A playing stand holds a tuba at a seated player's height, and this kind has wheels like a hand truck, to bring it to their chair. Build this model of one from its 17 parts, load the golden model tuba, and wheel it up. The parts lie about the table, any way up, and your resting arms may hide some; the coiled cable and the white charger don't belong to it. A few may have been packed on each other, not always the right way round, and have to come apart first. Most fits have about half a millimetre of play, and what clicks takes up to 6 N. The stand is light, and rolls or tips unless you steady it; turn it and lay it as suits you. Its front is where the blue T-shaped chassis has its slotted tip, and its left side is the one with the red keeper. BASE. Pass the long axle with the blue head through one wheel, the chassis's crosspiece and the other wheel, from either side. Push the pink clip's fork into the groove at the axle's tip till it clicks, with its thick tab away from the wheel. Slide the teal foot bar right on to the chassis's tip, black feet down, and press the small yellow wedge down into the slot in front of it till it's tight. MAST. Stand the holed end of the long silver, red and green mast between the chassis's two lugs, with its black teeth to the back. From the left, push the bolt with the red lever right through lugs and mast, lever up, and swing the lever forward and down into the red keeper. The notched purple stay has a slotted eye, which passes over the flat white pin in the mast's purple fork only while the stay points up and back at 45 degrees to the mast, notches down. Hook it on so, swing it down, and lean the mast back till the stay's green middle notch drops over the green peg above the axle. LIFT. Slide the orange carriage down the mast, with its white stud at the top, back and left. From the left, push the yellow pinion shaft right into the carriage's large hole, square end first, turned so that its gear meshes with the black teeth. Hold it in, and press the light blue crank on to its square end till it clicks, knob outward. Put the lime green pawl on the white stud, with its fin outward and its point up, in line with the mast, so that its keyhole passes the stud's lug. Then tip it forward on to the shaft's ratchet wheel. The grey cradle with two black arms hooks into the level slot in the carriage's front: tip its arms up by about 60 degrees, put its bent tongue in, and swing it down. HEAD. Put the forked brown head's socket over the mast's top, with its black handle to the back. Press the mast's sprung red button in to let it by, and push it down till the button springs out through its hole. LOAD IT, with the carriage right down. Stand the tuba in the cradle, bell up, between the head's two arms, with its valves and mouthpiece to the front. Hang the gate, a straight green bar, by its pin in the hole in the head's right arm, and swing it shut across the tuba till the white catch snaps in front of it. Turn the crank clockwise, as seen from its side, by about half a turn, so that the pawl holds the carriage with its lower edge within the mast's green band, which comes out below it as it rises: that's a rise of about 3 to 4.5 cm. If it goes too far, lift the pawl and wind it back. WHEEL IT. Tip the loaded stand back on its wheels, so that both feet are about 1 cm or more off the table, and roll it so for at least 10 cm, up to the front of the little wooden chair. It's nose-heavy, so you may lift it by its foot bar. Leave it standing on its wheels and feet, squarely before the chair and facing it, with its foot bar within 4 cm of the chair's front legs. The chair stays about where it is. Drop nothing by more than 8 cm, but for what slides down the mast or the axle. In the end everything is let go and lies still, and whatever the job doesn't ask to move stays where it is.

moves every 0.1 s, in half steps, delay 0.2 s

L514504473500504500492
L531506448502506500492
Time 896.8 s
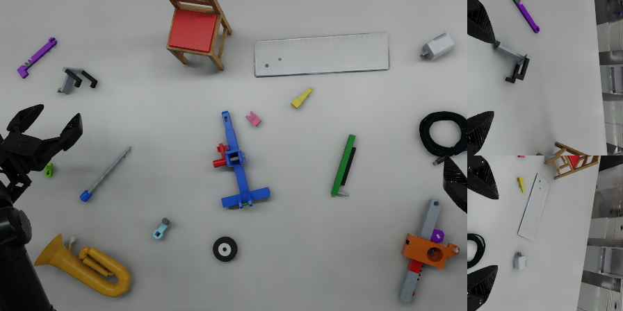C579 R561667266470560574593502537093e525659165 L361701292518560578597501477093e379660163

L538512434500508498493
L524508457e471484446
L522506457500504500492e461478442
L529508442500510502492
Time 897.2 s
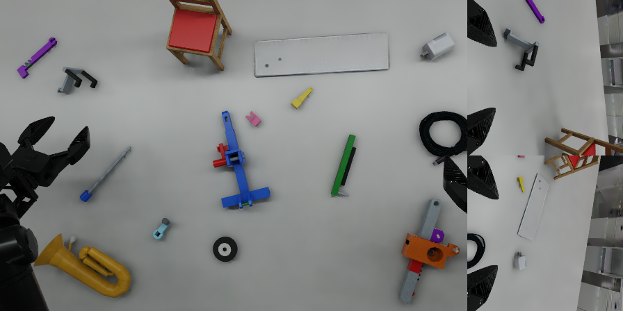C579 R561667266470560574593502537093e525659165 L367702283522559578596500473085e381659154

L540514432500510498494
L524508457
L523508455500504498492e471470450
L533504446502508500492e460460438
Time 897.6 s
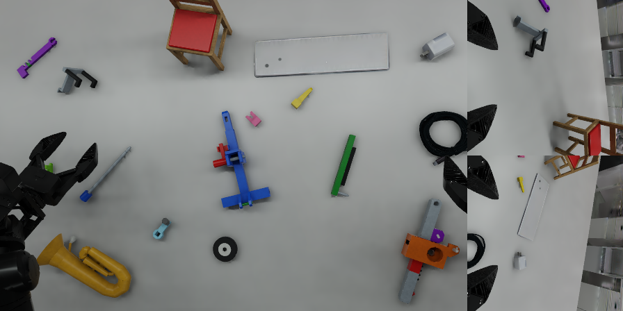C579 R561667266470560574593502537093e525659165 L372704273525558577595501468077e377654142

L536514430498512502494
L527510454500506498500
L526508456500504498491
L533508444500508498492e469456454
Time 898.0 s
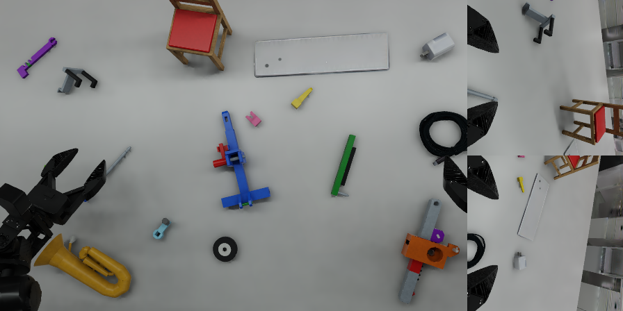C579 R561667266470560574593502537093e525659165 L378705263529557576593501464070e373648131

L538510434500508500494e461444448
L525510452498508502500
L529510452498508498491
L533506446502508498492
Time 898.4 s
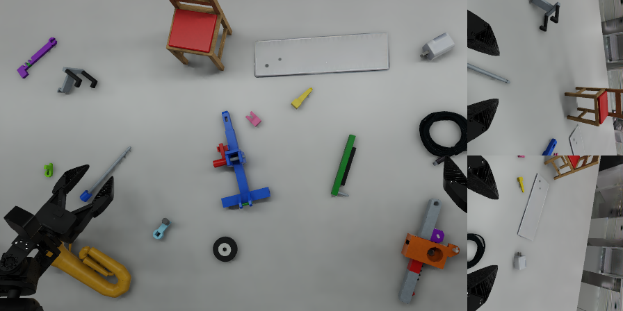C579 R561667266470560574593502537093e525659165 L383706253533557576592501460062e370640123

L538512432500508498494e482450461
L525512452e471460478
L525512450498506500491
L533508444500508498491
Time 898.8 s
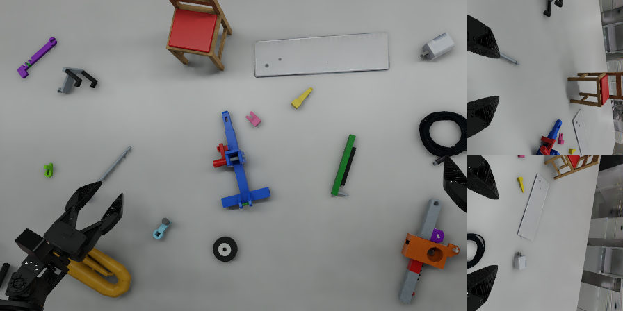C579 R561667266470560574593502537093e525659165 L390707243537555575590501456055e369633116

L538514432498508498494
L523510455e483470485
L525510452500506498500e479468489
L535508442500510500500
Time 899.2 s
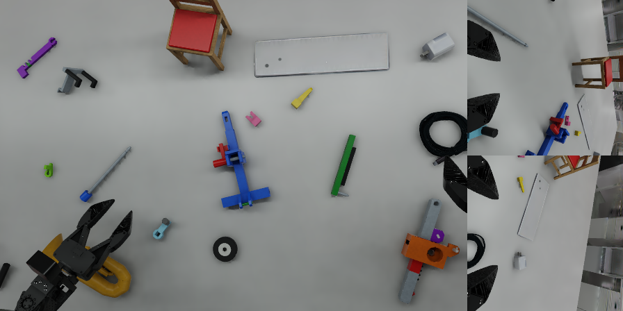C579 R561667266470560574593502537093e525659165 L396708233540555573587500451047e367626112

L534516432498508500500
L523508455
L518510463498504498500
L520506467e488482497
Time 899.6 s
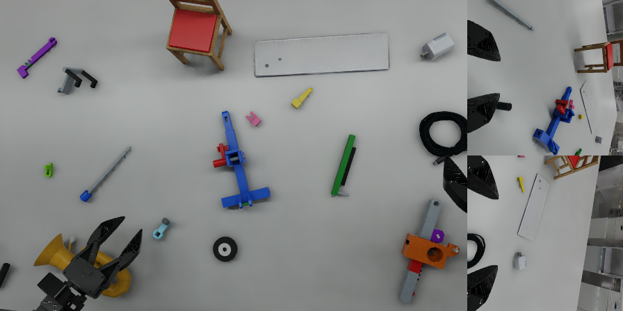C579 R561667266470560574593502537093e525659165 L401709223544554571585501447047e365620109

L518508465500504500500e486482497
L518506469
L513506477498504500500
L509504481
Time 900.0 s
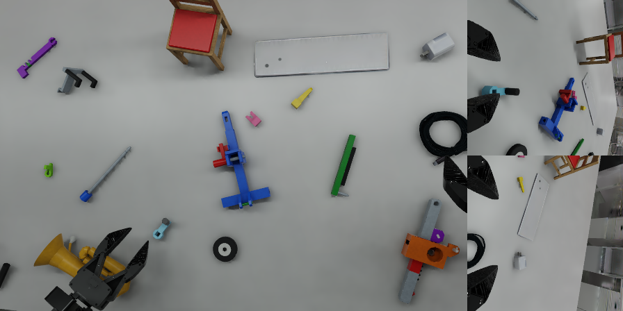C579 R561667266470560574593502537093e525659165 L405710216546554571583501445047e364617108

L509502483
L509502483
L507502486500502498500
L507504486e490496503
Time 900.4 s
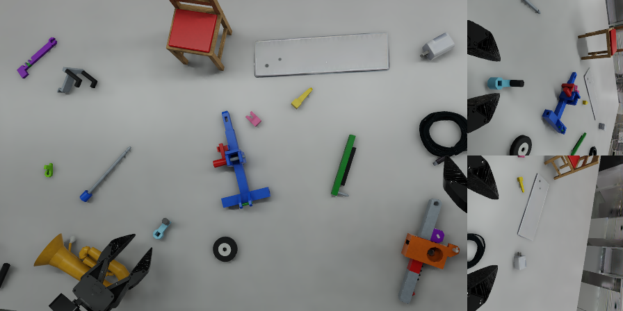C579 R561667266470560574593502537093e525659165 L407711213547554570582500443047e364616107

L505504490
L504502494
hold
hold
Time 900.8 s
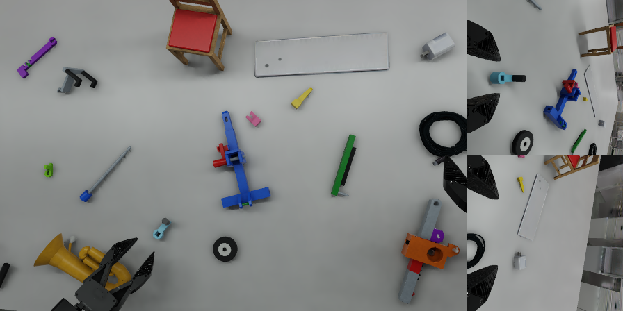C579 R561667266470560574593502537093e525659165 L408711211548554569582500443047e363616107

hold
L508516508500500500493
L513528515502500500493
L513528519502502500495
L511524517
L511518513
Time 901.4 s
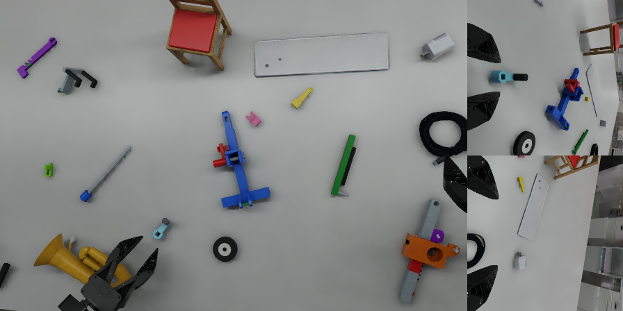C579 R561667266470560574593502537093e525659165 L409715212549553569582500442041e364619108

L509516512
L507514510
L507512510
L507512510
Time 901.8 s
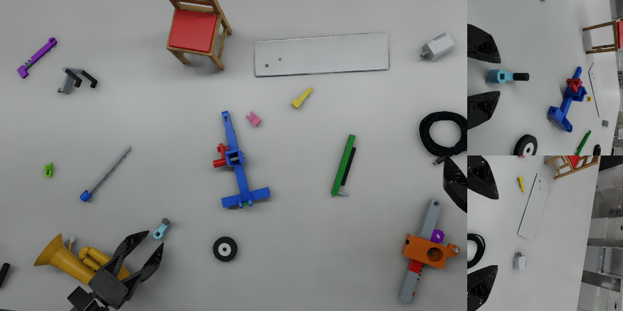C579 R561667266470560574593502537093e525659165 L411718215549553569581500442040e365623110

L504508508
L502506506
L502506506e492506508
L502504504502500500460e490504507
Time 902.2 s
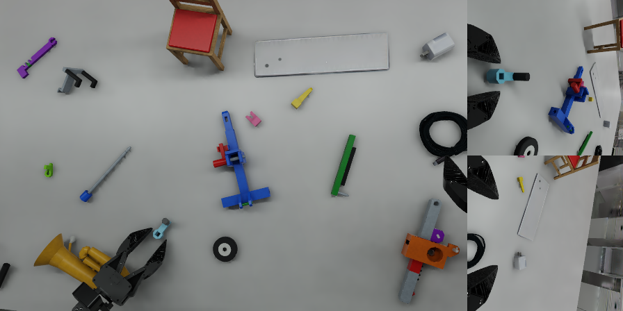C579 R561667266470560574593502537093e525659165 L412720216549553569581500442040e365625112

L502502502500500500460
L500500502500500500470
L500500502500500500479
L500500502500500500479
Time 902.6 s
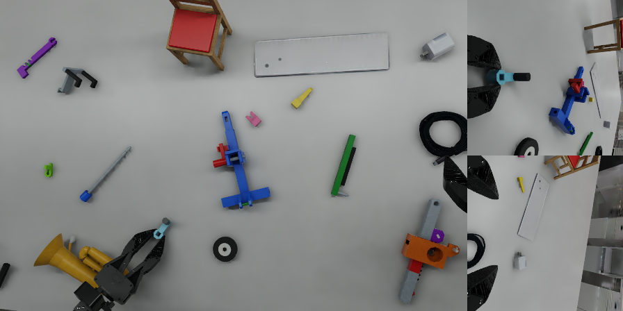C579 R561667266470560574593502537093e525659165 L412721216549553569582500442021e364626112

L500500502500500500479
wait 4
L506470500500502500490
L512440499500504500490
L538442498502516498490
L560464497500524500490
L566474498500526500490
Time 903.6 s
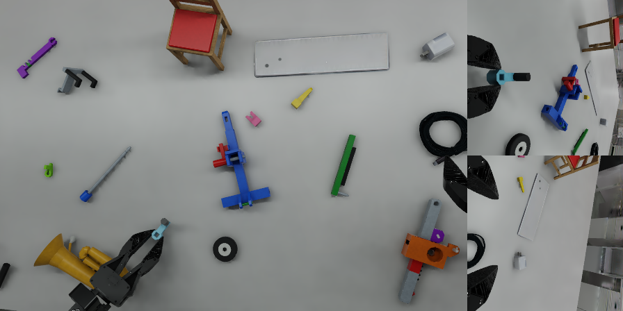C579 R561667266470560574593502537093e525659165 L415714217551553568580500440022e363623111

L572476502502526498490
L572484502502528500490
L568486502502526500490
L568488502502526500490
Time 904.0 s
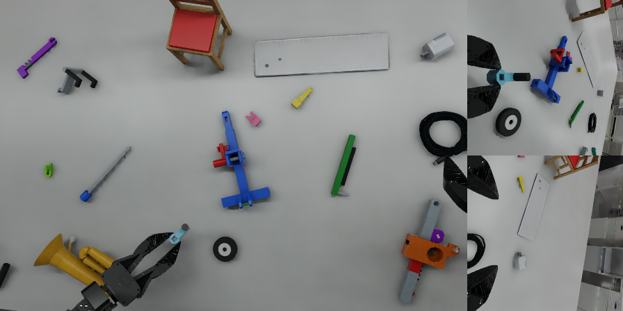C579 R561667266470560574593502537093e525659165 L428710216563554556567500426022e359625115

L572490500502528498490
L568490502502526498490
L568494502502526500490
L574492502502528500490
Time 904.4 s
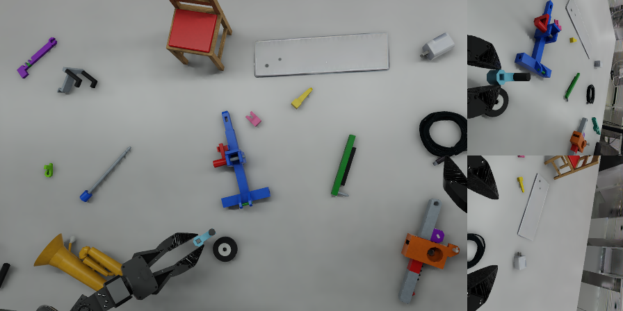C579 R561667266470560574593502537093e525659165 L442709215573554543551499414022e357632122

L568492502502526498490
L568494502502526498490
L570500500502528500490
L568498504502526500490
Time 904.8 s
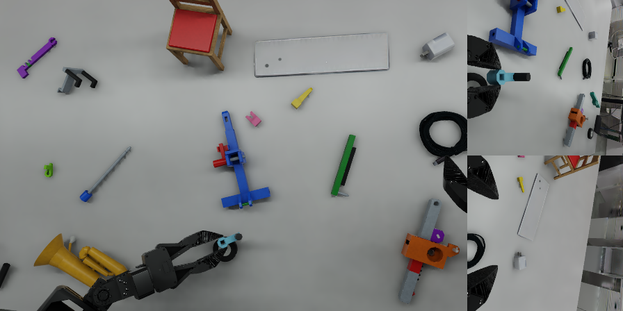C579 R561667266470560574593502537093e525659165 L456708215580554528534499406022e358641131

L568500502502526500490
L572502502502528498490
L568502502500526498490
L562512502500522500490
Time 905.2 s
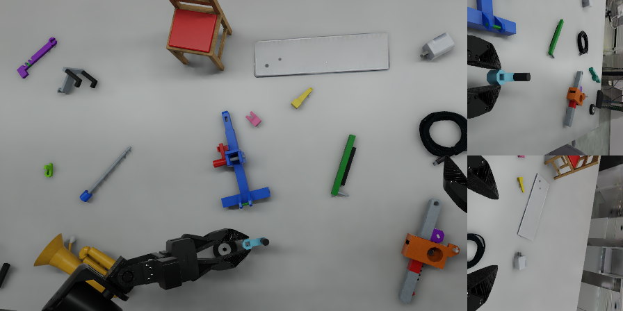C579 R561667266470560574593502537093e525659165 L470709214584554512514500401022e363649142

L556516503502520500490
L548516501502518500490
L538512502502514500490
L530510500500510500490
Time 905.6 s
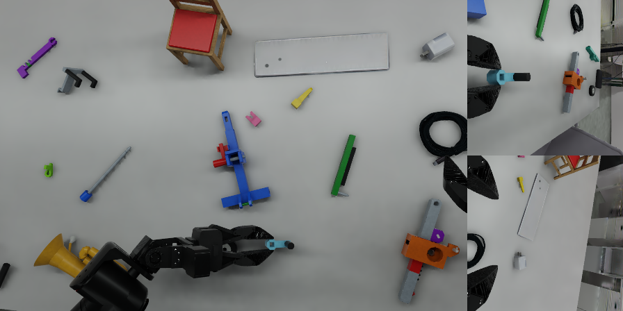C579 R561667266470560574593502537093e525659165 L481712214584554498498500400022e369656153

L516514499500506500490
L508516502
L504516500
L504512500
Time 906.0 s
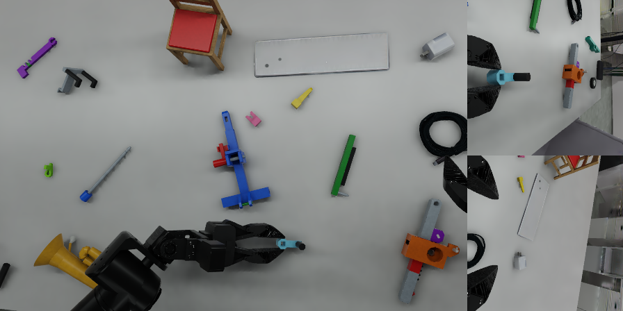C579 R561667266470560574593502537093e525659165 L486715214584554493492500400022e373658159

L504512500
L504514502
L504512500
L504506500
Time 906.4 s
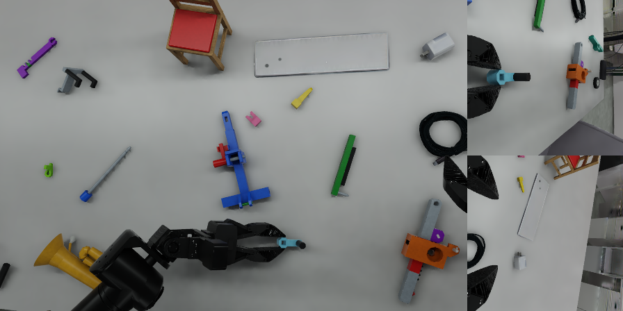C579 R561667266470560574593502537093e525659165 L486718214584554493492500400022e373658159

Le497500510
L504498502e495500510
hold
hold
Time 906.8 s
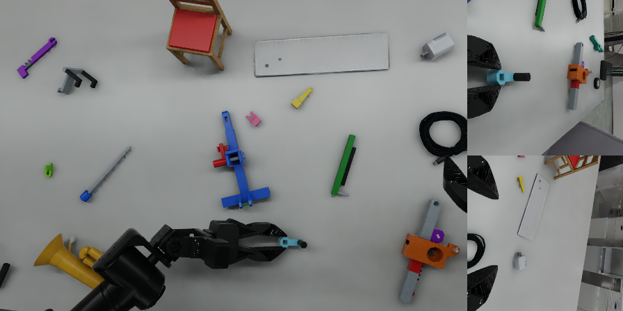C579 R561667266470560574593502537093e525659165 L487719214584554493492500400022e373658160

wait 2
L500504500
L500508500
L500512500
L502512500
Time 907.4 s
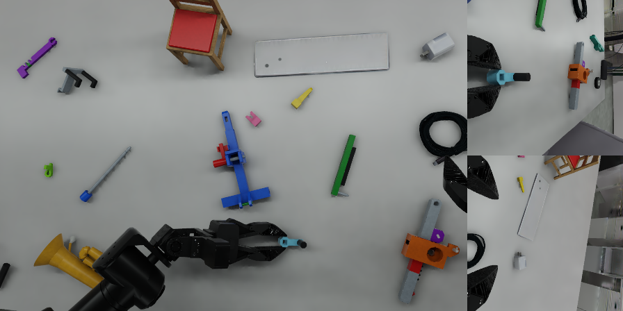C579 R561667266470560574593502537093e525659165 L487720214584554493492500400022e373658161

L502506500
hold
hold
hold
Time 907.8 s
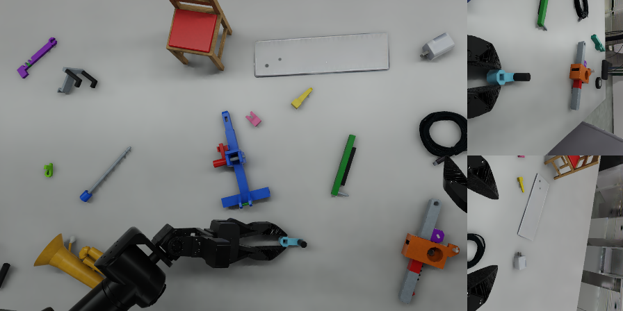C579 R561667266470560574593502537093e525659165 L487721214584553493492500400022e373659161

L500502500500502500521
L500502500500502500521
L500500500500500500518
L500498500500500500507
hold
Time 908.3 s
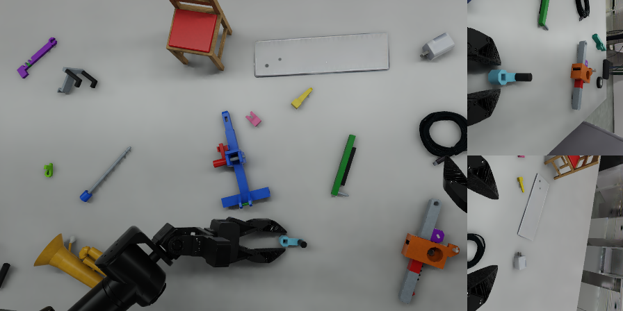C579 R561667266470560574593502537093e525659165 L487722214584554493491500400037e373659161

hold
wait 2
R490504495500496500500 L498494500
R479508489500492500500 L494492500
R475512485500490502500e510494461 L492492500
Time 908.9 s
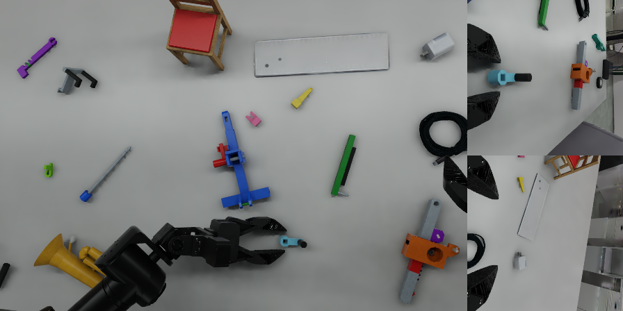C579 R561667266469560574593501537093e525658165 L487721214584554493491500400041e373659161

R475512485500492502500e515490453 L490492501
R477514483498492498500 L492490500
R473512486500490500500 L492492500
R473512486500490502500e512488461 L492492500
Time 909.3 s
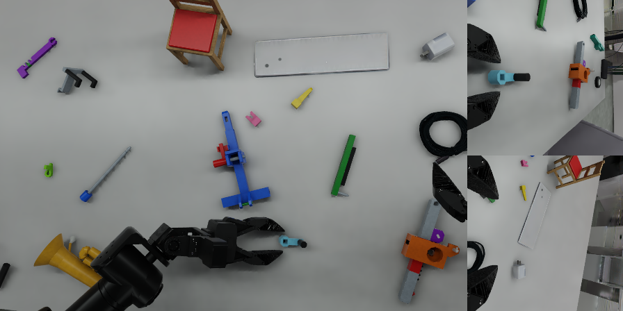C579 R556669263465559573590502543093e526657159 L485719214584554493491500400041e372658161

R481512487500494502500e522484459 L492494500
R483512485498492498500 L492492500
R475512485500490500500 L492492500
R473510487500490500500 L490492503
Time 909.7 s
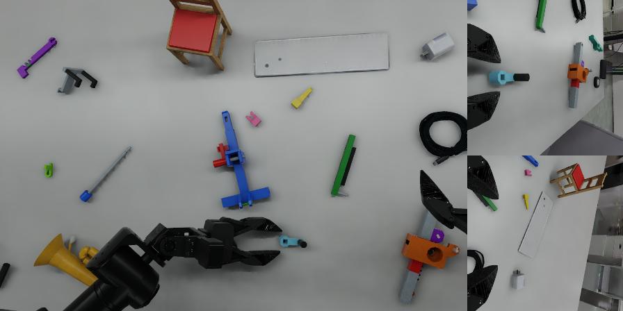C579 R552671261460558571588502548093e527656152 L484718214584554493491500400041e371658160

R473514486500492502500e518482461 L490492501
R473512486500490502500e526478456 L490492501
R477516479498490498500 L492492500
R475514485500490500500 L490492501
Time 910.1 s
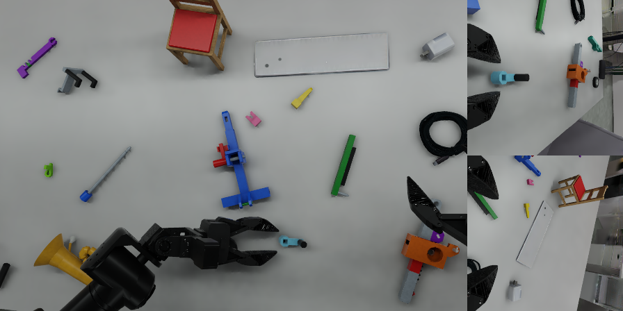C579 R547673259455557568584502553093e528654147 L482716215584554493491500400041e369657160

R479510489500492502500 L492494500
R479512489498494502500e519482475 L486496503498498500500
R475512487498492500500e522478469 L480498503498496502500
R475514481498490498500 L474500505500494504500
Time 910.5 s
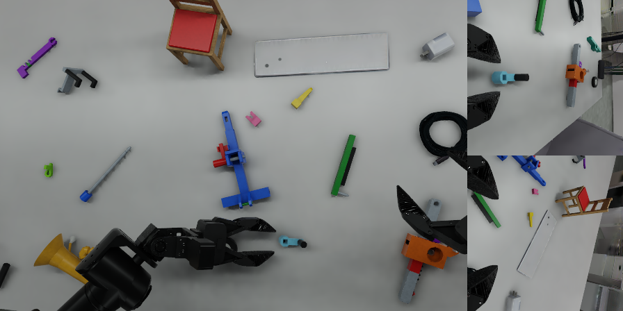C579 R542675256451557566581502558093e529652143 L481714215584554493491500400041e368657159

R473512486500490500500 L476498503
R473512486500490502500 L474500505498496502500
R473514486500490502500e515480477 L476498505498494502500
R473514486500492502500e520476473 L476498505498494504500
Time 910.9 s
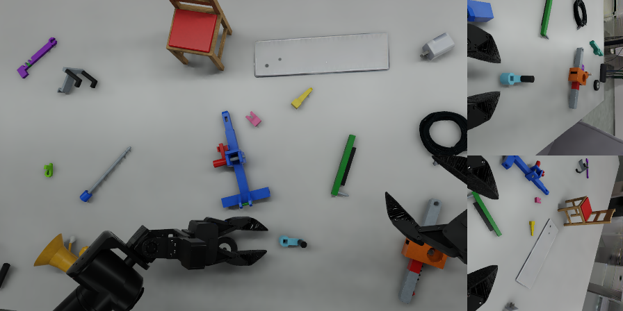C579 R537677254447558562577502564093e532649138 L476714215583555495494499400041e365655158

R481514485498492500500 L480498503
R479512485498492500494 L478498503500496502500
R477512485500492502494 L472500504498494504500
R473512486500490502495 L470502506498494504500
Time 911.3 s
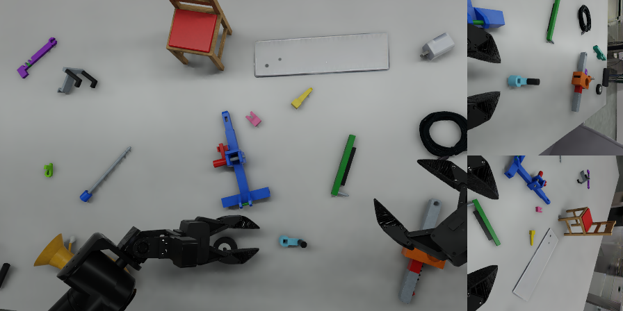C579 R533679251443557559573502568092e534646135 L472713216583556497497499400041e363654156

R475514485498490502500e519480483 L470500508498494502500
R475514485500490500500e523478483 L470500506498494504500
R477516481498492500500 L468500506498492504500
R473514484498492502500 L470500506500492504500
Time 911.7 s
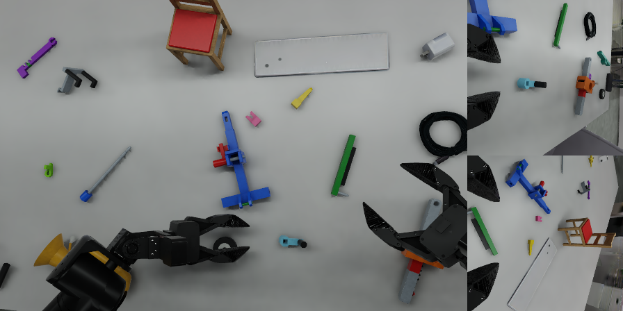C579 R528681249439556556568502573087e535644133 L467713217581558499501497400041e360652154

R477510489500492500500 L474502503500494504500
R479512487500492500500e514486491 L476500503498496502500
R477512485500492502500e516484491 L472500506498494504500
R477516483498490502500 L468502508498494504500
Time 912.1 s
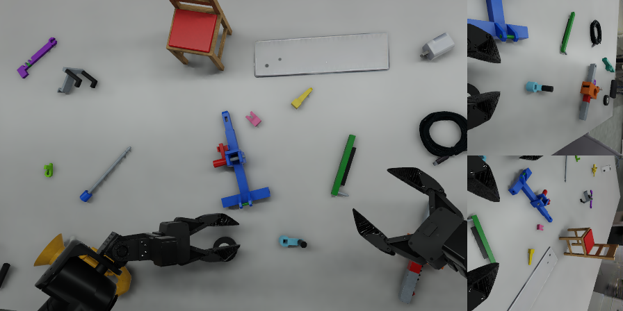C579 R523683246436556552564502577087e536642131 L461713218580560503506497400041e357650152

R475514485498490500500 L470500506498494504500
R475512485500490500500 L468500506498494504500
R473512484500490502500 L470498506500494502500
R475514483498492502500 L468502508500492504500
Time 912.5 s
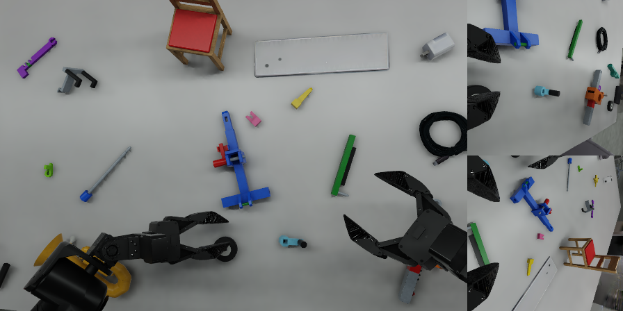C579 R518685244432556548559502581087e538640130 L455713219578562505510496401041e355649150

R479512487500494500500 L476502503498494504500
R479512487500492500500e510492497 L476500503498496502500
R477512485500492500500e512492497 L472498506498494502500
R477512485500490500500 L468500506498494504500
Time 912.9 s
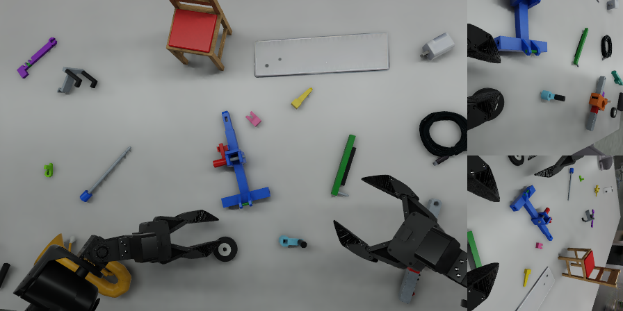C579 R514687241429555544554502584087e538640129 L450713220577564508514495401041e353647148

R475514485500490502500 L470500506498494504500
R475514485498490502500 L470500506498494504500
R475514485498490500500 L470500506500494504500
R475512487500490500500 L470500506500492504500
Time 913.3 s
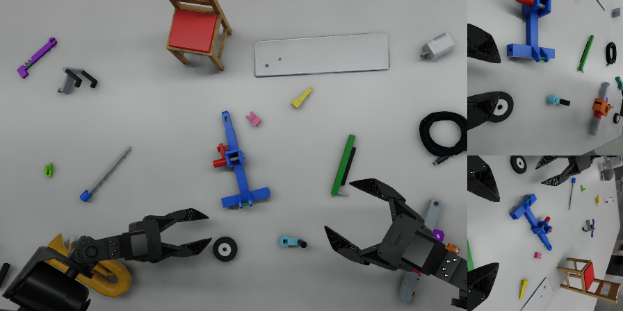C579 R509690238426555539548503587087e540639129 L444713221575566510518494402041e351645146

R479510489500494500500 L476500503498494504500
R479510487500494500495 L476500503498496504500
R477510487500492502495 L472500506498494502500
R475512485500490502500 L468500506498494504500
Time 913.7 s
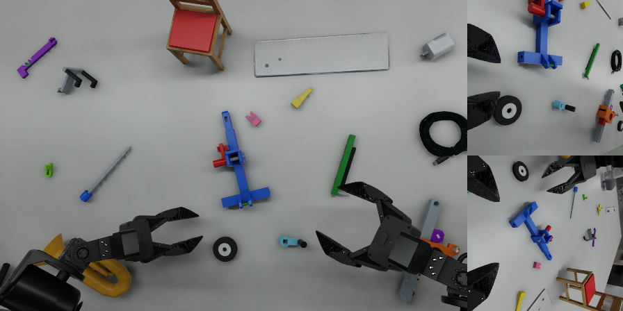C579 R504692236424555535543503590087e540639129 L439712222572568513522495403041e349643144

R475512485500490500500 L468500506498494504500
R475512485500490500500 L470500506500494504500
R475512485500490500500 L468502506498494504500
R475512485500490502500 L468500506498494504500
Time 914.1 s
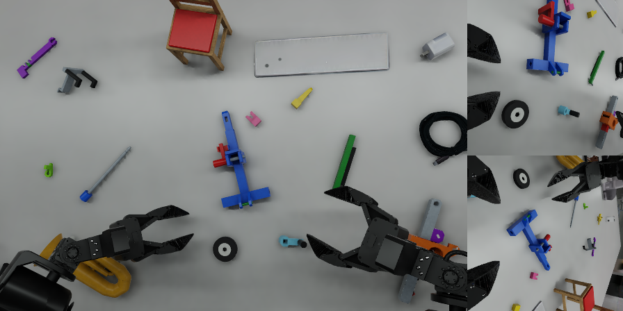C579 R500694233421554530538502593083e540639130 L434712224570569515526494404041e348641143

R479508489500492502500 L474500505500494504500
R481510489500492500500 L476500503498494502500
R477510487500492500500 L474500503498494502500
R475512485500490500500 L468500506498494504500
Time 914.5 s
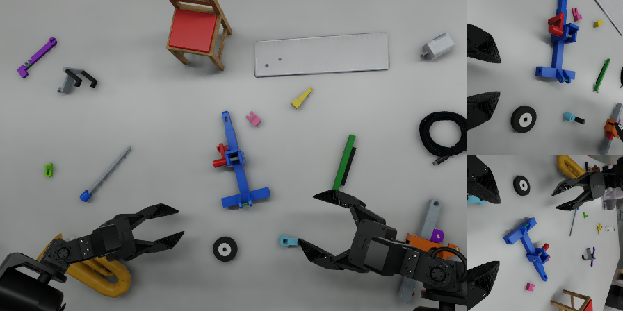C579 R495696231419553526532502595083e540640130 L428712225568571517530494405041e347639141

R475512485500490500500 L468500506498494504500
R475512485500490502500 L470500506498494504500
R473512486500490502500 L470500504498494504500
R475512485500490500500 L470500506498494504500
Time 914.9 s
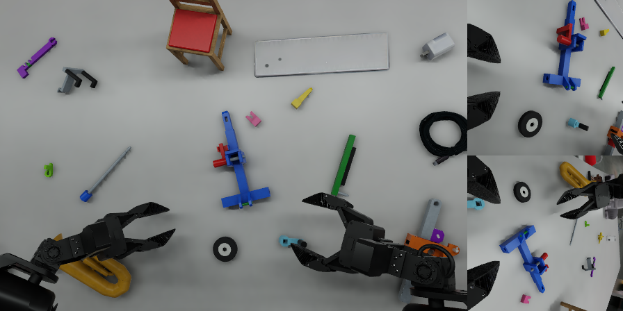C579 R490698228418553521526502597083e541640131 L422712226566573519534494406041e346637140

R479508489500492500500 L474500503500494504500
R481510489500492500500 L476498503500494502500
R477512487500492500500 L472500504498494502500
R475512485500490500500 L470500508498494504500
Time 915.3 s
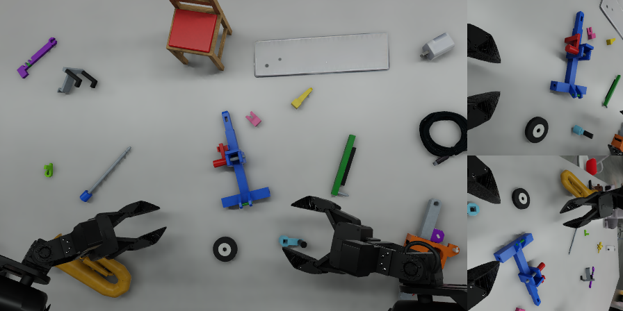C579 R486700226416553516520502598083e541641133 L417712226563575521538494408041e345636138

R475510485500490502500 L470500506498494504500
R475512485500490502500 L472498506498494504500
R475512485500490500500 L470500504498492504500
R475512485500490500500 L470498506498494502500
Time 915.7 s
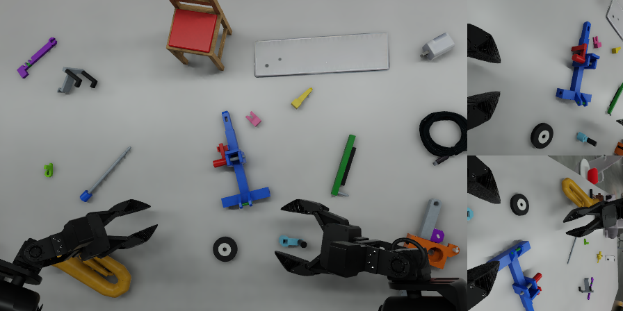C579 R481702223415552511513501599083e541642134 L411712228560577523542494410041e345635137

R481508489500492500500 L476500503498494502500
R481510489500492500500 L474502505500494504500
R477510487500492500500 L472500504500494504500
R475512485500490502500 L468500506498494504500
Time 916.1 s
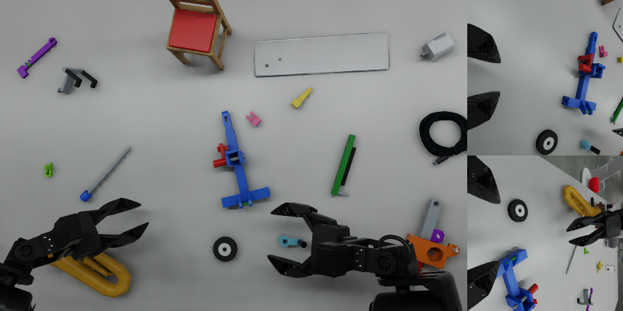C579 R476704221415552506507501600083e540643136 L406712228558578525546494411041e344634136

R475512485500490502500 L470500506498494504500
R477512485500490500500e488510507 L470500506498494504500
R475510485500490500500 L470500506498492502500
R473510487500492502500 L470498506498492502500
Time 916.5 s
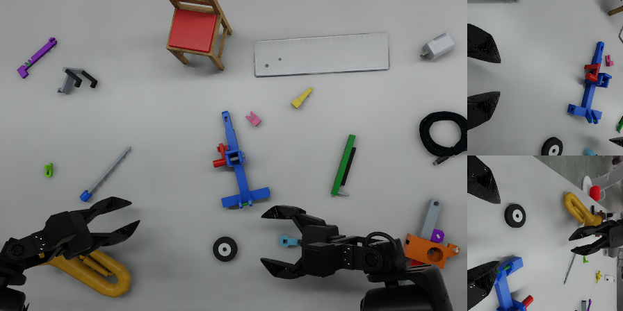C579 R472706218414552500501501600083e540645138 L400712230554580526549495413041e344633135

R479510489500492502500 L474500503498494502500
R479510487500492500500 L476500503500494504500
R477510487500492500500 L472502504498494504500
R473510486500490502500 L470500504498494504500
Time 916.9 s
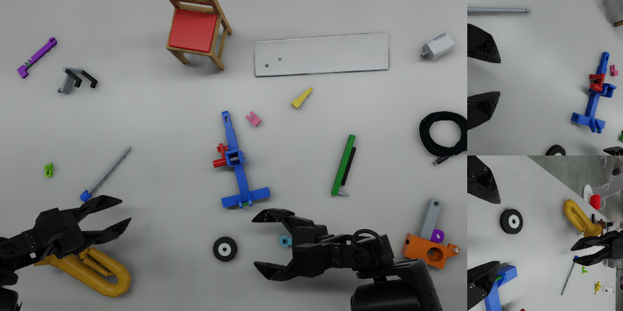C579 R467708215414551495495501600083e538646139 L395711231552581528553495416041e344632134

R475512485500490500500 L468500506498494504500
R475510487500490500500 L470500506498494504500
R475510487500490502500 L470500506498492502500
R475510487500492502500 L468500504498492502500
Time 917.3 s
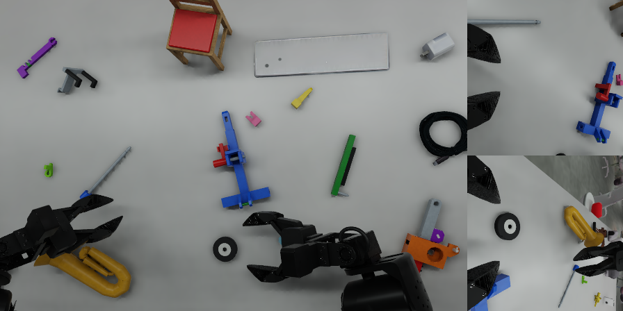C579 R462711213415551490488500599083e537648141 L389711232548583529557496418041e344632134

R479510487500494500500 L474502501498494504500
R488504493 L474502503498494504500
R496500498 L472500506500494504500
L468500506500494504500
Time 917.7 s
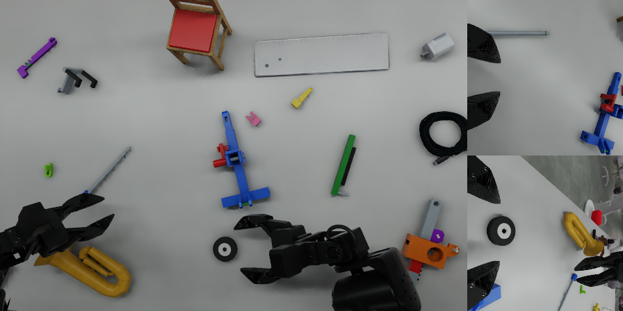C579 R458712210415551486483500599083e536649143 L384711232545584530560496420041e344631134

L468502504498494502500
L468500504498494504500
L468500506498492504500
L470500506498494504500
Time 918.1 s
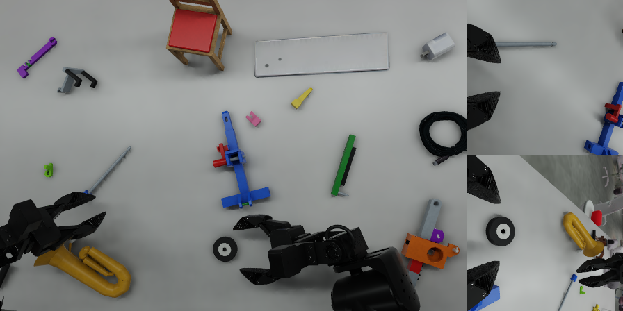C579 R458712210415551485483500599083e536649143 L378711233542585531563497423041e344631133

L474500505498494502500
L476498505
L478498507500496502500
L478500505500494504500
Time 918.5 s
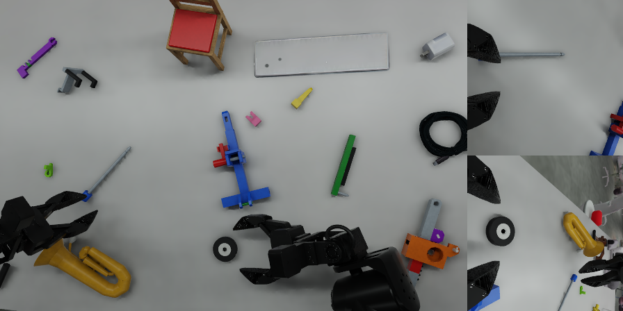C579 R458712210415551485483500599083e536649143 L373711234539586532566497425041e344631134

L480500505500494504500
L482498505
L484498505500498502500
L484500505498496502500
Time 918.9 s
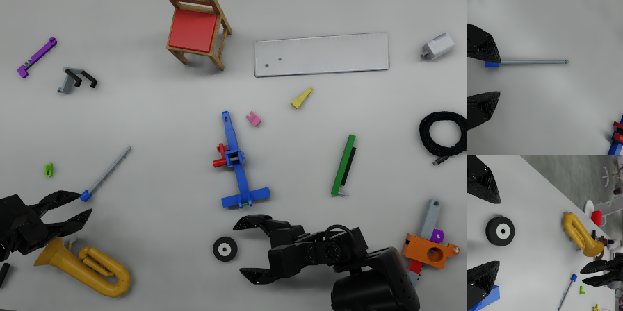C579 R458712210415551485483500599083e536649143 L369711235537587533569498427041e344631134

L486500505
L488498505
L488500503500498502500
L488500503
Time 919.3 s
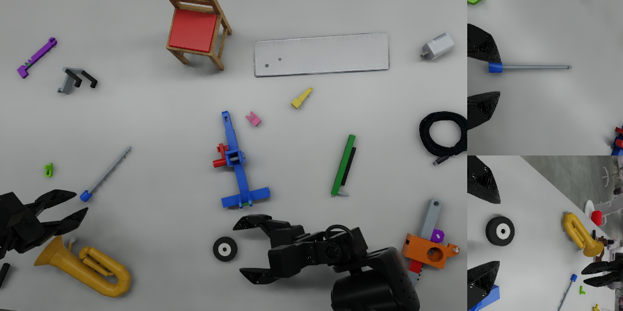C579 R458712210415551485483500599083e536649143 L367711235535588533570498428041e343631134

L488500503
L486500503500496502500
L488500503
L490500505
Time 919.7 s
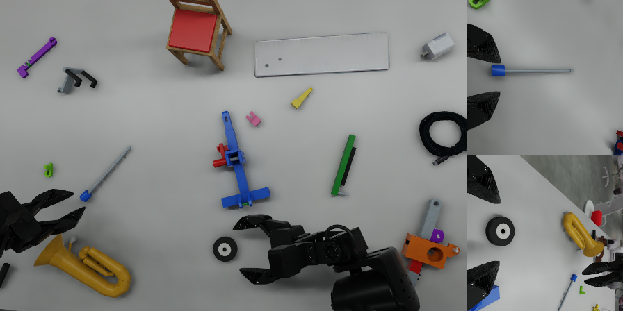C579 R458712210415551485483500599083e536649143 L365711236534588533571499429041e343631134

L488498505
L488498503500496502500
L488500503
L492500504
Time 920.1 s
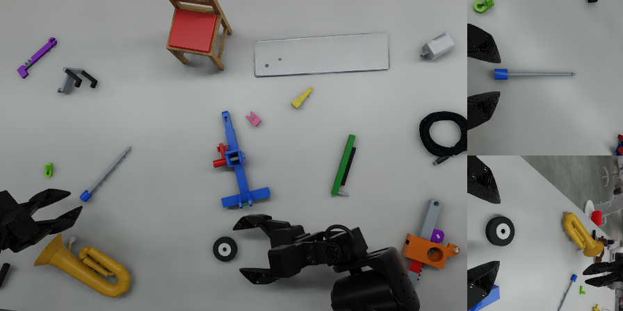C579 R458712210415551485483500599083e536649143 L363711236533588533572499430041e343631134

L494500504
hold
hold
hold
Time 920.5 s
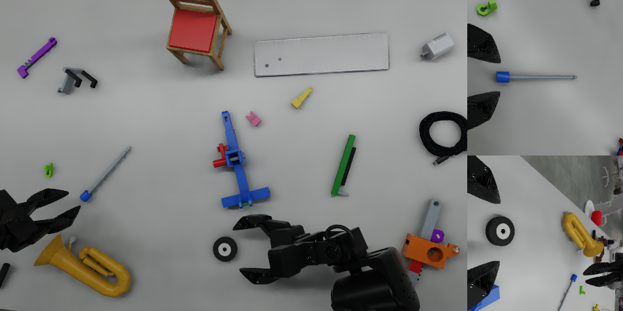C579 R458712210415551485483500599083e536649143 L362711236532589534572500431041e343631135

R494508498500502500491 L498508502
R490516497500504498491 L500516502
R488518493498506498493 L502518500
R490518493 L502518500
R490516493498504500500 L502516502500498500500
R492514496500506500500 L502514502
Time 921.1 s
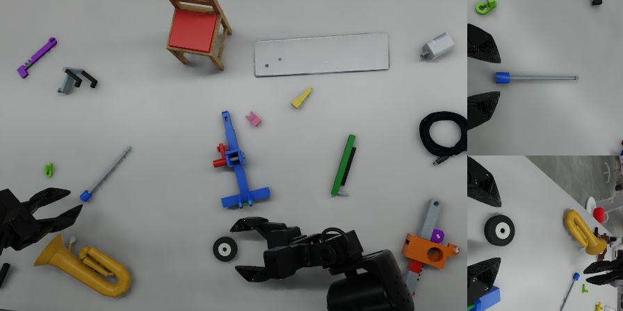C579 R456715210415551488486500599074e534650142 L362714237532588534572500431041e344632135

R492512494 L502512500
R496510494 L500510500
R494510496500502498500 L502510502
R494510498 L502510502
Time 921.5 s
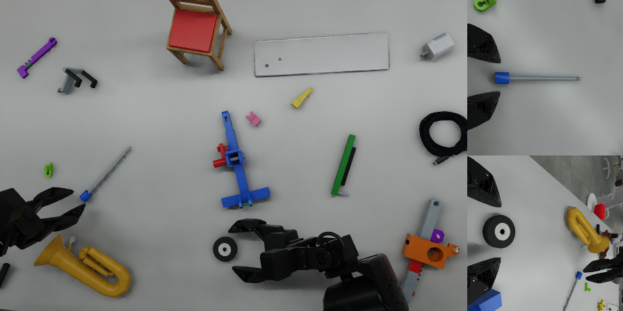C579 R454717209415551490488500599074e533650141 L362716237532588534573500432041e344633136

R492506496 L502508502
R494508498 L502508502
R494508498e508500506 L502508502
R494508498e508500506 L502508502
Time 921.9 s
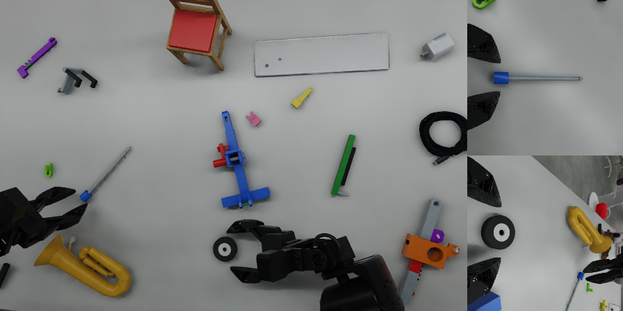C579 R453719209415552490489500599074e532650141 L362718237532589534573500432041e344633136

R496508498 L502508502
R494508498 L502508502
R494508500 L502508502
R494508498500502500500 L502508502
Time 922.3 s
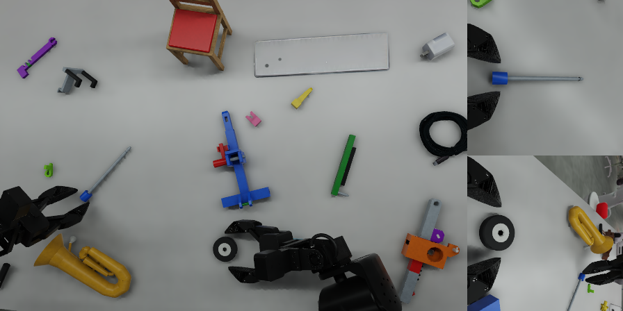C579 R452720208415552490489501599074e533650142 L363719238532588534573500432041e345634137

R494508500 L502508502
R494508498 L502510502
R496506498 L502506502
hold
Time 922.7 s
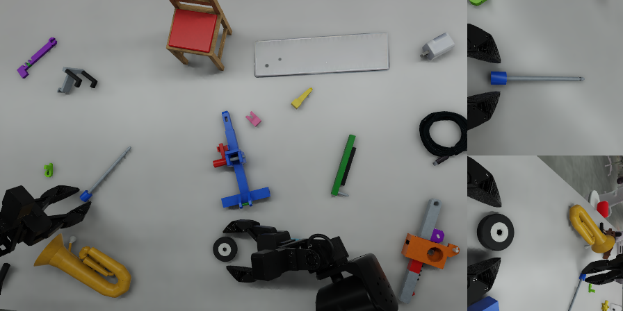C579 R450721208415552491490501599074e532650142 L363721238532588534573500432041e345635137

Re510498503
Re510498503
hold
hold
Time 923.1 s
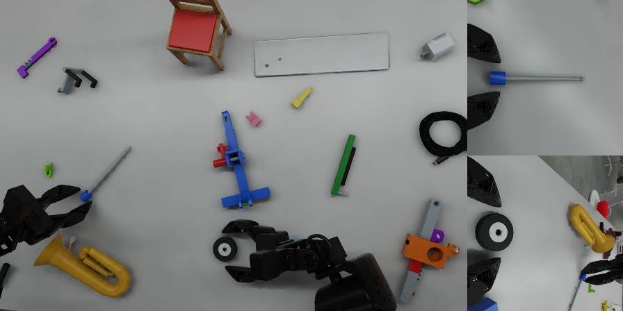C579 R450722208415552491490500599074e532650142 L363721238532588534573500432041e345635137

hold
L500504500
L500508500
L500510500
L500510500
L500510500
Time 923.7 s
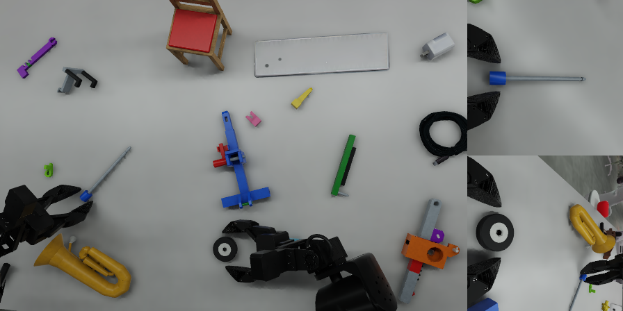C579 R450722208415552491490500599074e533650142 L363722238532589534573500432041e345635138

L500510500
L500500500
L500500500
hold
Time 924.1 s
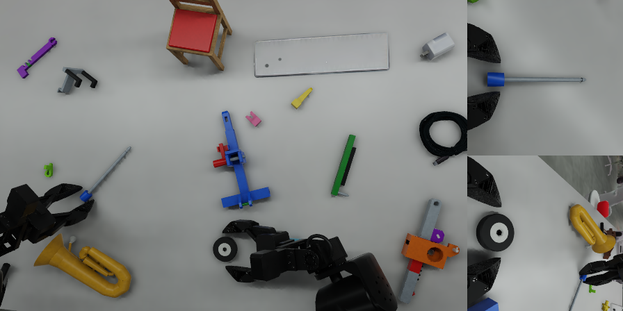C579 R450722208415552491490500599074e533650142 L363723239532588535573500432041e345636138

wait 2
R500502500
R500506500
R500508500
R500510500
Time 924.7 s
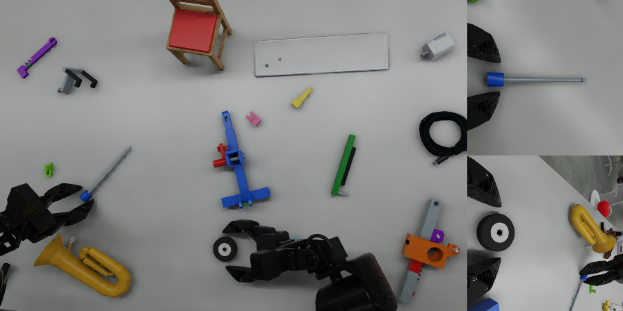C579 R450722208415552491490501599074e533650142 L363723239532588534573500432042e345636138

R500510500
R498510500
R500500500
R500500500500500500500
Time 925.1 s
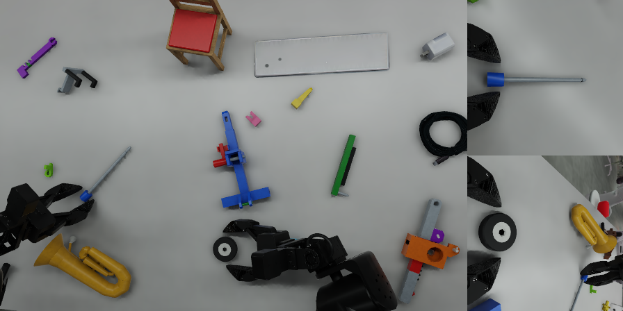C579 R450723208415552491490500599074e533651143 L363723239532588534573500432042e345636138

hold
hold
hold
hold
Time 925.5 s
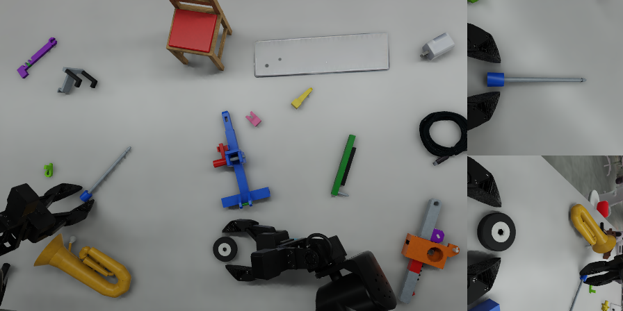C579 R449723208415551491490500599074e532651143 L363723239532588534573500432042e345636138

L502500496
R502498500500502498500 L504498494
L506496492502498500500
L506496494
R502496500500504500500 L504496496
R502494500500506498500 L504494496
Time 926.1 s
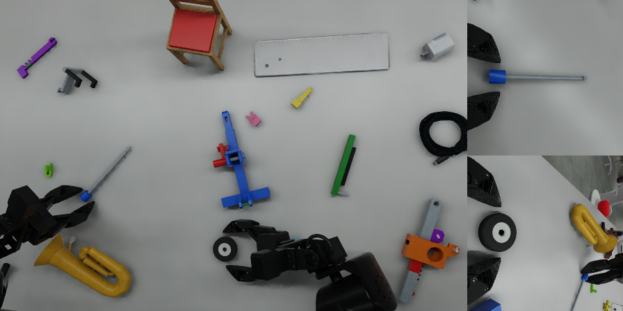C579 R450723208415552491490500600074e532651143 L364723238532588534574500432042e346636137

R502496498500504498460 L502494500502500500460
R498496500500502500460 L502496502502500500460
R500498500500500500460 L500496502502500500469
R500500500500500500460 L502498502502500500481
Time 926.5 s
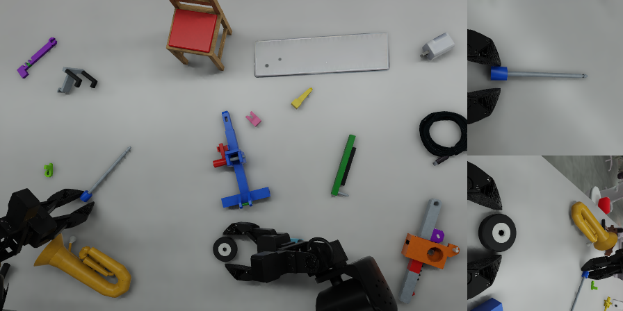C579 R450723208415553494493500600061e532650141 L364723237532588535574500432026e346635136

R500500500500500500460 L502498502500500500481
R500500500500500500460 L502498502500500500481
hold
hold
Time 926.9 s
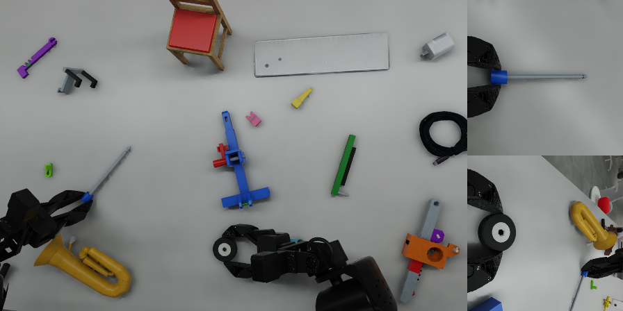C579 R450723208415553494493500600056e532650141 L364723237532588535574500433020e346635136

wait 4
R500472506504498500490 L506472502500506500490
R501444514508498498490 L512446501500512500490
R499452522514496497490 L514460503502516500490
R495474522518494497490 L518486501502516500490
R495486524518494497490 L520498497500516500490
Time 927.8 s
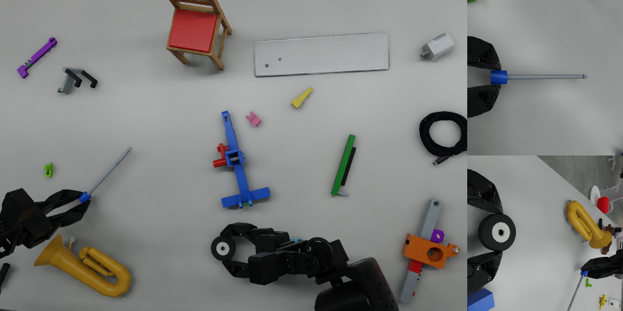C579 R450716210416554495492497600056e533649140 L366716237534588533570500428020e344633136

R493484526516494499490 L520498497498518500490
R495488520512494499490 L514500497498514500490
R491488521514494497490 L514498501500514500490
R487486523518494497490 L520498499500516500490
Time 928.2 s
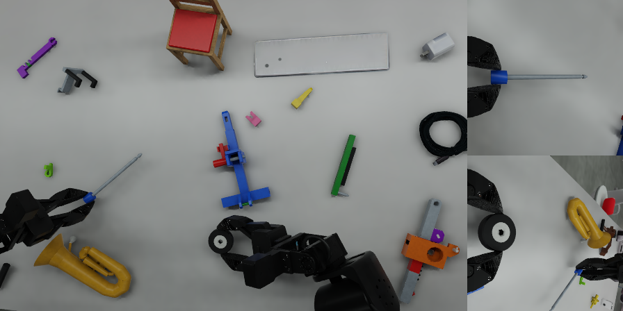C579 R450713215417556498488486598056e534649142 L371715237538588529561500421020e341631139

R485482525518494499490 L520496501500518500490
R487484525518494499490 L520496501500518500490
R491488519512496499490 L512498501500512500490
R489488515512494499490 L514498501500514500490
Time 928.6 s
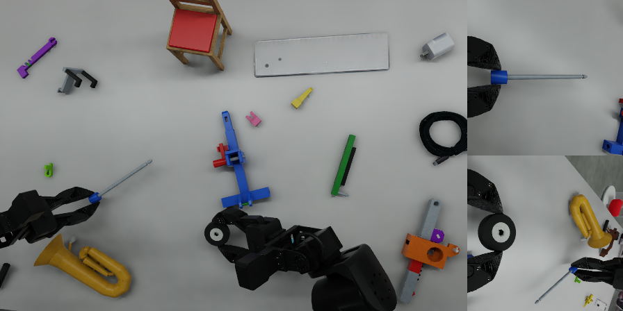C579 R448711220418558501483475595056e534650144 L375714237541588524551500414020e338630142

R487486519518494499490 L518498501500518500490
R483484523520494499490 L520496501500518500490
R485484521518492497490 L520498501500518500490
R489488513510494499490 L512498501500512500490
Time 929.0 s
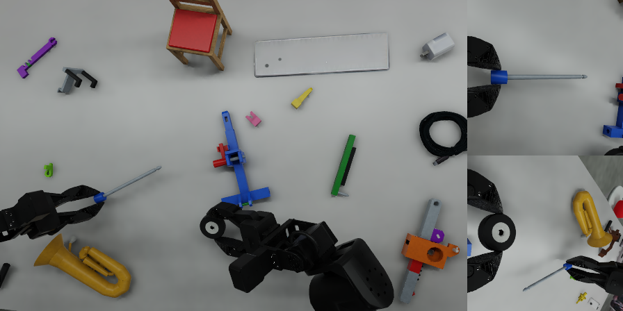C579 R446709224419558505480465591056e534651146 L379713237544588520541500409020e335629145

R489486513512494501490 L512498501500512500490
R485484515516494499490 L520498501500518500490
R483484519518492499490 L522496501500520500490
R483480517518492501490 L520496501500518500490
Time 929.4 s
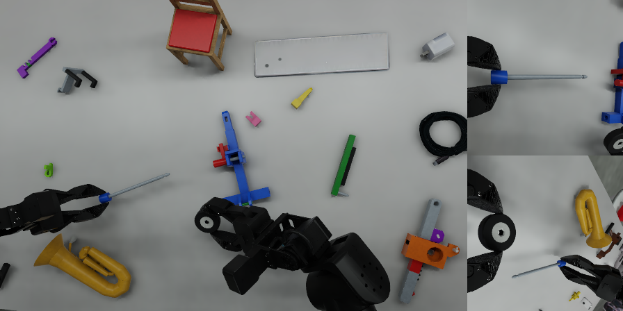C579 R443706227419559507475456586056e535652149 L383713237546587515530500405020e333628149

R485484517518492499490 L520498501500520500490
R483482515520492499490 L522498501500522500490
R481478517520490499490 L522496503500520500490
R483482513518492499490 L520496503500518500490
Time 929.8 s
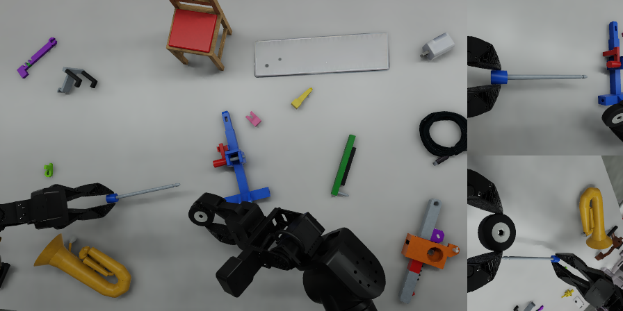C579 R441703231420558510470445578056e535653152 L387712237548587508516500401020e331627155

R483480515518492501490 L520496503502518500490
R481480511520490501490 L524496501500522500490
R481480515522490499490 L526496501500524500490
R484484509514492499490 L518498503500516500490
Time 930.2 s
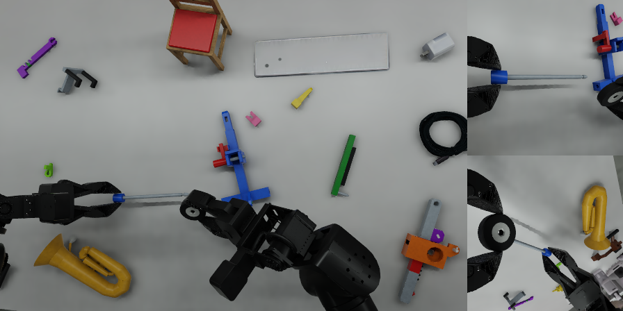C579 R437700234419557513465435568056e535654155 L392711237549587501502500400020e330628160

R484482507516490501490 L518498503500516500490
R482482507520488501490 L524496503500522498490
R482482509520488499490 L528494502500524498490
R486486507514492499490 L518498503500514500490
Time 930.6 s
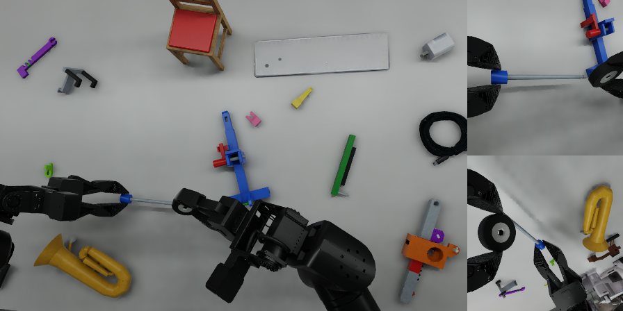C579 R434696236418556515461427556056e535654158 L397710237549587493487500401020e330629166

R484484505516490501490 L508500504
R480480503522486501490
R482482503522486499490
R482482501524484499490
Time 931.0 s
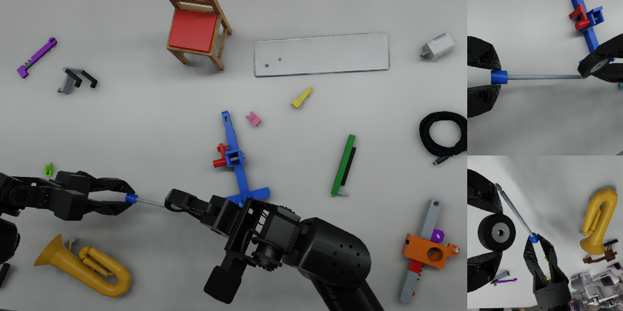C579 R431693237417554516457421543056e535655162 L400709238549587489478500402020e331630170

R478478499526482501490
R482482499520486501490
R482482497522484499490
R480480495528478498490
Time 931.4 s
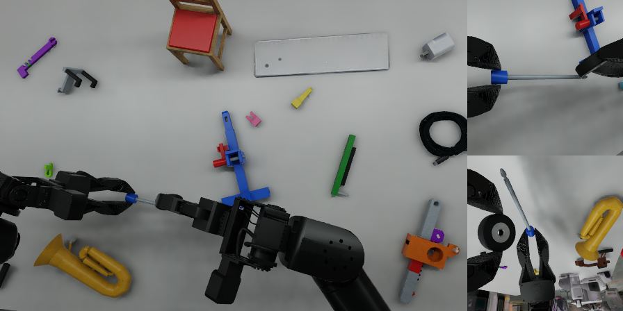C579 R427690238416552516452415524056e536655167 L400709238549587489478500402020e331631170

R480478493530476500490
R483484491530476498490
R485488487530474496490
R487490485530472496490
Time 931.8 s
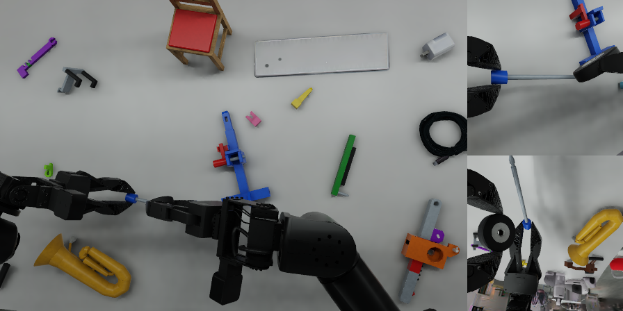C579 R424687236414550513450414499056e537655172 L400709238549587489478500402020e331631170

R491496484528472496490
R495498482528472496490
R499502480526472495490
R503506480526472493490
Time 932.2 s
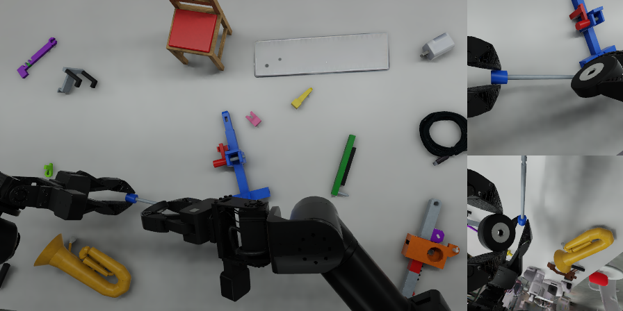C579 R422686233414550507450418471056e538653179 L400709238549587489478500402020e331631170

R509510481526470493490
R513514481524470493490
R515516487522474491490
R517518487518476491490
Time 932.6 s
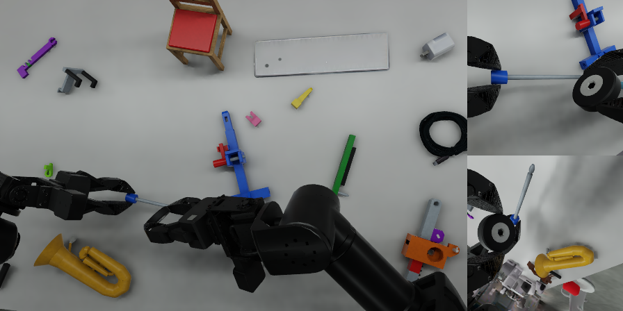C579 R423688229416554498455428447056e540651186 L400709238549587489478500402020e331631170

R515516489514480491490
R518516491512482491490
R520516491512482493490
R522518493514482491490
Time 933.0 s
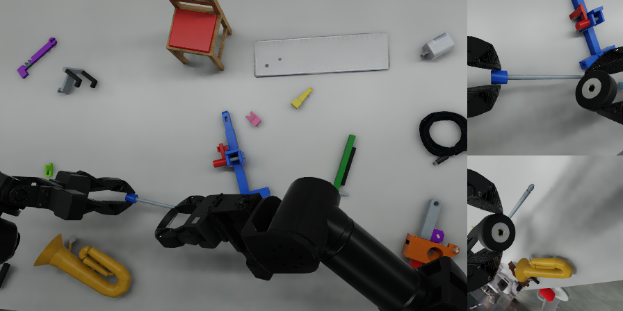C579 R427692227420560492460438432056e543648192 L400709238549587489478500402020e331631170

R518514491510486491490
R516512493508486494490
R520516495508486492490
R524518497510486491490
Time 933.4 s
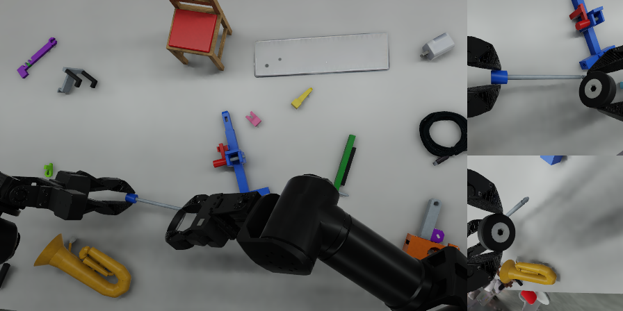C579 R431695226425565488465446423056e545645196 L400709238549587489478500402020e331631170

R522516497510486491490
R518514497506490494490
R514512497504490496490e511482519
R518514499506492494490e511480519
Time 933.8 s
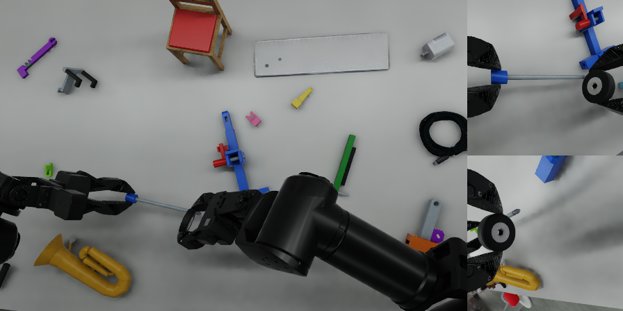C579 R435699226430570486469453417056e547642200 L400709238549587489478500402020e331631170

R520516501506492492490
R518514501504492494490
R514512499504492494490
R514512501504494494490
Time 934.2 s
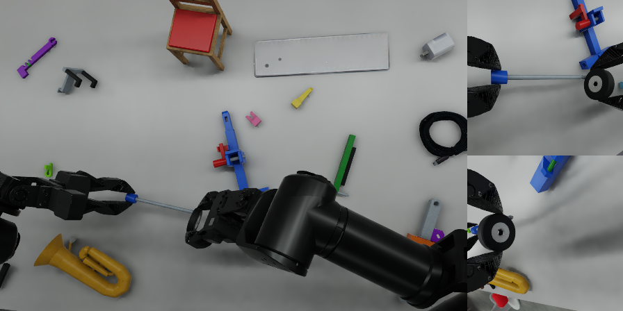C579 R439702226434574484473457414056e549639203 L400709238549587489478500402020e331631170

R512510499504494496490
R512510501504496496490
R512508499502496496490
R506502498
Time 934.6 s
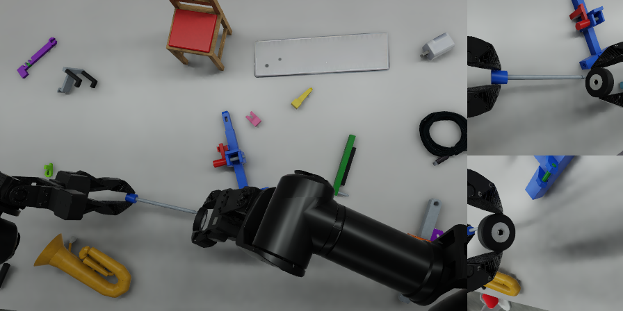C579 R441704226438576484475461412056e549638205 L400709238549587489478500402020e331631170

R504506500502496498490
R502508500
R502508500500496498490
R502510500502496496490
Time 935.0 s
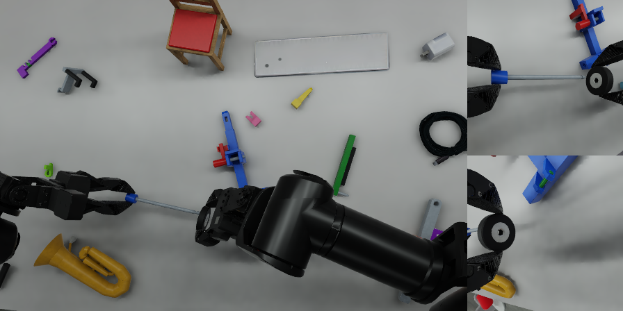C579 R442705227439578484476462411056e549637205 L400709238549587489478500402020e331631170

R500510502
R500510500502498496490e497492514
R502508502502496496490e497490516
R502508504
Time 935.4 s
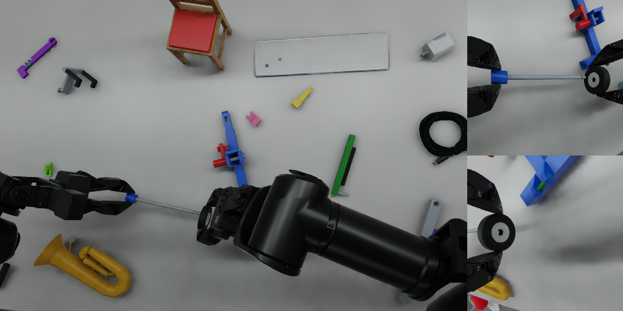C579 R443707227441579483477464410056e548637207 L400709238549587489478500402020e331631170

R502510502502496498490
R502510500502496496490
R500508500
R500504500
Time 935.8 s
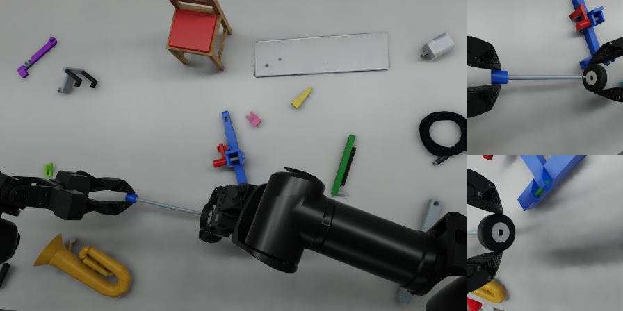C579 R443709228444581483478466409056e548636209 L400709238549587489478500402020e331631170

hold
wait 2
R496502500500498504490
R492504500502496508490
R498508502502496508490
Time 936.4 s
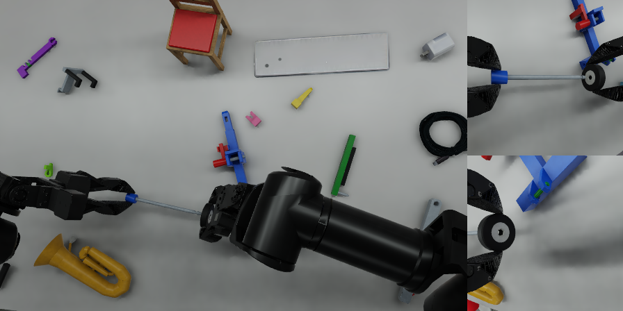C579 R443709228444581483479466408056e548636209 L400709238549587489478500402020e331631170

R498506500
R496504502
R492500502
R492500502
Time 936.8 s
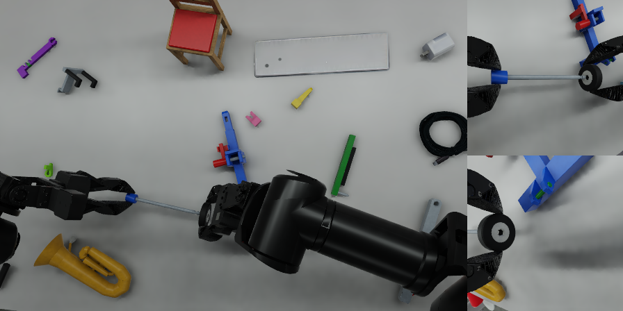C579 R442710228440578483483466407056e549635209 L400709238549587489478500402020e331631170

R494500502
R492500500
R490500501
R490498501
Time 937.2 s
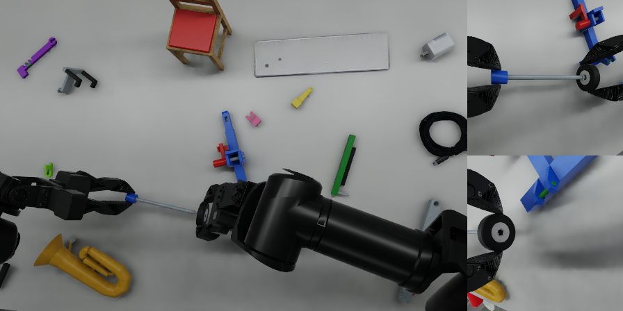C579 R440710229441579483483466407056e547636209 L400709238549587489478500402020e331631170

R490498503
R492498502
R492498502
R492500502
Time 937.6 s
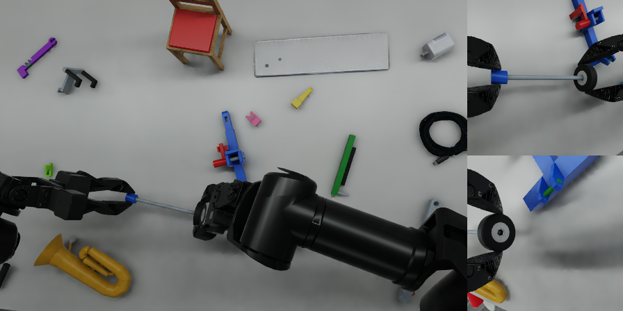C579 R439710229441579482483466407056e546636210 L400709238549587489478500402020e331631170

R490500503
R490500505
R494498502
R494498502
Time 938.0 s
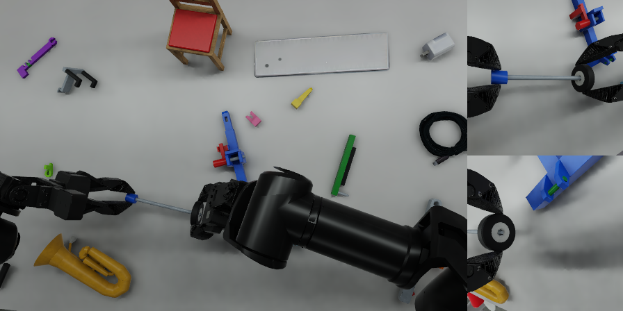C579 R437710229441578482483466407056e545637211 L400709238549587489478500402020e331631170

R492498502
R490498505
R490498505
R494500502
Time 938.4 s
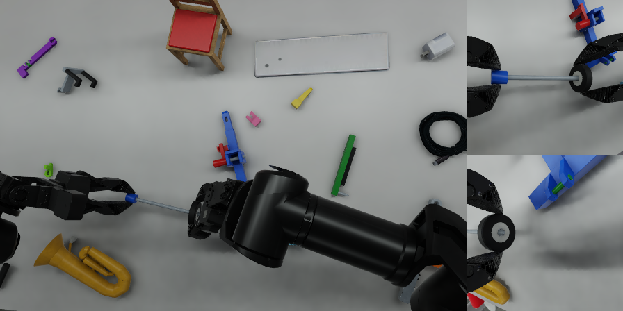C579 R436710229441579482483466407056e543638211 L400709238549587489478500402020e331631170

R494500502
R492500504
R490500505
R490498505
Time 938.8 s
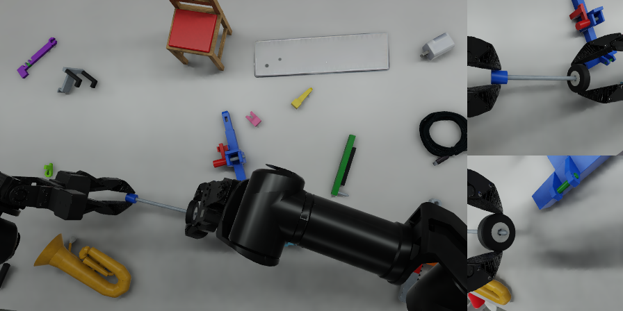C579 R434710229441578482483466407056e542638212 L400709238549587489478500402020e331631170

R494498502
R494500502
R492500502
R492500504
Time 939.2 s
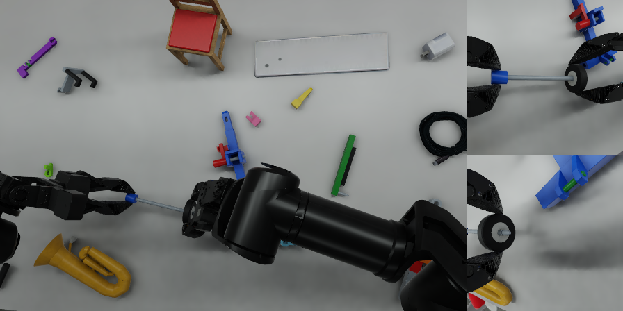C579 R433710230441579482483466407056e541638212 L400709238549587489478500402020e331631170

R492498504
R494498502
R494500502
R492500504
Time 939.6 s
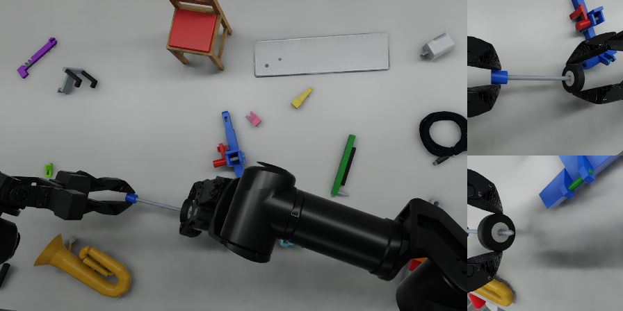C579 R431710230441579482483466407056e539639213 L400709238549587489478500402020e331631170

R490498505
R490498503
R494500502
R494500502
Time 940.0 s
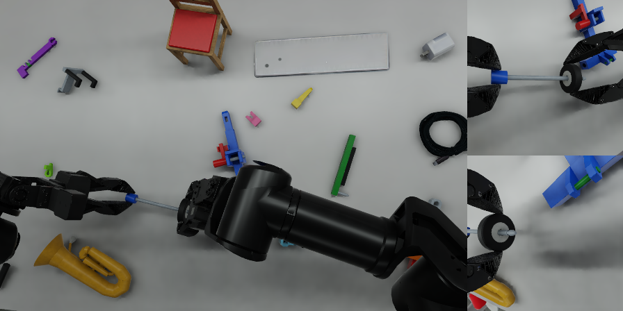C579 R430710230441579482483466407056e538639213 L400709238549587489478500402020e331631170

R492498502
R490498505
R490498505
R494500502
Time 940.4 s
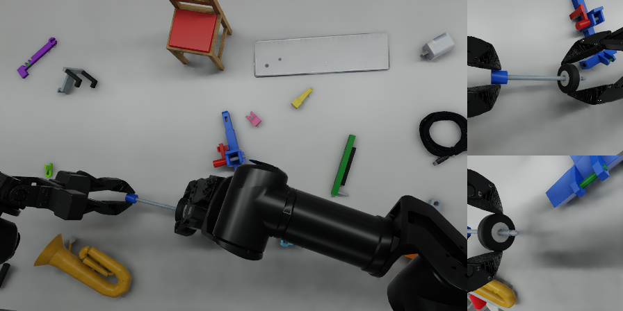C579 R429710231441579482483466407056e537640214 L400709238549587489478500402020e331631170

R494500502
R490500503
R490500503
R490498503
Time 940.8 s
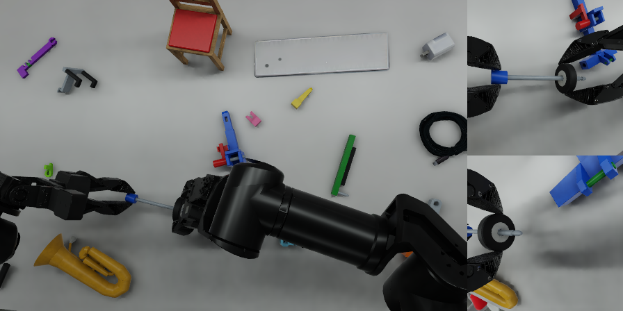C579 R427710231441578482483466407056e535640214 L400709238549587489478500402020e331631170

R494498502
R494498502
R492500502
R490500503
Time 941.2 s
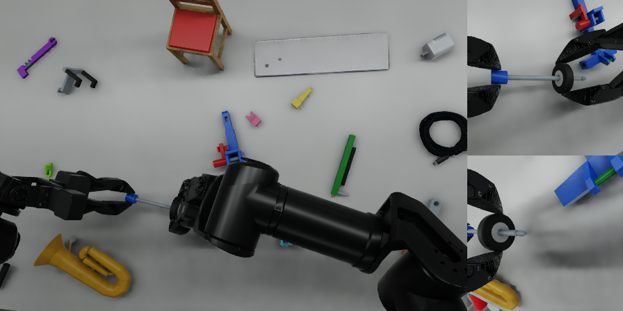C579 R426710231441579483483466407056e534640215 L400709238549587489478500402020e331631170

R490498503
R494500502
R494498502
R492498502
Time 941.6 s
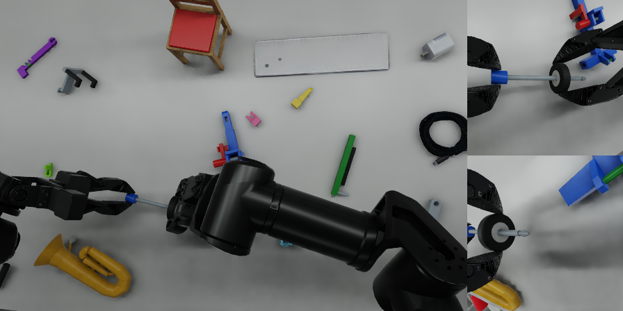C579 R424710232441579483483466407056e532641215 L400709238549587489478500402020e331631170

R490500503
R488500503
R492500502
R494498502
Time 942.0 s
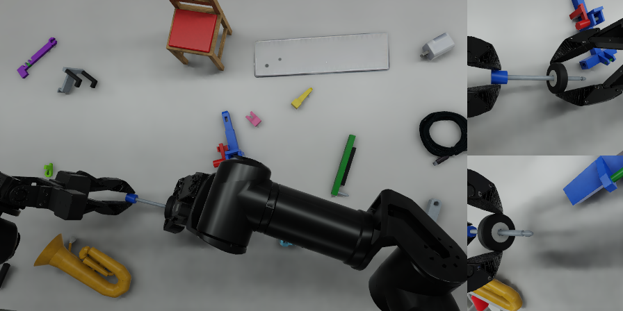C579 R422710232441578482483466407056e531641216 L400709238549587489478500402020e331631170

R494500502
R490500503
R490500503
R494500502
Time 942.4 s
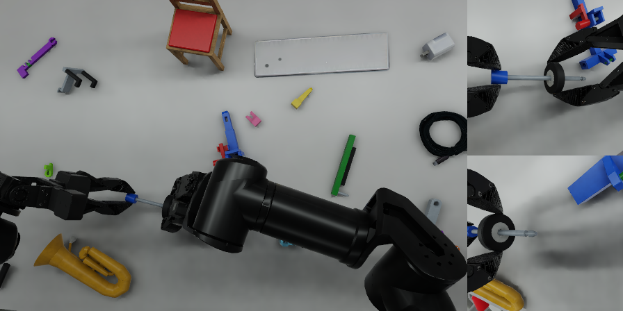C579 R421710232441578482483466407056e530641216 L400709238549587489478500402020e331631170

R494500500
R492500502
R490500503e495494510
R490500503e495494510
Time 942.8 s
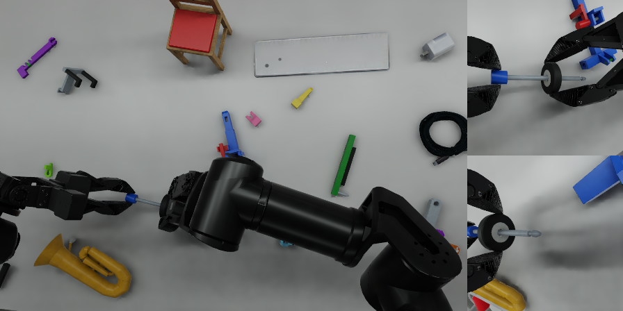C579 R420710233440578483483466407056e528641217 L400709238549587489478500402020e331631170

R494500500
R494500500
R492500500
R490500501
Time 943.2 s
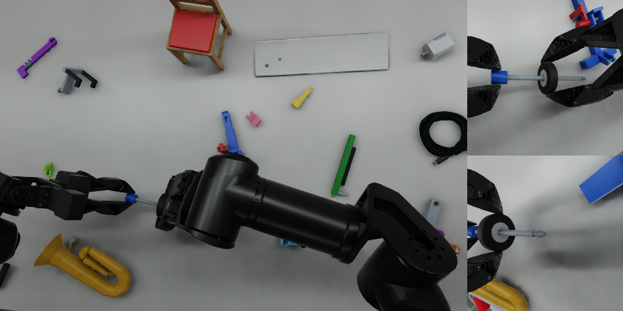C579 R418710233441578483483466407056e527641218 L400709238549587489478500402020e331631170

R492500500
R494500500
hold
hold
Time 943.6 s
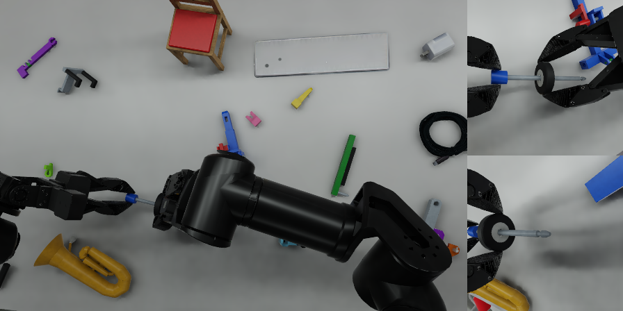C579 R417710233440578483483466407056e526641218 L400709238549587489478500402020e331631170

hold
hold
R500500500500500500521
R500500500500500500521
R500500500500500500518
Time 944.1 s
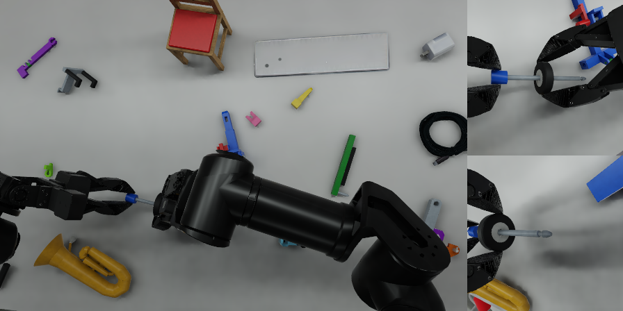C579 R416710233440578483483466407056e525641218 L400709238549587489478500402020e331631170

R500500500500500500508
hold
hold
hold
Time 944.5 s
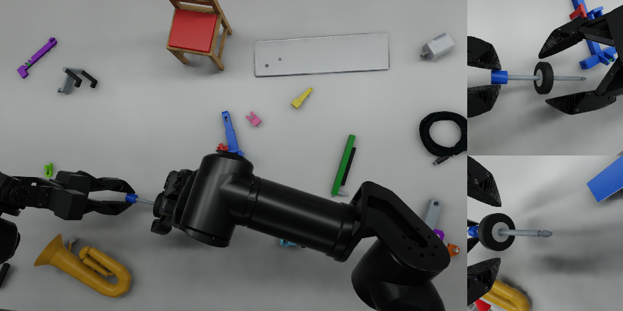C579 R416710233440578483483466407075e525641219 L400709238549587489478500402020e331631170

hold
R508482506
R519466509
R521456519
R521456519
R537444522502506502495
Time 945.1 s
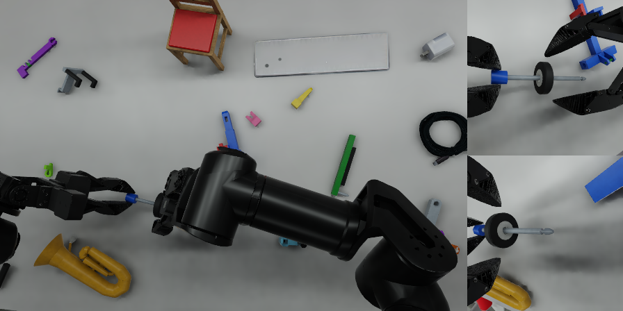C579 R419706234441579482483466408075e527640219 L400709238549587489478500402020e331631170

R557434525502510502495
R549454521502510502491e554470501
R531476514502510502493e542472502
R531490508502508498495
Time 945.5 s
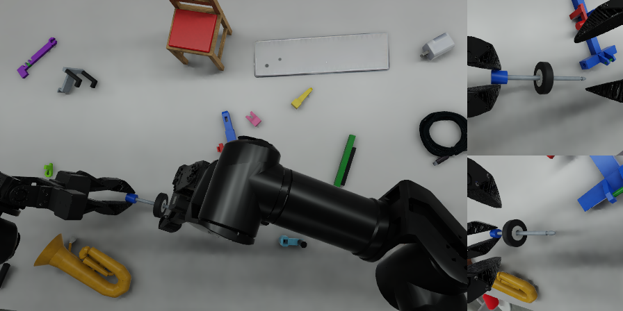C579 R427695237439578485479466408071e534637219 L400709238549587489478500402020e331631170

R526488507502508500500
R525486509502510500500
R526488507500510500500
R526486507500510500500e534478496
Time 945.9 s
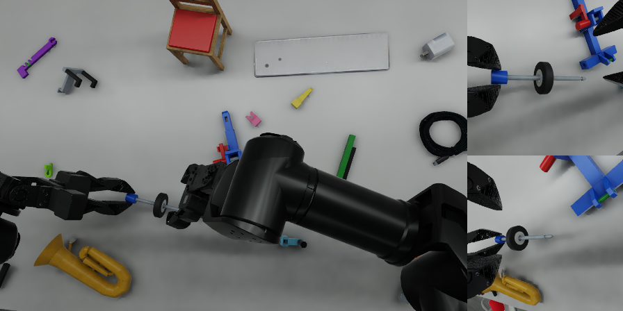C579 R433692239439578490473467409066e541633218 L400709238549587489478500402020e331631170

R520490507500508500500e530474502
R522496507502508498494
R526496505500514496494
R528494504498516496500
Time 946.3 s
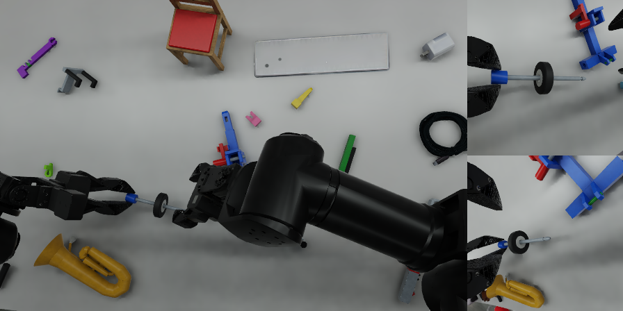C579 R437689240438578494467467412065e546631216 L400709238549587489478500402020e331631170

R528494506500516498500
R524496505500514498500
R524498505498518494494e520488491
R527496509498522492494e518488493
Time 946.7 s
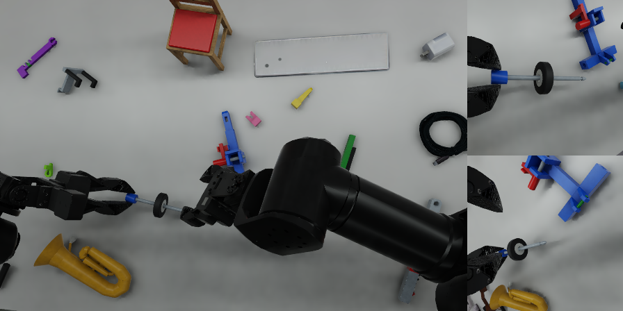C579 R443689241440580500457468416060e550630213 L400709238549587489478500402020e331631170

R532500506495522490500
R528502506493526488500
R529504510493530484500
R518506505495518490500
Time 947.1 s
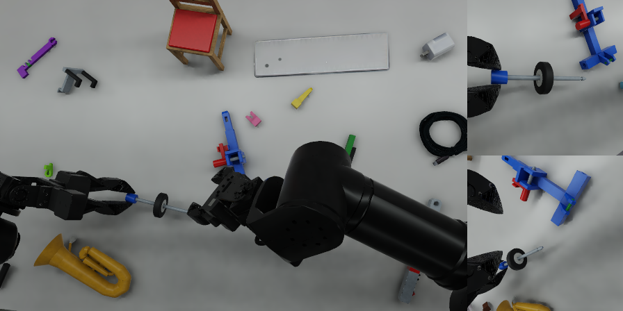C579 R448688243446584507442469425055e553629211 L400709238549587489478500402020e331631170

R516508505495518488494
R523512513491528480494
R519516511489528479500
R519518513489528477500
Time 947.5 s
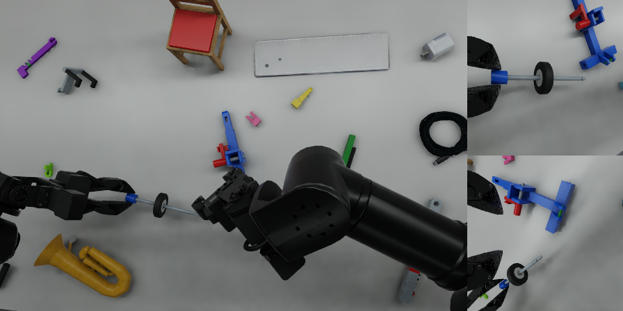C579 R453689245457589512426473438052e553629212 L400709238549587489478500402020e331631170

R515520513489524477494
R511522513489520479494
R509518510493514484500
R507520510493512486500
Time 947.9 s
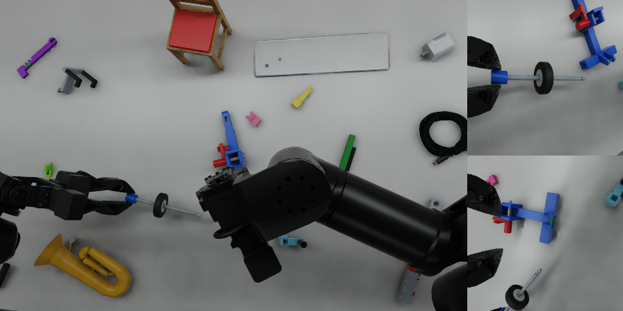C579 R457693248475596511412482456047e548630215 L400709238549587489478500402020e331631170

R509524510491512486500
R509524510493512486500
R509522510493510486500
R504520504495506490500
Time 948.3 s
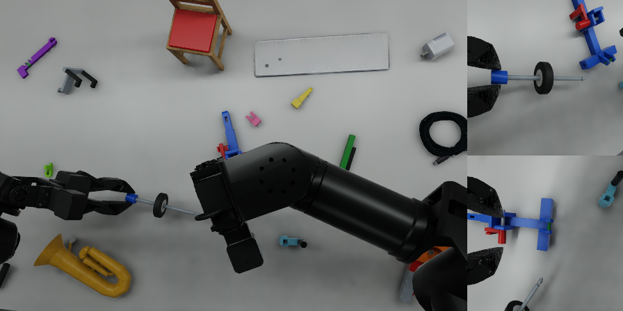C579 R458697250486599508407490466045e543631219 L400709238549587489478500402020e331631170

R502520504498504494500e495490514
R504520504498504496500e499486514
R506516506
R504514504498502496500
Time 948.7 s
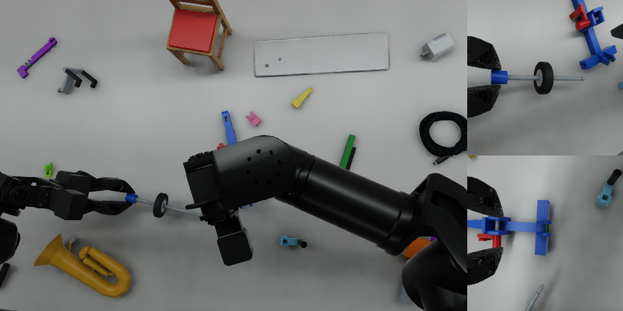C579 R459701250493600505405494470045e540631221 L400709238549587489478500402020e331631170

R504514502
R502512502498502496500
R502512502
R500510502500502498500e499488510
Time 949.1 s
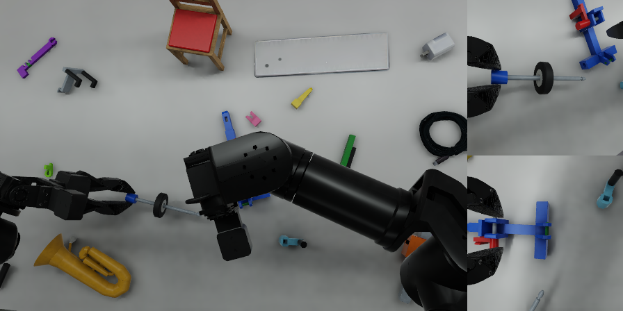C579 R460704251495600504404496472045e539631222 L400709238549587489478500402020e331631170

R502510502500502498500e501486512
R506508502500502496500
R504510502
R500510502498502498500
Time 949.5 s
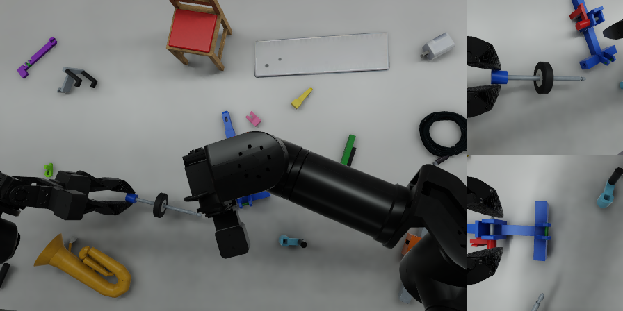C579 R460706251497600503404498473045e538629223 L400709238549587489478500402020e331631170

R500510502
R500510500
R502510502498502498500
R502510500e497492510
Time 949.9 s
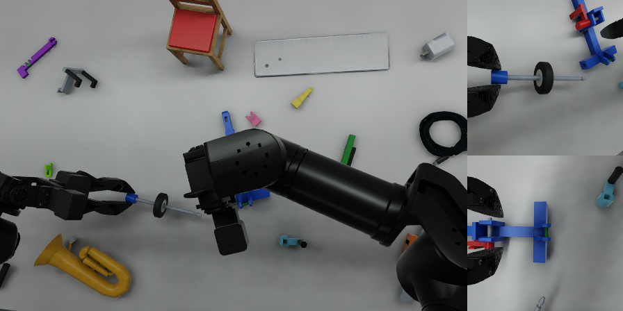C579 R461708252498600502403499474045e537630224 L400709238549587489478500402020e331631170

R502510500e497490510
R502504502
hold
hold
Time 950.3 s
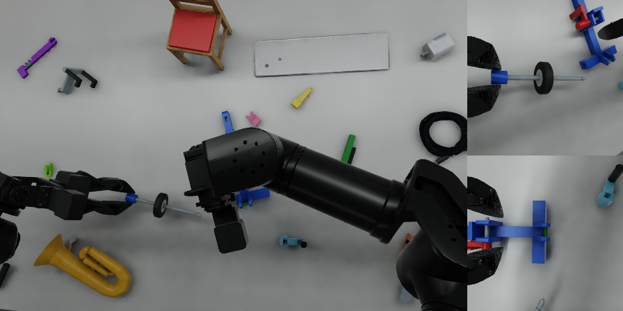C579 R461710251499600501403499475045e537629225 L400709238549587489478500402020e331631170

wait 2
R502512502500502498494
R502520502500502498494
R500524498498500500495
R500522496
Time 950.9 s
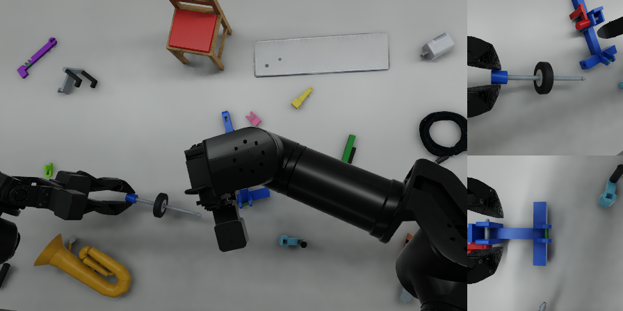C579 R461711252500600501403500476042e536629225 L400709238549587489478500402020e331631170

R500518498
R498516498500500498500
R500516498
R500514496
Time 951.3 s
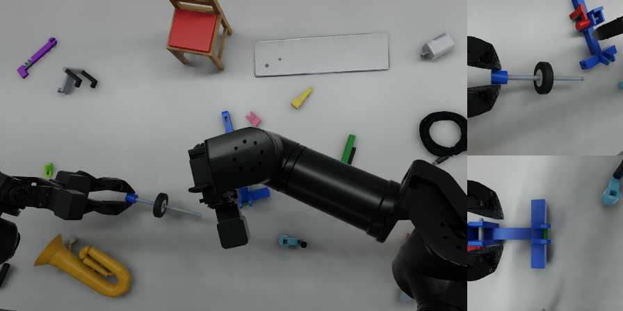C579 R461715252500600501403500476039e535630225 L400709238549587489478500402020e331631170

R500510498
R498510498
R498510498
R498510496
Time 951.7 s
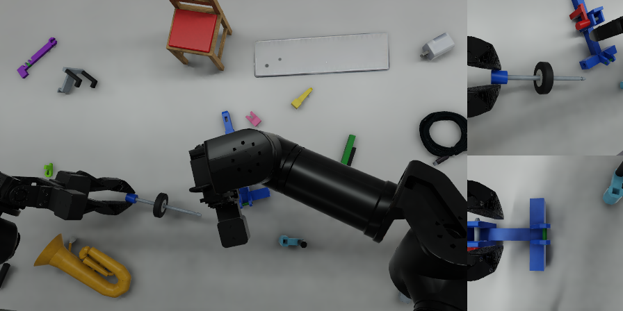C579 R461717252501600501403501476039e535630225 L400709238549587489478500402020e331631170

R498510496
R498510496
R498510496
R498510498
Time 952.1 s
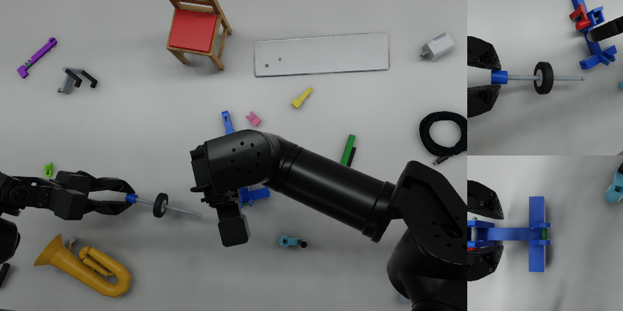C579 R461719252501600501403501476039e534631224 L400709238549587489478500402020e331631170

R500510498
R500510496
R498510496
R498510496
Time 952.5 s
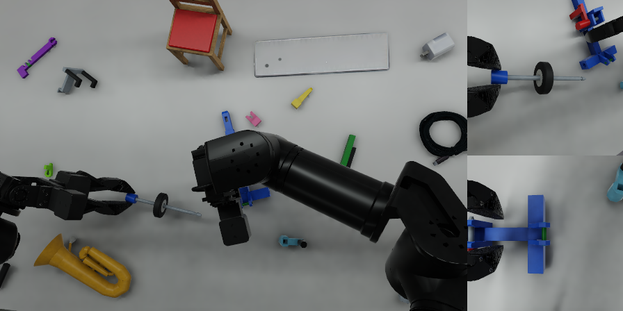C579 R461721252501600501403501476039e534631224 L400709238549587489478500402020e331631170

R498508498
R500506496498500500461
R498502496498500500461
R498500496498500500473
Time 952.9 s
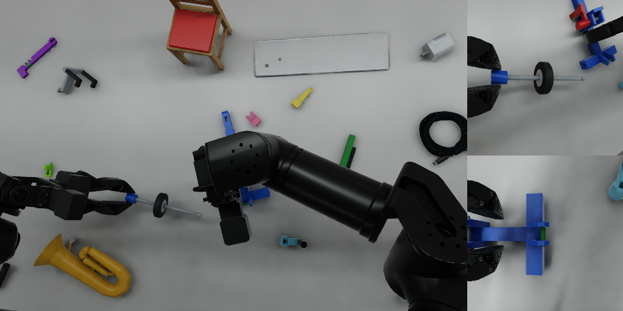C579 R461723252501600501403501477033e533632224 L400709238549587489478500402020e331631170

R498500498500500500481
R498500498500500500481
R500500498500500500481
hold
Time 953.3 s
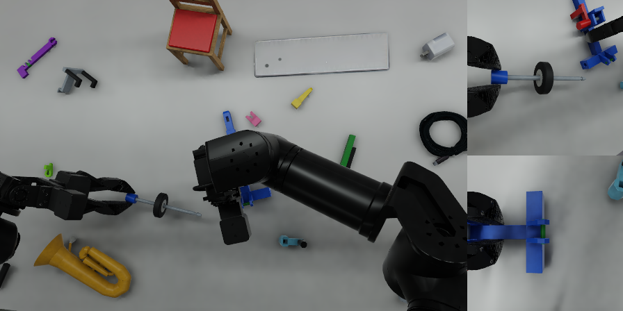C579 R461723252501600500403501477020e533632224 L400709238549587489478500402020e331631170

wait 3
R500476498
R500452498500504502490
R492458494502516504490
R493476488502526504490
R493490482500518502490
R497492484498514502490
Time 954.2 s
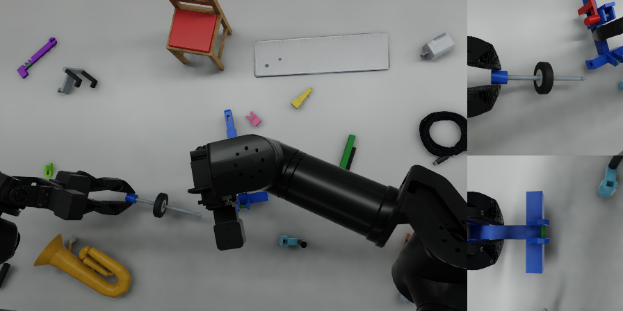C579 R461716251500600501401500485020e536632223 L400709238549587489478500402020e331631170

R497490486500518502490
R501492484500518502490
R499494486498512502490
R501494490498510502490
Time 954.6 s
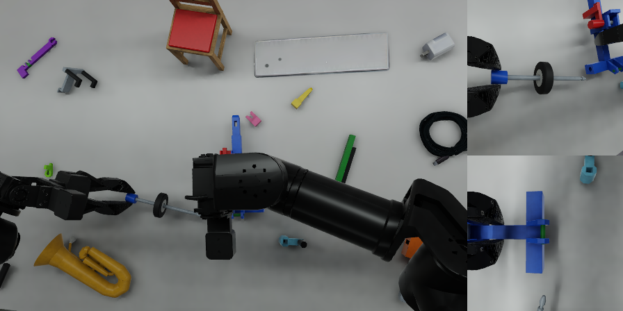C579 R461715247499600500400499498020e539634219 L400709238549587489478500402020e331631170

R502492492500512502490
R501494490500510500490
R502494492500508500490e508494502
R502494494500508500490e510490503
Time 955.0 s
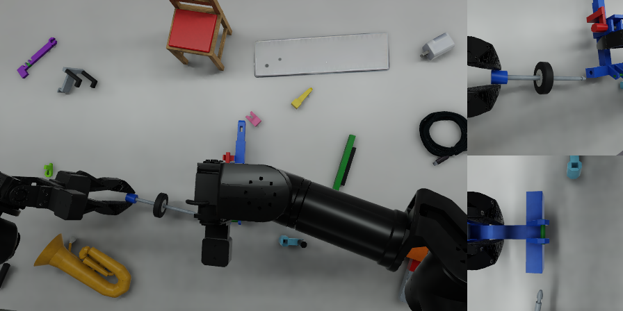C579 R461714244499600499400499506020e541635216 L400709238549587489478500402020e331631170

R502494494500506500490
R500494492498506502490
R502496494498506502490
R498496498500506500490
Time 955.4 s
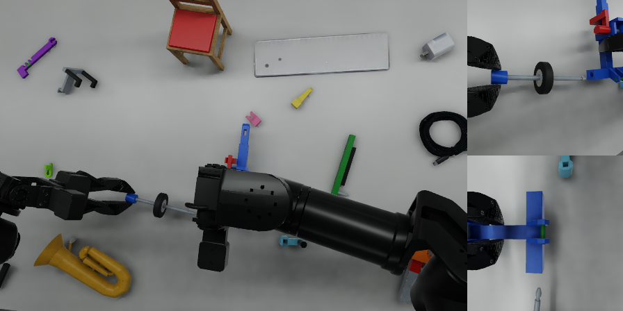C579 R462714242499600499401499512020e542635216 L400709238549587489478500402020e331631170

R492496498500506500490
R488494499e497494510
R490494499500504500490e499490512
R490494499500506500490
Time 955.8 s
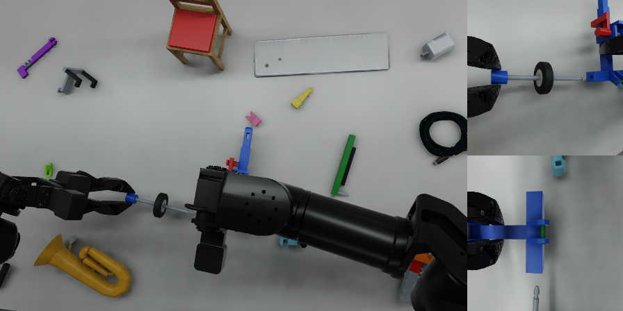C579 R461714241499600498401499516020e542635215 L400709238549587489478500402020e331631170

R490494497
R490496497500504502490
R494498498
R496496502
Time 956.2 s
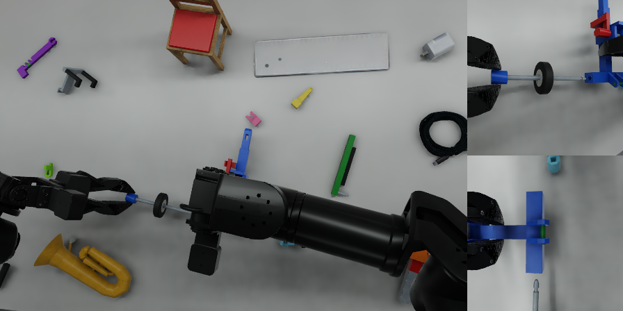C579 R460713240499600497402499520020e542635216 L400709238549587489478500402020e331631170

R496496504
R498496504
R498496504
R498498504
hold
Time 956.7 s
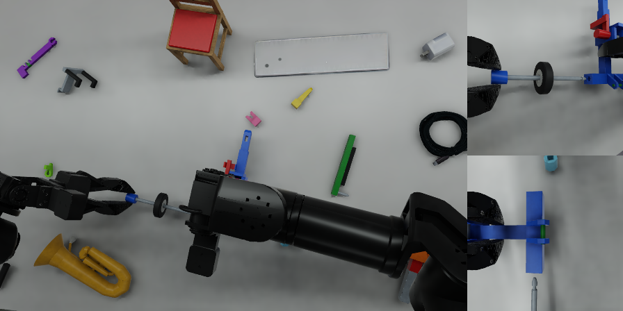C579 R459713239498600497402499521020e542635216 L400709238549587489478500402020e331631170

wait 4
R496500500
R492500500500502500490
R490500499
R494500498500502500490
R496502498
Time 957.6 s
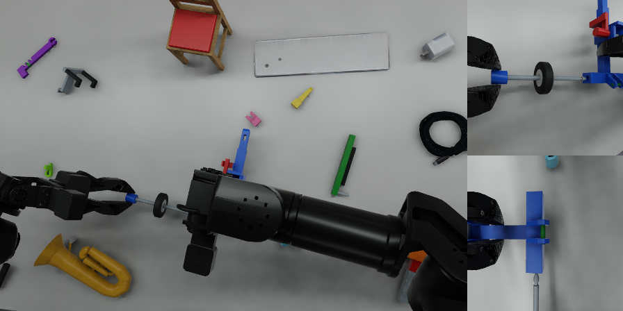C579 R458712240498600498402498521020e541635216 L400709238549587489478500402020e331631170

R494502498e497490512
R492500498e495488516
R494500500
R494502500
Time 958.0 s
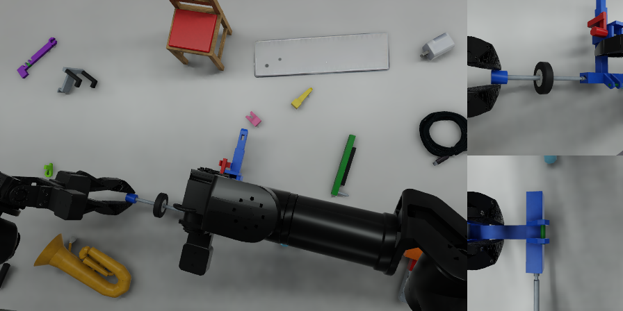C579 R457712240498600498403498523020e540635217 L400709238549587489478500402020e331631170

R494502500
R492500500
R492500500
R492500500e495490514
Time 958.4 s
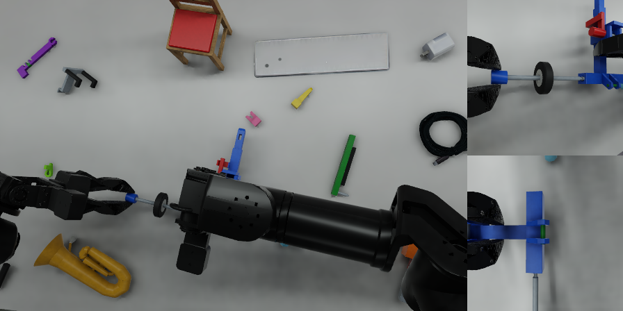C579 R455713241498600498403498522020e539634219 L400709238549587489478500402020e331631170

R496502498e497488514
R496500500
R494502500
R492502500
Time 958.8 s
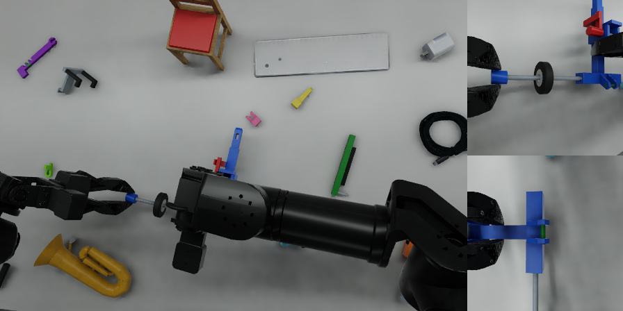C579 R454712241498600498403498522020e537633220 L400709238549587489478500402020e331631170

R494502500
R496500500
R496500500
R496502500e495490512
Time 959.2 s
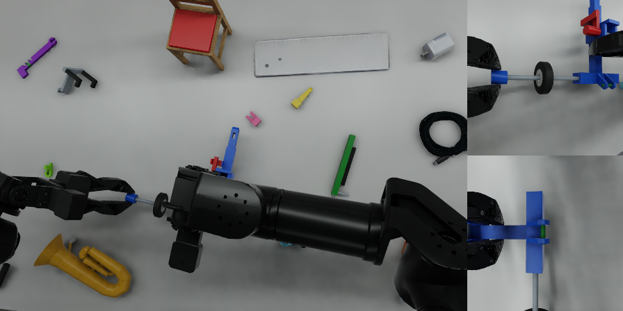C579 R452712241497600498402498522020e536633221 L400709238549587489478500402020e331631170

R494502500e495488514
R494500500
R496500500
R496502500
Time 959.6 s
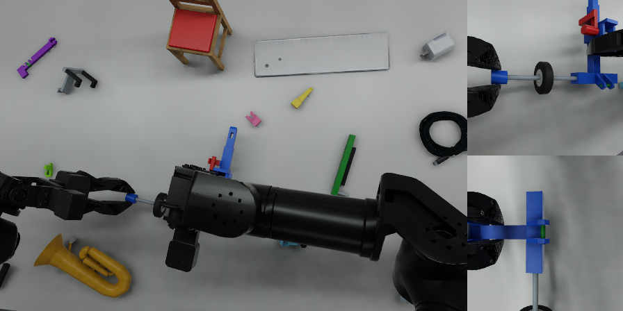C579 R450712242498600498403498522020e535632223 L400709238549587489478500402020e331631170

R494502500
R492502500
R494502500
R498502500
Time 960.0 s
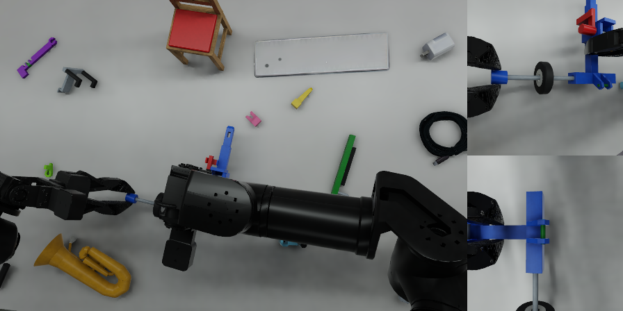C579 R449712242497600498403498522020e534632224 L400709238549587489478500402020e331631170

R498502500e495490510
R494502500e493490512
R492500502
R492500500
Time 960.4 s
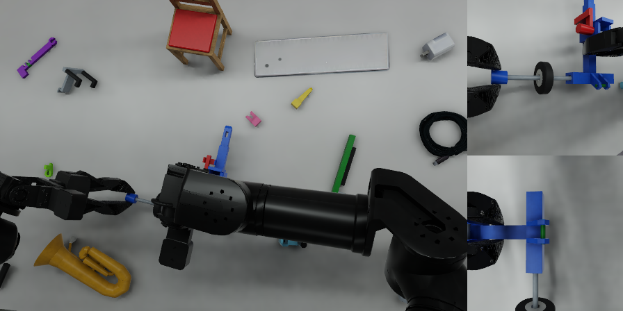C579 R448712242497600498403498522020e532632225 L400709238549587489478500402020e331631170

hold
R496502500
R496502500
R494502500
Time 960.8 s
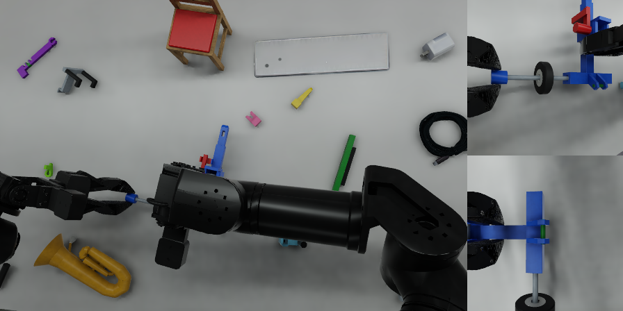C579 R446712243497600498403498522020e531631226 L400709238549587489478500402020e331631170

R494502500
hold
R498500500e495490510
R496500500e493490510
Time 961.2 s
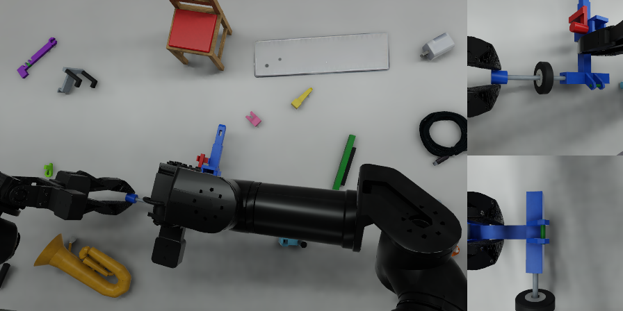C579 R444712243497600498402498522020e529631226 L400709238549587489478500402020e331631170

R492500502
R490502503
R496502500
R496502500
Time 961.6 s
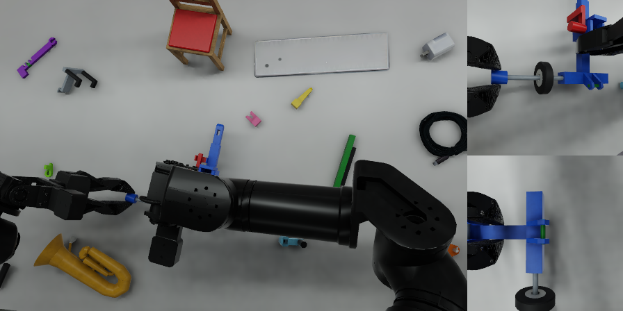C579 R443712243498600498402498522020e528630228 L400709238549587489478500402020e331631170

R494502500
R492500502
R492500502
R494500500
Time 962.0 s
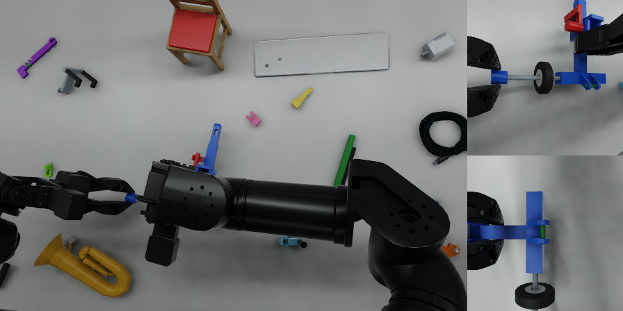C579 R442712244498600498403498522020e526630228 L400709238549587489478500402020e331631170

R494500500
R492500500
R492500502e490492509
R492500502e491490511
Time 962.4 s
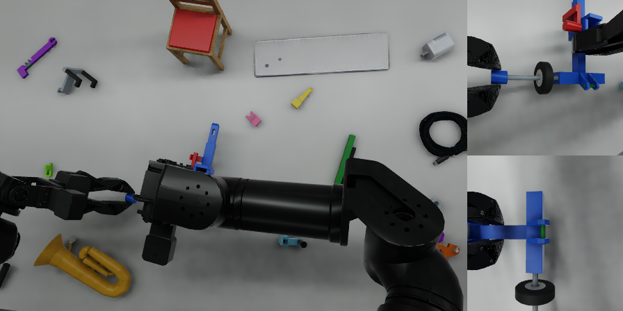C579 R440712244498600498402498522020e525630229 L400710238549587489478500402020e331631170

R496502502
R496502502
R494502500
R492502502
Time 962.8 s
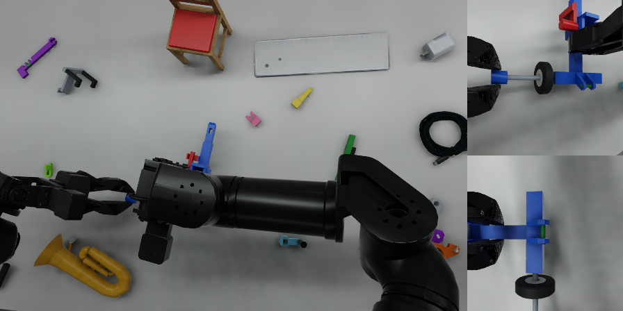C579 R439712244498600498402498522020e523629230 L400709238549587489478500402020e331631170

R492502502
hold
R496500500
R492500500
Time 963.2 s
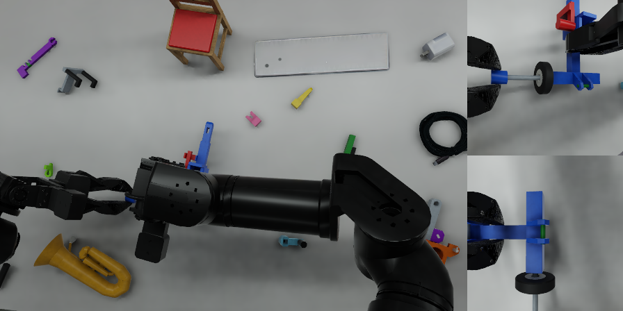C579 R437712245498600498403498522020e522630230 L400710238549587489478500402020e331631170

R490500503
R490500503
R496500502
R494500502
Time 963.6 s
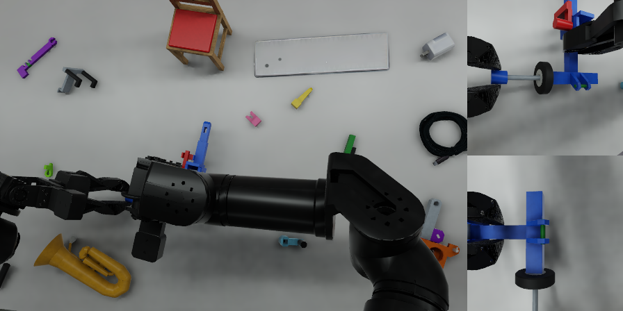C579 R436712245498600498402498522020e520630231 L400710238549587489478500402020e331631170

R492500502
R490500503
R490500503
R494500502
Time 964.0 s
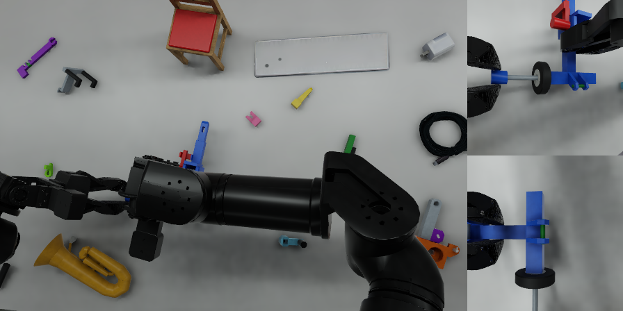C579 R434712245498600498402498522020e519630231 L400710238549587489478500402020e331631170

R494500502
R492500502
R490500503
R490500503
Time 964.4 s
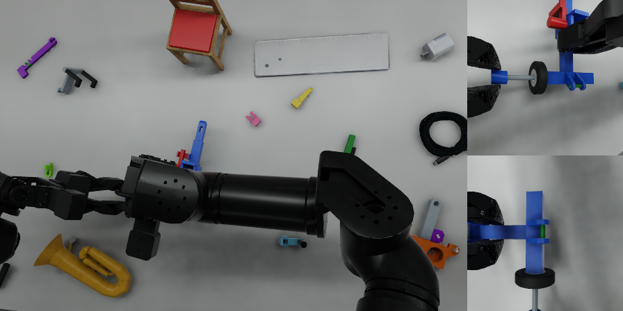C579 R433712245498600498402498522020e517630231 L400710238549587489478500402020e331631170

R494500502
R494498502
R494498502
R492500502
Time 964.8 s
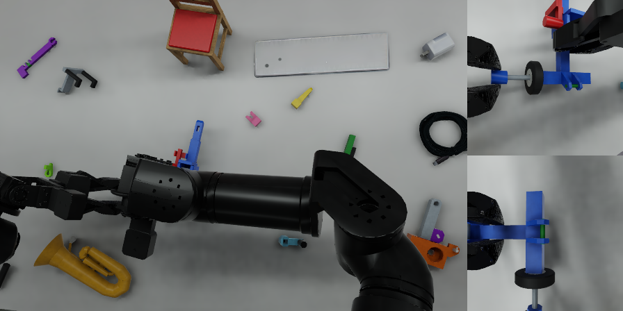C579 R431712246498600498402498522020e516630231 L400709238549587489478500402020e331631170

R492500502
R494500502
R494500502
R492500502
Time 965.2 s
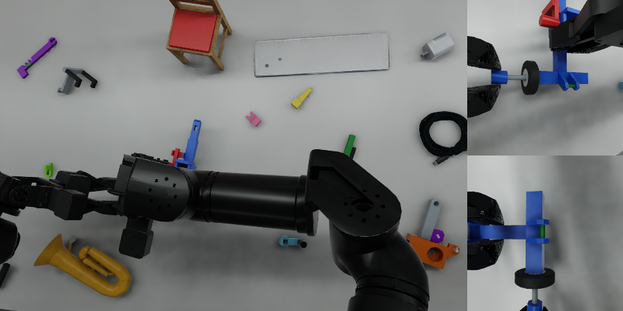C579 R430712246498600498402498522020e514630231 L400709238549587489478500402020e331631170

R490500503
R492500502
R496500502
R494500502
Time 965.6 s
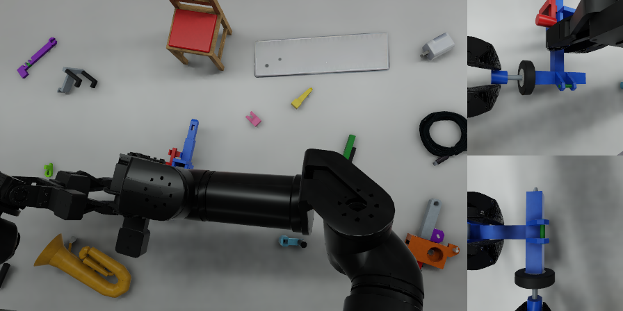C579 R428712246498600498402498522020e513630232 L400709238549587489478500402020e331631170

R492500502
R490498503
R492500502
R494500502
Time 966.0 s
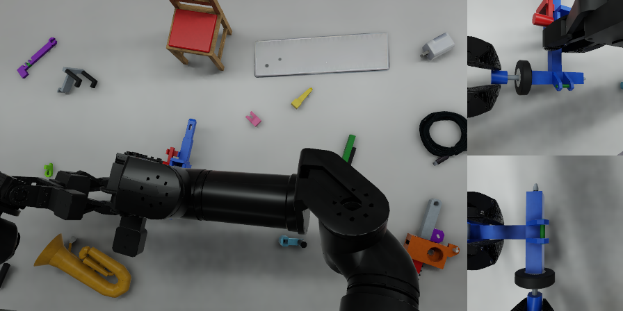C579 R427712247498600498402498522020e511630232 L400709238549587489478500402020e331631170

R494500502
R494500502
R492500502
R492500504
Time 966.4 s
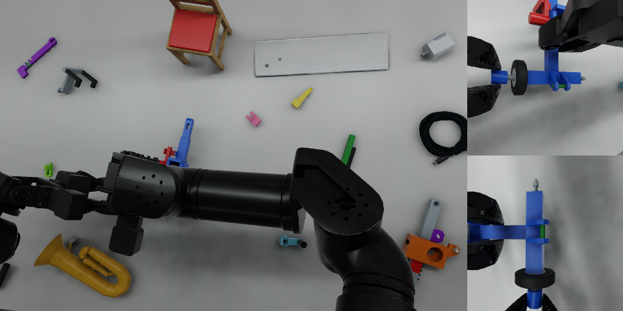C579 R425712247498600498402498522020e510630232 L400709238549587489478500402020e331631170

R494500502
R494500502
R492500502
R490500505
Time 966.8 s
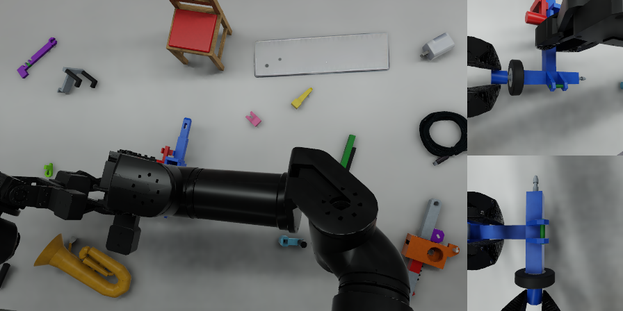C579 R424712247498600498402498522020e508629232 L400709238549587489478500402020e331631170

R490500505
R494500502
hold
hold
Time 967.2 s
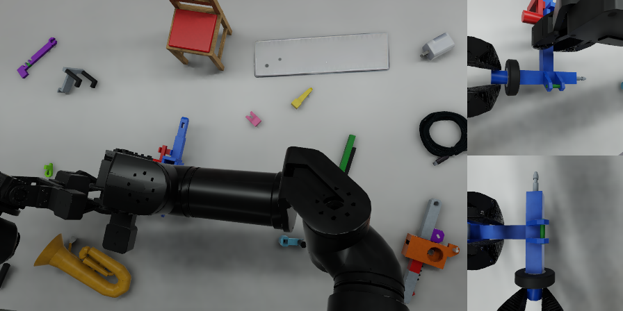C579 R422712248498600498402499522020e507629232 L400710238548587489479500402020e331631170

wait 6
R498504500498500502490 L504504498
R498510500496500502490 L504508498
R498512500 L502510498
R498510502496502500490 L502508498
R498510500 L502508498
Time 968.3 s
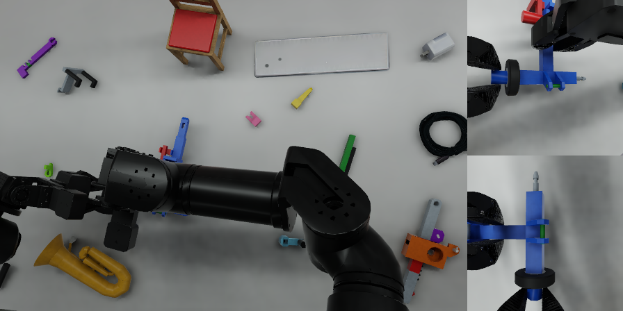C579 R422713248498600496402498522020e506629232 L400711238548587490479500402020e331631170

R498510502498500502490 L504508500
R498508502 L504506498
R500508500498502500490 L504506498
R498510500496502500490 L504508498
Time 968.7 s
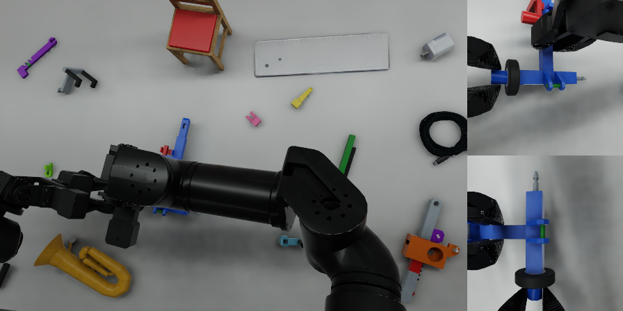C579 R422715248497600494402498522020e506630232 L400712238548587490479500402020e332631170

R498510500 L504508498
R498510502498500502490 L504508500
R498510500 L504508498
R500510500496500502490 L504508498
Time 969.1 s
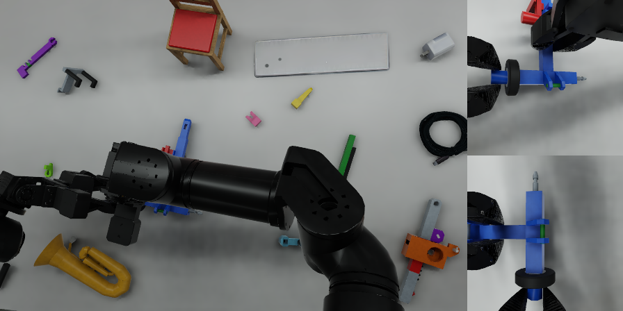C579 R422717248497600492402499522020e505630232 L400714238548587490479500402020e332632170

R498510500 L504508498
R498508500 L504506498
R498504500 L502504498
hold
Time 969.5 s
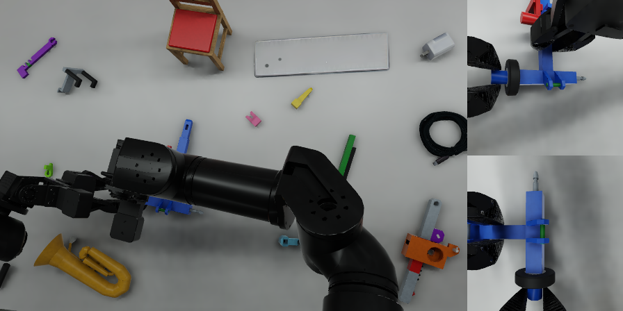C579 R422719248496599490402498522020e505630231 L400715238548587490479500402020e333633170

hold
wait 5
R498500500498500500521
R498500500498500500521
R500498500500502500518
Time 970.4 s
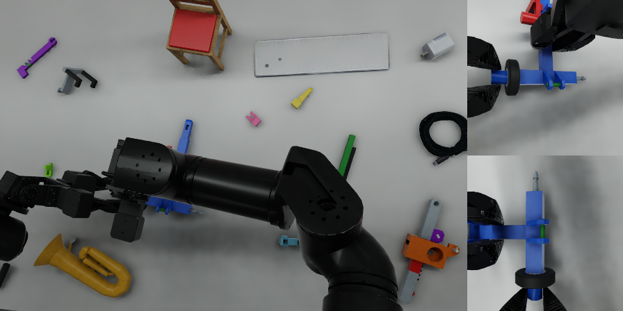C579 R422719248496599490402498522021e505631231 L400716238549587489479500402020e333633170

R504500498500500500507
R504502498 L496498502
L496498502
hold
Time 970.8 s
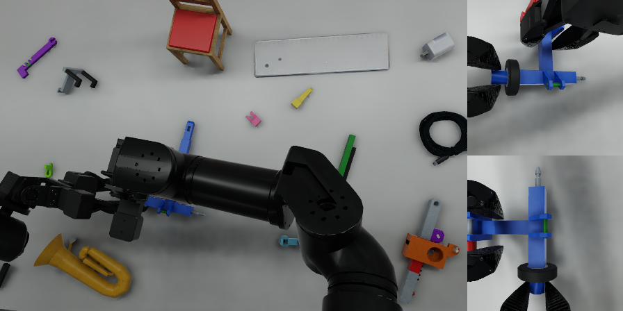C579 R422719248495599490402497522039e505630231 L400715238549586489478500402020e333633170

hold
R500488498 L498502500500500498490
R500476500
R500470504 L498502500500500498490
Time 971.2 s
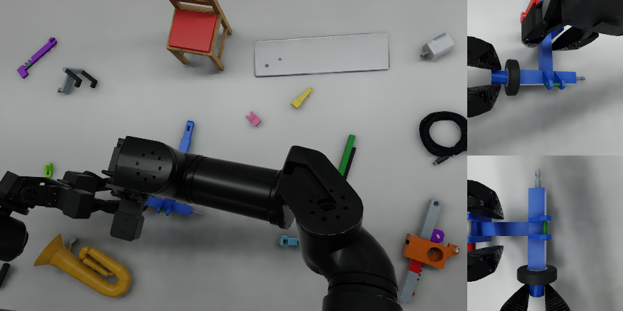C579 R422719248496599490402498522039e505630232 L400715238549586489478500402020e333633170

R500468506 L500500502500500496490
R500480504 L500502500
R502480504
R506476502
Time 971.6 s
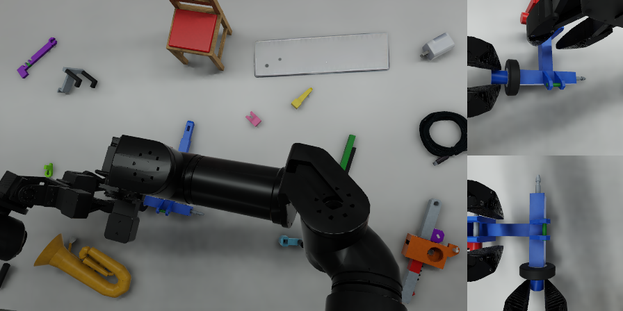C579 R422713248495599490402498522039e506629232 L400715238550586489478500402020e333633170

R504468504500502500500
R502468504
R512478499498506504507
R522486497494508504507
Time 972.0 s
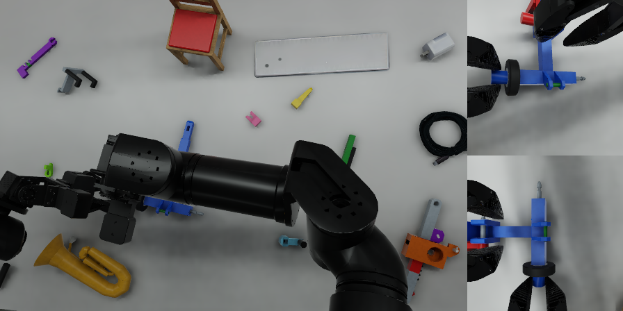C579 R423708248496599490403498523039e508628233 L400716238551586489478500402020e333633170

R528492494494508504506
R526488493494510506500
R526490491494510506500
R526490495496510506500
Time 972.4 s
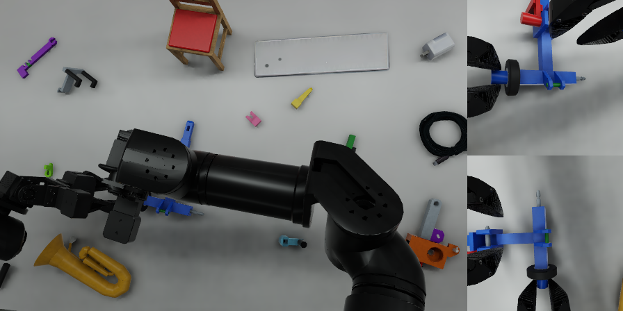C579 R427705247492599487404496528046e514628233 L400716238551585489478500402020e333633170

R514494495496504504500
R516496495496506502500e522494499
R522496495496510504500e532496496
R530498494496510504500
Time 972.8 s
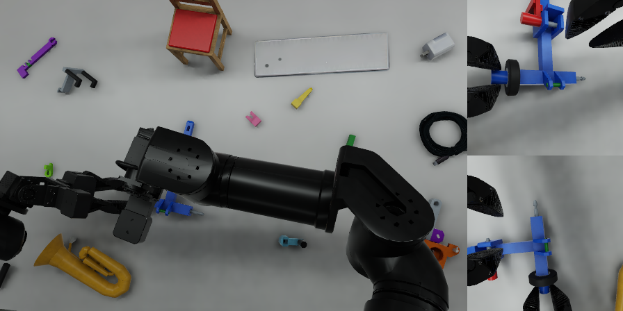C579 R431704246488598484406494534046e521629231 L400716238551585489478500402020e333633170

R528498492494510504500
R526496493494510504500
R528496494496510504500
R520496495496506504500
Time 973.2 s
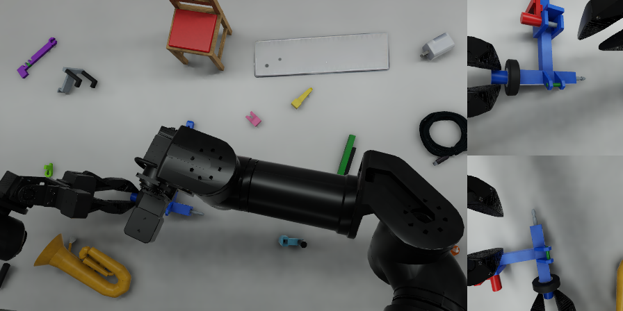C579 R437703245484597481409493541046e528628229 L400716238551585489478500402020e333633170

R520498493496508504507
R524498493496510504507
R528498492496510502505
R526496495496510502500
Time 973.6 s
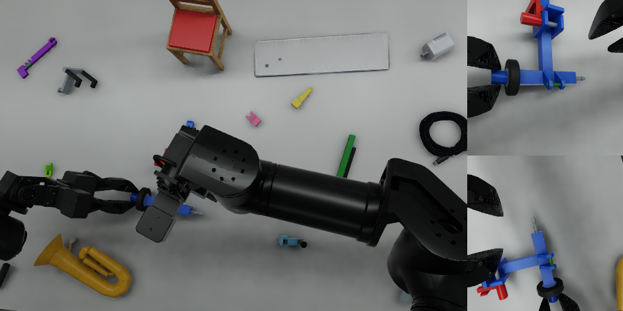C579 R442703243480596480412492547050e534629226 L400716238551585489478500402020e333633170

R526496493494510504500
R528498492494510504500
R522500495496508504500
R522498495498508502500
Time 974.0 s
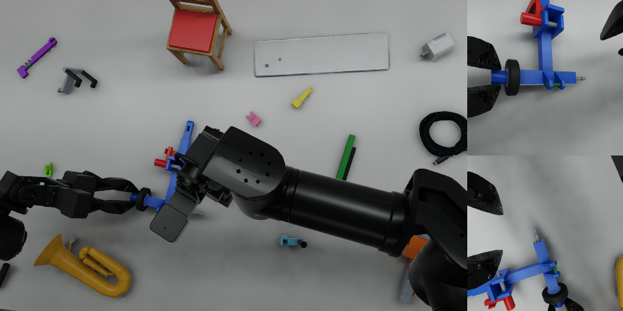C579 R447703242477595478416492553052e541628223 L400716238551585489478500402020e333633170

R526498493496510502500
R528498492496512502500e526506472
R528500494496512502500e526506472
R526498493496510502500
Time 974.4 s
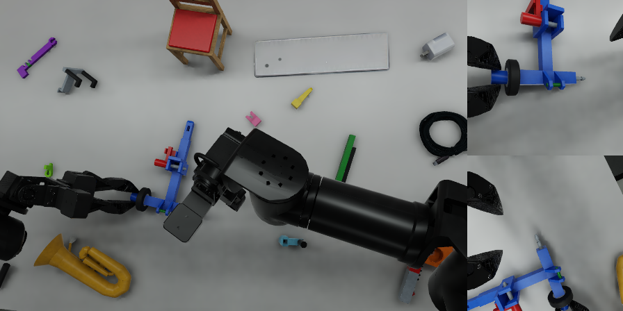C579 R452702241474594477420492559052e546628219 L400716238551585489478500402020e333633170

R528498494496510502500
R524498495496510502500
R526500495496510500506
R526498493496510500506
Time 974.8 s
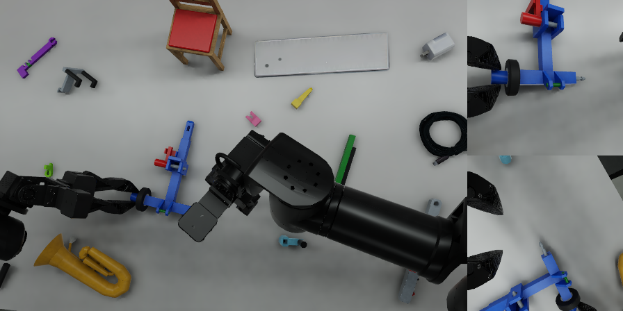C579 R458702239471593476425493565052e552628214 L400716238551585489478500402020e333633170

R528498492498510500500
R528498492498510500500
R528500492496510500500
R528500494496512502500
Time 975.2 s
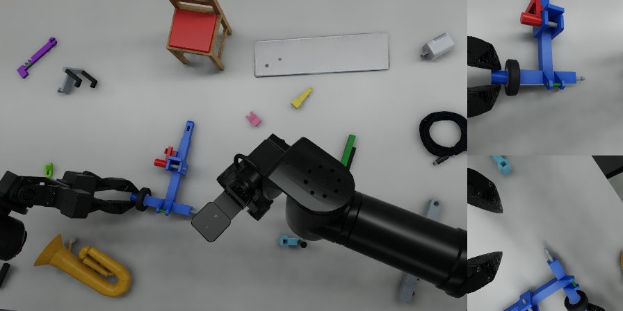C579 R463702238469592476430494571058e557626210 L400716238551585489478500402020e333633170

R526500495496510502500
R528500492496510500500
R526498495498510500500
R528498494498510500500
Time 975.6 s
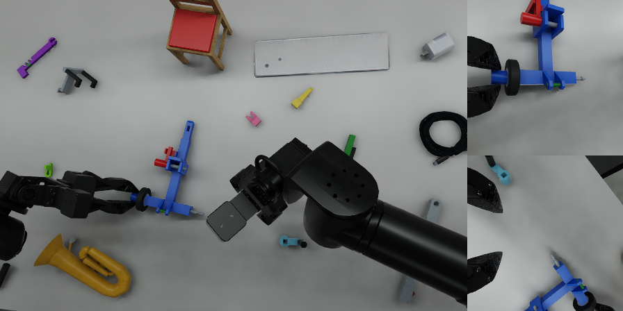C579 R469702236466591476435496576058e561624206 L400716238551585489478500402020e333633170

R528498492496510500500
R530500492496512498500e518494473
R528500494498512500500e516494473
R526500493496510500500
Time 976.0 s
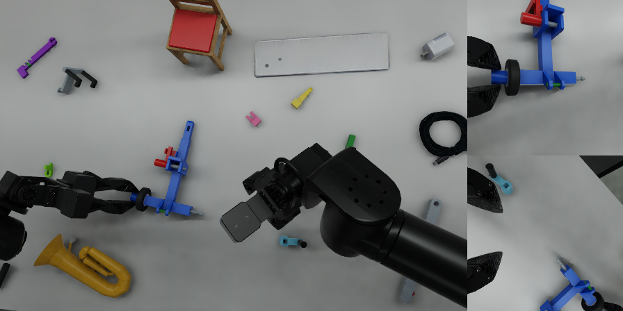C579 R475702235465590476441498581058e565621202 L400716238551585489478500402020e333633170

R528500492496510498500
R528498494498510498500
R528498492498508498500
R528500494498510498500
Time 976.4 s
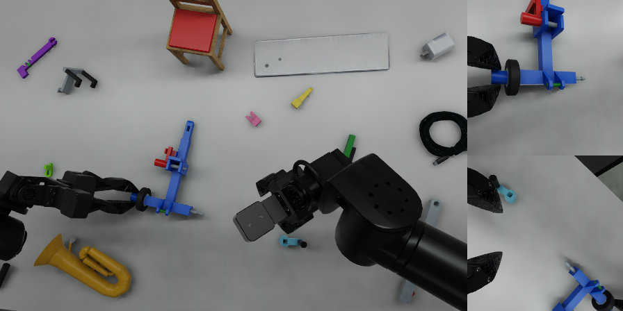C579 R480702234463590477448501585058e569619197 L400716238551585489478500402020e333633170

R528500494498510498500
R530500492498510498500
R530500492498510498500
R522500495498506498500
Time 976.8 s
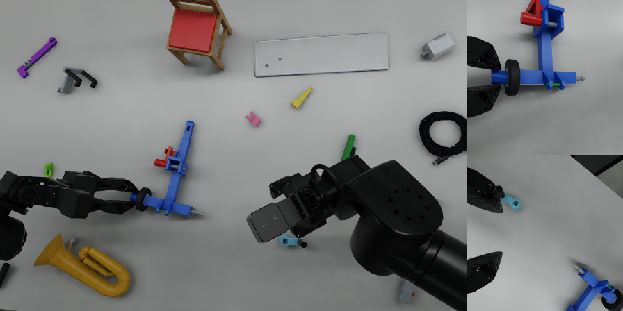C579 R486702232463590477454503589058e572616194 L400716238551585489478500402020e333633170

R520500497498506496506
R524500495498508496506
R528498494498510496505
R530500492498510496500
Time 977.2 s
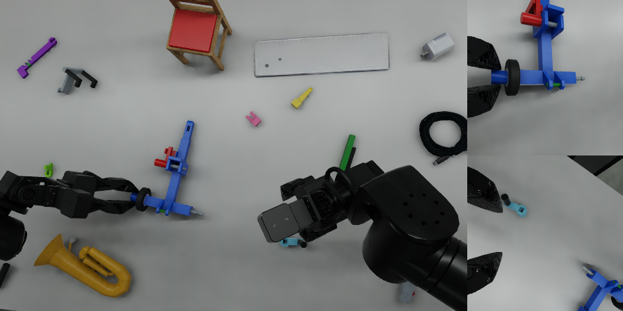C579 R491702231464590478459506591060e574612191 L400716238551585489478500402020e333633170

R528500492500510496500
R530500492498510496500
R528498492498508498500
R522500497498506498500
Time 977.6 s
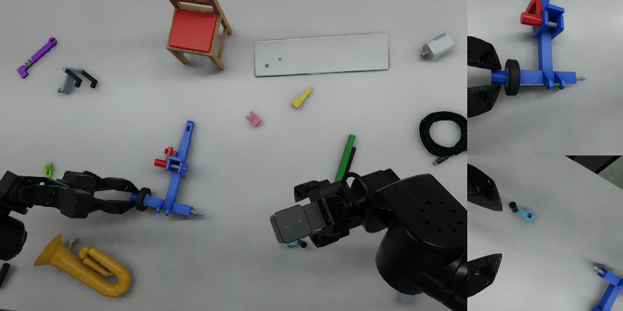C579 R497702229464591479466508594063e576608188 L400716238551585489478500402020e333633170

R522500495498506496500
R526500495498508496500
R530500494498510496500
R530500494498510496500
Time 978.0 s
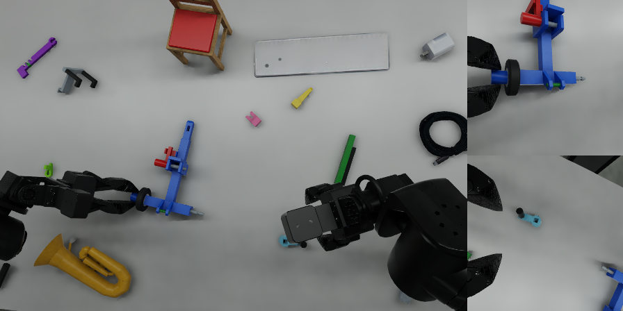C579 R502702228465591479471511595063e578605186 L400716238551585489478500402020e333633170

R530500494498510496500
R528500494500510496500
R528500492500508496500
R522500493498506496500
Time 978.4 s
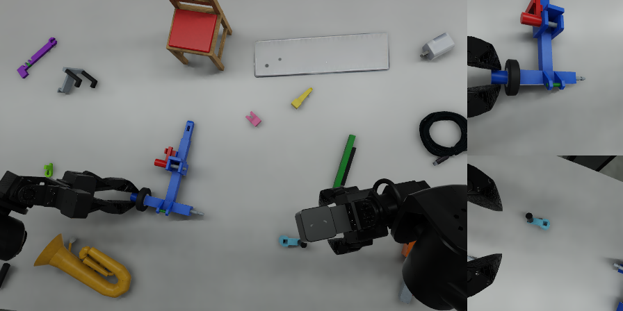C579 R508703227466592480479513597063e580601184 L400716238551585489478500402020e333633170

R524500495498506496500
R526500495498508496500
R530500494500508494500
R530500494500508494500
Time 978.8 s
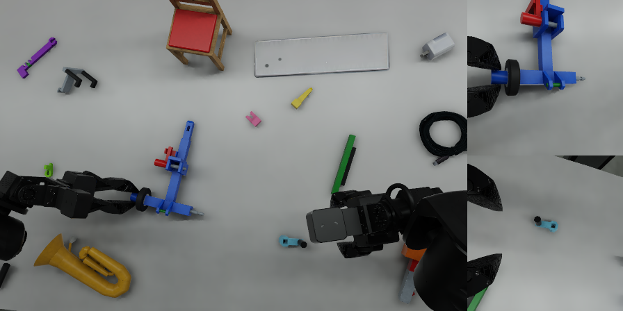C579 R513703225468593480484515598063e580597182 L400716238551585489478500402020e333633170

R528500490498508494500
R528502492498508494500
R528502492498506494500
R526502491498506496500
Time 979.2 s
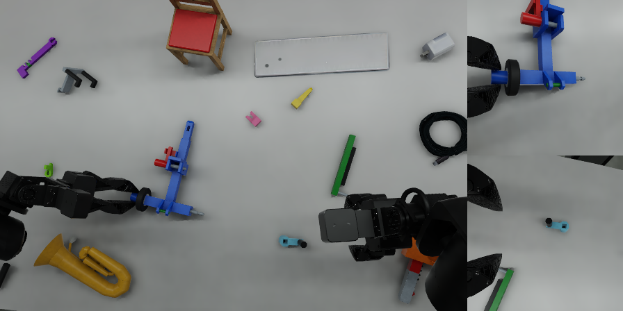C579 R519703224470594482491516598063e581593180 L400716238551585489478500402020e333633170

R526502491498506494506
R530502492498506492506
R530500492500506494505
R529502490500506494500
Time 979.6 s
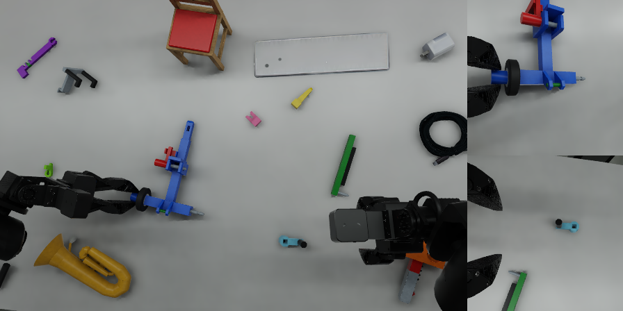C579 R524703223473595481496518598066e582591179 L400716238551585489478500402020e333633170

R529502488498506492500
R527502488498506494500
R528500490498506494500
R526502493498506494500
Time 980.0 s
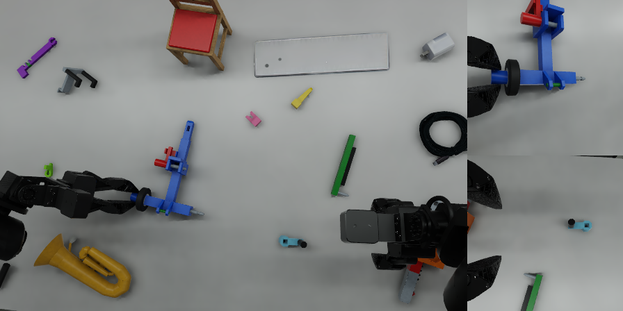C579 R530703221477596482501519598069e582588177 L400716238551585489478500402020e333633170

R526502493500506494500
R530502492500508492500
R531502490498506492500
R528502490498506494500
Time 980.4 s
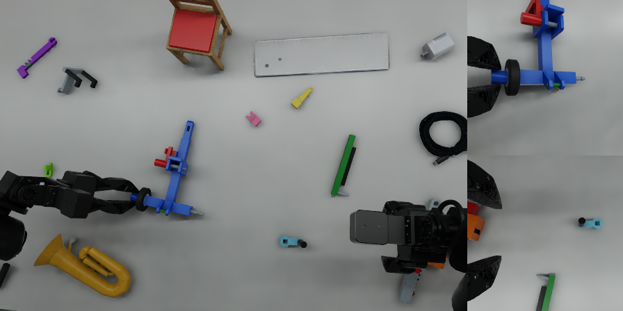C579 R536703220481596482507519598069e582585176 L400716238551585489478500402020e333633170

R529502490498506492500
R531502490500506492500
R530502492500506494500
R526502491498506494500
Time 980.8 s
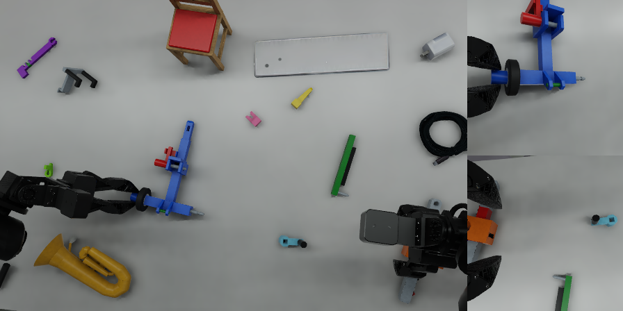C579 R542704219485597482512520597069e582583175 L400716238551585489478500402020e333633170

R528502492498506492500
R530502492500504492500e498484504
R530502492500504492500e498482504
R531502490498504492500
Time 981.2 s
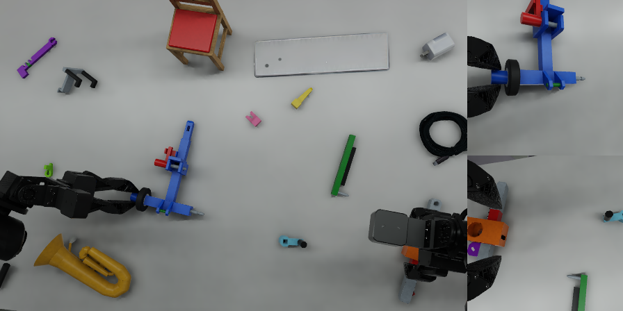C579 R547704217489598481517520596069e582582174 L400716238551585489478500402020e333633170

R532502492500506492500
R532500494500506492500
R531500490500504492500
R528502490500504492500
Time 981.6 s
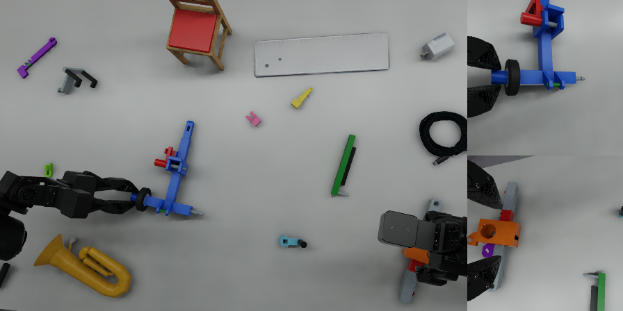C579 R553704216493598481521520596069e582579175 L400716238551585489478500402020e333633170

R528502490498504492508
R528502492500502494508
R532502492500502492506
R533502490499504490500
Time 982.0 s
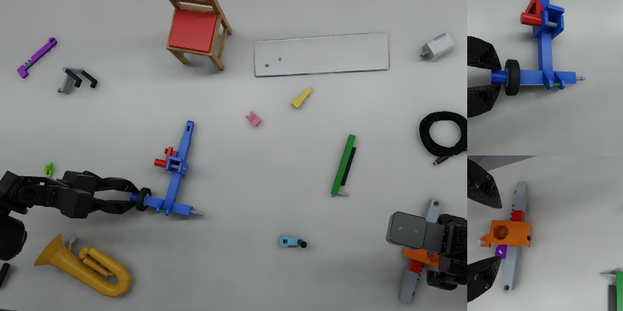C579 R558704214498598481525519595073e582578174 L400716238551585489478500402020e333633170

R530504492500504492500
R530502492500502492500
R534502492500502492500
R530502492500502492500
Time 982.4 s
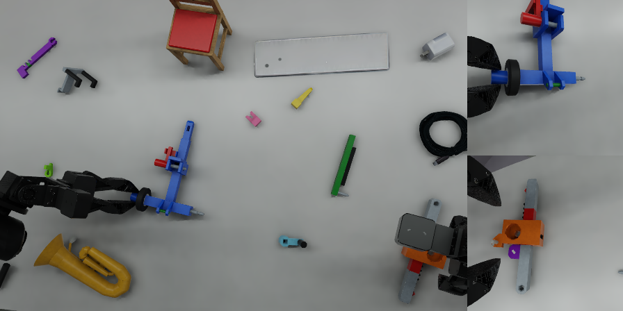C579 R564705213503598481528518594076e582577174 L400716238551585489478500402020e333633170

R530502492500502492500
R528502492500502492500
R533502490499502490500
R531502490499502490500
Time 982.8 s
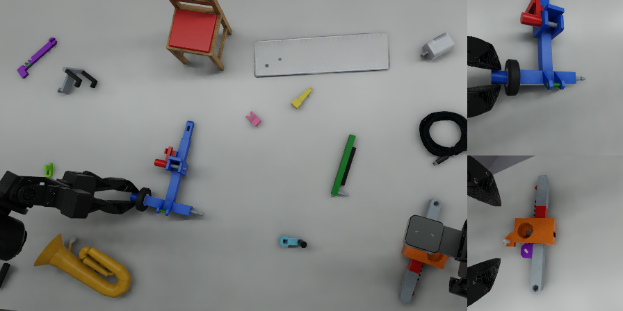C579 R570705211508598480530516594076e582576174 L400716238551585489478500402020e333633170

R531502490500502492500
R532502492500502492500
R534502492499502490500
R528502492500502492500
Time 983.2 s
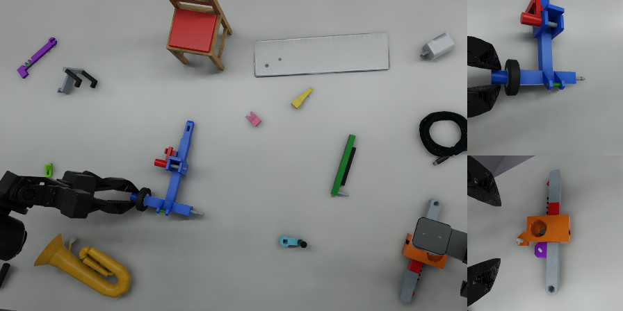C579 R576705210513597480533515593076e582576174 L400716238551585489478500402020e333633170

R526504493500502494500
R530504492500502492500
R532504492500500492500
R530504492500500492500
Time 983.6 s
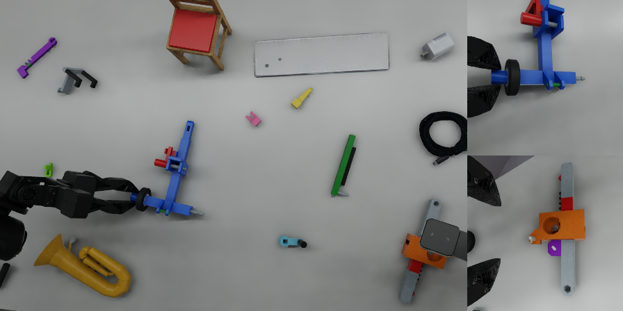C579 R581706208518596479535513593076e582576174 L400716238551585489478500402020e333633170

R529504490500500492500
R529504490502500492500
R529502490500500492500
R529500490500502492500
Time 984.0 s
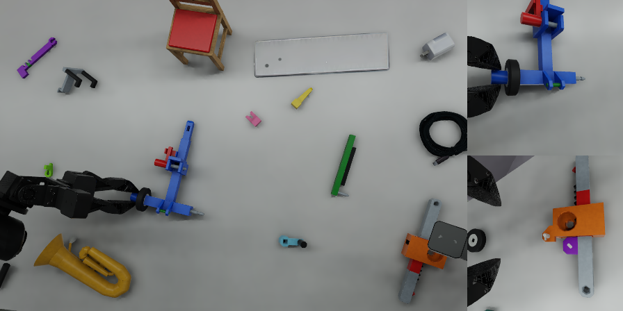C579 R587707207524595480536511593076e582576174 L400716238551585489478500402020e333633170

R528502492500502492500
R529504490500500492500
R530506492500498492500
R529504490500498492500
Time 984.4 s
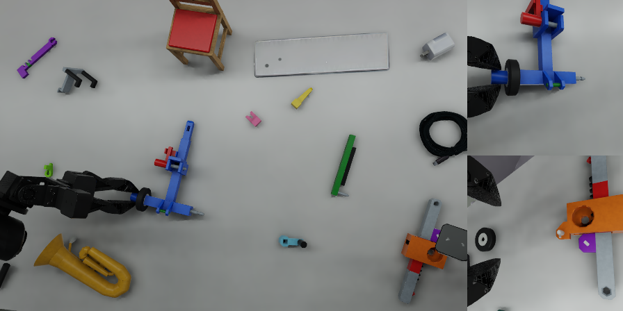C579 R593707206529594480537509593076e582577174 L400716238551585489478500402020e333633170

R529504490500500492500
R531504490500500492500
R530506492502500492500
R526504493502500494500
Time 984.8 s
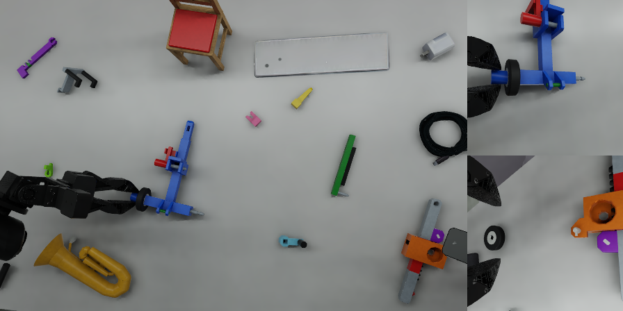C579 R599708204534592480537507593076e582577174 L400716238551585489478500402020e333633170

R524504493500498494500
R524506493500498494500
R520508493
R518506493500500496500
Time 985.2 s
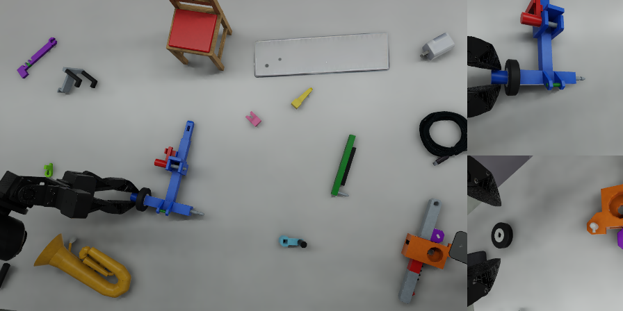C579 R604708203539590481536505593076e582578174 L400716238551585489478500402020e333633170

R518504495
R514504495500498496500
R516504497
R512506495500498496500
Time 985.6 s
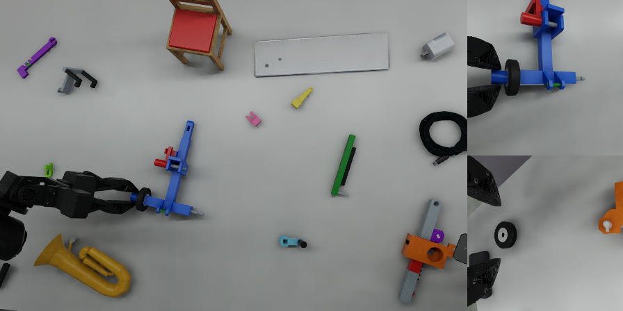C579 R607709202541589481536504593076e582579174 L400716238551585489478500402020e333633170

R512504495
R508504496
R510502497500500498500
R510502497
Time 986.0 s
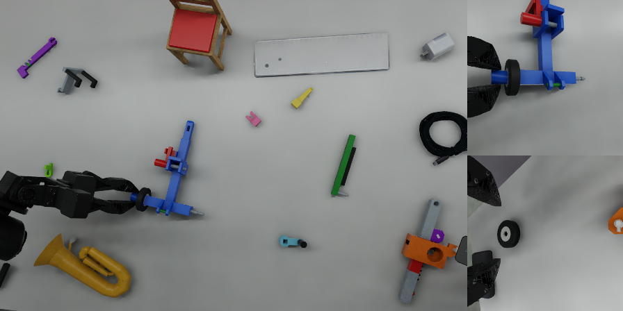C579 R609710201543588481535503594076e582580174 L400716238551585489478500402020e333633170

R510504497500500496500
R512504497
R508504498
R512502497502498498500
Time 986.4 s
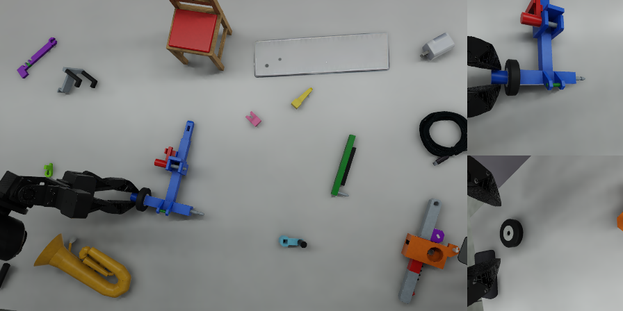C579 R611711201545587481536502593076e582581175 L400716238551585489478500402020e333633170

R510502497
R510502493500500498500
R510502495
R506502498
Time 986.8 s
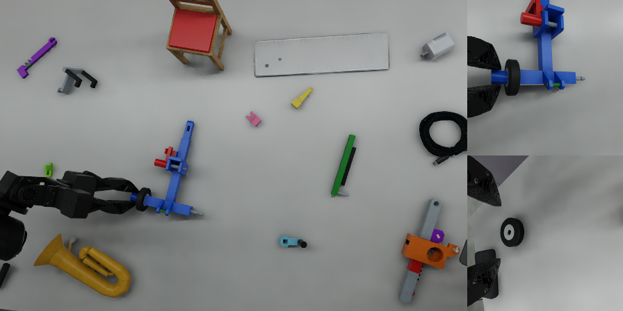C579 R613711201546587482535501594076e582581174 L400716238551585489478500402020e333633170

hold
hold
hold
hold
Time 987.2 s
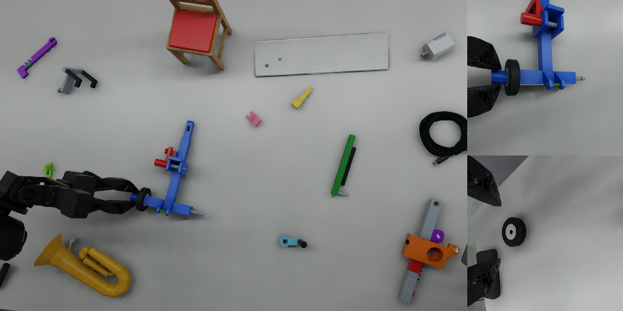C579 R614711200546587482535501594076e582582174 L400716238551585489478500402020e333633170

R506510496500498498500
R510518493
R510520491500498500500
R512516495
R510514493500498500500
R508514496502498502500
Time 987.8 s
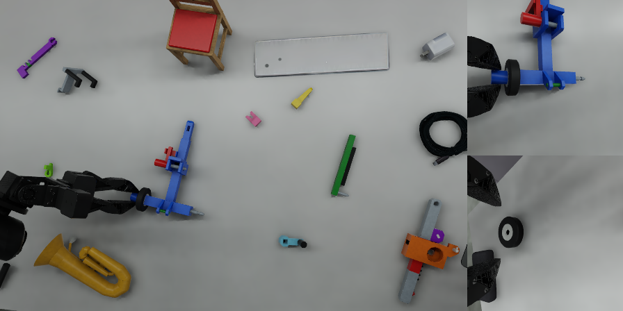C579 R615715200546587483534501594076e582583175 L400716238551585489478500402020e333633170

R508512496
R510510493500498500500
R504508496
R504508498
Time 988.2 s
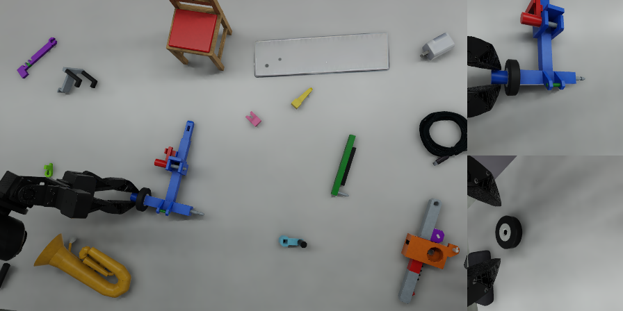C579 R617717199546587484532500595076e582584174 L400716238551585489478500402020e333633170

R504508500
R504508498
R504508498
R504508500
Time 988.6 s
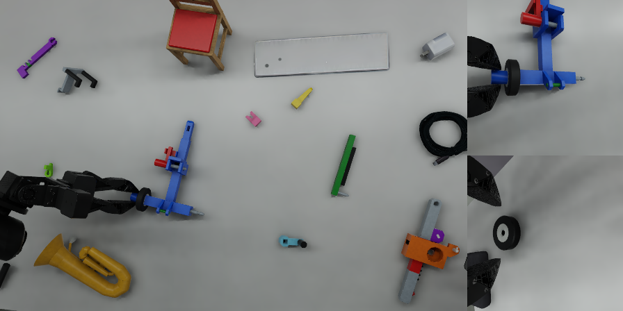C579 R618719198546587484532500595076e582586175 L400716238551585489478500402020e333633170

R504510500
R504510500
R504508498
R504508498
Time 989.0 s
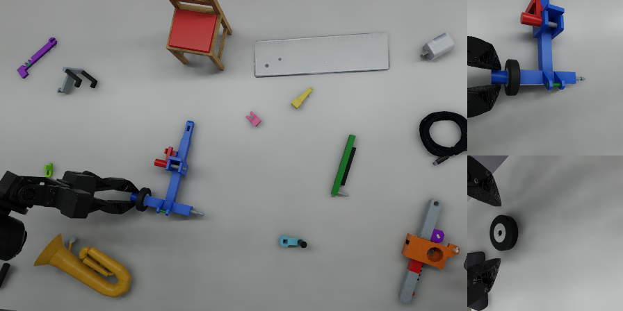C579 R618721198546587484532500595076e582587175 L400716238551585489478500402020e333633170

R504508498
R502506500
R502504500
R502506500
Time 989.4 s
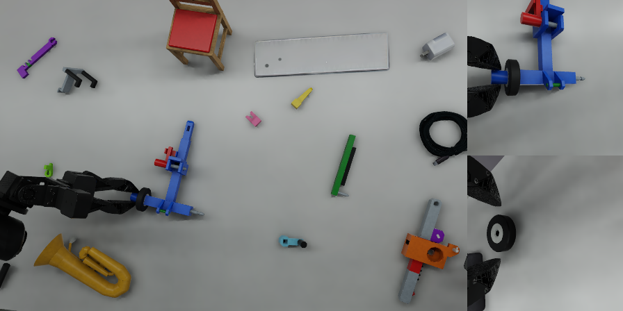C579 R619722198546587484532500595076e582589175 L400716238551585489478500402020e333633170

R504504500500498500460
R502502500500498500460
R502500500500500498460
R502500500500500498460
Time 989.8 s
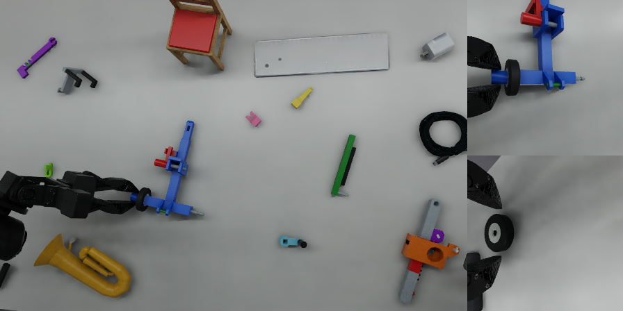C579 R619723198546588485531500595062e582589175 L400716238551585489478500402020e333633170

R500500500500500500460
R500500500500500500460
hold
hold
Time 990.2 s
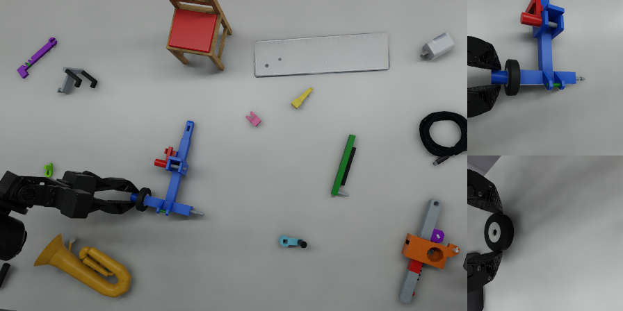C579 R619723198546587484531500595056e582589175 L400716238551585489478500402020e333633170

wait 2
R494472502
R488446503500500502490
R459434512503502510490
R431434522503502514490
R439458521503500512490
R463478514502500508490
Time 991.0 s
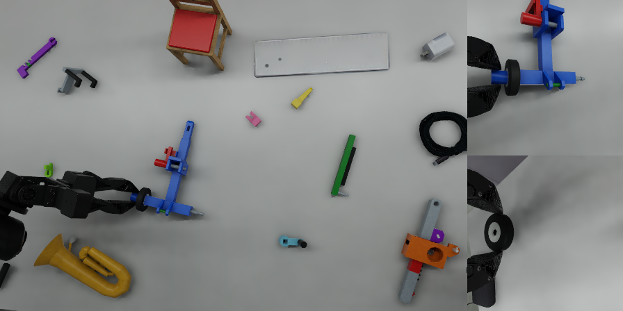C579 R613713198543589484533501595056e582580174 L400716238551585489478500402020e333633170

R472486508500500506490
R472488510500500506490
R472488510500500508490
R472488510500500508490
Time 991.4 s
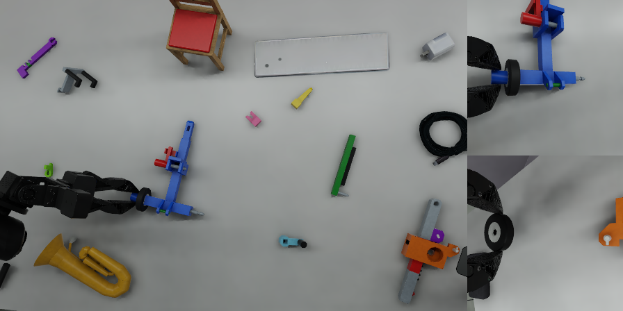C579 R605708200537591485533503595056e581574173 L400716238551585489478500402020e333633170

R474486509502502506490
R474488509502500506490
R475490511500500506490
R472490510500500506490
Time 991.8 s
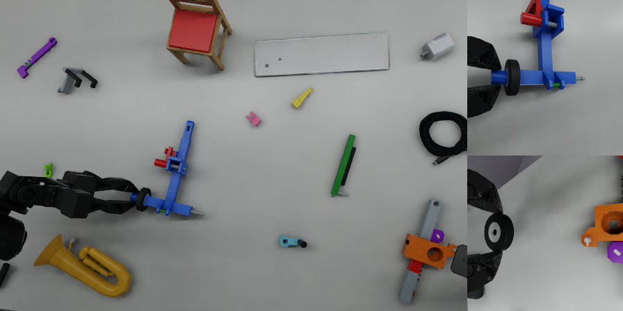C579 R600706201533593485533504594056e581571173 L400716238551585489478500402020e333633170

R471490510502500508490
R472490510502502508490
R474492509500502508490
R471492510500500508490
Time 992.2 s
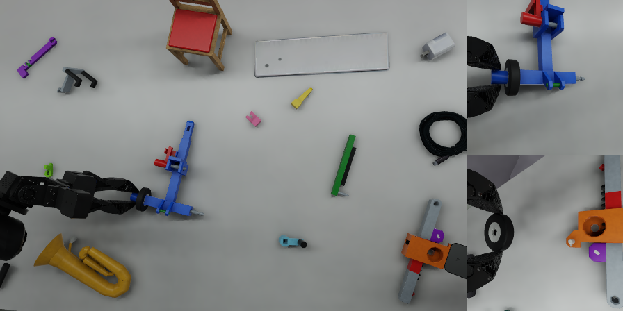C579 R594705203528595485533505594056e581569172 L400716238551585489478500402020e333633170

R471490510502500506490
R474490507502500506490
R474492509500500508490
R474492509500500508490
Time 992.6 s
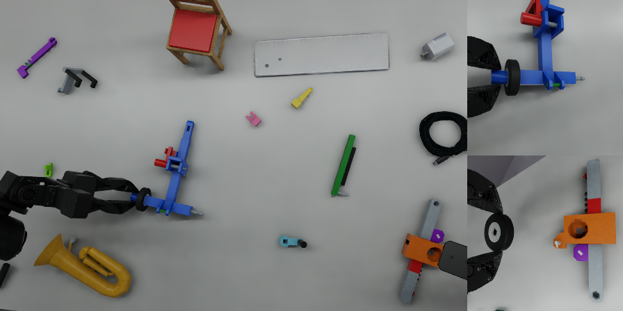C579 R589703204523596485533507594056e580568172 L400716238551585489478500402020e333633170

R471492510502500508490
R471492510502502508490
R471494510500502508490
R471494510500500508490
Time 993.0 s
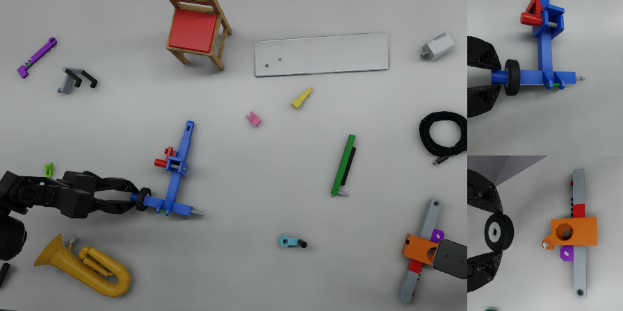C579 R583702205518597485534508594056e580567171 L400716238551585489478500402020e333633170

R469494510503500510490
R474492507502500508490
R478492507500500506490
R470496508500500508490
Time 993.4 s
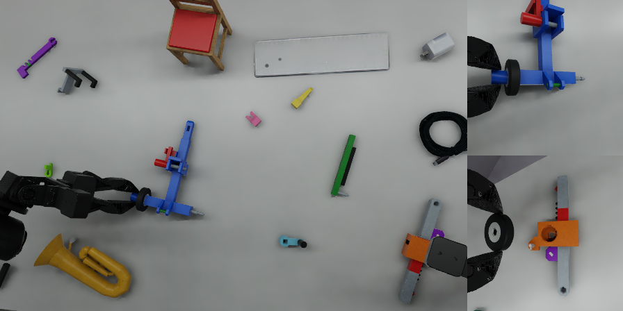C579 R577701206512598486534509594056e580566170 L400716238551585489478500402020e333633170

R467496510501502510490
R466494508501502510490
R471494510502500508490
R471494510502500508490
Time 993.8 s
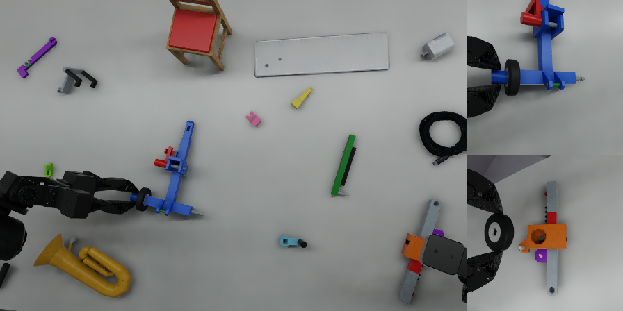C579 R572700207506599486534512593056e580566170 L400716238551585489478500402020e333633170

R471494510500500508490
R474494509500500508490
R471496510502500508490
R470498508502502508490
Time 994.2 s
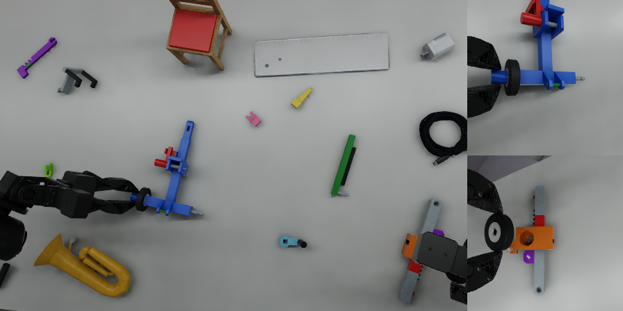C579 R566699208501599486534513593056e580566170 L400716238551585489478500402020e333633170

R468498508501500510490
R468498508501500510490
R470498508503502510490
R471496510503502510490
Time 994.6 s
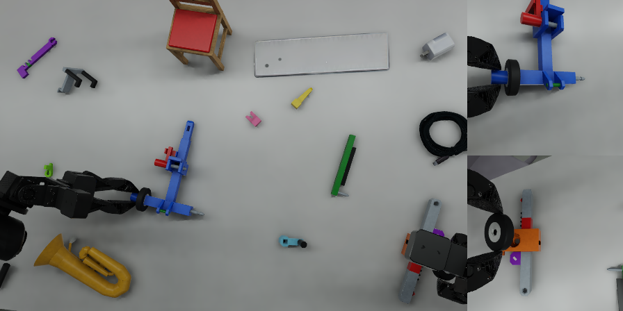C579 R560699210495599487533514593056e580566170 L400716238551585489478500402020e333633170

R472496506500500508490
R474498505500500506490
R470498508500500508490
R469498510501500510490
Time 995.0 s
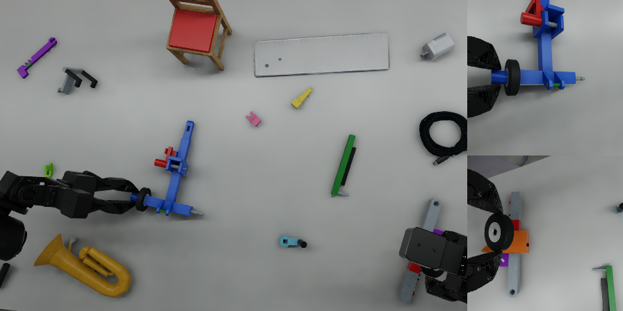C579 R555699211489599487533516593056e580567169 L400716238551585489478500402020e333633170

R469498510503502510490
R472498508502502508490e500498506
R470498506500500508490
R470498506501500510490
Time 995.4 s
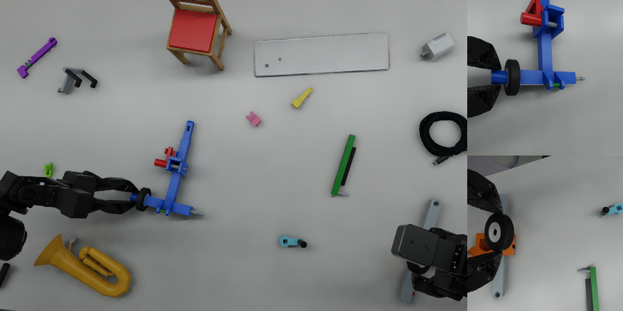C579 R549699212482598488533517593056e580568170 L400716238551585489478500402020e333633170

R468498508501500510490
R476500505500502506490
R474500507500502508490
R470500508503500510490
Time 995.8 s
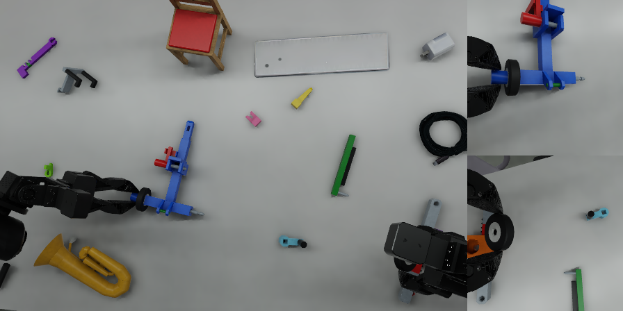C579 R543699213476596488532519593056e581569171 L400716238551585489478500402020e333633170

R470500508503500510490
R472502506500502508490
R472502508500502508490
R470500508500502508490
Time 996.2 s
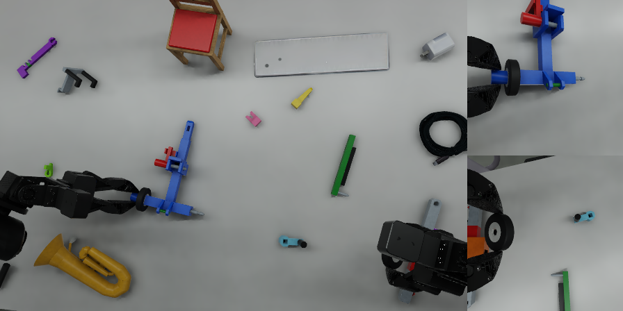C579 R537699214470595489531520593056e581571171 L400716238551585489478500402020e333633170

R470500508502502508490
R474500507502500508490
R474502505500500508490
R472502506500502508490
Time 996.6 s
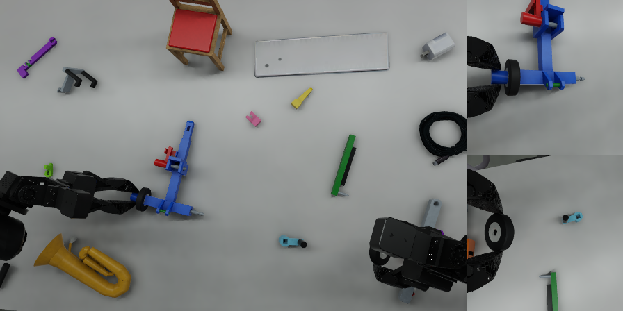C579 R531699215465593490531521593056e581573172 L400716238551585489478500402020e333633170

R470502506501502510490
R470502508501502510490
R472504506500502508490
R470502506502500508490
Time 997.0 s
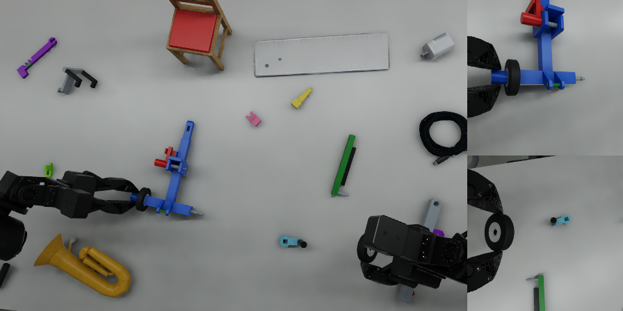C579 R526699216459591491530523592056e582576173 L400716238551585489478500402020e333633170

R470502508502500508490
R476502505500502508490
R474502505500502508490
R474504505500502508490
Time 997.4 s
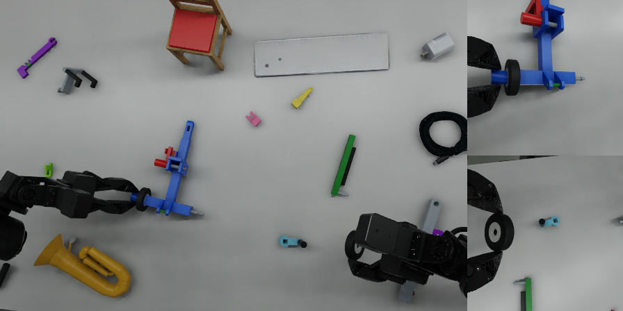C579 R520700217454588492529524593056e582579174 L400716238551585489478500402020e333633170

R470504506500502508490
R472504506500502508490
R470504504500502508490
R472504506500502508490
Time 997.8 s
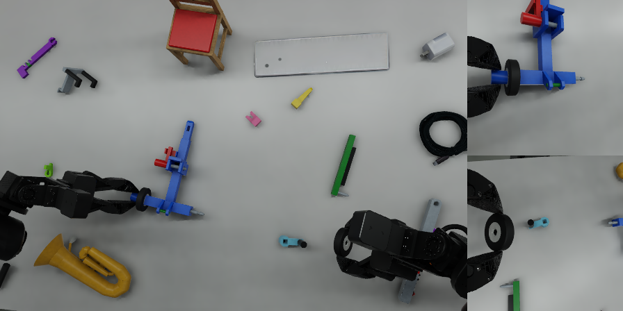C579 R514701218449586493529525592056e582582175 L400716238551585489478500402020e333633170

R470504506501500510490
R476504503500500508490
R476504501500502506490
R472504504500502506490
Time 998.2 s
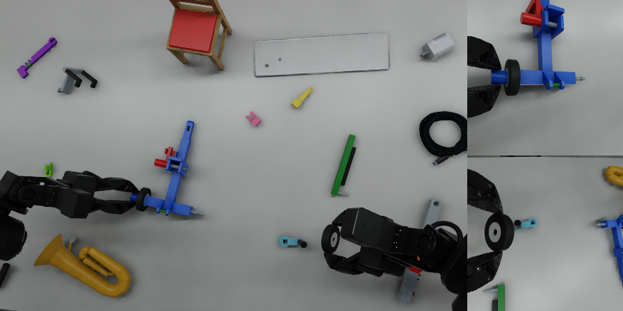C579 R508701219444583493528526592056e582586176 L400716238551585489478500402020e333633170

R470504504500502508490
R472506506500502508490
R472506504500500508490
R470504506500500508490
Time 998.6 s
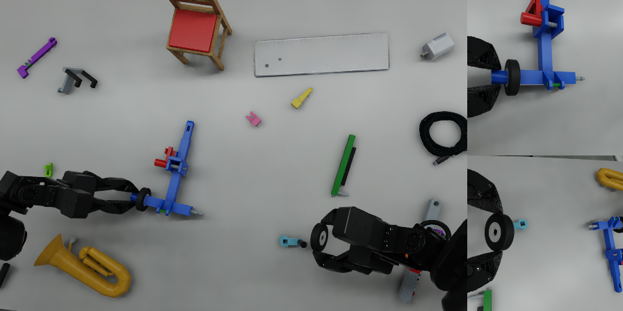C579 R503702220440580494527527592056e582590177 L400716238551585489478500402020e333633170

R472506506500502508490
R476504503500502508490
R476504501500502506490
R474506503500502506490
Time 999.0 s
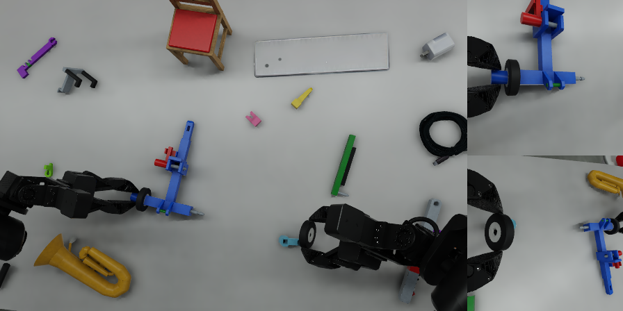C579 R497703221436576495526528592056e581594178 L400716238551585489478500402020e333633170

R470506504500502508490
R470506506500502508490
R472506506500500508490
R472504506500500508490
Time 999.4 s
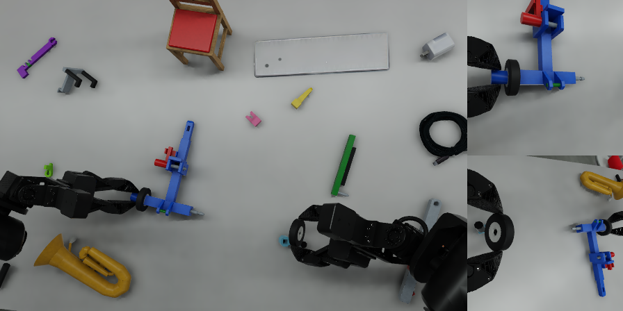C579 R491704222432573496526529592056e581598179 L400716238551585489478500402020e333633170

R472506504500502508490
R474504501500502506490
R476506501500502506490
R474506503500502506490
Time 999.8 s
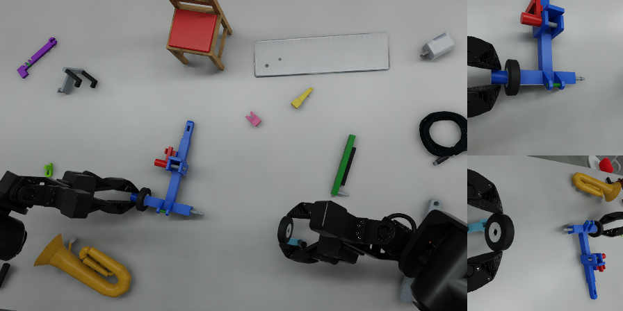C579 R485705223428569497525530592056e580603180 L400716238551585489478500402020e333633170

R472508504500500506490
R472506506500500506490
R472506506500502508490
R472506504500502508490e490530495
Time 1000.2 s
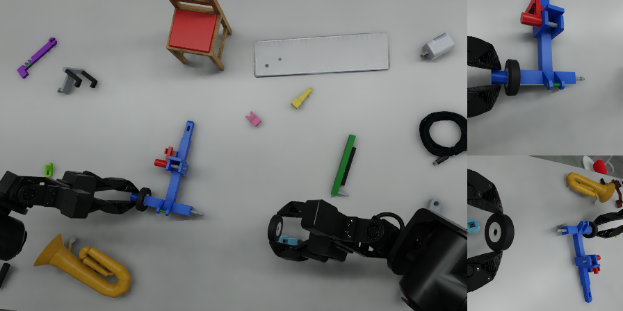C579 R480707223425566497524531592056e578607181 L400716238551585489478500402020e333633170

R472508502500502506490
R476504503500502506490
R476504507500500506490
R474506507500500506490
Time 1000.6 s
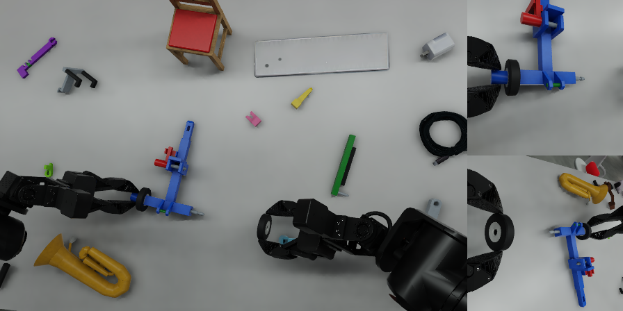C579 R474708224422562498523532592056e576613181 L400716238551585489478500402020e333633170

R472504508500502506490
R472506506502502506490
R472506504502500506490
R472508502500500506490
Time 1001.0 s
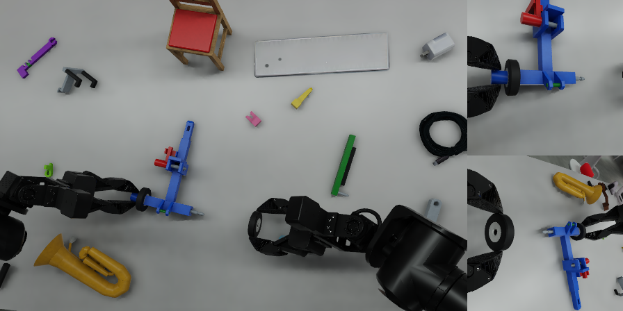C579 R469709225419559499522532592056e574617182 L400716238551585489478500402020e333633170

R472506504500502506490
R476506503500502506490
R476508503
R476510503500500504490
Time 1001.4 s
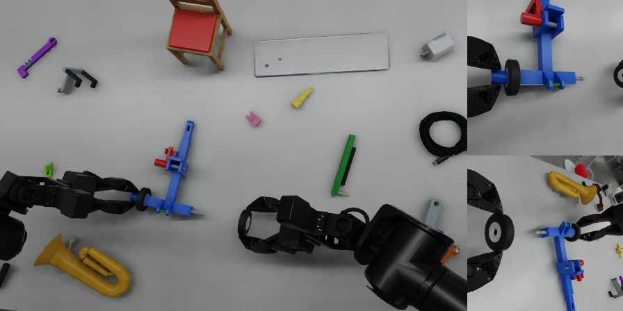C579 R463710226417556500522533592056e572622182 L400716238551585489478500402020e333633170

R472508504
R474508503500500504490
R472508504500502506490
R476510505
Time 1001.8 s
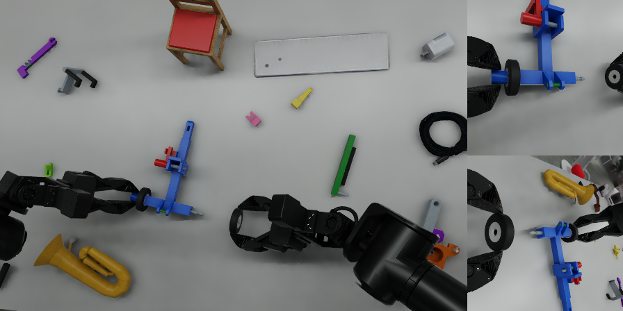C579 R458712226415553500521533592056e569627183 L400716238551585489478500402020e333633170

R478508501500500504490
R478506503e484522493
R484506503e488518493
R486502505500502504490
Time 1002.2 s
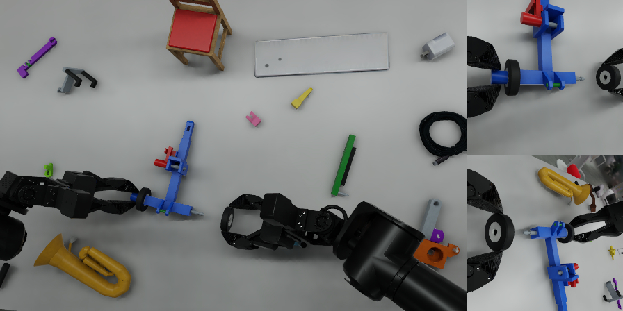C579 R453714227414551500520534592056e566631183 L400716238551585489478500402020e333633170

R488502505
R486502503
R486502505
R488504505
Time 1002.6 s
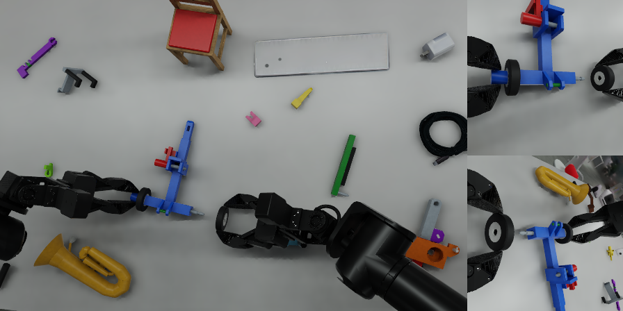C579 R450715227413549501520534592056e563634182 L400716238551585489478500402020e333633170

R490502505
R490502503
R492502504
R492502502500500502490
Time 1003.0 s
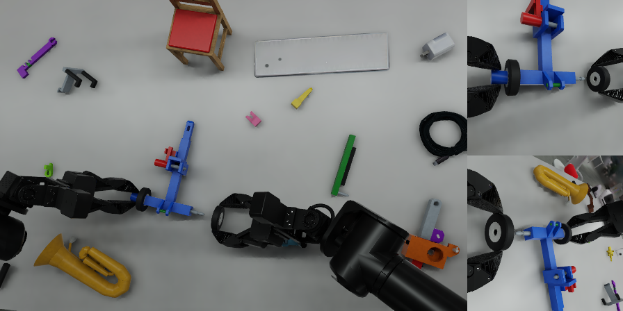C579 R447715227413549501520534592056e562635183 L400716238551585489478500402020e333633170

R492502504
R490502503
R490502503
R492502502
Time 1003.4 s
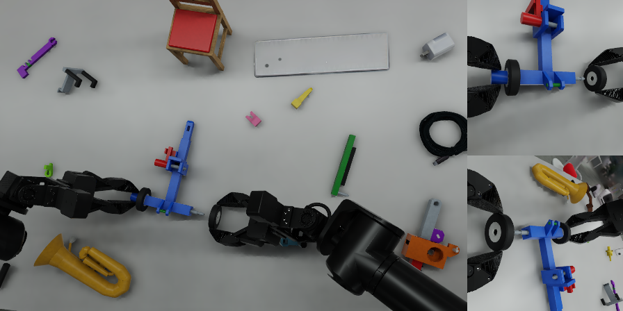C579 R445716228413549501520534592056e561637183 L400716238551585489478500402020e333633170

R492502502
R492502504
R492502504500502502490
R494502504
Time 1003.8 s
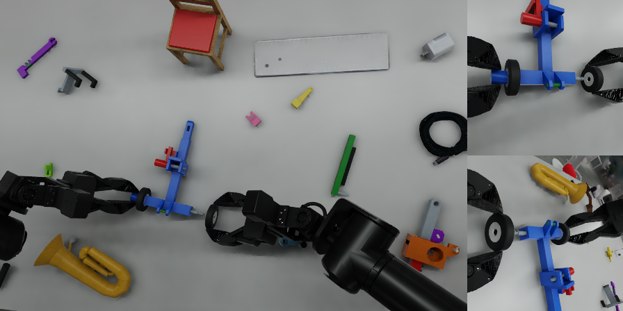C579 R444716228413548500520534592056e560638184 L400716238551585489478500402020e333633170

hold
hold
hold
hold
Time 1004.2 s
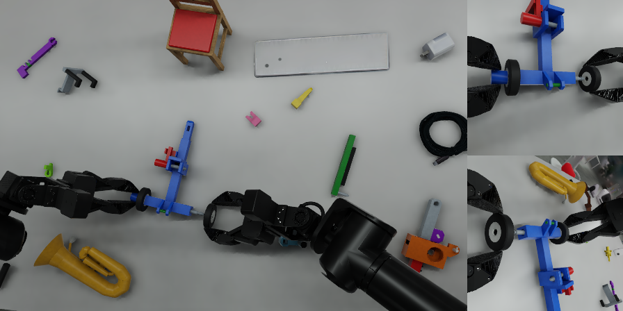C579 R443716228412548501520535592056e559639183 L400716238551585489478500402020e333633170

R496498500502500504490
R494496500502502508490
R494498498500502508490
R494500500
R492500502
R490498503
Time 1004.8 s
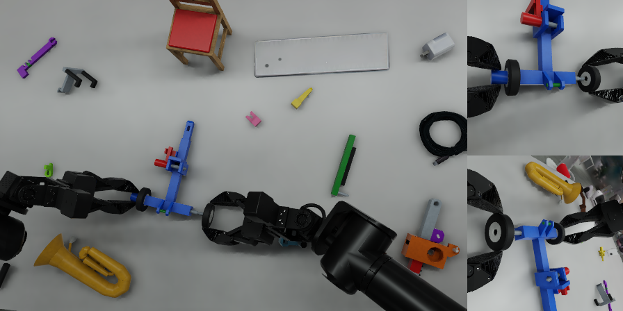C579 R441716228410544503520534592056e558639183 L400716238551585489478500402020e333633170

R492500504
R494498504
R494500504
R492498504
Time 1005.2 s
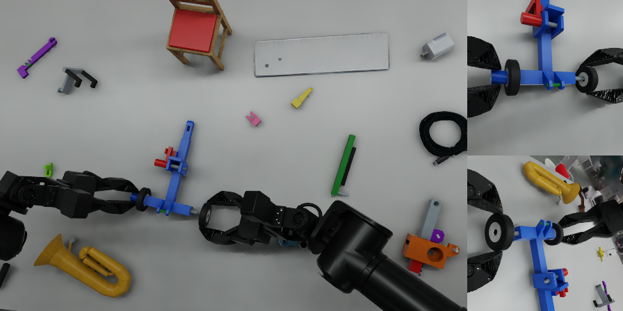C579 R440716229410543503519535592056e557640183 L400716238551585489478500402020e333633170

R490498505
R490500503
R494500502
R494500502
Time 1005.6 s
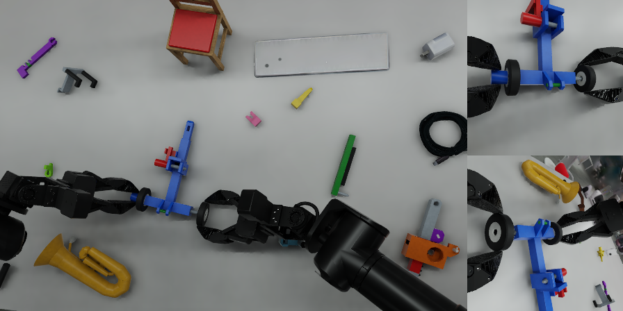C579 R438716229410544503520534592056e556641183 L400716238551585489478500402020e333633170

R492500502
R490498503
R492498502
R494498502
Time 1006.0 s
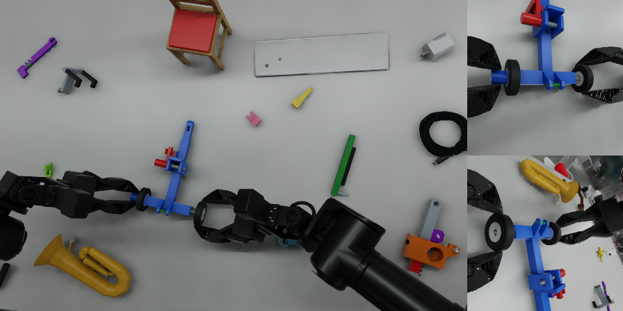C579 R437716229410544503520534592056e555642184 L400716238551585489478500402020e333633170

R492498502
R490498503
R490498503
R490498503
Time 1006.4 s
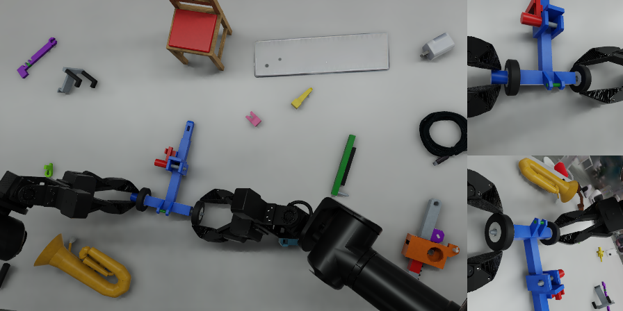C579 R435716230410544503520534592056e554642184 L400716238551585489478500402020e333633170

R494500502
R492500502
R492498502
R490498503
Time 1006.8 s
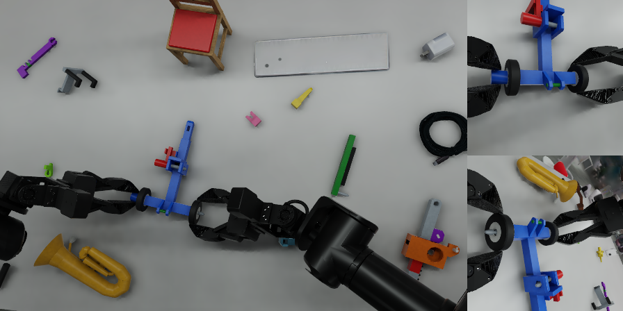C579 R434716230410544503520534592056e553643185 L400716238551585489478500402020e333633170

R490498503
R492498502
R494496500
R494496500
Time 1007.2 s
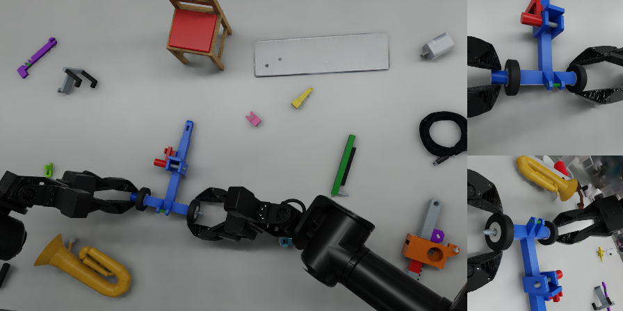C579 R433716230410544503520534592056e553644185 L400716238551586489478500402020e333633170

R494496500
R494494500
R494494500
R494494500
R496494500
R496494500
R494494500500500502521
R494494500500500502521
R496496500500500502518
R506504500500500500508
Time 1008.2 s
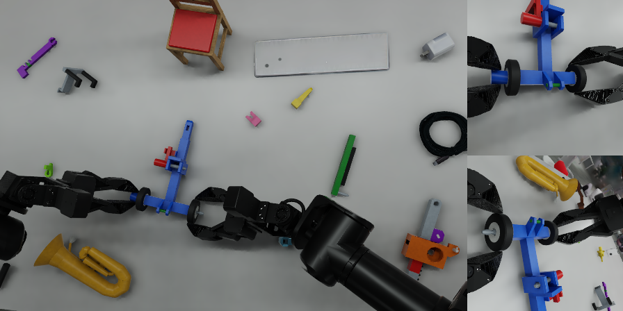C579 R432716231410544503520534592062e552644185 L400716238551585489478500402020e333633170

R506504500
R504504500
hold
hold
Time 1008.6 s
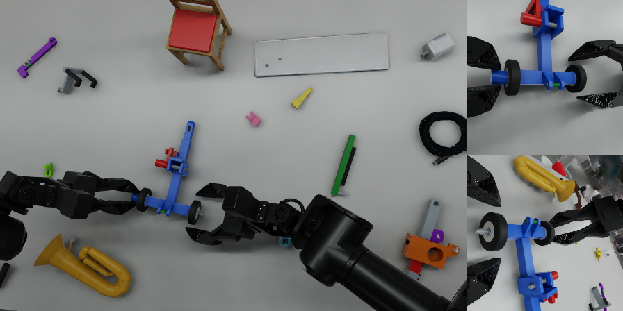C579 R432715231410543503519534592075e552644185 L400716238551585489478500402020e333633170

R508492502 L498506502500500498490
R516484503 L498510502
R520478505 L498512502498500496490
R514482503 L500508502
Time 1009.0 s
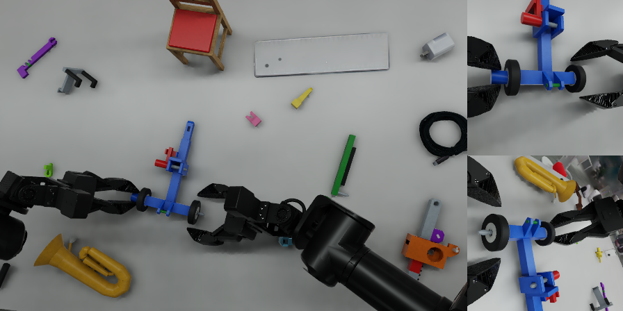C579 R433715231410543503519535592075e553643185 L400716238552585489478500402020e333633170

R514484505 L500506500
R516480507500502500500
R521478509
R512484507
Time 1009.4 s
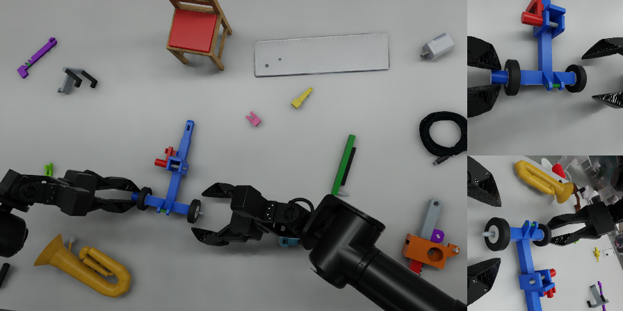C579 R437712231410543503520535592075e556640185 L400718238553584488478500402020e334634170

R513494513502502496495
R515496521504506494495
R518494529506508494500
R516494527504508496500
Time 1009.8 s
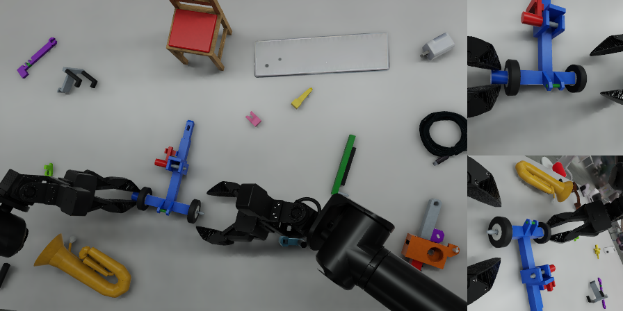C579 R440710233411545504522534592073e559638185 L400718238553584488478500402020e334634170

R516494527502506496500
R518496527502506494500
R516494527504508496500
R515494525504508496489e504498492
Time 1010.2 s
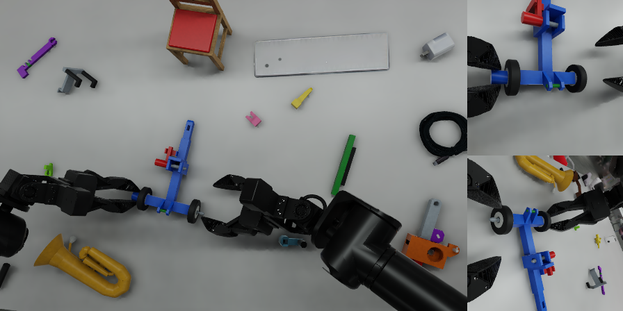C579 R444710238413549509528531591071e561636185 L400718238553584488478500402020e334634170

R517498525504506494489
R516496527504508494492
R516496527504508494500
R516496527504506496500
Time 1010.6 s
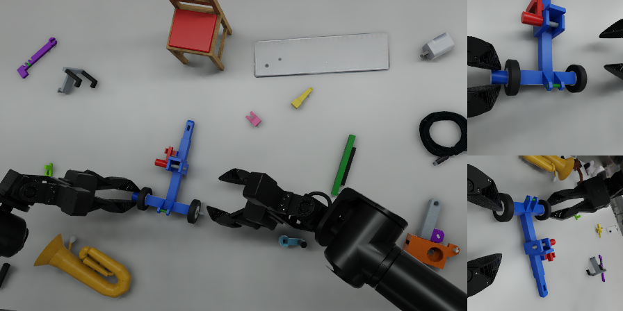C579 R447710242416552515534528590062e562635184 L400718238553584488478500402020e334634170

R518496529504508496500
R520498529504508494500
R515498523504506494500
R513496525504506496488
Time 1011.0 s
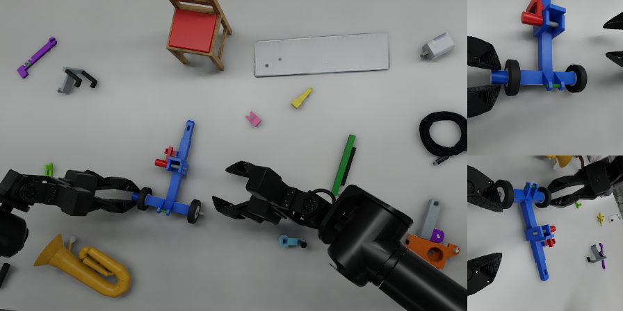C579 R451710247419555520539525588061e563634184 L400718238553584488478500402020e334634170

R516496527504508496488
R518496529504508494491
R516496527504508494500
R516494529504508494500
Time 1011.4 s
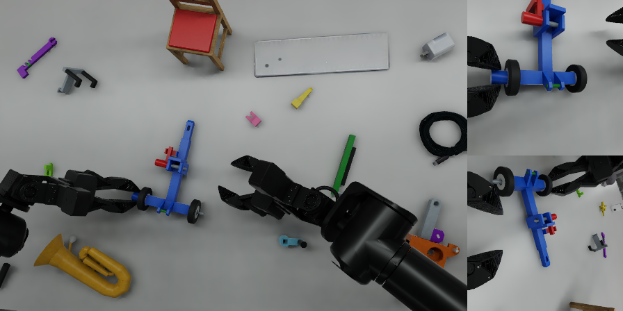C579 R455710252423558525545522587051e563633185 L400718238553584488478500402020e334634170

R518496527504506494500
R518494529504506496500
R515496525504508496500
R515498525504508494494
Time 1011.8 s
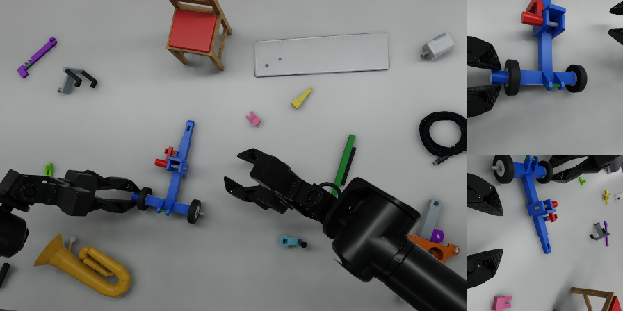C579 R458710257427561530550518585050e564633185 L400718238553584488478500402020e334634170

R515496525502506494494
R516494529504506496500
R516494531506508496500e496506496
R518498527504508494500e496508494
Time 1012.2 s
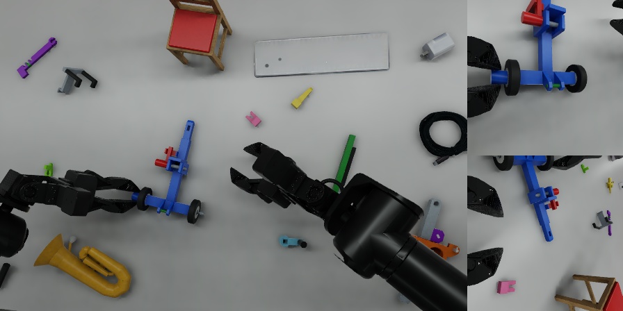C579 R462710261431564534555515582045e564632186 L400718238553584488478500402020e334634170

R515496525502508494500
R514494527504508496500
R511494525504506496500
R511496523504506496500
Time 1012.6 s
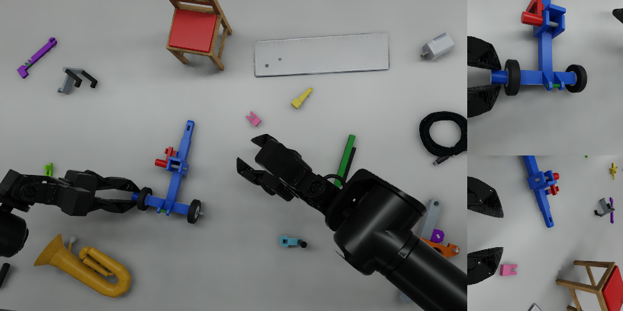C579 R466711266436567539560511580044e563633186 L400718238553584488478500402020e334634170

R511496523504506496500
R511498519502506496500
R511496519502506498500
R509496520502504498500
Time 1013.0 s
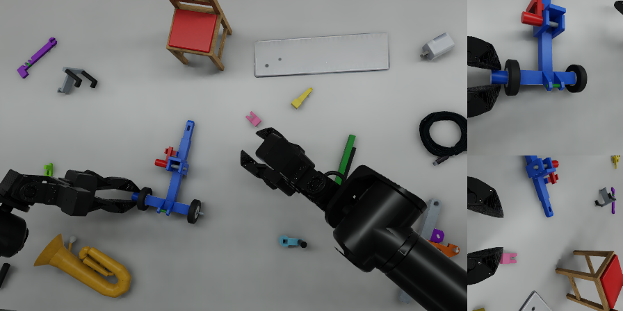C579 R468711270440568542563507577044e563633186 L400718238553584488478500402020e334634170

R509498518502504496500
R507496516
R505494514502504498500
R507496514
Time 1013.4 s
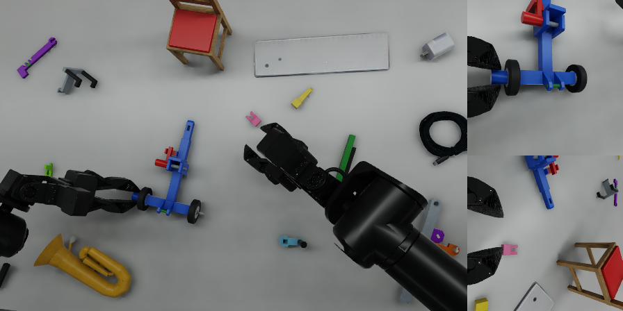C579 R470711273443569544565505575044e563633187 L400718238553584488478500402020e334634170

R503496512502502500500
R503496512502502500500
R505496512504502498500
R507496514
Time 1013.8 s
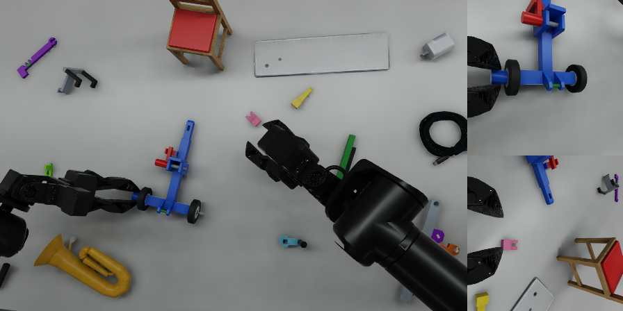C579 R472711274445570546567504574044e563633188 L400718238553584488478500402020e334634170

R505496512502504498500
R507498512
R503496512
R505496512502502498500
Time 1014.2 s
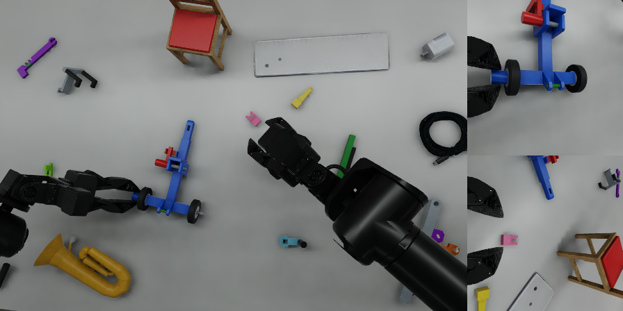C579 R473711276447570548568502573044e562633188 L400718238553584488478500402020e334634170

R505496514
R503494512502502500500
R500496508
R500496504
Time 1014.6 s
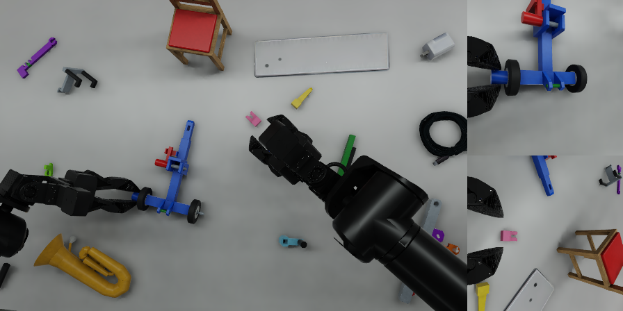C579 R474711277448570548569501572044e562634188 L400718238553584488478500402020e334634170

R500498504
R500498504
R500498504
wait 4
R496508504500502498494
R494516506500502498494
R492520504500502498495
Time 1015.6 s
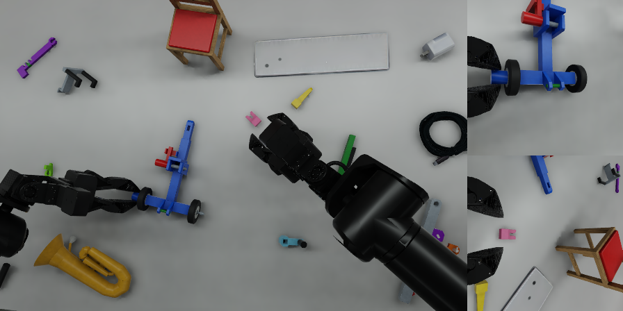C579 R474711278449570549570501572044e562634189 L400718238553584488478500402020e334634170

R494520504
R492518502
R494516504498502500500
R494514502
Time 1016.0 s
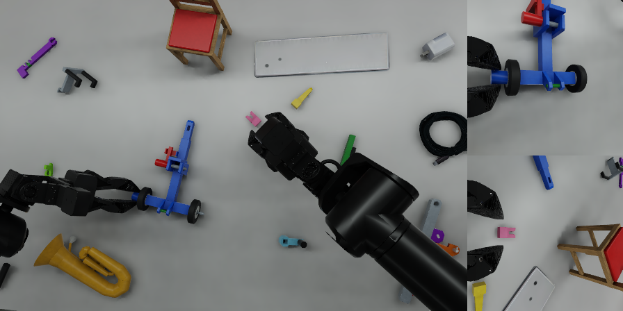C579 R473714280450571550571500571039e559636189 L400718238553584488478500402020e334634170

R496512502
R498510500
R496508498
R494508500
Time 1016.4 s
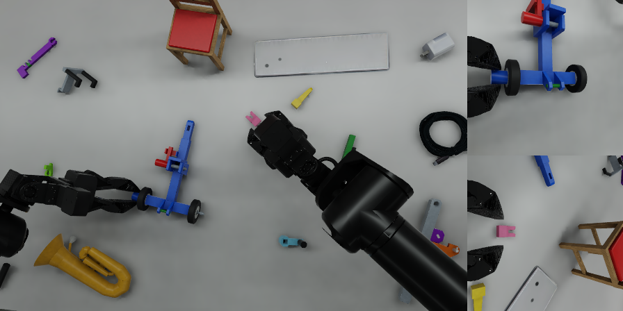C579 R472717281451571551572500570039e557638190 L400718238553584488478500402020e334634170

R494510500
R494510500
R496510500
R496508500
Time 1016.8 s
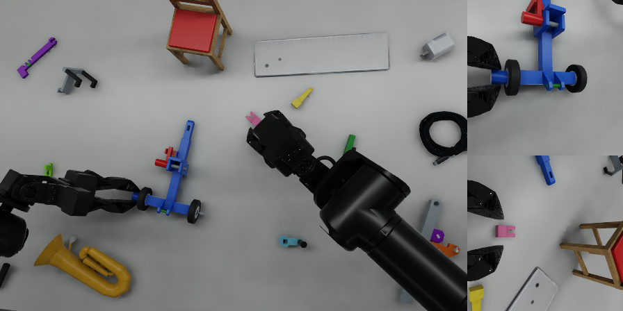C579 R472718282451571551572500570039e556639191 L400718238553584488478500402020e334634170

R496510500
R494510500
R494510498
R494506498
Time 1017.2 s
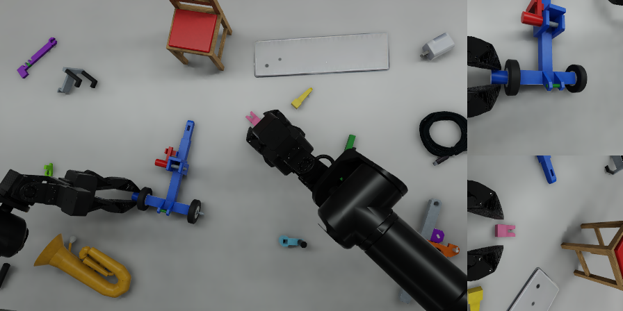C579 R471720282451571551572500570039e555639191 L400718238553584488478500402020e334634170

R496508498
R496508500
R498506498500500498461
R498502498500500498461
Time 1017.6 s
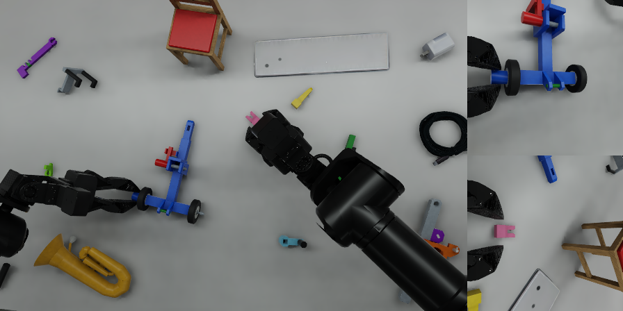C579 R471721283451571551572500570039e554640191 L400718238553584488478500402020e334634170

R496500498500500500473
R496500498500500500482
R498500498500498500482
R498500496498498500482
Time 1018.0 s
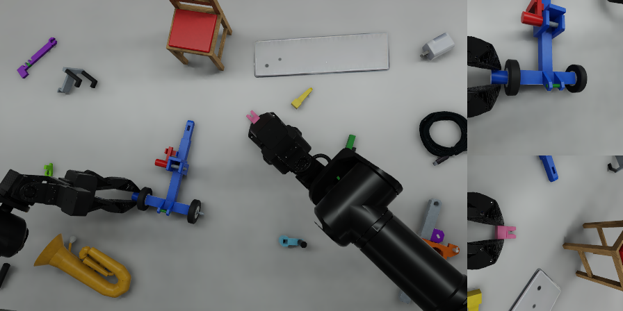C579 R471722283452571551572500569019e554641191 L400718238553584488478500402020e334634170

hold
hold
hold
hold
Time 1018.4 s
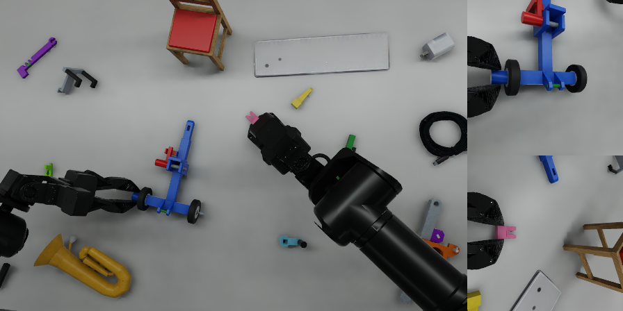C579 R470722283451571550572500570019e554640192 L400718238553584488478500402020e334634170

R498476496496506502490
R493452490490512505490
R487456489484518509490
R487476485478524509490
R491492490486516505490
R487492491488516507490
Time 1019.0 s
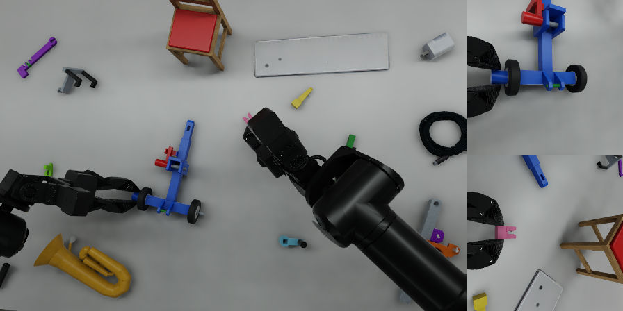C579 R469716280454575548578510561019e554641191 L400718238553584488478500402020e334634170

R489496481478524509490
R483494477475528511490
R487492483477530511490e457536478
R487496481475528511490e455536477
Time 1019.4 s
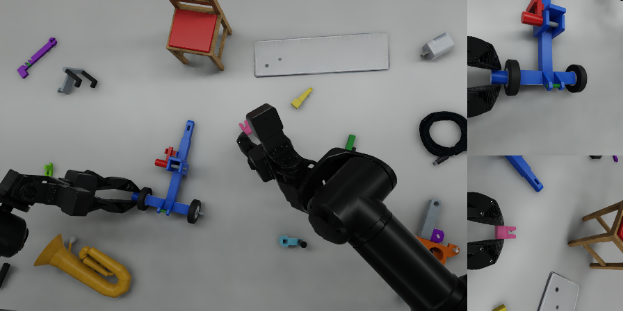C579 R466714276456579544586522547019e550644190 L400718238553584488478500402020e334634170

R487498479475528511490
R489496481475530511490
R487498477475528511490
R487498479475528511490
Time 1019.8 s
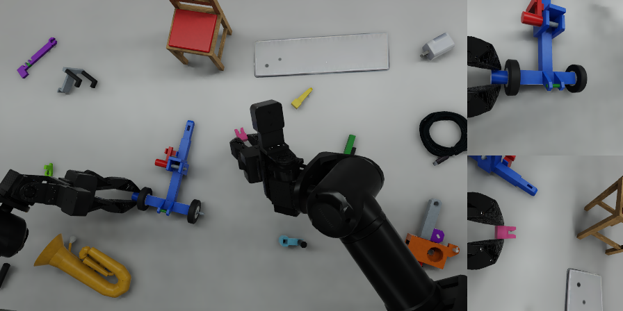C579 R463713271459583538591535523019e541651186 L400718238553584488478500402020e334634170

R487498479475528511490
R487498477474528509490
R487498475472528510490
R485498475473528512490
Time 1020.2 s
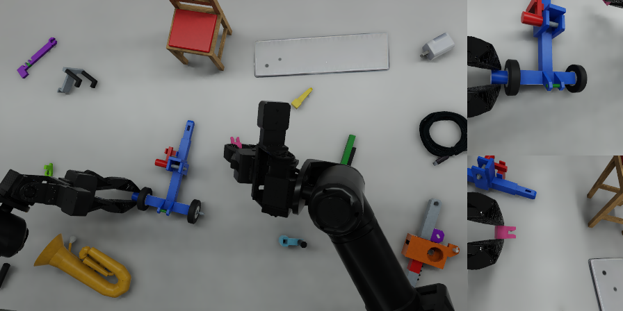C579 R460712266459586530590544497019e534655182 L400718238553584488478500402020e334634170

R487500477475528511490
R487498475475528511490
R484496473475528511490
R483496475475528511490e499502484
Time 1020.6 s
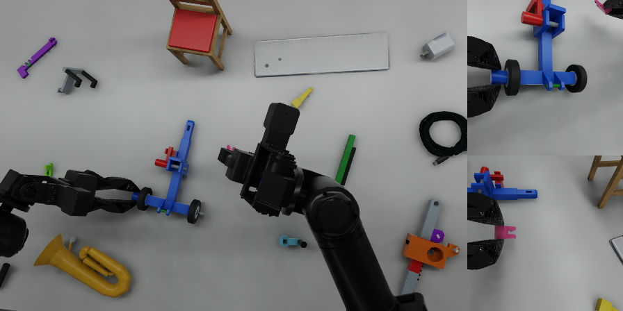C579 R458711261458588522583548470019e527658178 L400718238553584488478500402020e334634170

R485496475474528509490e509498489
R486498471474524507490
R480496469475524511490
R480496473475526511490
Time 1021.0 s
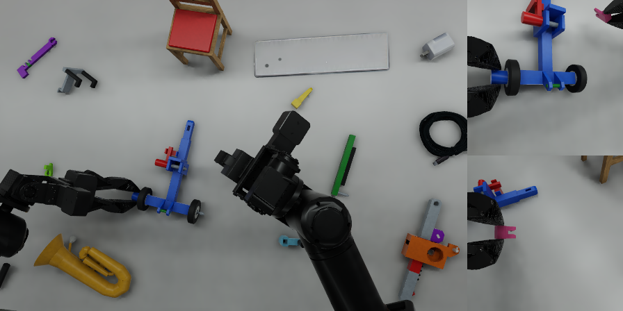C579 R455710257455588515570545445019e525659174 L400718238553584488478500402020e334634170

R485494475475528511490e501500486
R482492473475528511490e511498489
R484496471474524509490
R478496469475524511490
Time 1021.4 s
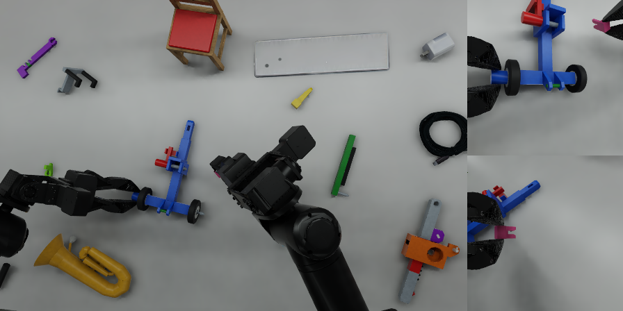C579 R451709252450586509552538424019e521659170 L400718238553584488478500402020e334634170

R482494473475526511490e491500482
R485494475474528509490e501500488
R483494475474526509490
R478494471475524511490
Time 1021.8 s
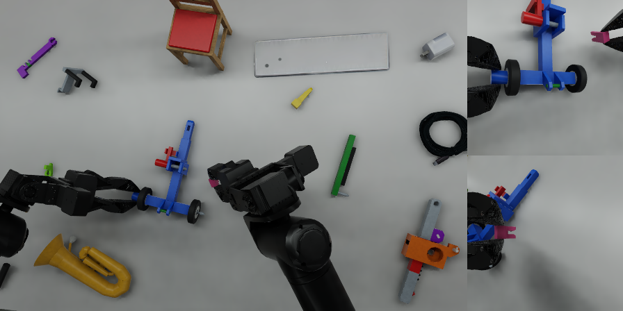C579 R448708247444583503533525409019e519660166 L400718238553584488478500402020e334634170

R482494473475526511490e493500484
R491496484484516507490e518498499
R489496485488512505490
R487496483482518507490
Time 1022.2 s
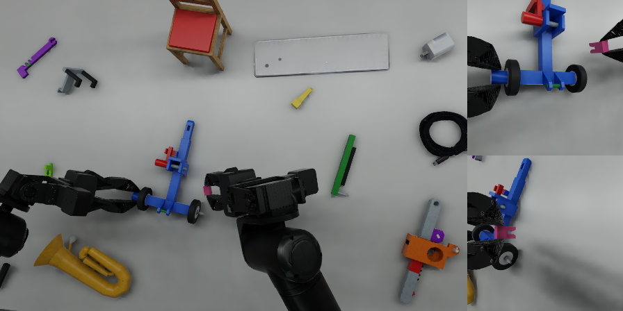C579 R445707242439579499514510401019e517660163 L400718238553584488478500402020e334634170

R487496481484516507490e508498496
R491496486486516507490e520498501
R491496486486514505490
R487496485484514507490
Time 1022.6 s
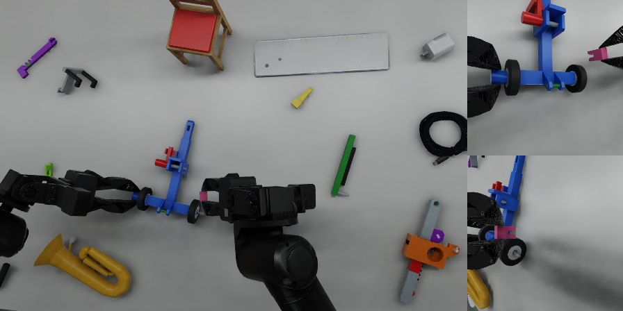C579 R443706239435576499502500400019e517660162 L400718238553584488478500402020e334634170

R489498487490510505490e514498501
R493498488490510505490e524496507
R495496488490508505490
R491496490490510505490
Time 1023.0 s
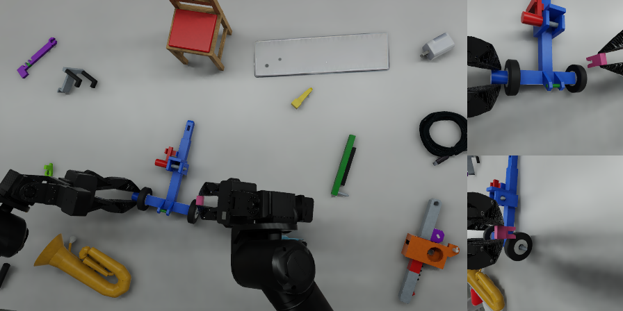C579 R441705237432573498492490401019e518659161 L400718238553584488478500402020e334634170

R493498490490512505490
R494498492492510504490e523498509
R498500496494506502490e537496520
R500502496498502498490
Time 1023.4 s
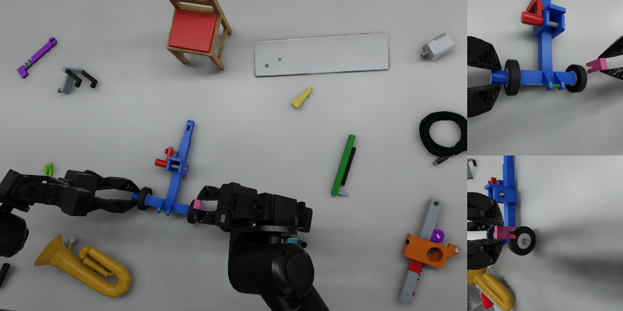C579 R440705235429571498485483403019e518659161 L400718238553584488478500402020e334634170

R496504494498502500490
R494506492496504502490e516496507
R496506492494504502490e521496509
R500506494496502500490
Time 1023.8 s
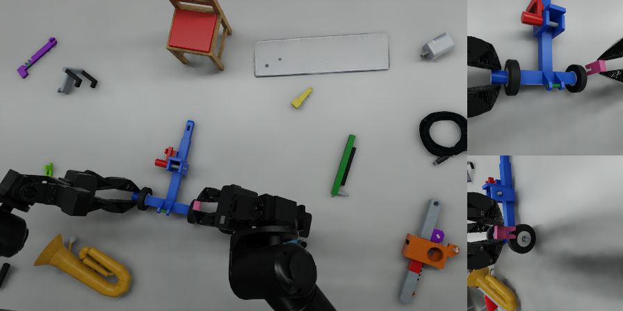C579 R439705234429570499482480404019e522659162 L400718238553584488478500402020e334634170

R496506494496504502490
R496508492494506502490
R498510492494506502490e508498500
R498508494496504502490e512498503
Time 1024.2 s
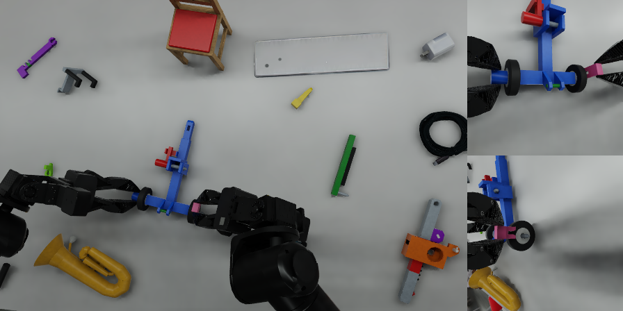C579 R439706233428569499480477405019e524658163 L400718238553584488478500402020e334634170

R500504496
hold
hold
hold
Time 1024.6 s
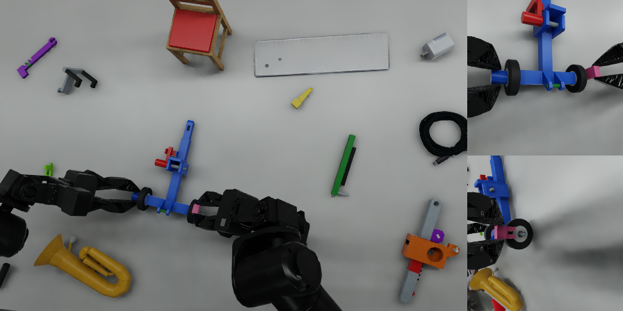C579 R438707232427568499478475406019e525658162 L400718238553584488478500402020e334634170

R500502496
R502504492498498500490
R502504494
R502506496
R500508496
R500508496
R502510498e510498505
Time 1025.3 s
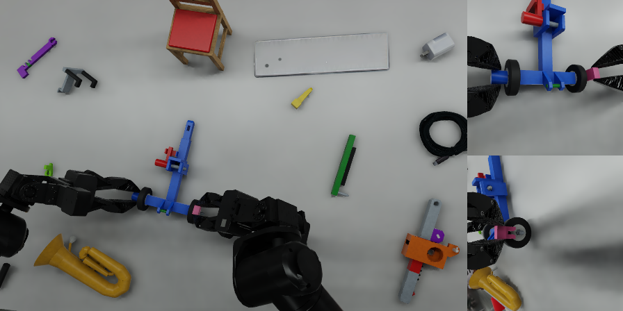C579 R438708231427568498479474406019e526658162 L400718238553584488478500402020e334634170

R500510498e512498505
R502508498
R500506498
R500508498
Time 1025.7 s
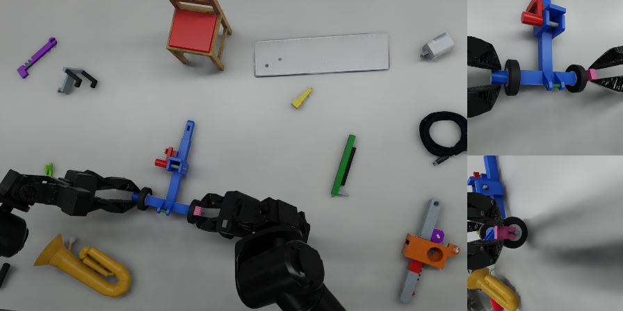C579 R439710230427568498478474406019e527658163 L400718238553584488478500402020e334634170

R500510498
R500510496
R500510496
R500508496
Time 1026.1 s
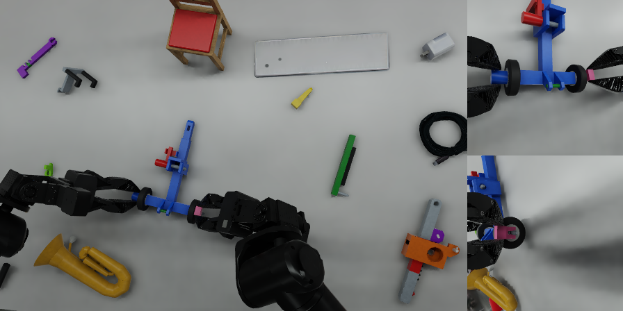C579 R439711230427568498479474406019e527658162 L400718238553584488478500402020e334634170

R500510496
R498510496
R498508496
R500508496
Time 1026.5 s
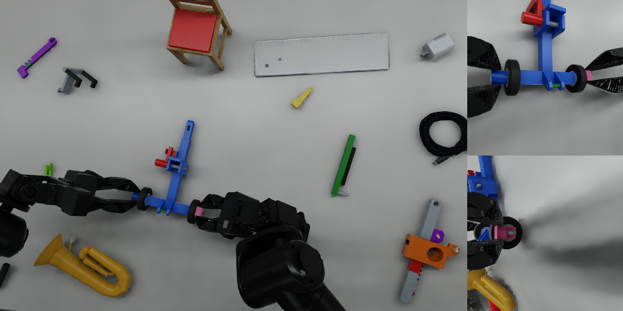C579 R439713230427568498479474406020e527658162 L400718238553584488478500402020e334634170

R500512496
R500500500
R500500500500500500490
hold
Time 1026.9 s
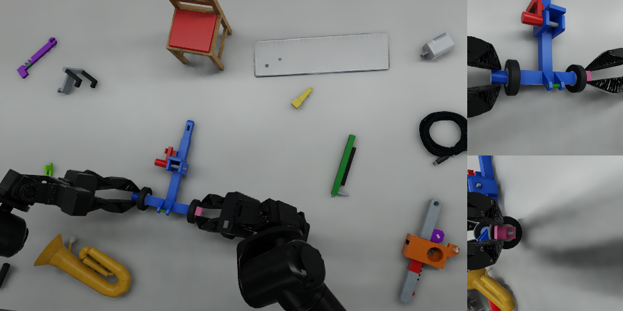C579 R438713230427568498479474406020e527657162 L400718238553584488478500402020e334634170

hold
hold
hold
R500502500500500500521 L500500500500500500521
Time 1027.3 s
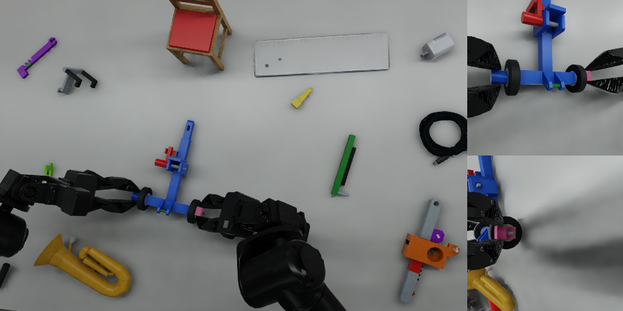C579 R438713230427568498479475406020e527657162 L400718238553584488478500402020e334634170

R500502500500500500521 L500500500500500500521
R500500500500500500518 L500500500500500500518
R500498500500500500507 L498500500500500500508
hold
hold
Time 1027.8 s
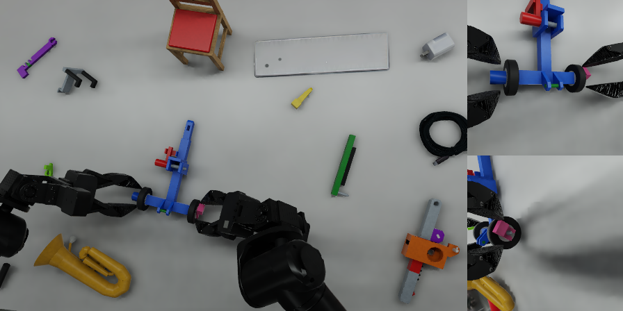C579 R439713230427568498479475406038e527657162 L400718238553584488478500403039e334634170

hold
hold
R510484501 L492484502
R518468505 L484466503
R527462509 L480456505
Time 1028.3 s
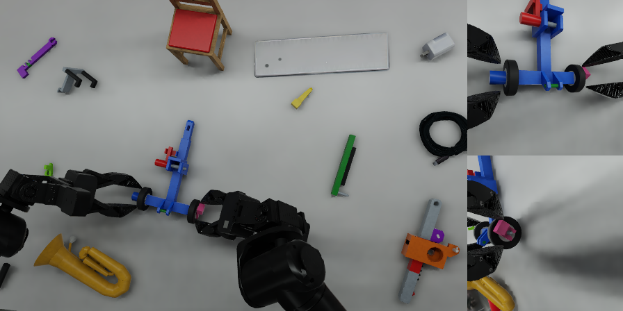C579 R439712230427568498479474406039e528657162 L400717238553584488478500403040e333633170

R531464510 L478458503502498500500
R533478508502504498500 L478470503504498496500
R530492506500508498500 L476480501504498494500
R530500500498508498500 L472486500502496492500
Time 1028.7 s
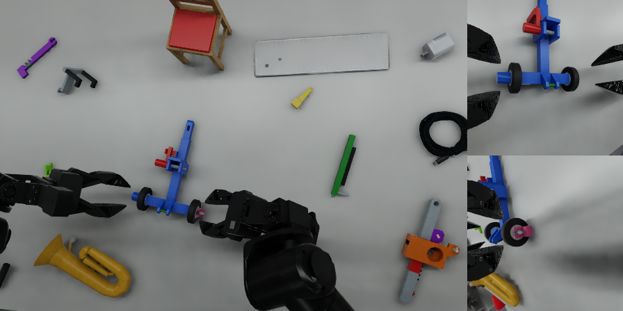C579 R444706231427568498479475406039e531656162 L397709239554583489479501402040e330629169

R532500502500508498500 L472488500502496492500
R532500502500508498500e501496474 L472488500504496494500
R532500502500508498500e499496474 L474488499504496494500
R522498503500506500500 L478492499502496496500
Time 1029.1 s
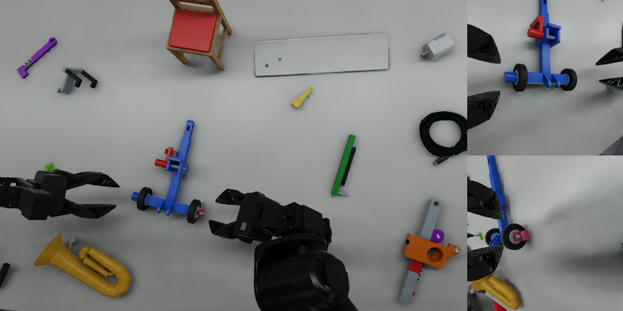C579 R450705231428569502473474407039e533655158 L392706239560580492481505402040e328625166

R524500503500506498500 L482494501502496494500
R528500500500508498500 L486492501502496492500
R532502500500508498500 L484494501502494492500
R532502502500508498500 L486494501502494492500
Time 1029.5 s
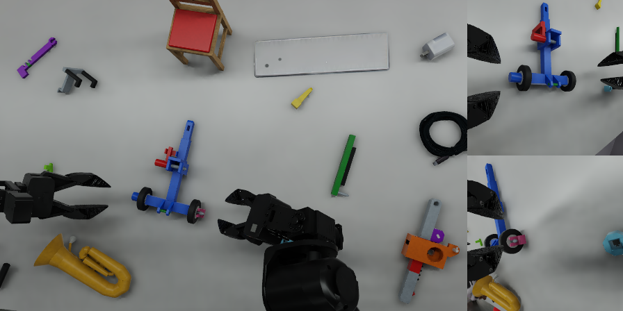C579 R455705232429570505469475409039e533654154 L388703239564577495483507402040e327623164

R532502504500508498500 L486494499502494492500
R532502502500508498500 L486494501504494492500
R532502502500508498500 L486494501504494492500
R526500503500506498500 L488496499502496494500
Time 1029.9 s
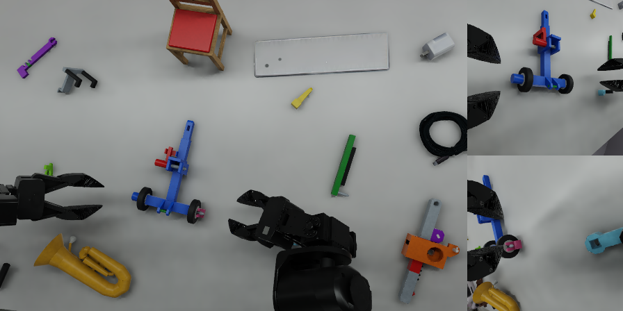C579 R461705232430571509463475411039e534653151 L386702239568573499488510401040e327622162

R526502503500506498506 L490496501500496494500
R528502502500508498506 L494496500502494492500
R532502502498510496505e493496480 L494498500502494492500
R532500502498508498500 L494498498500494492500
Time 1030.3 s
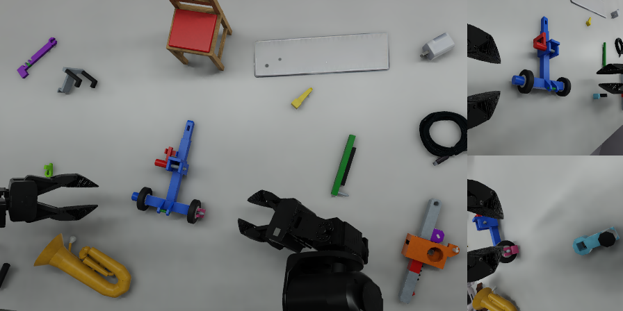C579 R466705232431572512459475412041e535652148 L383700239572569502491512401040e327623160

R530500502500508498500 L492496500502494492500
R532502502500508498500 L492496498502494492500
R530500502500508498500 L492498498502494492500
R526500503500508498500 L494498500502496494500
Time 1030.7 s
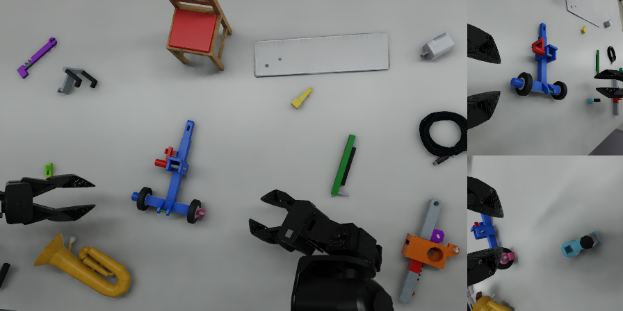C579 R472706232433573515453475415044e534651144 L382700239576565506496513401040e328624158

R524500501500508498500 L496498500500494494500
R528502500500508498500 L496496500500494492500
R532502502500508498500 L496498498500494492500
R532502502500508498500 L496498500500492492500
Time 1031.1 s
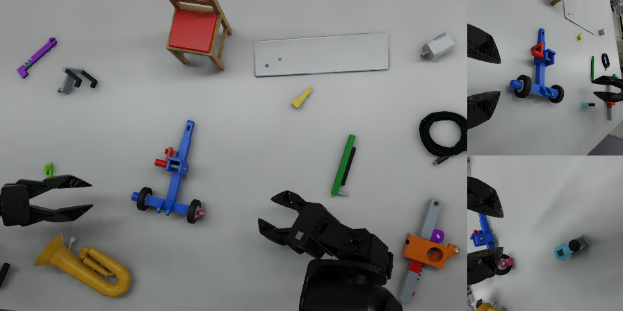C579 R477706233435574519448475418044e534650142 L381699240579561509501514401040e329625156

R530500502500508498500 L496498500502492492500
R530500502500508498500 L496498500502494492500
R530500504500508498500 L496498500500494492500
R526502503500506498500 L496498500500494494500
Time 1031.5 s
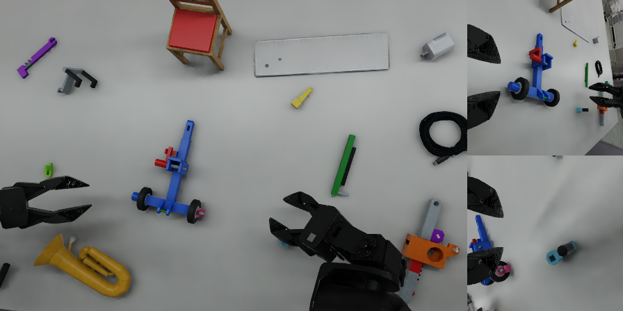C579 R483706233437575522444476421044e534648139 L380698240582556514506514401040e330626155

R526500503500508498500 L498498500500494494500
R528500502500508498500 L498498500500492494500
R530502502500508498500 L498498500500492492500
R532502502500508498500 L498496500500492492500
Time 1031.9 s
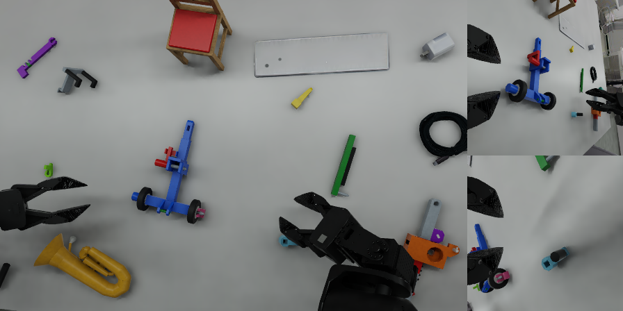C579 R489706233439576525439476424044e533647137 L380698240584552517512514402040e332628153

R532502502500508498500 L496498500498492494500
R532502502500508498500 L496498500498492494500
R532502500498508498500 L498498500500492494500
R528502500498508498500 L498500498500494494500
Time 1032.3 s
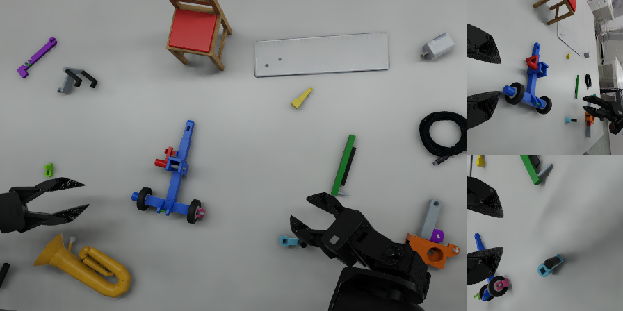C579 R495706234442576528435477427044e533647135 L379697240585548522518512402040e333628151

R526502501500508498500 L498500498498494494500
R528504500500508498500 L498498500498492494500
R532502500500508498500 L498498500498492494500
R532502502500508498500 L500498500498492494500
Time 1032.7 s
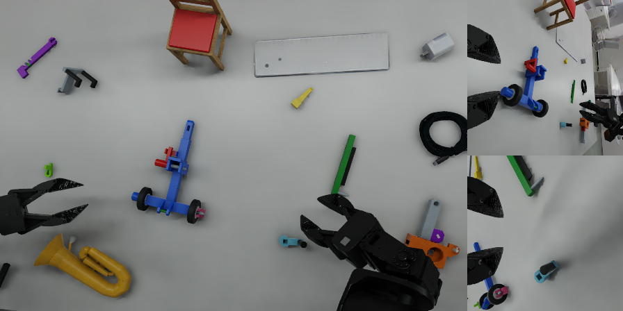C579 R500706234444577531431478431044e532646134 L379696240586544525523511403040e334629150

R532504500498508498500 L500498500498492494500
R532504500498508498500 L500498500498492494500
R532502500500508498500 L500498500498492494500
R526502501500508498500 L500498500498494494500
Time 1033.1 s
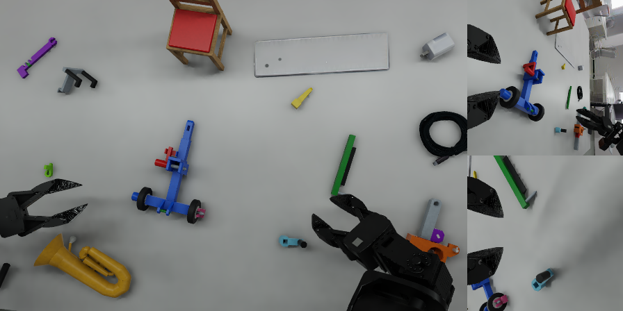C579 R506707234447578533427479435044e532646133 L378696240586541530529508405040e335630148

R526502501498508498506 L500498500498494496500
R530502500498508498506 L500500500498492496500
R532502502500508498500 L500498500498490494500e511506483
R530502500500508500500 L500498500496492494500
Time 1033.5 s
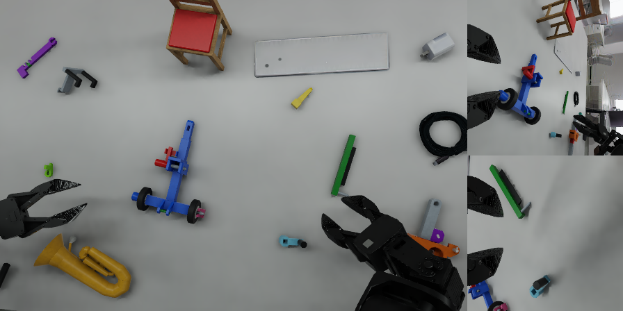C579 R512707234450579536423479439047e531645132 L378696241586539533534505406040e336630146

R530504500500508498500 L500496500496492496500
R532504500498508498500 L500496500498492496500
R534502500498508498500 L502498498498492494500
R528500502500506498500 L502500500498492496500
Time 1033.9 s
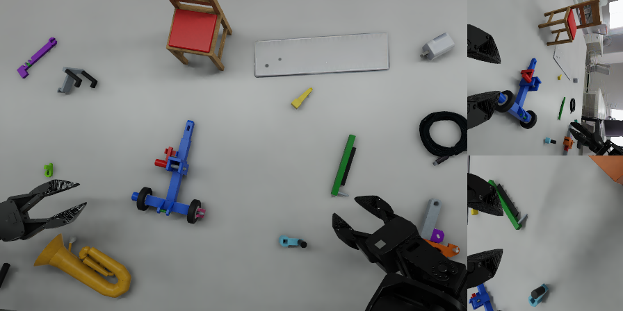C579 R518707235453580538420480443050e531645132 L378695241585537538540502408040e337630144

R526502503500506498500 L502498500496492498500
R528502500500508498500 L502498500496492498500
R532502502500510498500 L502498500496492496500
R532502502500510498500 L500498498496492496500
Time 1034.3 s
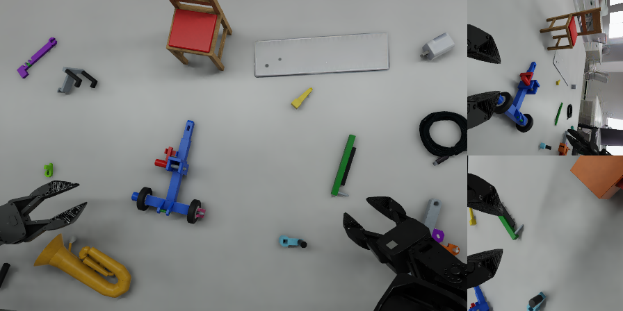C579 R523707235456581540417481447050e531645132 L378695241583536542546499411040e338629141

R532502502500508498500 L500498500496492498500
R532502502500508498500 L502498500496492498500
R532502502498508498500 L502496500496492496500
R526502503498508500500 L502498498496492496500
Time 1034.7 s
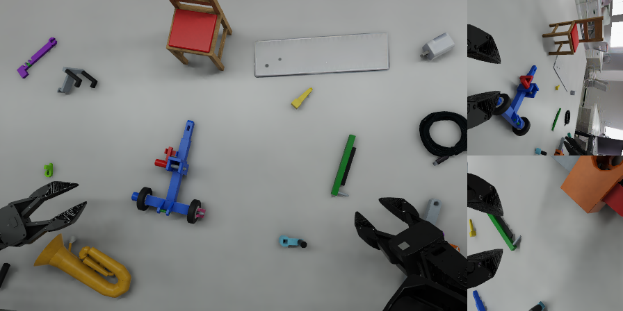C579 R529708235460581542414482452050e530646132 L377695241581536546551495414040e338628139

R528500502500506498500e492506504 L502498500496492498500
R530500500500508498500 L502498500494492500500
R530500502500508498500 L502498500494492500500
R532502502500508498500 L502498498496494500500
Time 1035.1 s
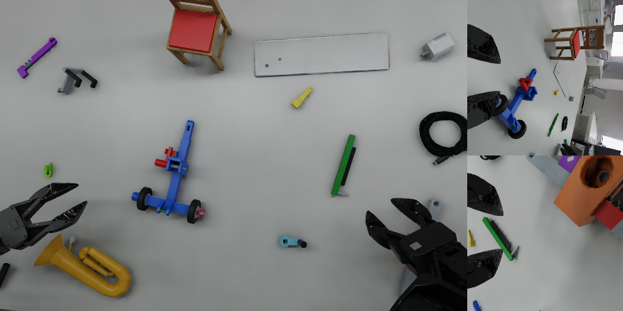C579 R535708235463582543411483457050e530646133 L377695241579537550556491418040e339627136

R532502502500508498500 L502498498496492500500
R532502502500508498500 L502498500494492498500
R532502502500510498500 L504498500494492498500
R528500500500508498500 L502498500496494500500
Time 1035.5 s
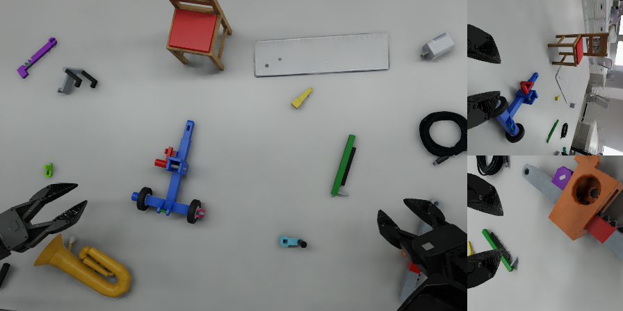C579 R541708236466583545409484462050e529647133 L377695241576539553561488421040e339625134

R526500503500506498500 L504498498496494500500
R530502502500508498500 L502498500494492500500
R534502502500510498500 L504498500494492500500
R534502502500510498500 L502498500494492502500
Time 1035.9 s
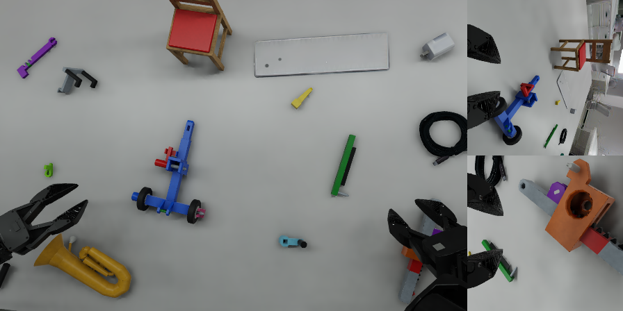C579 R546708236470583547407485466050e530647134 L378695241573541555565485425040e339624132

R532500502500508498500 L504498500494494502500
R532500502500508498500 L504496500494494500500e509498487
R532500502500508498500 L502498500494492500500e509500487
R528502502500506498500 L502498502496492500500
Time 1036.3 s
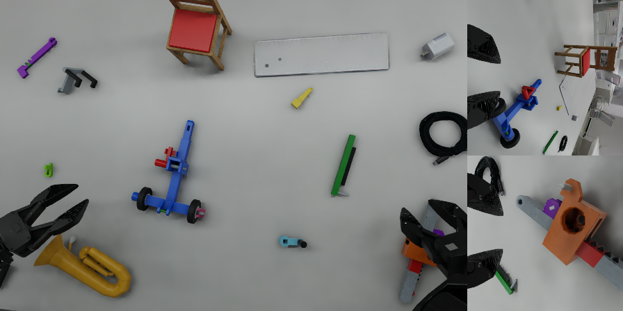C579 R552709236474584548405486472050e530648135 L378695241569545557569483430040e340622130

R528502502498508498506 L504498500496494502500
R530500502498508498506 L504498500494494502500
R534498504500508498505 L504496500494494502500
R536500502500508498500 L504498500494494502500
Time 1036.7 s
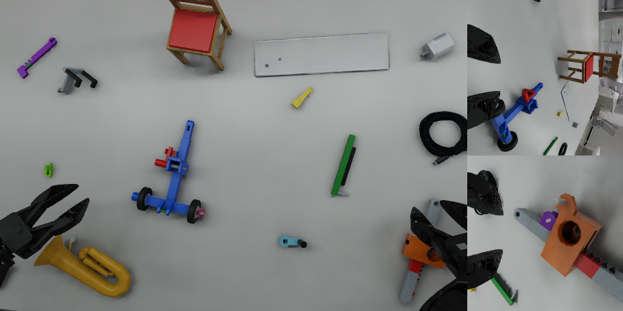C579 R557709236477584549404487477052e531648137 L378695242565548559573481434040e341621128

R534502502500508498500 L504498500494494502500
R532502502500508498500 L504498500494494502500
R532500502500510498500 L504498500494492502500
R528500502500508498500 L502498500496494502500
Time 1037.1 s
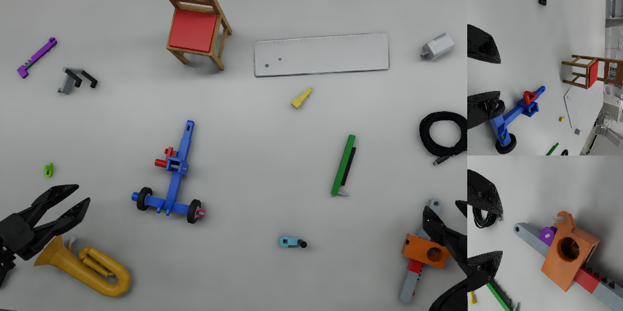C579 R564709237481585549402488482056e532649139 L378695242561552560577480439040e341620127

R528500502500506498500 L504496500496496502500
R532500500500508496500 L504498500494494502500
R534500500500508496500 L504498500494494504500
R534500502500508498500 L504498500494494504500
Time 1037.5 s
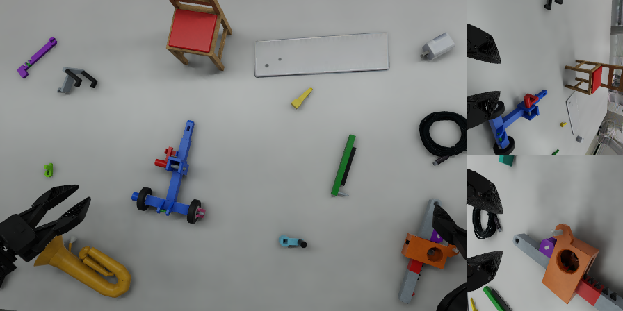C579 R569709237484585550401489487056e533649140 L379695242557555560580479444040e341619126

R536500502500510498500 L506498500494494502500
R534500502500510498500e499508516 L506498502494494502500
R532500502500508498500 L504498502494494504500
R524500503500506498500 L504496502496496504500
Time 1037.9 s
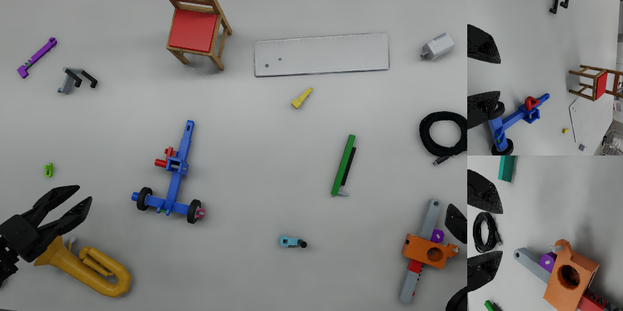C579 R575710237489585551401491493056e534650142 L379695242553560560583478449040e341618126

R528500500500506498500 L504496502496496504500
R532500500500508498500 L504498502494494504500
R534500502500510498500 L506496504494494504500
R532500502500508498500 L506496504496496504500
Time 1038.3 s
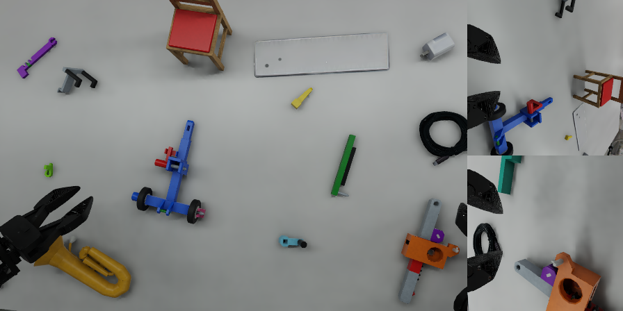C579 R580710237492586551400492498056e534651145 L379696241548564560586479453040e341618126

R534500502500508496500 L506496504496496504500
R536500502500508496500 L506496504494496504500
R534500502500508498500 L506494506494496504500
R528500500500508498500 L504494506496496504500
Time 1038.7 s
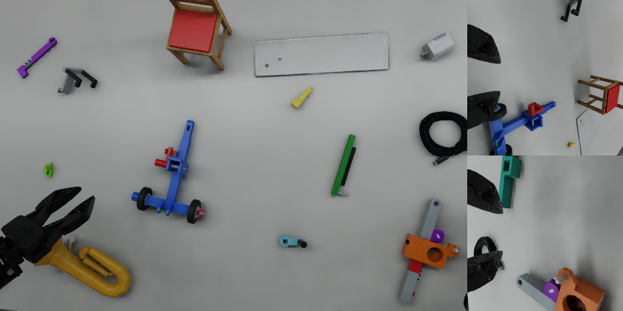C579 R586710238496586551400493504056e535651147 L380696241543569558589480458040e340619126

R528500500498508498500 L504496504498496506500
R532500500498508498500 L506498504496496506500
R534500502500508498500 L510498501494496504500
R534500500500508498500 L508496506496498506500
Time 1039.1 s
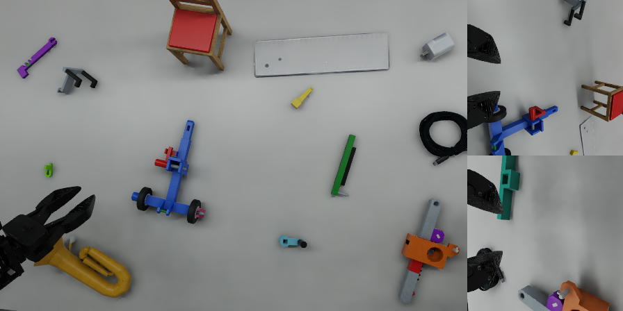C579 R592710238500586550401494509056e537651149 L380696242538573557591482462040e340621128

R534500502500508498500 L508496506496498506500
R534500502500510496500 L508496504494496506500
R532500500500510498500 L508496504494496506500
R526500501500506498500 L508496506
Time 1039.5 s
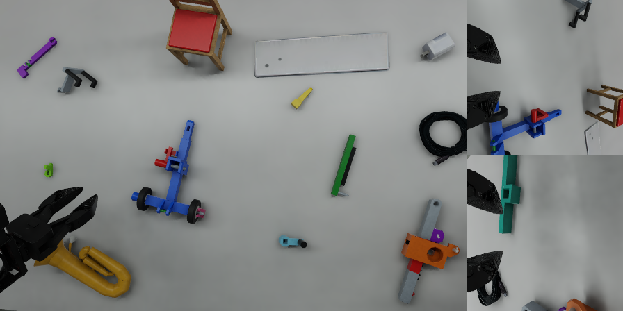C579 R598711238504586550401496514056e538651152 L381696241533577555593485466040e340624131

R530500500500506498500 L508498506498498504500
R530500502500508498500 L506500502494496506500e513532519
R534498502500508498500 L510496505494496506500
R532498502500508498500 L510496507496496506500
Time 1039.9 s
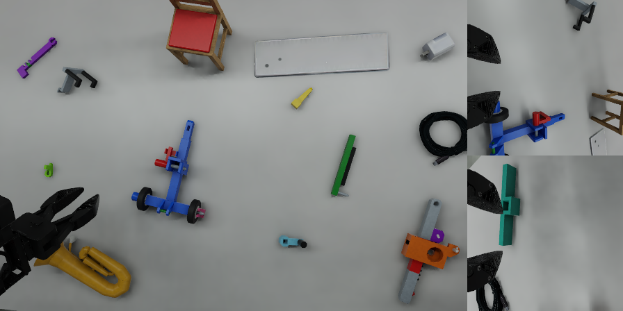C579 R603711238507587550402497519056e540651155 L382697241528581552594488469040e341628134

R534500500500510496500 L510496507496498506500
R532500500500508498500 L510498505496498506500
R532500500500508498500 L508496508496496506500e490508531
R530498502500508498500 L508498506e478494527
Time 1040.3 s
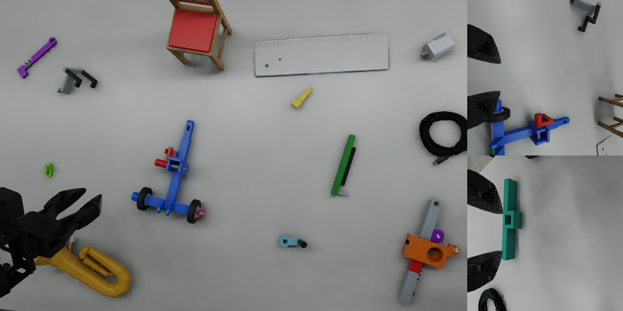C579 R610711238512587549403499525056e541651158 L383697241522584549596492472040e344635139

R514498501 L510504503494498508500
R508498500 L524508501491496511500
R504500500 L537506510492496508500e496520562
L533506510492494508500e474498564
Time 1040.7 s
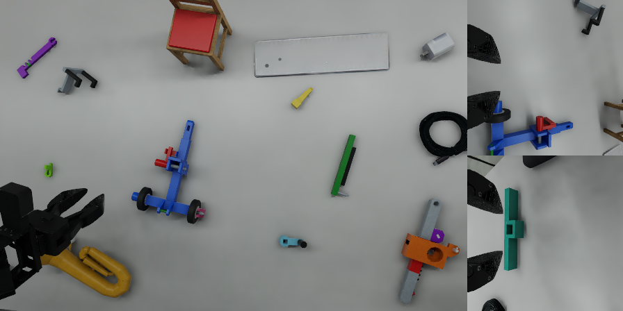C579 R613711239514587548404500529056e542651160 L385697241515588546597496475040e343637146

L520510499492498508500
L522510501
L526508503e493498518
L530508502e493498518
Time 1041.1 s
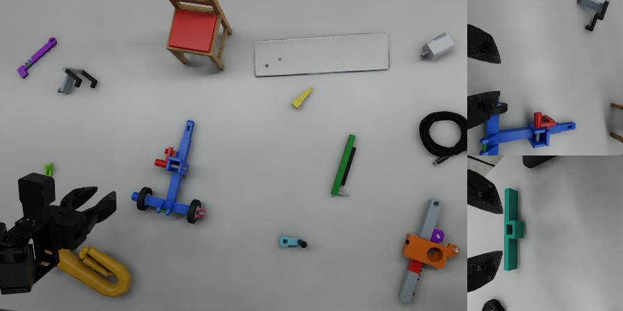C579 R613711239514587548404500529056e542651160 L390699242509590542598501479040e342640156

L528510500
L530510502
L530510502
L530510502
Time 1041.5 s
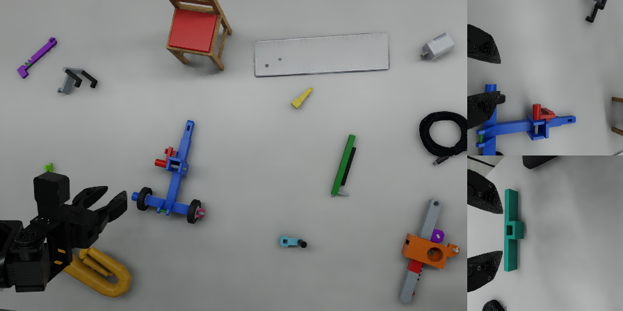C579 R614711239514587548404500529056e542651160 L395700243508590542598501479040e342641158

L526508503
L526508503
L526510503
L530512502e513512513
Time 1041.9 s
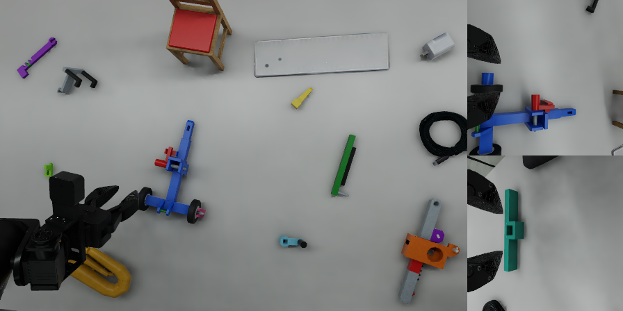C579 R614711239514587548404500529056e542651160 L401702243509590542598501479040e345644160

L530512502e513512513
L528512502
L530510502
L528510502
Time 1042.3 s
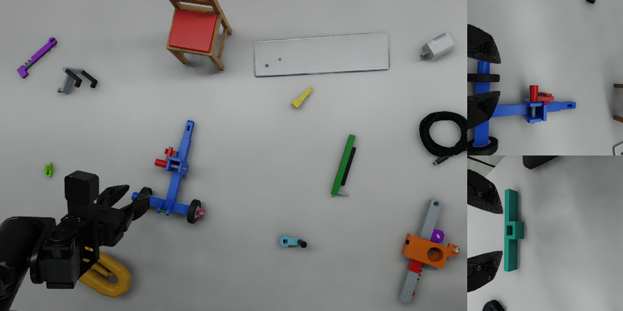C579 R614711239514587548404500529056e542651160 L406705243509590542598501479040e348647162

L526508503
L524508503
L522508503
L520508501
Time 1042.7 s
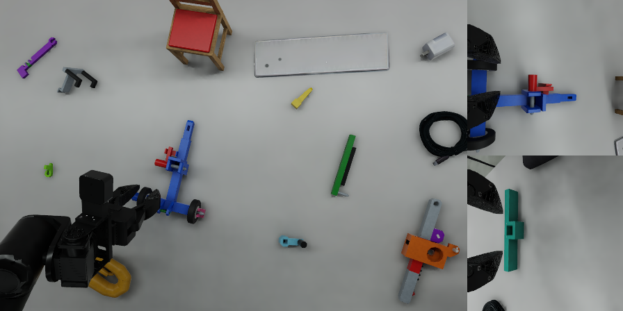C579 R614711239514587548404500529056e542651160 L411707243509590542598501479040e352650163

L518506501
L516506501
L514506503
L514504501
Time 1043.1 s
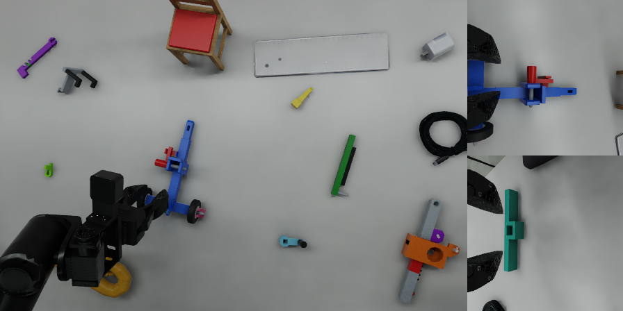C579 R614711239514587548404500529056e542651160 L415709243509590542598501479040e355651163

L512502501
L510504501
L510504503
L512502503
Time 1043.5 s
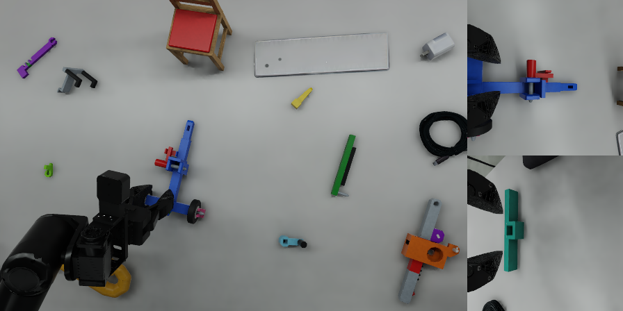C579 R614711239514587548404500529056e542651160 L417710243509590542598501479040e357652164

L510502503
L508504502
L508504502
L510502501
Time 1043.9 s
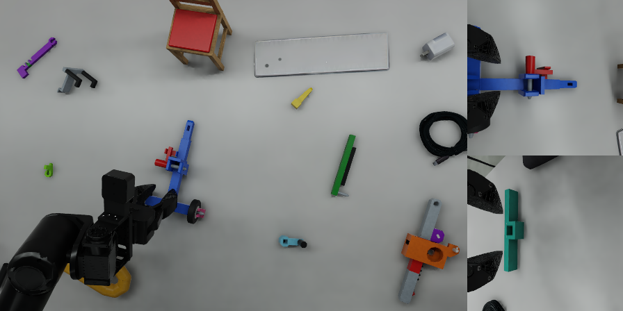C579 R614711239514587548404500529056e542651160 L419710243509590542598501479040e358653164

L510502501
L510502501
L510504503
L508502504
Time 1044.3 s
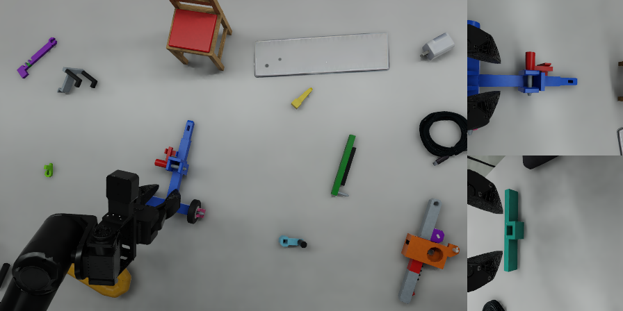C579 R614711239514587548404500529056e542651160 L420711243509590542598500479040e359654164

L506500502
hold
hold
hold
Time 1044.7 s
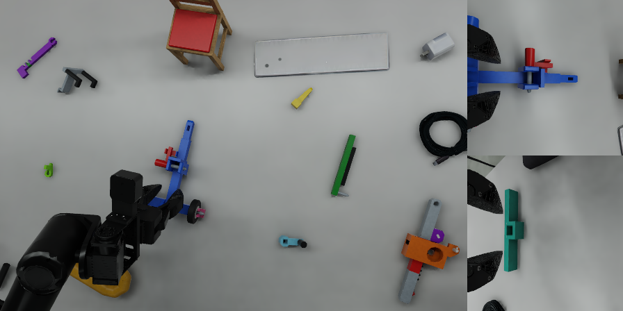C579 R614711239514587548404500529056e542651160 L422712243509590542598500478040e360654164

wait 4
R502508500500500500494 L500508504
R504518502500500500494 L500514506
R502522502500500500495 L500514504
R498520504 L502514504
R498518504 L502512504
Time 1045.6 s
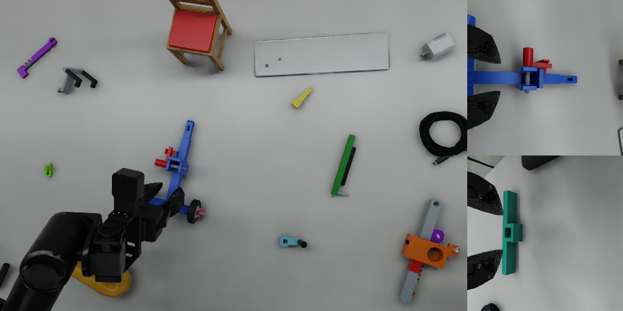C579 R615713239515586548404501529051e542651161 L422713244509590542598501479040e361654165

R498518504 L502510502
R496516502 L502510504
R496514502502502502500 L500510502
R496512504 L500506502
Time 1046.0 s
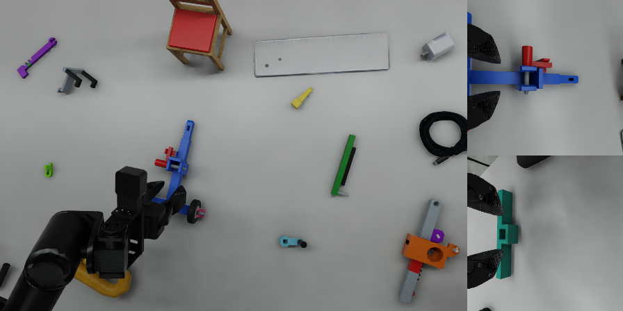C579 R616716239515586548404501529050e542652162 L422716245509590542598501479040e361655165

R498510502 L500506502
R498510504 L500508504
R498510502 L502508502
R496510504 L502508502
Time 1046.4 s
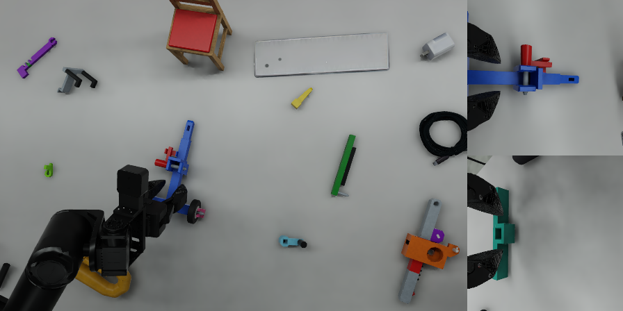C579 R616718240515586549405500530050e541652163 L422717246509590542598501479040e361655166

R496512504 L502508502
R496512504 L500508504
R496512504 L502508504
R496512504 L502508504
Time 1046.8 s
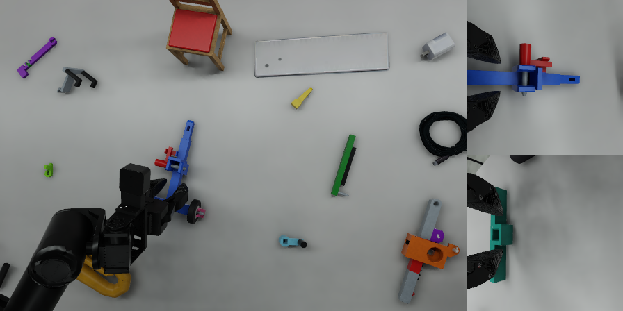C579 R616720240516586549405500530050e541652163 L422719247509590542598501479040e361655166

R494510504 L502508502
R494508502 L500506502
R494508504 L500504502
R496508504 L500506502
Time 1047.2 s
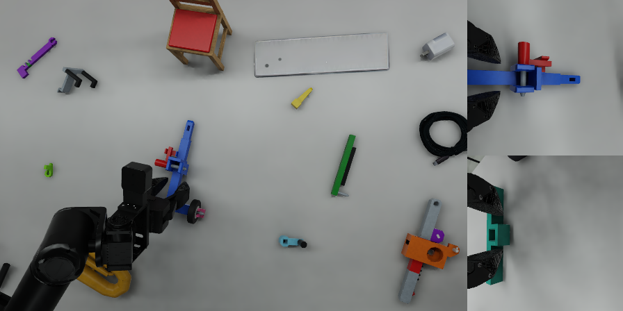C579 R616721241516586549405500530050e541652164 L422720247509590542598501479040e361655167

R494506504500498502460 L502504500500502500460
R496504502500498500460 L502502500500502500460
R496502502500500500460 L500500500500502500470
R496502500500500502469 L498500498500500500481
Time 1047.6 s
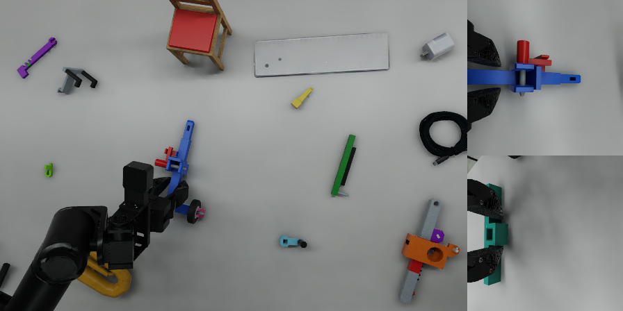C579 R616722241515586549405500530036e541652164 L423721248509590542598500478025e361655167

R496502500500500502469 L498500498500500500481
R496502500500500500469 L498500498500500500481
hold
hold
hold
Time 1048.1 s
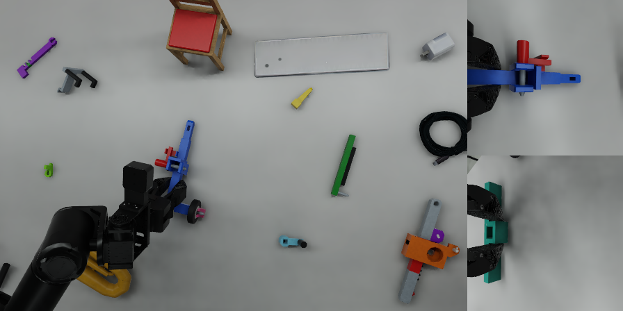C579 R616722241515586549405500530032e541652165 L423721248509590542598500478020e361655167

hold
hold
R496472500498498498490 L498480502500506500490
R494442500498498496490 L498458504500512498490
R498438506500496492490 L499462512504512498490
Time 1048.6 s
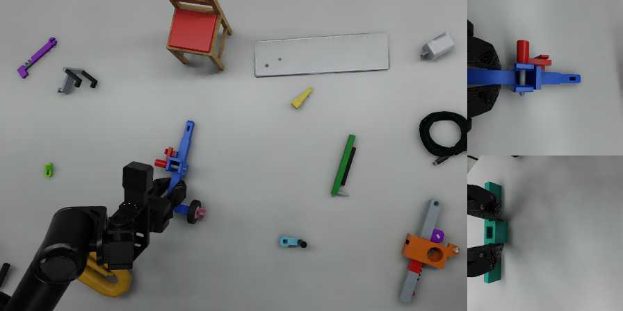C579 R615722241515586548405500530032e541652164 L422721247509590542597500477020e361655167

R498456506499496490490 L499478514504510500490
R492468502497496490490 L500488506502510500490
R492468504497498490490 L502488508502510498490
R492468504498498492490 L500490506502512498490
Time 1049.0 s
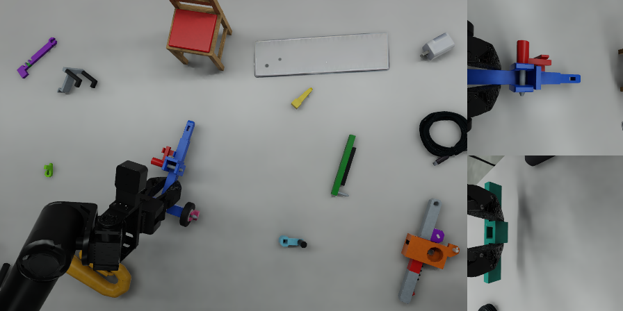C579 R614713241518586547404505528032e541652161 L422716248513590541595500469020e358653170

R492468504498496492490 L500488506502512498490
R494466504497496490490 L500488506502510498490
R498476504500498494490 L502492506502506498490
R494478506500496492490 L500492506502508500490
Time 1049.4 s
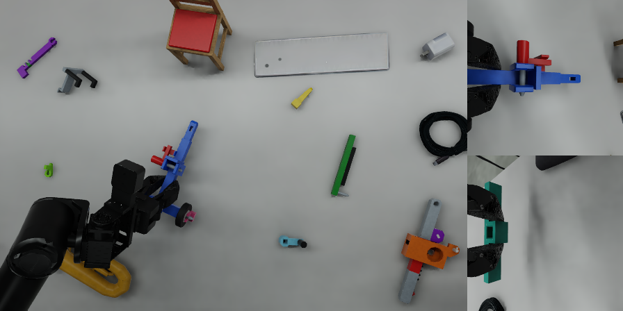C579 R611708241522587545404510527032e541652159 L421715248518590540592499462020e354651172

R490474503497496486490 L500492506502512500490
R486472505497494484490 L500490508502514498490e469478526
R484474505497494486490 L500492508502514498490e467476526
R486472505497494486490 L498492508502514500490
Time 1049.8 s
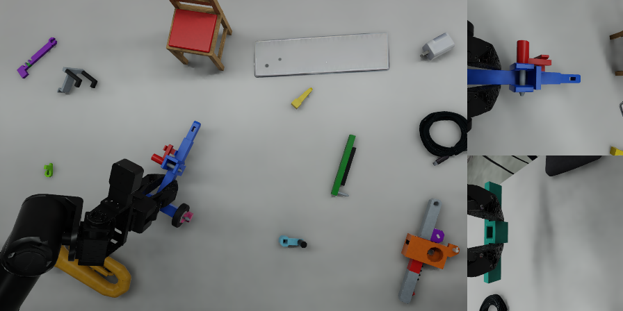C579 R609703241527586544405517524032e540652158 L421714249521590539590498456020e351649174

R488476505497496488490e488506499 L500492506502512500490
R486480505497496486490e484508497 L500492508504514498490
R478480509497494484490 L500492506502516498490
R478476507497492482490 L498492506502516498490
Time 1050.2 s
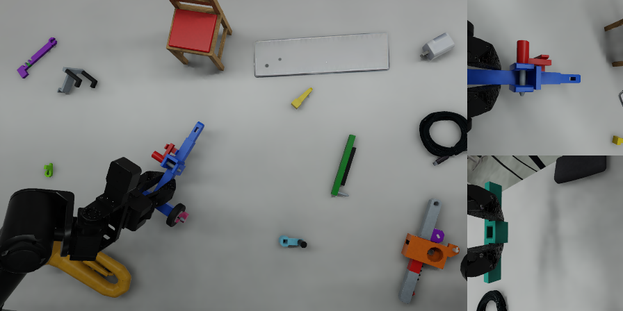C579 R606699241533584542406527521032e538652155 L421713249526589538585498447020e346645178

R480478505497492482490 L501492510504518498490
R486484503497496488490 L498494506502512500490e479476521
R484486503497496488490 L500492506502512500490
R482480505497494480490e477506491 L500494506502518498490
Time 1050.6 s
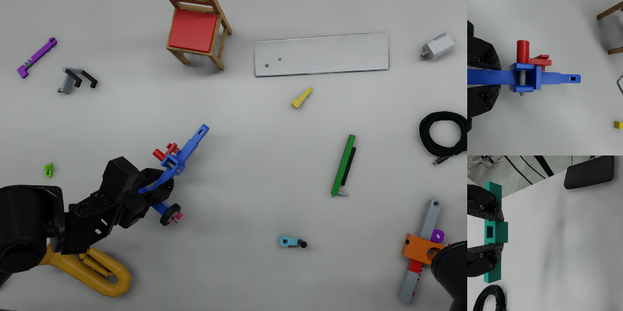C579 R602696242540581542409537516032e536653153 L420712250531588535578498438020e342641181

R476480507497492480490e473508489 L498494508502520498490
R472486508497490484490 L498494508502518498490
R476484507497492482490 L498494508504518498490
R476484505497492480490 L498494508504520498490
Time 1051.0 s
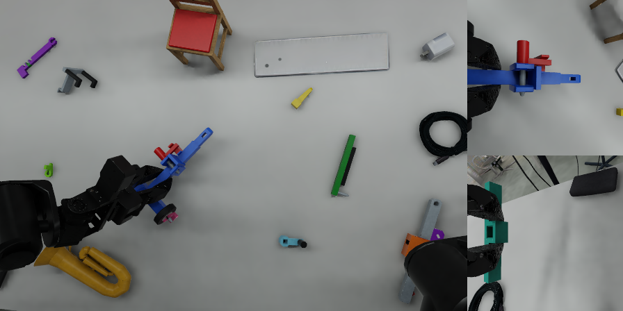C579 R598693242549577541413549511032e532654151 L420712251536588531570497429020e337636185

R472484508497490480490 L498494506502522498490
R478486505499492482490 L498494508502518500490
R476486505499492482490e473504486 L496498508502516500490
R474486503499492480490 L500498506502520498490
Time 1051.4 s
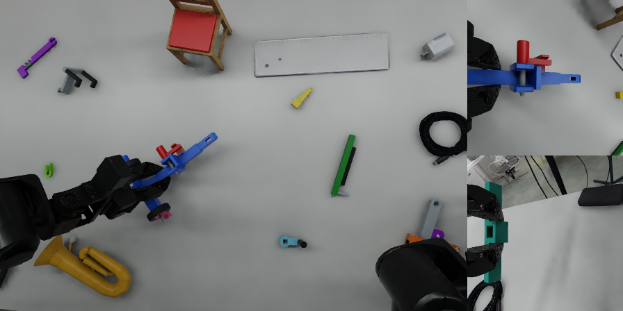C579 R593691243556571542420560505032e530653147 L419711252542587527559497419020e334631188

R472488506499490480490 L496498508502522498490
R478490505497492484490 L496498508502516498490
R478488503499492482490 L496498508502516498490
R476486505501490478490 L498500506502520498490
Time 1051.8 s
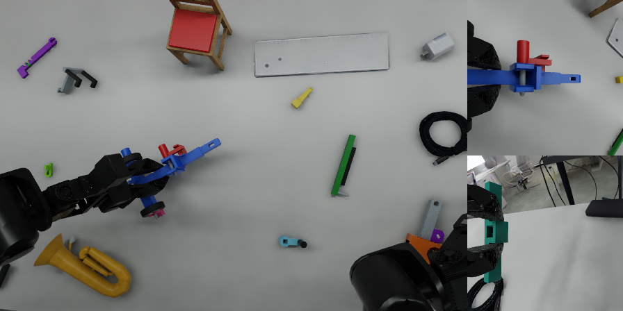C579 R588689244563564545429570500032e525653143 L419711253546586521547497412020e332627191

R472492504499490480490 L496500508502522498490
R480490503499494484490e509492489 L496500506502516498490
R480490505499492484490e513492489 L496500508502514500490
R476486509499488480490 L498502506502520498490
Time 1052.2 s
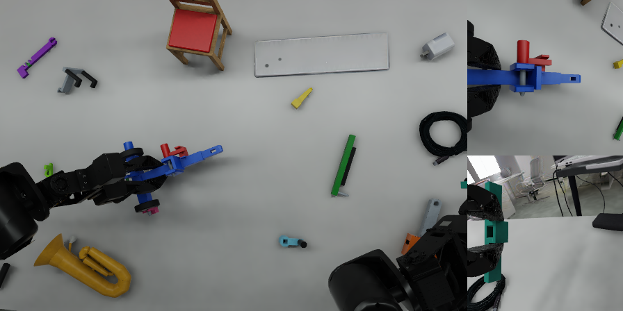C579 R584687244569555548440580496032e522653140 L418711253550585515534497406020e331624192

R472488506499490478490 L498502508502522498490
R480494503499494484490 L494502506502514500490
R478496503499492484490 L496504508502516498490
R478488505501490478490e511490487 L498508506502522498490
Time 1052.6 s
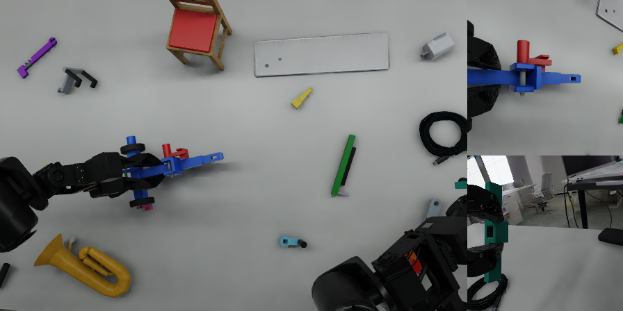C579 R579685245573546552451587492032e522651137 L418712254553585509521498402020e330622194

R470494504499488480490e515490489 L497512510502520498490
R478496505499490486490 L502506506502514498490
R480494505499492484490 L500512506502510498490
R478490505501492480490 L502520506500508498490
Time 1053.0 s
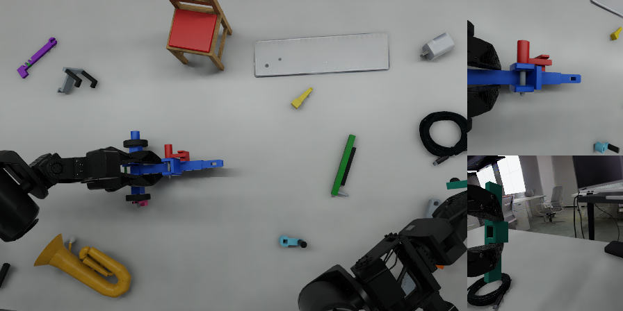C579 R574684245574536556463592489032e523650135 L417714255554584503507499400020e331622195

R472494506501490480490 L500528504500506500490
R480496503499492484490e512494495 L504520504500506498490
R480494503499490482490e518494497 L506508502
R476490507501486478490 L504500504
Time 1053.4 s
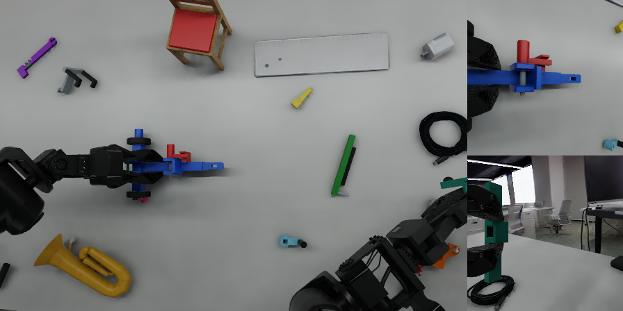C579 R569682246575527561476596487032e522649133 L416718255555584500501499400020e332624196

R472494506501486478490 L502498504
R482496503501492486490 L502498504
R480494505501492486490 L502498504
R474490505503488480490
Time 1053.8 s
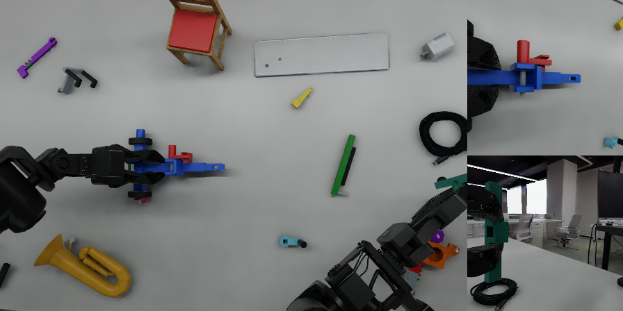C579 R565681246573516567490599486032e523648132 L416719255555583499500498400020e333625197

R470496506501486478490e514496499
R484498503499492486490e516498503
R482494507503490486490
R476488507505486480490
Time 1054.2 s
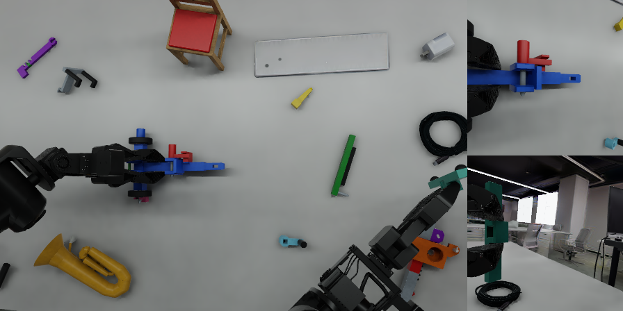C579 R560681247569508572503599486032e524647131 L417719256555583499500499400020e333625197

R472496504501486478490
R482496503501492484490
R480496505501490486490
R474492507503486482490e514500507
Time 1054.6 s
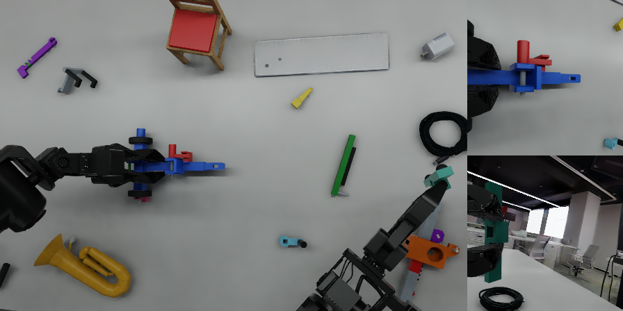C579 R555680247564498577517598489032e525647131 L417719256556583499500499400020e333625197

R472494506503486478490
R482496505501492486490
R482494507503490486490
R476492507505486480490
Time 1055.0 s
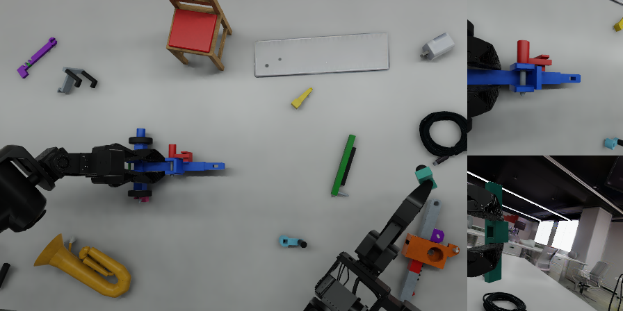C579 R550679248557490582529595492032e527647132 L417719256556583499500499400020e333625197

R472496506503486478490
R482496505501490486490
R482494505501490486490
R474492507503486480490
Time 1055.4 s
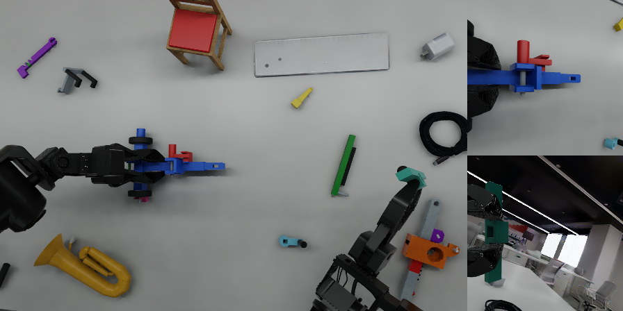C579 R545679249548482586541591496032e527647133 L417719256556583499500499400020e333625197

R470496506503484478490
R482496505503490486490
R482498505503490488490
R474496507503486482490
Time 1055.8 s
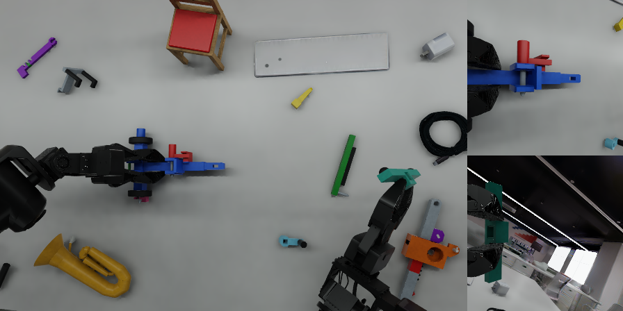C579 R541678249538476589552585501032e529647134 L417719256556583499500499400020e333625197

R470496508503484480490
R482496505501488486490
R482498505501488486490
R474498505503486482490
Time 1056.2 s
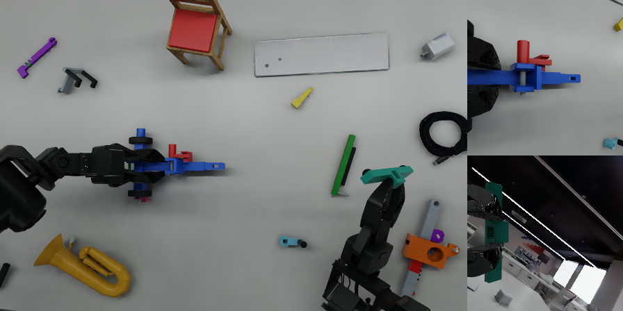C579 R536678250527471592561579507032e530647135 L417719256556583499500499400020e333625197

R470498506503482480490
R482498505501488488490
R482498505501490488490
R472498506503484484490
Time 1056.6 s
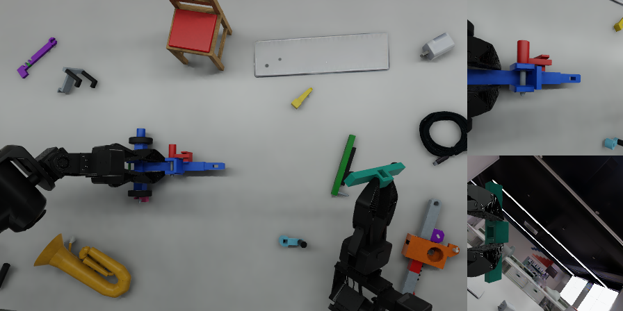C579 R531678250514468594568572514032e533647136 L417719256556583499500499400020e333625197

R472498506503482480490
R484498505503490486490
R482498505503490488490
R474498505503484484490
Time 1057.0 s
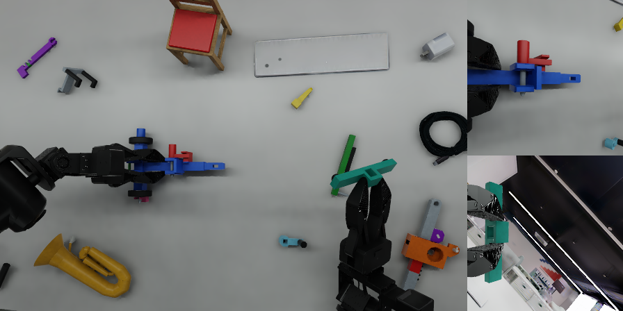C579 R526678251502466594574564522032e536647138 L417719256556583499500499400020e333625197

R470498506503482480490
R484500505501488486490e506498502
R484500505501488488490e504498502
R480498503503486484490
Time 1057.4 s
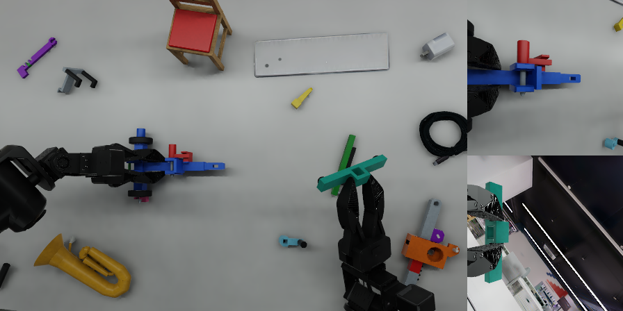C579 R520679252488465593577556531032e538647140 L417719256556583499500499400020e333625197

R474500503503484480490
R484498505501490488490
R486500505501490488490
R474502505501484484490
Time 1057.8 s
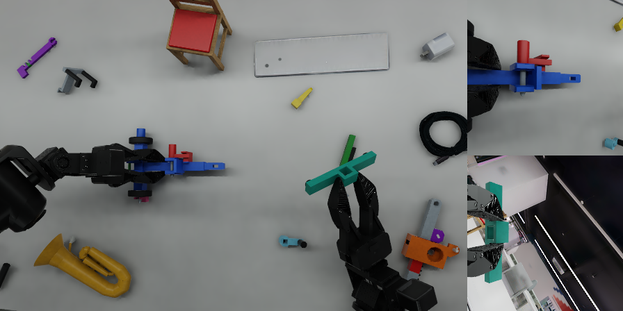C579 R516679252476466591579547539032e540646141 L417719256556583499500499400020e333625197

R474502505501482482490
R486500505501488488490
R484502505501490488490
R474504505501484484490
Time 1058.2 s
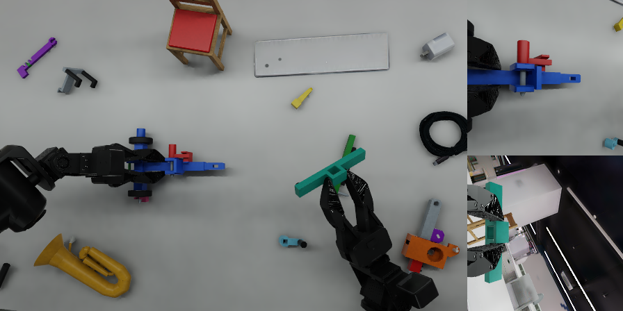C579 R511679252463469588579539547032e544645144 L417719256556583499500499400020e333625197

R474504505501482482490
R486500507501490488490
R484500505501490488490
R476504503501484484490
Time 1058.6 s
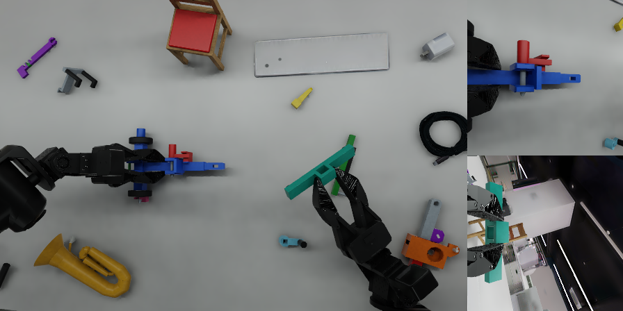C579 R506680253452473583578530555032e548644146 L417719256556583499500499400020e333625197

R476502507501482482490
R484500507501488488490
R482498505501488488490
R474502503499484484490
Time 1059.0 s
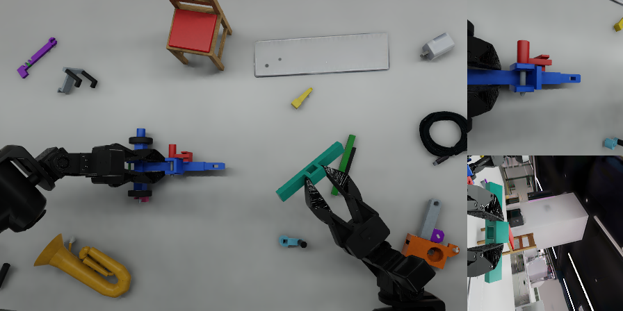C579 R501682253441479578574522563032e551642149 L417719256556583499500499400020e333625197

R474500507501482484490e519488513
R484498507501488490490e508496508
R486496507501490490490
R478502505501484484490
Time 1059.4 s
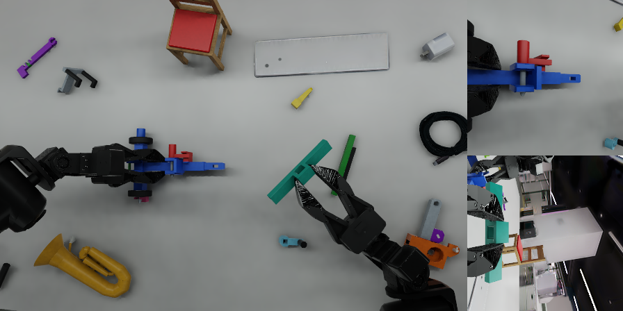C579 R496683253431486571569516571032e555640151 L417719256556583499500499400020e333625197

R474500507503482482490
R482496509501488490490
R482498507501488490490
R476504505499486486490
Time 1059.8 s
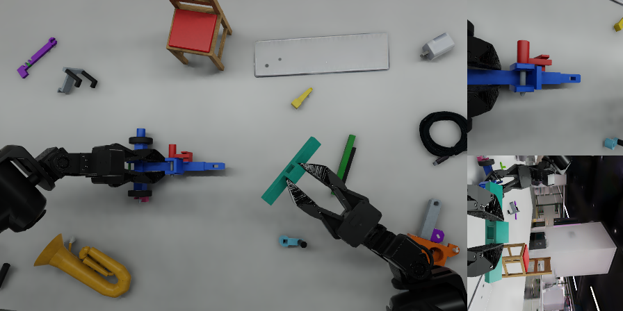C579 R491684253423493563562509578032e559638154 L417719256556583499500499400020e333625197

R474502507501484484490
R482498505501488488490
R482500505501488488490
R476506505499484486490
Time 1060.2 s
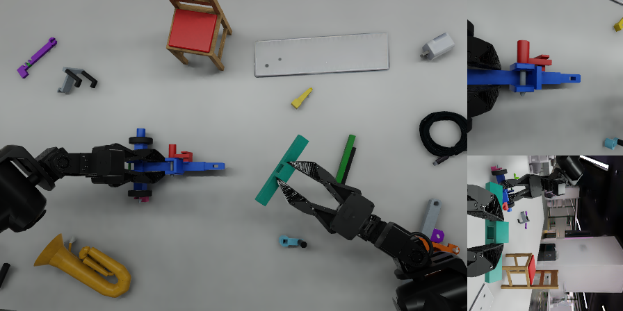C579 R487686254416502555555505583032e562635158 L417719256556583499500499400020e333625197

R474502507499482484490
R480498507501486488490
R480500505501488490490e503498514
R476508503499486486490
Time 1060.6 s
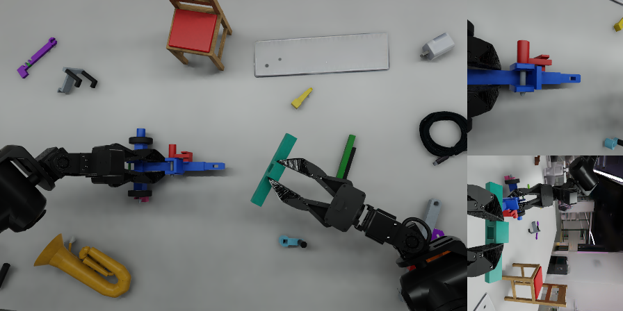C579 R482688254412511546546501589032e564633162 L417719256556583499500499400020e333625197

R474504507499484486490
R480500509501486488490
R478504507501488488490
R476508505499486486490
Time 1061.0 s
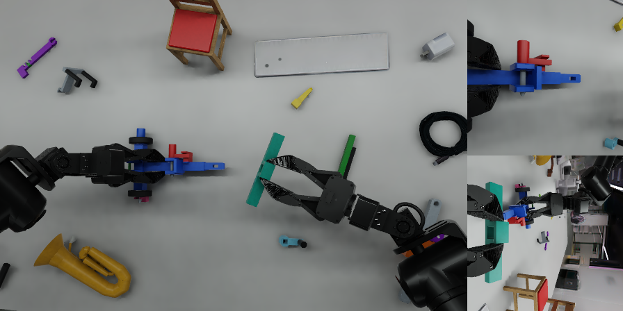C579 R477691254409520536537499593032e565633166 L417719256556583499500499400020e333625197

R476506505499484486490
R478504507499486488490
R478506507499486490490
R478510505499486488490
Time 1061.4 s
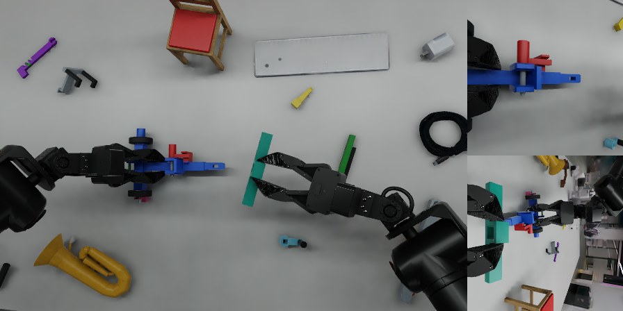C579 R473694254408530527527497596032e565633171 L417719256556583499500499400020e333625197

R478514507499488488490
R478512507499488488490
R482506505500490492490
R486506507500492494490
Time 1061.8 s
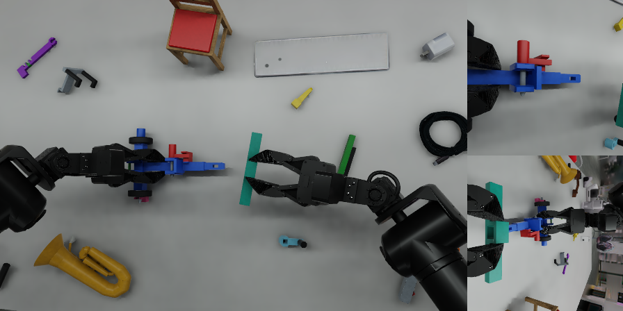C579 R468698254409539517517497598032e564634176 L417719256556583499500499400020e333625197

R486518505500492492490
R486522507500492492490
R486520507500492492490
R488518507500494492490
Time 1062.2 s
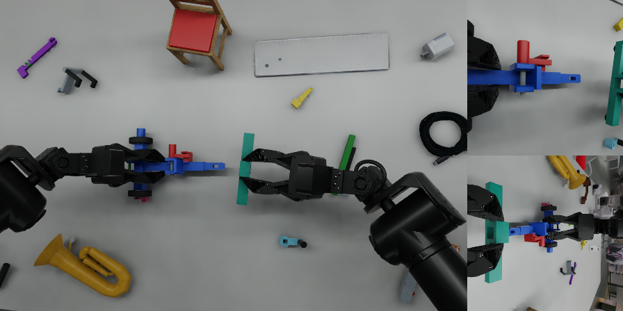C579 R465701255411544511511498599032e562636179 L417719256556583499500499400020e333625197

R490516507500494494490e483516511
R492516504500494494490e483516511
R494510508
R494506508500498496490
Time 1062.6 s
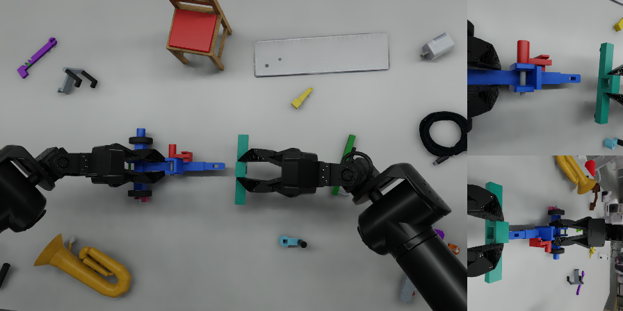C579 R462706254413549505505499600032e558639182 L417719256556583499500499400020e333625197

R492510504
R490506507500496498490
R494508504
R494506506
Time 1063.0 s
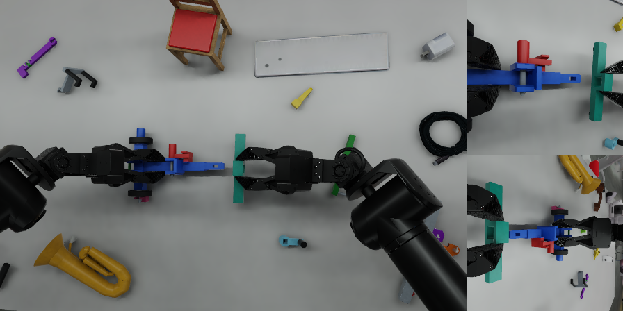C579 R460708255414551503503499600032e556641184 L417719256556583499500499400020e333625197

R494506504500498498490
R494504504
R496504506500500498490
R496506504500500496490
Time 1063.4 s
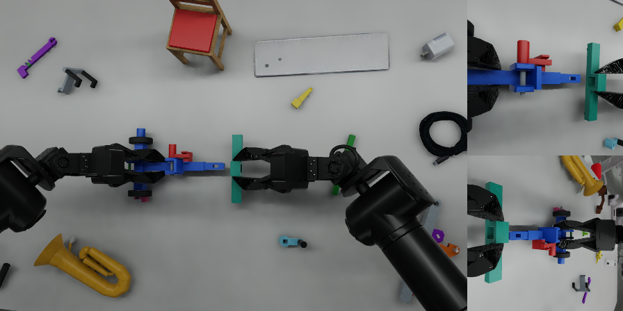C579 R459710255414552502502500600032e555642185 L417719256556583499500499400020e333625197

R496504504
R494500506502498500490
R494502506
R494504504500498498490
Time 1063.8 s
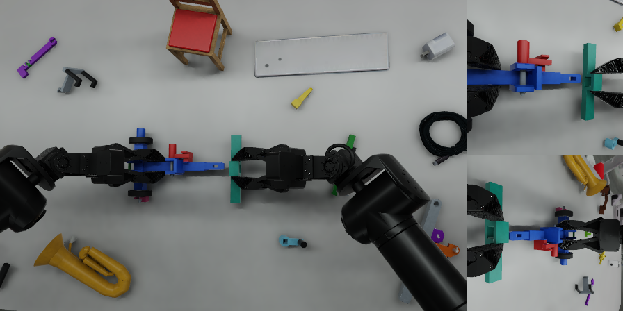C579 R458712255415553501501500600032e554642186 L417719256556583499500499400020e333625197

R494506504
R494504506
R496504504500498498490
hold
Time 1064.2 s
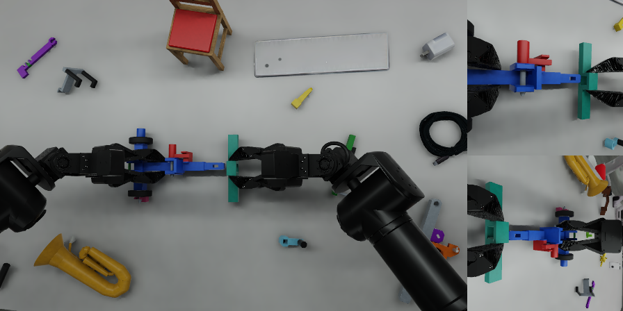C579 R456713255416554500500500600032e552643187 L417719256556583499500499400020e333625197

R502498506
R504500504
R502498504
R502498504
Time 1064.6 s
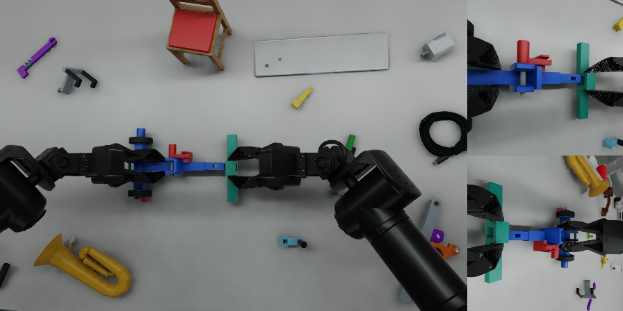C579 R456713255416554499499500600032e552644188 L417719256556583499500499400020e333625197

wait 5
R496500502500502498490
R494502504
R490498505500502496490
R490500503
R486496499
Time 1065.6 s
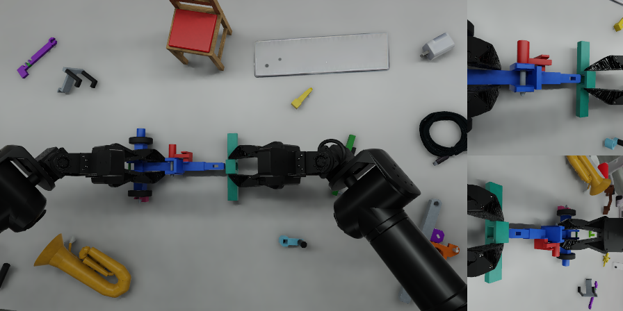C579 R456714256417556500500501600032e552644188 L417719256556583499500499400020e333625197

R488500499
R486500499
R486500499
R490500499
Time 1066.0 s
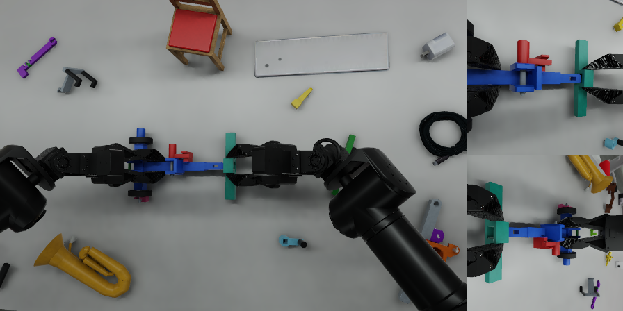C579 R454714257418557500500501600032e551644189 L417719256556583499500499400020e333625197

R490500499
R488500499
R486500499
R486500499
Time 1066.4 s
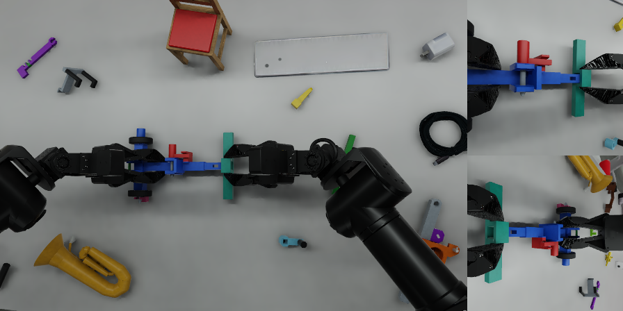C579 R453714257418557500500501600032e550644189 L417719256556583499500499400020e333625197

R490500499
R490500499
R488500499
R486500499
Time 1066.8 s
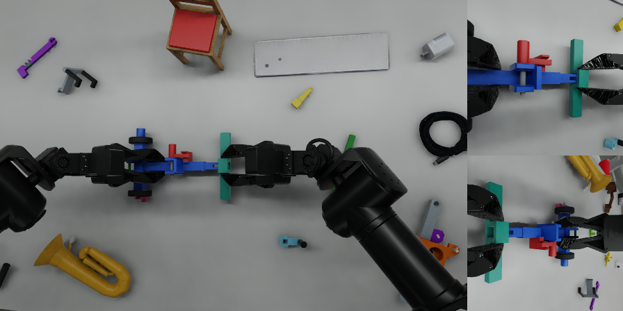C579 R451714257418557500500501600032e549645189 L417719256555583499500499400020e333625197

R488500499
R490500499
R490500499
R488500499
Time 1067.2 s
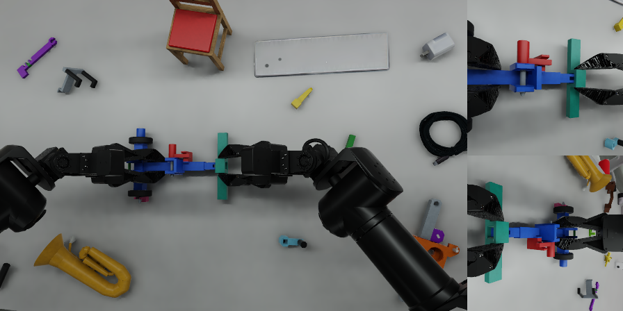C579 R450714256418557500500501600032e549645190 L417719256556583499500499400020e333625197

R486500499
R486500499
R490500501
R490500501
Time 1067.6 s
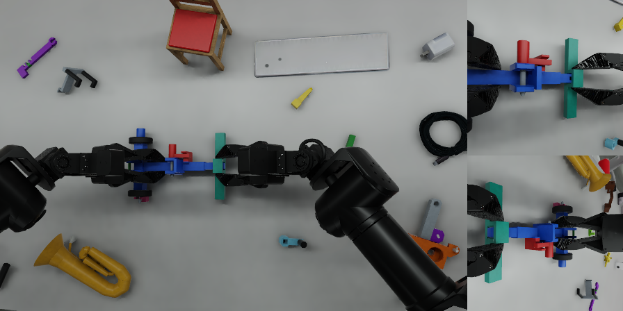C579 R448714256418557500500501600032e548646190 L417719256556583499500499400020e333625197

R490500499
R488500499
R488500501
R490500501
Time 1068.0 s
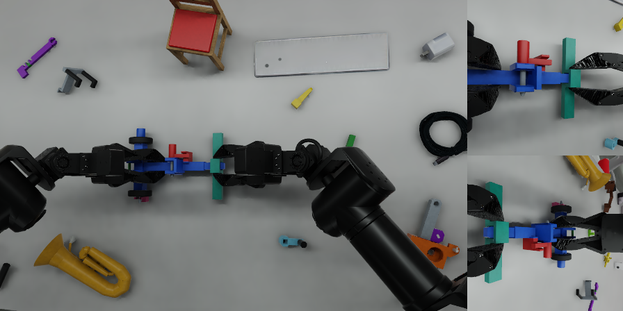C579 R447714256418557500500501600032e547646190 L417719256556583499500499400020e333625197

R490500501
R488502499
R488502499
R488502501
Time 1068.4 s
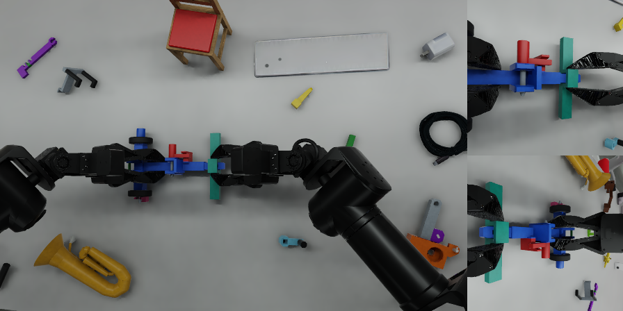C579 R445714256418557500500501600032e546647191 L417719256556583499500499400020e333625197

R492500500
R492500500
R490502499
R488500499
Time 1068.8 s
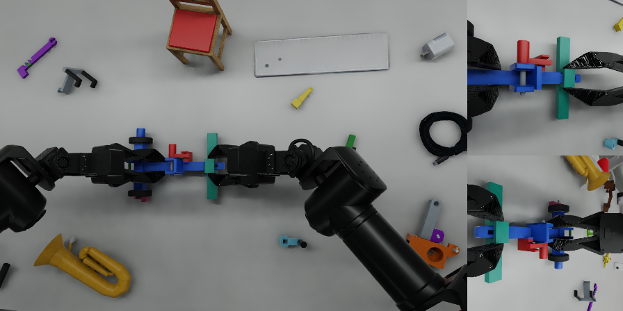C579 R444714256418557500500501600032e545647191 L417719256556583499500499400020e333625197

R488500501
R490500501
R492500498
R494500498
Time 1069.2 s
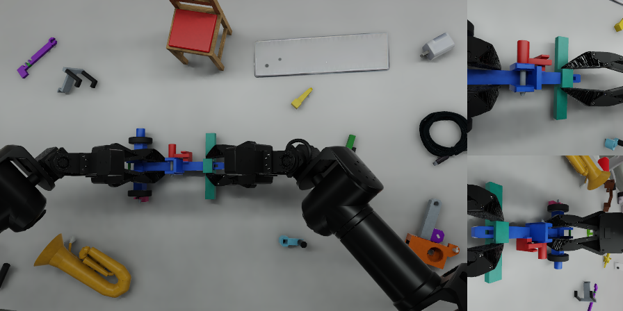C579 R443714257418557500500501600032e545647191 L416719256555583499501499400020e333625197

R494500498
R494498498
R494498498
R494500498
R494500498
R494498498
R494498498
R494498498
R494498498500500502514
R494498498500500502510
R494500498500500500508
R502504498 L496502500
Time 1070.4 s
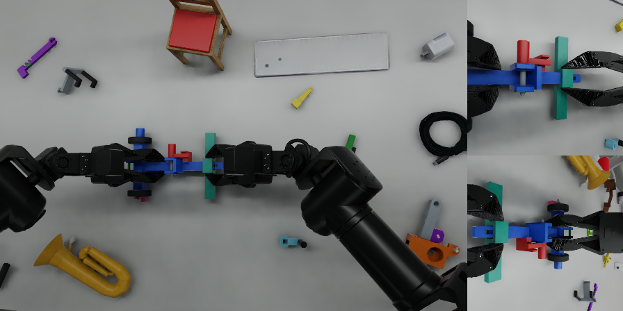C579 R442714257417556500500501600036e544647191 L417719256556583499500499400020e333625197

L496502502
L496502502
L496502502
R512486501
R522470501
R528462502
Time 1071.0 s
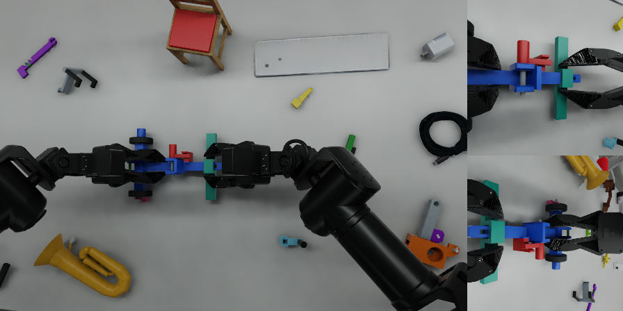C579 R442714256418557500500501600041e545647191 L417719256556583499500499400020e333625197

R528466502500498498500
R529480508504494492500
R525488515507492488500
R523494517507490488500
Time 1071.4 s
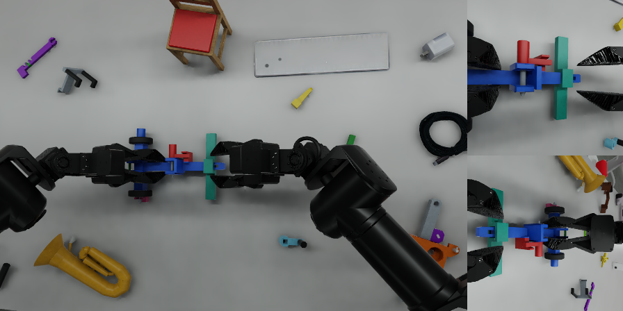C579 R447708257419558499499501600041e549644191 L417719256556583499500499400020e333625197

R517496511503492490500
R519500515503492488500
R521502515505490486500
R523502521507490484500
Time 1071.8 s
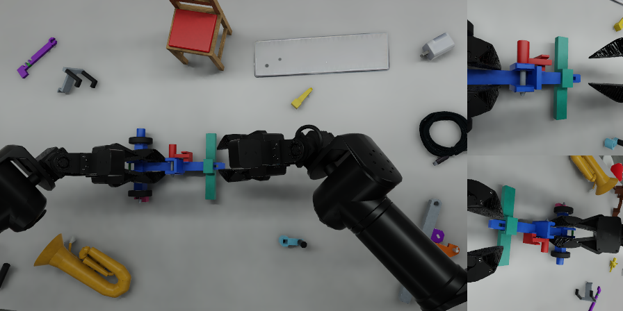C579 R452707260424565497493497600041e551642195 L417719256556583499500499400020e333625197

R521502517505490486500
R521502515505490486500
R523504517507490484500
R523502519507490484500
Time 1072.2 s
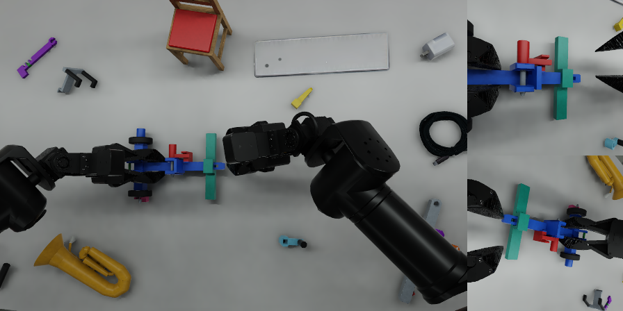C579 R456707263432573495485493599041e551639200 L417719256556583499500499400020e333625197

R521502515505492488500
R521502517505492488500e495498512
R525504517505490484500
R521500521507490484500
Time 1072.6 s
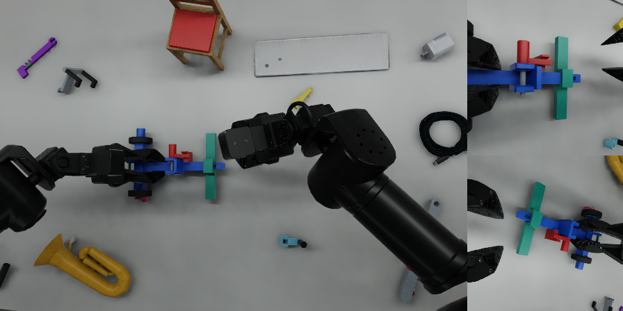C579 R461708267441580494478491597041e551637204 L417719256556583499500499400020e333625197

R519500517505492488500
R517502513505492488500
R521504517505490484500
R521502517505490484500
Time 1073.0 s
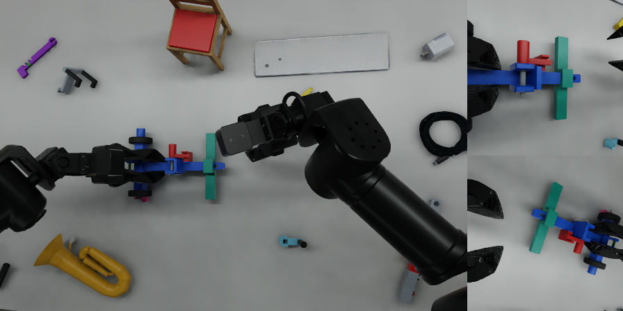C579 R465708270450586494470489595041e550636207 L417719256556583499500499400020e333625197

R519500517505492488500
R519502515505490488500
R521504517507490484500
R521502517507490484500
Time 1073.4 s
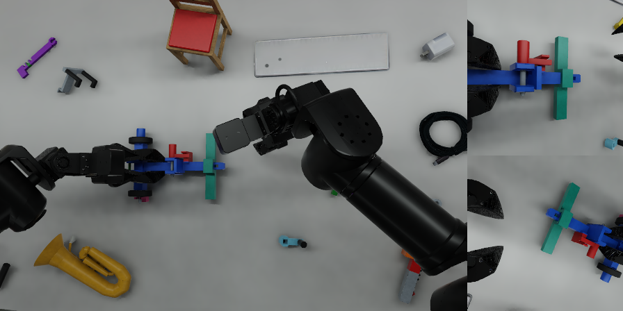C579 R470708274460591495462489592041e549634211 L417719256556583499500499400020e333625197

R519500513505492488500
R521502515505492486500
R523504517505490484500
R521502519505488484500
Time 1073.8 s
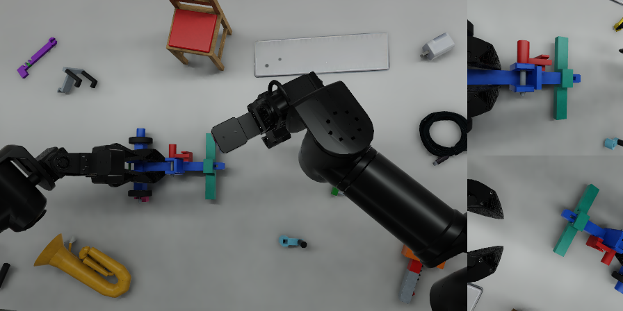C579 R474709277470595497455488589041e548632214 L417719256556583499500499400020e333625197

R519502515505492486500
R519502515505492488500
R521502515505490486500
R523502519505490484500
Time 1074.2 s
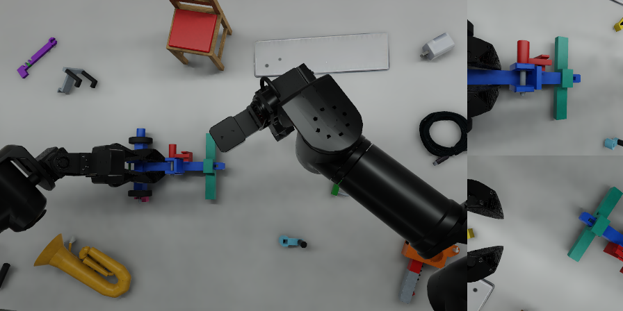C579 R478709281481598500448490585041e547630217 L417719256556583499500499400020e333625197

R517502515505490486500
R517502513505492488500
R517502511503494490500
R515500511503494490500
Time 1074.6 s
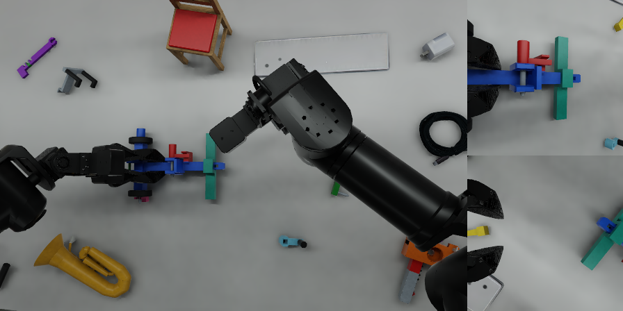C579 R483710284491600503441492580041e546628219 L417719256556583499500499400020e333625197

R515500509503494490500
R510502507502494492500
R510502507502496492500
R508500508502496494500
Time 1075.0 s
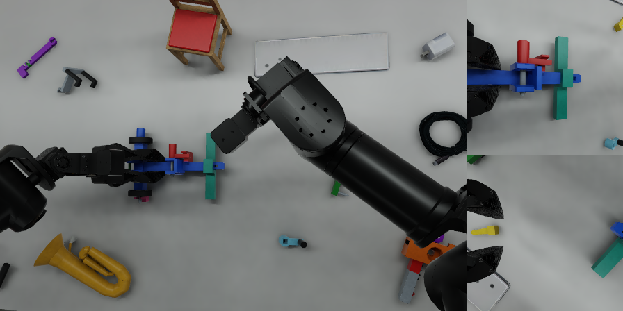C579 R486710286498600506437494577041e545627221 L417719256556583499500499400020e333625197

R508502506502496494500
R510502505502498494500
R506502504502498494500
R506500506502496494500
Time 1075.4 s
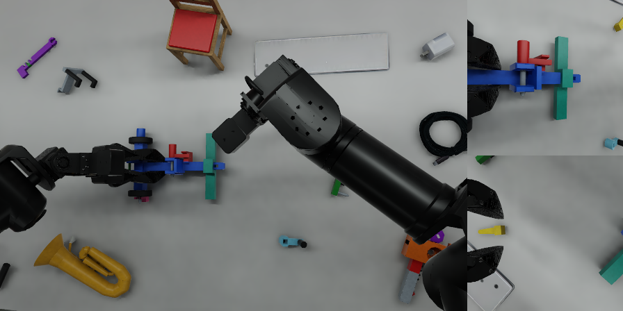C579 R488710288502600507435496576041e544626222 L417719256556583499500499400020e333625197

R506500504502496496500
R508500506502498496500
R510502505502498494500
R508502506502496494500
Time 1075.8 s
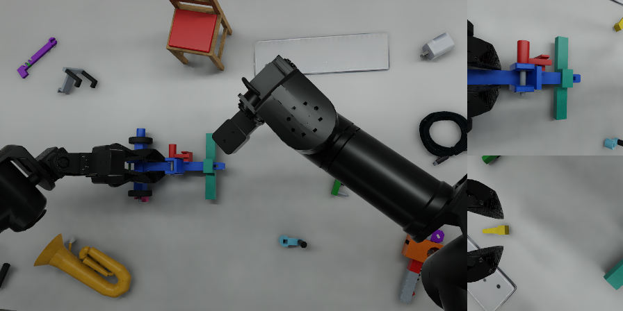C579 R489710289505599509433497574041e544626223 L417719256556583499500499400020e333625197

R506502504502496494500
R508500506502496494500
R508500506502496494500
R506500504
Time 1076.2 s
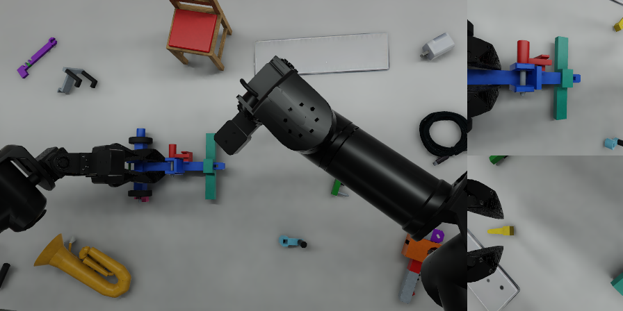C579 R490710290509599511431498572041e543626223 L417719256556583499500499400020e333625197

hold
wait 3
R502510500500500500495
R504520502500500500495
R504524500
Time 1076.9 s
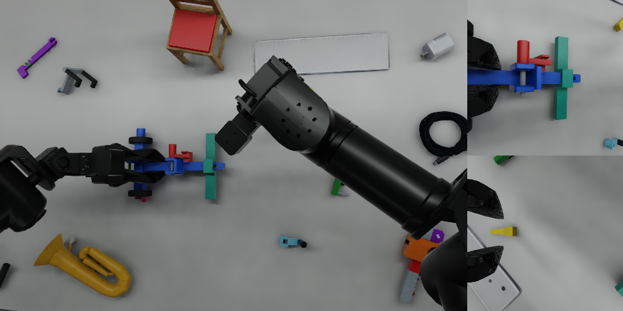C579 R491710291511599512430499571040e543625223 L417719256556583499500499400020e333625197

R504522500
R502518500
R502516500
R502516500
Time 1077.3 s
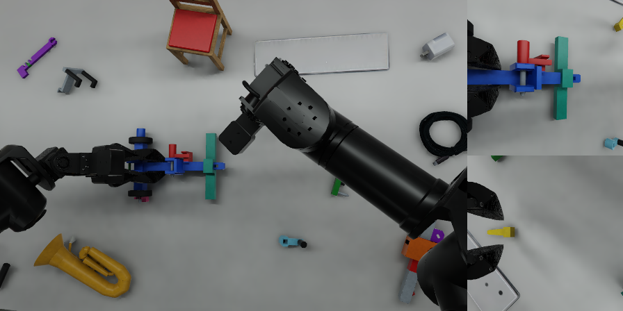C579 R492714291511599512430500571036e542626223 L417719256556583499500499400020e333625197

R502516500500500498500
R500512500
R498510498
R502510500
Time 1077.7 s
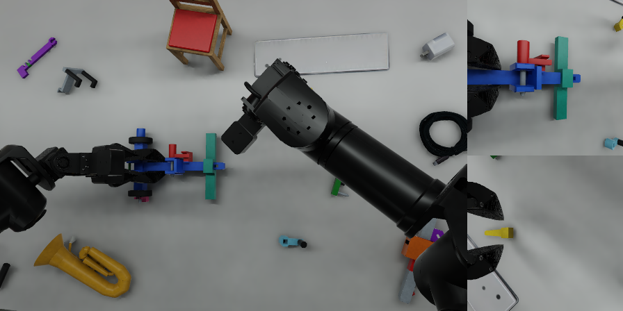C579 R493717292512599512430500571036e541627223 L417719256556583499500499400020e333625197

R502510500
R500510500
R498512500
R500512498
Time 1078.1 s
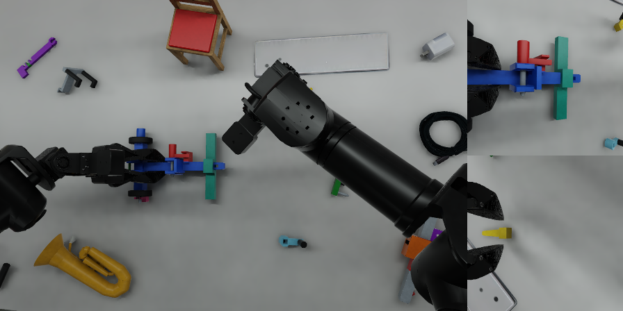C579 R493718292512599512430500571036e541627223 L417719256556583499500499400020e333625197

R500512498
R500510500
R500510500
R500510500
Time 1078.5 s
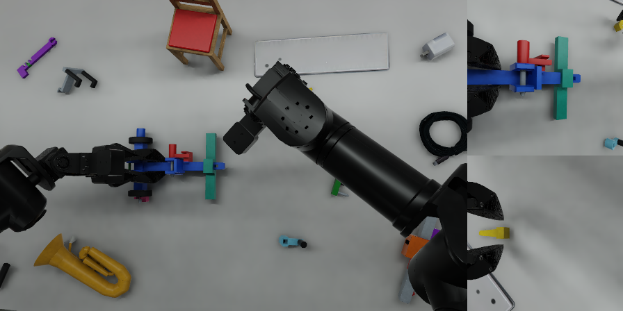C579 R493720292512599512430500571036e540628223 L417719256556583499500499400020e333625197

R500510498
R498508498
R498506500500500500464
R498504500500500500464
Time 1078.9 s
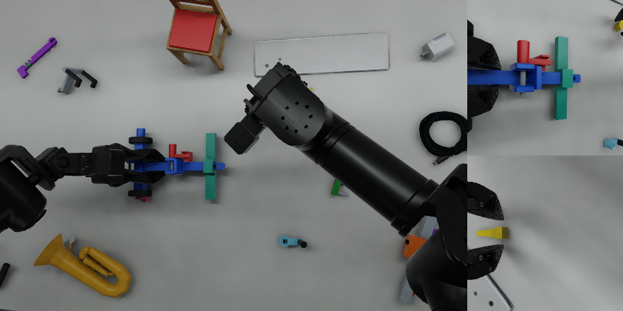C579 R493722292512599512430500571036e540628223 L417719256556583499500499400020e333625197

R500502500500500500475
R500502500500500502483
R500502500500500502483
R500502498500500500483
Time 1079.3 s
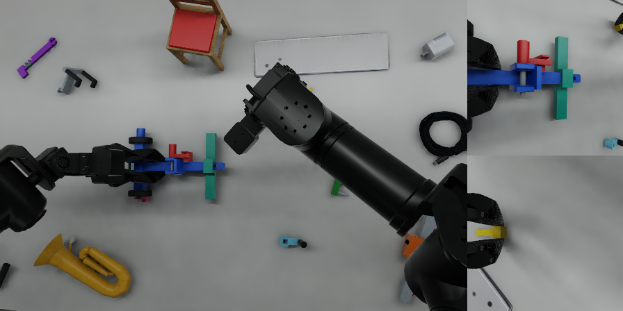C579 R493722292512599512430500571018e539628224 L417719256556583499500499400020e333625197

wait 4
R492474496498504506490 L500478498500494500490
R484448495497506510490 L502458498500488500490
R476452503497508514490 L504464496502486500490
R472472504497510518490 L506480494502482500490
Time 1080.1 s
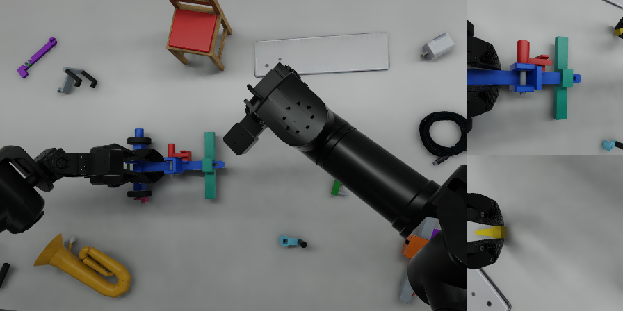C579 R492720290510599510431500572018e540628223 L417716256555583501504499400020e332624196

R472484500497510518490 L503490488498482500490
R476488499497508516490 L503490490498484500490
R474486499497508516490 L504492494500482500490
R474486499497510516490 L504494492500482500490
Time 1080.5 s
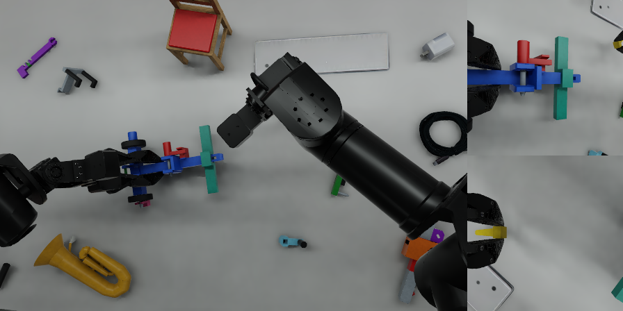C579 R487715290499600506436494577018e542628222 L417712256554583509517499401020e330622194

R470486500497510518490 L503494490500482500490
R474488499497510516490 L504496492500484500490
R476488499497510516490 L506496494498484498490
R472486498495510518490 L504496494498480498490
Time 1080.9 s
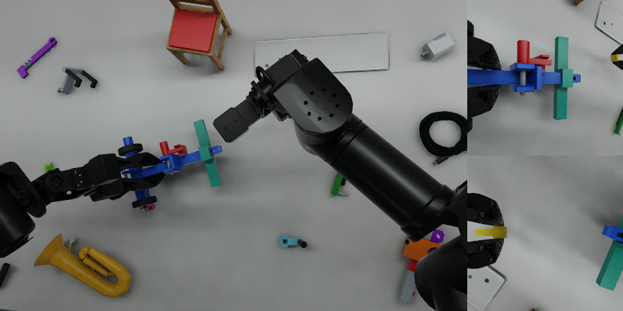C579 R481713289487599504443489581018e543629221 L418711255552584517530500405020e329622192

R472486498495510518490 L506496494500480500490
R478488501497508516490 L508498492500484500490
R476488499497508516490 L508498492500484498490
R474486499497510516490 L506498492500482500490
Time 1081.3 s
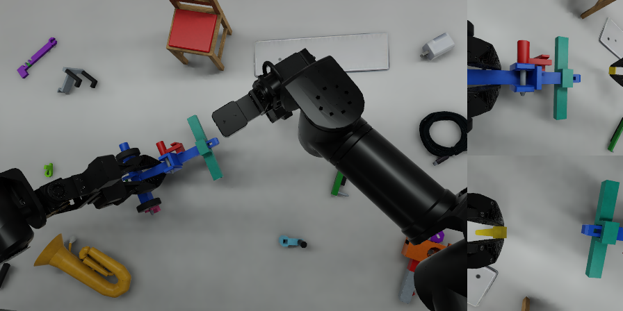C579 R476711288475597501450486585018e543630219 L418710254549584524543500410020e329623190

R474486499495512518490e497518486 L506498492500480500490e509522479
R476488499497510516490e495518486 L510496491500484498490e509524479
R474488497497508516490 L508498492498484498490
R470486498495510518490 L506500494500482498490
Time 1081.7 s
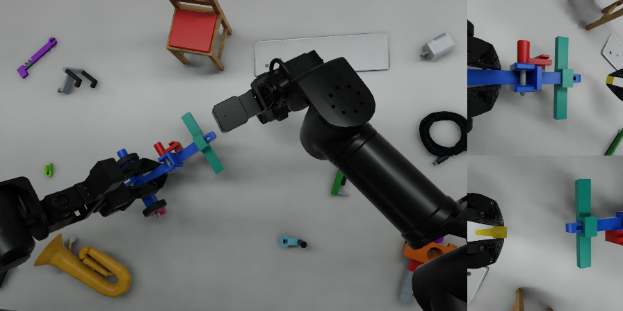C579 R471709287464593500458483589018e543632217 L419710253546584531555500417020e330626187

R470484498495510518490 L508500494500480498490
R474488499497508516490 L508500492498482500490
R474488499497508516490 L508500494500484500490
R472486498495510518490 L508498496500482498490
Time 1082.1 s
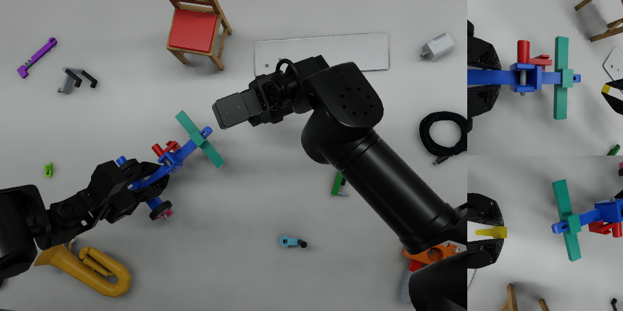C579 R465707286453588500466482592018e543635215 L419710253541584536566500425020e332630183

R472486498495510518490 L508500492498480498490
R474488499497510516490 L506500492500484498490
R474488499497510516490 L506502492500484498490
R472486498495510516490 L506504492500480500490
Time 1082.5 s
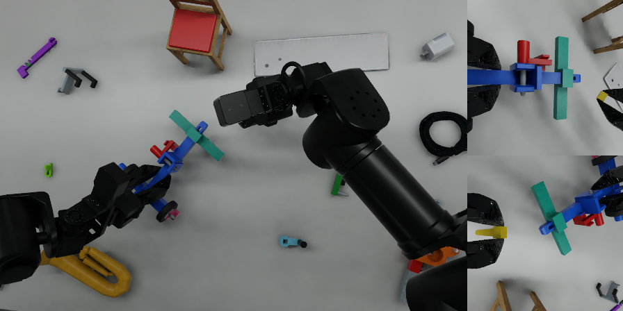C579 R460705285442582500475482595018e543637212 L420710252536584542576500435020e335634180

R470486498495510518490 L510504491500480498490
R474486499497508516490 L512502491498484498490
R476488497497508516490 L508502492498484498490
R474486499497510518490 L506504494500480498490
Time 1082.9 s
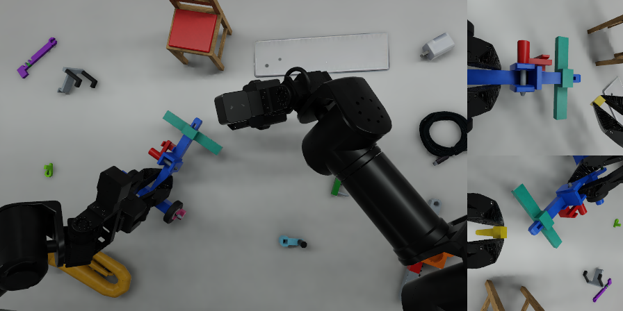C579 R454703284433574502483483597018e542640210 L420711251530584546584500446020e338638176

R472488498495510518490 L506508492500480500490e528528468
R474488497495508516490 L507506490498484498490
R476488499497510516490 L506508492498482498490
R474486499497510516490 L504512494500480500490
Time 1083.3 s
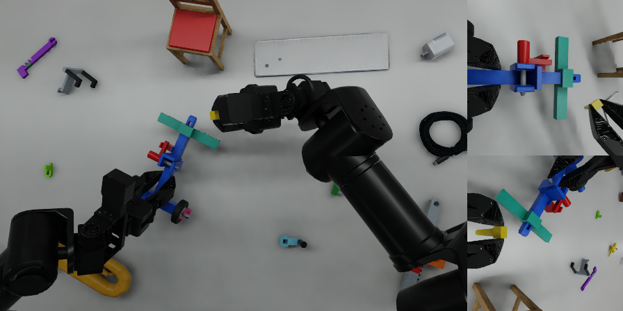C579 R449701283424565504492485598018e541642207 L421711251523583550591500458020e343643172

R472486496495510518490e483522477 L507514490500480500490
R474484499497508516490e481522479 L507514488498484498490
R476488499497510516490 L507520490498490498490
R476486501495510518490 L502526494500492500490
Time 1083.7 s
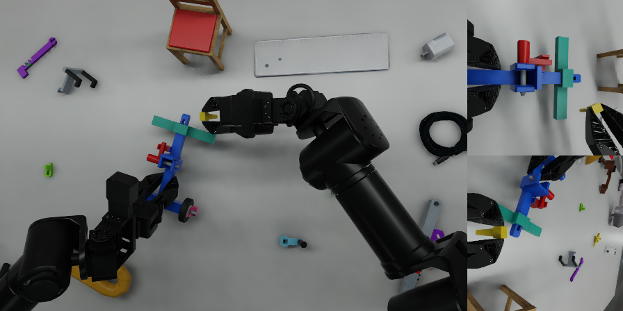C579 R444700282418556507500487599018e538646203 L422713250516583553596500471020e348647168

R476488495495508516490 L502528494498494500490
R478490499497510514490 L505526490498494500490
R484490501499506510490 L504516494
R486490501499504510490 L504508492
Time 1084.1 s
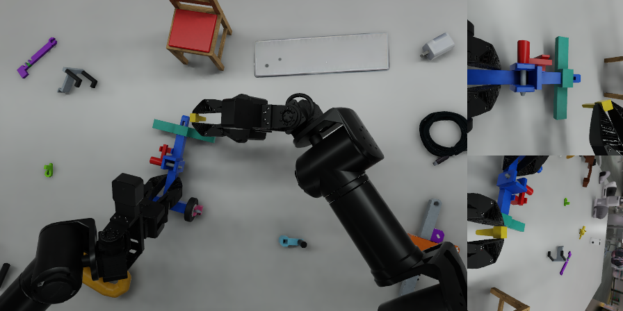C579 R439698282412547511508491599018e536649199 L422717250513583554597500477020e351649165

R486488503499506510490 L502502496
R486494499497506510490
R486492499497506510490
R488492503498506508490
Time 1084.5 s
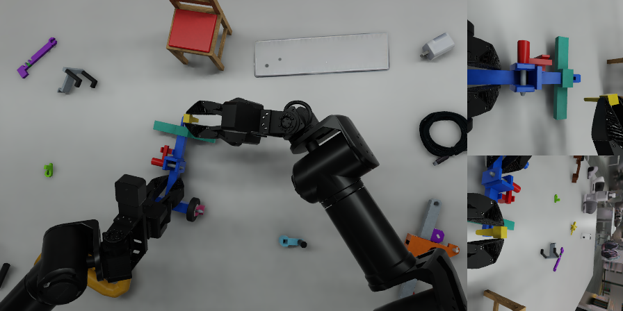C579 R436696281410541514512494599018e534651197 L422719249512583554598500478020e352649165

R488492503498504508490
R490490503498504508490
R492494502498504506490
R492496502500504506490
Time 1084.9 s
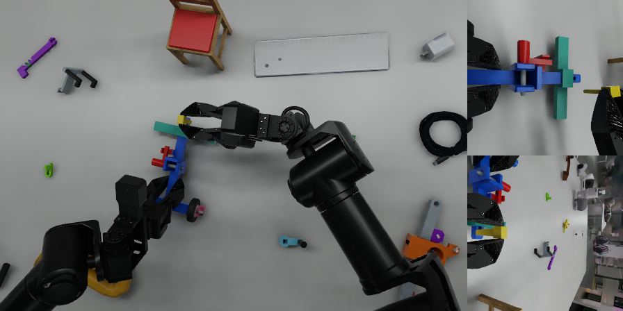C579 R433695281408535516516497599018e532652195 L422719249512583554597500478020e352650165

R492498502500504506490
R494502502498504506490
R494502502498504506490
R494502502
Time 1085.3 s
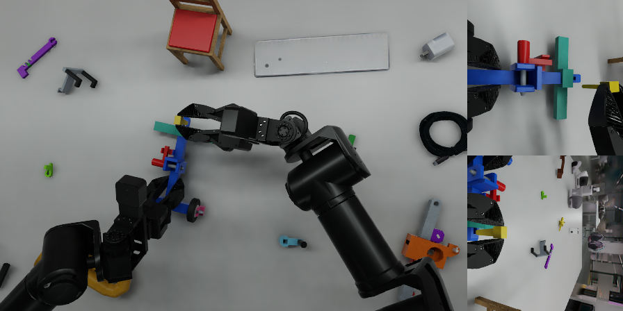C579 R431695280407532518518498598018e530653194 L422719249512583554597500478020e352650165

R492502502498504504490
R492500504498504506490
R492502502498502506490
R494502502500504506490
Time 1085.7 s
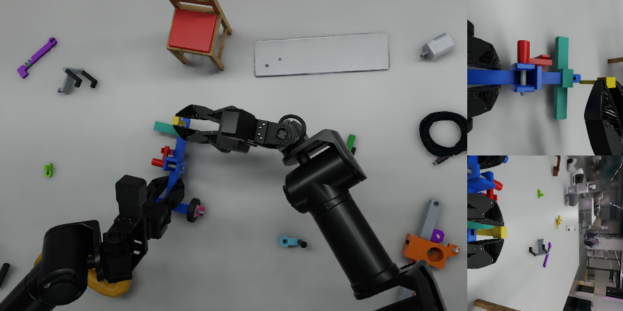C579 R430696280406529520520500598018e529654193 L422719249512583554597500478020e352650165

R496500502
hold
R500496504
R500494504
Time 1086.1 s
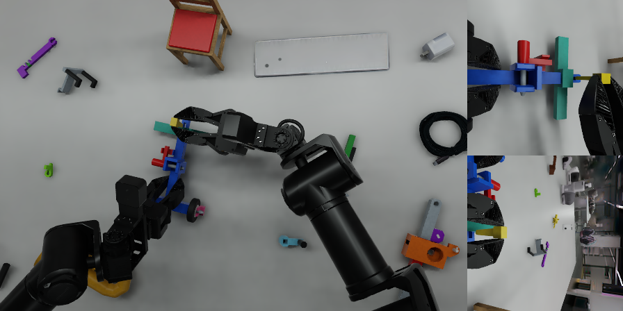C579 R429697280406526521522501598018e527655192 L422719249512583554597500478020e352650165

R500494504
R500496504
R500498502
hold
R500502502
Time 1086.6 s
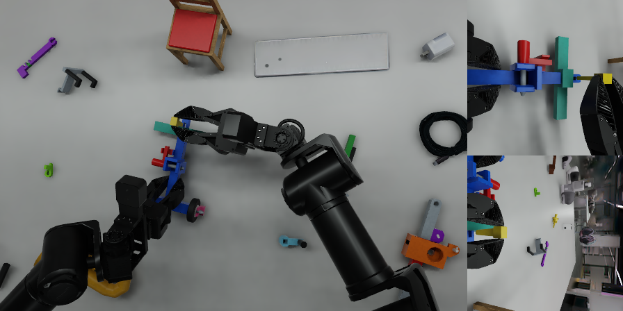C579 R429697280406526521522501597018e527655192 L422719249512583554597500478020e352650165

R502506504
R502510504498500498490
R502506500
R500506498
R500508498
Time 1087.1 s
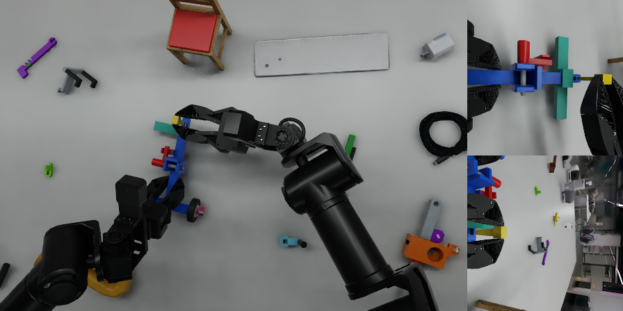C579 R429698281406527522523501597018e527655193 L422719249512583554597500478020e352650165

R500512498
R498510496
R498510494
R498510496e507496510
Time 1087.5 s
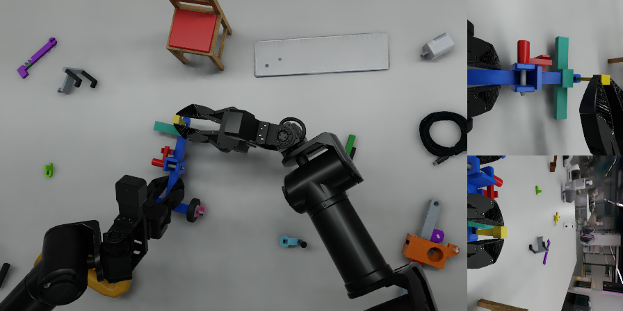C579 R429699281406527522523502597018e526655193 L422719249512583554597500478020e352650165

R498512496e507494512
R500512496
R500512496
R500512498
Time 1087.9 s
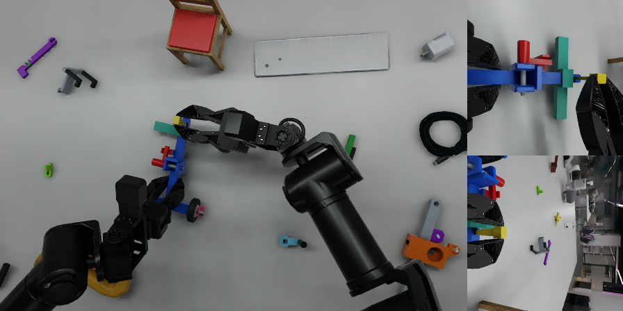C579 R429700281406526521523502597018e527654194 L422719249512583554597500478020e352650165

R500512498
R500510498
R500512498
R500514496
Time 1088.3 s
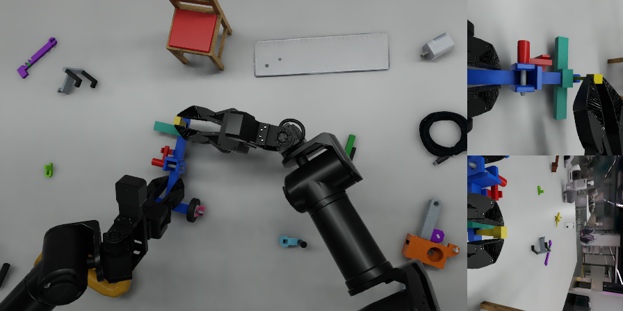C579 R429702281406526522523502597018e526654195 L422719249512583554597500478020e352650165

R500514496
R500514496
R500514496
R500514496e505494510
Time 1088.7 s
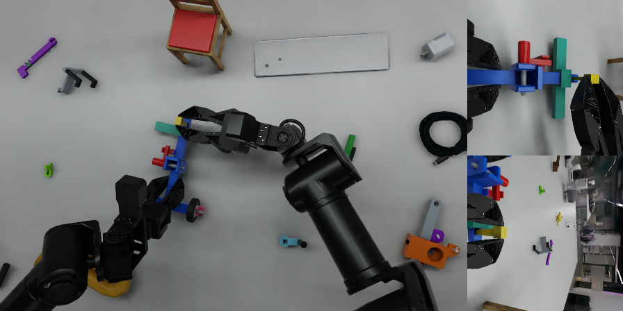C579 R429703281406526522523501597018e525654195 L422719249512583554598500478020e352650165

R500514496e505494512
R500514494
R500512496
R500512498
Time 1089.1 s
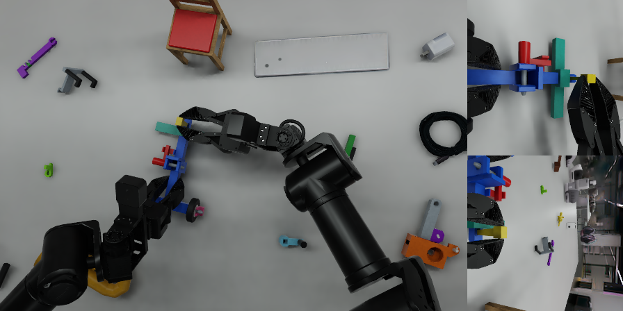C579 R429705281406526521523502597018e526654196 L422719249512583554597500478020e352650165

R498512498
R500510498
R500510498
R500512498
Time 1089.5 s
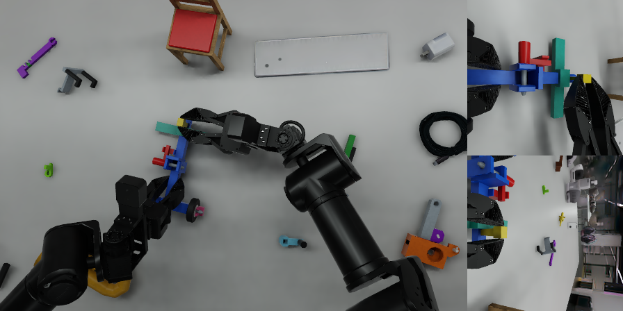C579 R429707281406526522523502597018e525654197 L422719249512583554597500478020e352650165

R500514498
R500514498
R502512496e506496508
R500500500500500500490
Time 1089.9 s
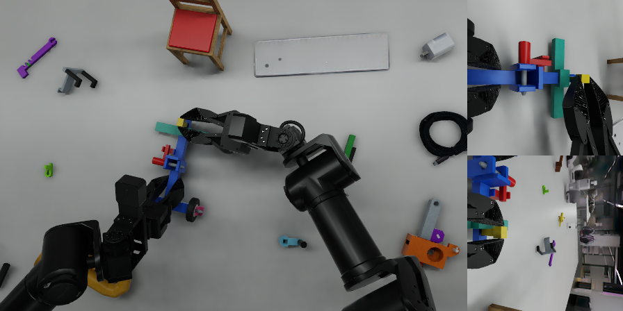C579 R429708281406526521523501597018e524654197 L422719249512583554598500478020e352650165

hold
hold
hold
R500502500500500500514
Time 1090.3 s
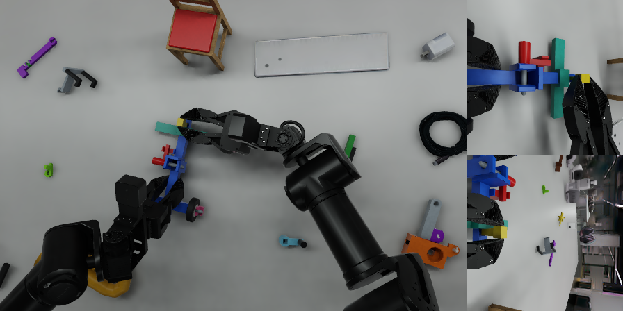C579 R429708281406526521523501597018e524653198 L422719249512583554598500478020e352650165

R500502500500500500508
R500502500500500500505
hold
hold
hold
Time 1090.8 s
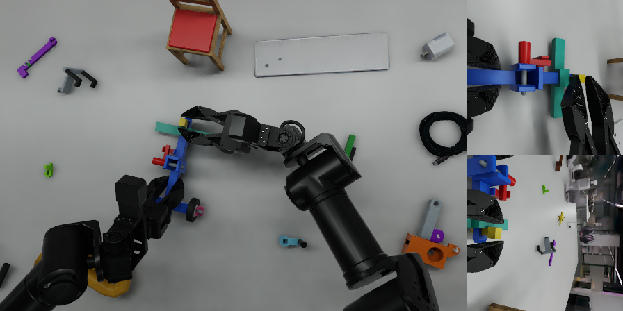C579 R429708281406525522523501597024e524653198 L422719249512583554598500478020e352650165

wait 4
R500502500
R500506500
R500510498
R500510498
R500508500
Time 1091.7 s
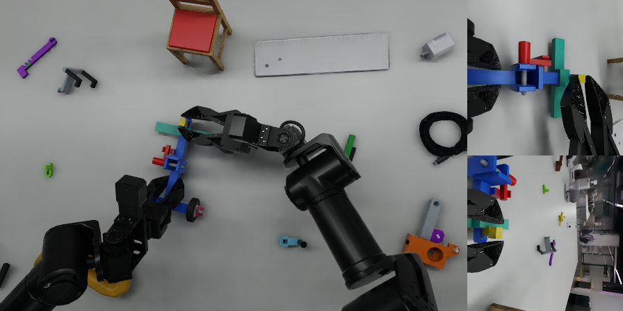C579 R429708281406525522523501597024e524653199 L422719249512583554598500478020e352650165

R500508500
R500508500
R500506498500500500476
R500502500500500500476
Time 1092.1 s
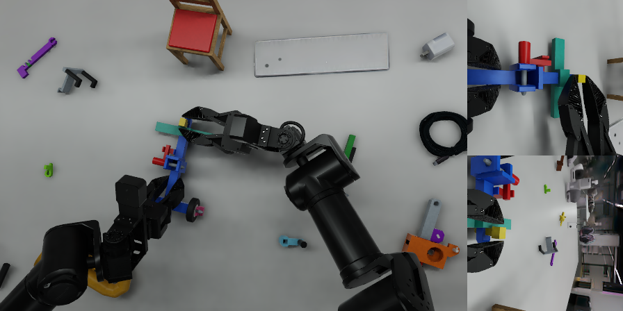C579 R429710281406525522523501597024e523653199 L422719249512583554598500478020e352650165

R500500498500500500483e508496506
R500500498500500500483e508496506
R500502498500498498483
hold
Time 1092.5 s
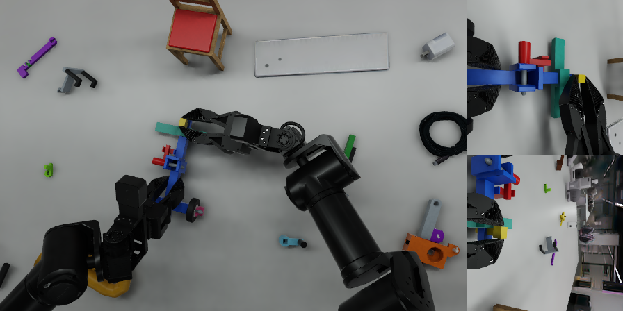C579 R429710281406525522523501597018e523653200 L422719249512583554597500478020e352650165

hold
hold
hold
hold
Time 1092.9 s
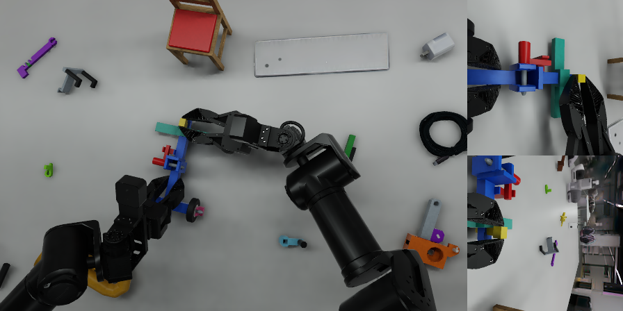C579 R429710281406526522523501597018e523653200 L422719249512583554597500478020e352650165

R500504500
R500508500
R500510500
R500500500
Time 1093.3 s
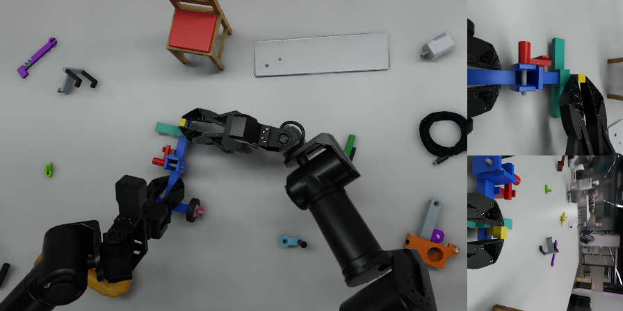C579 R429710281406525521522501597018e523653200 L422719249512583554597500478020e352650165

R500500500500500500490
hold
hold
hold
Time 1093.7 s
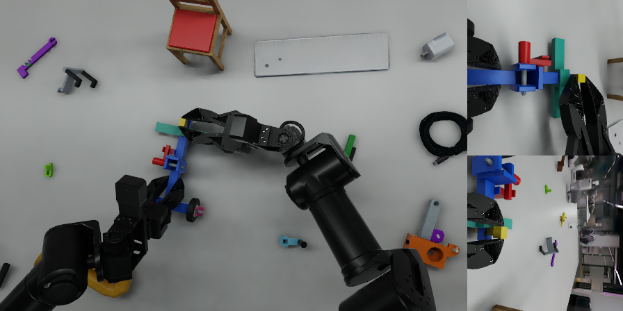C579 R429710281406525521522501597018e523653201 L422719249512583554598500478020e352650165

hold
R500500500500500500521
R500500500500500500521
R500500500500500500517
R500500500500500500507
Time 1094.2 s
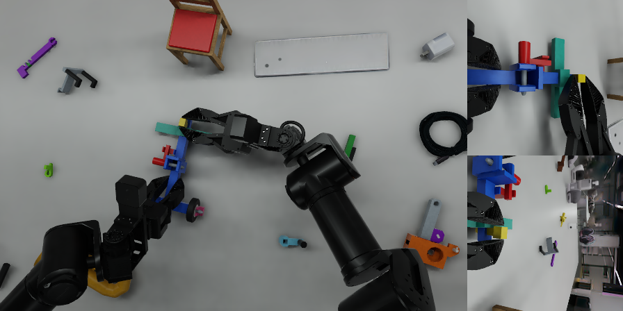C579 R429711281406525521522501598026e523653201 L422719249512583554598500478020e352650165

hold
hold
hold
hold
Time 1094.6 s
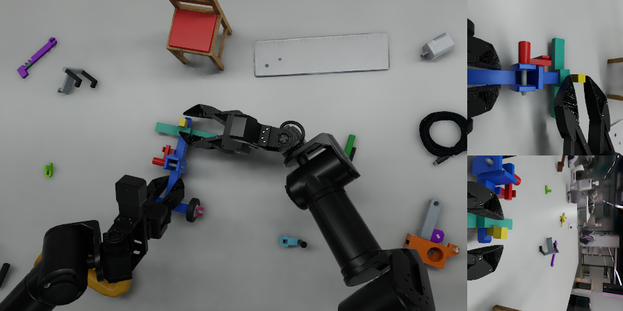C579 R429711281406525521522501598037e523653200 L422719249512583554598500478020e352649164

R510492499 L500496500
R518484497 L500490498502500500490
R522478497 L500486500504500498490
R516482499 L498488500
R518484499 L496504500504498500490
R522482499 L496514502
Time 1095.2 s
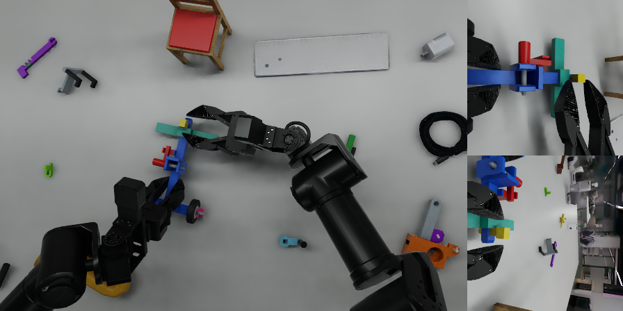C579 R431708280406526521522501598037e527652199 L423717248513583555597499477020e351649164

R526480499502500500500 L498522496
R518484499 L498516498
R518492495502496496500 L498508500
R524496491504494494500 L498504500
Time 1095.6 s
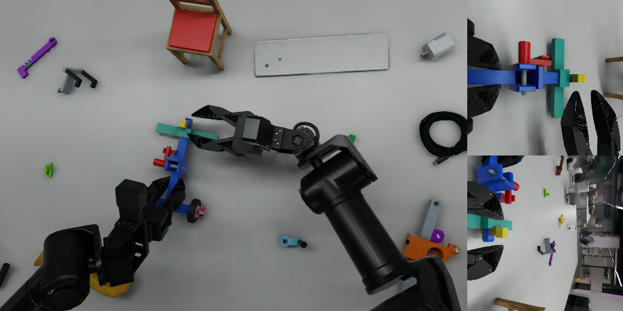C579 R436705279406526521522501598037e532652197 L423719248513582556598500478020e351649163

R528496490506494494500
R528498490506492494500
R527498488504492492500
R528496490504492492500
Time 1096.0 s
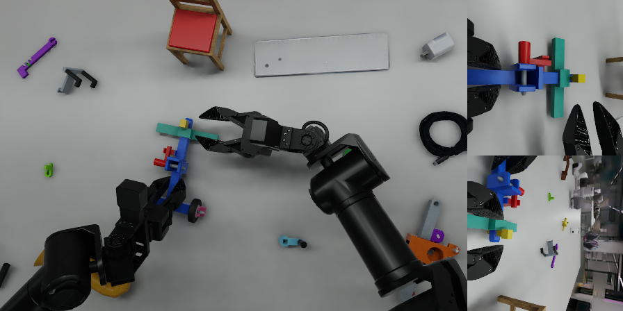C579 R440705277406529518518498598037e536650196 L423720249513582556598500478020e351649163

R518494493504494496500
R518498495506496496500
R522498491506494494500
R527500488504492492500
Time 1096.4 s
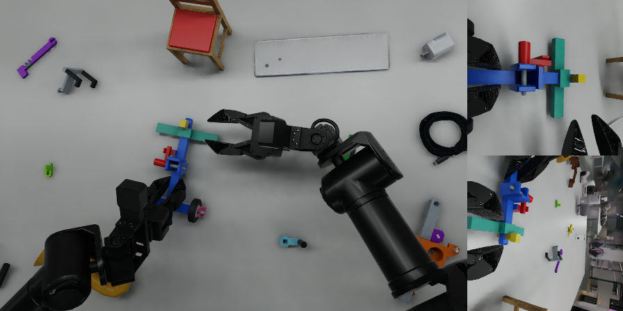C579 R445705276407533514513494599037e540648196 L423720249513582556598499478020e351649163

R527500488506492492500
R528498490506492492500
R526498491506492494500
R524498493506492494500e510496495
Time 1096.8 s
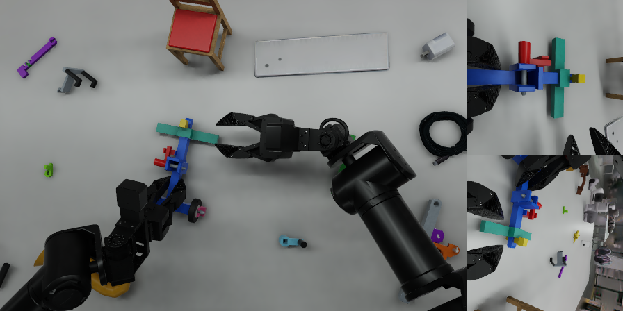C579 R451705273408538510507491599037e544646196 L423720249513582556598499478020e351649163

R526500491504492494500
R528496492504494494500
R528498492506494492500
R528498490506492492500
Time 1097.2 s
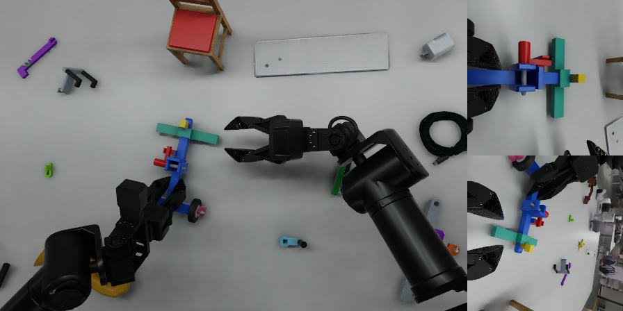C579 R456706271410542506500488599037e546645195 L423720249513582556598499478020e351649163

R528498490506492494500
R528498492506492494500
R524498491504494492500
R524498493506494492500
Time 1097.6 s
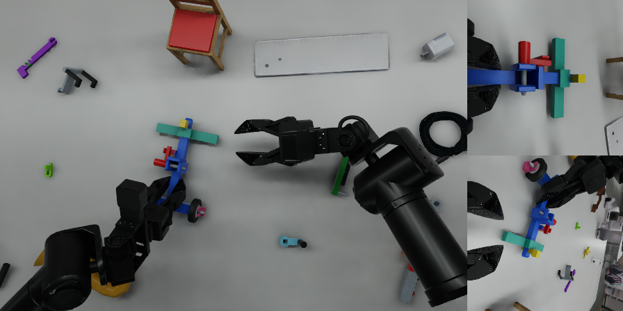C579 R462706268412547502494484599037e550642195 L423720249513582556598499478020e351649163

R526498491506492494500
R527500488504492494500
R528500490506492492500
R526498491506492492500
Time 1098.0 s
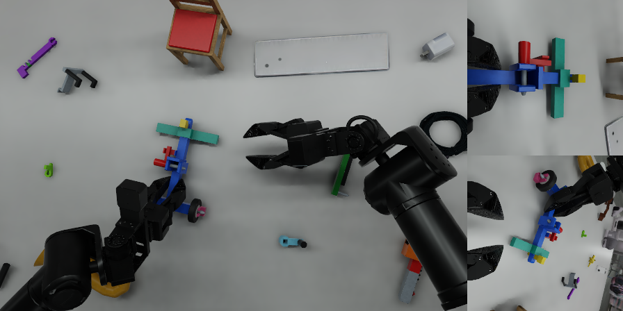C579 R467706266414552499489482598037e553640194 L423720249513582556598499478020e351649163

R526496491506492494500
R524498491506492494500
R526500491504492492500
R526498491504492494500
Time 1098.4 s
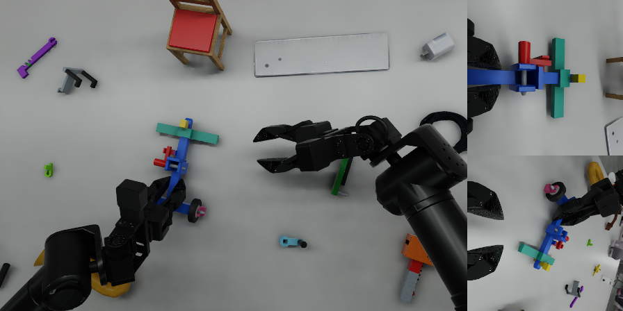C579 R472706264417556497482479596037e556637194 L423720249513582556598499478020e351649163

R526498491506492494500e510494491
R528500490506494492500e509494489
R528496490506494494500
R528498490506492494500
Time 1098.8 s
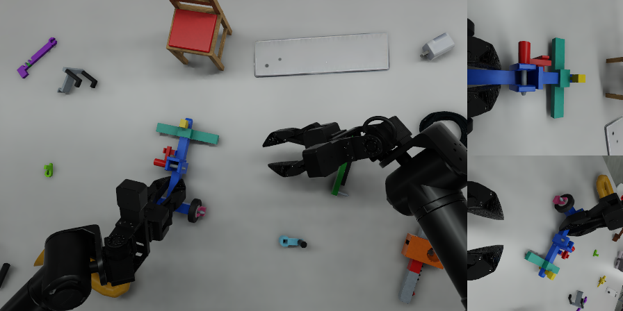C579 R478707261421561494475478594037e558636193 L423720249513582556598499478020e351649163

R526500493506492492500
R526498493504494492505
R526496493506492494505
R526498491506492494500
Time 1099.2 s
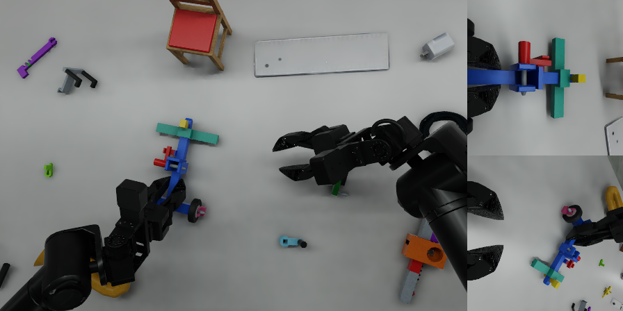C579 R483707259425566492469477592038e561634192 L423720249513582556598499478020e351649163

R528500490504494492500
R528498490506492492500
R525498489506492494500
R526498491504492494500
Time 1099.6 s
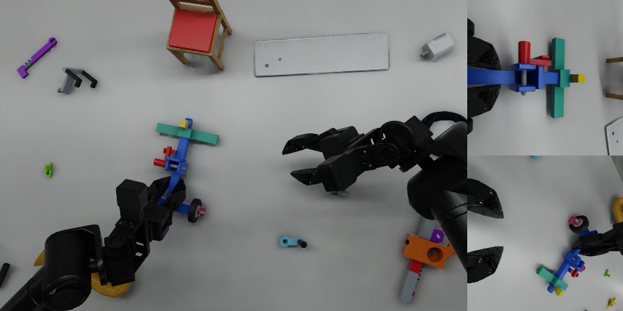C579 R489707257429570490463475590042e563631191 L423720249513582556598499478020e351649163

R526500491504492494500
R526500493506492492500
R529500490506492492500
R525498489506492494500
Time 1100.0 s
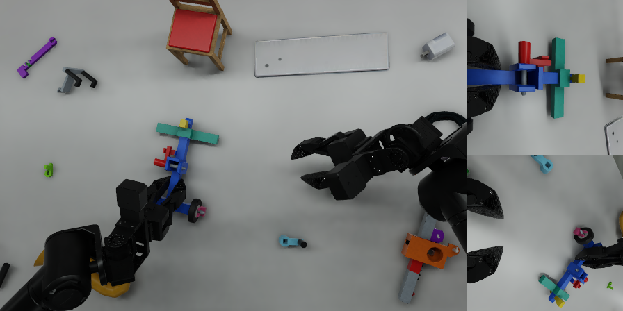C579 R494707255433574488457475587042e565628191 L423720249513582556598499478020e351649163

R527500488504494492500
R525498489504492492500
R524498491506492494500
R524498493506492494500
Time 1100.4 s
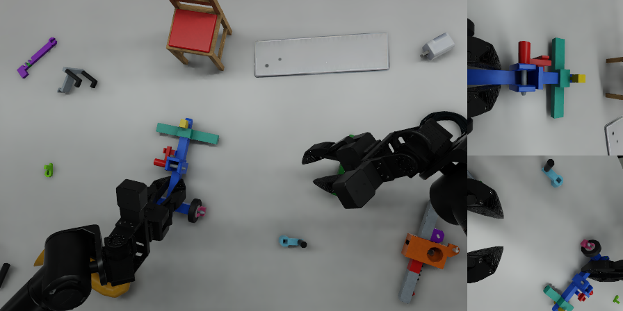C579 R500708252438578487451475583042e568626190 L423720249513582556598499478020e351649163

R526498493506494494500e505494490
R528498490506492494500e507494490
R527498488504492494500
R528500490504494492500
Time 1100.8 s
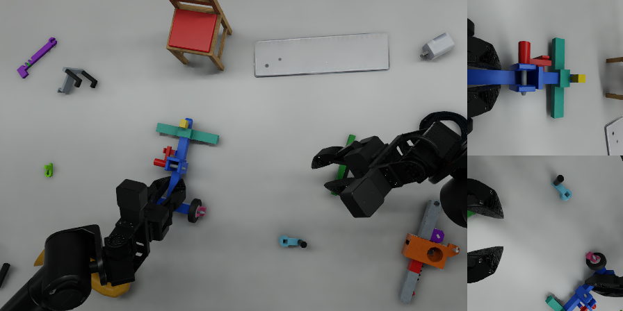C579 R505708250443581486445475579042e569624188 L423720249513582556598499478020e351649163

R526500491506492492500
R524498493506492494500
R524496493506494494500
R526498493506494494500
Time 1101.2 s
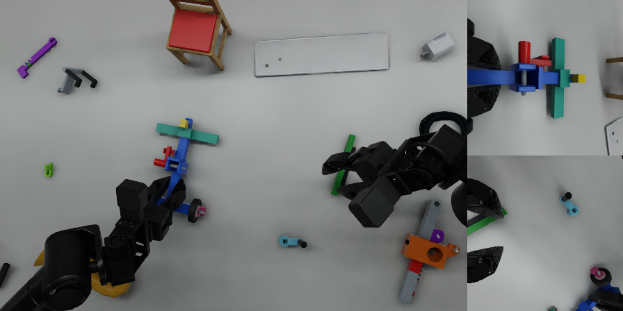C579 R511708248449585485439476575042e571621187 L423720249513582556598499478020e351649163

R526498491506492494500
R526498493506492494500
R526498493506492494500
R526498491504492494500
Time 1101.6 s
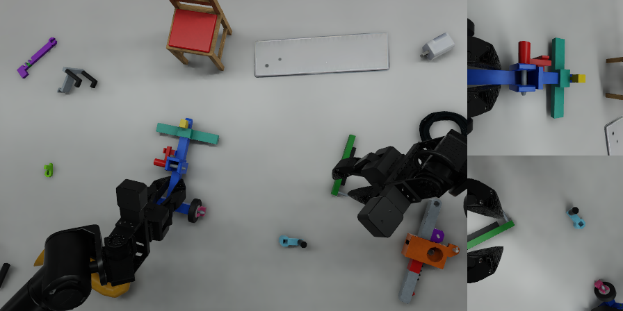C579 R517709246454588486434477571042e573618186 L423720249513582556598499478020e351649163

R524498491504494494500
R524498493506494492500
R524498491506492492500
R524498491506492494500
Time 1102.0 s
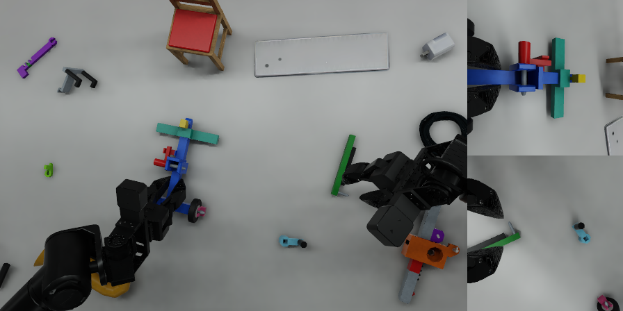C579 R522709243460590486429479567042e575615185 L423720249513582556598499478020e351649163

R524498491506492494500
R526498491504492494500
R526496493504492494500
R524498495506494494500
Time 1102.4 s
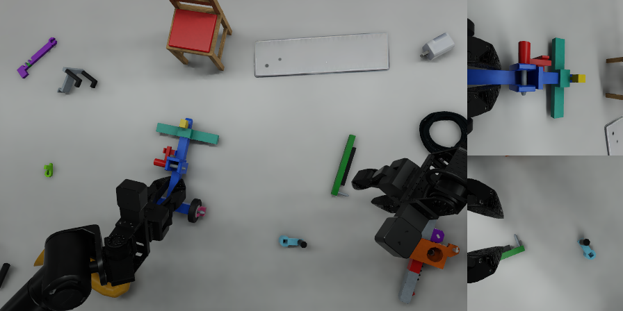C579 R527709241466593487424481562042e576611183 L423720249513582556598499478020e351649163

R524498493506494494500
R523498489504492494500
R526498491506492494500
R524498491506492494500
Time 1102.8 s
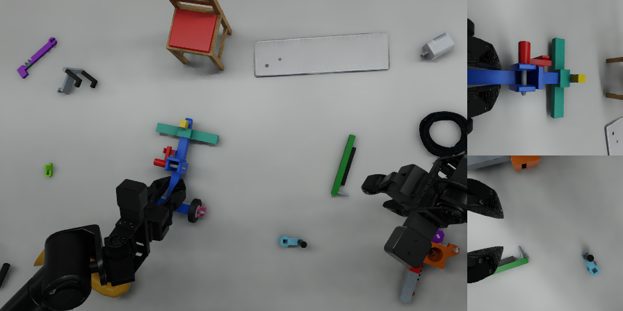C579 R533709239471595488420483558042e578608182 L423720249513582556598499478020e351649163

R525498489504492492500
R524498491506492494500
R522498493506492494500
R524498491504492494500
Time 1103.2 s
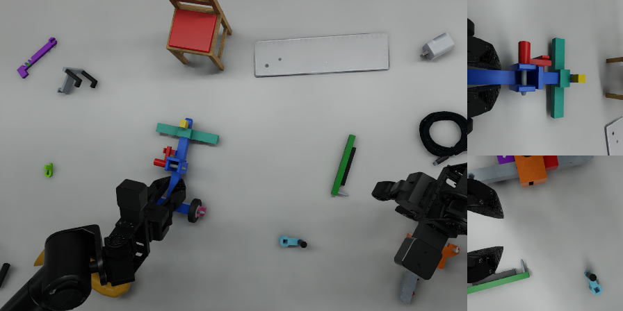C579 R539709237477597490416486552042e579603181 L423720249513582556598499478020e351649163

R522498491504492494500
R526498491504492492500
R524498491506492494500
R523500489506494494500
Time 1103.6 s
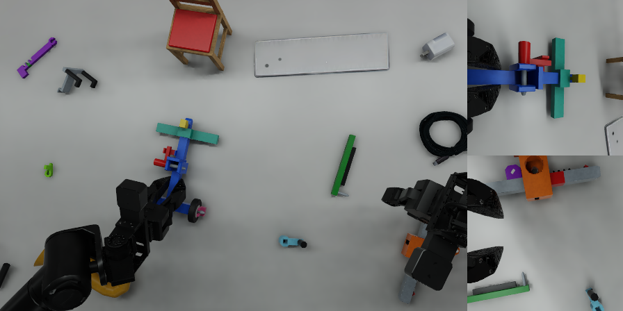C579 R544709235483598492412489547042e580599180 L423720249513582556598499478020e351649163

R523500487504494494500
R519500487502492494500
R514500491502494496500
R510500493502496498500
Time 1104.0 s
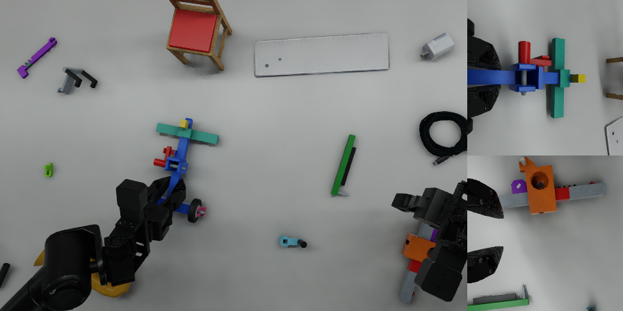C579 R550709233489599494410492542042e581594179 L423720249513582556598499478020e351649163

R514500491502496496500
R514500491502496496500
R512500491502496498500
R510500493502496498500
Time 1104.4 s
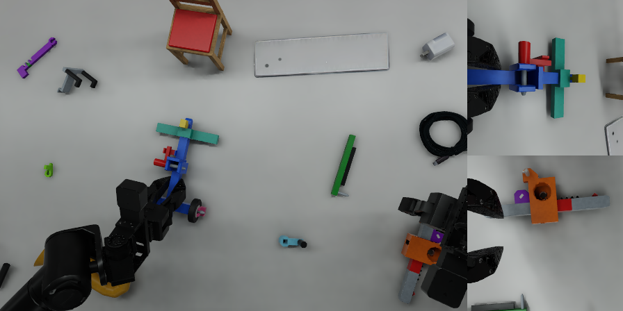C579 R553710232492600496408494539042e582591179 L423720249513582556598499478020e351649163

R510500493502496496500
R508500496
R506500494502496498500
R508500496
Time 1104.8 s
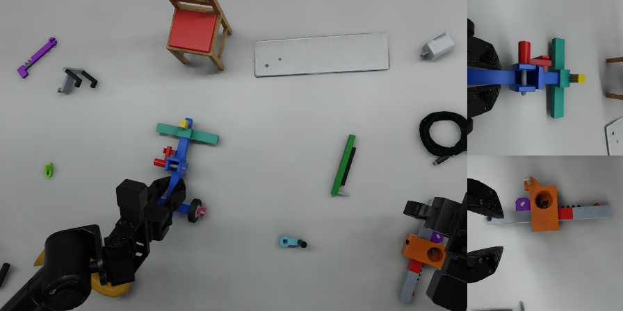C579 R555710231495600497407496537042e582588179 L423720249513582556598499478020e351649163

R506500494
R506500496502498498500
R508500496
R504498494502496500500
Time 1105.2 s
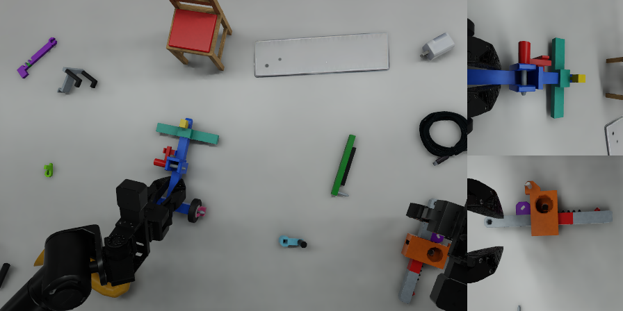C579 R557710230496600498406497535042e582587179 L423720249513582556598499478020e351649163

R508498496502496498500
R506500494
R506500494500498498500
R506500496502496498500
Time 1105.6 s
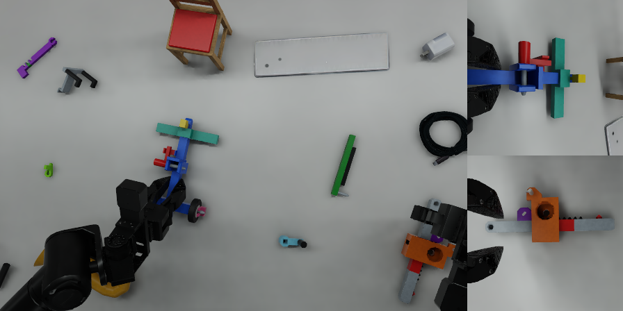C579 R559710229498600499406498533042e582584178 L423720249513582556598499478020e351649163

R504500498
R500500496
hold
hold
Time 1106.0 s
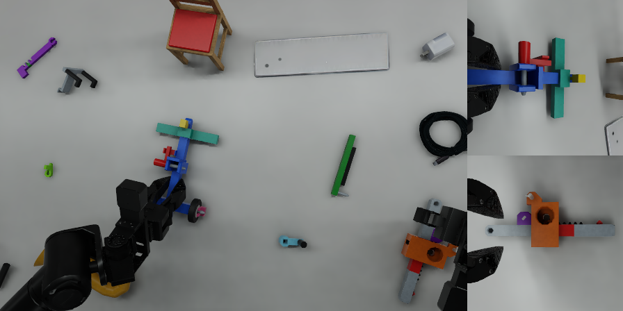C579 R560710229499600500405499532042e582583178 L423720249513582556598499478020e351649163

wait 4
L498500500502500500521
L498500500502500500521
L500500498500502500518
L504498498500502500507
L504498500
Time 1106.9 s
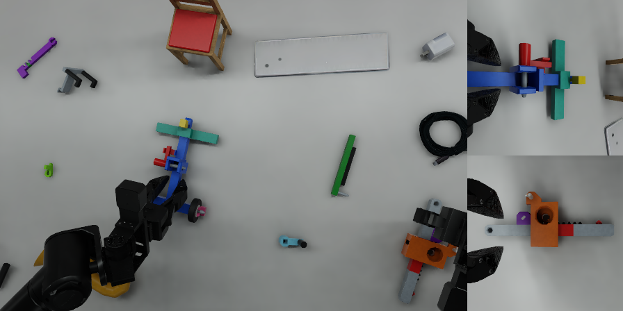C579 R560710228499600500405499532042e582583178 L422720249513581557598500478035e351649162

L504496500
L504498500
L502498500
R500510500500500500496
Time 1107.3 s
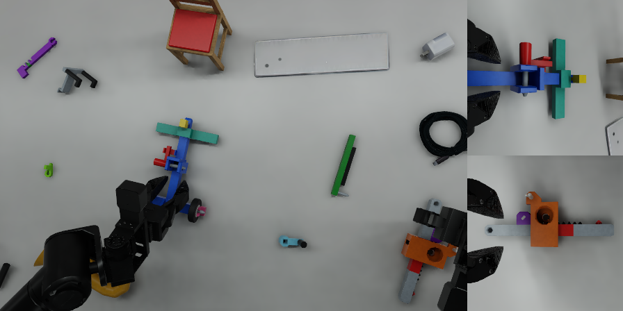C579 R560710228499600500405499532042e582583178 L422720248513581557598500478039e351649162

R502518498
R502522498
R502520498
R502518498
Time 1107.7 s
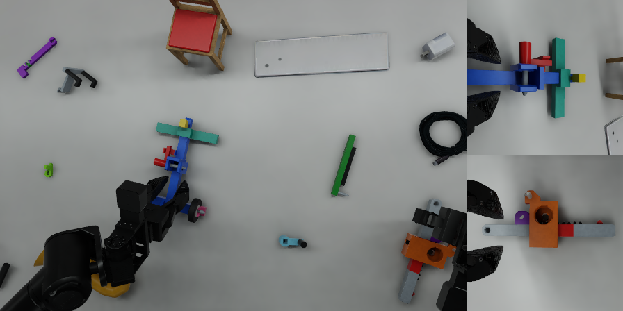C579 R560712228499600500405499531039e582585178 L423720248513581557597500478039e351649162

R502516498
R502516498
R502514500
R502510500
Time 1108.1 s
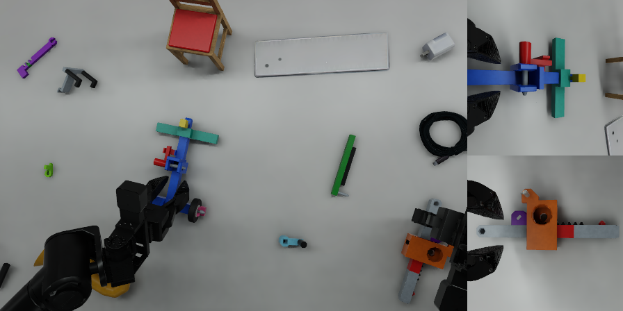C579 R561715228499600500405499531039e582588178 L423720248513581557597500478039e351649162

R502508500
R500510500
R500510498
R500510498
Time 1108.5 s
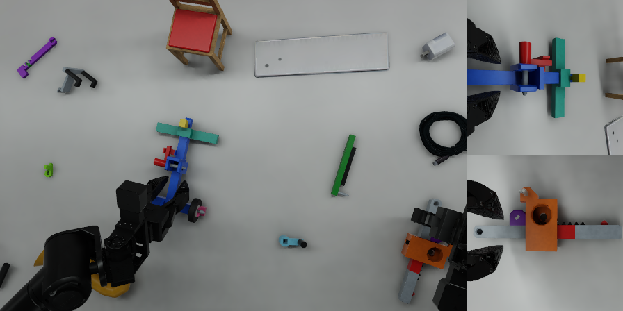C579 R561717228499600500405499532039e582590178 L423720248513581557597500478039e351649162

R502510500
R502510500
R502510500
R500510500
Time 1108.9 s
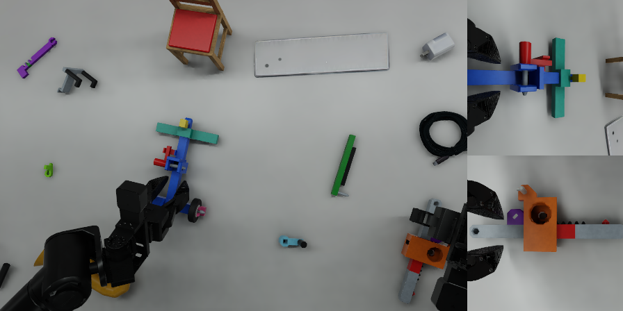C579 R561719228499600500405499532039e582592178 L423720248513581557597500478039e351649162

R500510498
R500508498
R500508498
R500508500
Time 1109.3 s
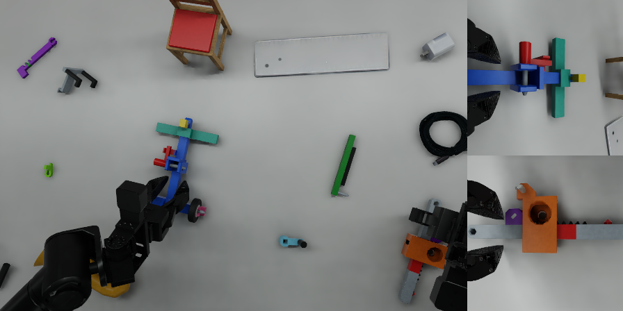C579 R561721228499600500405499532039e581593178 L423720248513581557597500478039e351649162

R502506500500500500461
R502502500500500500461
R502500500500500500473
R500500498500500500481
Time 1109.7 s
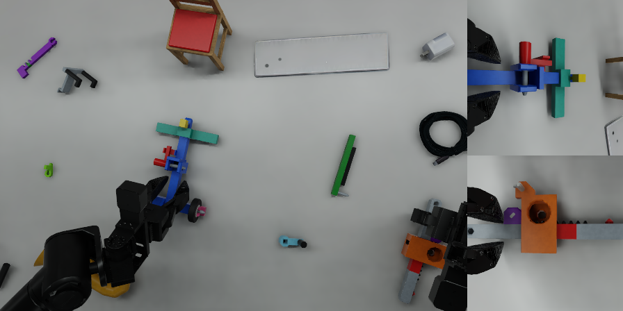C579 R561722228499600500405499531024e581594178 L423720248513581557597500478039e351649162

R500500498500500500481
R500500498500500500481
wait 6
R498486500492500502490 L498478492
R496470500484500505490 L495454482
R499460516486502505490 L497444476
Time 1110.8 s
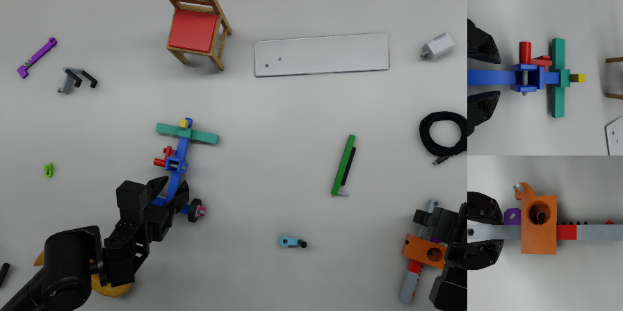C579 R561722226499600498405499531020e581594178 L422719248513581557597500478039e350648162

R499460520486502505490 L497446476
R499476516494502502490 L499470486
R501492518 L500492496
R500496506 L500502496
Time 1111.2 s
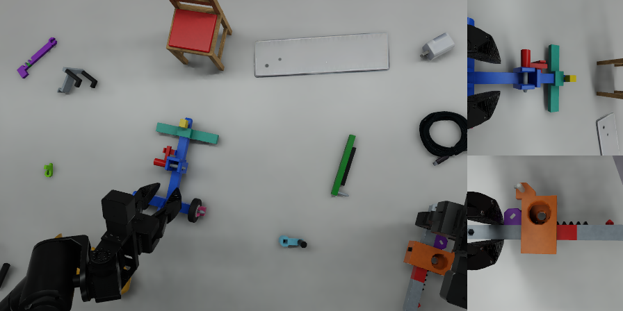C579 R560715226495599486405500531020e581598180 L422709244513581557597500478039e348646161

R498498504
R500498504
R500498504
R500498504
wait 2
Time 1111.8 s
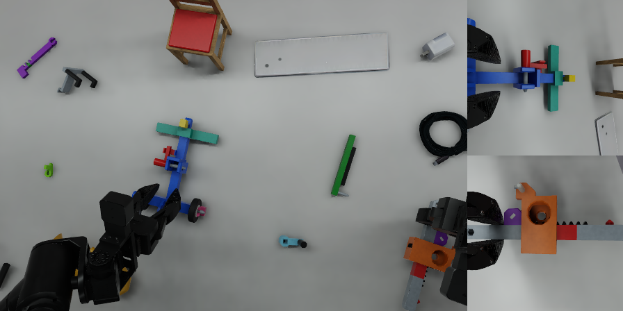C579 R560715227495599487405499532020e580599180 L422708244513581557597500478039e347646160

hold
R490498505498504502490 L510492503500502498509
R478496509498508502490 L518486507502506496509
R473498512498508502490 L523480513504508496507
R472498510498508502490 L523480511502508496500
R473498512498510502490 L525480511502506496500
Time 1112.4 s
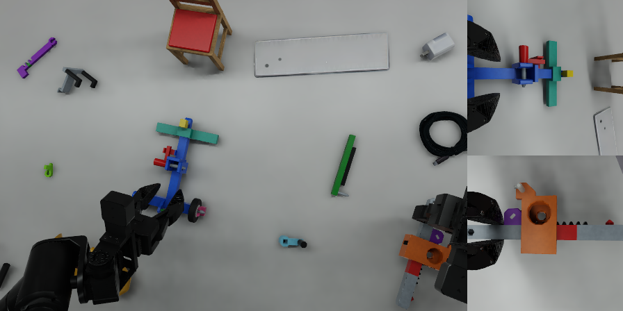C579 R557714228494599486407499535020e580600180 L424707244516581557597499475047e348646161

R472496510498508502490 L525480513504506496500
R471496510498508502490 L527480511502508496500
R476498507498508502490 L523482511502506496500
R474498507498508502490 L523482513504506496509
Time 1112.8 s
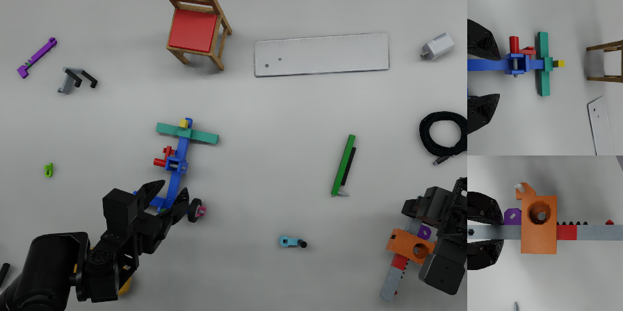C579 R552714230491599485409498542020e580602181 L428704246521580556595497470048e348647164

R472498508498508502490 L527484509504510496509
R468496508498508502490 L529484510504510496507
R470496508498510502490 L527484511504510496500
R468496508498510502490 L527484511502510496500
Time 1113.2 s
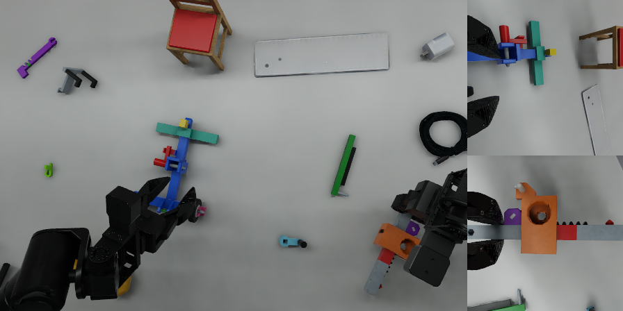C579 R547713232489598485412498548020e579604181 L433701247526579556593494464055e349648167

R470498508498508502490 L527484511502510498500
R468498508498508502490 L529484510504510496500
R476498507498508502490 L522488507504508496500
R474496507498508502490 L518490507502508498509
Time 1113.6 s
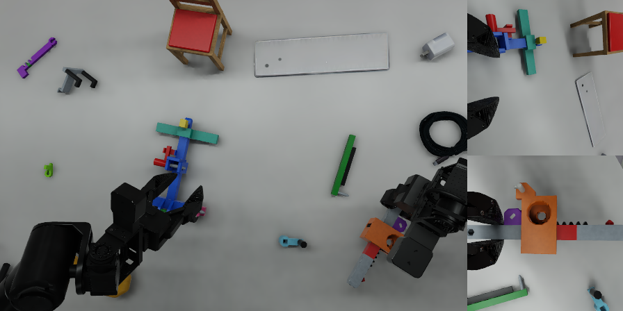C579 R541712234487598484416498554020e578606182 L439698249532577555590493458057e350649171

R474496509498508502490 L522488507502510498509e513508513
R469496510500508502490 L525486509504510498507e513508513
R471496510500510502490 L523486509504508498500
R466496506498508504490 L524486507504510498500
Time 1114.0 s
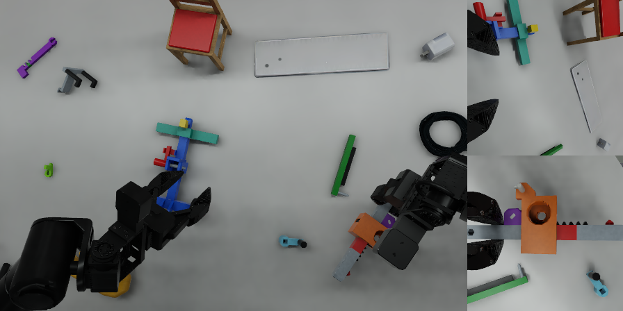C579 R536712236485598484420498560020e578608182 L443696249537576554587492451064e352650174

R468496508496508502490 L526486505502510498500
R469496510498510502490 L522488507502510498500
R474496509500508502490 L520490507502508498500
R476496505498506502490 L516492505502508498509
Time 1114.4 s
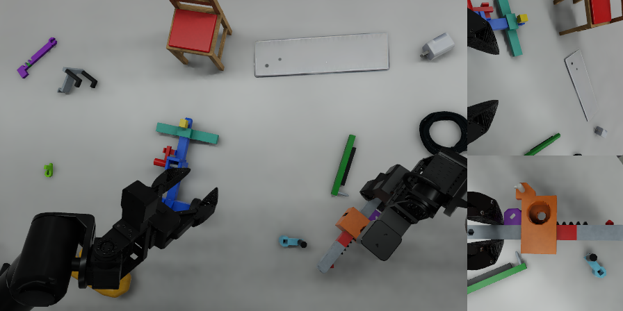C579 R531711238483597484424498566020e577610182 L448693250542574552583491445066e353650177

R472496506498508502490 L520490503502510498509
R469496510498510502490 L518490505504510500507
R469496510498510502490e490524499 L520490505504510500500
R469494510498508502490 L520490503502510498500
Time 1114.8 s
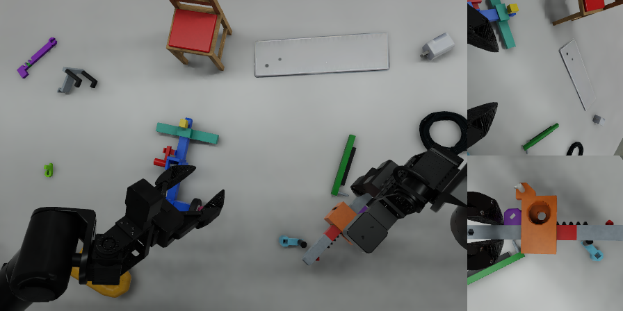C579 R526710239481597484429498570020e576613183 L452691250547573550579491440073e354650180

R468496508498508502490 L520490505502510498500
R469496510498510504490 L518490505502510500500
R474494507498508504490 L516490503502508500500
R476494507500508502490 L516492501502508500500
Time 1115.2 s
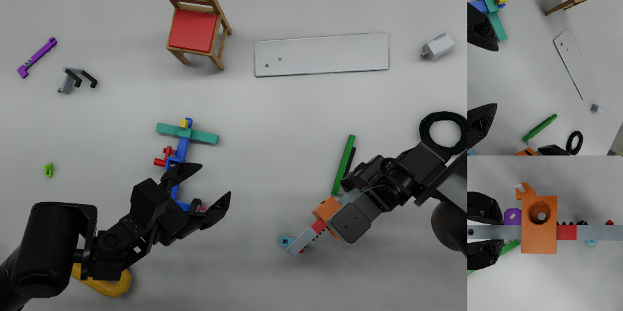C579 R520710241478596484434498575020e574617183 L456690250551572547574491434074e355650184

R471496510500508502490 L516494499502510500500
R466496508498508502490 L516492503502510500500
R469496510498508502490 L514492503502510500500
R468494508498508502490 L516492501502510500500
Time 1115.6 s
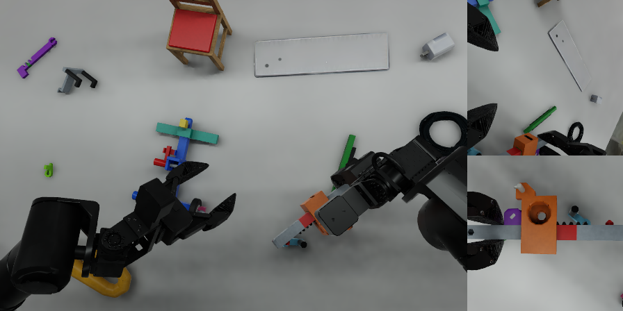C579 R515709243476596485440498580020e573619184 L459688250554572544570492429074e356650187

R468496508498510502490 L516492501502510500500
R468496508498508502490 L516492501502510500500
R474496505498506502490 L512494503502508500500
R474496505498506502490 L510496501502508502509
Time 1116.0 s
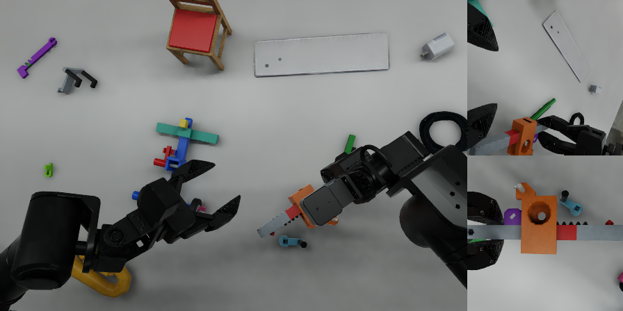C579 R509708245474595485446498584020e571623185 L462687249557571541564492424074e356649191

R472496506498508502490 L510496499502510502509
R468496508498510502490 L512494499502510502507
R468496508498510502490 L510496501502510502500
R468496508498508502490 L512496499502510500500e494484528
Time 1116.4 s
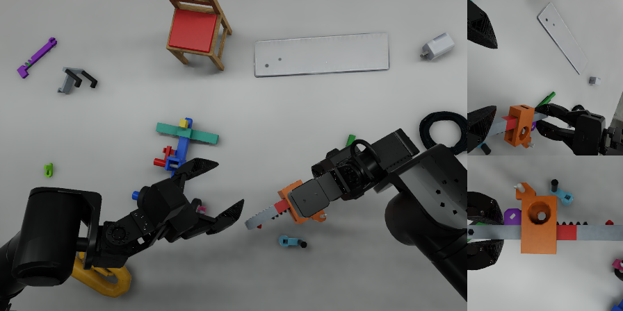C579 R504707247472595486452499587020e569626186 L464686249559571538559493419082e357648194

R468496508498508502490 L508496502502510502500e494482530
R468496508498508502490 L506498500500512504500
R474496505498506502490 L508496502500508502500
R474496507498506502490 L508498500502508502509
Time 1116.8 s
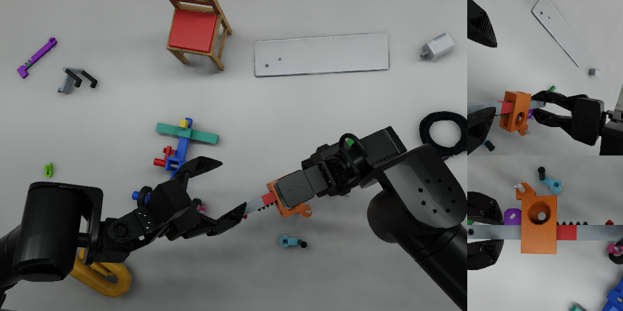C579 R499706249469594486458500591020e566629187 L466685248561572533553495415083e356646199

R472496508498508502490 L506500496502510502509
R470496508500508502490 L502500500502510504507
R472496506500506502490 L500500502500508504500e493482526
R474496505498506502490 L502500502500506502500e493480524
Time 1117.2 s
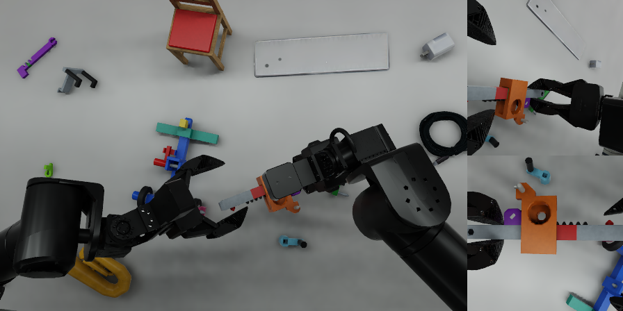C579 R494706251467594487464500593020e563632189 L467685247562572530547496412090e356644202

R478496505498506502490 L500502502502506502500
R480496505498506500490 L502502500502506502500
R480496503 L502500502500506504500
R480496503500502502490 L502500502500506502500
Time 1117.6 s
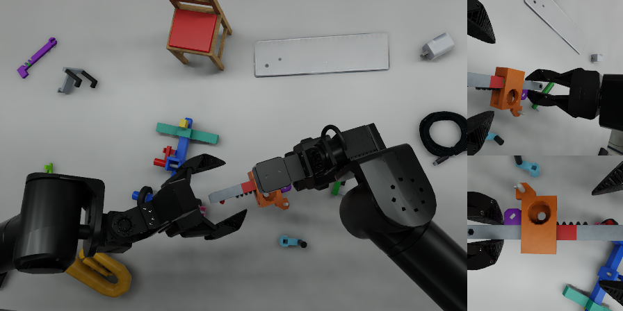C579 R490705252466593488469501595020e561635190 L468685247563573527542497410092e355641206

R484498503500504502490 L504496502502504500500
R486498505 L500500502502504502500
R486498505500502502490 Le495484518
R492498502 L500502502500504502500e493482520
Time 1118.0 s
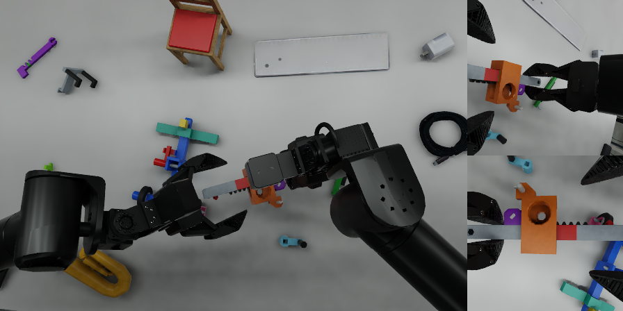C579 R487705253465593488472502596020e559636191 L468685246562574525539497408092e356640208

L494508500500506504500
L496508500500508504500
L496510502500508506500
L496510504502506506500
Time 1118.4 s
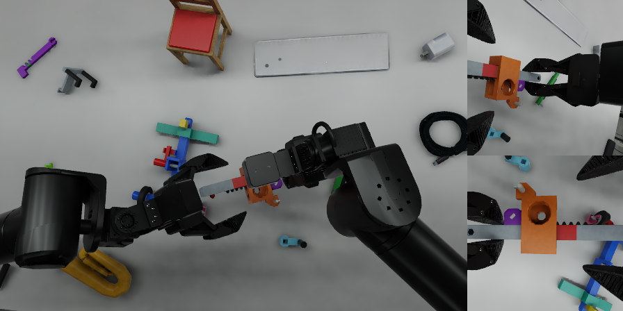C579 R486705253464593488472501596020e558637191 L468686246562575522535498407092e355638211

L498506502502506504500
L498508500500508504500
L496508502500508504500
L496508502500506504500
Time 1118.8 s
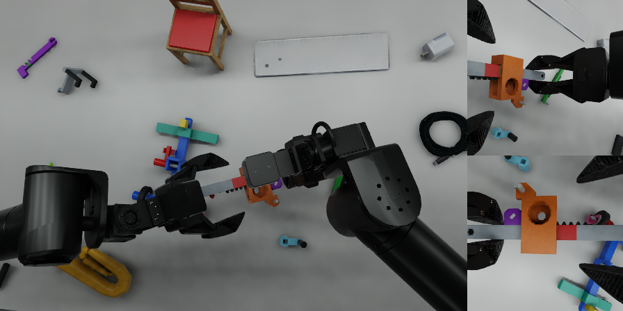C579 R486704253464593488473501596020e558637191 L468688245561577519531499405092e355636213

L496508502500506504500
L498506504e497486512
L498502504e496488508
L498500504
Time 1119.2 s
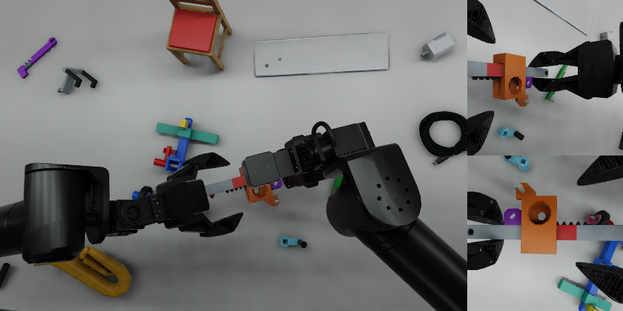C579 R486704253464593488473501596020e558637191 L467690245560578516526500403092e355635215

hold
hold
hold
hold
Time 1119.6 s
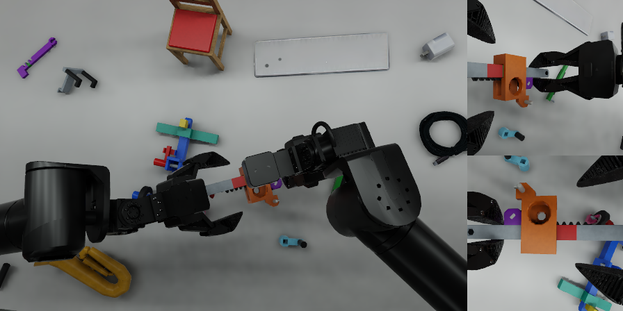C579 R486704253464593488473501596020e558637191 L467690246560579516526500403092e355634216

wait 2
L510514501
L518526503502498500500
L520528501
L516520497
L512516499
L510516499
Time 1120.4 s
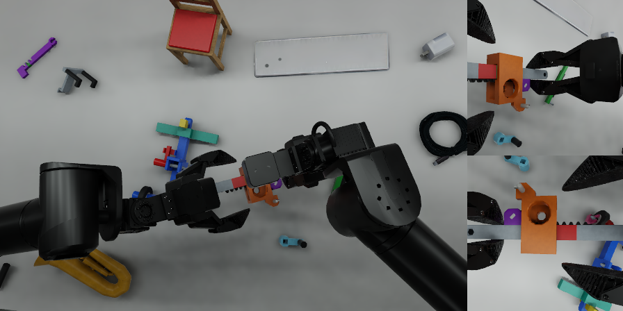C579 R486704253464593488473501596020e558637191 L470694247559579517527501404092e357635216

L510516499
L510514499
L510512499
L506510500
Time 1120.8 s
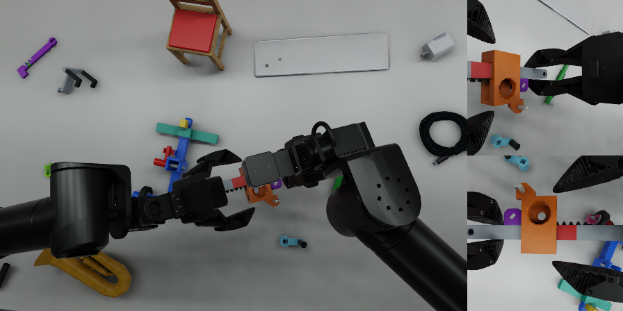C579 R486704253464593488473501596020e558637191 L472696247559579517527501404092e359636216

L504508500
L504506500
L504504498500500500460
L502502498500500500460
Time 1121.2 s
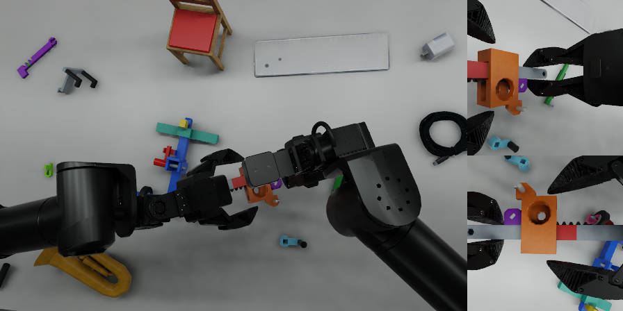C579 R486704253464593488473501596020e558637191 L473698248559579517527501404092e360637216

L500502500500498500460
L500502500500498500460
L500502500500500500460
L500502500500500500460
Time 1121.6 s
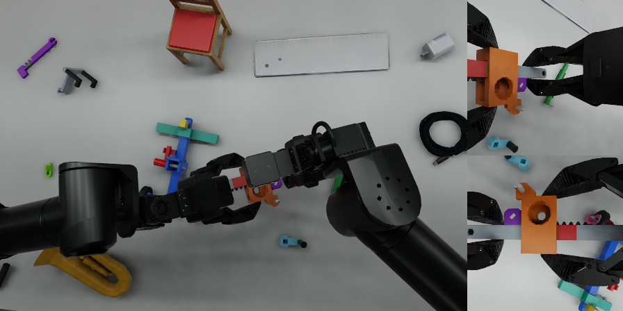C579 R486705253464593488473502596020e558637191 L474698247559579518527501404075e361637216

hold
hold
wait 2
L484494495500500500507
L469488490
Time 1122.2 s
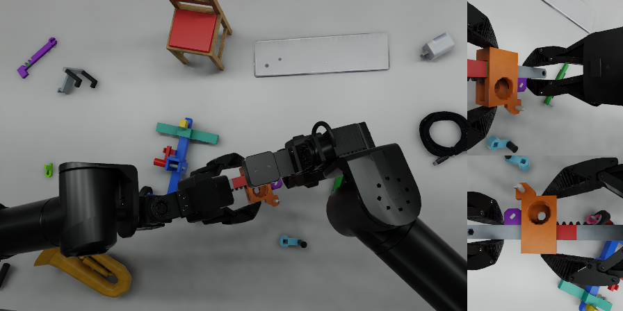C579 R486705253464593488473502596020e558637191 L474698247559578518527501404075e360637216

L461484490
L461484490
L461482490
L461482490
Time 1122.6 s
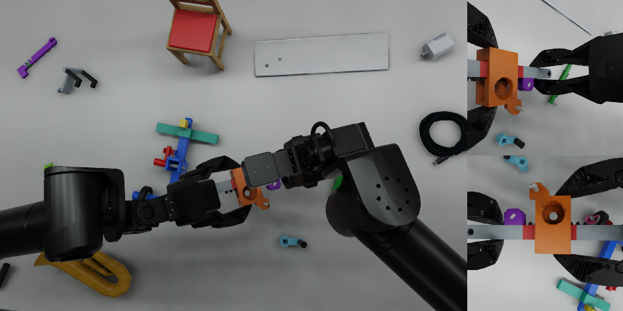C579 R485704253464593488472501596020e558637191 L468696246559578518527501404075e355635214

L461482490
L461482490
L463482490
L463482490
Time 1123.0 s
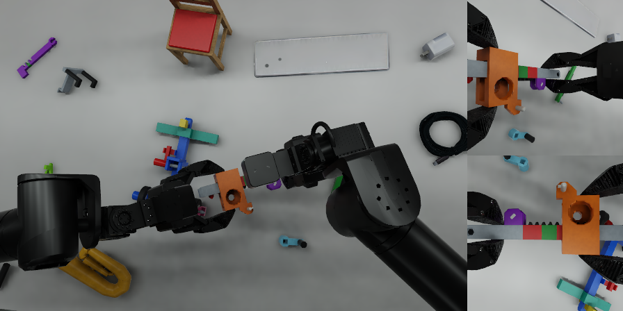C579 R485704253464593488472501596020e558637191 L460693244559579518527501404075e348632211

L463480490
L463480490
L463480490e468482474
L463480490e468482472
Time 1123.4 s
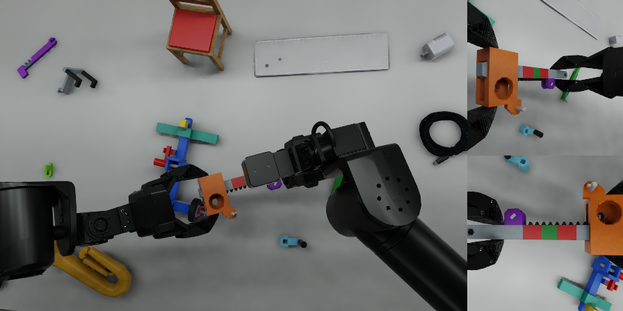C579 R486704253464593488472501596020e558637191 L453690241559579517527501404075e341627207

L467482490
L473484491
L478486493
L488490497
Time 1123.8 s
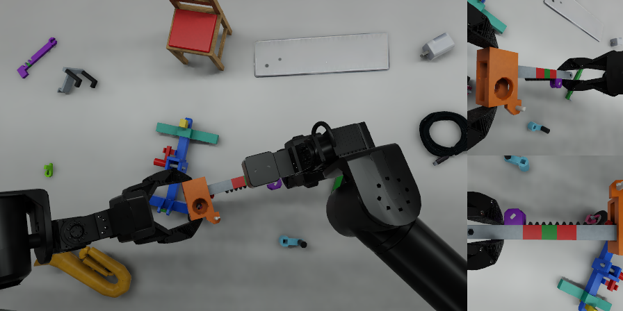C579 R486704253464593488473502596020e558637191 L446687239559579518527501404075e335623202

L490492497
L490492495
L488492497
L488490497
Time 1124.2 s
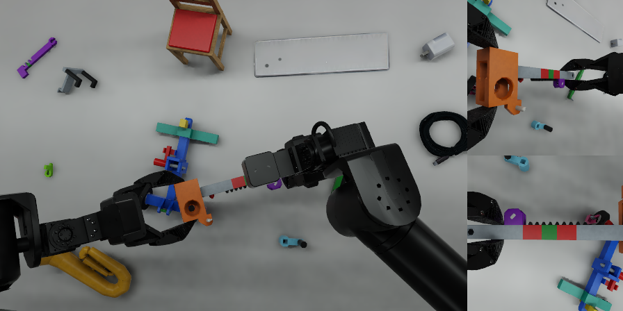C579 R486704253464593488473502596020e558637191 L442686239559579518527501404075e332620200

L488490497
L492492496
L496494498
L500496498
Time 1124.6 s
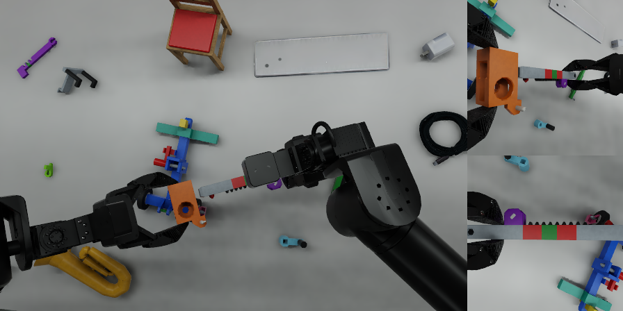C579 R486704253464593488473502596020e558637191 L440685238559579518527501404075e329617198

L502496500
L502496500
L502496500
L502496500
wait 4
R492494498500500504490 L490504501500500498490
R482488499500498506490 L478508501
R478484499500496508490 L468516498500498498490
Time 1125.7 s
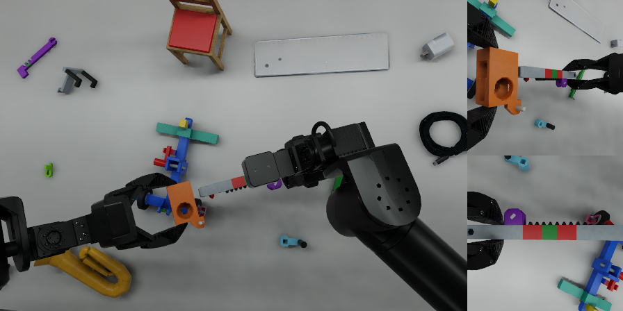C579 R485704253464593488473501596020e558637191 L440684238560578518527501404075e328616197

R476484499501494510490 L470516498
R478484501501494510490 L468520496498498498490
R480484503501496510490 L470518498
R480484503501498510490 L466520496500498498490
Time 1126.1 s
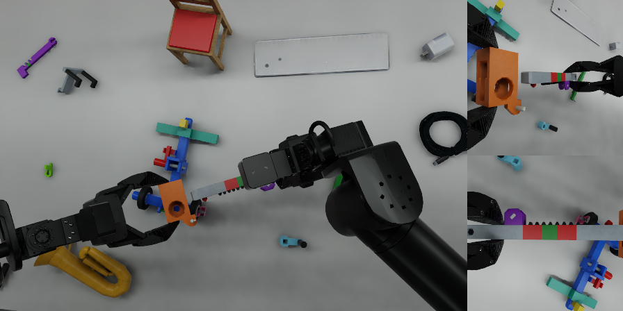C579 R481702253459590487470499595020e557637191 L435686238562576519527501404075e325611192

R484488503500498508490 L474514497
R484492501500498508490 L470518496498498500490
R482492501501498510490 L472514500500498498490
R480492499501498510490 L468518498500498498490
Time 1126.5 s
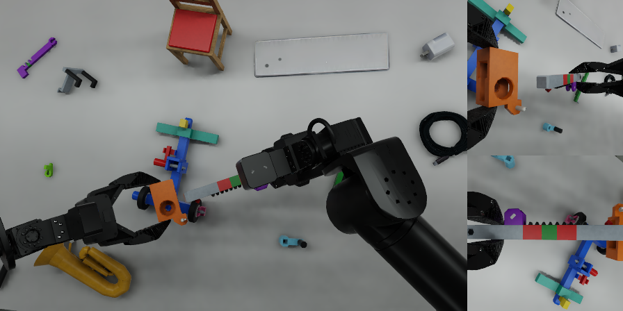C579 R478699253454588487468497595020e557638191 L430688239563575520528502404075e322607187

R480494499501498510490 L468518496498498496490
R480494499501498510490 L468520496
R482494501499498510490 L466520498500498498490
R480492501499498510490 L470516498
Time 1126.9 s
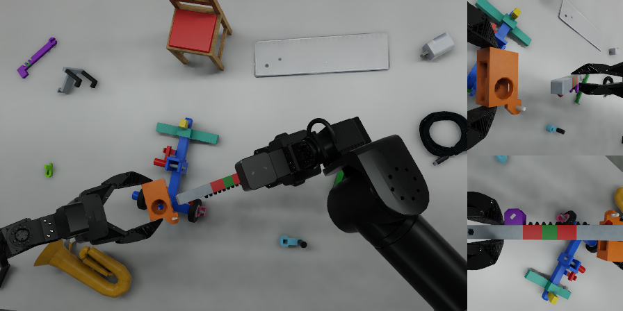C579 R474698253448584487466494594020e556639191 L424690239566573520528501404075e320602183

R484494501501498510490 L470518496
R482494501501498510490 L474514499500498498490
R484496501501500510490 L472514500
R480494501501500510490 L466520498500498498490
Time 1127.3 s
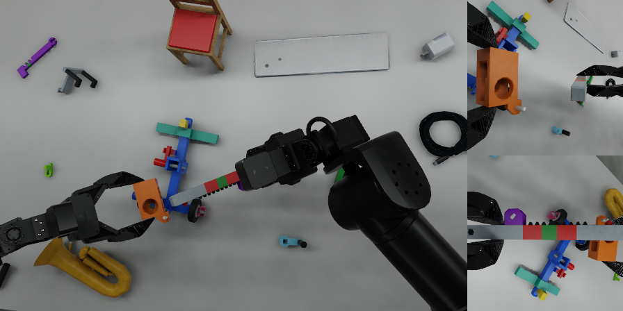C579 R470696254442581486465491593020e555640191 L419692239567571521529501404075e319599181

R482494499499500510490 L468518498
R480492499499500512490 L466520496498498498490
R482494501501500510490 L470516498500498496490
R482496501501500510490 L468518498
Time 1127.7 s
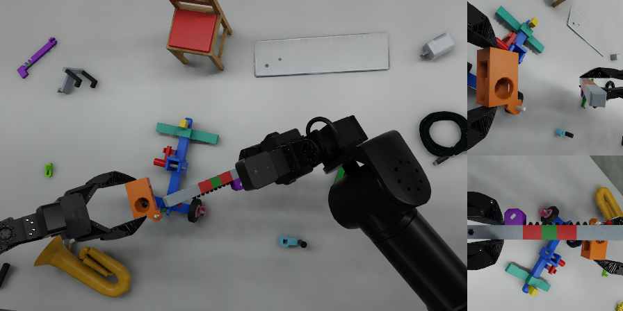C579 R466695254437576486465489593020e554641190 L414694239569569522530501404075e318597179

R484496499499500510490 L472516496
R486496501498502508490 L472514498500500498490
R482494501501502510490 L472514500500500496490
R480494499501500512490 L466520498498498498490
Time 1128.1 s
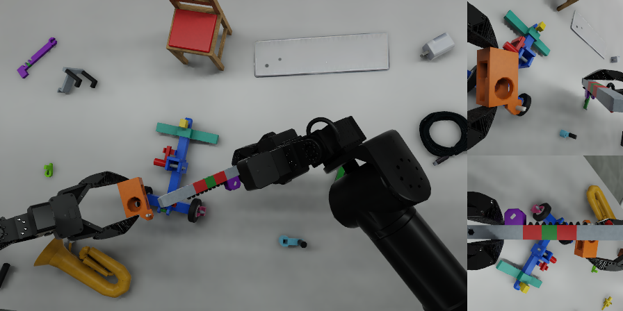C579 R463694254432572486466487593020e552642189 L409696239570568523530501405075e318595178

R482496499499500510490 L468518498500498498490
R482496501499502510490 L468518498500498498490
R482494501501502510490 L468518498500498498490
R484496499499502510490 L468516498
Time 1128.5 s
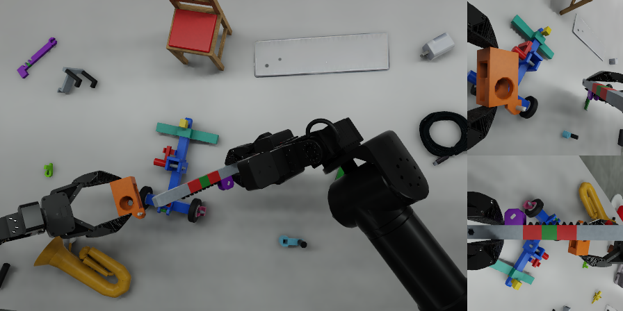C579 R459693254427567486468484593020e551644189 L403699240572565524530501405075e318595177

R484496499499502510490 L472516498500498498490
R484498501499502510490 L474514497
R484496501501502510490 L472518496500498498490
R484496501501502510490 L472516498500498496490
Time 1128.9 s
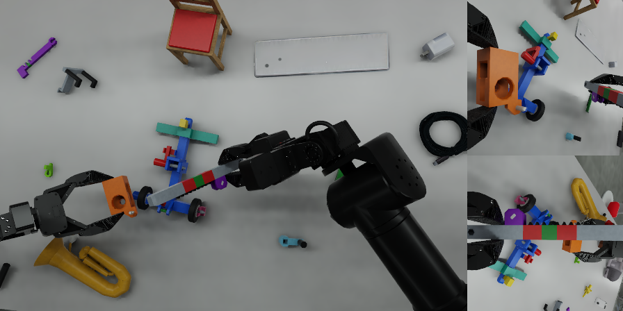C579 R456692254422561487470482594020e549645188 L398701240573564525531501405075e318595177

R482496499499502510490 L470518498
R482496501499504510490 L470516498500500496490
R482494501499504510490 L472516500
R484496499499502510490 L470520498498498498490
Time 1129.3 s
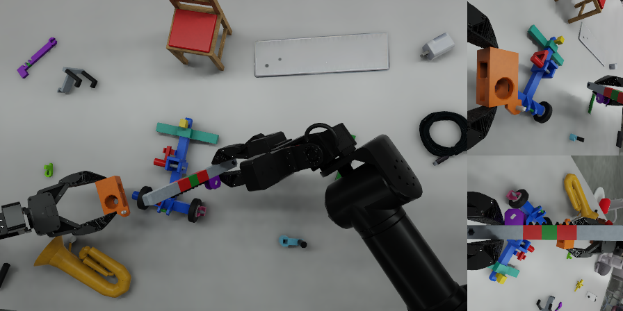C579 R452692254418556488473480594020e548647187 L393703240575562526531501405075e318596177

R486496499501502510490 L476514499
R486496501499504510490e483512489 L476514497500498498490
R484496501499504510490e481514489 L474514499502498496490
R482496499499504510490 L470518498500498496490
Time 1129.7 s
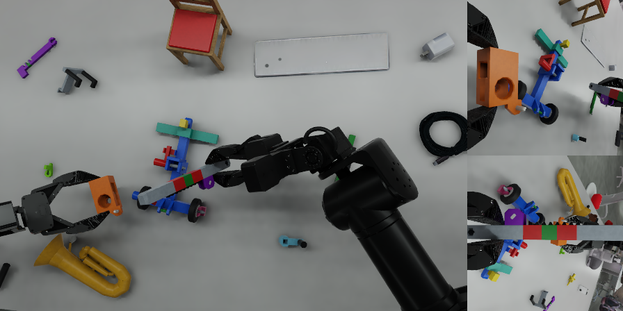C579 R449691254414550490476478595020e546648186 L387705241576560526532501405075e318599177

R484498501498504508490 L470516498
R484496501499504510490 L472516498500498498490
R484496501499504510490 L472516500500498496490
R484498499499504510490 L472518498
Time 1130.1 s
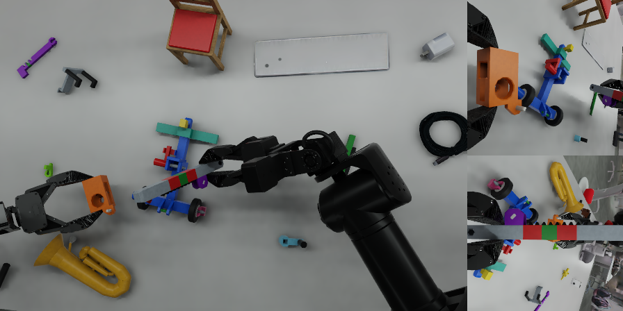C579 R446690255411544492480478595020e543650184 L382707241577558527532501405075e319601177

R486496499501502510490 L474514499500498498490
R486498499498504508490 L476514499500498496490
R484496501498506508490 L474518497
R482496501499504510490 L472520498500498498490
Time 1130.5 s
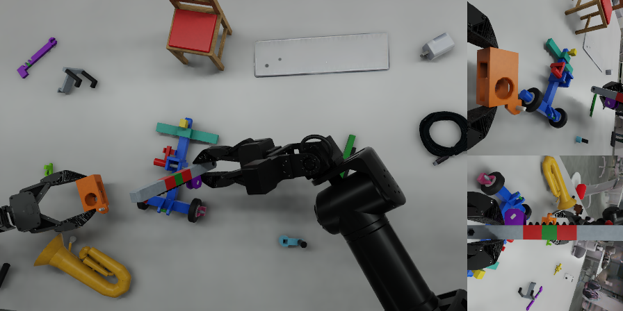C579 R442690254408539494484476596020e540652183 L377709241579555528533501406075e320605178

R484496501499504510490 L472518500500498496490
R484498501499506510490 L474520497
R484496499499506510490 L474520497500498498490
R484498499499504510490 L472518500502498496490e512536491
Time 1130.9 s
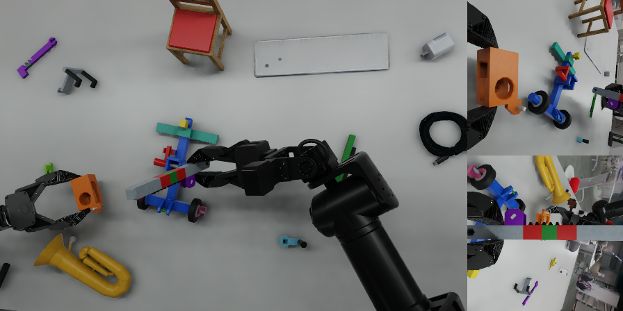C579 R439689255405533497489476597020e538653181 L372712241580553528533500406075e321610178

R488496501498504508490 L478518497e512530491
R482498501497508510490 L486520503
R474496501497510514490 L494522502
R470498500497510516490 L496524500
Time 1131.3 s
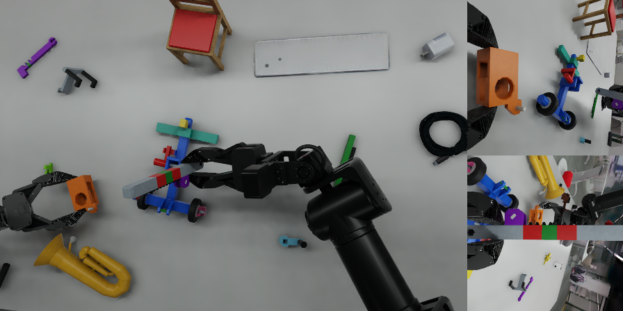C579 R436689255404526501494476597020e535655179 L367715241581552529534500406075e323616178

R470498500497510516490 L496522500
R482500497499506510490 L498514502
R484502497499506510490 L500506502
R480500501499508512490
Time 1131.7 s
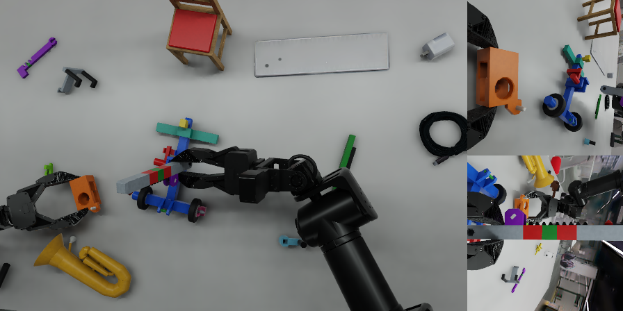C579 R431688255402517507503478597020e530657177 L367720241581552529534500406075e325620178

R478502499497508510490
R480502499497508510490
R482502497497508510490
R482502497496506508490
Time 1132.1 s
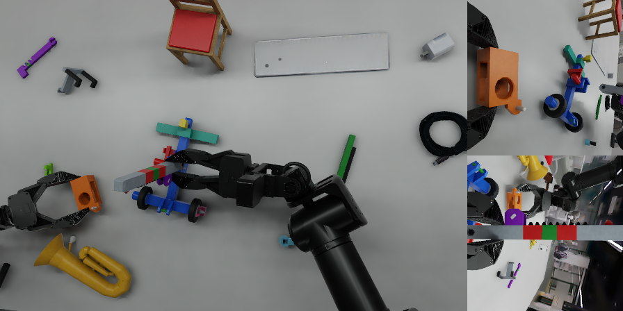C579 R427689256401510513511479597020e526658175 L367720241581552529534500406075e326621178

R488500497e506498508
R492504498500502504490e511496511
R496508496
R494510496498502502490
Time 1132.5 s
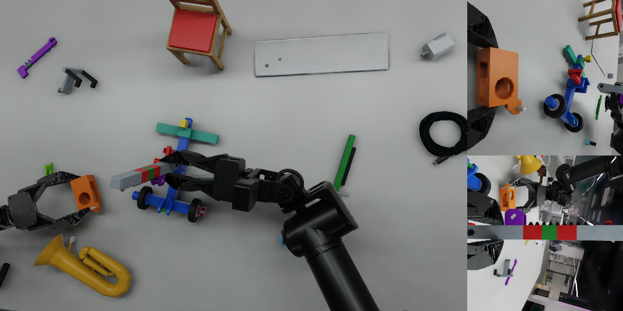C579 R424689256402505517516481597020e524659175 L367720241581552529534500406075e326621178

R492506500
R492506498500502504490
R494506498
R494508500498502504490e507498516
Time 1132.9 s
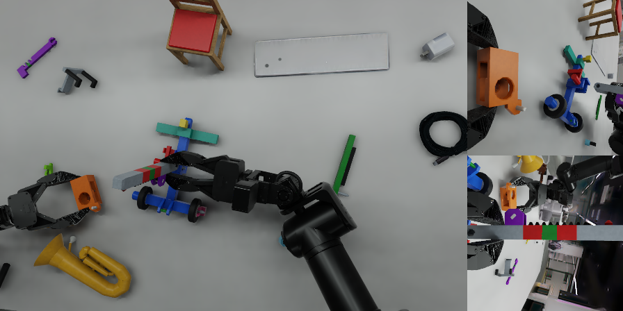C579 R424691256402504518517481597020e524659176 L367720241581552529534500406075e326621178

R494506500e509496516
R494510496500500500490
R492506498500502502490
R492506498
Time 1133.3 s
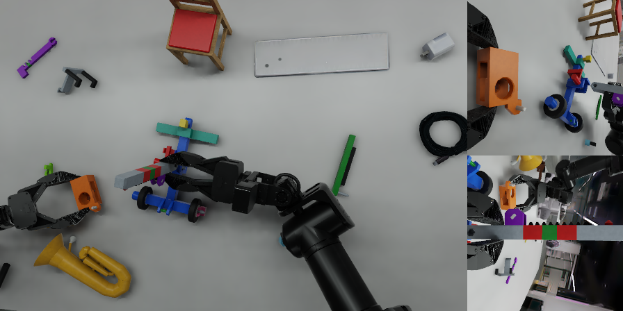C579 R423693256402502520519482597020e524659178 L367720241581552529534500406075e326621178

R494506498500502504490
R494506500
R494506500e507496516
Re513496513
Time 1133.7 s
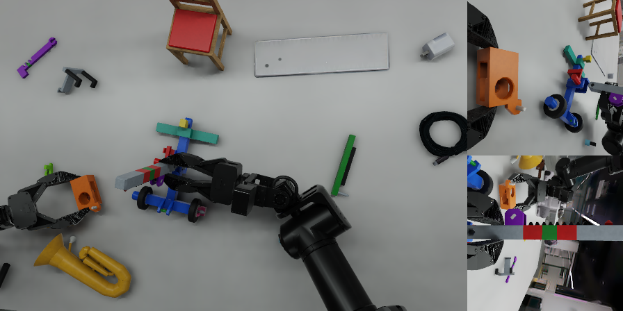C579 R422694256402500521521483596020e522659178 L367720241581552529534500406075e326621178

hold
hold
hold
hold
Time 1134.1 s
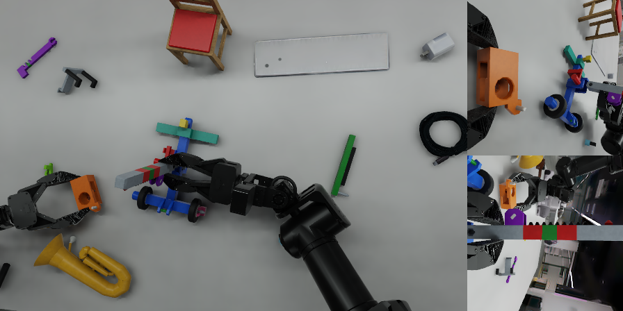C579 R421695256402500522521483596020e523659180 L367720241581552529534500406075e326621178

L500502500
L500506500
L500508500
L500508500
L500506500
hold
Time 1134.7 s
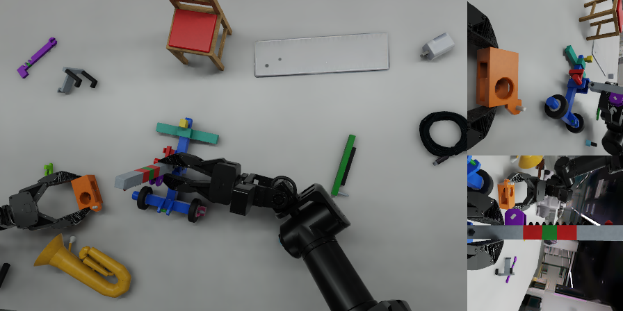C579 R421694256402499521521483596020e523659180 L367721241581551529534500406075e326622178

L500500500
hold
hold
hold
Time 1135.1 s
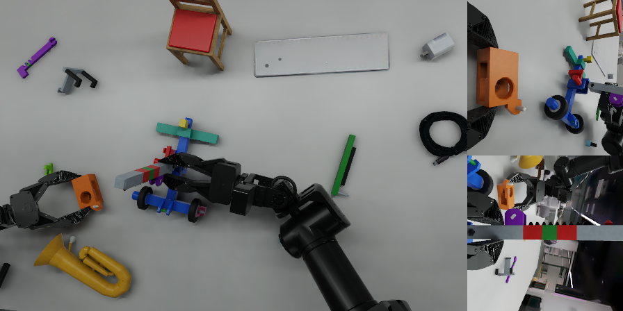C579 R421694256402499521521483596020e523659180 L367721241581551529534500406075e327623179

hold
L500500498500500500518
L500500500500500500518
L500502498500500500515
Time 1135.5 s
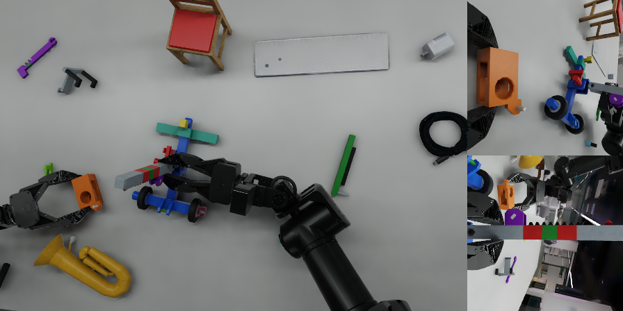C579 R421694256402499521521483596020e523659180 L367721241581551530534500406076e327623179

L500502498500500500507
hold
hold
hold
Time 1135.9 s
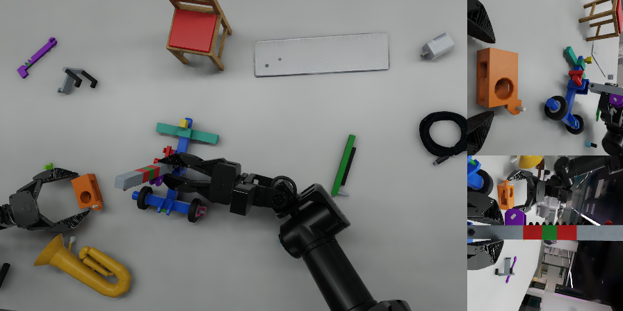C579 R421694256402499521521483596020e523659180 L367721242581551530534500406093e327623179

hold
L473496489
L445492479
L443496483
L445496483
L439492479
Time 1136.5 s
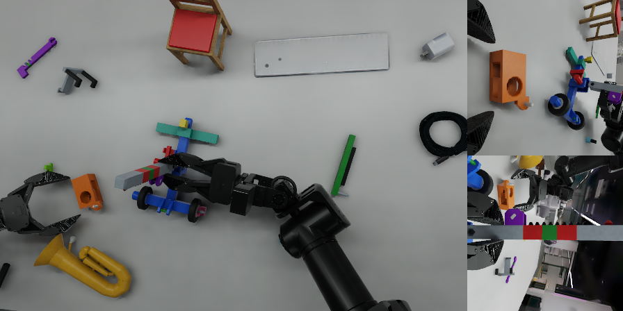C579 R421694256402499521521483596020e523659180 L360720239581551529534500406093e327624178

L445496483
L490466501496504496490
L527432513493512490490
L543430524493516490472
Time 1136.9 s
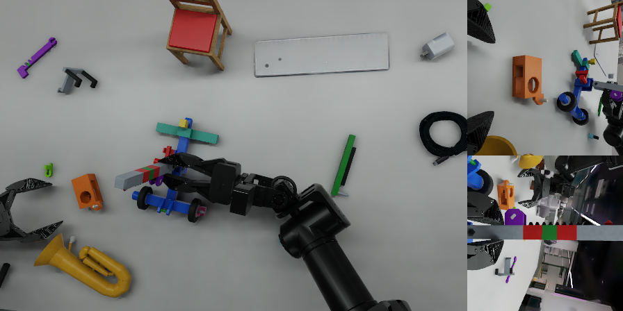C579 R421694256402499521521483596020e523659180 L351718235581551528533499406092e328625177

L554450527492518492477
L560458527494518492484
L560462531496518496494
L562468531496520498500
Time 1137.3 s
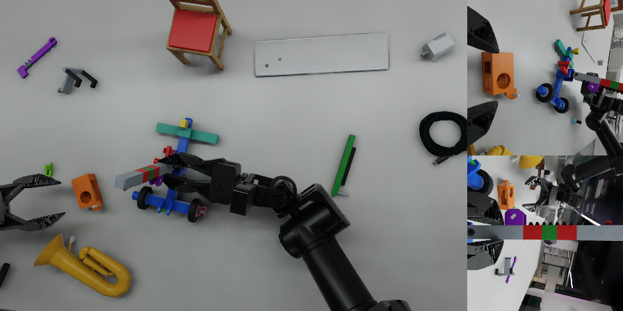C579 R421694256402499521521483596020e523659180 L360707238587547515522491403066e324616180

L562468533498520498500
L562472535500520502490
L566474534502520504490
L566474534502520504492e509510518
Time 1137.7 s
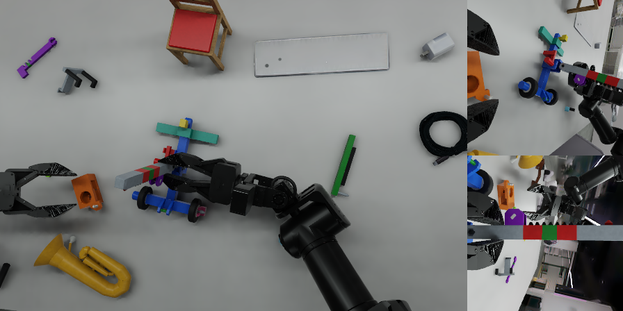C579 R421694256402499521521483596020e523659180 L372702243588548501508486401062e323614184

L568480532504520506487e509512518
L570482538508518508489
L568484534509518510493
L568488534511516511488
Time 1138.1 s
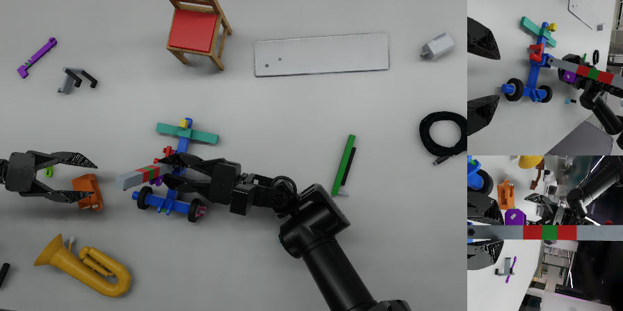C579 R421694256402499521521483596020e523659180 L385699249584553488494487401049e325616188

L566494532513516513489
L562494527513514513492
L539494518508508508500
L529504512506506504500
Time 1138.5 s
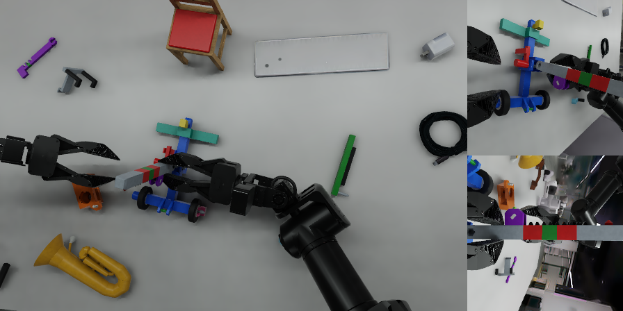C579 R421694256402499521521483596020e523659180 L398699255577562483484493402036e327617193

L523518513506504506500
L525518511506502506500
L519512509504502506500
L516508505504502504500
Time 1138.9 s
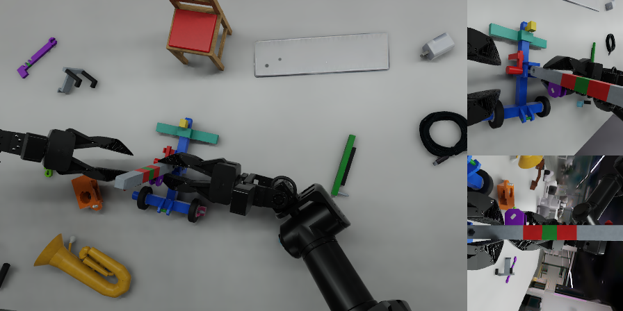C579 R421694256402499521521483596020e523659180 L403701257573566483480497402034e329619196

L514506507
L512508505502502502500
L510510507504502504500
L510508507
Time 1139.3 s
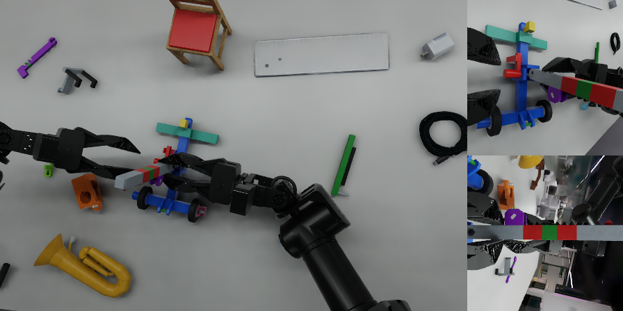C579 R421694256402499521521483596020e523659180 L406703258571569484479499402034e330620197

L510504503502502502500
L506500504
L502498504
hold
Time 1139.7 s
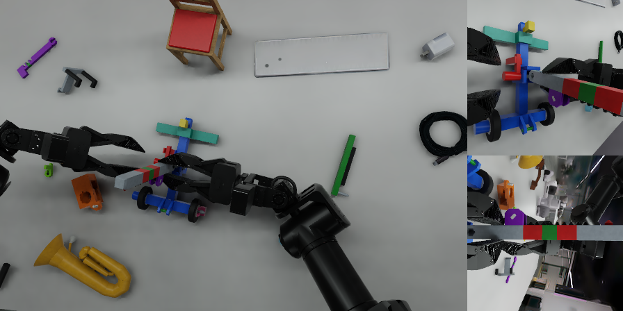C579 R421694256402499521521483596020e523659180 L408705259569570485478500402034e331621198

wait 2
R502502500 L506504500
R502504500 L510510497
R502506500498502502490 L514512497
L512514497
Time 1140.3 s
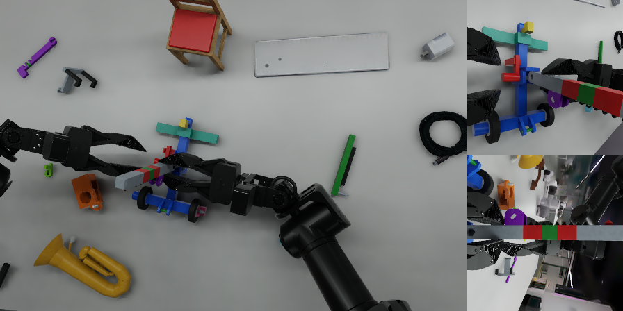C579 R421695256402499521521483596020e523659180 L409705260569570485478501402034e332622199

R498504498e507498510 L510512495
R500504498e509496512 L508512496
R500506498 L508510498498498500500
L506508498
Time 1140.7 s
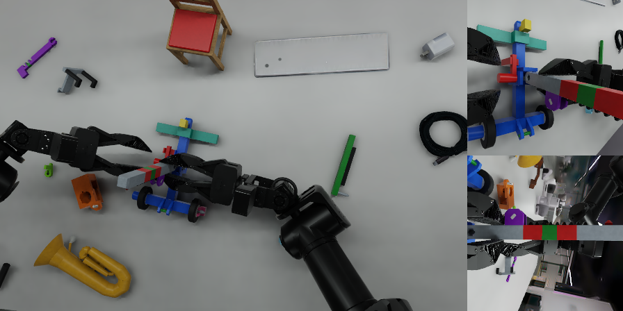C579 R421695256403498522522484596020e523658181 L411707259569570485478501403034e333623199

R500502502 L506508498
L506508496
R498502500 L506508496
R498502500 L506508496
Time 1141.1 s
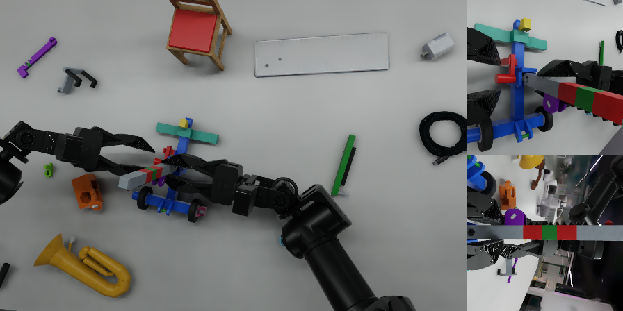C579 R422696256402499522522483596020e523658182 L412709259570570485478500402034e334624199

Re507496512 L508510498
R500502500e507496514 L506510498
R500506498 L506508496
R500506500 L506508496
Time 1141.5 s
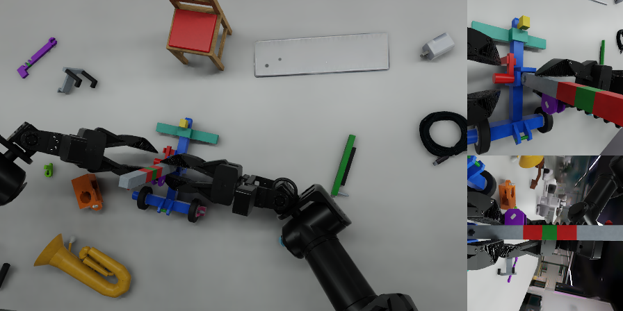C579 R422697256403498522522484596020e524658183 L414710259570570485478500402034e334625200

L504506496
R500504500 L504506498
R500506500 L504508498
R500506500 L504506498500500498466
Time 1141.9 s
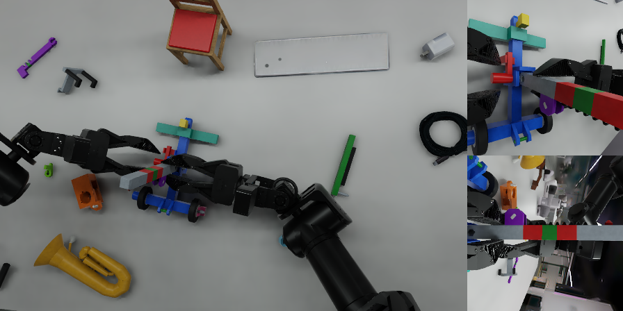C579 R422697255402499522522483596020e524658183 L415711259569570485478500402034e335625200

R500504500 L502504498500500498466
L500502498500498500476
L500502498500498500485
L500502498500500500485
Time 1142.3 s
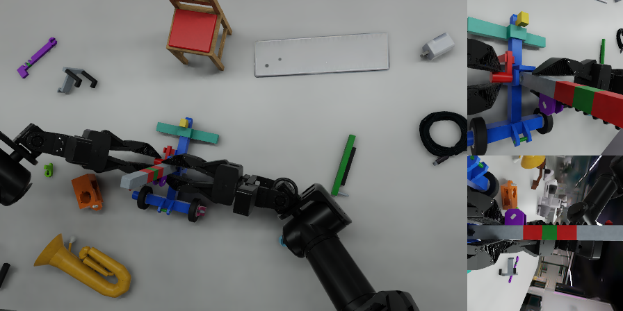C579 R422698256403499522522484596020e523658184 L415712258570570485478501402015e335626200

L500502500500500500485
hold
hold
hold
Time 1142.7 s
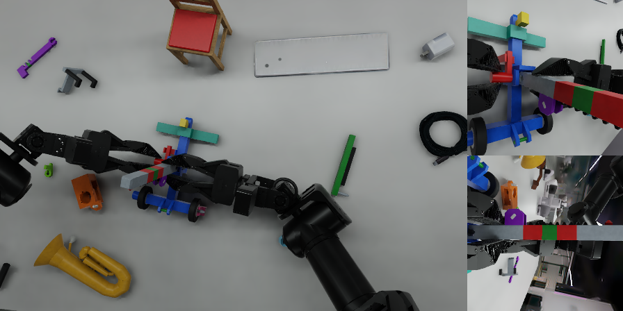C579 R422698256403499522522484596020e523658184 L415712258570570485478501402015e335626199

hold
L500500500514498497490
L500500500530498494490
L498498494534498492490
L498498494534498492490
L498500494534500492490
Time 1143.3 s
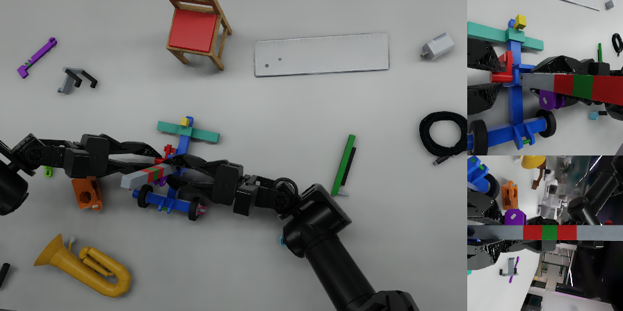C579 R422698256403499522522484596020e523658184 L416712259572569496480516403015e333625196

L498500494534500492490
L498500494534500492490
L498500494534500494490
L498500494534500492490
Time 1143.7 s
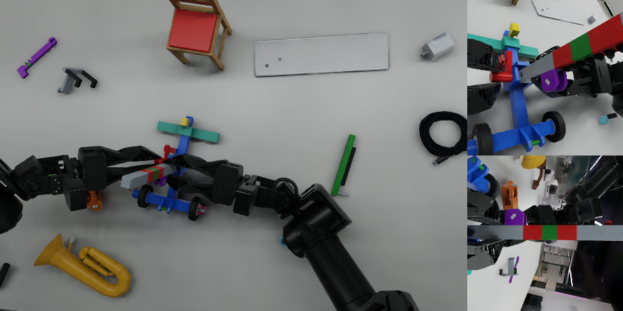C579 R422698255403499522522484596020e523658184 L416712259576563514482542411015e329623190

L498500494534500492490
L498500496534500492490
L498500496534500492490
L500500496534500492490
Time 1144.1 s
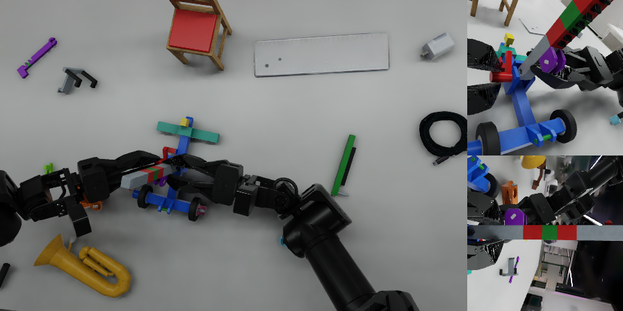C579 R422698255403499522522484596020e523658184 L415711259579553530485565425015e329623186

L500500498534500492490
L488500501518500495490
L478500503506500498490
L470500508e500502494
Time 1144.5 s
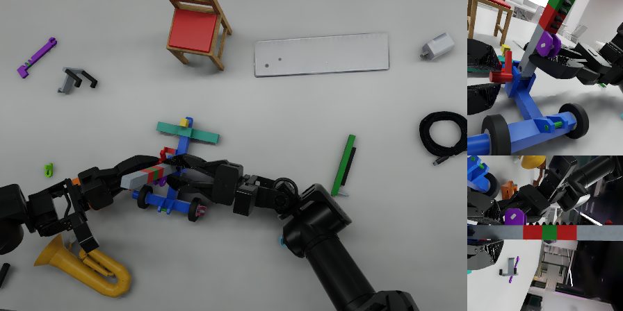C579 R422698255403499522522484596020e523658184 L415711259582540541489581443015e329625184

L469500510e500502496
L472500508
L476500507
L480498507
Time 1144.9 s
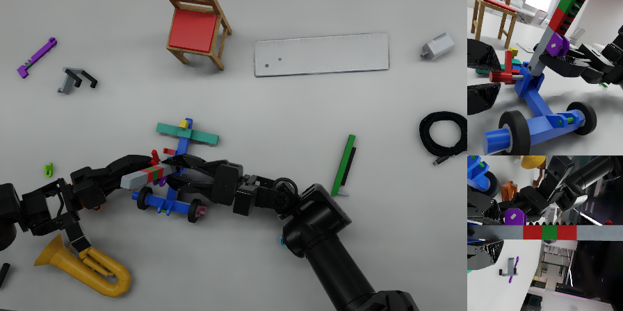C579 R422698255403499522522484596020e523658184 L410711259582539542489582444015e330626184

L488498505
L488498505
L484498505
L482498507
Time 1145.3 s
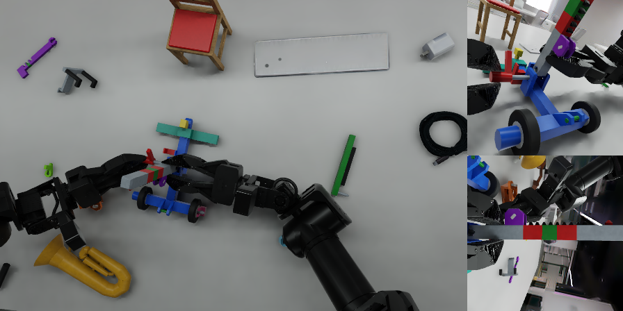C579 R422698255403499522522484596020e523658184 L407712260582539542489582444015e329626184

L482498507
L490498505
L496498504
L498496502
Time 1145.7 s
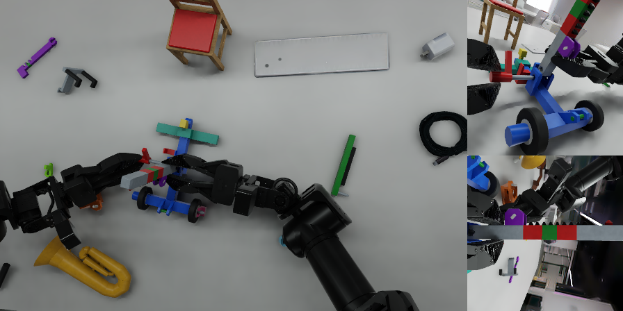C579 R422698255403499522522484596020e523658184 L404712260582539542489582444015e329625185

L498496502
L498496502
L500496502
hold
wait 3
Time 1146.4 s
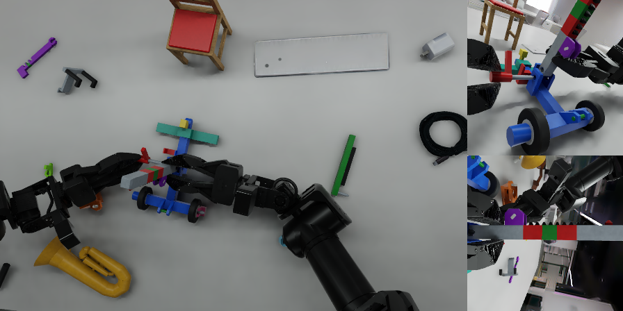C579 R422698255403499522522484596020e523658184 L404711261582539542489582444015e329625185

R500504500
R500508500
R500510498
R498510498
R500512498
R500512498
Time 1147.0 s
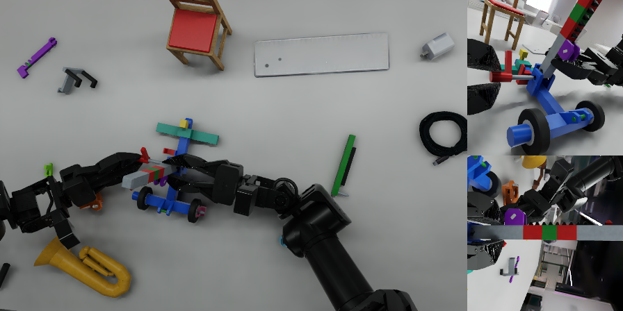C579 R422699256403498523522484596020e522658184 L404711261582539542489583445016e329625185

R500508500e503496514
R498508500e503496516
R500508498
R500510498
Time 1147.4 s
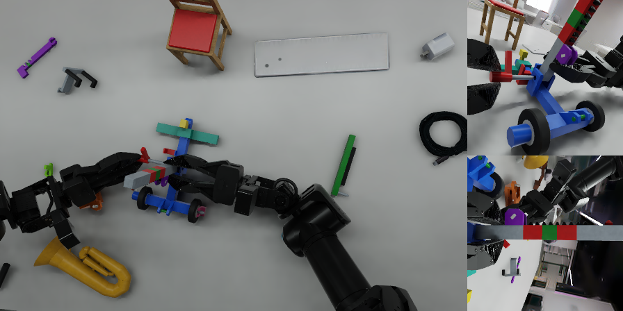C579 R422701256403498522522484596020e521658186 L404711261582539542489583445016e329625185

R500506500
hold
hold
hold
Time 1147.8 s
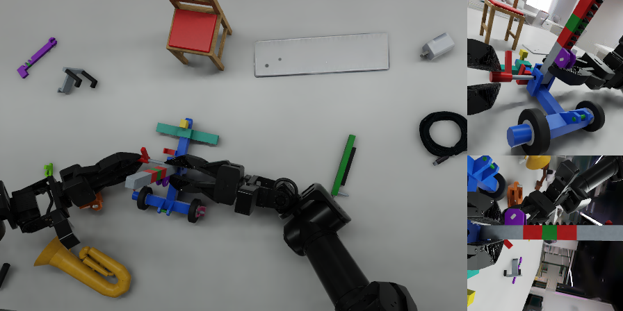C579 R422702255403499522522483596020e520658187 L404711261582539542489583445016e329625185

hold
L504500498
L510498495498500504490
L510498493
L514498493
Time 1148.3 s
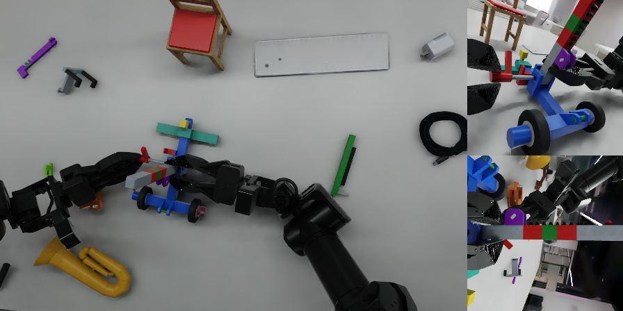C579 R422702255403499522522484596020e520658187 L404711261582539542489583445016e329625184

L516502493
L514502493
L516500493
L520500493
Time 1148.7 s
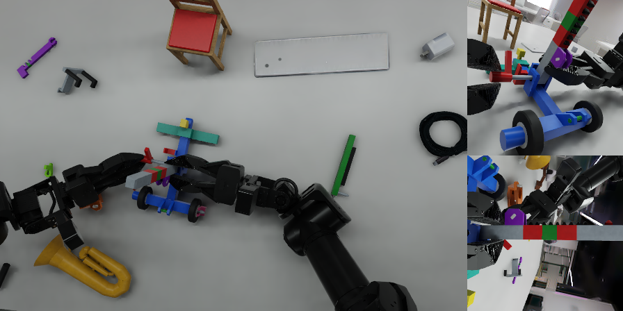C579 R422702255403499522522484596020e520658187 L406711260581541542487582444016e328624184

L518500493
L516500495
L518500495
L520500493
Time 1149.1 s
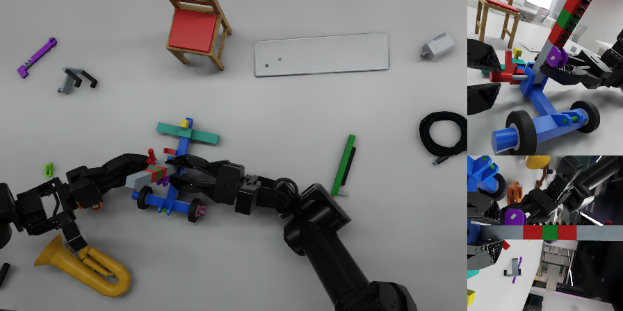C579 R422702256403499522522484596020e520658187 L408711260581541542487582444016e328624183

L520500493
L520500493
L518500493
L518500493
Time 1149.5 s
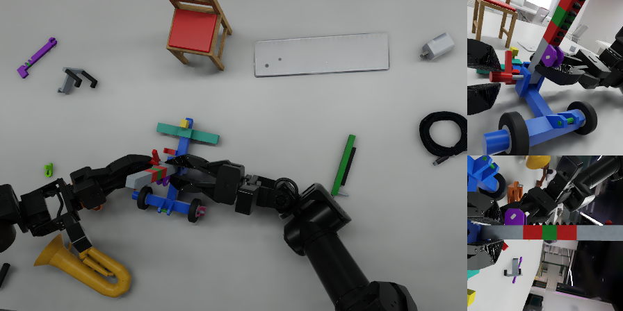C579 R422702256403499523522484596020e520658187 L411711259581541542487582444016e329625183

L518500493
L518500493
L518500493
L520500493
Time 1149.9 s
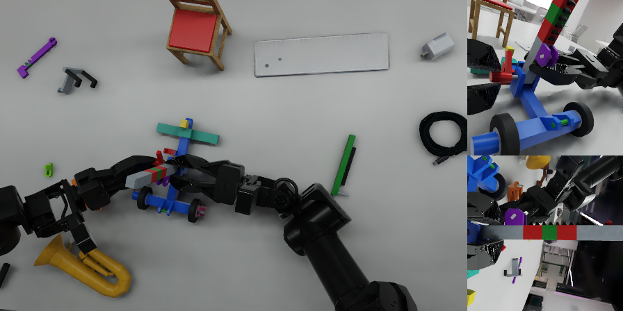C579 R422702256403499522522484596020e520658187 L413711259581541542487582444016e329625183

L518498495
L512498495
L508500496
L506500498
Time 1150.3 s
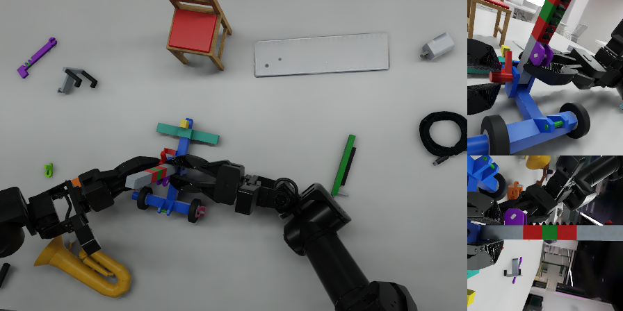C579 R422702255403499522522484596020e520658187 L415711258581541542487582444016e329625183

L506500498
L506500496
L506498498
L506498498
L506500498
L504500498486500503490
L502498498472500506490
L500496498468502508490
L500498498468502508490
L500496500468502508490
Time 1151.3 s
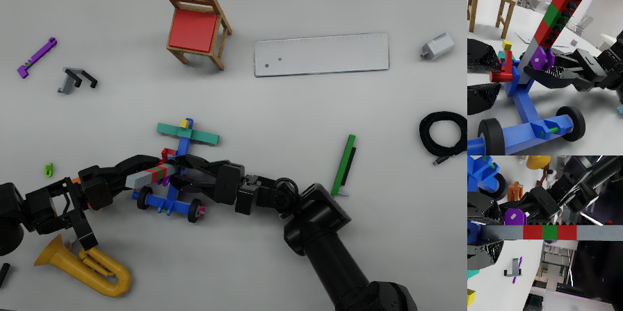C579 R422702255403499522522484596020e520658187 L416711258580549536486573433016e328624183

L500496500468500506490
L500496500468500506490
L502498502468502508490
L502496504468502508490
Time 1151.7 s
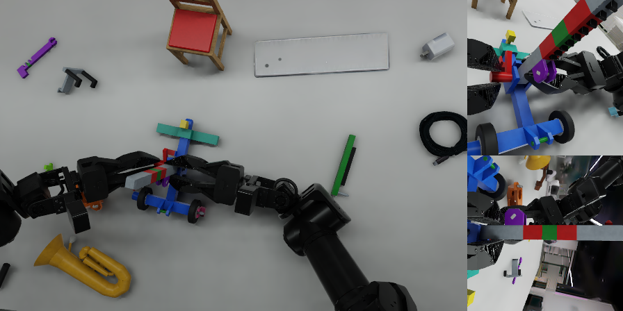C579 R421702255402499522522484596020e520658187 L415711258577560522482553417016e328623186

L502496504468500508490
L502496504468500508490
L502496504468500506490
L502498504468500506490
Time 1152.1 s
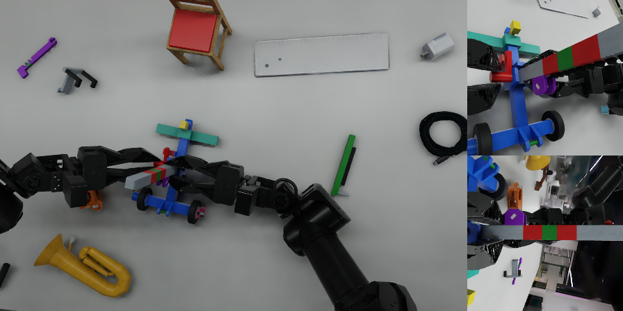C579 R421702255402499522522484596020e520658187 L415711257573568506479530407016e330624191

L502498504468500508490
L502496504468500508490
L502498506468500506490
L502498506482500503490e521518519
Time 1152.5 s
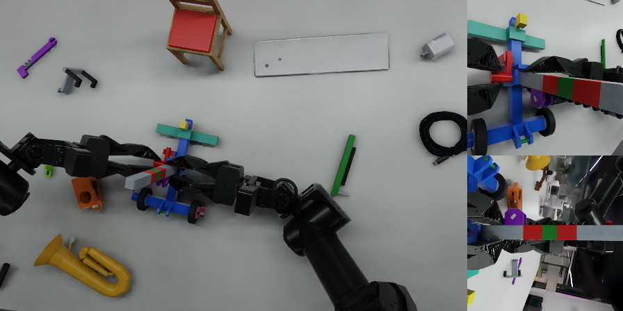C579 R421702255402499522522484596020e520658187 L415711257569572488479505402016e334626196

L500500500500500500490
L500500500500500500490
hold
hold
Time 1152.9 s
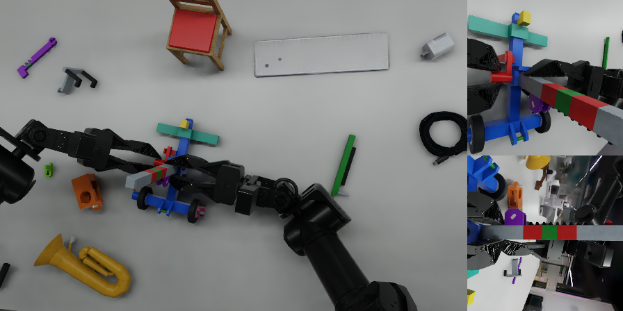C579 R422702255403499522522484596020e520658187 L415711258567571481478495403016e337628199

hold
hold
L500500500500500500521
L500500500500500500521
L498500500500500500517
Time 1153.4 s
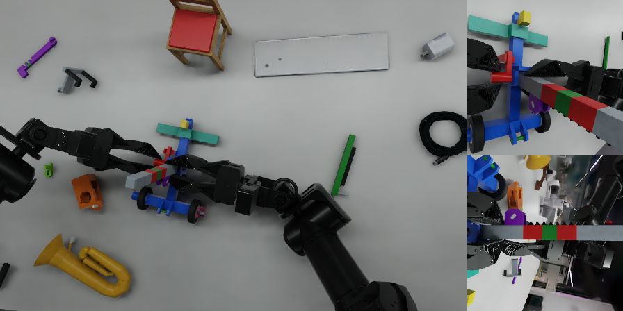C579 R422702255403499522522484596020e520658187 L415711258567571480478494403016e337628200

L498500500500500500507
hold
hold
hold
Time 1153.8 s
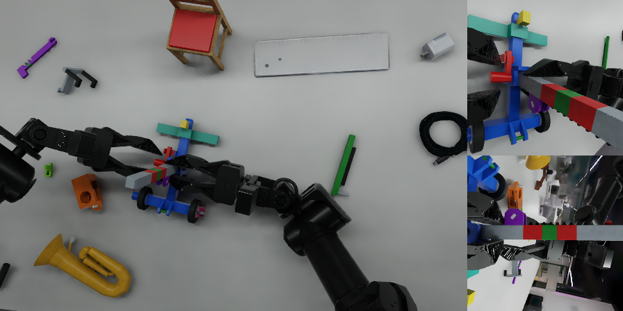C579 R422702255403499522522484596020e520658187 L416711258567571480478494403035e337628200

hold
L490484503
L482466505
L477460511
L475460513502500502500
L457478524509506512500
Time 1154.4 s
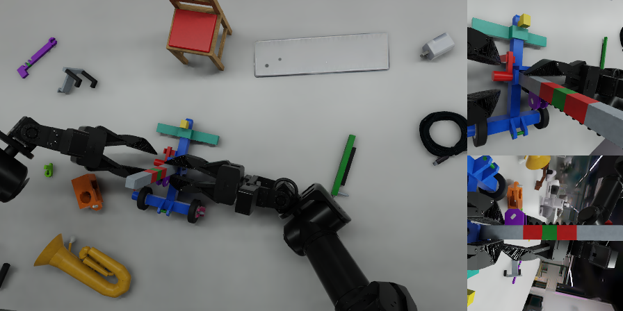C579 R422702255403499522522484596020e520658187 L413707258567571480478493403035e335626199

L442492535515510519500
L456498529511508515500
L453502527511508515500
L444506533513510519500
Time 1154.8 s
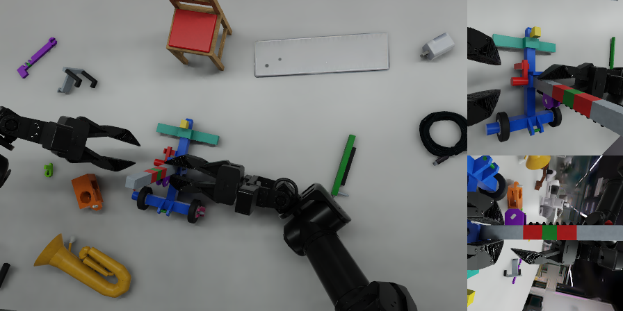C579 R422702255403499522522484596020e520658187 L404703263560578482474498403035e333622200

L448504531511508519500
L448504531513510519500
L442506533515512521500
L446506531513508517500
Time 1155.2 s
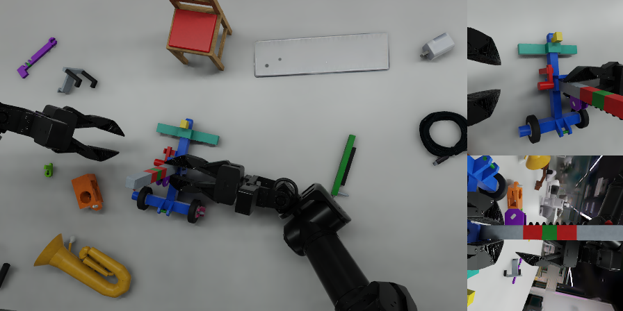C579 R422702255403499522522484596020e520658187 L394704269548586485467502406035e333620202

L448504531513510517500
L440506535513512521500
L448504531511508517500e504502504
L450506531513508517505e504504502
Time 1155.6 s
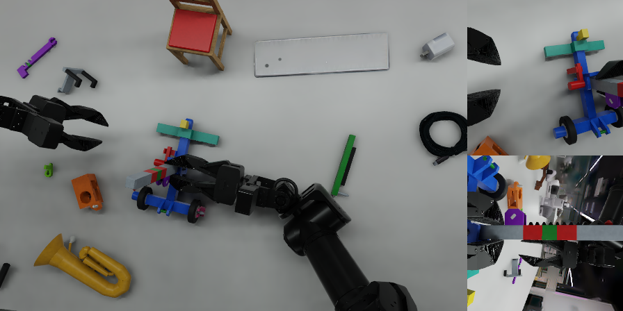C579 R422702255403499522522484596020e520658187 L382705276534594491459506409035e333618204

L444508533515510519505
L452504529513510517500
L450502531513510517500
L442506535513510521500
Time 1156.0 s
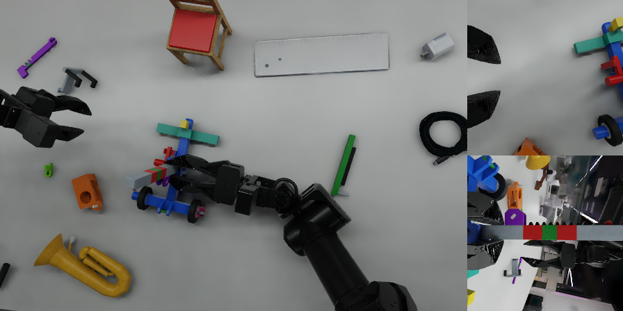C579 R422702255403499522522484596020e520658187 L371707283521598499451509413039e333618205

L446506531511508519500
L450504531513510517500
L444506535515512519500
L448504529511508517500
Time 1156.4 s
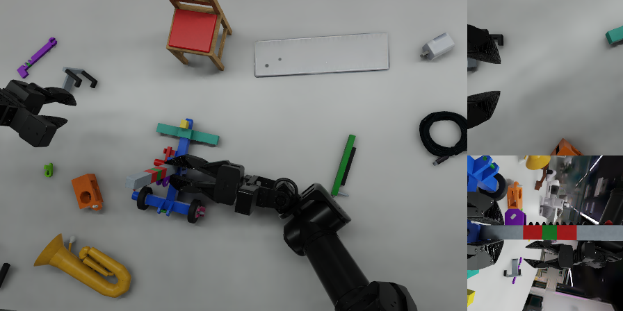C579 R422702255403499522522484596020e520658187 L360708289507600507444510418039e333617206

L448504529511508519500
L444504535515512521500
L454506529513510517500
L450506529511510517500
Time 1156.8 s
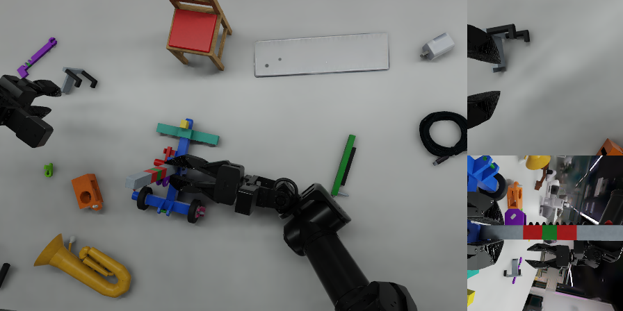C579 R422702255403499522522484596020e520658187 L348708296493598517436509423039e333616207

L440506533513512521500
L448504529513508517500
L452506529511508517500
L446504531513510519500
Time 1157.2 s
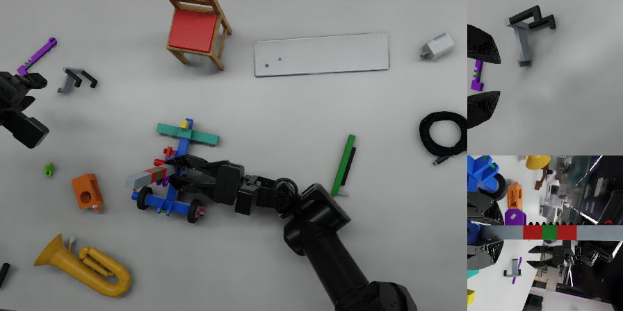C579 R422702255403499522522484596020e520658187 L337709303482594528429507430039e334615208

L453504527511510517500
L475504513507504510500
L479504513504504508500
L477504515507506510500
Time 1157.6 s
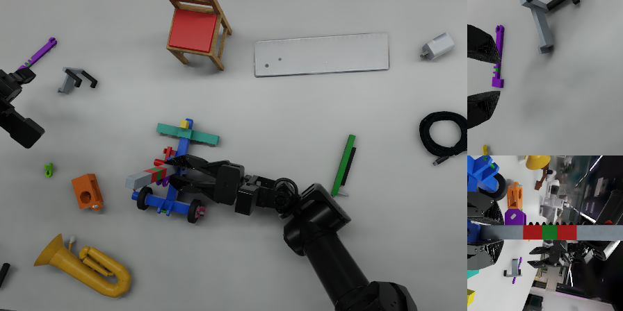C579 R422702255403499522522484596020e520658187 L327710309473589537425504434039e334616208

L477504513506504508500
L483504511504504506500
L484504507502504506500
L488502509502502506500
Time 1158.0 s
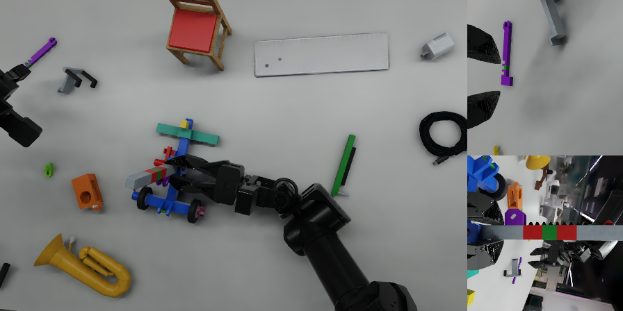C579 R422702255403499522522484596020e520658187 L322710312469586541422502437039e334616209

L488502509504502506500
L490502509504504504500
L488504505502504504500
L490504503
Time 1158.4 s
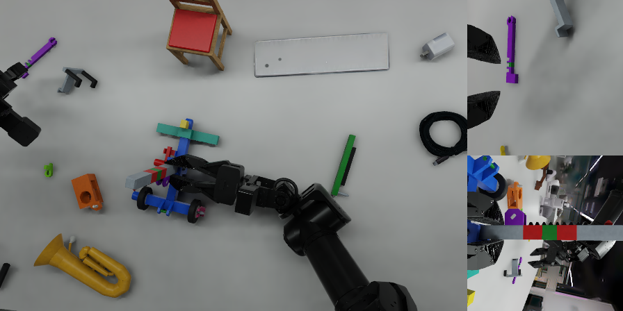C579 R422702255403499522522484596020e520658187 L319710314467583544421501439039e335616209

hold
hold
hold
hold
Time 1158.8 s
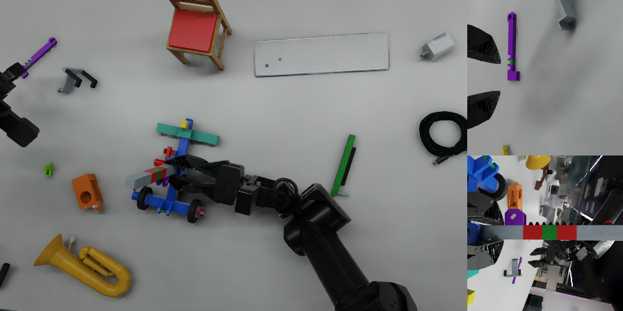C579 R422702255403499522522484596020e520658187 L318711314466583545420500439039e336617210

L498518508
L495532512
L495534510
L495526510502500502500
L494522508
L496520502
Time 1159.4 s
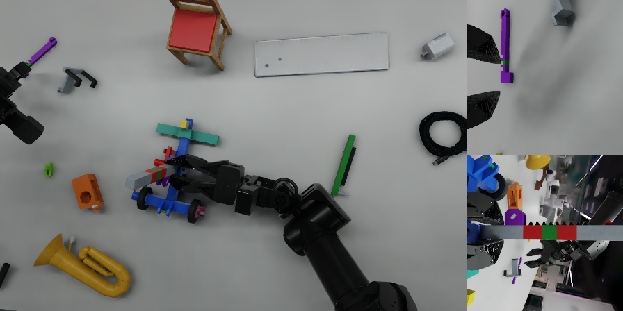C579 R422702255403499522522484596020e520658187 L317716316466582546420500440039e339619213

L496518500
L496516502
L496516504
L496510504
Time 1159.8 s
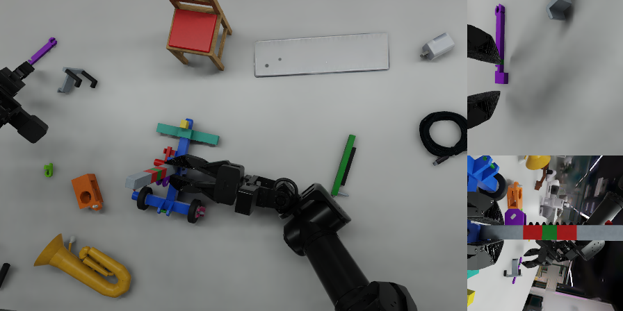C579 R422702255403499522522484596020e520658187 L316720317466582546420500440039e342621215

L498506502
L498506502
L500504502500500500460
L500502500498500500460
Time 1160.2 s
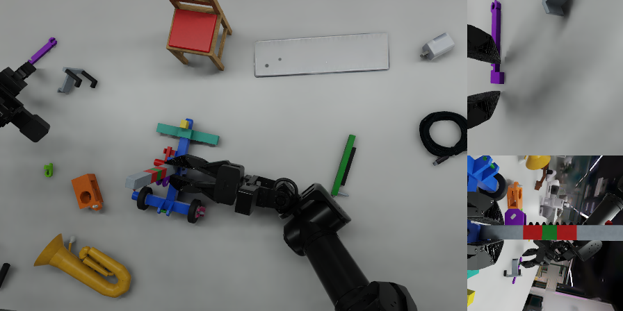C579 R422702255403499522522484596020e520658187 L316722318466582546420500440039e344622216

L500500500500500500471
L500500500500500500483
L500500498500500500483
L498500498500500500483
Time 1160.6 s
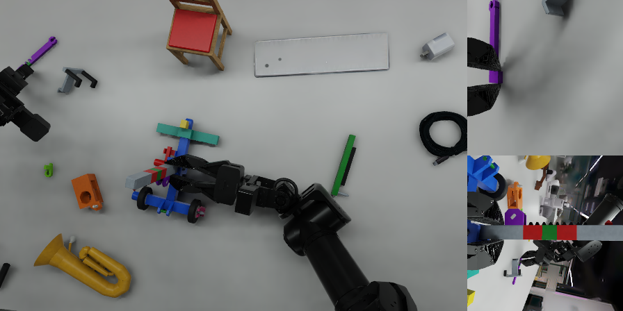C579 R422702255403499522522484596020e520658187 L316722318466582546420500440018e345622217

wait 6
L504472498500498498490
L506442494
L527422478505492486490
L550418459509484475490
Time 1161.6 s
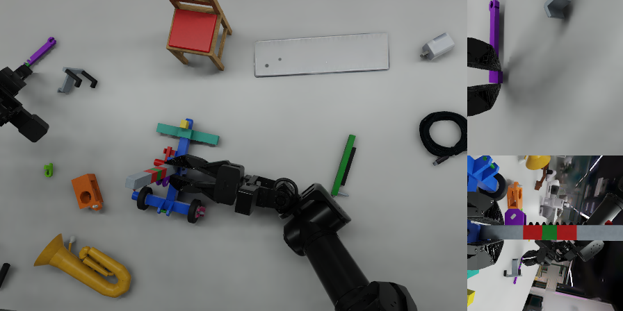C579 R422702255403499522522484596020e520658187 L316719317466582545421500439018e342620214

L553438453507484476490
L552458455503486478490
L546466459501488480490
L544466459501488480490
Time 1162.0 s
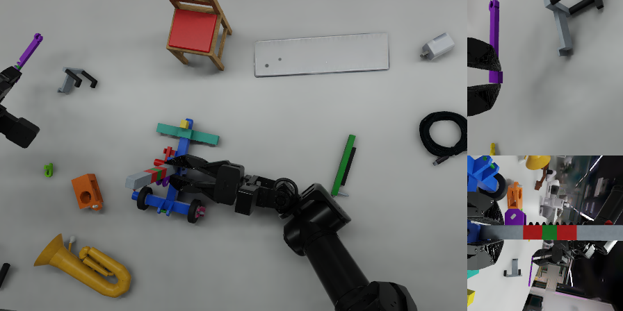C579 R422702255403499522522484596020e520658187 L325705309474585545429515431018e330614202

L546468455501484478490
L544472457499486480490
L546474457497488480490
L548472455497486480490
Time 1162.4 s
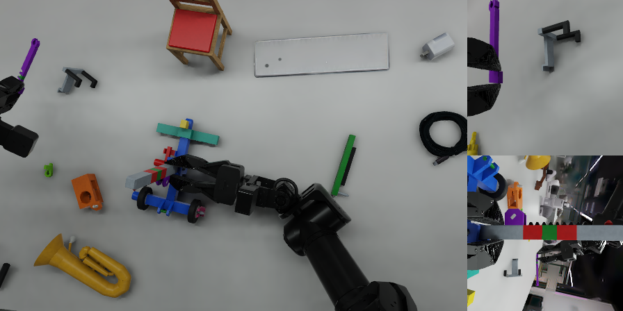C579 R422702255403499522522484596020e520658187 L334698301482589543441525423018e325609195

L542474460497486482490
L544476459495486480490
L548474455493486478490
L544476459495488482490
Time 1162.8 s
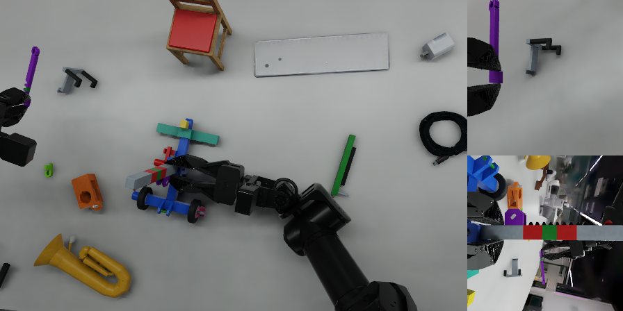C579 R422702255403499522522484596020e520658187 L343693292491592539454531417018e321604189

L542476460493488482490
L547476453489488479490
L542476462491490480490
L542476462491490480490
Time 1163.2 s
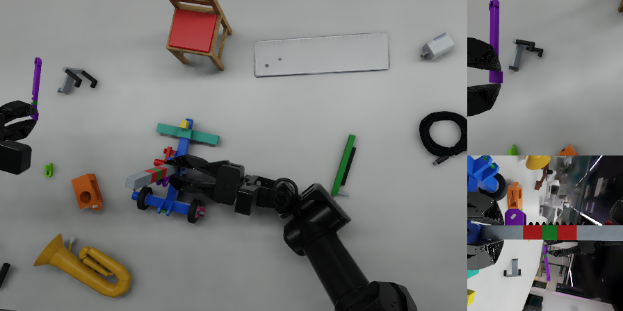C579 R422702255403499522522484596020e520658187 L352689283502594533468532411018e319599186

L546476455489488479490
L540478462489490483490
L540480462487490483490
L548476455485490481490
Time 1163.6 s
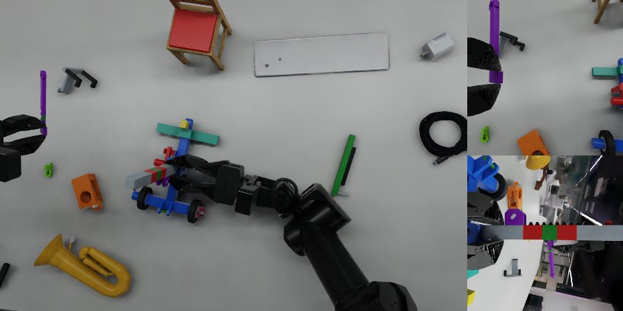C579 R422702255403499522522484596020e520658187 L361684274514596526481528406018e318594183

L540476466489492485490
L540478466487494483490
L548478457483492479490
L538480466485494483490
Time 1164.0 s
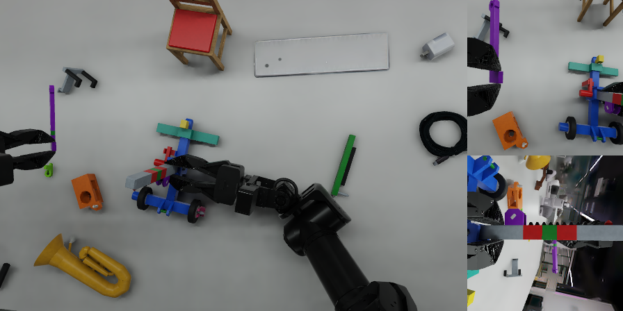C579 R422702255403499522522484596020e520658187 L370681265525595517491520402018e318591181

L538480466485496485490
L546478457481494481490
L540480466485496485490
L538482466483496485490
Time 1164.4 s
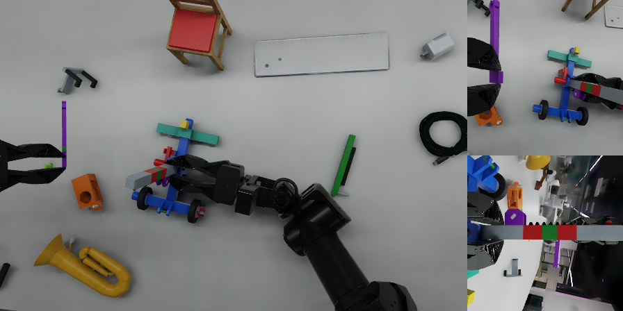C579 R422702255403499522522484596020e520658187 L379677256538592506498507400018e317589180

L548480457479496481490
L538484468483498485490
L540484466481500485490
L548482457477500481490
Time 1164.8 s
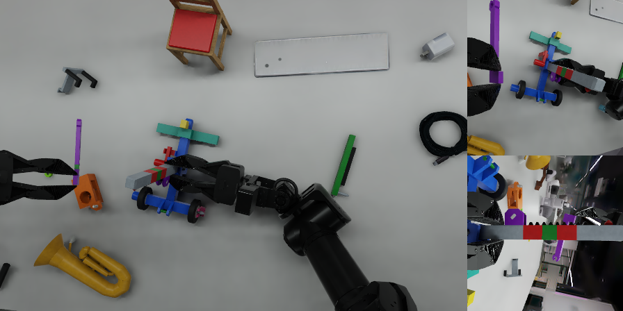C579 R422702255403499522522484596020e520658187 L388673247549587495501493400018e317589180

L538486468483500485490
L536490468481500485490
L546488455475502481490
L536492466481502487490
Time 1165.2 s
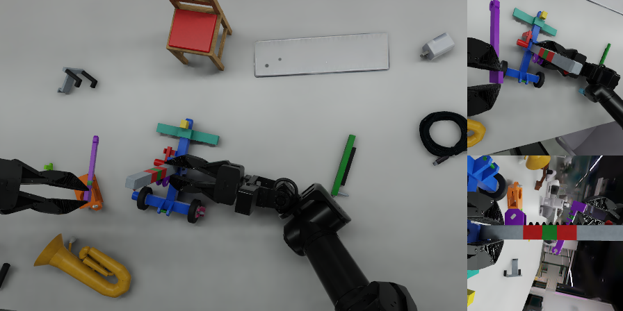C579 R422702255403499522522484596020e520658187 L396670240558579483500478402018e318591182

L538494464479502487490
L549490453473504482490
L536494466481504487490
L530500472483504489490e509538510
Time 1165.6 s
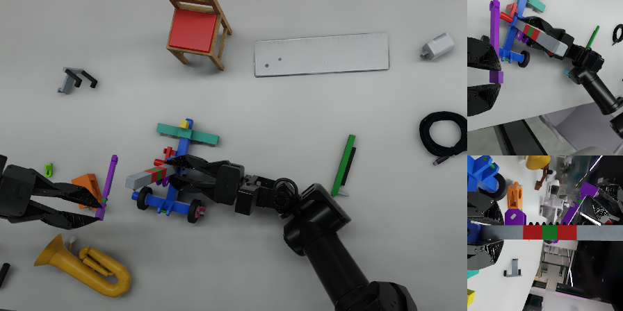C579 R422702255403499522522484596020e520658187 L405668231566568469496463407018e318595184

L534500468479504487490e511546511
L534502470481504489490
L523500479488504493490
L519506489490502493490
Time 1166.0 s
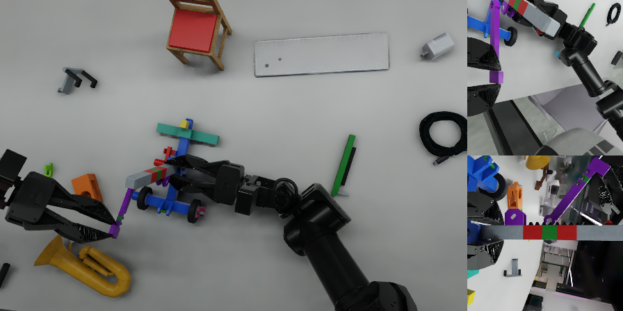C579 R422702255403499522522484596020e520658187 L411668224570558459489451414018e320602186

L518514495492502494490
L514514495492502496490
L512512495494502496490
L512512499496502496490
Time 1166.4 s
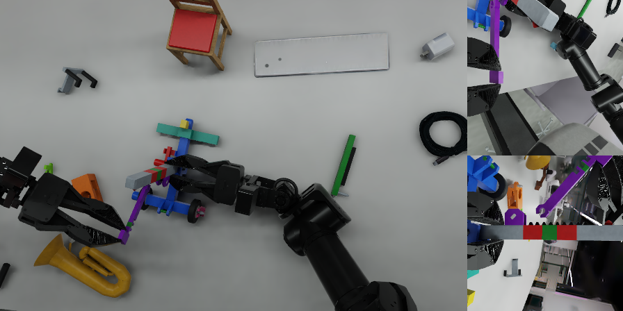C579 R422702255403499522522484596020e520658187 L415670222572552454486445417018e322607188

L512510497494502496490
L512510497494502496490
L508508500
L506502500
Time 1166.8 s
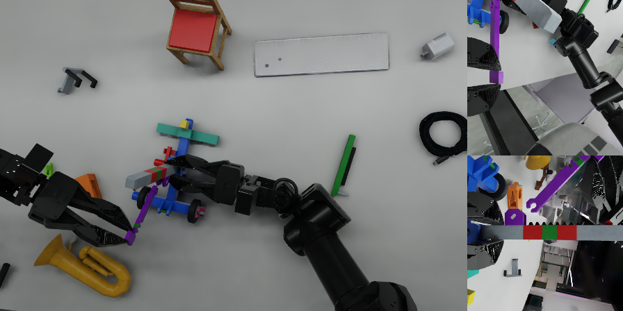C579 R422702255403499522522484596020e520658187 L417672222572548451484442420018e324611190

hold
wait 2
L500500504500504498490
L498504506500506498490
L501506512
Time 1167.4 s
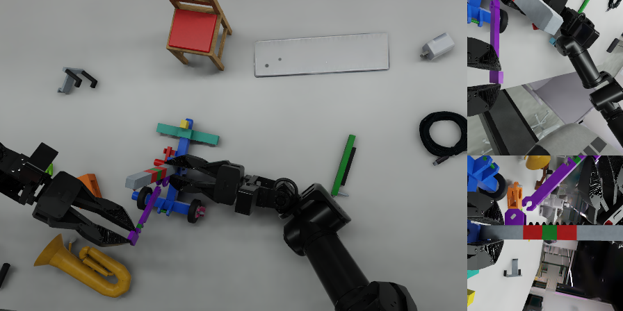C579 R422702255403499522522484596020e520658187 L417673222572547449483442421018e325613191

L503506512
L503506512
L503508512
L500500500500500500490
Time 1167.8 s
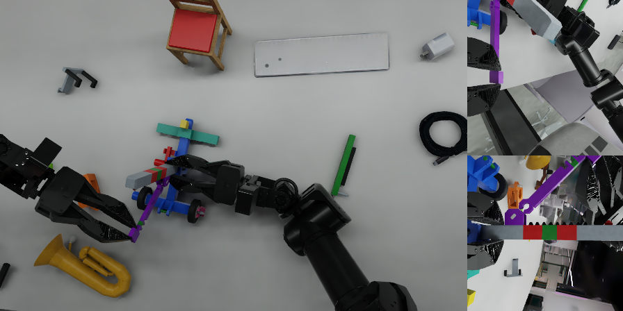C579 R422702255403499522522484596020e520658187 L418674223571546447480441421018e326615192

L500500500
hold
hold
hold
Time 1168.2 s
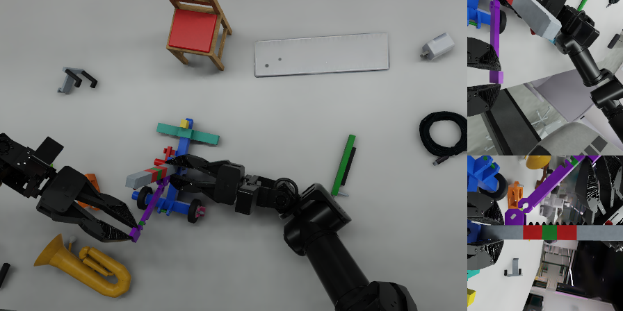C579 R422703256403499523522484596020e520658187 L418674223571546447480441422018e326615193

L498498498
L498494494
L498496494
L500498496
hold
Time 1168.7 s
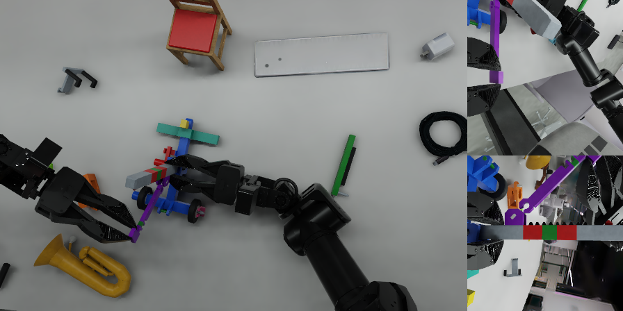C579 R422702255403499522522484596020e520658187 L418673223571546448480442421018e326614192

hold
L498502502
L496506506500498502490
L499508510
L503508510
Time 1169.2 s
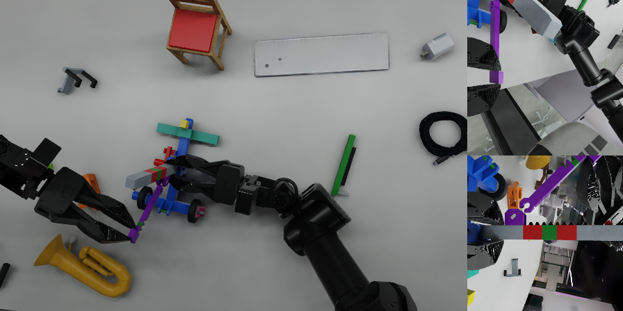C579 R422702255403499522522484596020e520658187 L417674223572546448481441421018e326614192

L503508512
L503508512
L503508512
L503508512
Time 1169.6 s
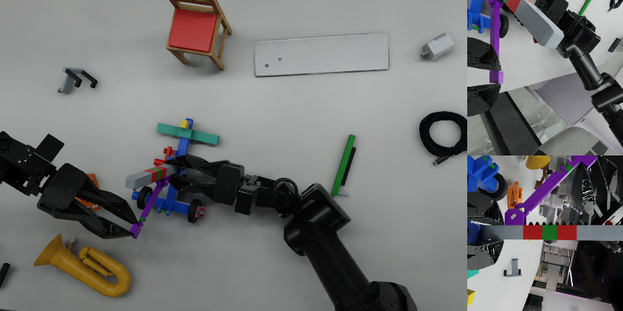C579 R422702255403499522522484596020e520658187 L418675225572547448482441421018e327616193

L503508512
L503508512
L502506508
L500502504
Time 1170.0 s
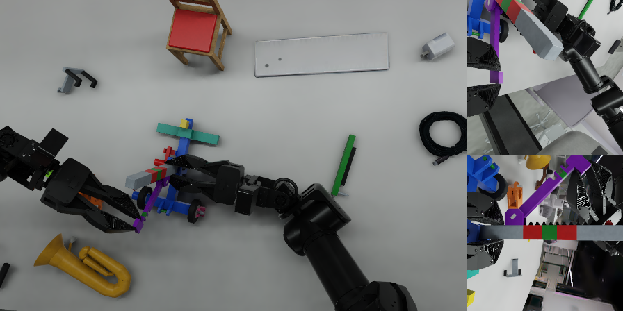C579 R422702255403499522522484596020e520658187 L418677227572547448482441421018e328618195

L500502504
L500502504
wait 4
L498514492516498497490
L497524480530498492490
L493530476534498492490
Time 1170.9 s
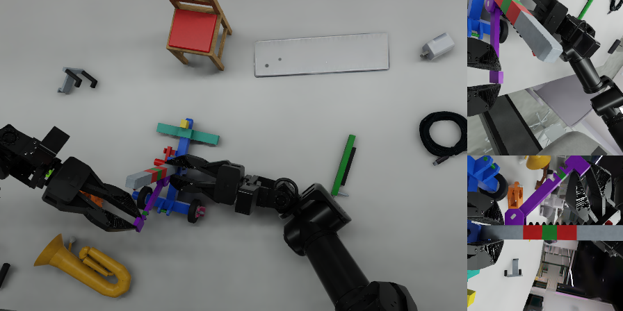C579 R422703256403499523522484596020e520658187 L418678227572547449481443420018e328617194

L493532478534500494490
L493532480532500494490
L493534480532498494490
L493536482532498494490
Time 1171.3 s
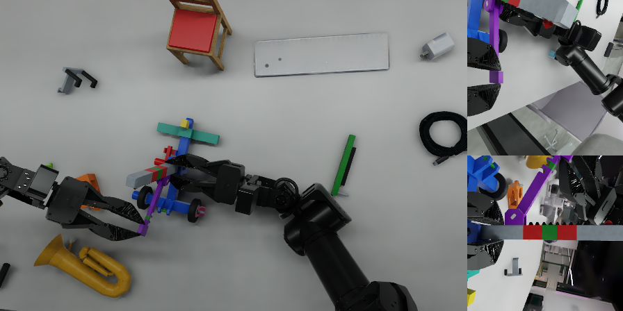C579 R422702256403499523523484596020e520658187 L418683223575554462479465409018e323611185

L493536484532500494490
L493538488532500492490
L495538490532500492490
L496538492532498494490
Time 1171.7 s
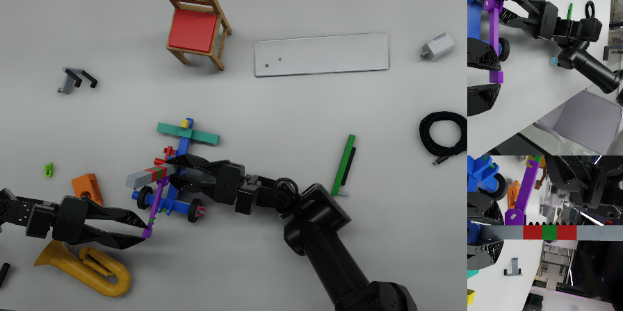C579 R422702256403499523523484596020e520658187 L417690221578557476478491403018e320606180

L496538494530498494490
L496538496530500492490
L498538500532500492490
L500536502528498494490
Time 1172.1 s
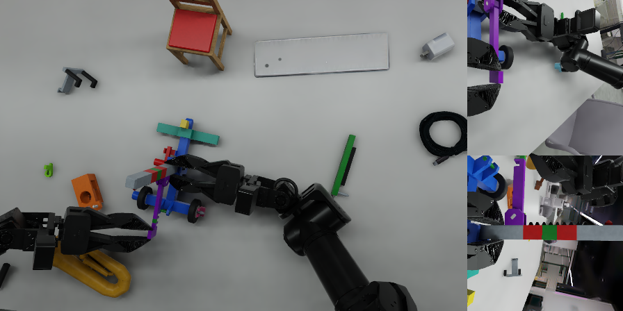C579 R422702255403499522522484596020e520658187 L417698220582557491478516404018e320606178

L500530502522498495490
L500524502518500495490
L498516502510500497490
L500512502508498498490
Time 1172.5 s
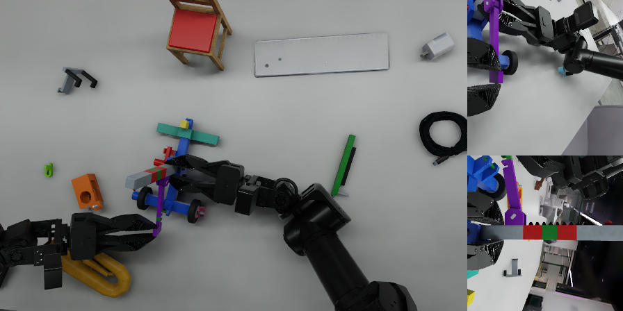C579 R422702255403499522522484596020e520658187 L417704220584554502479536409018e321610176

L500516504512500497490
L500516504512500497490
L498516504512498497490
L500516504512498497490
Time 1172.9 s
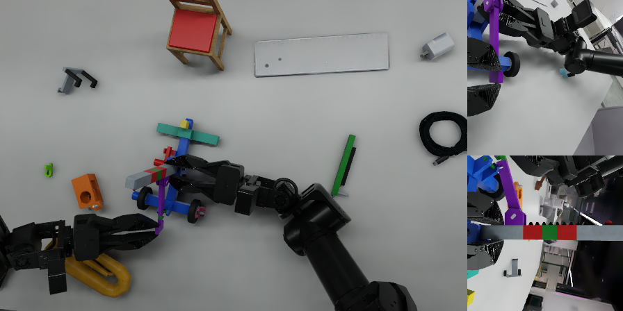C579 R422702255403499522522484596020e520658187 L417706221586551507480544413018e322613176

L500512502506500500490
L498506500
hold
hold
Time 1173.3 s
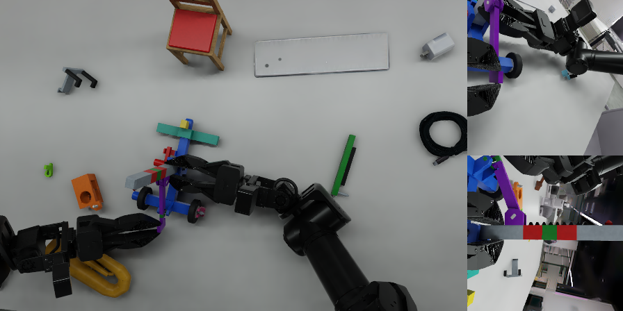C579 R421702255403499522522484596020e520658187 L418708222586549510481550415018e323615175

hold
hold
L498502500500500500514
L498502500500500500510
L500502500500500500508
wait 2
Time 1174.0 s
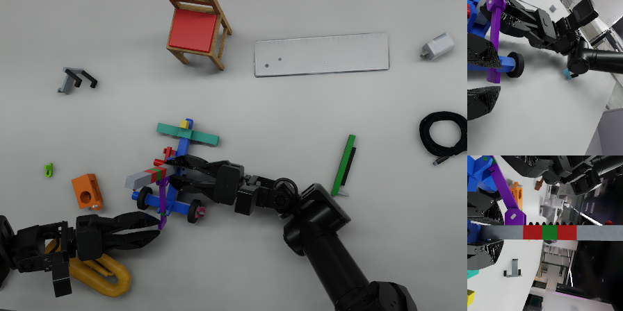C579 R421702255403499522522484596020e520658187 L417709222586550510481550415025e323615175

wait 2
L488484495
L473472489
L465468486
L465466486
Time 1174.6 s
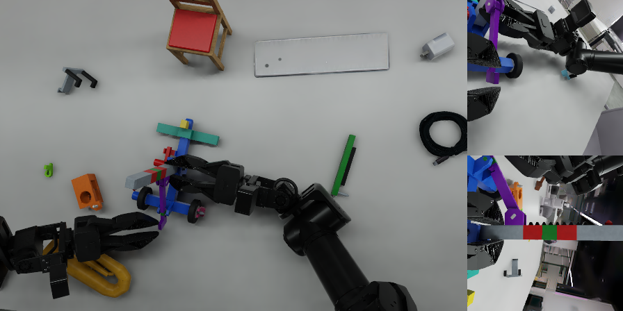C579 R421702255403499522522484596020e520658187 L416707221586549510481550416027e322613175

L479480491
L494494496
hold
hold
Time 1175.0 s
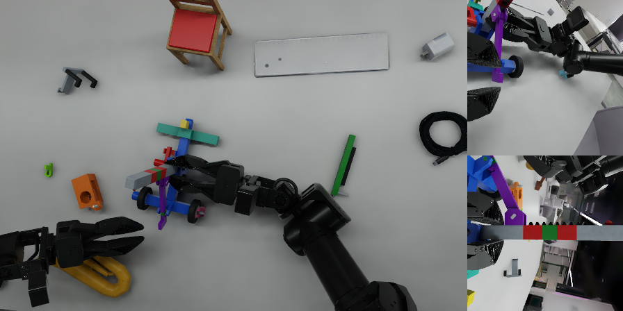C579 R421702255403499522522484596020e520658187 L411702219586550510481550416027e320606175

hold
hold
L480504509495490510511
L463506516487482521511
L457506514485482525519
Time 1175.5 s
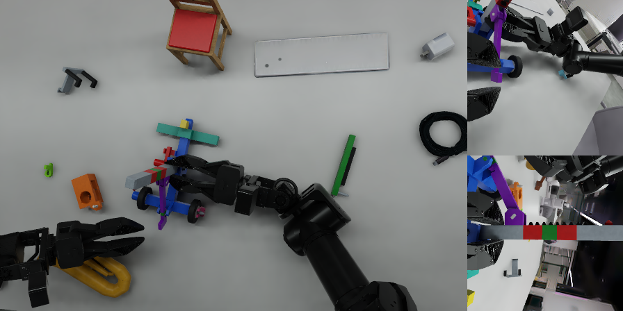C579 R421702255403499522522484596020e520658187 L410702220585551511482549415028e319604175

L457506512485482525514
L457506514483482525509
L459508514483482525500
L459504520487480523512
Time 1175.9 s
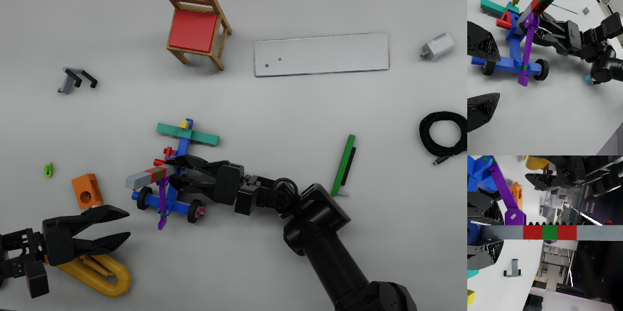C579 R421702255403499522522484596020e520658187 L400704224572567517488537408046e317593176

L459502520487480523512
L459504520485482525520
L461504522485482525514
L461502524487482523520
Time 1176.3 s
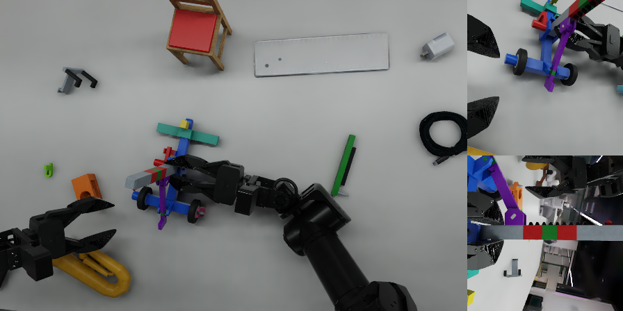C579 R421702255403499522522484596020e520658187 L390707227556581518497524403059e317586177

L461502526487482523514
L462502528487480523520
L466502528489480523515
L466502528489482523509
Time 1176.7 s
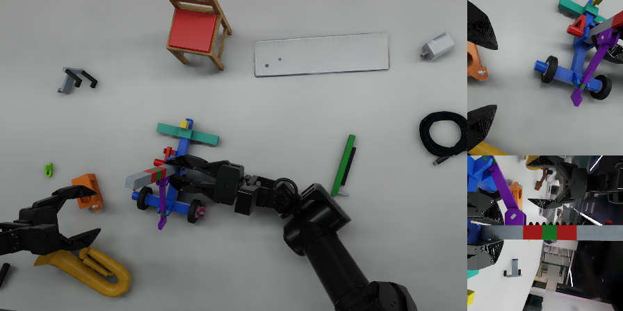C579 R421702255403499522522484596020e520658187 L380709231537592514508512401080e317586178

L468502528487482521500
L472502530489482519500
L478500527493484516500
L483500521495488512500
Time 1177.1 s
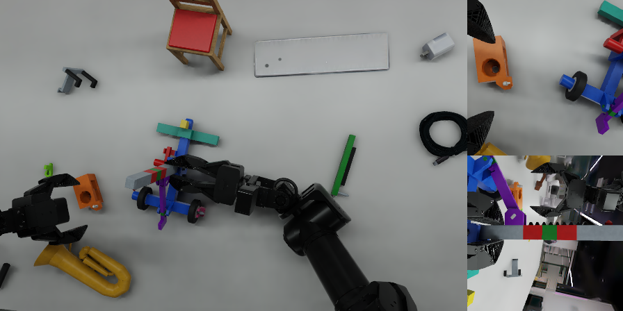C579 R421702255403499522522484596020e520658187 L371710235518598508521504402092e318595179

L495500514496494506500
L495502510496494506500e510534505
L489502511496492508500
L491502511496494506500
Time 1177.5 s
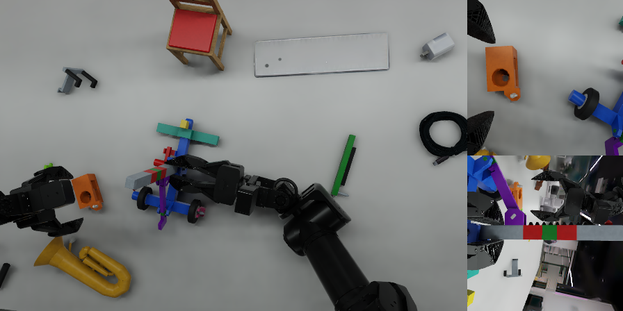C579 R421702255403499522522484596020e520658187 L367710238508600504528502404092e320605181

L491502511496494506500
L488504509496494506500
L490504509496494506500
L492502508498496504500
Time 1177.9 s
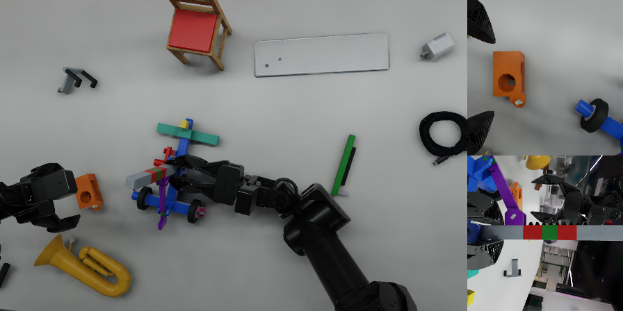C579 R421702255403499522522484596020e520658187 L364711239502600501532500405092e322610183

L500500506
hold
hold
hold
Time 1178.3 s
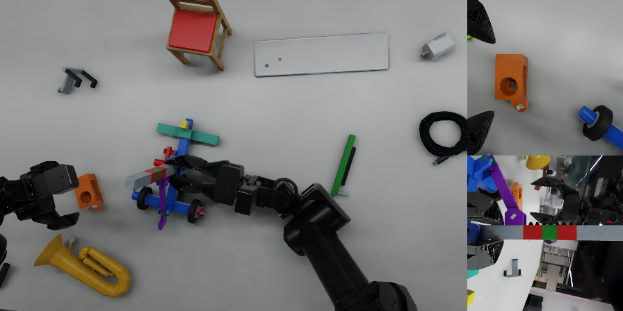C579 R421702255403499522522484596020e520658187 L363711240500600500535500406092e323613184

L502520502
L502536502498500502500
L502538498
L504530500
L500524500
L500520500
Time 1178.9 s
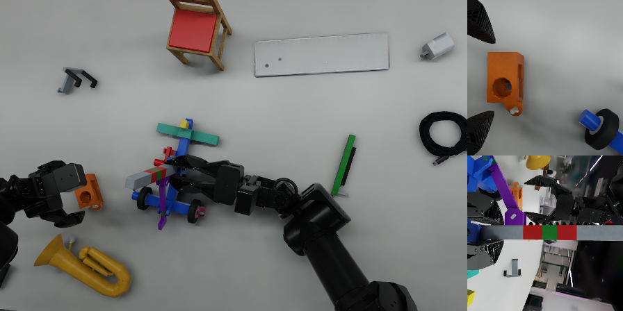C579 R421702255403499522522484596020e520658187 L363717240499600499534499406092e325616185

L500518498
L502516498
L502516498
L500514498
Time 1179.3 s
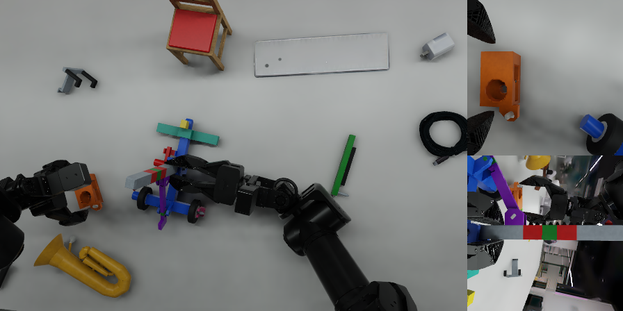C579 R421702255403499522522484596020e520658187 L363721241499600499535500406092e325618185

L500510498
L500508498
L500506498500500500460
L500504498500500500460
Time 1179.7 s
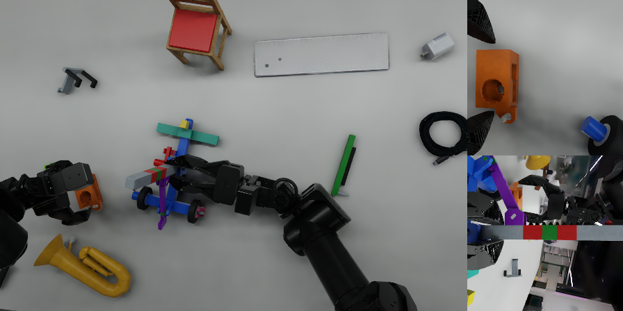C579 R421702255403499522522484596020e520658187 L363723241499600499535500406092e326619185

L502502498500500500460
L502502498500500500460
L502502498500500500460
L500502500500500500460
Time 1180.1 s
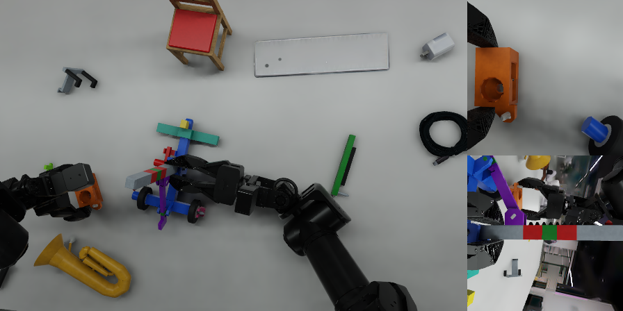C579 R421702255403499522522484596020e520658187 L363723241499600499535500406075e326619185

L500502500
L502502498
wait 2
L502474500
L504446500500502496490
L518416507503506486490
L529402510505508480490
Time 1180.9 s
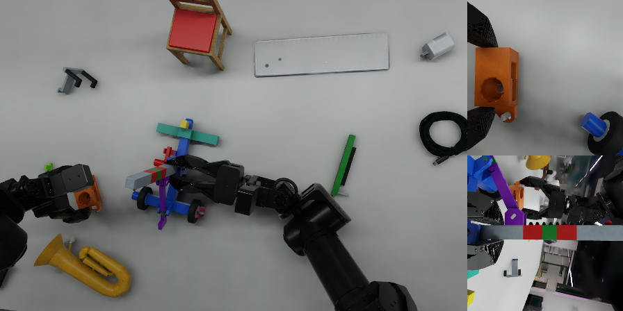C579 R421702255403499522522484596020e520658187 L363720239500600498534499406075e325617185

L537408510507510474490
L541416510508512469490
L537424508508512467490
L535428510506512470490
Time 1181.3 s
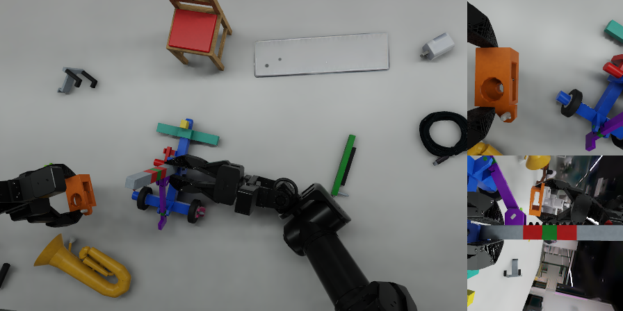C579 R421702255403499522522484596020e520658187 L372703240519598500528495404075e320602182

L530436506504510472490
L536440504506510470490
L534442504506512470490
L536444504504512470490
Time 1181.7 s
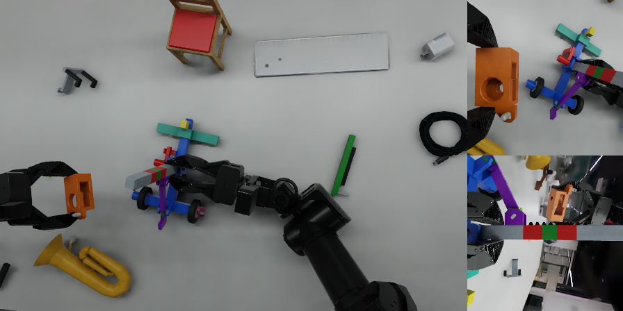C579 R421702255403499522522484596020e520658187 L383688241543590502517494402075e317583179

L538448504504510468490
L542448504506510466490
L540450504504510468490
L542450504504512468490
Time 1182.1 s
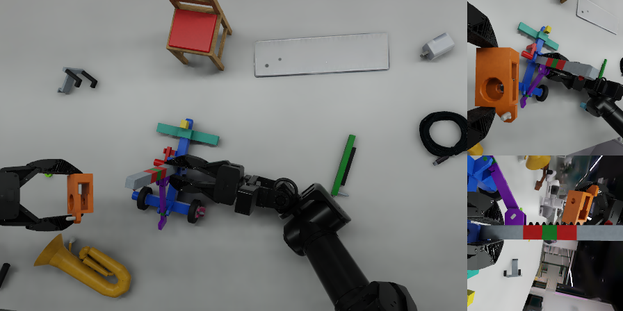C579 R421702255403499522522484596020e520658187 L392676241564577500506495400075e318577178

L546450505506512466490
L546452505506510466490
L546454505504510466490
L546454505504512466490
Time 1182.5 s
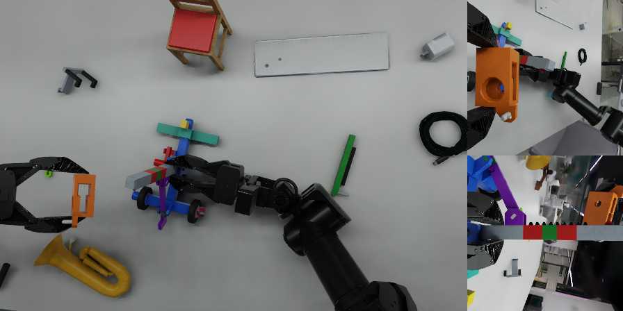C579 R421702255403499522522484596020e520658187 L402665242581559496496498400075e317582178

L548456507506512466490
L548456507506510466490
L548458505506510464490
L548460505506512464490
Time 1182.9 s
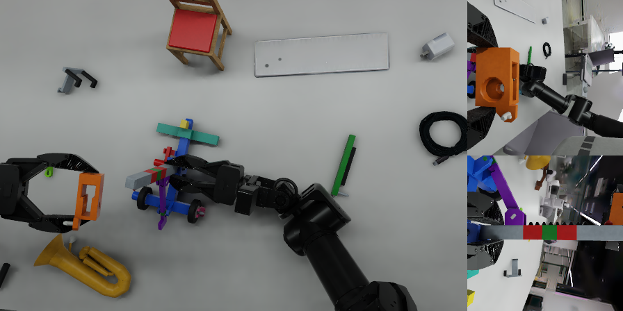C579 R421702255403499522522484596020e520658187 L412656242592537489487503401075e318595180

L546470507506510466490
L543476508504508470490
L530484506503506478490
L520500505503504486490e524554503
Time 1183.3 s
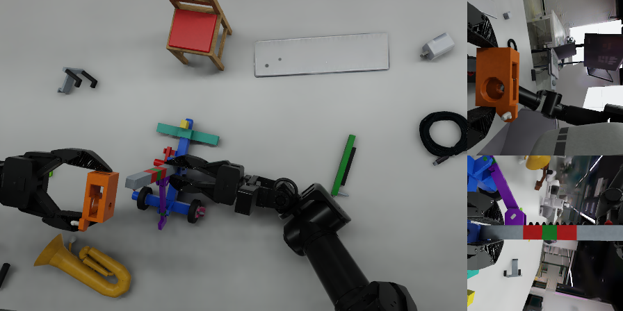C579 R421702255403499522522484596020e520658187 L421649242597514482481511402075e322611183

L512512505502502492490e522546501
L508514506500502494490
L506512504502502494490
L508510504502502494490
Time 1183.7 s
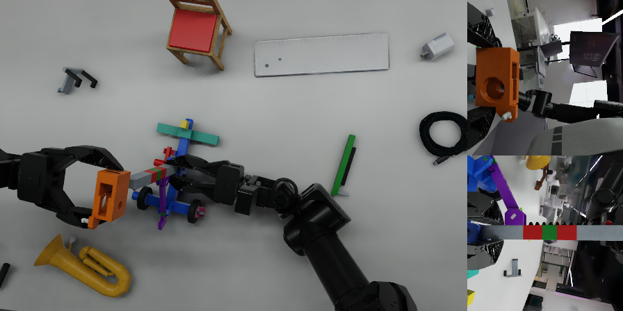C579 R421702255403499522522484596020e520658187 L425650243598505479479514403075e327621184

L508512504
L508510504502500496490
L504506502
L502504500
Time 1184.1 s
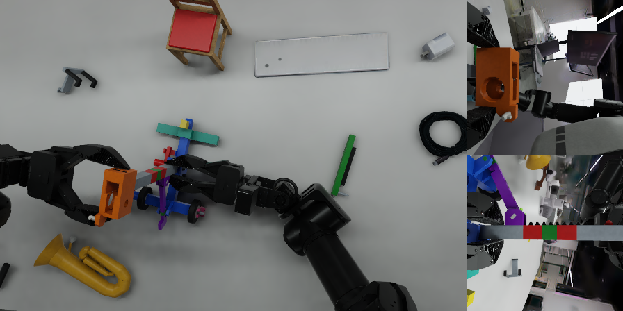C579 R421702255403499522522484596020e520658187 L427652243598502478478515404075e330626185

hold
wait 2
L498504498500502498490
L496510496
L498512500
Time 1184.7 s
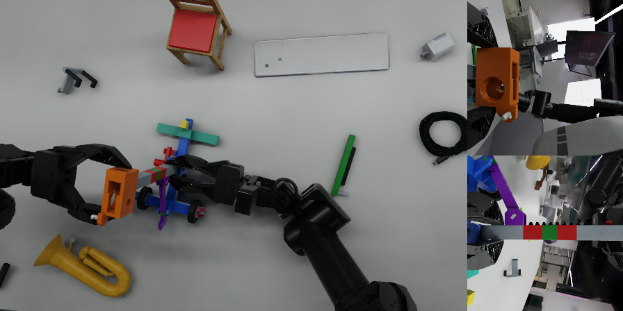C579 R421702255403499522522484596020e520658187 L427653243598501478478516404075e331627185

L500514502
L500512502
L500510502
L500512502
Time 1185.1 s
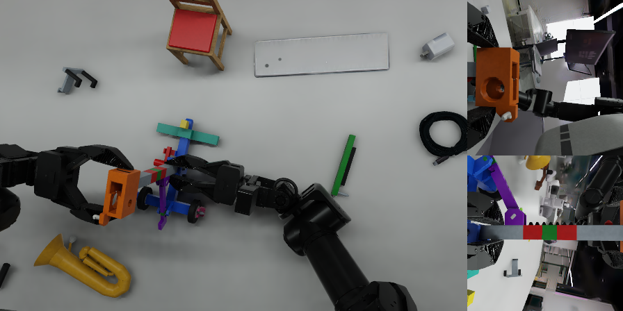C579 R421702255403499522522484596020e520658187 L427656243597500478478516404075e332629185

L500510502
L500510502
L500514502
L502512502
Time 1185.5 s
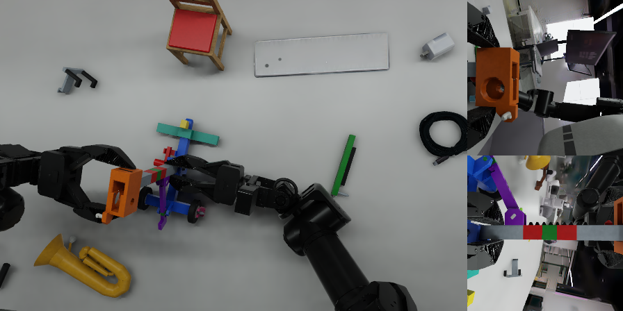C579 R421702255403499522522484596020e520658187 L427658244598500478478516404075e333630185

L502506502
L500500500
hold
hold
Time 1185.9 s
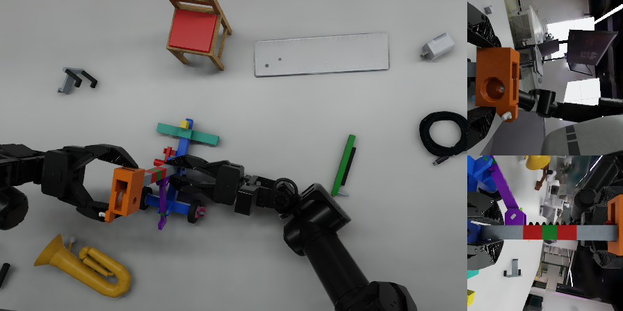C579 R422702255403499522522484596020e520658187 L427660244598500478478516404075e334632185

L500514502500502500508
L500530504
L502538508
L502538506
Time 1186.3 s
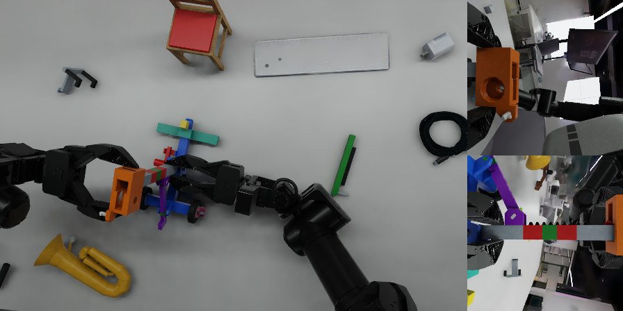C579 R422702255403499522522484596020e520658187 L427661244597500477477516404075e335633186

L502538506
L502538508
L502538506
L502538506
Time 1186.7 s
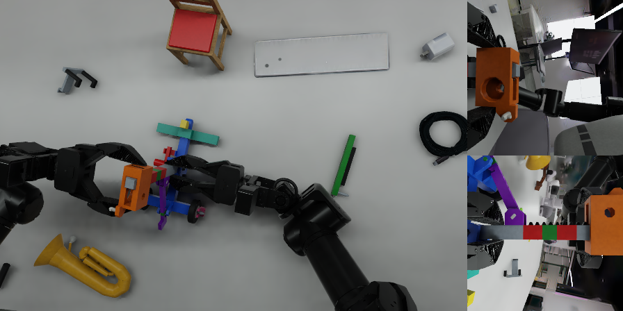C579 R422702255402499522522484596020e520658187 L427669245597500477477516404075e340638188

L502538506
L502538508
L502538508
L502538508
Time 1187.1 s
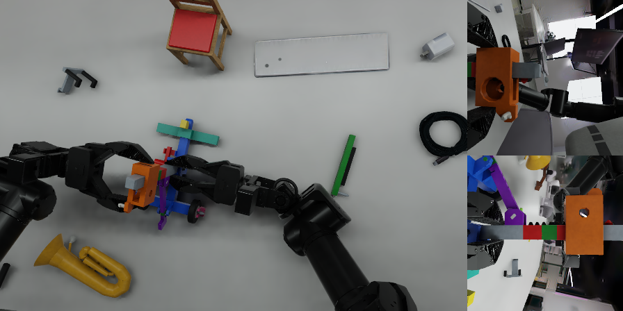C579 R422702255402499522522484596020e520658187 L427677246597500477477516404075e345642190

L502534506
L502530506
L502524504
L502514504
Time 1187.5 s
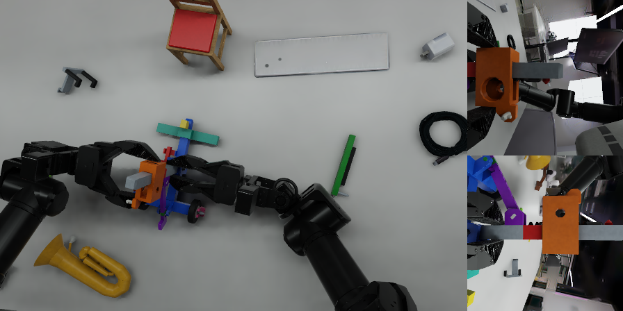C579 R422702255402499522522484596020e520658187 L428684248597500477477516404075e351646192

L502512502
L502512502
L502514502
L502514502
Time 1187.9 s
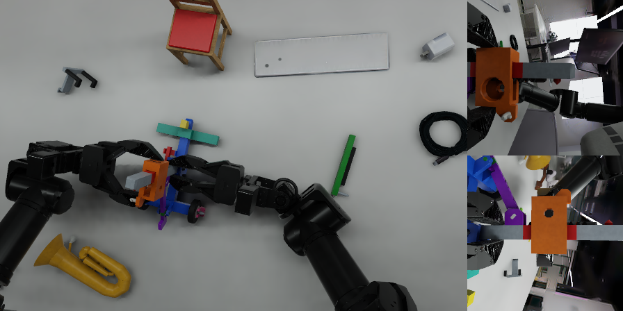C579 R422702255403499522522484596020e520658187 L428687248597500477477516404075e355647194

L502514502e509498518
L502510502e503496516
L500508500
hold
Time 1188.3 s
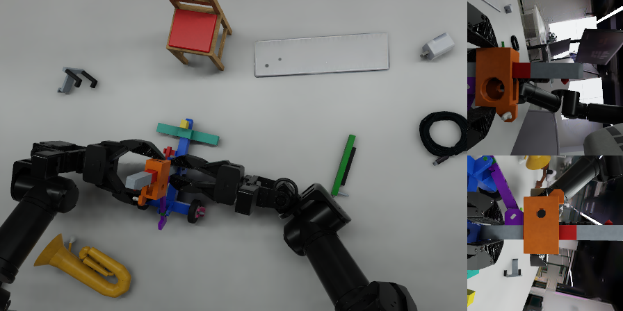C579 R422702255403499522522484596020e520658187 L428689249597500477478516404075e357648196

hold
hold
L500502500498500500518
L500500500498500500518
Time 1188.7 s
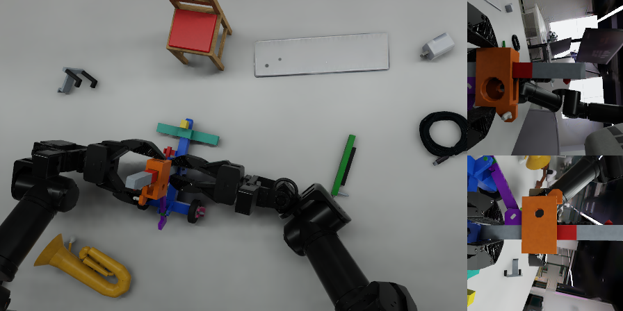C579 R422702255403499522522484596020e520658187 L428690249597500477477516404075e357647197

L500498500500500500514
L500498500500500500506
hold
hold
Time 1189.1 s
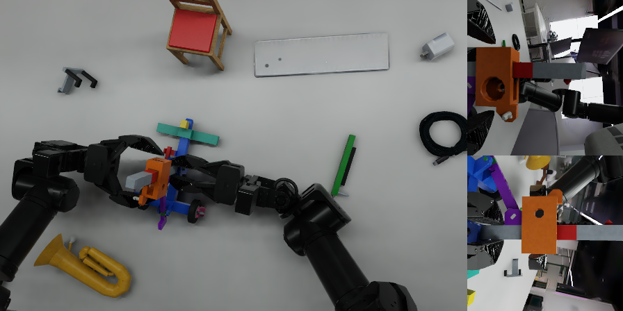C579 R422702255403499522522484596020e520658187 L428690249597500477477515404092e357647197

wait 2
L482500505
L462500508
L455498515
L457498516502496500500
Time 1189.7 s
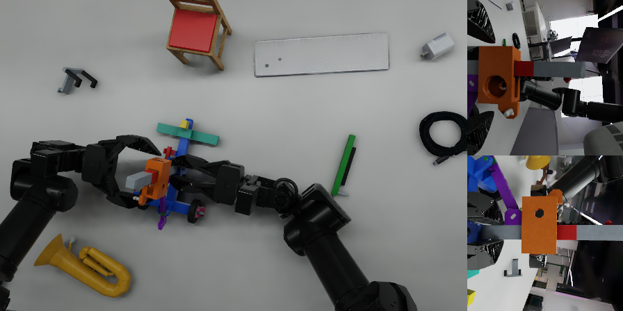C579 R422702255403499522522484596020e520658187 L426690248597500476476515404093e357647197

L447492519500488506495
L437486518499480514495
L448490505499488512495e434464474
L450496501497488512495
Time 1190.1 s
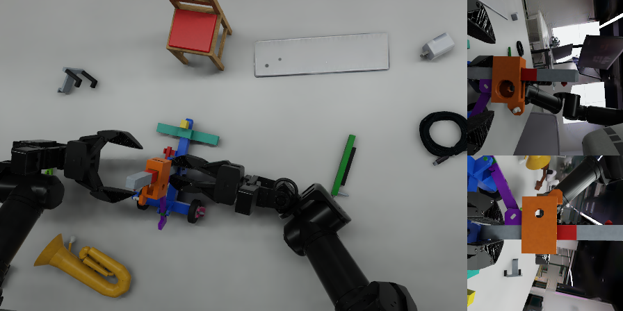C579 R422702255403499522522484596020e520658187 L416689253598503483483514403091e353645197

L442498509497480516495
L440500505497482514495
L442502503497484514495
L436502510497478516495
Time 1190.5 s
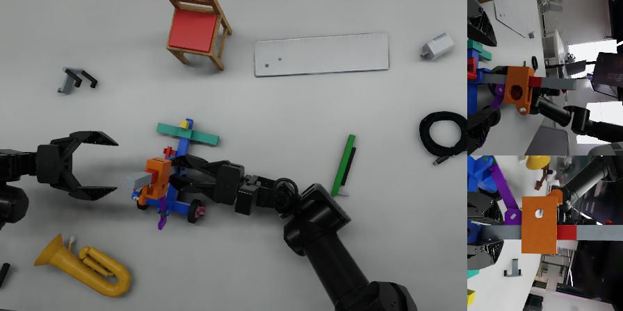C579 R422702255403499522522484596020e520658187 L404688255599512496494512401084e340636190

L440500507497482514495
L444504505497484514495
L436504510497478516495
L442504505497482514495
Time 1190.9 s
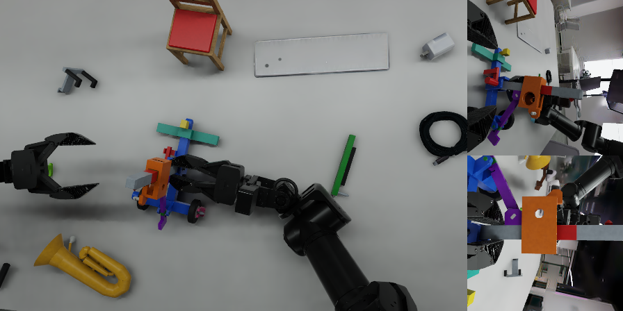C579 R422702255403499522522484596020e520658187 L392688257597522509507509401079e331628184

L444504505497482514495
L437504512495478516495
L442504505495484514495
L444504507497482512495e483462483
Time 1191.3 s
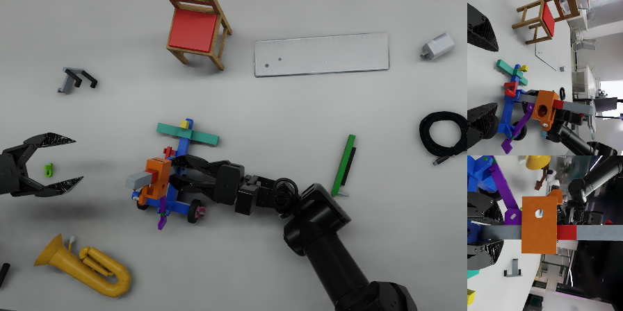C579 R422702255403499522522484596020e520658187 L380689260591533524522509403073e325619180

L436506510497478514495
L442504507497482514500
L444504507497482514495
L436506510497478516495
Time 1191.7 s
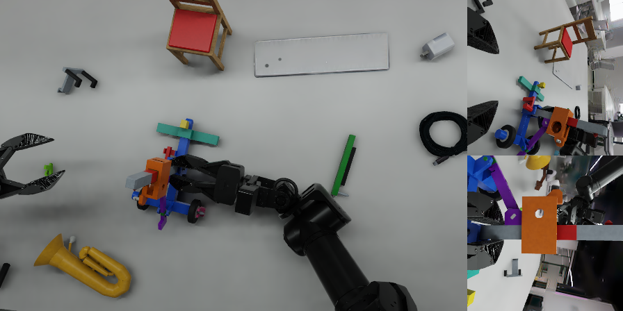C579 R422702255403499522522484596020e520658187 L367690263583543536535510407067e321609177

L444506505495482514495
L446508503495484514495
L436508508495480516500
L444508505497482512500
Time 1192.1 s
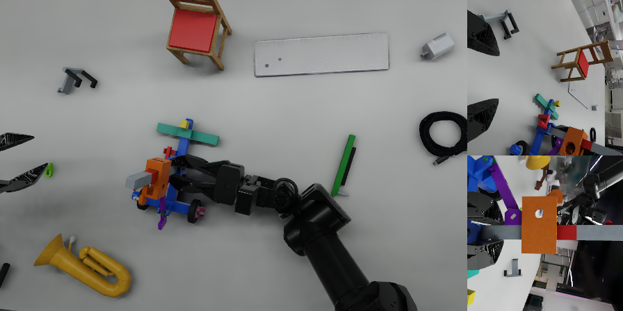C579 R422702255403499522522484596020e520658187 L355690265572552546547512413061e318600177

L446508505497482512495
L438510508495478516495
L446506507495482514495
L446506507497482512495
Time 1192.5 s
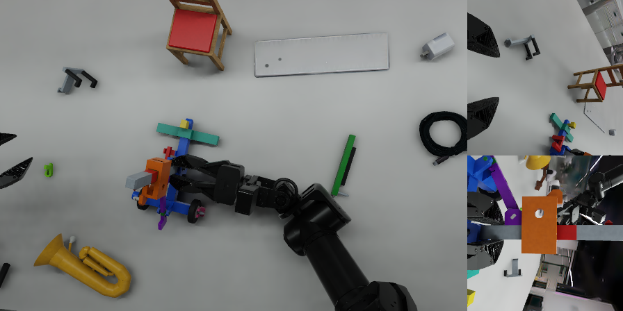C579 R422702255403499522522484596020e520658187 L342692268558560555559516421057e317592177

L436510510497478514495
L446508505497482514500
L446508507497482514500
L436510510495478514500
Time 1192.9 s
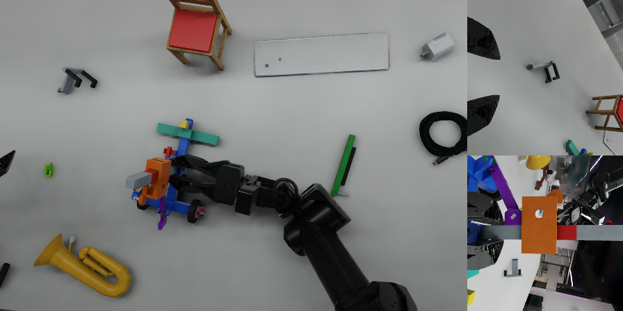C579 R422702255403499522522484596020e520658187 L329693270543566562568521430051e317586178

L446506509497482512500
L449504511497482514495
L437508514497478516495
L449504513499484512495
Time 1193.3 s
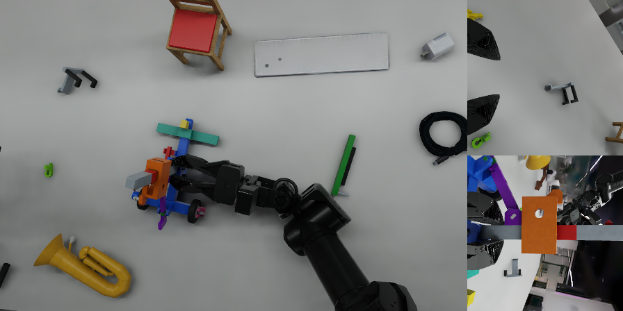C579 R422702255403499522522484596020e520658187 L317695272526572565575527440049e317583179

L449504513499482512495
L435508516497476514495
L451506515499482512500
L451506519501482512500
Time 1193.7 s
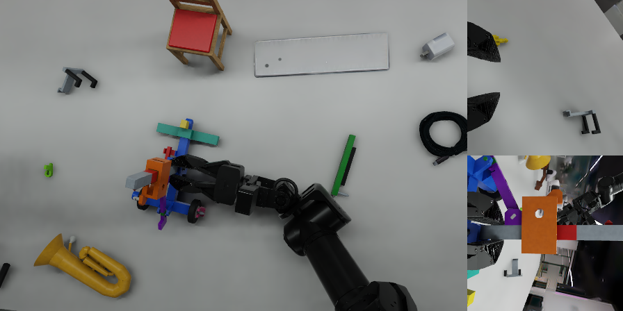C579 R422702255403499522522484596020e520658187 L304697273508576565580534451043e317582179

L443510515499480514500
L447508517499482512500
L475502513500490506500
L481502511500492504500
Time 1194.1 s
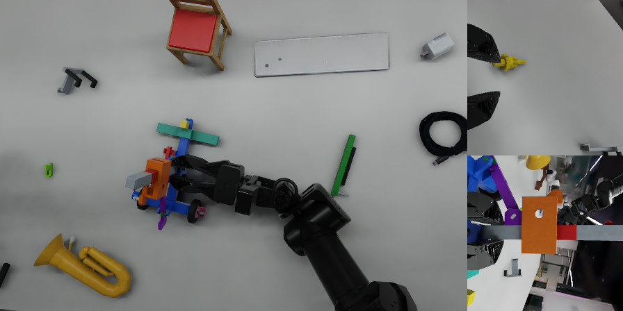C579 R422702255403499522522484596020e520658187 L292700275491577563582541461041e317586179

L474508509500492506500
L473510512500490506500
L478508509500492504500
L484504509502494504500
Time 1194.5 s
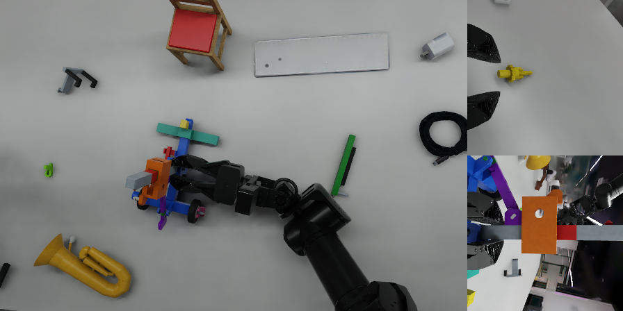C579 R422702255403499522522484596020e520658187 L286701277483577562583545466041e317590179

L486504507500494504500
L488504505
L488502509502496502500
L484504507500494504500
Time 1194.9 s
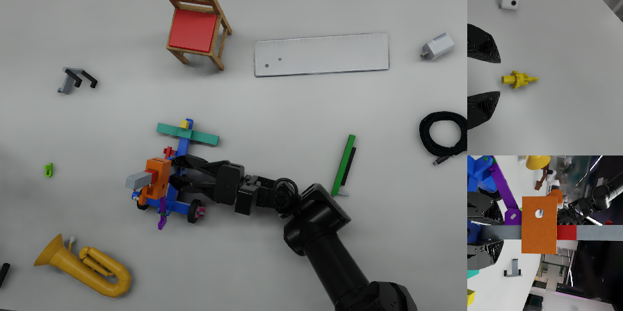C579 R422702255403499522522484596020e520658187 L283703277478577561583547470041e318594179

L492504504
L496498506
L498498504
hold
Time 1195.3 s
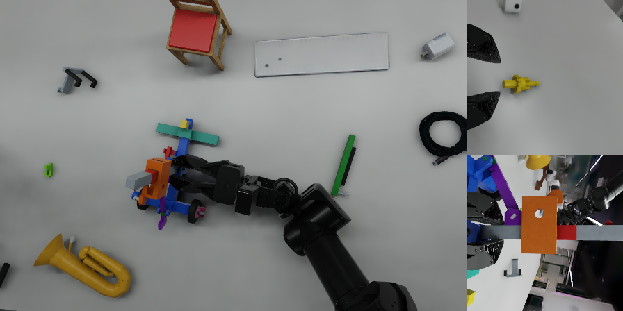C579 R422702255403499522522484596020e520658187 L281704278475576560583549472041e318597179

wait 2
L497522512502500500494
L495542522504502502494
L501536516
L501528514
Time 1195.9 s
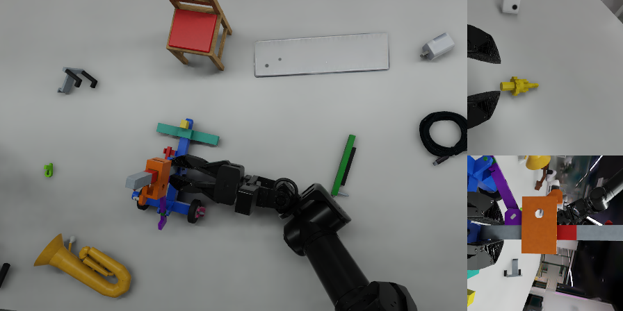C579 R422702255403499522522484596020e520658187 L280706280475575561582550471038e319600179

L495526516
L499530514
L499522512
L496518508
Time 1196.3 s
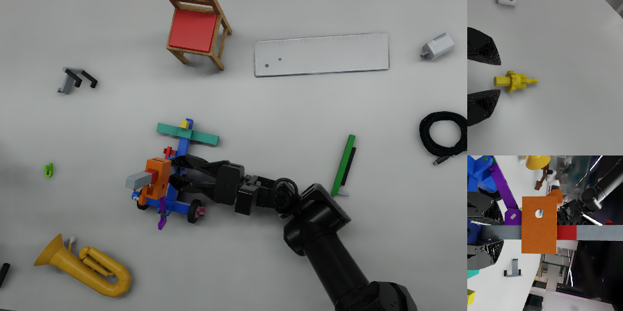C579 R422702255403499522522484596020e520658187 L279713283475575562582550472035e321610180

L496516506
L498514506
L500512508
L500512506
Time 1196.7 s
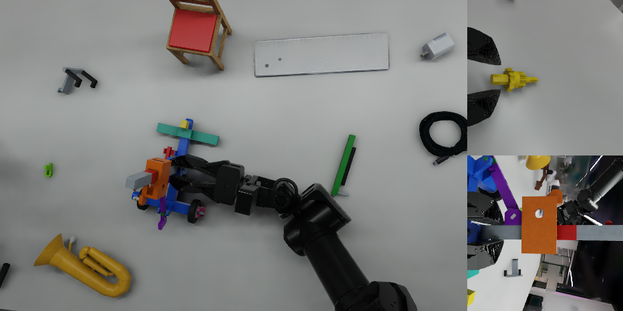C579 R422702255403499522522484596020e520658187 L279716285475575561582550472035e324615182

L500510506
L498508504
L500504502502502500465
L500502500502502500465
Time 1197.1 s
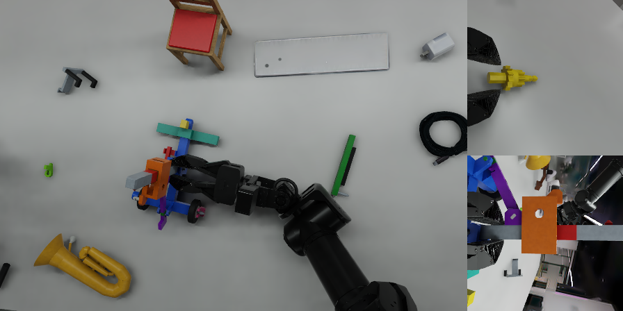C579 R422702255403499522522484596020e520658187 L278718286475575561582550472035e325618183

L500504498500500500475
L500504496498500500485
L502504496498500500485
L502504496500500500485
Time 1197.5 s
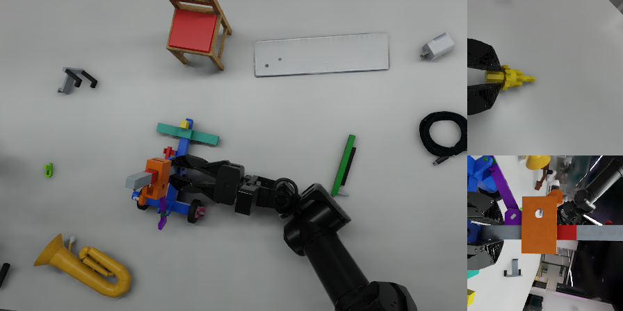C579 R422702255403499522522484596020e520658187 L278718286476574563582550472016e325618184

L502504498
L502504498
hold
hold
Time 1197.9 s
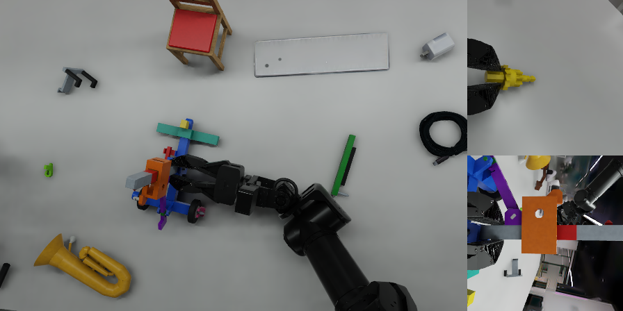C579 R422702255403499522522484596020e520658187 L278718286476574563582551472016e325617183

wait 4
L508474496500502500490
L514444495500504500490
L532438496506516502490
L550450493508524502490
L561468479506524502490
L563470480508526504490
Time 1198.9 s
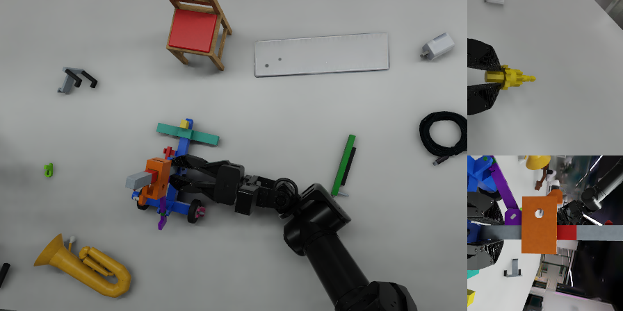C579 R422702255403499522522484596020e520658187 L284710285481573566580550468016e321608180

L567476478506528504490
L563482478506526502490
L563480482508524502490
L565482480508526502490
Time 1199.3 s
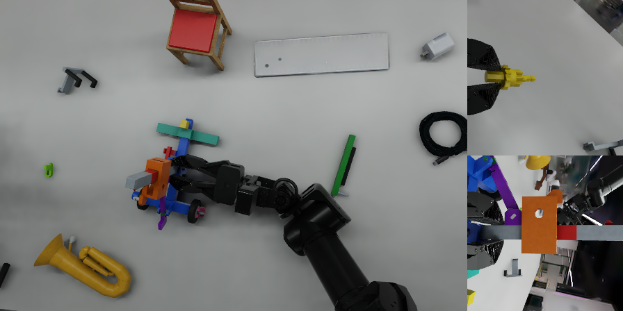C579 R422702255403499522522484596020e520658187 L297704281493569572572554456016e318597178

L565482482506526502490
L561482483508524502490
L567480484510526499490
L563484480508524500490
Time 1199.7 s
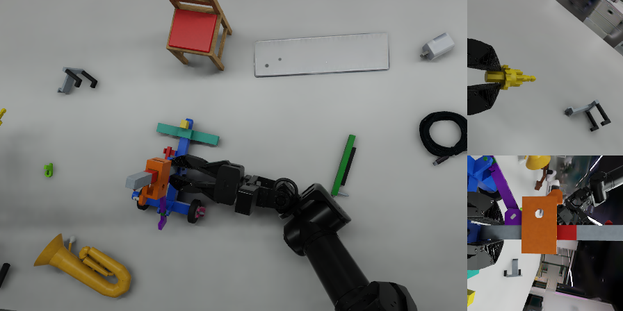C579 R422702255403499522522484596020e520658187 L311701278506564576563557447016e317590178

L561482483508524502490
L567480484508526502490
L563482484508524502490
L563482484508524500490
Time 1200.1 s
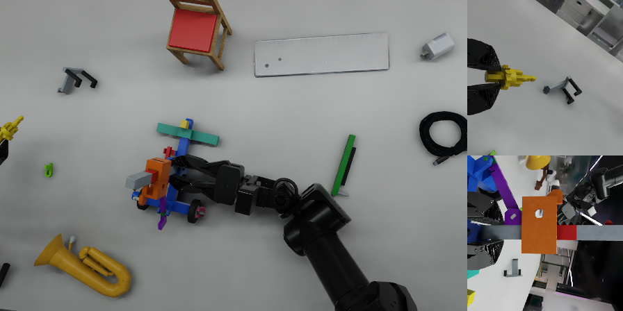C579 R422702255403499522522484596020e520658187 L324698274520560578552561440016e317588178

L569482484508526500490
L563482486510524499490
L565482486510524499490
L567484484510526501490
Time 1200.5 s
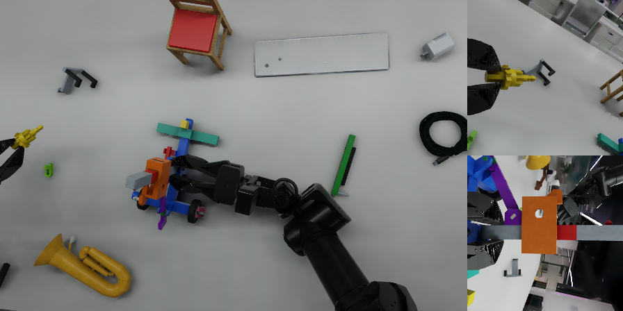C579 R422702255403499522522484596020e520658187 L338695270533556576540564435016e317586179

L565482486508524500490
L565480488510524497490
L572478490512526499490
L566480490510524499490
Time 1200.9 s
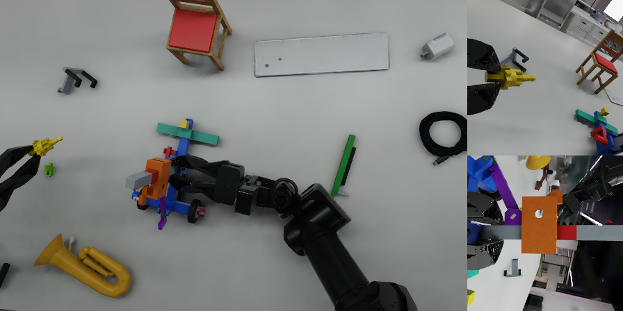C579 R422702255403499522522484596020e520658187 L351693265547553571527568432016e317587179

L566478490510524499490
L569480488510526499490
L568480490510524497490
L568482490510524497490
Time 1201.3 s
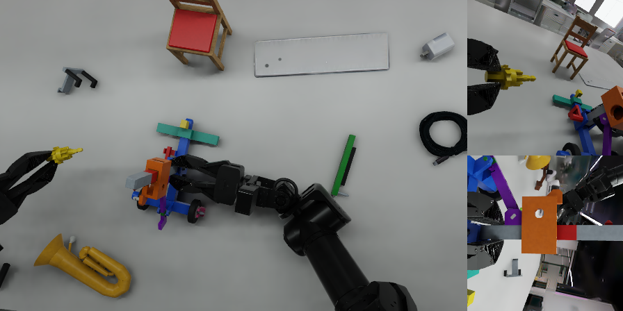C579 R422702255403499522522484596020e520658187 L364691261559549564514572432016e317588178

L571482488510526499490
L568482490510524499490
L568484490510524497490
L567486488510524497490
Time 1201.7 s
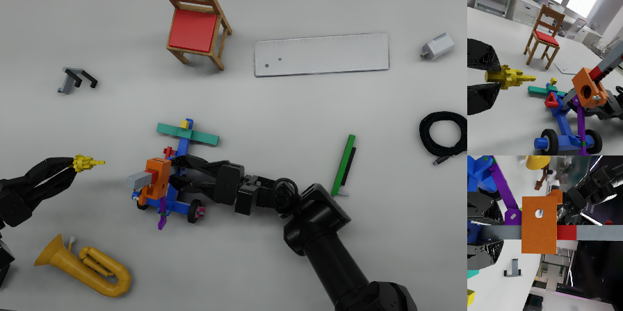C579 R422702255403499522522484596020e520658187 L378689257570546555501576435016e317592178

L560486493510520497490
L538488498508514498490
L532492500506510498490
L528496500504506500490
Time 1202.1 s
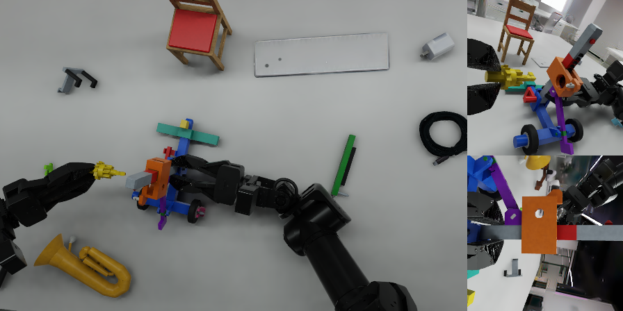C579 R422702255403499522522484596020e520658187 L390688254578543546492579440016e318597177

L528494498504506500490
L526494497504506500490
L520496501504504498490
L518496501e504518492
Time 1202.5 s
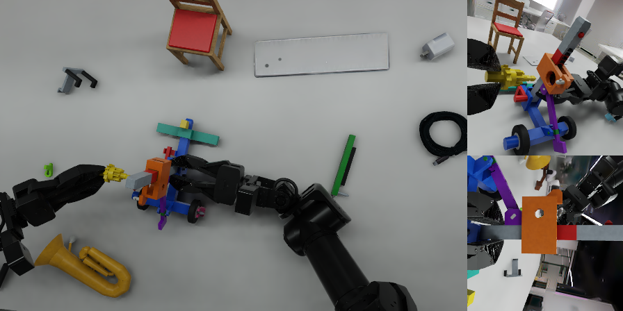C579 R422702255403499522522484596020e520658187 L395689253580543543488580441016e318600176

L516496501502504500490
L516496499502504500490
L516494499504504498490
L512494499
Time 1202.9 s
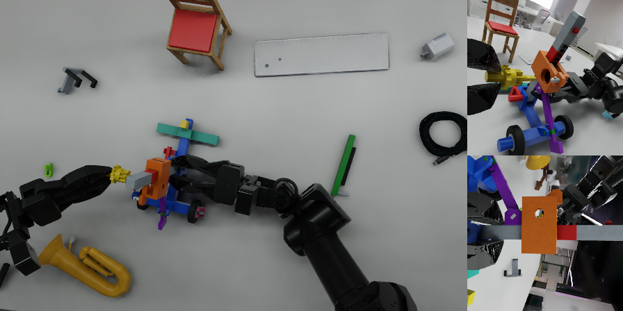C579 R422702255403499522522484596020e520658187 L399689253581542541487581442016e319603175

L504492502
L502492504
L502494504
L500494504
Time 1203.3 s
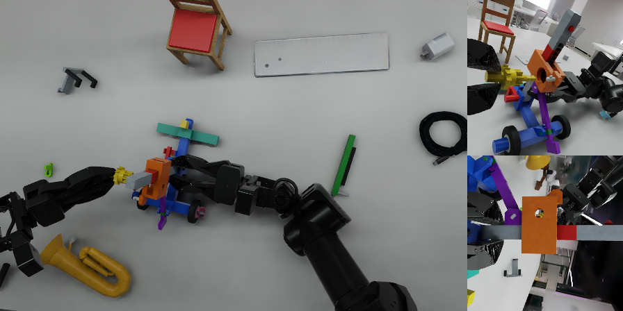C579 R422702255403499522522484596020e520658187 L400689252582542540487581443016e319604175

L500494504
L500496502
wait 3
L504496498500502498490
L508492496500502496490
L512496497
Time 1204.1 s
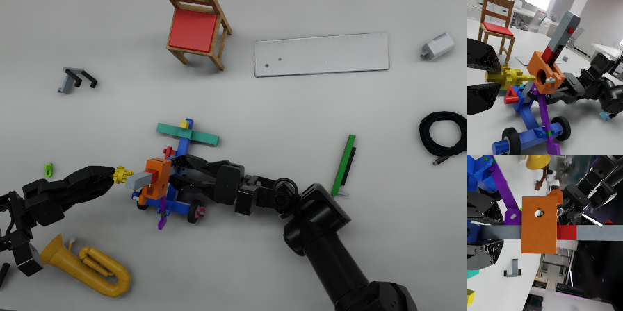C579 R422702255403499522522484596020e520658187 L400689252582541540487582444016e319604175

L514500495
L512500495
L512502493
L516504493
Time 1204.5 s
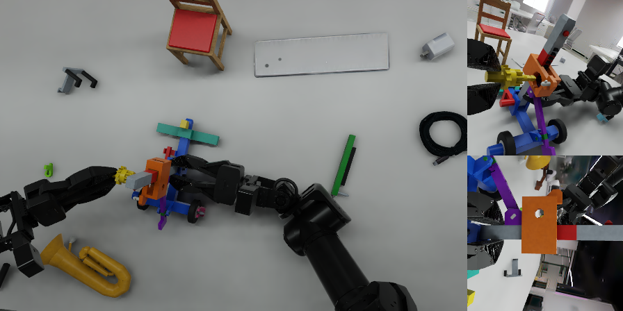C579 R422702255403499522522484596020e520658187 L402688252583540540488582444016e319604175

L514504493
L514502493
L514502493
L512502491
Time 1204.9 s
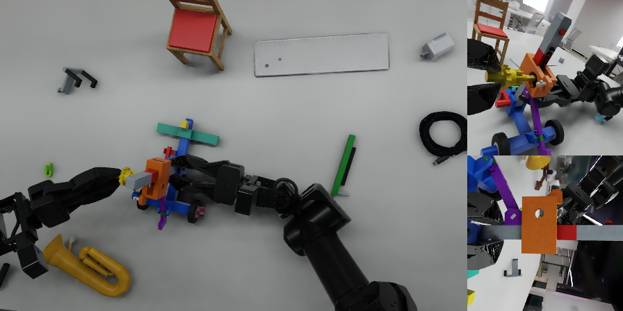C579 R422702255403499522522484596020e520658187 L405688252583540540488582444016e319605175

L512504491
L514504493
L514504493
L514502493
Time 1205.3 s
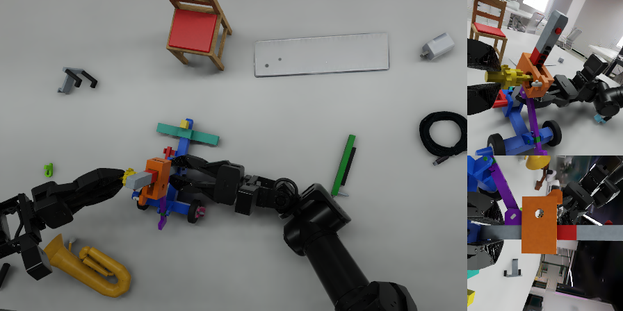C579 R422702255403499522522484596020e520658187 L407688251583540540488582444016e319605175

L514502493
L512502493
L514504493
L518502491
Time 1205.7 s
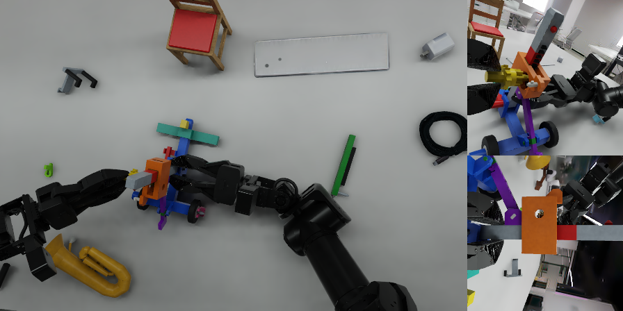C579 R422702255403499522522484596020e520658187 L409688251583540540487582444016e319606175

L516500493
L500500500500500500490
L500500500
hold
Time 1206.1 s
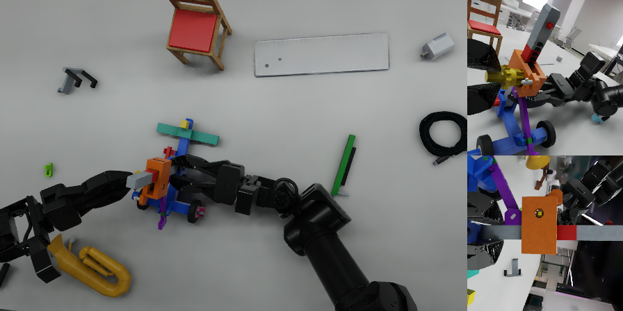C579 R422702255403499522522484596020e520658187 L411688250583540540487582444016e320606174

hold
L498500498
L492500500
L492500500
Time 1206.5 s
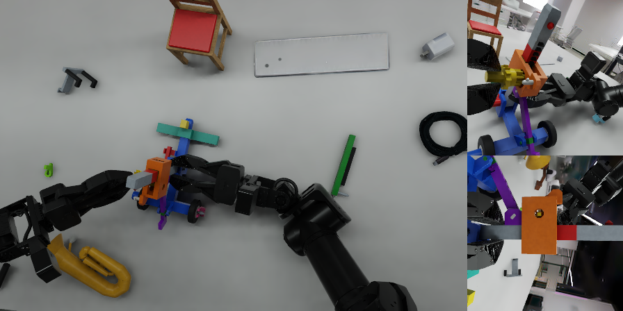C579 R422702255403499522522484596020e520658187 L410688250582540540487582444016e319606174

L496500502
hold
hold
hold
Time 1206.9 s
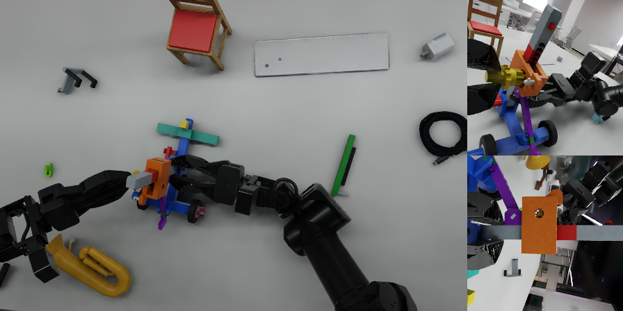C579 R422702255403499522522484596020e520658187 L410688250582540540487582444016e319605174

L504502498496498500490
L510502495494498500490
L510500493
L514498493
L514500495
L512500495
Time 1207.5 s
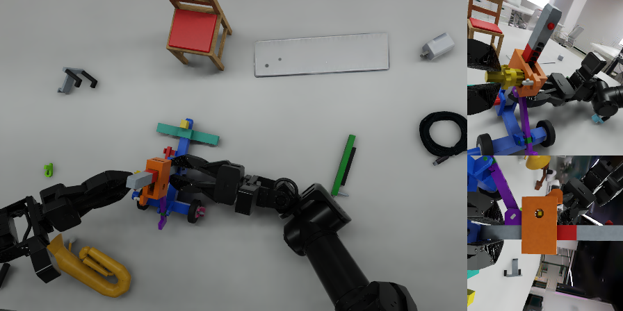C579 R422702255403499522522484596020e520658187 L411688250582542540487581442016e319605174

L512500495
L516500495
L512500495
L512500495
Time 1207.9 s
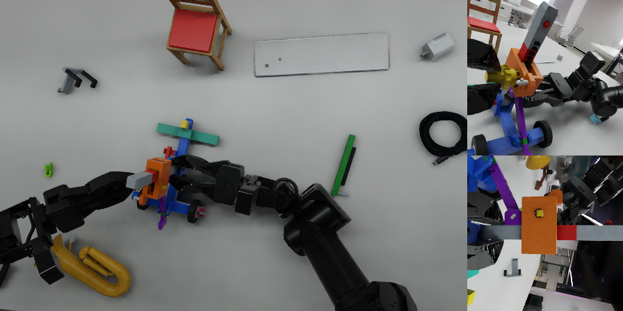C579 R422702255403499522522484596020e520658187 L413688249582542540487581442016e319606174

L514500495
L512500495
L514498495
L518498495
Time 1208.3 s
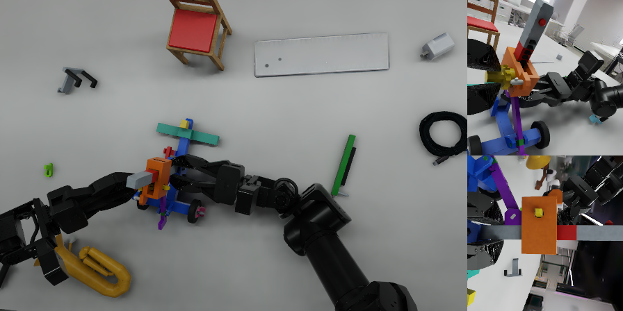C579 R422702255403499522522484596020e520658187 L414688249582542540487580442016e320607174

L514498495
L500500500
L500500500
hold
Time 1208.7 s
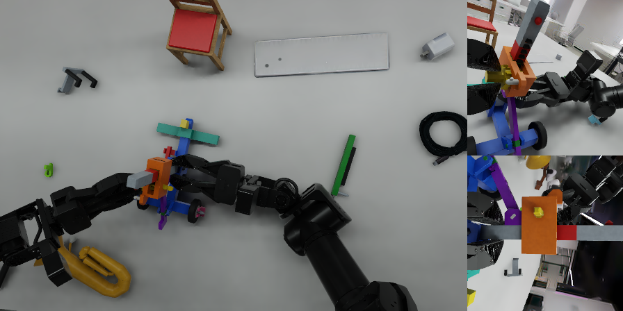C579 R422702255403499523522484596020e520658187 L416688248582542540487580442016e320607174

hold
hold
R500500500500500500514
R498500500500500500510
R500500500500500500508
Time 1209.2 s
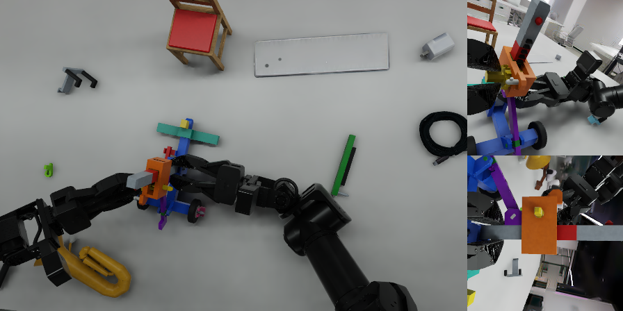C579 R422702255403499522522484596020e520658187 L416689248582542540487580442016e320608174

R504506500
R504504500
R502504500
hold
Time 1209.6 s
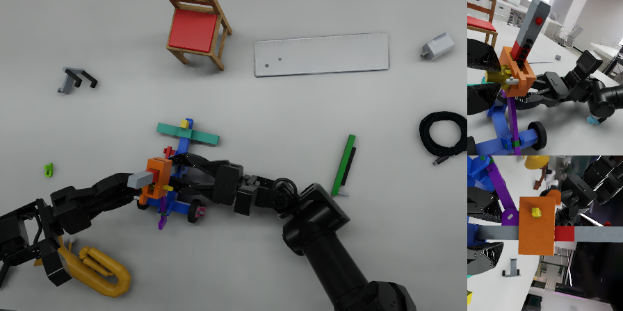C579 R421702255403498522522483596029e520658187 L416688248582541540487580442016e320608174

R512502497
R524502495
R532502494
R526500497
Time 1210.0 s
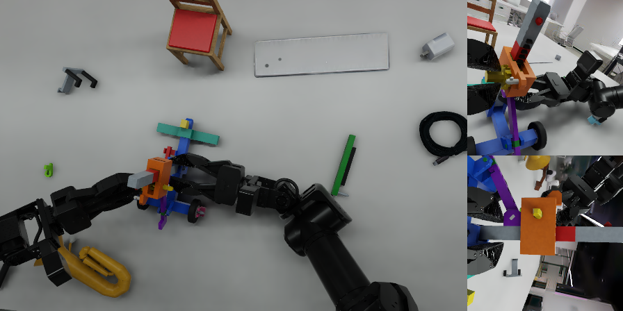C579 R423702255402499522522483596029e521658187 L416688248582541540487581442016e320608174

R526500497
R528498494500500498500
R530500494
R526498495
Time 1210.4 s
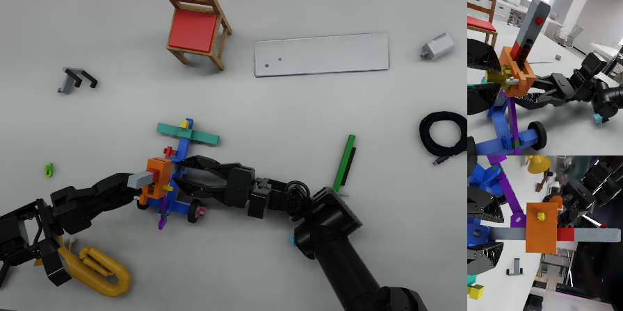C579 R428703253402499522522484596029e525657185 L416688248582541540487581442016e320608174

R524500491500500494500
R525500489497500488500
R527496486497500488500
R523496483497500488500
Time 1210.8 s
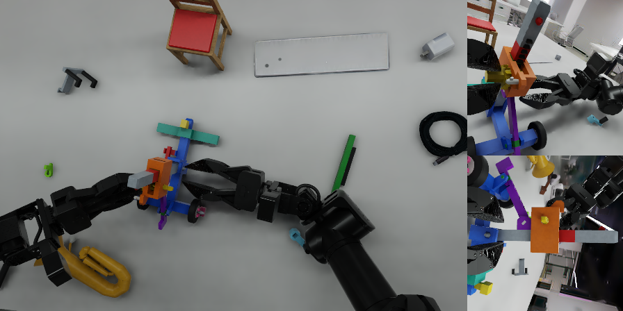C579 R433704252402504522521484596029e531656183 L416688248582541540487580442016e320608174

R523498485497500488500
R523496485497500488506
R523498485497500486506
R523498483497500486505
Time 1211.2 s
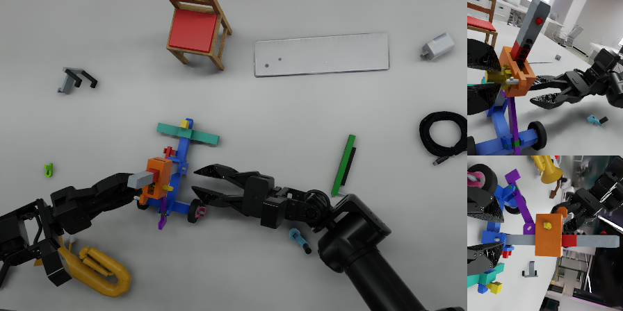C579 R438704249403514521519484597029e542652178 L416688248582541540487580442016e320608174

R523496485497500486500
R523496485497500486500
R523496485497500486500
R523498485497500486500
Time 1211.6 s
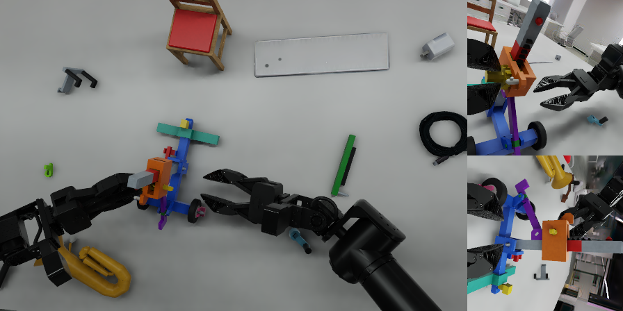C579 R443705245405525521517485597034e551646175 L416688248582541540487580442016e320608174

R523498485497500486500
R523498485497500484500
R523498485497500486500
R521496485497500486506
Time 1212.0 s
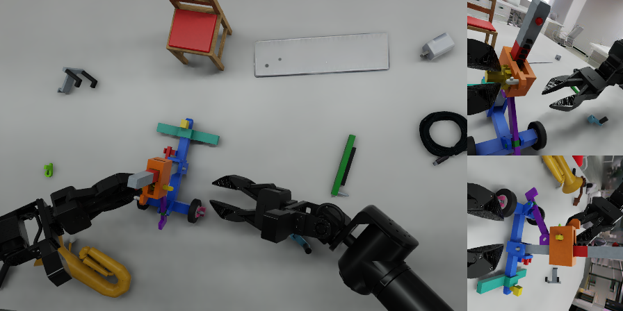C579 R448705242409536520516486598034e558641173 L416688248582541540487580442016e320608174

R523498485497500486506
R521494485497500486500
R523498485495500484500
R521496485497500488500
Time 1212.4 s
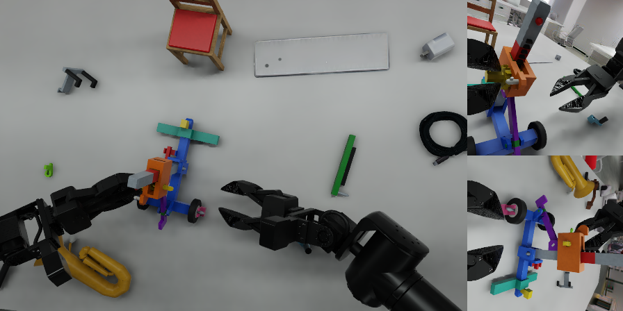C579 R453706238413546518514487598039e564635172 L416688248582541540487580442016e320608174

R521496487497500488500e516480491
R523500485495500484500
R521496485497500486500
R523496485497500486500
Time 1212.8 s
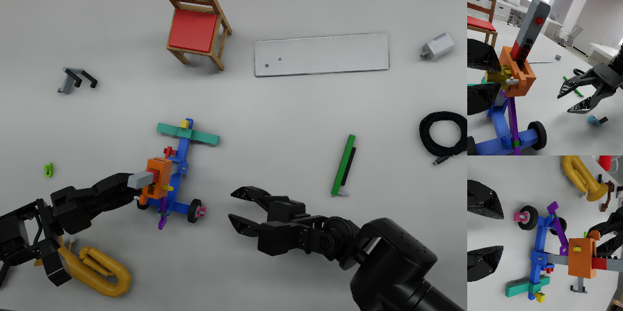C579 R458706235419556517513489599040e568629172 L416688248582541540487580442016e320608174

R523498485497500486500
R519496487497500486500
R521498485497500486500
R521496487497500486500
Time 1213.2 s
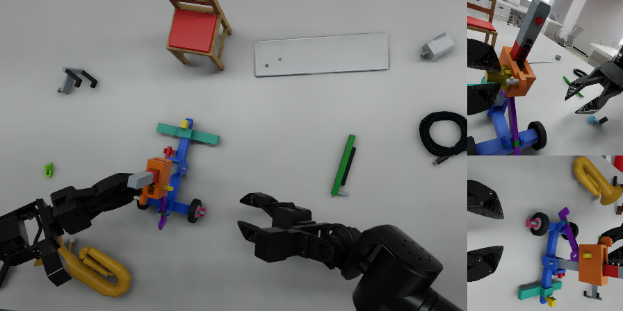C579 R464707231426565515512491599040e571625172 L416688248582541540487580442016e320608174

R523498487497500486500
R519496487497498488500
R521498487497500486506
R521496485497500486506
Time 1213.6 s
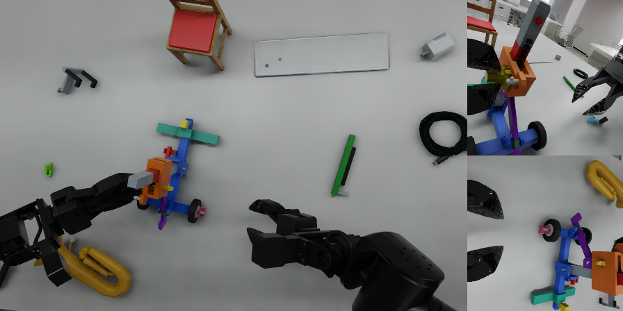C579 R469707228433573513511492599040e573621173 L416688248582541540487580442016e320608174

R519496485497500486505
R521498487497500486500
R519496485497498486500
R521498485495498486500
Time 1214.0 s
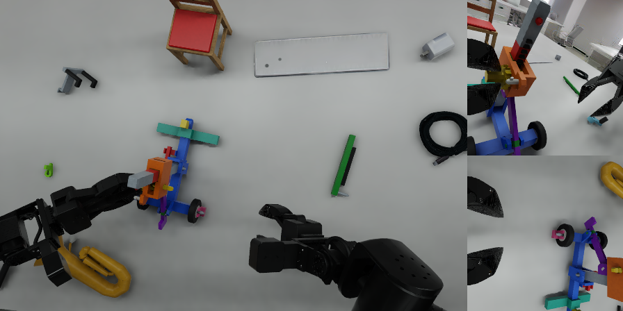C579 R474708225442581511510494599045e575618173 L416688248582541540487580442016e320608174

R517498485495498488500
R517498487497500488500
R515498487497500488500
R511498489497498490500
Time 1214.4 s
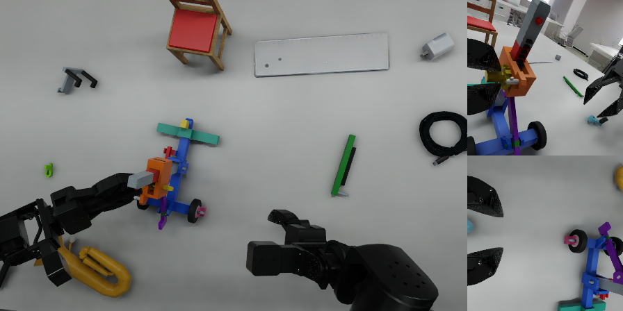C579 R479708222451587508509496600045e575618175 L416688248582541540487580442016e320608174

R509498489500498492500
R508498492500500494500
R506498492498500494500
R508498494498500494500
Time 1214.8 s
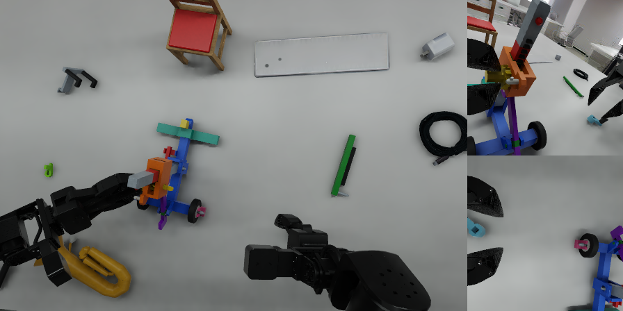C579 R482708219457590506509497600045e574618175 L416688248582541540487580442016e320608174

R506498494500500496500
R508498494500500494500
R508500494
R502498496498498496500
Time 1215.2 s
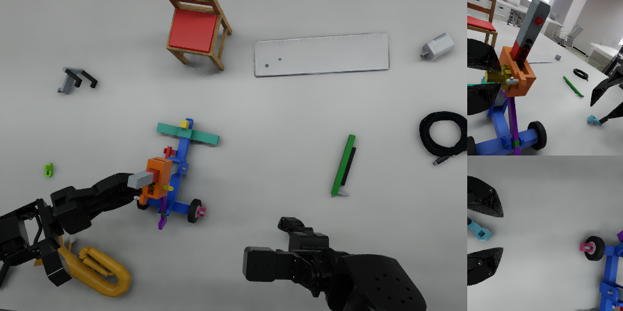C579 R484708218462592505509498600045e574619176 L416688248582541540487580442016e320608174

R506500496
R502496496500500496500
R506498494
R502498494500498498500
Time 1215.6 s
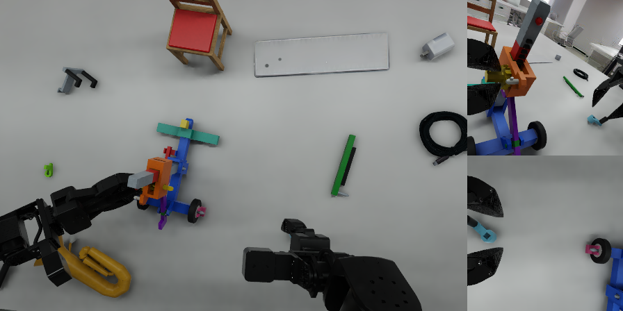C579 R486709217465594504509499600045e574620177 L416688248582541540487580442016e320608174

R506500494498500496500
R506500494498500494500
R504498496
R504498496500498496500
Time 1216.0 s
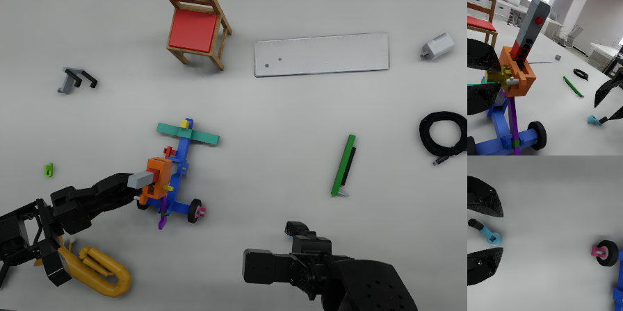C579 R488709215468595503509500600045e573620177 L416688248582541540487580442016e320608174

R506500496e496508500
R496498498
R496498496
hold
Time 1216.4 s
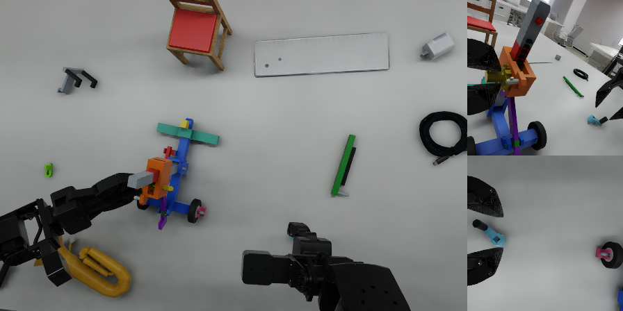C579 R489709215471596503508500600045e573621178 L416688248582541540487580442016e320608174

hold
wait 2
R502502504500516500500
R506506506500530500500
R504506504500534502500
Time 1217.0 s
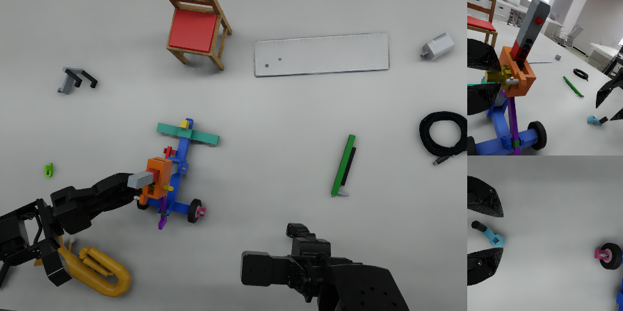C579 R489709215471596503510500599045e572622176 L416688248582541540487580442016e320608174

R506506502500536502500
R506506502498536500500
R506506502498536500500
R502504504500536502495
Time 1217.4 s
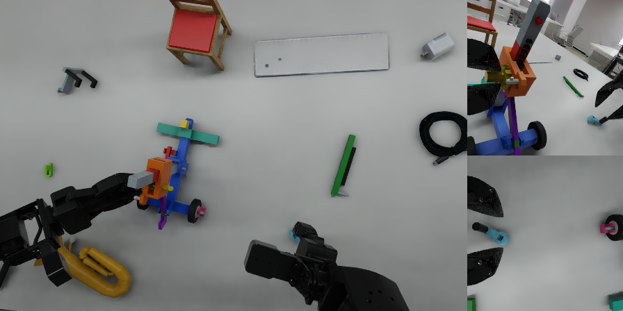C579 R490710216473596510534500594045e568629167 L416688248582541540487580442016e320608174

R504506502500536502495
R506506504500536502495
R506508504500536500500
R506512502500526498500
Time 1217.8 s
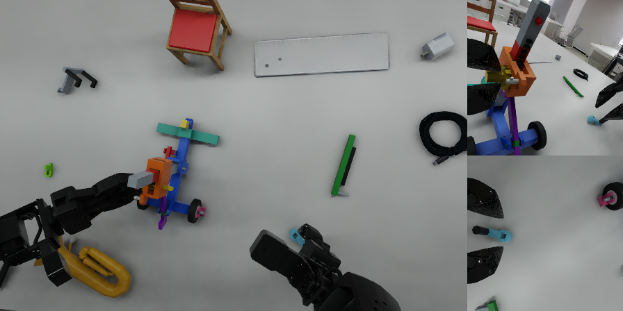C579 R492711217476595517557500582042e559638156 L416688248582541540487580442016e320608174

R504516500498514498500
R504516504498510498500e501506516
R502514506498510498500e499506514
R509512514500510498500
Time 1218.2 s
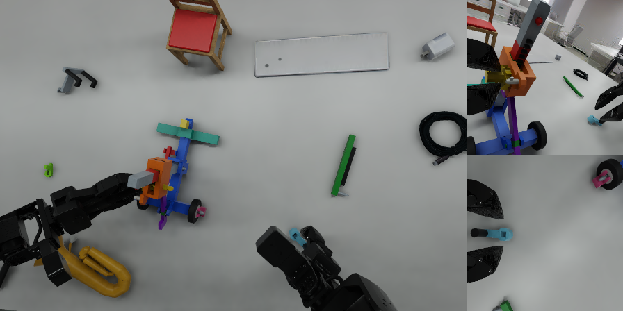C579 R492714217478595521569500572040e553641150 L416688248582541540487580442016e320608174

R502508506
R500508502
R500510502
R500512502
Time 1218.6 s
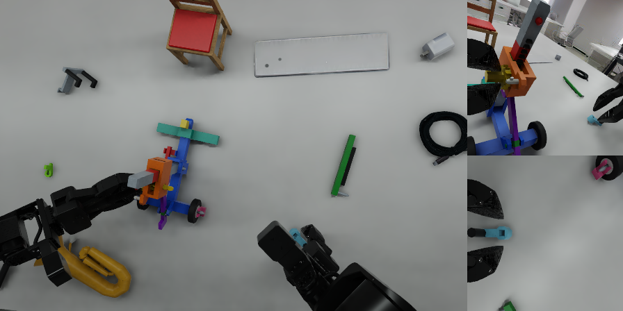C579 R492716218479595521573501568040e553642151 L416688248582541540487580442016e320608174

R502512502
R502510502e515492513
R500510500e517490517
R502510502
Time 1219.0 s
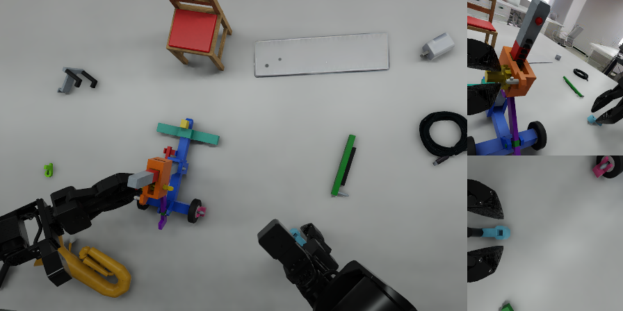C579 R492718218479595522573501568040e553642151 L416688248582541540487580442016e320608174

R500510502
R500510502
R502510502
R502508500e515492513
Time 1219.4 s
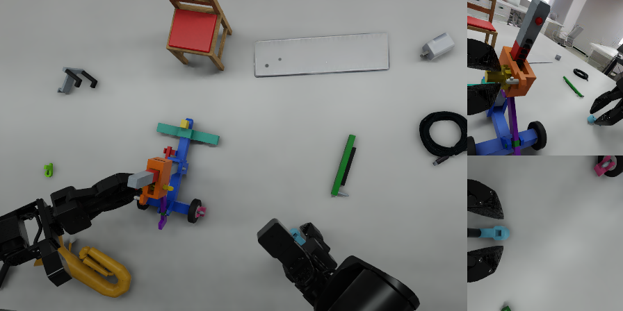C579 R492719218479595522573501568040e555640153 L416688248582541540487580442016e320608174

R500508500e517490517
R504506502500500498460
R502504500500500498460
R500502500500500500471
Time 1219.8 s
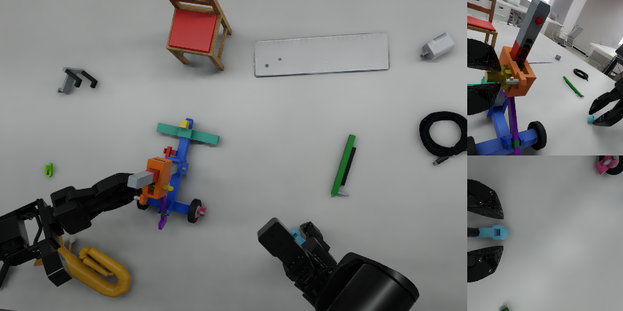C579 R492721219479595522573500568035e557639155 L416688248582541540487580442016e320608174

R500502500500500500480
R500502498500500500480
R502502498500500500480
hold
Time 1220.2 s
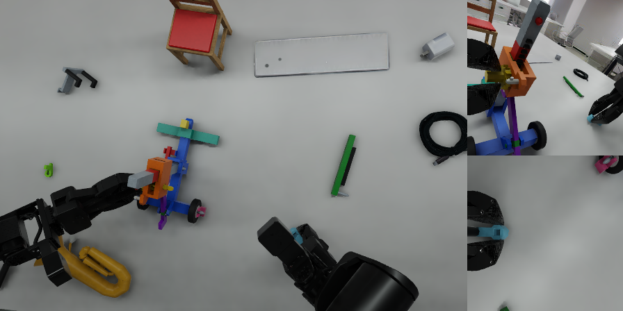C579 R492721219480595522573500568021e557639155 L416688248582541540487580442016e320608174

hold
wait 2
R494474500502498504490
R486448505504496506490
R477452515509494512490
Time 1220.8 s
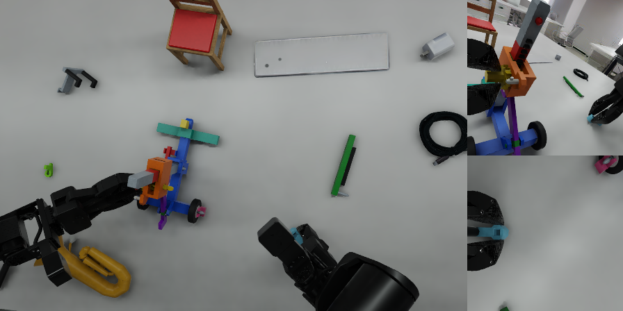C579 R492720219479595522573500568021e558639155 L416688248582541540487580442016e320608174

R473472520513492513490e545456513
R481486511511492511490e549450515
R478488505509492512490
R486492503506494508490
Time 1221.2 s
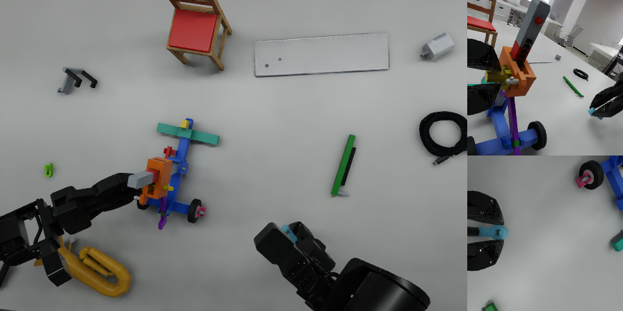C579 R487713221470592527570501571021e563634156 L416688248582541540487580442016e320608174

R482492503507494510490
R474488507509492514490
R476490505509492514490
R478490505509492512490
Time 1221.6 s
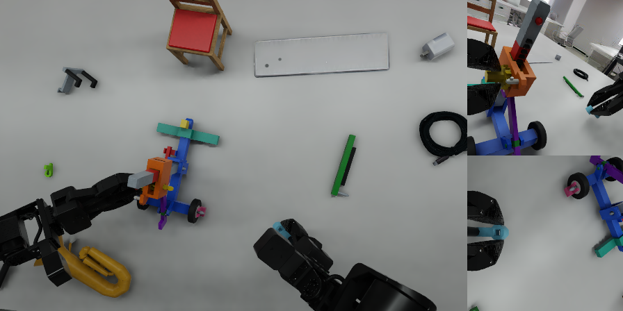C579 R483710223462587531566502575021e568627157 L416688248582541540487580442016e320608174

R486494503504494508490
R484494505504494508490
R477490511509492512490
R474488509511492513490
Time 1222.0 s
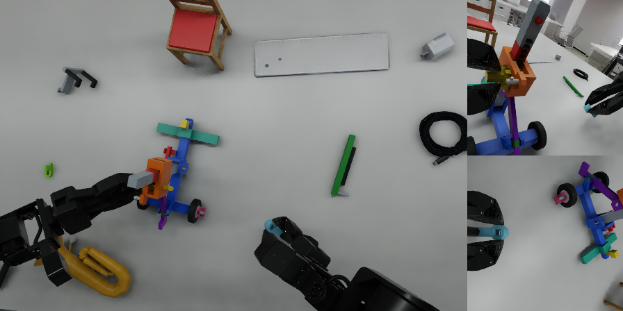C579 R479708225454582534562503578021e571623158 L416688248582541540487580442016e320608174

R478490507509492514490
R486494503504496508490
R486494507506496508490
R474488509509492514490
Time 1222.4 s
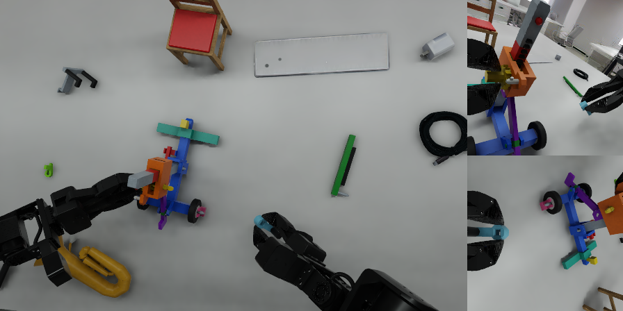C579 R474706227445575536557503582021e572621158 L416688248582541540487580442016e320608174

R476490507509492514490
R479490511511494511490
R484492507506496508490
R482492507505494510490
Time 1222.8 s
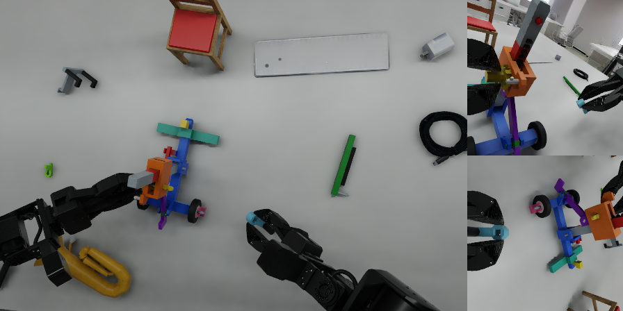C579 R470704229437568538553502585021e572621158 L416688248582541540487580442016e320608174

R477486513509492514490
R477488513511494513490
R475488511511494513490
R482492509507496510490
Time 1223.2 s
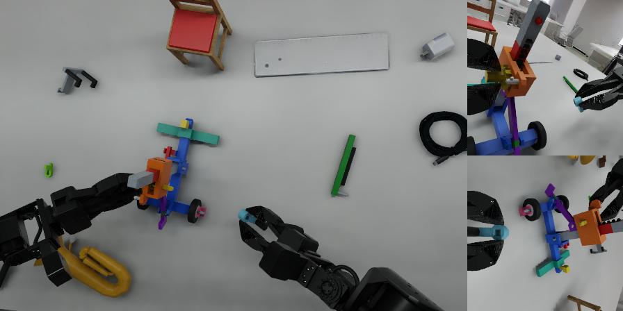C579 R465702231430560538549501587021e571622157 L416688248582541540487580442016e320608174

R485490511507496510490
R477484513511492511490
R475486513511492513490
R475486515511494513490e477530491
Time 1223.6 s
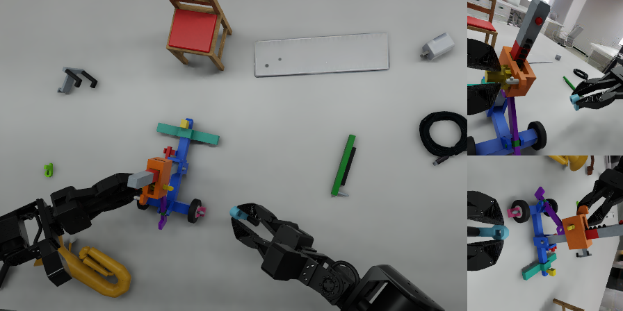C579 R461700232424552538545499589021e569625156 L416688248582541540487580442016e320608174

R485492511506496508490e481522491
R485490513507496510490
R479484517511494513490
R475486515511494513490
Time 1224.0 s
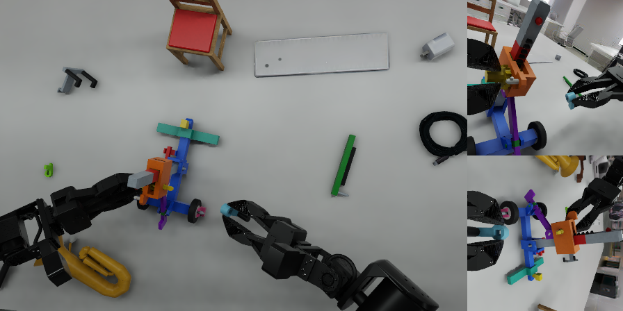C579 R457698234418544537540497591021e566630155 L416688248582541540487580442016e320608174

R475486515511492513490
R485490511507494510490
R485492513507496510490
R477486513509494512490
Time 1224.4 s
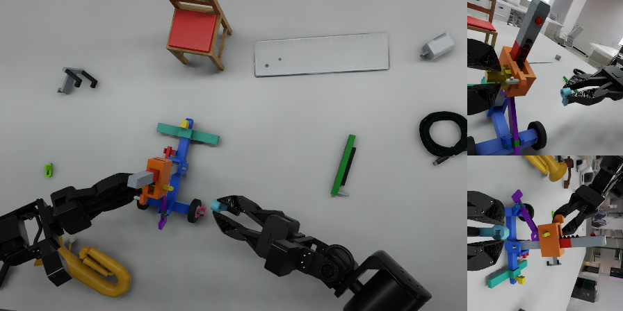C579 R452695236413533536536494593021e561635156 L416688248582541540487580442016e320608174

R475486515511494513490
R475484515511492513490
R483492511506496508490
R485488513509496510490
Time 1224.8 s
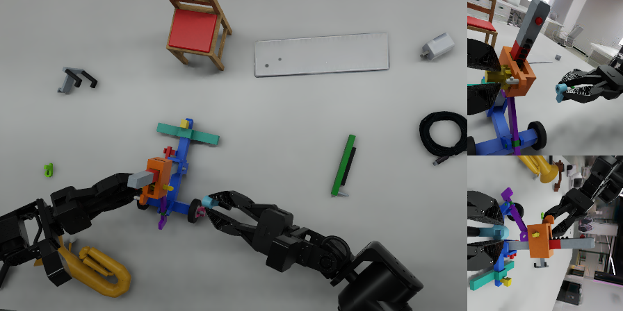C579 R448693238409524533532491594021e557640158 L416688248582541540487580442016e320608174

R481486511509494512490
R481490513509494510490
R483488513509494510490
R485490513507496510490
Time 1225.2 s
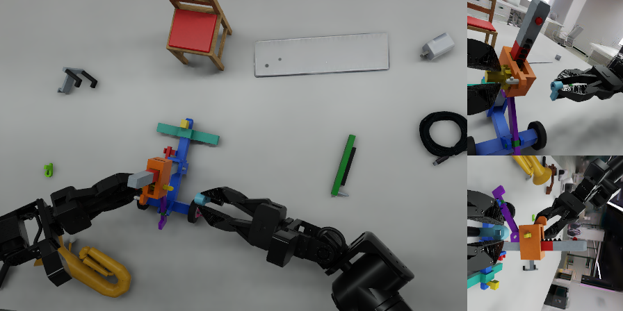C579 R445691239406516530529488595021e553644160 L416688248582541540487580442016e320608174

R485488511507496510490
R484490509504498508490
R486492509
R488492507502498504490
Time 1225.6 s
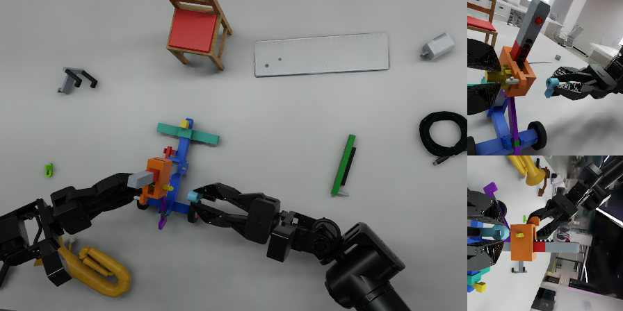C579 R441690241404509527526485595021e548648163 L416688248582541540487580442016e320608174

R488492507
R488494509504498504490
R490492507
R490494507
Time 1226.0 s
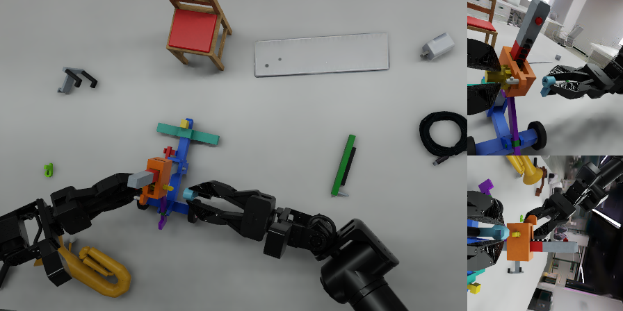C579 R439689242404506526525485596021e546649164 L416688248582541540487580442016e320608174

R490492505502498504490e484510499
R488490505502498506490e482510501
R493494510
R492494508504500502490
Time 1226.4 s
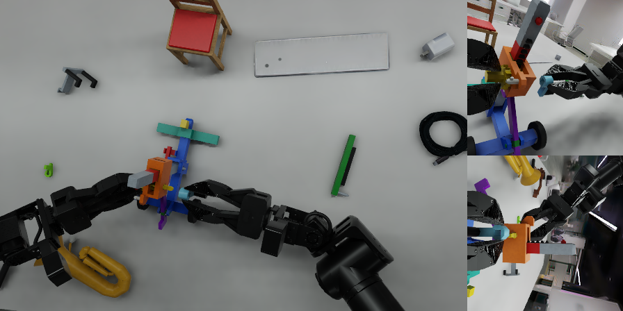C579 R437689242403504525524484596021e544651165 L416688248582541540487580442016e320608174

R490492507
R490494505502498504490
R490492507
R494494506
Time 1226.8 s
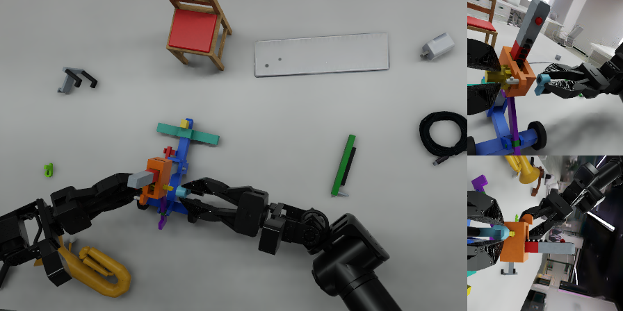C579 R436688243403503525524483596021e542652165 L416688248582541540487580442016e320608174

R496494504
R498494502
R498494502
R498494502
R498494502
R498494502
R500496502
hold
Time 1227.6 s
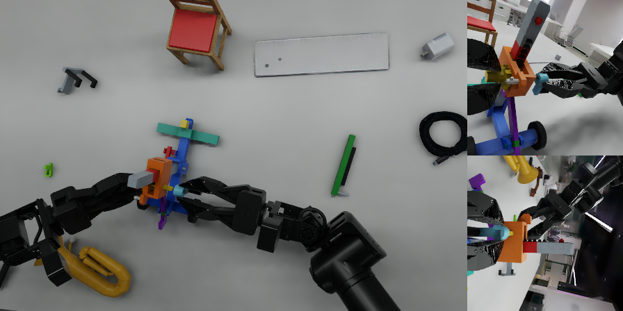C579 R435688243403502524523483596021e541653166 L416688248582541540487580442016e320608174

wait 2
R496498502502500502490
R492498502
R492502502502500502490
R492502500
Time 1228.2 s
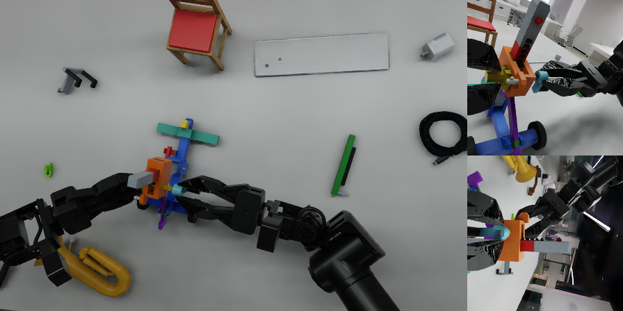C579 R434687244403500524524482595021e540653167 L416688248582541540487580442016e320608174

R492504500
R492502500
R490500503
R490500503
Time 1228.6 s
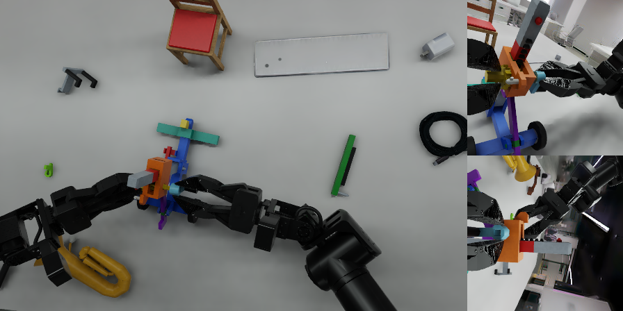C579 R433687244403500524524482595021e539654167 L416688248582541540487581442016e320608174

R490498503
R490498503
R490498503
R490498503
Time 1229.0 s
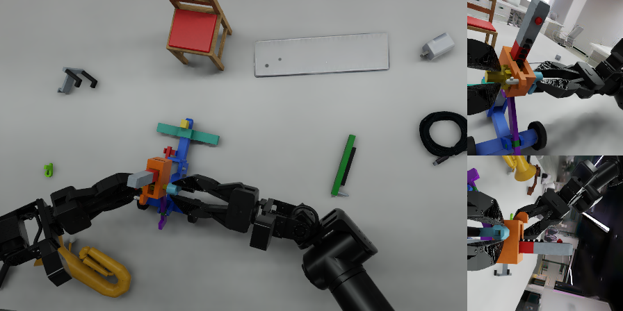C579 R431687244403500524524482595021e538654168 L416688248582541540487581442016e320608174

R490498503
R490498503
R490498503
R488498503
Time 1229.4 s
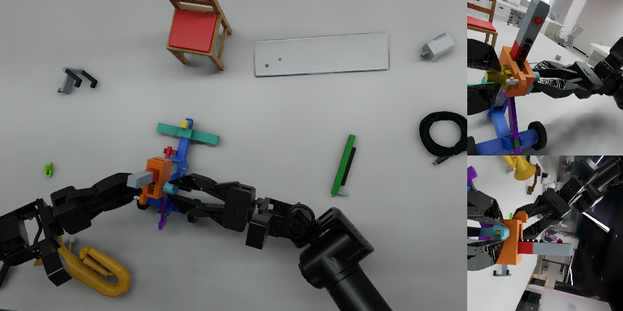C579 R429687245403500524524482595021e537655168 L416688248582541540487581442016e320608174

R488498503
R488498503
R500500500
R500500500 L504500496
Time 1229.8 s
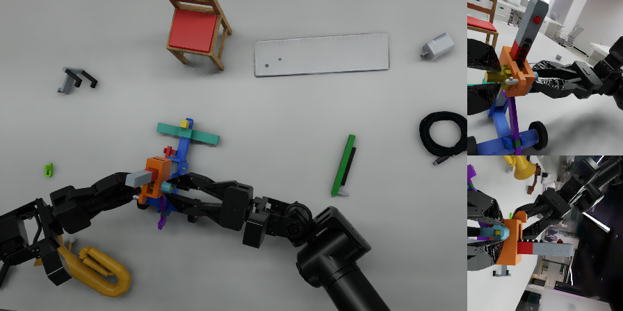C579 R428688245403500524524482595021e536655168 L415689249582542540487581442016e320608174

L504500496
L504500496
L504500498
L504498498500500500514
L504500498500500500510
L502500496500500500508
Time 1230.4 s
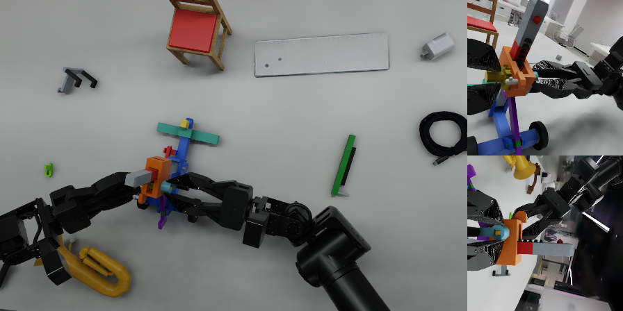C579 R428688245403500524524482595022e536655168 L416689249582542540487581442016e320608174

hold
hold
hold
hold
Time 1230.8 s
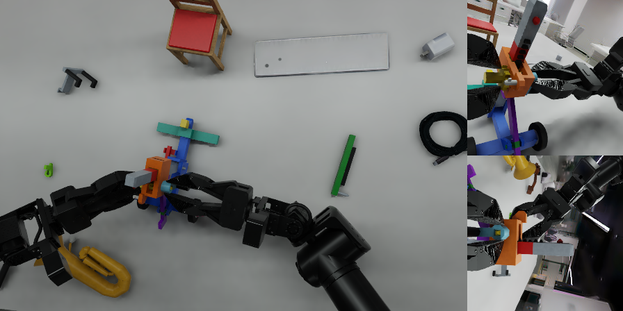C579 R428688245403500524524482595022e536655168 L416688249582541540488581442025e320607174

L484494493
L465488490
L453488491498500504500
L448490495498498506500
L448506503499498520500
L448524509496500534500
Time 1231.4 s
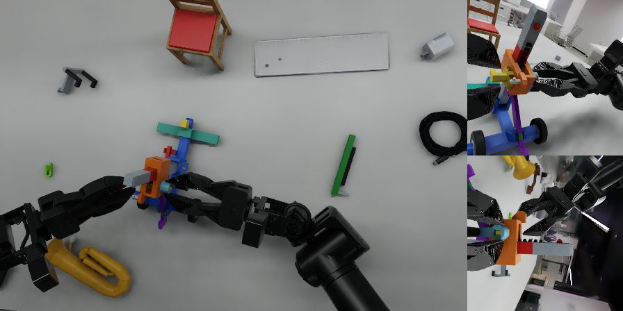C579 R428687245403499524524482595022e536655169 L410685246582542540487580442025e318599176

L451536515496498538500
L451548519496496538500
L471528514499498520500
L469524518499498520500
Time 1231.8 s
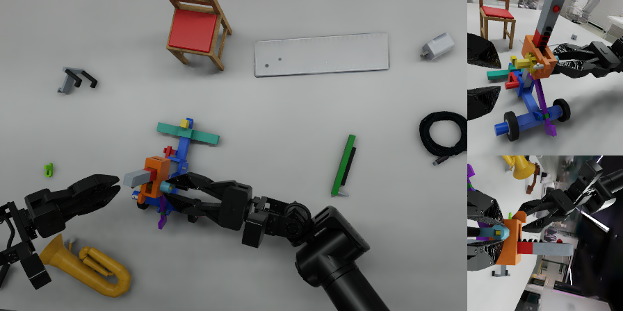C579 R428687245403499524524482595022e536655169 L400692247569561538470573439025e317589180

L449542523496494532500
L465524522499496520500
L467522520499496520505
L445536523496492532505
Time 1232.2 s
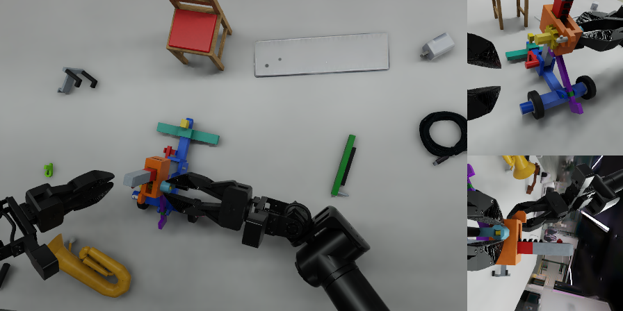C579 R428687245403499524524482595022e536655169 L393699249557573537458565436025e317589179

L463520520499494520500
L463516522499494520500
L439528525496490532500
L463512522499492518500
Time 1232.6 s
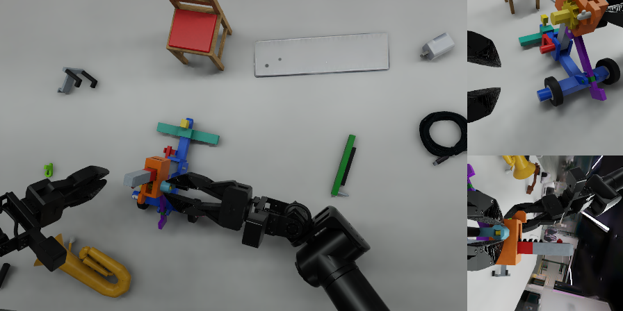C579 R428687245403499524524482595022e536655169 L385706251542583536450555433029e317592179

L465508520497490518500
L439516523494488530500
L437510528496484532500
L433506528496482532500
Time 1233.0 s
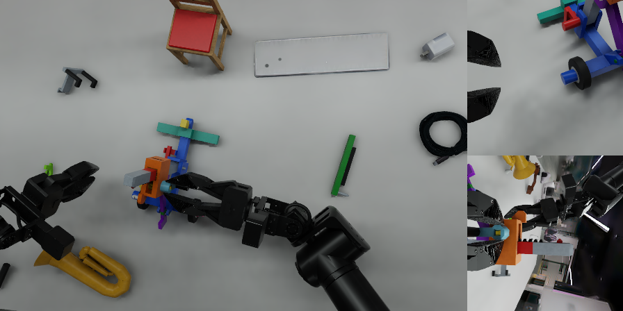C579 R428687245403499524524482595022e536655169 L375710253523591534444541428029e318598177

L439500523496480530500
L439496521496478528500
L443490517495478526500
L443484515496476528500
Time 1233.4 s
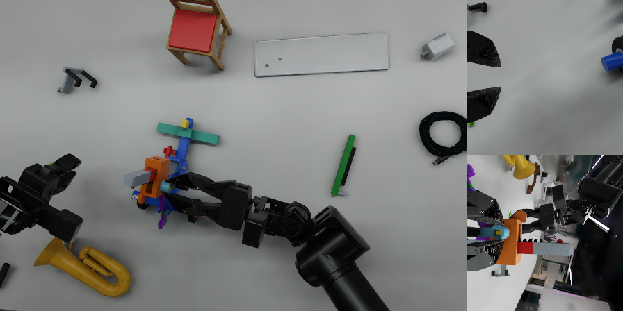C579 R428687245403499524524482595022e536655169 L361712256496595530446523419029e320608175

L449480511495474526505
L460480506495474522505
L474486507497482514500
L476484503499480512500
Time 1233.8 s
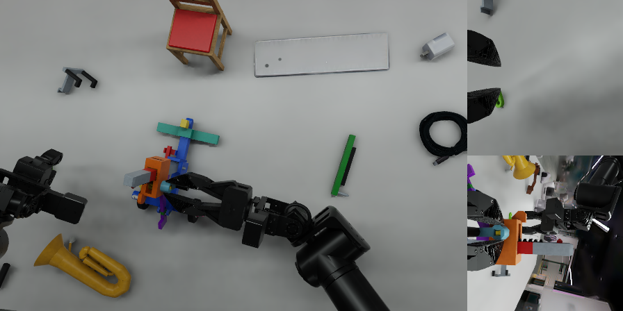C579 R428687245403499524524482595022e536655169 L350708257471593523457509410032e324618176

L464476496497472518500
L476490497497476514500
L488504499500482508500
L488508495500482508500
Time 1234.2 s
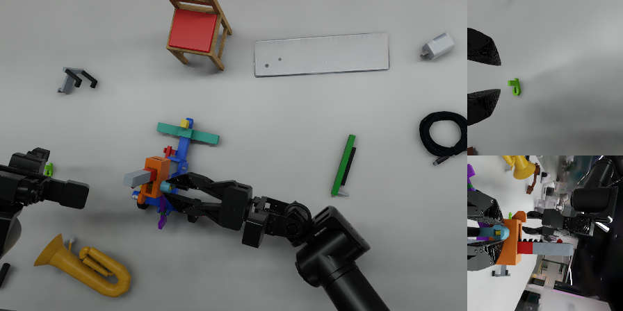C579 R428687245403499524524482595022e536655169 L344705256458589514471501404034e328624179

L488510493498482508500
L492508496498486504500
L494504500500492502500
L494498504
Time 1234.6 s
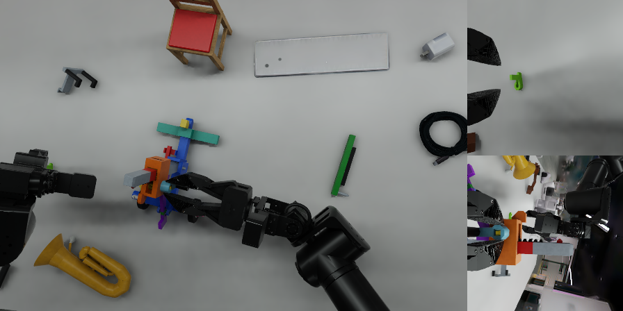C579 R428687245403499524524482595022e536655169 L342706255451587508482499402034e331630180

L496500502
L496498502
L494498502
L496498502
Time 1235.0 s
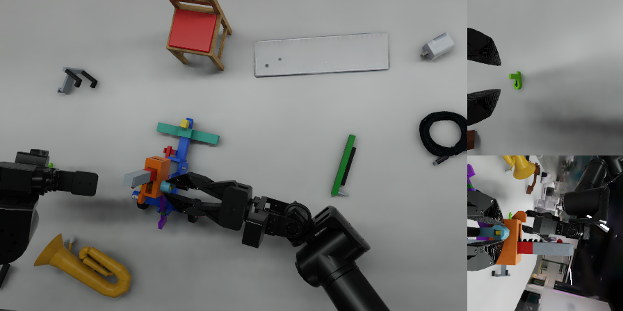C579 R428687245403499524524482595022e536655169 L342707255451587507484499401034e332631181

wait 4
L490520503500500500494
L482534505500500498494
L484536499498498498495
L488530499
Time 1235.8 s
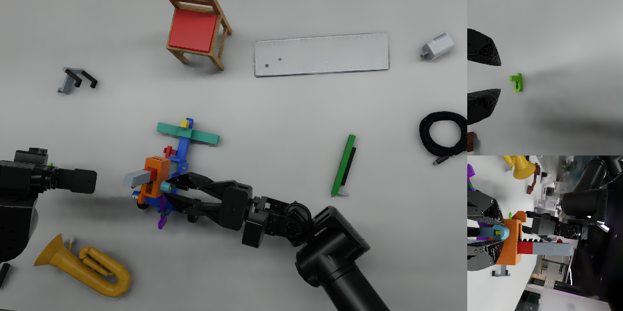C579 R428687245403499524524482595022e536655169 L341709256451587508484500401031e333631181

L494526498
L496522496
L498520496
L498520496
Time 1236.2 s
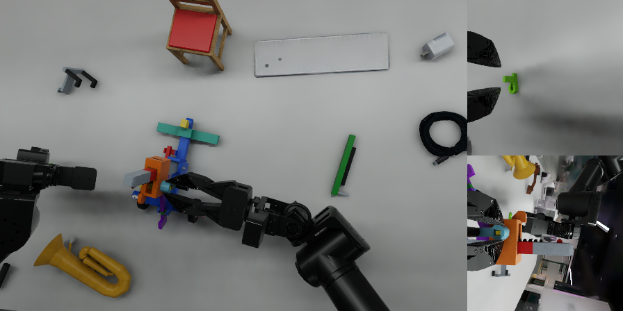C579 R428687245403499524524482595022e536655169 L338714257451587507485500401028e334632181

L498518496e498496506
L500516496e496494506
L498510498
L498508498
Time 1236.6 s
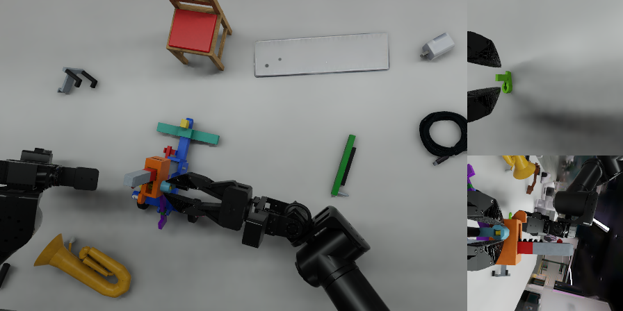C579 R428687245403499524524482595022e536655169 L337717256451587507485499401028e334633181

L500506498500500500472
L502504498500500500472
L502504500500500498481
L502502500500500500491
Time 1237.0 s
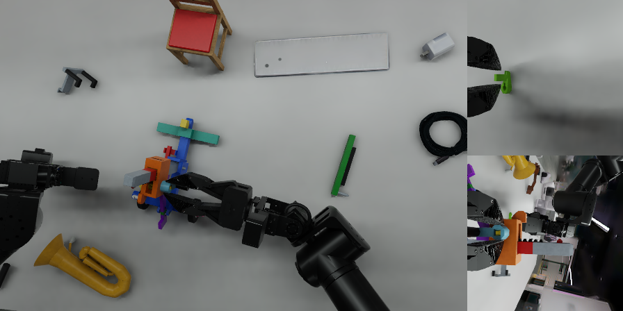C579 R428687245403499524524482595022e536655169 L336718256451587507485499401014e334633182

L502502498500500500491
L502502498500500500491
hold
hold
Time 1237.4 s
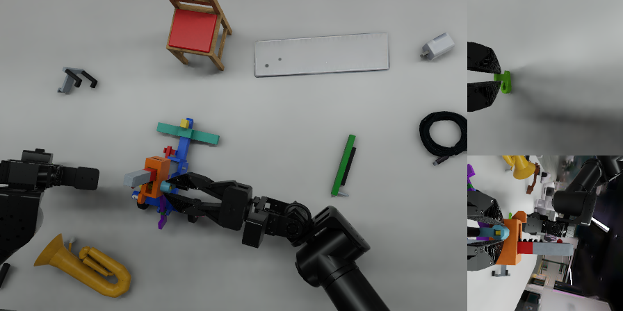C579 R428687245403499524524482595022e536655169 L336718256451587507486500401010e334632181

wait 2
L508476498504506500491
L514450497508512500491
L518450499516522501491
L526466499522530501491
L531480486520534501491
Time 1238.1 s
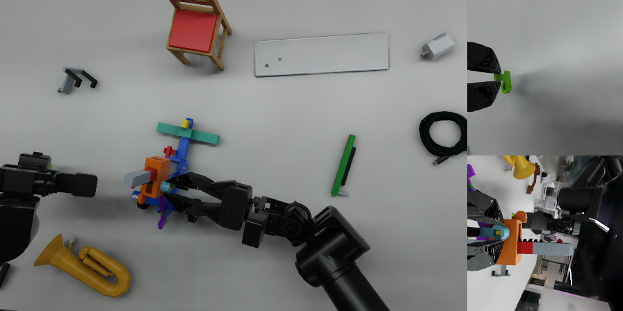C579 R428687245403499524524482595022e536655169 L339713256452587514479505402010e331629179

L531482486520534501491
L531484486518532499491
L531484486518532499491
L529482486518534497491
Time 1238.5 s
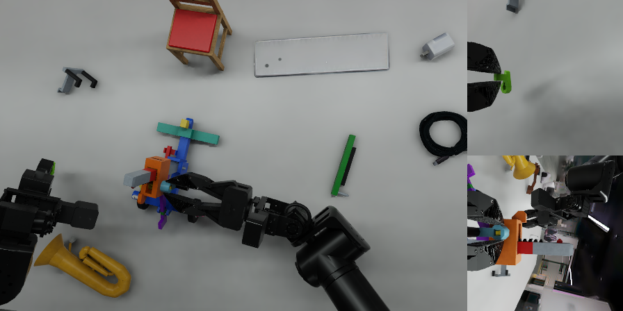C579 R428687245403499524524482595022e536655169 L346708256459582539457521412010e325620173

L531484484516534495491
L529484486516534495491
L531484486516534493491
L529486484514534493491
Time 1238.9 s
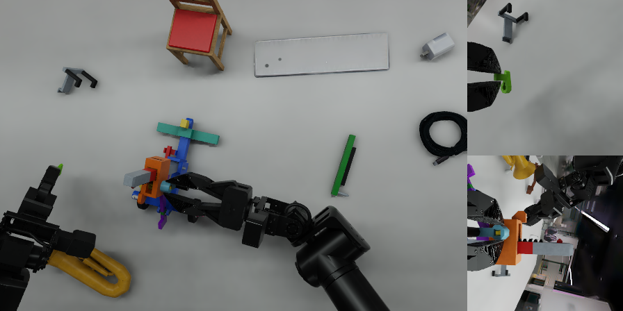C579 R428687245403499524524482595022e536655169 L354704254475576560438535430010e320609171

L531486486512534491491
L529484486511534489491
L529482488511534489491
L529484486509532487491
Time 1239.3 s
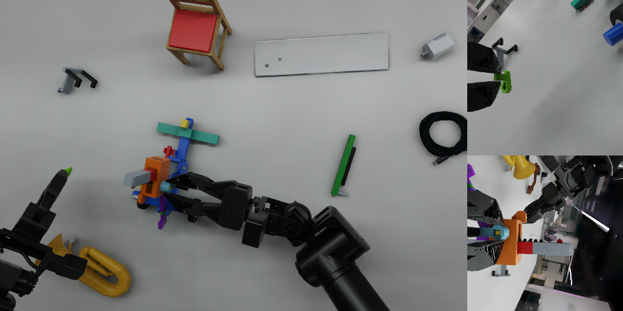C579 R428687245403499524524482595022e536655169 L362700253498569572426547452010e318597173

L529484488509532485491
L529484490509534485491
L529484490509532485491
L528484492507530484491
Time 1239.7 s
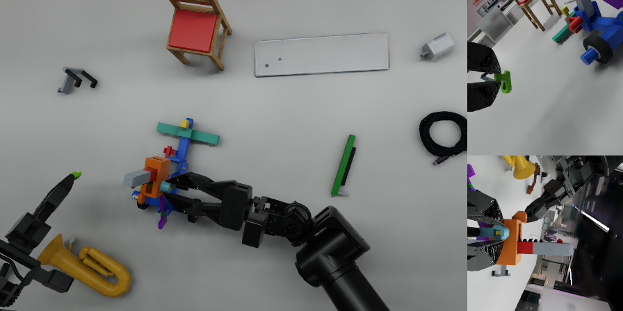C579 R428687245403499524524482595022e536655169 L370696250524562575424560476010e317588177

L528482494507532480491
L528480498507530480491
L526480501507528480491
L530480500505528476491
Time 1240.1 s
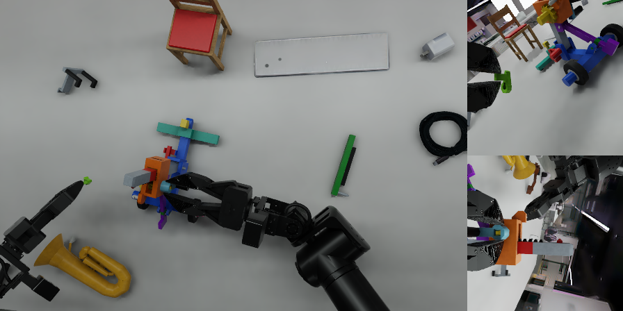C579 R428687245403499524524482595022e536655169 L378693247551552569431572496010e317584179

L528480500505528476491
L530478502505526474491
L530480502503524474491
L530480502500522472491
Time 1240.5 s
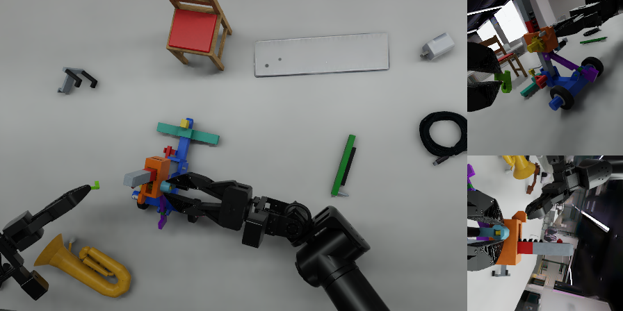C579 R428687245403499524524482595022e536655169 L386689244573538556447584511010e317587179

L532478502500522470491
L532478504500520470491
L530478506500516468491
L530478506498514468491
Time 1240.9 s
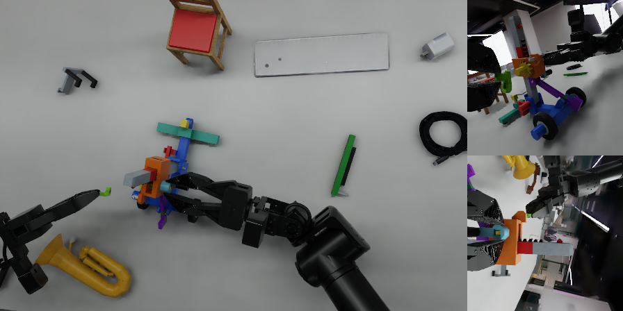C579 R428687245403499524524482595022e536655169 L393685242589521541471594516010e318598175

L528482504498512470491
L518486507501508480491
L516494505499504490491
L516496501500504494491
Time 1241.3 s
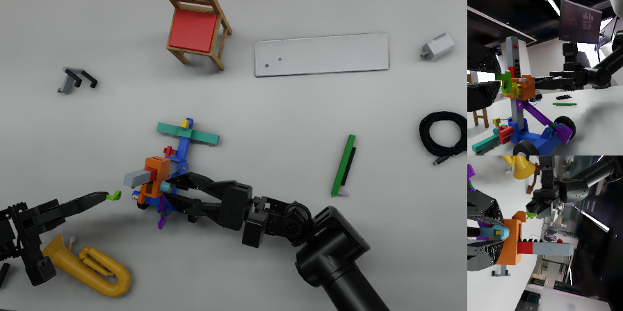C579 R428687245403499524524482595022e536655169 L400681241595500531494599516010e322613174

L516496499500504494491
L512496499500504494491
L512496499
L512498501500502496491
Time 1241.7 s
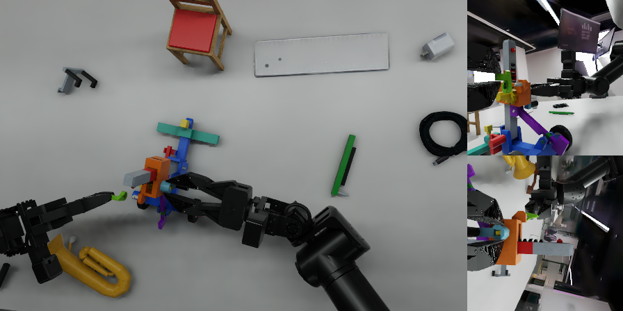C579 R428687245403499524524482595022e536655169 L403680241596495529501599515010e324617174

L514496499500504494491e510520495
L508498500
L500498504
hold
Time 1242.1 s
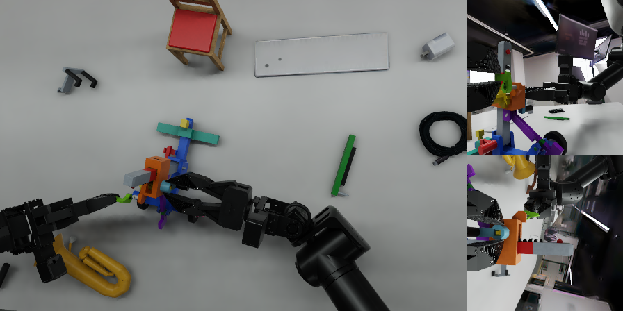C579 R428687245403499524524482595022e536655169 L406679240596491526505599514010e325620174

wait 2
L502504504502498500491
L504506508502494498491
L508504504
L510502499
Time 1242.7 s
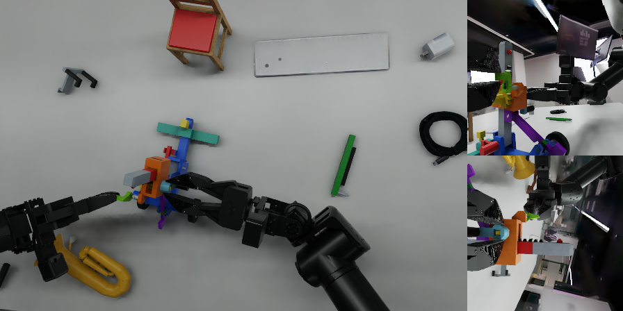C579 R428687245403499524524482595022e536655169 L406679241596491528505599515010e325621173

L512498497
L514498497
L514500497
L500500500
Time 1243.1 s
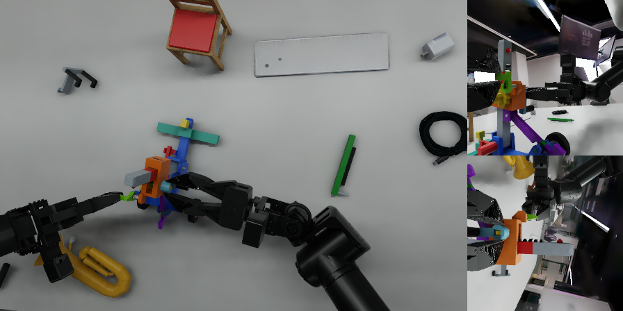C579 R428687245403500524524482595022e536655169 L408680241595490529506599516010e326622173

L500500500
hold
hold
L494500502
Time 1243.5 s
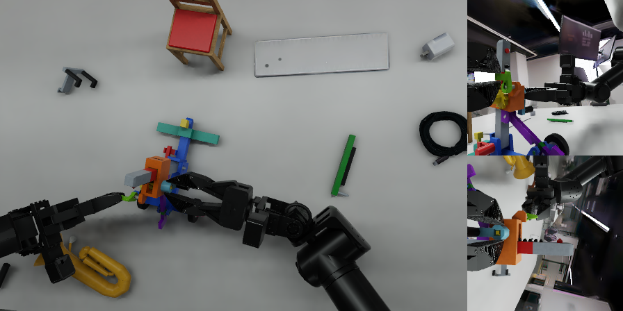C579 R428687245403499524524482595022e536655168 L409680240595490529506599515010e326622173

L490500503
L492500502
L496500502
hold
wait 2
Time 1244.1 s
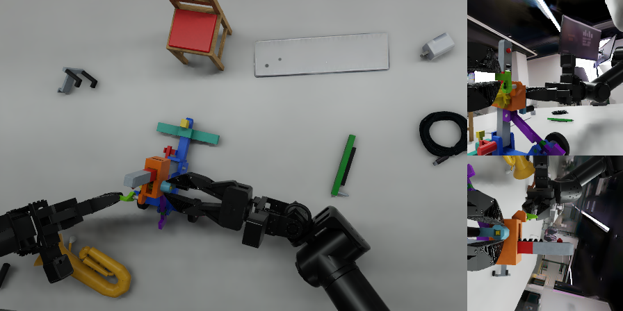C579 R428687245403499524524482595022e536655168 L408680241595490529506599515010e326622173

L506498500
L510498497502500500491
L514498497
L514500495
L516500495
L516500495
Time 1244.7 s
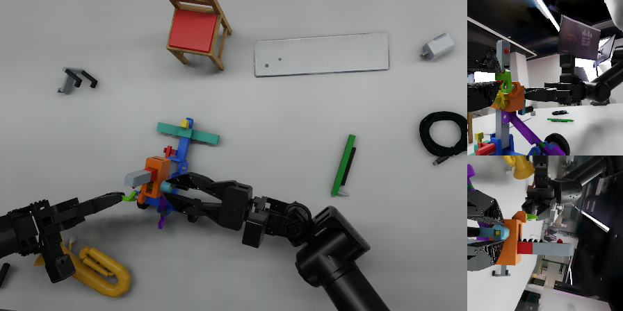C579 R428687245403499524524482595022e536655168 L409680240595490529506599516010e326622172

L510500497
L504500498
hold
hold
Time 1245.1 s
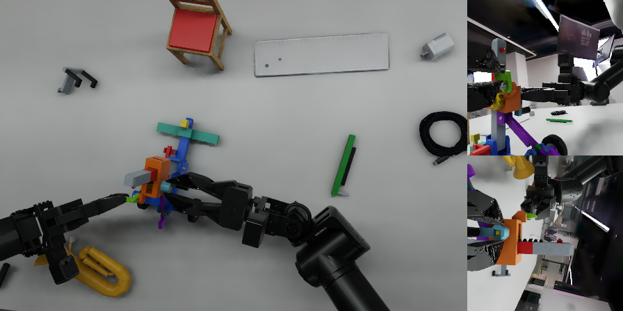C579 R428687245403499524524482595022e536655168 L411680240595490529505598516010e326622172

L500500502484500503491
L498500504468500508491
L498500504467502510491
L498500506467502510491
L500500508465502510491
L500500506467502510491
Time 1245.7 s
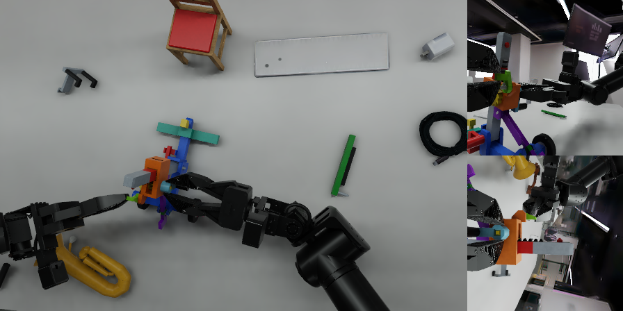C579 R428688245403499524524482595022e536655168 L411680241595501530501600494010e324618174

L498500506467500510491
L498500506466500508491
L500500506466502508491
L500502506465502510491
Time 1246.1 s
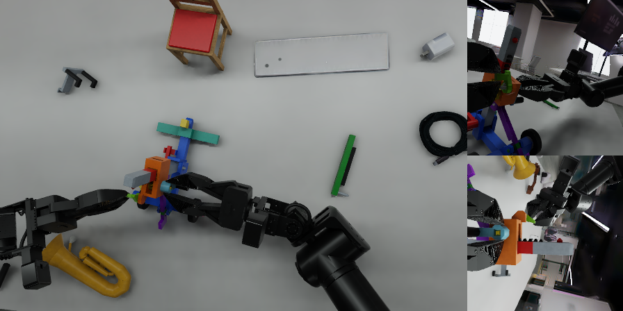C579 R428687245403499524524482595022e536655168 L411680242595515527495595468010e322614176

L498502506467502510491
L498502506466500508491
L500502506464500508491
L500504504464502508491
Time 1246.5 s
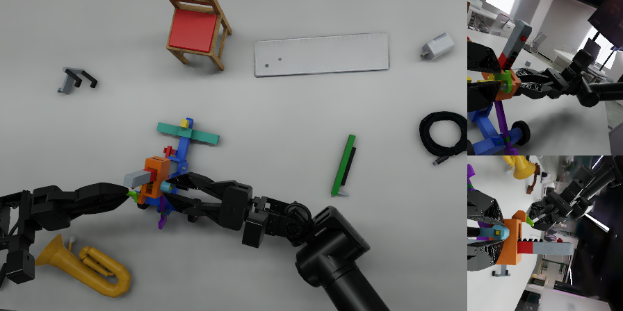C579 R428687245403499524524482595022e536655168 L412681243594528521488582444010e322612178

L500504506466502508491
L500504506466500508491
L502504504464500508491
L502504502465502510491
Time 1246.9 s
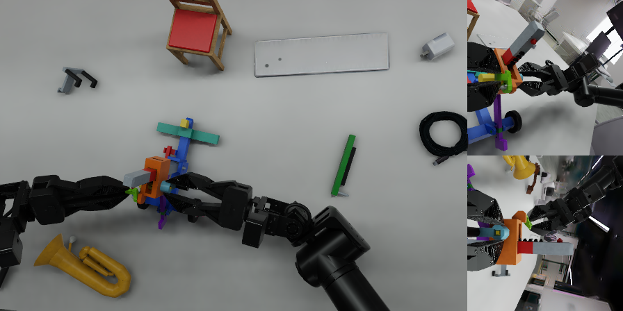C579 R428687245403499524524482595022e536655168 L412681244592537511483563424010e322612180

L502504504467502510491
L502504504466500508491
L502504504464500508491
L502504502464502508491
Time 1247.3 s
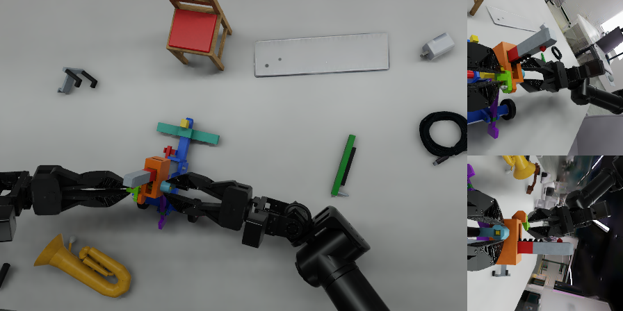C579 R428687245403499524524482595022e536655168 L412683244589545499479539410010e322612182

L502500502482502505491
hold
hold
hold
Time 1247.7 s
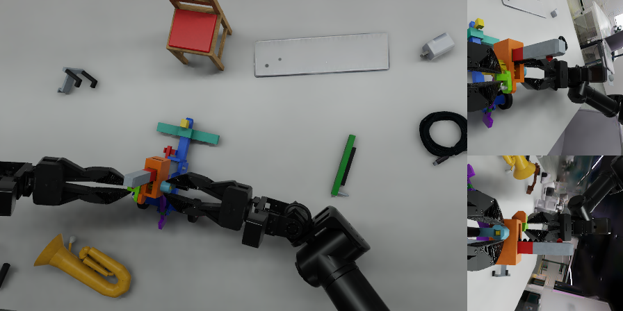C579 R428687245403499524524482595022e536655168 L412683244587548490478521405010e323613184

hold
R500500500500500500521 L500500502500500500514
R500500500500500500521 L500500502500500500509
R500500500500500500518 L500500500500500500506
R500500500500500500507
hold
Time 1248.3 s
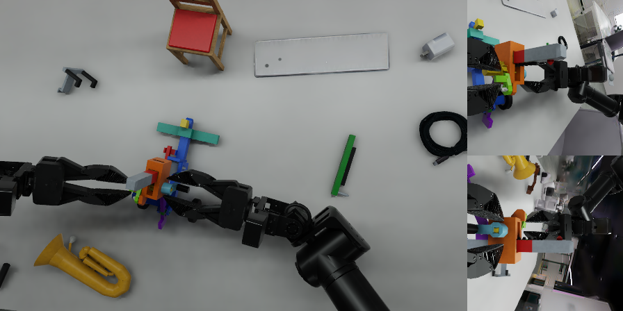C579 R428687245403499524524482595037e536655168 L412683245587548490477521405017e323613184

hold
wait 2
R512500497 L490494501
R522500495 L478490503
R528502492 L472488506
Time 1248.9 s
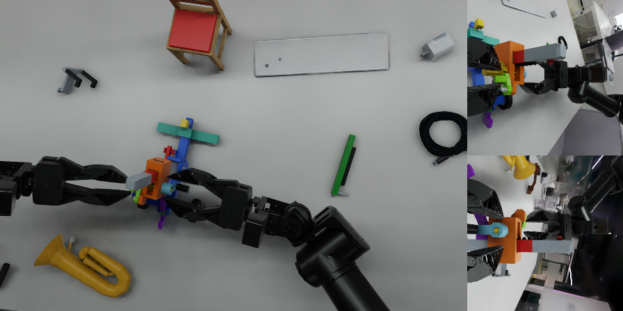C579 R428687245403499524524482595041e536655168 L412683244587548490477521405018e323612184

R518502493 L480492503
R518502493 L480490503
R522500491 L476488505498498500500
R528502490 L472488508
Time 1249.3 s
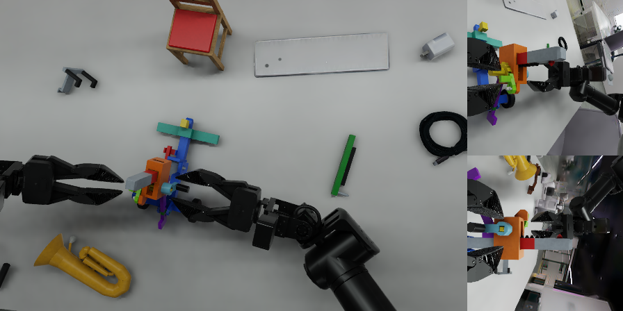C579 R433687245403499524524482595041e538654167 L408681245587548490477521405018e322610184

R518502493 L482494505
R516502495 L483502511500494502500
R522502495 L481506517498490502500
R528504496 L477508519496488502500
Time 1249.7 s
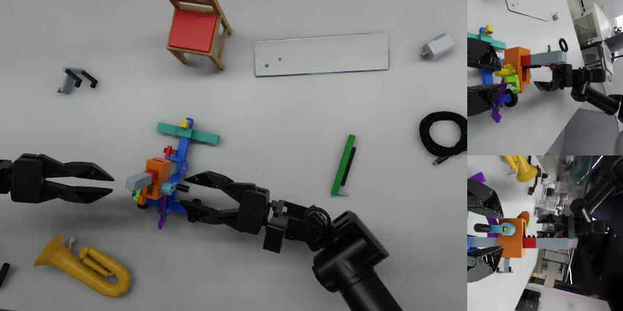C579 R437687244403499524524481595041e541653167 L404679246587548491479521404018e321609183

R528506496 L479508521496488500500
R526506497 L479508521496488500500
R524506497 L481508519496490502500
R526504497 L483508517496492502500
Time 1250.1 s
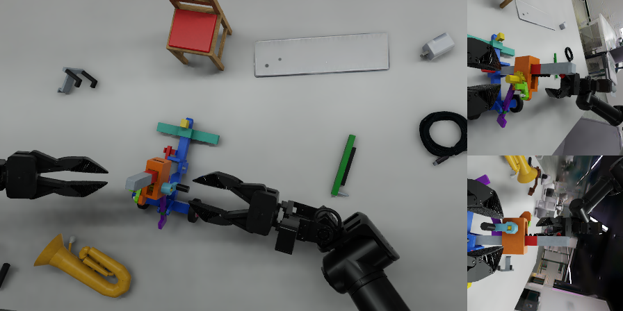C579 R442687243403499524524481595041e543651166 L400681250587549497486518403018e321608183

R528504496 L483506519498490502500
R530506498e505496490 L483508521498490500500
R530506498e503496490 L481508519496490500500
R530504500 L483510519496488502500
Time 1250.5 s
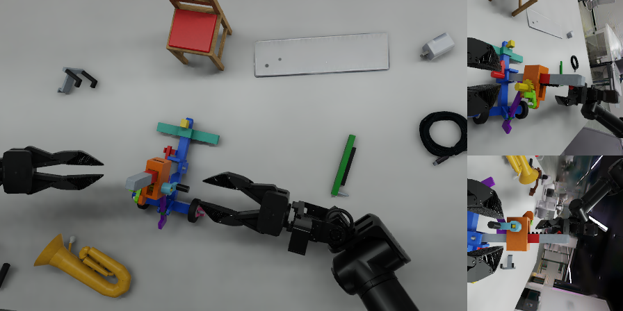C579 R447687243403499524524481595041e545650166 L396682254587550502493516402018e321608183

R530506496 L483508519496488502500
R530506496 L483508517496490500500
R520506497 L489506513498494500500
R520506499 L491506513498494500507
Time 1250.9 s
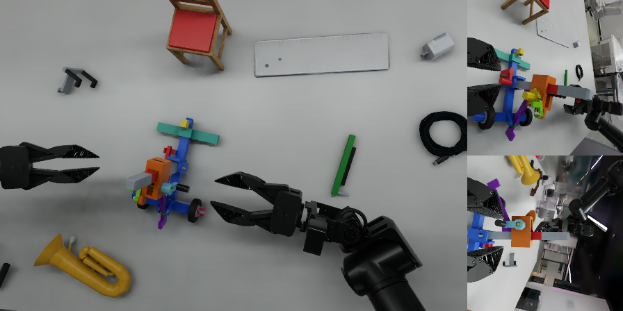C579 R453688243403499524524481595041e547649165 L393684258586551507500513401018e321608183

R526504497 L487506519498492502507
R532506498 L483508521498490502505
R530506498 L483506521498488500500
R530506498 L483508521496488500500
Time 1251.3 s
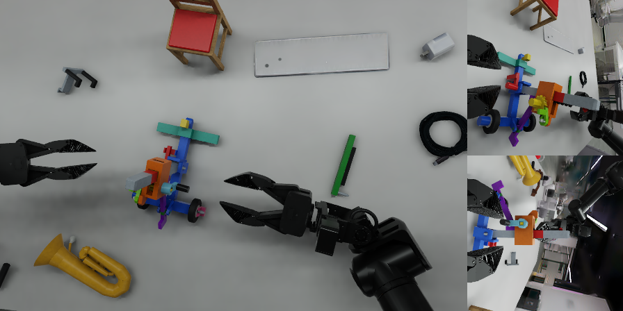C579 R458688243403499524524481595041e548648165 L390686261585552510505511401023e321608183

R530504498 L483510519496490502500
R530506498 L485508521498490502500
R520506497 L491502515500494500500
R520506497 L491502515498494500500
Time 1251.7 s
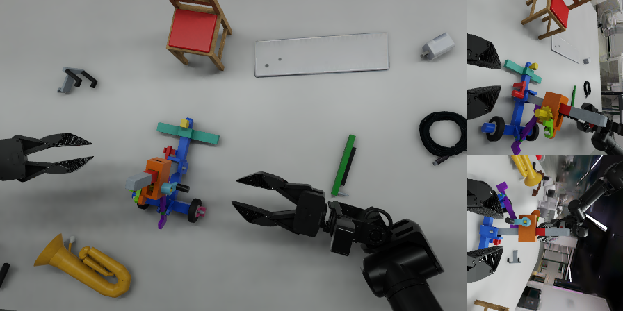C579 R464688243403499524524481595041e550647165 L387688265583553516513509401024e321609183

R524502497 L487504519498490500500
R530506498 L483506523498490500500
R530506498e502498492 L483508521496490500500
R530506498e500500492 L483506521496488500500
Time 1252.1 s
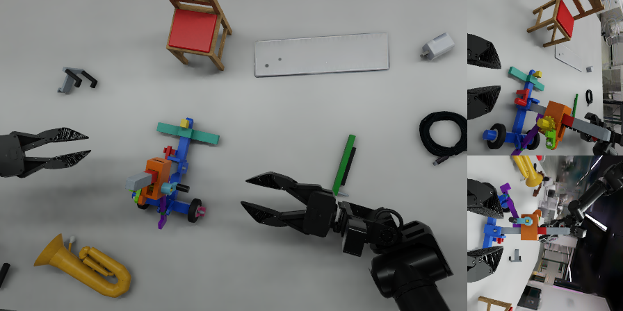C579 R468688243403499524524481595041e551646165 L384689268582554520518508402024e321609183

R530502500 L483504523498490502500
R530504498 L483506521498490502500
R520504497 L491502517500492500500
R520504499 L491504515498494500500
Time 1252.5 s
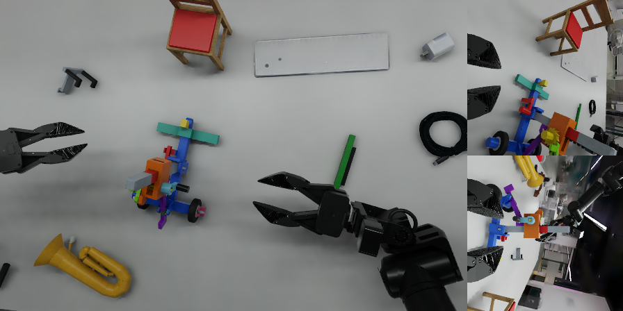C579 R474689243403499524524481595041e552646165 L381691272580555524526505403024e322610184

R526504497 L487508517498492500500
R530506498 L483506521498490500500
R530504500 L483506521496488502500
R530504500 L483506523498488502500
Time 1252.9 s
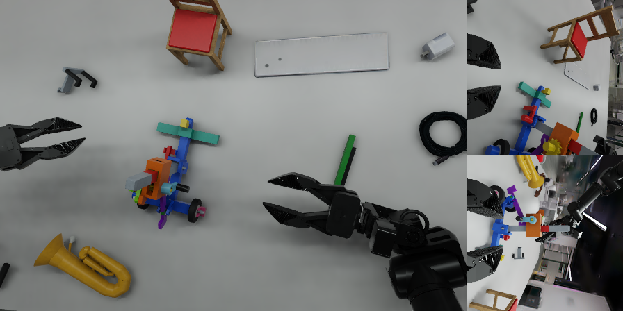C579 R479689243403499524524482595041e553645165 L378693275578556528531504405024e322610184

R530504500 L485504521498490500500
R530504498 L483506523498490500500
R520502499 L491502517500494500500
R520504499 L491502515498494500500
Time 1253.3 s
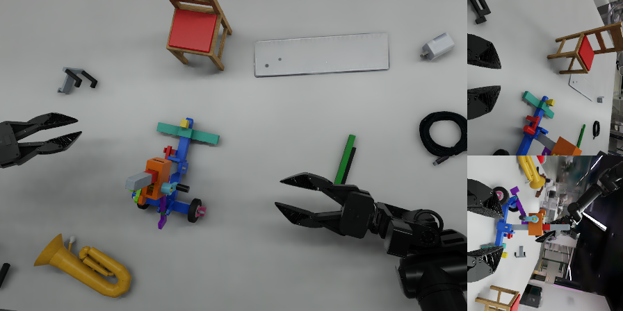C579 R485689243403499524524482595041e553645166 L374695278575558532538502408024e322611185

R526502499 L487504519498490500500
R530504500 L483504523498490502500
R530504500 L483506521496490502500
R530504500 L485506523498490500500
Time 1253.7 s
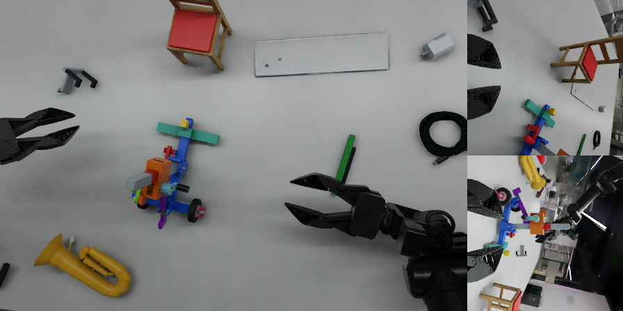C579 R490690243403499524524482595041e554644166 L372696281573559535543501410024e323612185

R530504500 L485506523498490500500
R530504500 L483506523498488500500
R520502501 L489500517500492500500
R508502502 L489504515498494500506
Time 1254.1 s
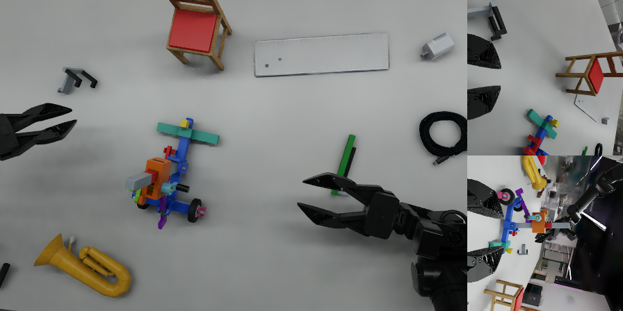C579 R496690243403499524524482595041e554644167 L369698285569560539550499413024e324613186

Re496504492 L485506521498490502506
Re496504492 L483506525498488502505
L483506523496488500500
R498500496 L483506525496488500500
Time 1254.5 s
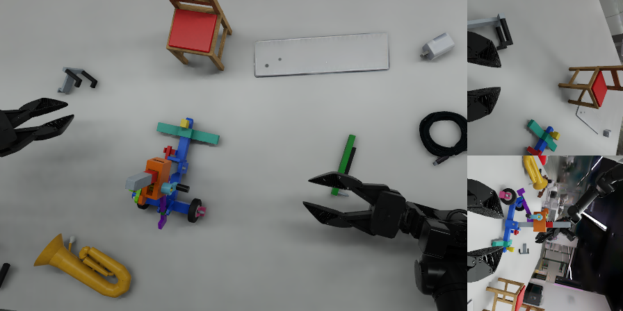C579 R498690243403499524524482595041e554644168 L365700289566562542555498417028e324614187

L483506525498490500500
L487502521500492500500
L485504519498490500500
L483504523498490502500
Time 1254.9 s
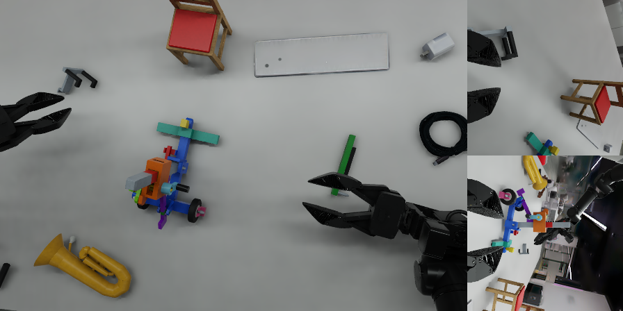C579 R497690243403499524524482595041e554644167 L362701293562564546561496421030e325616189

L483506525498488502500
L483506525498488500500
L485506521496490500500e510516505
L485504521498490500500
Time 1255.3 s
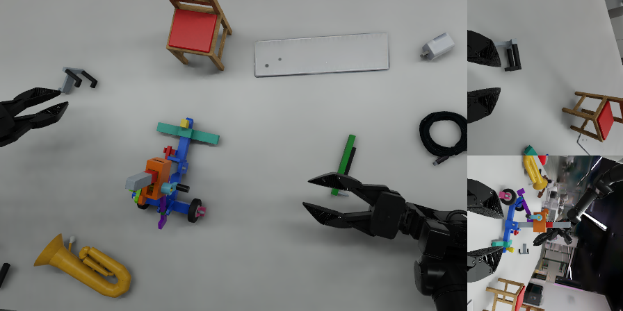C579 R497690243403499524524482595041e554644167 L359703297558565549567496426030e326617190

L487502521500490500500
L491506511
L495502510498496500500
L491502513498494500500
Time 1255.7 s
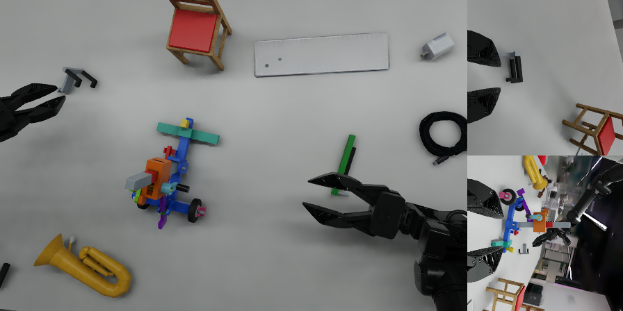C579 R497690243403499524524482595041e554644167 L356705300554567551572495431030e328619191

L491502515498494500500
L491504513498494500500
L493502512
L493502510500496502500
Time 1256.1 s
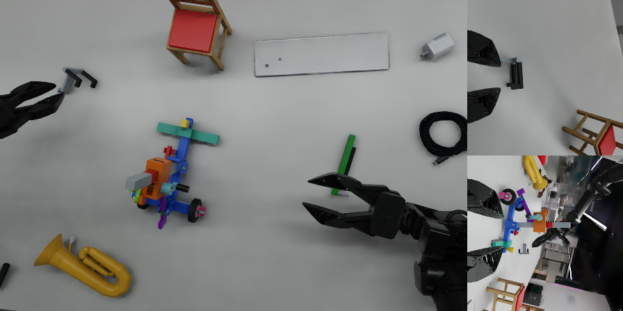C579 R497690243403499524524482595041e554644167 L354706302552568552575494434030e329620193

L493502510500494502500
L494500508
L497500510500496498500
L495500510
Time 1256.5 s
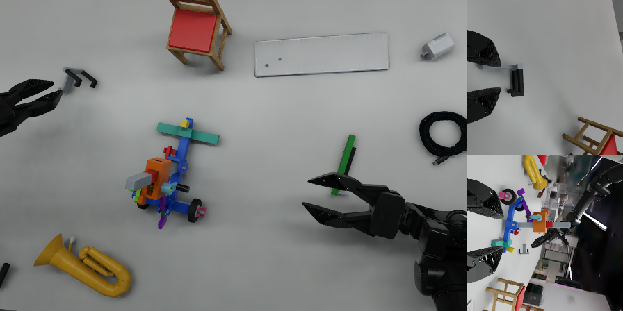C579 R497690243403499524524482595041e554644167 L352707304549569553577494436030e329621193

L496500508498496500500
L494500508
L497500510500496500500
L494502508
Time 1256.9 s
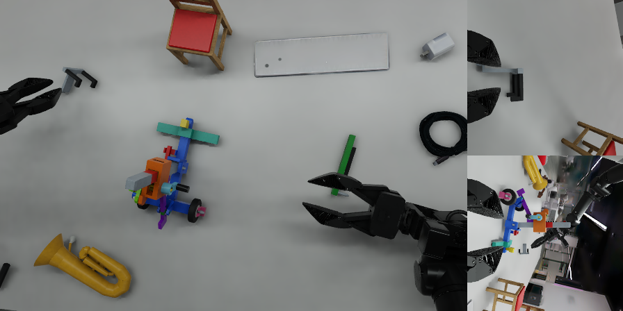C579 R497690243403499524524482595041e554644167 L351707305548569554579493438030e330621195

L494502508500496500500
L494502508
L496500508498496500500
L498498506
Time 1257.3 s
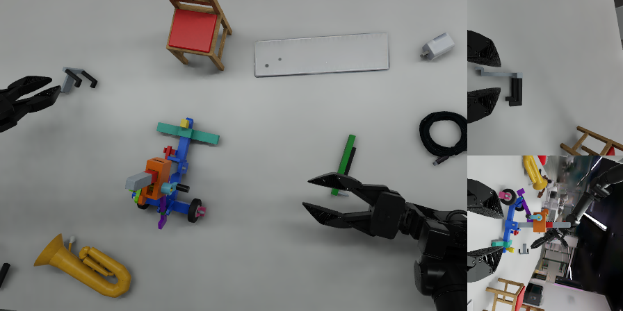C579 R497690243403499524524482595041e554644167 L350708307547569555580493440030e331622195

L500496504
hold
hold
hold
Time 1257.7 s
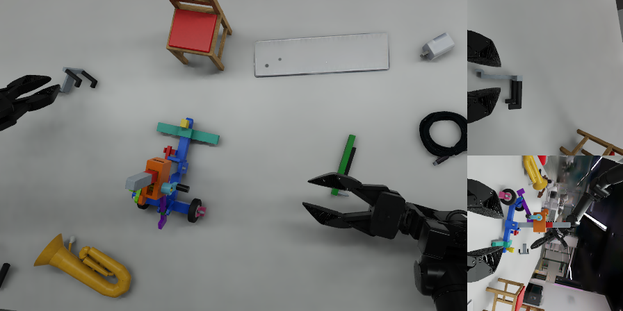C579 R497690243403499524524482595041e554644167 L349708307546570555581493442030e331622196

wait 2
L507518510500500500494
L513530515500502500494
L517534513
L509526512
L506520508
L504516508
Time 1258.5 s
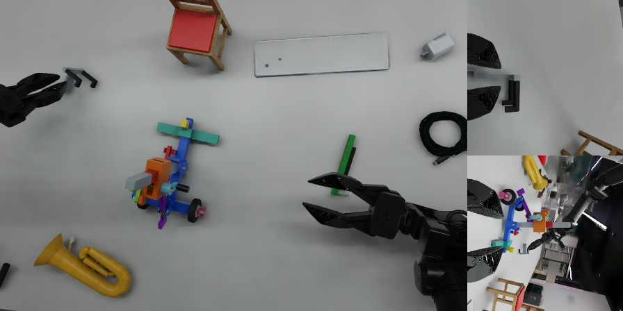C579 R497690243403499524524482595041e554644167 L352713310546570555580493441025e335626200

L504516506
L504514506
L504514504
L504510504
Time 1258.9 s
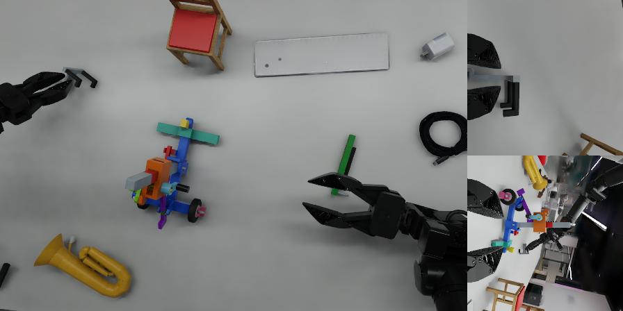C579 R497690243403499524524482595041e554644167 L353716311546570555581493441024e338628202

L502508502
L502508502
L500506500500500502476
L500502500500500500476
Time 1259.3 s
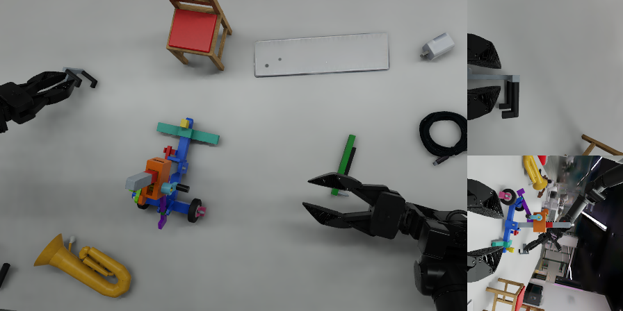C579 R497690243403499524524482595041e554644167 L353718312546570555581493441024e339629203

L500502498500500500484
L498502498500500500494
L500502498500500500494
L500502498500500500494
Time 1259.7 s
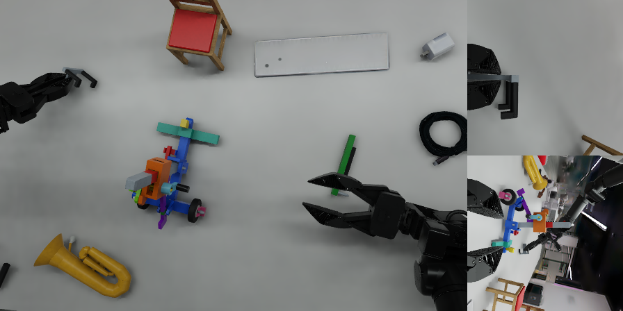C579 R497690243403499524524482595041e553645167 L354718313546569555581493441007e340629203

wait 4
R492498508502502500500 L502494498
R487494519502506502500 L504488498
R483490525502508504500 L504480500
R483490525502508502500 L504478502500502498494
R483490525504506502500 L506478502
R485490523504506504500 L506478502
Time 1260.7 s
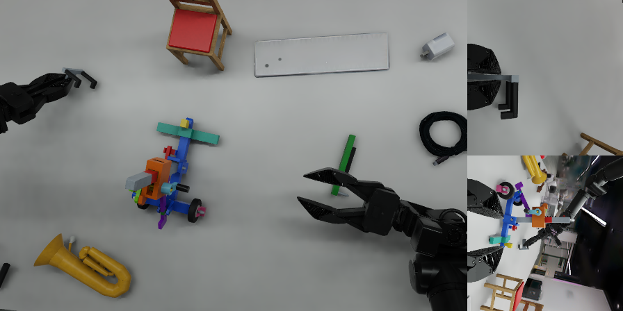C579 R495689246404498528528481594041e552645167 L355716312546570555580493441007e338628202

R485492525504508504500 L506474504500500498494
R493494516 L502486502
R491494517502504500494 L510488501498502498494
R487492523502506502494 L522484499498502494494
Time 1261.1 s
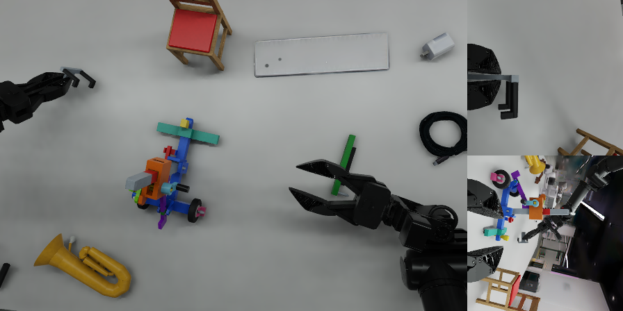C579 R491688250405496532532479592041e551647167 L356713311547570554580491441007e336626201

R485490525504506504495 L528480498498504494494
R483490525504506502500 L526484497498504494494
R485490525502508502500 L528484498498502494494
R485490523502506504500 L528484498498502494494
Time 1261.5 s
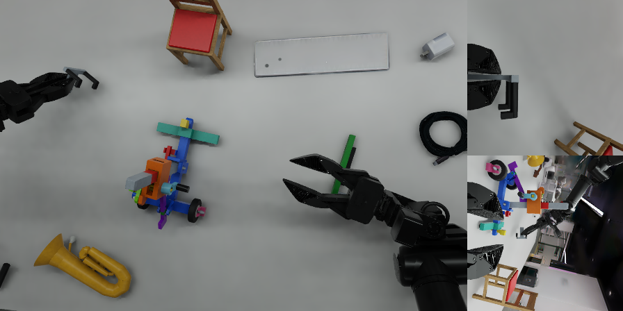C579 R488687254407494535536478591036e549648168 L360711310551570551579487440007e336626201

R485492521504506504500 L526484499498504494494
R491494519502506502500 L516486499
R491494519502504500495 L520486501498502496494
R487492521504504502495 L524486499496502494494
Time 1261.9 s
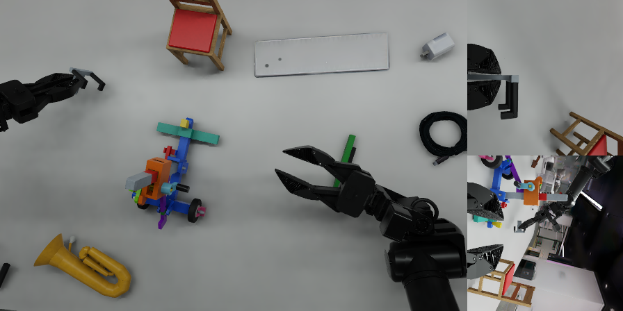C579 R485685259408491539540477589035e547649169 L365709309554569548577482439007e336625201

R485490525504506504500e478512501 L528484500498502492494
R487492525502506502500 L532484498498502492494
R489490525504508502500 L532484498496504494494
R487490523504506502500 L530484498498504494494
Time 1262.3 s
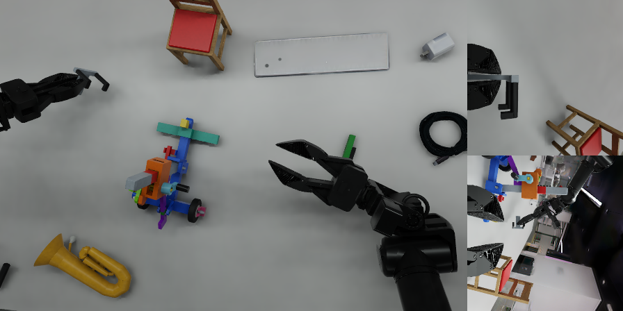C579 R482684262410490542543476587031e544651170 L370707308557568546576477439007e336625202

R485490523504506504500 L530484500498504492494
R489492521502506502500 L526488499498502494494
R487494519502504502500 L524486501498502494494
R487492521504504502500 L528486498498502494494
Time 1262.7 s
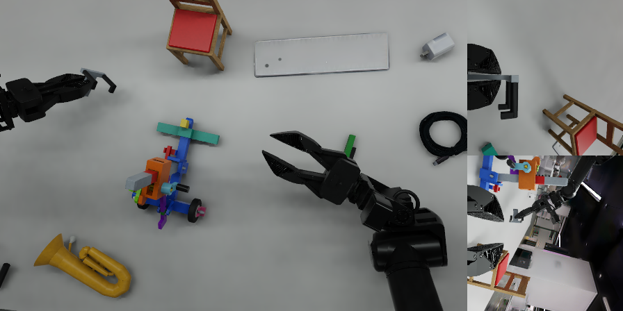C579 R479682267412487545547475585031e541652171 L375706306561567542573472438007e336625202

R485492525504506502500 L530486498498502494494
R487492523504506502500 L532484498498504492494
R487492523502506504500 L530484498496504492494
R487492525502506504500 L528484498496502494494
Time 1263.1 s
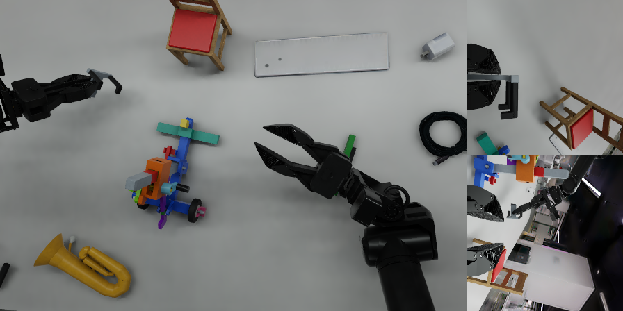C579 R476681271413485547550474583031e539654172 L381704305565565539571468437007e336625203

R487492525504506502500 L530486498498502494494e508510502
R491494521 L526486499498504494494e510512501
R491492521502504502500 L526486499498504494494
R487492523504506502500 L526486499498502494494
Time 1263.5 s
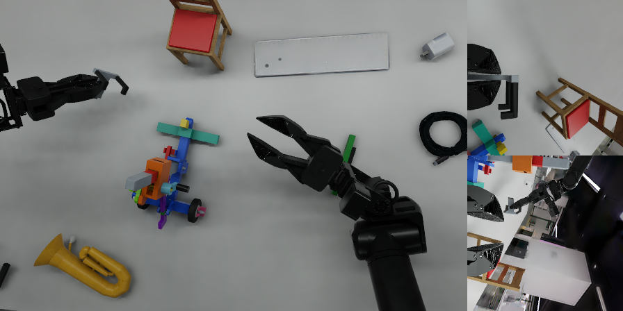C579 R473679275415483550553473580031e535655174 L386702304568564536568462437007e338626204

R485492523504506502500 L530486498498502492494
R487492523502504504500 L530484498498502492494
R487492525504504504500 L530484498498502494494
R487492523504504502500 L530484498498504494494
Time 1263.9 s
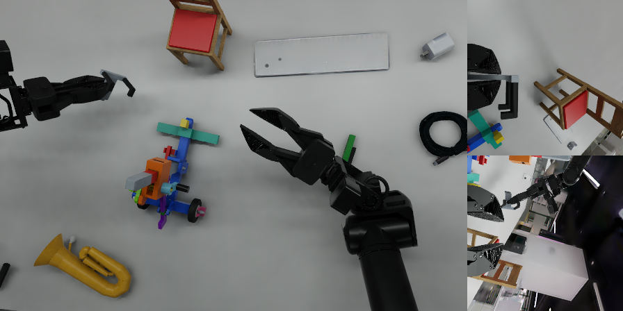C579 R470678279417481552556472578031e532656176 L391701303571562533565458437007e339627204

R487492523502506502500 L532482498498504492494
R489494521502506502500 L526486501498502494494
R495498512 L526488499498502494494
R502498506 L528484498498504494494
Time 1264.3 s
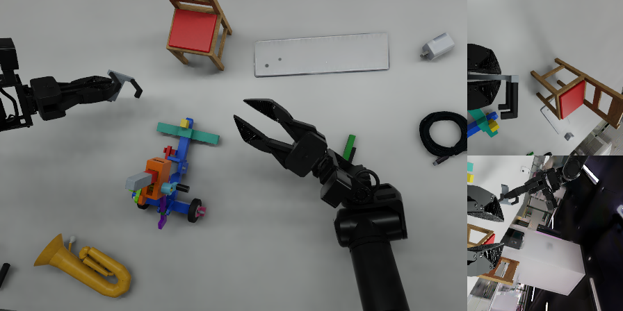C579 R467677283419478554558471576031e529657179 L397699301575559530562453437007e340628205

R504498504 L530484498496504494494
R502498502 L530484498496502492494
L532484498498502492494
Re511496509 L528486496498504494494
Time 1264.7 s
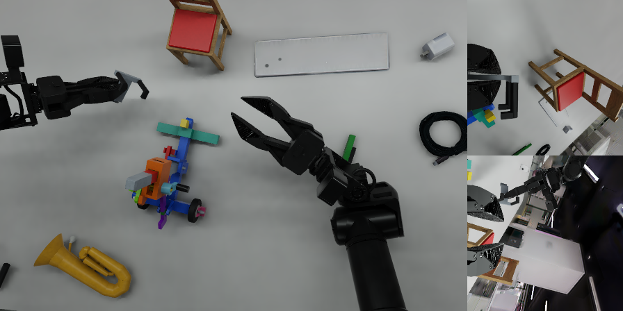C579 R467676284419478555559471575031e528657180 L402697300577557527559449438007e341628207

Re513494509 L530484496498504494494
L526486499498502494494
L526486499498502494494
L528486500498502494494
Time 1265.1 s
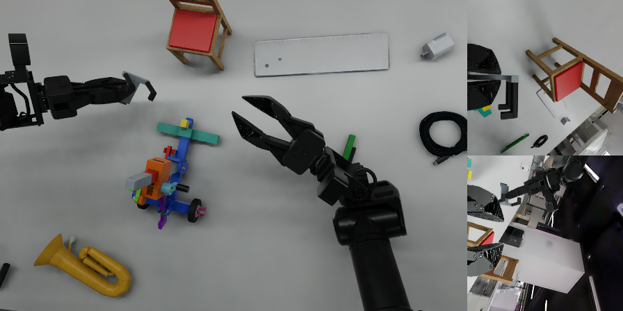C579 R467676284419478555559471575031e529657180 L408695299580555523556444438007e343629208

L530484500498502492494
L530484498496504492494
L528484498496504494494
L528484498498502494494
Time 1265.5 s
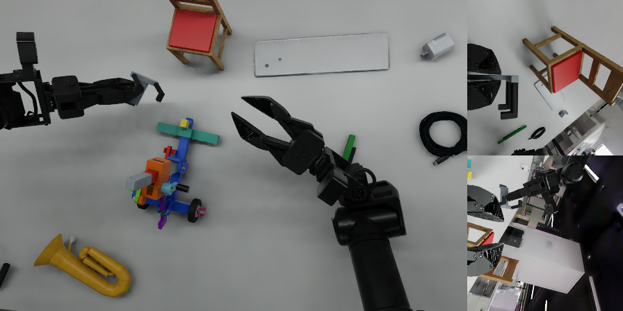C579 R467676284419478555559471575031e529657181 L413693297583552520552440439007e344630209

L528486496498502492494
L524488499498502494494
Re509496510 L526488497496502494494
Re509496510 L528486498496502494494
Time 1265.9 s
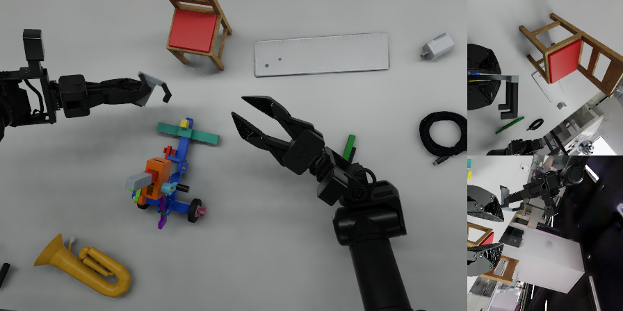C579 R467676284419478555559471575031e530657181 L418691296586549518548436440007e346630211

L528486498498502494494
L528486498498502492494
L528486496498504492494e518510507
L528486496496504494494
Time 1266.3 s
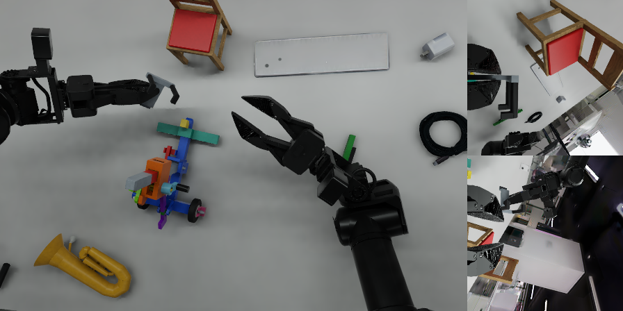C579 R467676284420477555559471575031e531656181 L424689295588546515545432442007e348631212

L530484498496502494494
L524486499498502494494
L524486501498502494494
L526486499498502492494
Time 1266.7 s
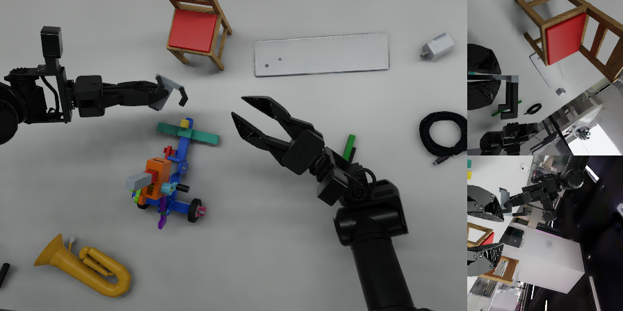C579 R467676284419478555559471575031e531656181 L429688294590542511541429443007e351633213

L530484498498502492494
L528486496496502494494
L528486496496502494494
L528484498498502492494
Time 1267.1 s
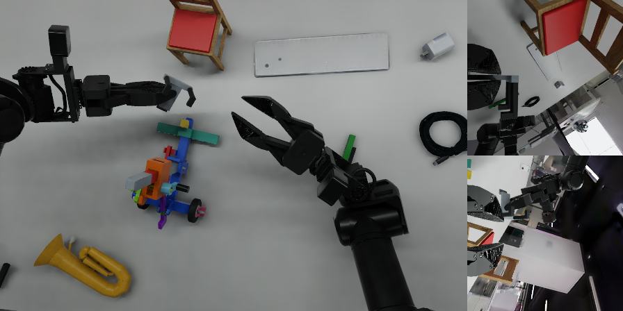C579 R467676284419478555559471575031e531656181 L434686292592539509537425444007e353633214

L528486498498502492494
L524486499498502494494
L522486499498502494494
L520488501498502496494
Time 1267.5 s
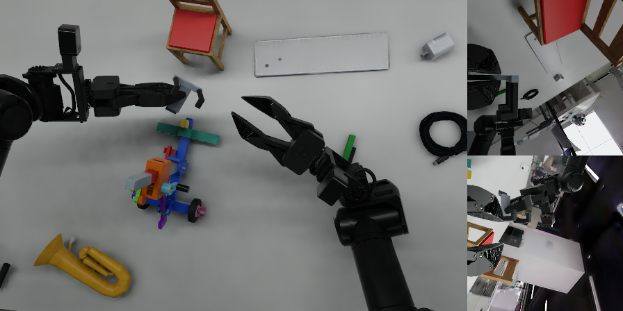C579 R467676284420478555559471575031e531656181 L440684291594535506532422446007e356634216

L520490499498502496494
L518488499498502496494
L516490499498502496494
L516490501
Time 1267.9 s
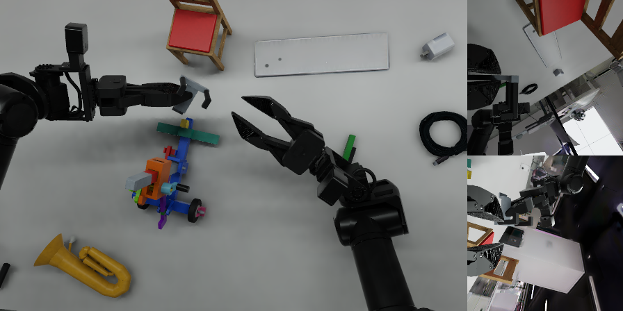C579 R467676284420478555559471575031e531656181 L444682290595532504530420447007e358635217

L514490499498502496494
L512492499
L510492501500500496494
Re506496508 L510492501
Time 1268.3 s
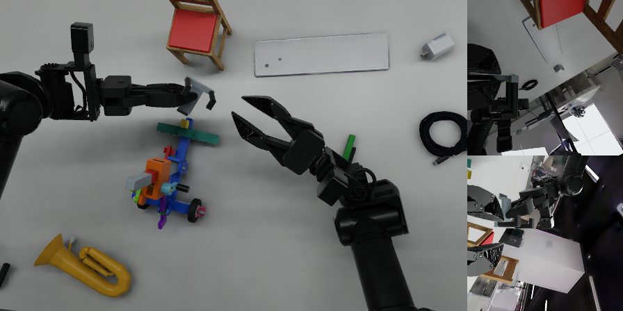C579 R467676284420478555559471575031e531656181 L446681290595530503527419448007e359635218

Re506496508 L510494501500502498494
L510494499498502498494
L510494501
L510492501500500496494
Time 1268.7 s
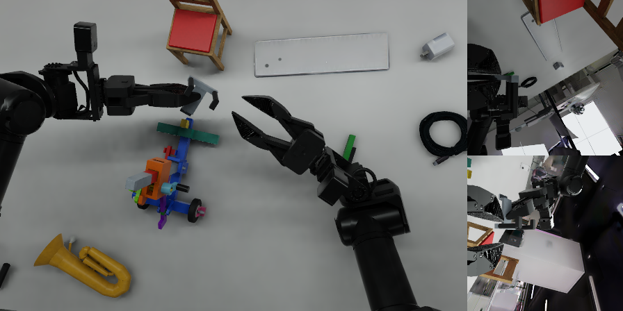C579 R467676284420477555559471575031e532656182 L448681289596529502525418449007e360635218

L510490501
L510492501
L510494499498502498494
L510492497
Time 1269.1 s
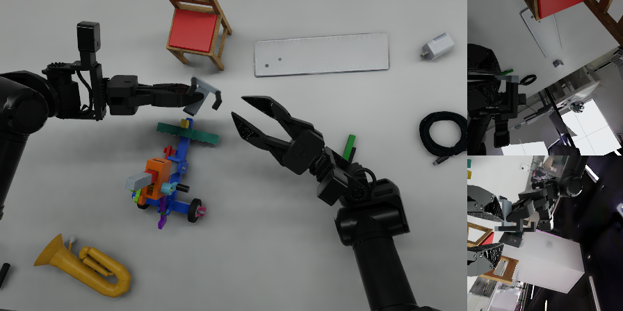C579 R467676284419478555559471575031e532656182 L450680289596527501524417449007e361635219

L508494502
L504494504
L504494502
L502494502
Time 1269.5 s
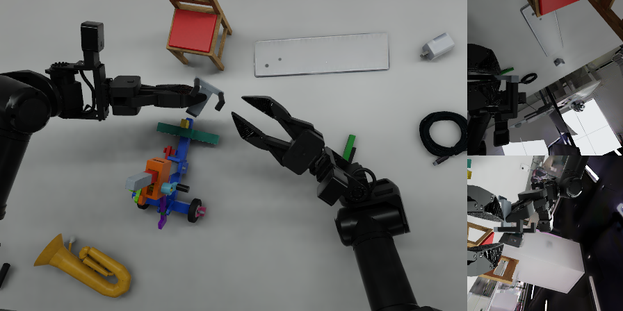C579 R467676284419478555559471575031e532656182 L451680289596527500523417450007e362635219

L502494502
L500494504
L500496504
L500496502
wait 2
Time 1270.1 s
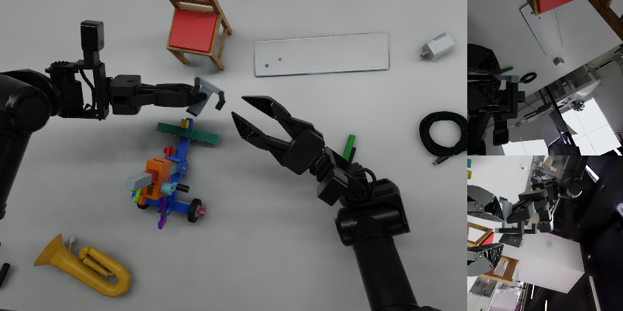C579 R467676284420478555559471575031e532656182 L452679289596527500523417450007e362635219

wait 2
R494500504
R488498507
R482498505
R482496505502498502500
R484496505
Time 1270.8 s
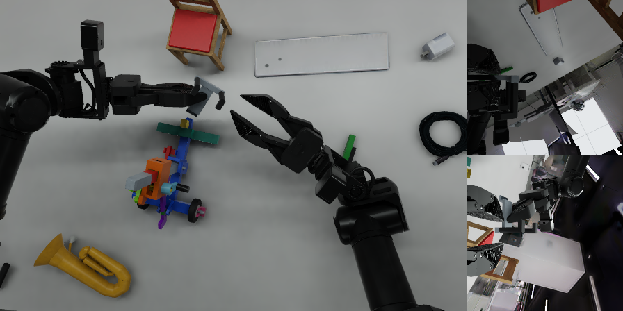C579 R466676285420478555560471575031e531656183 L452679289596527500523417450007e362635219

R488498505
R488498503
R490498503
R490496503
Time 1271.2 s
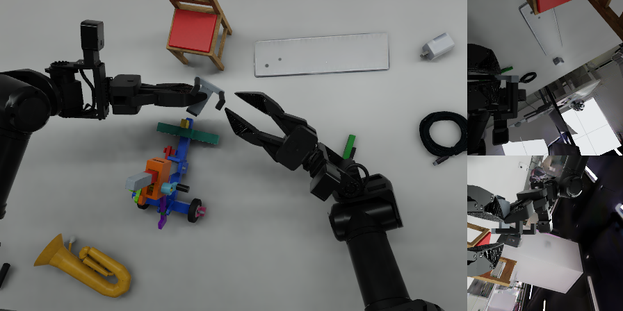C579 R464676286420477555559471575031e529656184 L452679289596527500523417450007e362635219

R490498505
R488496505
R488498505
R488498503
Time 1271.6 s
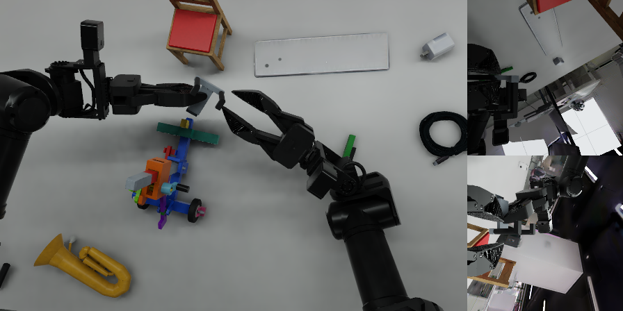C579 R462675287420476554559471575031e529656185 L452679289596527500523417450007e362635219

R488496505
R490496505
R492496502
R490498503
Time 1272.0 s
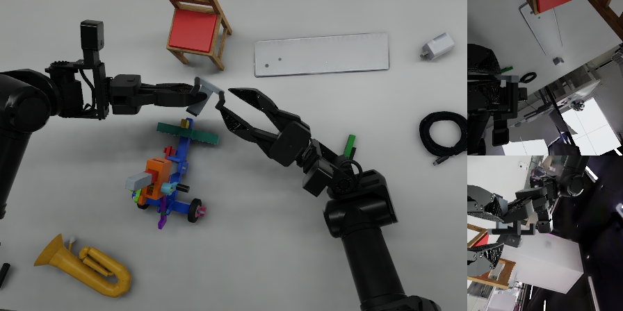C579 R461675288420477555559471575031e528656185 L452679289596527500523417450007e362635219

R490498503
R492498502500500500469e506496508
R496500500500500500469e508496506
R498500498500498500479
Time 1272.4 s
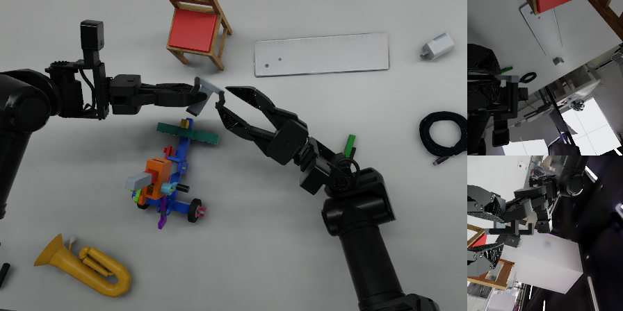C579 R460674288420476555560471575026e528656186 L452679289596527500523417450007e362635219

R500500500500500500491
R500500500500500500491
R500500500500500500491
hold
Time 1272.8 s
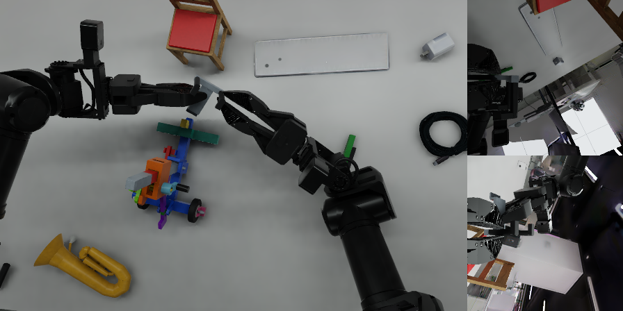C579 R459674288419476554559471575010e528656187 L452679289596527500523417450007e362635219

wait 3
L500500500500500498521
L500500500500500498521
L502502500500500500517
L502502500500500500507
hold
hold
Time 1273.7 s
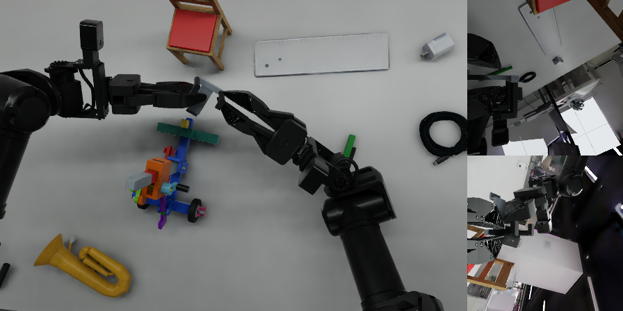C579 R459674288420476554559471575010e528656187 L452679289597526500523417450025e362635219

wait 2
L480496499
L464492500
L460492502
L478494501
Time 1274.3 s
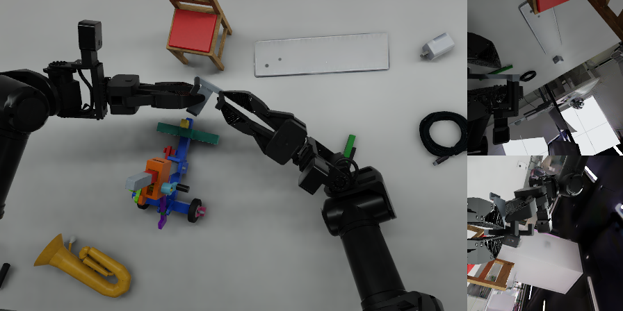C579 R459674288420476554559471575010e528656187 L450678289597525500522416450026e361635219

L482492503
L480490501
L478492501
L482494501
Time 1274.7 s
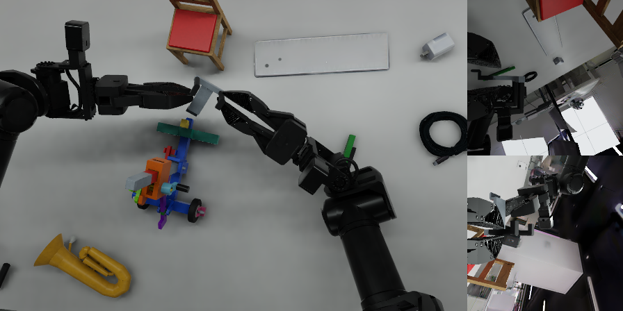C579 R459674288419476554559471575010e528656187 L445678289597526500522416450026e359634218

L484494503
L484494503
L484494503
L488496501
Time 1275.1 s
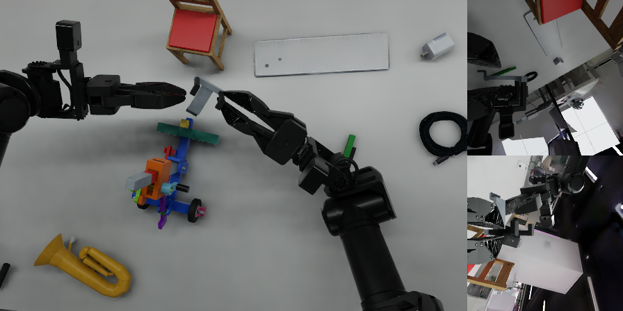C579 R459674288419476554559471575010e528656187 L442676289597525500522416450026e357633218

L494498500
hold
hold
hold
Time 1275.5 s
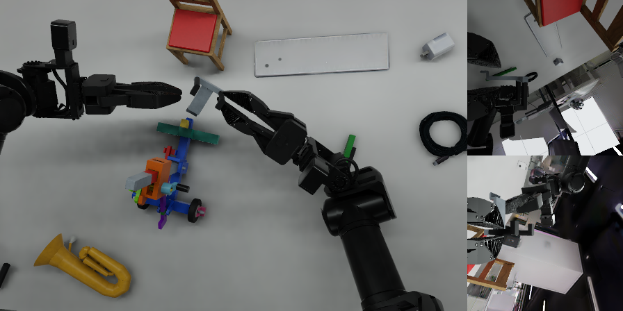C579 R459674288419476554559471575010e529656187 L440676289597526500522416450026e356632217

hold
R494502498496498500491 L498486500
R490504497494496500491 L498474498502498500500
R486500493494494500491 L498468498504496502500
R486502493492494498491 L496472496
R486502493494494498491 L498470496502498500500
R486502493494494500491 L498470496504496500500
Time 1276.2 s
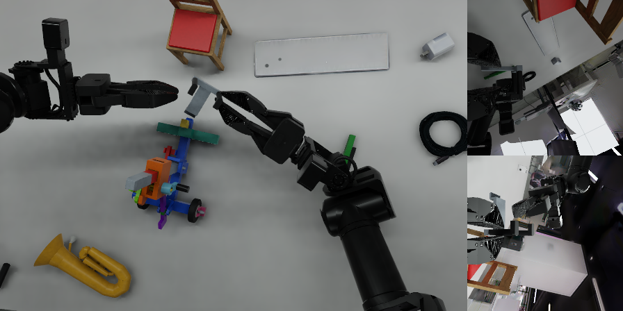C579 R457675288418479554557474578010e530656186 L439671288596527502524417449026e353632216

R484502493494492500491 L498472496
R486500493494494500491 L496476496
R488500495494494498491 L498474494504496502500
R488498495494494498491 L496472492506494502500
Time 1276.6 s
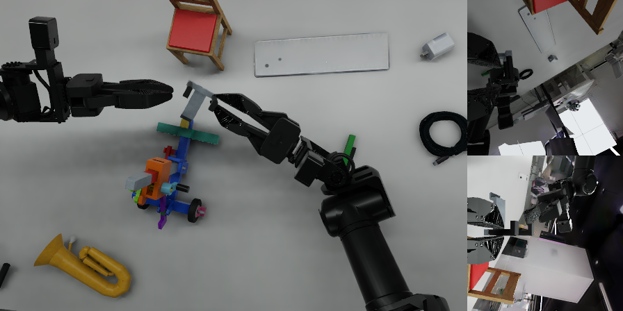C579 R455677287416482551554478581010e531655185 L439666288596527504525418448026e351632214

R488500495494494498491 L495472490506494502500
R486500493494494498491 L496474492506494502500
R486500493492494498491 L495472490506494502500
R488498493492494498491 L493474490506494502500
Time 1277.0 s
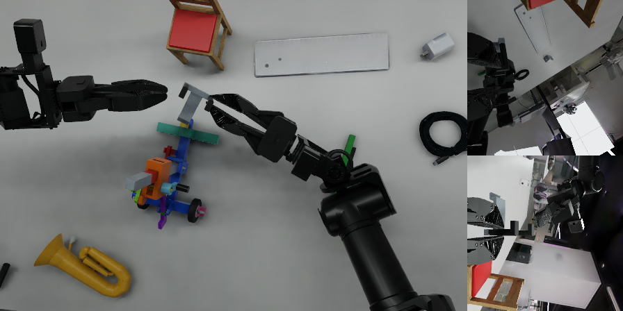C579 R453677287414486549551482584010e533655185 L439660286596528509528421446026e348633210

R488500493494492498491 L495472490506494502500
R490500493496494500491 L496478492504496502500
R488500495494494498491 L495480488506494502500
R486500495490492497491 L493480486508490502500
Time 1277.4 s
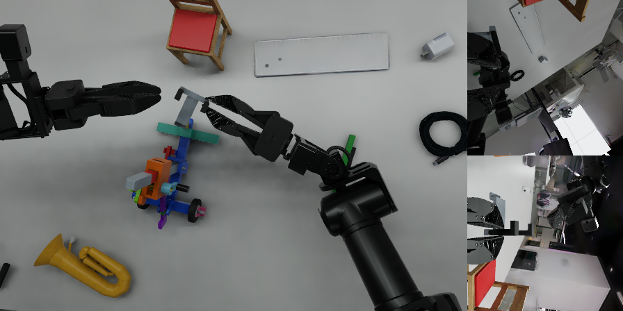C579 R451678286412490546547486587010e535654185 L438654285595529514532423444026e346634206

R486496495490492497491 L493478482510490501500
R484496495492492496491 L493478484510490503500
R484498493492492498491 L493476484510490503500
R488498495494494498491 L495484488506494502500
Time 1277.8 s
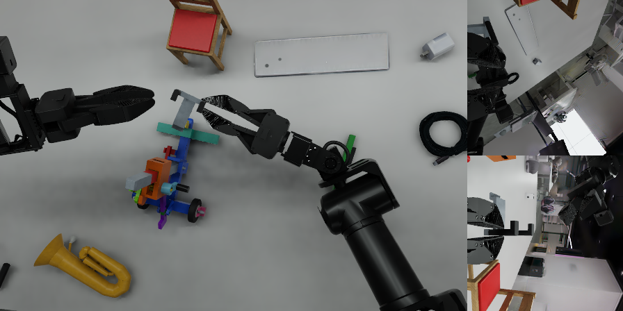C579 R448679286410496543543492590010e538653186 L437650282593529522537427442026e343635200

R488500495492494496491 L493488484508492502506
R486500495490492497491 L493484482512488503506
R484496493488490495491 L493482476512488505500
R482498493488490495491 L493480476512486503500
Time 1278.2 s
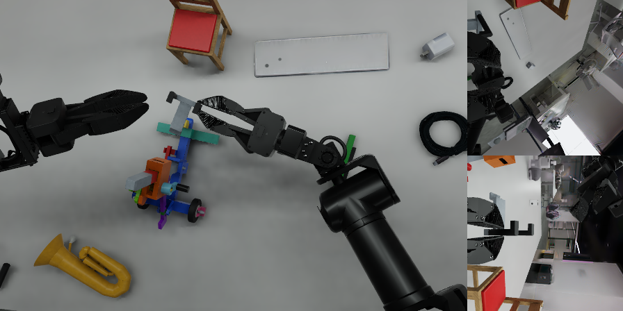C579 R446680285408501539539498592010e539652187 L435646280591529530542432439029e340636193

R488492495494492498491 L495488484508492502500
R488498495492492496491 L495492482508492504500
R486502495488492493491 L489488483512486505500
R482496495488490493491 L490488472514486505500e506516438
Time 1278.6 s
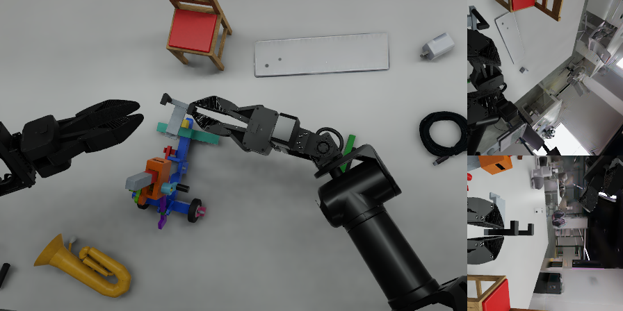C579 R443681284406507534534505594010e541650189 L434643276587529540549438438032e338637183

R484494495490492495491 L493492478510488503500e511516447
R484496495488492495491 L495490478512486501500
R484500495486490493491e495496518 L491490478516484503500
R482496495486488493491e493496522 L492492470514484505500
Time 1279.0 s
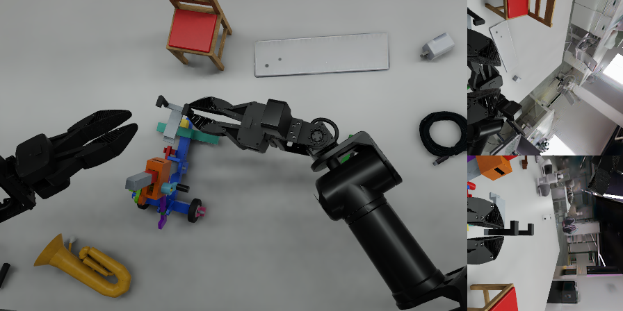C579 R441682283405516528530513595010e543648192 L432641272582527551557446438032e339639173

R486490501490494497491 L493494478508488504500
R486488493494496496491 L495496478510490501500
R483494479492494494491 L489498479516484505500
R483492475490492495491 L492498468516482503500
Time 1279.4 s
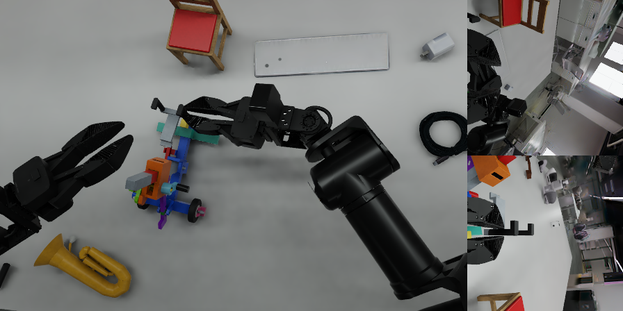C579 R438683282405523520525521594010e542647196 L431639268575524561565454439032e342641160

R489492487494496498491 L499498476508490500500
R496492496 L499504476506490502500
L489502479514484505500
L496504466514484503500
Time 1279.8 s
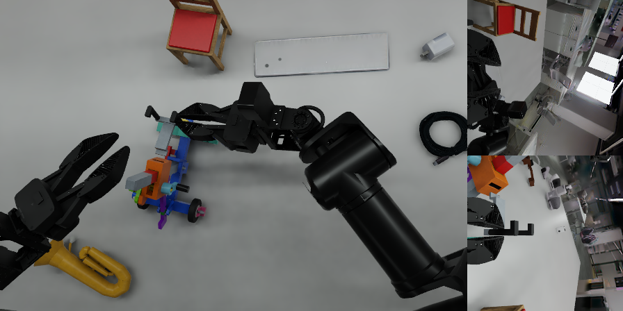C579 R436682279405527516523526594010e543646197 L429638264568520571572463442032e347641145

L501506476506490500500
L501510476506492500500e509472453
L491508478514486503500e513462441
L498518466510486503500
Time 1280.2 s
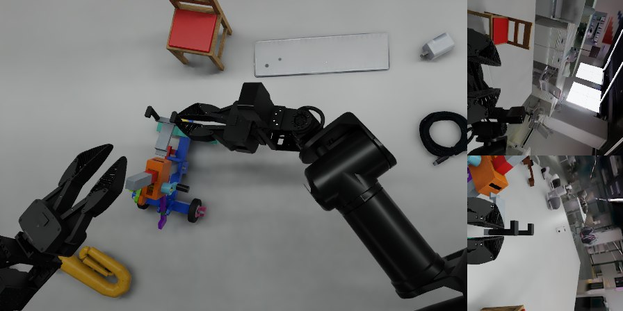C579 R436682279405527516523526594010e543646197 L427638260559514579579471446032e353637132

L501518474504490500500
L499518478506490500506
L493518478512486503506
L494526472510486501500
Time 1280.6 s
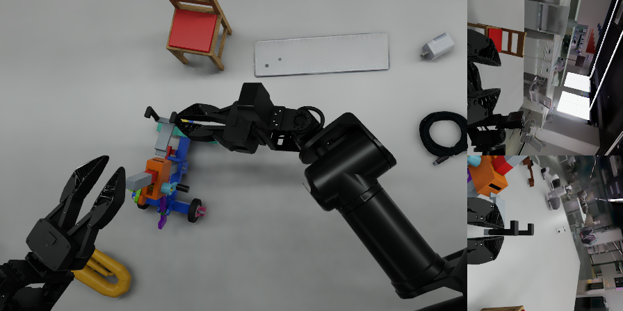C579 R436682278405527515523526594010e543646197 L425639256552508585584478451033e356631122

L495526476506488502500e517482475
L495528480506488502500e515488483
L497526480508490504500
L495532480508488502500
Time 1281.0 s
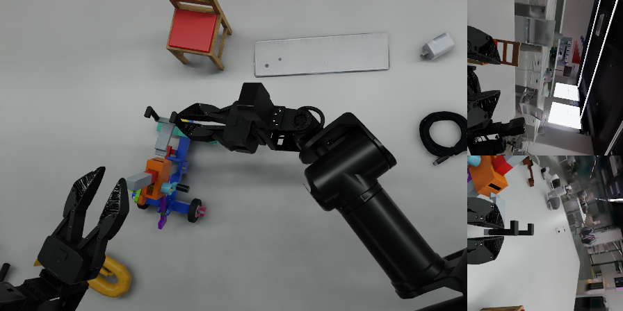C579 R436682279405527516523526594010e543646197 L424642252543501590589485458037e361627115

L493530480508488502500
L495530482506490502500
L495528486504492502500
L495530490504492502500
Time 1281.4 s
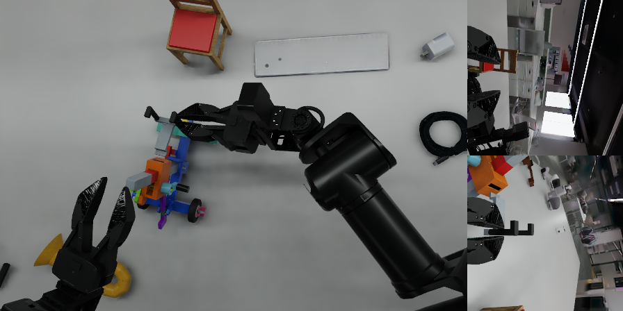C579 R436682279405526516523526594010e543646197 L423647248536495593593490464037e365627113

L496532492506492502500
L498532492506492502500
L497532490504494502500e499514512
L495530490504494502500e491514515
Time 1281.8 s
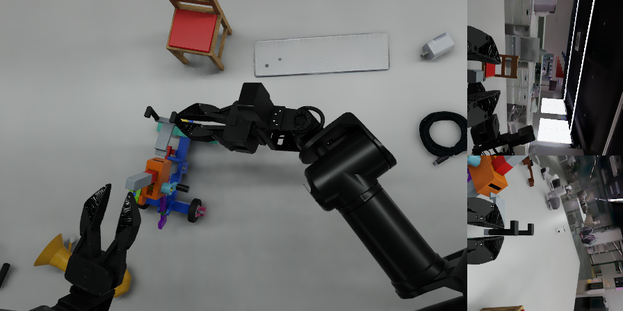C579 R436682279405526516523526594010e543646197 L422652245531491595595493468037e369629112

L499528490506496502500
L500522494
L500522498500496500500
L498520498502496502500
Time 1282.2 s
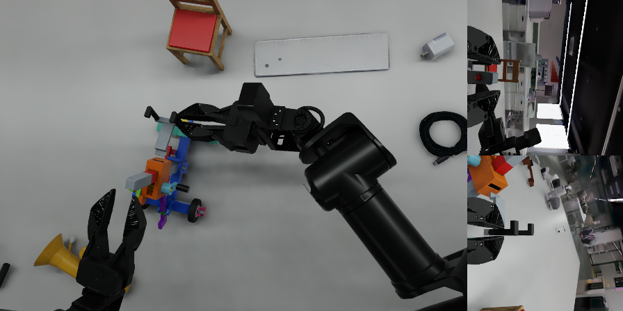C579 R436682279405526516523526594010e543646197 L421657243528487595596495472037e370631114

L498520498e487512517
L498520498e483512517
L504516498502500500500
L500516498
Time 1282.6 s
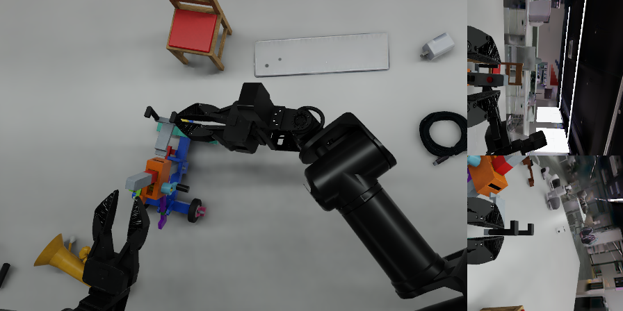C579 R436682279405526516523526594010e543646197 L421661243526487596596496474037e370633116

L500514498
L500512498502498500500
L500512500e491510513
L498512500e487508513
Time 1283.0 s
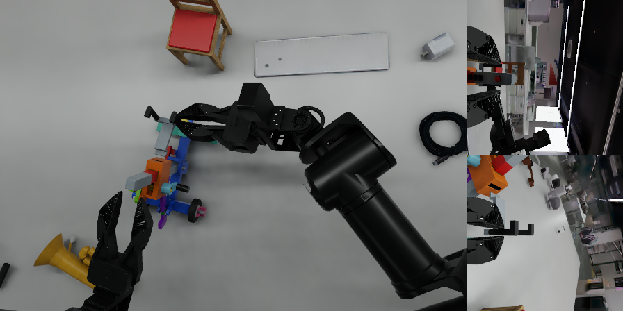C579 R436682279405526516523526594010e543646197 L421664242525486596596496474037e370635117

L502510498500500502500
L500510498
L500508500
L498508500502498500500
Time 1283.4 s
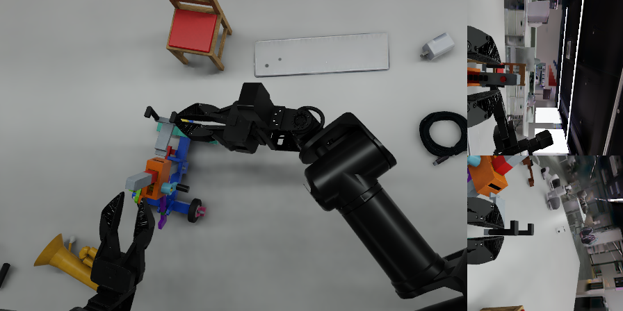C579 R436682279405526516523526594010e543646197 L421666242525485596597497475037e369636119

L498510500e495510512
L500512500e491508513
L502510498
L502508498
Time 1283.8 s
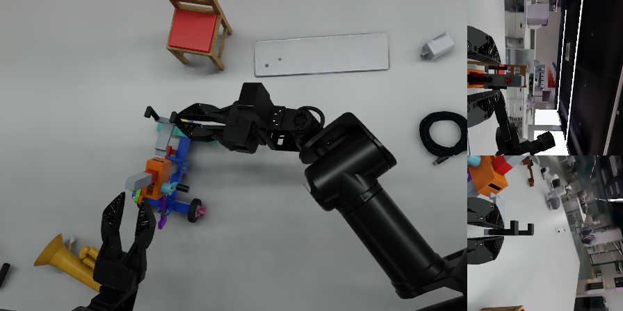C579 R436682279405526516523526594010e543646197 L420668242524485596597497476037e369637120

L500508500502498500500
L500504500
hold
hold
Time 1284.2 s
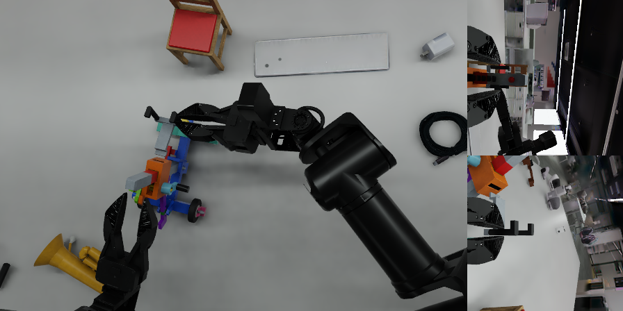C579 R436682279405526516523526594010e543646197 L421669242523484596597498476037e369639121

hold
L505498514502500502500
L509496524504502502500
L509494526504502502500
L507498518
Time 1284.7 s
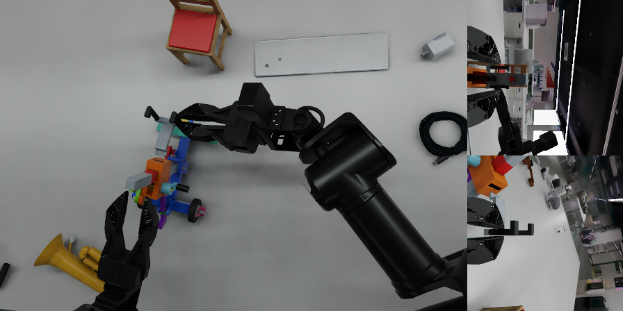C579 R436682279405526516523526594010e543646197 L421669243524483596597499476037e370640122

L505498514
L505496514e491508515
L503496516e489508517
L505496514
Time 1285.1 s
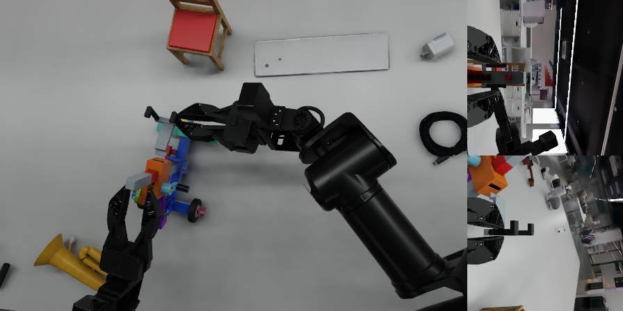C579 R436682279405526516523526594010e543646197 L422669247524482595597500475037e370642124

L503496512
L502496508
L502498508
L500498506502500500462
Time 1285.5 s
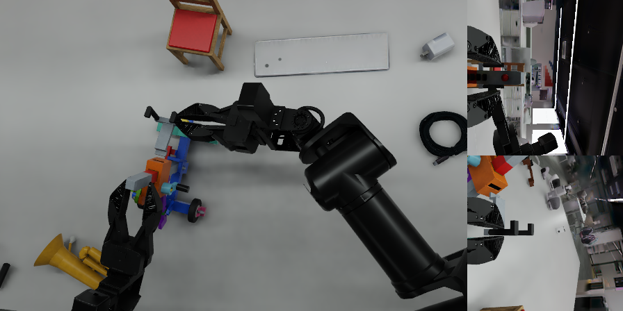C579 R436682279405526516523526594010e543646197 L423668249524482595597500475037e369643126

L500498502502500500462
L500502500500500500473
L500502500500500500481
L500502500500500500481
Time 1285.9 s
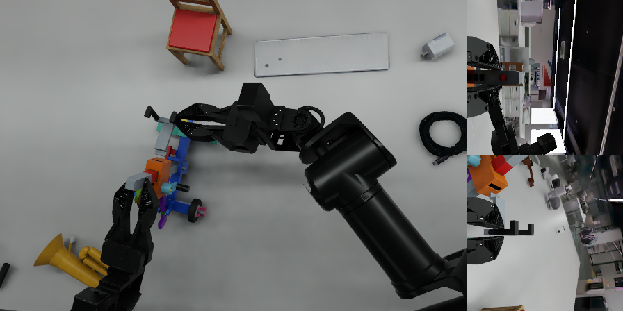C579 R436682279405526516523526594010e543646197 L423668250524481595597500475020e369644127

L500502500500500500481
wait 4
R500498496502500500491
R502496494506502502491
R502498494506502502491
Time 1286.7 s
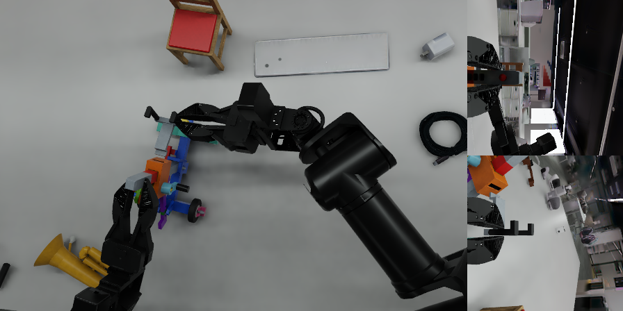C579 R436682278405526516523526594010e543646197 L423668250524481595597500475020e369644127

R502502492
R500498492
R498498492
R500500494
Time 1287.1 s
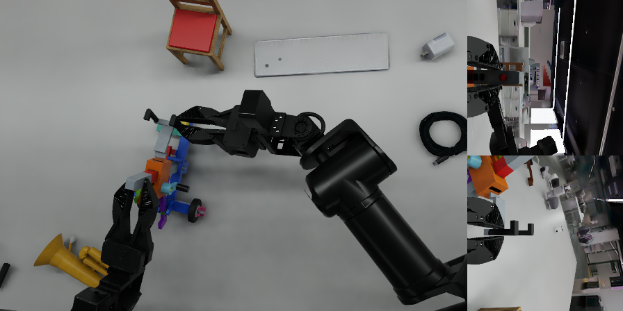C579 R436681277405525517523523594010e544646195 L423668250524481595597500475020e369644127

R500500494
R500500492
R497500490
R500500494
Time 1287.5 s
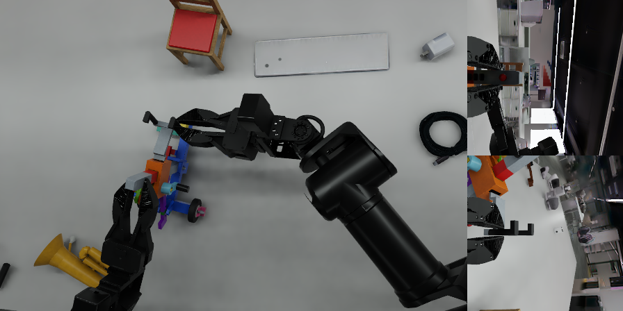C579 R435681276405525517523523595010e545646194 L423668250524481595597500475020e369644127

R498500494
R498500494
R497500490
R500500494
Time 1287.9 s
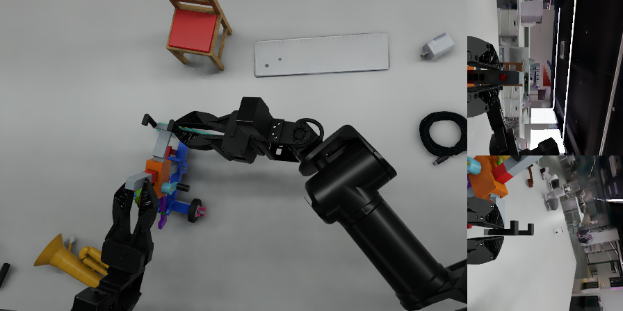C579 R435681275405525517523523595010e545646193 L423668250524481595597500475020e369644127

R500500494
R498498492
R497498490
R500500494
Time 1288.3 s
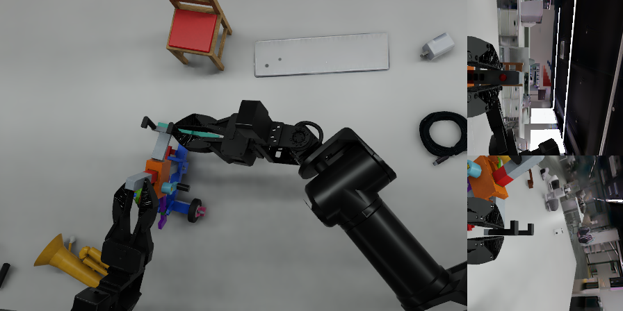C579 R435680273405525517523523595010e546646193 L423668250524481595597500475020e369644127

R498500496
R498500496
R498500496
R498500496
R498500496
hold
hold
R500500500
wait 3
R500508500486500503491
R500518502472500508491
R500520502469500510491
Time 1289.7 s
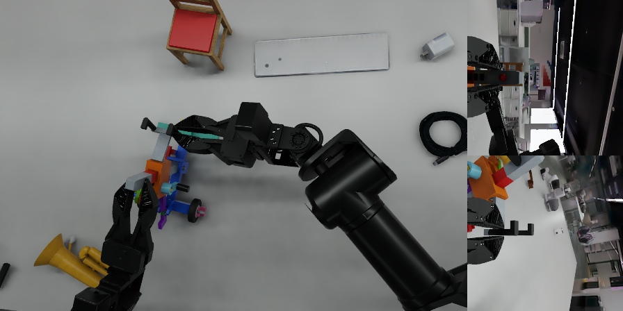C579 R435680273405525517524525594010e546646192 L423668250524481595597500475020e369644127

R500520502468500508491
R498520500470500508491
R498518498470500508491
R498520498468500508491
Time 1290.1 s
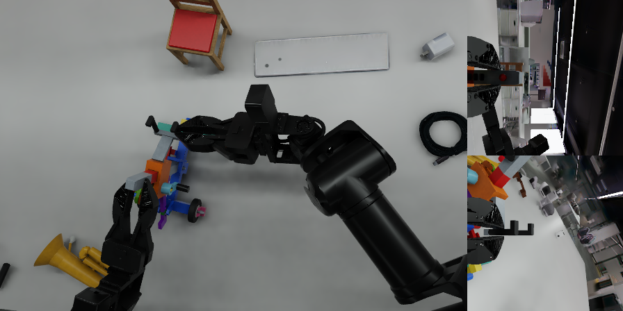C579 R435685273403523512522547586010e543647195 L423668250524481595597500475020e369644127

R498520496468500508491
R498518494468500508491
R498518494468500508491
R498512496482500505491e478508503
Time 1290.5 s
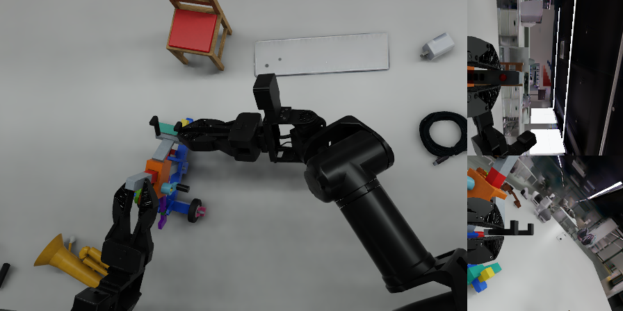C579 R435689272402519507518567572010e539648198 L423668250524481595597500475020e369644127

R498510496484500505491e480508501
R498512494478500507491
R498512494478500505491
R498510494480500505491
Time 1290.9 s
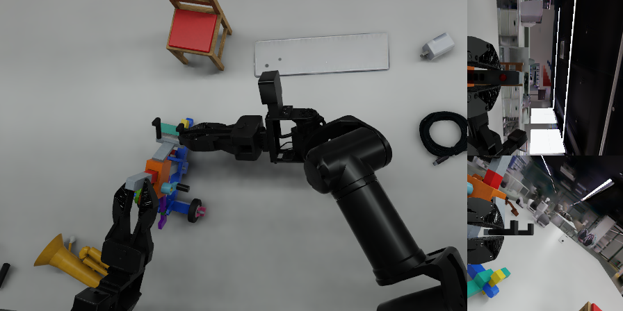C579 R434691271401516504515578561010e535649199 L423668250524481595597500475020e369644127

R498510494482500505491
R498510494484500503491
R498508496486500503491
R498508496486500503491
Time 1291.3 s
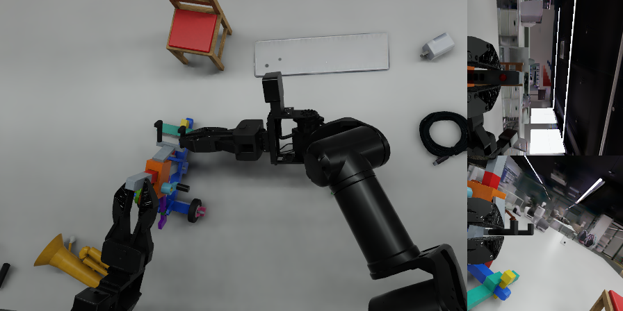C579 R434693270401512502512586549010e533649201 L423668250524481595597500475020e369644127

R498508496486500503491
R498508496486500503491
R498508496486500503491
R498508496488500503491
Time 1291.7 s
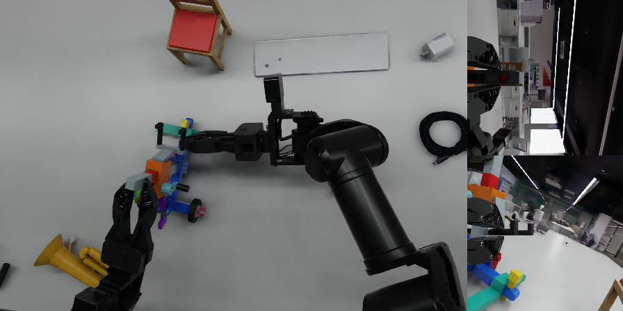C579 R434695268401510501510591540010e531649203 L423668250524481595597500475020e369644127

R498508496488500503491
R500508496486500503491
R500510496486500503491
R498510494486500503491
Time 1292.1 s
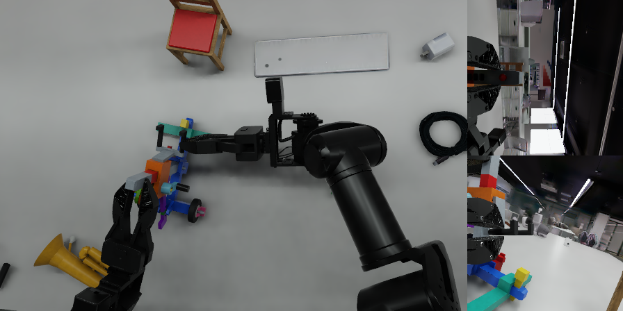C579 R433696267400507500507595531010e529649204 L423668250524481595597500475020e369644127

R498510496488500503491
R500506498
R500504500
hold
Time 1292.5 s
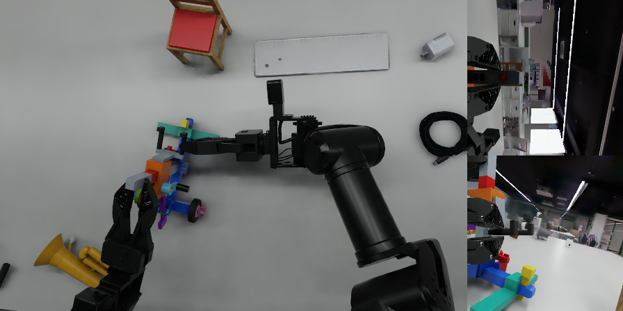C579 R433697266400505500504597523010e527649206 L423668250524481595597500475020e369644127

R500504500
R500504500
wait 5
R500502500500500498521 L500500500500500500521
R500502500500500498521 L500500500500500500521
R500498500500500500517 L500498500500500500518
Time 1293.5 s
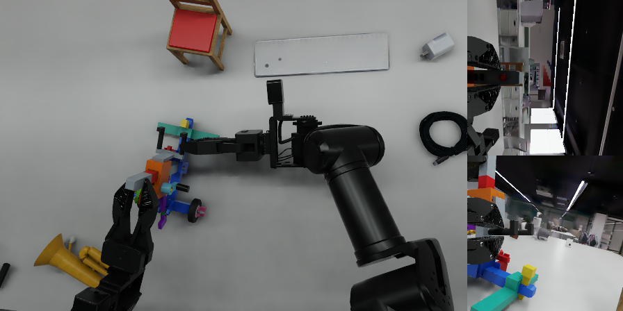C579 R433698266400505500505597523011e527649206 L423668250524481595597500475021e369644127

R502498500500500502507 L500490500502500500507
L500492500
hold
hold
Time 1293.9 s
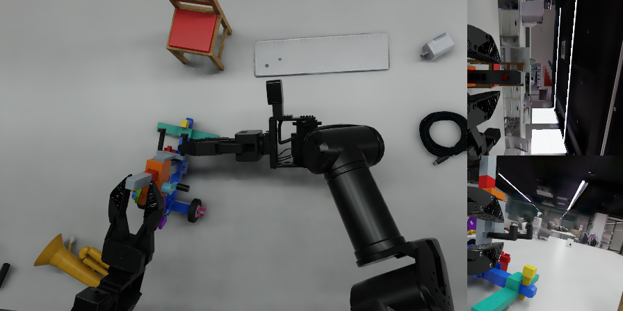C579 R433697266400505499504597523029e527649206 L423668250524482595597500475039e369644127

hold
R512500501 L497500488
R524500501 L493504478
R532498500 L492510472
R520498499 L495508480
R520496499504502500500 L493506480
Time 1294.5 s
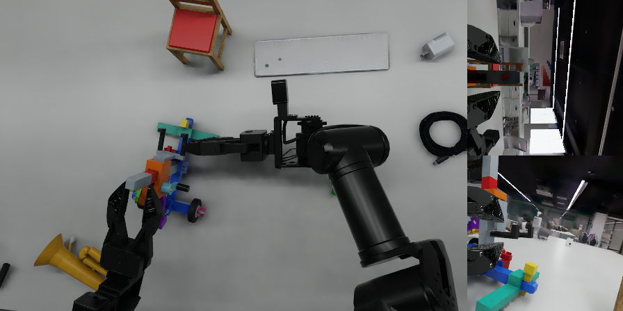C579 R436698266400505500505597522029e528649205 L423668247524481595597500475039e369642126

R524492497506502500500 L491504476
R530494498506502500500 L490508472498500502500
R518494499 L493506482
R506492496506504502500 L485500489496498504500
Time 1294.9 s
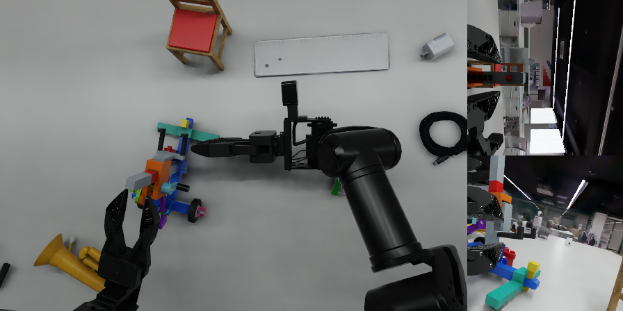C579 R441697266400506500506597525029e532649203 L421669243524481595597500475039e368640124

R500490496510504501500 L477492491494496506500
R502492492510504501500 L475488489494496506500
R502492494510506499500 L475488489494496506500
R502494492510506499500 L475490489494496506500
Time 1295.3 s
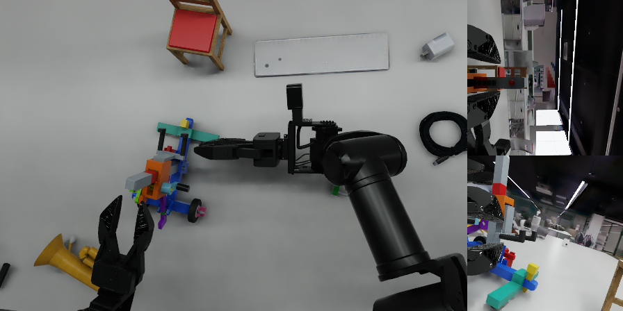C579 R442696265400505503506595530029e535649200 L418668240523485596597502477039e366636121

R500492492512504501500 L473488489494496508500
R500494494508502502500 L479490491496498506500
R500494494508504500500 L479494491496498506500
R500494496510504499500 L473500491494496506500
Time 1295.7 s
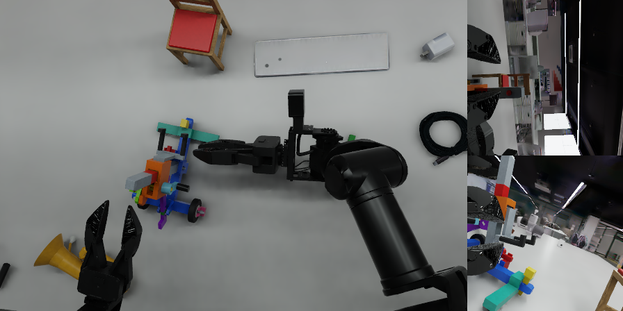C579 R442695264400505507507593537029e537651194 L413666238521489597598506479039e362630117

R500494492510504501500 L471502492494496508500
R500492494510504501500 L471502492492496508500
R500494492510504499500 L471500490492496508500
R500494494510504499500 L471498490494496508500
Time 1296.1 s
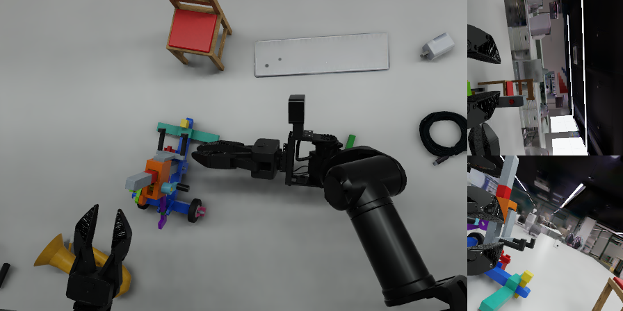C579 R441694263401504510508590543029e538651190 L408666236520494598598511481039e360625114

R500494492510504499500 L469500492494496508500
R502496496506502500500 L482500495496496504500
R502496496506502500500 L482502495496496504500
R500492496508504500500 L475504491494496506500
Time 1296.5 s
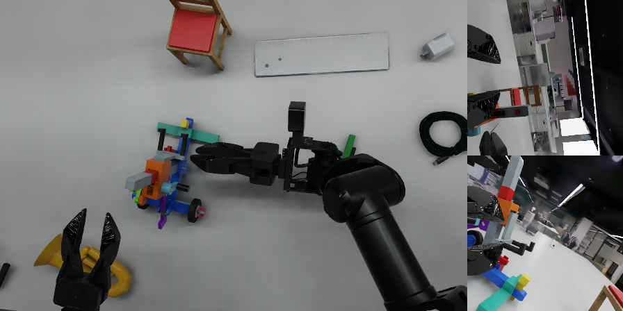C579 R441693262401504513510587549029e539652186 L403666235517499599597515483039e358619112

R498492492510504499500e496506472 L471504490492496508500
R500494492510504501500e496506472 L471504492492496508500
R498490494510506503500 L471504492494496508500
R498492494510504501500 L469504492494494506500
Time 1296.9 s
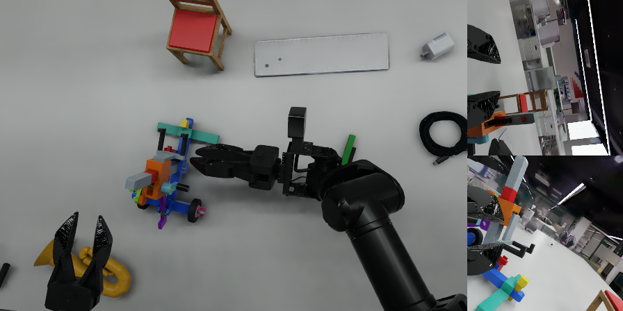C579 R441692261401504516512583554029e539653182 L398666233514504599597519485039e357615110

R498492492510504499500 L469504490494494506500
R500492494510504499506 L471504490494496508500
R500494492510504499506 L471506492492496508500
R500494494510504499500 L471504492492494508500
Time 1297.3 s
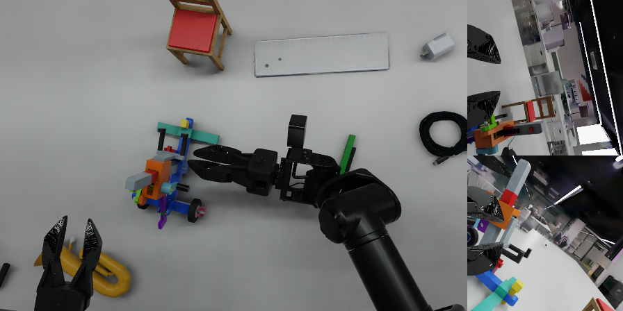C579 R440690260402502520514579560030e539653178 L392667231511508599596524488039e356610109

R500494492510504499500 L471502492494494508500
R500494494510504499500 L471504490494496508500
R500494494510504499500 L471506490492496508500
R500494494510504501500 L471506492492494508500e509480489
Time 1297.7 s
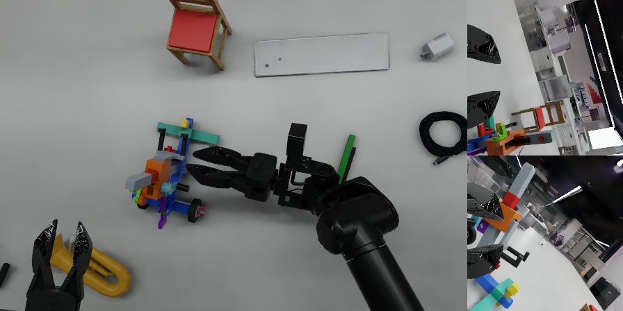C579 R440689259403501523516574565035e539653174 L387668229507513599595529490039e356605107

R498494492510504501500 L469504492494494506500e511482489
R498492492508504500500 L469504492494494506500
R498490492510504499500 L469506492494494508500
R500492494510504501500 L471506490494494508500
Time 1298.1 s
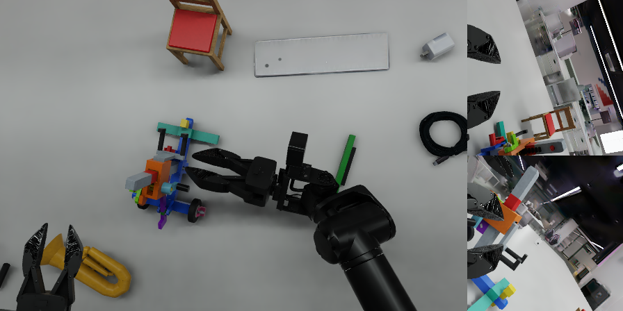C579 R440688257403499526518569570035e539654171 L381669227503518598594534491039e356601105

R500494492510504501500 L471506490494496508500
R498492492510504499500 L471504492494496508500
R498492492510504499500 L471506492492494508500
R498492494510504501500 L471506490492494506500
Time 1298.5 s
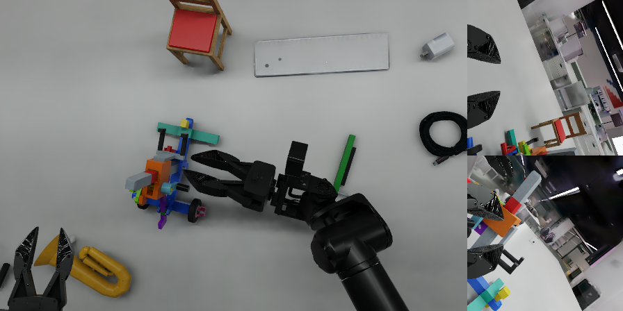C579 R440687256404498529521564574035e539654167 L375670225498522597592539493039e357597104

R498494494510504501500 L471504490494494506500
R498494492510504499500 L469506492494494508500
R498496492508504500500 L469506492494494508500
R498494492510504501500e485504479 L471506492494494508500
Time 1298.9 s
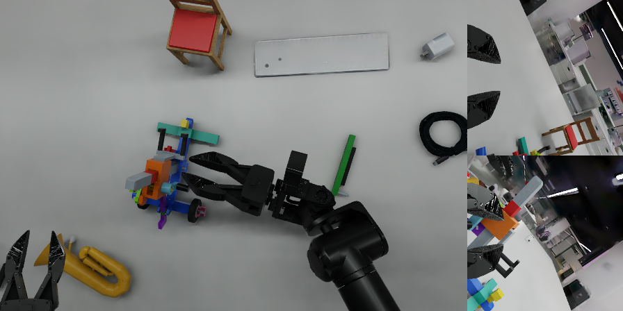C579 R439685255405495532523558578035e538654164 L369671224493527596590544494039e358594104

R498492492510504501500e485504479 L471506490494494508500
R500494494508504502500 L471504490494494506500
R500494494510504499500 L471506492494494506500
R498494494510504499500 L471506492494494508500
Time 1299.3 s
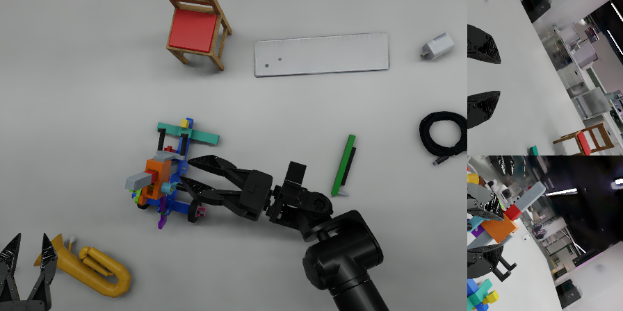C579 R439684254406493534526552581035e536654161 L364673222488530595587548496039e359592103

R498496492508504500500 L471506490494494508500e514494493
R498494494510504499500 L471506490492496508500
R498494492510504501500 L471508492492494508500
R498496492508504502500 L471506492494494508500
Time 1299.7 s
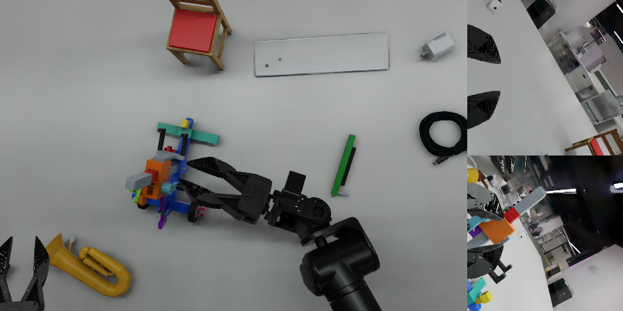C579 R439683253407491536528546584035e534655158 L358674220483533593585553497039e360590102

R495498490508504500500 L473506491496494506500
R498496492510504499500 L471506492494494506500
R498496492508504500500 L471508490494494508500
R497498490508504500500 L471506492494496508500
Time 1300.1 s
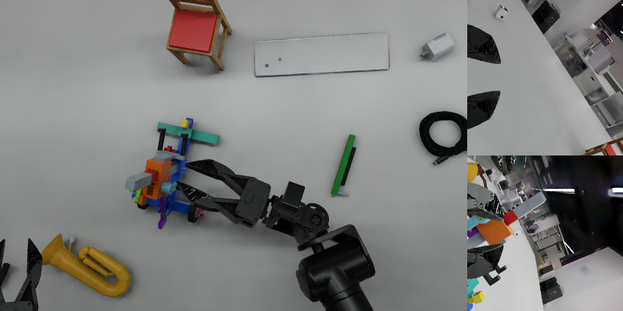C579 R438681252409488539531539587035e532655156 L353676218477536590582558497039e361589101

R496496492510504501500 L471508490494494508500
R496498492510504499500 L471508490494494508500
R495496490510504499500 L473506491494494508500e492496502
R498496492508504500500 L474506493494494506500e490496505
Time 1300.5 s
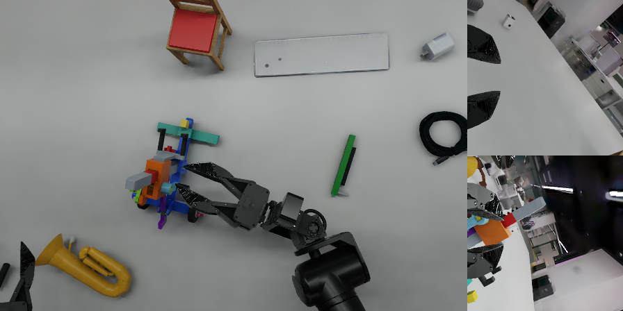C579 R438680251410485541534532588035e530655154 L347677216472538588578562498039e362589101

R498498492508504500505 L476508493494496506500
R498496492508504502505 L473508491494496508500
R498498492508504502500 L473508491494494508500
R498498492510504499500 L471508492494494508500
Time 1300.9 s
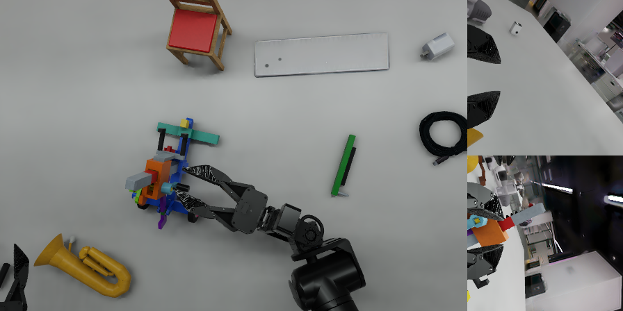C579 R437679249411482542537526589037e529655153 L342679214466540585575566498039e361588101

R498498492510504499500e502500504 L472506494494494508500
R498496492508504500500e504500506 L472506494494494508500
R496498492508502500500 L474504495496494506500
R496496492510502499500 L474506493496494506500
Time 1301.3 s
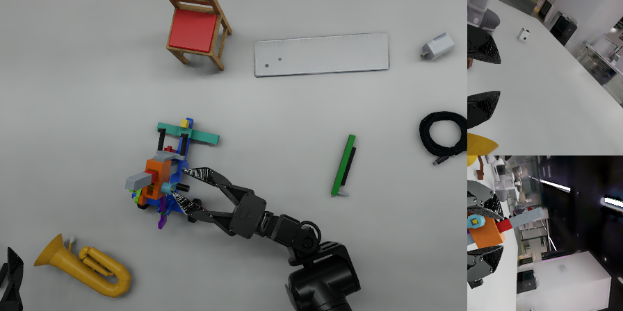C579 R437678248413479544540519589039e527656152 L336681212461543581571570498039e361589101

R496496492510504499500 L473508491496494508500e490506505
R498494494510504499500 L471508492494494508500e490506505
R498498494508504500500e502502508 L476512493494496506500
R500498496510504499500e505502510 L474508495496496506500
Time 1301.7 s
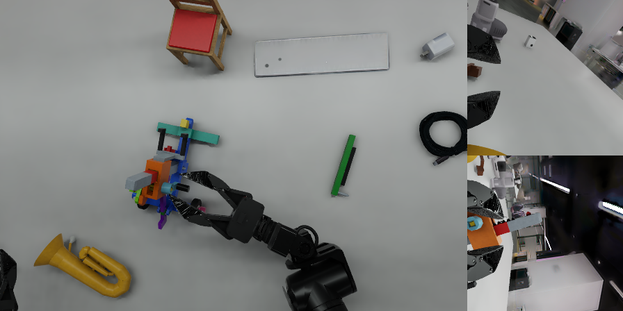C579 R436676247414476544543512590039e526656152 L330682210455543578567574498039e361590102

R495498490510502499500 L471510492494494508500
R498496494508504500500 L474508493494494508500
R498496494508504500500 L476508495496494508500
R498496494510504499500 L474510493496494508500
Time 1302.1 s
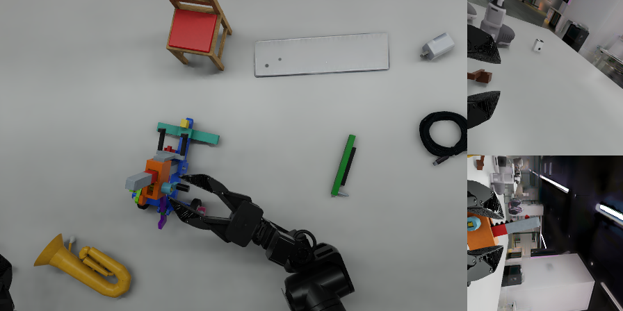C579 R436675246415473545545506589039e525657153 L325684208450544575563578497039e360592102

R500498496510504499500e503502512 L473512491494494506500
R500496496510506499500e507502516 L476510493494496506500
R496498492510502499500 L474510495494496508500
R494498492508502500500 L474512493494494508500
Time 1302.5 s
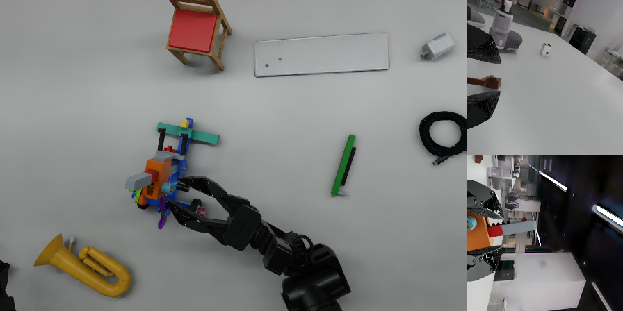C579 R436674245417469546549499587039e524657154 L320686206444543571559581497039e360595102

R496496494510504499500 L476510493496494508500
R500496498506504500500 L486506497
R500500500504502500500e509500512 L484508497496496504500
R502496498508504500500e509502516 L478512495496496506500
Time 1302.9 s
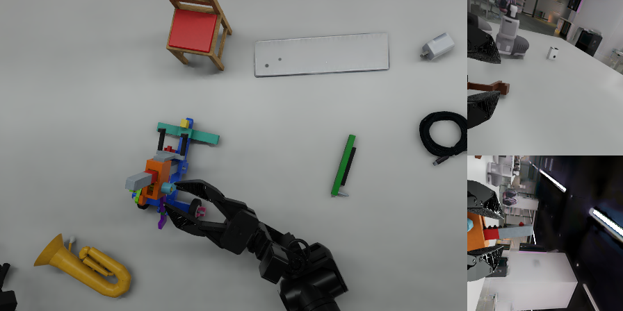C579 R435673243418466546551493586039e522658155 L315688205439543567554584496039e360598103

R498498492510502497500 L476514495496496506500
R496498492510502499500 L475516491494494506500
R498496496510504499500 L476514493494494506500
R500496498508506500500 L478512495496494508500
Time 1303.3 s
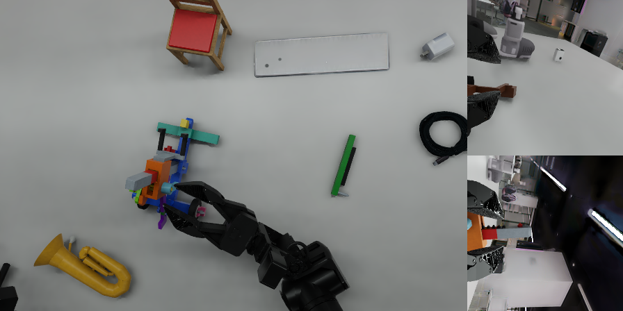C579 R435672242419464546553488584039e523658157 L310690203436542564551586495039e359601104

R502496498508506500500e503502512 L478512495496496508500
R500498498506502500500e509500516 L484512497496496504500
R498500496 L484512497496496504500
L488514497
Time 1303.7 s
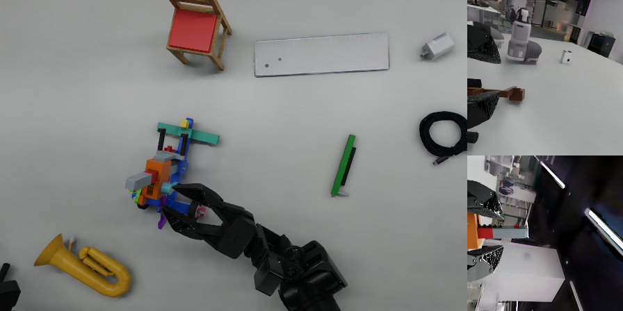C579 R435671241421461547556483581039e521658158 L305693202431541560547588494039e359605105

L488514497498498504500
L488512497
Re515498513 L490512499498498504500
Re519498515 L490512499
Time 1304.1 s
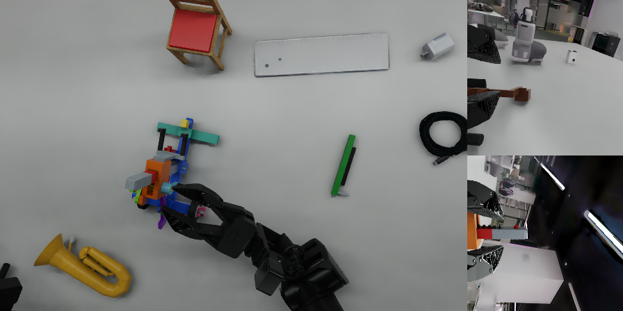C579 R435671241420461546555482581039e522659159 L303695201429540558545589493039e358607106

L492510500498498502500
L492508498
L494508500500498502500
L494508498
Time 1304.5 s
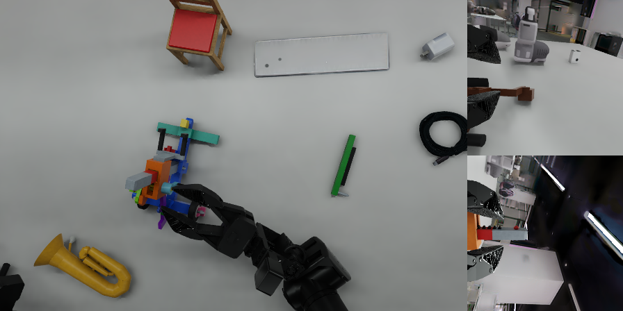C579 R435671241420461545555482582039e523658161 L301697200427539556543590492039e358610107

L494508498498498502500
Re513498511 L494508498
Re515498513 L494506502
L494506500498498502500
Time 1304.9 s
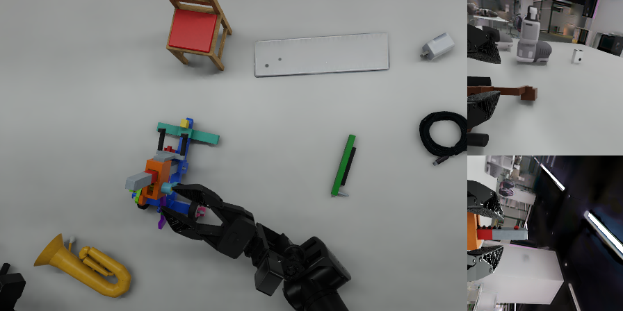C579 R435671241420461546555482581039e524658161 L299699199426539555542590492039e358611108

L494506498
L494506500500500502500
L494508500500498504500
L494508500
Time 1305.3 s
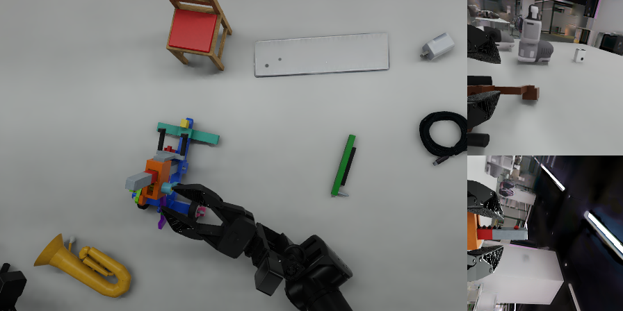C579 R435671241420461545555482582039e525658162 L298700199425539554541591492039e358613109

L496506500
L498504498
hold
hold
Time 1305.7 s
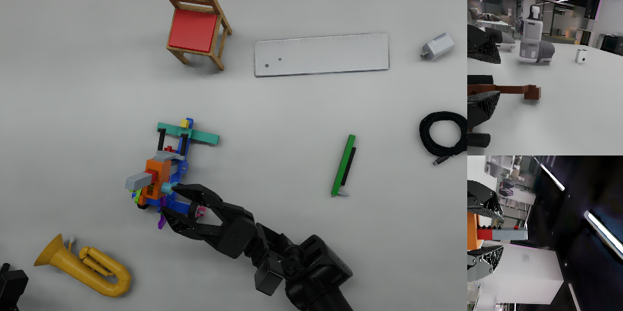C579 R435671241420461546555482581039e525658163 L297701199424538553540591492039e358614109

hold
L489516511498500498492
L481528515498500498492
L481528517500500498494
L487524513
L487518511
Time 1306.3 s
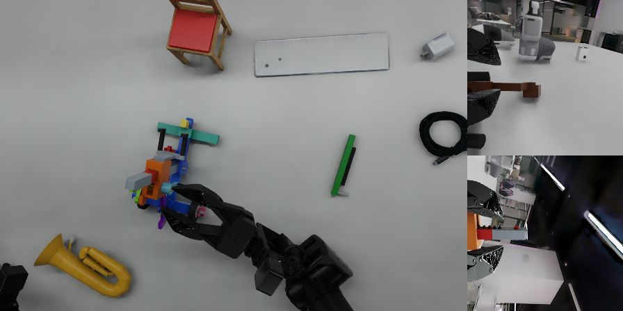C579 R435671241420461546555482581039e525658163 L295705201424539553540591491033e356617111

L488516509
L492514506
L492514506
L492514506
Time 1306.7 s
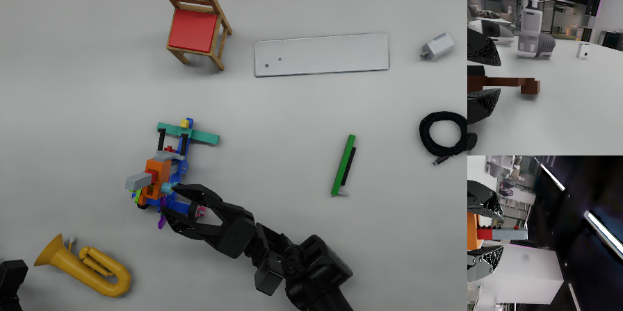C579 R435671241420461546555482581039e525658163 L292708203425539553541591492032e355620114

L494510506
L496508504
L496506504
L498504502498500498468
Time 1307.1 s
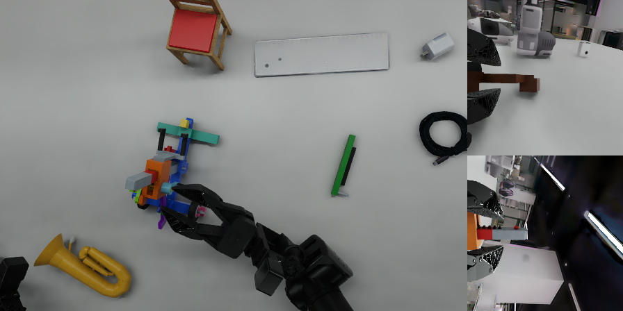C579 R435671241420461546555482581039e525658163 L291710204425539553541591492032e355621115

L500502502500500500468
L500500502500500500478
L500502500500500500487
L500500500500500500487
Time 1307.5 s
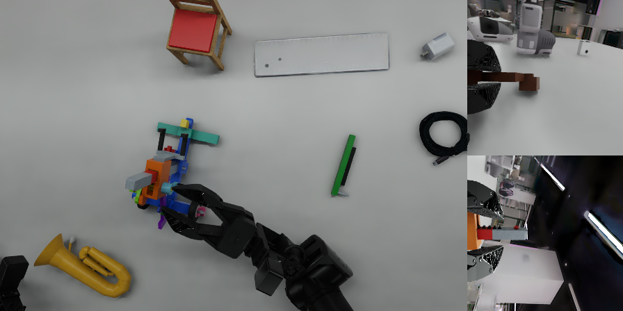C579 R435671241420461546555482581039e525658163 L290711204425539553541591491014e354622116

L500500500500500500487
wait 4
R492496506 L502488500
R485494511 L502476502500500498490
R479488513 L502470502
R479486513 L500468500502500498490
R481486511 L502470500
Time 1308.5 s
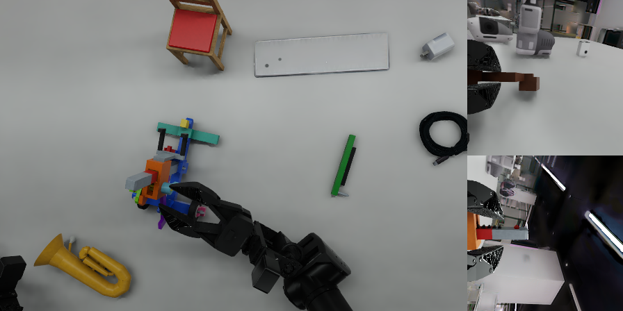C579 R433671242420461546555482582039e525658163 L291708204425540553542590491014e354620115

R488490507 L504468502502500496490
R494494502 L510470503502502492490
L510468503502502492490
Re513498511 L508470504502502492490
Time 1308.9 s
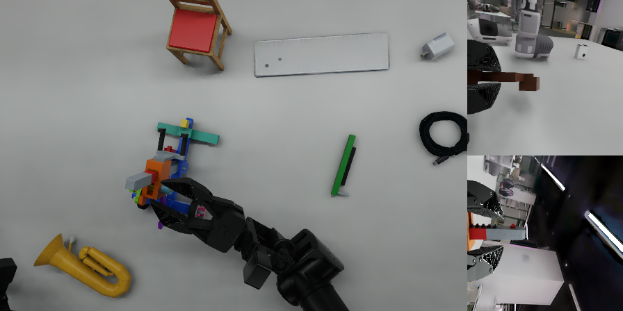C579 R430669244420461546555482582039e524659164 L292703205427542553545589491014e354616112

Re515498513 L508470506504500492490
L508468504504500492490
L510468505504502492490
L512470505503502490490
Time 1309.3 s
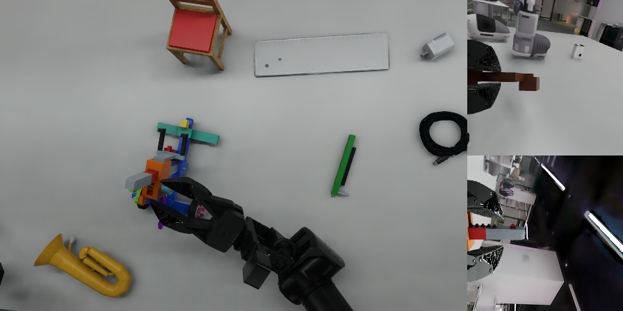C579 R430669244420461545555482582039e525659165 L294697206430547555551585492014e354610110

L514474507503502488490
L514472507503502488490
L514472507503502488490
L514472507503502488490
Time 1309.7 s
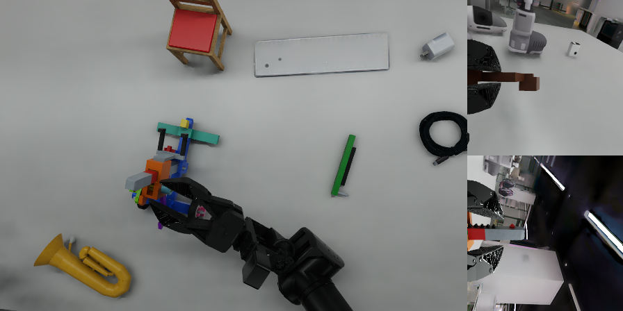C579 R430668244420461546555482581039e525659165 L298693207436552556559580493014e355605107

L510478505504502492490
Re511498509 L510478505504502492490e515490489
Re513498511 L516480507503502486490e515486489
L517476509505502486490
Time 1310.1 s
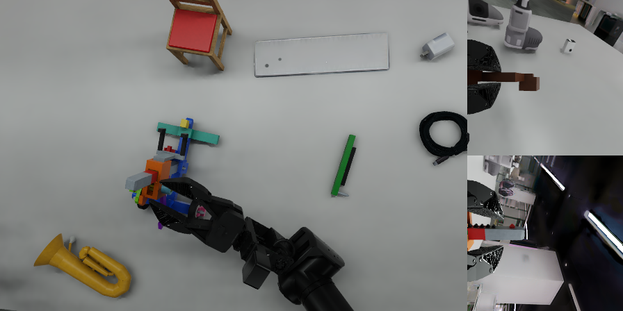C579 R430668244420461546555482581039e525658166 L301689208441556558566575493014e357601105

L517474509503502486490
L514478507503502488490
L515476509503502488490
L518480507503502486490
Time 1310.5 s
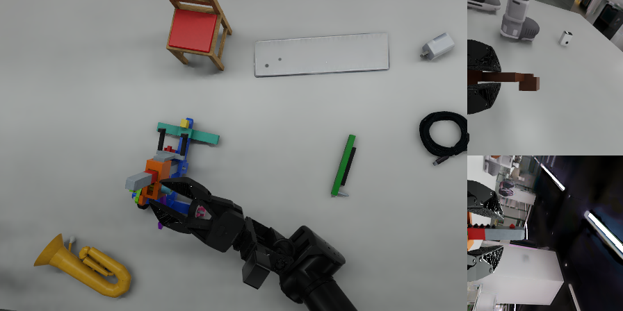C579 R430668244420461545555482582039e526658167 L305685210449561561574567494014e359598103

L517476509505502486490
L517478509505502486490
L512480507503502490490e494476500
L514482507503502488490e492472500
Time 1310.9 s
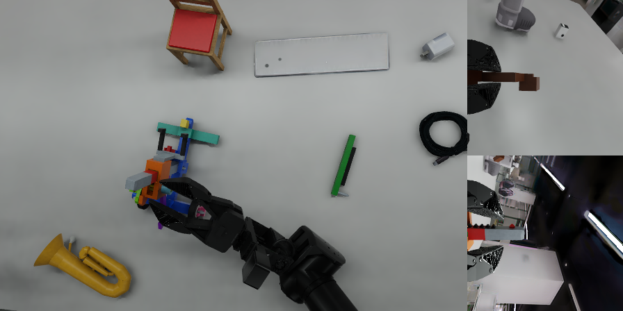C579 R430668244420461546555482581039e526658167 L310682212458565563581558494014e361595102

L519482509503502486490
L521478511503502486490
L521478511505502486490
Re508498508 L512484507503502490490
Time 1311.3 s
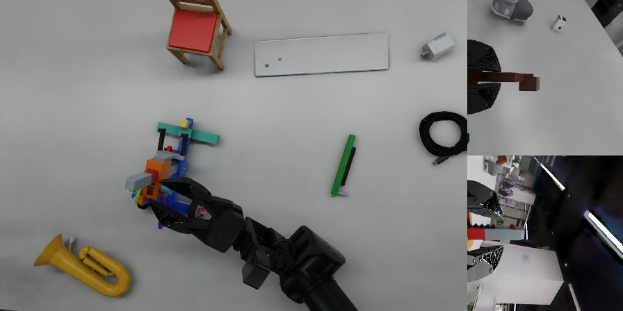C579 R430668244420461546555482581039e526658167 L314679214466568565587549495014e361592102

Re509498510 L512484507503502488490e492476502
L519482509505502484490e490472503
L519482509503504486490
L518484507503502486490
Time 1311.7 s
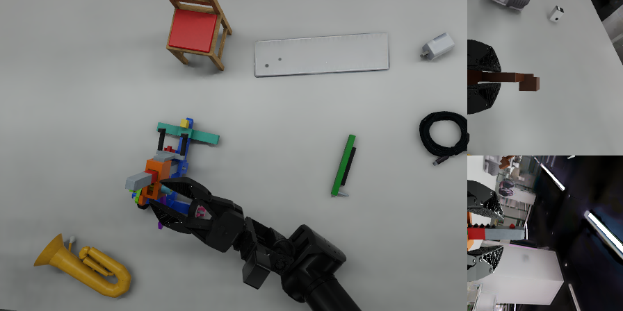C579 R430668244420461546555482581039e527658168 L318676216475569568592539495014e361589101

L512486507503502490490
L512486507503502490490
L519484509503502486490e492480504
L519482509505502484490e490478505
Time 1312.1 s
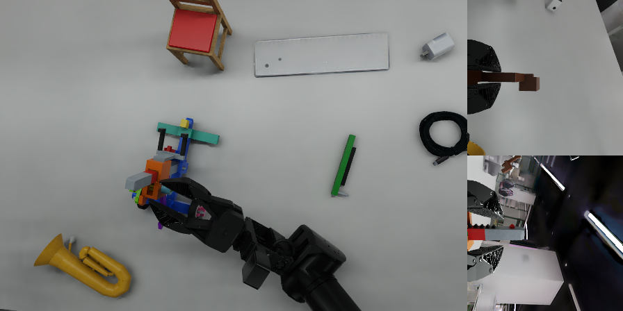C579 R430668244420461546555482582039e527658168 L322673217483570569595529494014e361587102

L519484509503502484490
L510490505501502490490
L514488507503502490490
L521486509505502484490
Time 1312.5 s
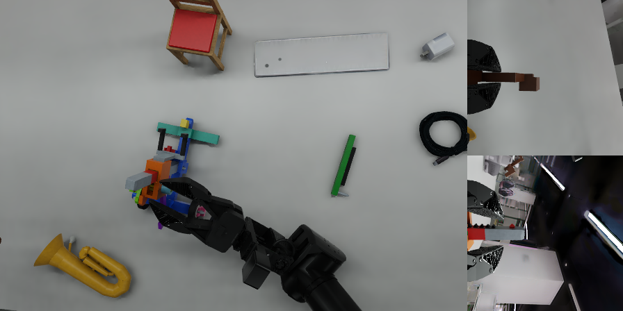C579 R430668244420461546555482581039e527658168 L327670219492570571598518493014e360584102

L521484511505502484490
L517484511505500486490e490486505
L513486509503500490490e490484505
L514490505501502488490
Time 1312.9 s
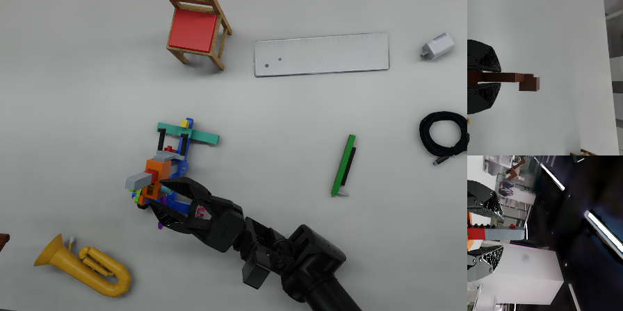C579 R430668244420461546555482581039e527658168 L331668221501568574599507492014e359584102

L521488509503502484490
L521486511505502484490
L521486511505502484490
L515488509503500490490
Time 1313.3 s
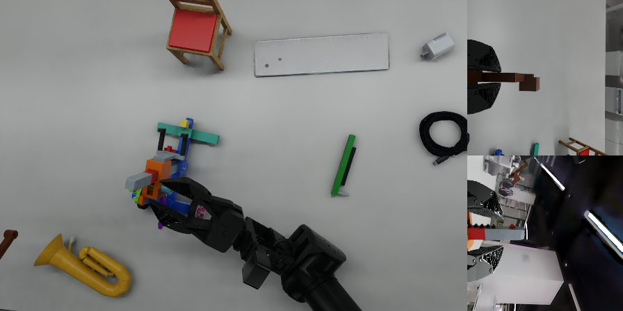C579 R430668244420461546555482581039e527658168 L336666222510565575600496491014e358583103

L517488509503500490490
L523486513505502484490
Re508498508 L523486513505502484490
Re508498508 L521486513505500484490
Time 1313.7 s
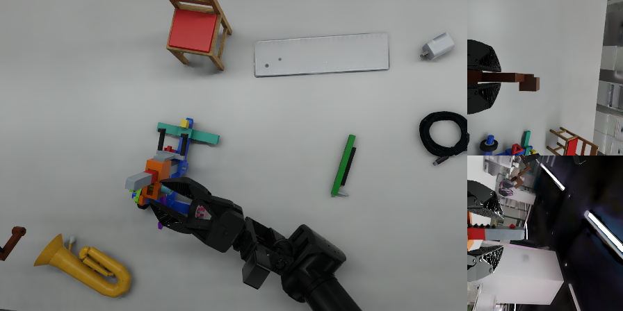C579 R430668244420461546555482581039e527658168 L340663224517562577598486490014e358583103

L517488509505500488490
L517490509503502488490e492496504
L523488511505502484490e488496507
L525488511505502484490
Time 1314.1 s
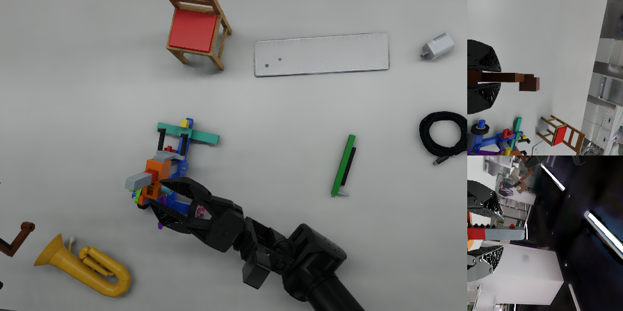C579 R430668244420461545555482582039e528658169 L344661226524557578596475489014e357584104

L523488509503500484490
L518490507503500488490
L519490509503500488490
L523488511505500484490
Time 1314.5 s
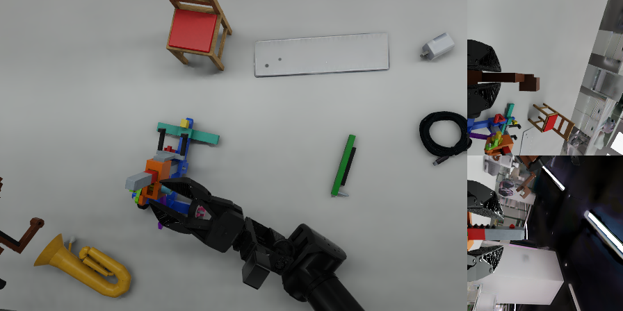C579 R430668244420461546555482581039e528658169 L349658228531552580593465487014e355584105

L525488513505502484490
L523488513505500484490
L521490511503500486490
L521490509503500486490
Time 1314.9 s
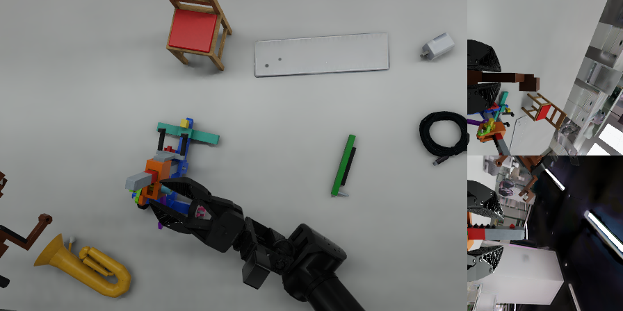C579 R430668244420461546555482581039e528658169 L354656230536546581588455486014e354586105

L523488511505500484490
L525488511505500484490
L525488513505500484490
L523490511503500486490
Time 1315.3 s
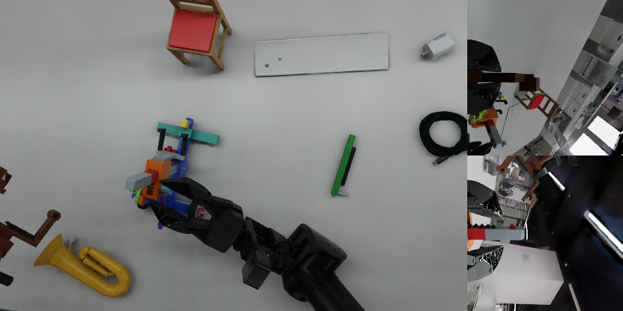C579 R430668244420461546555482581039e528658169 L359654232541539582583446485014e353588106

L523490511503498486490
L525488511503498484490e504524500
L527488513505500484490e504526500
L525486515505498484490
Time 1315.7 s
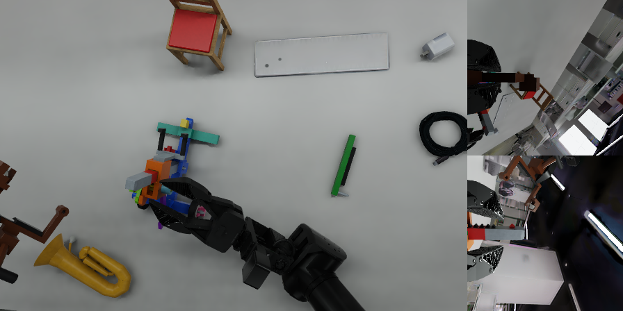C579 R430668244420461546555482581039e528658169 L363652234545533583576437484014e353591106

L523488511505498484490
L525488511505500486490
L527488513503498484490
L527488513503498484490
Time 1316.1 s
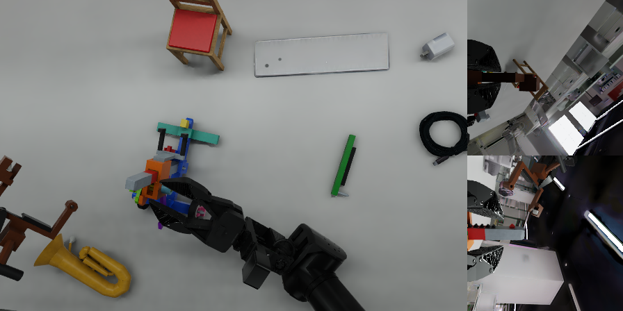C579 R430668244420461546555482581039e528658169 L368650236547525584569430482014e353595106

L529488512505498484490
L525488513505498486490
L525488511503498484490
L527488513503498484490
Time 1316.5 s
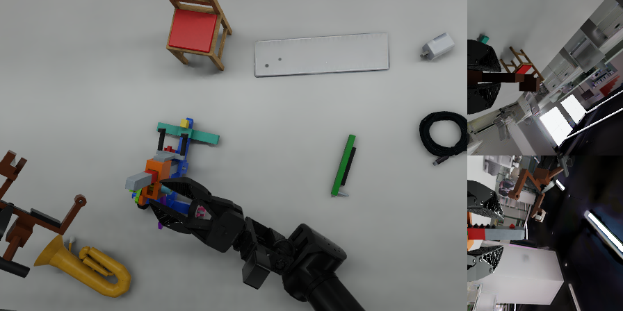C579 R430668244420461546555482581039e528658169 L374648238548518586561423482014e353598107

L529490512503498486490
L529488512505498484490
L527488513505498484490
L516492507501498490490
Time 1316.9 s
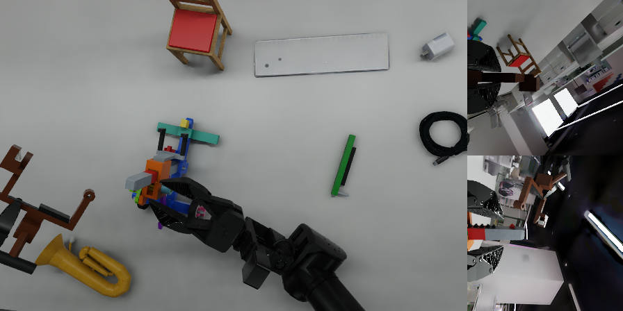C579 R430668244420461546555482581039e528658169 L379647240549511587553417481014e354602107

L516492507501498490490
L523490511503496486490
L527490513503496484490e518530499
L527490513503496484490
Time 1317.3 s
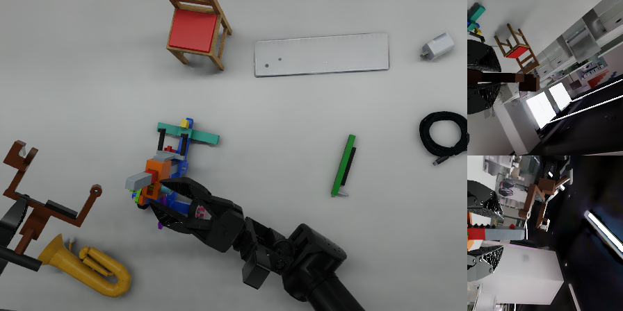C579 R430668244420461546555482581039e528658169 L383645242548506587546413480014e355605107

L527488513503496486490
L521490509501498490490
L519492509501498488490
L523492511503496486490
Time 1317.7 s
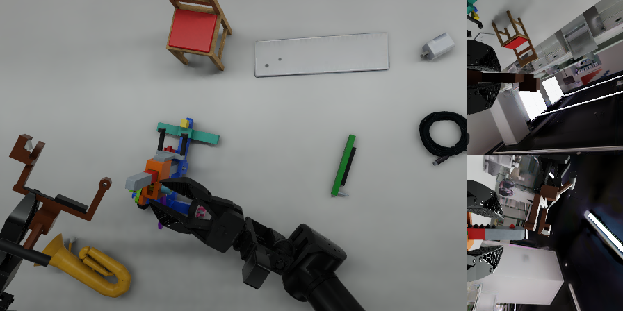C579 R430668244420461546555482581039e528658169 L388644244546500589537409480014e358611108

L527492513503494486490
L527492513501494486490
L527490511501496484490
L523492509501498488490
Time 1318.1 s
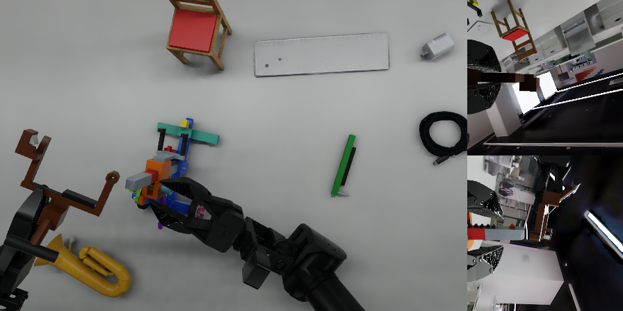C579 R430668244420461546555482581039e528658169 L393643246543495590530406480014e361615108

L523494511501496490490
L525494513501494488490e504516506
L527492513501494486490e502514508
L533496510501498486490
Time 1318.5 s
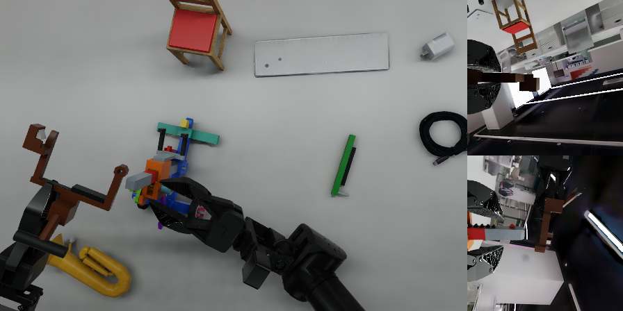C579 R430668244420461546555482581039e528658169 L397642248540491591522404481014e364619108

L531494510501496486490
L525496511501494488490
L525500511501496488490e507518510
L525506511499496488490e499518512
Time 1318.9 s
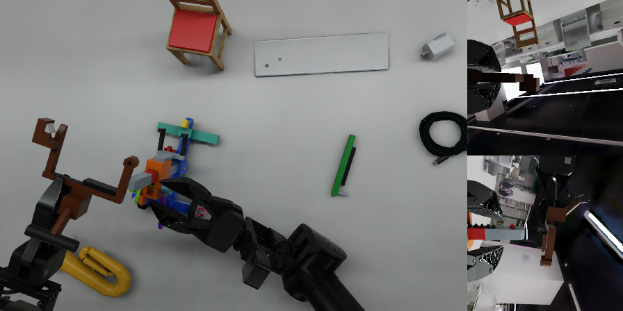C579 R430668244420461546555482581039e528658169 L403642250536487592514403481014e367623110

L529510510499496488490
L527508511499496488490
L523508511499494488490e507520512
L521506509499494490490e499518514
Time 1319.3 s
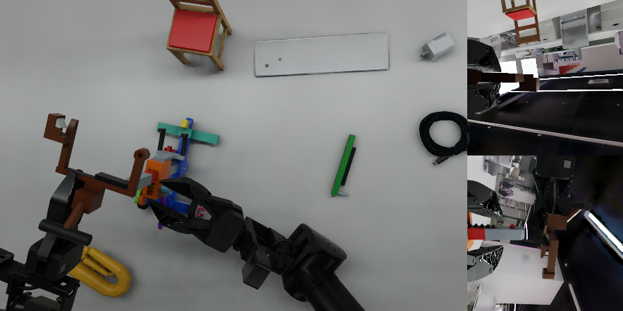C579 R430668244420461546555482581039e528658169 L408643252532484593506402481014e369627111

L526506507499498490490
L516504505500498494490
L508508506
L506512504500498498490e483508513
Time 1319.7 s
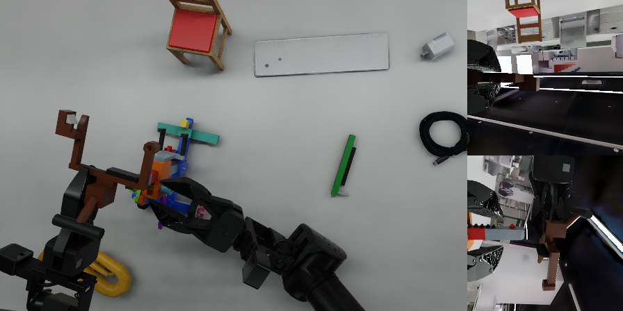C579 R430668244420461546555482581039e528658169 L412645254528483595500402482014e371630113

L506514504e477508515
L512512501500502496490
L506510504
L504508504
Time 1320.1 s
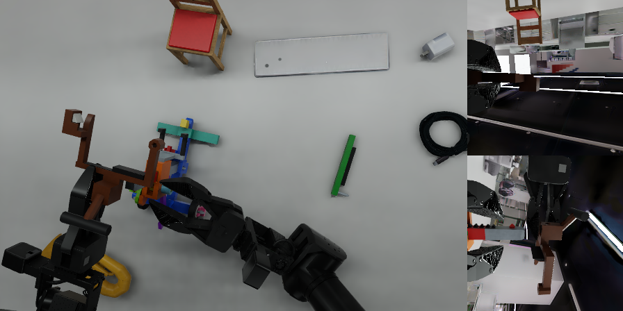C579 R430668244420461546555482581039e528658169 L414647255527483595499402482014e370632115

L504508504500498498490
L504508502
L502506502e485506511
L502506502e479506513
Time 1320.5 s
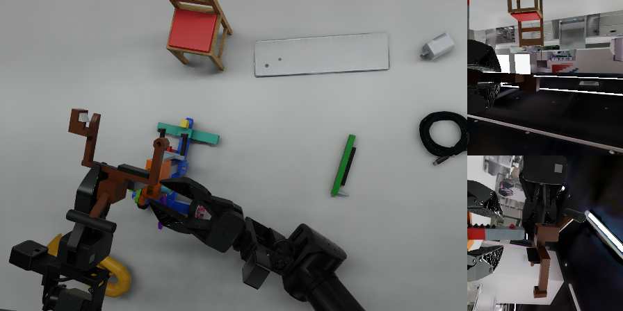C579 R430668244420461546555482581039e528658169 L415649255526483595498402483014e370634116

L506506502500500498490
L504508502
L502506504
L502506504500498498490
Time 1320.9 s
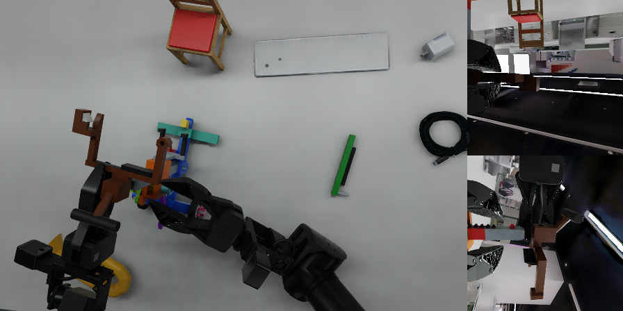C579 R430668244420461546555482581039e528658169 L415651256525483595497401483014e368635117

L502506504
L504506502e491506511
L502504502e487506513
L504502500
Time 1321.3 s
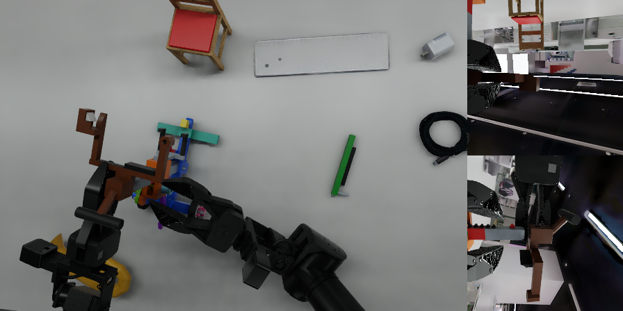C579 R430668244420461546555482581039e528658169 L416653256524483596497401483014e369636118

hold
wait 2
L500506502502498496490
L502512502502498496490
L502512500
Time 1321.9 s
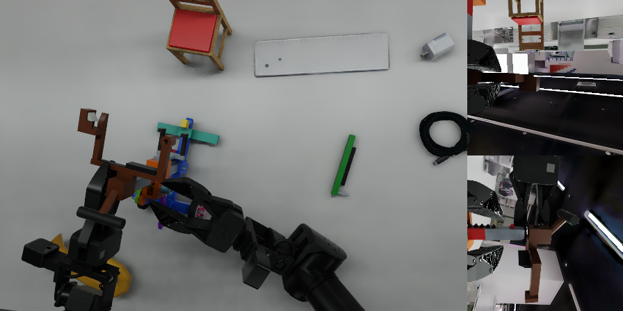C579 R430668244420461546555482581039e528658169 L416653256524482595496402483014e368636119

L500510502
L500512504
L500510502
L500510502e491506511
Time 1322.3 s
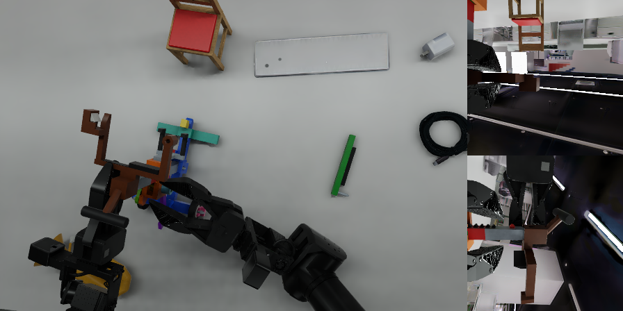C579 R430668244420461546555482581039e528658169 L416656257523482595495402482014e369637120

L500512502e489508513
L502510502
L502506502
hold
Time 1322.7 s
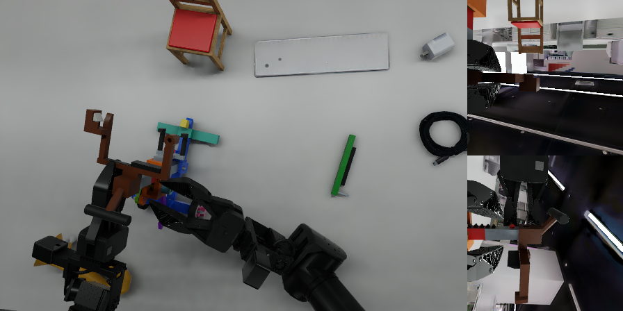C579 R430668244420461546555482581039e528658169 L416658257523482596495402482014e368638122

hold
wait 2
R486490509
R475480519498500502500
R479478515
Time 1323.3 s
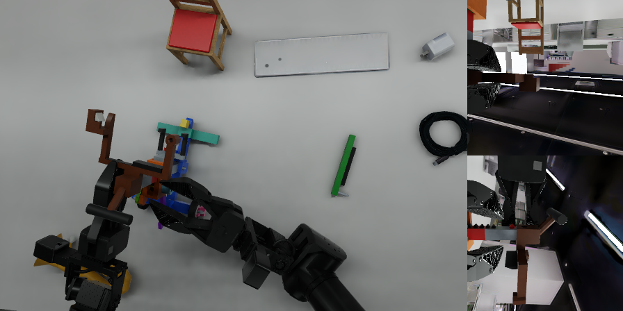C579 R430669244420461546555482581039e528658169 L417659257523482596495402482014e368639122

R486488505
R490496503
R490494503
R490492503
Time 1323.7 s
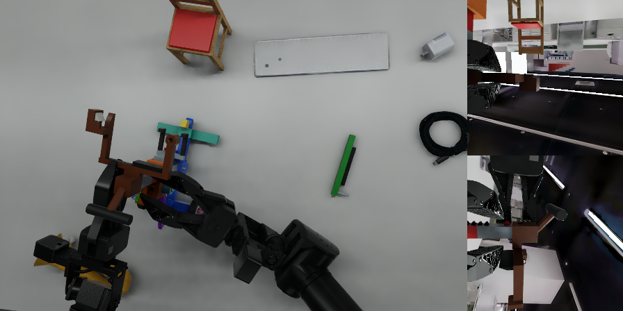C579 R426666247420461546556483581039e527658170 L417659257523482596495402482014e368639122

R490494503
R490494503
R490494503
R490494503
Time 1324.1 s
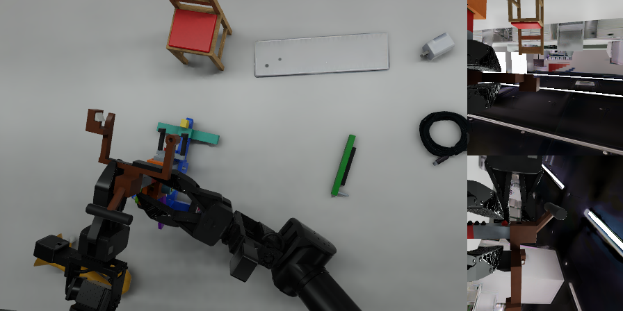C579 R425665248420461546556483581039e526658171 L417659257523482596495402482014e368639122

R494496500500500502481
R496498500500500500481
R498498500500500500486
R500498502500500500494
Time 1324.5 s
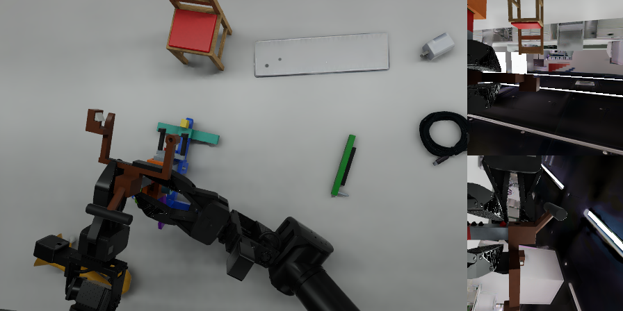C579 R424665248420461546555483582030e526659171 L417659257523482596495402482014e368639122

hold
hold
hold
R500498500500500500507
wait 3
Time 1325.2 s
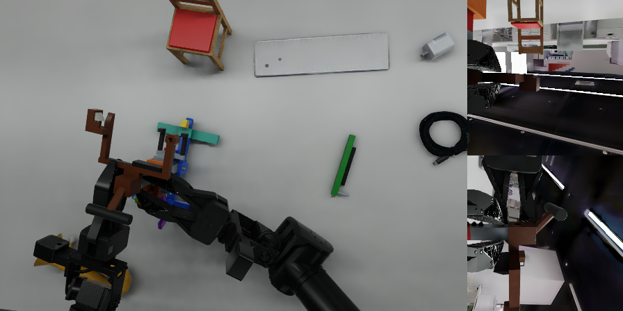C579 R423665248420461546555483582024e526658171 L417659257523482596495402482014e368639122

L500504500502500500490
L502508500
L502512502502498502490
L502510502502498504490
L502506502
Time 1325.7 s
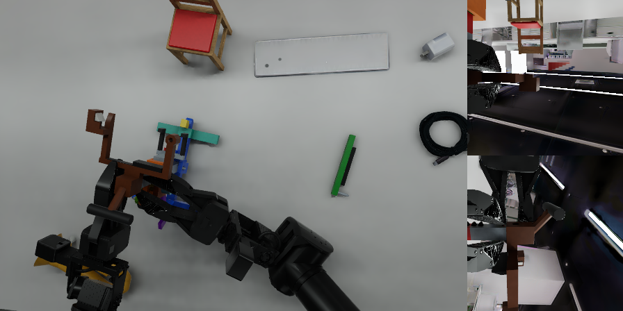C579 R423665248420461546555483582024e526658171 L417659257523480595495402481014e368639122

L502506500
L500508500
L500508500
L502506500
L502506500
L500506500
L500506500
R506506496500500500514 L500506500
R510512493 L500506500
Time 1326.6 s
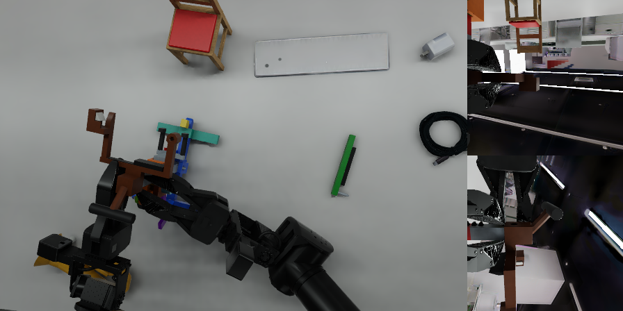C579 R424665248420461546555483582024e526658171 L417659258522479595496402479014e369640123

R510512497 L500506500
R508516500498500500494 L498504500
R510518499498500500491
R508520500498500498493
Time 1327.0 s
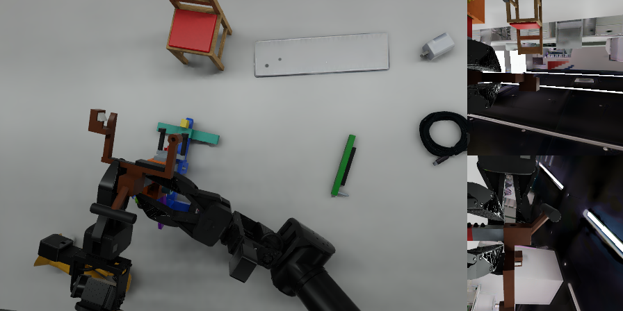C579 R425665247421460546555483582035e526658171 L417660258523480595497402480014e369640123

R508520500
R508518500500502498504
R506518502
R508518504
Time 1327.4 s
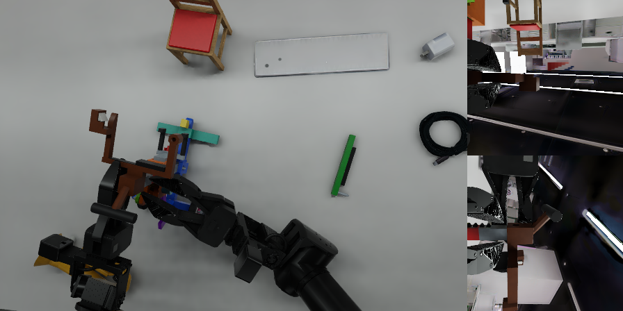C579 R426667246421460545555483582028e525659171 L417661258523481595497402481014e369640123

R508516504e507498512
R508516504e507498512
R506516500
R506518502
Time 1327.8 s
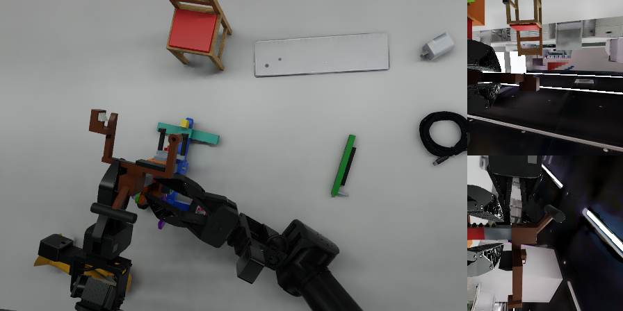C579 R428669246421459546556483581032e525659172 L417661258523481595497402481014e369640123

R506516502
R506516502
R506516502
R506516502
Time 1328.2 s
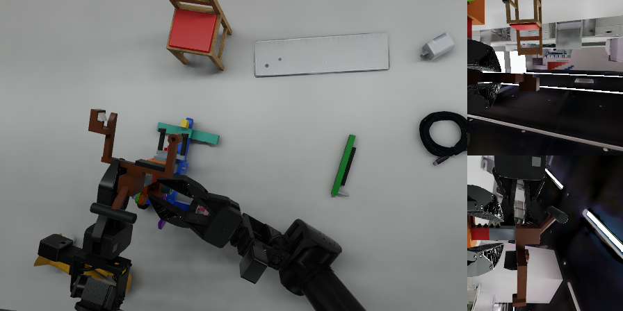C579 R429670246421459546556483581032e525659173 L417661258523480595497402480014e369640123

R506514502
R504512502
R502510502
R500508502
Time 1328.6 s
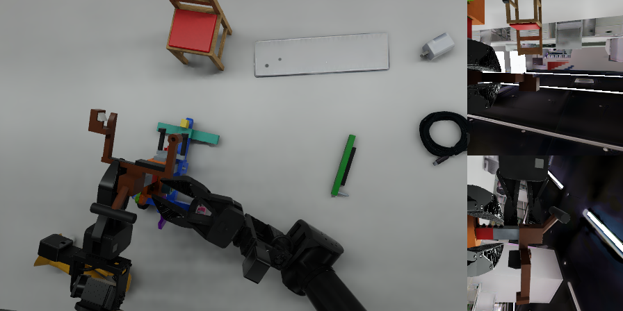C579 R430672245421460546556483581032e524659174 L417661258523480595497402480014e369640123

R500508502
R500508502
R502508502
R500506502
R500504502
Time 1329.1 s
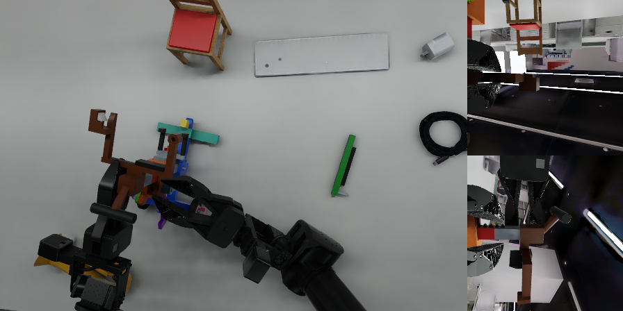C579 R430672245421460546556483581032e524659174 L417661258523480595497402480014e369640123

hold
hold
L500504500
L502510502502500504490
L502516502
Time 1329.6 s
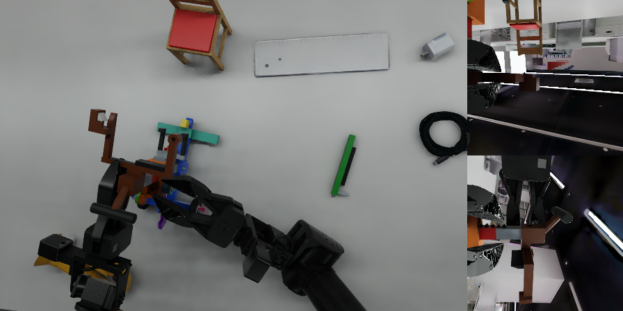C579 R430673246421460546556483581032e524659174 L417661258523480595497402480014e369640123

L500520504
L500524504
L502528502
L502528502e491506513
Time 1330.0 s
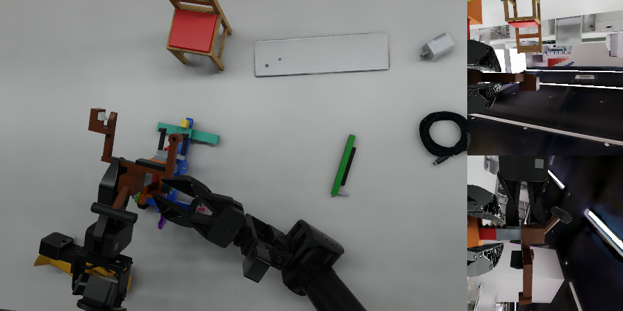C579 R430673246421460546556483581032e524659174 L417661258523478595498403477014e370641124

L502522502e489506513
L502512502
L500514500
L500514500
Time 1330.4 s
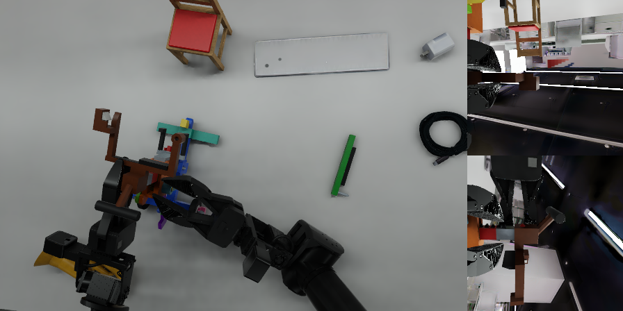C579 R430673246421460546556483581032e524659174 L417664258523478595498402478014e369642126

L500514500
L500514500
L500514500
L500514500
L500514500
L500514500496500500521
L500514500496500500521
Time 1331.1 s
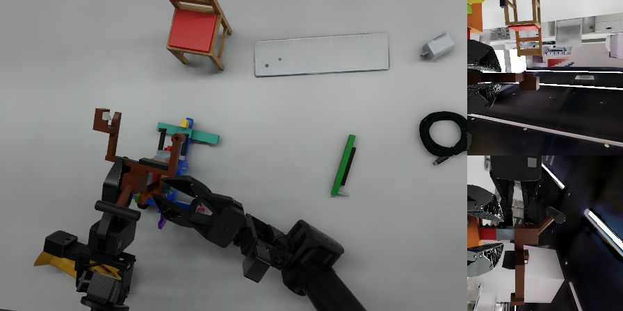C579 R430673246421460546556483581032e524659174 L417664258523478595498403478014e369642126

L502510500498500500517
L502502500500500500507
hold
hold
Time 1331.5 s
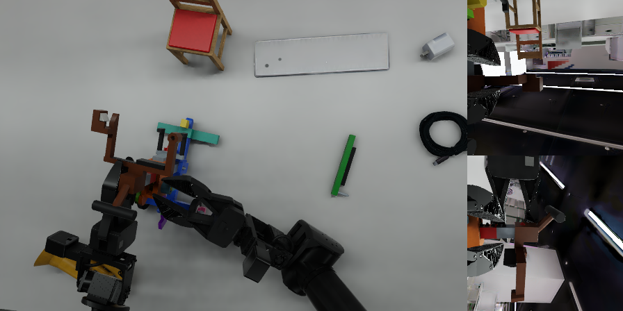C579 R430673246421460546556483581032e524659174 L417665258523479595498402479033e369642126

hold
hold
R510504499500498496500 L497504488
R518508499502496492500 L495506478
R522510497504498492500 L492510470
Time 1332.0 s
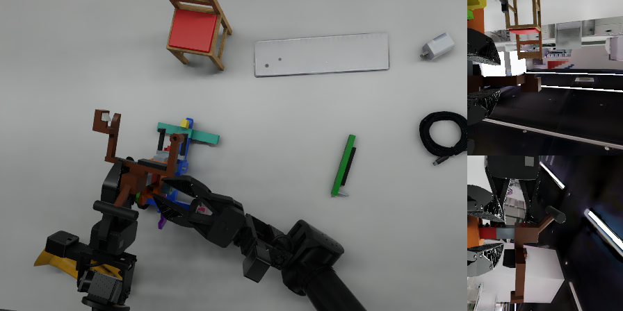C579 R430673246420461546556483581032e525659174 L417665258523479595498402479034e369642125

R520508497504498492500 L492510470
R522508499504498492500 L492508470
R524508499504498492500 L492508470
R518506499504498492500 L493508474
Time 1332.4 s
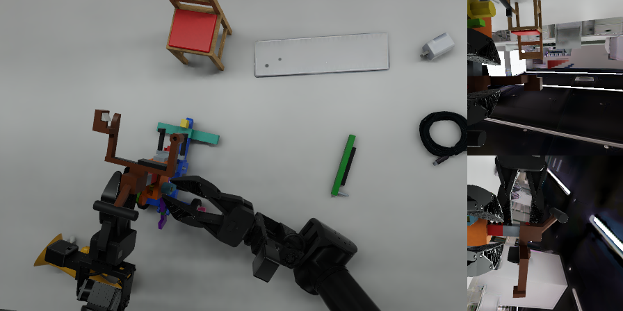C579 R434675245417465544553478582032e530657174 L416666253523479595498402479034e368639123

R516506501504496492500 L493508476
R516506501503496490500 L492508472
R516506505505498490500 L490510471
R516502503505496490500 L490510471
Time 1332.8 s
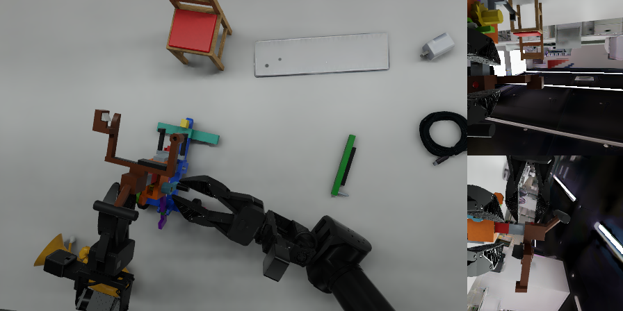C579 R438677245414469541549473583032e535655174 L415667248523479595498402478034e367636120

R516504505505496490500 L490510471
R518502507505498490500 L492510470
R514504505503498490500 L493510474
R514502503504498492500 L491512476496502502500
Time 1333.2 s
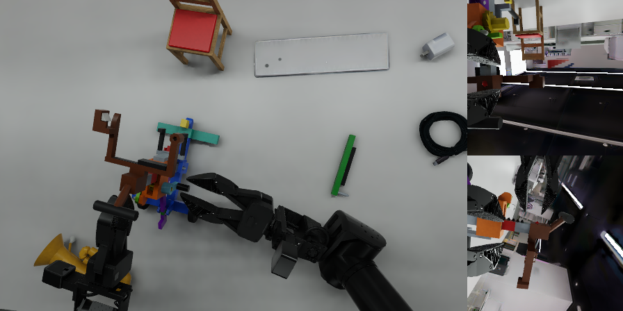C579 R441678246411475538545467583032e540653175 L413668242523478595498402478034e366633118

R512504503504498492500 L487512477
R512504503503496490500 L485512475498502502500
R514504505505496490500 L485512475496502504500
R516502505506498492500 L486514473496502504500
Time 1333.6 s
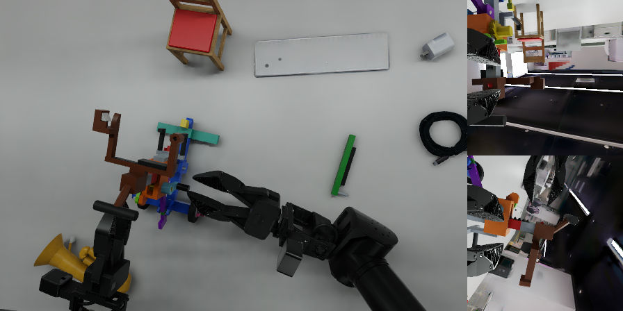C579 R444679247409480536541462583032e544651175 L411670237524480595499402480034e364630116

R514504505504498492500 L486512473498502504500
R514504503503496490500 L485514475
R512502505504498492500 L485512477496502504500
R512502505504498492500e508494498 L485512479494502504507
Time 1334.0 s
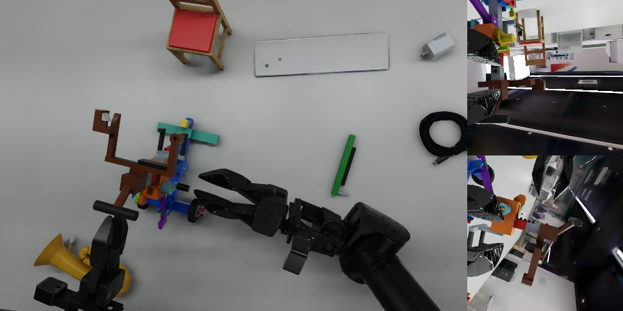C579 R447681247407486534537457583032e547649176 L409672232526482595501402481034e361626114

R512504503504498492500 L483512477496502504507e495480490
R516504505506498492500 L483512477496502504506e495480490
R514506503505498490500 L483514477496502506500
R514504505503498490500 L483512477496504506500
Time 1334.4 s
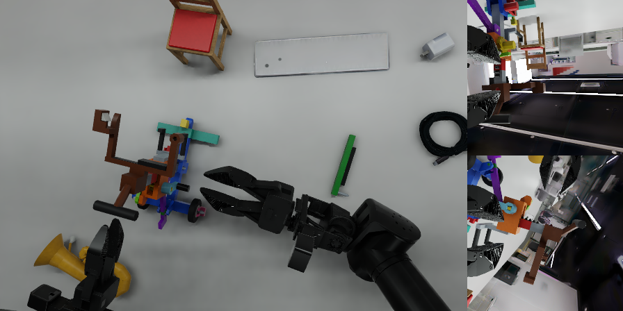C579 R449681248406491532533453582032e550647176 L406675228527485595504401483039e359623113

R514502505504496492500 L483514477494504504500
R514504505504496492500 L483514477494502504500
R514502507504498492500 L483514477496502504500
R514504505504498492500 L483514477496502504500
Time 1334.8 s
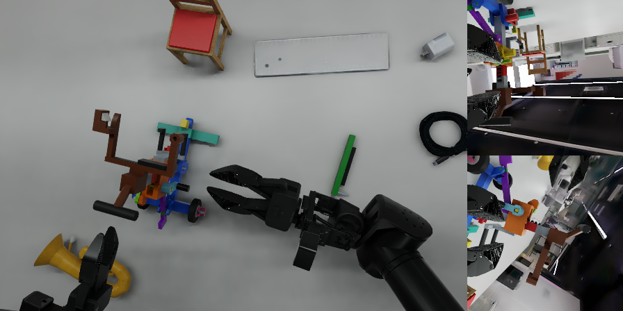C579 R452683249405497530527449582032e553645177 L402677224530488595507401486041e357619112

R512504503506498492500 L483514477494504506500
R514504505505498490500 L483512477494504506500
R514502505503498490500 L481512477494502504500
R514502505504496492500 L481514477494502504500
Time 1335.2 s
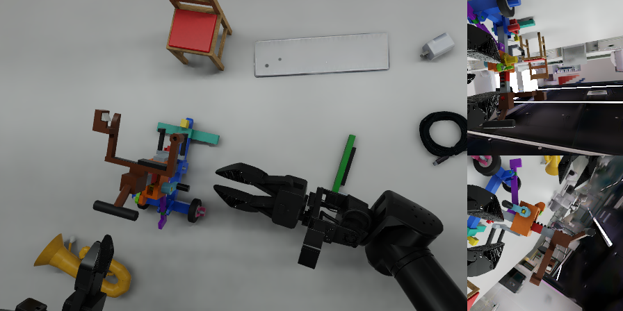C579 R455684249404502528523446581032e556642178 L399679219532492594510401488041e354616112

R512504503504496492500 L481514477494504506500
R514506505505498490500 L481514477494504506500
R514504505505498490500 L481512477494502504500
R514502505504498492500 L483512477494502504507
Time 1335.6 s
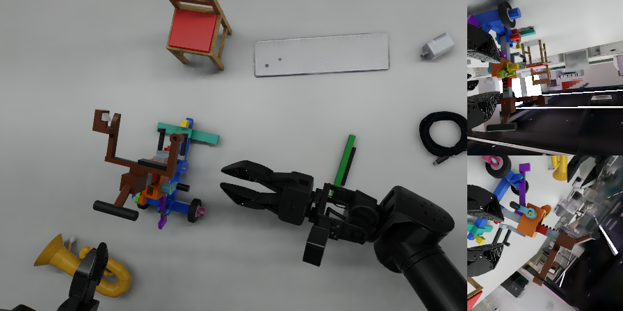C579 R458685250404508526517443580032e558640178 L395682215534497594513401492041e352612112

R514504505504496492500 L483514477494504506507
R514504505504496492500 L481514479494504506505
R514504507505498490500 L481512479492504504500
R514506505505498490500 L481512477492502504500
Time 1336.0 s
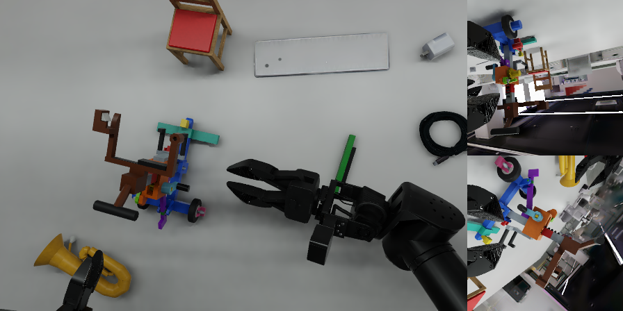C579 R461686251404513524512440579032e561637179 L392684211536501593517402495046e350608112

R514502503504498492500 L481512477494504506500e498482494
R514504503504498492500 L481514477494504506500
R512502505504496492500 L479514479492502506500
R512504505503496490500 L483512479492502504500
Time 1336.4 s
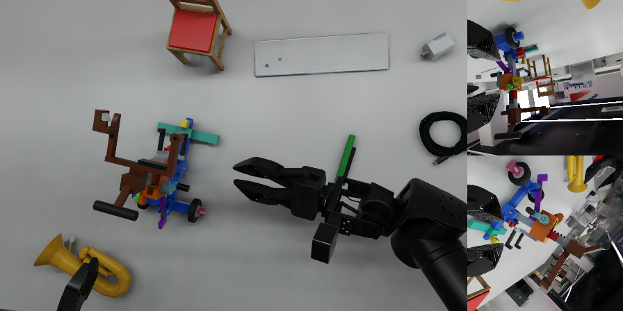C579 R464687252405519523506437578032e563635180 L388687207538507592520402499047e348605112

R514502507505498490500 L483512479492504504500
R514504503506498492500 L481514479492504504500
R514504505504498492500e504496498 L481514479492502504500
R514504505503498490500 L481514477492502504500
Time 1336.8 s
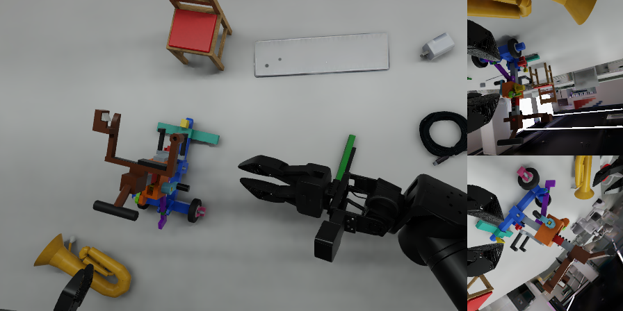C579 R466688252406525522500435576032e565633180 L385689203539513591524403503047e346601112

R514502505504498492500 L481514477490504507500
R514504503504496492500 L481514479490504507500
R514506505505496490500 L483512479492504504500
R514504507505498490500 L483514479492502504507
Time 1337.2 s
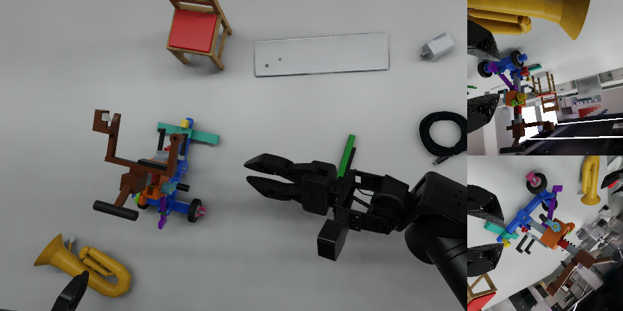C579 R469689253407531521495434575032e566631180 L381692199540519590528404508047e344598113

R514502505504498492500 L481514479490502505507
R514504503504496492500 L481516479490502505506
R516504505505496490500 L481516479490504507500
R516504507505498490500 L481516479490504507500
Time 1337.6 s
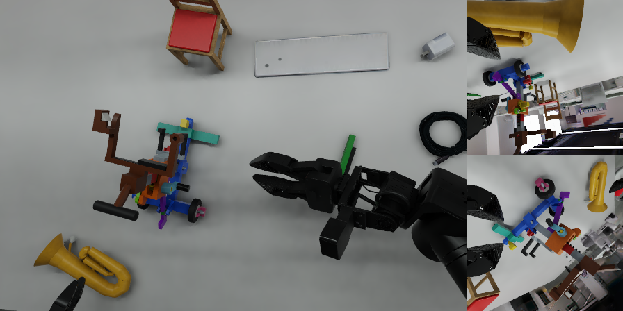C579 R472690254409536520489432573032e567629181 L377695195541526588531406513053e342595114

R514504507503498490500 L481514479490504505500
R514504505503496490500 L481516479490502505500
R512502505504496492500 L485514483492502504500e500488498
R514502505506498492500 L487516485490502505500
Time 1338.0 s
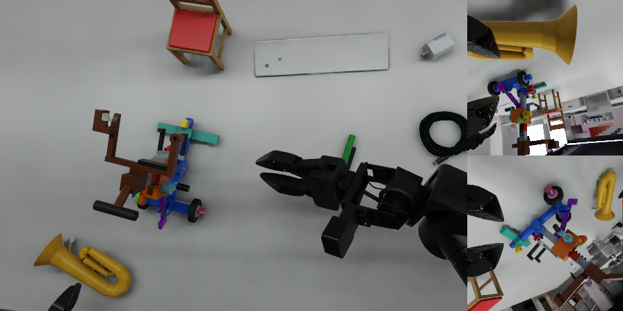C579 R475692255411543519482432571032e569627181 L374698191542533585535408518054e340593116

R514504505505498490500 L483520487488502505500
R516504507505496490500 L485522487488502505500
R516506505505496490500 L485522487488502507500
R518506507505498488500 L485524487488502507500
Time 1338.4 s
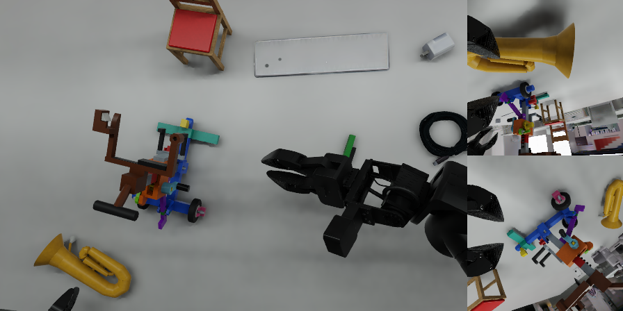C579 R478693255414548518476431568032e570625182 L371702188542540582538411524054e340591116

R518506505503496488500 L485522487488504505500
R512502503504496492500 L489516491492502502500
R518504507505496490500 L494508494
R525508509507496486500 L498502498
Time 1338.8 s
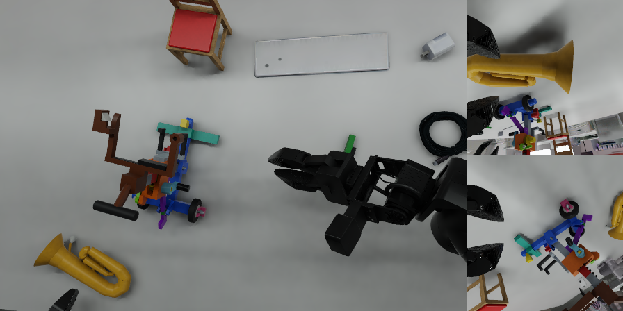C579 R482694256418554517469432566032e571623182 L368706186541548578542415530054e338590118

R527506513507496484500
R527506509507494482500
R516504507505496488500
R516504507505498490500
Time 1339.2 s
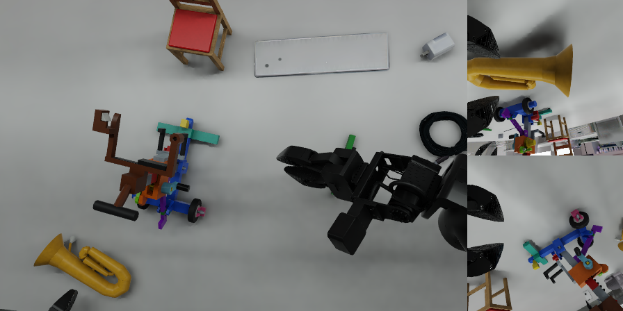C579 R486696257424562517459433562032e572620183 L367707185541549577543415531054e338590118

R522508507505496486500
R529508508507494484500
R527506511507494484500
R516504507505496488500
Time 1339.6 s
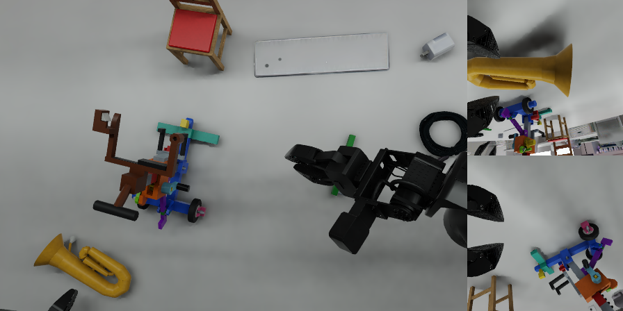C579 R491698259430569517451435558032e573618183 L367707185541548577543415531054e338590118

R517502509505496490500
R523506509507496486500e500500496
R529508510507496482500e502498496
R524508507507496484500
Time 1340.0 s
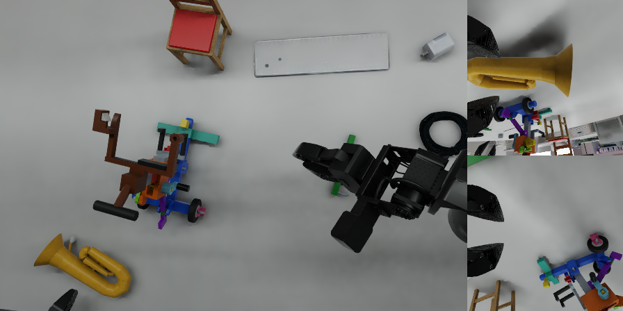C579 R495700260436575518443438554032e574617184 L367707185541549577543415531054e338590118

R514504505505496490500
R516504505503496490500
R522508507505496486500
R527508509507494484500
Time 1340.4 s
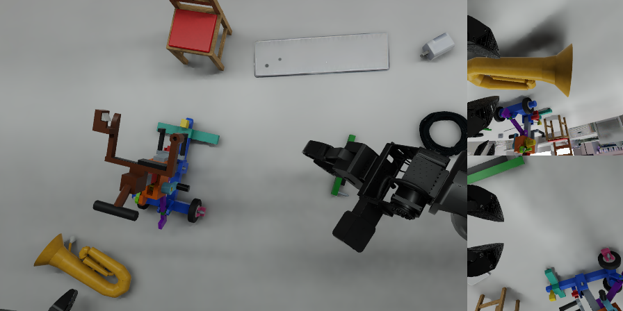C579 R500701261444581520435443550032e575616183 L367707185541549577543415531054e338590118

R527508509507494482500
R516504505503496488500
R514504503503496490500
R522510505505494486500
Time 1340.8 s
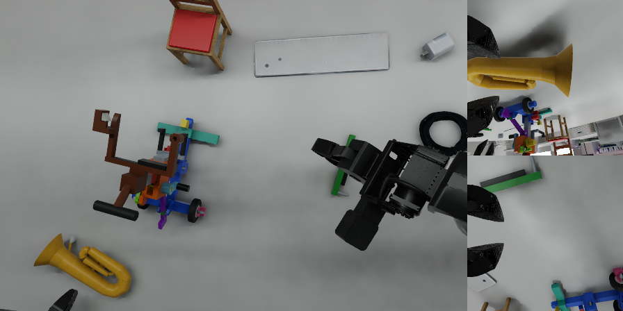C579 R505703263453586521427449546032e575615184 L367707185541549577543415531054e338590118

R526510507507494484500
R524508507507496484500
R514506503503496490500
R512506501503496490500
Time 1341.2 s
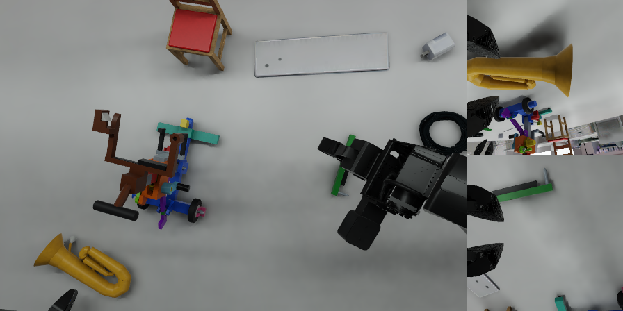C579 R510705264462589523421455541032e575614184 L367707185541549577543415531054e338590118

R520508507505496488500
R518508505505496488500
R518508503503496488500
R512506501503496490500
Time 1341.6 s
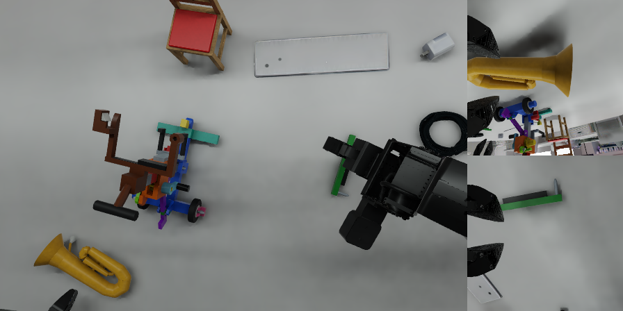C579 R514706265469592526416461538032e575614184 L367707185541549577543415531054e338590118

R512504503504496492500
R508504502502498494500
R510504501502498494500
R508504504504498494500
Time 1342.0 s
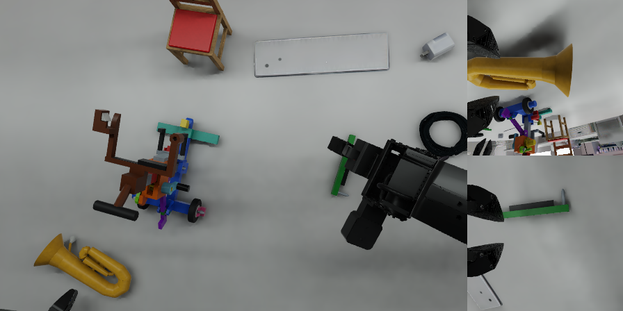C579 R517707266475593527413466535032e575614184 L367707185541549577543415531054e338590118

R508504504502498494500
R508504500502498494500
R508504502502498494500
R508504500502498494500
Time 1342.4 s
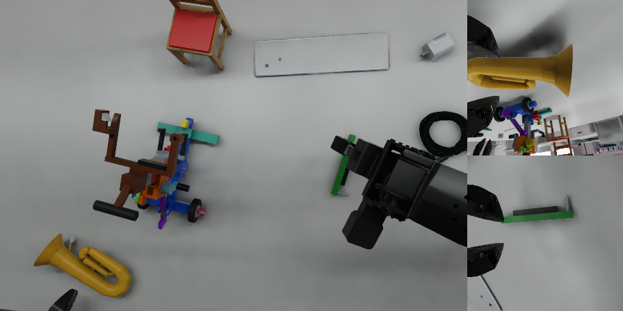C579 R519708267479593528411469533032e575614184 L367707185541549577543415531054e338590118

R508504502502498494500
R506504502502498496500
R506504502502498496500
R506504502502498494500
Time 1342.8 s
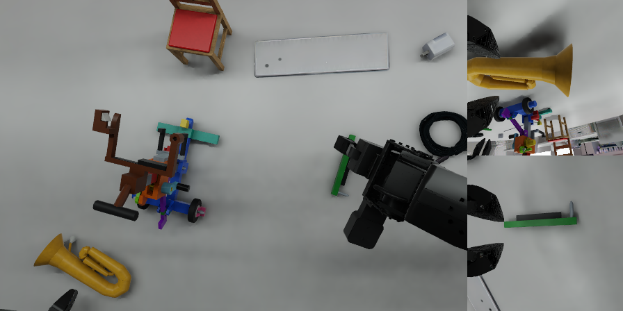C579 R521708267483594529409473532032e575614184 L367707185541549577543415531054e338590118

R506504502502498494500
R504504502502496496500
R506504502502498496500
hold
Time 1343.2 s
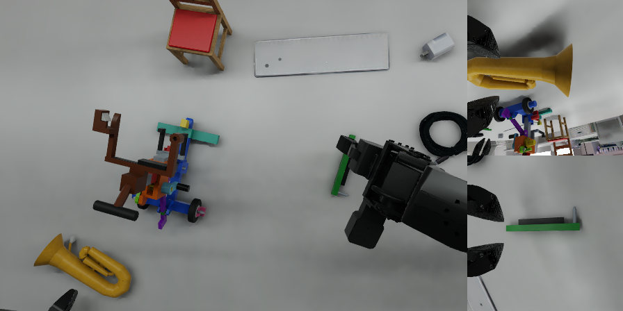C579 R523709268486594530408476531032e575614184 L367707185541549577543415531054e338590118

hold
hold
hold
hold
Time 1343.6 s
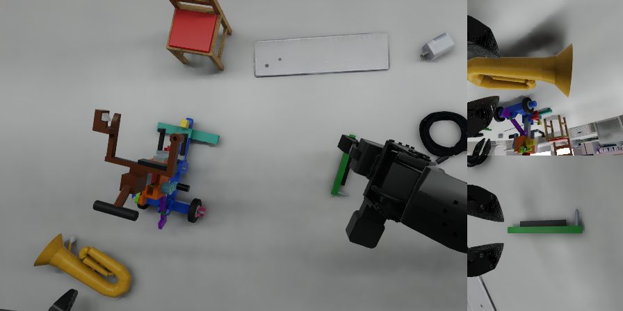C579 R523709268487594531407477530032e575615184 L367707185541549577543415531054e338590118

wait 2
R500508502 L500510504498500504494
R498518504 L502518508496500506494
R500520506500500502500 L505516512498500506495
R500518506 L505514512
R502516506 L503514512498500504500
R498514504 L500514508
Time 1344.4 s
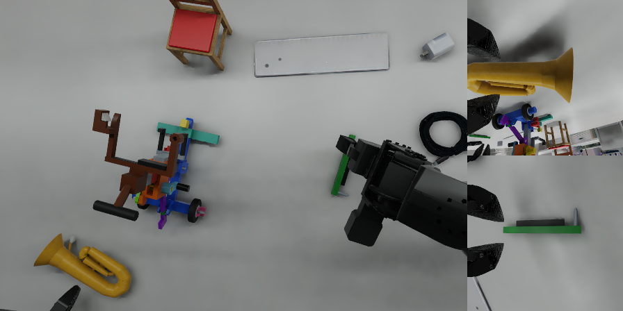C579 R523713268486594531407477530032e574617185 L368710186539552576546417533049e338592118

R500512506 L503510510500500504500
R500512506502500502500 L502510508
R500508504 L502506506500500502500
R502508502 L502506506
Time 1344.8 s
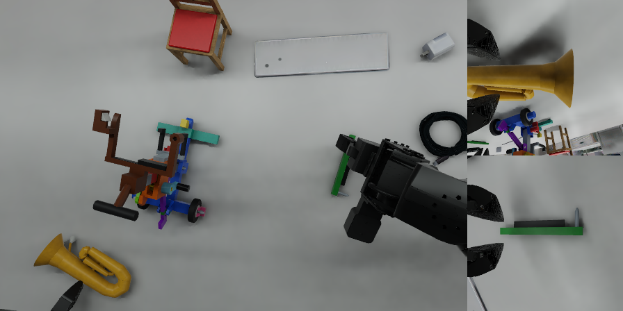C579 R523715269486594531407477530032e573619185 L368713188538554575548419534049e338593118

R500508502 L502506508
R500508502 L502506508
R500508504 L502506506
R500508504 L504506506
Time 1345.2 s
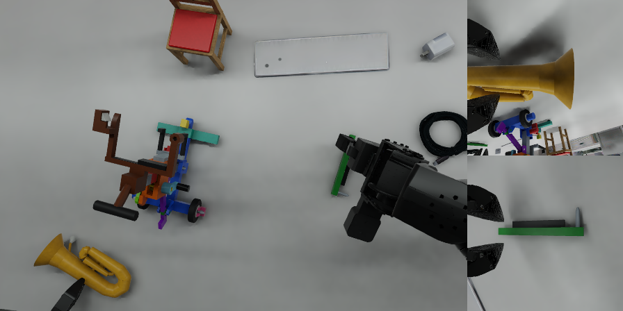C579 R523717269486594532408476530032e572619185 L368714189537554575548419534049e338595118

R500508504 L504506508500500502500
R500508504 L504506508
R500508504 L505504510
R498508504 L504504508
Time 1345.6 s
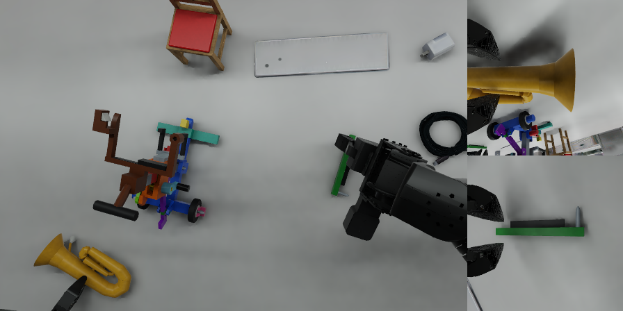C579 R523719270486594532408476530032e572621186 L369715190537555575549420535049e338596118

R500506502 L502504506
R500506502 L502504506
R500506502 L502504506
R500504502500500500468 L502502504500500500460
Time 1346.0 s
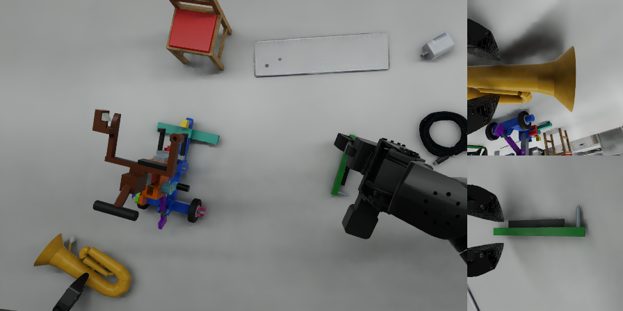C579 R522720270486594532408476530032e571622186 L369716192537555575549420534049e338597119

R500500502500500500468 L502502500500500500460
R502500502500500500478 L502500500500500500461
R502500502500500500490 L500500500500500500464
R502500502500500500490 L500500500500500500464
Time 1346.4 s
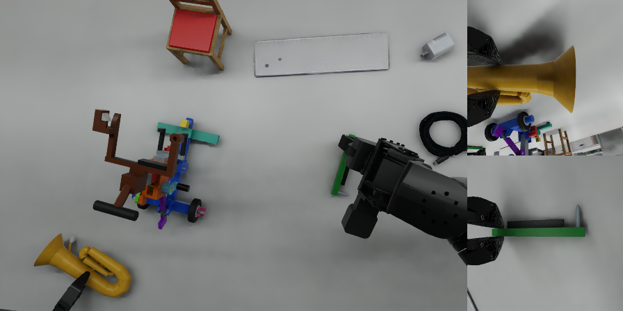C579 R522721270486594532408476530011e571622186 L370716192536555575549420535036e338598119

R500500502500500502490 L500500500500500500464
hold
hold
hold
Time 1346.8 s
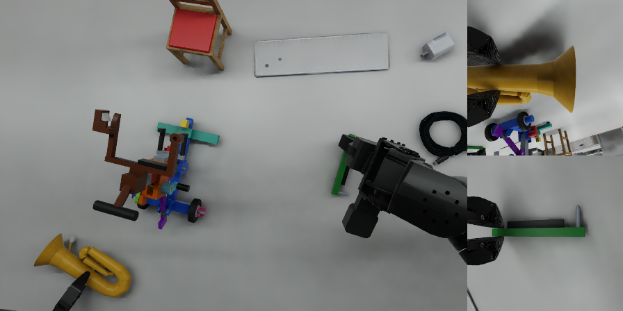C579 R522721270485594532408476529011e571622186 L370716192536555575549420535036e338597119

hold
R496472502500498502490 L496474508500502500490
R490446503502498504490 L493448514502502502490
R467428516507494516490 L476434543508506504490
R445430517510490528490 L462438564512508503490
R437432520510488531490 L459436586520514505490
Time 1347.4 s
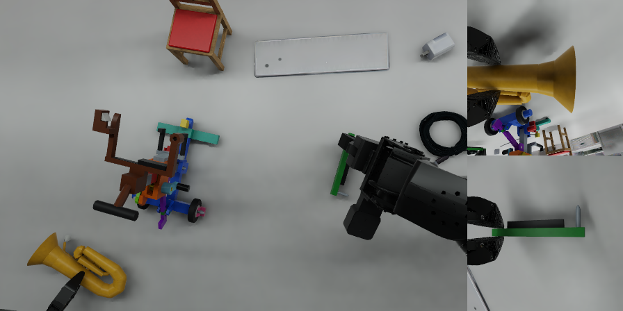C579 R520714271481593532408472528011e573619186 L368710194537555575550420533036e336593120

R435432520510486531490 L463436590524516507490e485494519
R455450517507490522490 L476456567520512507490e494504508
R479470513505496512490 L484474543514508505490
R482480507505496510490 L494482528510508503490
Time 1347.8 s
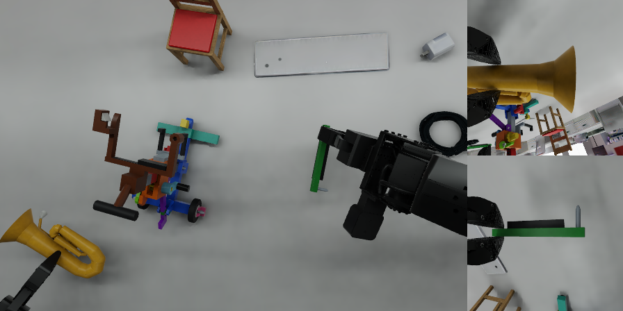C579 R507701274459584535415451518011e574616186 L361698209542546578555419519036e332589124

R480478507505496510490 L496480530512508503490
R482478507503496510490 L496480530512506503490
R480478507503496510490 L494482530512506503490
R482482509502498508490 L495484526510506503490
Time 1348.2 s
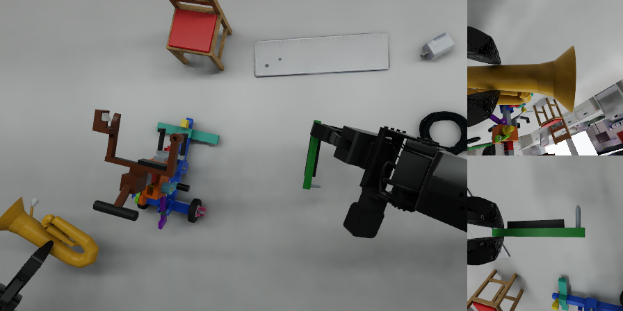C579 R503697275451580535418444514011e574615187 L359695215545542579558419510036e331590126

R480482507502496508490 L497486524508506504490
R480478507503496510490 L499484524510508503490
R480476509503496512490 L498482528512508503490
R478478509505496510490 L498482528512506503490e500516502
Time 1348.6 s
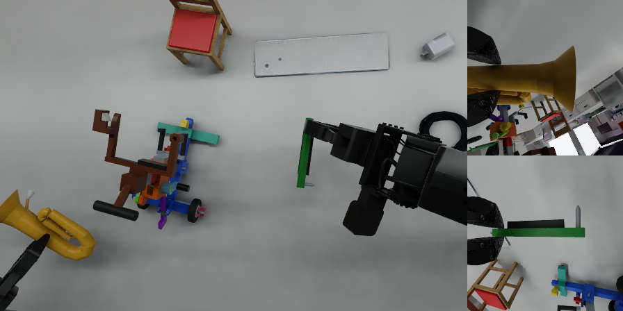C579 R499693276445576535422439511011e574616187 L359692219547538579560420502036e330591127

R478478509505496510490 L498482528512506503490e502516500
R476476507503494510490 L497482526512506501490
R484482507502496508490 L497486522510506501490
R482480509503498510490 L499488522510506503490
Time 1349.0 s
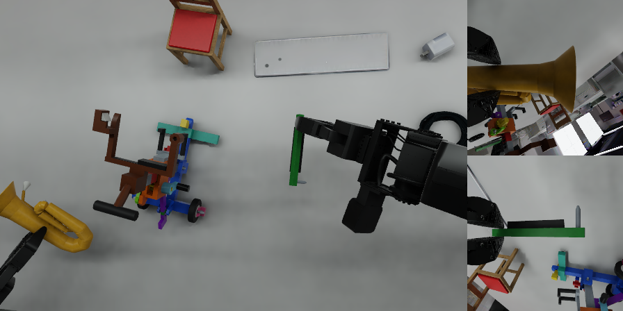C579 R494689277439571534426433507011e573617188 L359690224551533580562422493036e330594128

R480480507503496510490 L501486522510506503490
R478476507503496510490 L501484524510506501490
R480476509503496510490 L501484524512508503490
R478476507503496512490e490516507 L501486524512508503490
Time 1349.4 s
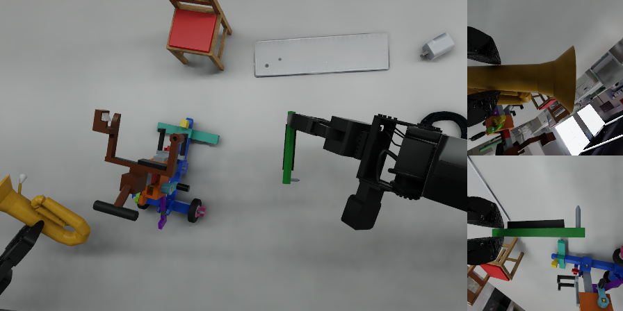C579 R491685278433566534431428504011e572618190 L358688228553529579563423486036e329596130

R478478509503496512490e490516507 L501486524510506501490
R484484507502496508490 L501488520508506502490
R484482507502496508490 L501488518510506503490
R480480505503496510490 L501486520512506503490
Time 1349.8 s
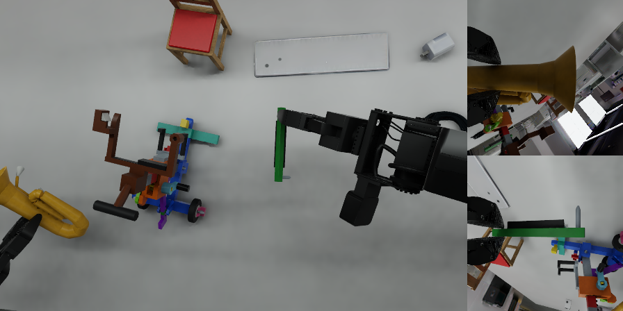C579 R486681280427561532436423501011e570620191 L359686232557525579563426478036e328598132

R478480507503496510490 L503486522512506503490
R478480507503496510490 L503486522510508503490
R478480507503496510490 L503486522510508501490
R478480505503494510490 L503486524512506503490e500520508
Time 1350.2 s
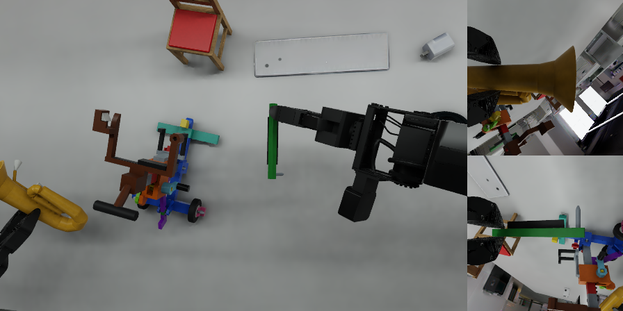C579 R483677281422555531442419498011e569621193 L359684235559521578564429470036e327600134

R482484503502496508490 L503488520510506503490e502518504
R484484505500496508490 L501486518510506501490
R480482505501496510490 L501486518510506501490
R478478509503496510490 L503486520510506503490
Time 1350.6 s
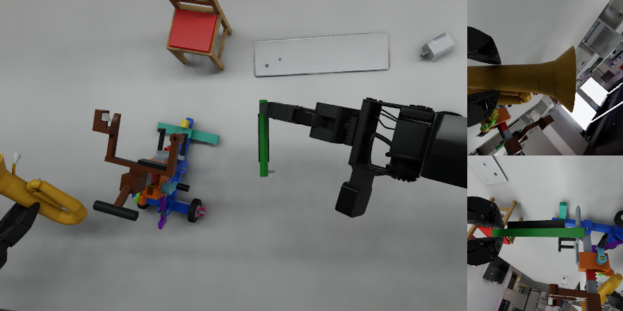C579 R479673282418549529447415495011e567623195 L360682239563518576564433463036e327603136

R478480505503494510490 L503486522512506503490
R478480507503494510490 L503486522512506501490
R478480505503496510490 L503488522510508503490
R482482505500496508490 L503488518510506503490
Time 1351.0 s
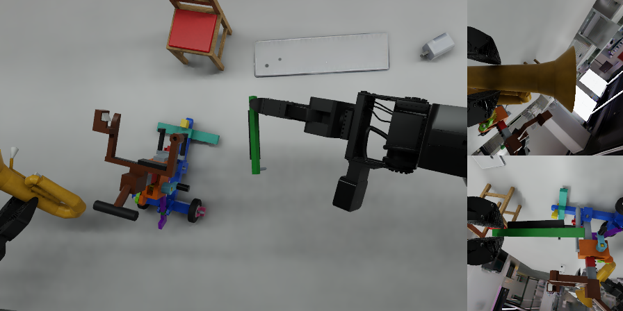C579 R474669283414543527454412492011e565624198 L360680242565514574563437456036e327605138

R482484505500496508490 L503488518510506501490
R480480507503496510490 L505488516510506501490
R478480503503494510490 L503486520512506503490
R478480505501494510490 L503488520512508503490
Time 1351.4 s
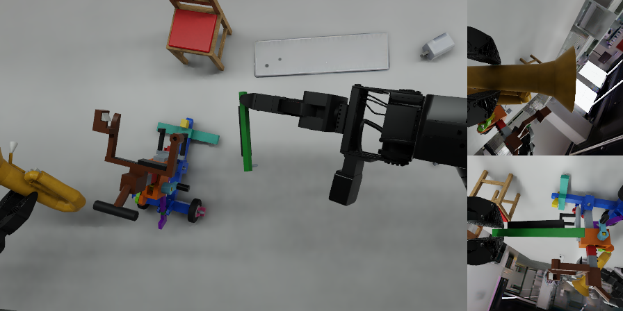C579 R471665284410537524460409490011e563626201 L361679245569511572562441449036e326608141

R478478507501496510490 L503488520510508503490
R478480507501496510490 L505486520510506503490
R482484503500496508490 L505488518510506501490
R482484505502496508490 L503488518510506501490
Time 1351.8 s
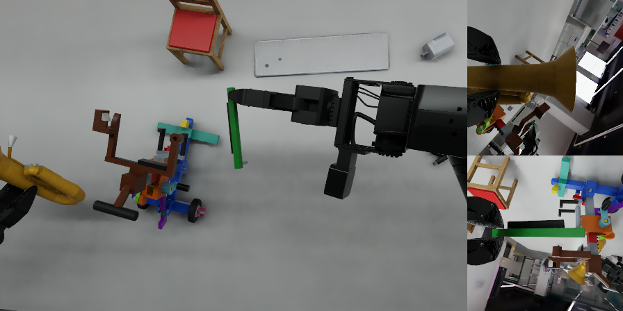C579 R466661285407530521467406488011e560627204 L361677248572508569561446442036e326611145

R480480505503494510490 L503488518510506503490
R478478505501494510490 L505486518512506503490
R478478507501496510490 L505488518512506503490
R478480505501494510490 L503488520510506503490
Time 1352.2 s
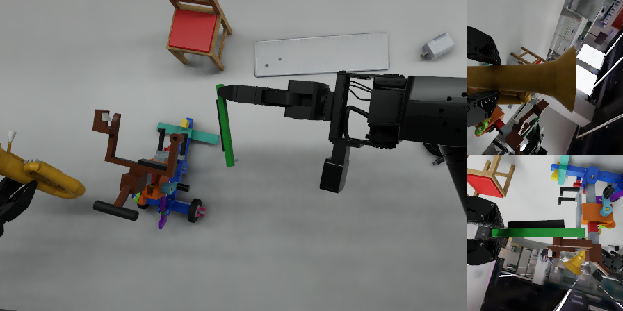C579 R462657286404523518474404486012e557628207 L362676251575505566560451437036e326613147

R478482503501494510490 L503488520510506501490
R482482507502496508490 L503486516510506501490e507520512
R482482505500496508490 L505488516510506503490
R480480505500496508490 L503488518512506503490
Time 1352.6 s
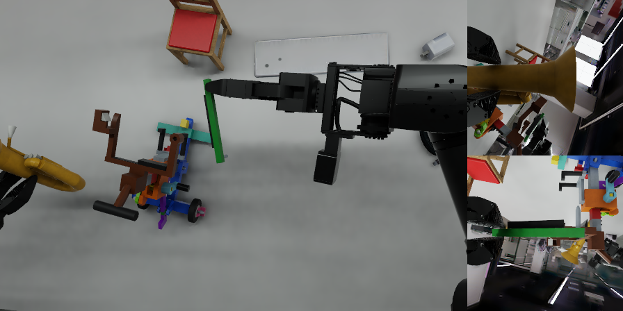C579 R458653287402516515482403484012e554628211 L363674254578502563557456431036e326616150

R478480505501494510490 L503486520512506501490
R478480505501494510490 L503486520512506501490
R478480505501494510490 L505486518512506503490
R478478505501494510490 L505488520512506503490
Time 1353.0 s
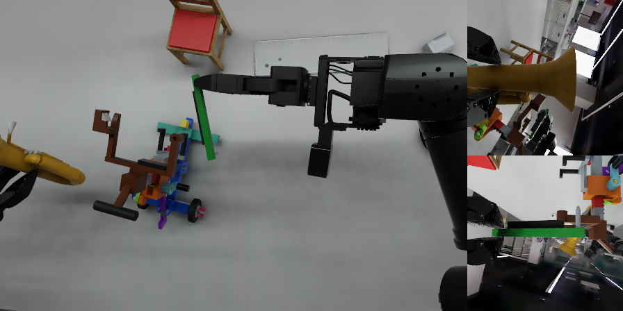C579 R454649288401510511489402484012e550629215 L364673257580500559555462425036e327620153

R482484505500496506490 L503490516510506501490
R490492503 L505486520512506501490
L507484524514508503490
L510482529516510505490
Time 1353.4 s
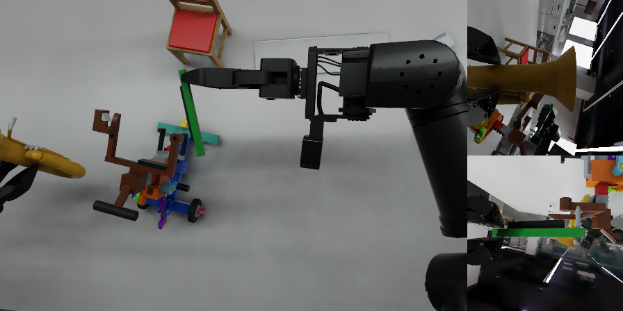C579 R451645289400504508495402483012e547628218 L366672260583497555552469420036e328624157

L508482530518510505490
L505486522512506501490
L505488522510504501490
L509486522514508503490
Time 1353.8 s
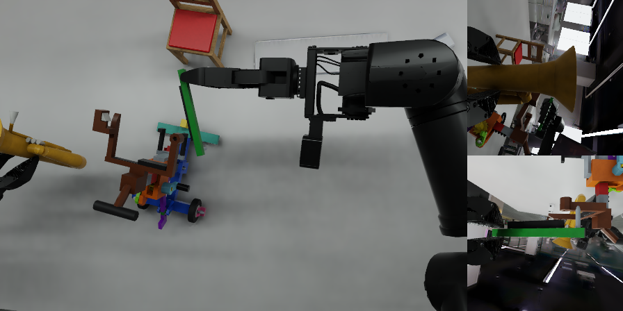C579 R451645289400504508495402483012e547628218 L367669265587495549547479414036e330629163

L510482528516510503490
L510482529516508503490
L507484526514506503490
L509486524512506503490
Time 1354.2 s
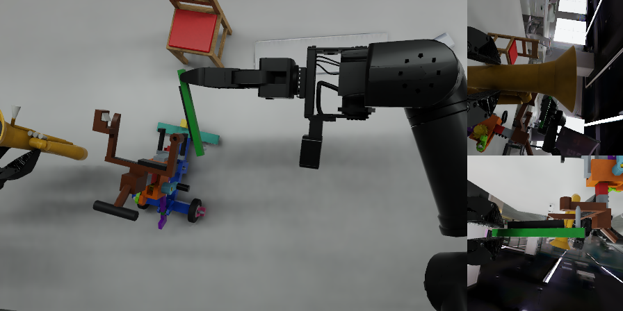C579 R451645289400504508495402483012e546628218 L369668269590493543542487410036e333632169

L511486525512508503490
L514484527514508503490
L512482529514506503490
L512484527514508503490
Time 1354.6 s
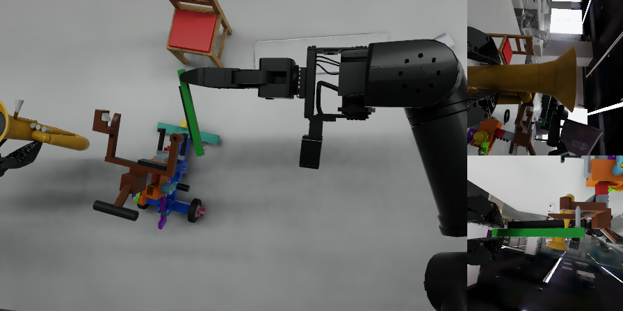C579 R451645289400504508495402483012e546628218 L372666273593493537537496407036e335635176

L507488518510504501490
L507488520508502500490
Re508494500 L511488521508504502490
Re508492500 L516484527510506501490
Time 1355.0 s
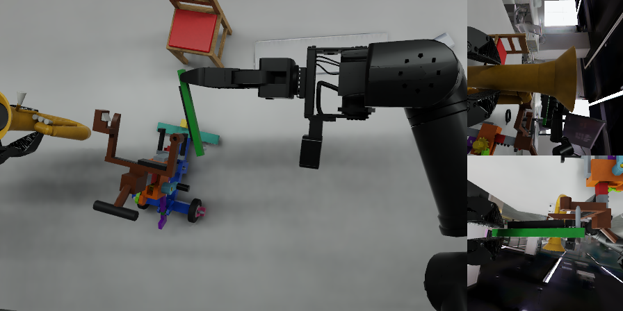C579 R451645289400504508495402483012e547628218 L374664277594492532533504406036e339638183

L515484525510506501490
L516486527510504501490
L515486525510506501490
L515486525510506501490
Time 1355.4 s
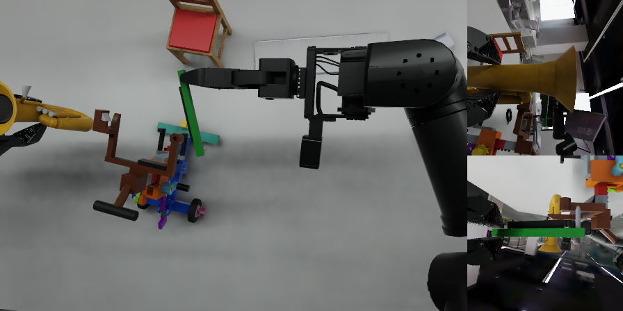C579 R450645289400504508494402483012e547628219 L377663282596492528529509405036e342639189

L518486527508502502490
L519488525
L519490523
L519490521
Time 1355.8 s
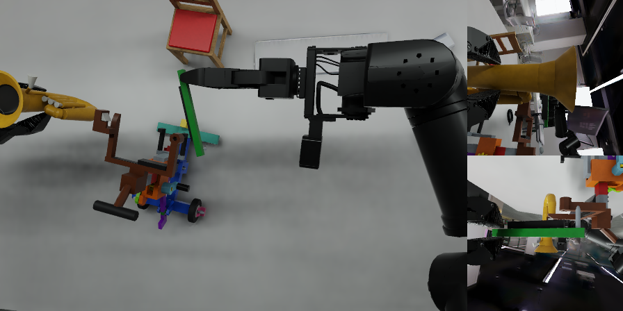C579 R450645289400504508495402483012e547627219 L381661286597493525526514404036e345639196

L519488523504502500490
L521488521e505492524
L521488523e503490522
L517494519
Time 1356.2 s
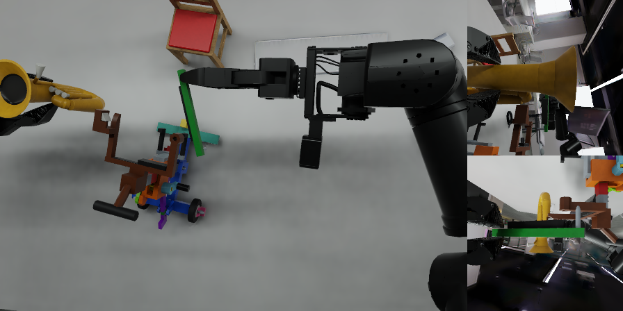C579 R450645289400504508495402483012e547627219 L385660290597492524525515404036e347639199

L519492517
L525494515
L529496512
L529494512
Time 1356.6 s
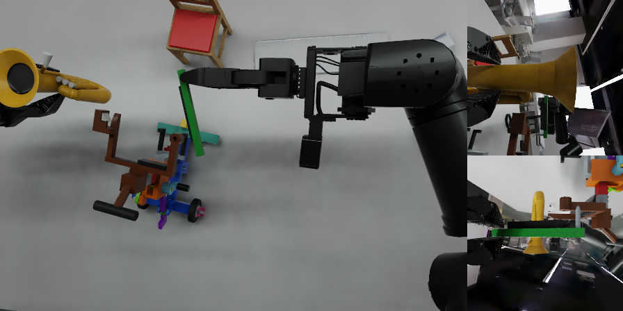C579 R451645289400504508495402483012e547627219 L389659294597493524525516404036e348638202

L527494513
L527494513
L529494512
L525494513
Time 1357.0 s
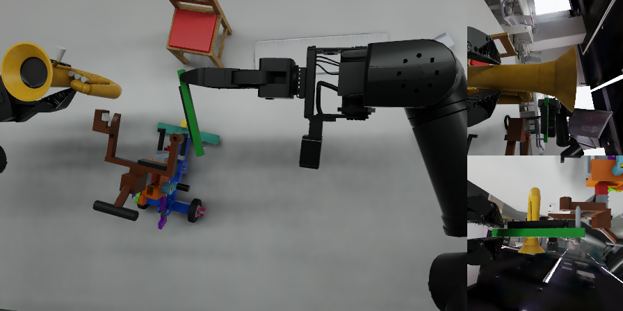C579 R451645289400504508495402483012e547627219 L394660296597493524525516404036e349639203

L524498505
L526502499
L528506492
L528508490
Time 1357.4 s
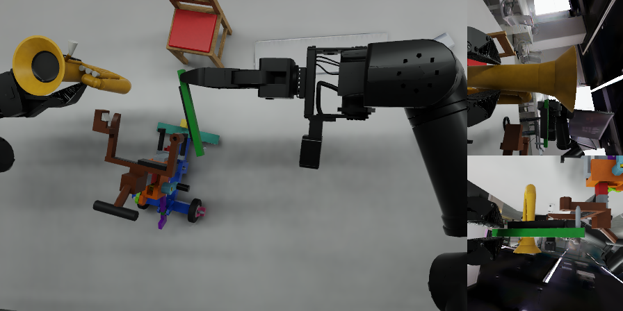C579 R451645289400504508495402483012e547627219 L400660298597493524525516405036e351640204

L528506492
L528506492
L528506492
L526506493
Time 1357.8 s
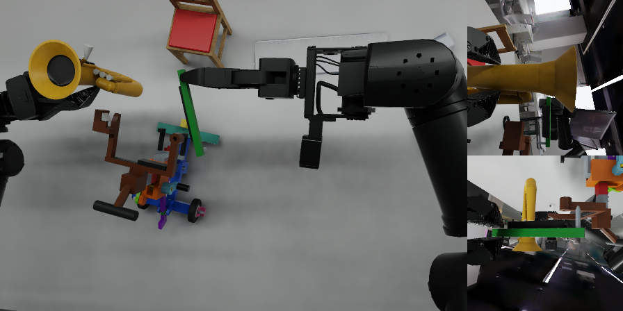C579 R451645289400504508495402483012e547627219 L405662297597493524525516404036e352641202

L526504491
L525504489
L527504486
L527504486502498498490
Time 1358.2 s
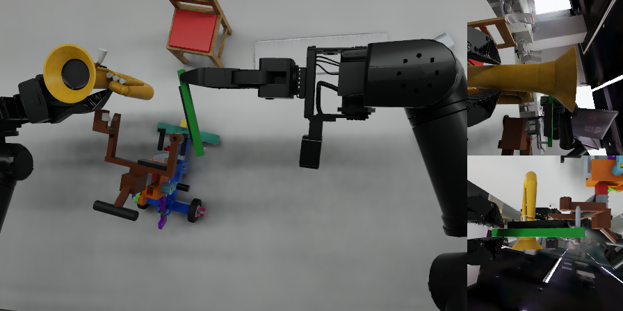C579 R451645289400504508495402483012e547627219 L410664295597493524525516404036e352643200

L527504486
L525504487
L523502489
L522502491
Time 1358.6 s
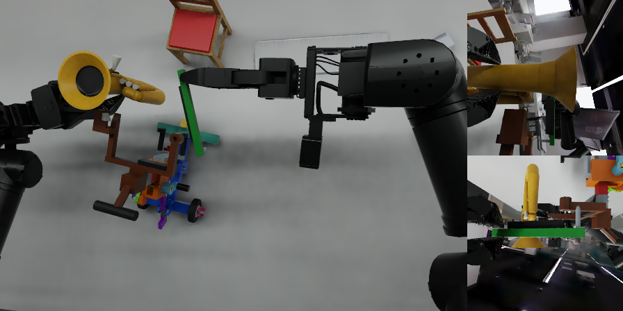C579 R451645289400504508495402483012e547627219 L415666293596492525526516405036e353644197

L514500493
L514496495500498498490
L516494495
L516496491502498500490
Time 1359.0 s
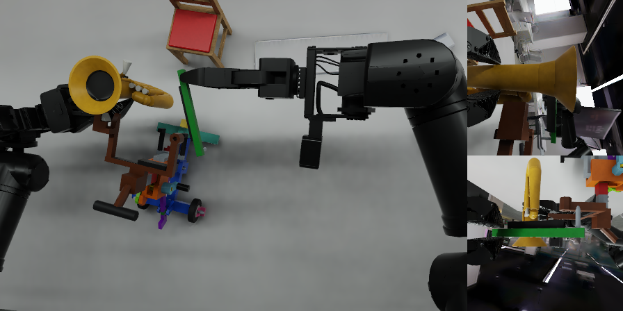C579 R451645289400504508495402483012e547627219 L419667292596492525526516405036e353645196

L514496495
L514496493500498498490
L512496495
L510498493
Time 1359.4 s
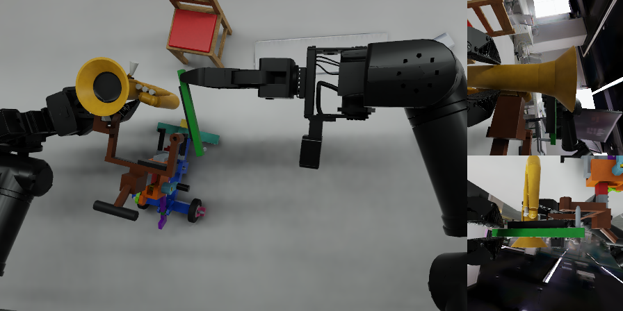C579 R451645289400504508495402483012e547627219 L422666291596492527528516405036e353646194

L508496498
L510496497502498500490
L510496497
L508496494
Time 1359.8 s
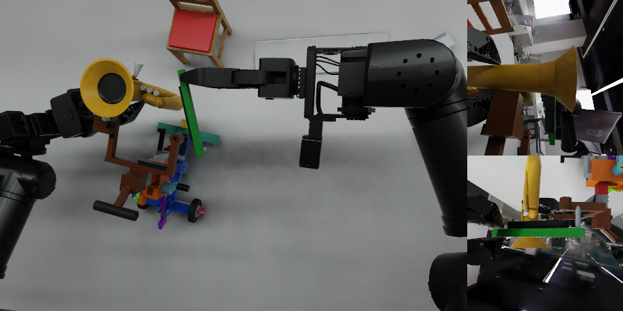C579 R451645289400504508495402483012e547627219 L424667290596492528529516406036e353646193

L508494496
L508496498500498498490
L508496498
L508496496
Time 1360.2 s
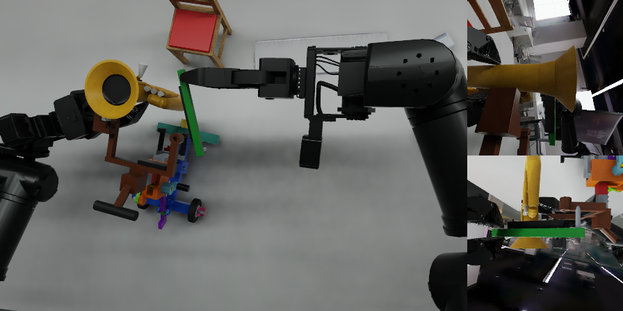C579 R450645289400504508495402483012e547627219 L426666290595492529530516406036e352647192

L510494495
L510496497502498500490
L506496498
L502496498
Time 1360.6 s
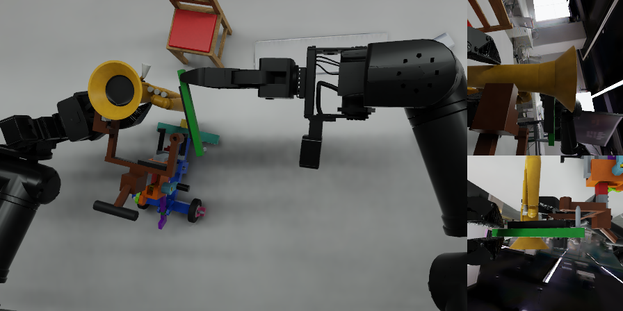C579 R450645289400504508495402483012e547627219 L428666289595491530531516406036e352647191

L500496500
L498496500
L498496500
L498496500
L500496500
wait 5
L498500494500498498490
L495502488500494496490
L495504488
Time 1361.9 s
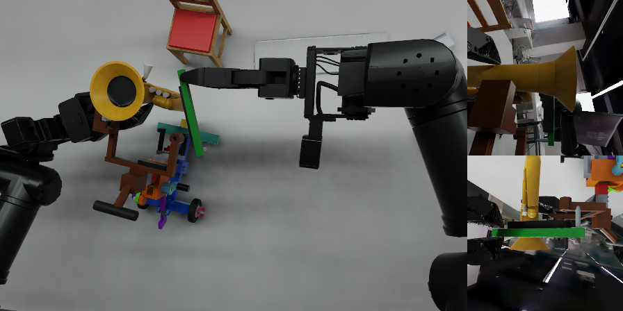C579 R450645289400504508495402483012e547627219 L428666289595491530532516407036e352647190

L497504486498496498490
L495500488500494498490
L497504488
L497504488500496498490
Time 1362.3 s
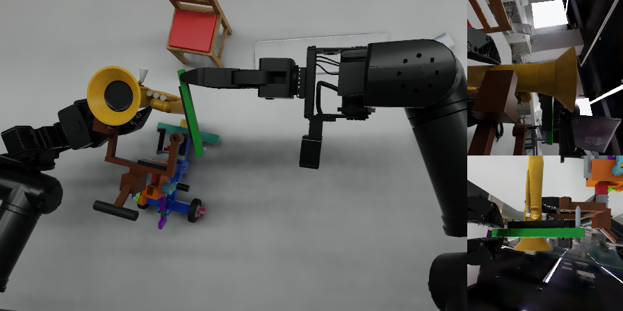C579 R450645289400504508495402483012e547627219 L427666287593489534536515408036e351647186

L497504486500494498490
L499506486
L499504486500496498490
L497502488500494498490
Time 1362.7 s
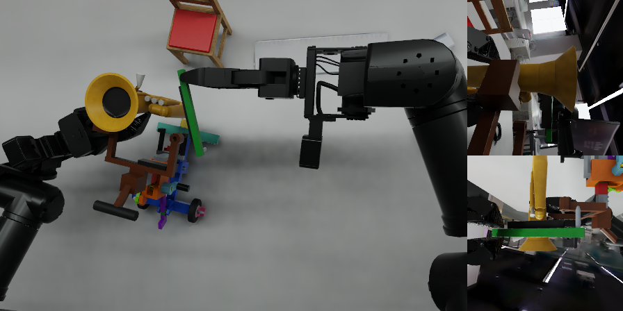C579 R450645289400504508495402483012e547627219 L427667284592487538539514409036e350648183

L497506486
L497504486500498500490
L497502486500496498490
L499504486
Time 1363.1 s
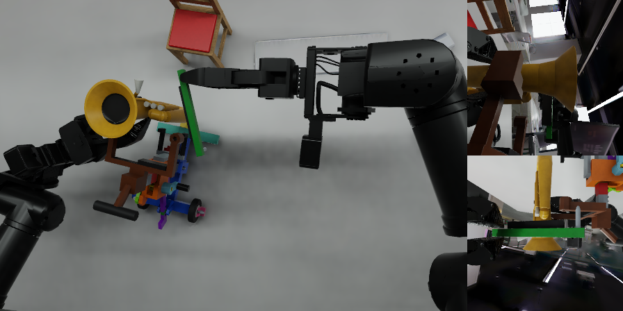C579 R450645289400504508495402483012e547627219 L426667282590486541542514410036e349648179

L499504486
L497504488
L497504488
L497504488500498500490
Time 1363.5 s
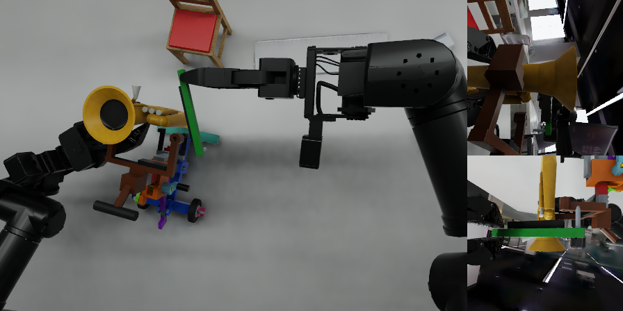C579 R450645289400504508495402483012e547627219 L425667280590486542544513411036e349647177

L497502486
L499504486
L499504488500498500490
L497504486
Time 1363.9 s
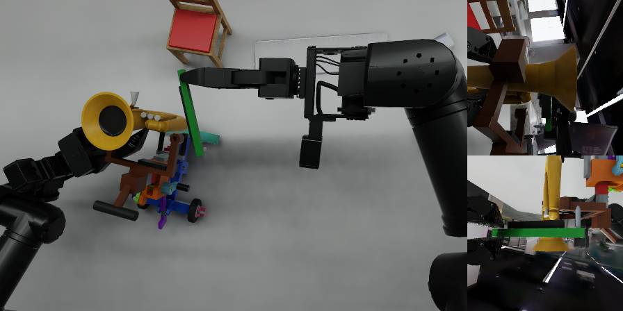C579 R450645289400504508495402483012e547627219 L424668277589485543545513411036e348647175

L499504486
L497504488
L497504486500498502490
L497504488
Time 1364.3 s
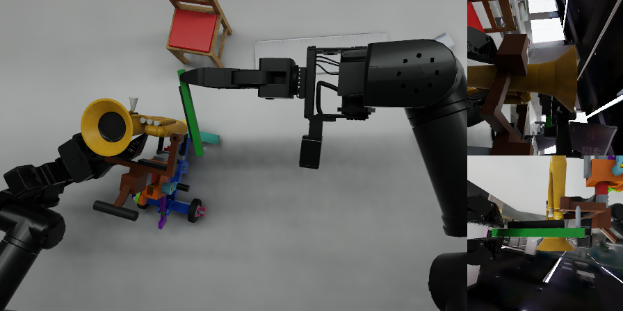C579 R450645289400504508495402483012e547627219 L424668275589485544546513412036e347647172

L499504486
L499502486500498500490
L499504488e503502484
L499504486
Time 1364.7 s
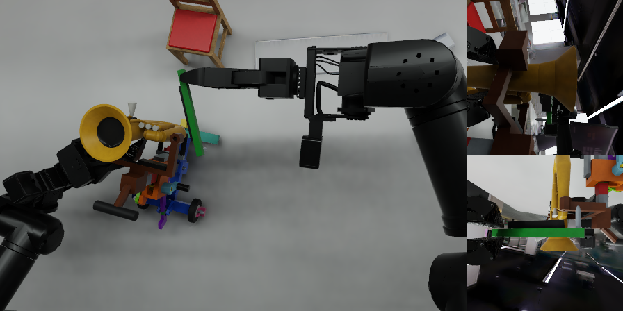C579 R450645289400504508495402483012e547627219 L423669273588486545547513413036e346646170

L497504486
L499504488
L499506488
L499506486
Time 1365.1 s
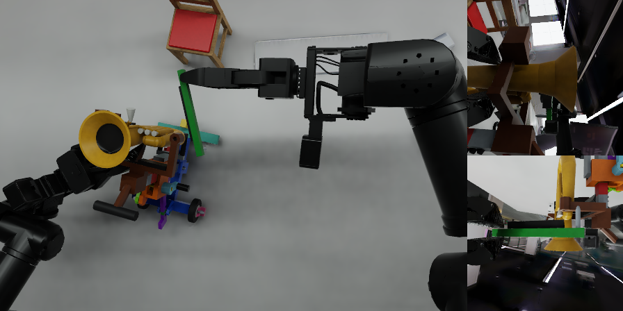C579 R450645289400504508495402483012e547627219 L423669270588485546548512413036e346646168

L499508488
L499510490
L497512490
L497512490
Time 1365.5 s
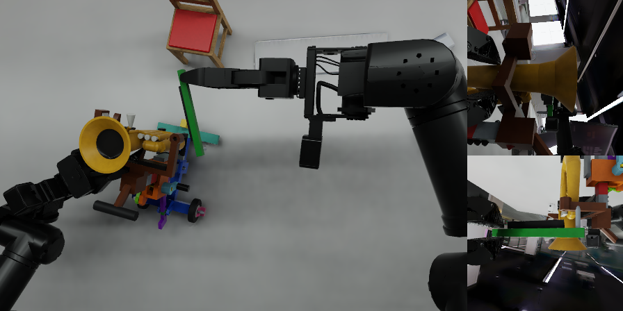C579 R450645289400504508495402483012e547627219 L422670268588485546548513413036e346646166

L500514494
L502516496
L502514496
L502512498
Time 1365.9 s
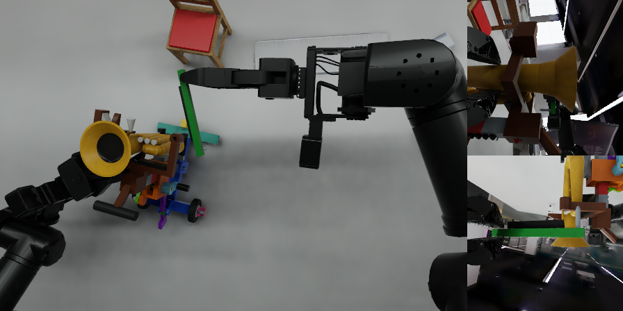C579 R450645289400504508495402483012e547627219 L421672267588486546548513413036e347646166

L504516500
L504514502
L504506500
L504504500
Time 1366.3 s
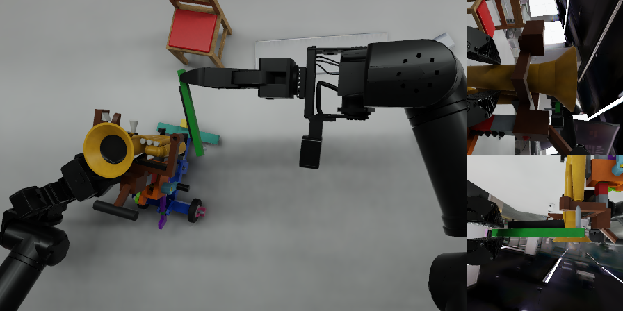C579 R450645289400504508495402483012e547627219 L421675267588485546548513413036e348647166

L502504498
L502504498
L504504498
L502504500
L502504500
L502504498
hold
hold
L500500500
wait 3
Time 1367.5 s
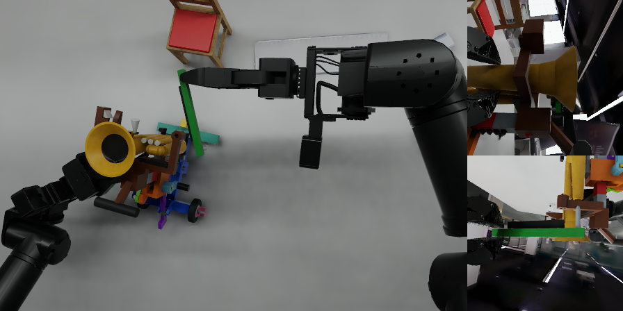C579 R450645289400504508495402483012e547627219 L422675267588485546547513413036e349648167

L500500500500500500514
L500500500500500500514
L500500500500500500512
L498498500500500500505
hold
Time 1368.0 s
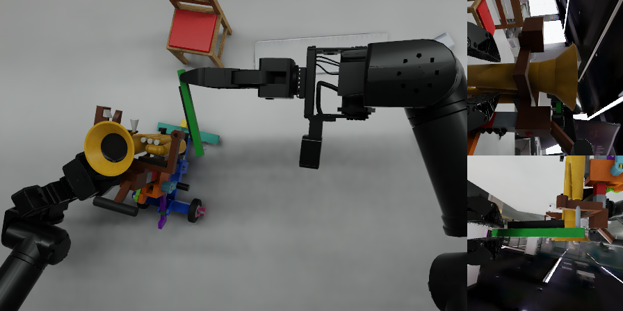C579 R450645289400504508495402483012e547627219 L422675267588486546547513413046e349648167

hold
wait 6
R496496506 L490502495
R493492514496502500490 L479502489
R491492517 L473504487
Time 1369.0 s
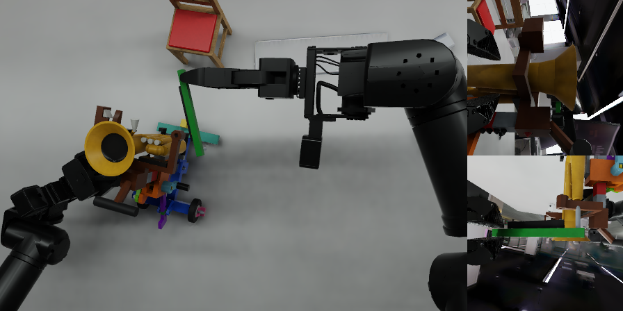C579 R450645289400504508495402483012e547627219 L421675267588485545547513413049e348647166

R493496510 L481504491
R484498507498500500490 L484504493
R474500507 L481504491
R470500508 L479504491
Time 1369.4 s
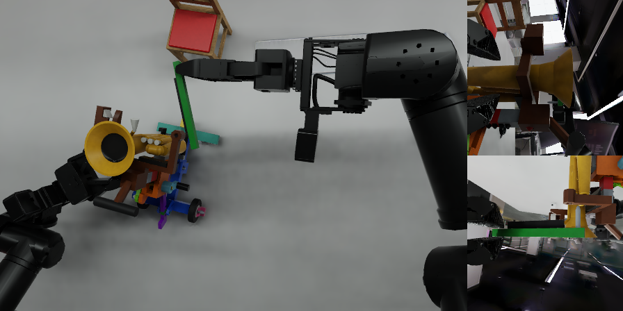C579 R449643292400504509495401485012e545627221 L417675265588485545547513413049e347646165

R472500508498500500490 L480504493
R472500508 L480504493
R470500508 L480504493
R482500505 L488504495
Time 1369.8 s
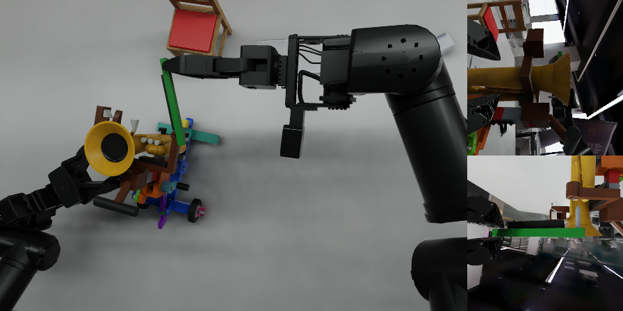C579 R443643293400504509495401486012e542627223 L413675263588485545547513413049e346645164

R488506503 L484502493
R488512505498500500490 L477500489502500500500
R482514503 L471502490
R484514503 L473504489502502502500
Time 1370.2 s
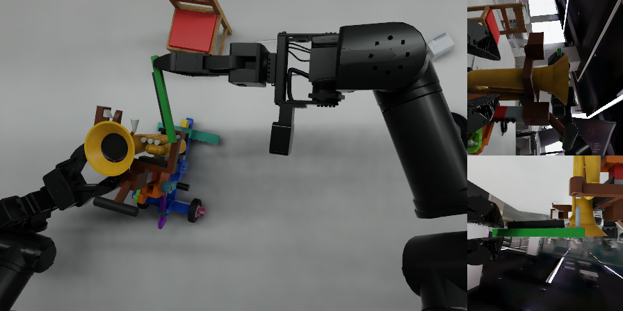C579 R440643294400504509495401486012e539627224 L410675261588485545547513413049e345644164

R484514503 L473504489
R488512503 L475502491
R492506500 L481496487506502502495
L485490481512506505495
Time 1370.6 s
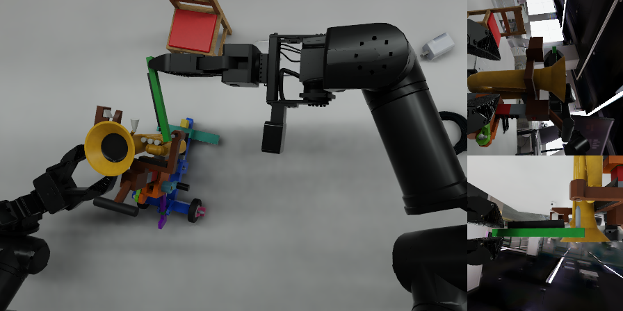C579 R437646295400504509495401486012e537628225 L405675259588485544546514413049e344643163

L487486481514506505500
L485484481514506505500
L487488485512506505500
L491486486513506509500
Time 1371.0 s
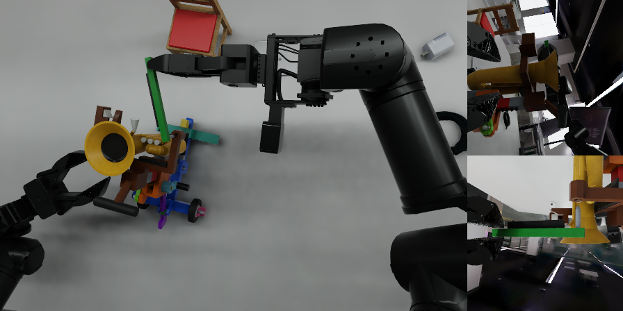C579 R436646295400503509495401487012e536628225 L402673255591484539542523412045e343643163

L495480486515504511500
L495478482517506511500e493492490
L497482482515506509500e496496492
L497478486515502511495
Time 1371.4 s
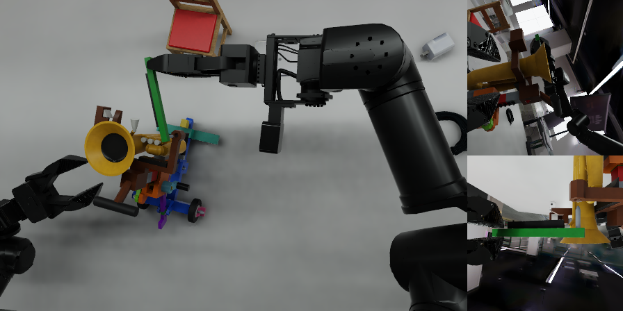C579 R436646295400503509495401487012e536628225 L400669252593486534536534413044e341641163

L499478484515504515495
L497476482517504515500
L499482486513502511500
L501482486511502513500
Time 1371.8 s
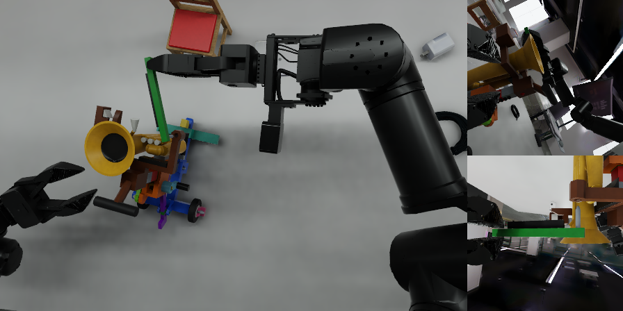C579 R436646295400503509495401487012e536628225 L400665248595491530530547417041e338638161

L501480484513502517500
L501476484515502519500
L501482488511500513500
L501480488511500513500
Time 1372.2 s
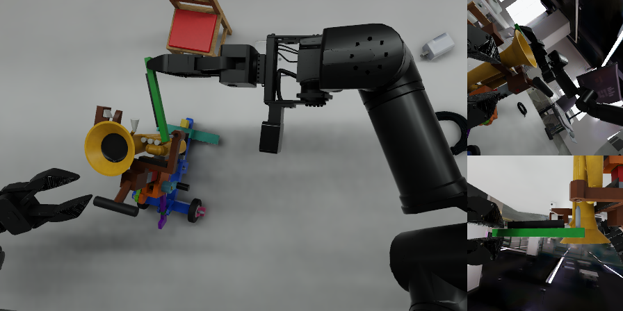C579 R436646295400503509495401487012e536628225 L400661245596499528523557422040e334633158

L503480484511500519500
L503476484513500521500
L501482488509500514500
L503484490509498514494
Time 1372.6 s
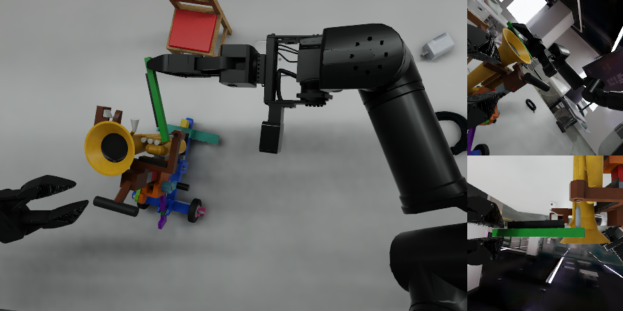C579 R436646295400503509495401487012e536628225 L401657242596509528516566427040e331627153

L505486488509498518494
L505480488509498518495
L505482490509498516500
L505484490509498514500
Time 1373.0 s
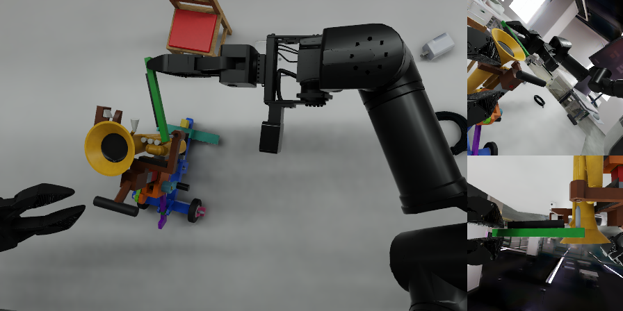C579 R436646295400503509495401487012e536628225 L402654240594518530508572431035e331623147

L506486492507498514500
L506488492507498514500
L506490494507498512500
L504492494505498510500
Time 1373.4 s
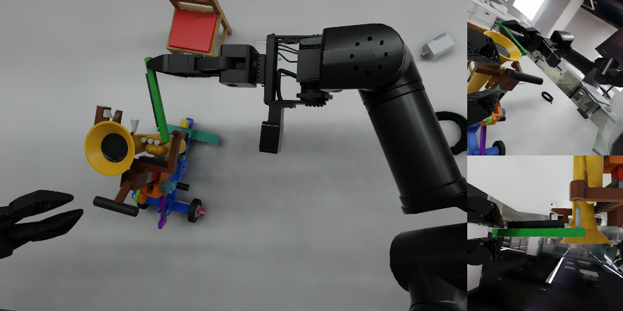C579 R436646295400503509495401487012e536628225 L403651238591526532501576435034e332621141

L504492494505498510500
L502494496502498506500
L504496498502498506500
L506500500502498508500
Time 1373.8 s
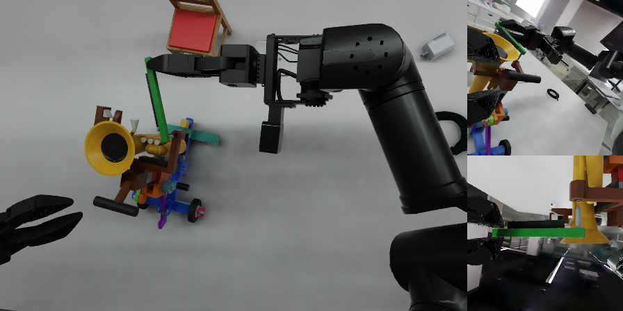C579 R436646295400503509495401487012e536628225 L404649237589531534496578438034e334620137

L508498498502498508500
L508498498502498508500
L508498498502500508500
L508498498502500506500
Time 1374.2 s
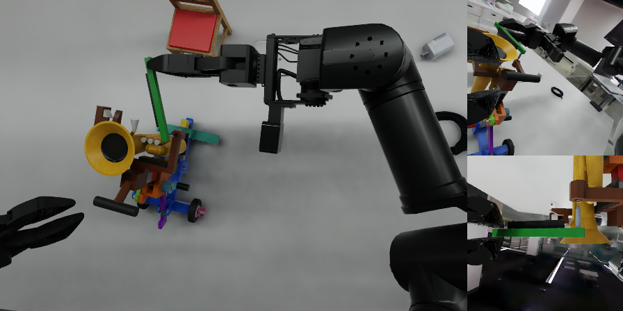C579 R436646295400503509495401487012e536628225 L405649237586535536493579439034e335620135

L508498500502498508500
L508498500502498508500
L510496497504498508500
L508498498502498508500
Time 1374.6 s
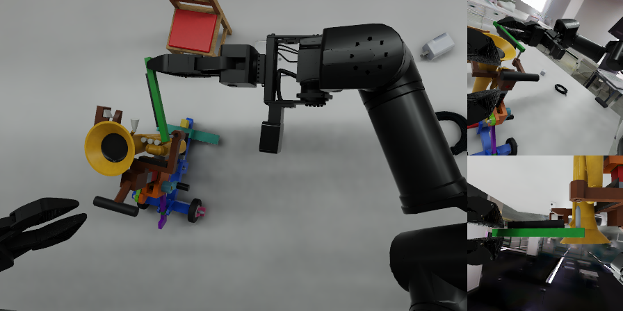C579 R436646295400503509495401487012e536628225 L407649237584539537489579440034e336620133

L504498498
hold
hold
hold
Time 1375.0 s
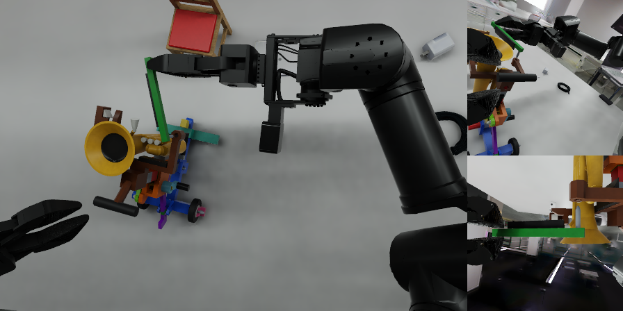C579 R436646295400504509495401487012e536628225 L408648236582542538487580441034e337620132

L512510507
L523514513
L527510513
L519506509
L514504507
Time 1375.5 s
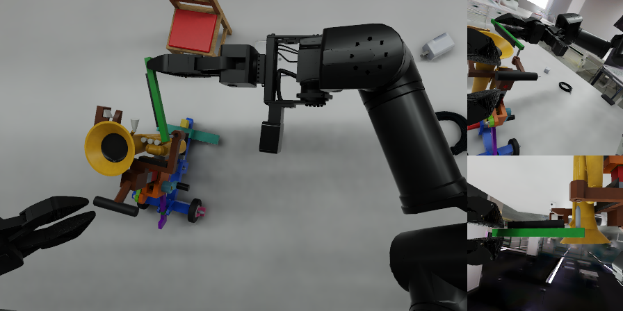C579 R436646295400504509495401487012e536628225 L411650238582543539487579440034e337621133

L514504507
L514504505
L514504505
L514504507
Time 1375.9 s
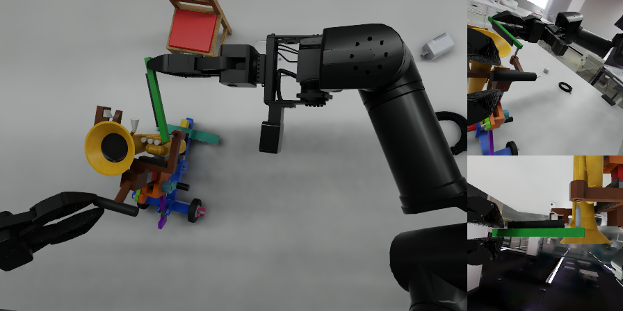C579 R436646295400504509495401487012e536628225 L414652239582543538487579441034e336622135

L510502503
L506500502
L506500504
L504500504500500500466
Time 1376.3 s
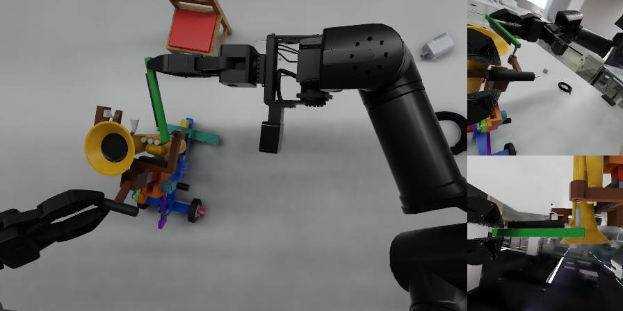C579 R436646295400504509495401487012e536628225 L416652240582542538487579441034e336623136

L504500502500502500466
L502498500500502500476
L500500500500500500485
L500500502500500500485
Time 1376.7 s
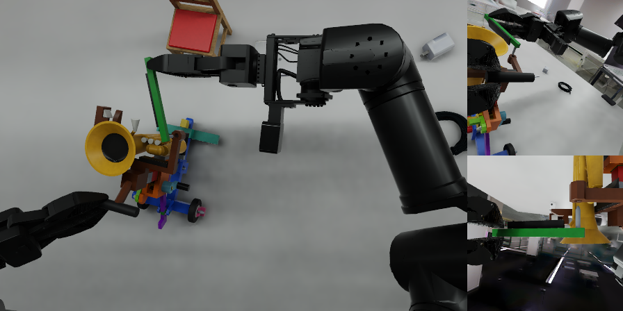C579 R436646295400504509495401487012e536628225 L416653240582543538486579440016e336623137

L500500502500500500485
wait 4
R502504500
R506506500502498496490
R504504500
R504502502
R502508500
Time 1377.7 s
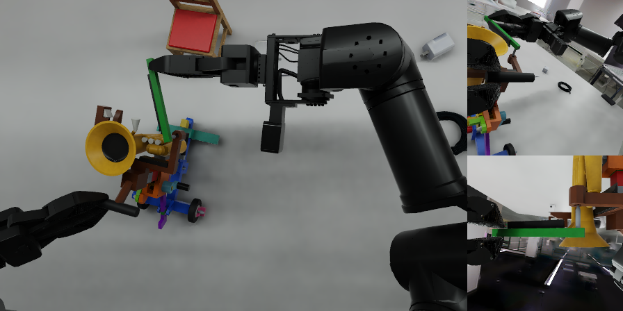C579 R437647295400505508494401486012e536628226 L416653241582543538486579441016e336623137

R502510500
R500504500
R500504500
R500506500
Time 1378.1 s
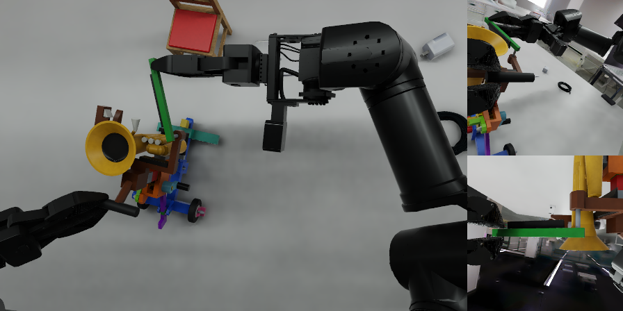C579 R437649295400506508493401486012e536627226 L416653241582543538486579440016e336623137

R500508502
R500504500
R500504500
R500506500
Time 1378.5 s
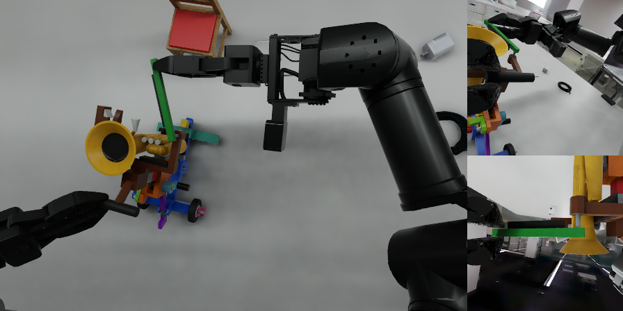C579 R437650296400506508493401486012e536627226 L416653241582543538486579440016e336623137

R500510500
R500504500
R500506500
R500506502
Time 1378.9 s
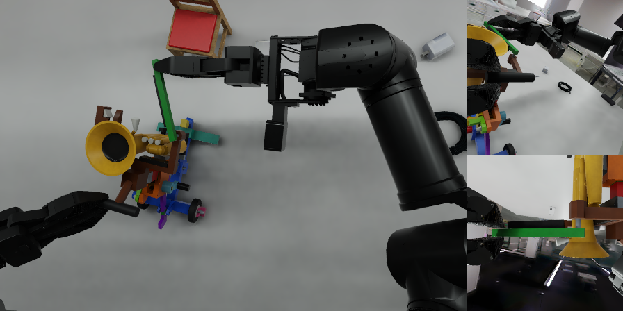C579 R437652296400506508493401486012e535628227 L416653241582543538486579440016e336623137

R500508502
R500504500
R500506500
R500506500
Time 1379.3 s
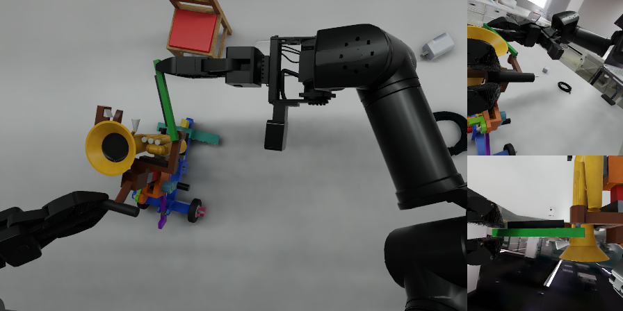C579 R437653296400506508493401486012e535627227 L416653241582543538486579440016e336623137

R500508500
R500504500
hold
hold
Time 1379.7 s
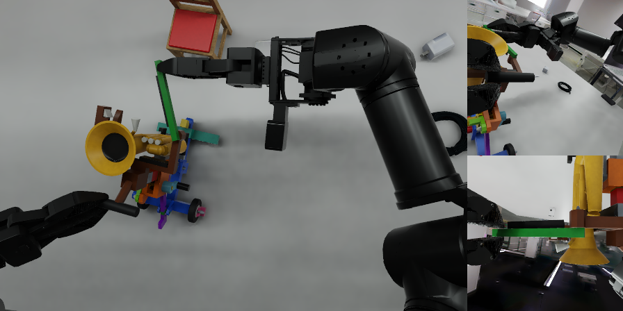C579 R437654296400505508494401486012e534628227 L416653241582543538486579440016e336623137

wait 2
R500502500500500500521
R500502500500500500521
R500500500500500500517
R500498500500500500507
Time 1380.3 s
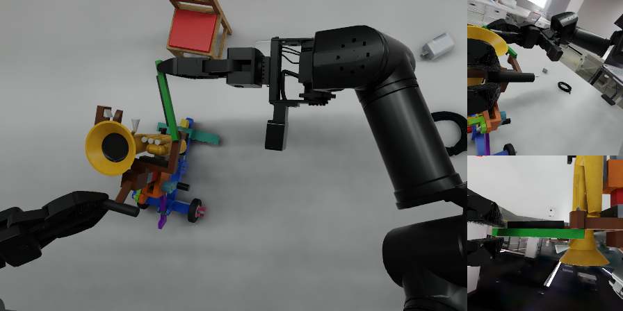C579 R437655296400505508494401486019e534628227 L416653241582543538486579440016e336623137

hold
hold
hold
hold
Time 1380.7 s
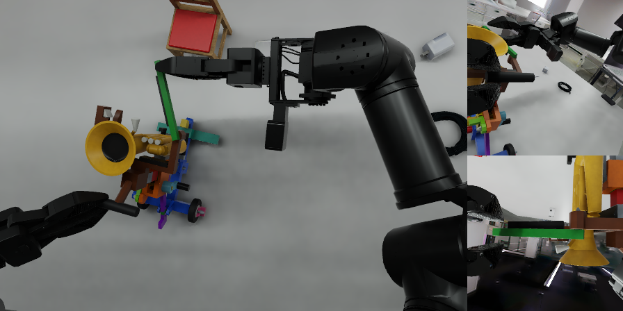C579 R437655296400505508493401486031e534627227 L416653241582543538486579440016e336623137

R508500500
R514498499
R518498499
R516498499
R516498499
R514498499
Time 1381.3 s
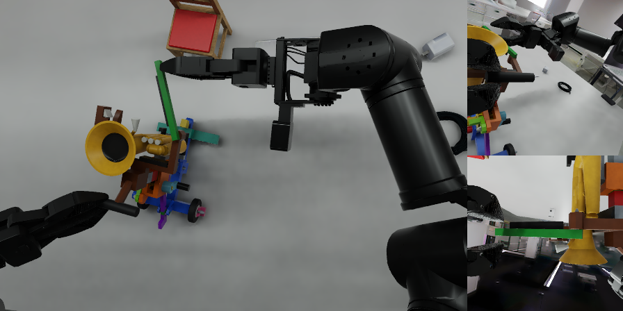C579 R440655296400506508493401486031e535627227 L416653241582543538486579440016e336623137

R510498499
R510500499
R510500499
R510500499
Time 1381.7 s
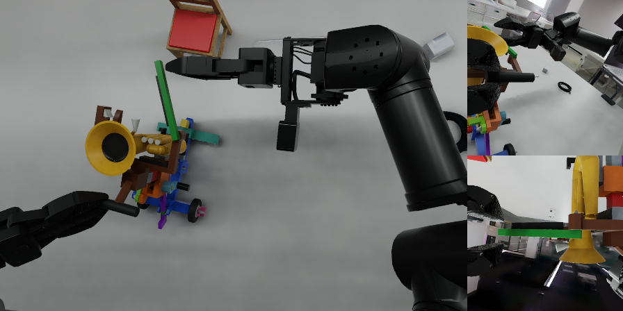C579 R442654296400505508493401486031e537627226 L416653241582543538486579440016e336623137

R510500499
R512498499
R510498499
R510500499
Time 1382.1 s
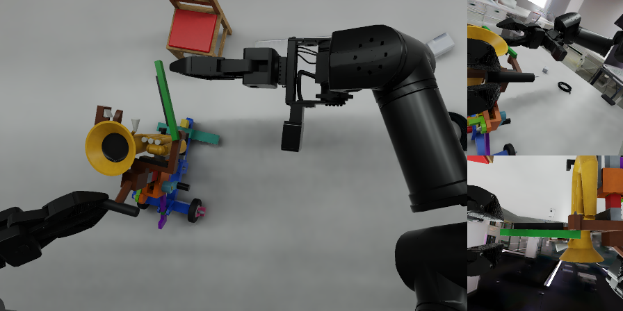C579 R444654296400505508493401486031e538626226 L416653241582543538486579440016e336623137

R510500499
R510500499
R510500499
R510500499
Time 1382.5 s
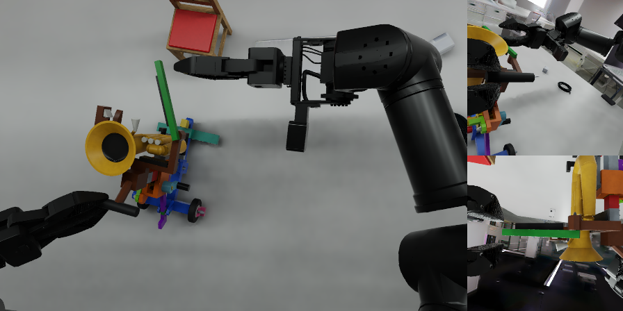C579 R446654296400505508494401486031e539626226 L416653241582543538486579440016e336623137

R506500500
hold
hold
hold
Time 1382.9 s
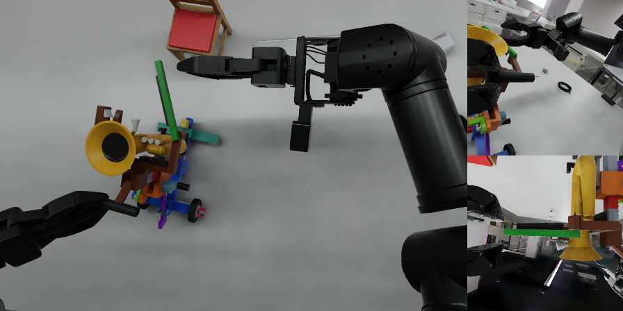C579 R447654296400505508494401486031e539626225 L416653241582543538486579440016e336623137

R502500494484504499495
R501498490470508498495
R504498492464510496500
R502502492464510496500
R501502490464510496494
R499506484464510496494
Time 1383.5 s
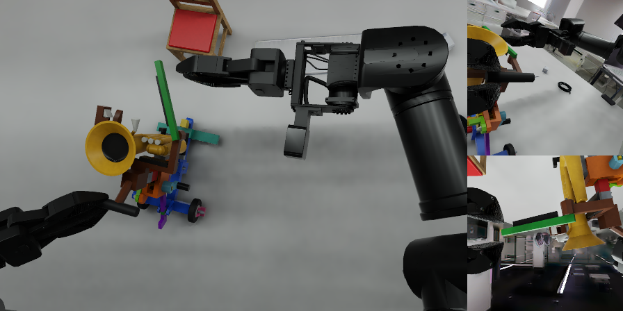C579 R447653294401510512491401508027e541628222 L416653241582543538486579440016e336623137

R497506480464508496490
R495508478464508494493
R493504480464508494490
R493502478464506496493
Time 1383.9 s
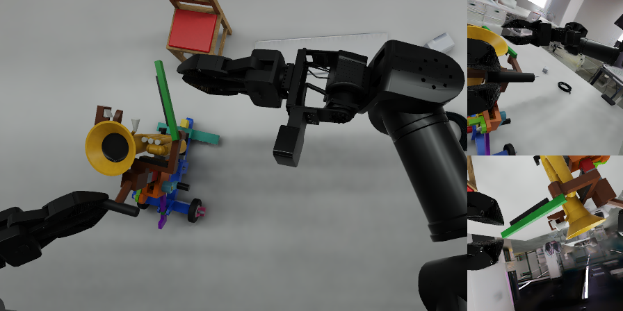C579 R447653293403517517490407535019e546631216 L416653241582543538486579440016e336623137

R495502480464506496495
R495502480464508496500
R495500480464508496500
R495500478464506496500
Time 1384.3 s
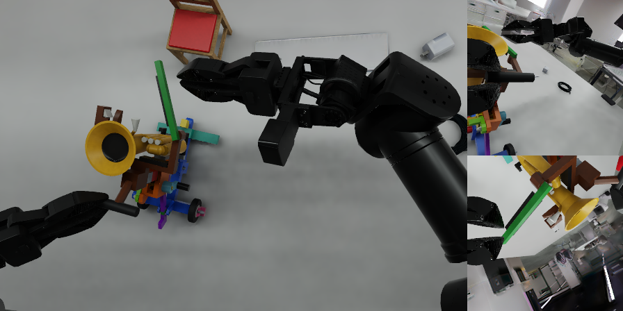C579 R447653291405525518490420559011e552630211 L416653241582543538486579440016e336623137

R495500482466508496489
R495500482466508494489e509500487
R493498480464506494495e506500492
R493490484466508498500
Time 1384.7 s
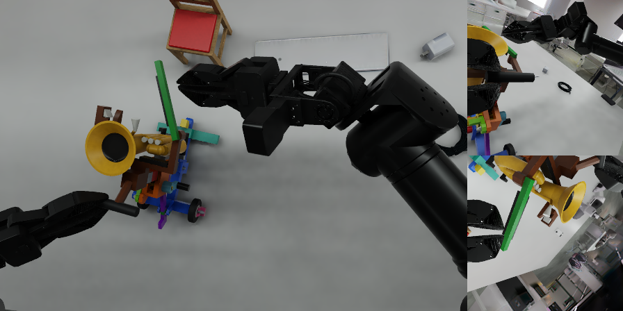C579 R446654288407533517493439579003e556628209 L416653241582543538486579440016e336623137

R495492486466508496500
R497494486466508496500
R495492488466508496500
R495496488466508496500
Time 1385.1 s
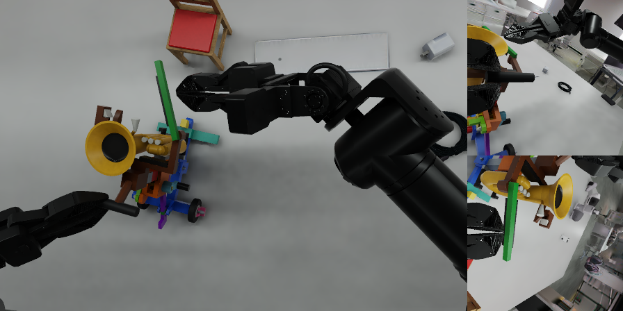C579 R445654286409540513497464593000e557627208 L416653241582543538486579440016e336623137

R496496492482504499500
R496500496
R498506498496500500500
R498510500
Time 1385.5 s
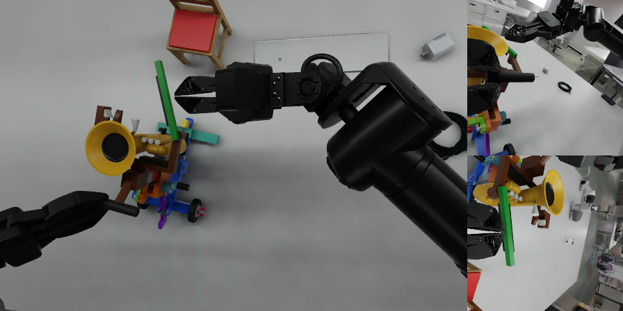C579 R445654284411544509501481598000e557626210 L416653241582543538486579440016e336623137

R498512498
R498512498496500498500
R498512498
R498510498e490512499
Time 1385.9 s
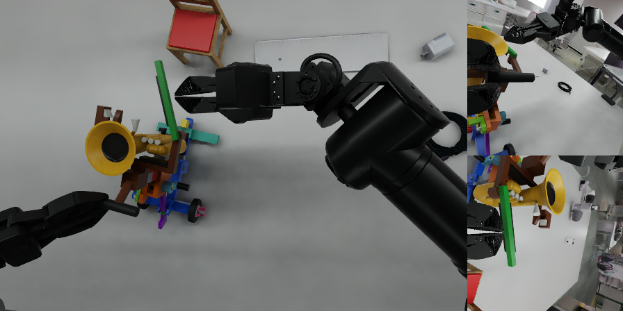C579 R445655284411544509501483598000e556626210 L416653241582543538486579440016e336623137

R498510498496498500500e490512499
R498510500
R500510502
R500506500
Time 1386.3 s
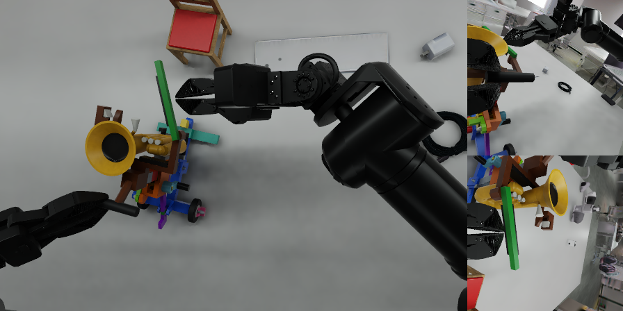C579 R444657284411545508501485599000e555628210 L416653241582543538486579440016e336623137

R500506498
R500504498
R498502496
R498502496
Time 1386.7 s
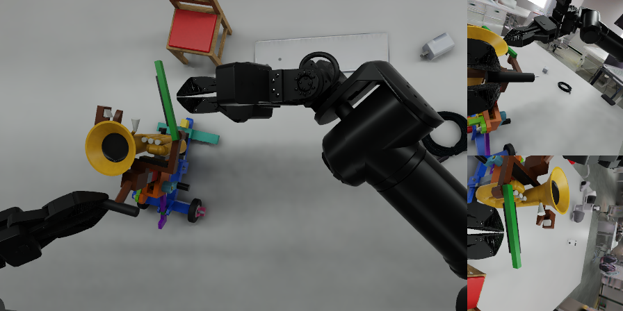C579 R445658285411545508501485599000e555628210 L416653241582543538486579440016e336623137

R498502498
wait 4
R490502499498492498500
R478502497498484496500
R470498500500484496500
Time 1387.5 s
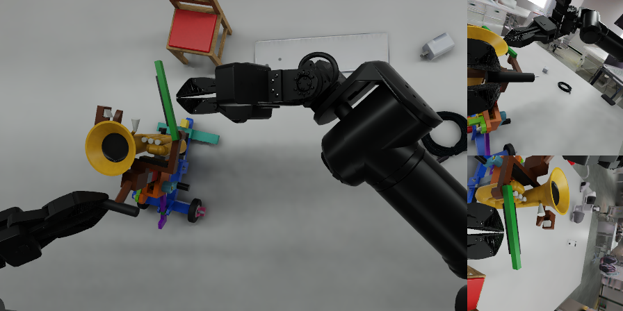C579 R444659284411545506499486599000e554628211 L416653241582543538486579440016e336623137

R474496501500486496500
R486496501500490498500
R488498499500490500500
R486502495500488498500
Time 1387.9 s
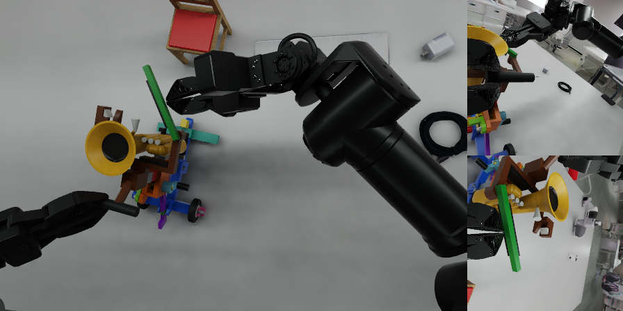C579 R439659283412548496488487598000e549628217 L416653241582543538486579440016e336623137

R482500495500488498500
R484498495502490500500
R486500497500490500500
R488500495500490498500
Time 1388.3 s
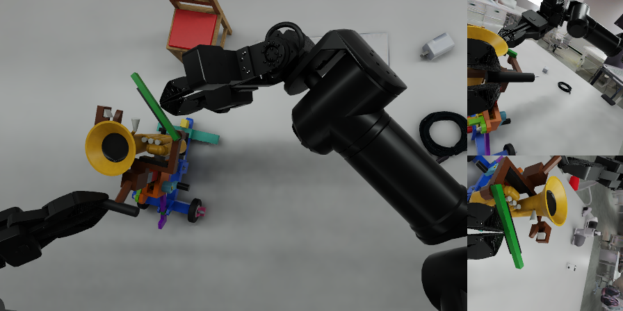C579 R436659282414549488480488597000e545627220 L416653241582543538486579440016e336623137

R492498500
R494498498500494500500
R494500496500494500500
R490500497500494500500
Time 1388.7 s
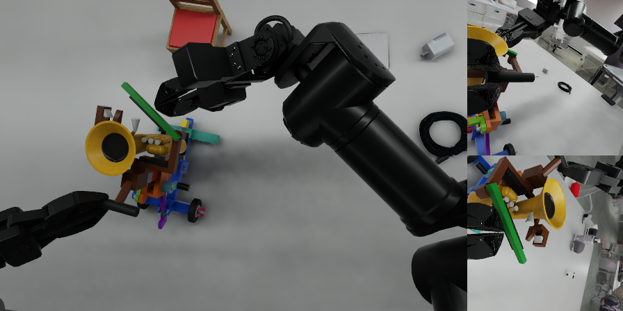C579 R434660281415549483474488596000e542627223 L416653241582543538486579440016e336623137

R492498494500494498500
R492498496500494498500
R492498496502494500500
R492500496500494500500
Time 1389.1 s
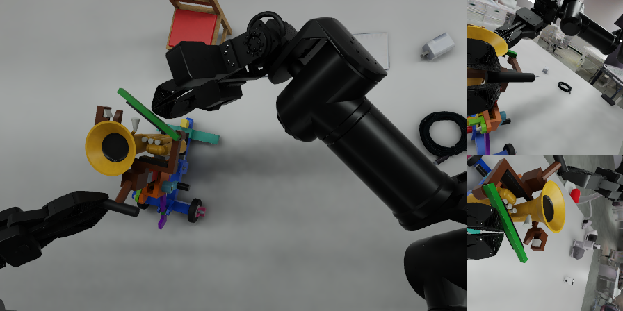C579 R433660280416550479470489595000e540627224 L416653241582543538486579440016e336623137

R494500494500494500500
R492500496500494500500
R492500496500494498500
R492500496500494498500
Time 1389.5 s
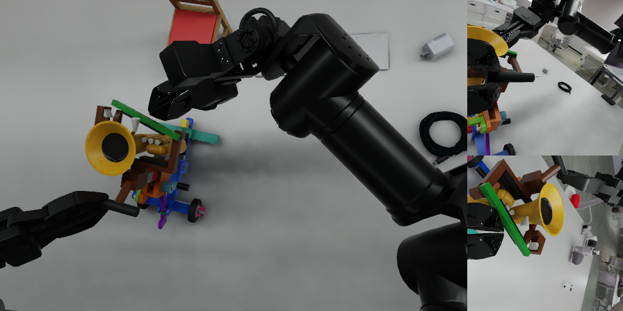C579 R431660278417550475466489593000e538627226 L416653241582543538486579440016e336623137

R494498498502494500500
hold
hold
hold
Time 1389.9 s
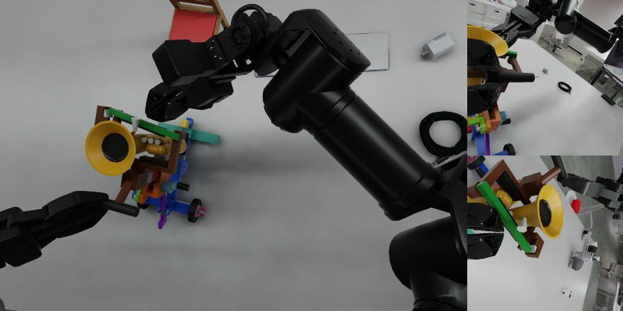C579 R430660278419551472462489592000e536626227 L416653241582543538486579440016e336623137

hold
R498498496500498500500
R496500492500494500500
R494500492500494500500
R496502496500496498500
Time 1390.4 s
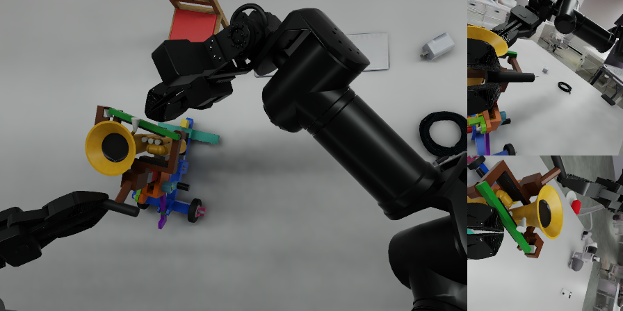C579 R430660277419551471460489591000e535626228 L416653241582543538486579440016e336623137

R494502496500496498500
R492500496500496500500
R492500496500496500500
R492500494
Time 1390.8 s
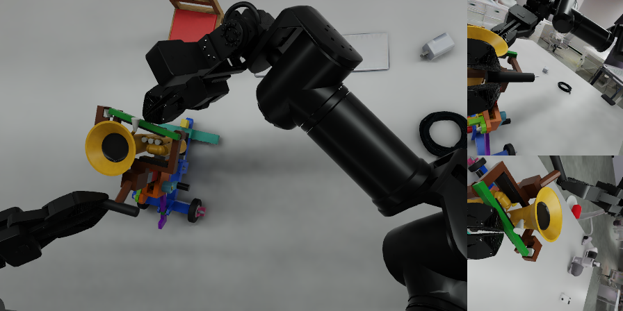C579 R428660276420552468457489590000e533626229 L416653241582543538486579440016e336623137

R492500494498496500500
R490502495
R488502493500496500500
R490500493
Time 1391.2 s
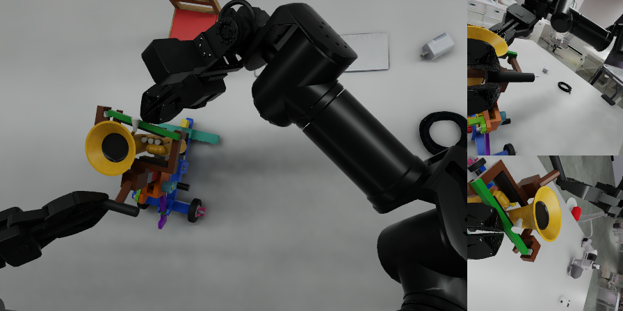C579 R427660276421552467456490589000e532626229 L416653241582543538486579440016e336623137

R492500496500496500500
R492500498
R490500499500496500500
R492500498
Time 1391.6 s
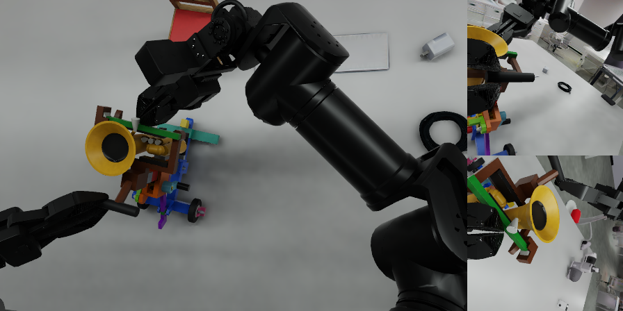C579 R425661275422552465454490588000e530626230 L416653241582543538486579440016e336623137

R494500498
R492502498
R490502497500496500500
R490502497
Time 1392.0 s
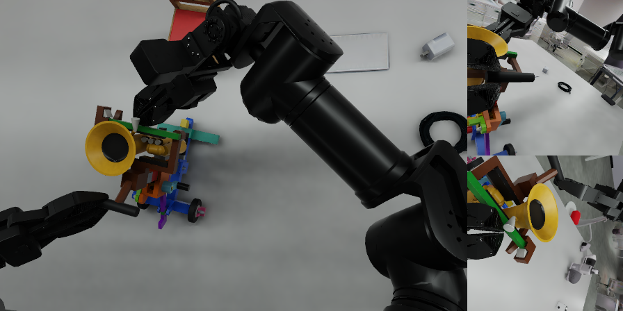C579 R424661275423552464452490587000e528625231 L416653241582543538486579440016e336623137

R494500496
R498500494
R498500494
R498500494
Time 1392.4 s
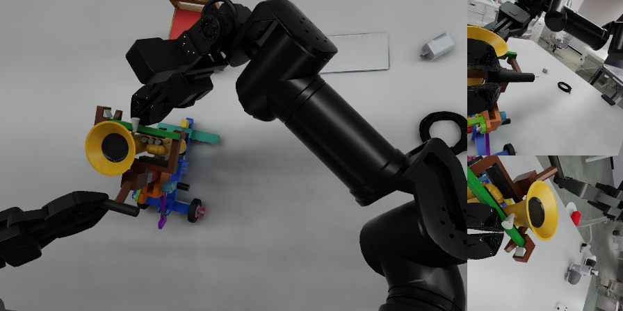C579 R423661275423552463451490587000e527625232 L416653241582543538486579441016e336623137

R498500496
R498500496
R498500496
R498500496
R504496506
R511492513
R517488523
R520488531
R516486529
R519486521498506502514
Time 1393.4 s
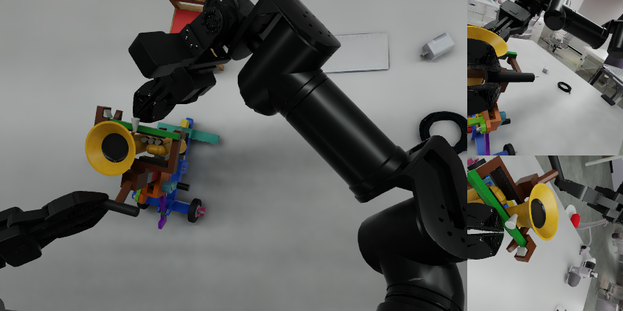C579 R425660277424552461450490586000e526624232 L417653241582543538486579441016e336623137

R527486514496506502508
R533490514496506502505
R531488512496506504500
R531488512496506504500
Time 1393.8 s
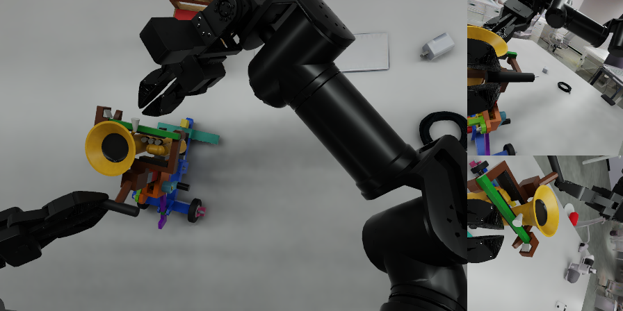C579 R429658279423550462452492587007e528623233 L417653241582543538486579441016e336623137

R531488512498506502500
R523490511
R520498503496506504506
R524506497492510506506
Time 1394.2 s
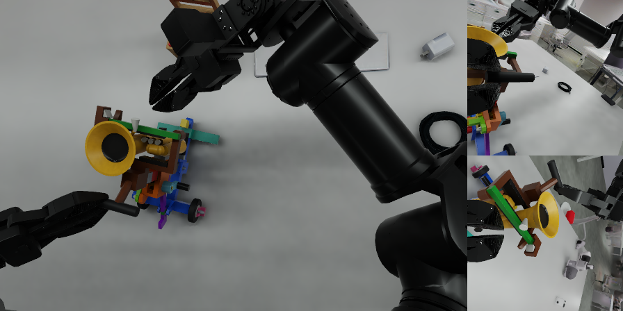C579 R434656280421548463454493589005e532623231 L416653241582543538486579441016e336623137

R530512496490512507500
R528510494490510507500
R526508495492510506500
R524506499494510504500
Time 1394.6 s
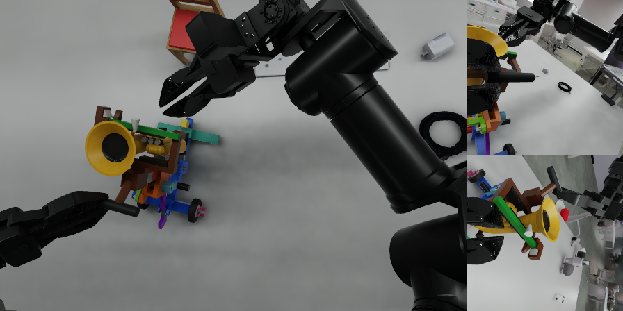C579 R439657278417543464458496591010e536626227 L416653241582543538486579441016e336623137

R522510497492510504506
R520512493492512504506
R521518489490512503505
R521516489490510505500
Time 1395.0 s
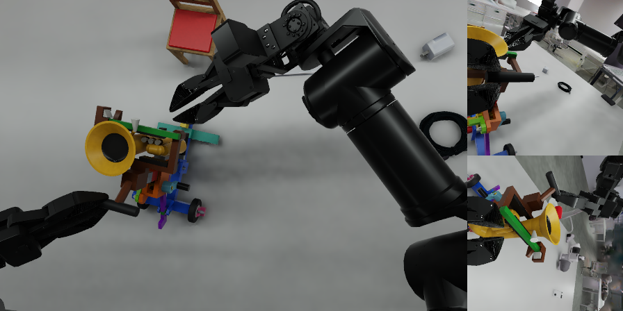C579 R442659276414537467464500593013e541628223 L416653241582543538486579441016e336623137

R520516491492510504500
R518512495494510504500
R516512493494510502506
R516514491492510502506
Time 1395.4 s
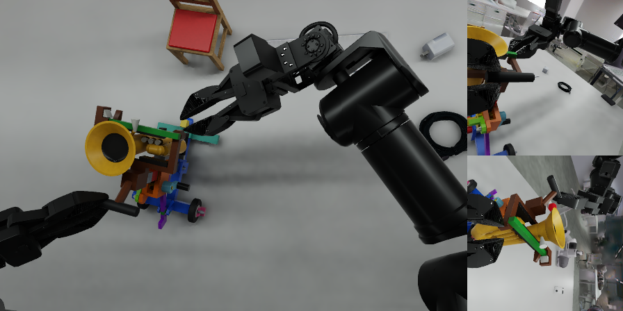C579 R446662273411533469469505595016e545631217 L416653241582543538486579441016e336623137

R517516489490512503500e514516467
R517518489490512503500e514518465
R517518487492512504500
R514514493494510502500
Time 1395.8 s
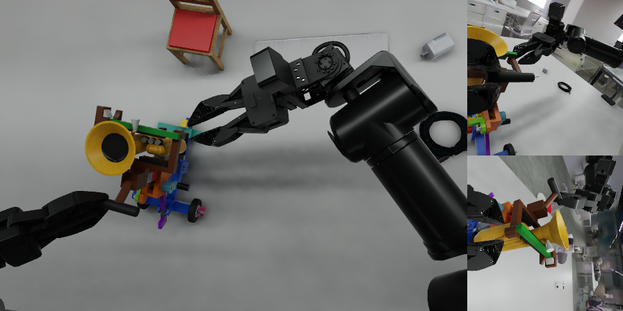C579 R448665269408529473475511596021e549633212 L416653241582543538486579441016e336623137

R514516491492510500500
R511516489490510503500
R515520487490510503500
R513520487490512501500
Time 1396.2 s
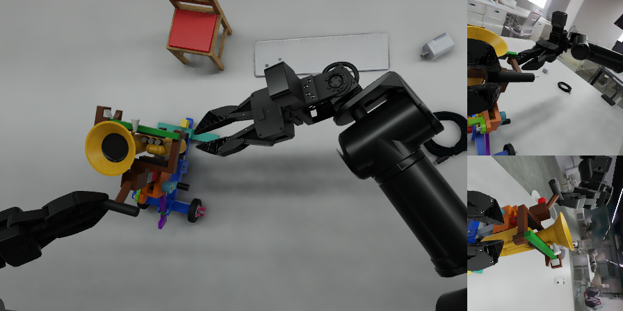C579 R450668266406525477481516597022e551635206 L416653241582543538486579441016e336623137

R513518487490512501500
R512514491494508500500
R510516491494508500506
R510516491492512500506
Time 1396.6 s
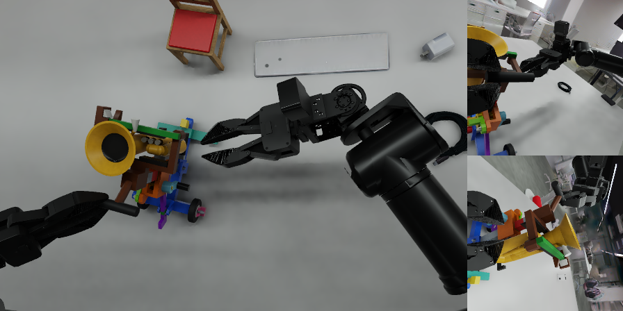C579 R452672262404522481486523596022e554636201 L416653241582543538486579441016e336623137

R511520485490512501505
R511520485488512501500
R509522485488512501500
R508514492494508498500
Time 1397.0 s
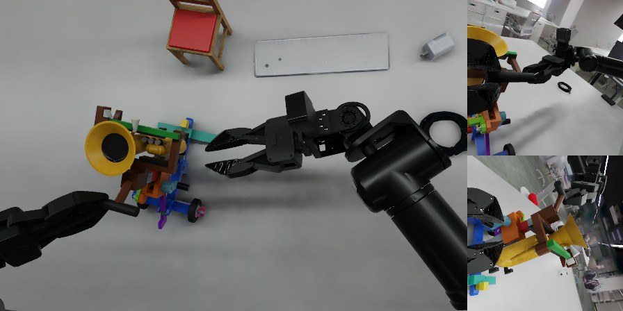C579 R453675258403520486492529595027e557636196 L416653241582543538486579441016e336623137

R508514492494508498506
R506516492492510498506
R505524486488510499500
R505522486488510499500
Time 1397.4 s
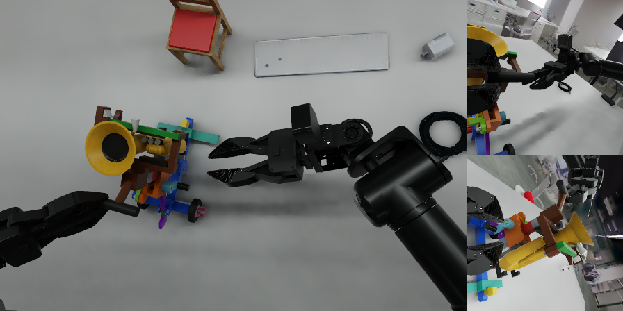C579 R453678255402519490497535594030e559636192 L416653241582543538486579441016e336623137

R507522486490512499500
R503522486490512499500
R499522486488510499500
R497522488488510499500
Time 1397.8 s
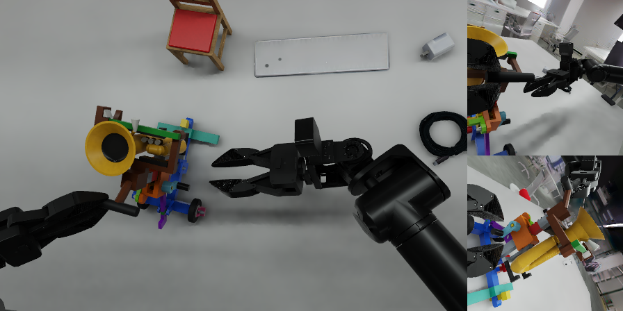C579 R453683251402518495504543590033e560636187 L416653241582543538486579441016e336623137

R497522488490510497500
R499522486490508497500
R500516492494506498500e497508480
R496516496496506498500e493510484
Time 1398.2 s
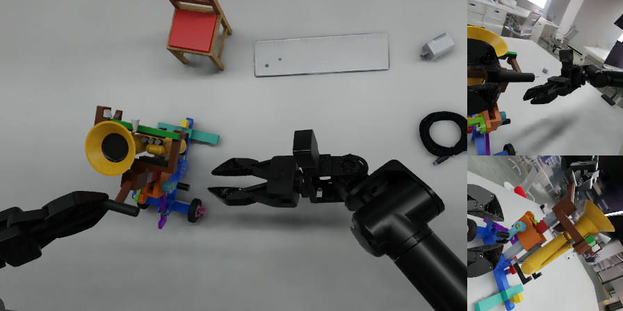C579 R452686248402519500509550586033e560637184 L416653241582543538486579441016e336623137

R492512502496506498500
R492512502496504498500
R490510501
R492512500498504498500
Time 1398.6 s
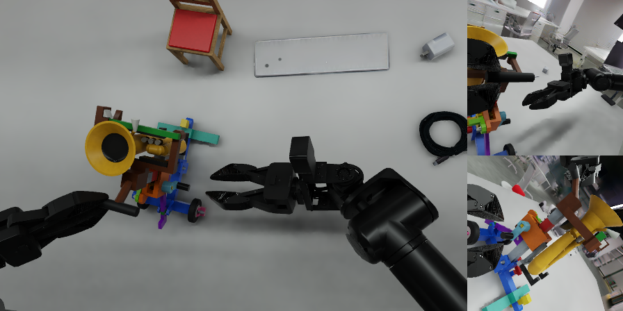C579 R450689246402519502512554584033e559638181 L416653241582543538486579441016e336623137

R496514502496504496500
R496512500
R494508502498504498500
R496508504
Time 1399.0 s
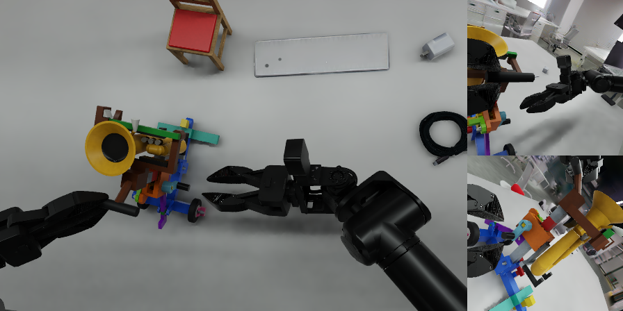C579 R448691245402520503514556582033e558640181 L416653241582543538486579441016e336623137

R496508502
R496510502498502498500
R498512502
R500510504498504498500
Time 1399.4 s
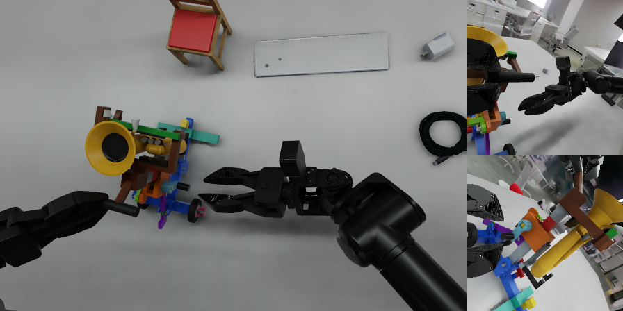C579 R446691244402520503514556581033e557640181 L416653241582543538486579441016e336623137

R500510504
R498510504
R496510504498504498500
R498512504
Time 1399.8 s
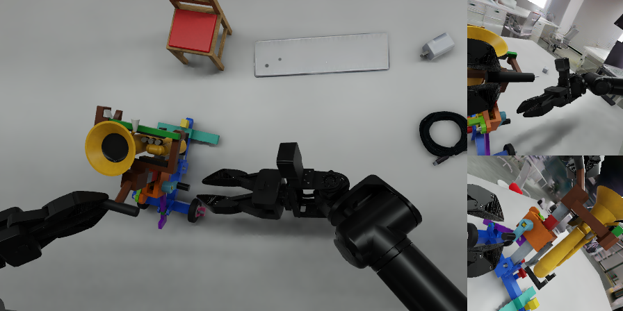C579 R444693244402520504515558580033e557641180 L416653241582543538486579441016e336623137

R498510502
R500508504
R504508506
R506506508
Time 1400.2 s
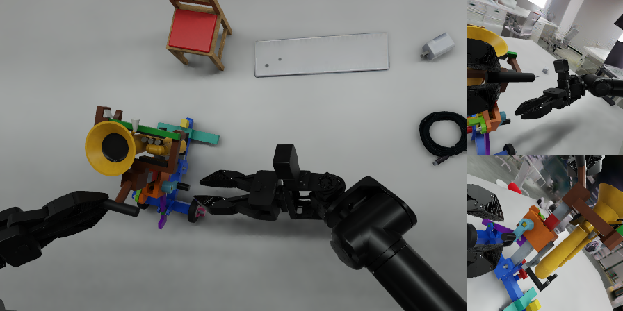C579 R443693243402520505516558580033e556642180 L416653241582543538486579441016e336623137

R506506508
R504504506
R504502504
R502500504
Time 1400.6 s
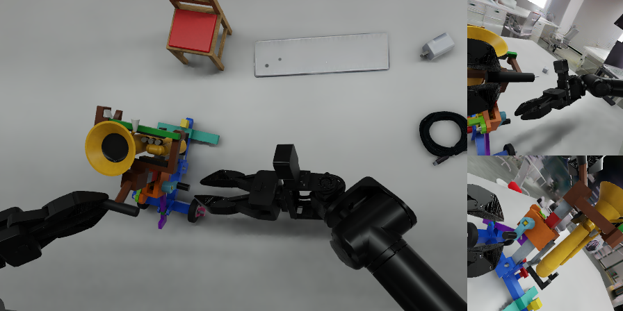C579 R443694244402521505517558580033e556642180 L416653241582543538486579441016e336623137

hold
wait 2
R494502500498502500500
R486504503
R482504501
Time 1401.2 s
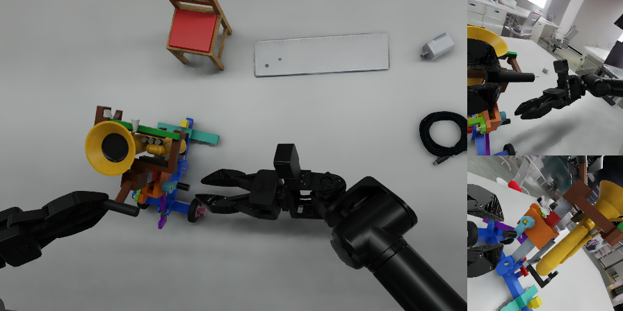C579 R443694244402521506517558579033e556642180 L416653241582543538486579441016e336623137

R482506499498502500500
R484506499
R486502497
R488504497500500502500
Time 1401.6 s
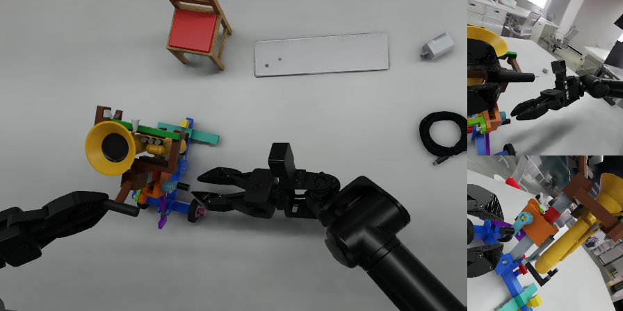C579 R441695245403521508519559579033e554643180 L416653241582543538486579441016e336623137

R492504498
R490502497
R490502497
R488502497
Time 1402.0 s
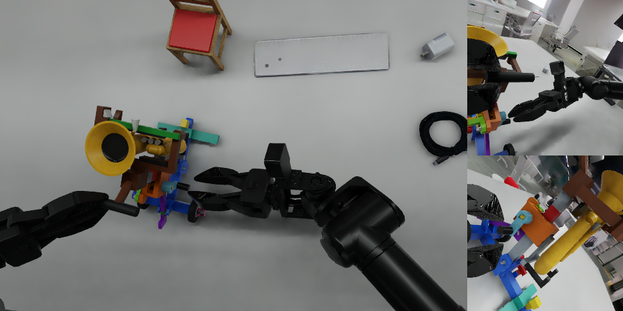C579 R439696245402521508519559579033e553645181 L416653241582543538486579441016e336623137

R488502497
R488502497
R490502497
R490502499
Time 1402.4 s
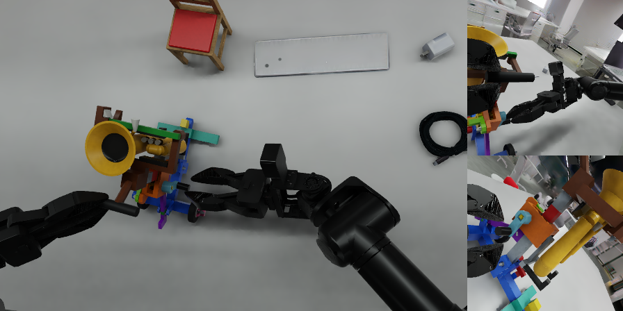C579 R437696245402520508519559579033e551645181 L416653241582543538486579441016e336623137

R488502499
R490502499
R492502496
R492502496
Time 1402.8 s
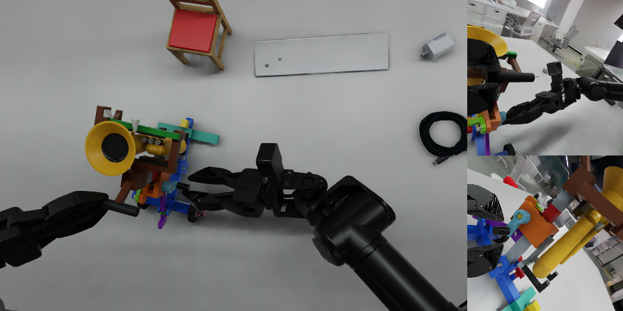C579 R435697246402520508519559579033e550646181 L416653241582543538486579441016e336623137

R492502496498500500467
R496502498498500500467
R498500498500500500477
R498500498500500500487
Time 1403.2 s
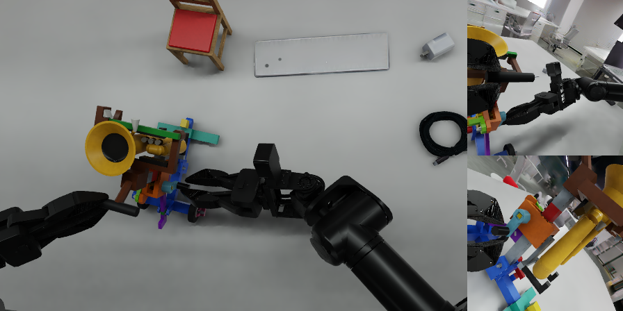C579 R434697246403521508519559578019e550647181 L416653241582543538486579441016e336623137

R498500498500500500487
R498500496500500500487
hold
hold
hold
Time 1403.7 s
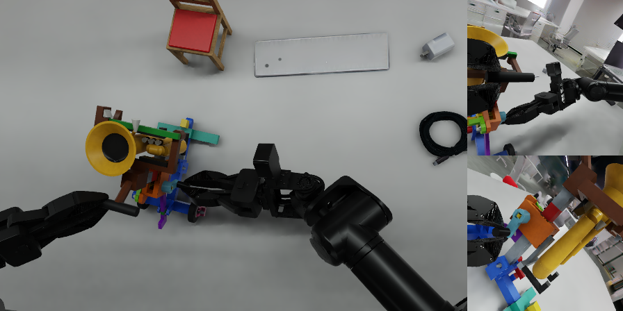C579 R434697246403521508519559578014e550647181 L416653241582543538486579441016e336623137

hold
R495496488
R493492478
R493490480
R493484478
R490478472
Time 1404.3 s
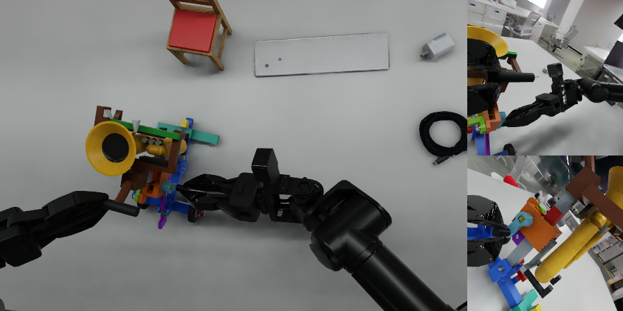C579 R434697244403522509520559578014e551646180 L416653241582543538486579441016e336623137

R490472471
R491470474
R493466478
R493464482
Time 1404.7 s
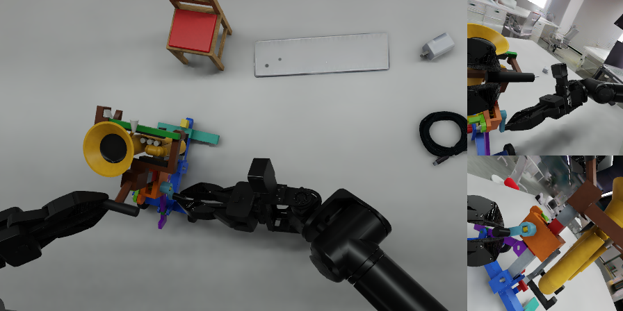C579 R433694239403522509520559578014e553645178 L416653241582543538486579441016e336623137

R495462486
R495462490
R496460496
R498460498
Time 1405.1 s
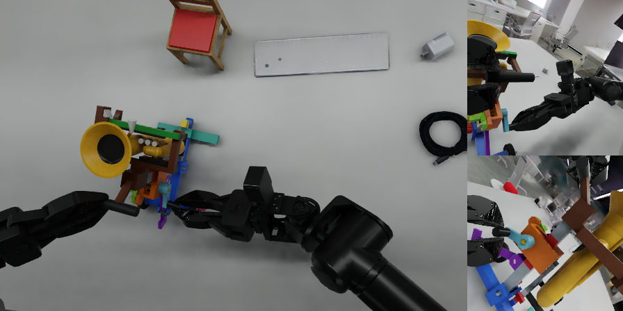C579 R432688235403522508520559578014e556643176 L416653241582543538486579441016e336623137

R498458504e504496494
R500458508e502498496
R501458512
R501460516
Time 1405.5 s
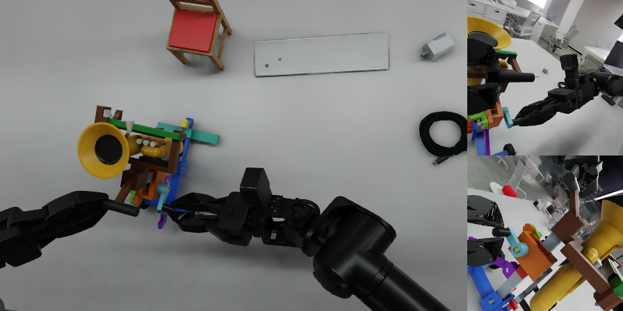C579 R432682235403522508520559578014e557641176 L416653241582543538486579441016e336623137

R503462522
R505462526
R506466532
R506470536
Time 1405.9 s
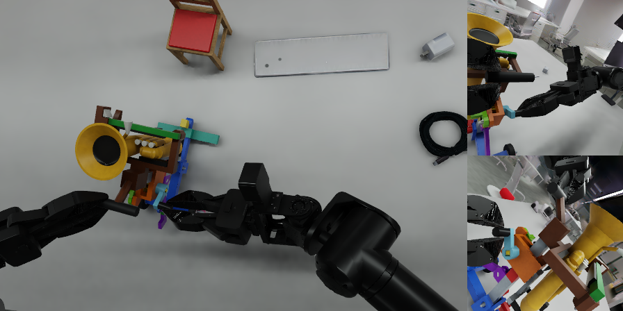C579 R432676236403522507519560578014e558640177 L416653241582543538486579441016e336623137

R506478532
R506484528
R505490526
R505492526
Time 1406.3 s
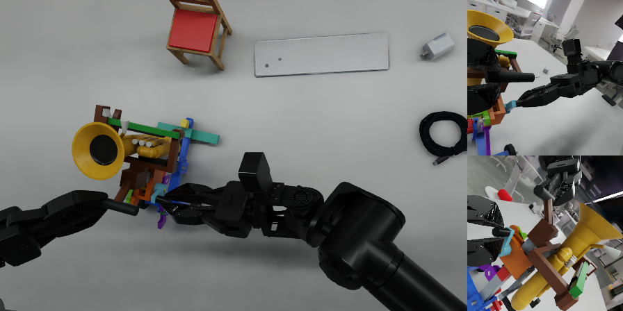C579 R433672239402521507518560578014e559639180 L416652241582543538486579441016e335623137

R505492526
R506492528 L502500496
R508492530 L502500496
R508492528 L504500496
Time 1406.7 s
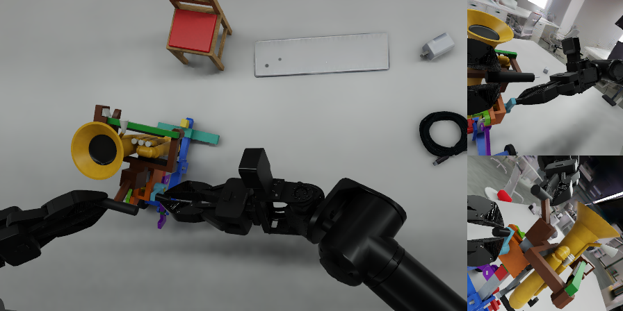C579 R433672240402521506517560578014e558639181 L416652241582543538486579441016e335623137

R507494526 L504500496
R505498520 L504500496
R505500516 L504500496
R505500516 L504500496
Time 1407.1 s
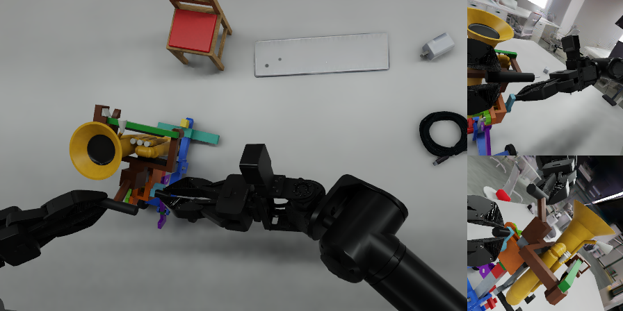C579 R433670242402520506518560578014e558639181 L416652241582543538486579441016e335623137

R505500516 L504500496
R505500514 L504500496
R505500514 L504500496
R505500514 L504500496
R505500514502504500521 L504500496
R505500514502504500521 L504500496
R505502514502502500517 L502500496
R502500508500500500507
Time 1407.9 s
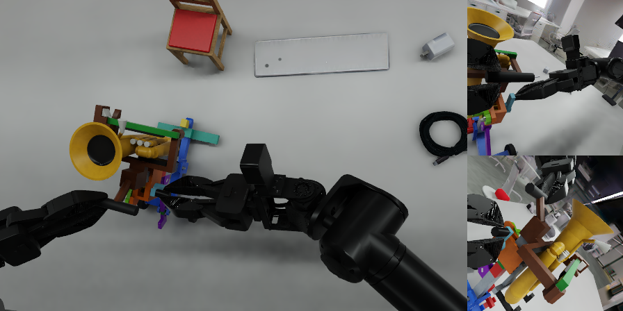C579 R433670243402520507518560578022e558639181 L416652241582543538486579441016e336623137

hold
hold
hold
hold
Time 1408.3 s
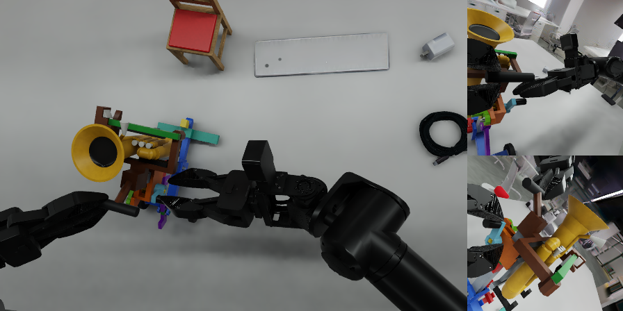C579 R434671244402521508519559578033e558639181 L416653240582543538486579440016e336623137

R508498498
R516496497
R518498499
R514498497
R514498497
R514496497
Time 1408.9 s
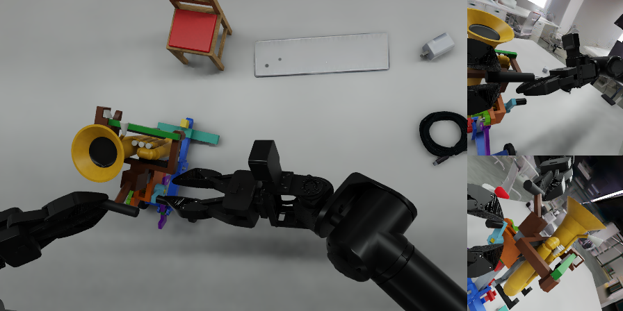C579 R437670244402521508519559578033e560638181 L416653240582543538486579440016e336623137

R510498497
R508498498
R508498498
R510498497
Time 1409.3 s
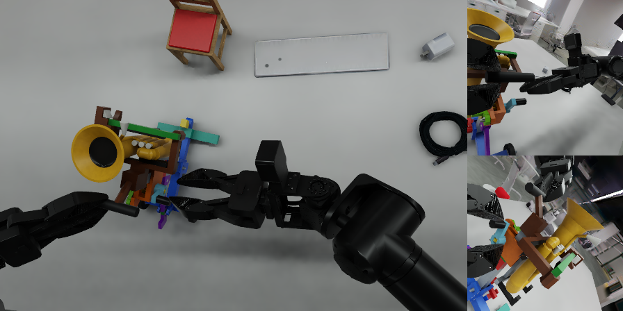C579 R439670244402521508519559578033e562636180 L416653240582543538486579441016e336623137

R510498497
R510498497
R508498498
R508498498
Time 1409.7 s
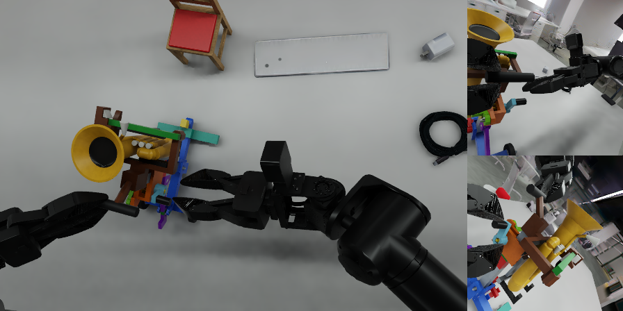C579 R441669244402521508519559578033e563635180 L416653240582543538486579441016e336623137

R510498497
R510498497
R510498497
R508496498
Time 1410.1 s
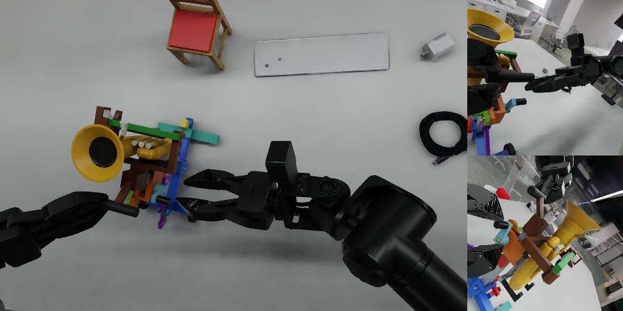C579 R443669244402521508519559578033e564634179 L416653240582543538486579441016e336623137

R504498498
hold
hold
hold
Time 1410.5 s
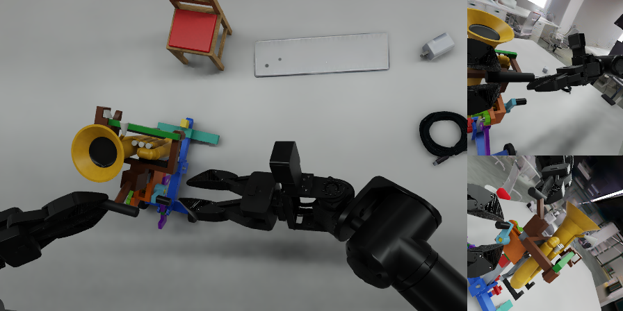C579 R444668244402521508519559578033e565633179 L416653240582543538486579441016e336623137

L500500500500500500521
L500500500500500500521
L500500500500500500518
L502500500500500500507
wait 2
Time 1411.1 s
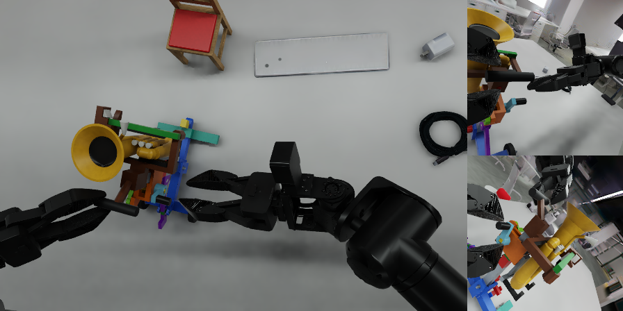C579 R444668243402520508519559578033e565633179 L416653240582543538486579440035e336623137

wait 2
R500512506502500496500 L494496498
R503522510506498492500 L490494497
R503528514505498490500 L486492495
R503528514505496490500 L484494493
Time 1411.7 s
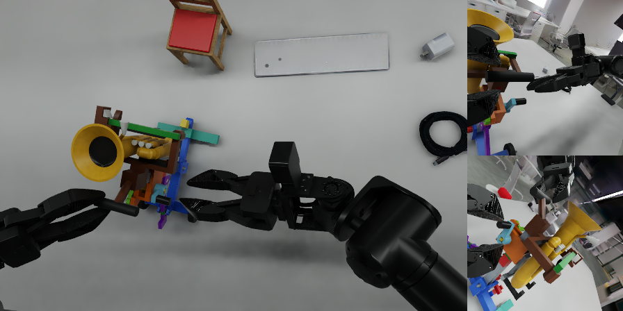C579 R444670244403522508520558579033e565633179 L416652240582543538486579441035e336623137

R503528514505496490500 L484494495
R503526514505498490500 L486496495
R501524514506498492500 L488496495
R503526516506498492500 L486494495
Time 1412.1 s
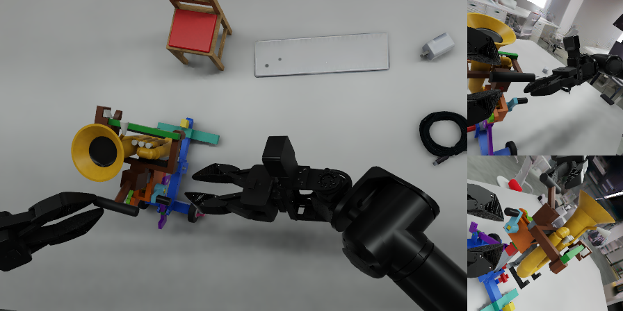C579 R445675246405529506522553582033e563634182 L413651239582543538486579441035e336622135

R505526516505498490500 L486494495
R503526518505498490500 L486496497
R503526518506500492500 L488494497
R503526518506500492500 L486494495
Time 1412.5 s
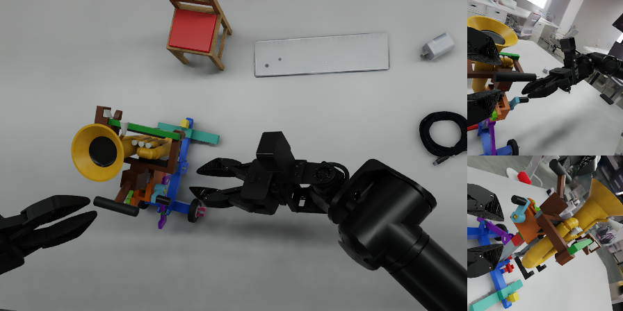C579 R445680249407535506524548585033e562635184 L411649238582543538486579441035e337621133

R503522514506498492500 L488496495
R503522516506498492500 L488502497
R505526516507498490500 L488508499
R505526516507498490500 L486510499
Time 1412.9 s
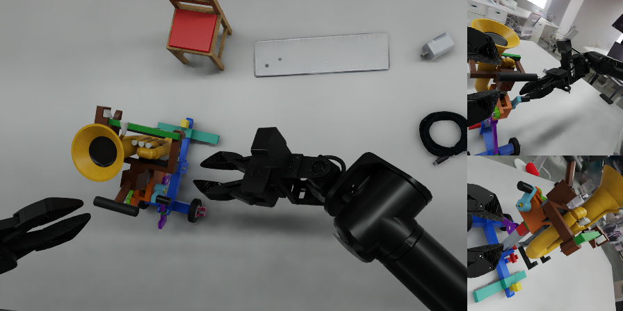C579 R446685252409540507525542587033e561636187 L409648237582543538486579441035e337621132

R503526518505498490500e486512509 L486510499
R503526518505498490500e484512509 L488510499
R503522520508498492500 L486510499
R503516514506498494500 L490508499
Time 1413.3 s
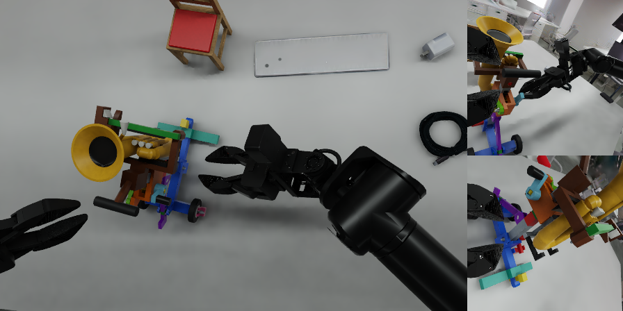C579 R447690255412547507527536589033e559637189 L406650236582543538486579441035e337621132

R501516510504498494506 L492516500
R503518512506498492506 L494524500
R503522514506498492505 L494528500
R503522514506498492500 L494528500
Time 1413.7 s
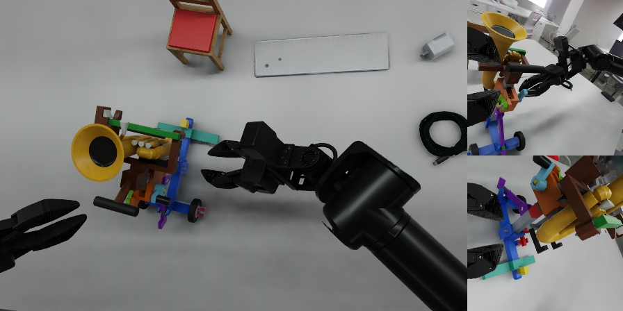C579 R447694258414551508527531591036e557638191 L405653236582543538486579440035e337621132

R503522514508498492500 L492528500
R503522516508498492500 L492528502
R503522514506498492500 L494526502
R503520514506498492500 L494526500
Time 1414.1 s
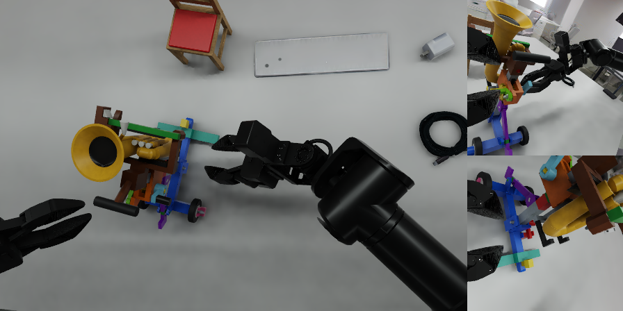C579 R448698261417556509527525593039e556638193 L403659236582543538486579440035e338623133

R503520514506498492500 L496528500
R503522514506498492500 L496528502
R503522512508498492500 L496526502
R503520512506498492500 L496526502
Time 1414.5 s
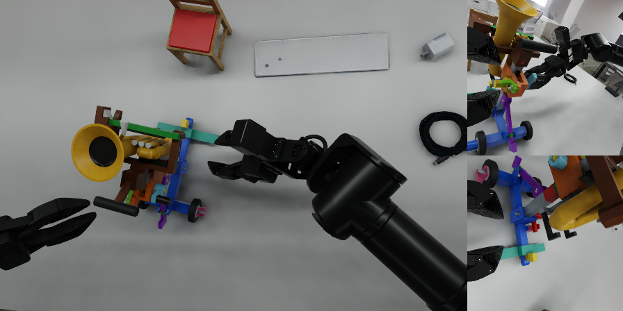C579 R449702263421560511527519594039e554639195 L402665236582543538486579440035e339625134

R503516512506498492500 L496524502
R503514512506498494500 L498520500
R503514510504500494500 L498518500
R502510508 L498512502
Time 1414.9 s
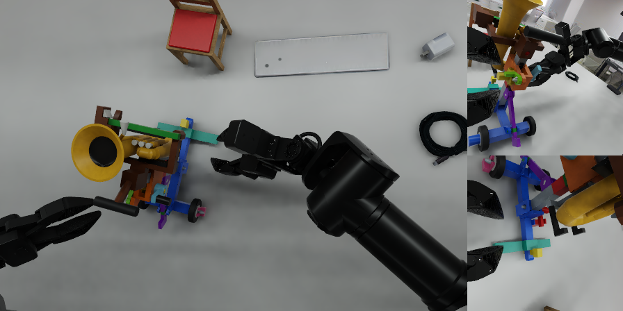C579 R449705266424564512526513596039e553639196 L402670236582543538486579440035e339627135

R500510508504498496500 L498504502
R503514510506498496500
R500512508504498496500
R502512508504500494500
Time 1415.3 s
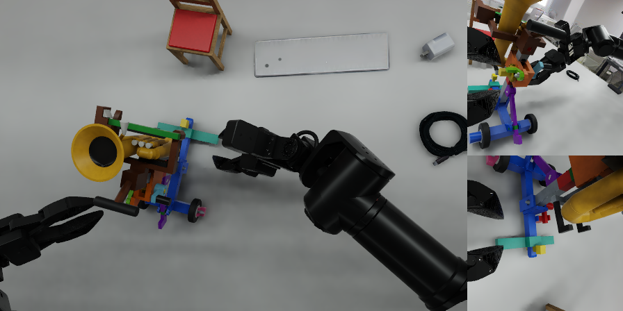C579 R450708267426566513526510596039e552639197 L401672236582543538486579440035e340628135

R502510508504500496500
R500510506504500496500
R500510508
R500508508504498496500
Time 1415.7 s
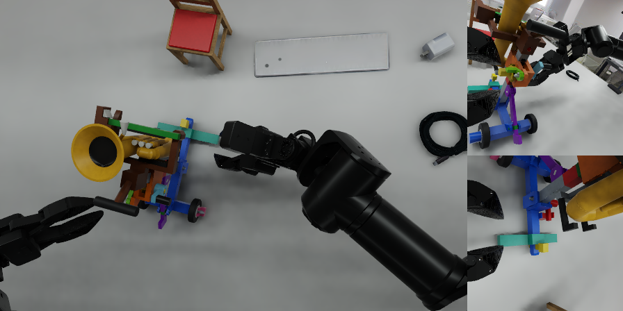C579 R450710268428568514525506597039e552639198 L401672236582543538486579440035e340628135

R502510508504498496500
R500508506502498496500e492508498
R502510506502500496500
R500508508504500498500
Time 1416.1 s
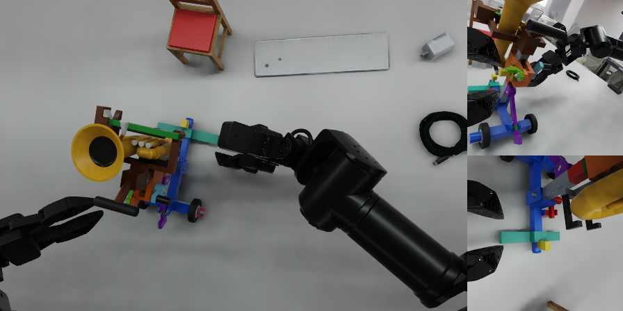C579 R451711269429569515524504597039e551640199 L401672236582543538486579440035e340628135

R502510508
R502510506502500496500
R502508508504500496500
R500504506
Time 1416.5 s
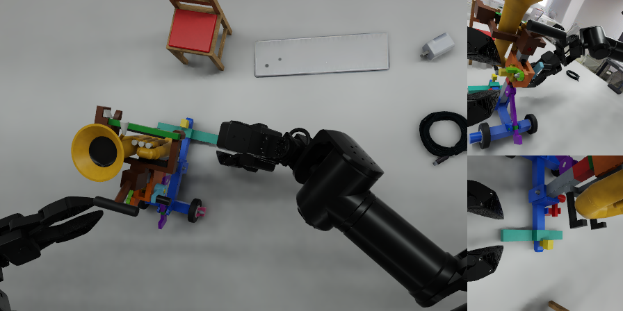C579 R451713270431570516523502597039e550641199 L401672236582543538486579440035e340628135

hold
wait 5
R494506502
R488510505
R486512503
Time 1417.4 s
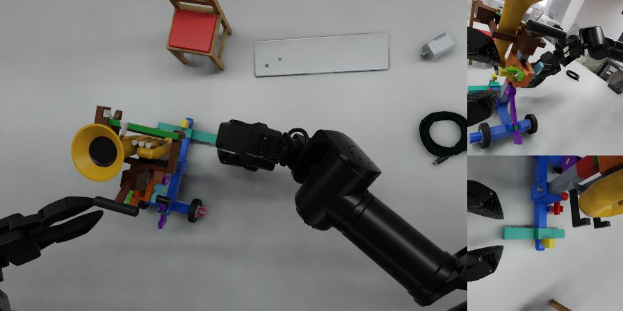C579 R451714271432571517523500597039e549641199 L401672236582543538486579440035e340628135

R490510505
R492510504
R492510504
R492508502
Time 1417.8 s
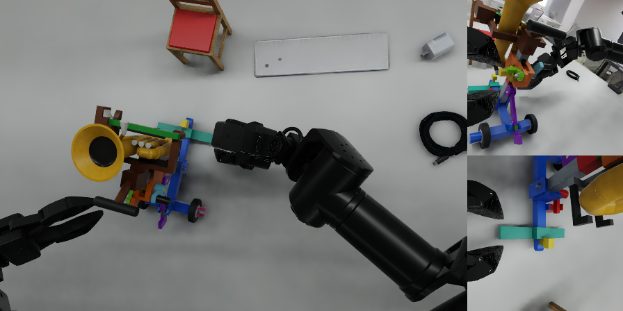C579 R449716272432571517523500597039e547642200 L401672236582543538486579440035e340628135

R494504500
R494504500
R494506502
R494508502498500498500
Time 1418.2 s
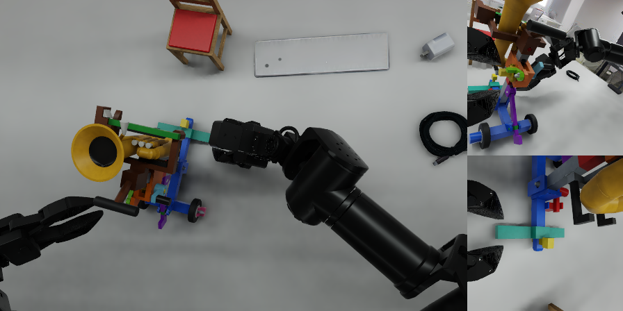C579 R447717272432571517523500597039e545643201 L401672236582543538486579440035e340628135

R494506502
R494506500
R496508498
R494508500
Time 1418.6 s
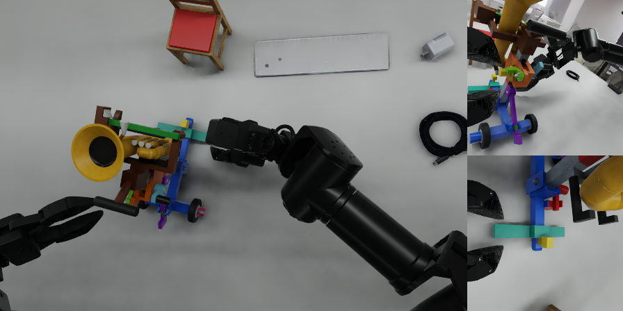C579 R446719273432572516524500597039e544644202 L401672236582543538486579440035e340628135

R494506500
R494504500
R494504500
R494506500
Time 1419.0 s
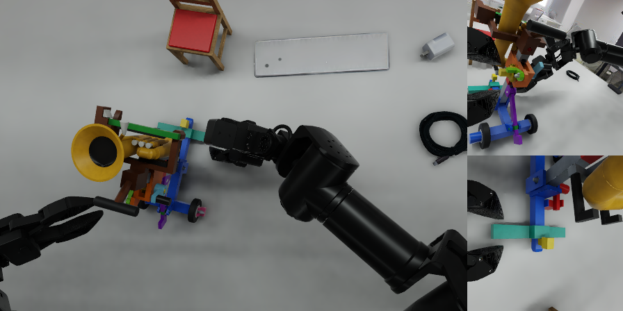C579 R445720273432572516523500597039e542644202 L401672236582543538486579440035e340628135

R498504500500500500461
R500502500500500500461
R500500502500500500472
R500500502500500500479
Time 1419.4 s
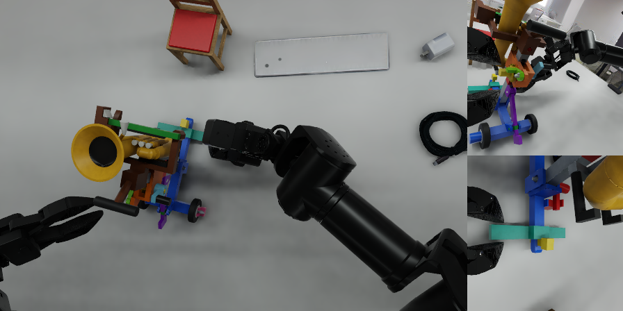C579 R444721273432572516523500597025e542645202 L401672236582543538486579440035e340628135

R500500502500500500479
R500500502500500500479
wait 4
R500488502508500500490
R500478502516500497490
R500470502518500497490
R496468502518498497490
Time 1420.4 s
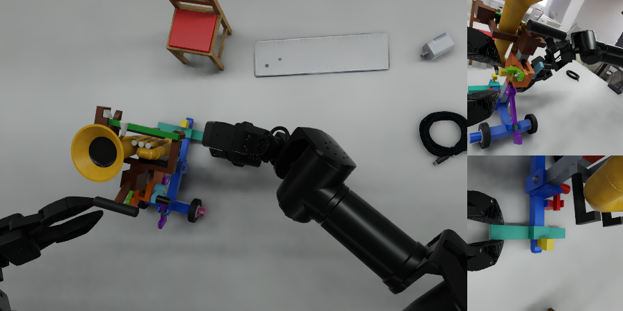C579 R444720273433572518523497597022e542644202 L401672236582543538486579440036e340628135

R497478512510496499490
R499488524
R502492534
R504492534
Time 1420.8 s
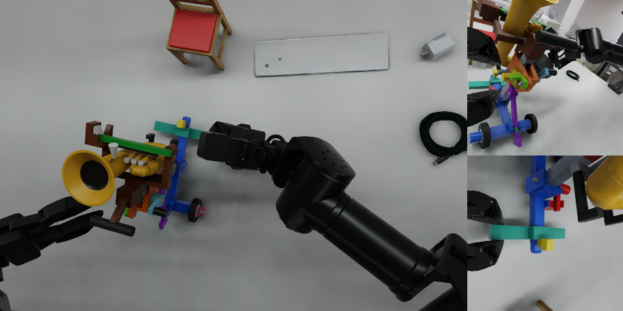C579 R444716274434571523522488597022e544644201 L401672236582543538486579440036e340628135

R504492534
R506492536
R504490528
R504490528
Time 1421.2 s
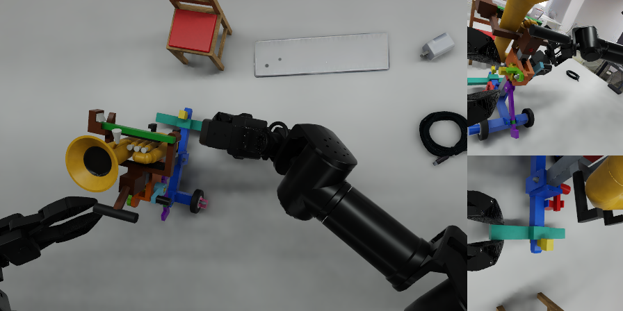C579 R445717279434571523521489597022e543643204 L401672236582543538486579440036e340628135

R504492530
R506492536
R504490528
R504490528
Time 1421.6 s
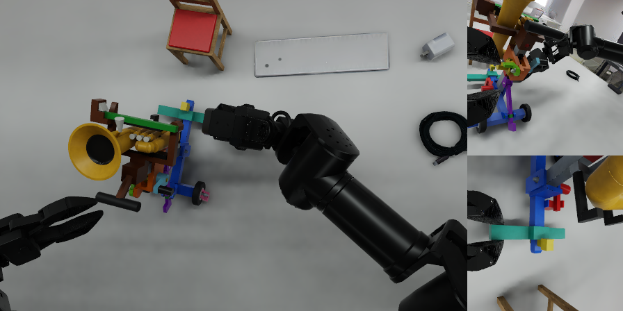C579 R446717284434571523521489597022e541643206 L401672236582543538486579440036e340628135

R504492530
R504490536e485502511
R503490526e488504505
R503492526
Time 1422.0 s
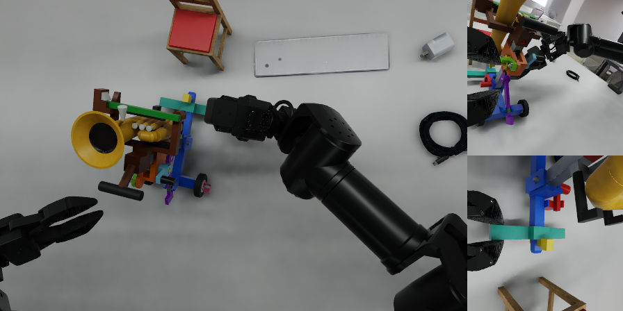C579 R447717288434571523521489597022e540642208 L401672236582543538486579440036e340628135

R504494528
R506492536
R504490528
R503490526
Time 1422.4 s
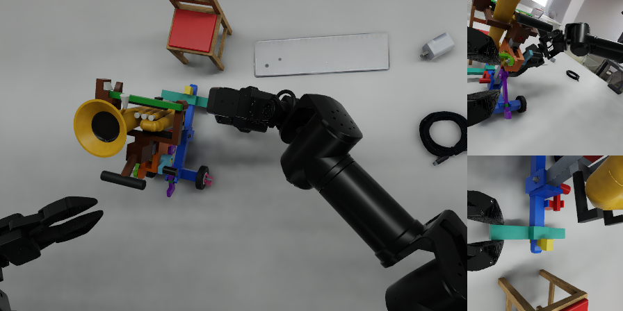C579 R448717293434571523521489597022e537642210 L401672236582543538486579440036e340628135

R504490528
R504490532
R501490526
R501490524
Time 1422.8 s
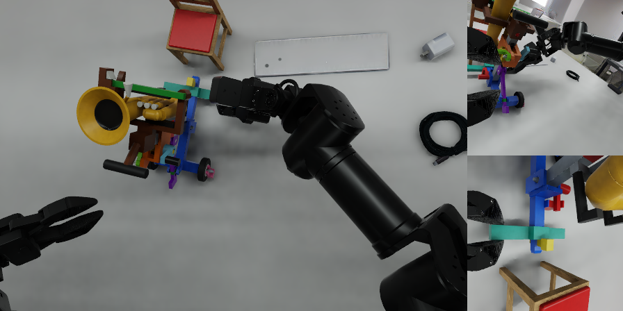C579 R449717297434571523522489597022e535641212 L401672236582543538486579440036e340628135

R501490524
R501490524
R501492522
R501492522
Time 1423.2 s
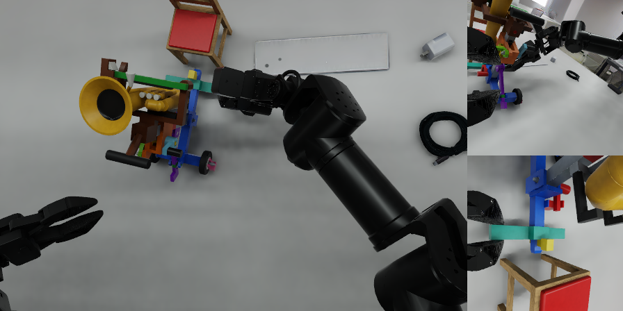C579 R450717301434571523522488597022e533641215 L401672236582543538486579440036e340628135

R501490518
R499494514
R499498510498500502490
R499500510496500502490
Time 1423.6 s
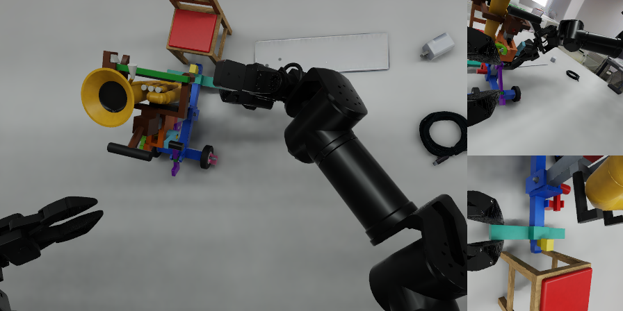C579 R451717304434571523522488597022e531640217 L401672236582543538486579440036e340628135

R499500512496500502490
R499496510
R498498506498500502490
R496500504496500502490
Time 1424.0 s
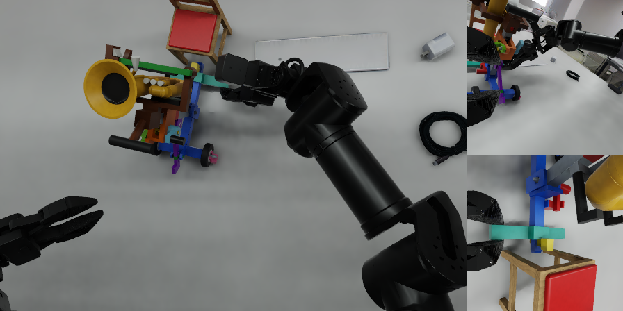C579 R451718305433572521522491597022e529640218 L401672236582543538486579440036e340628135

R498502504494500502490
R496502504
R496500504496500502490
R496502502494500502490
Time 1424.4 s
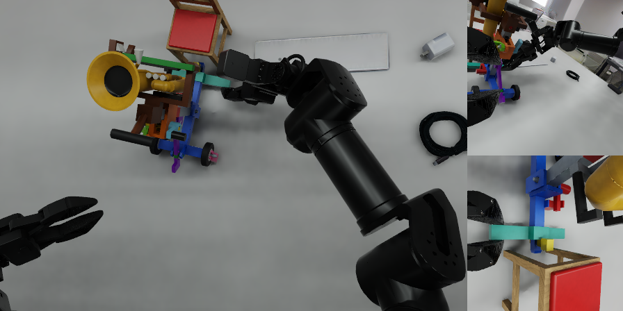C579 R451720305433572519522495597022e527639220 L401672236582543538486579440036e340628135

R496502502494500502490
R496502502494500502490
R496500502
R496498502
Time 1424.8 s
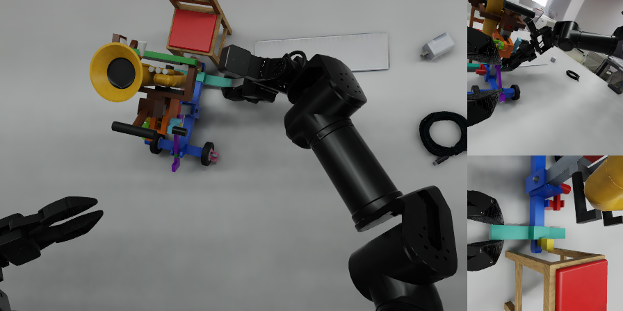C579 R451721306433572516522499598022e525639221 L401672236582543538486579440036e340628135

R496498502
R496498502
R496498502
R496498502
R496498502
R496498502
R496498500502500502514
R496498500502500502512
R498498500500500500510
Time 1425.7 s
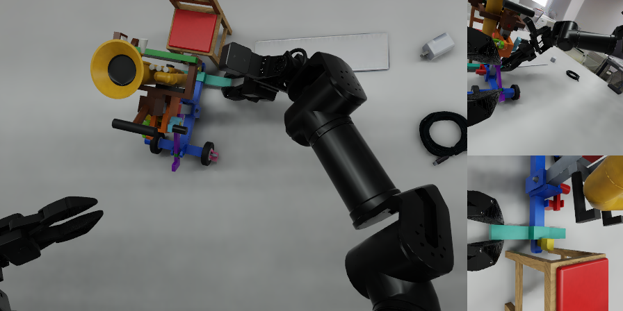C579 R451721306432572515522500598022e524638222 L401672236582543538486579440036e340628135

hold
hold
hold
hold
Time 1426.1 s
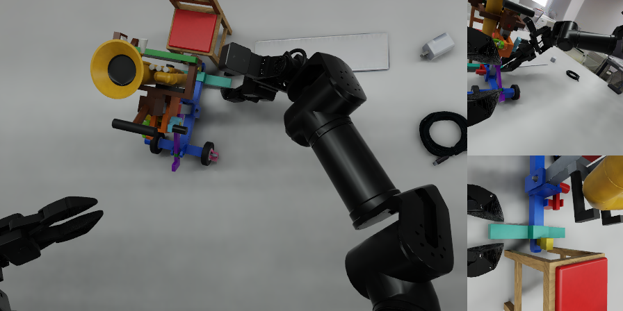C579 R451721306432572516522500598032e524638222 L401672236582543538486579440036e340628135

R512488497
R524474495
R534468494
R532468492
R540470494
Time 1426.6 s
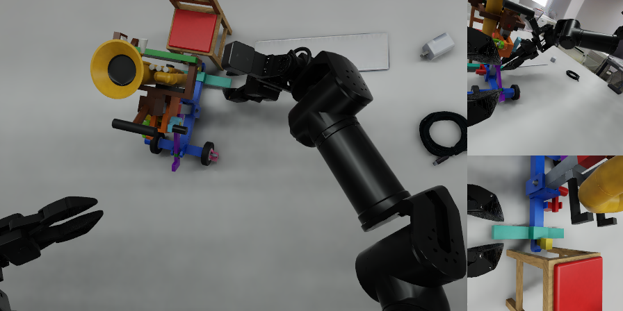C579 R454717305432572515522500598032e528638221 L401672236582543538486579440036e340628135

R548470493
R540482498
R524490499
R514494497
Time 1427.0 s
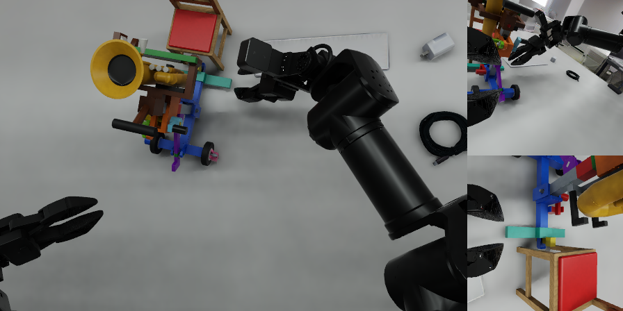C579 R462711304432572515522500598032e536636218 L401672236582543538486579440036e340628135

R516496499
R514496499
R514496497
R512496499
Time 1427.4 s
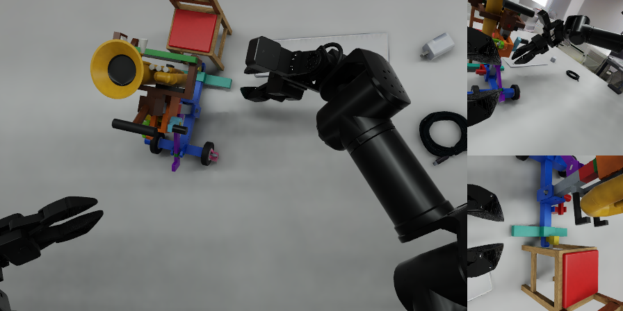C579 R465710304432572515522500598032e539635217 L401672236582543538486579440036e340628135

R512498499
R510496499
R510496499
R510496499
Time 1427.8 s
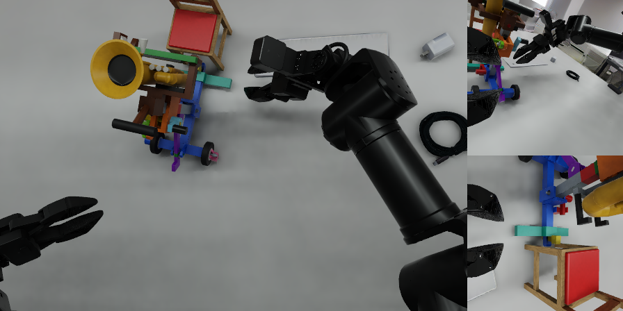C579 R467709303432572515522500598032e541635216 L401672236582543538486579440036e340628135

R510496499
R510496499
R510498499
R510498499
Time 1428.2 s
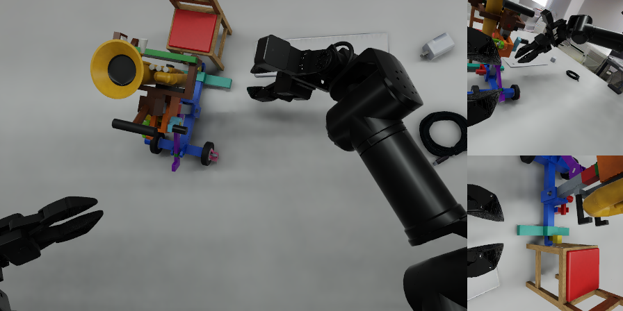C579 R469708303432572515522500598032e542635216 L401672236582543538486579440036e340628135

R510496497
R510496499
R508498500e500506494
R504500500e498508494
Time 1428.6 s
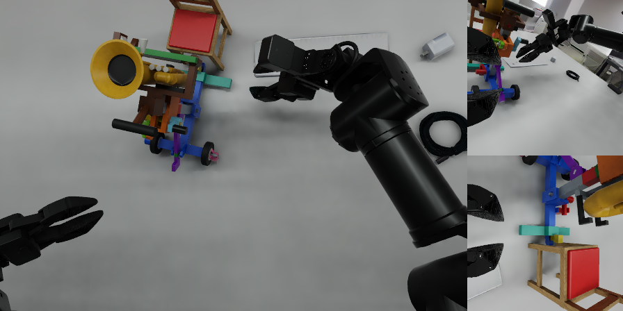C579 R470707303432572515522500598032e543634215 L401672236582543538486579440036e340628135

hold
hold
hold
hold
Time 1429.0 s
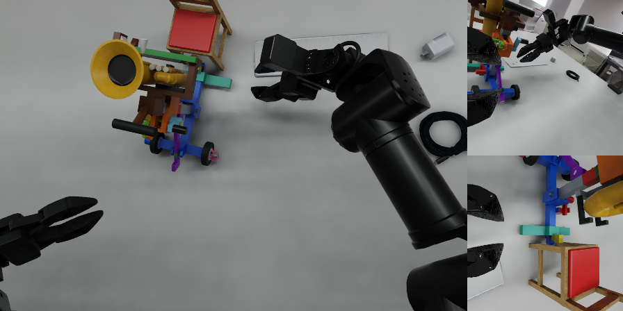C579 R471707303432572515522500598032e543635215 L401672236582543538486579440036e340628135

hold
hold
hold
hold
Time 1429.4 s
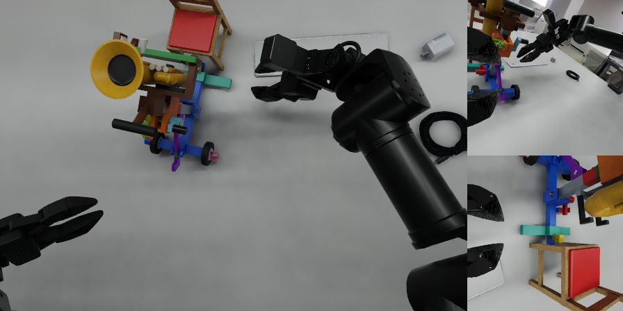C579 R471707303432572515522500598032e543635215 L401672236582543538486579440036e340628135

hold
hold
hold
hold
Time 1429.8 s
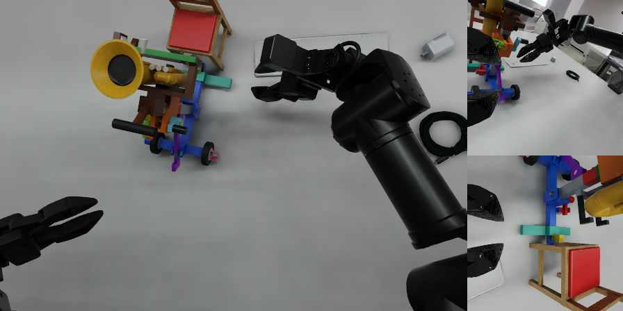C579 R471707303432572515522500598032e543635215 L401672236582543538486579440036e340628135

hold
hold
hold
hold
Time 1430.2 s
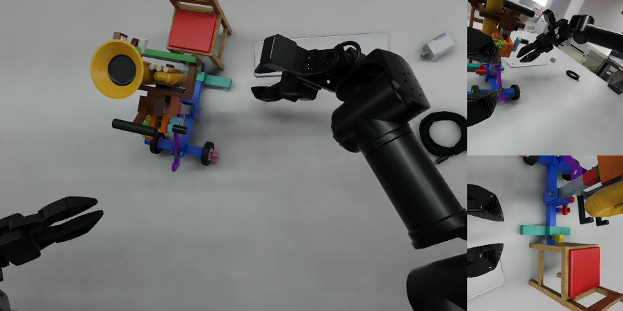C579 R471707303432572515522500598032e543635215 L401672236582543538486579440036e340628135

done
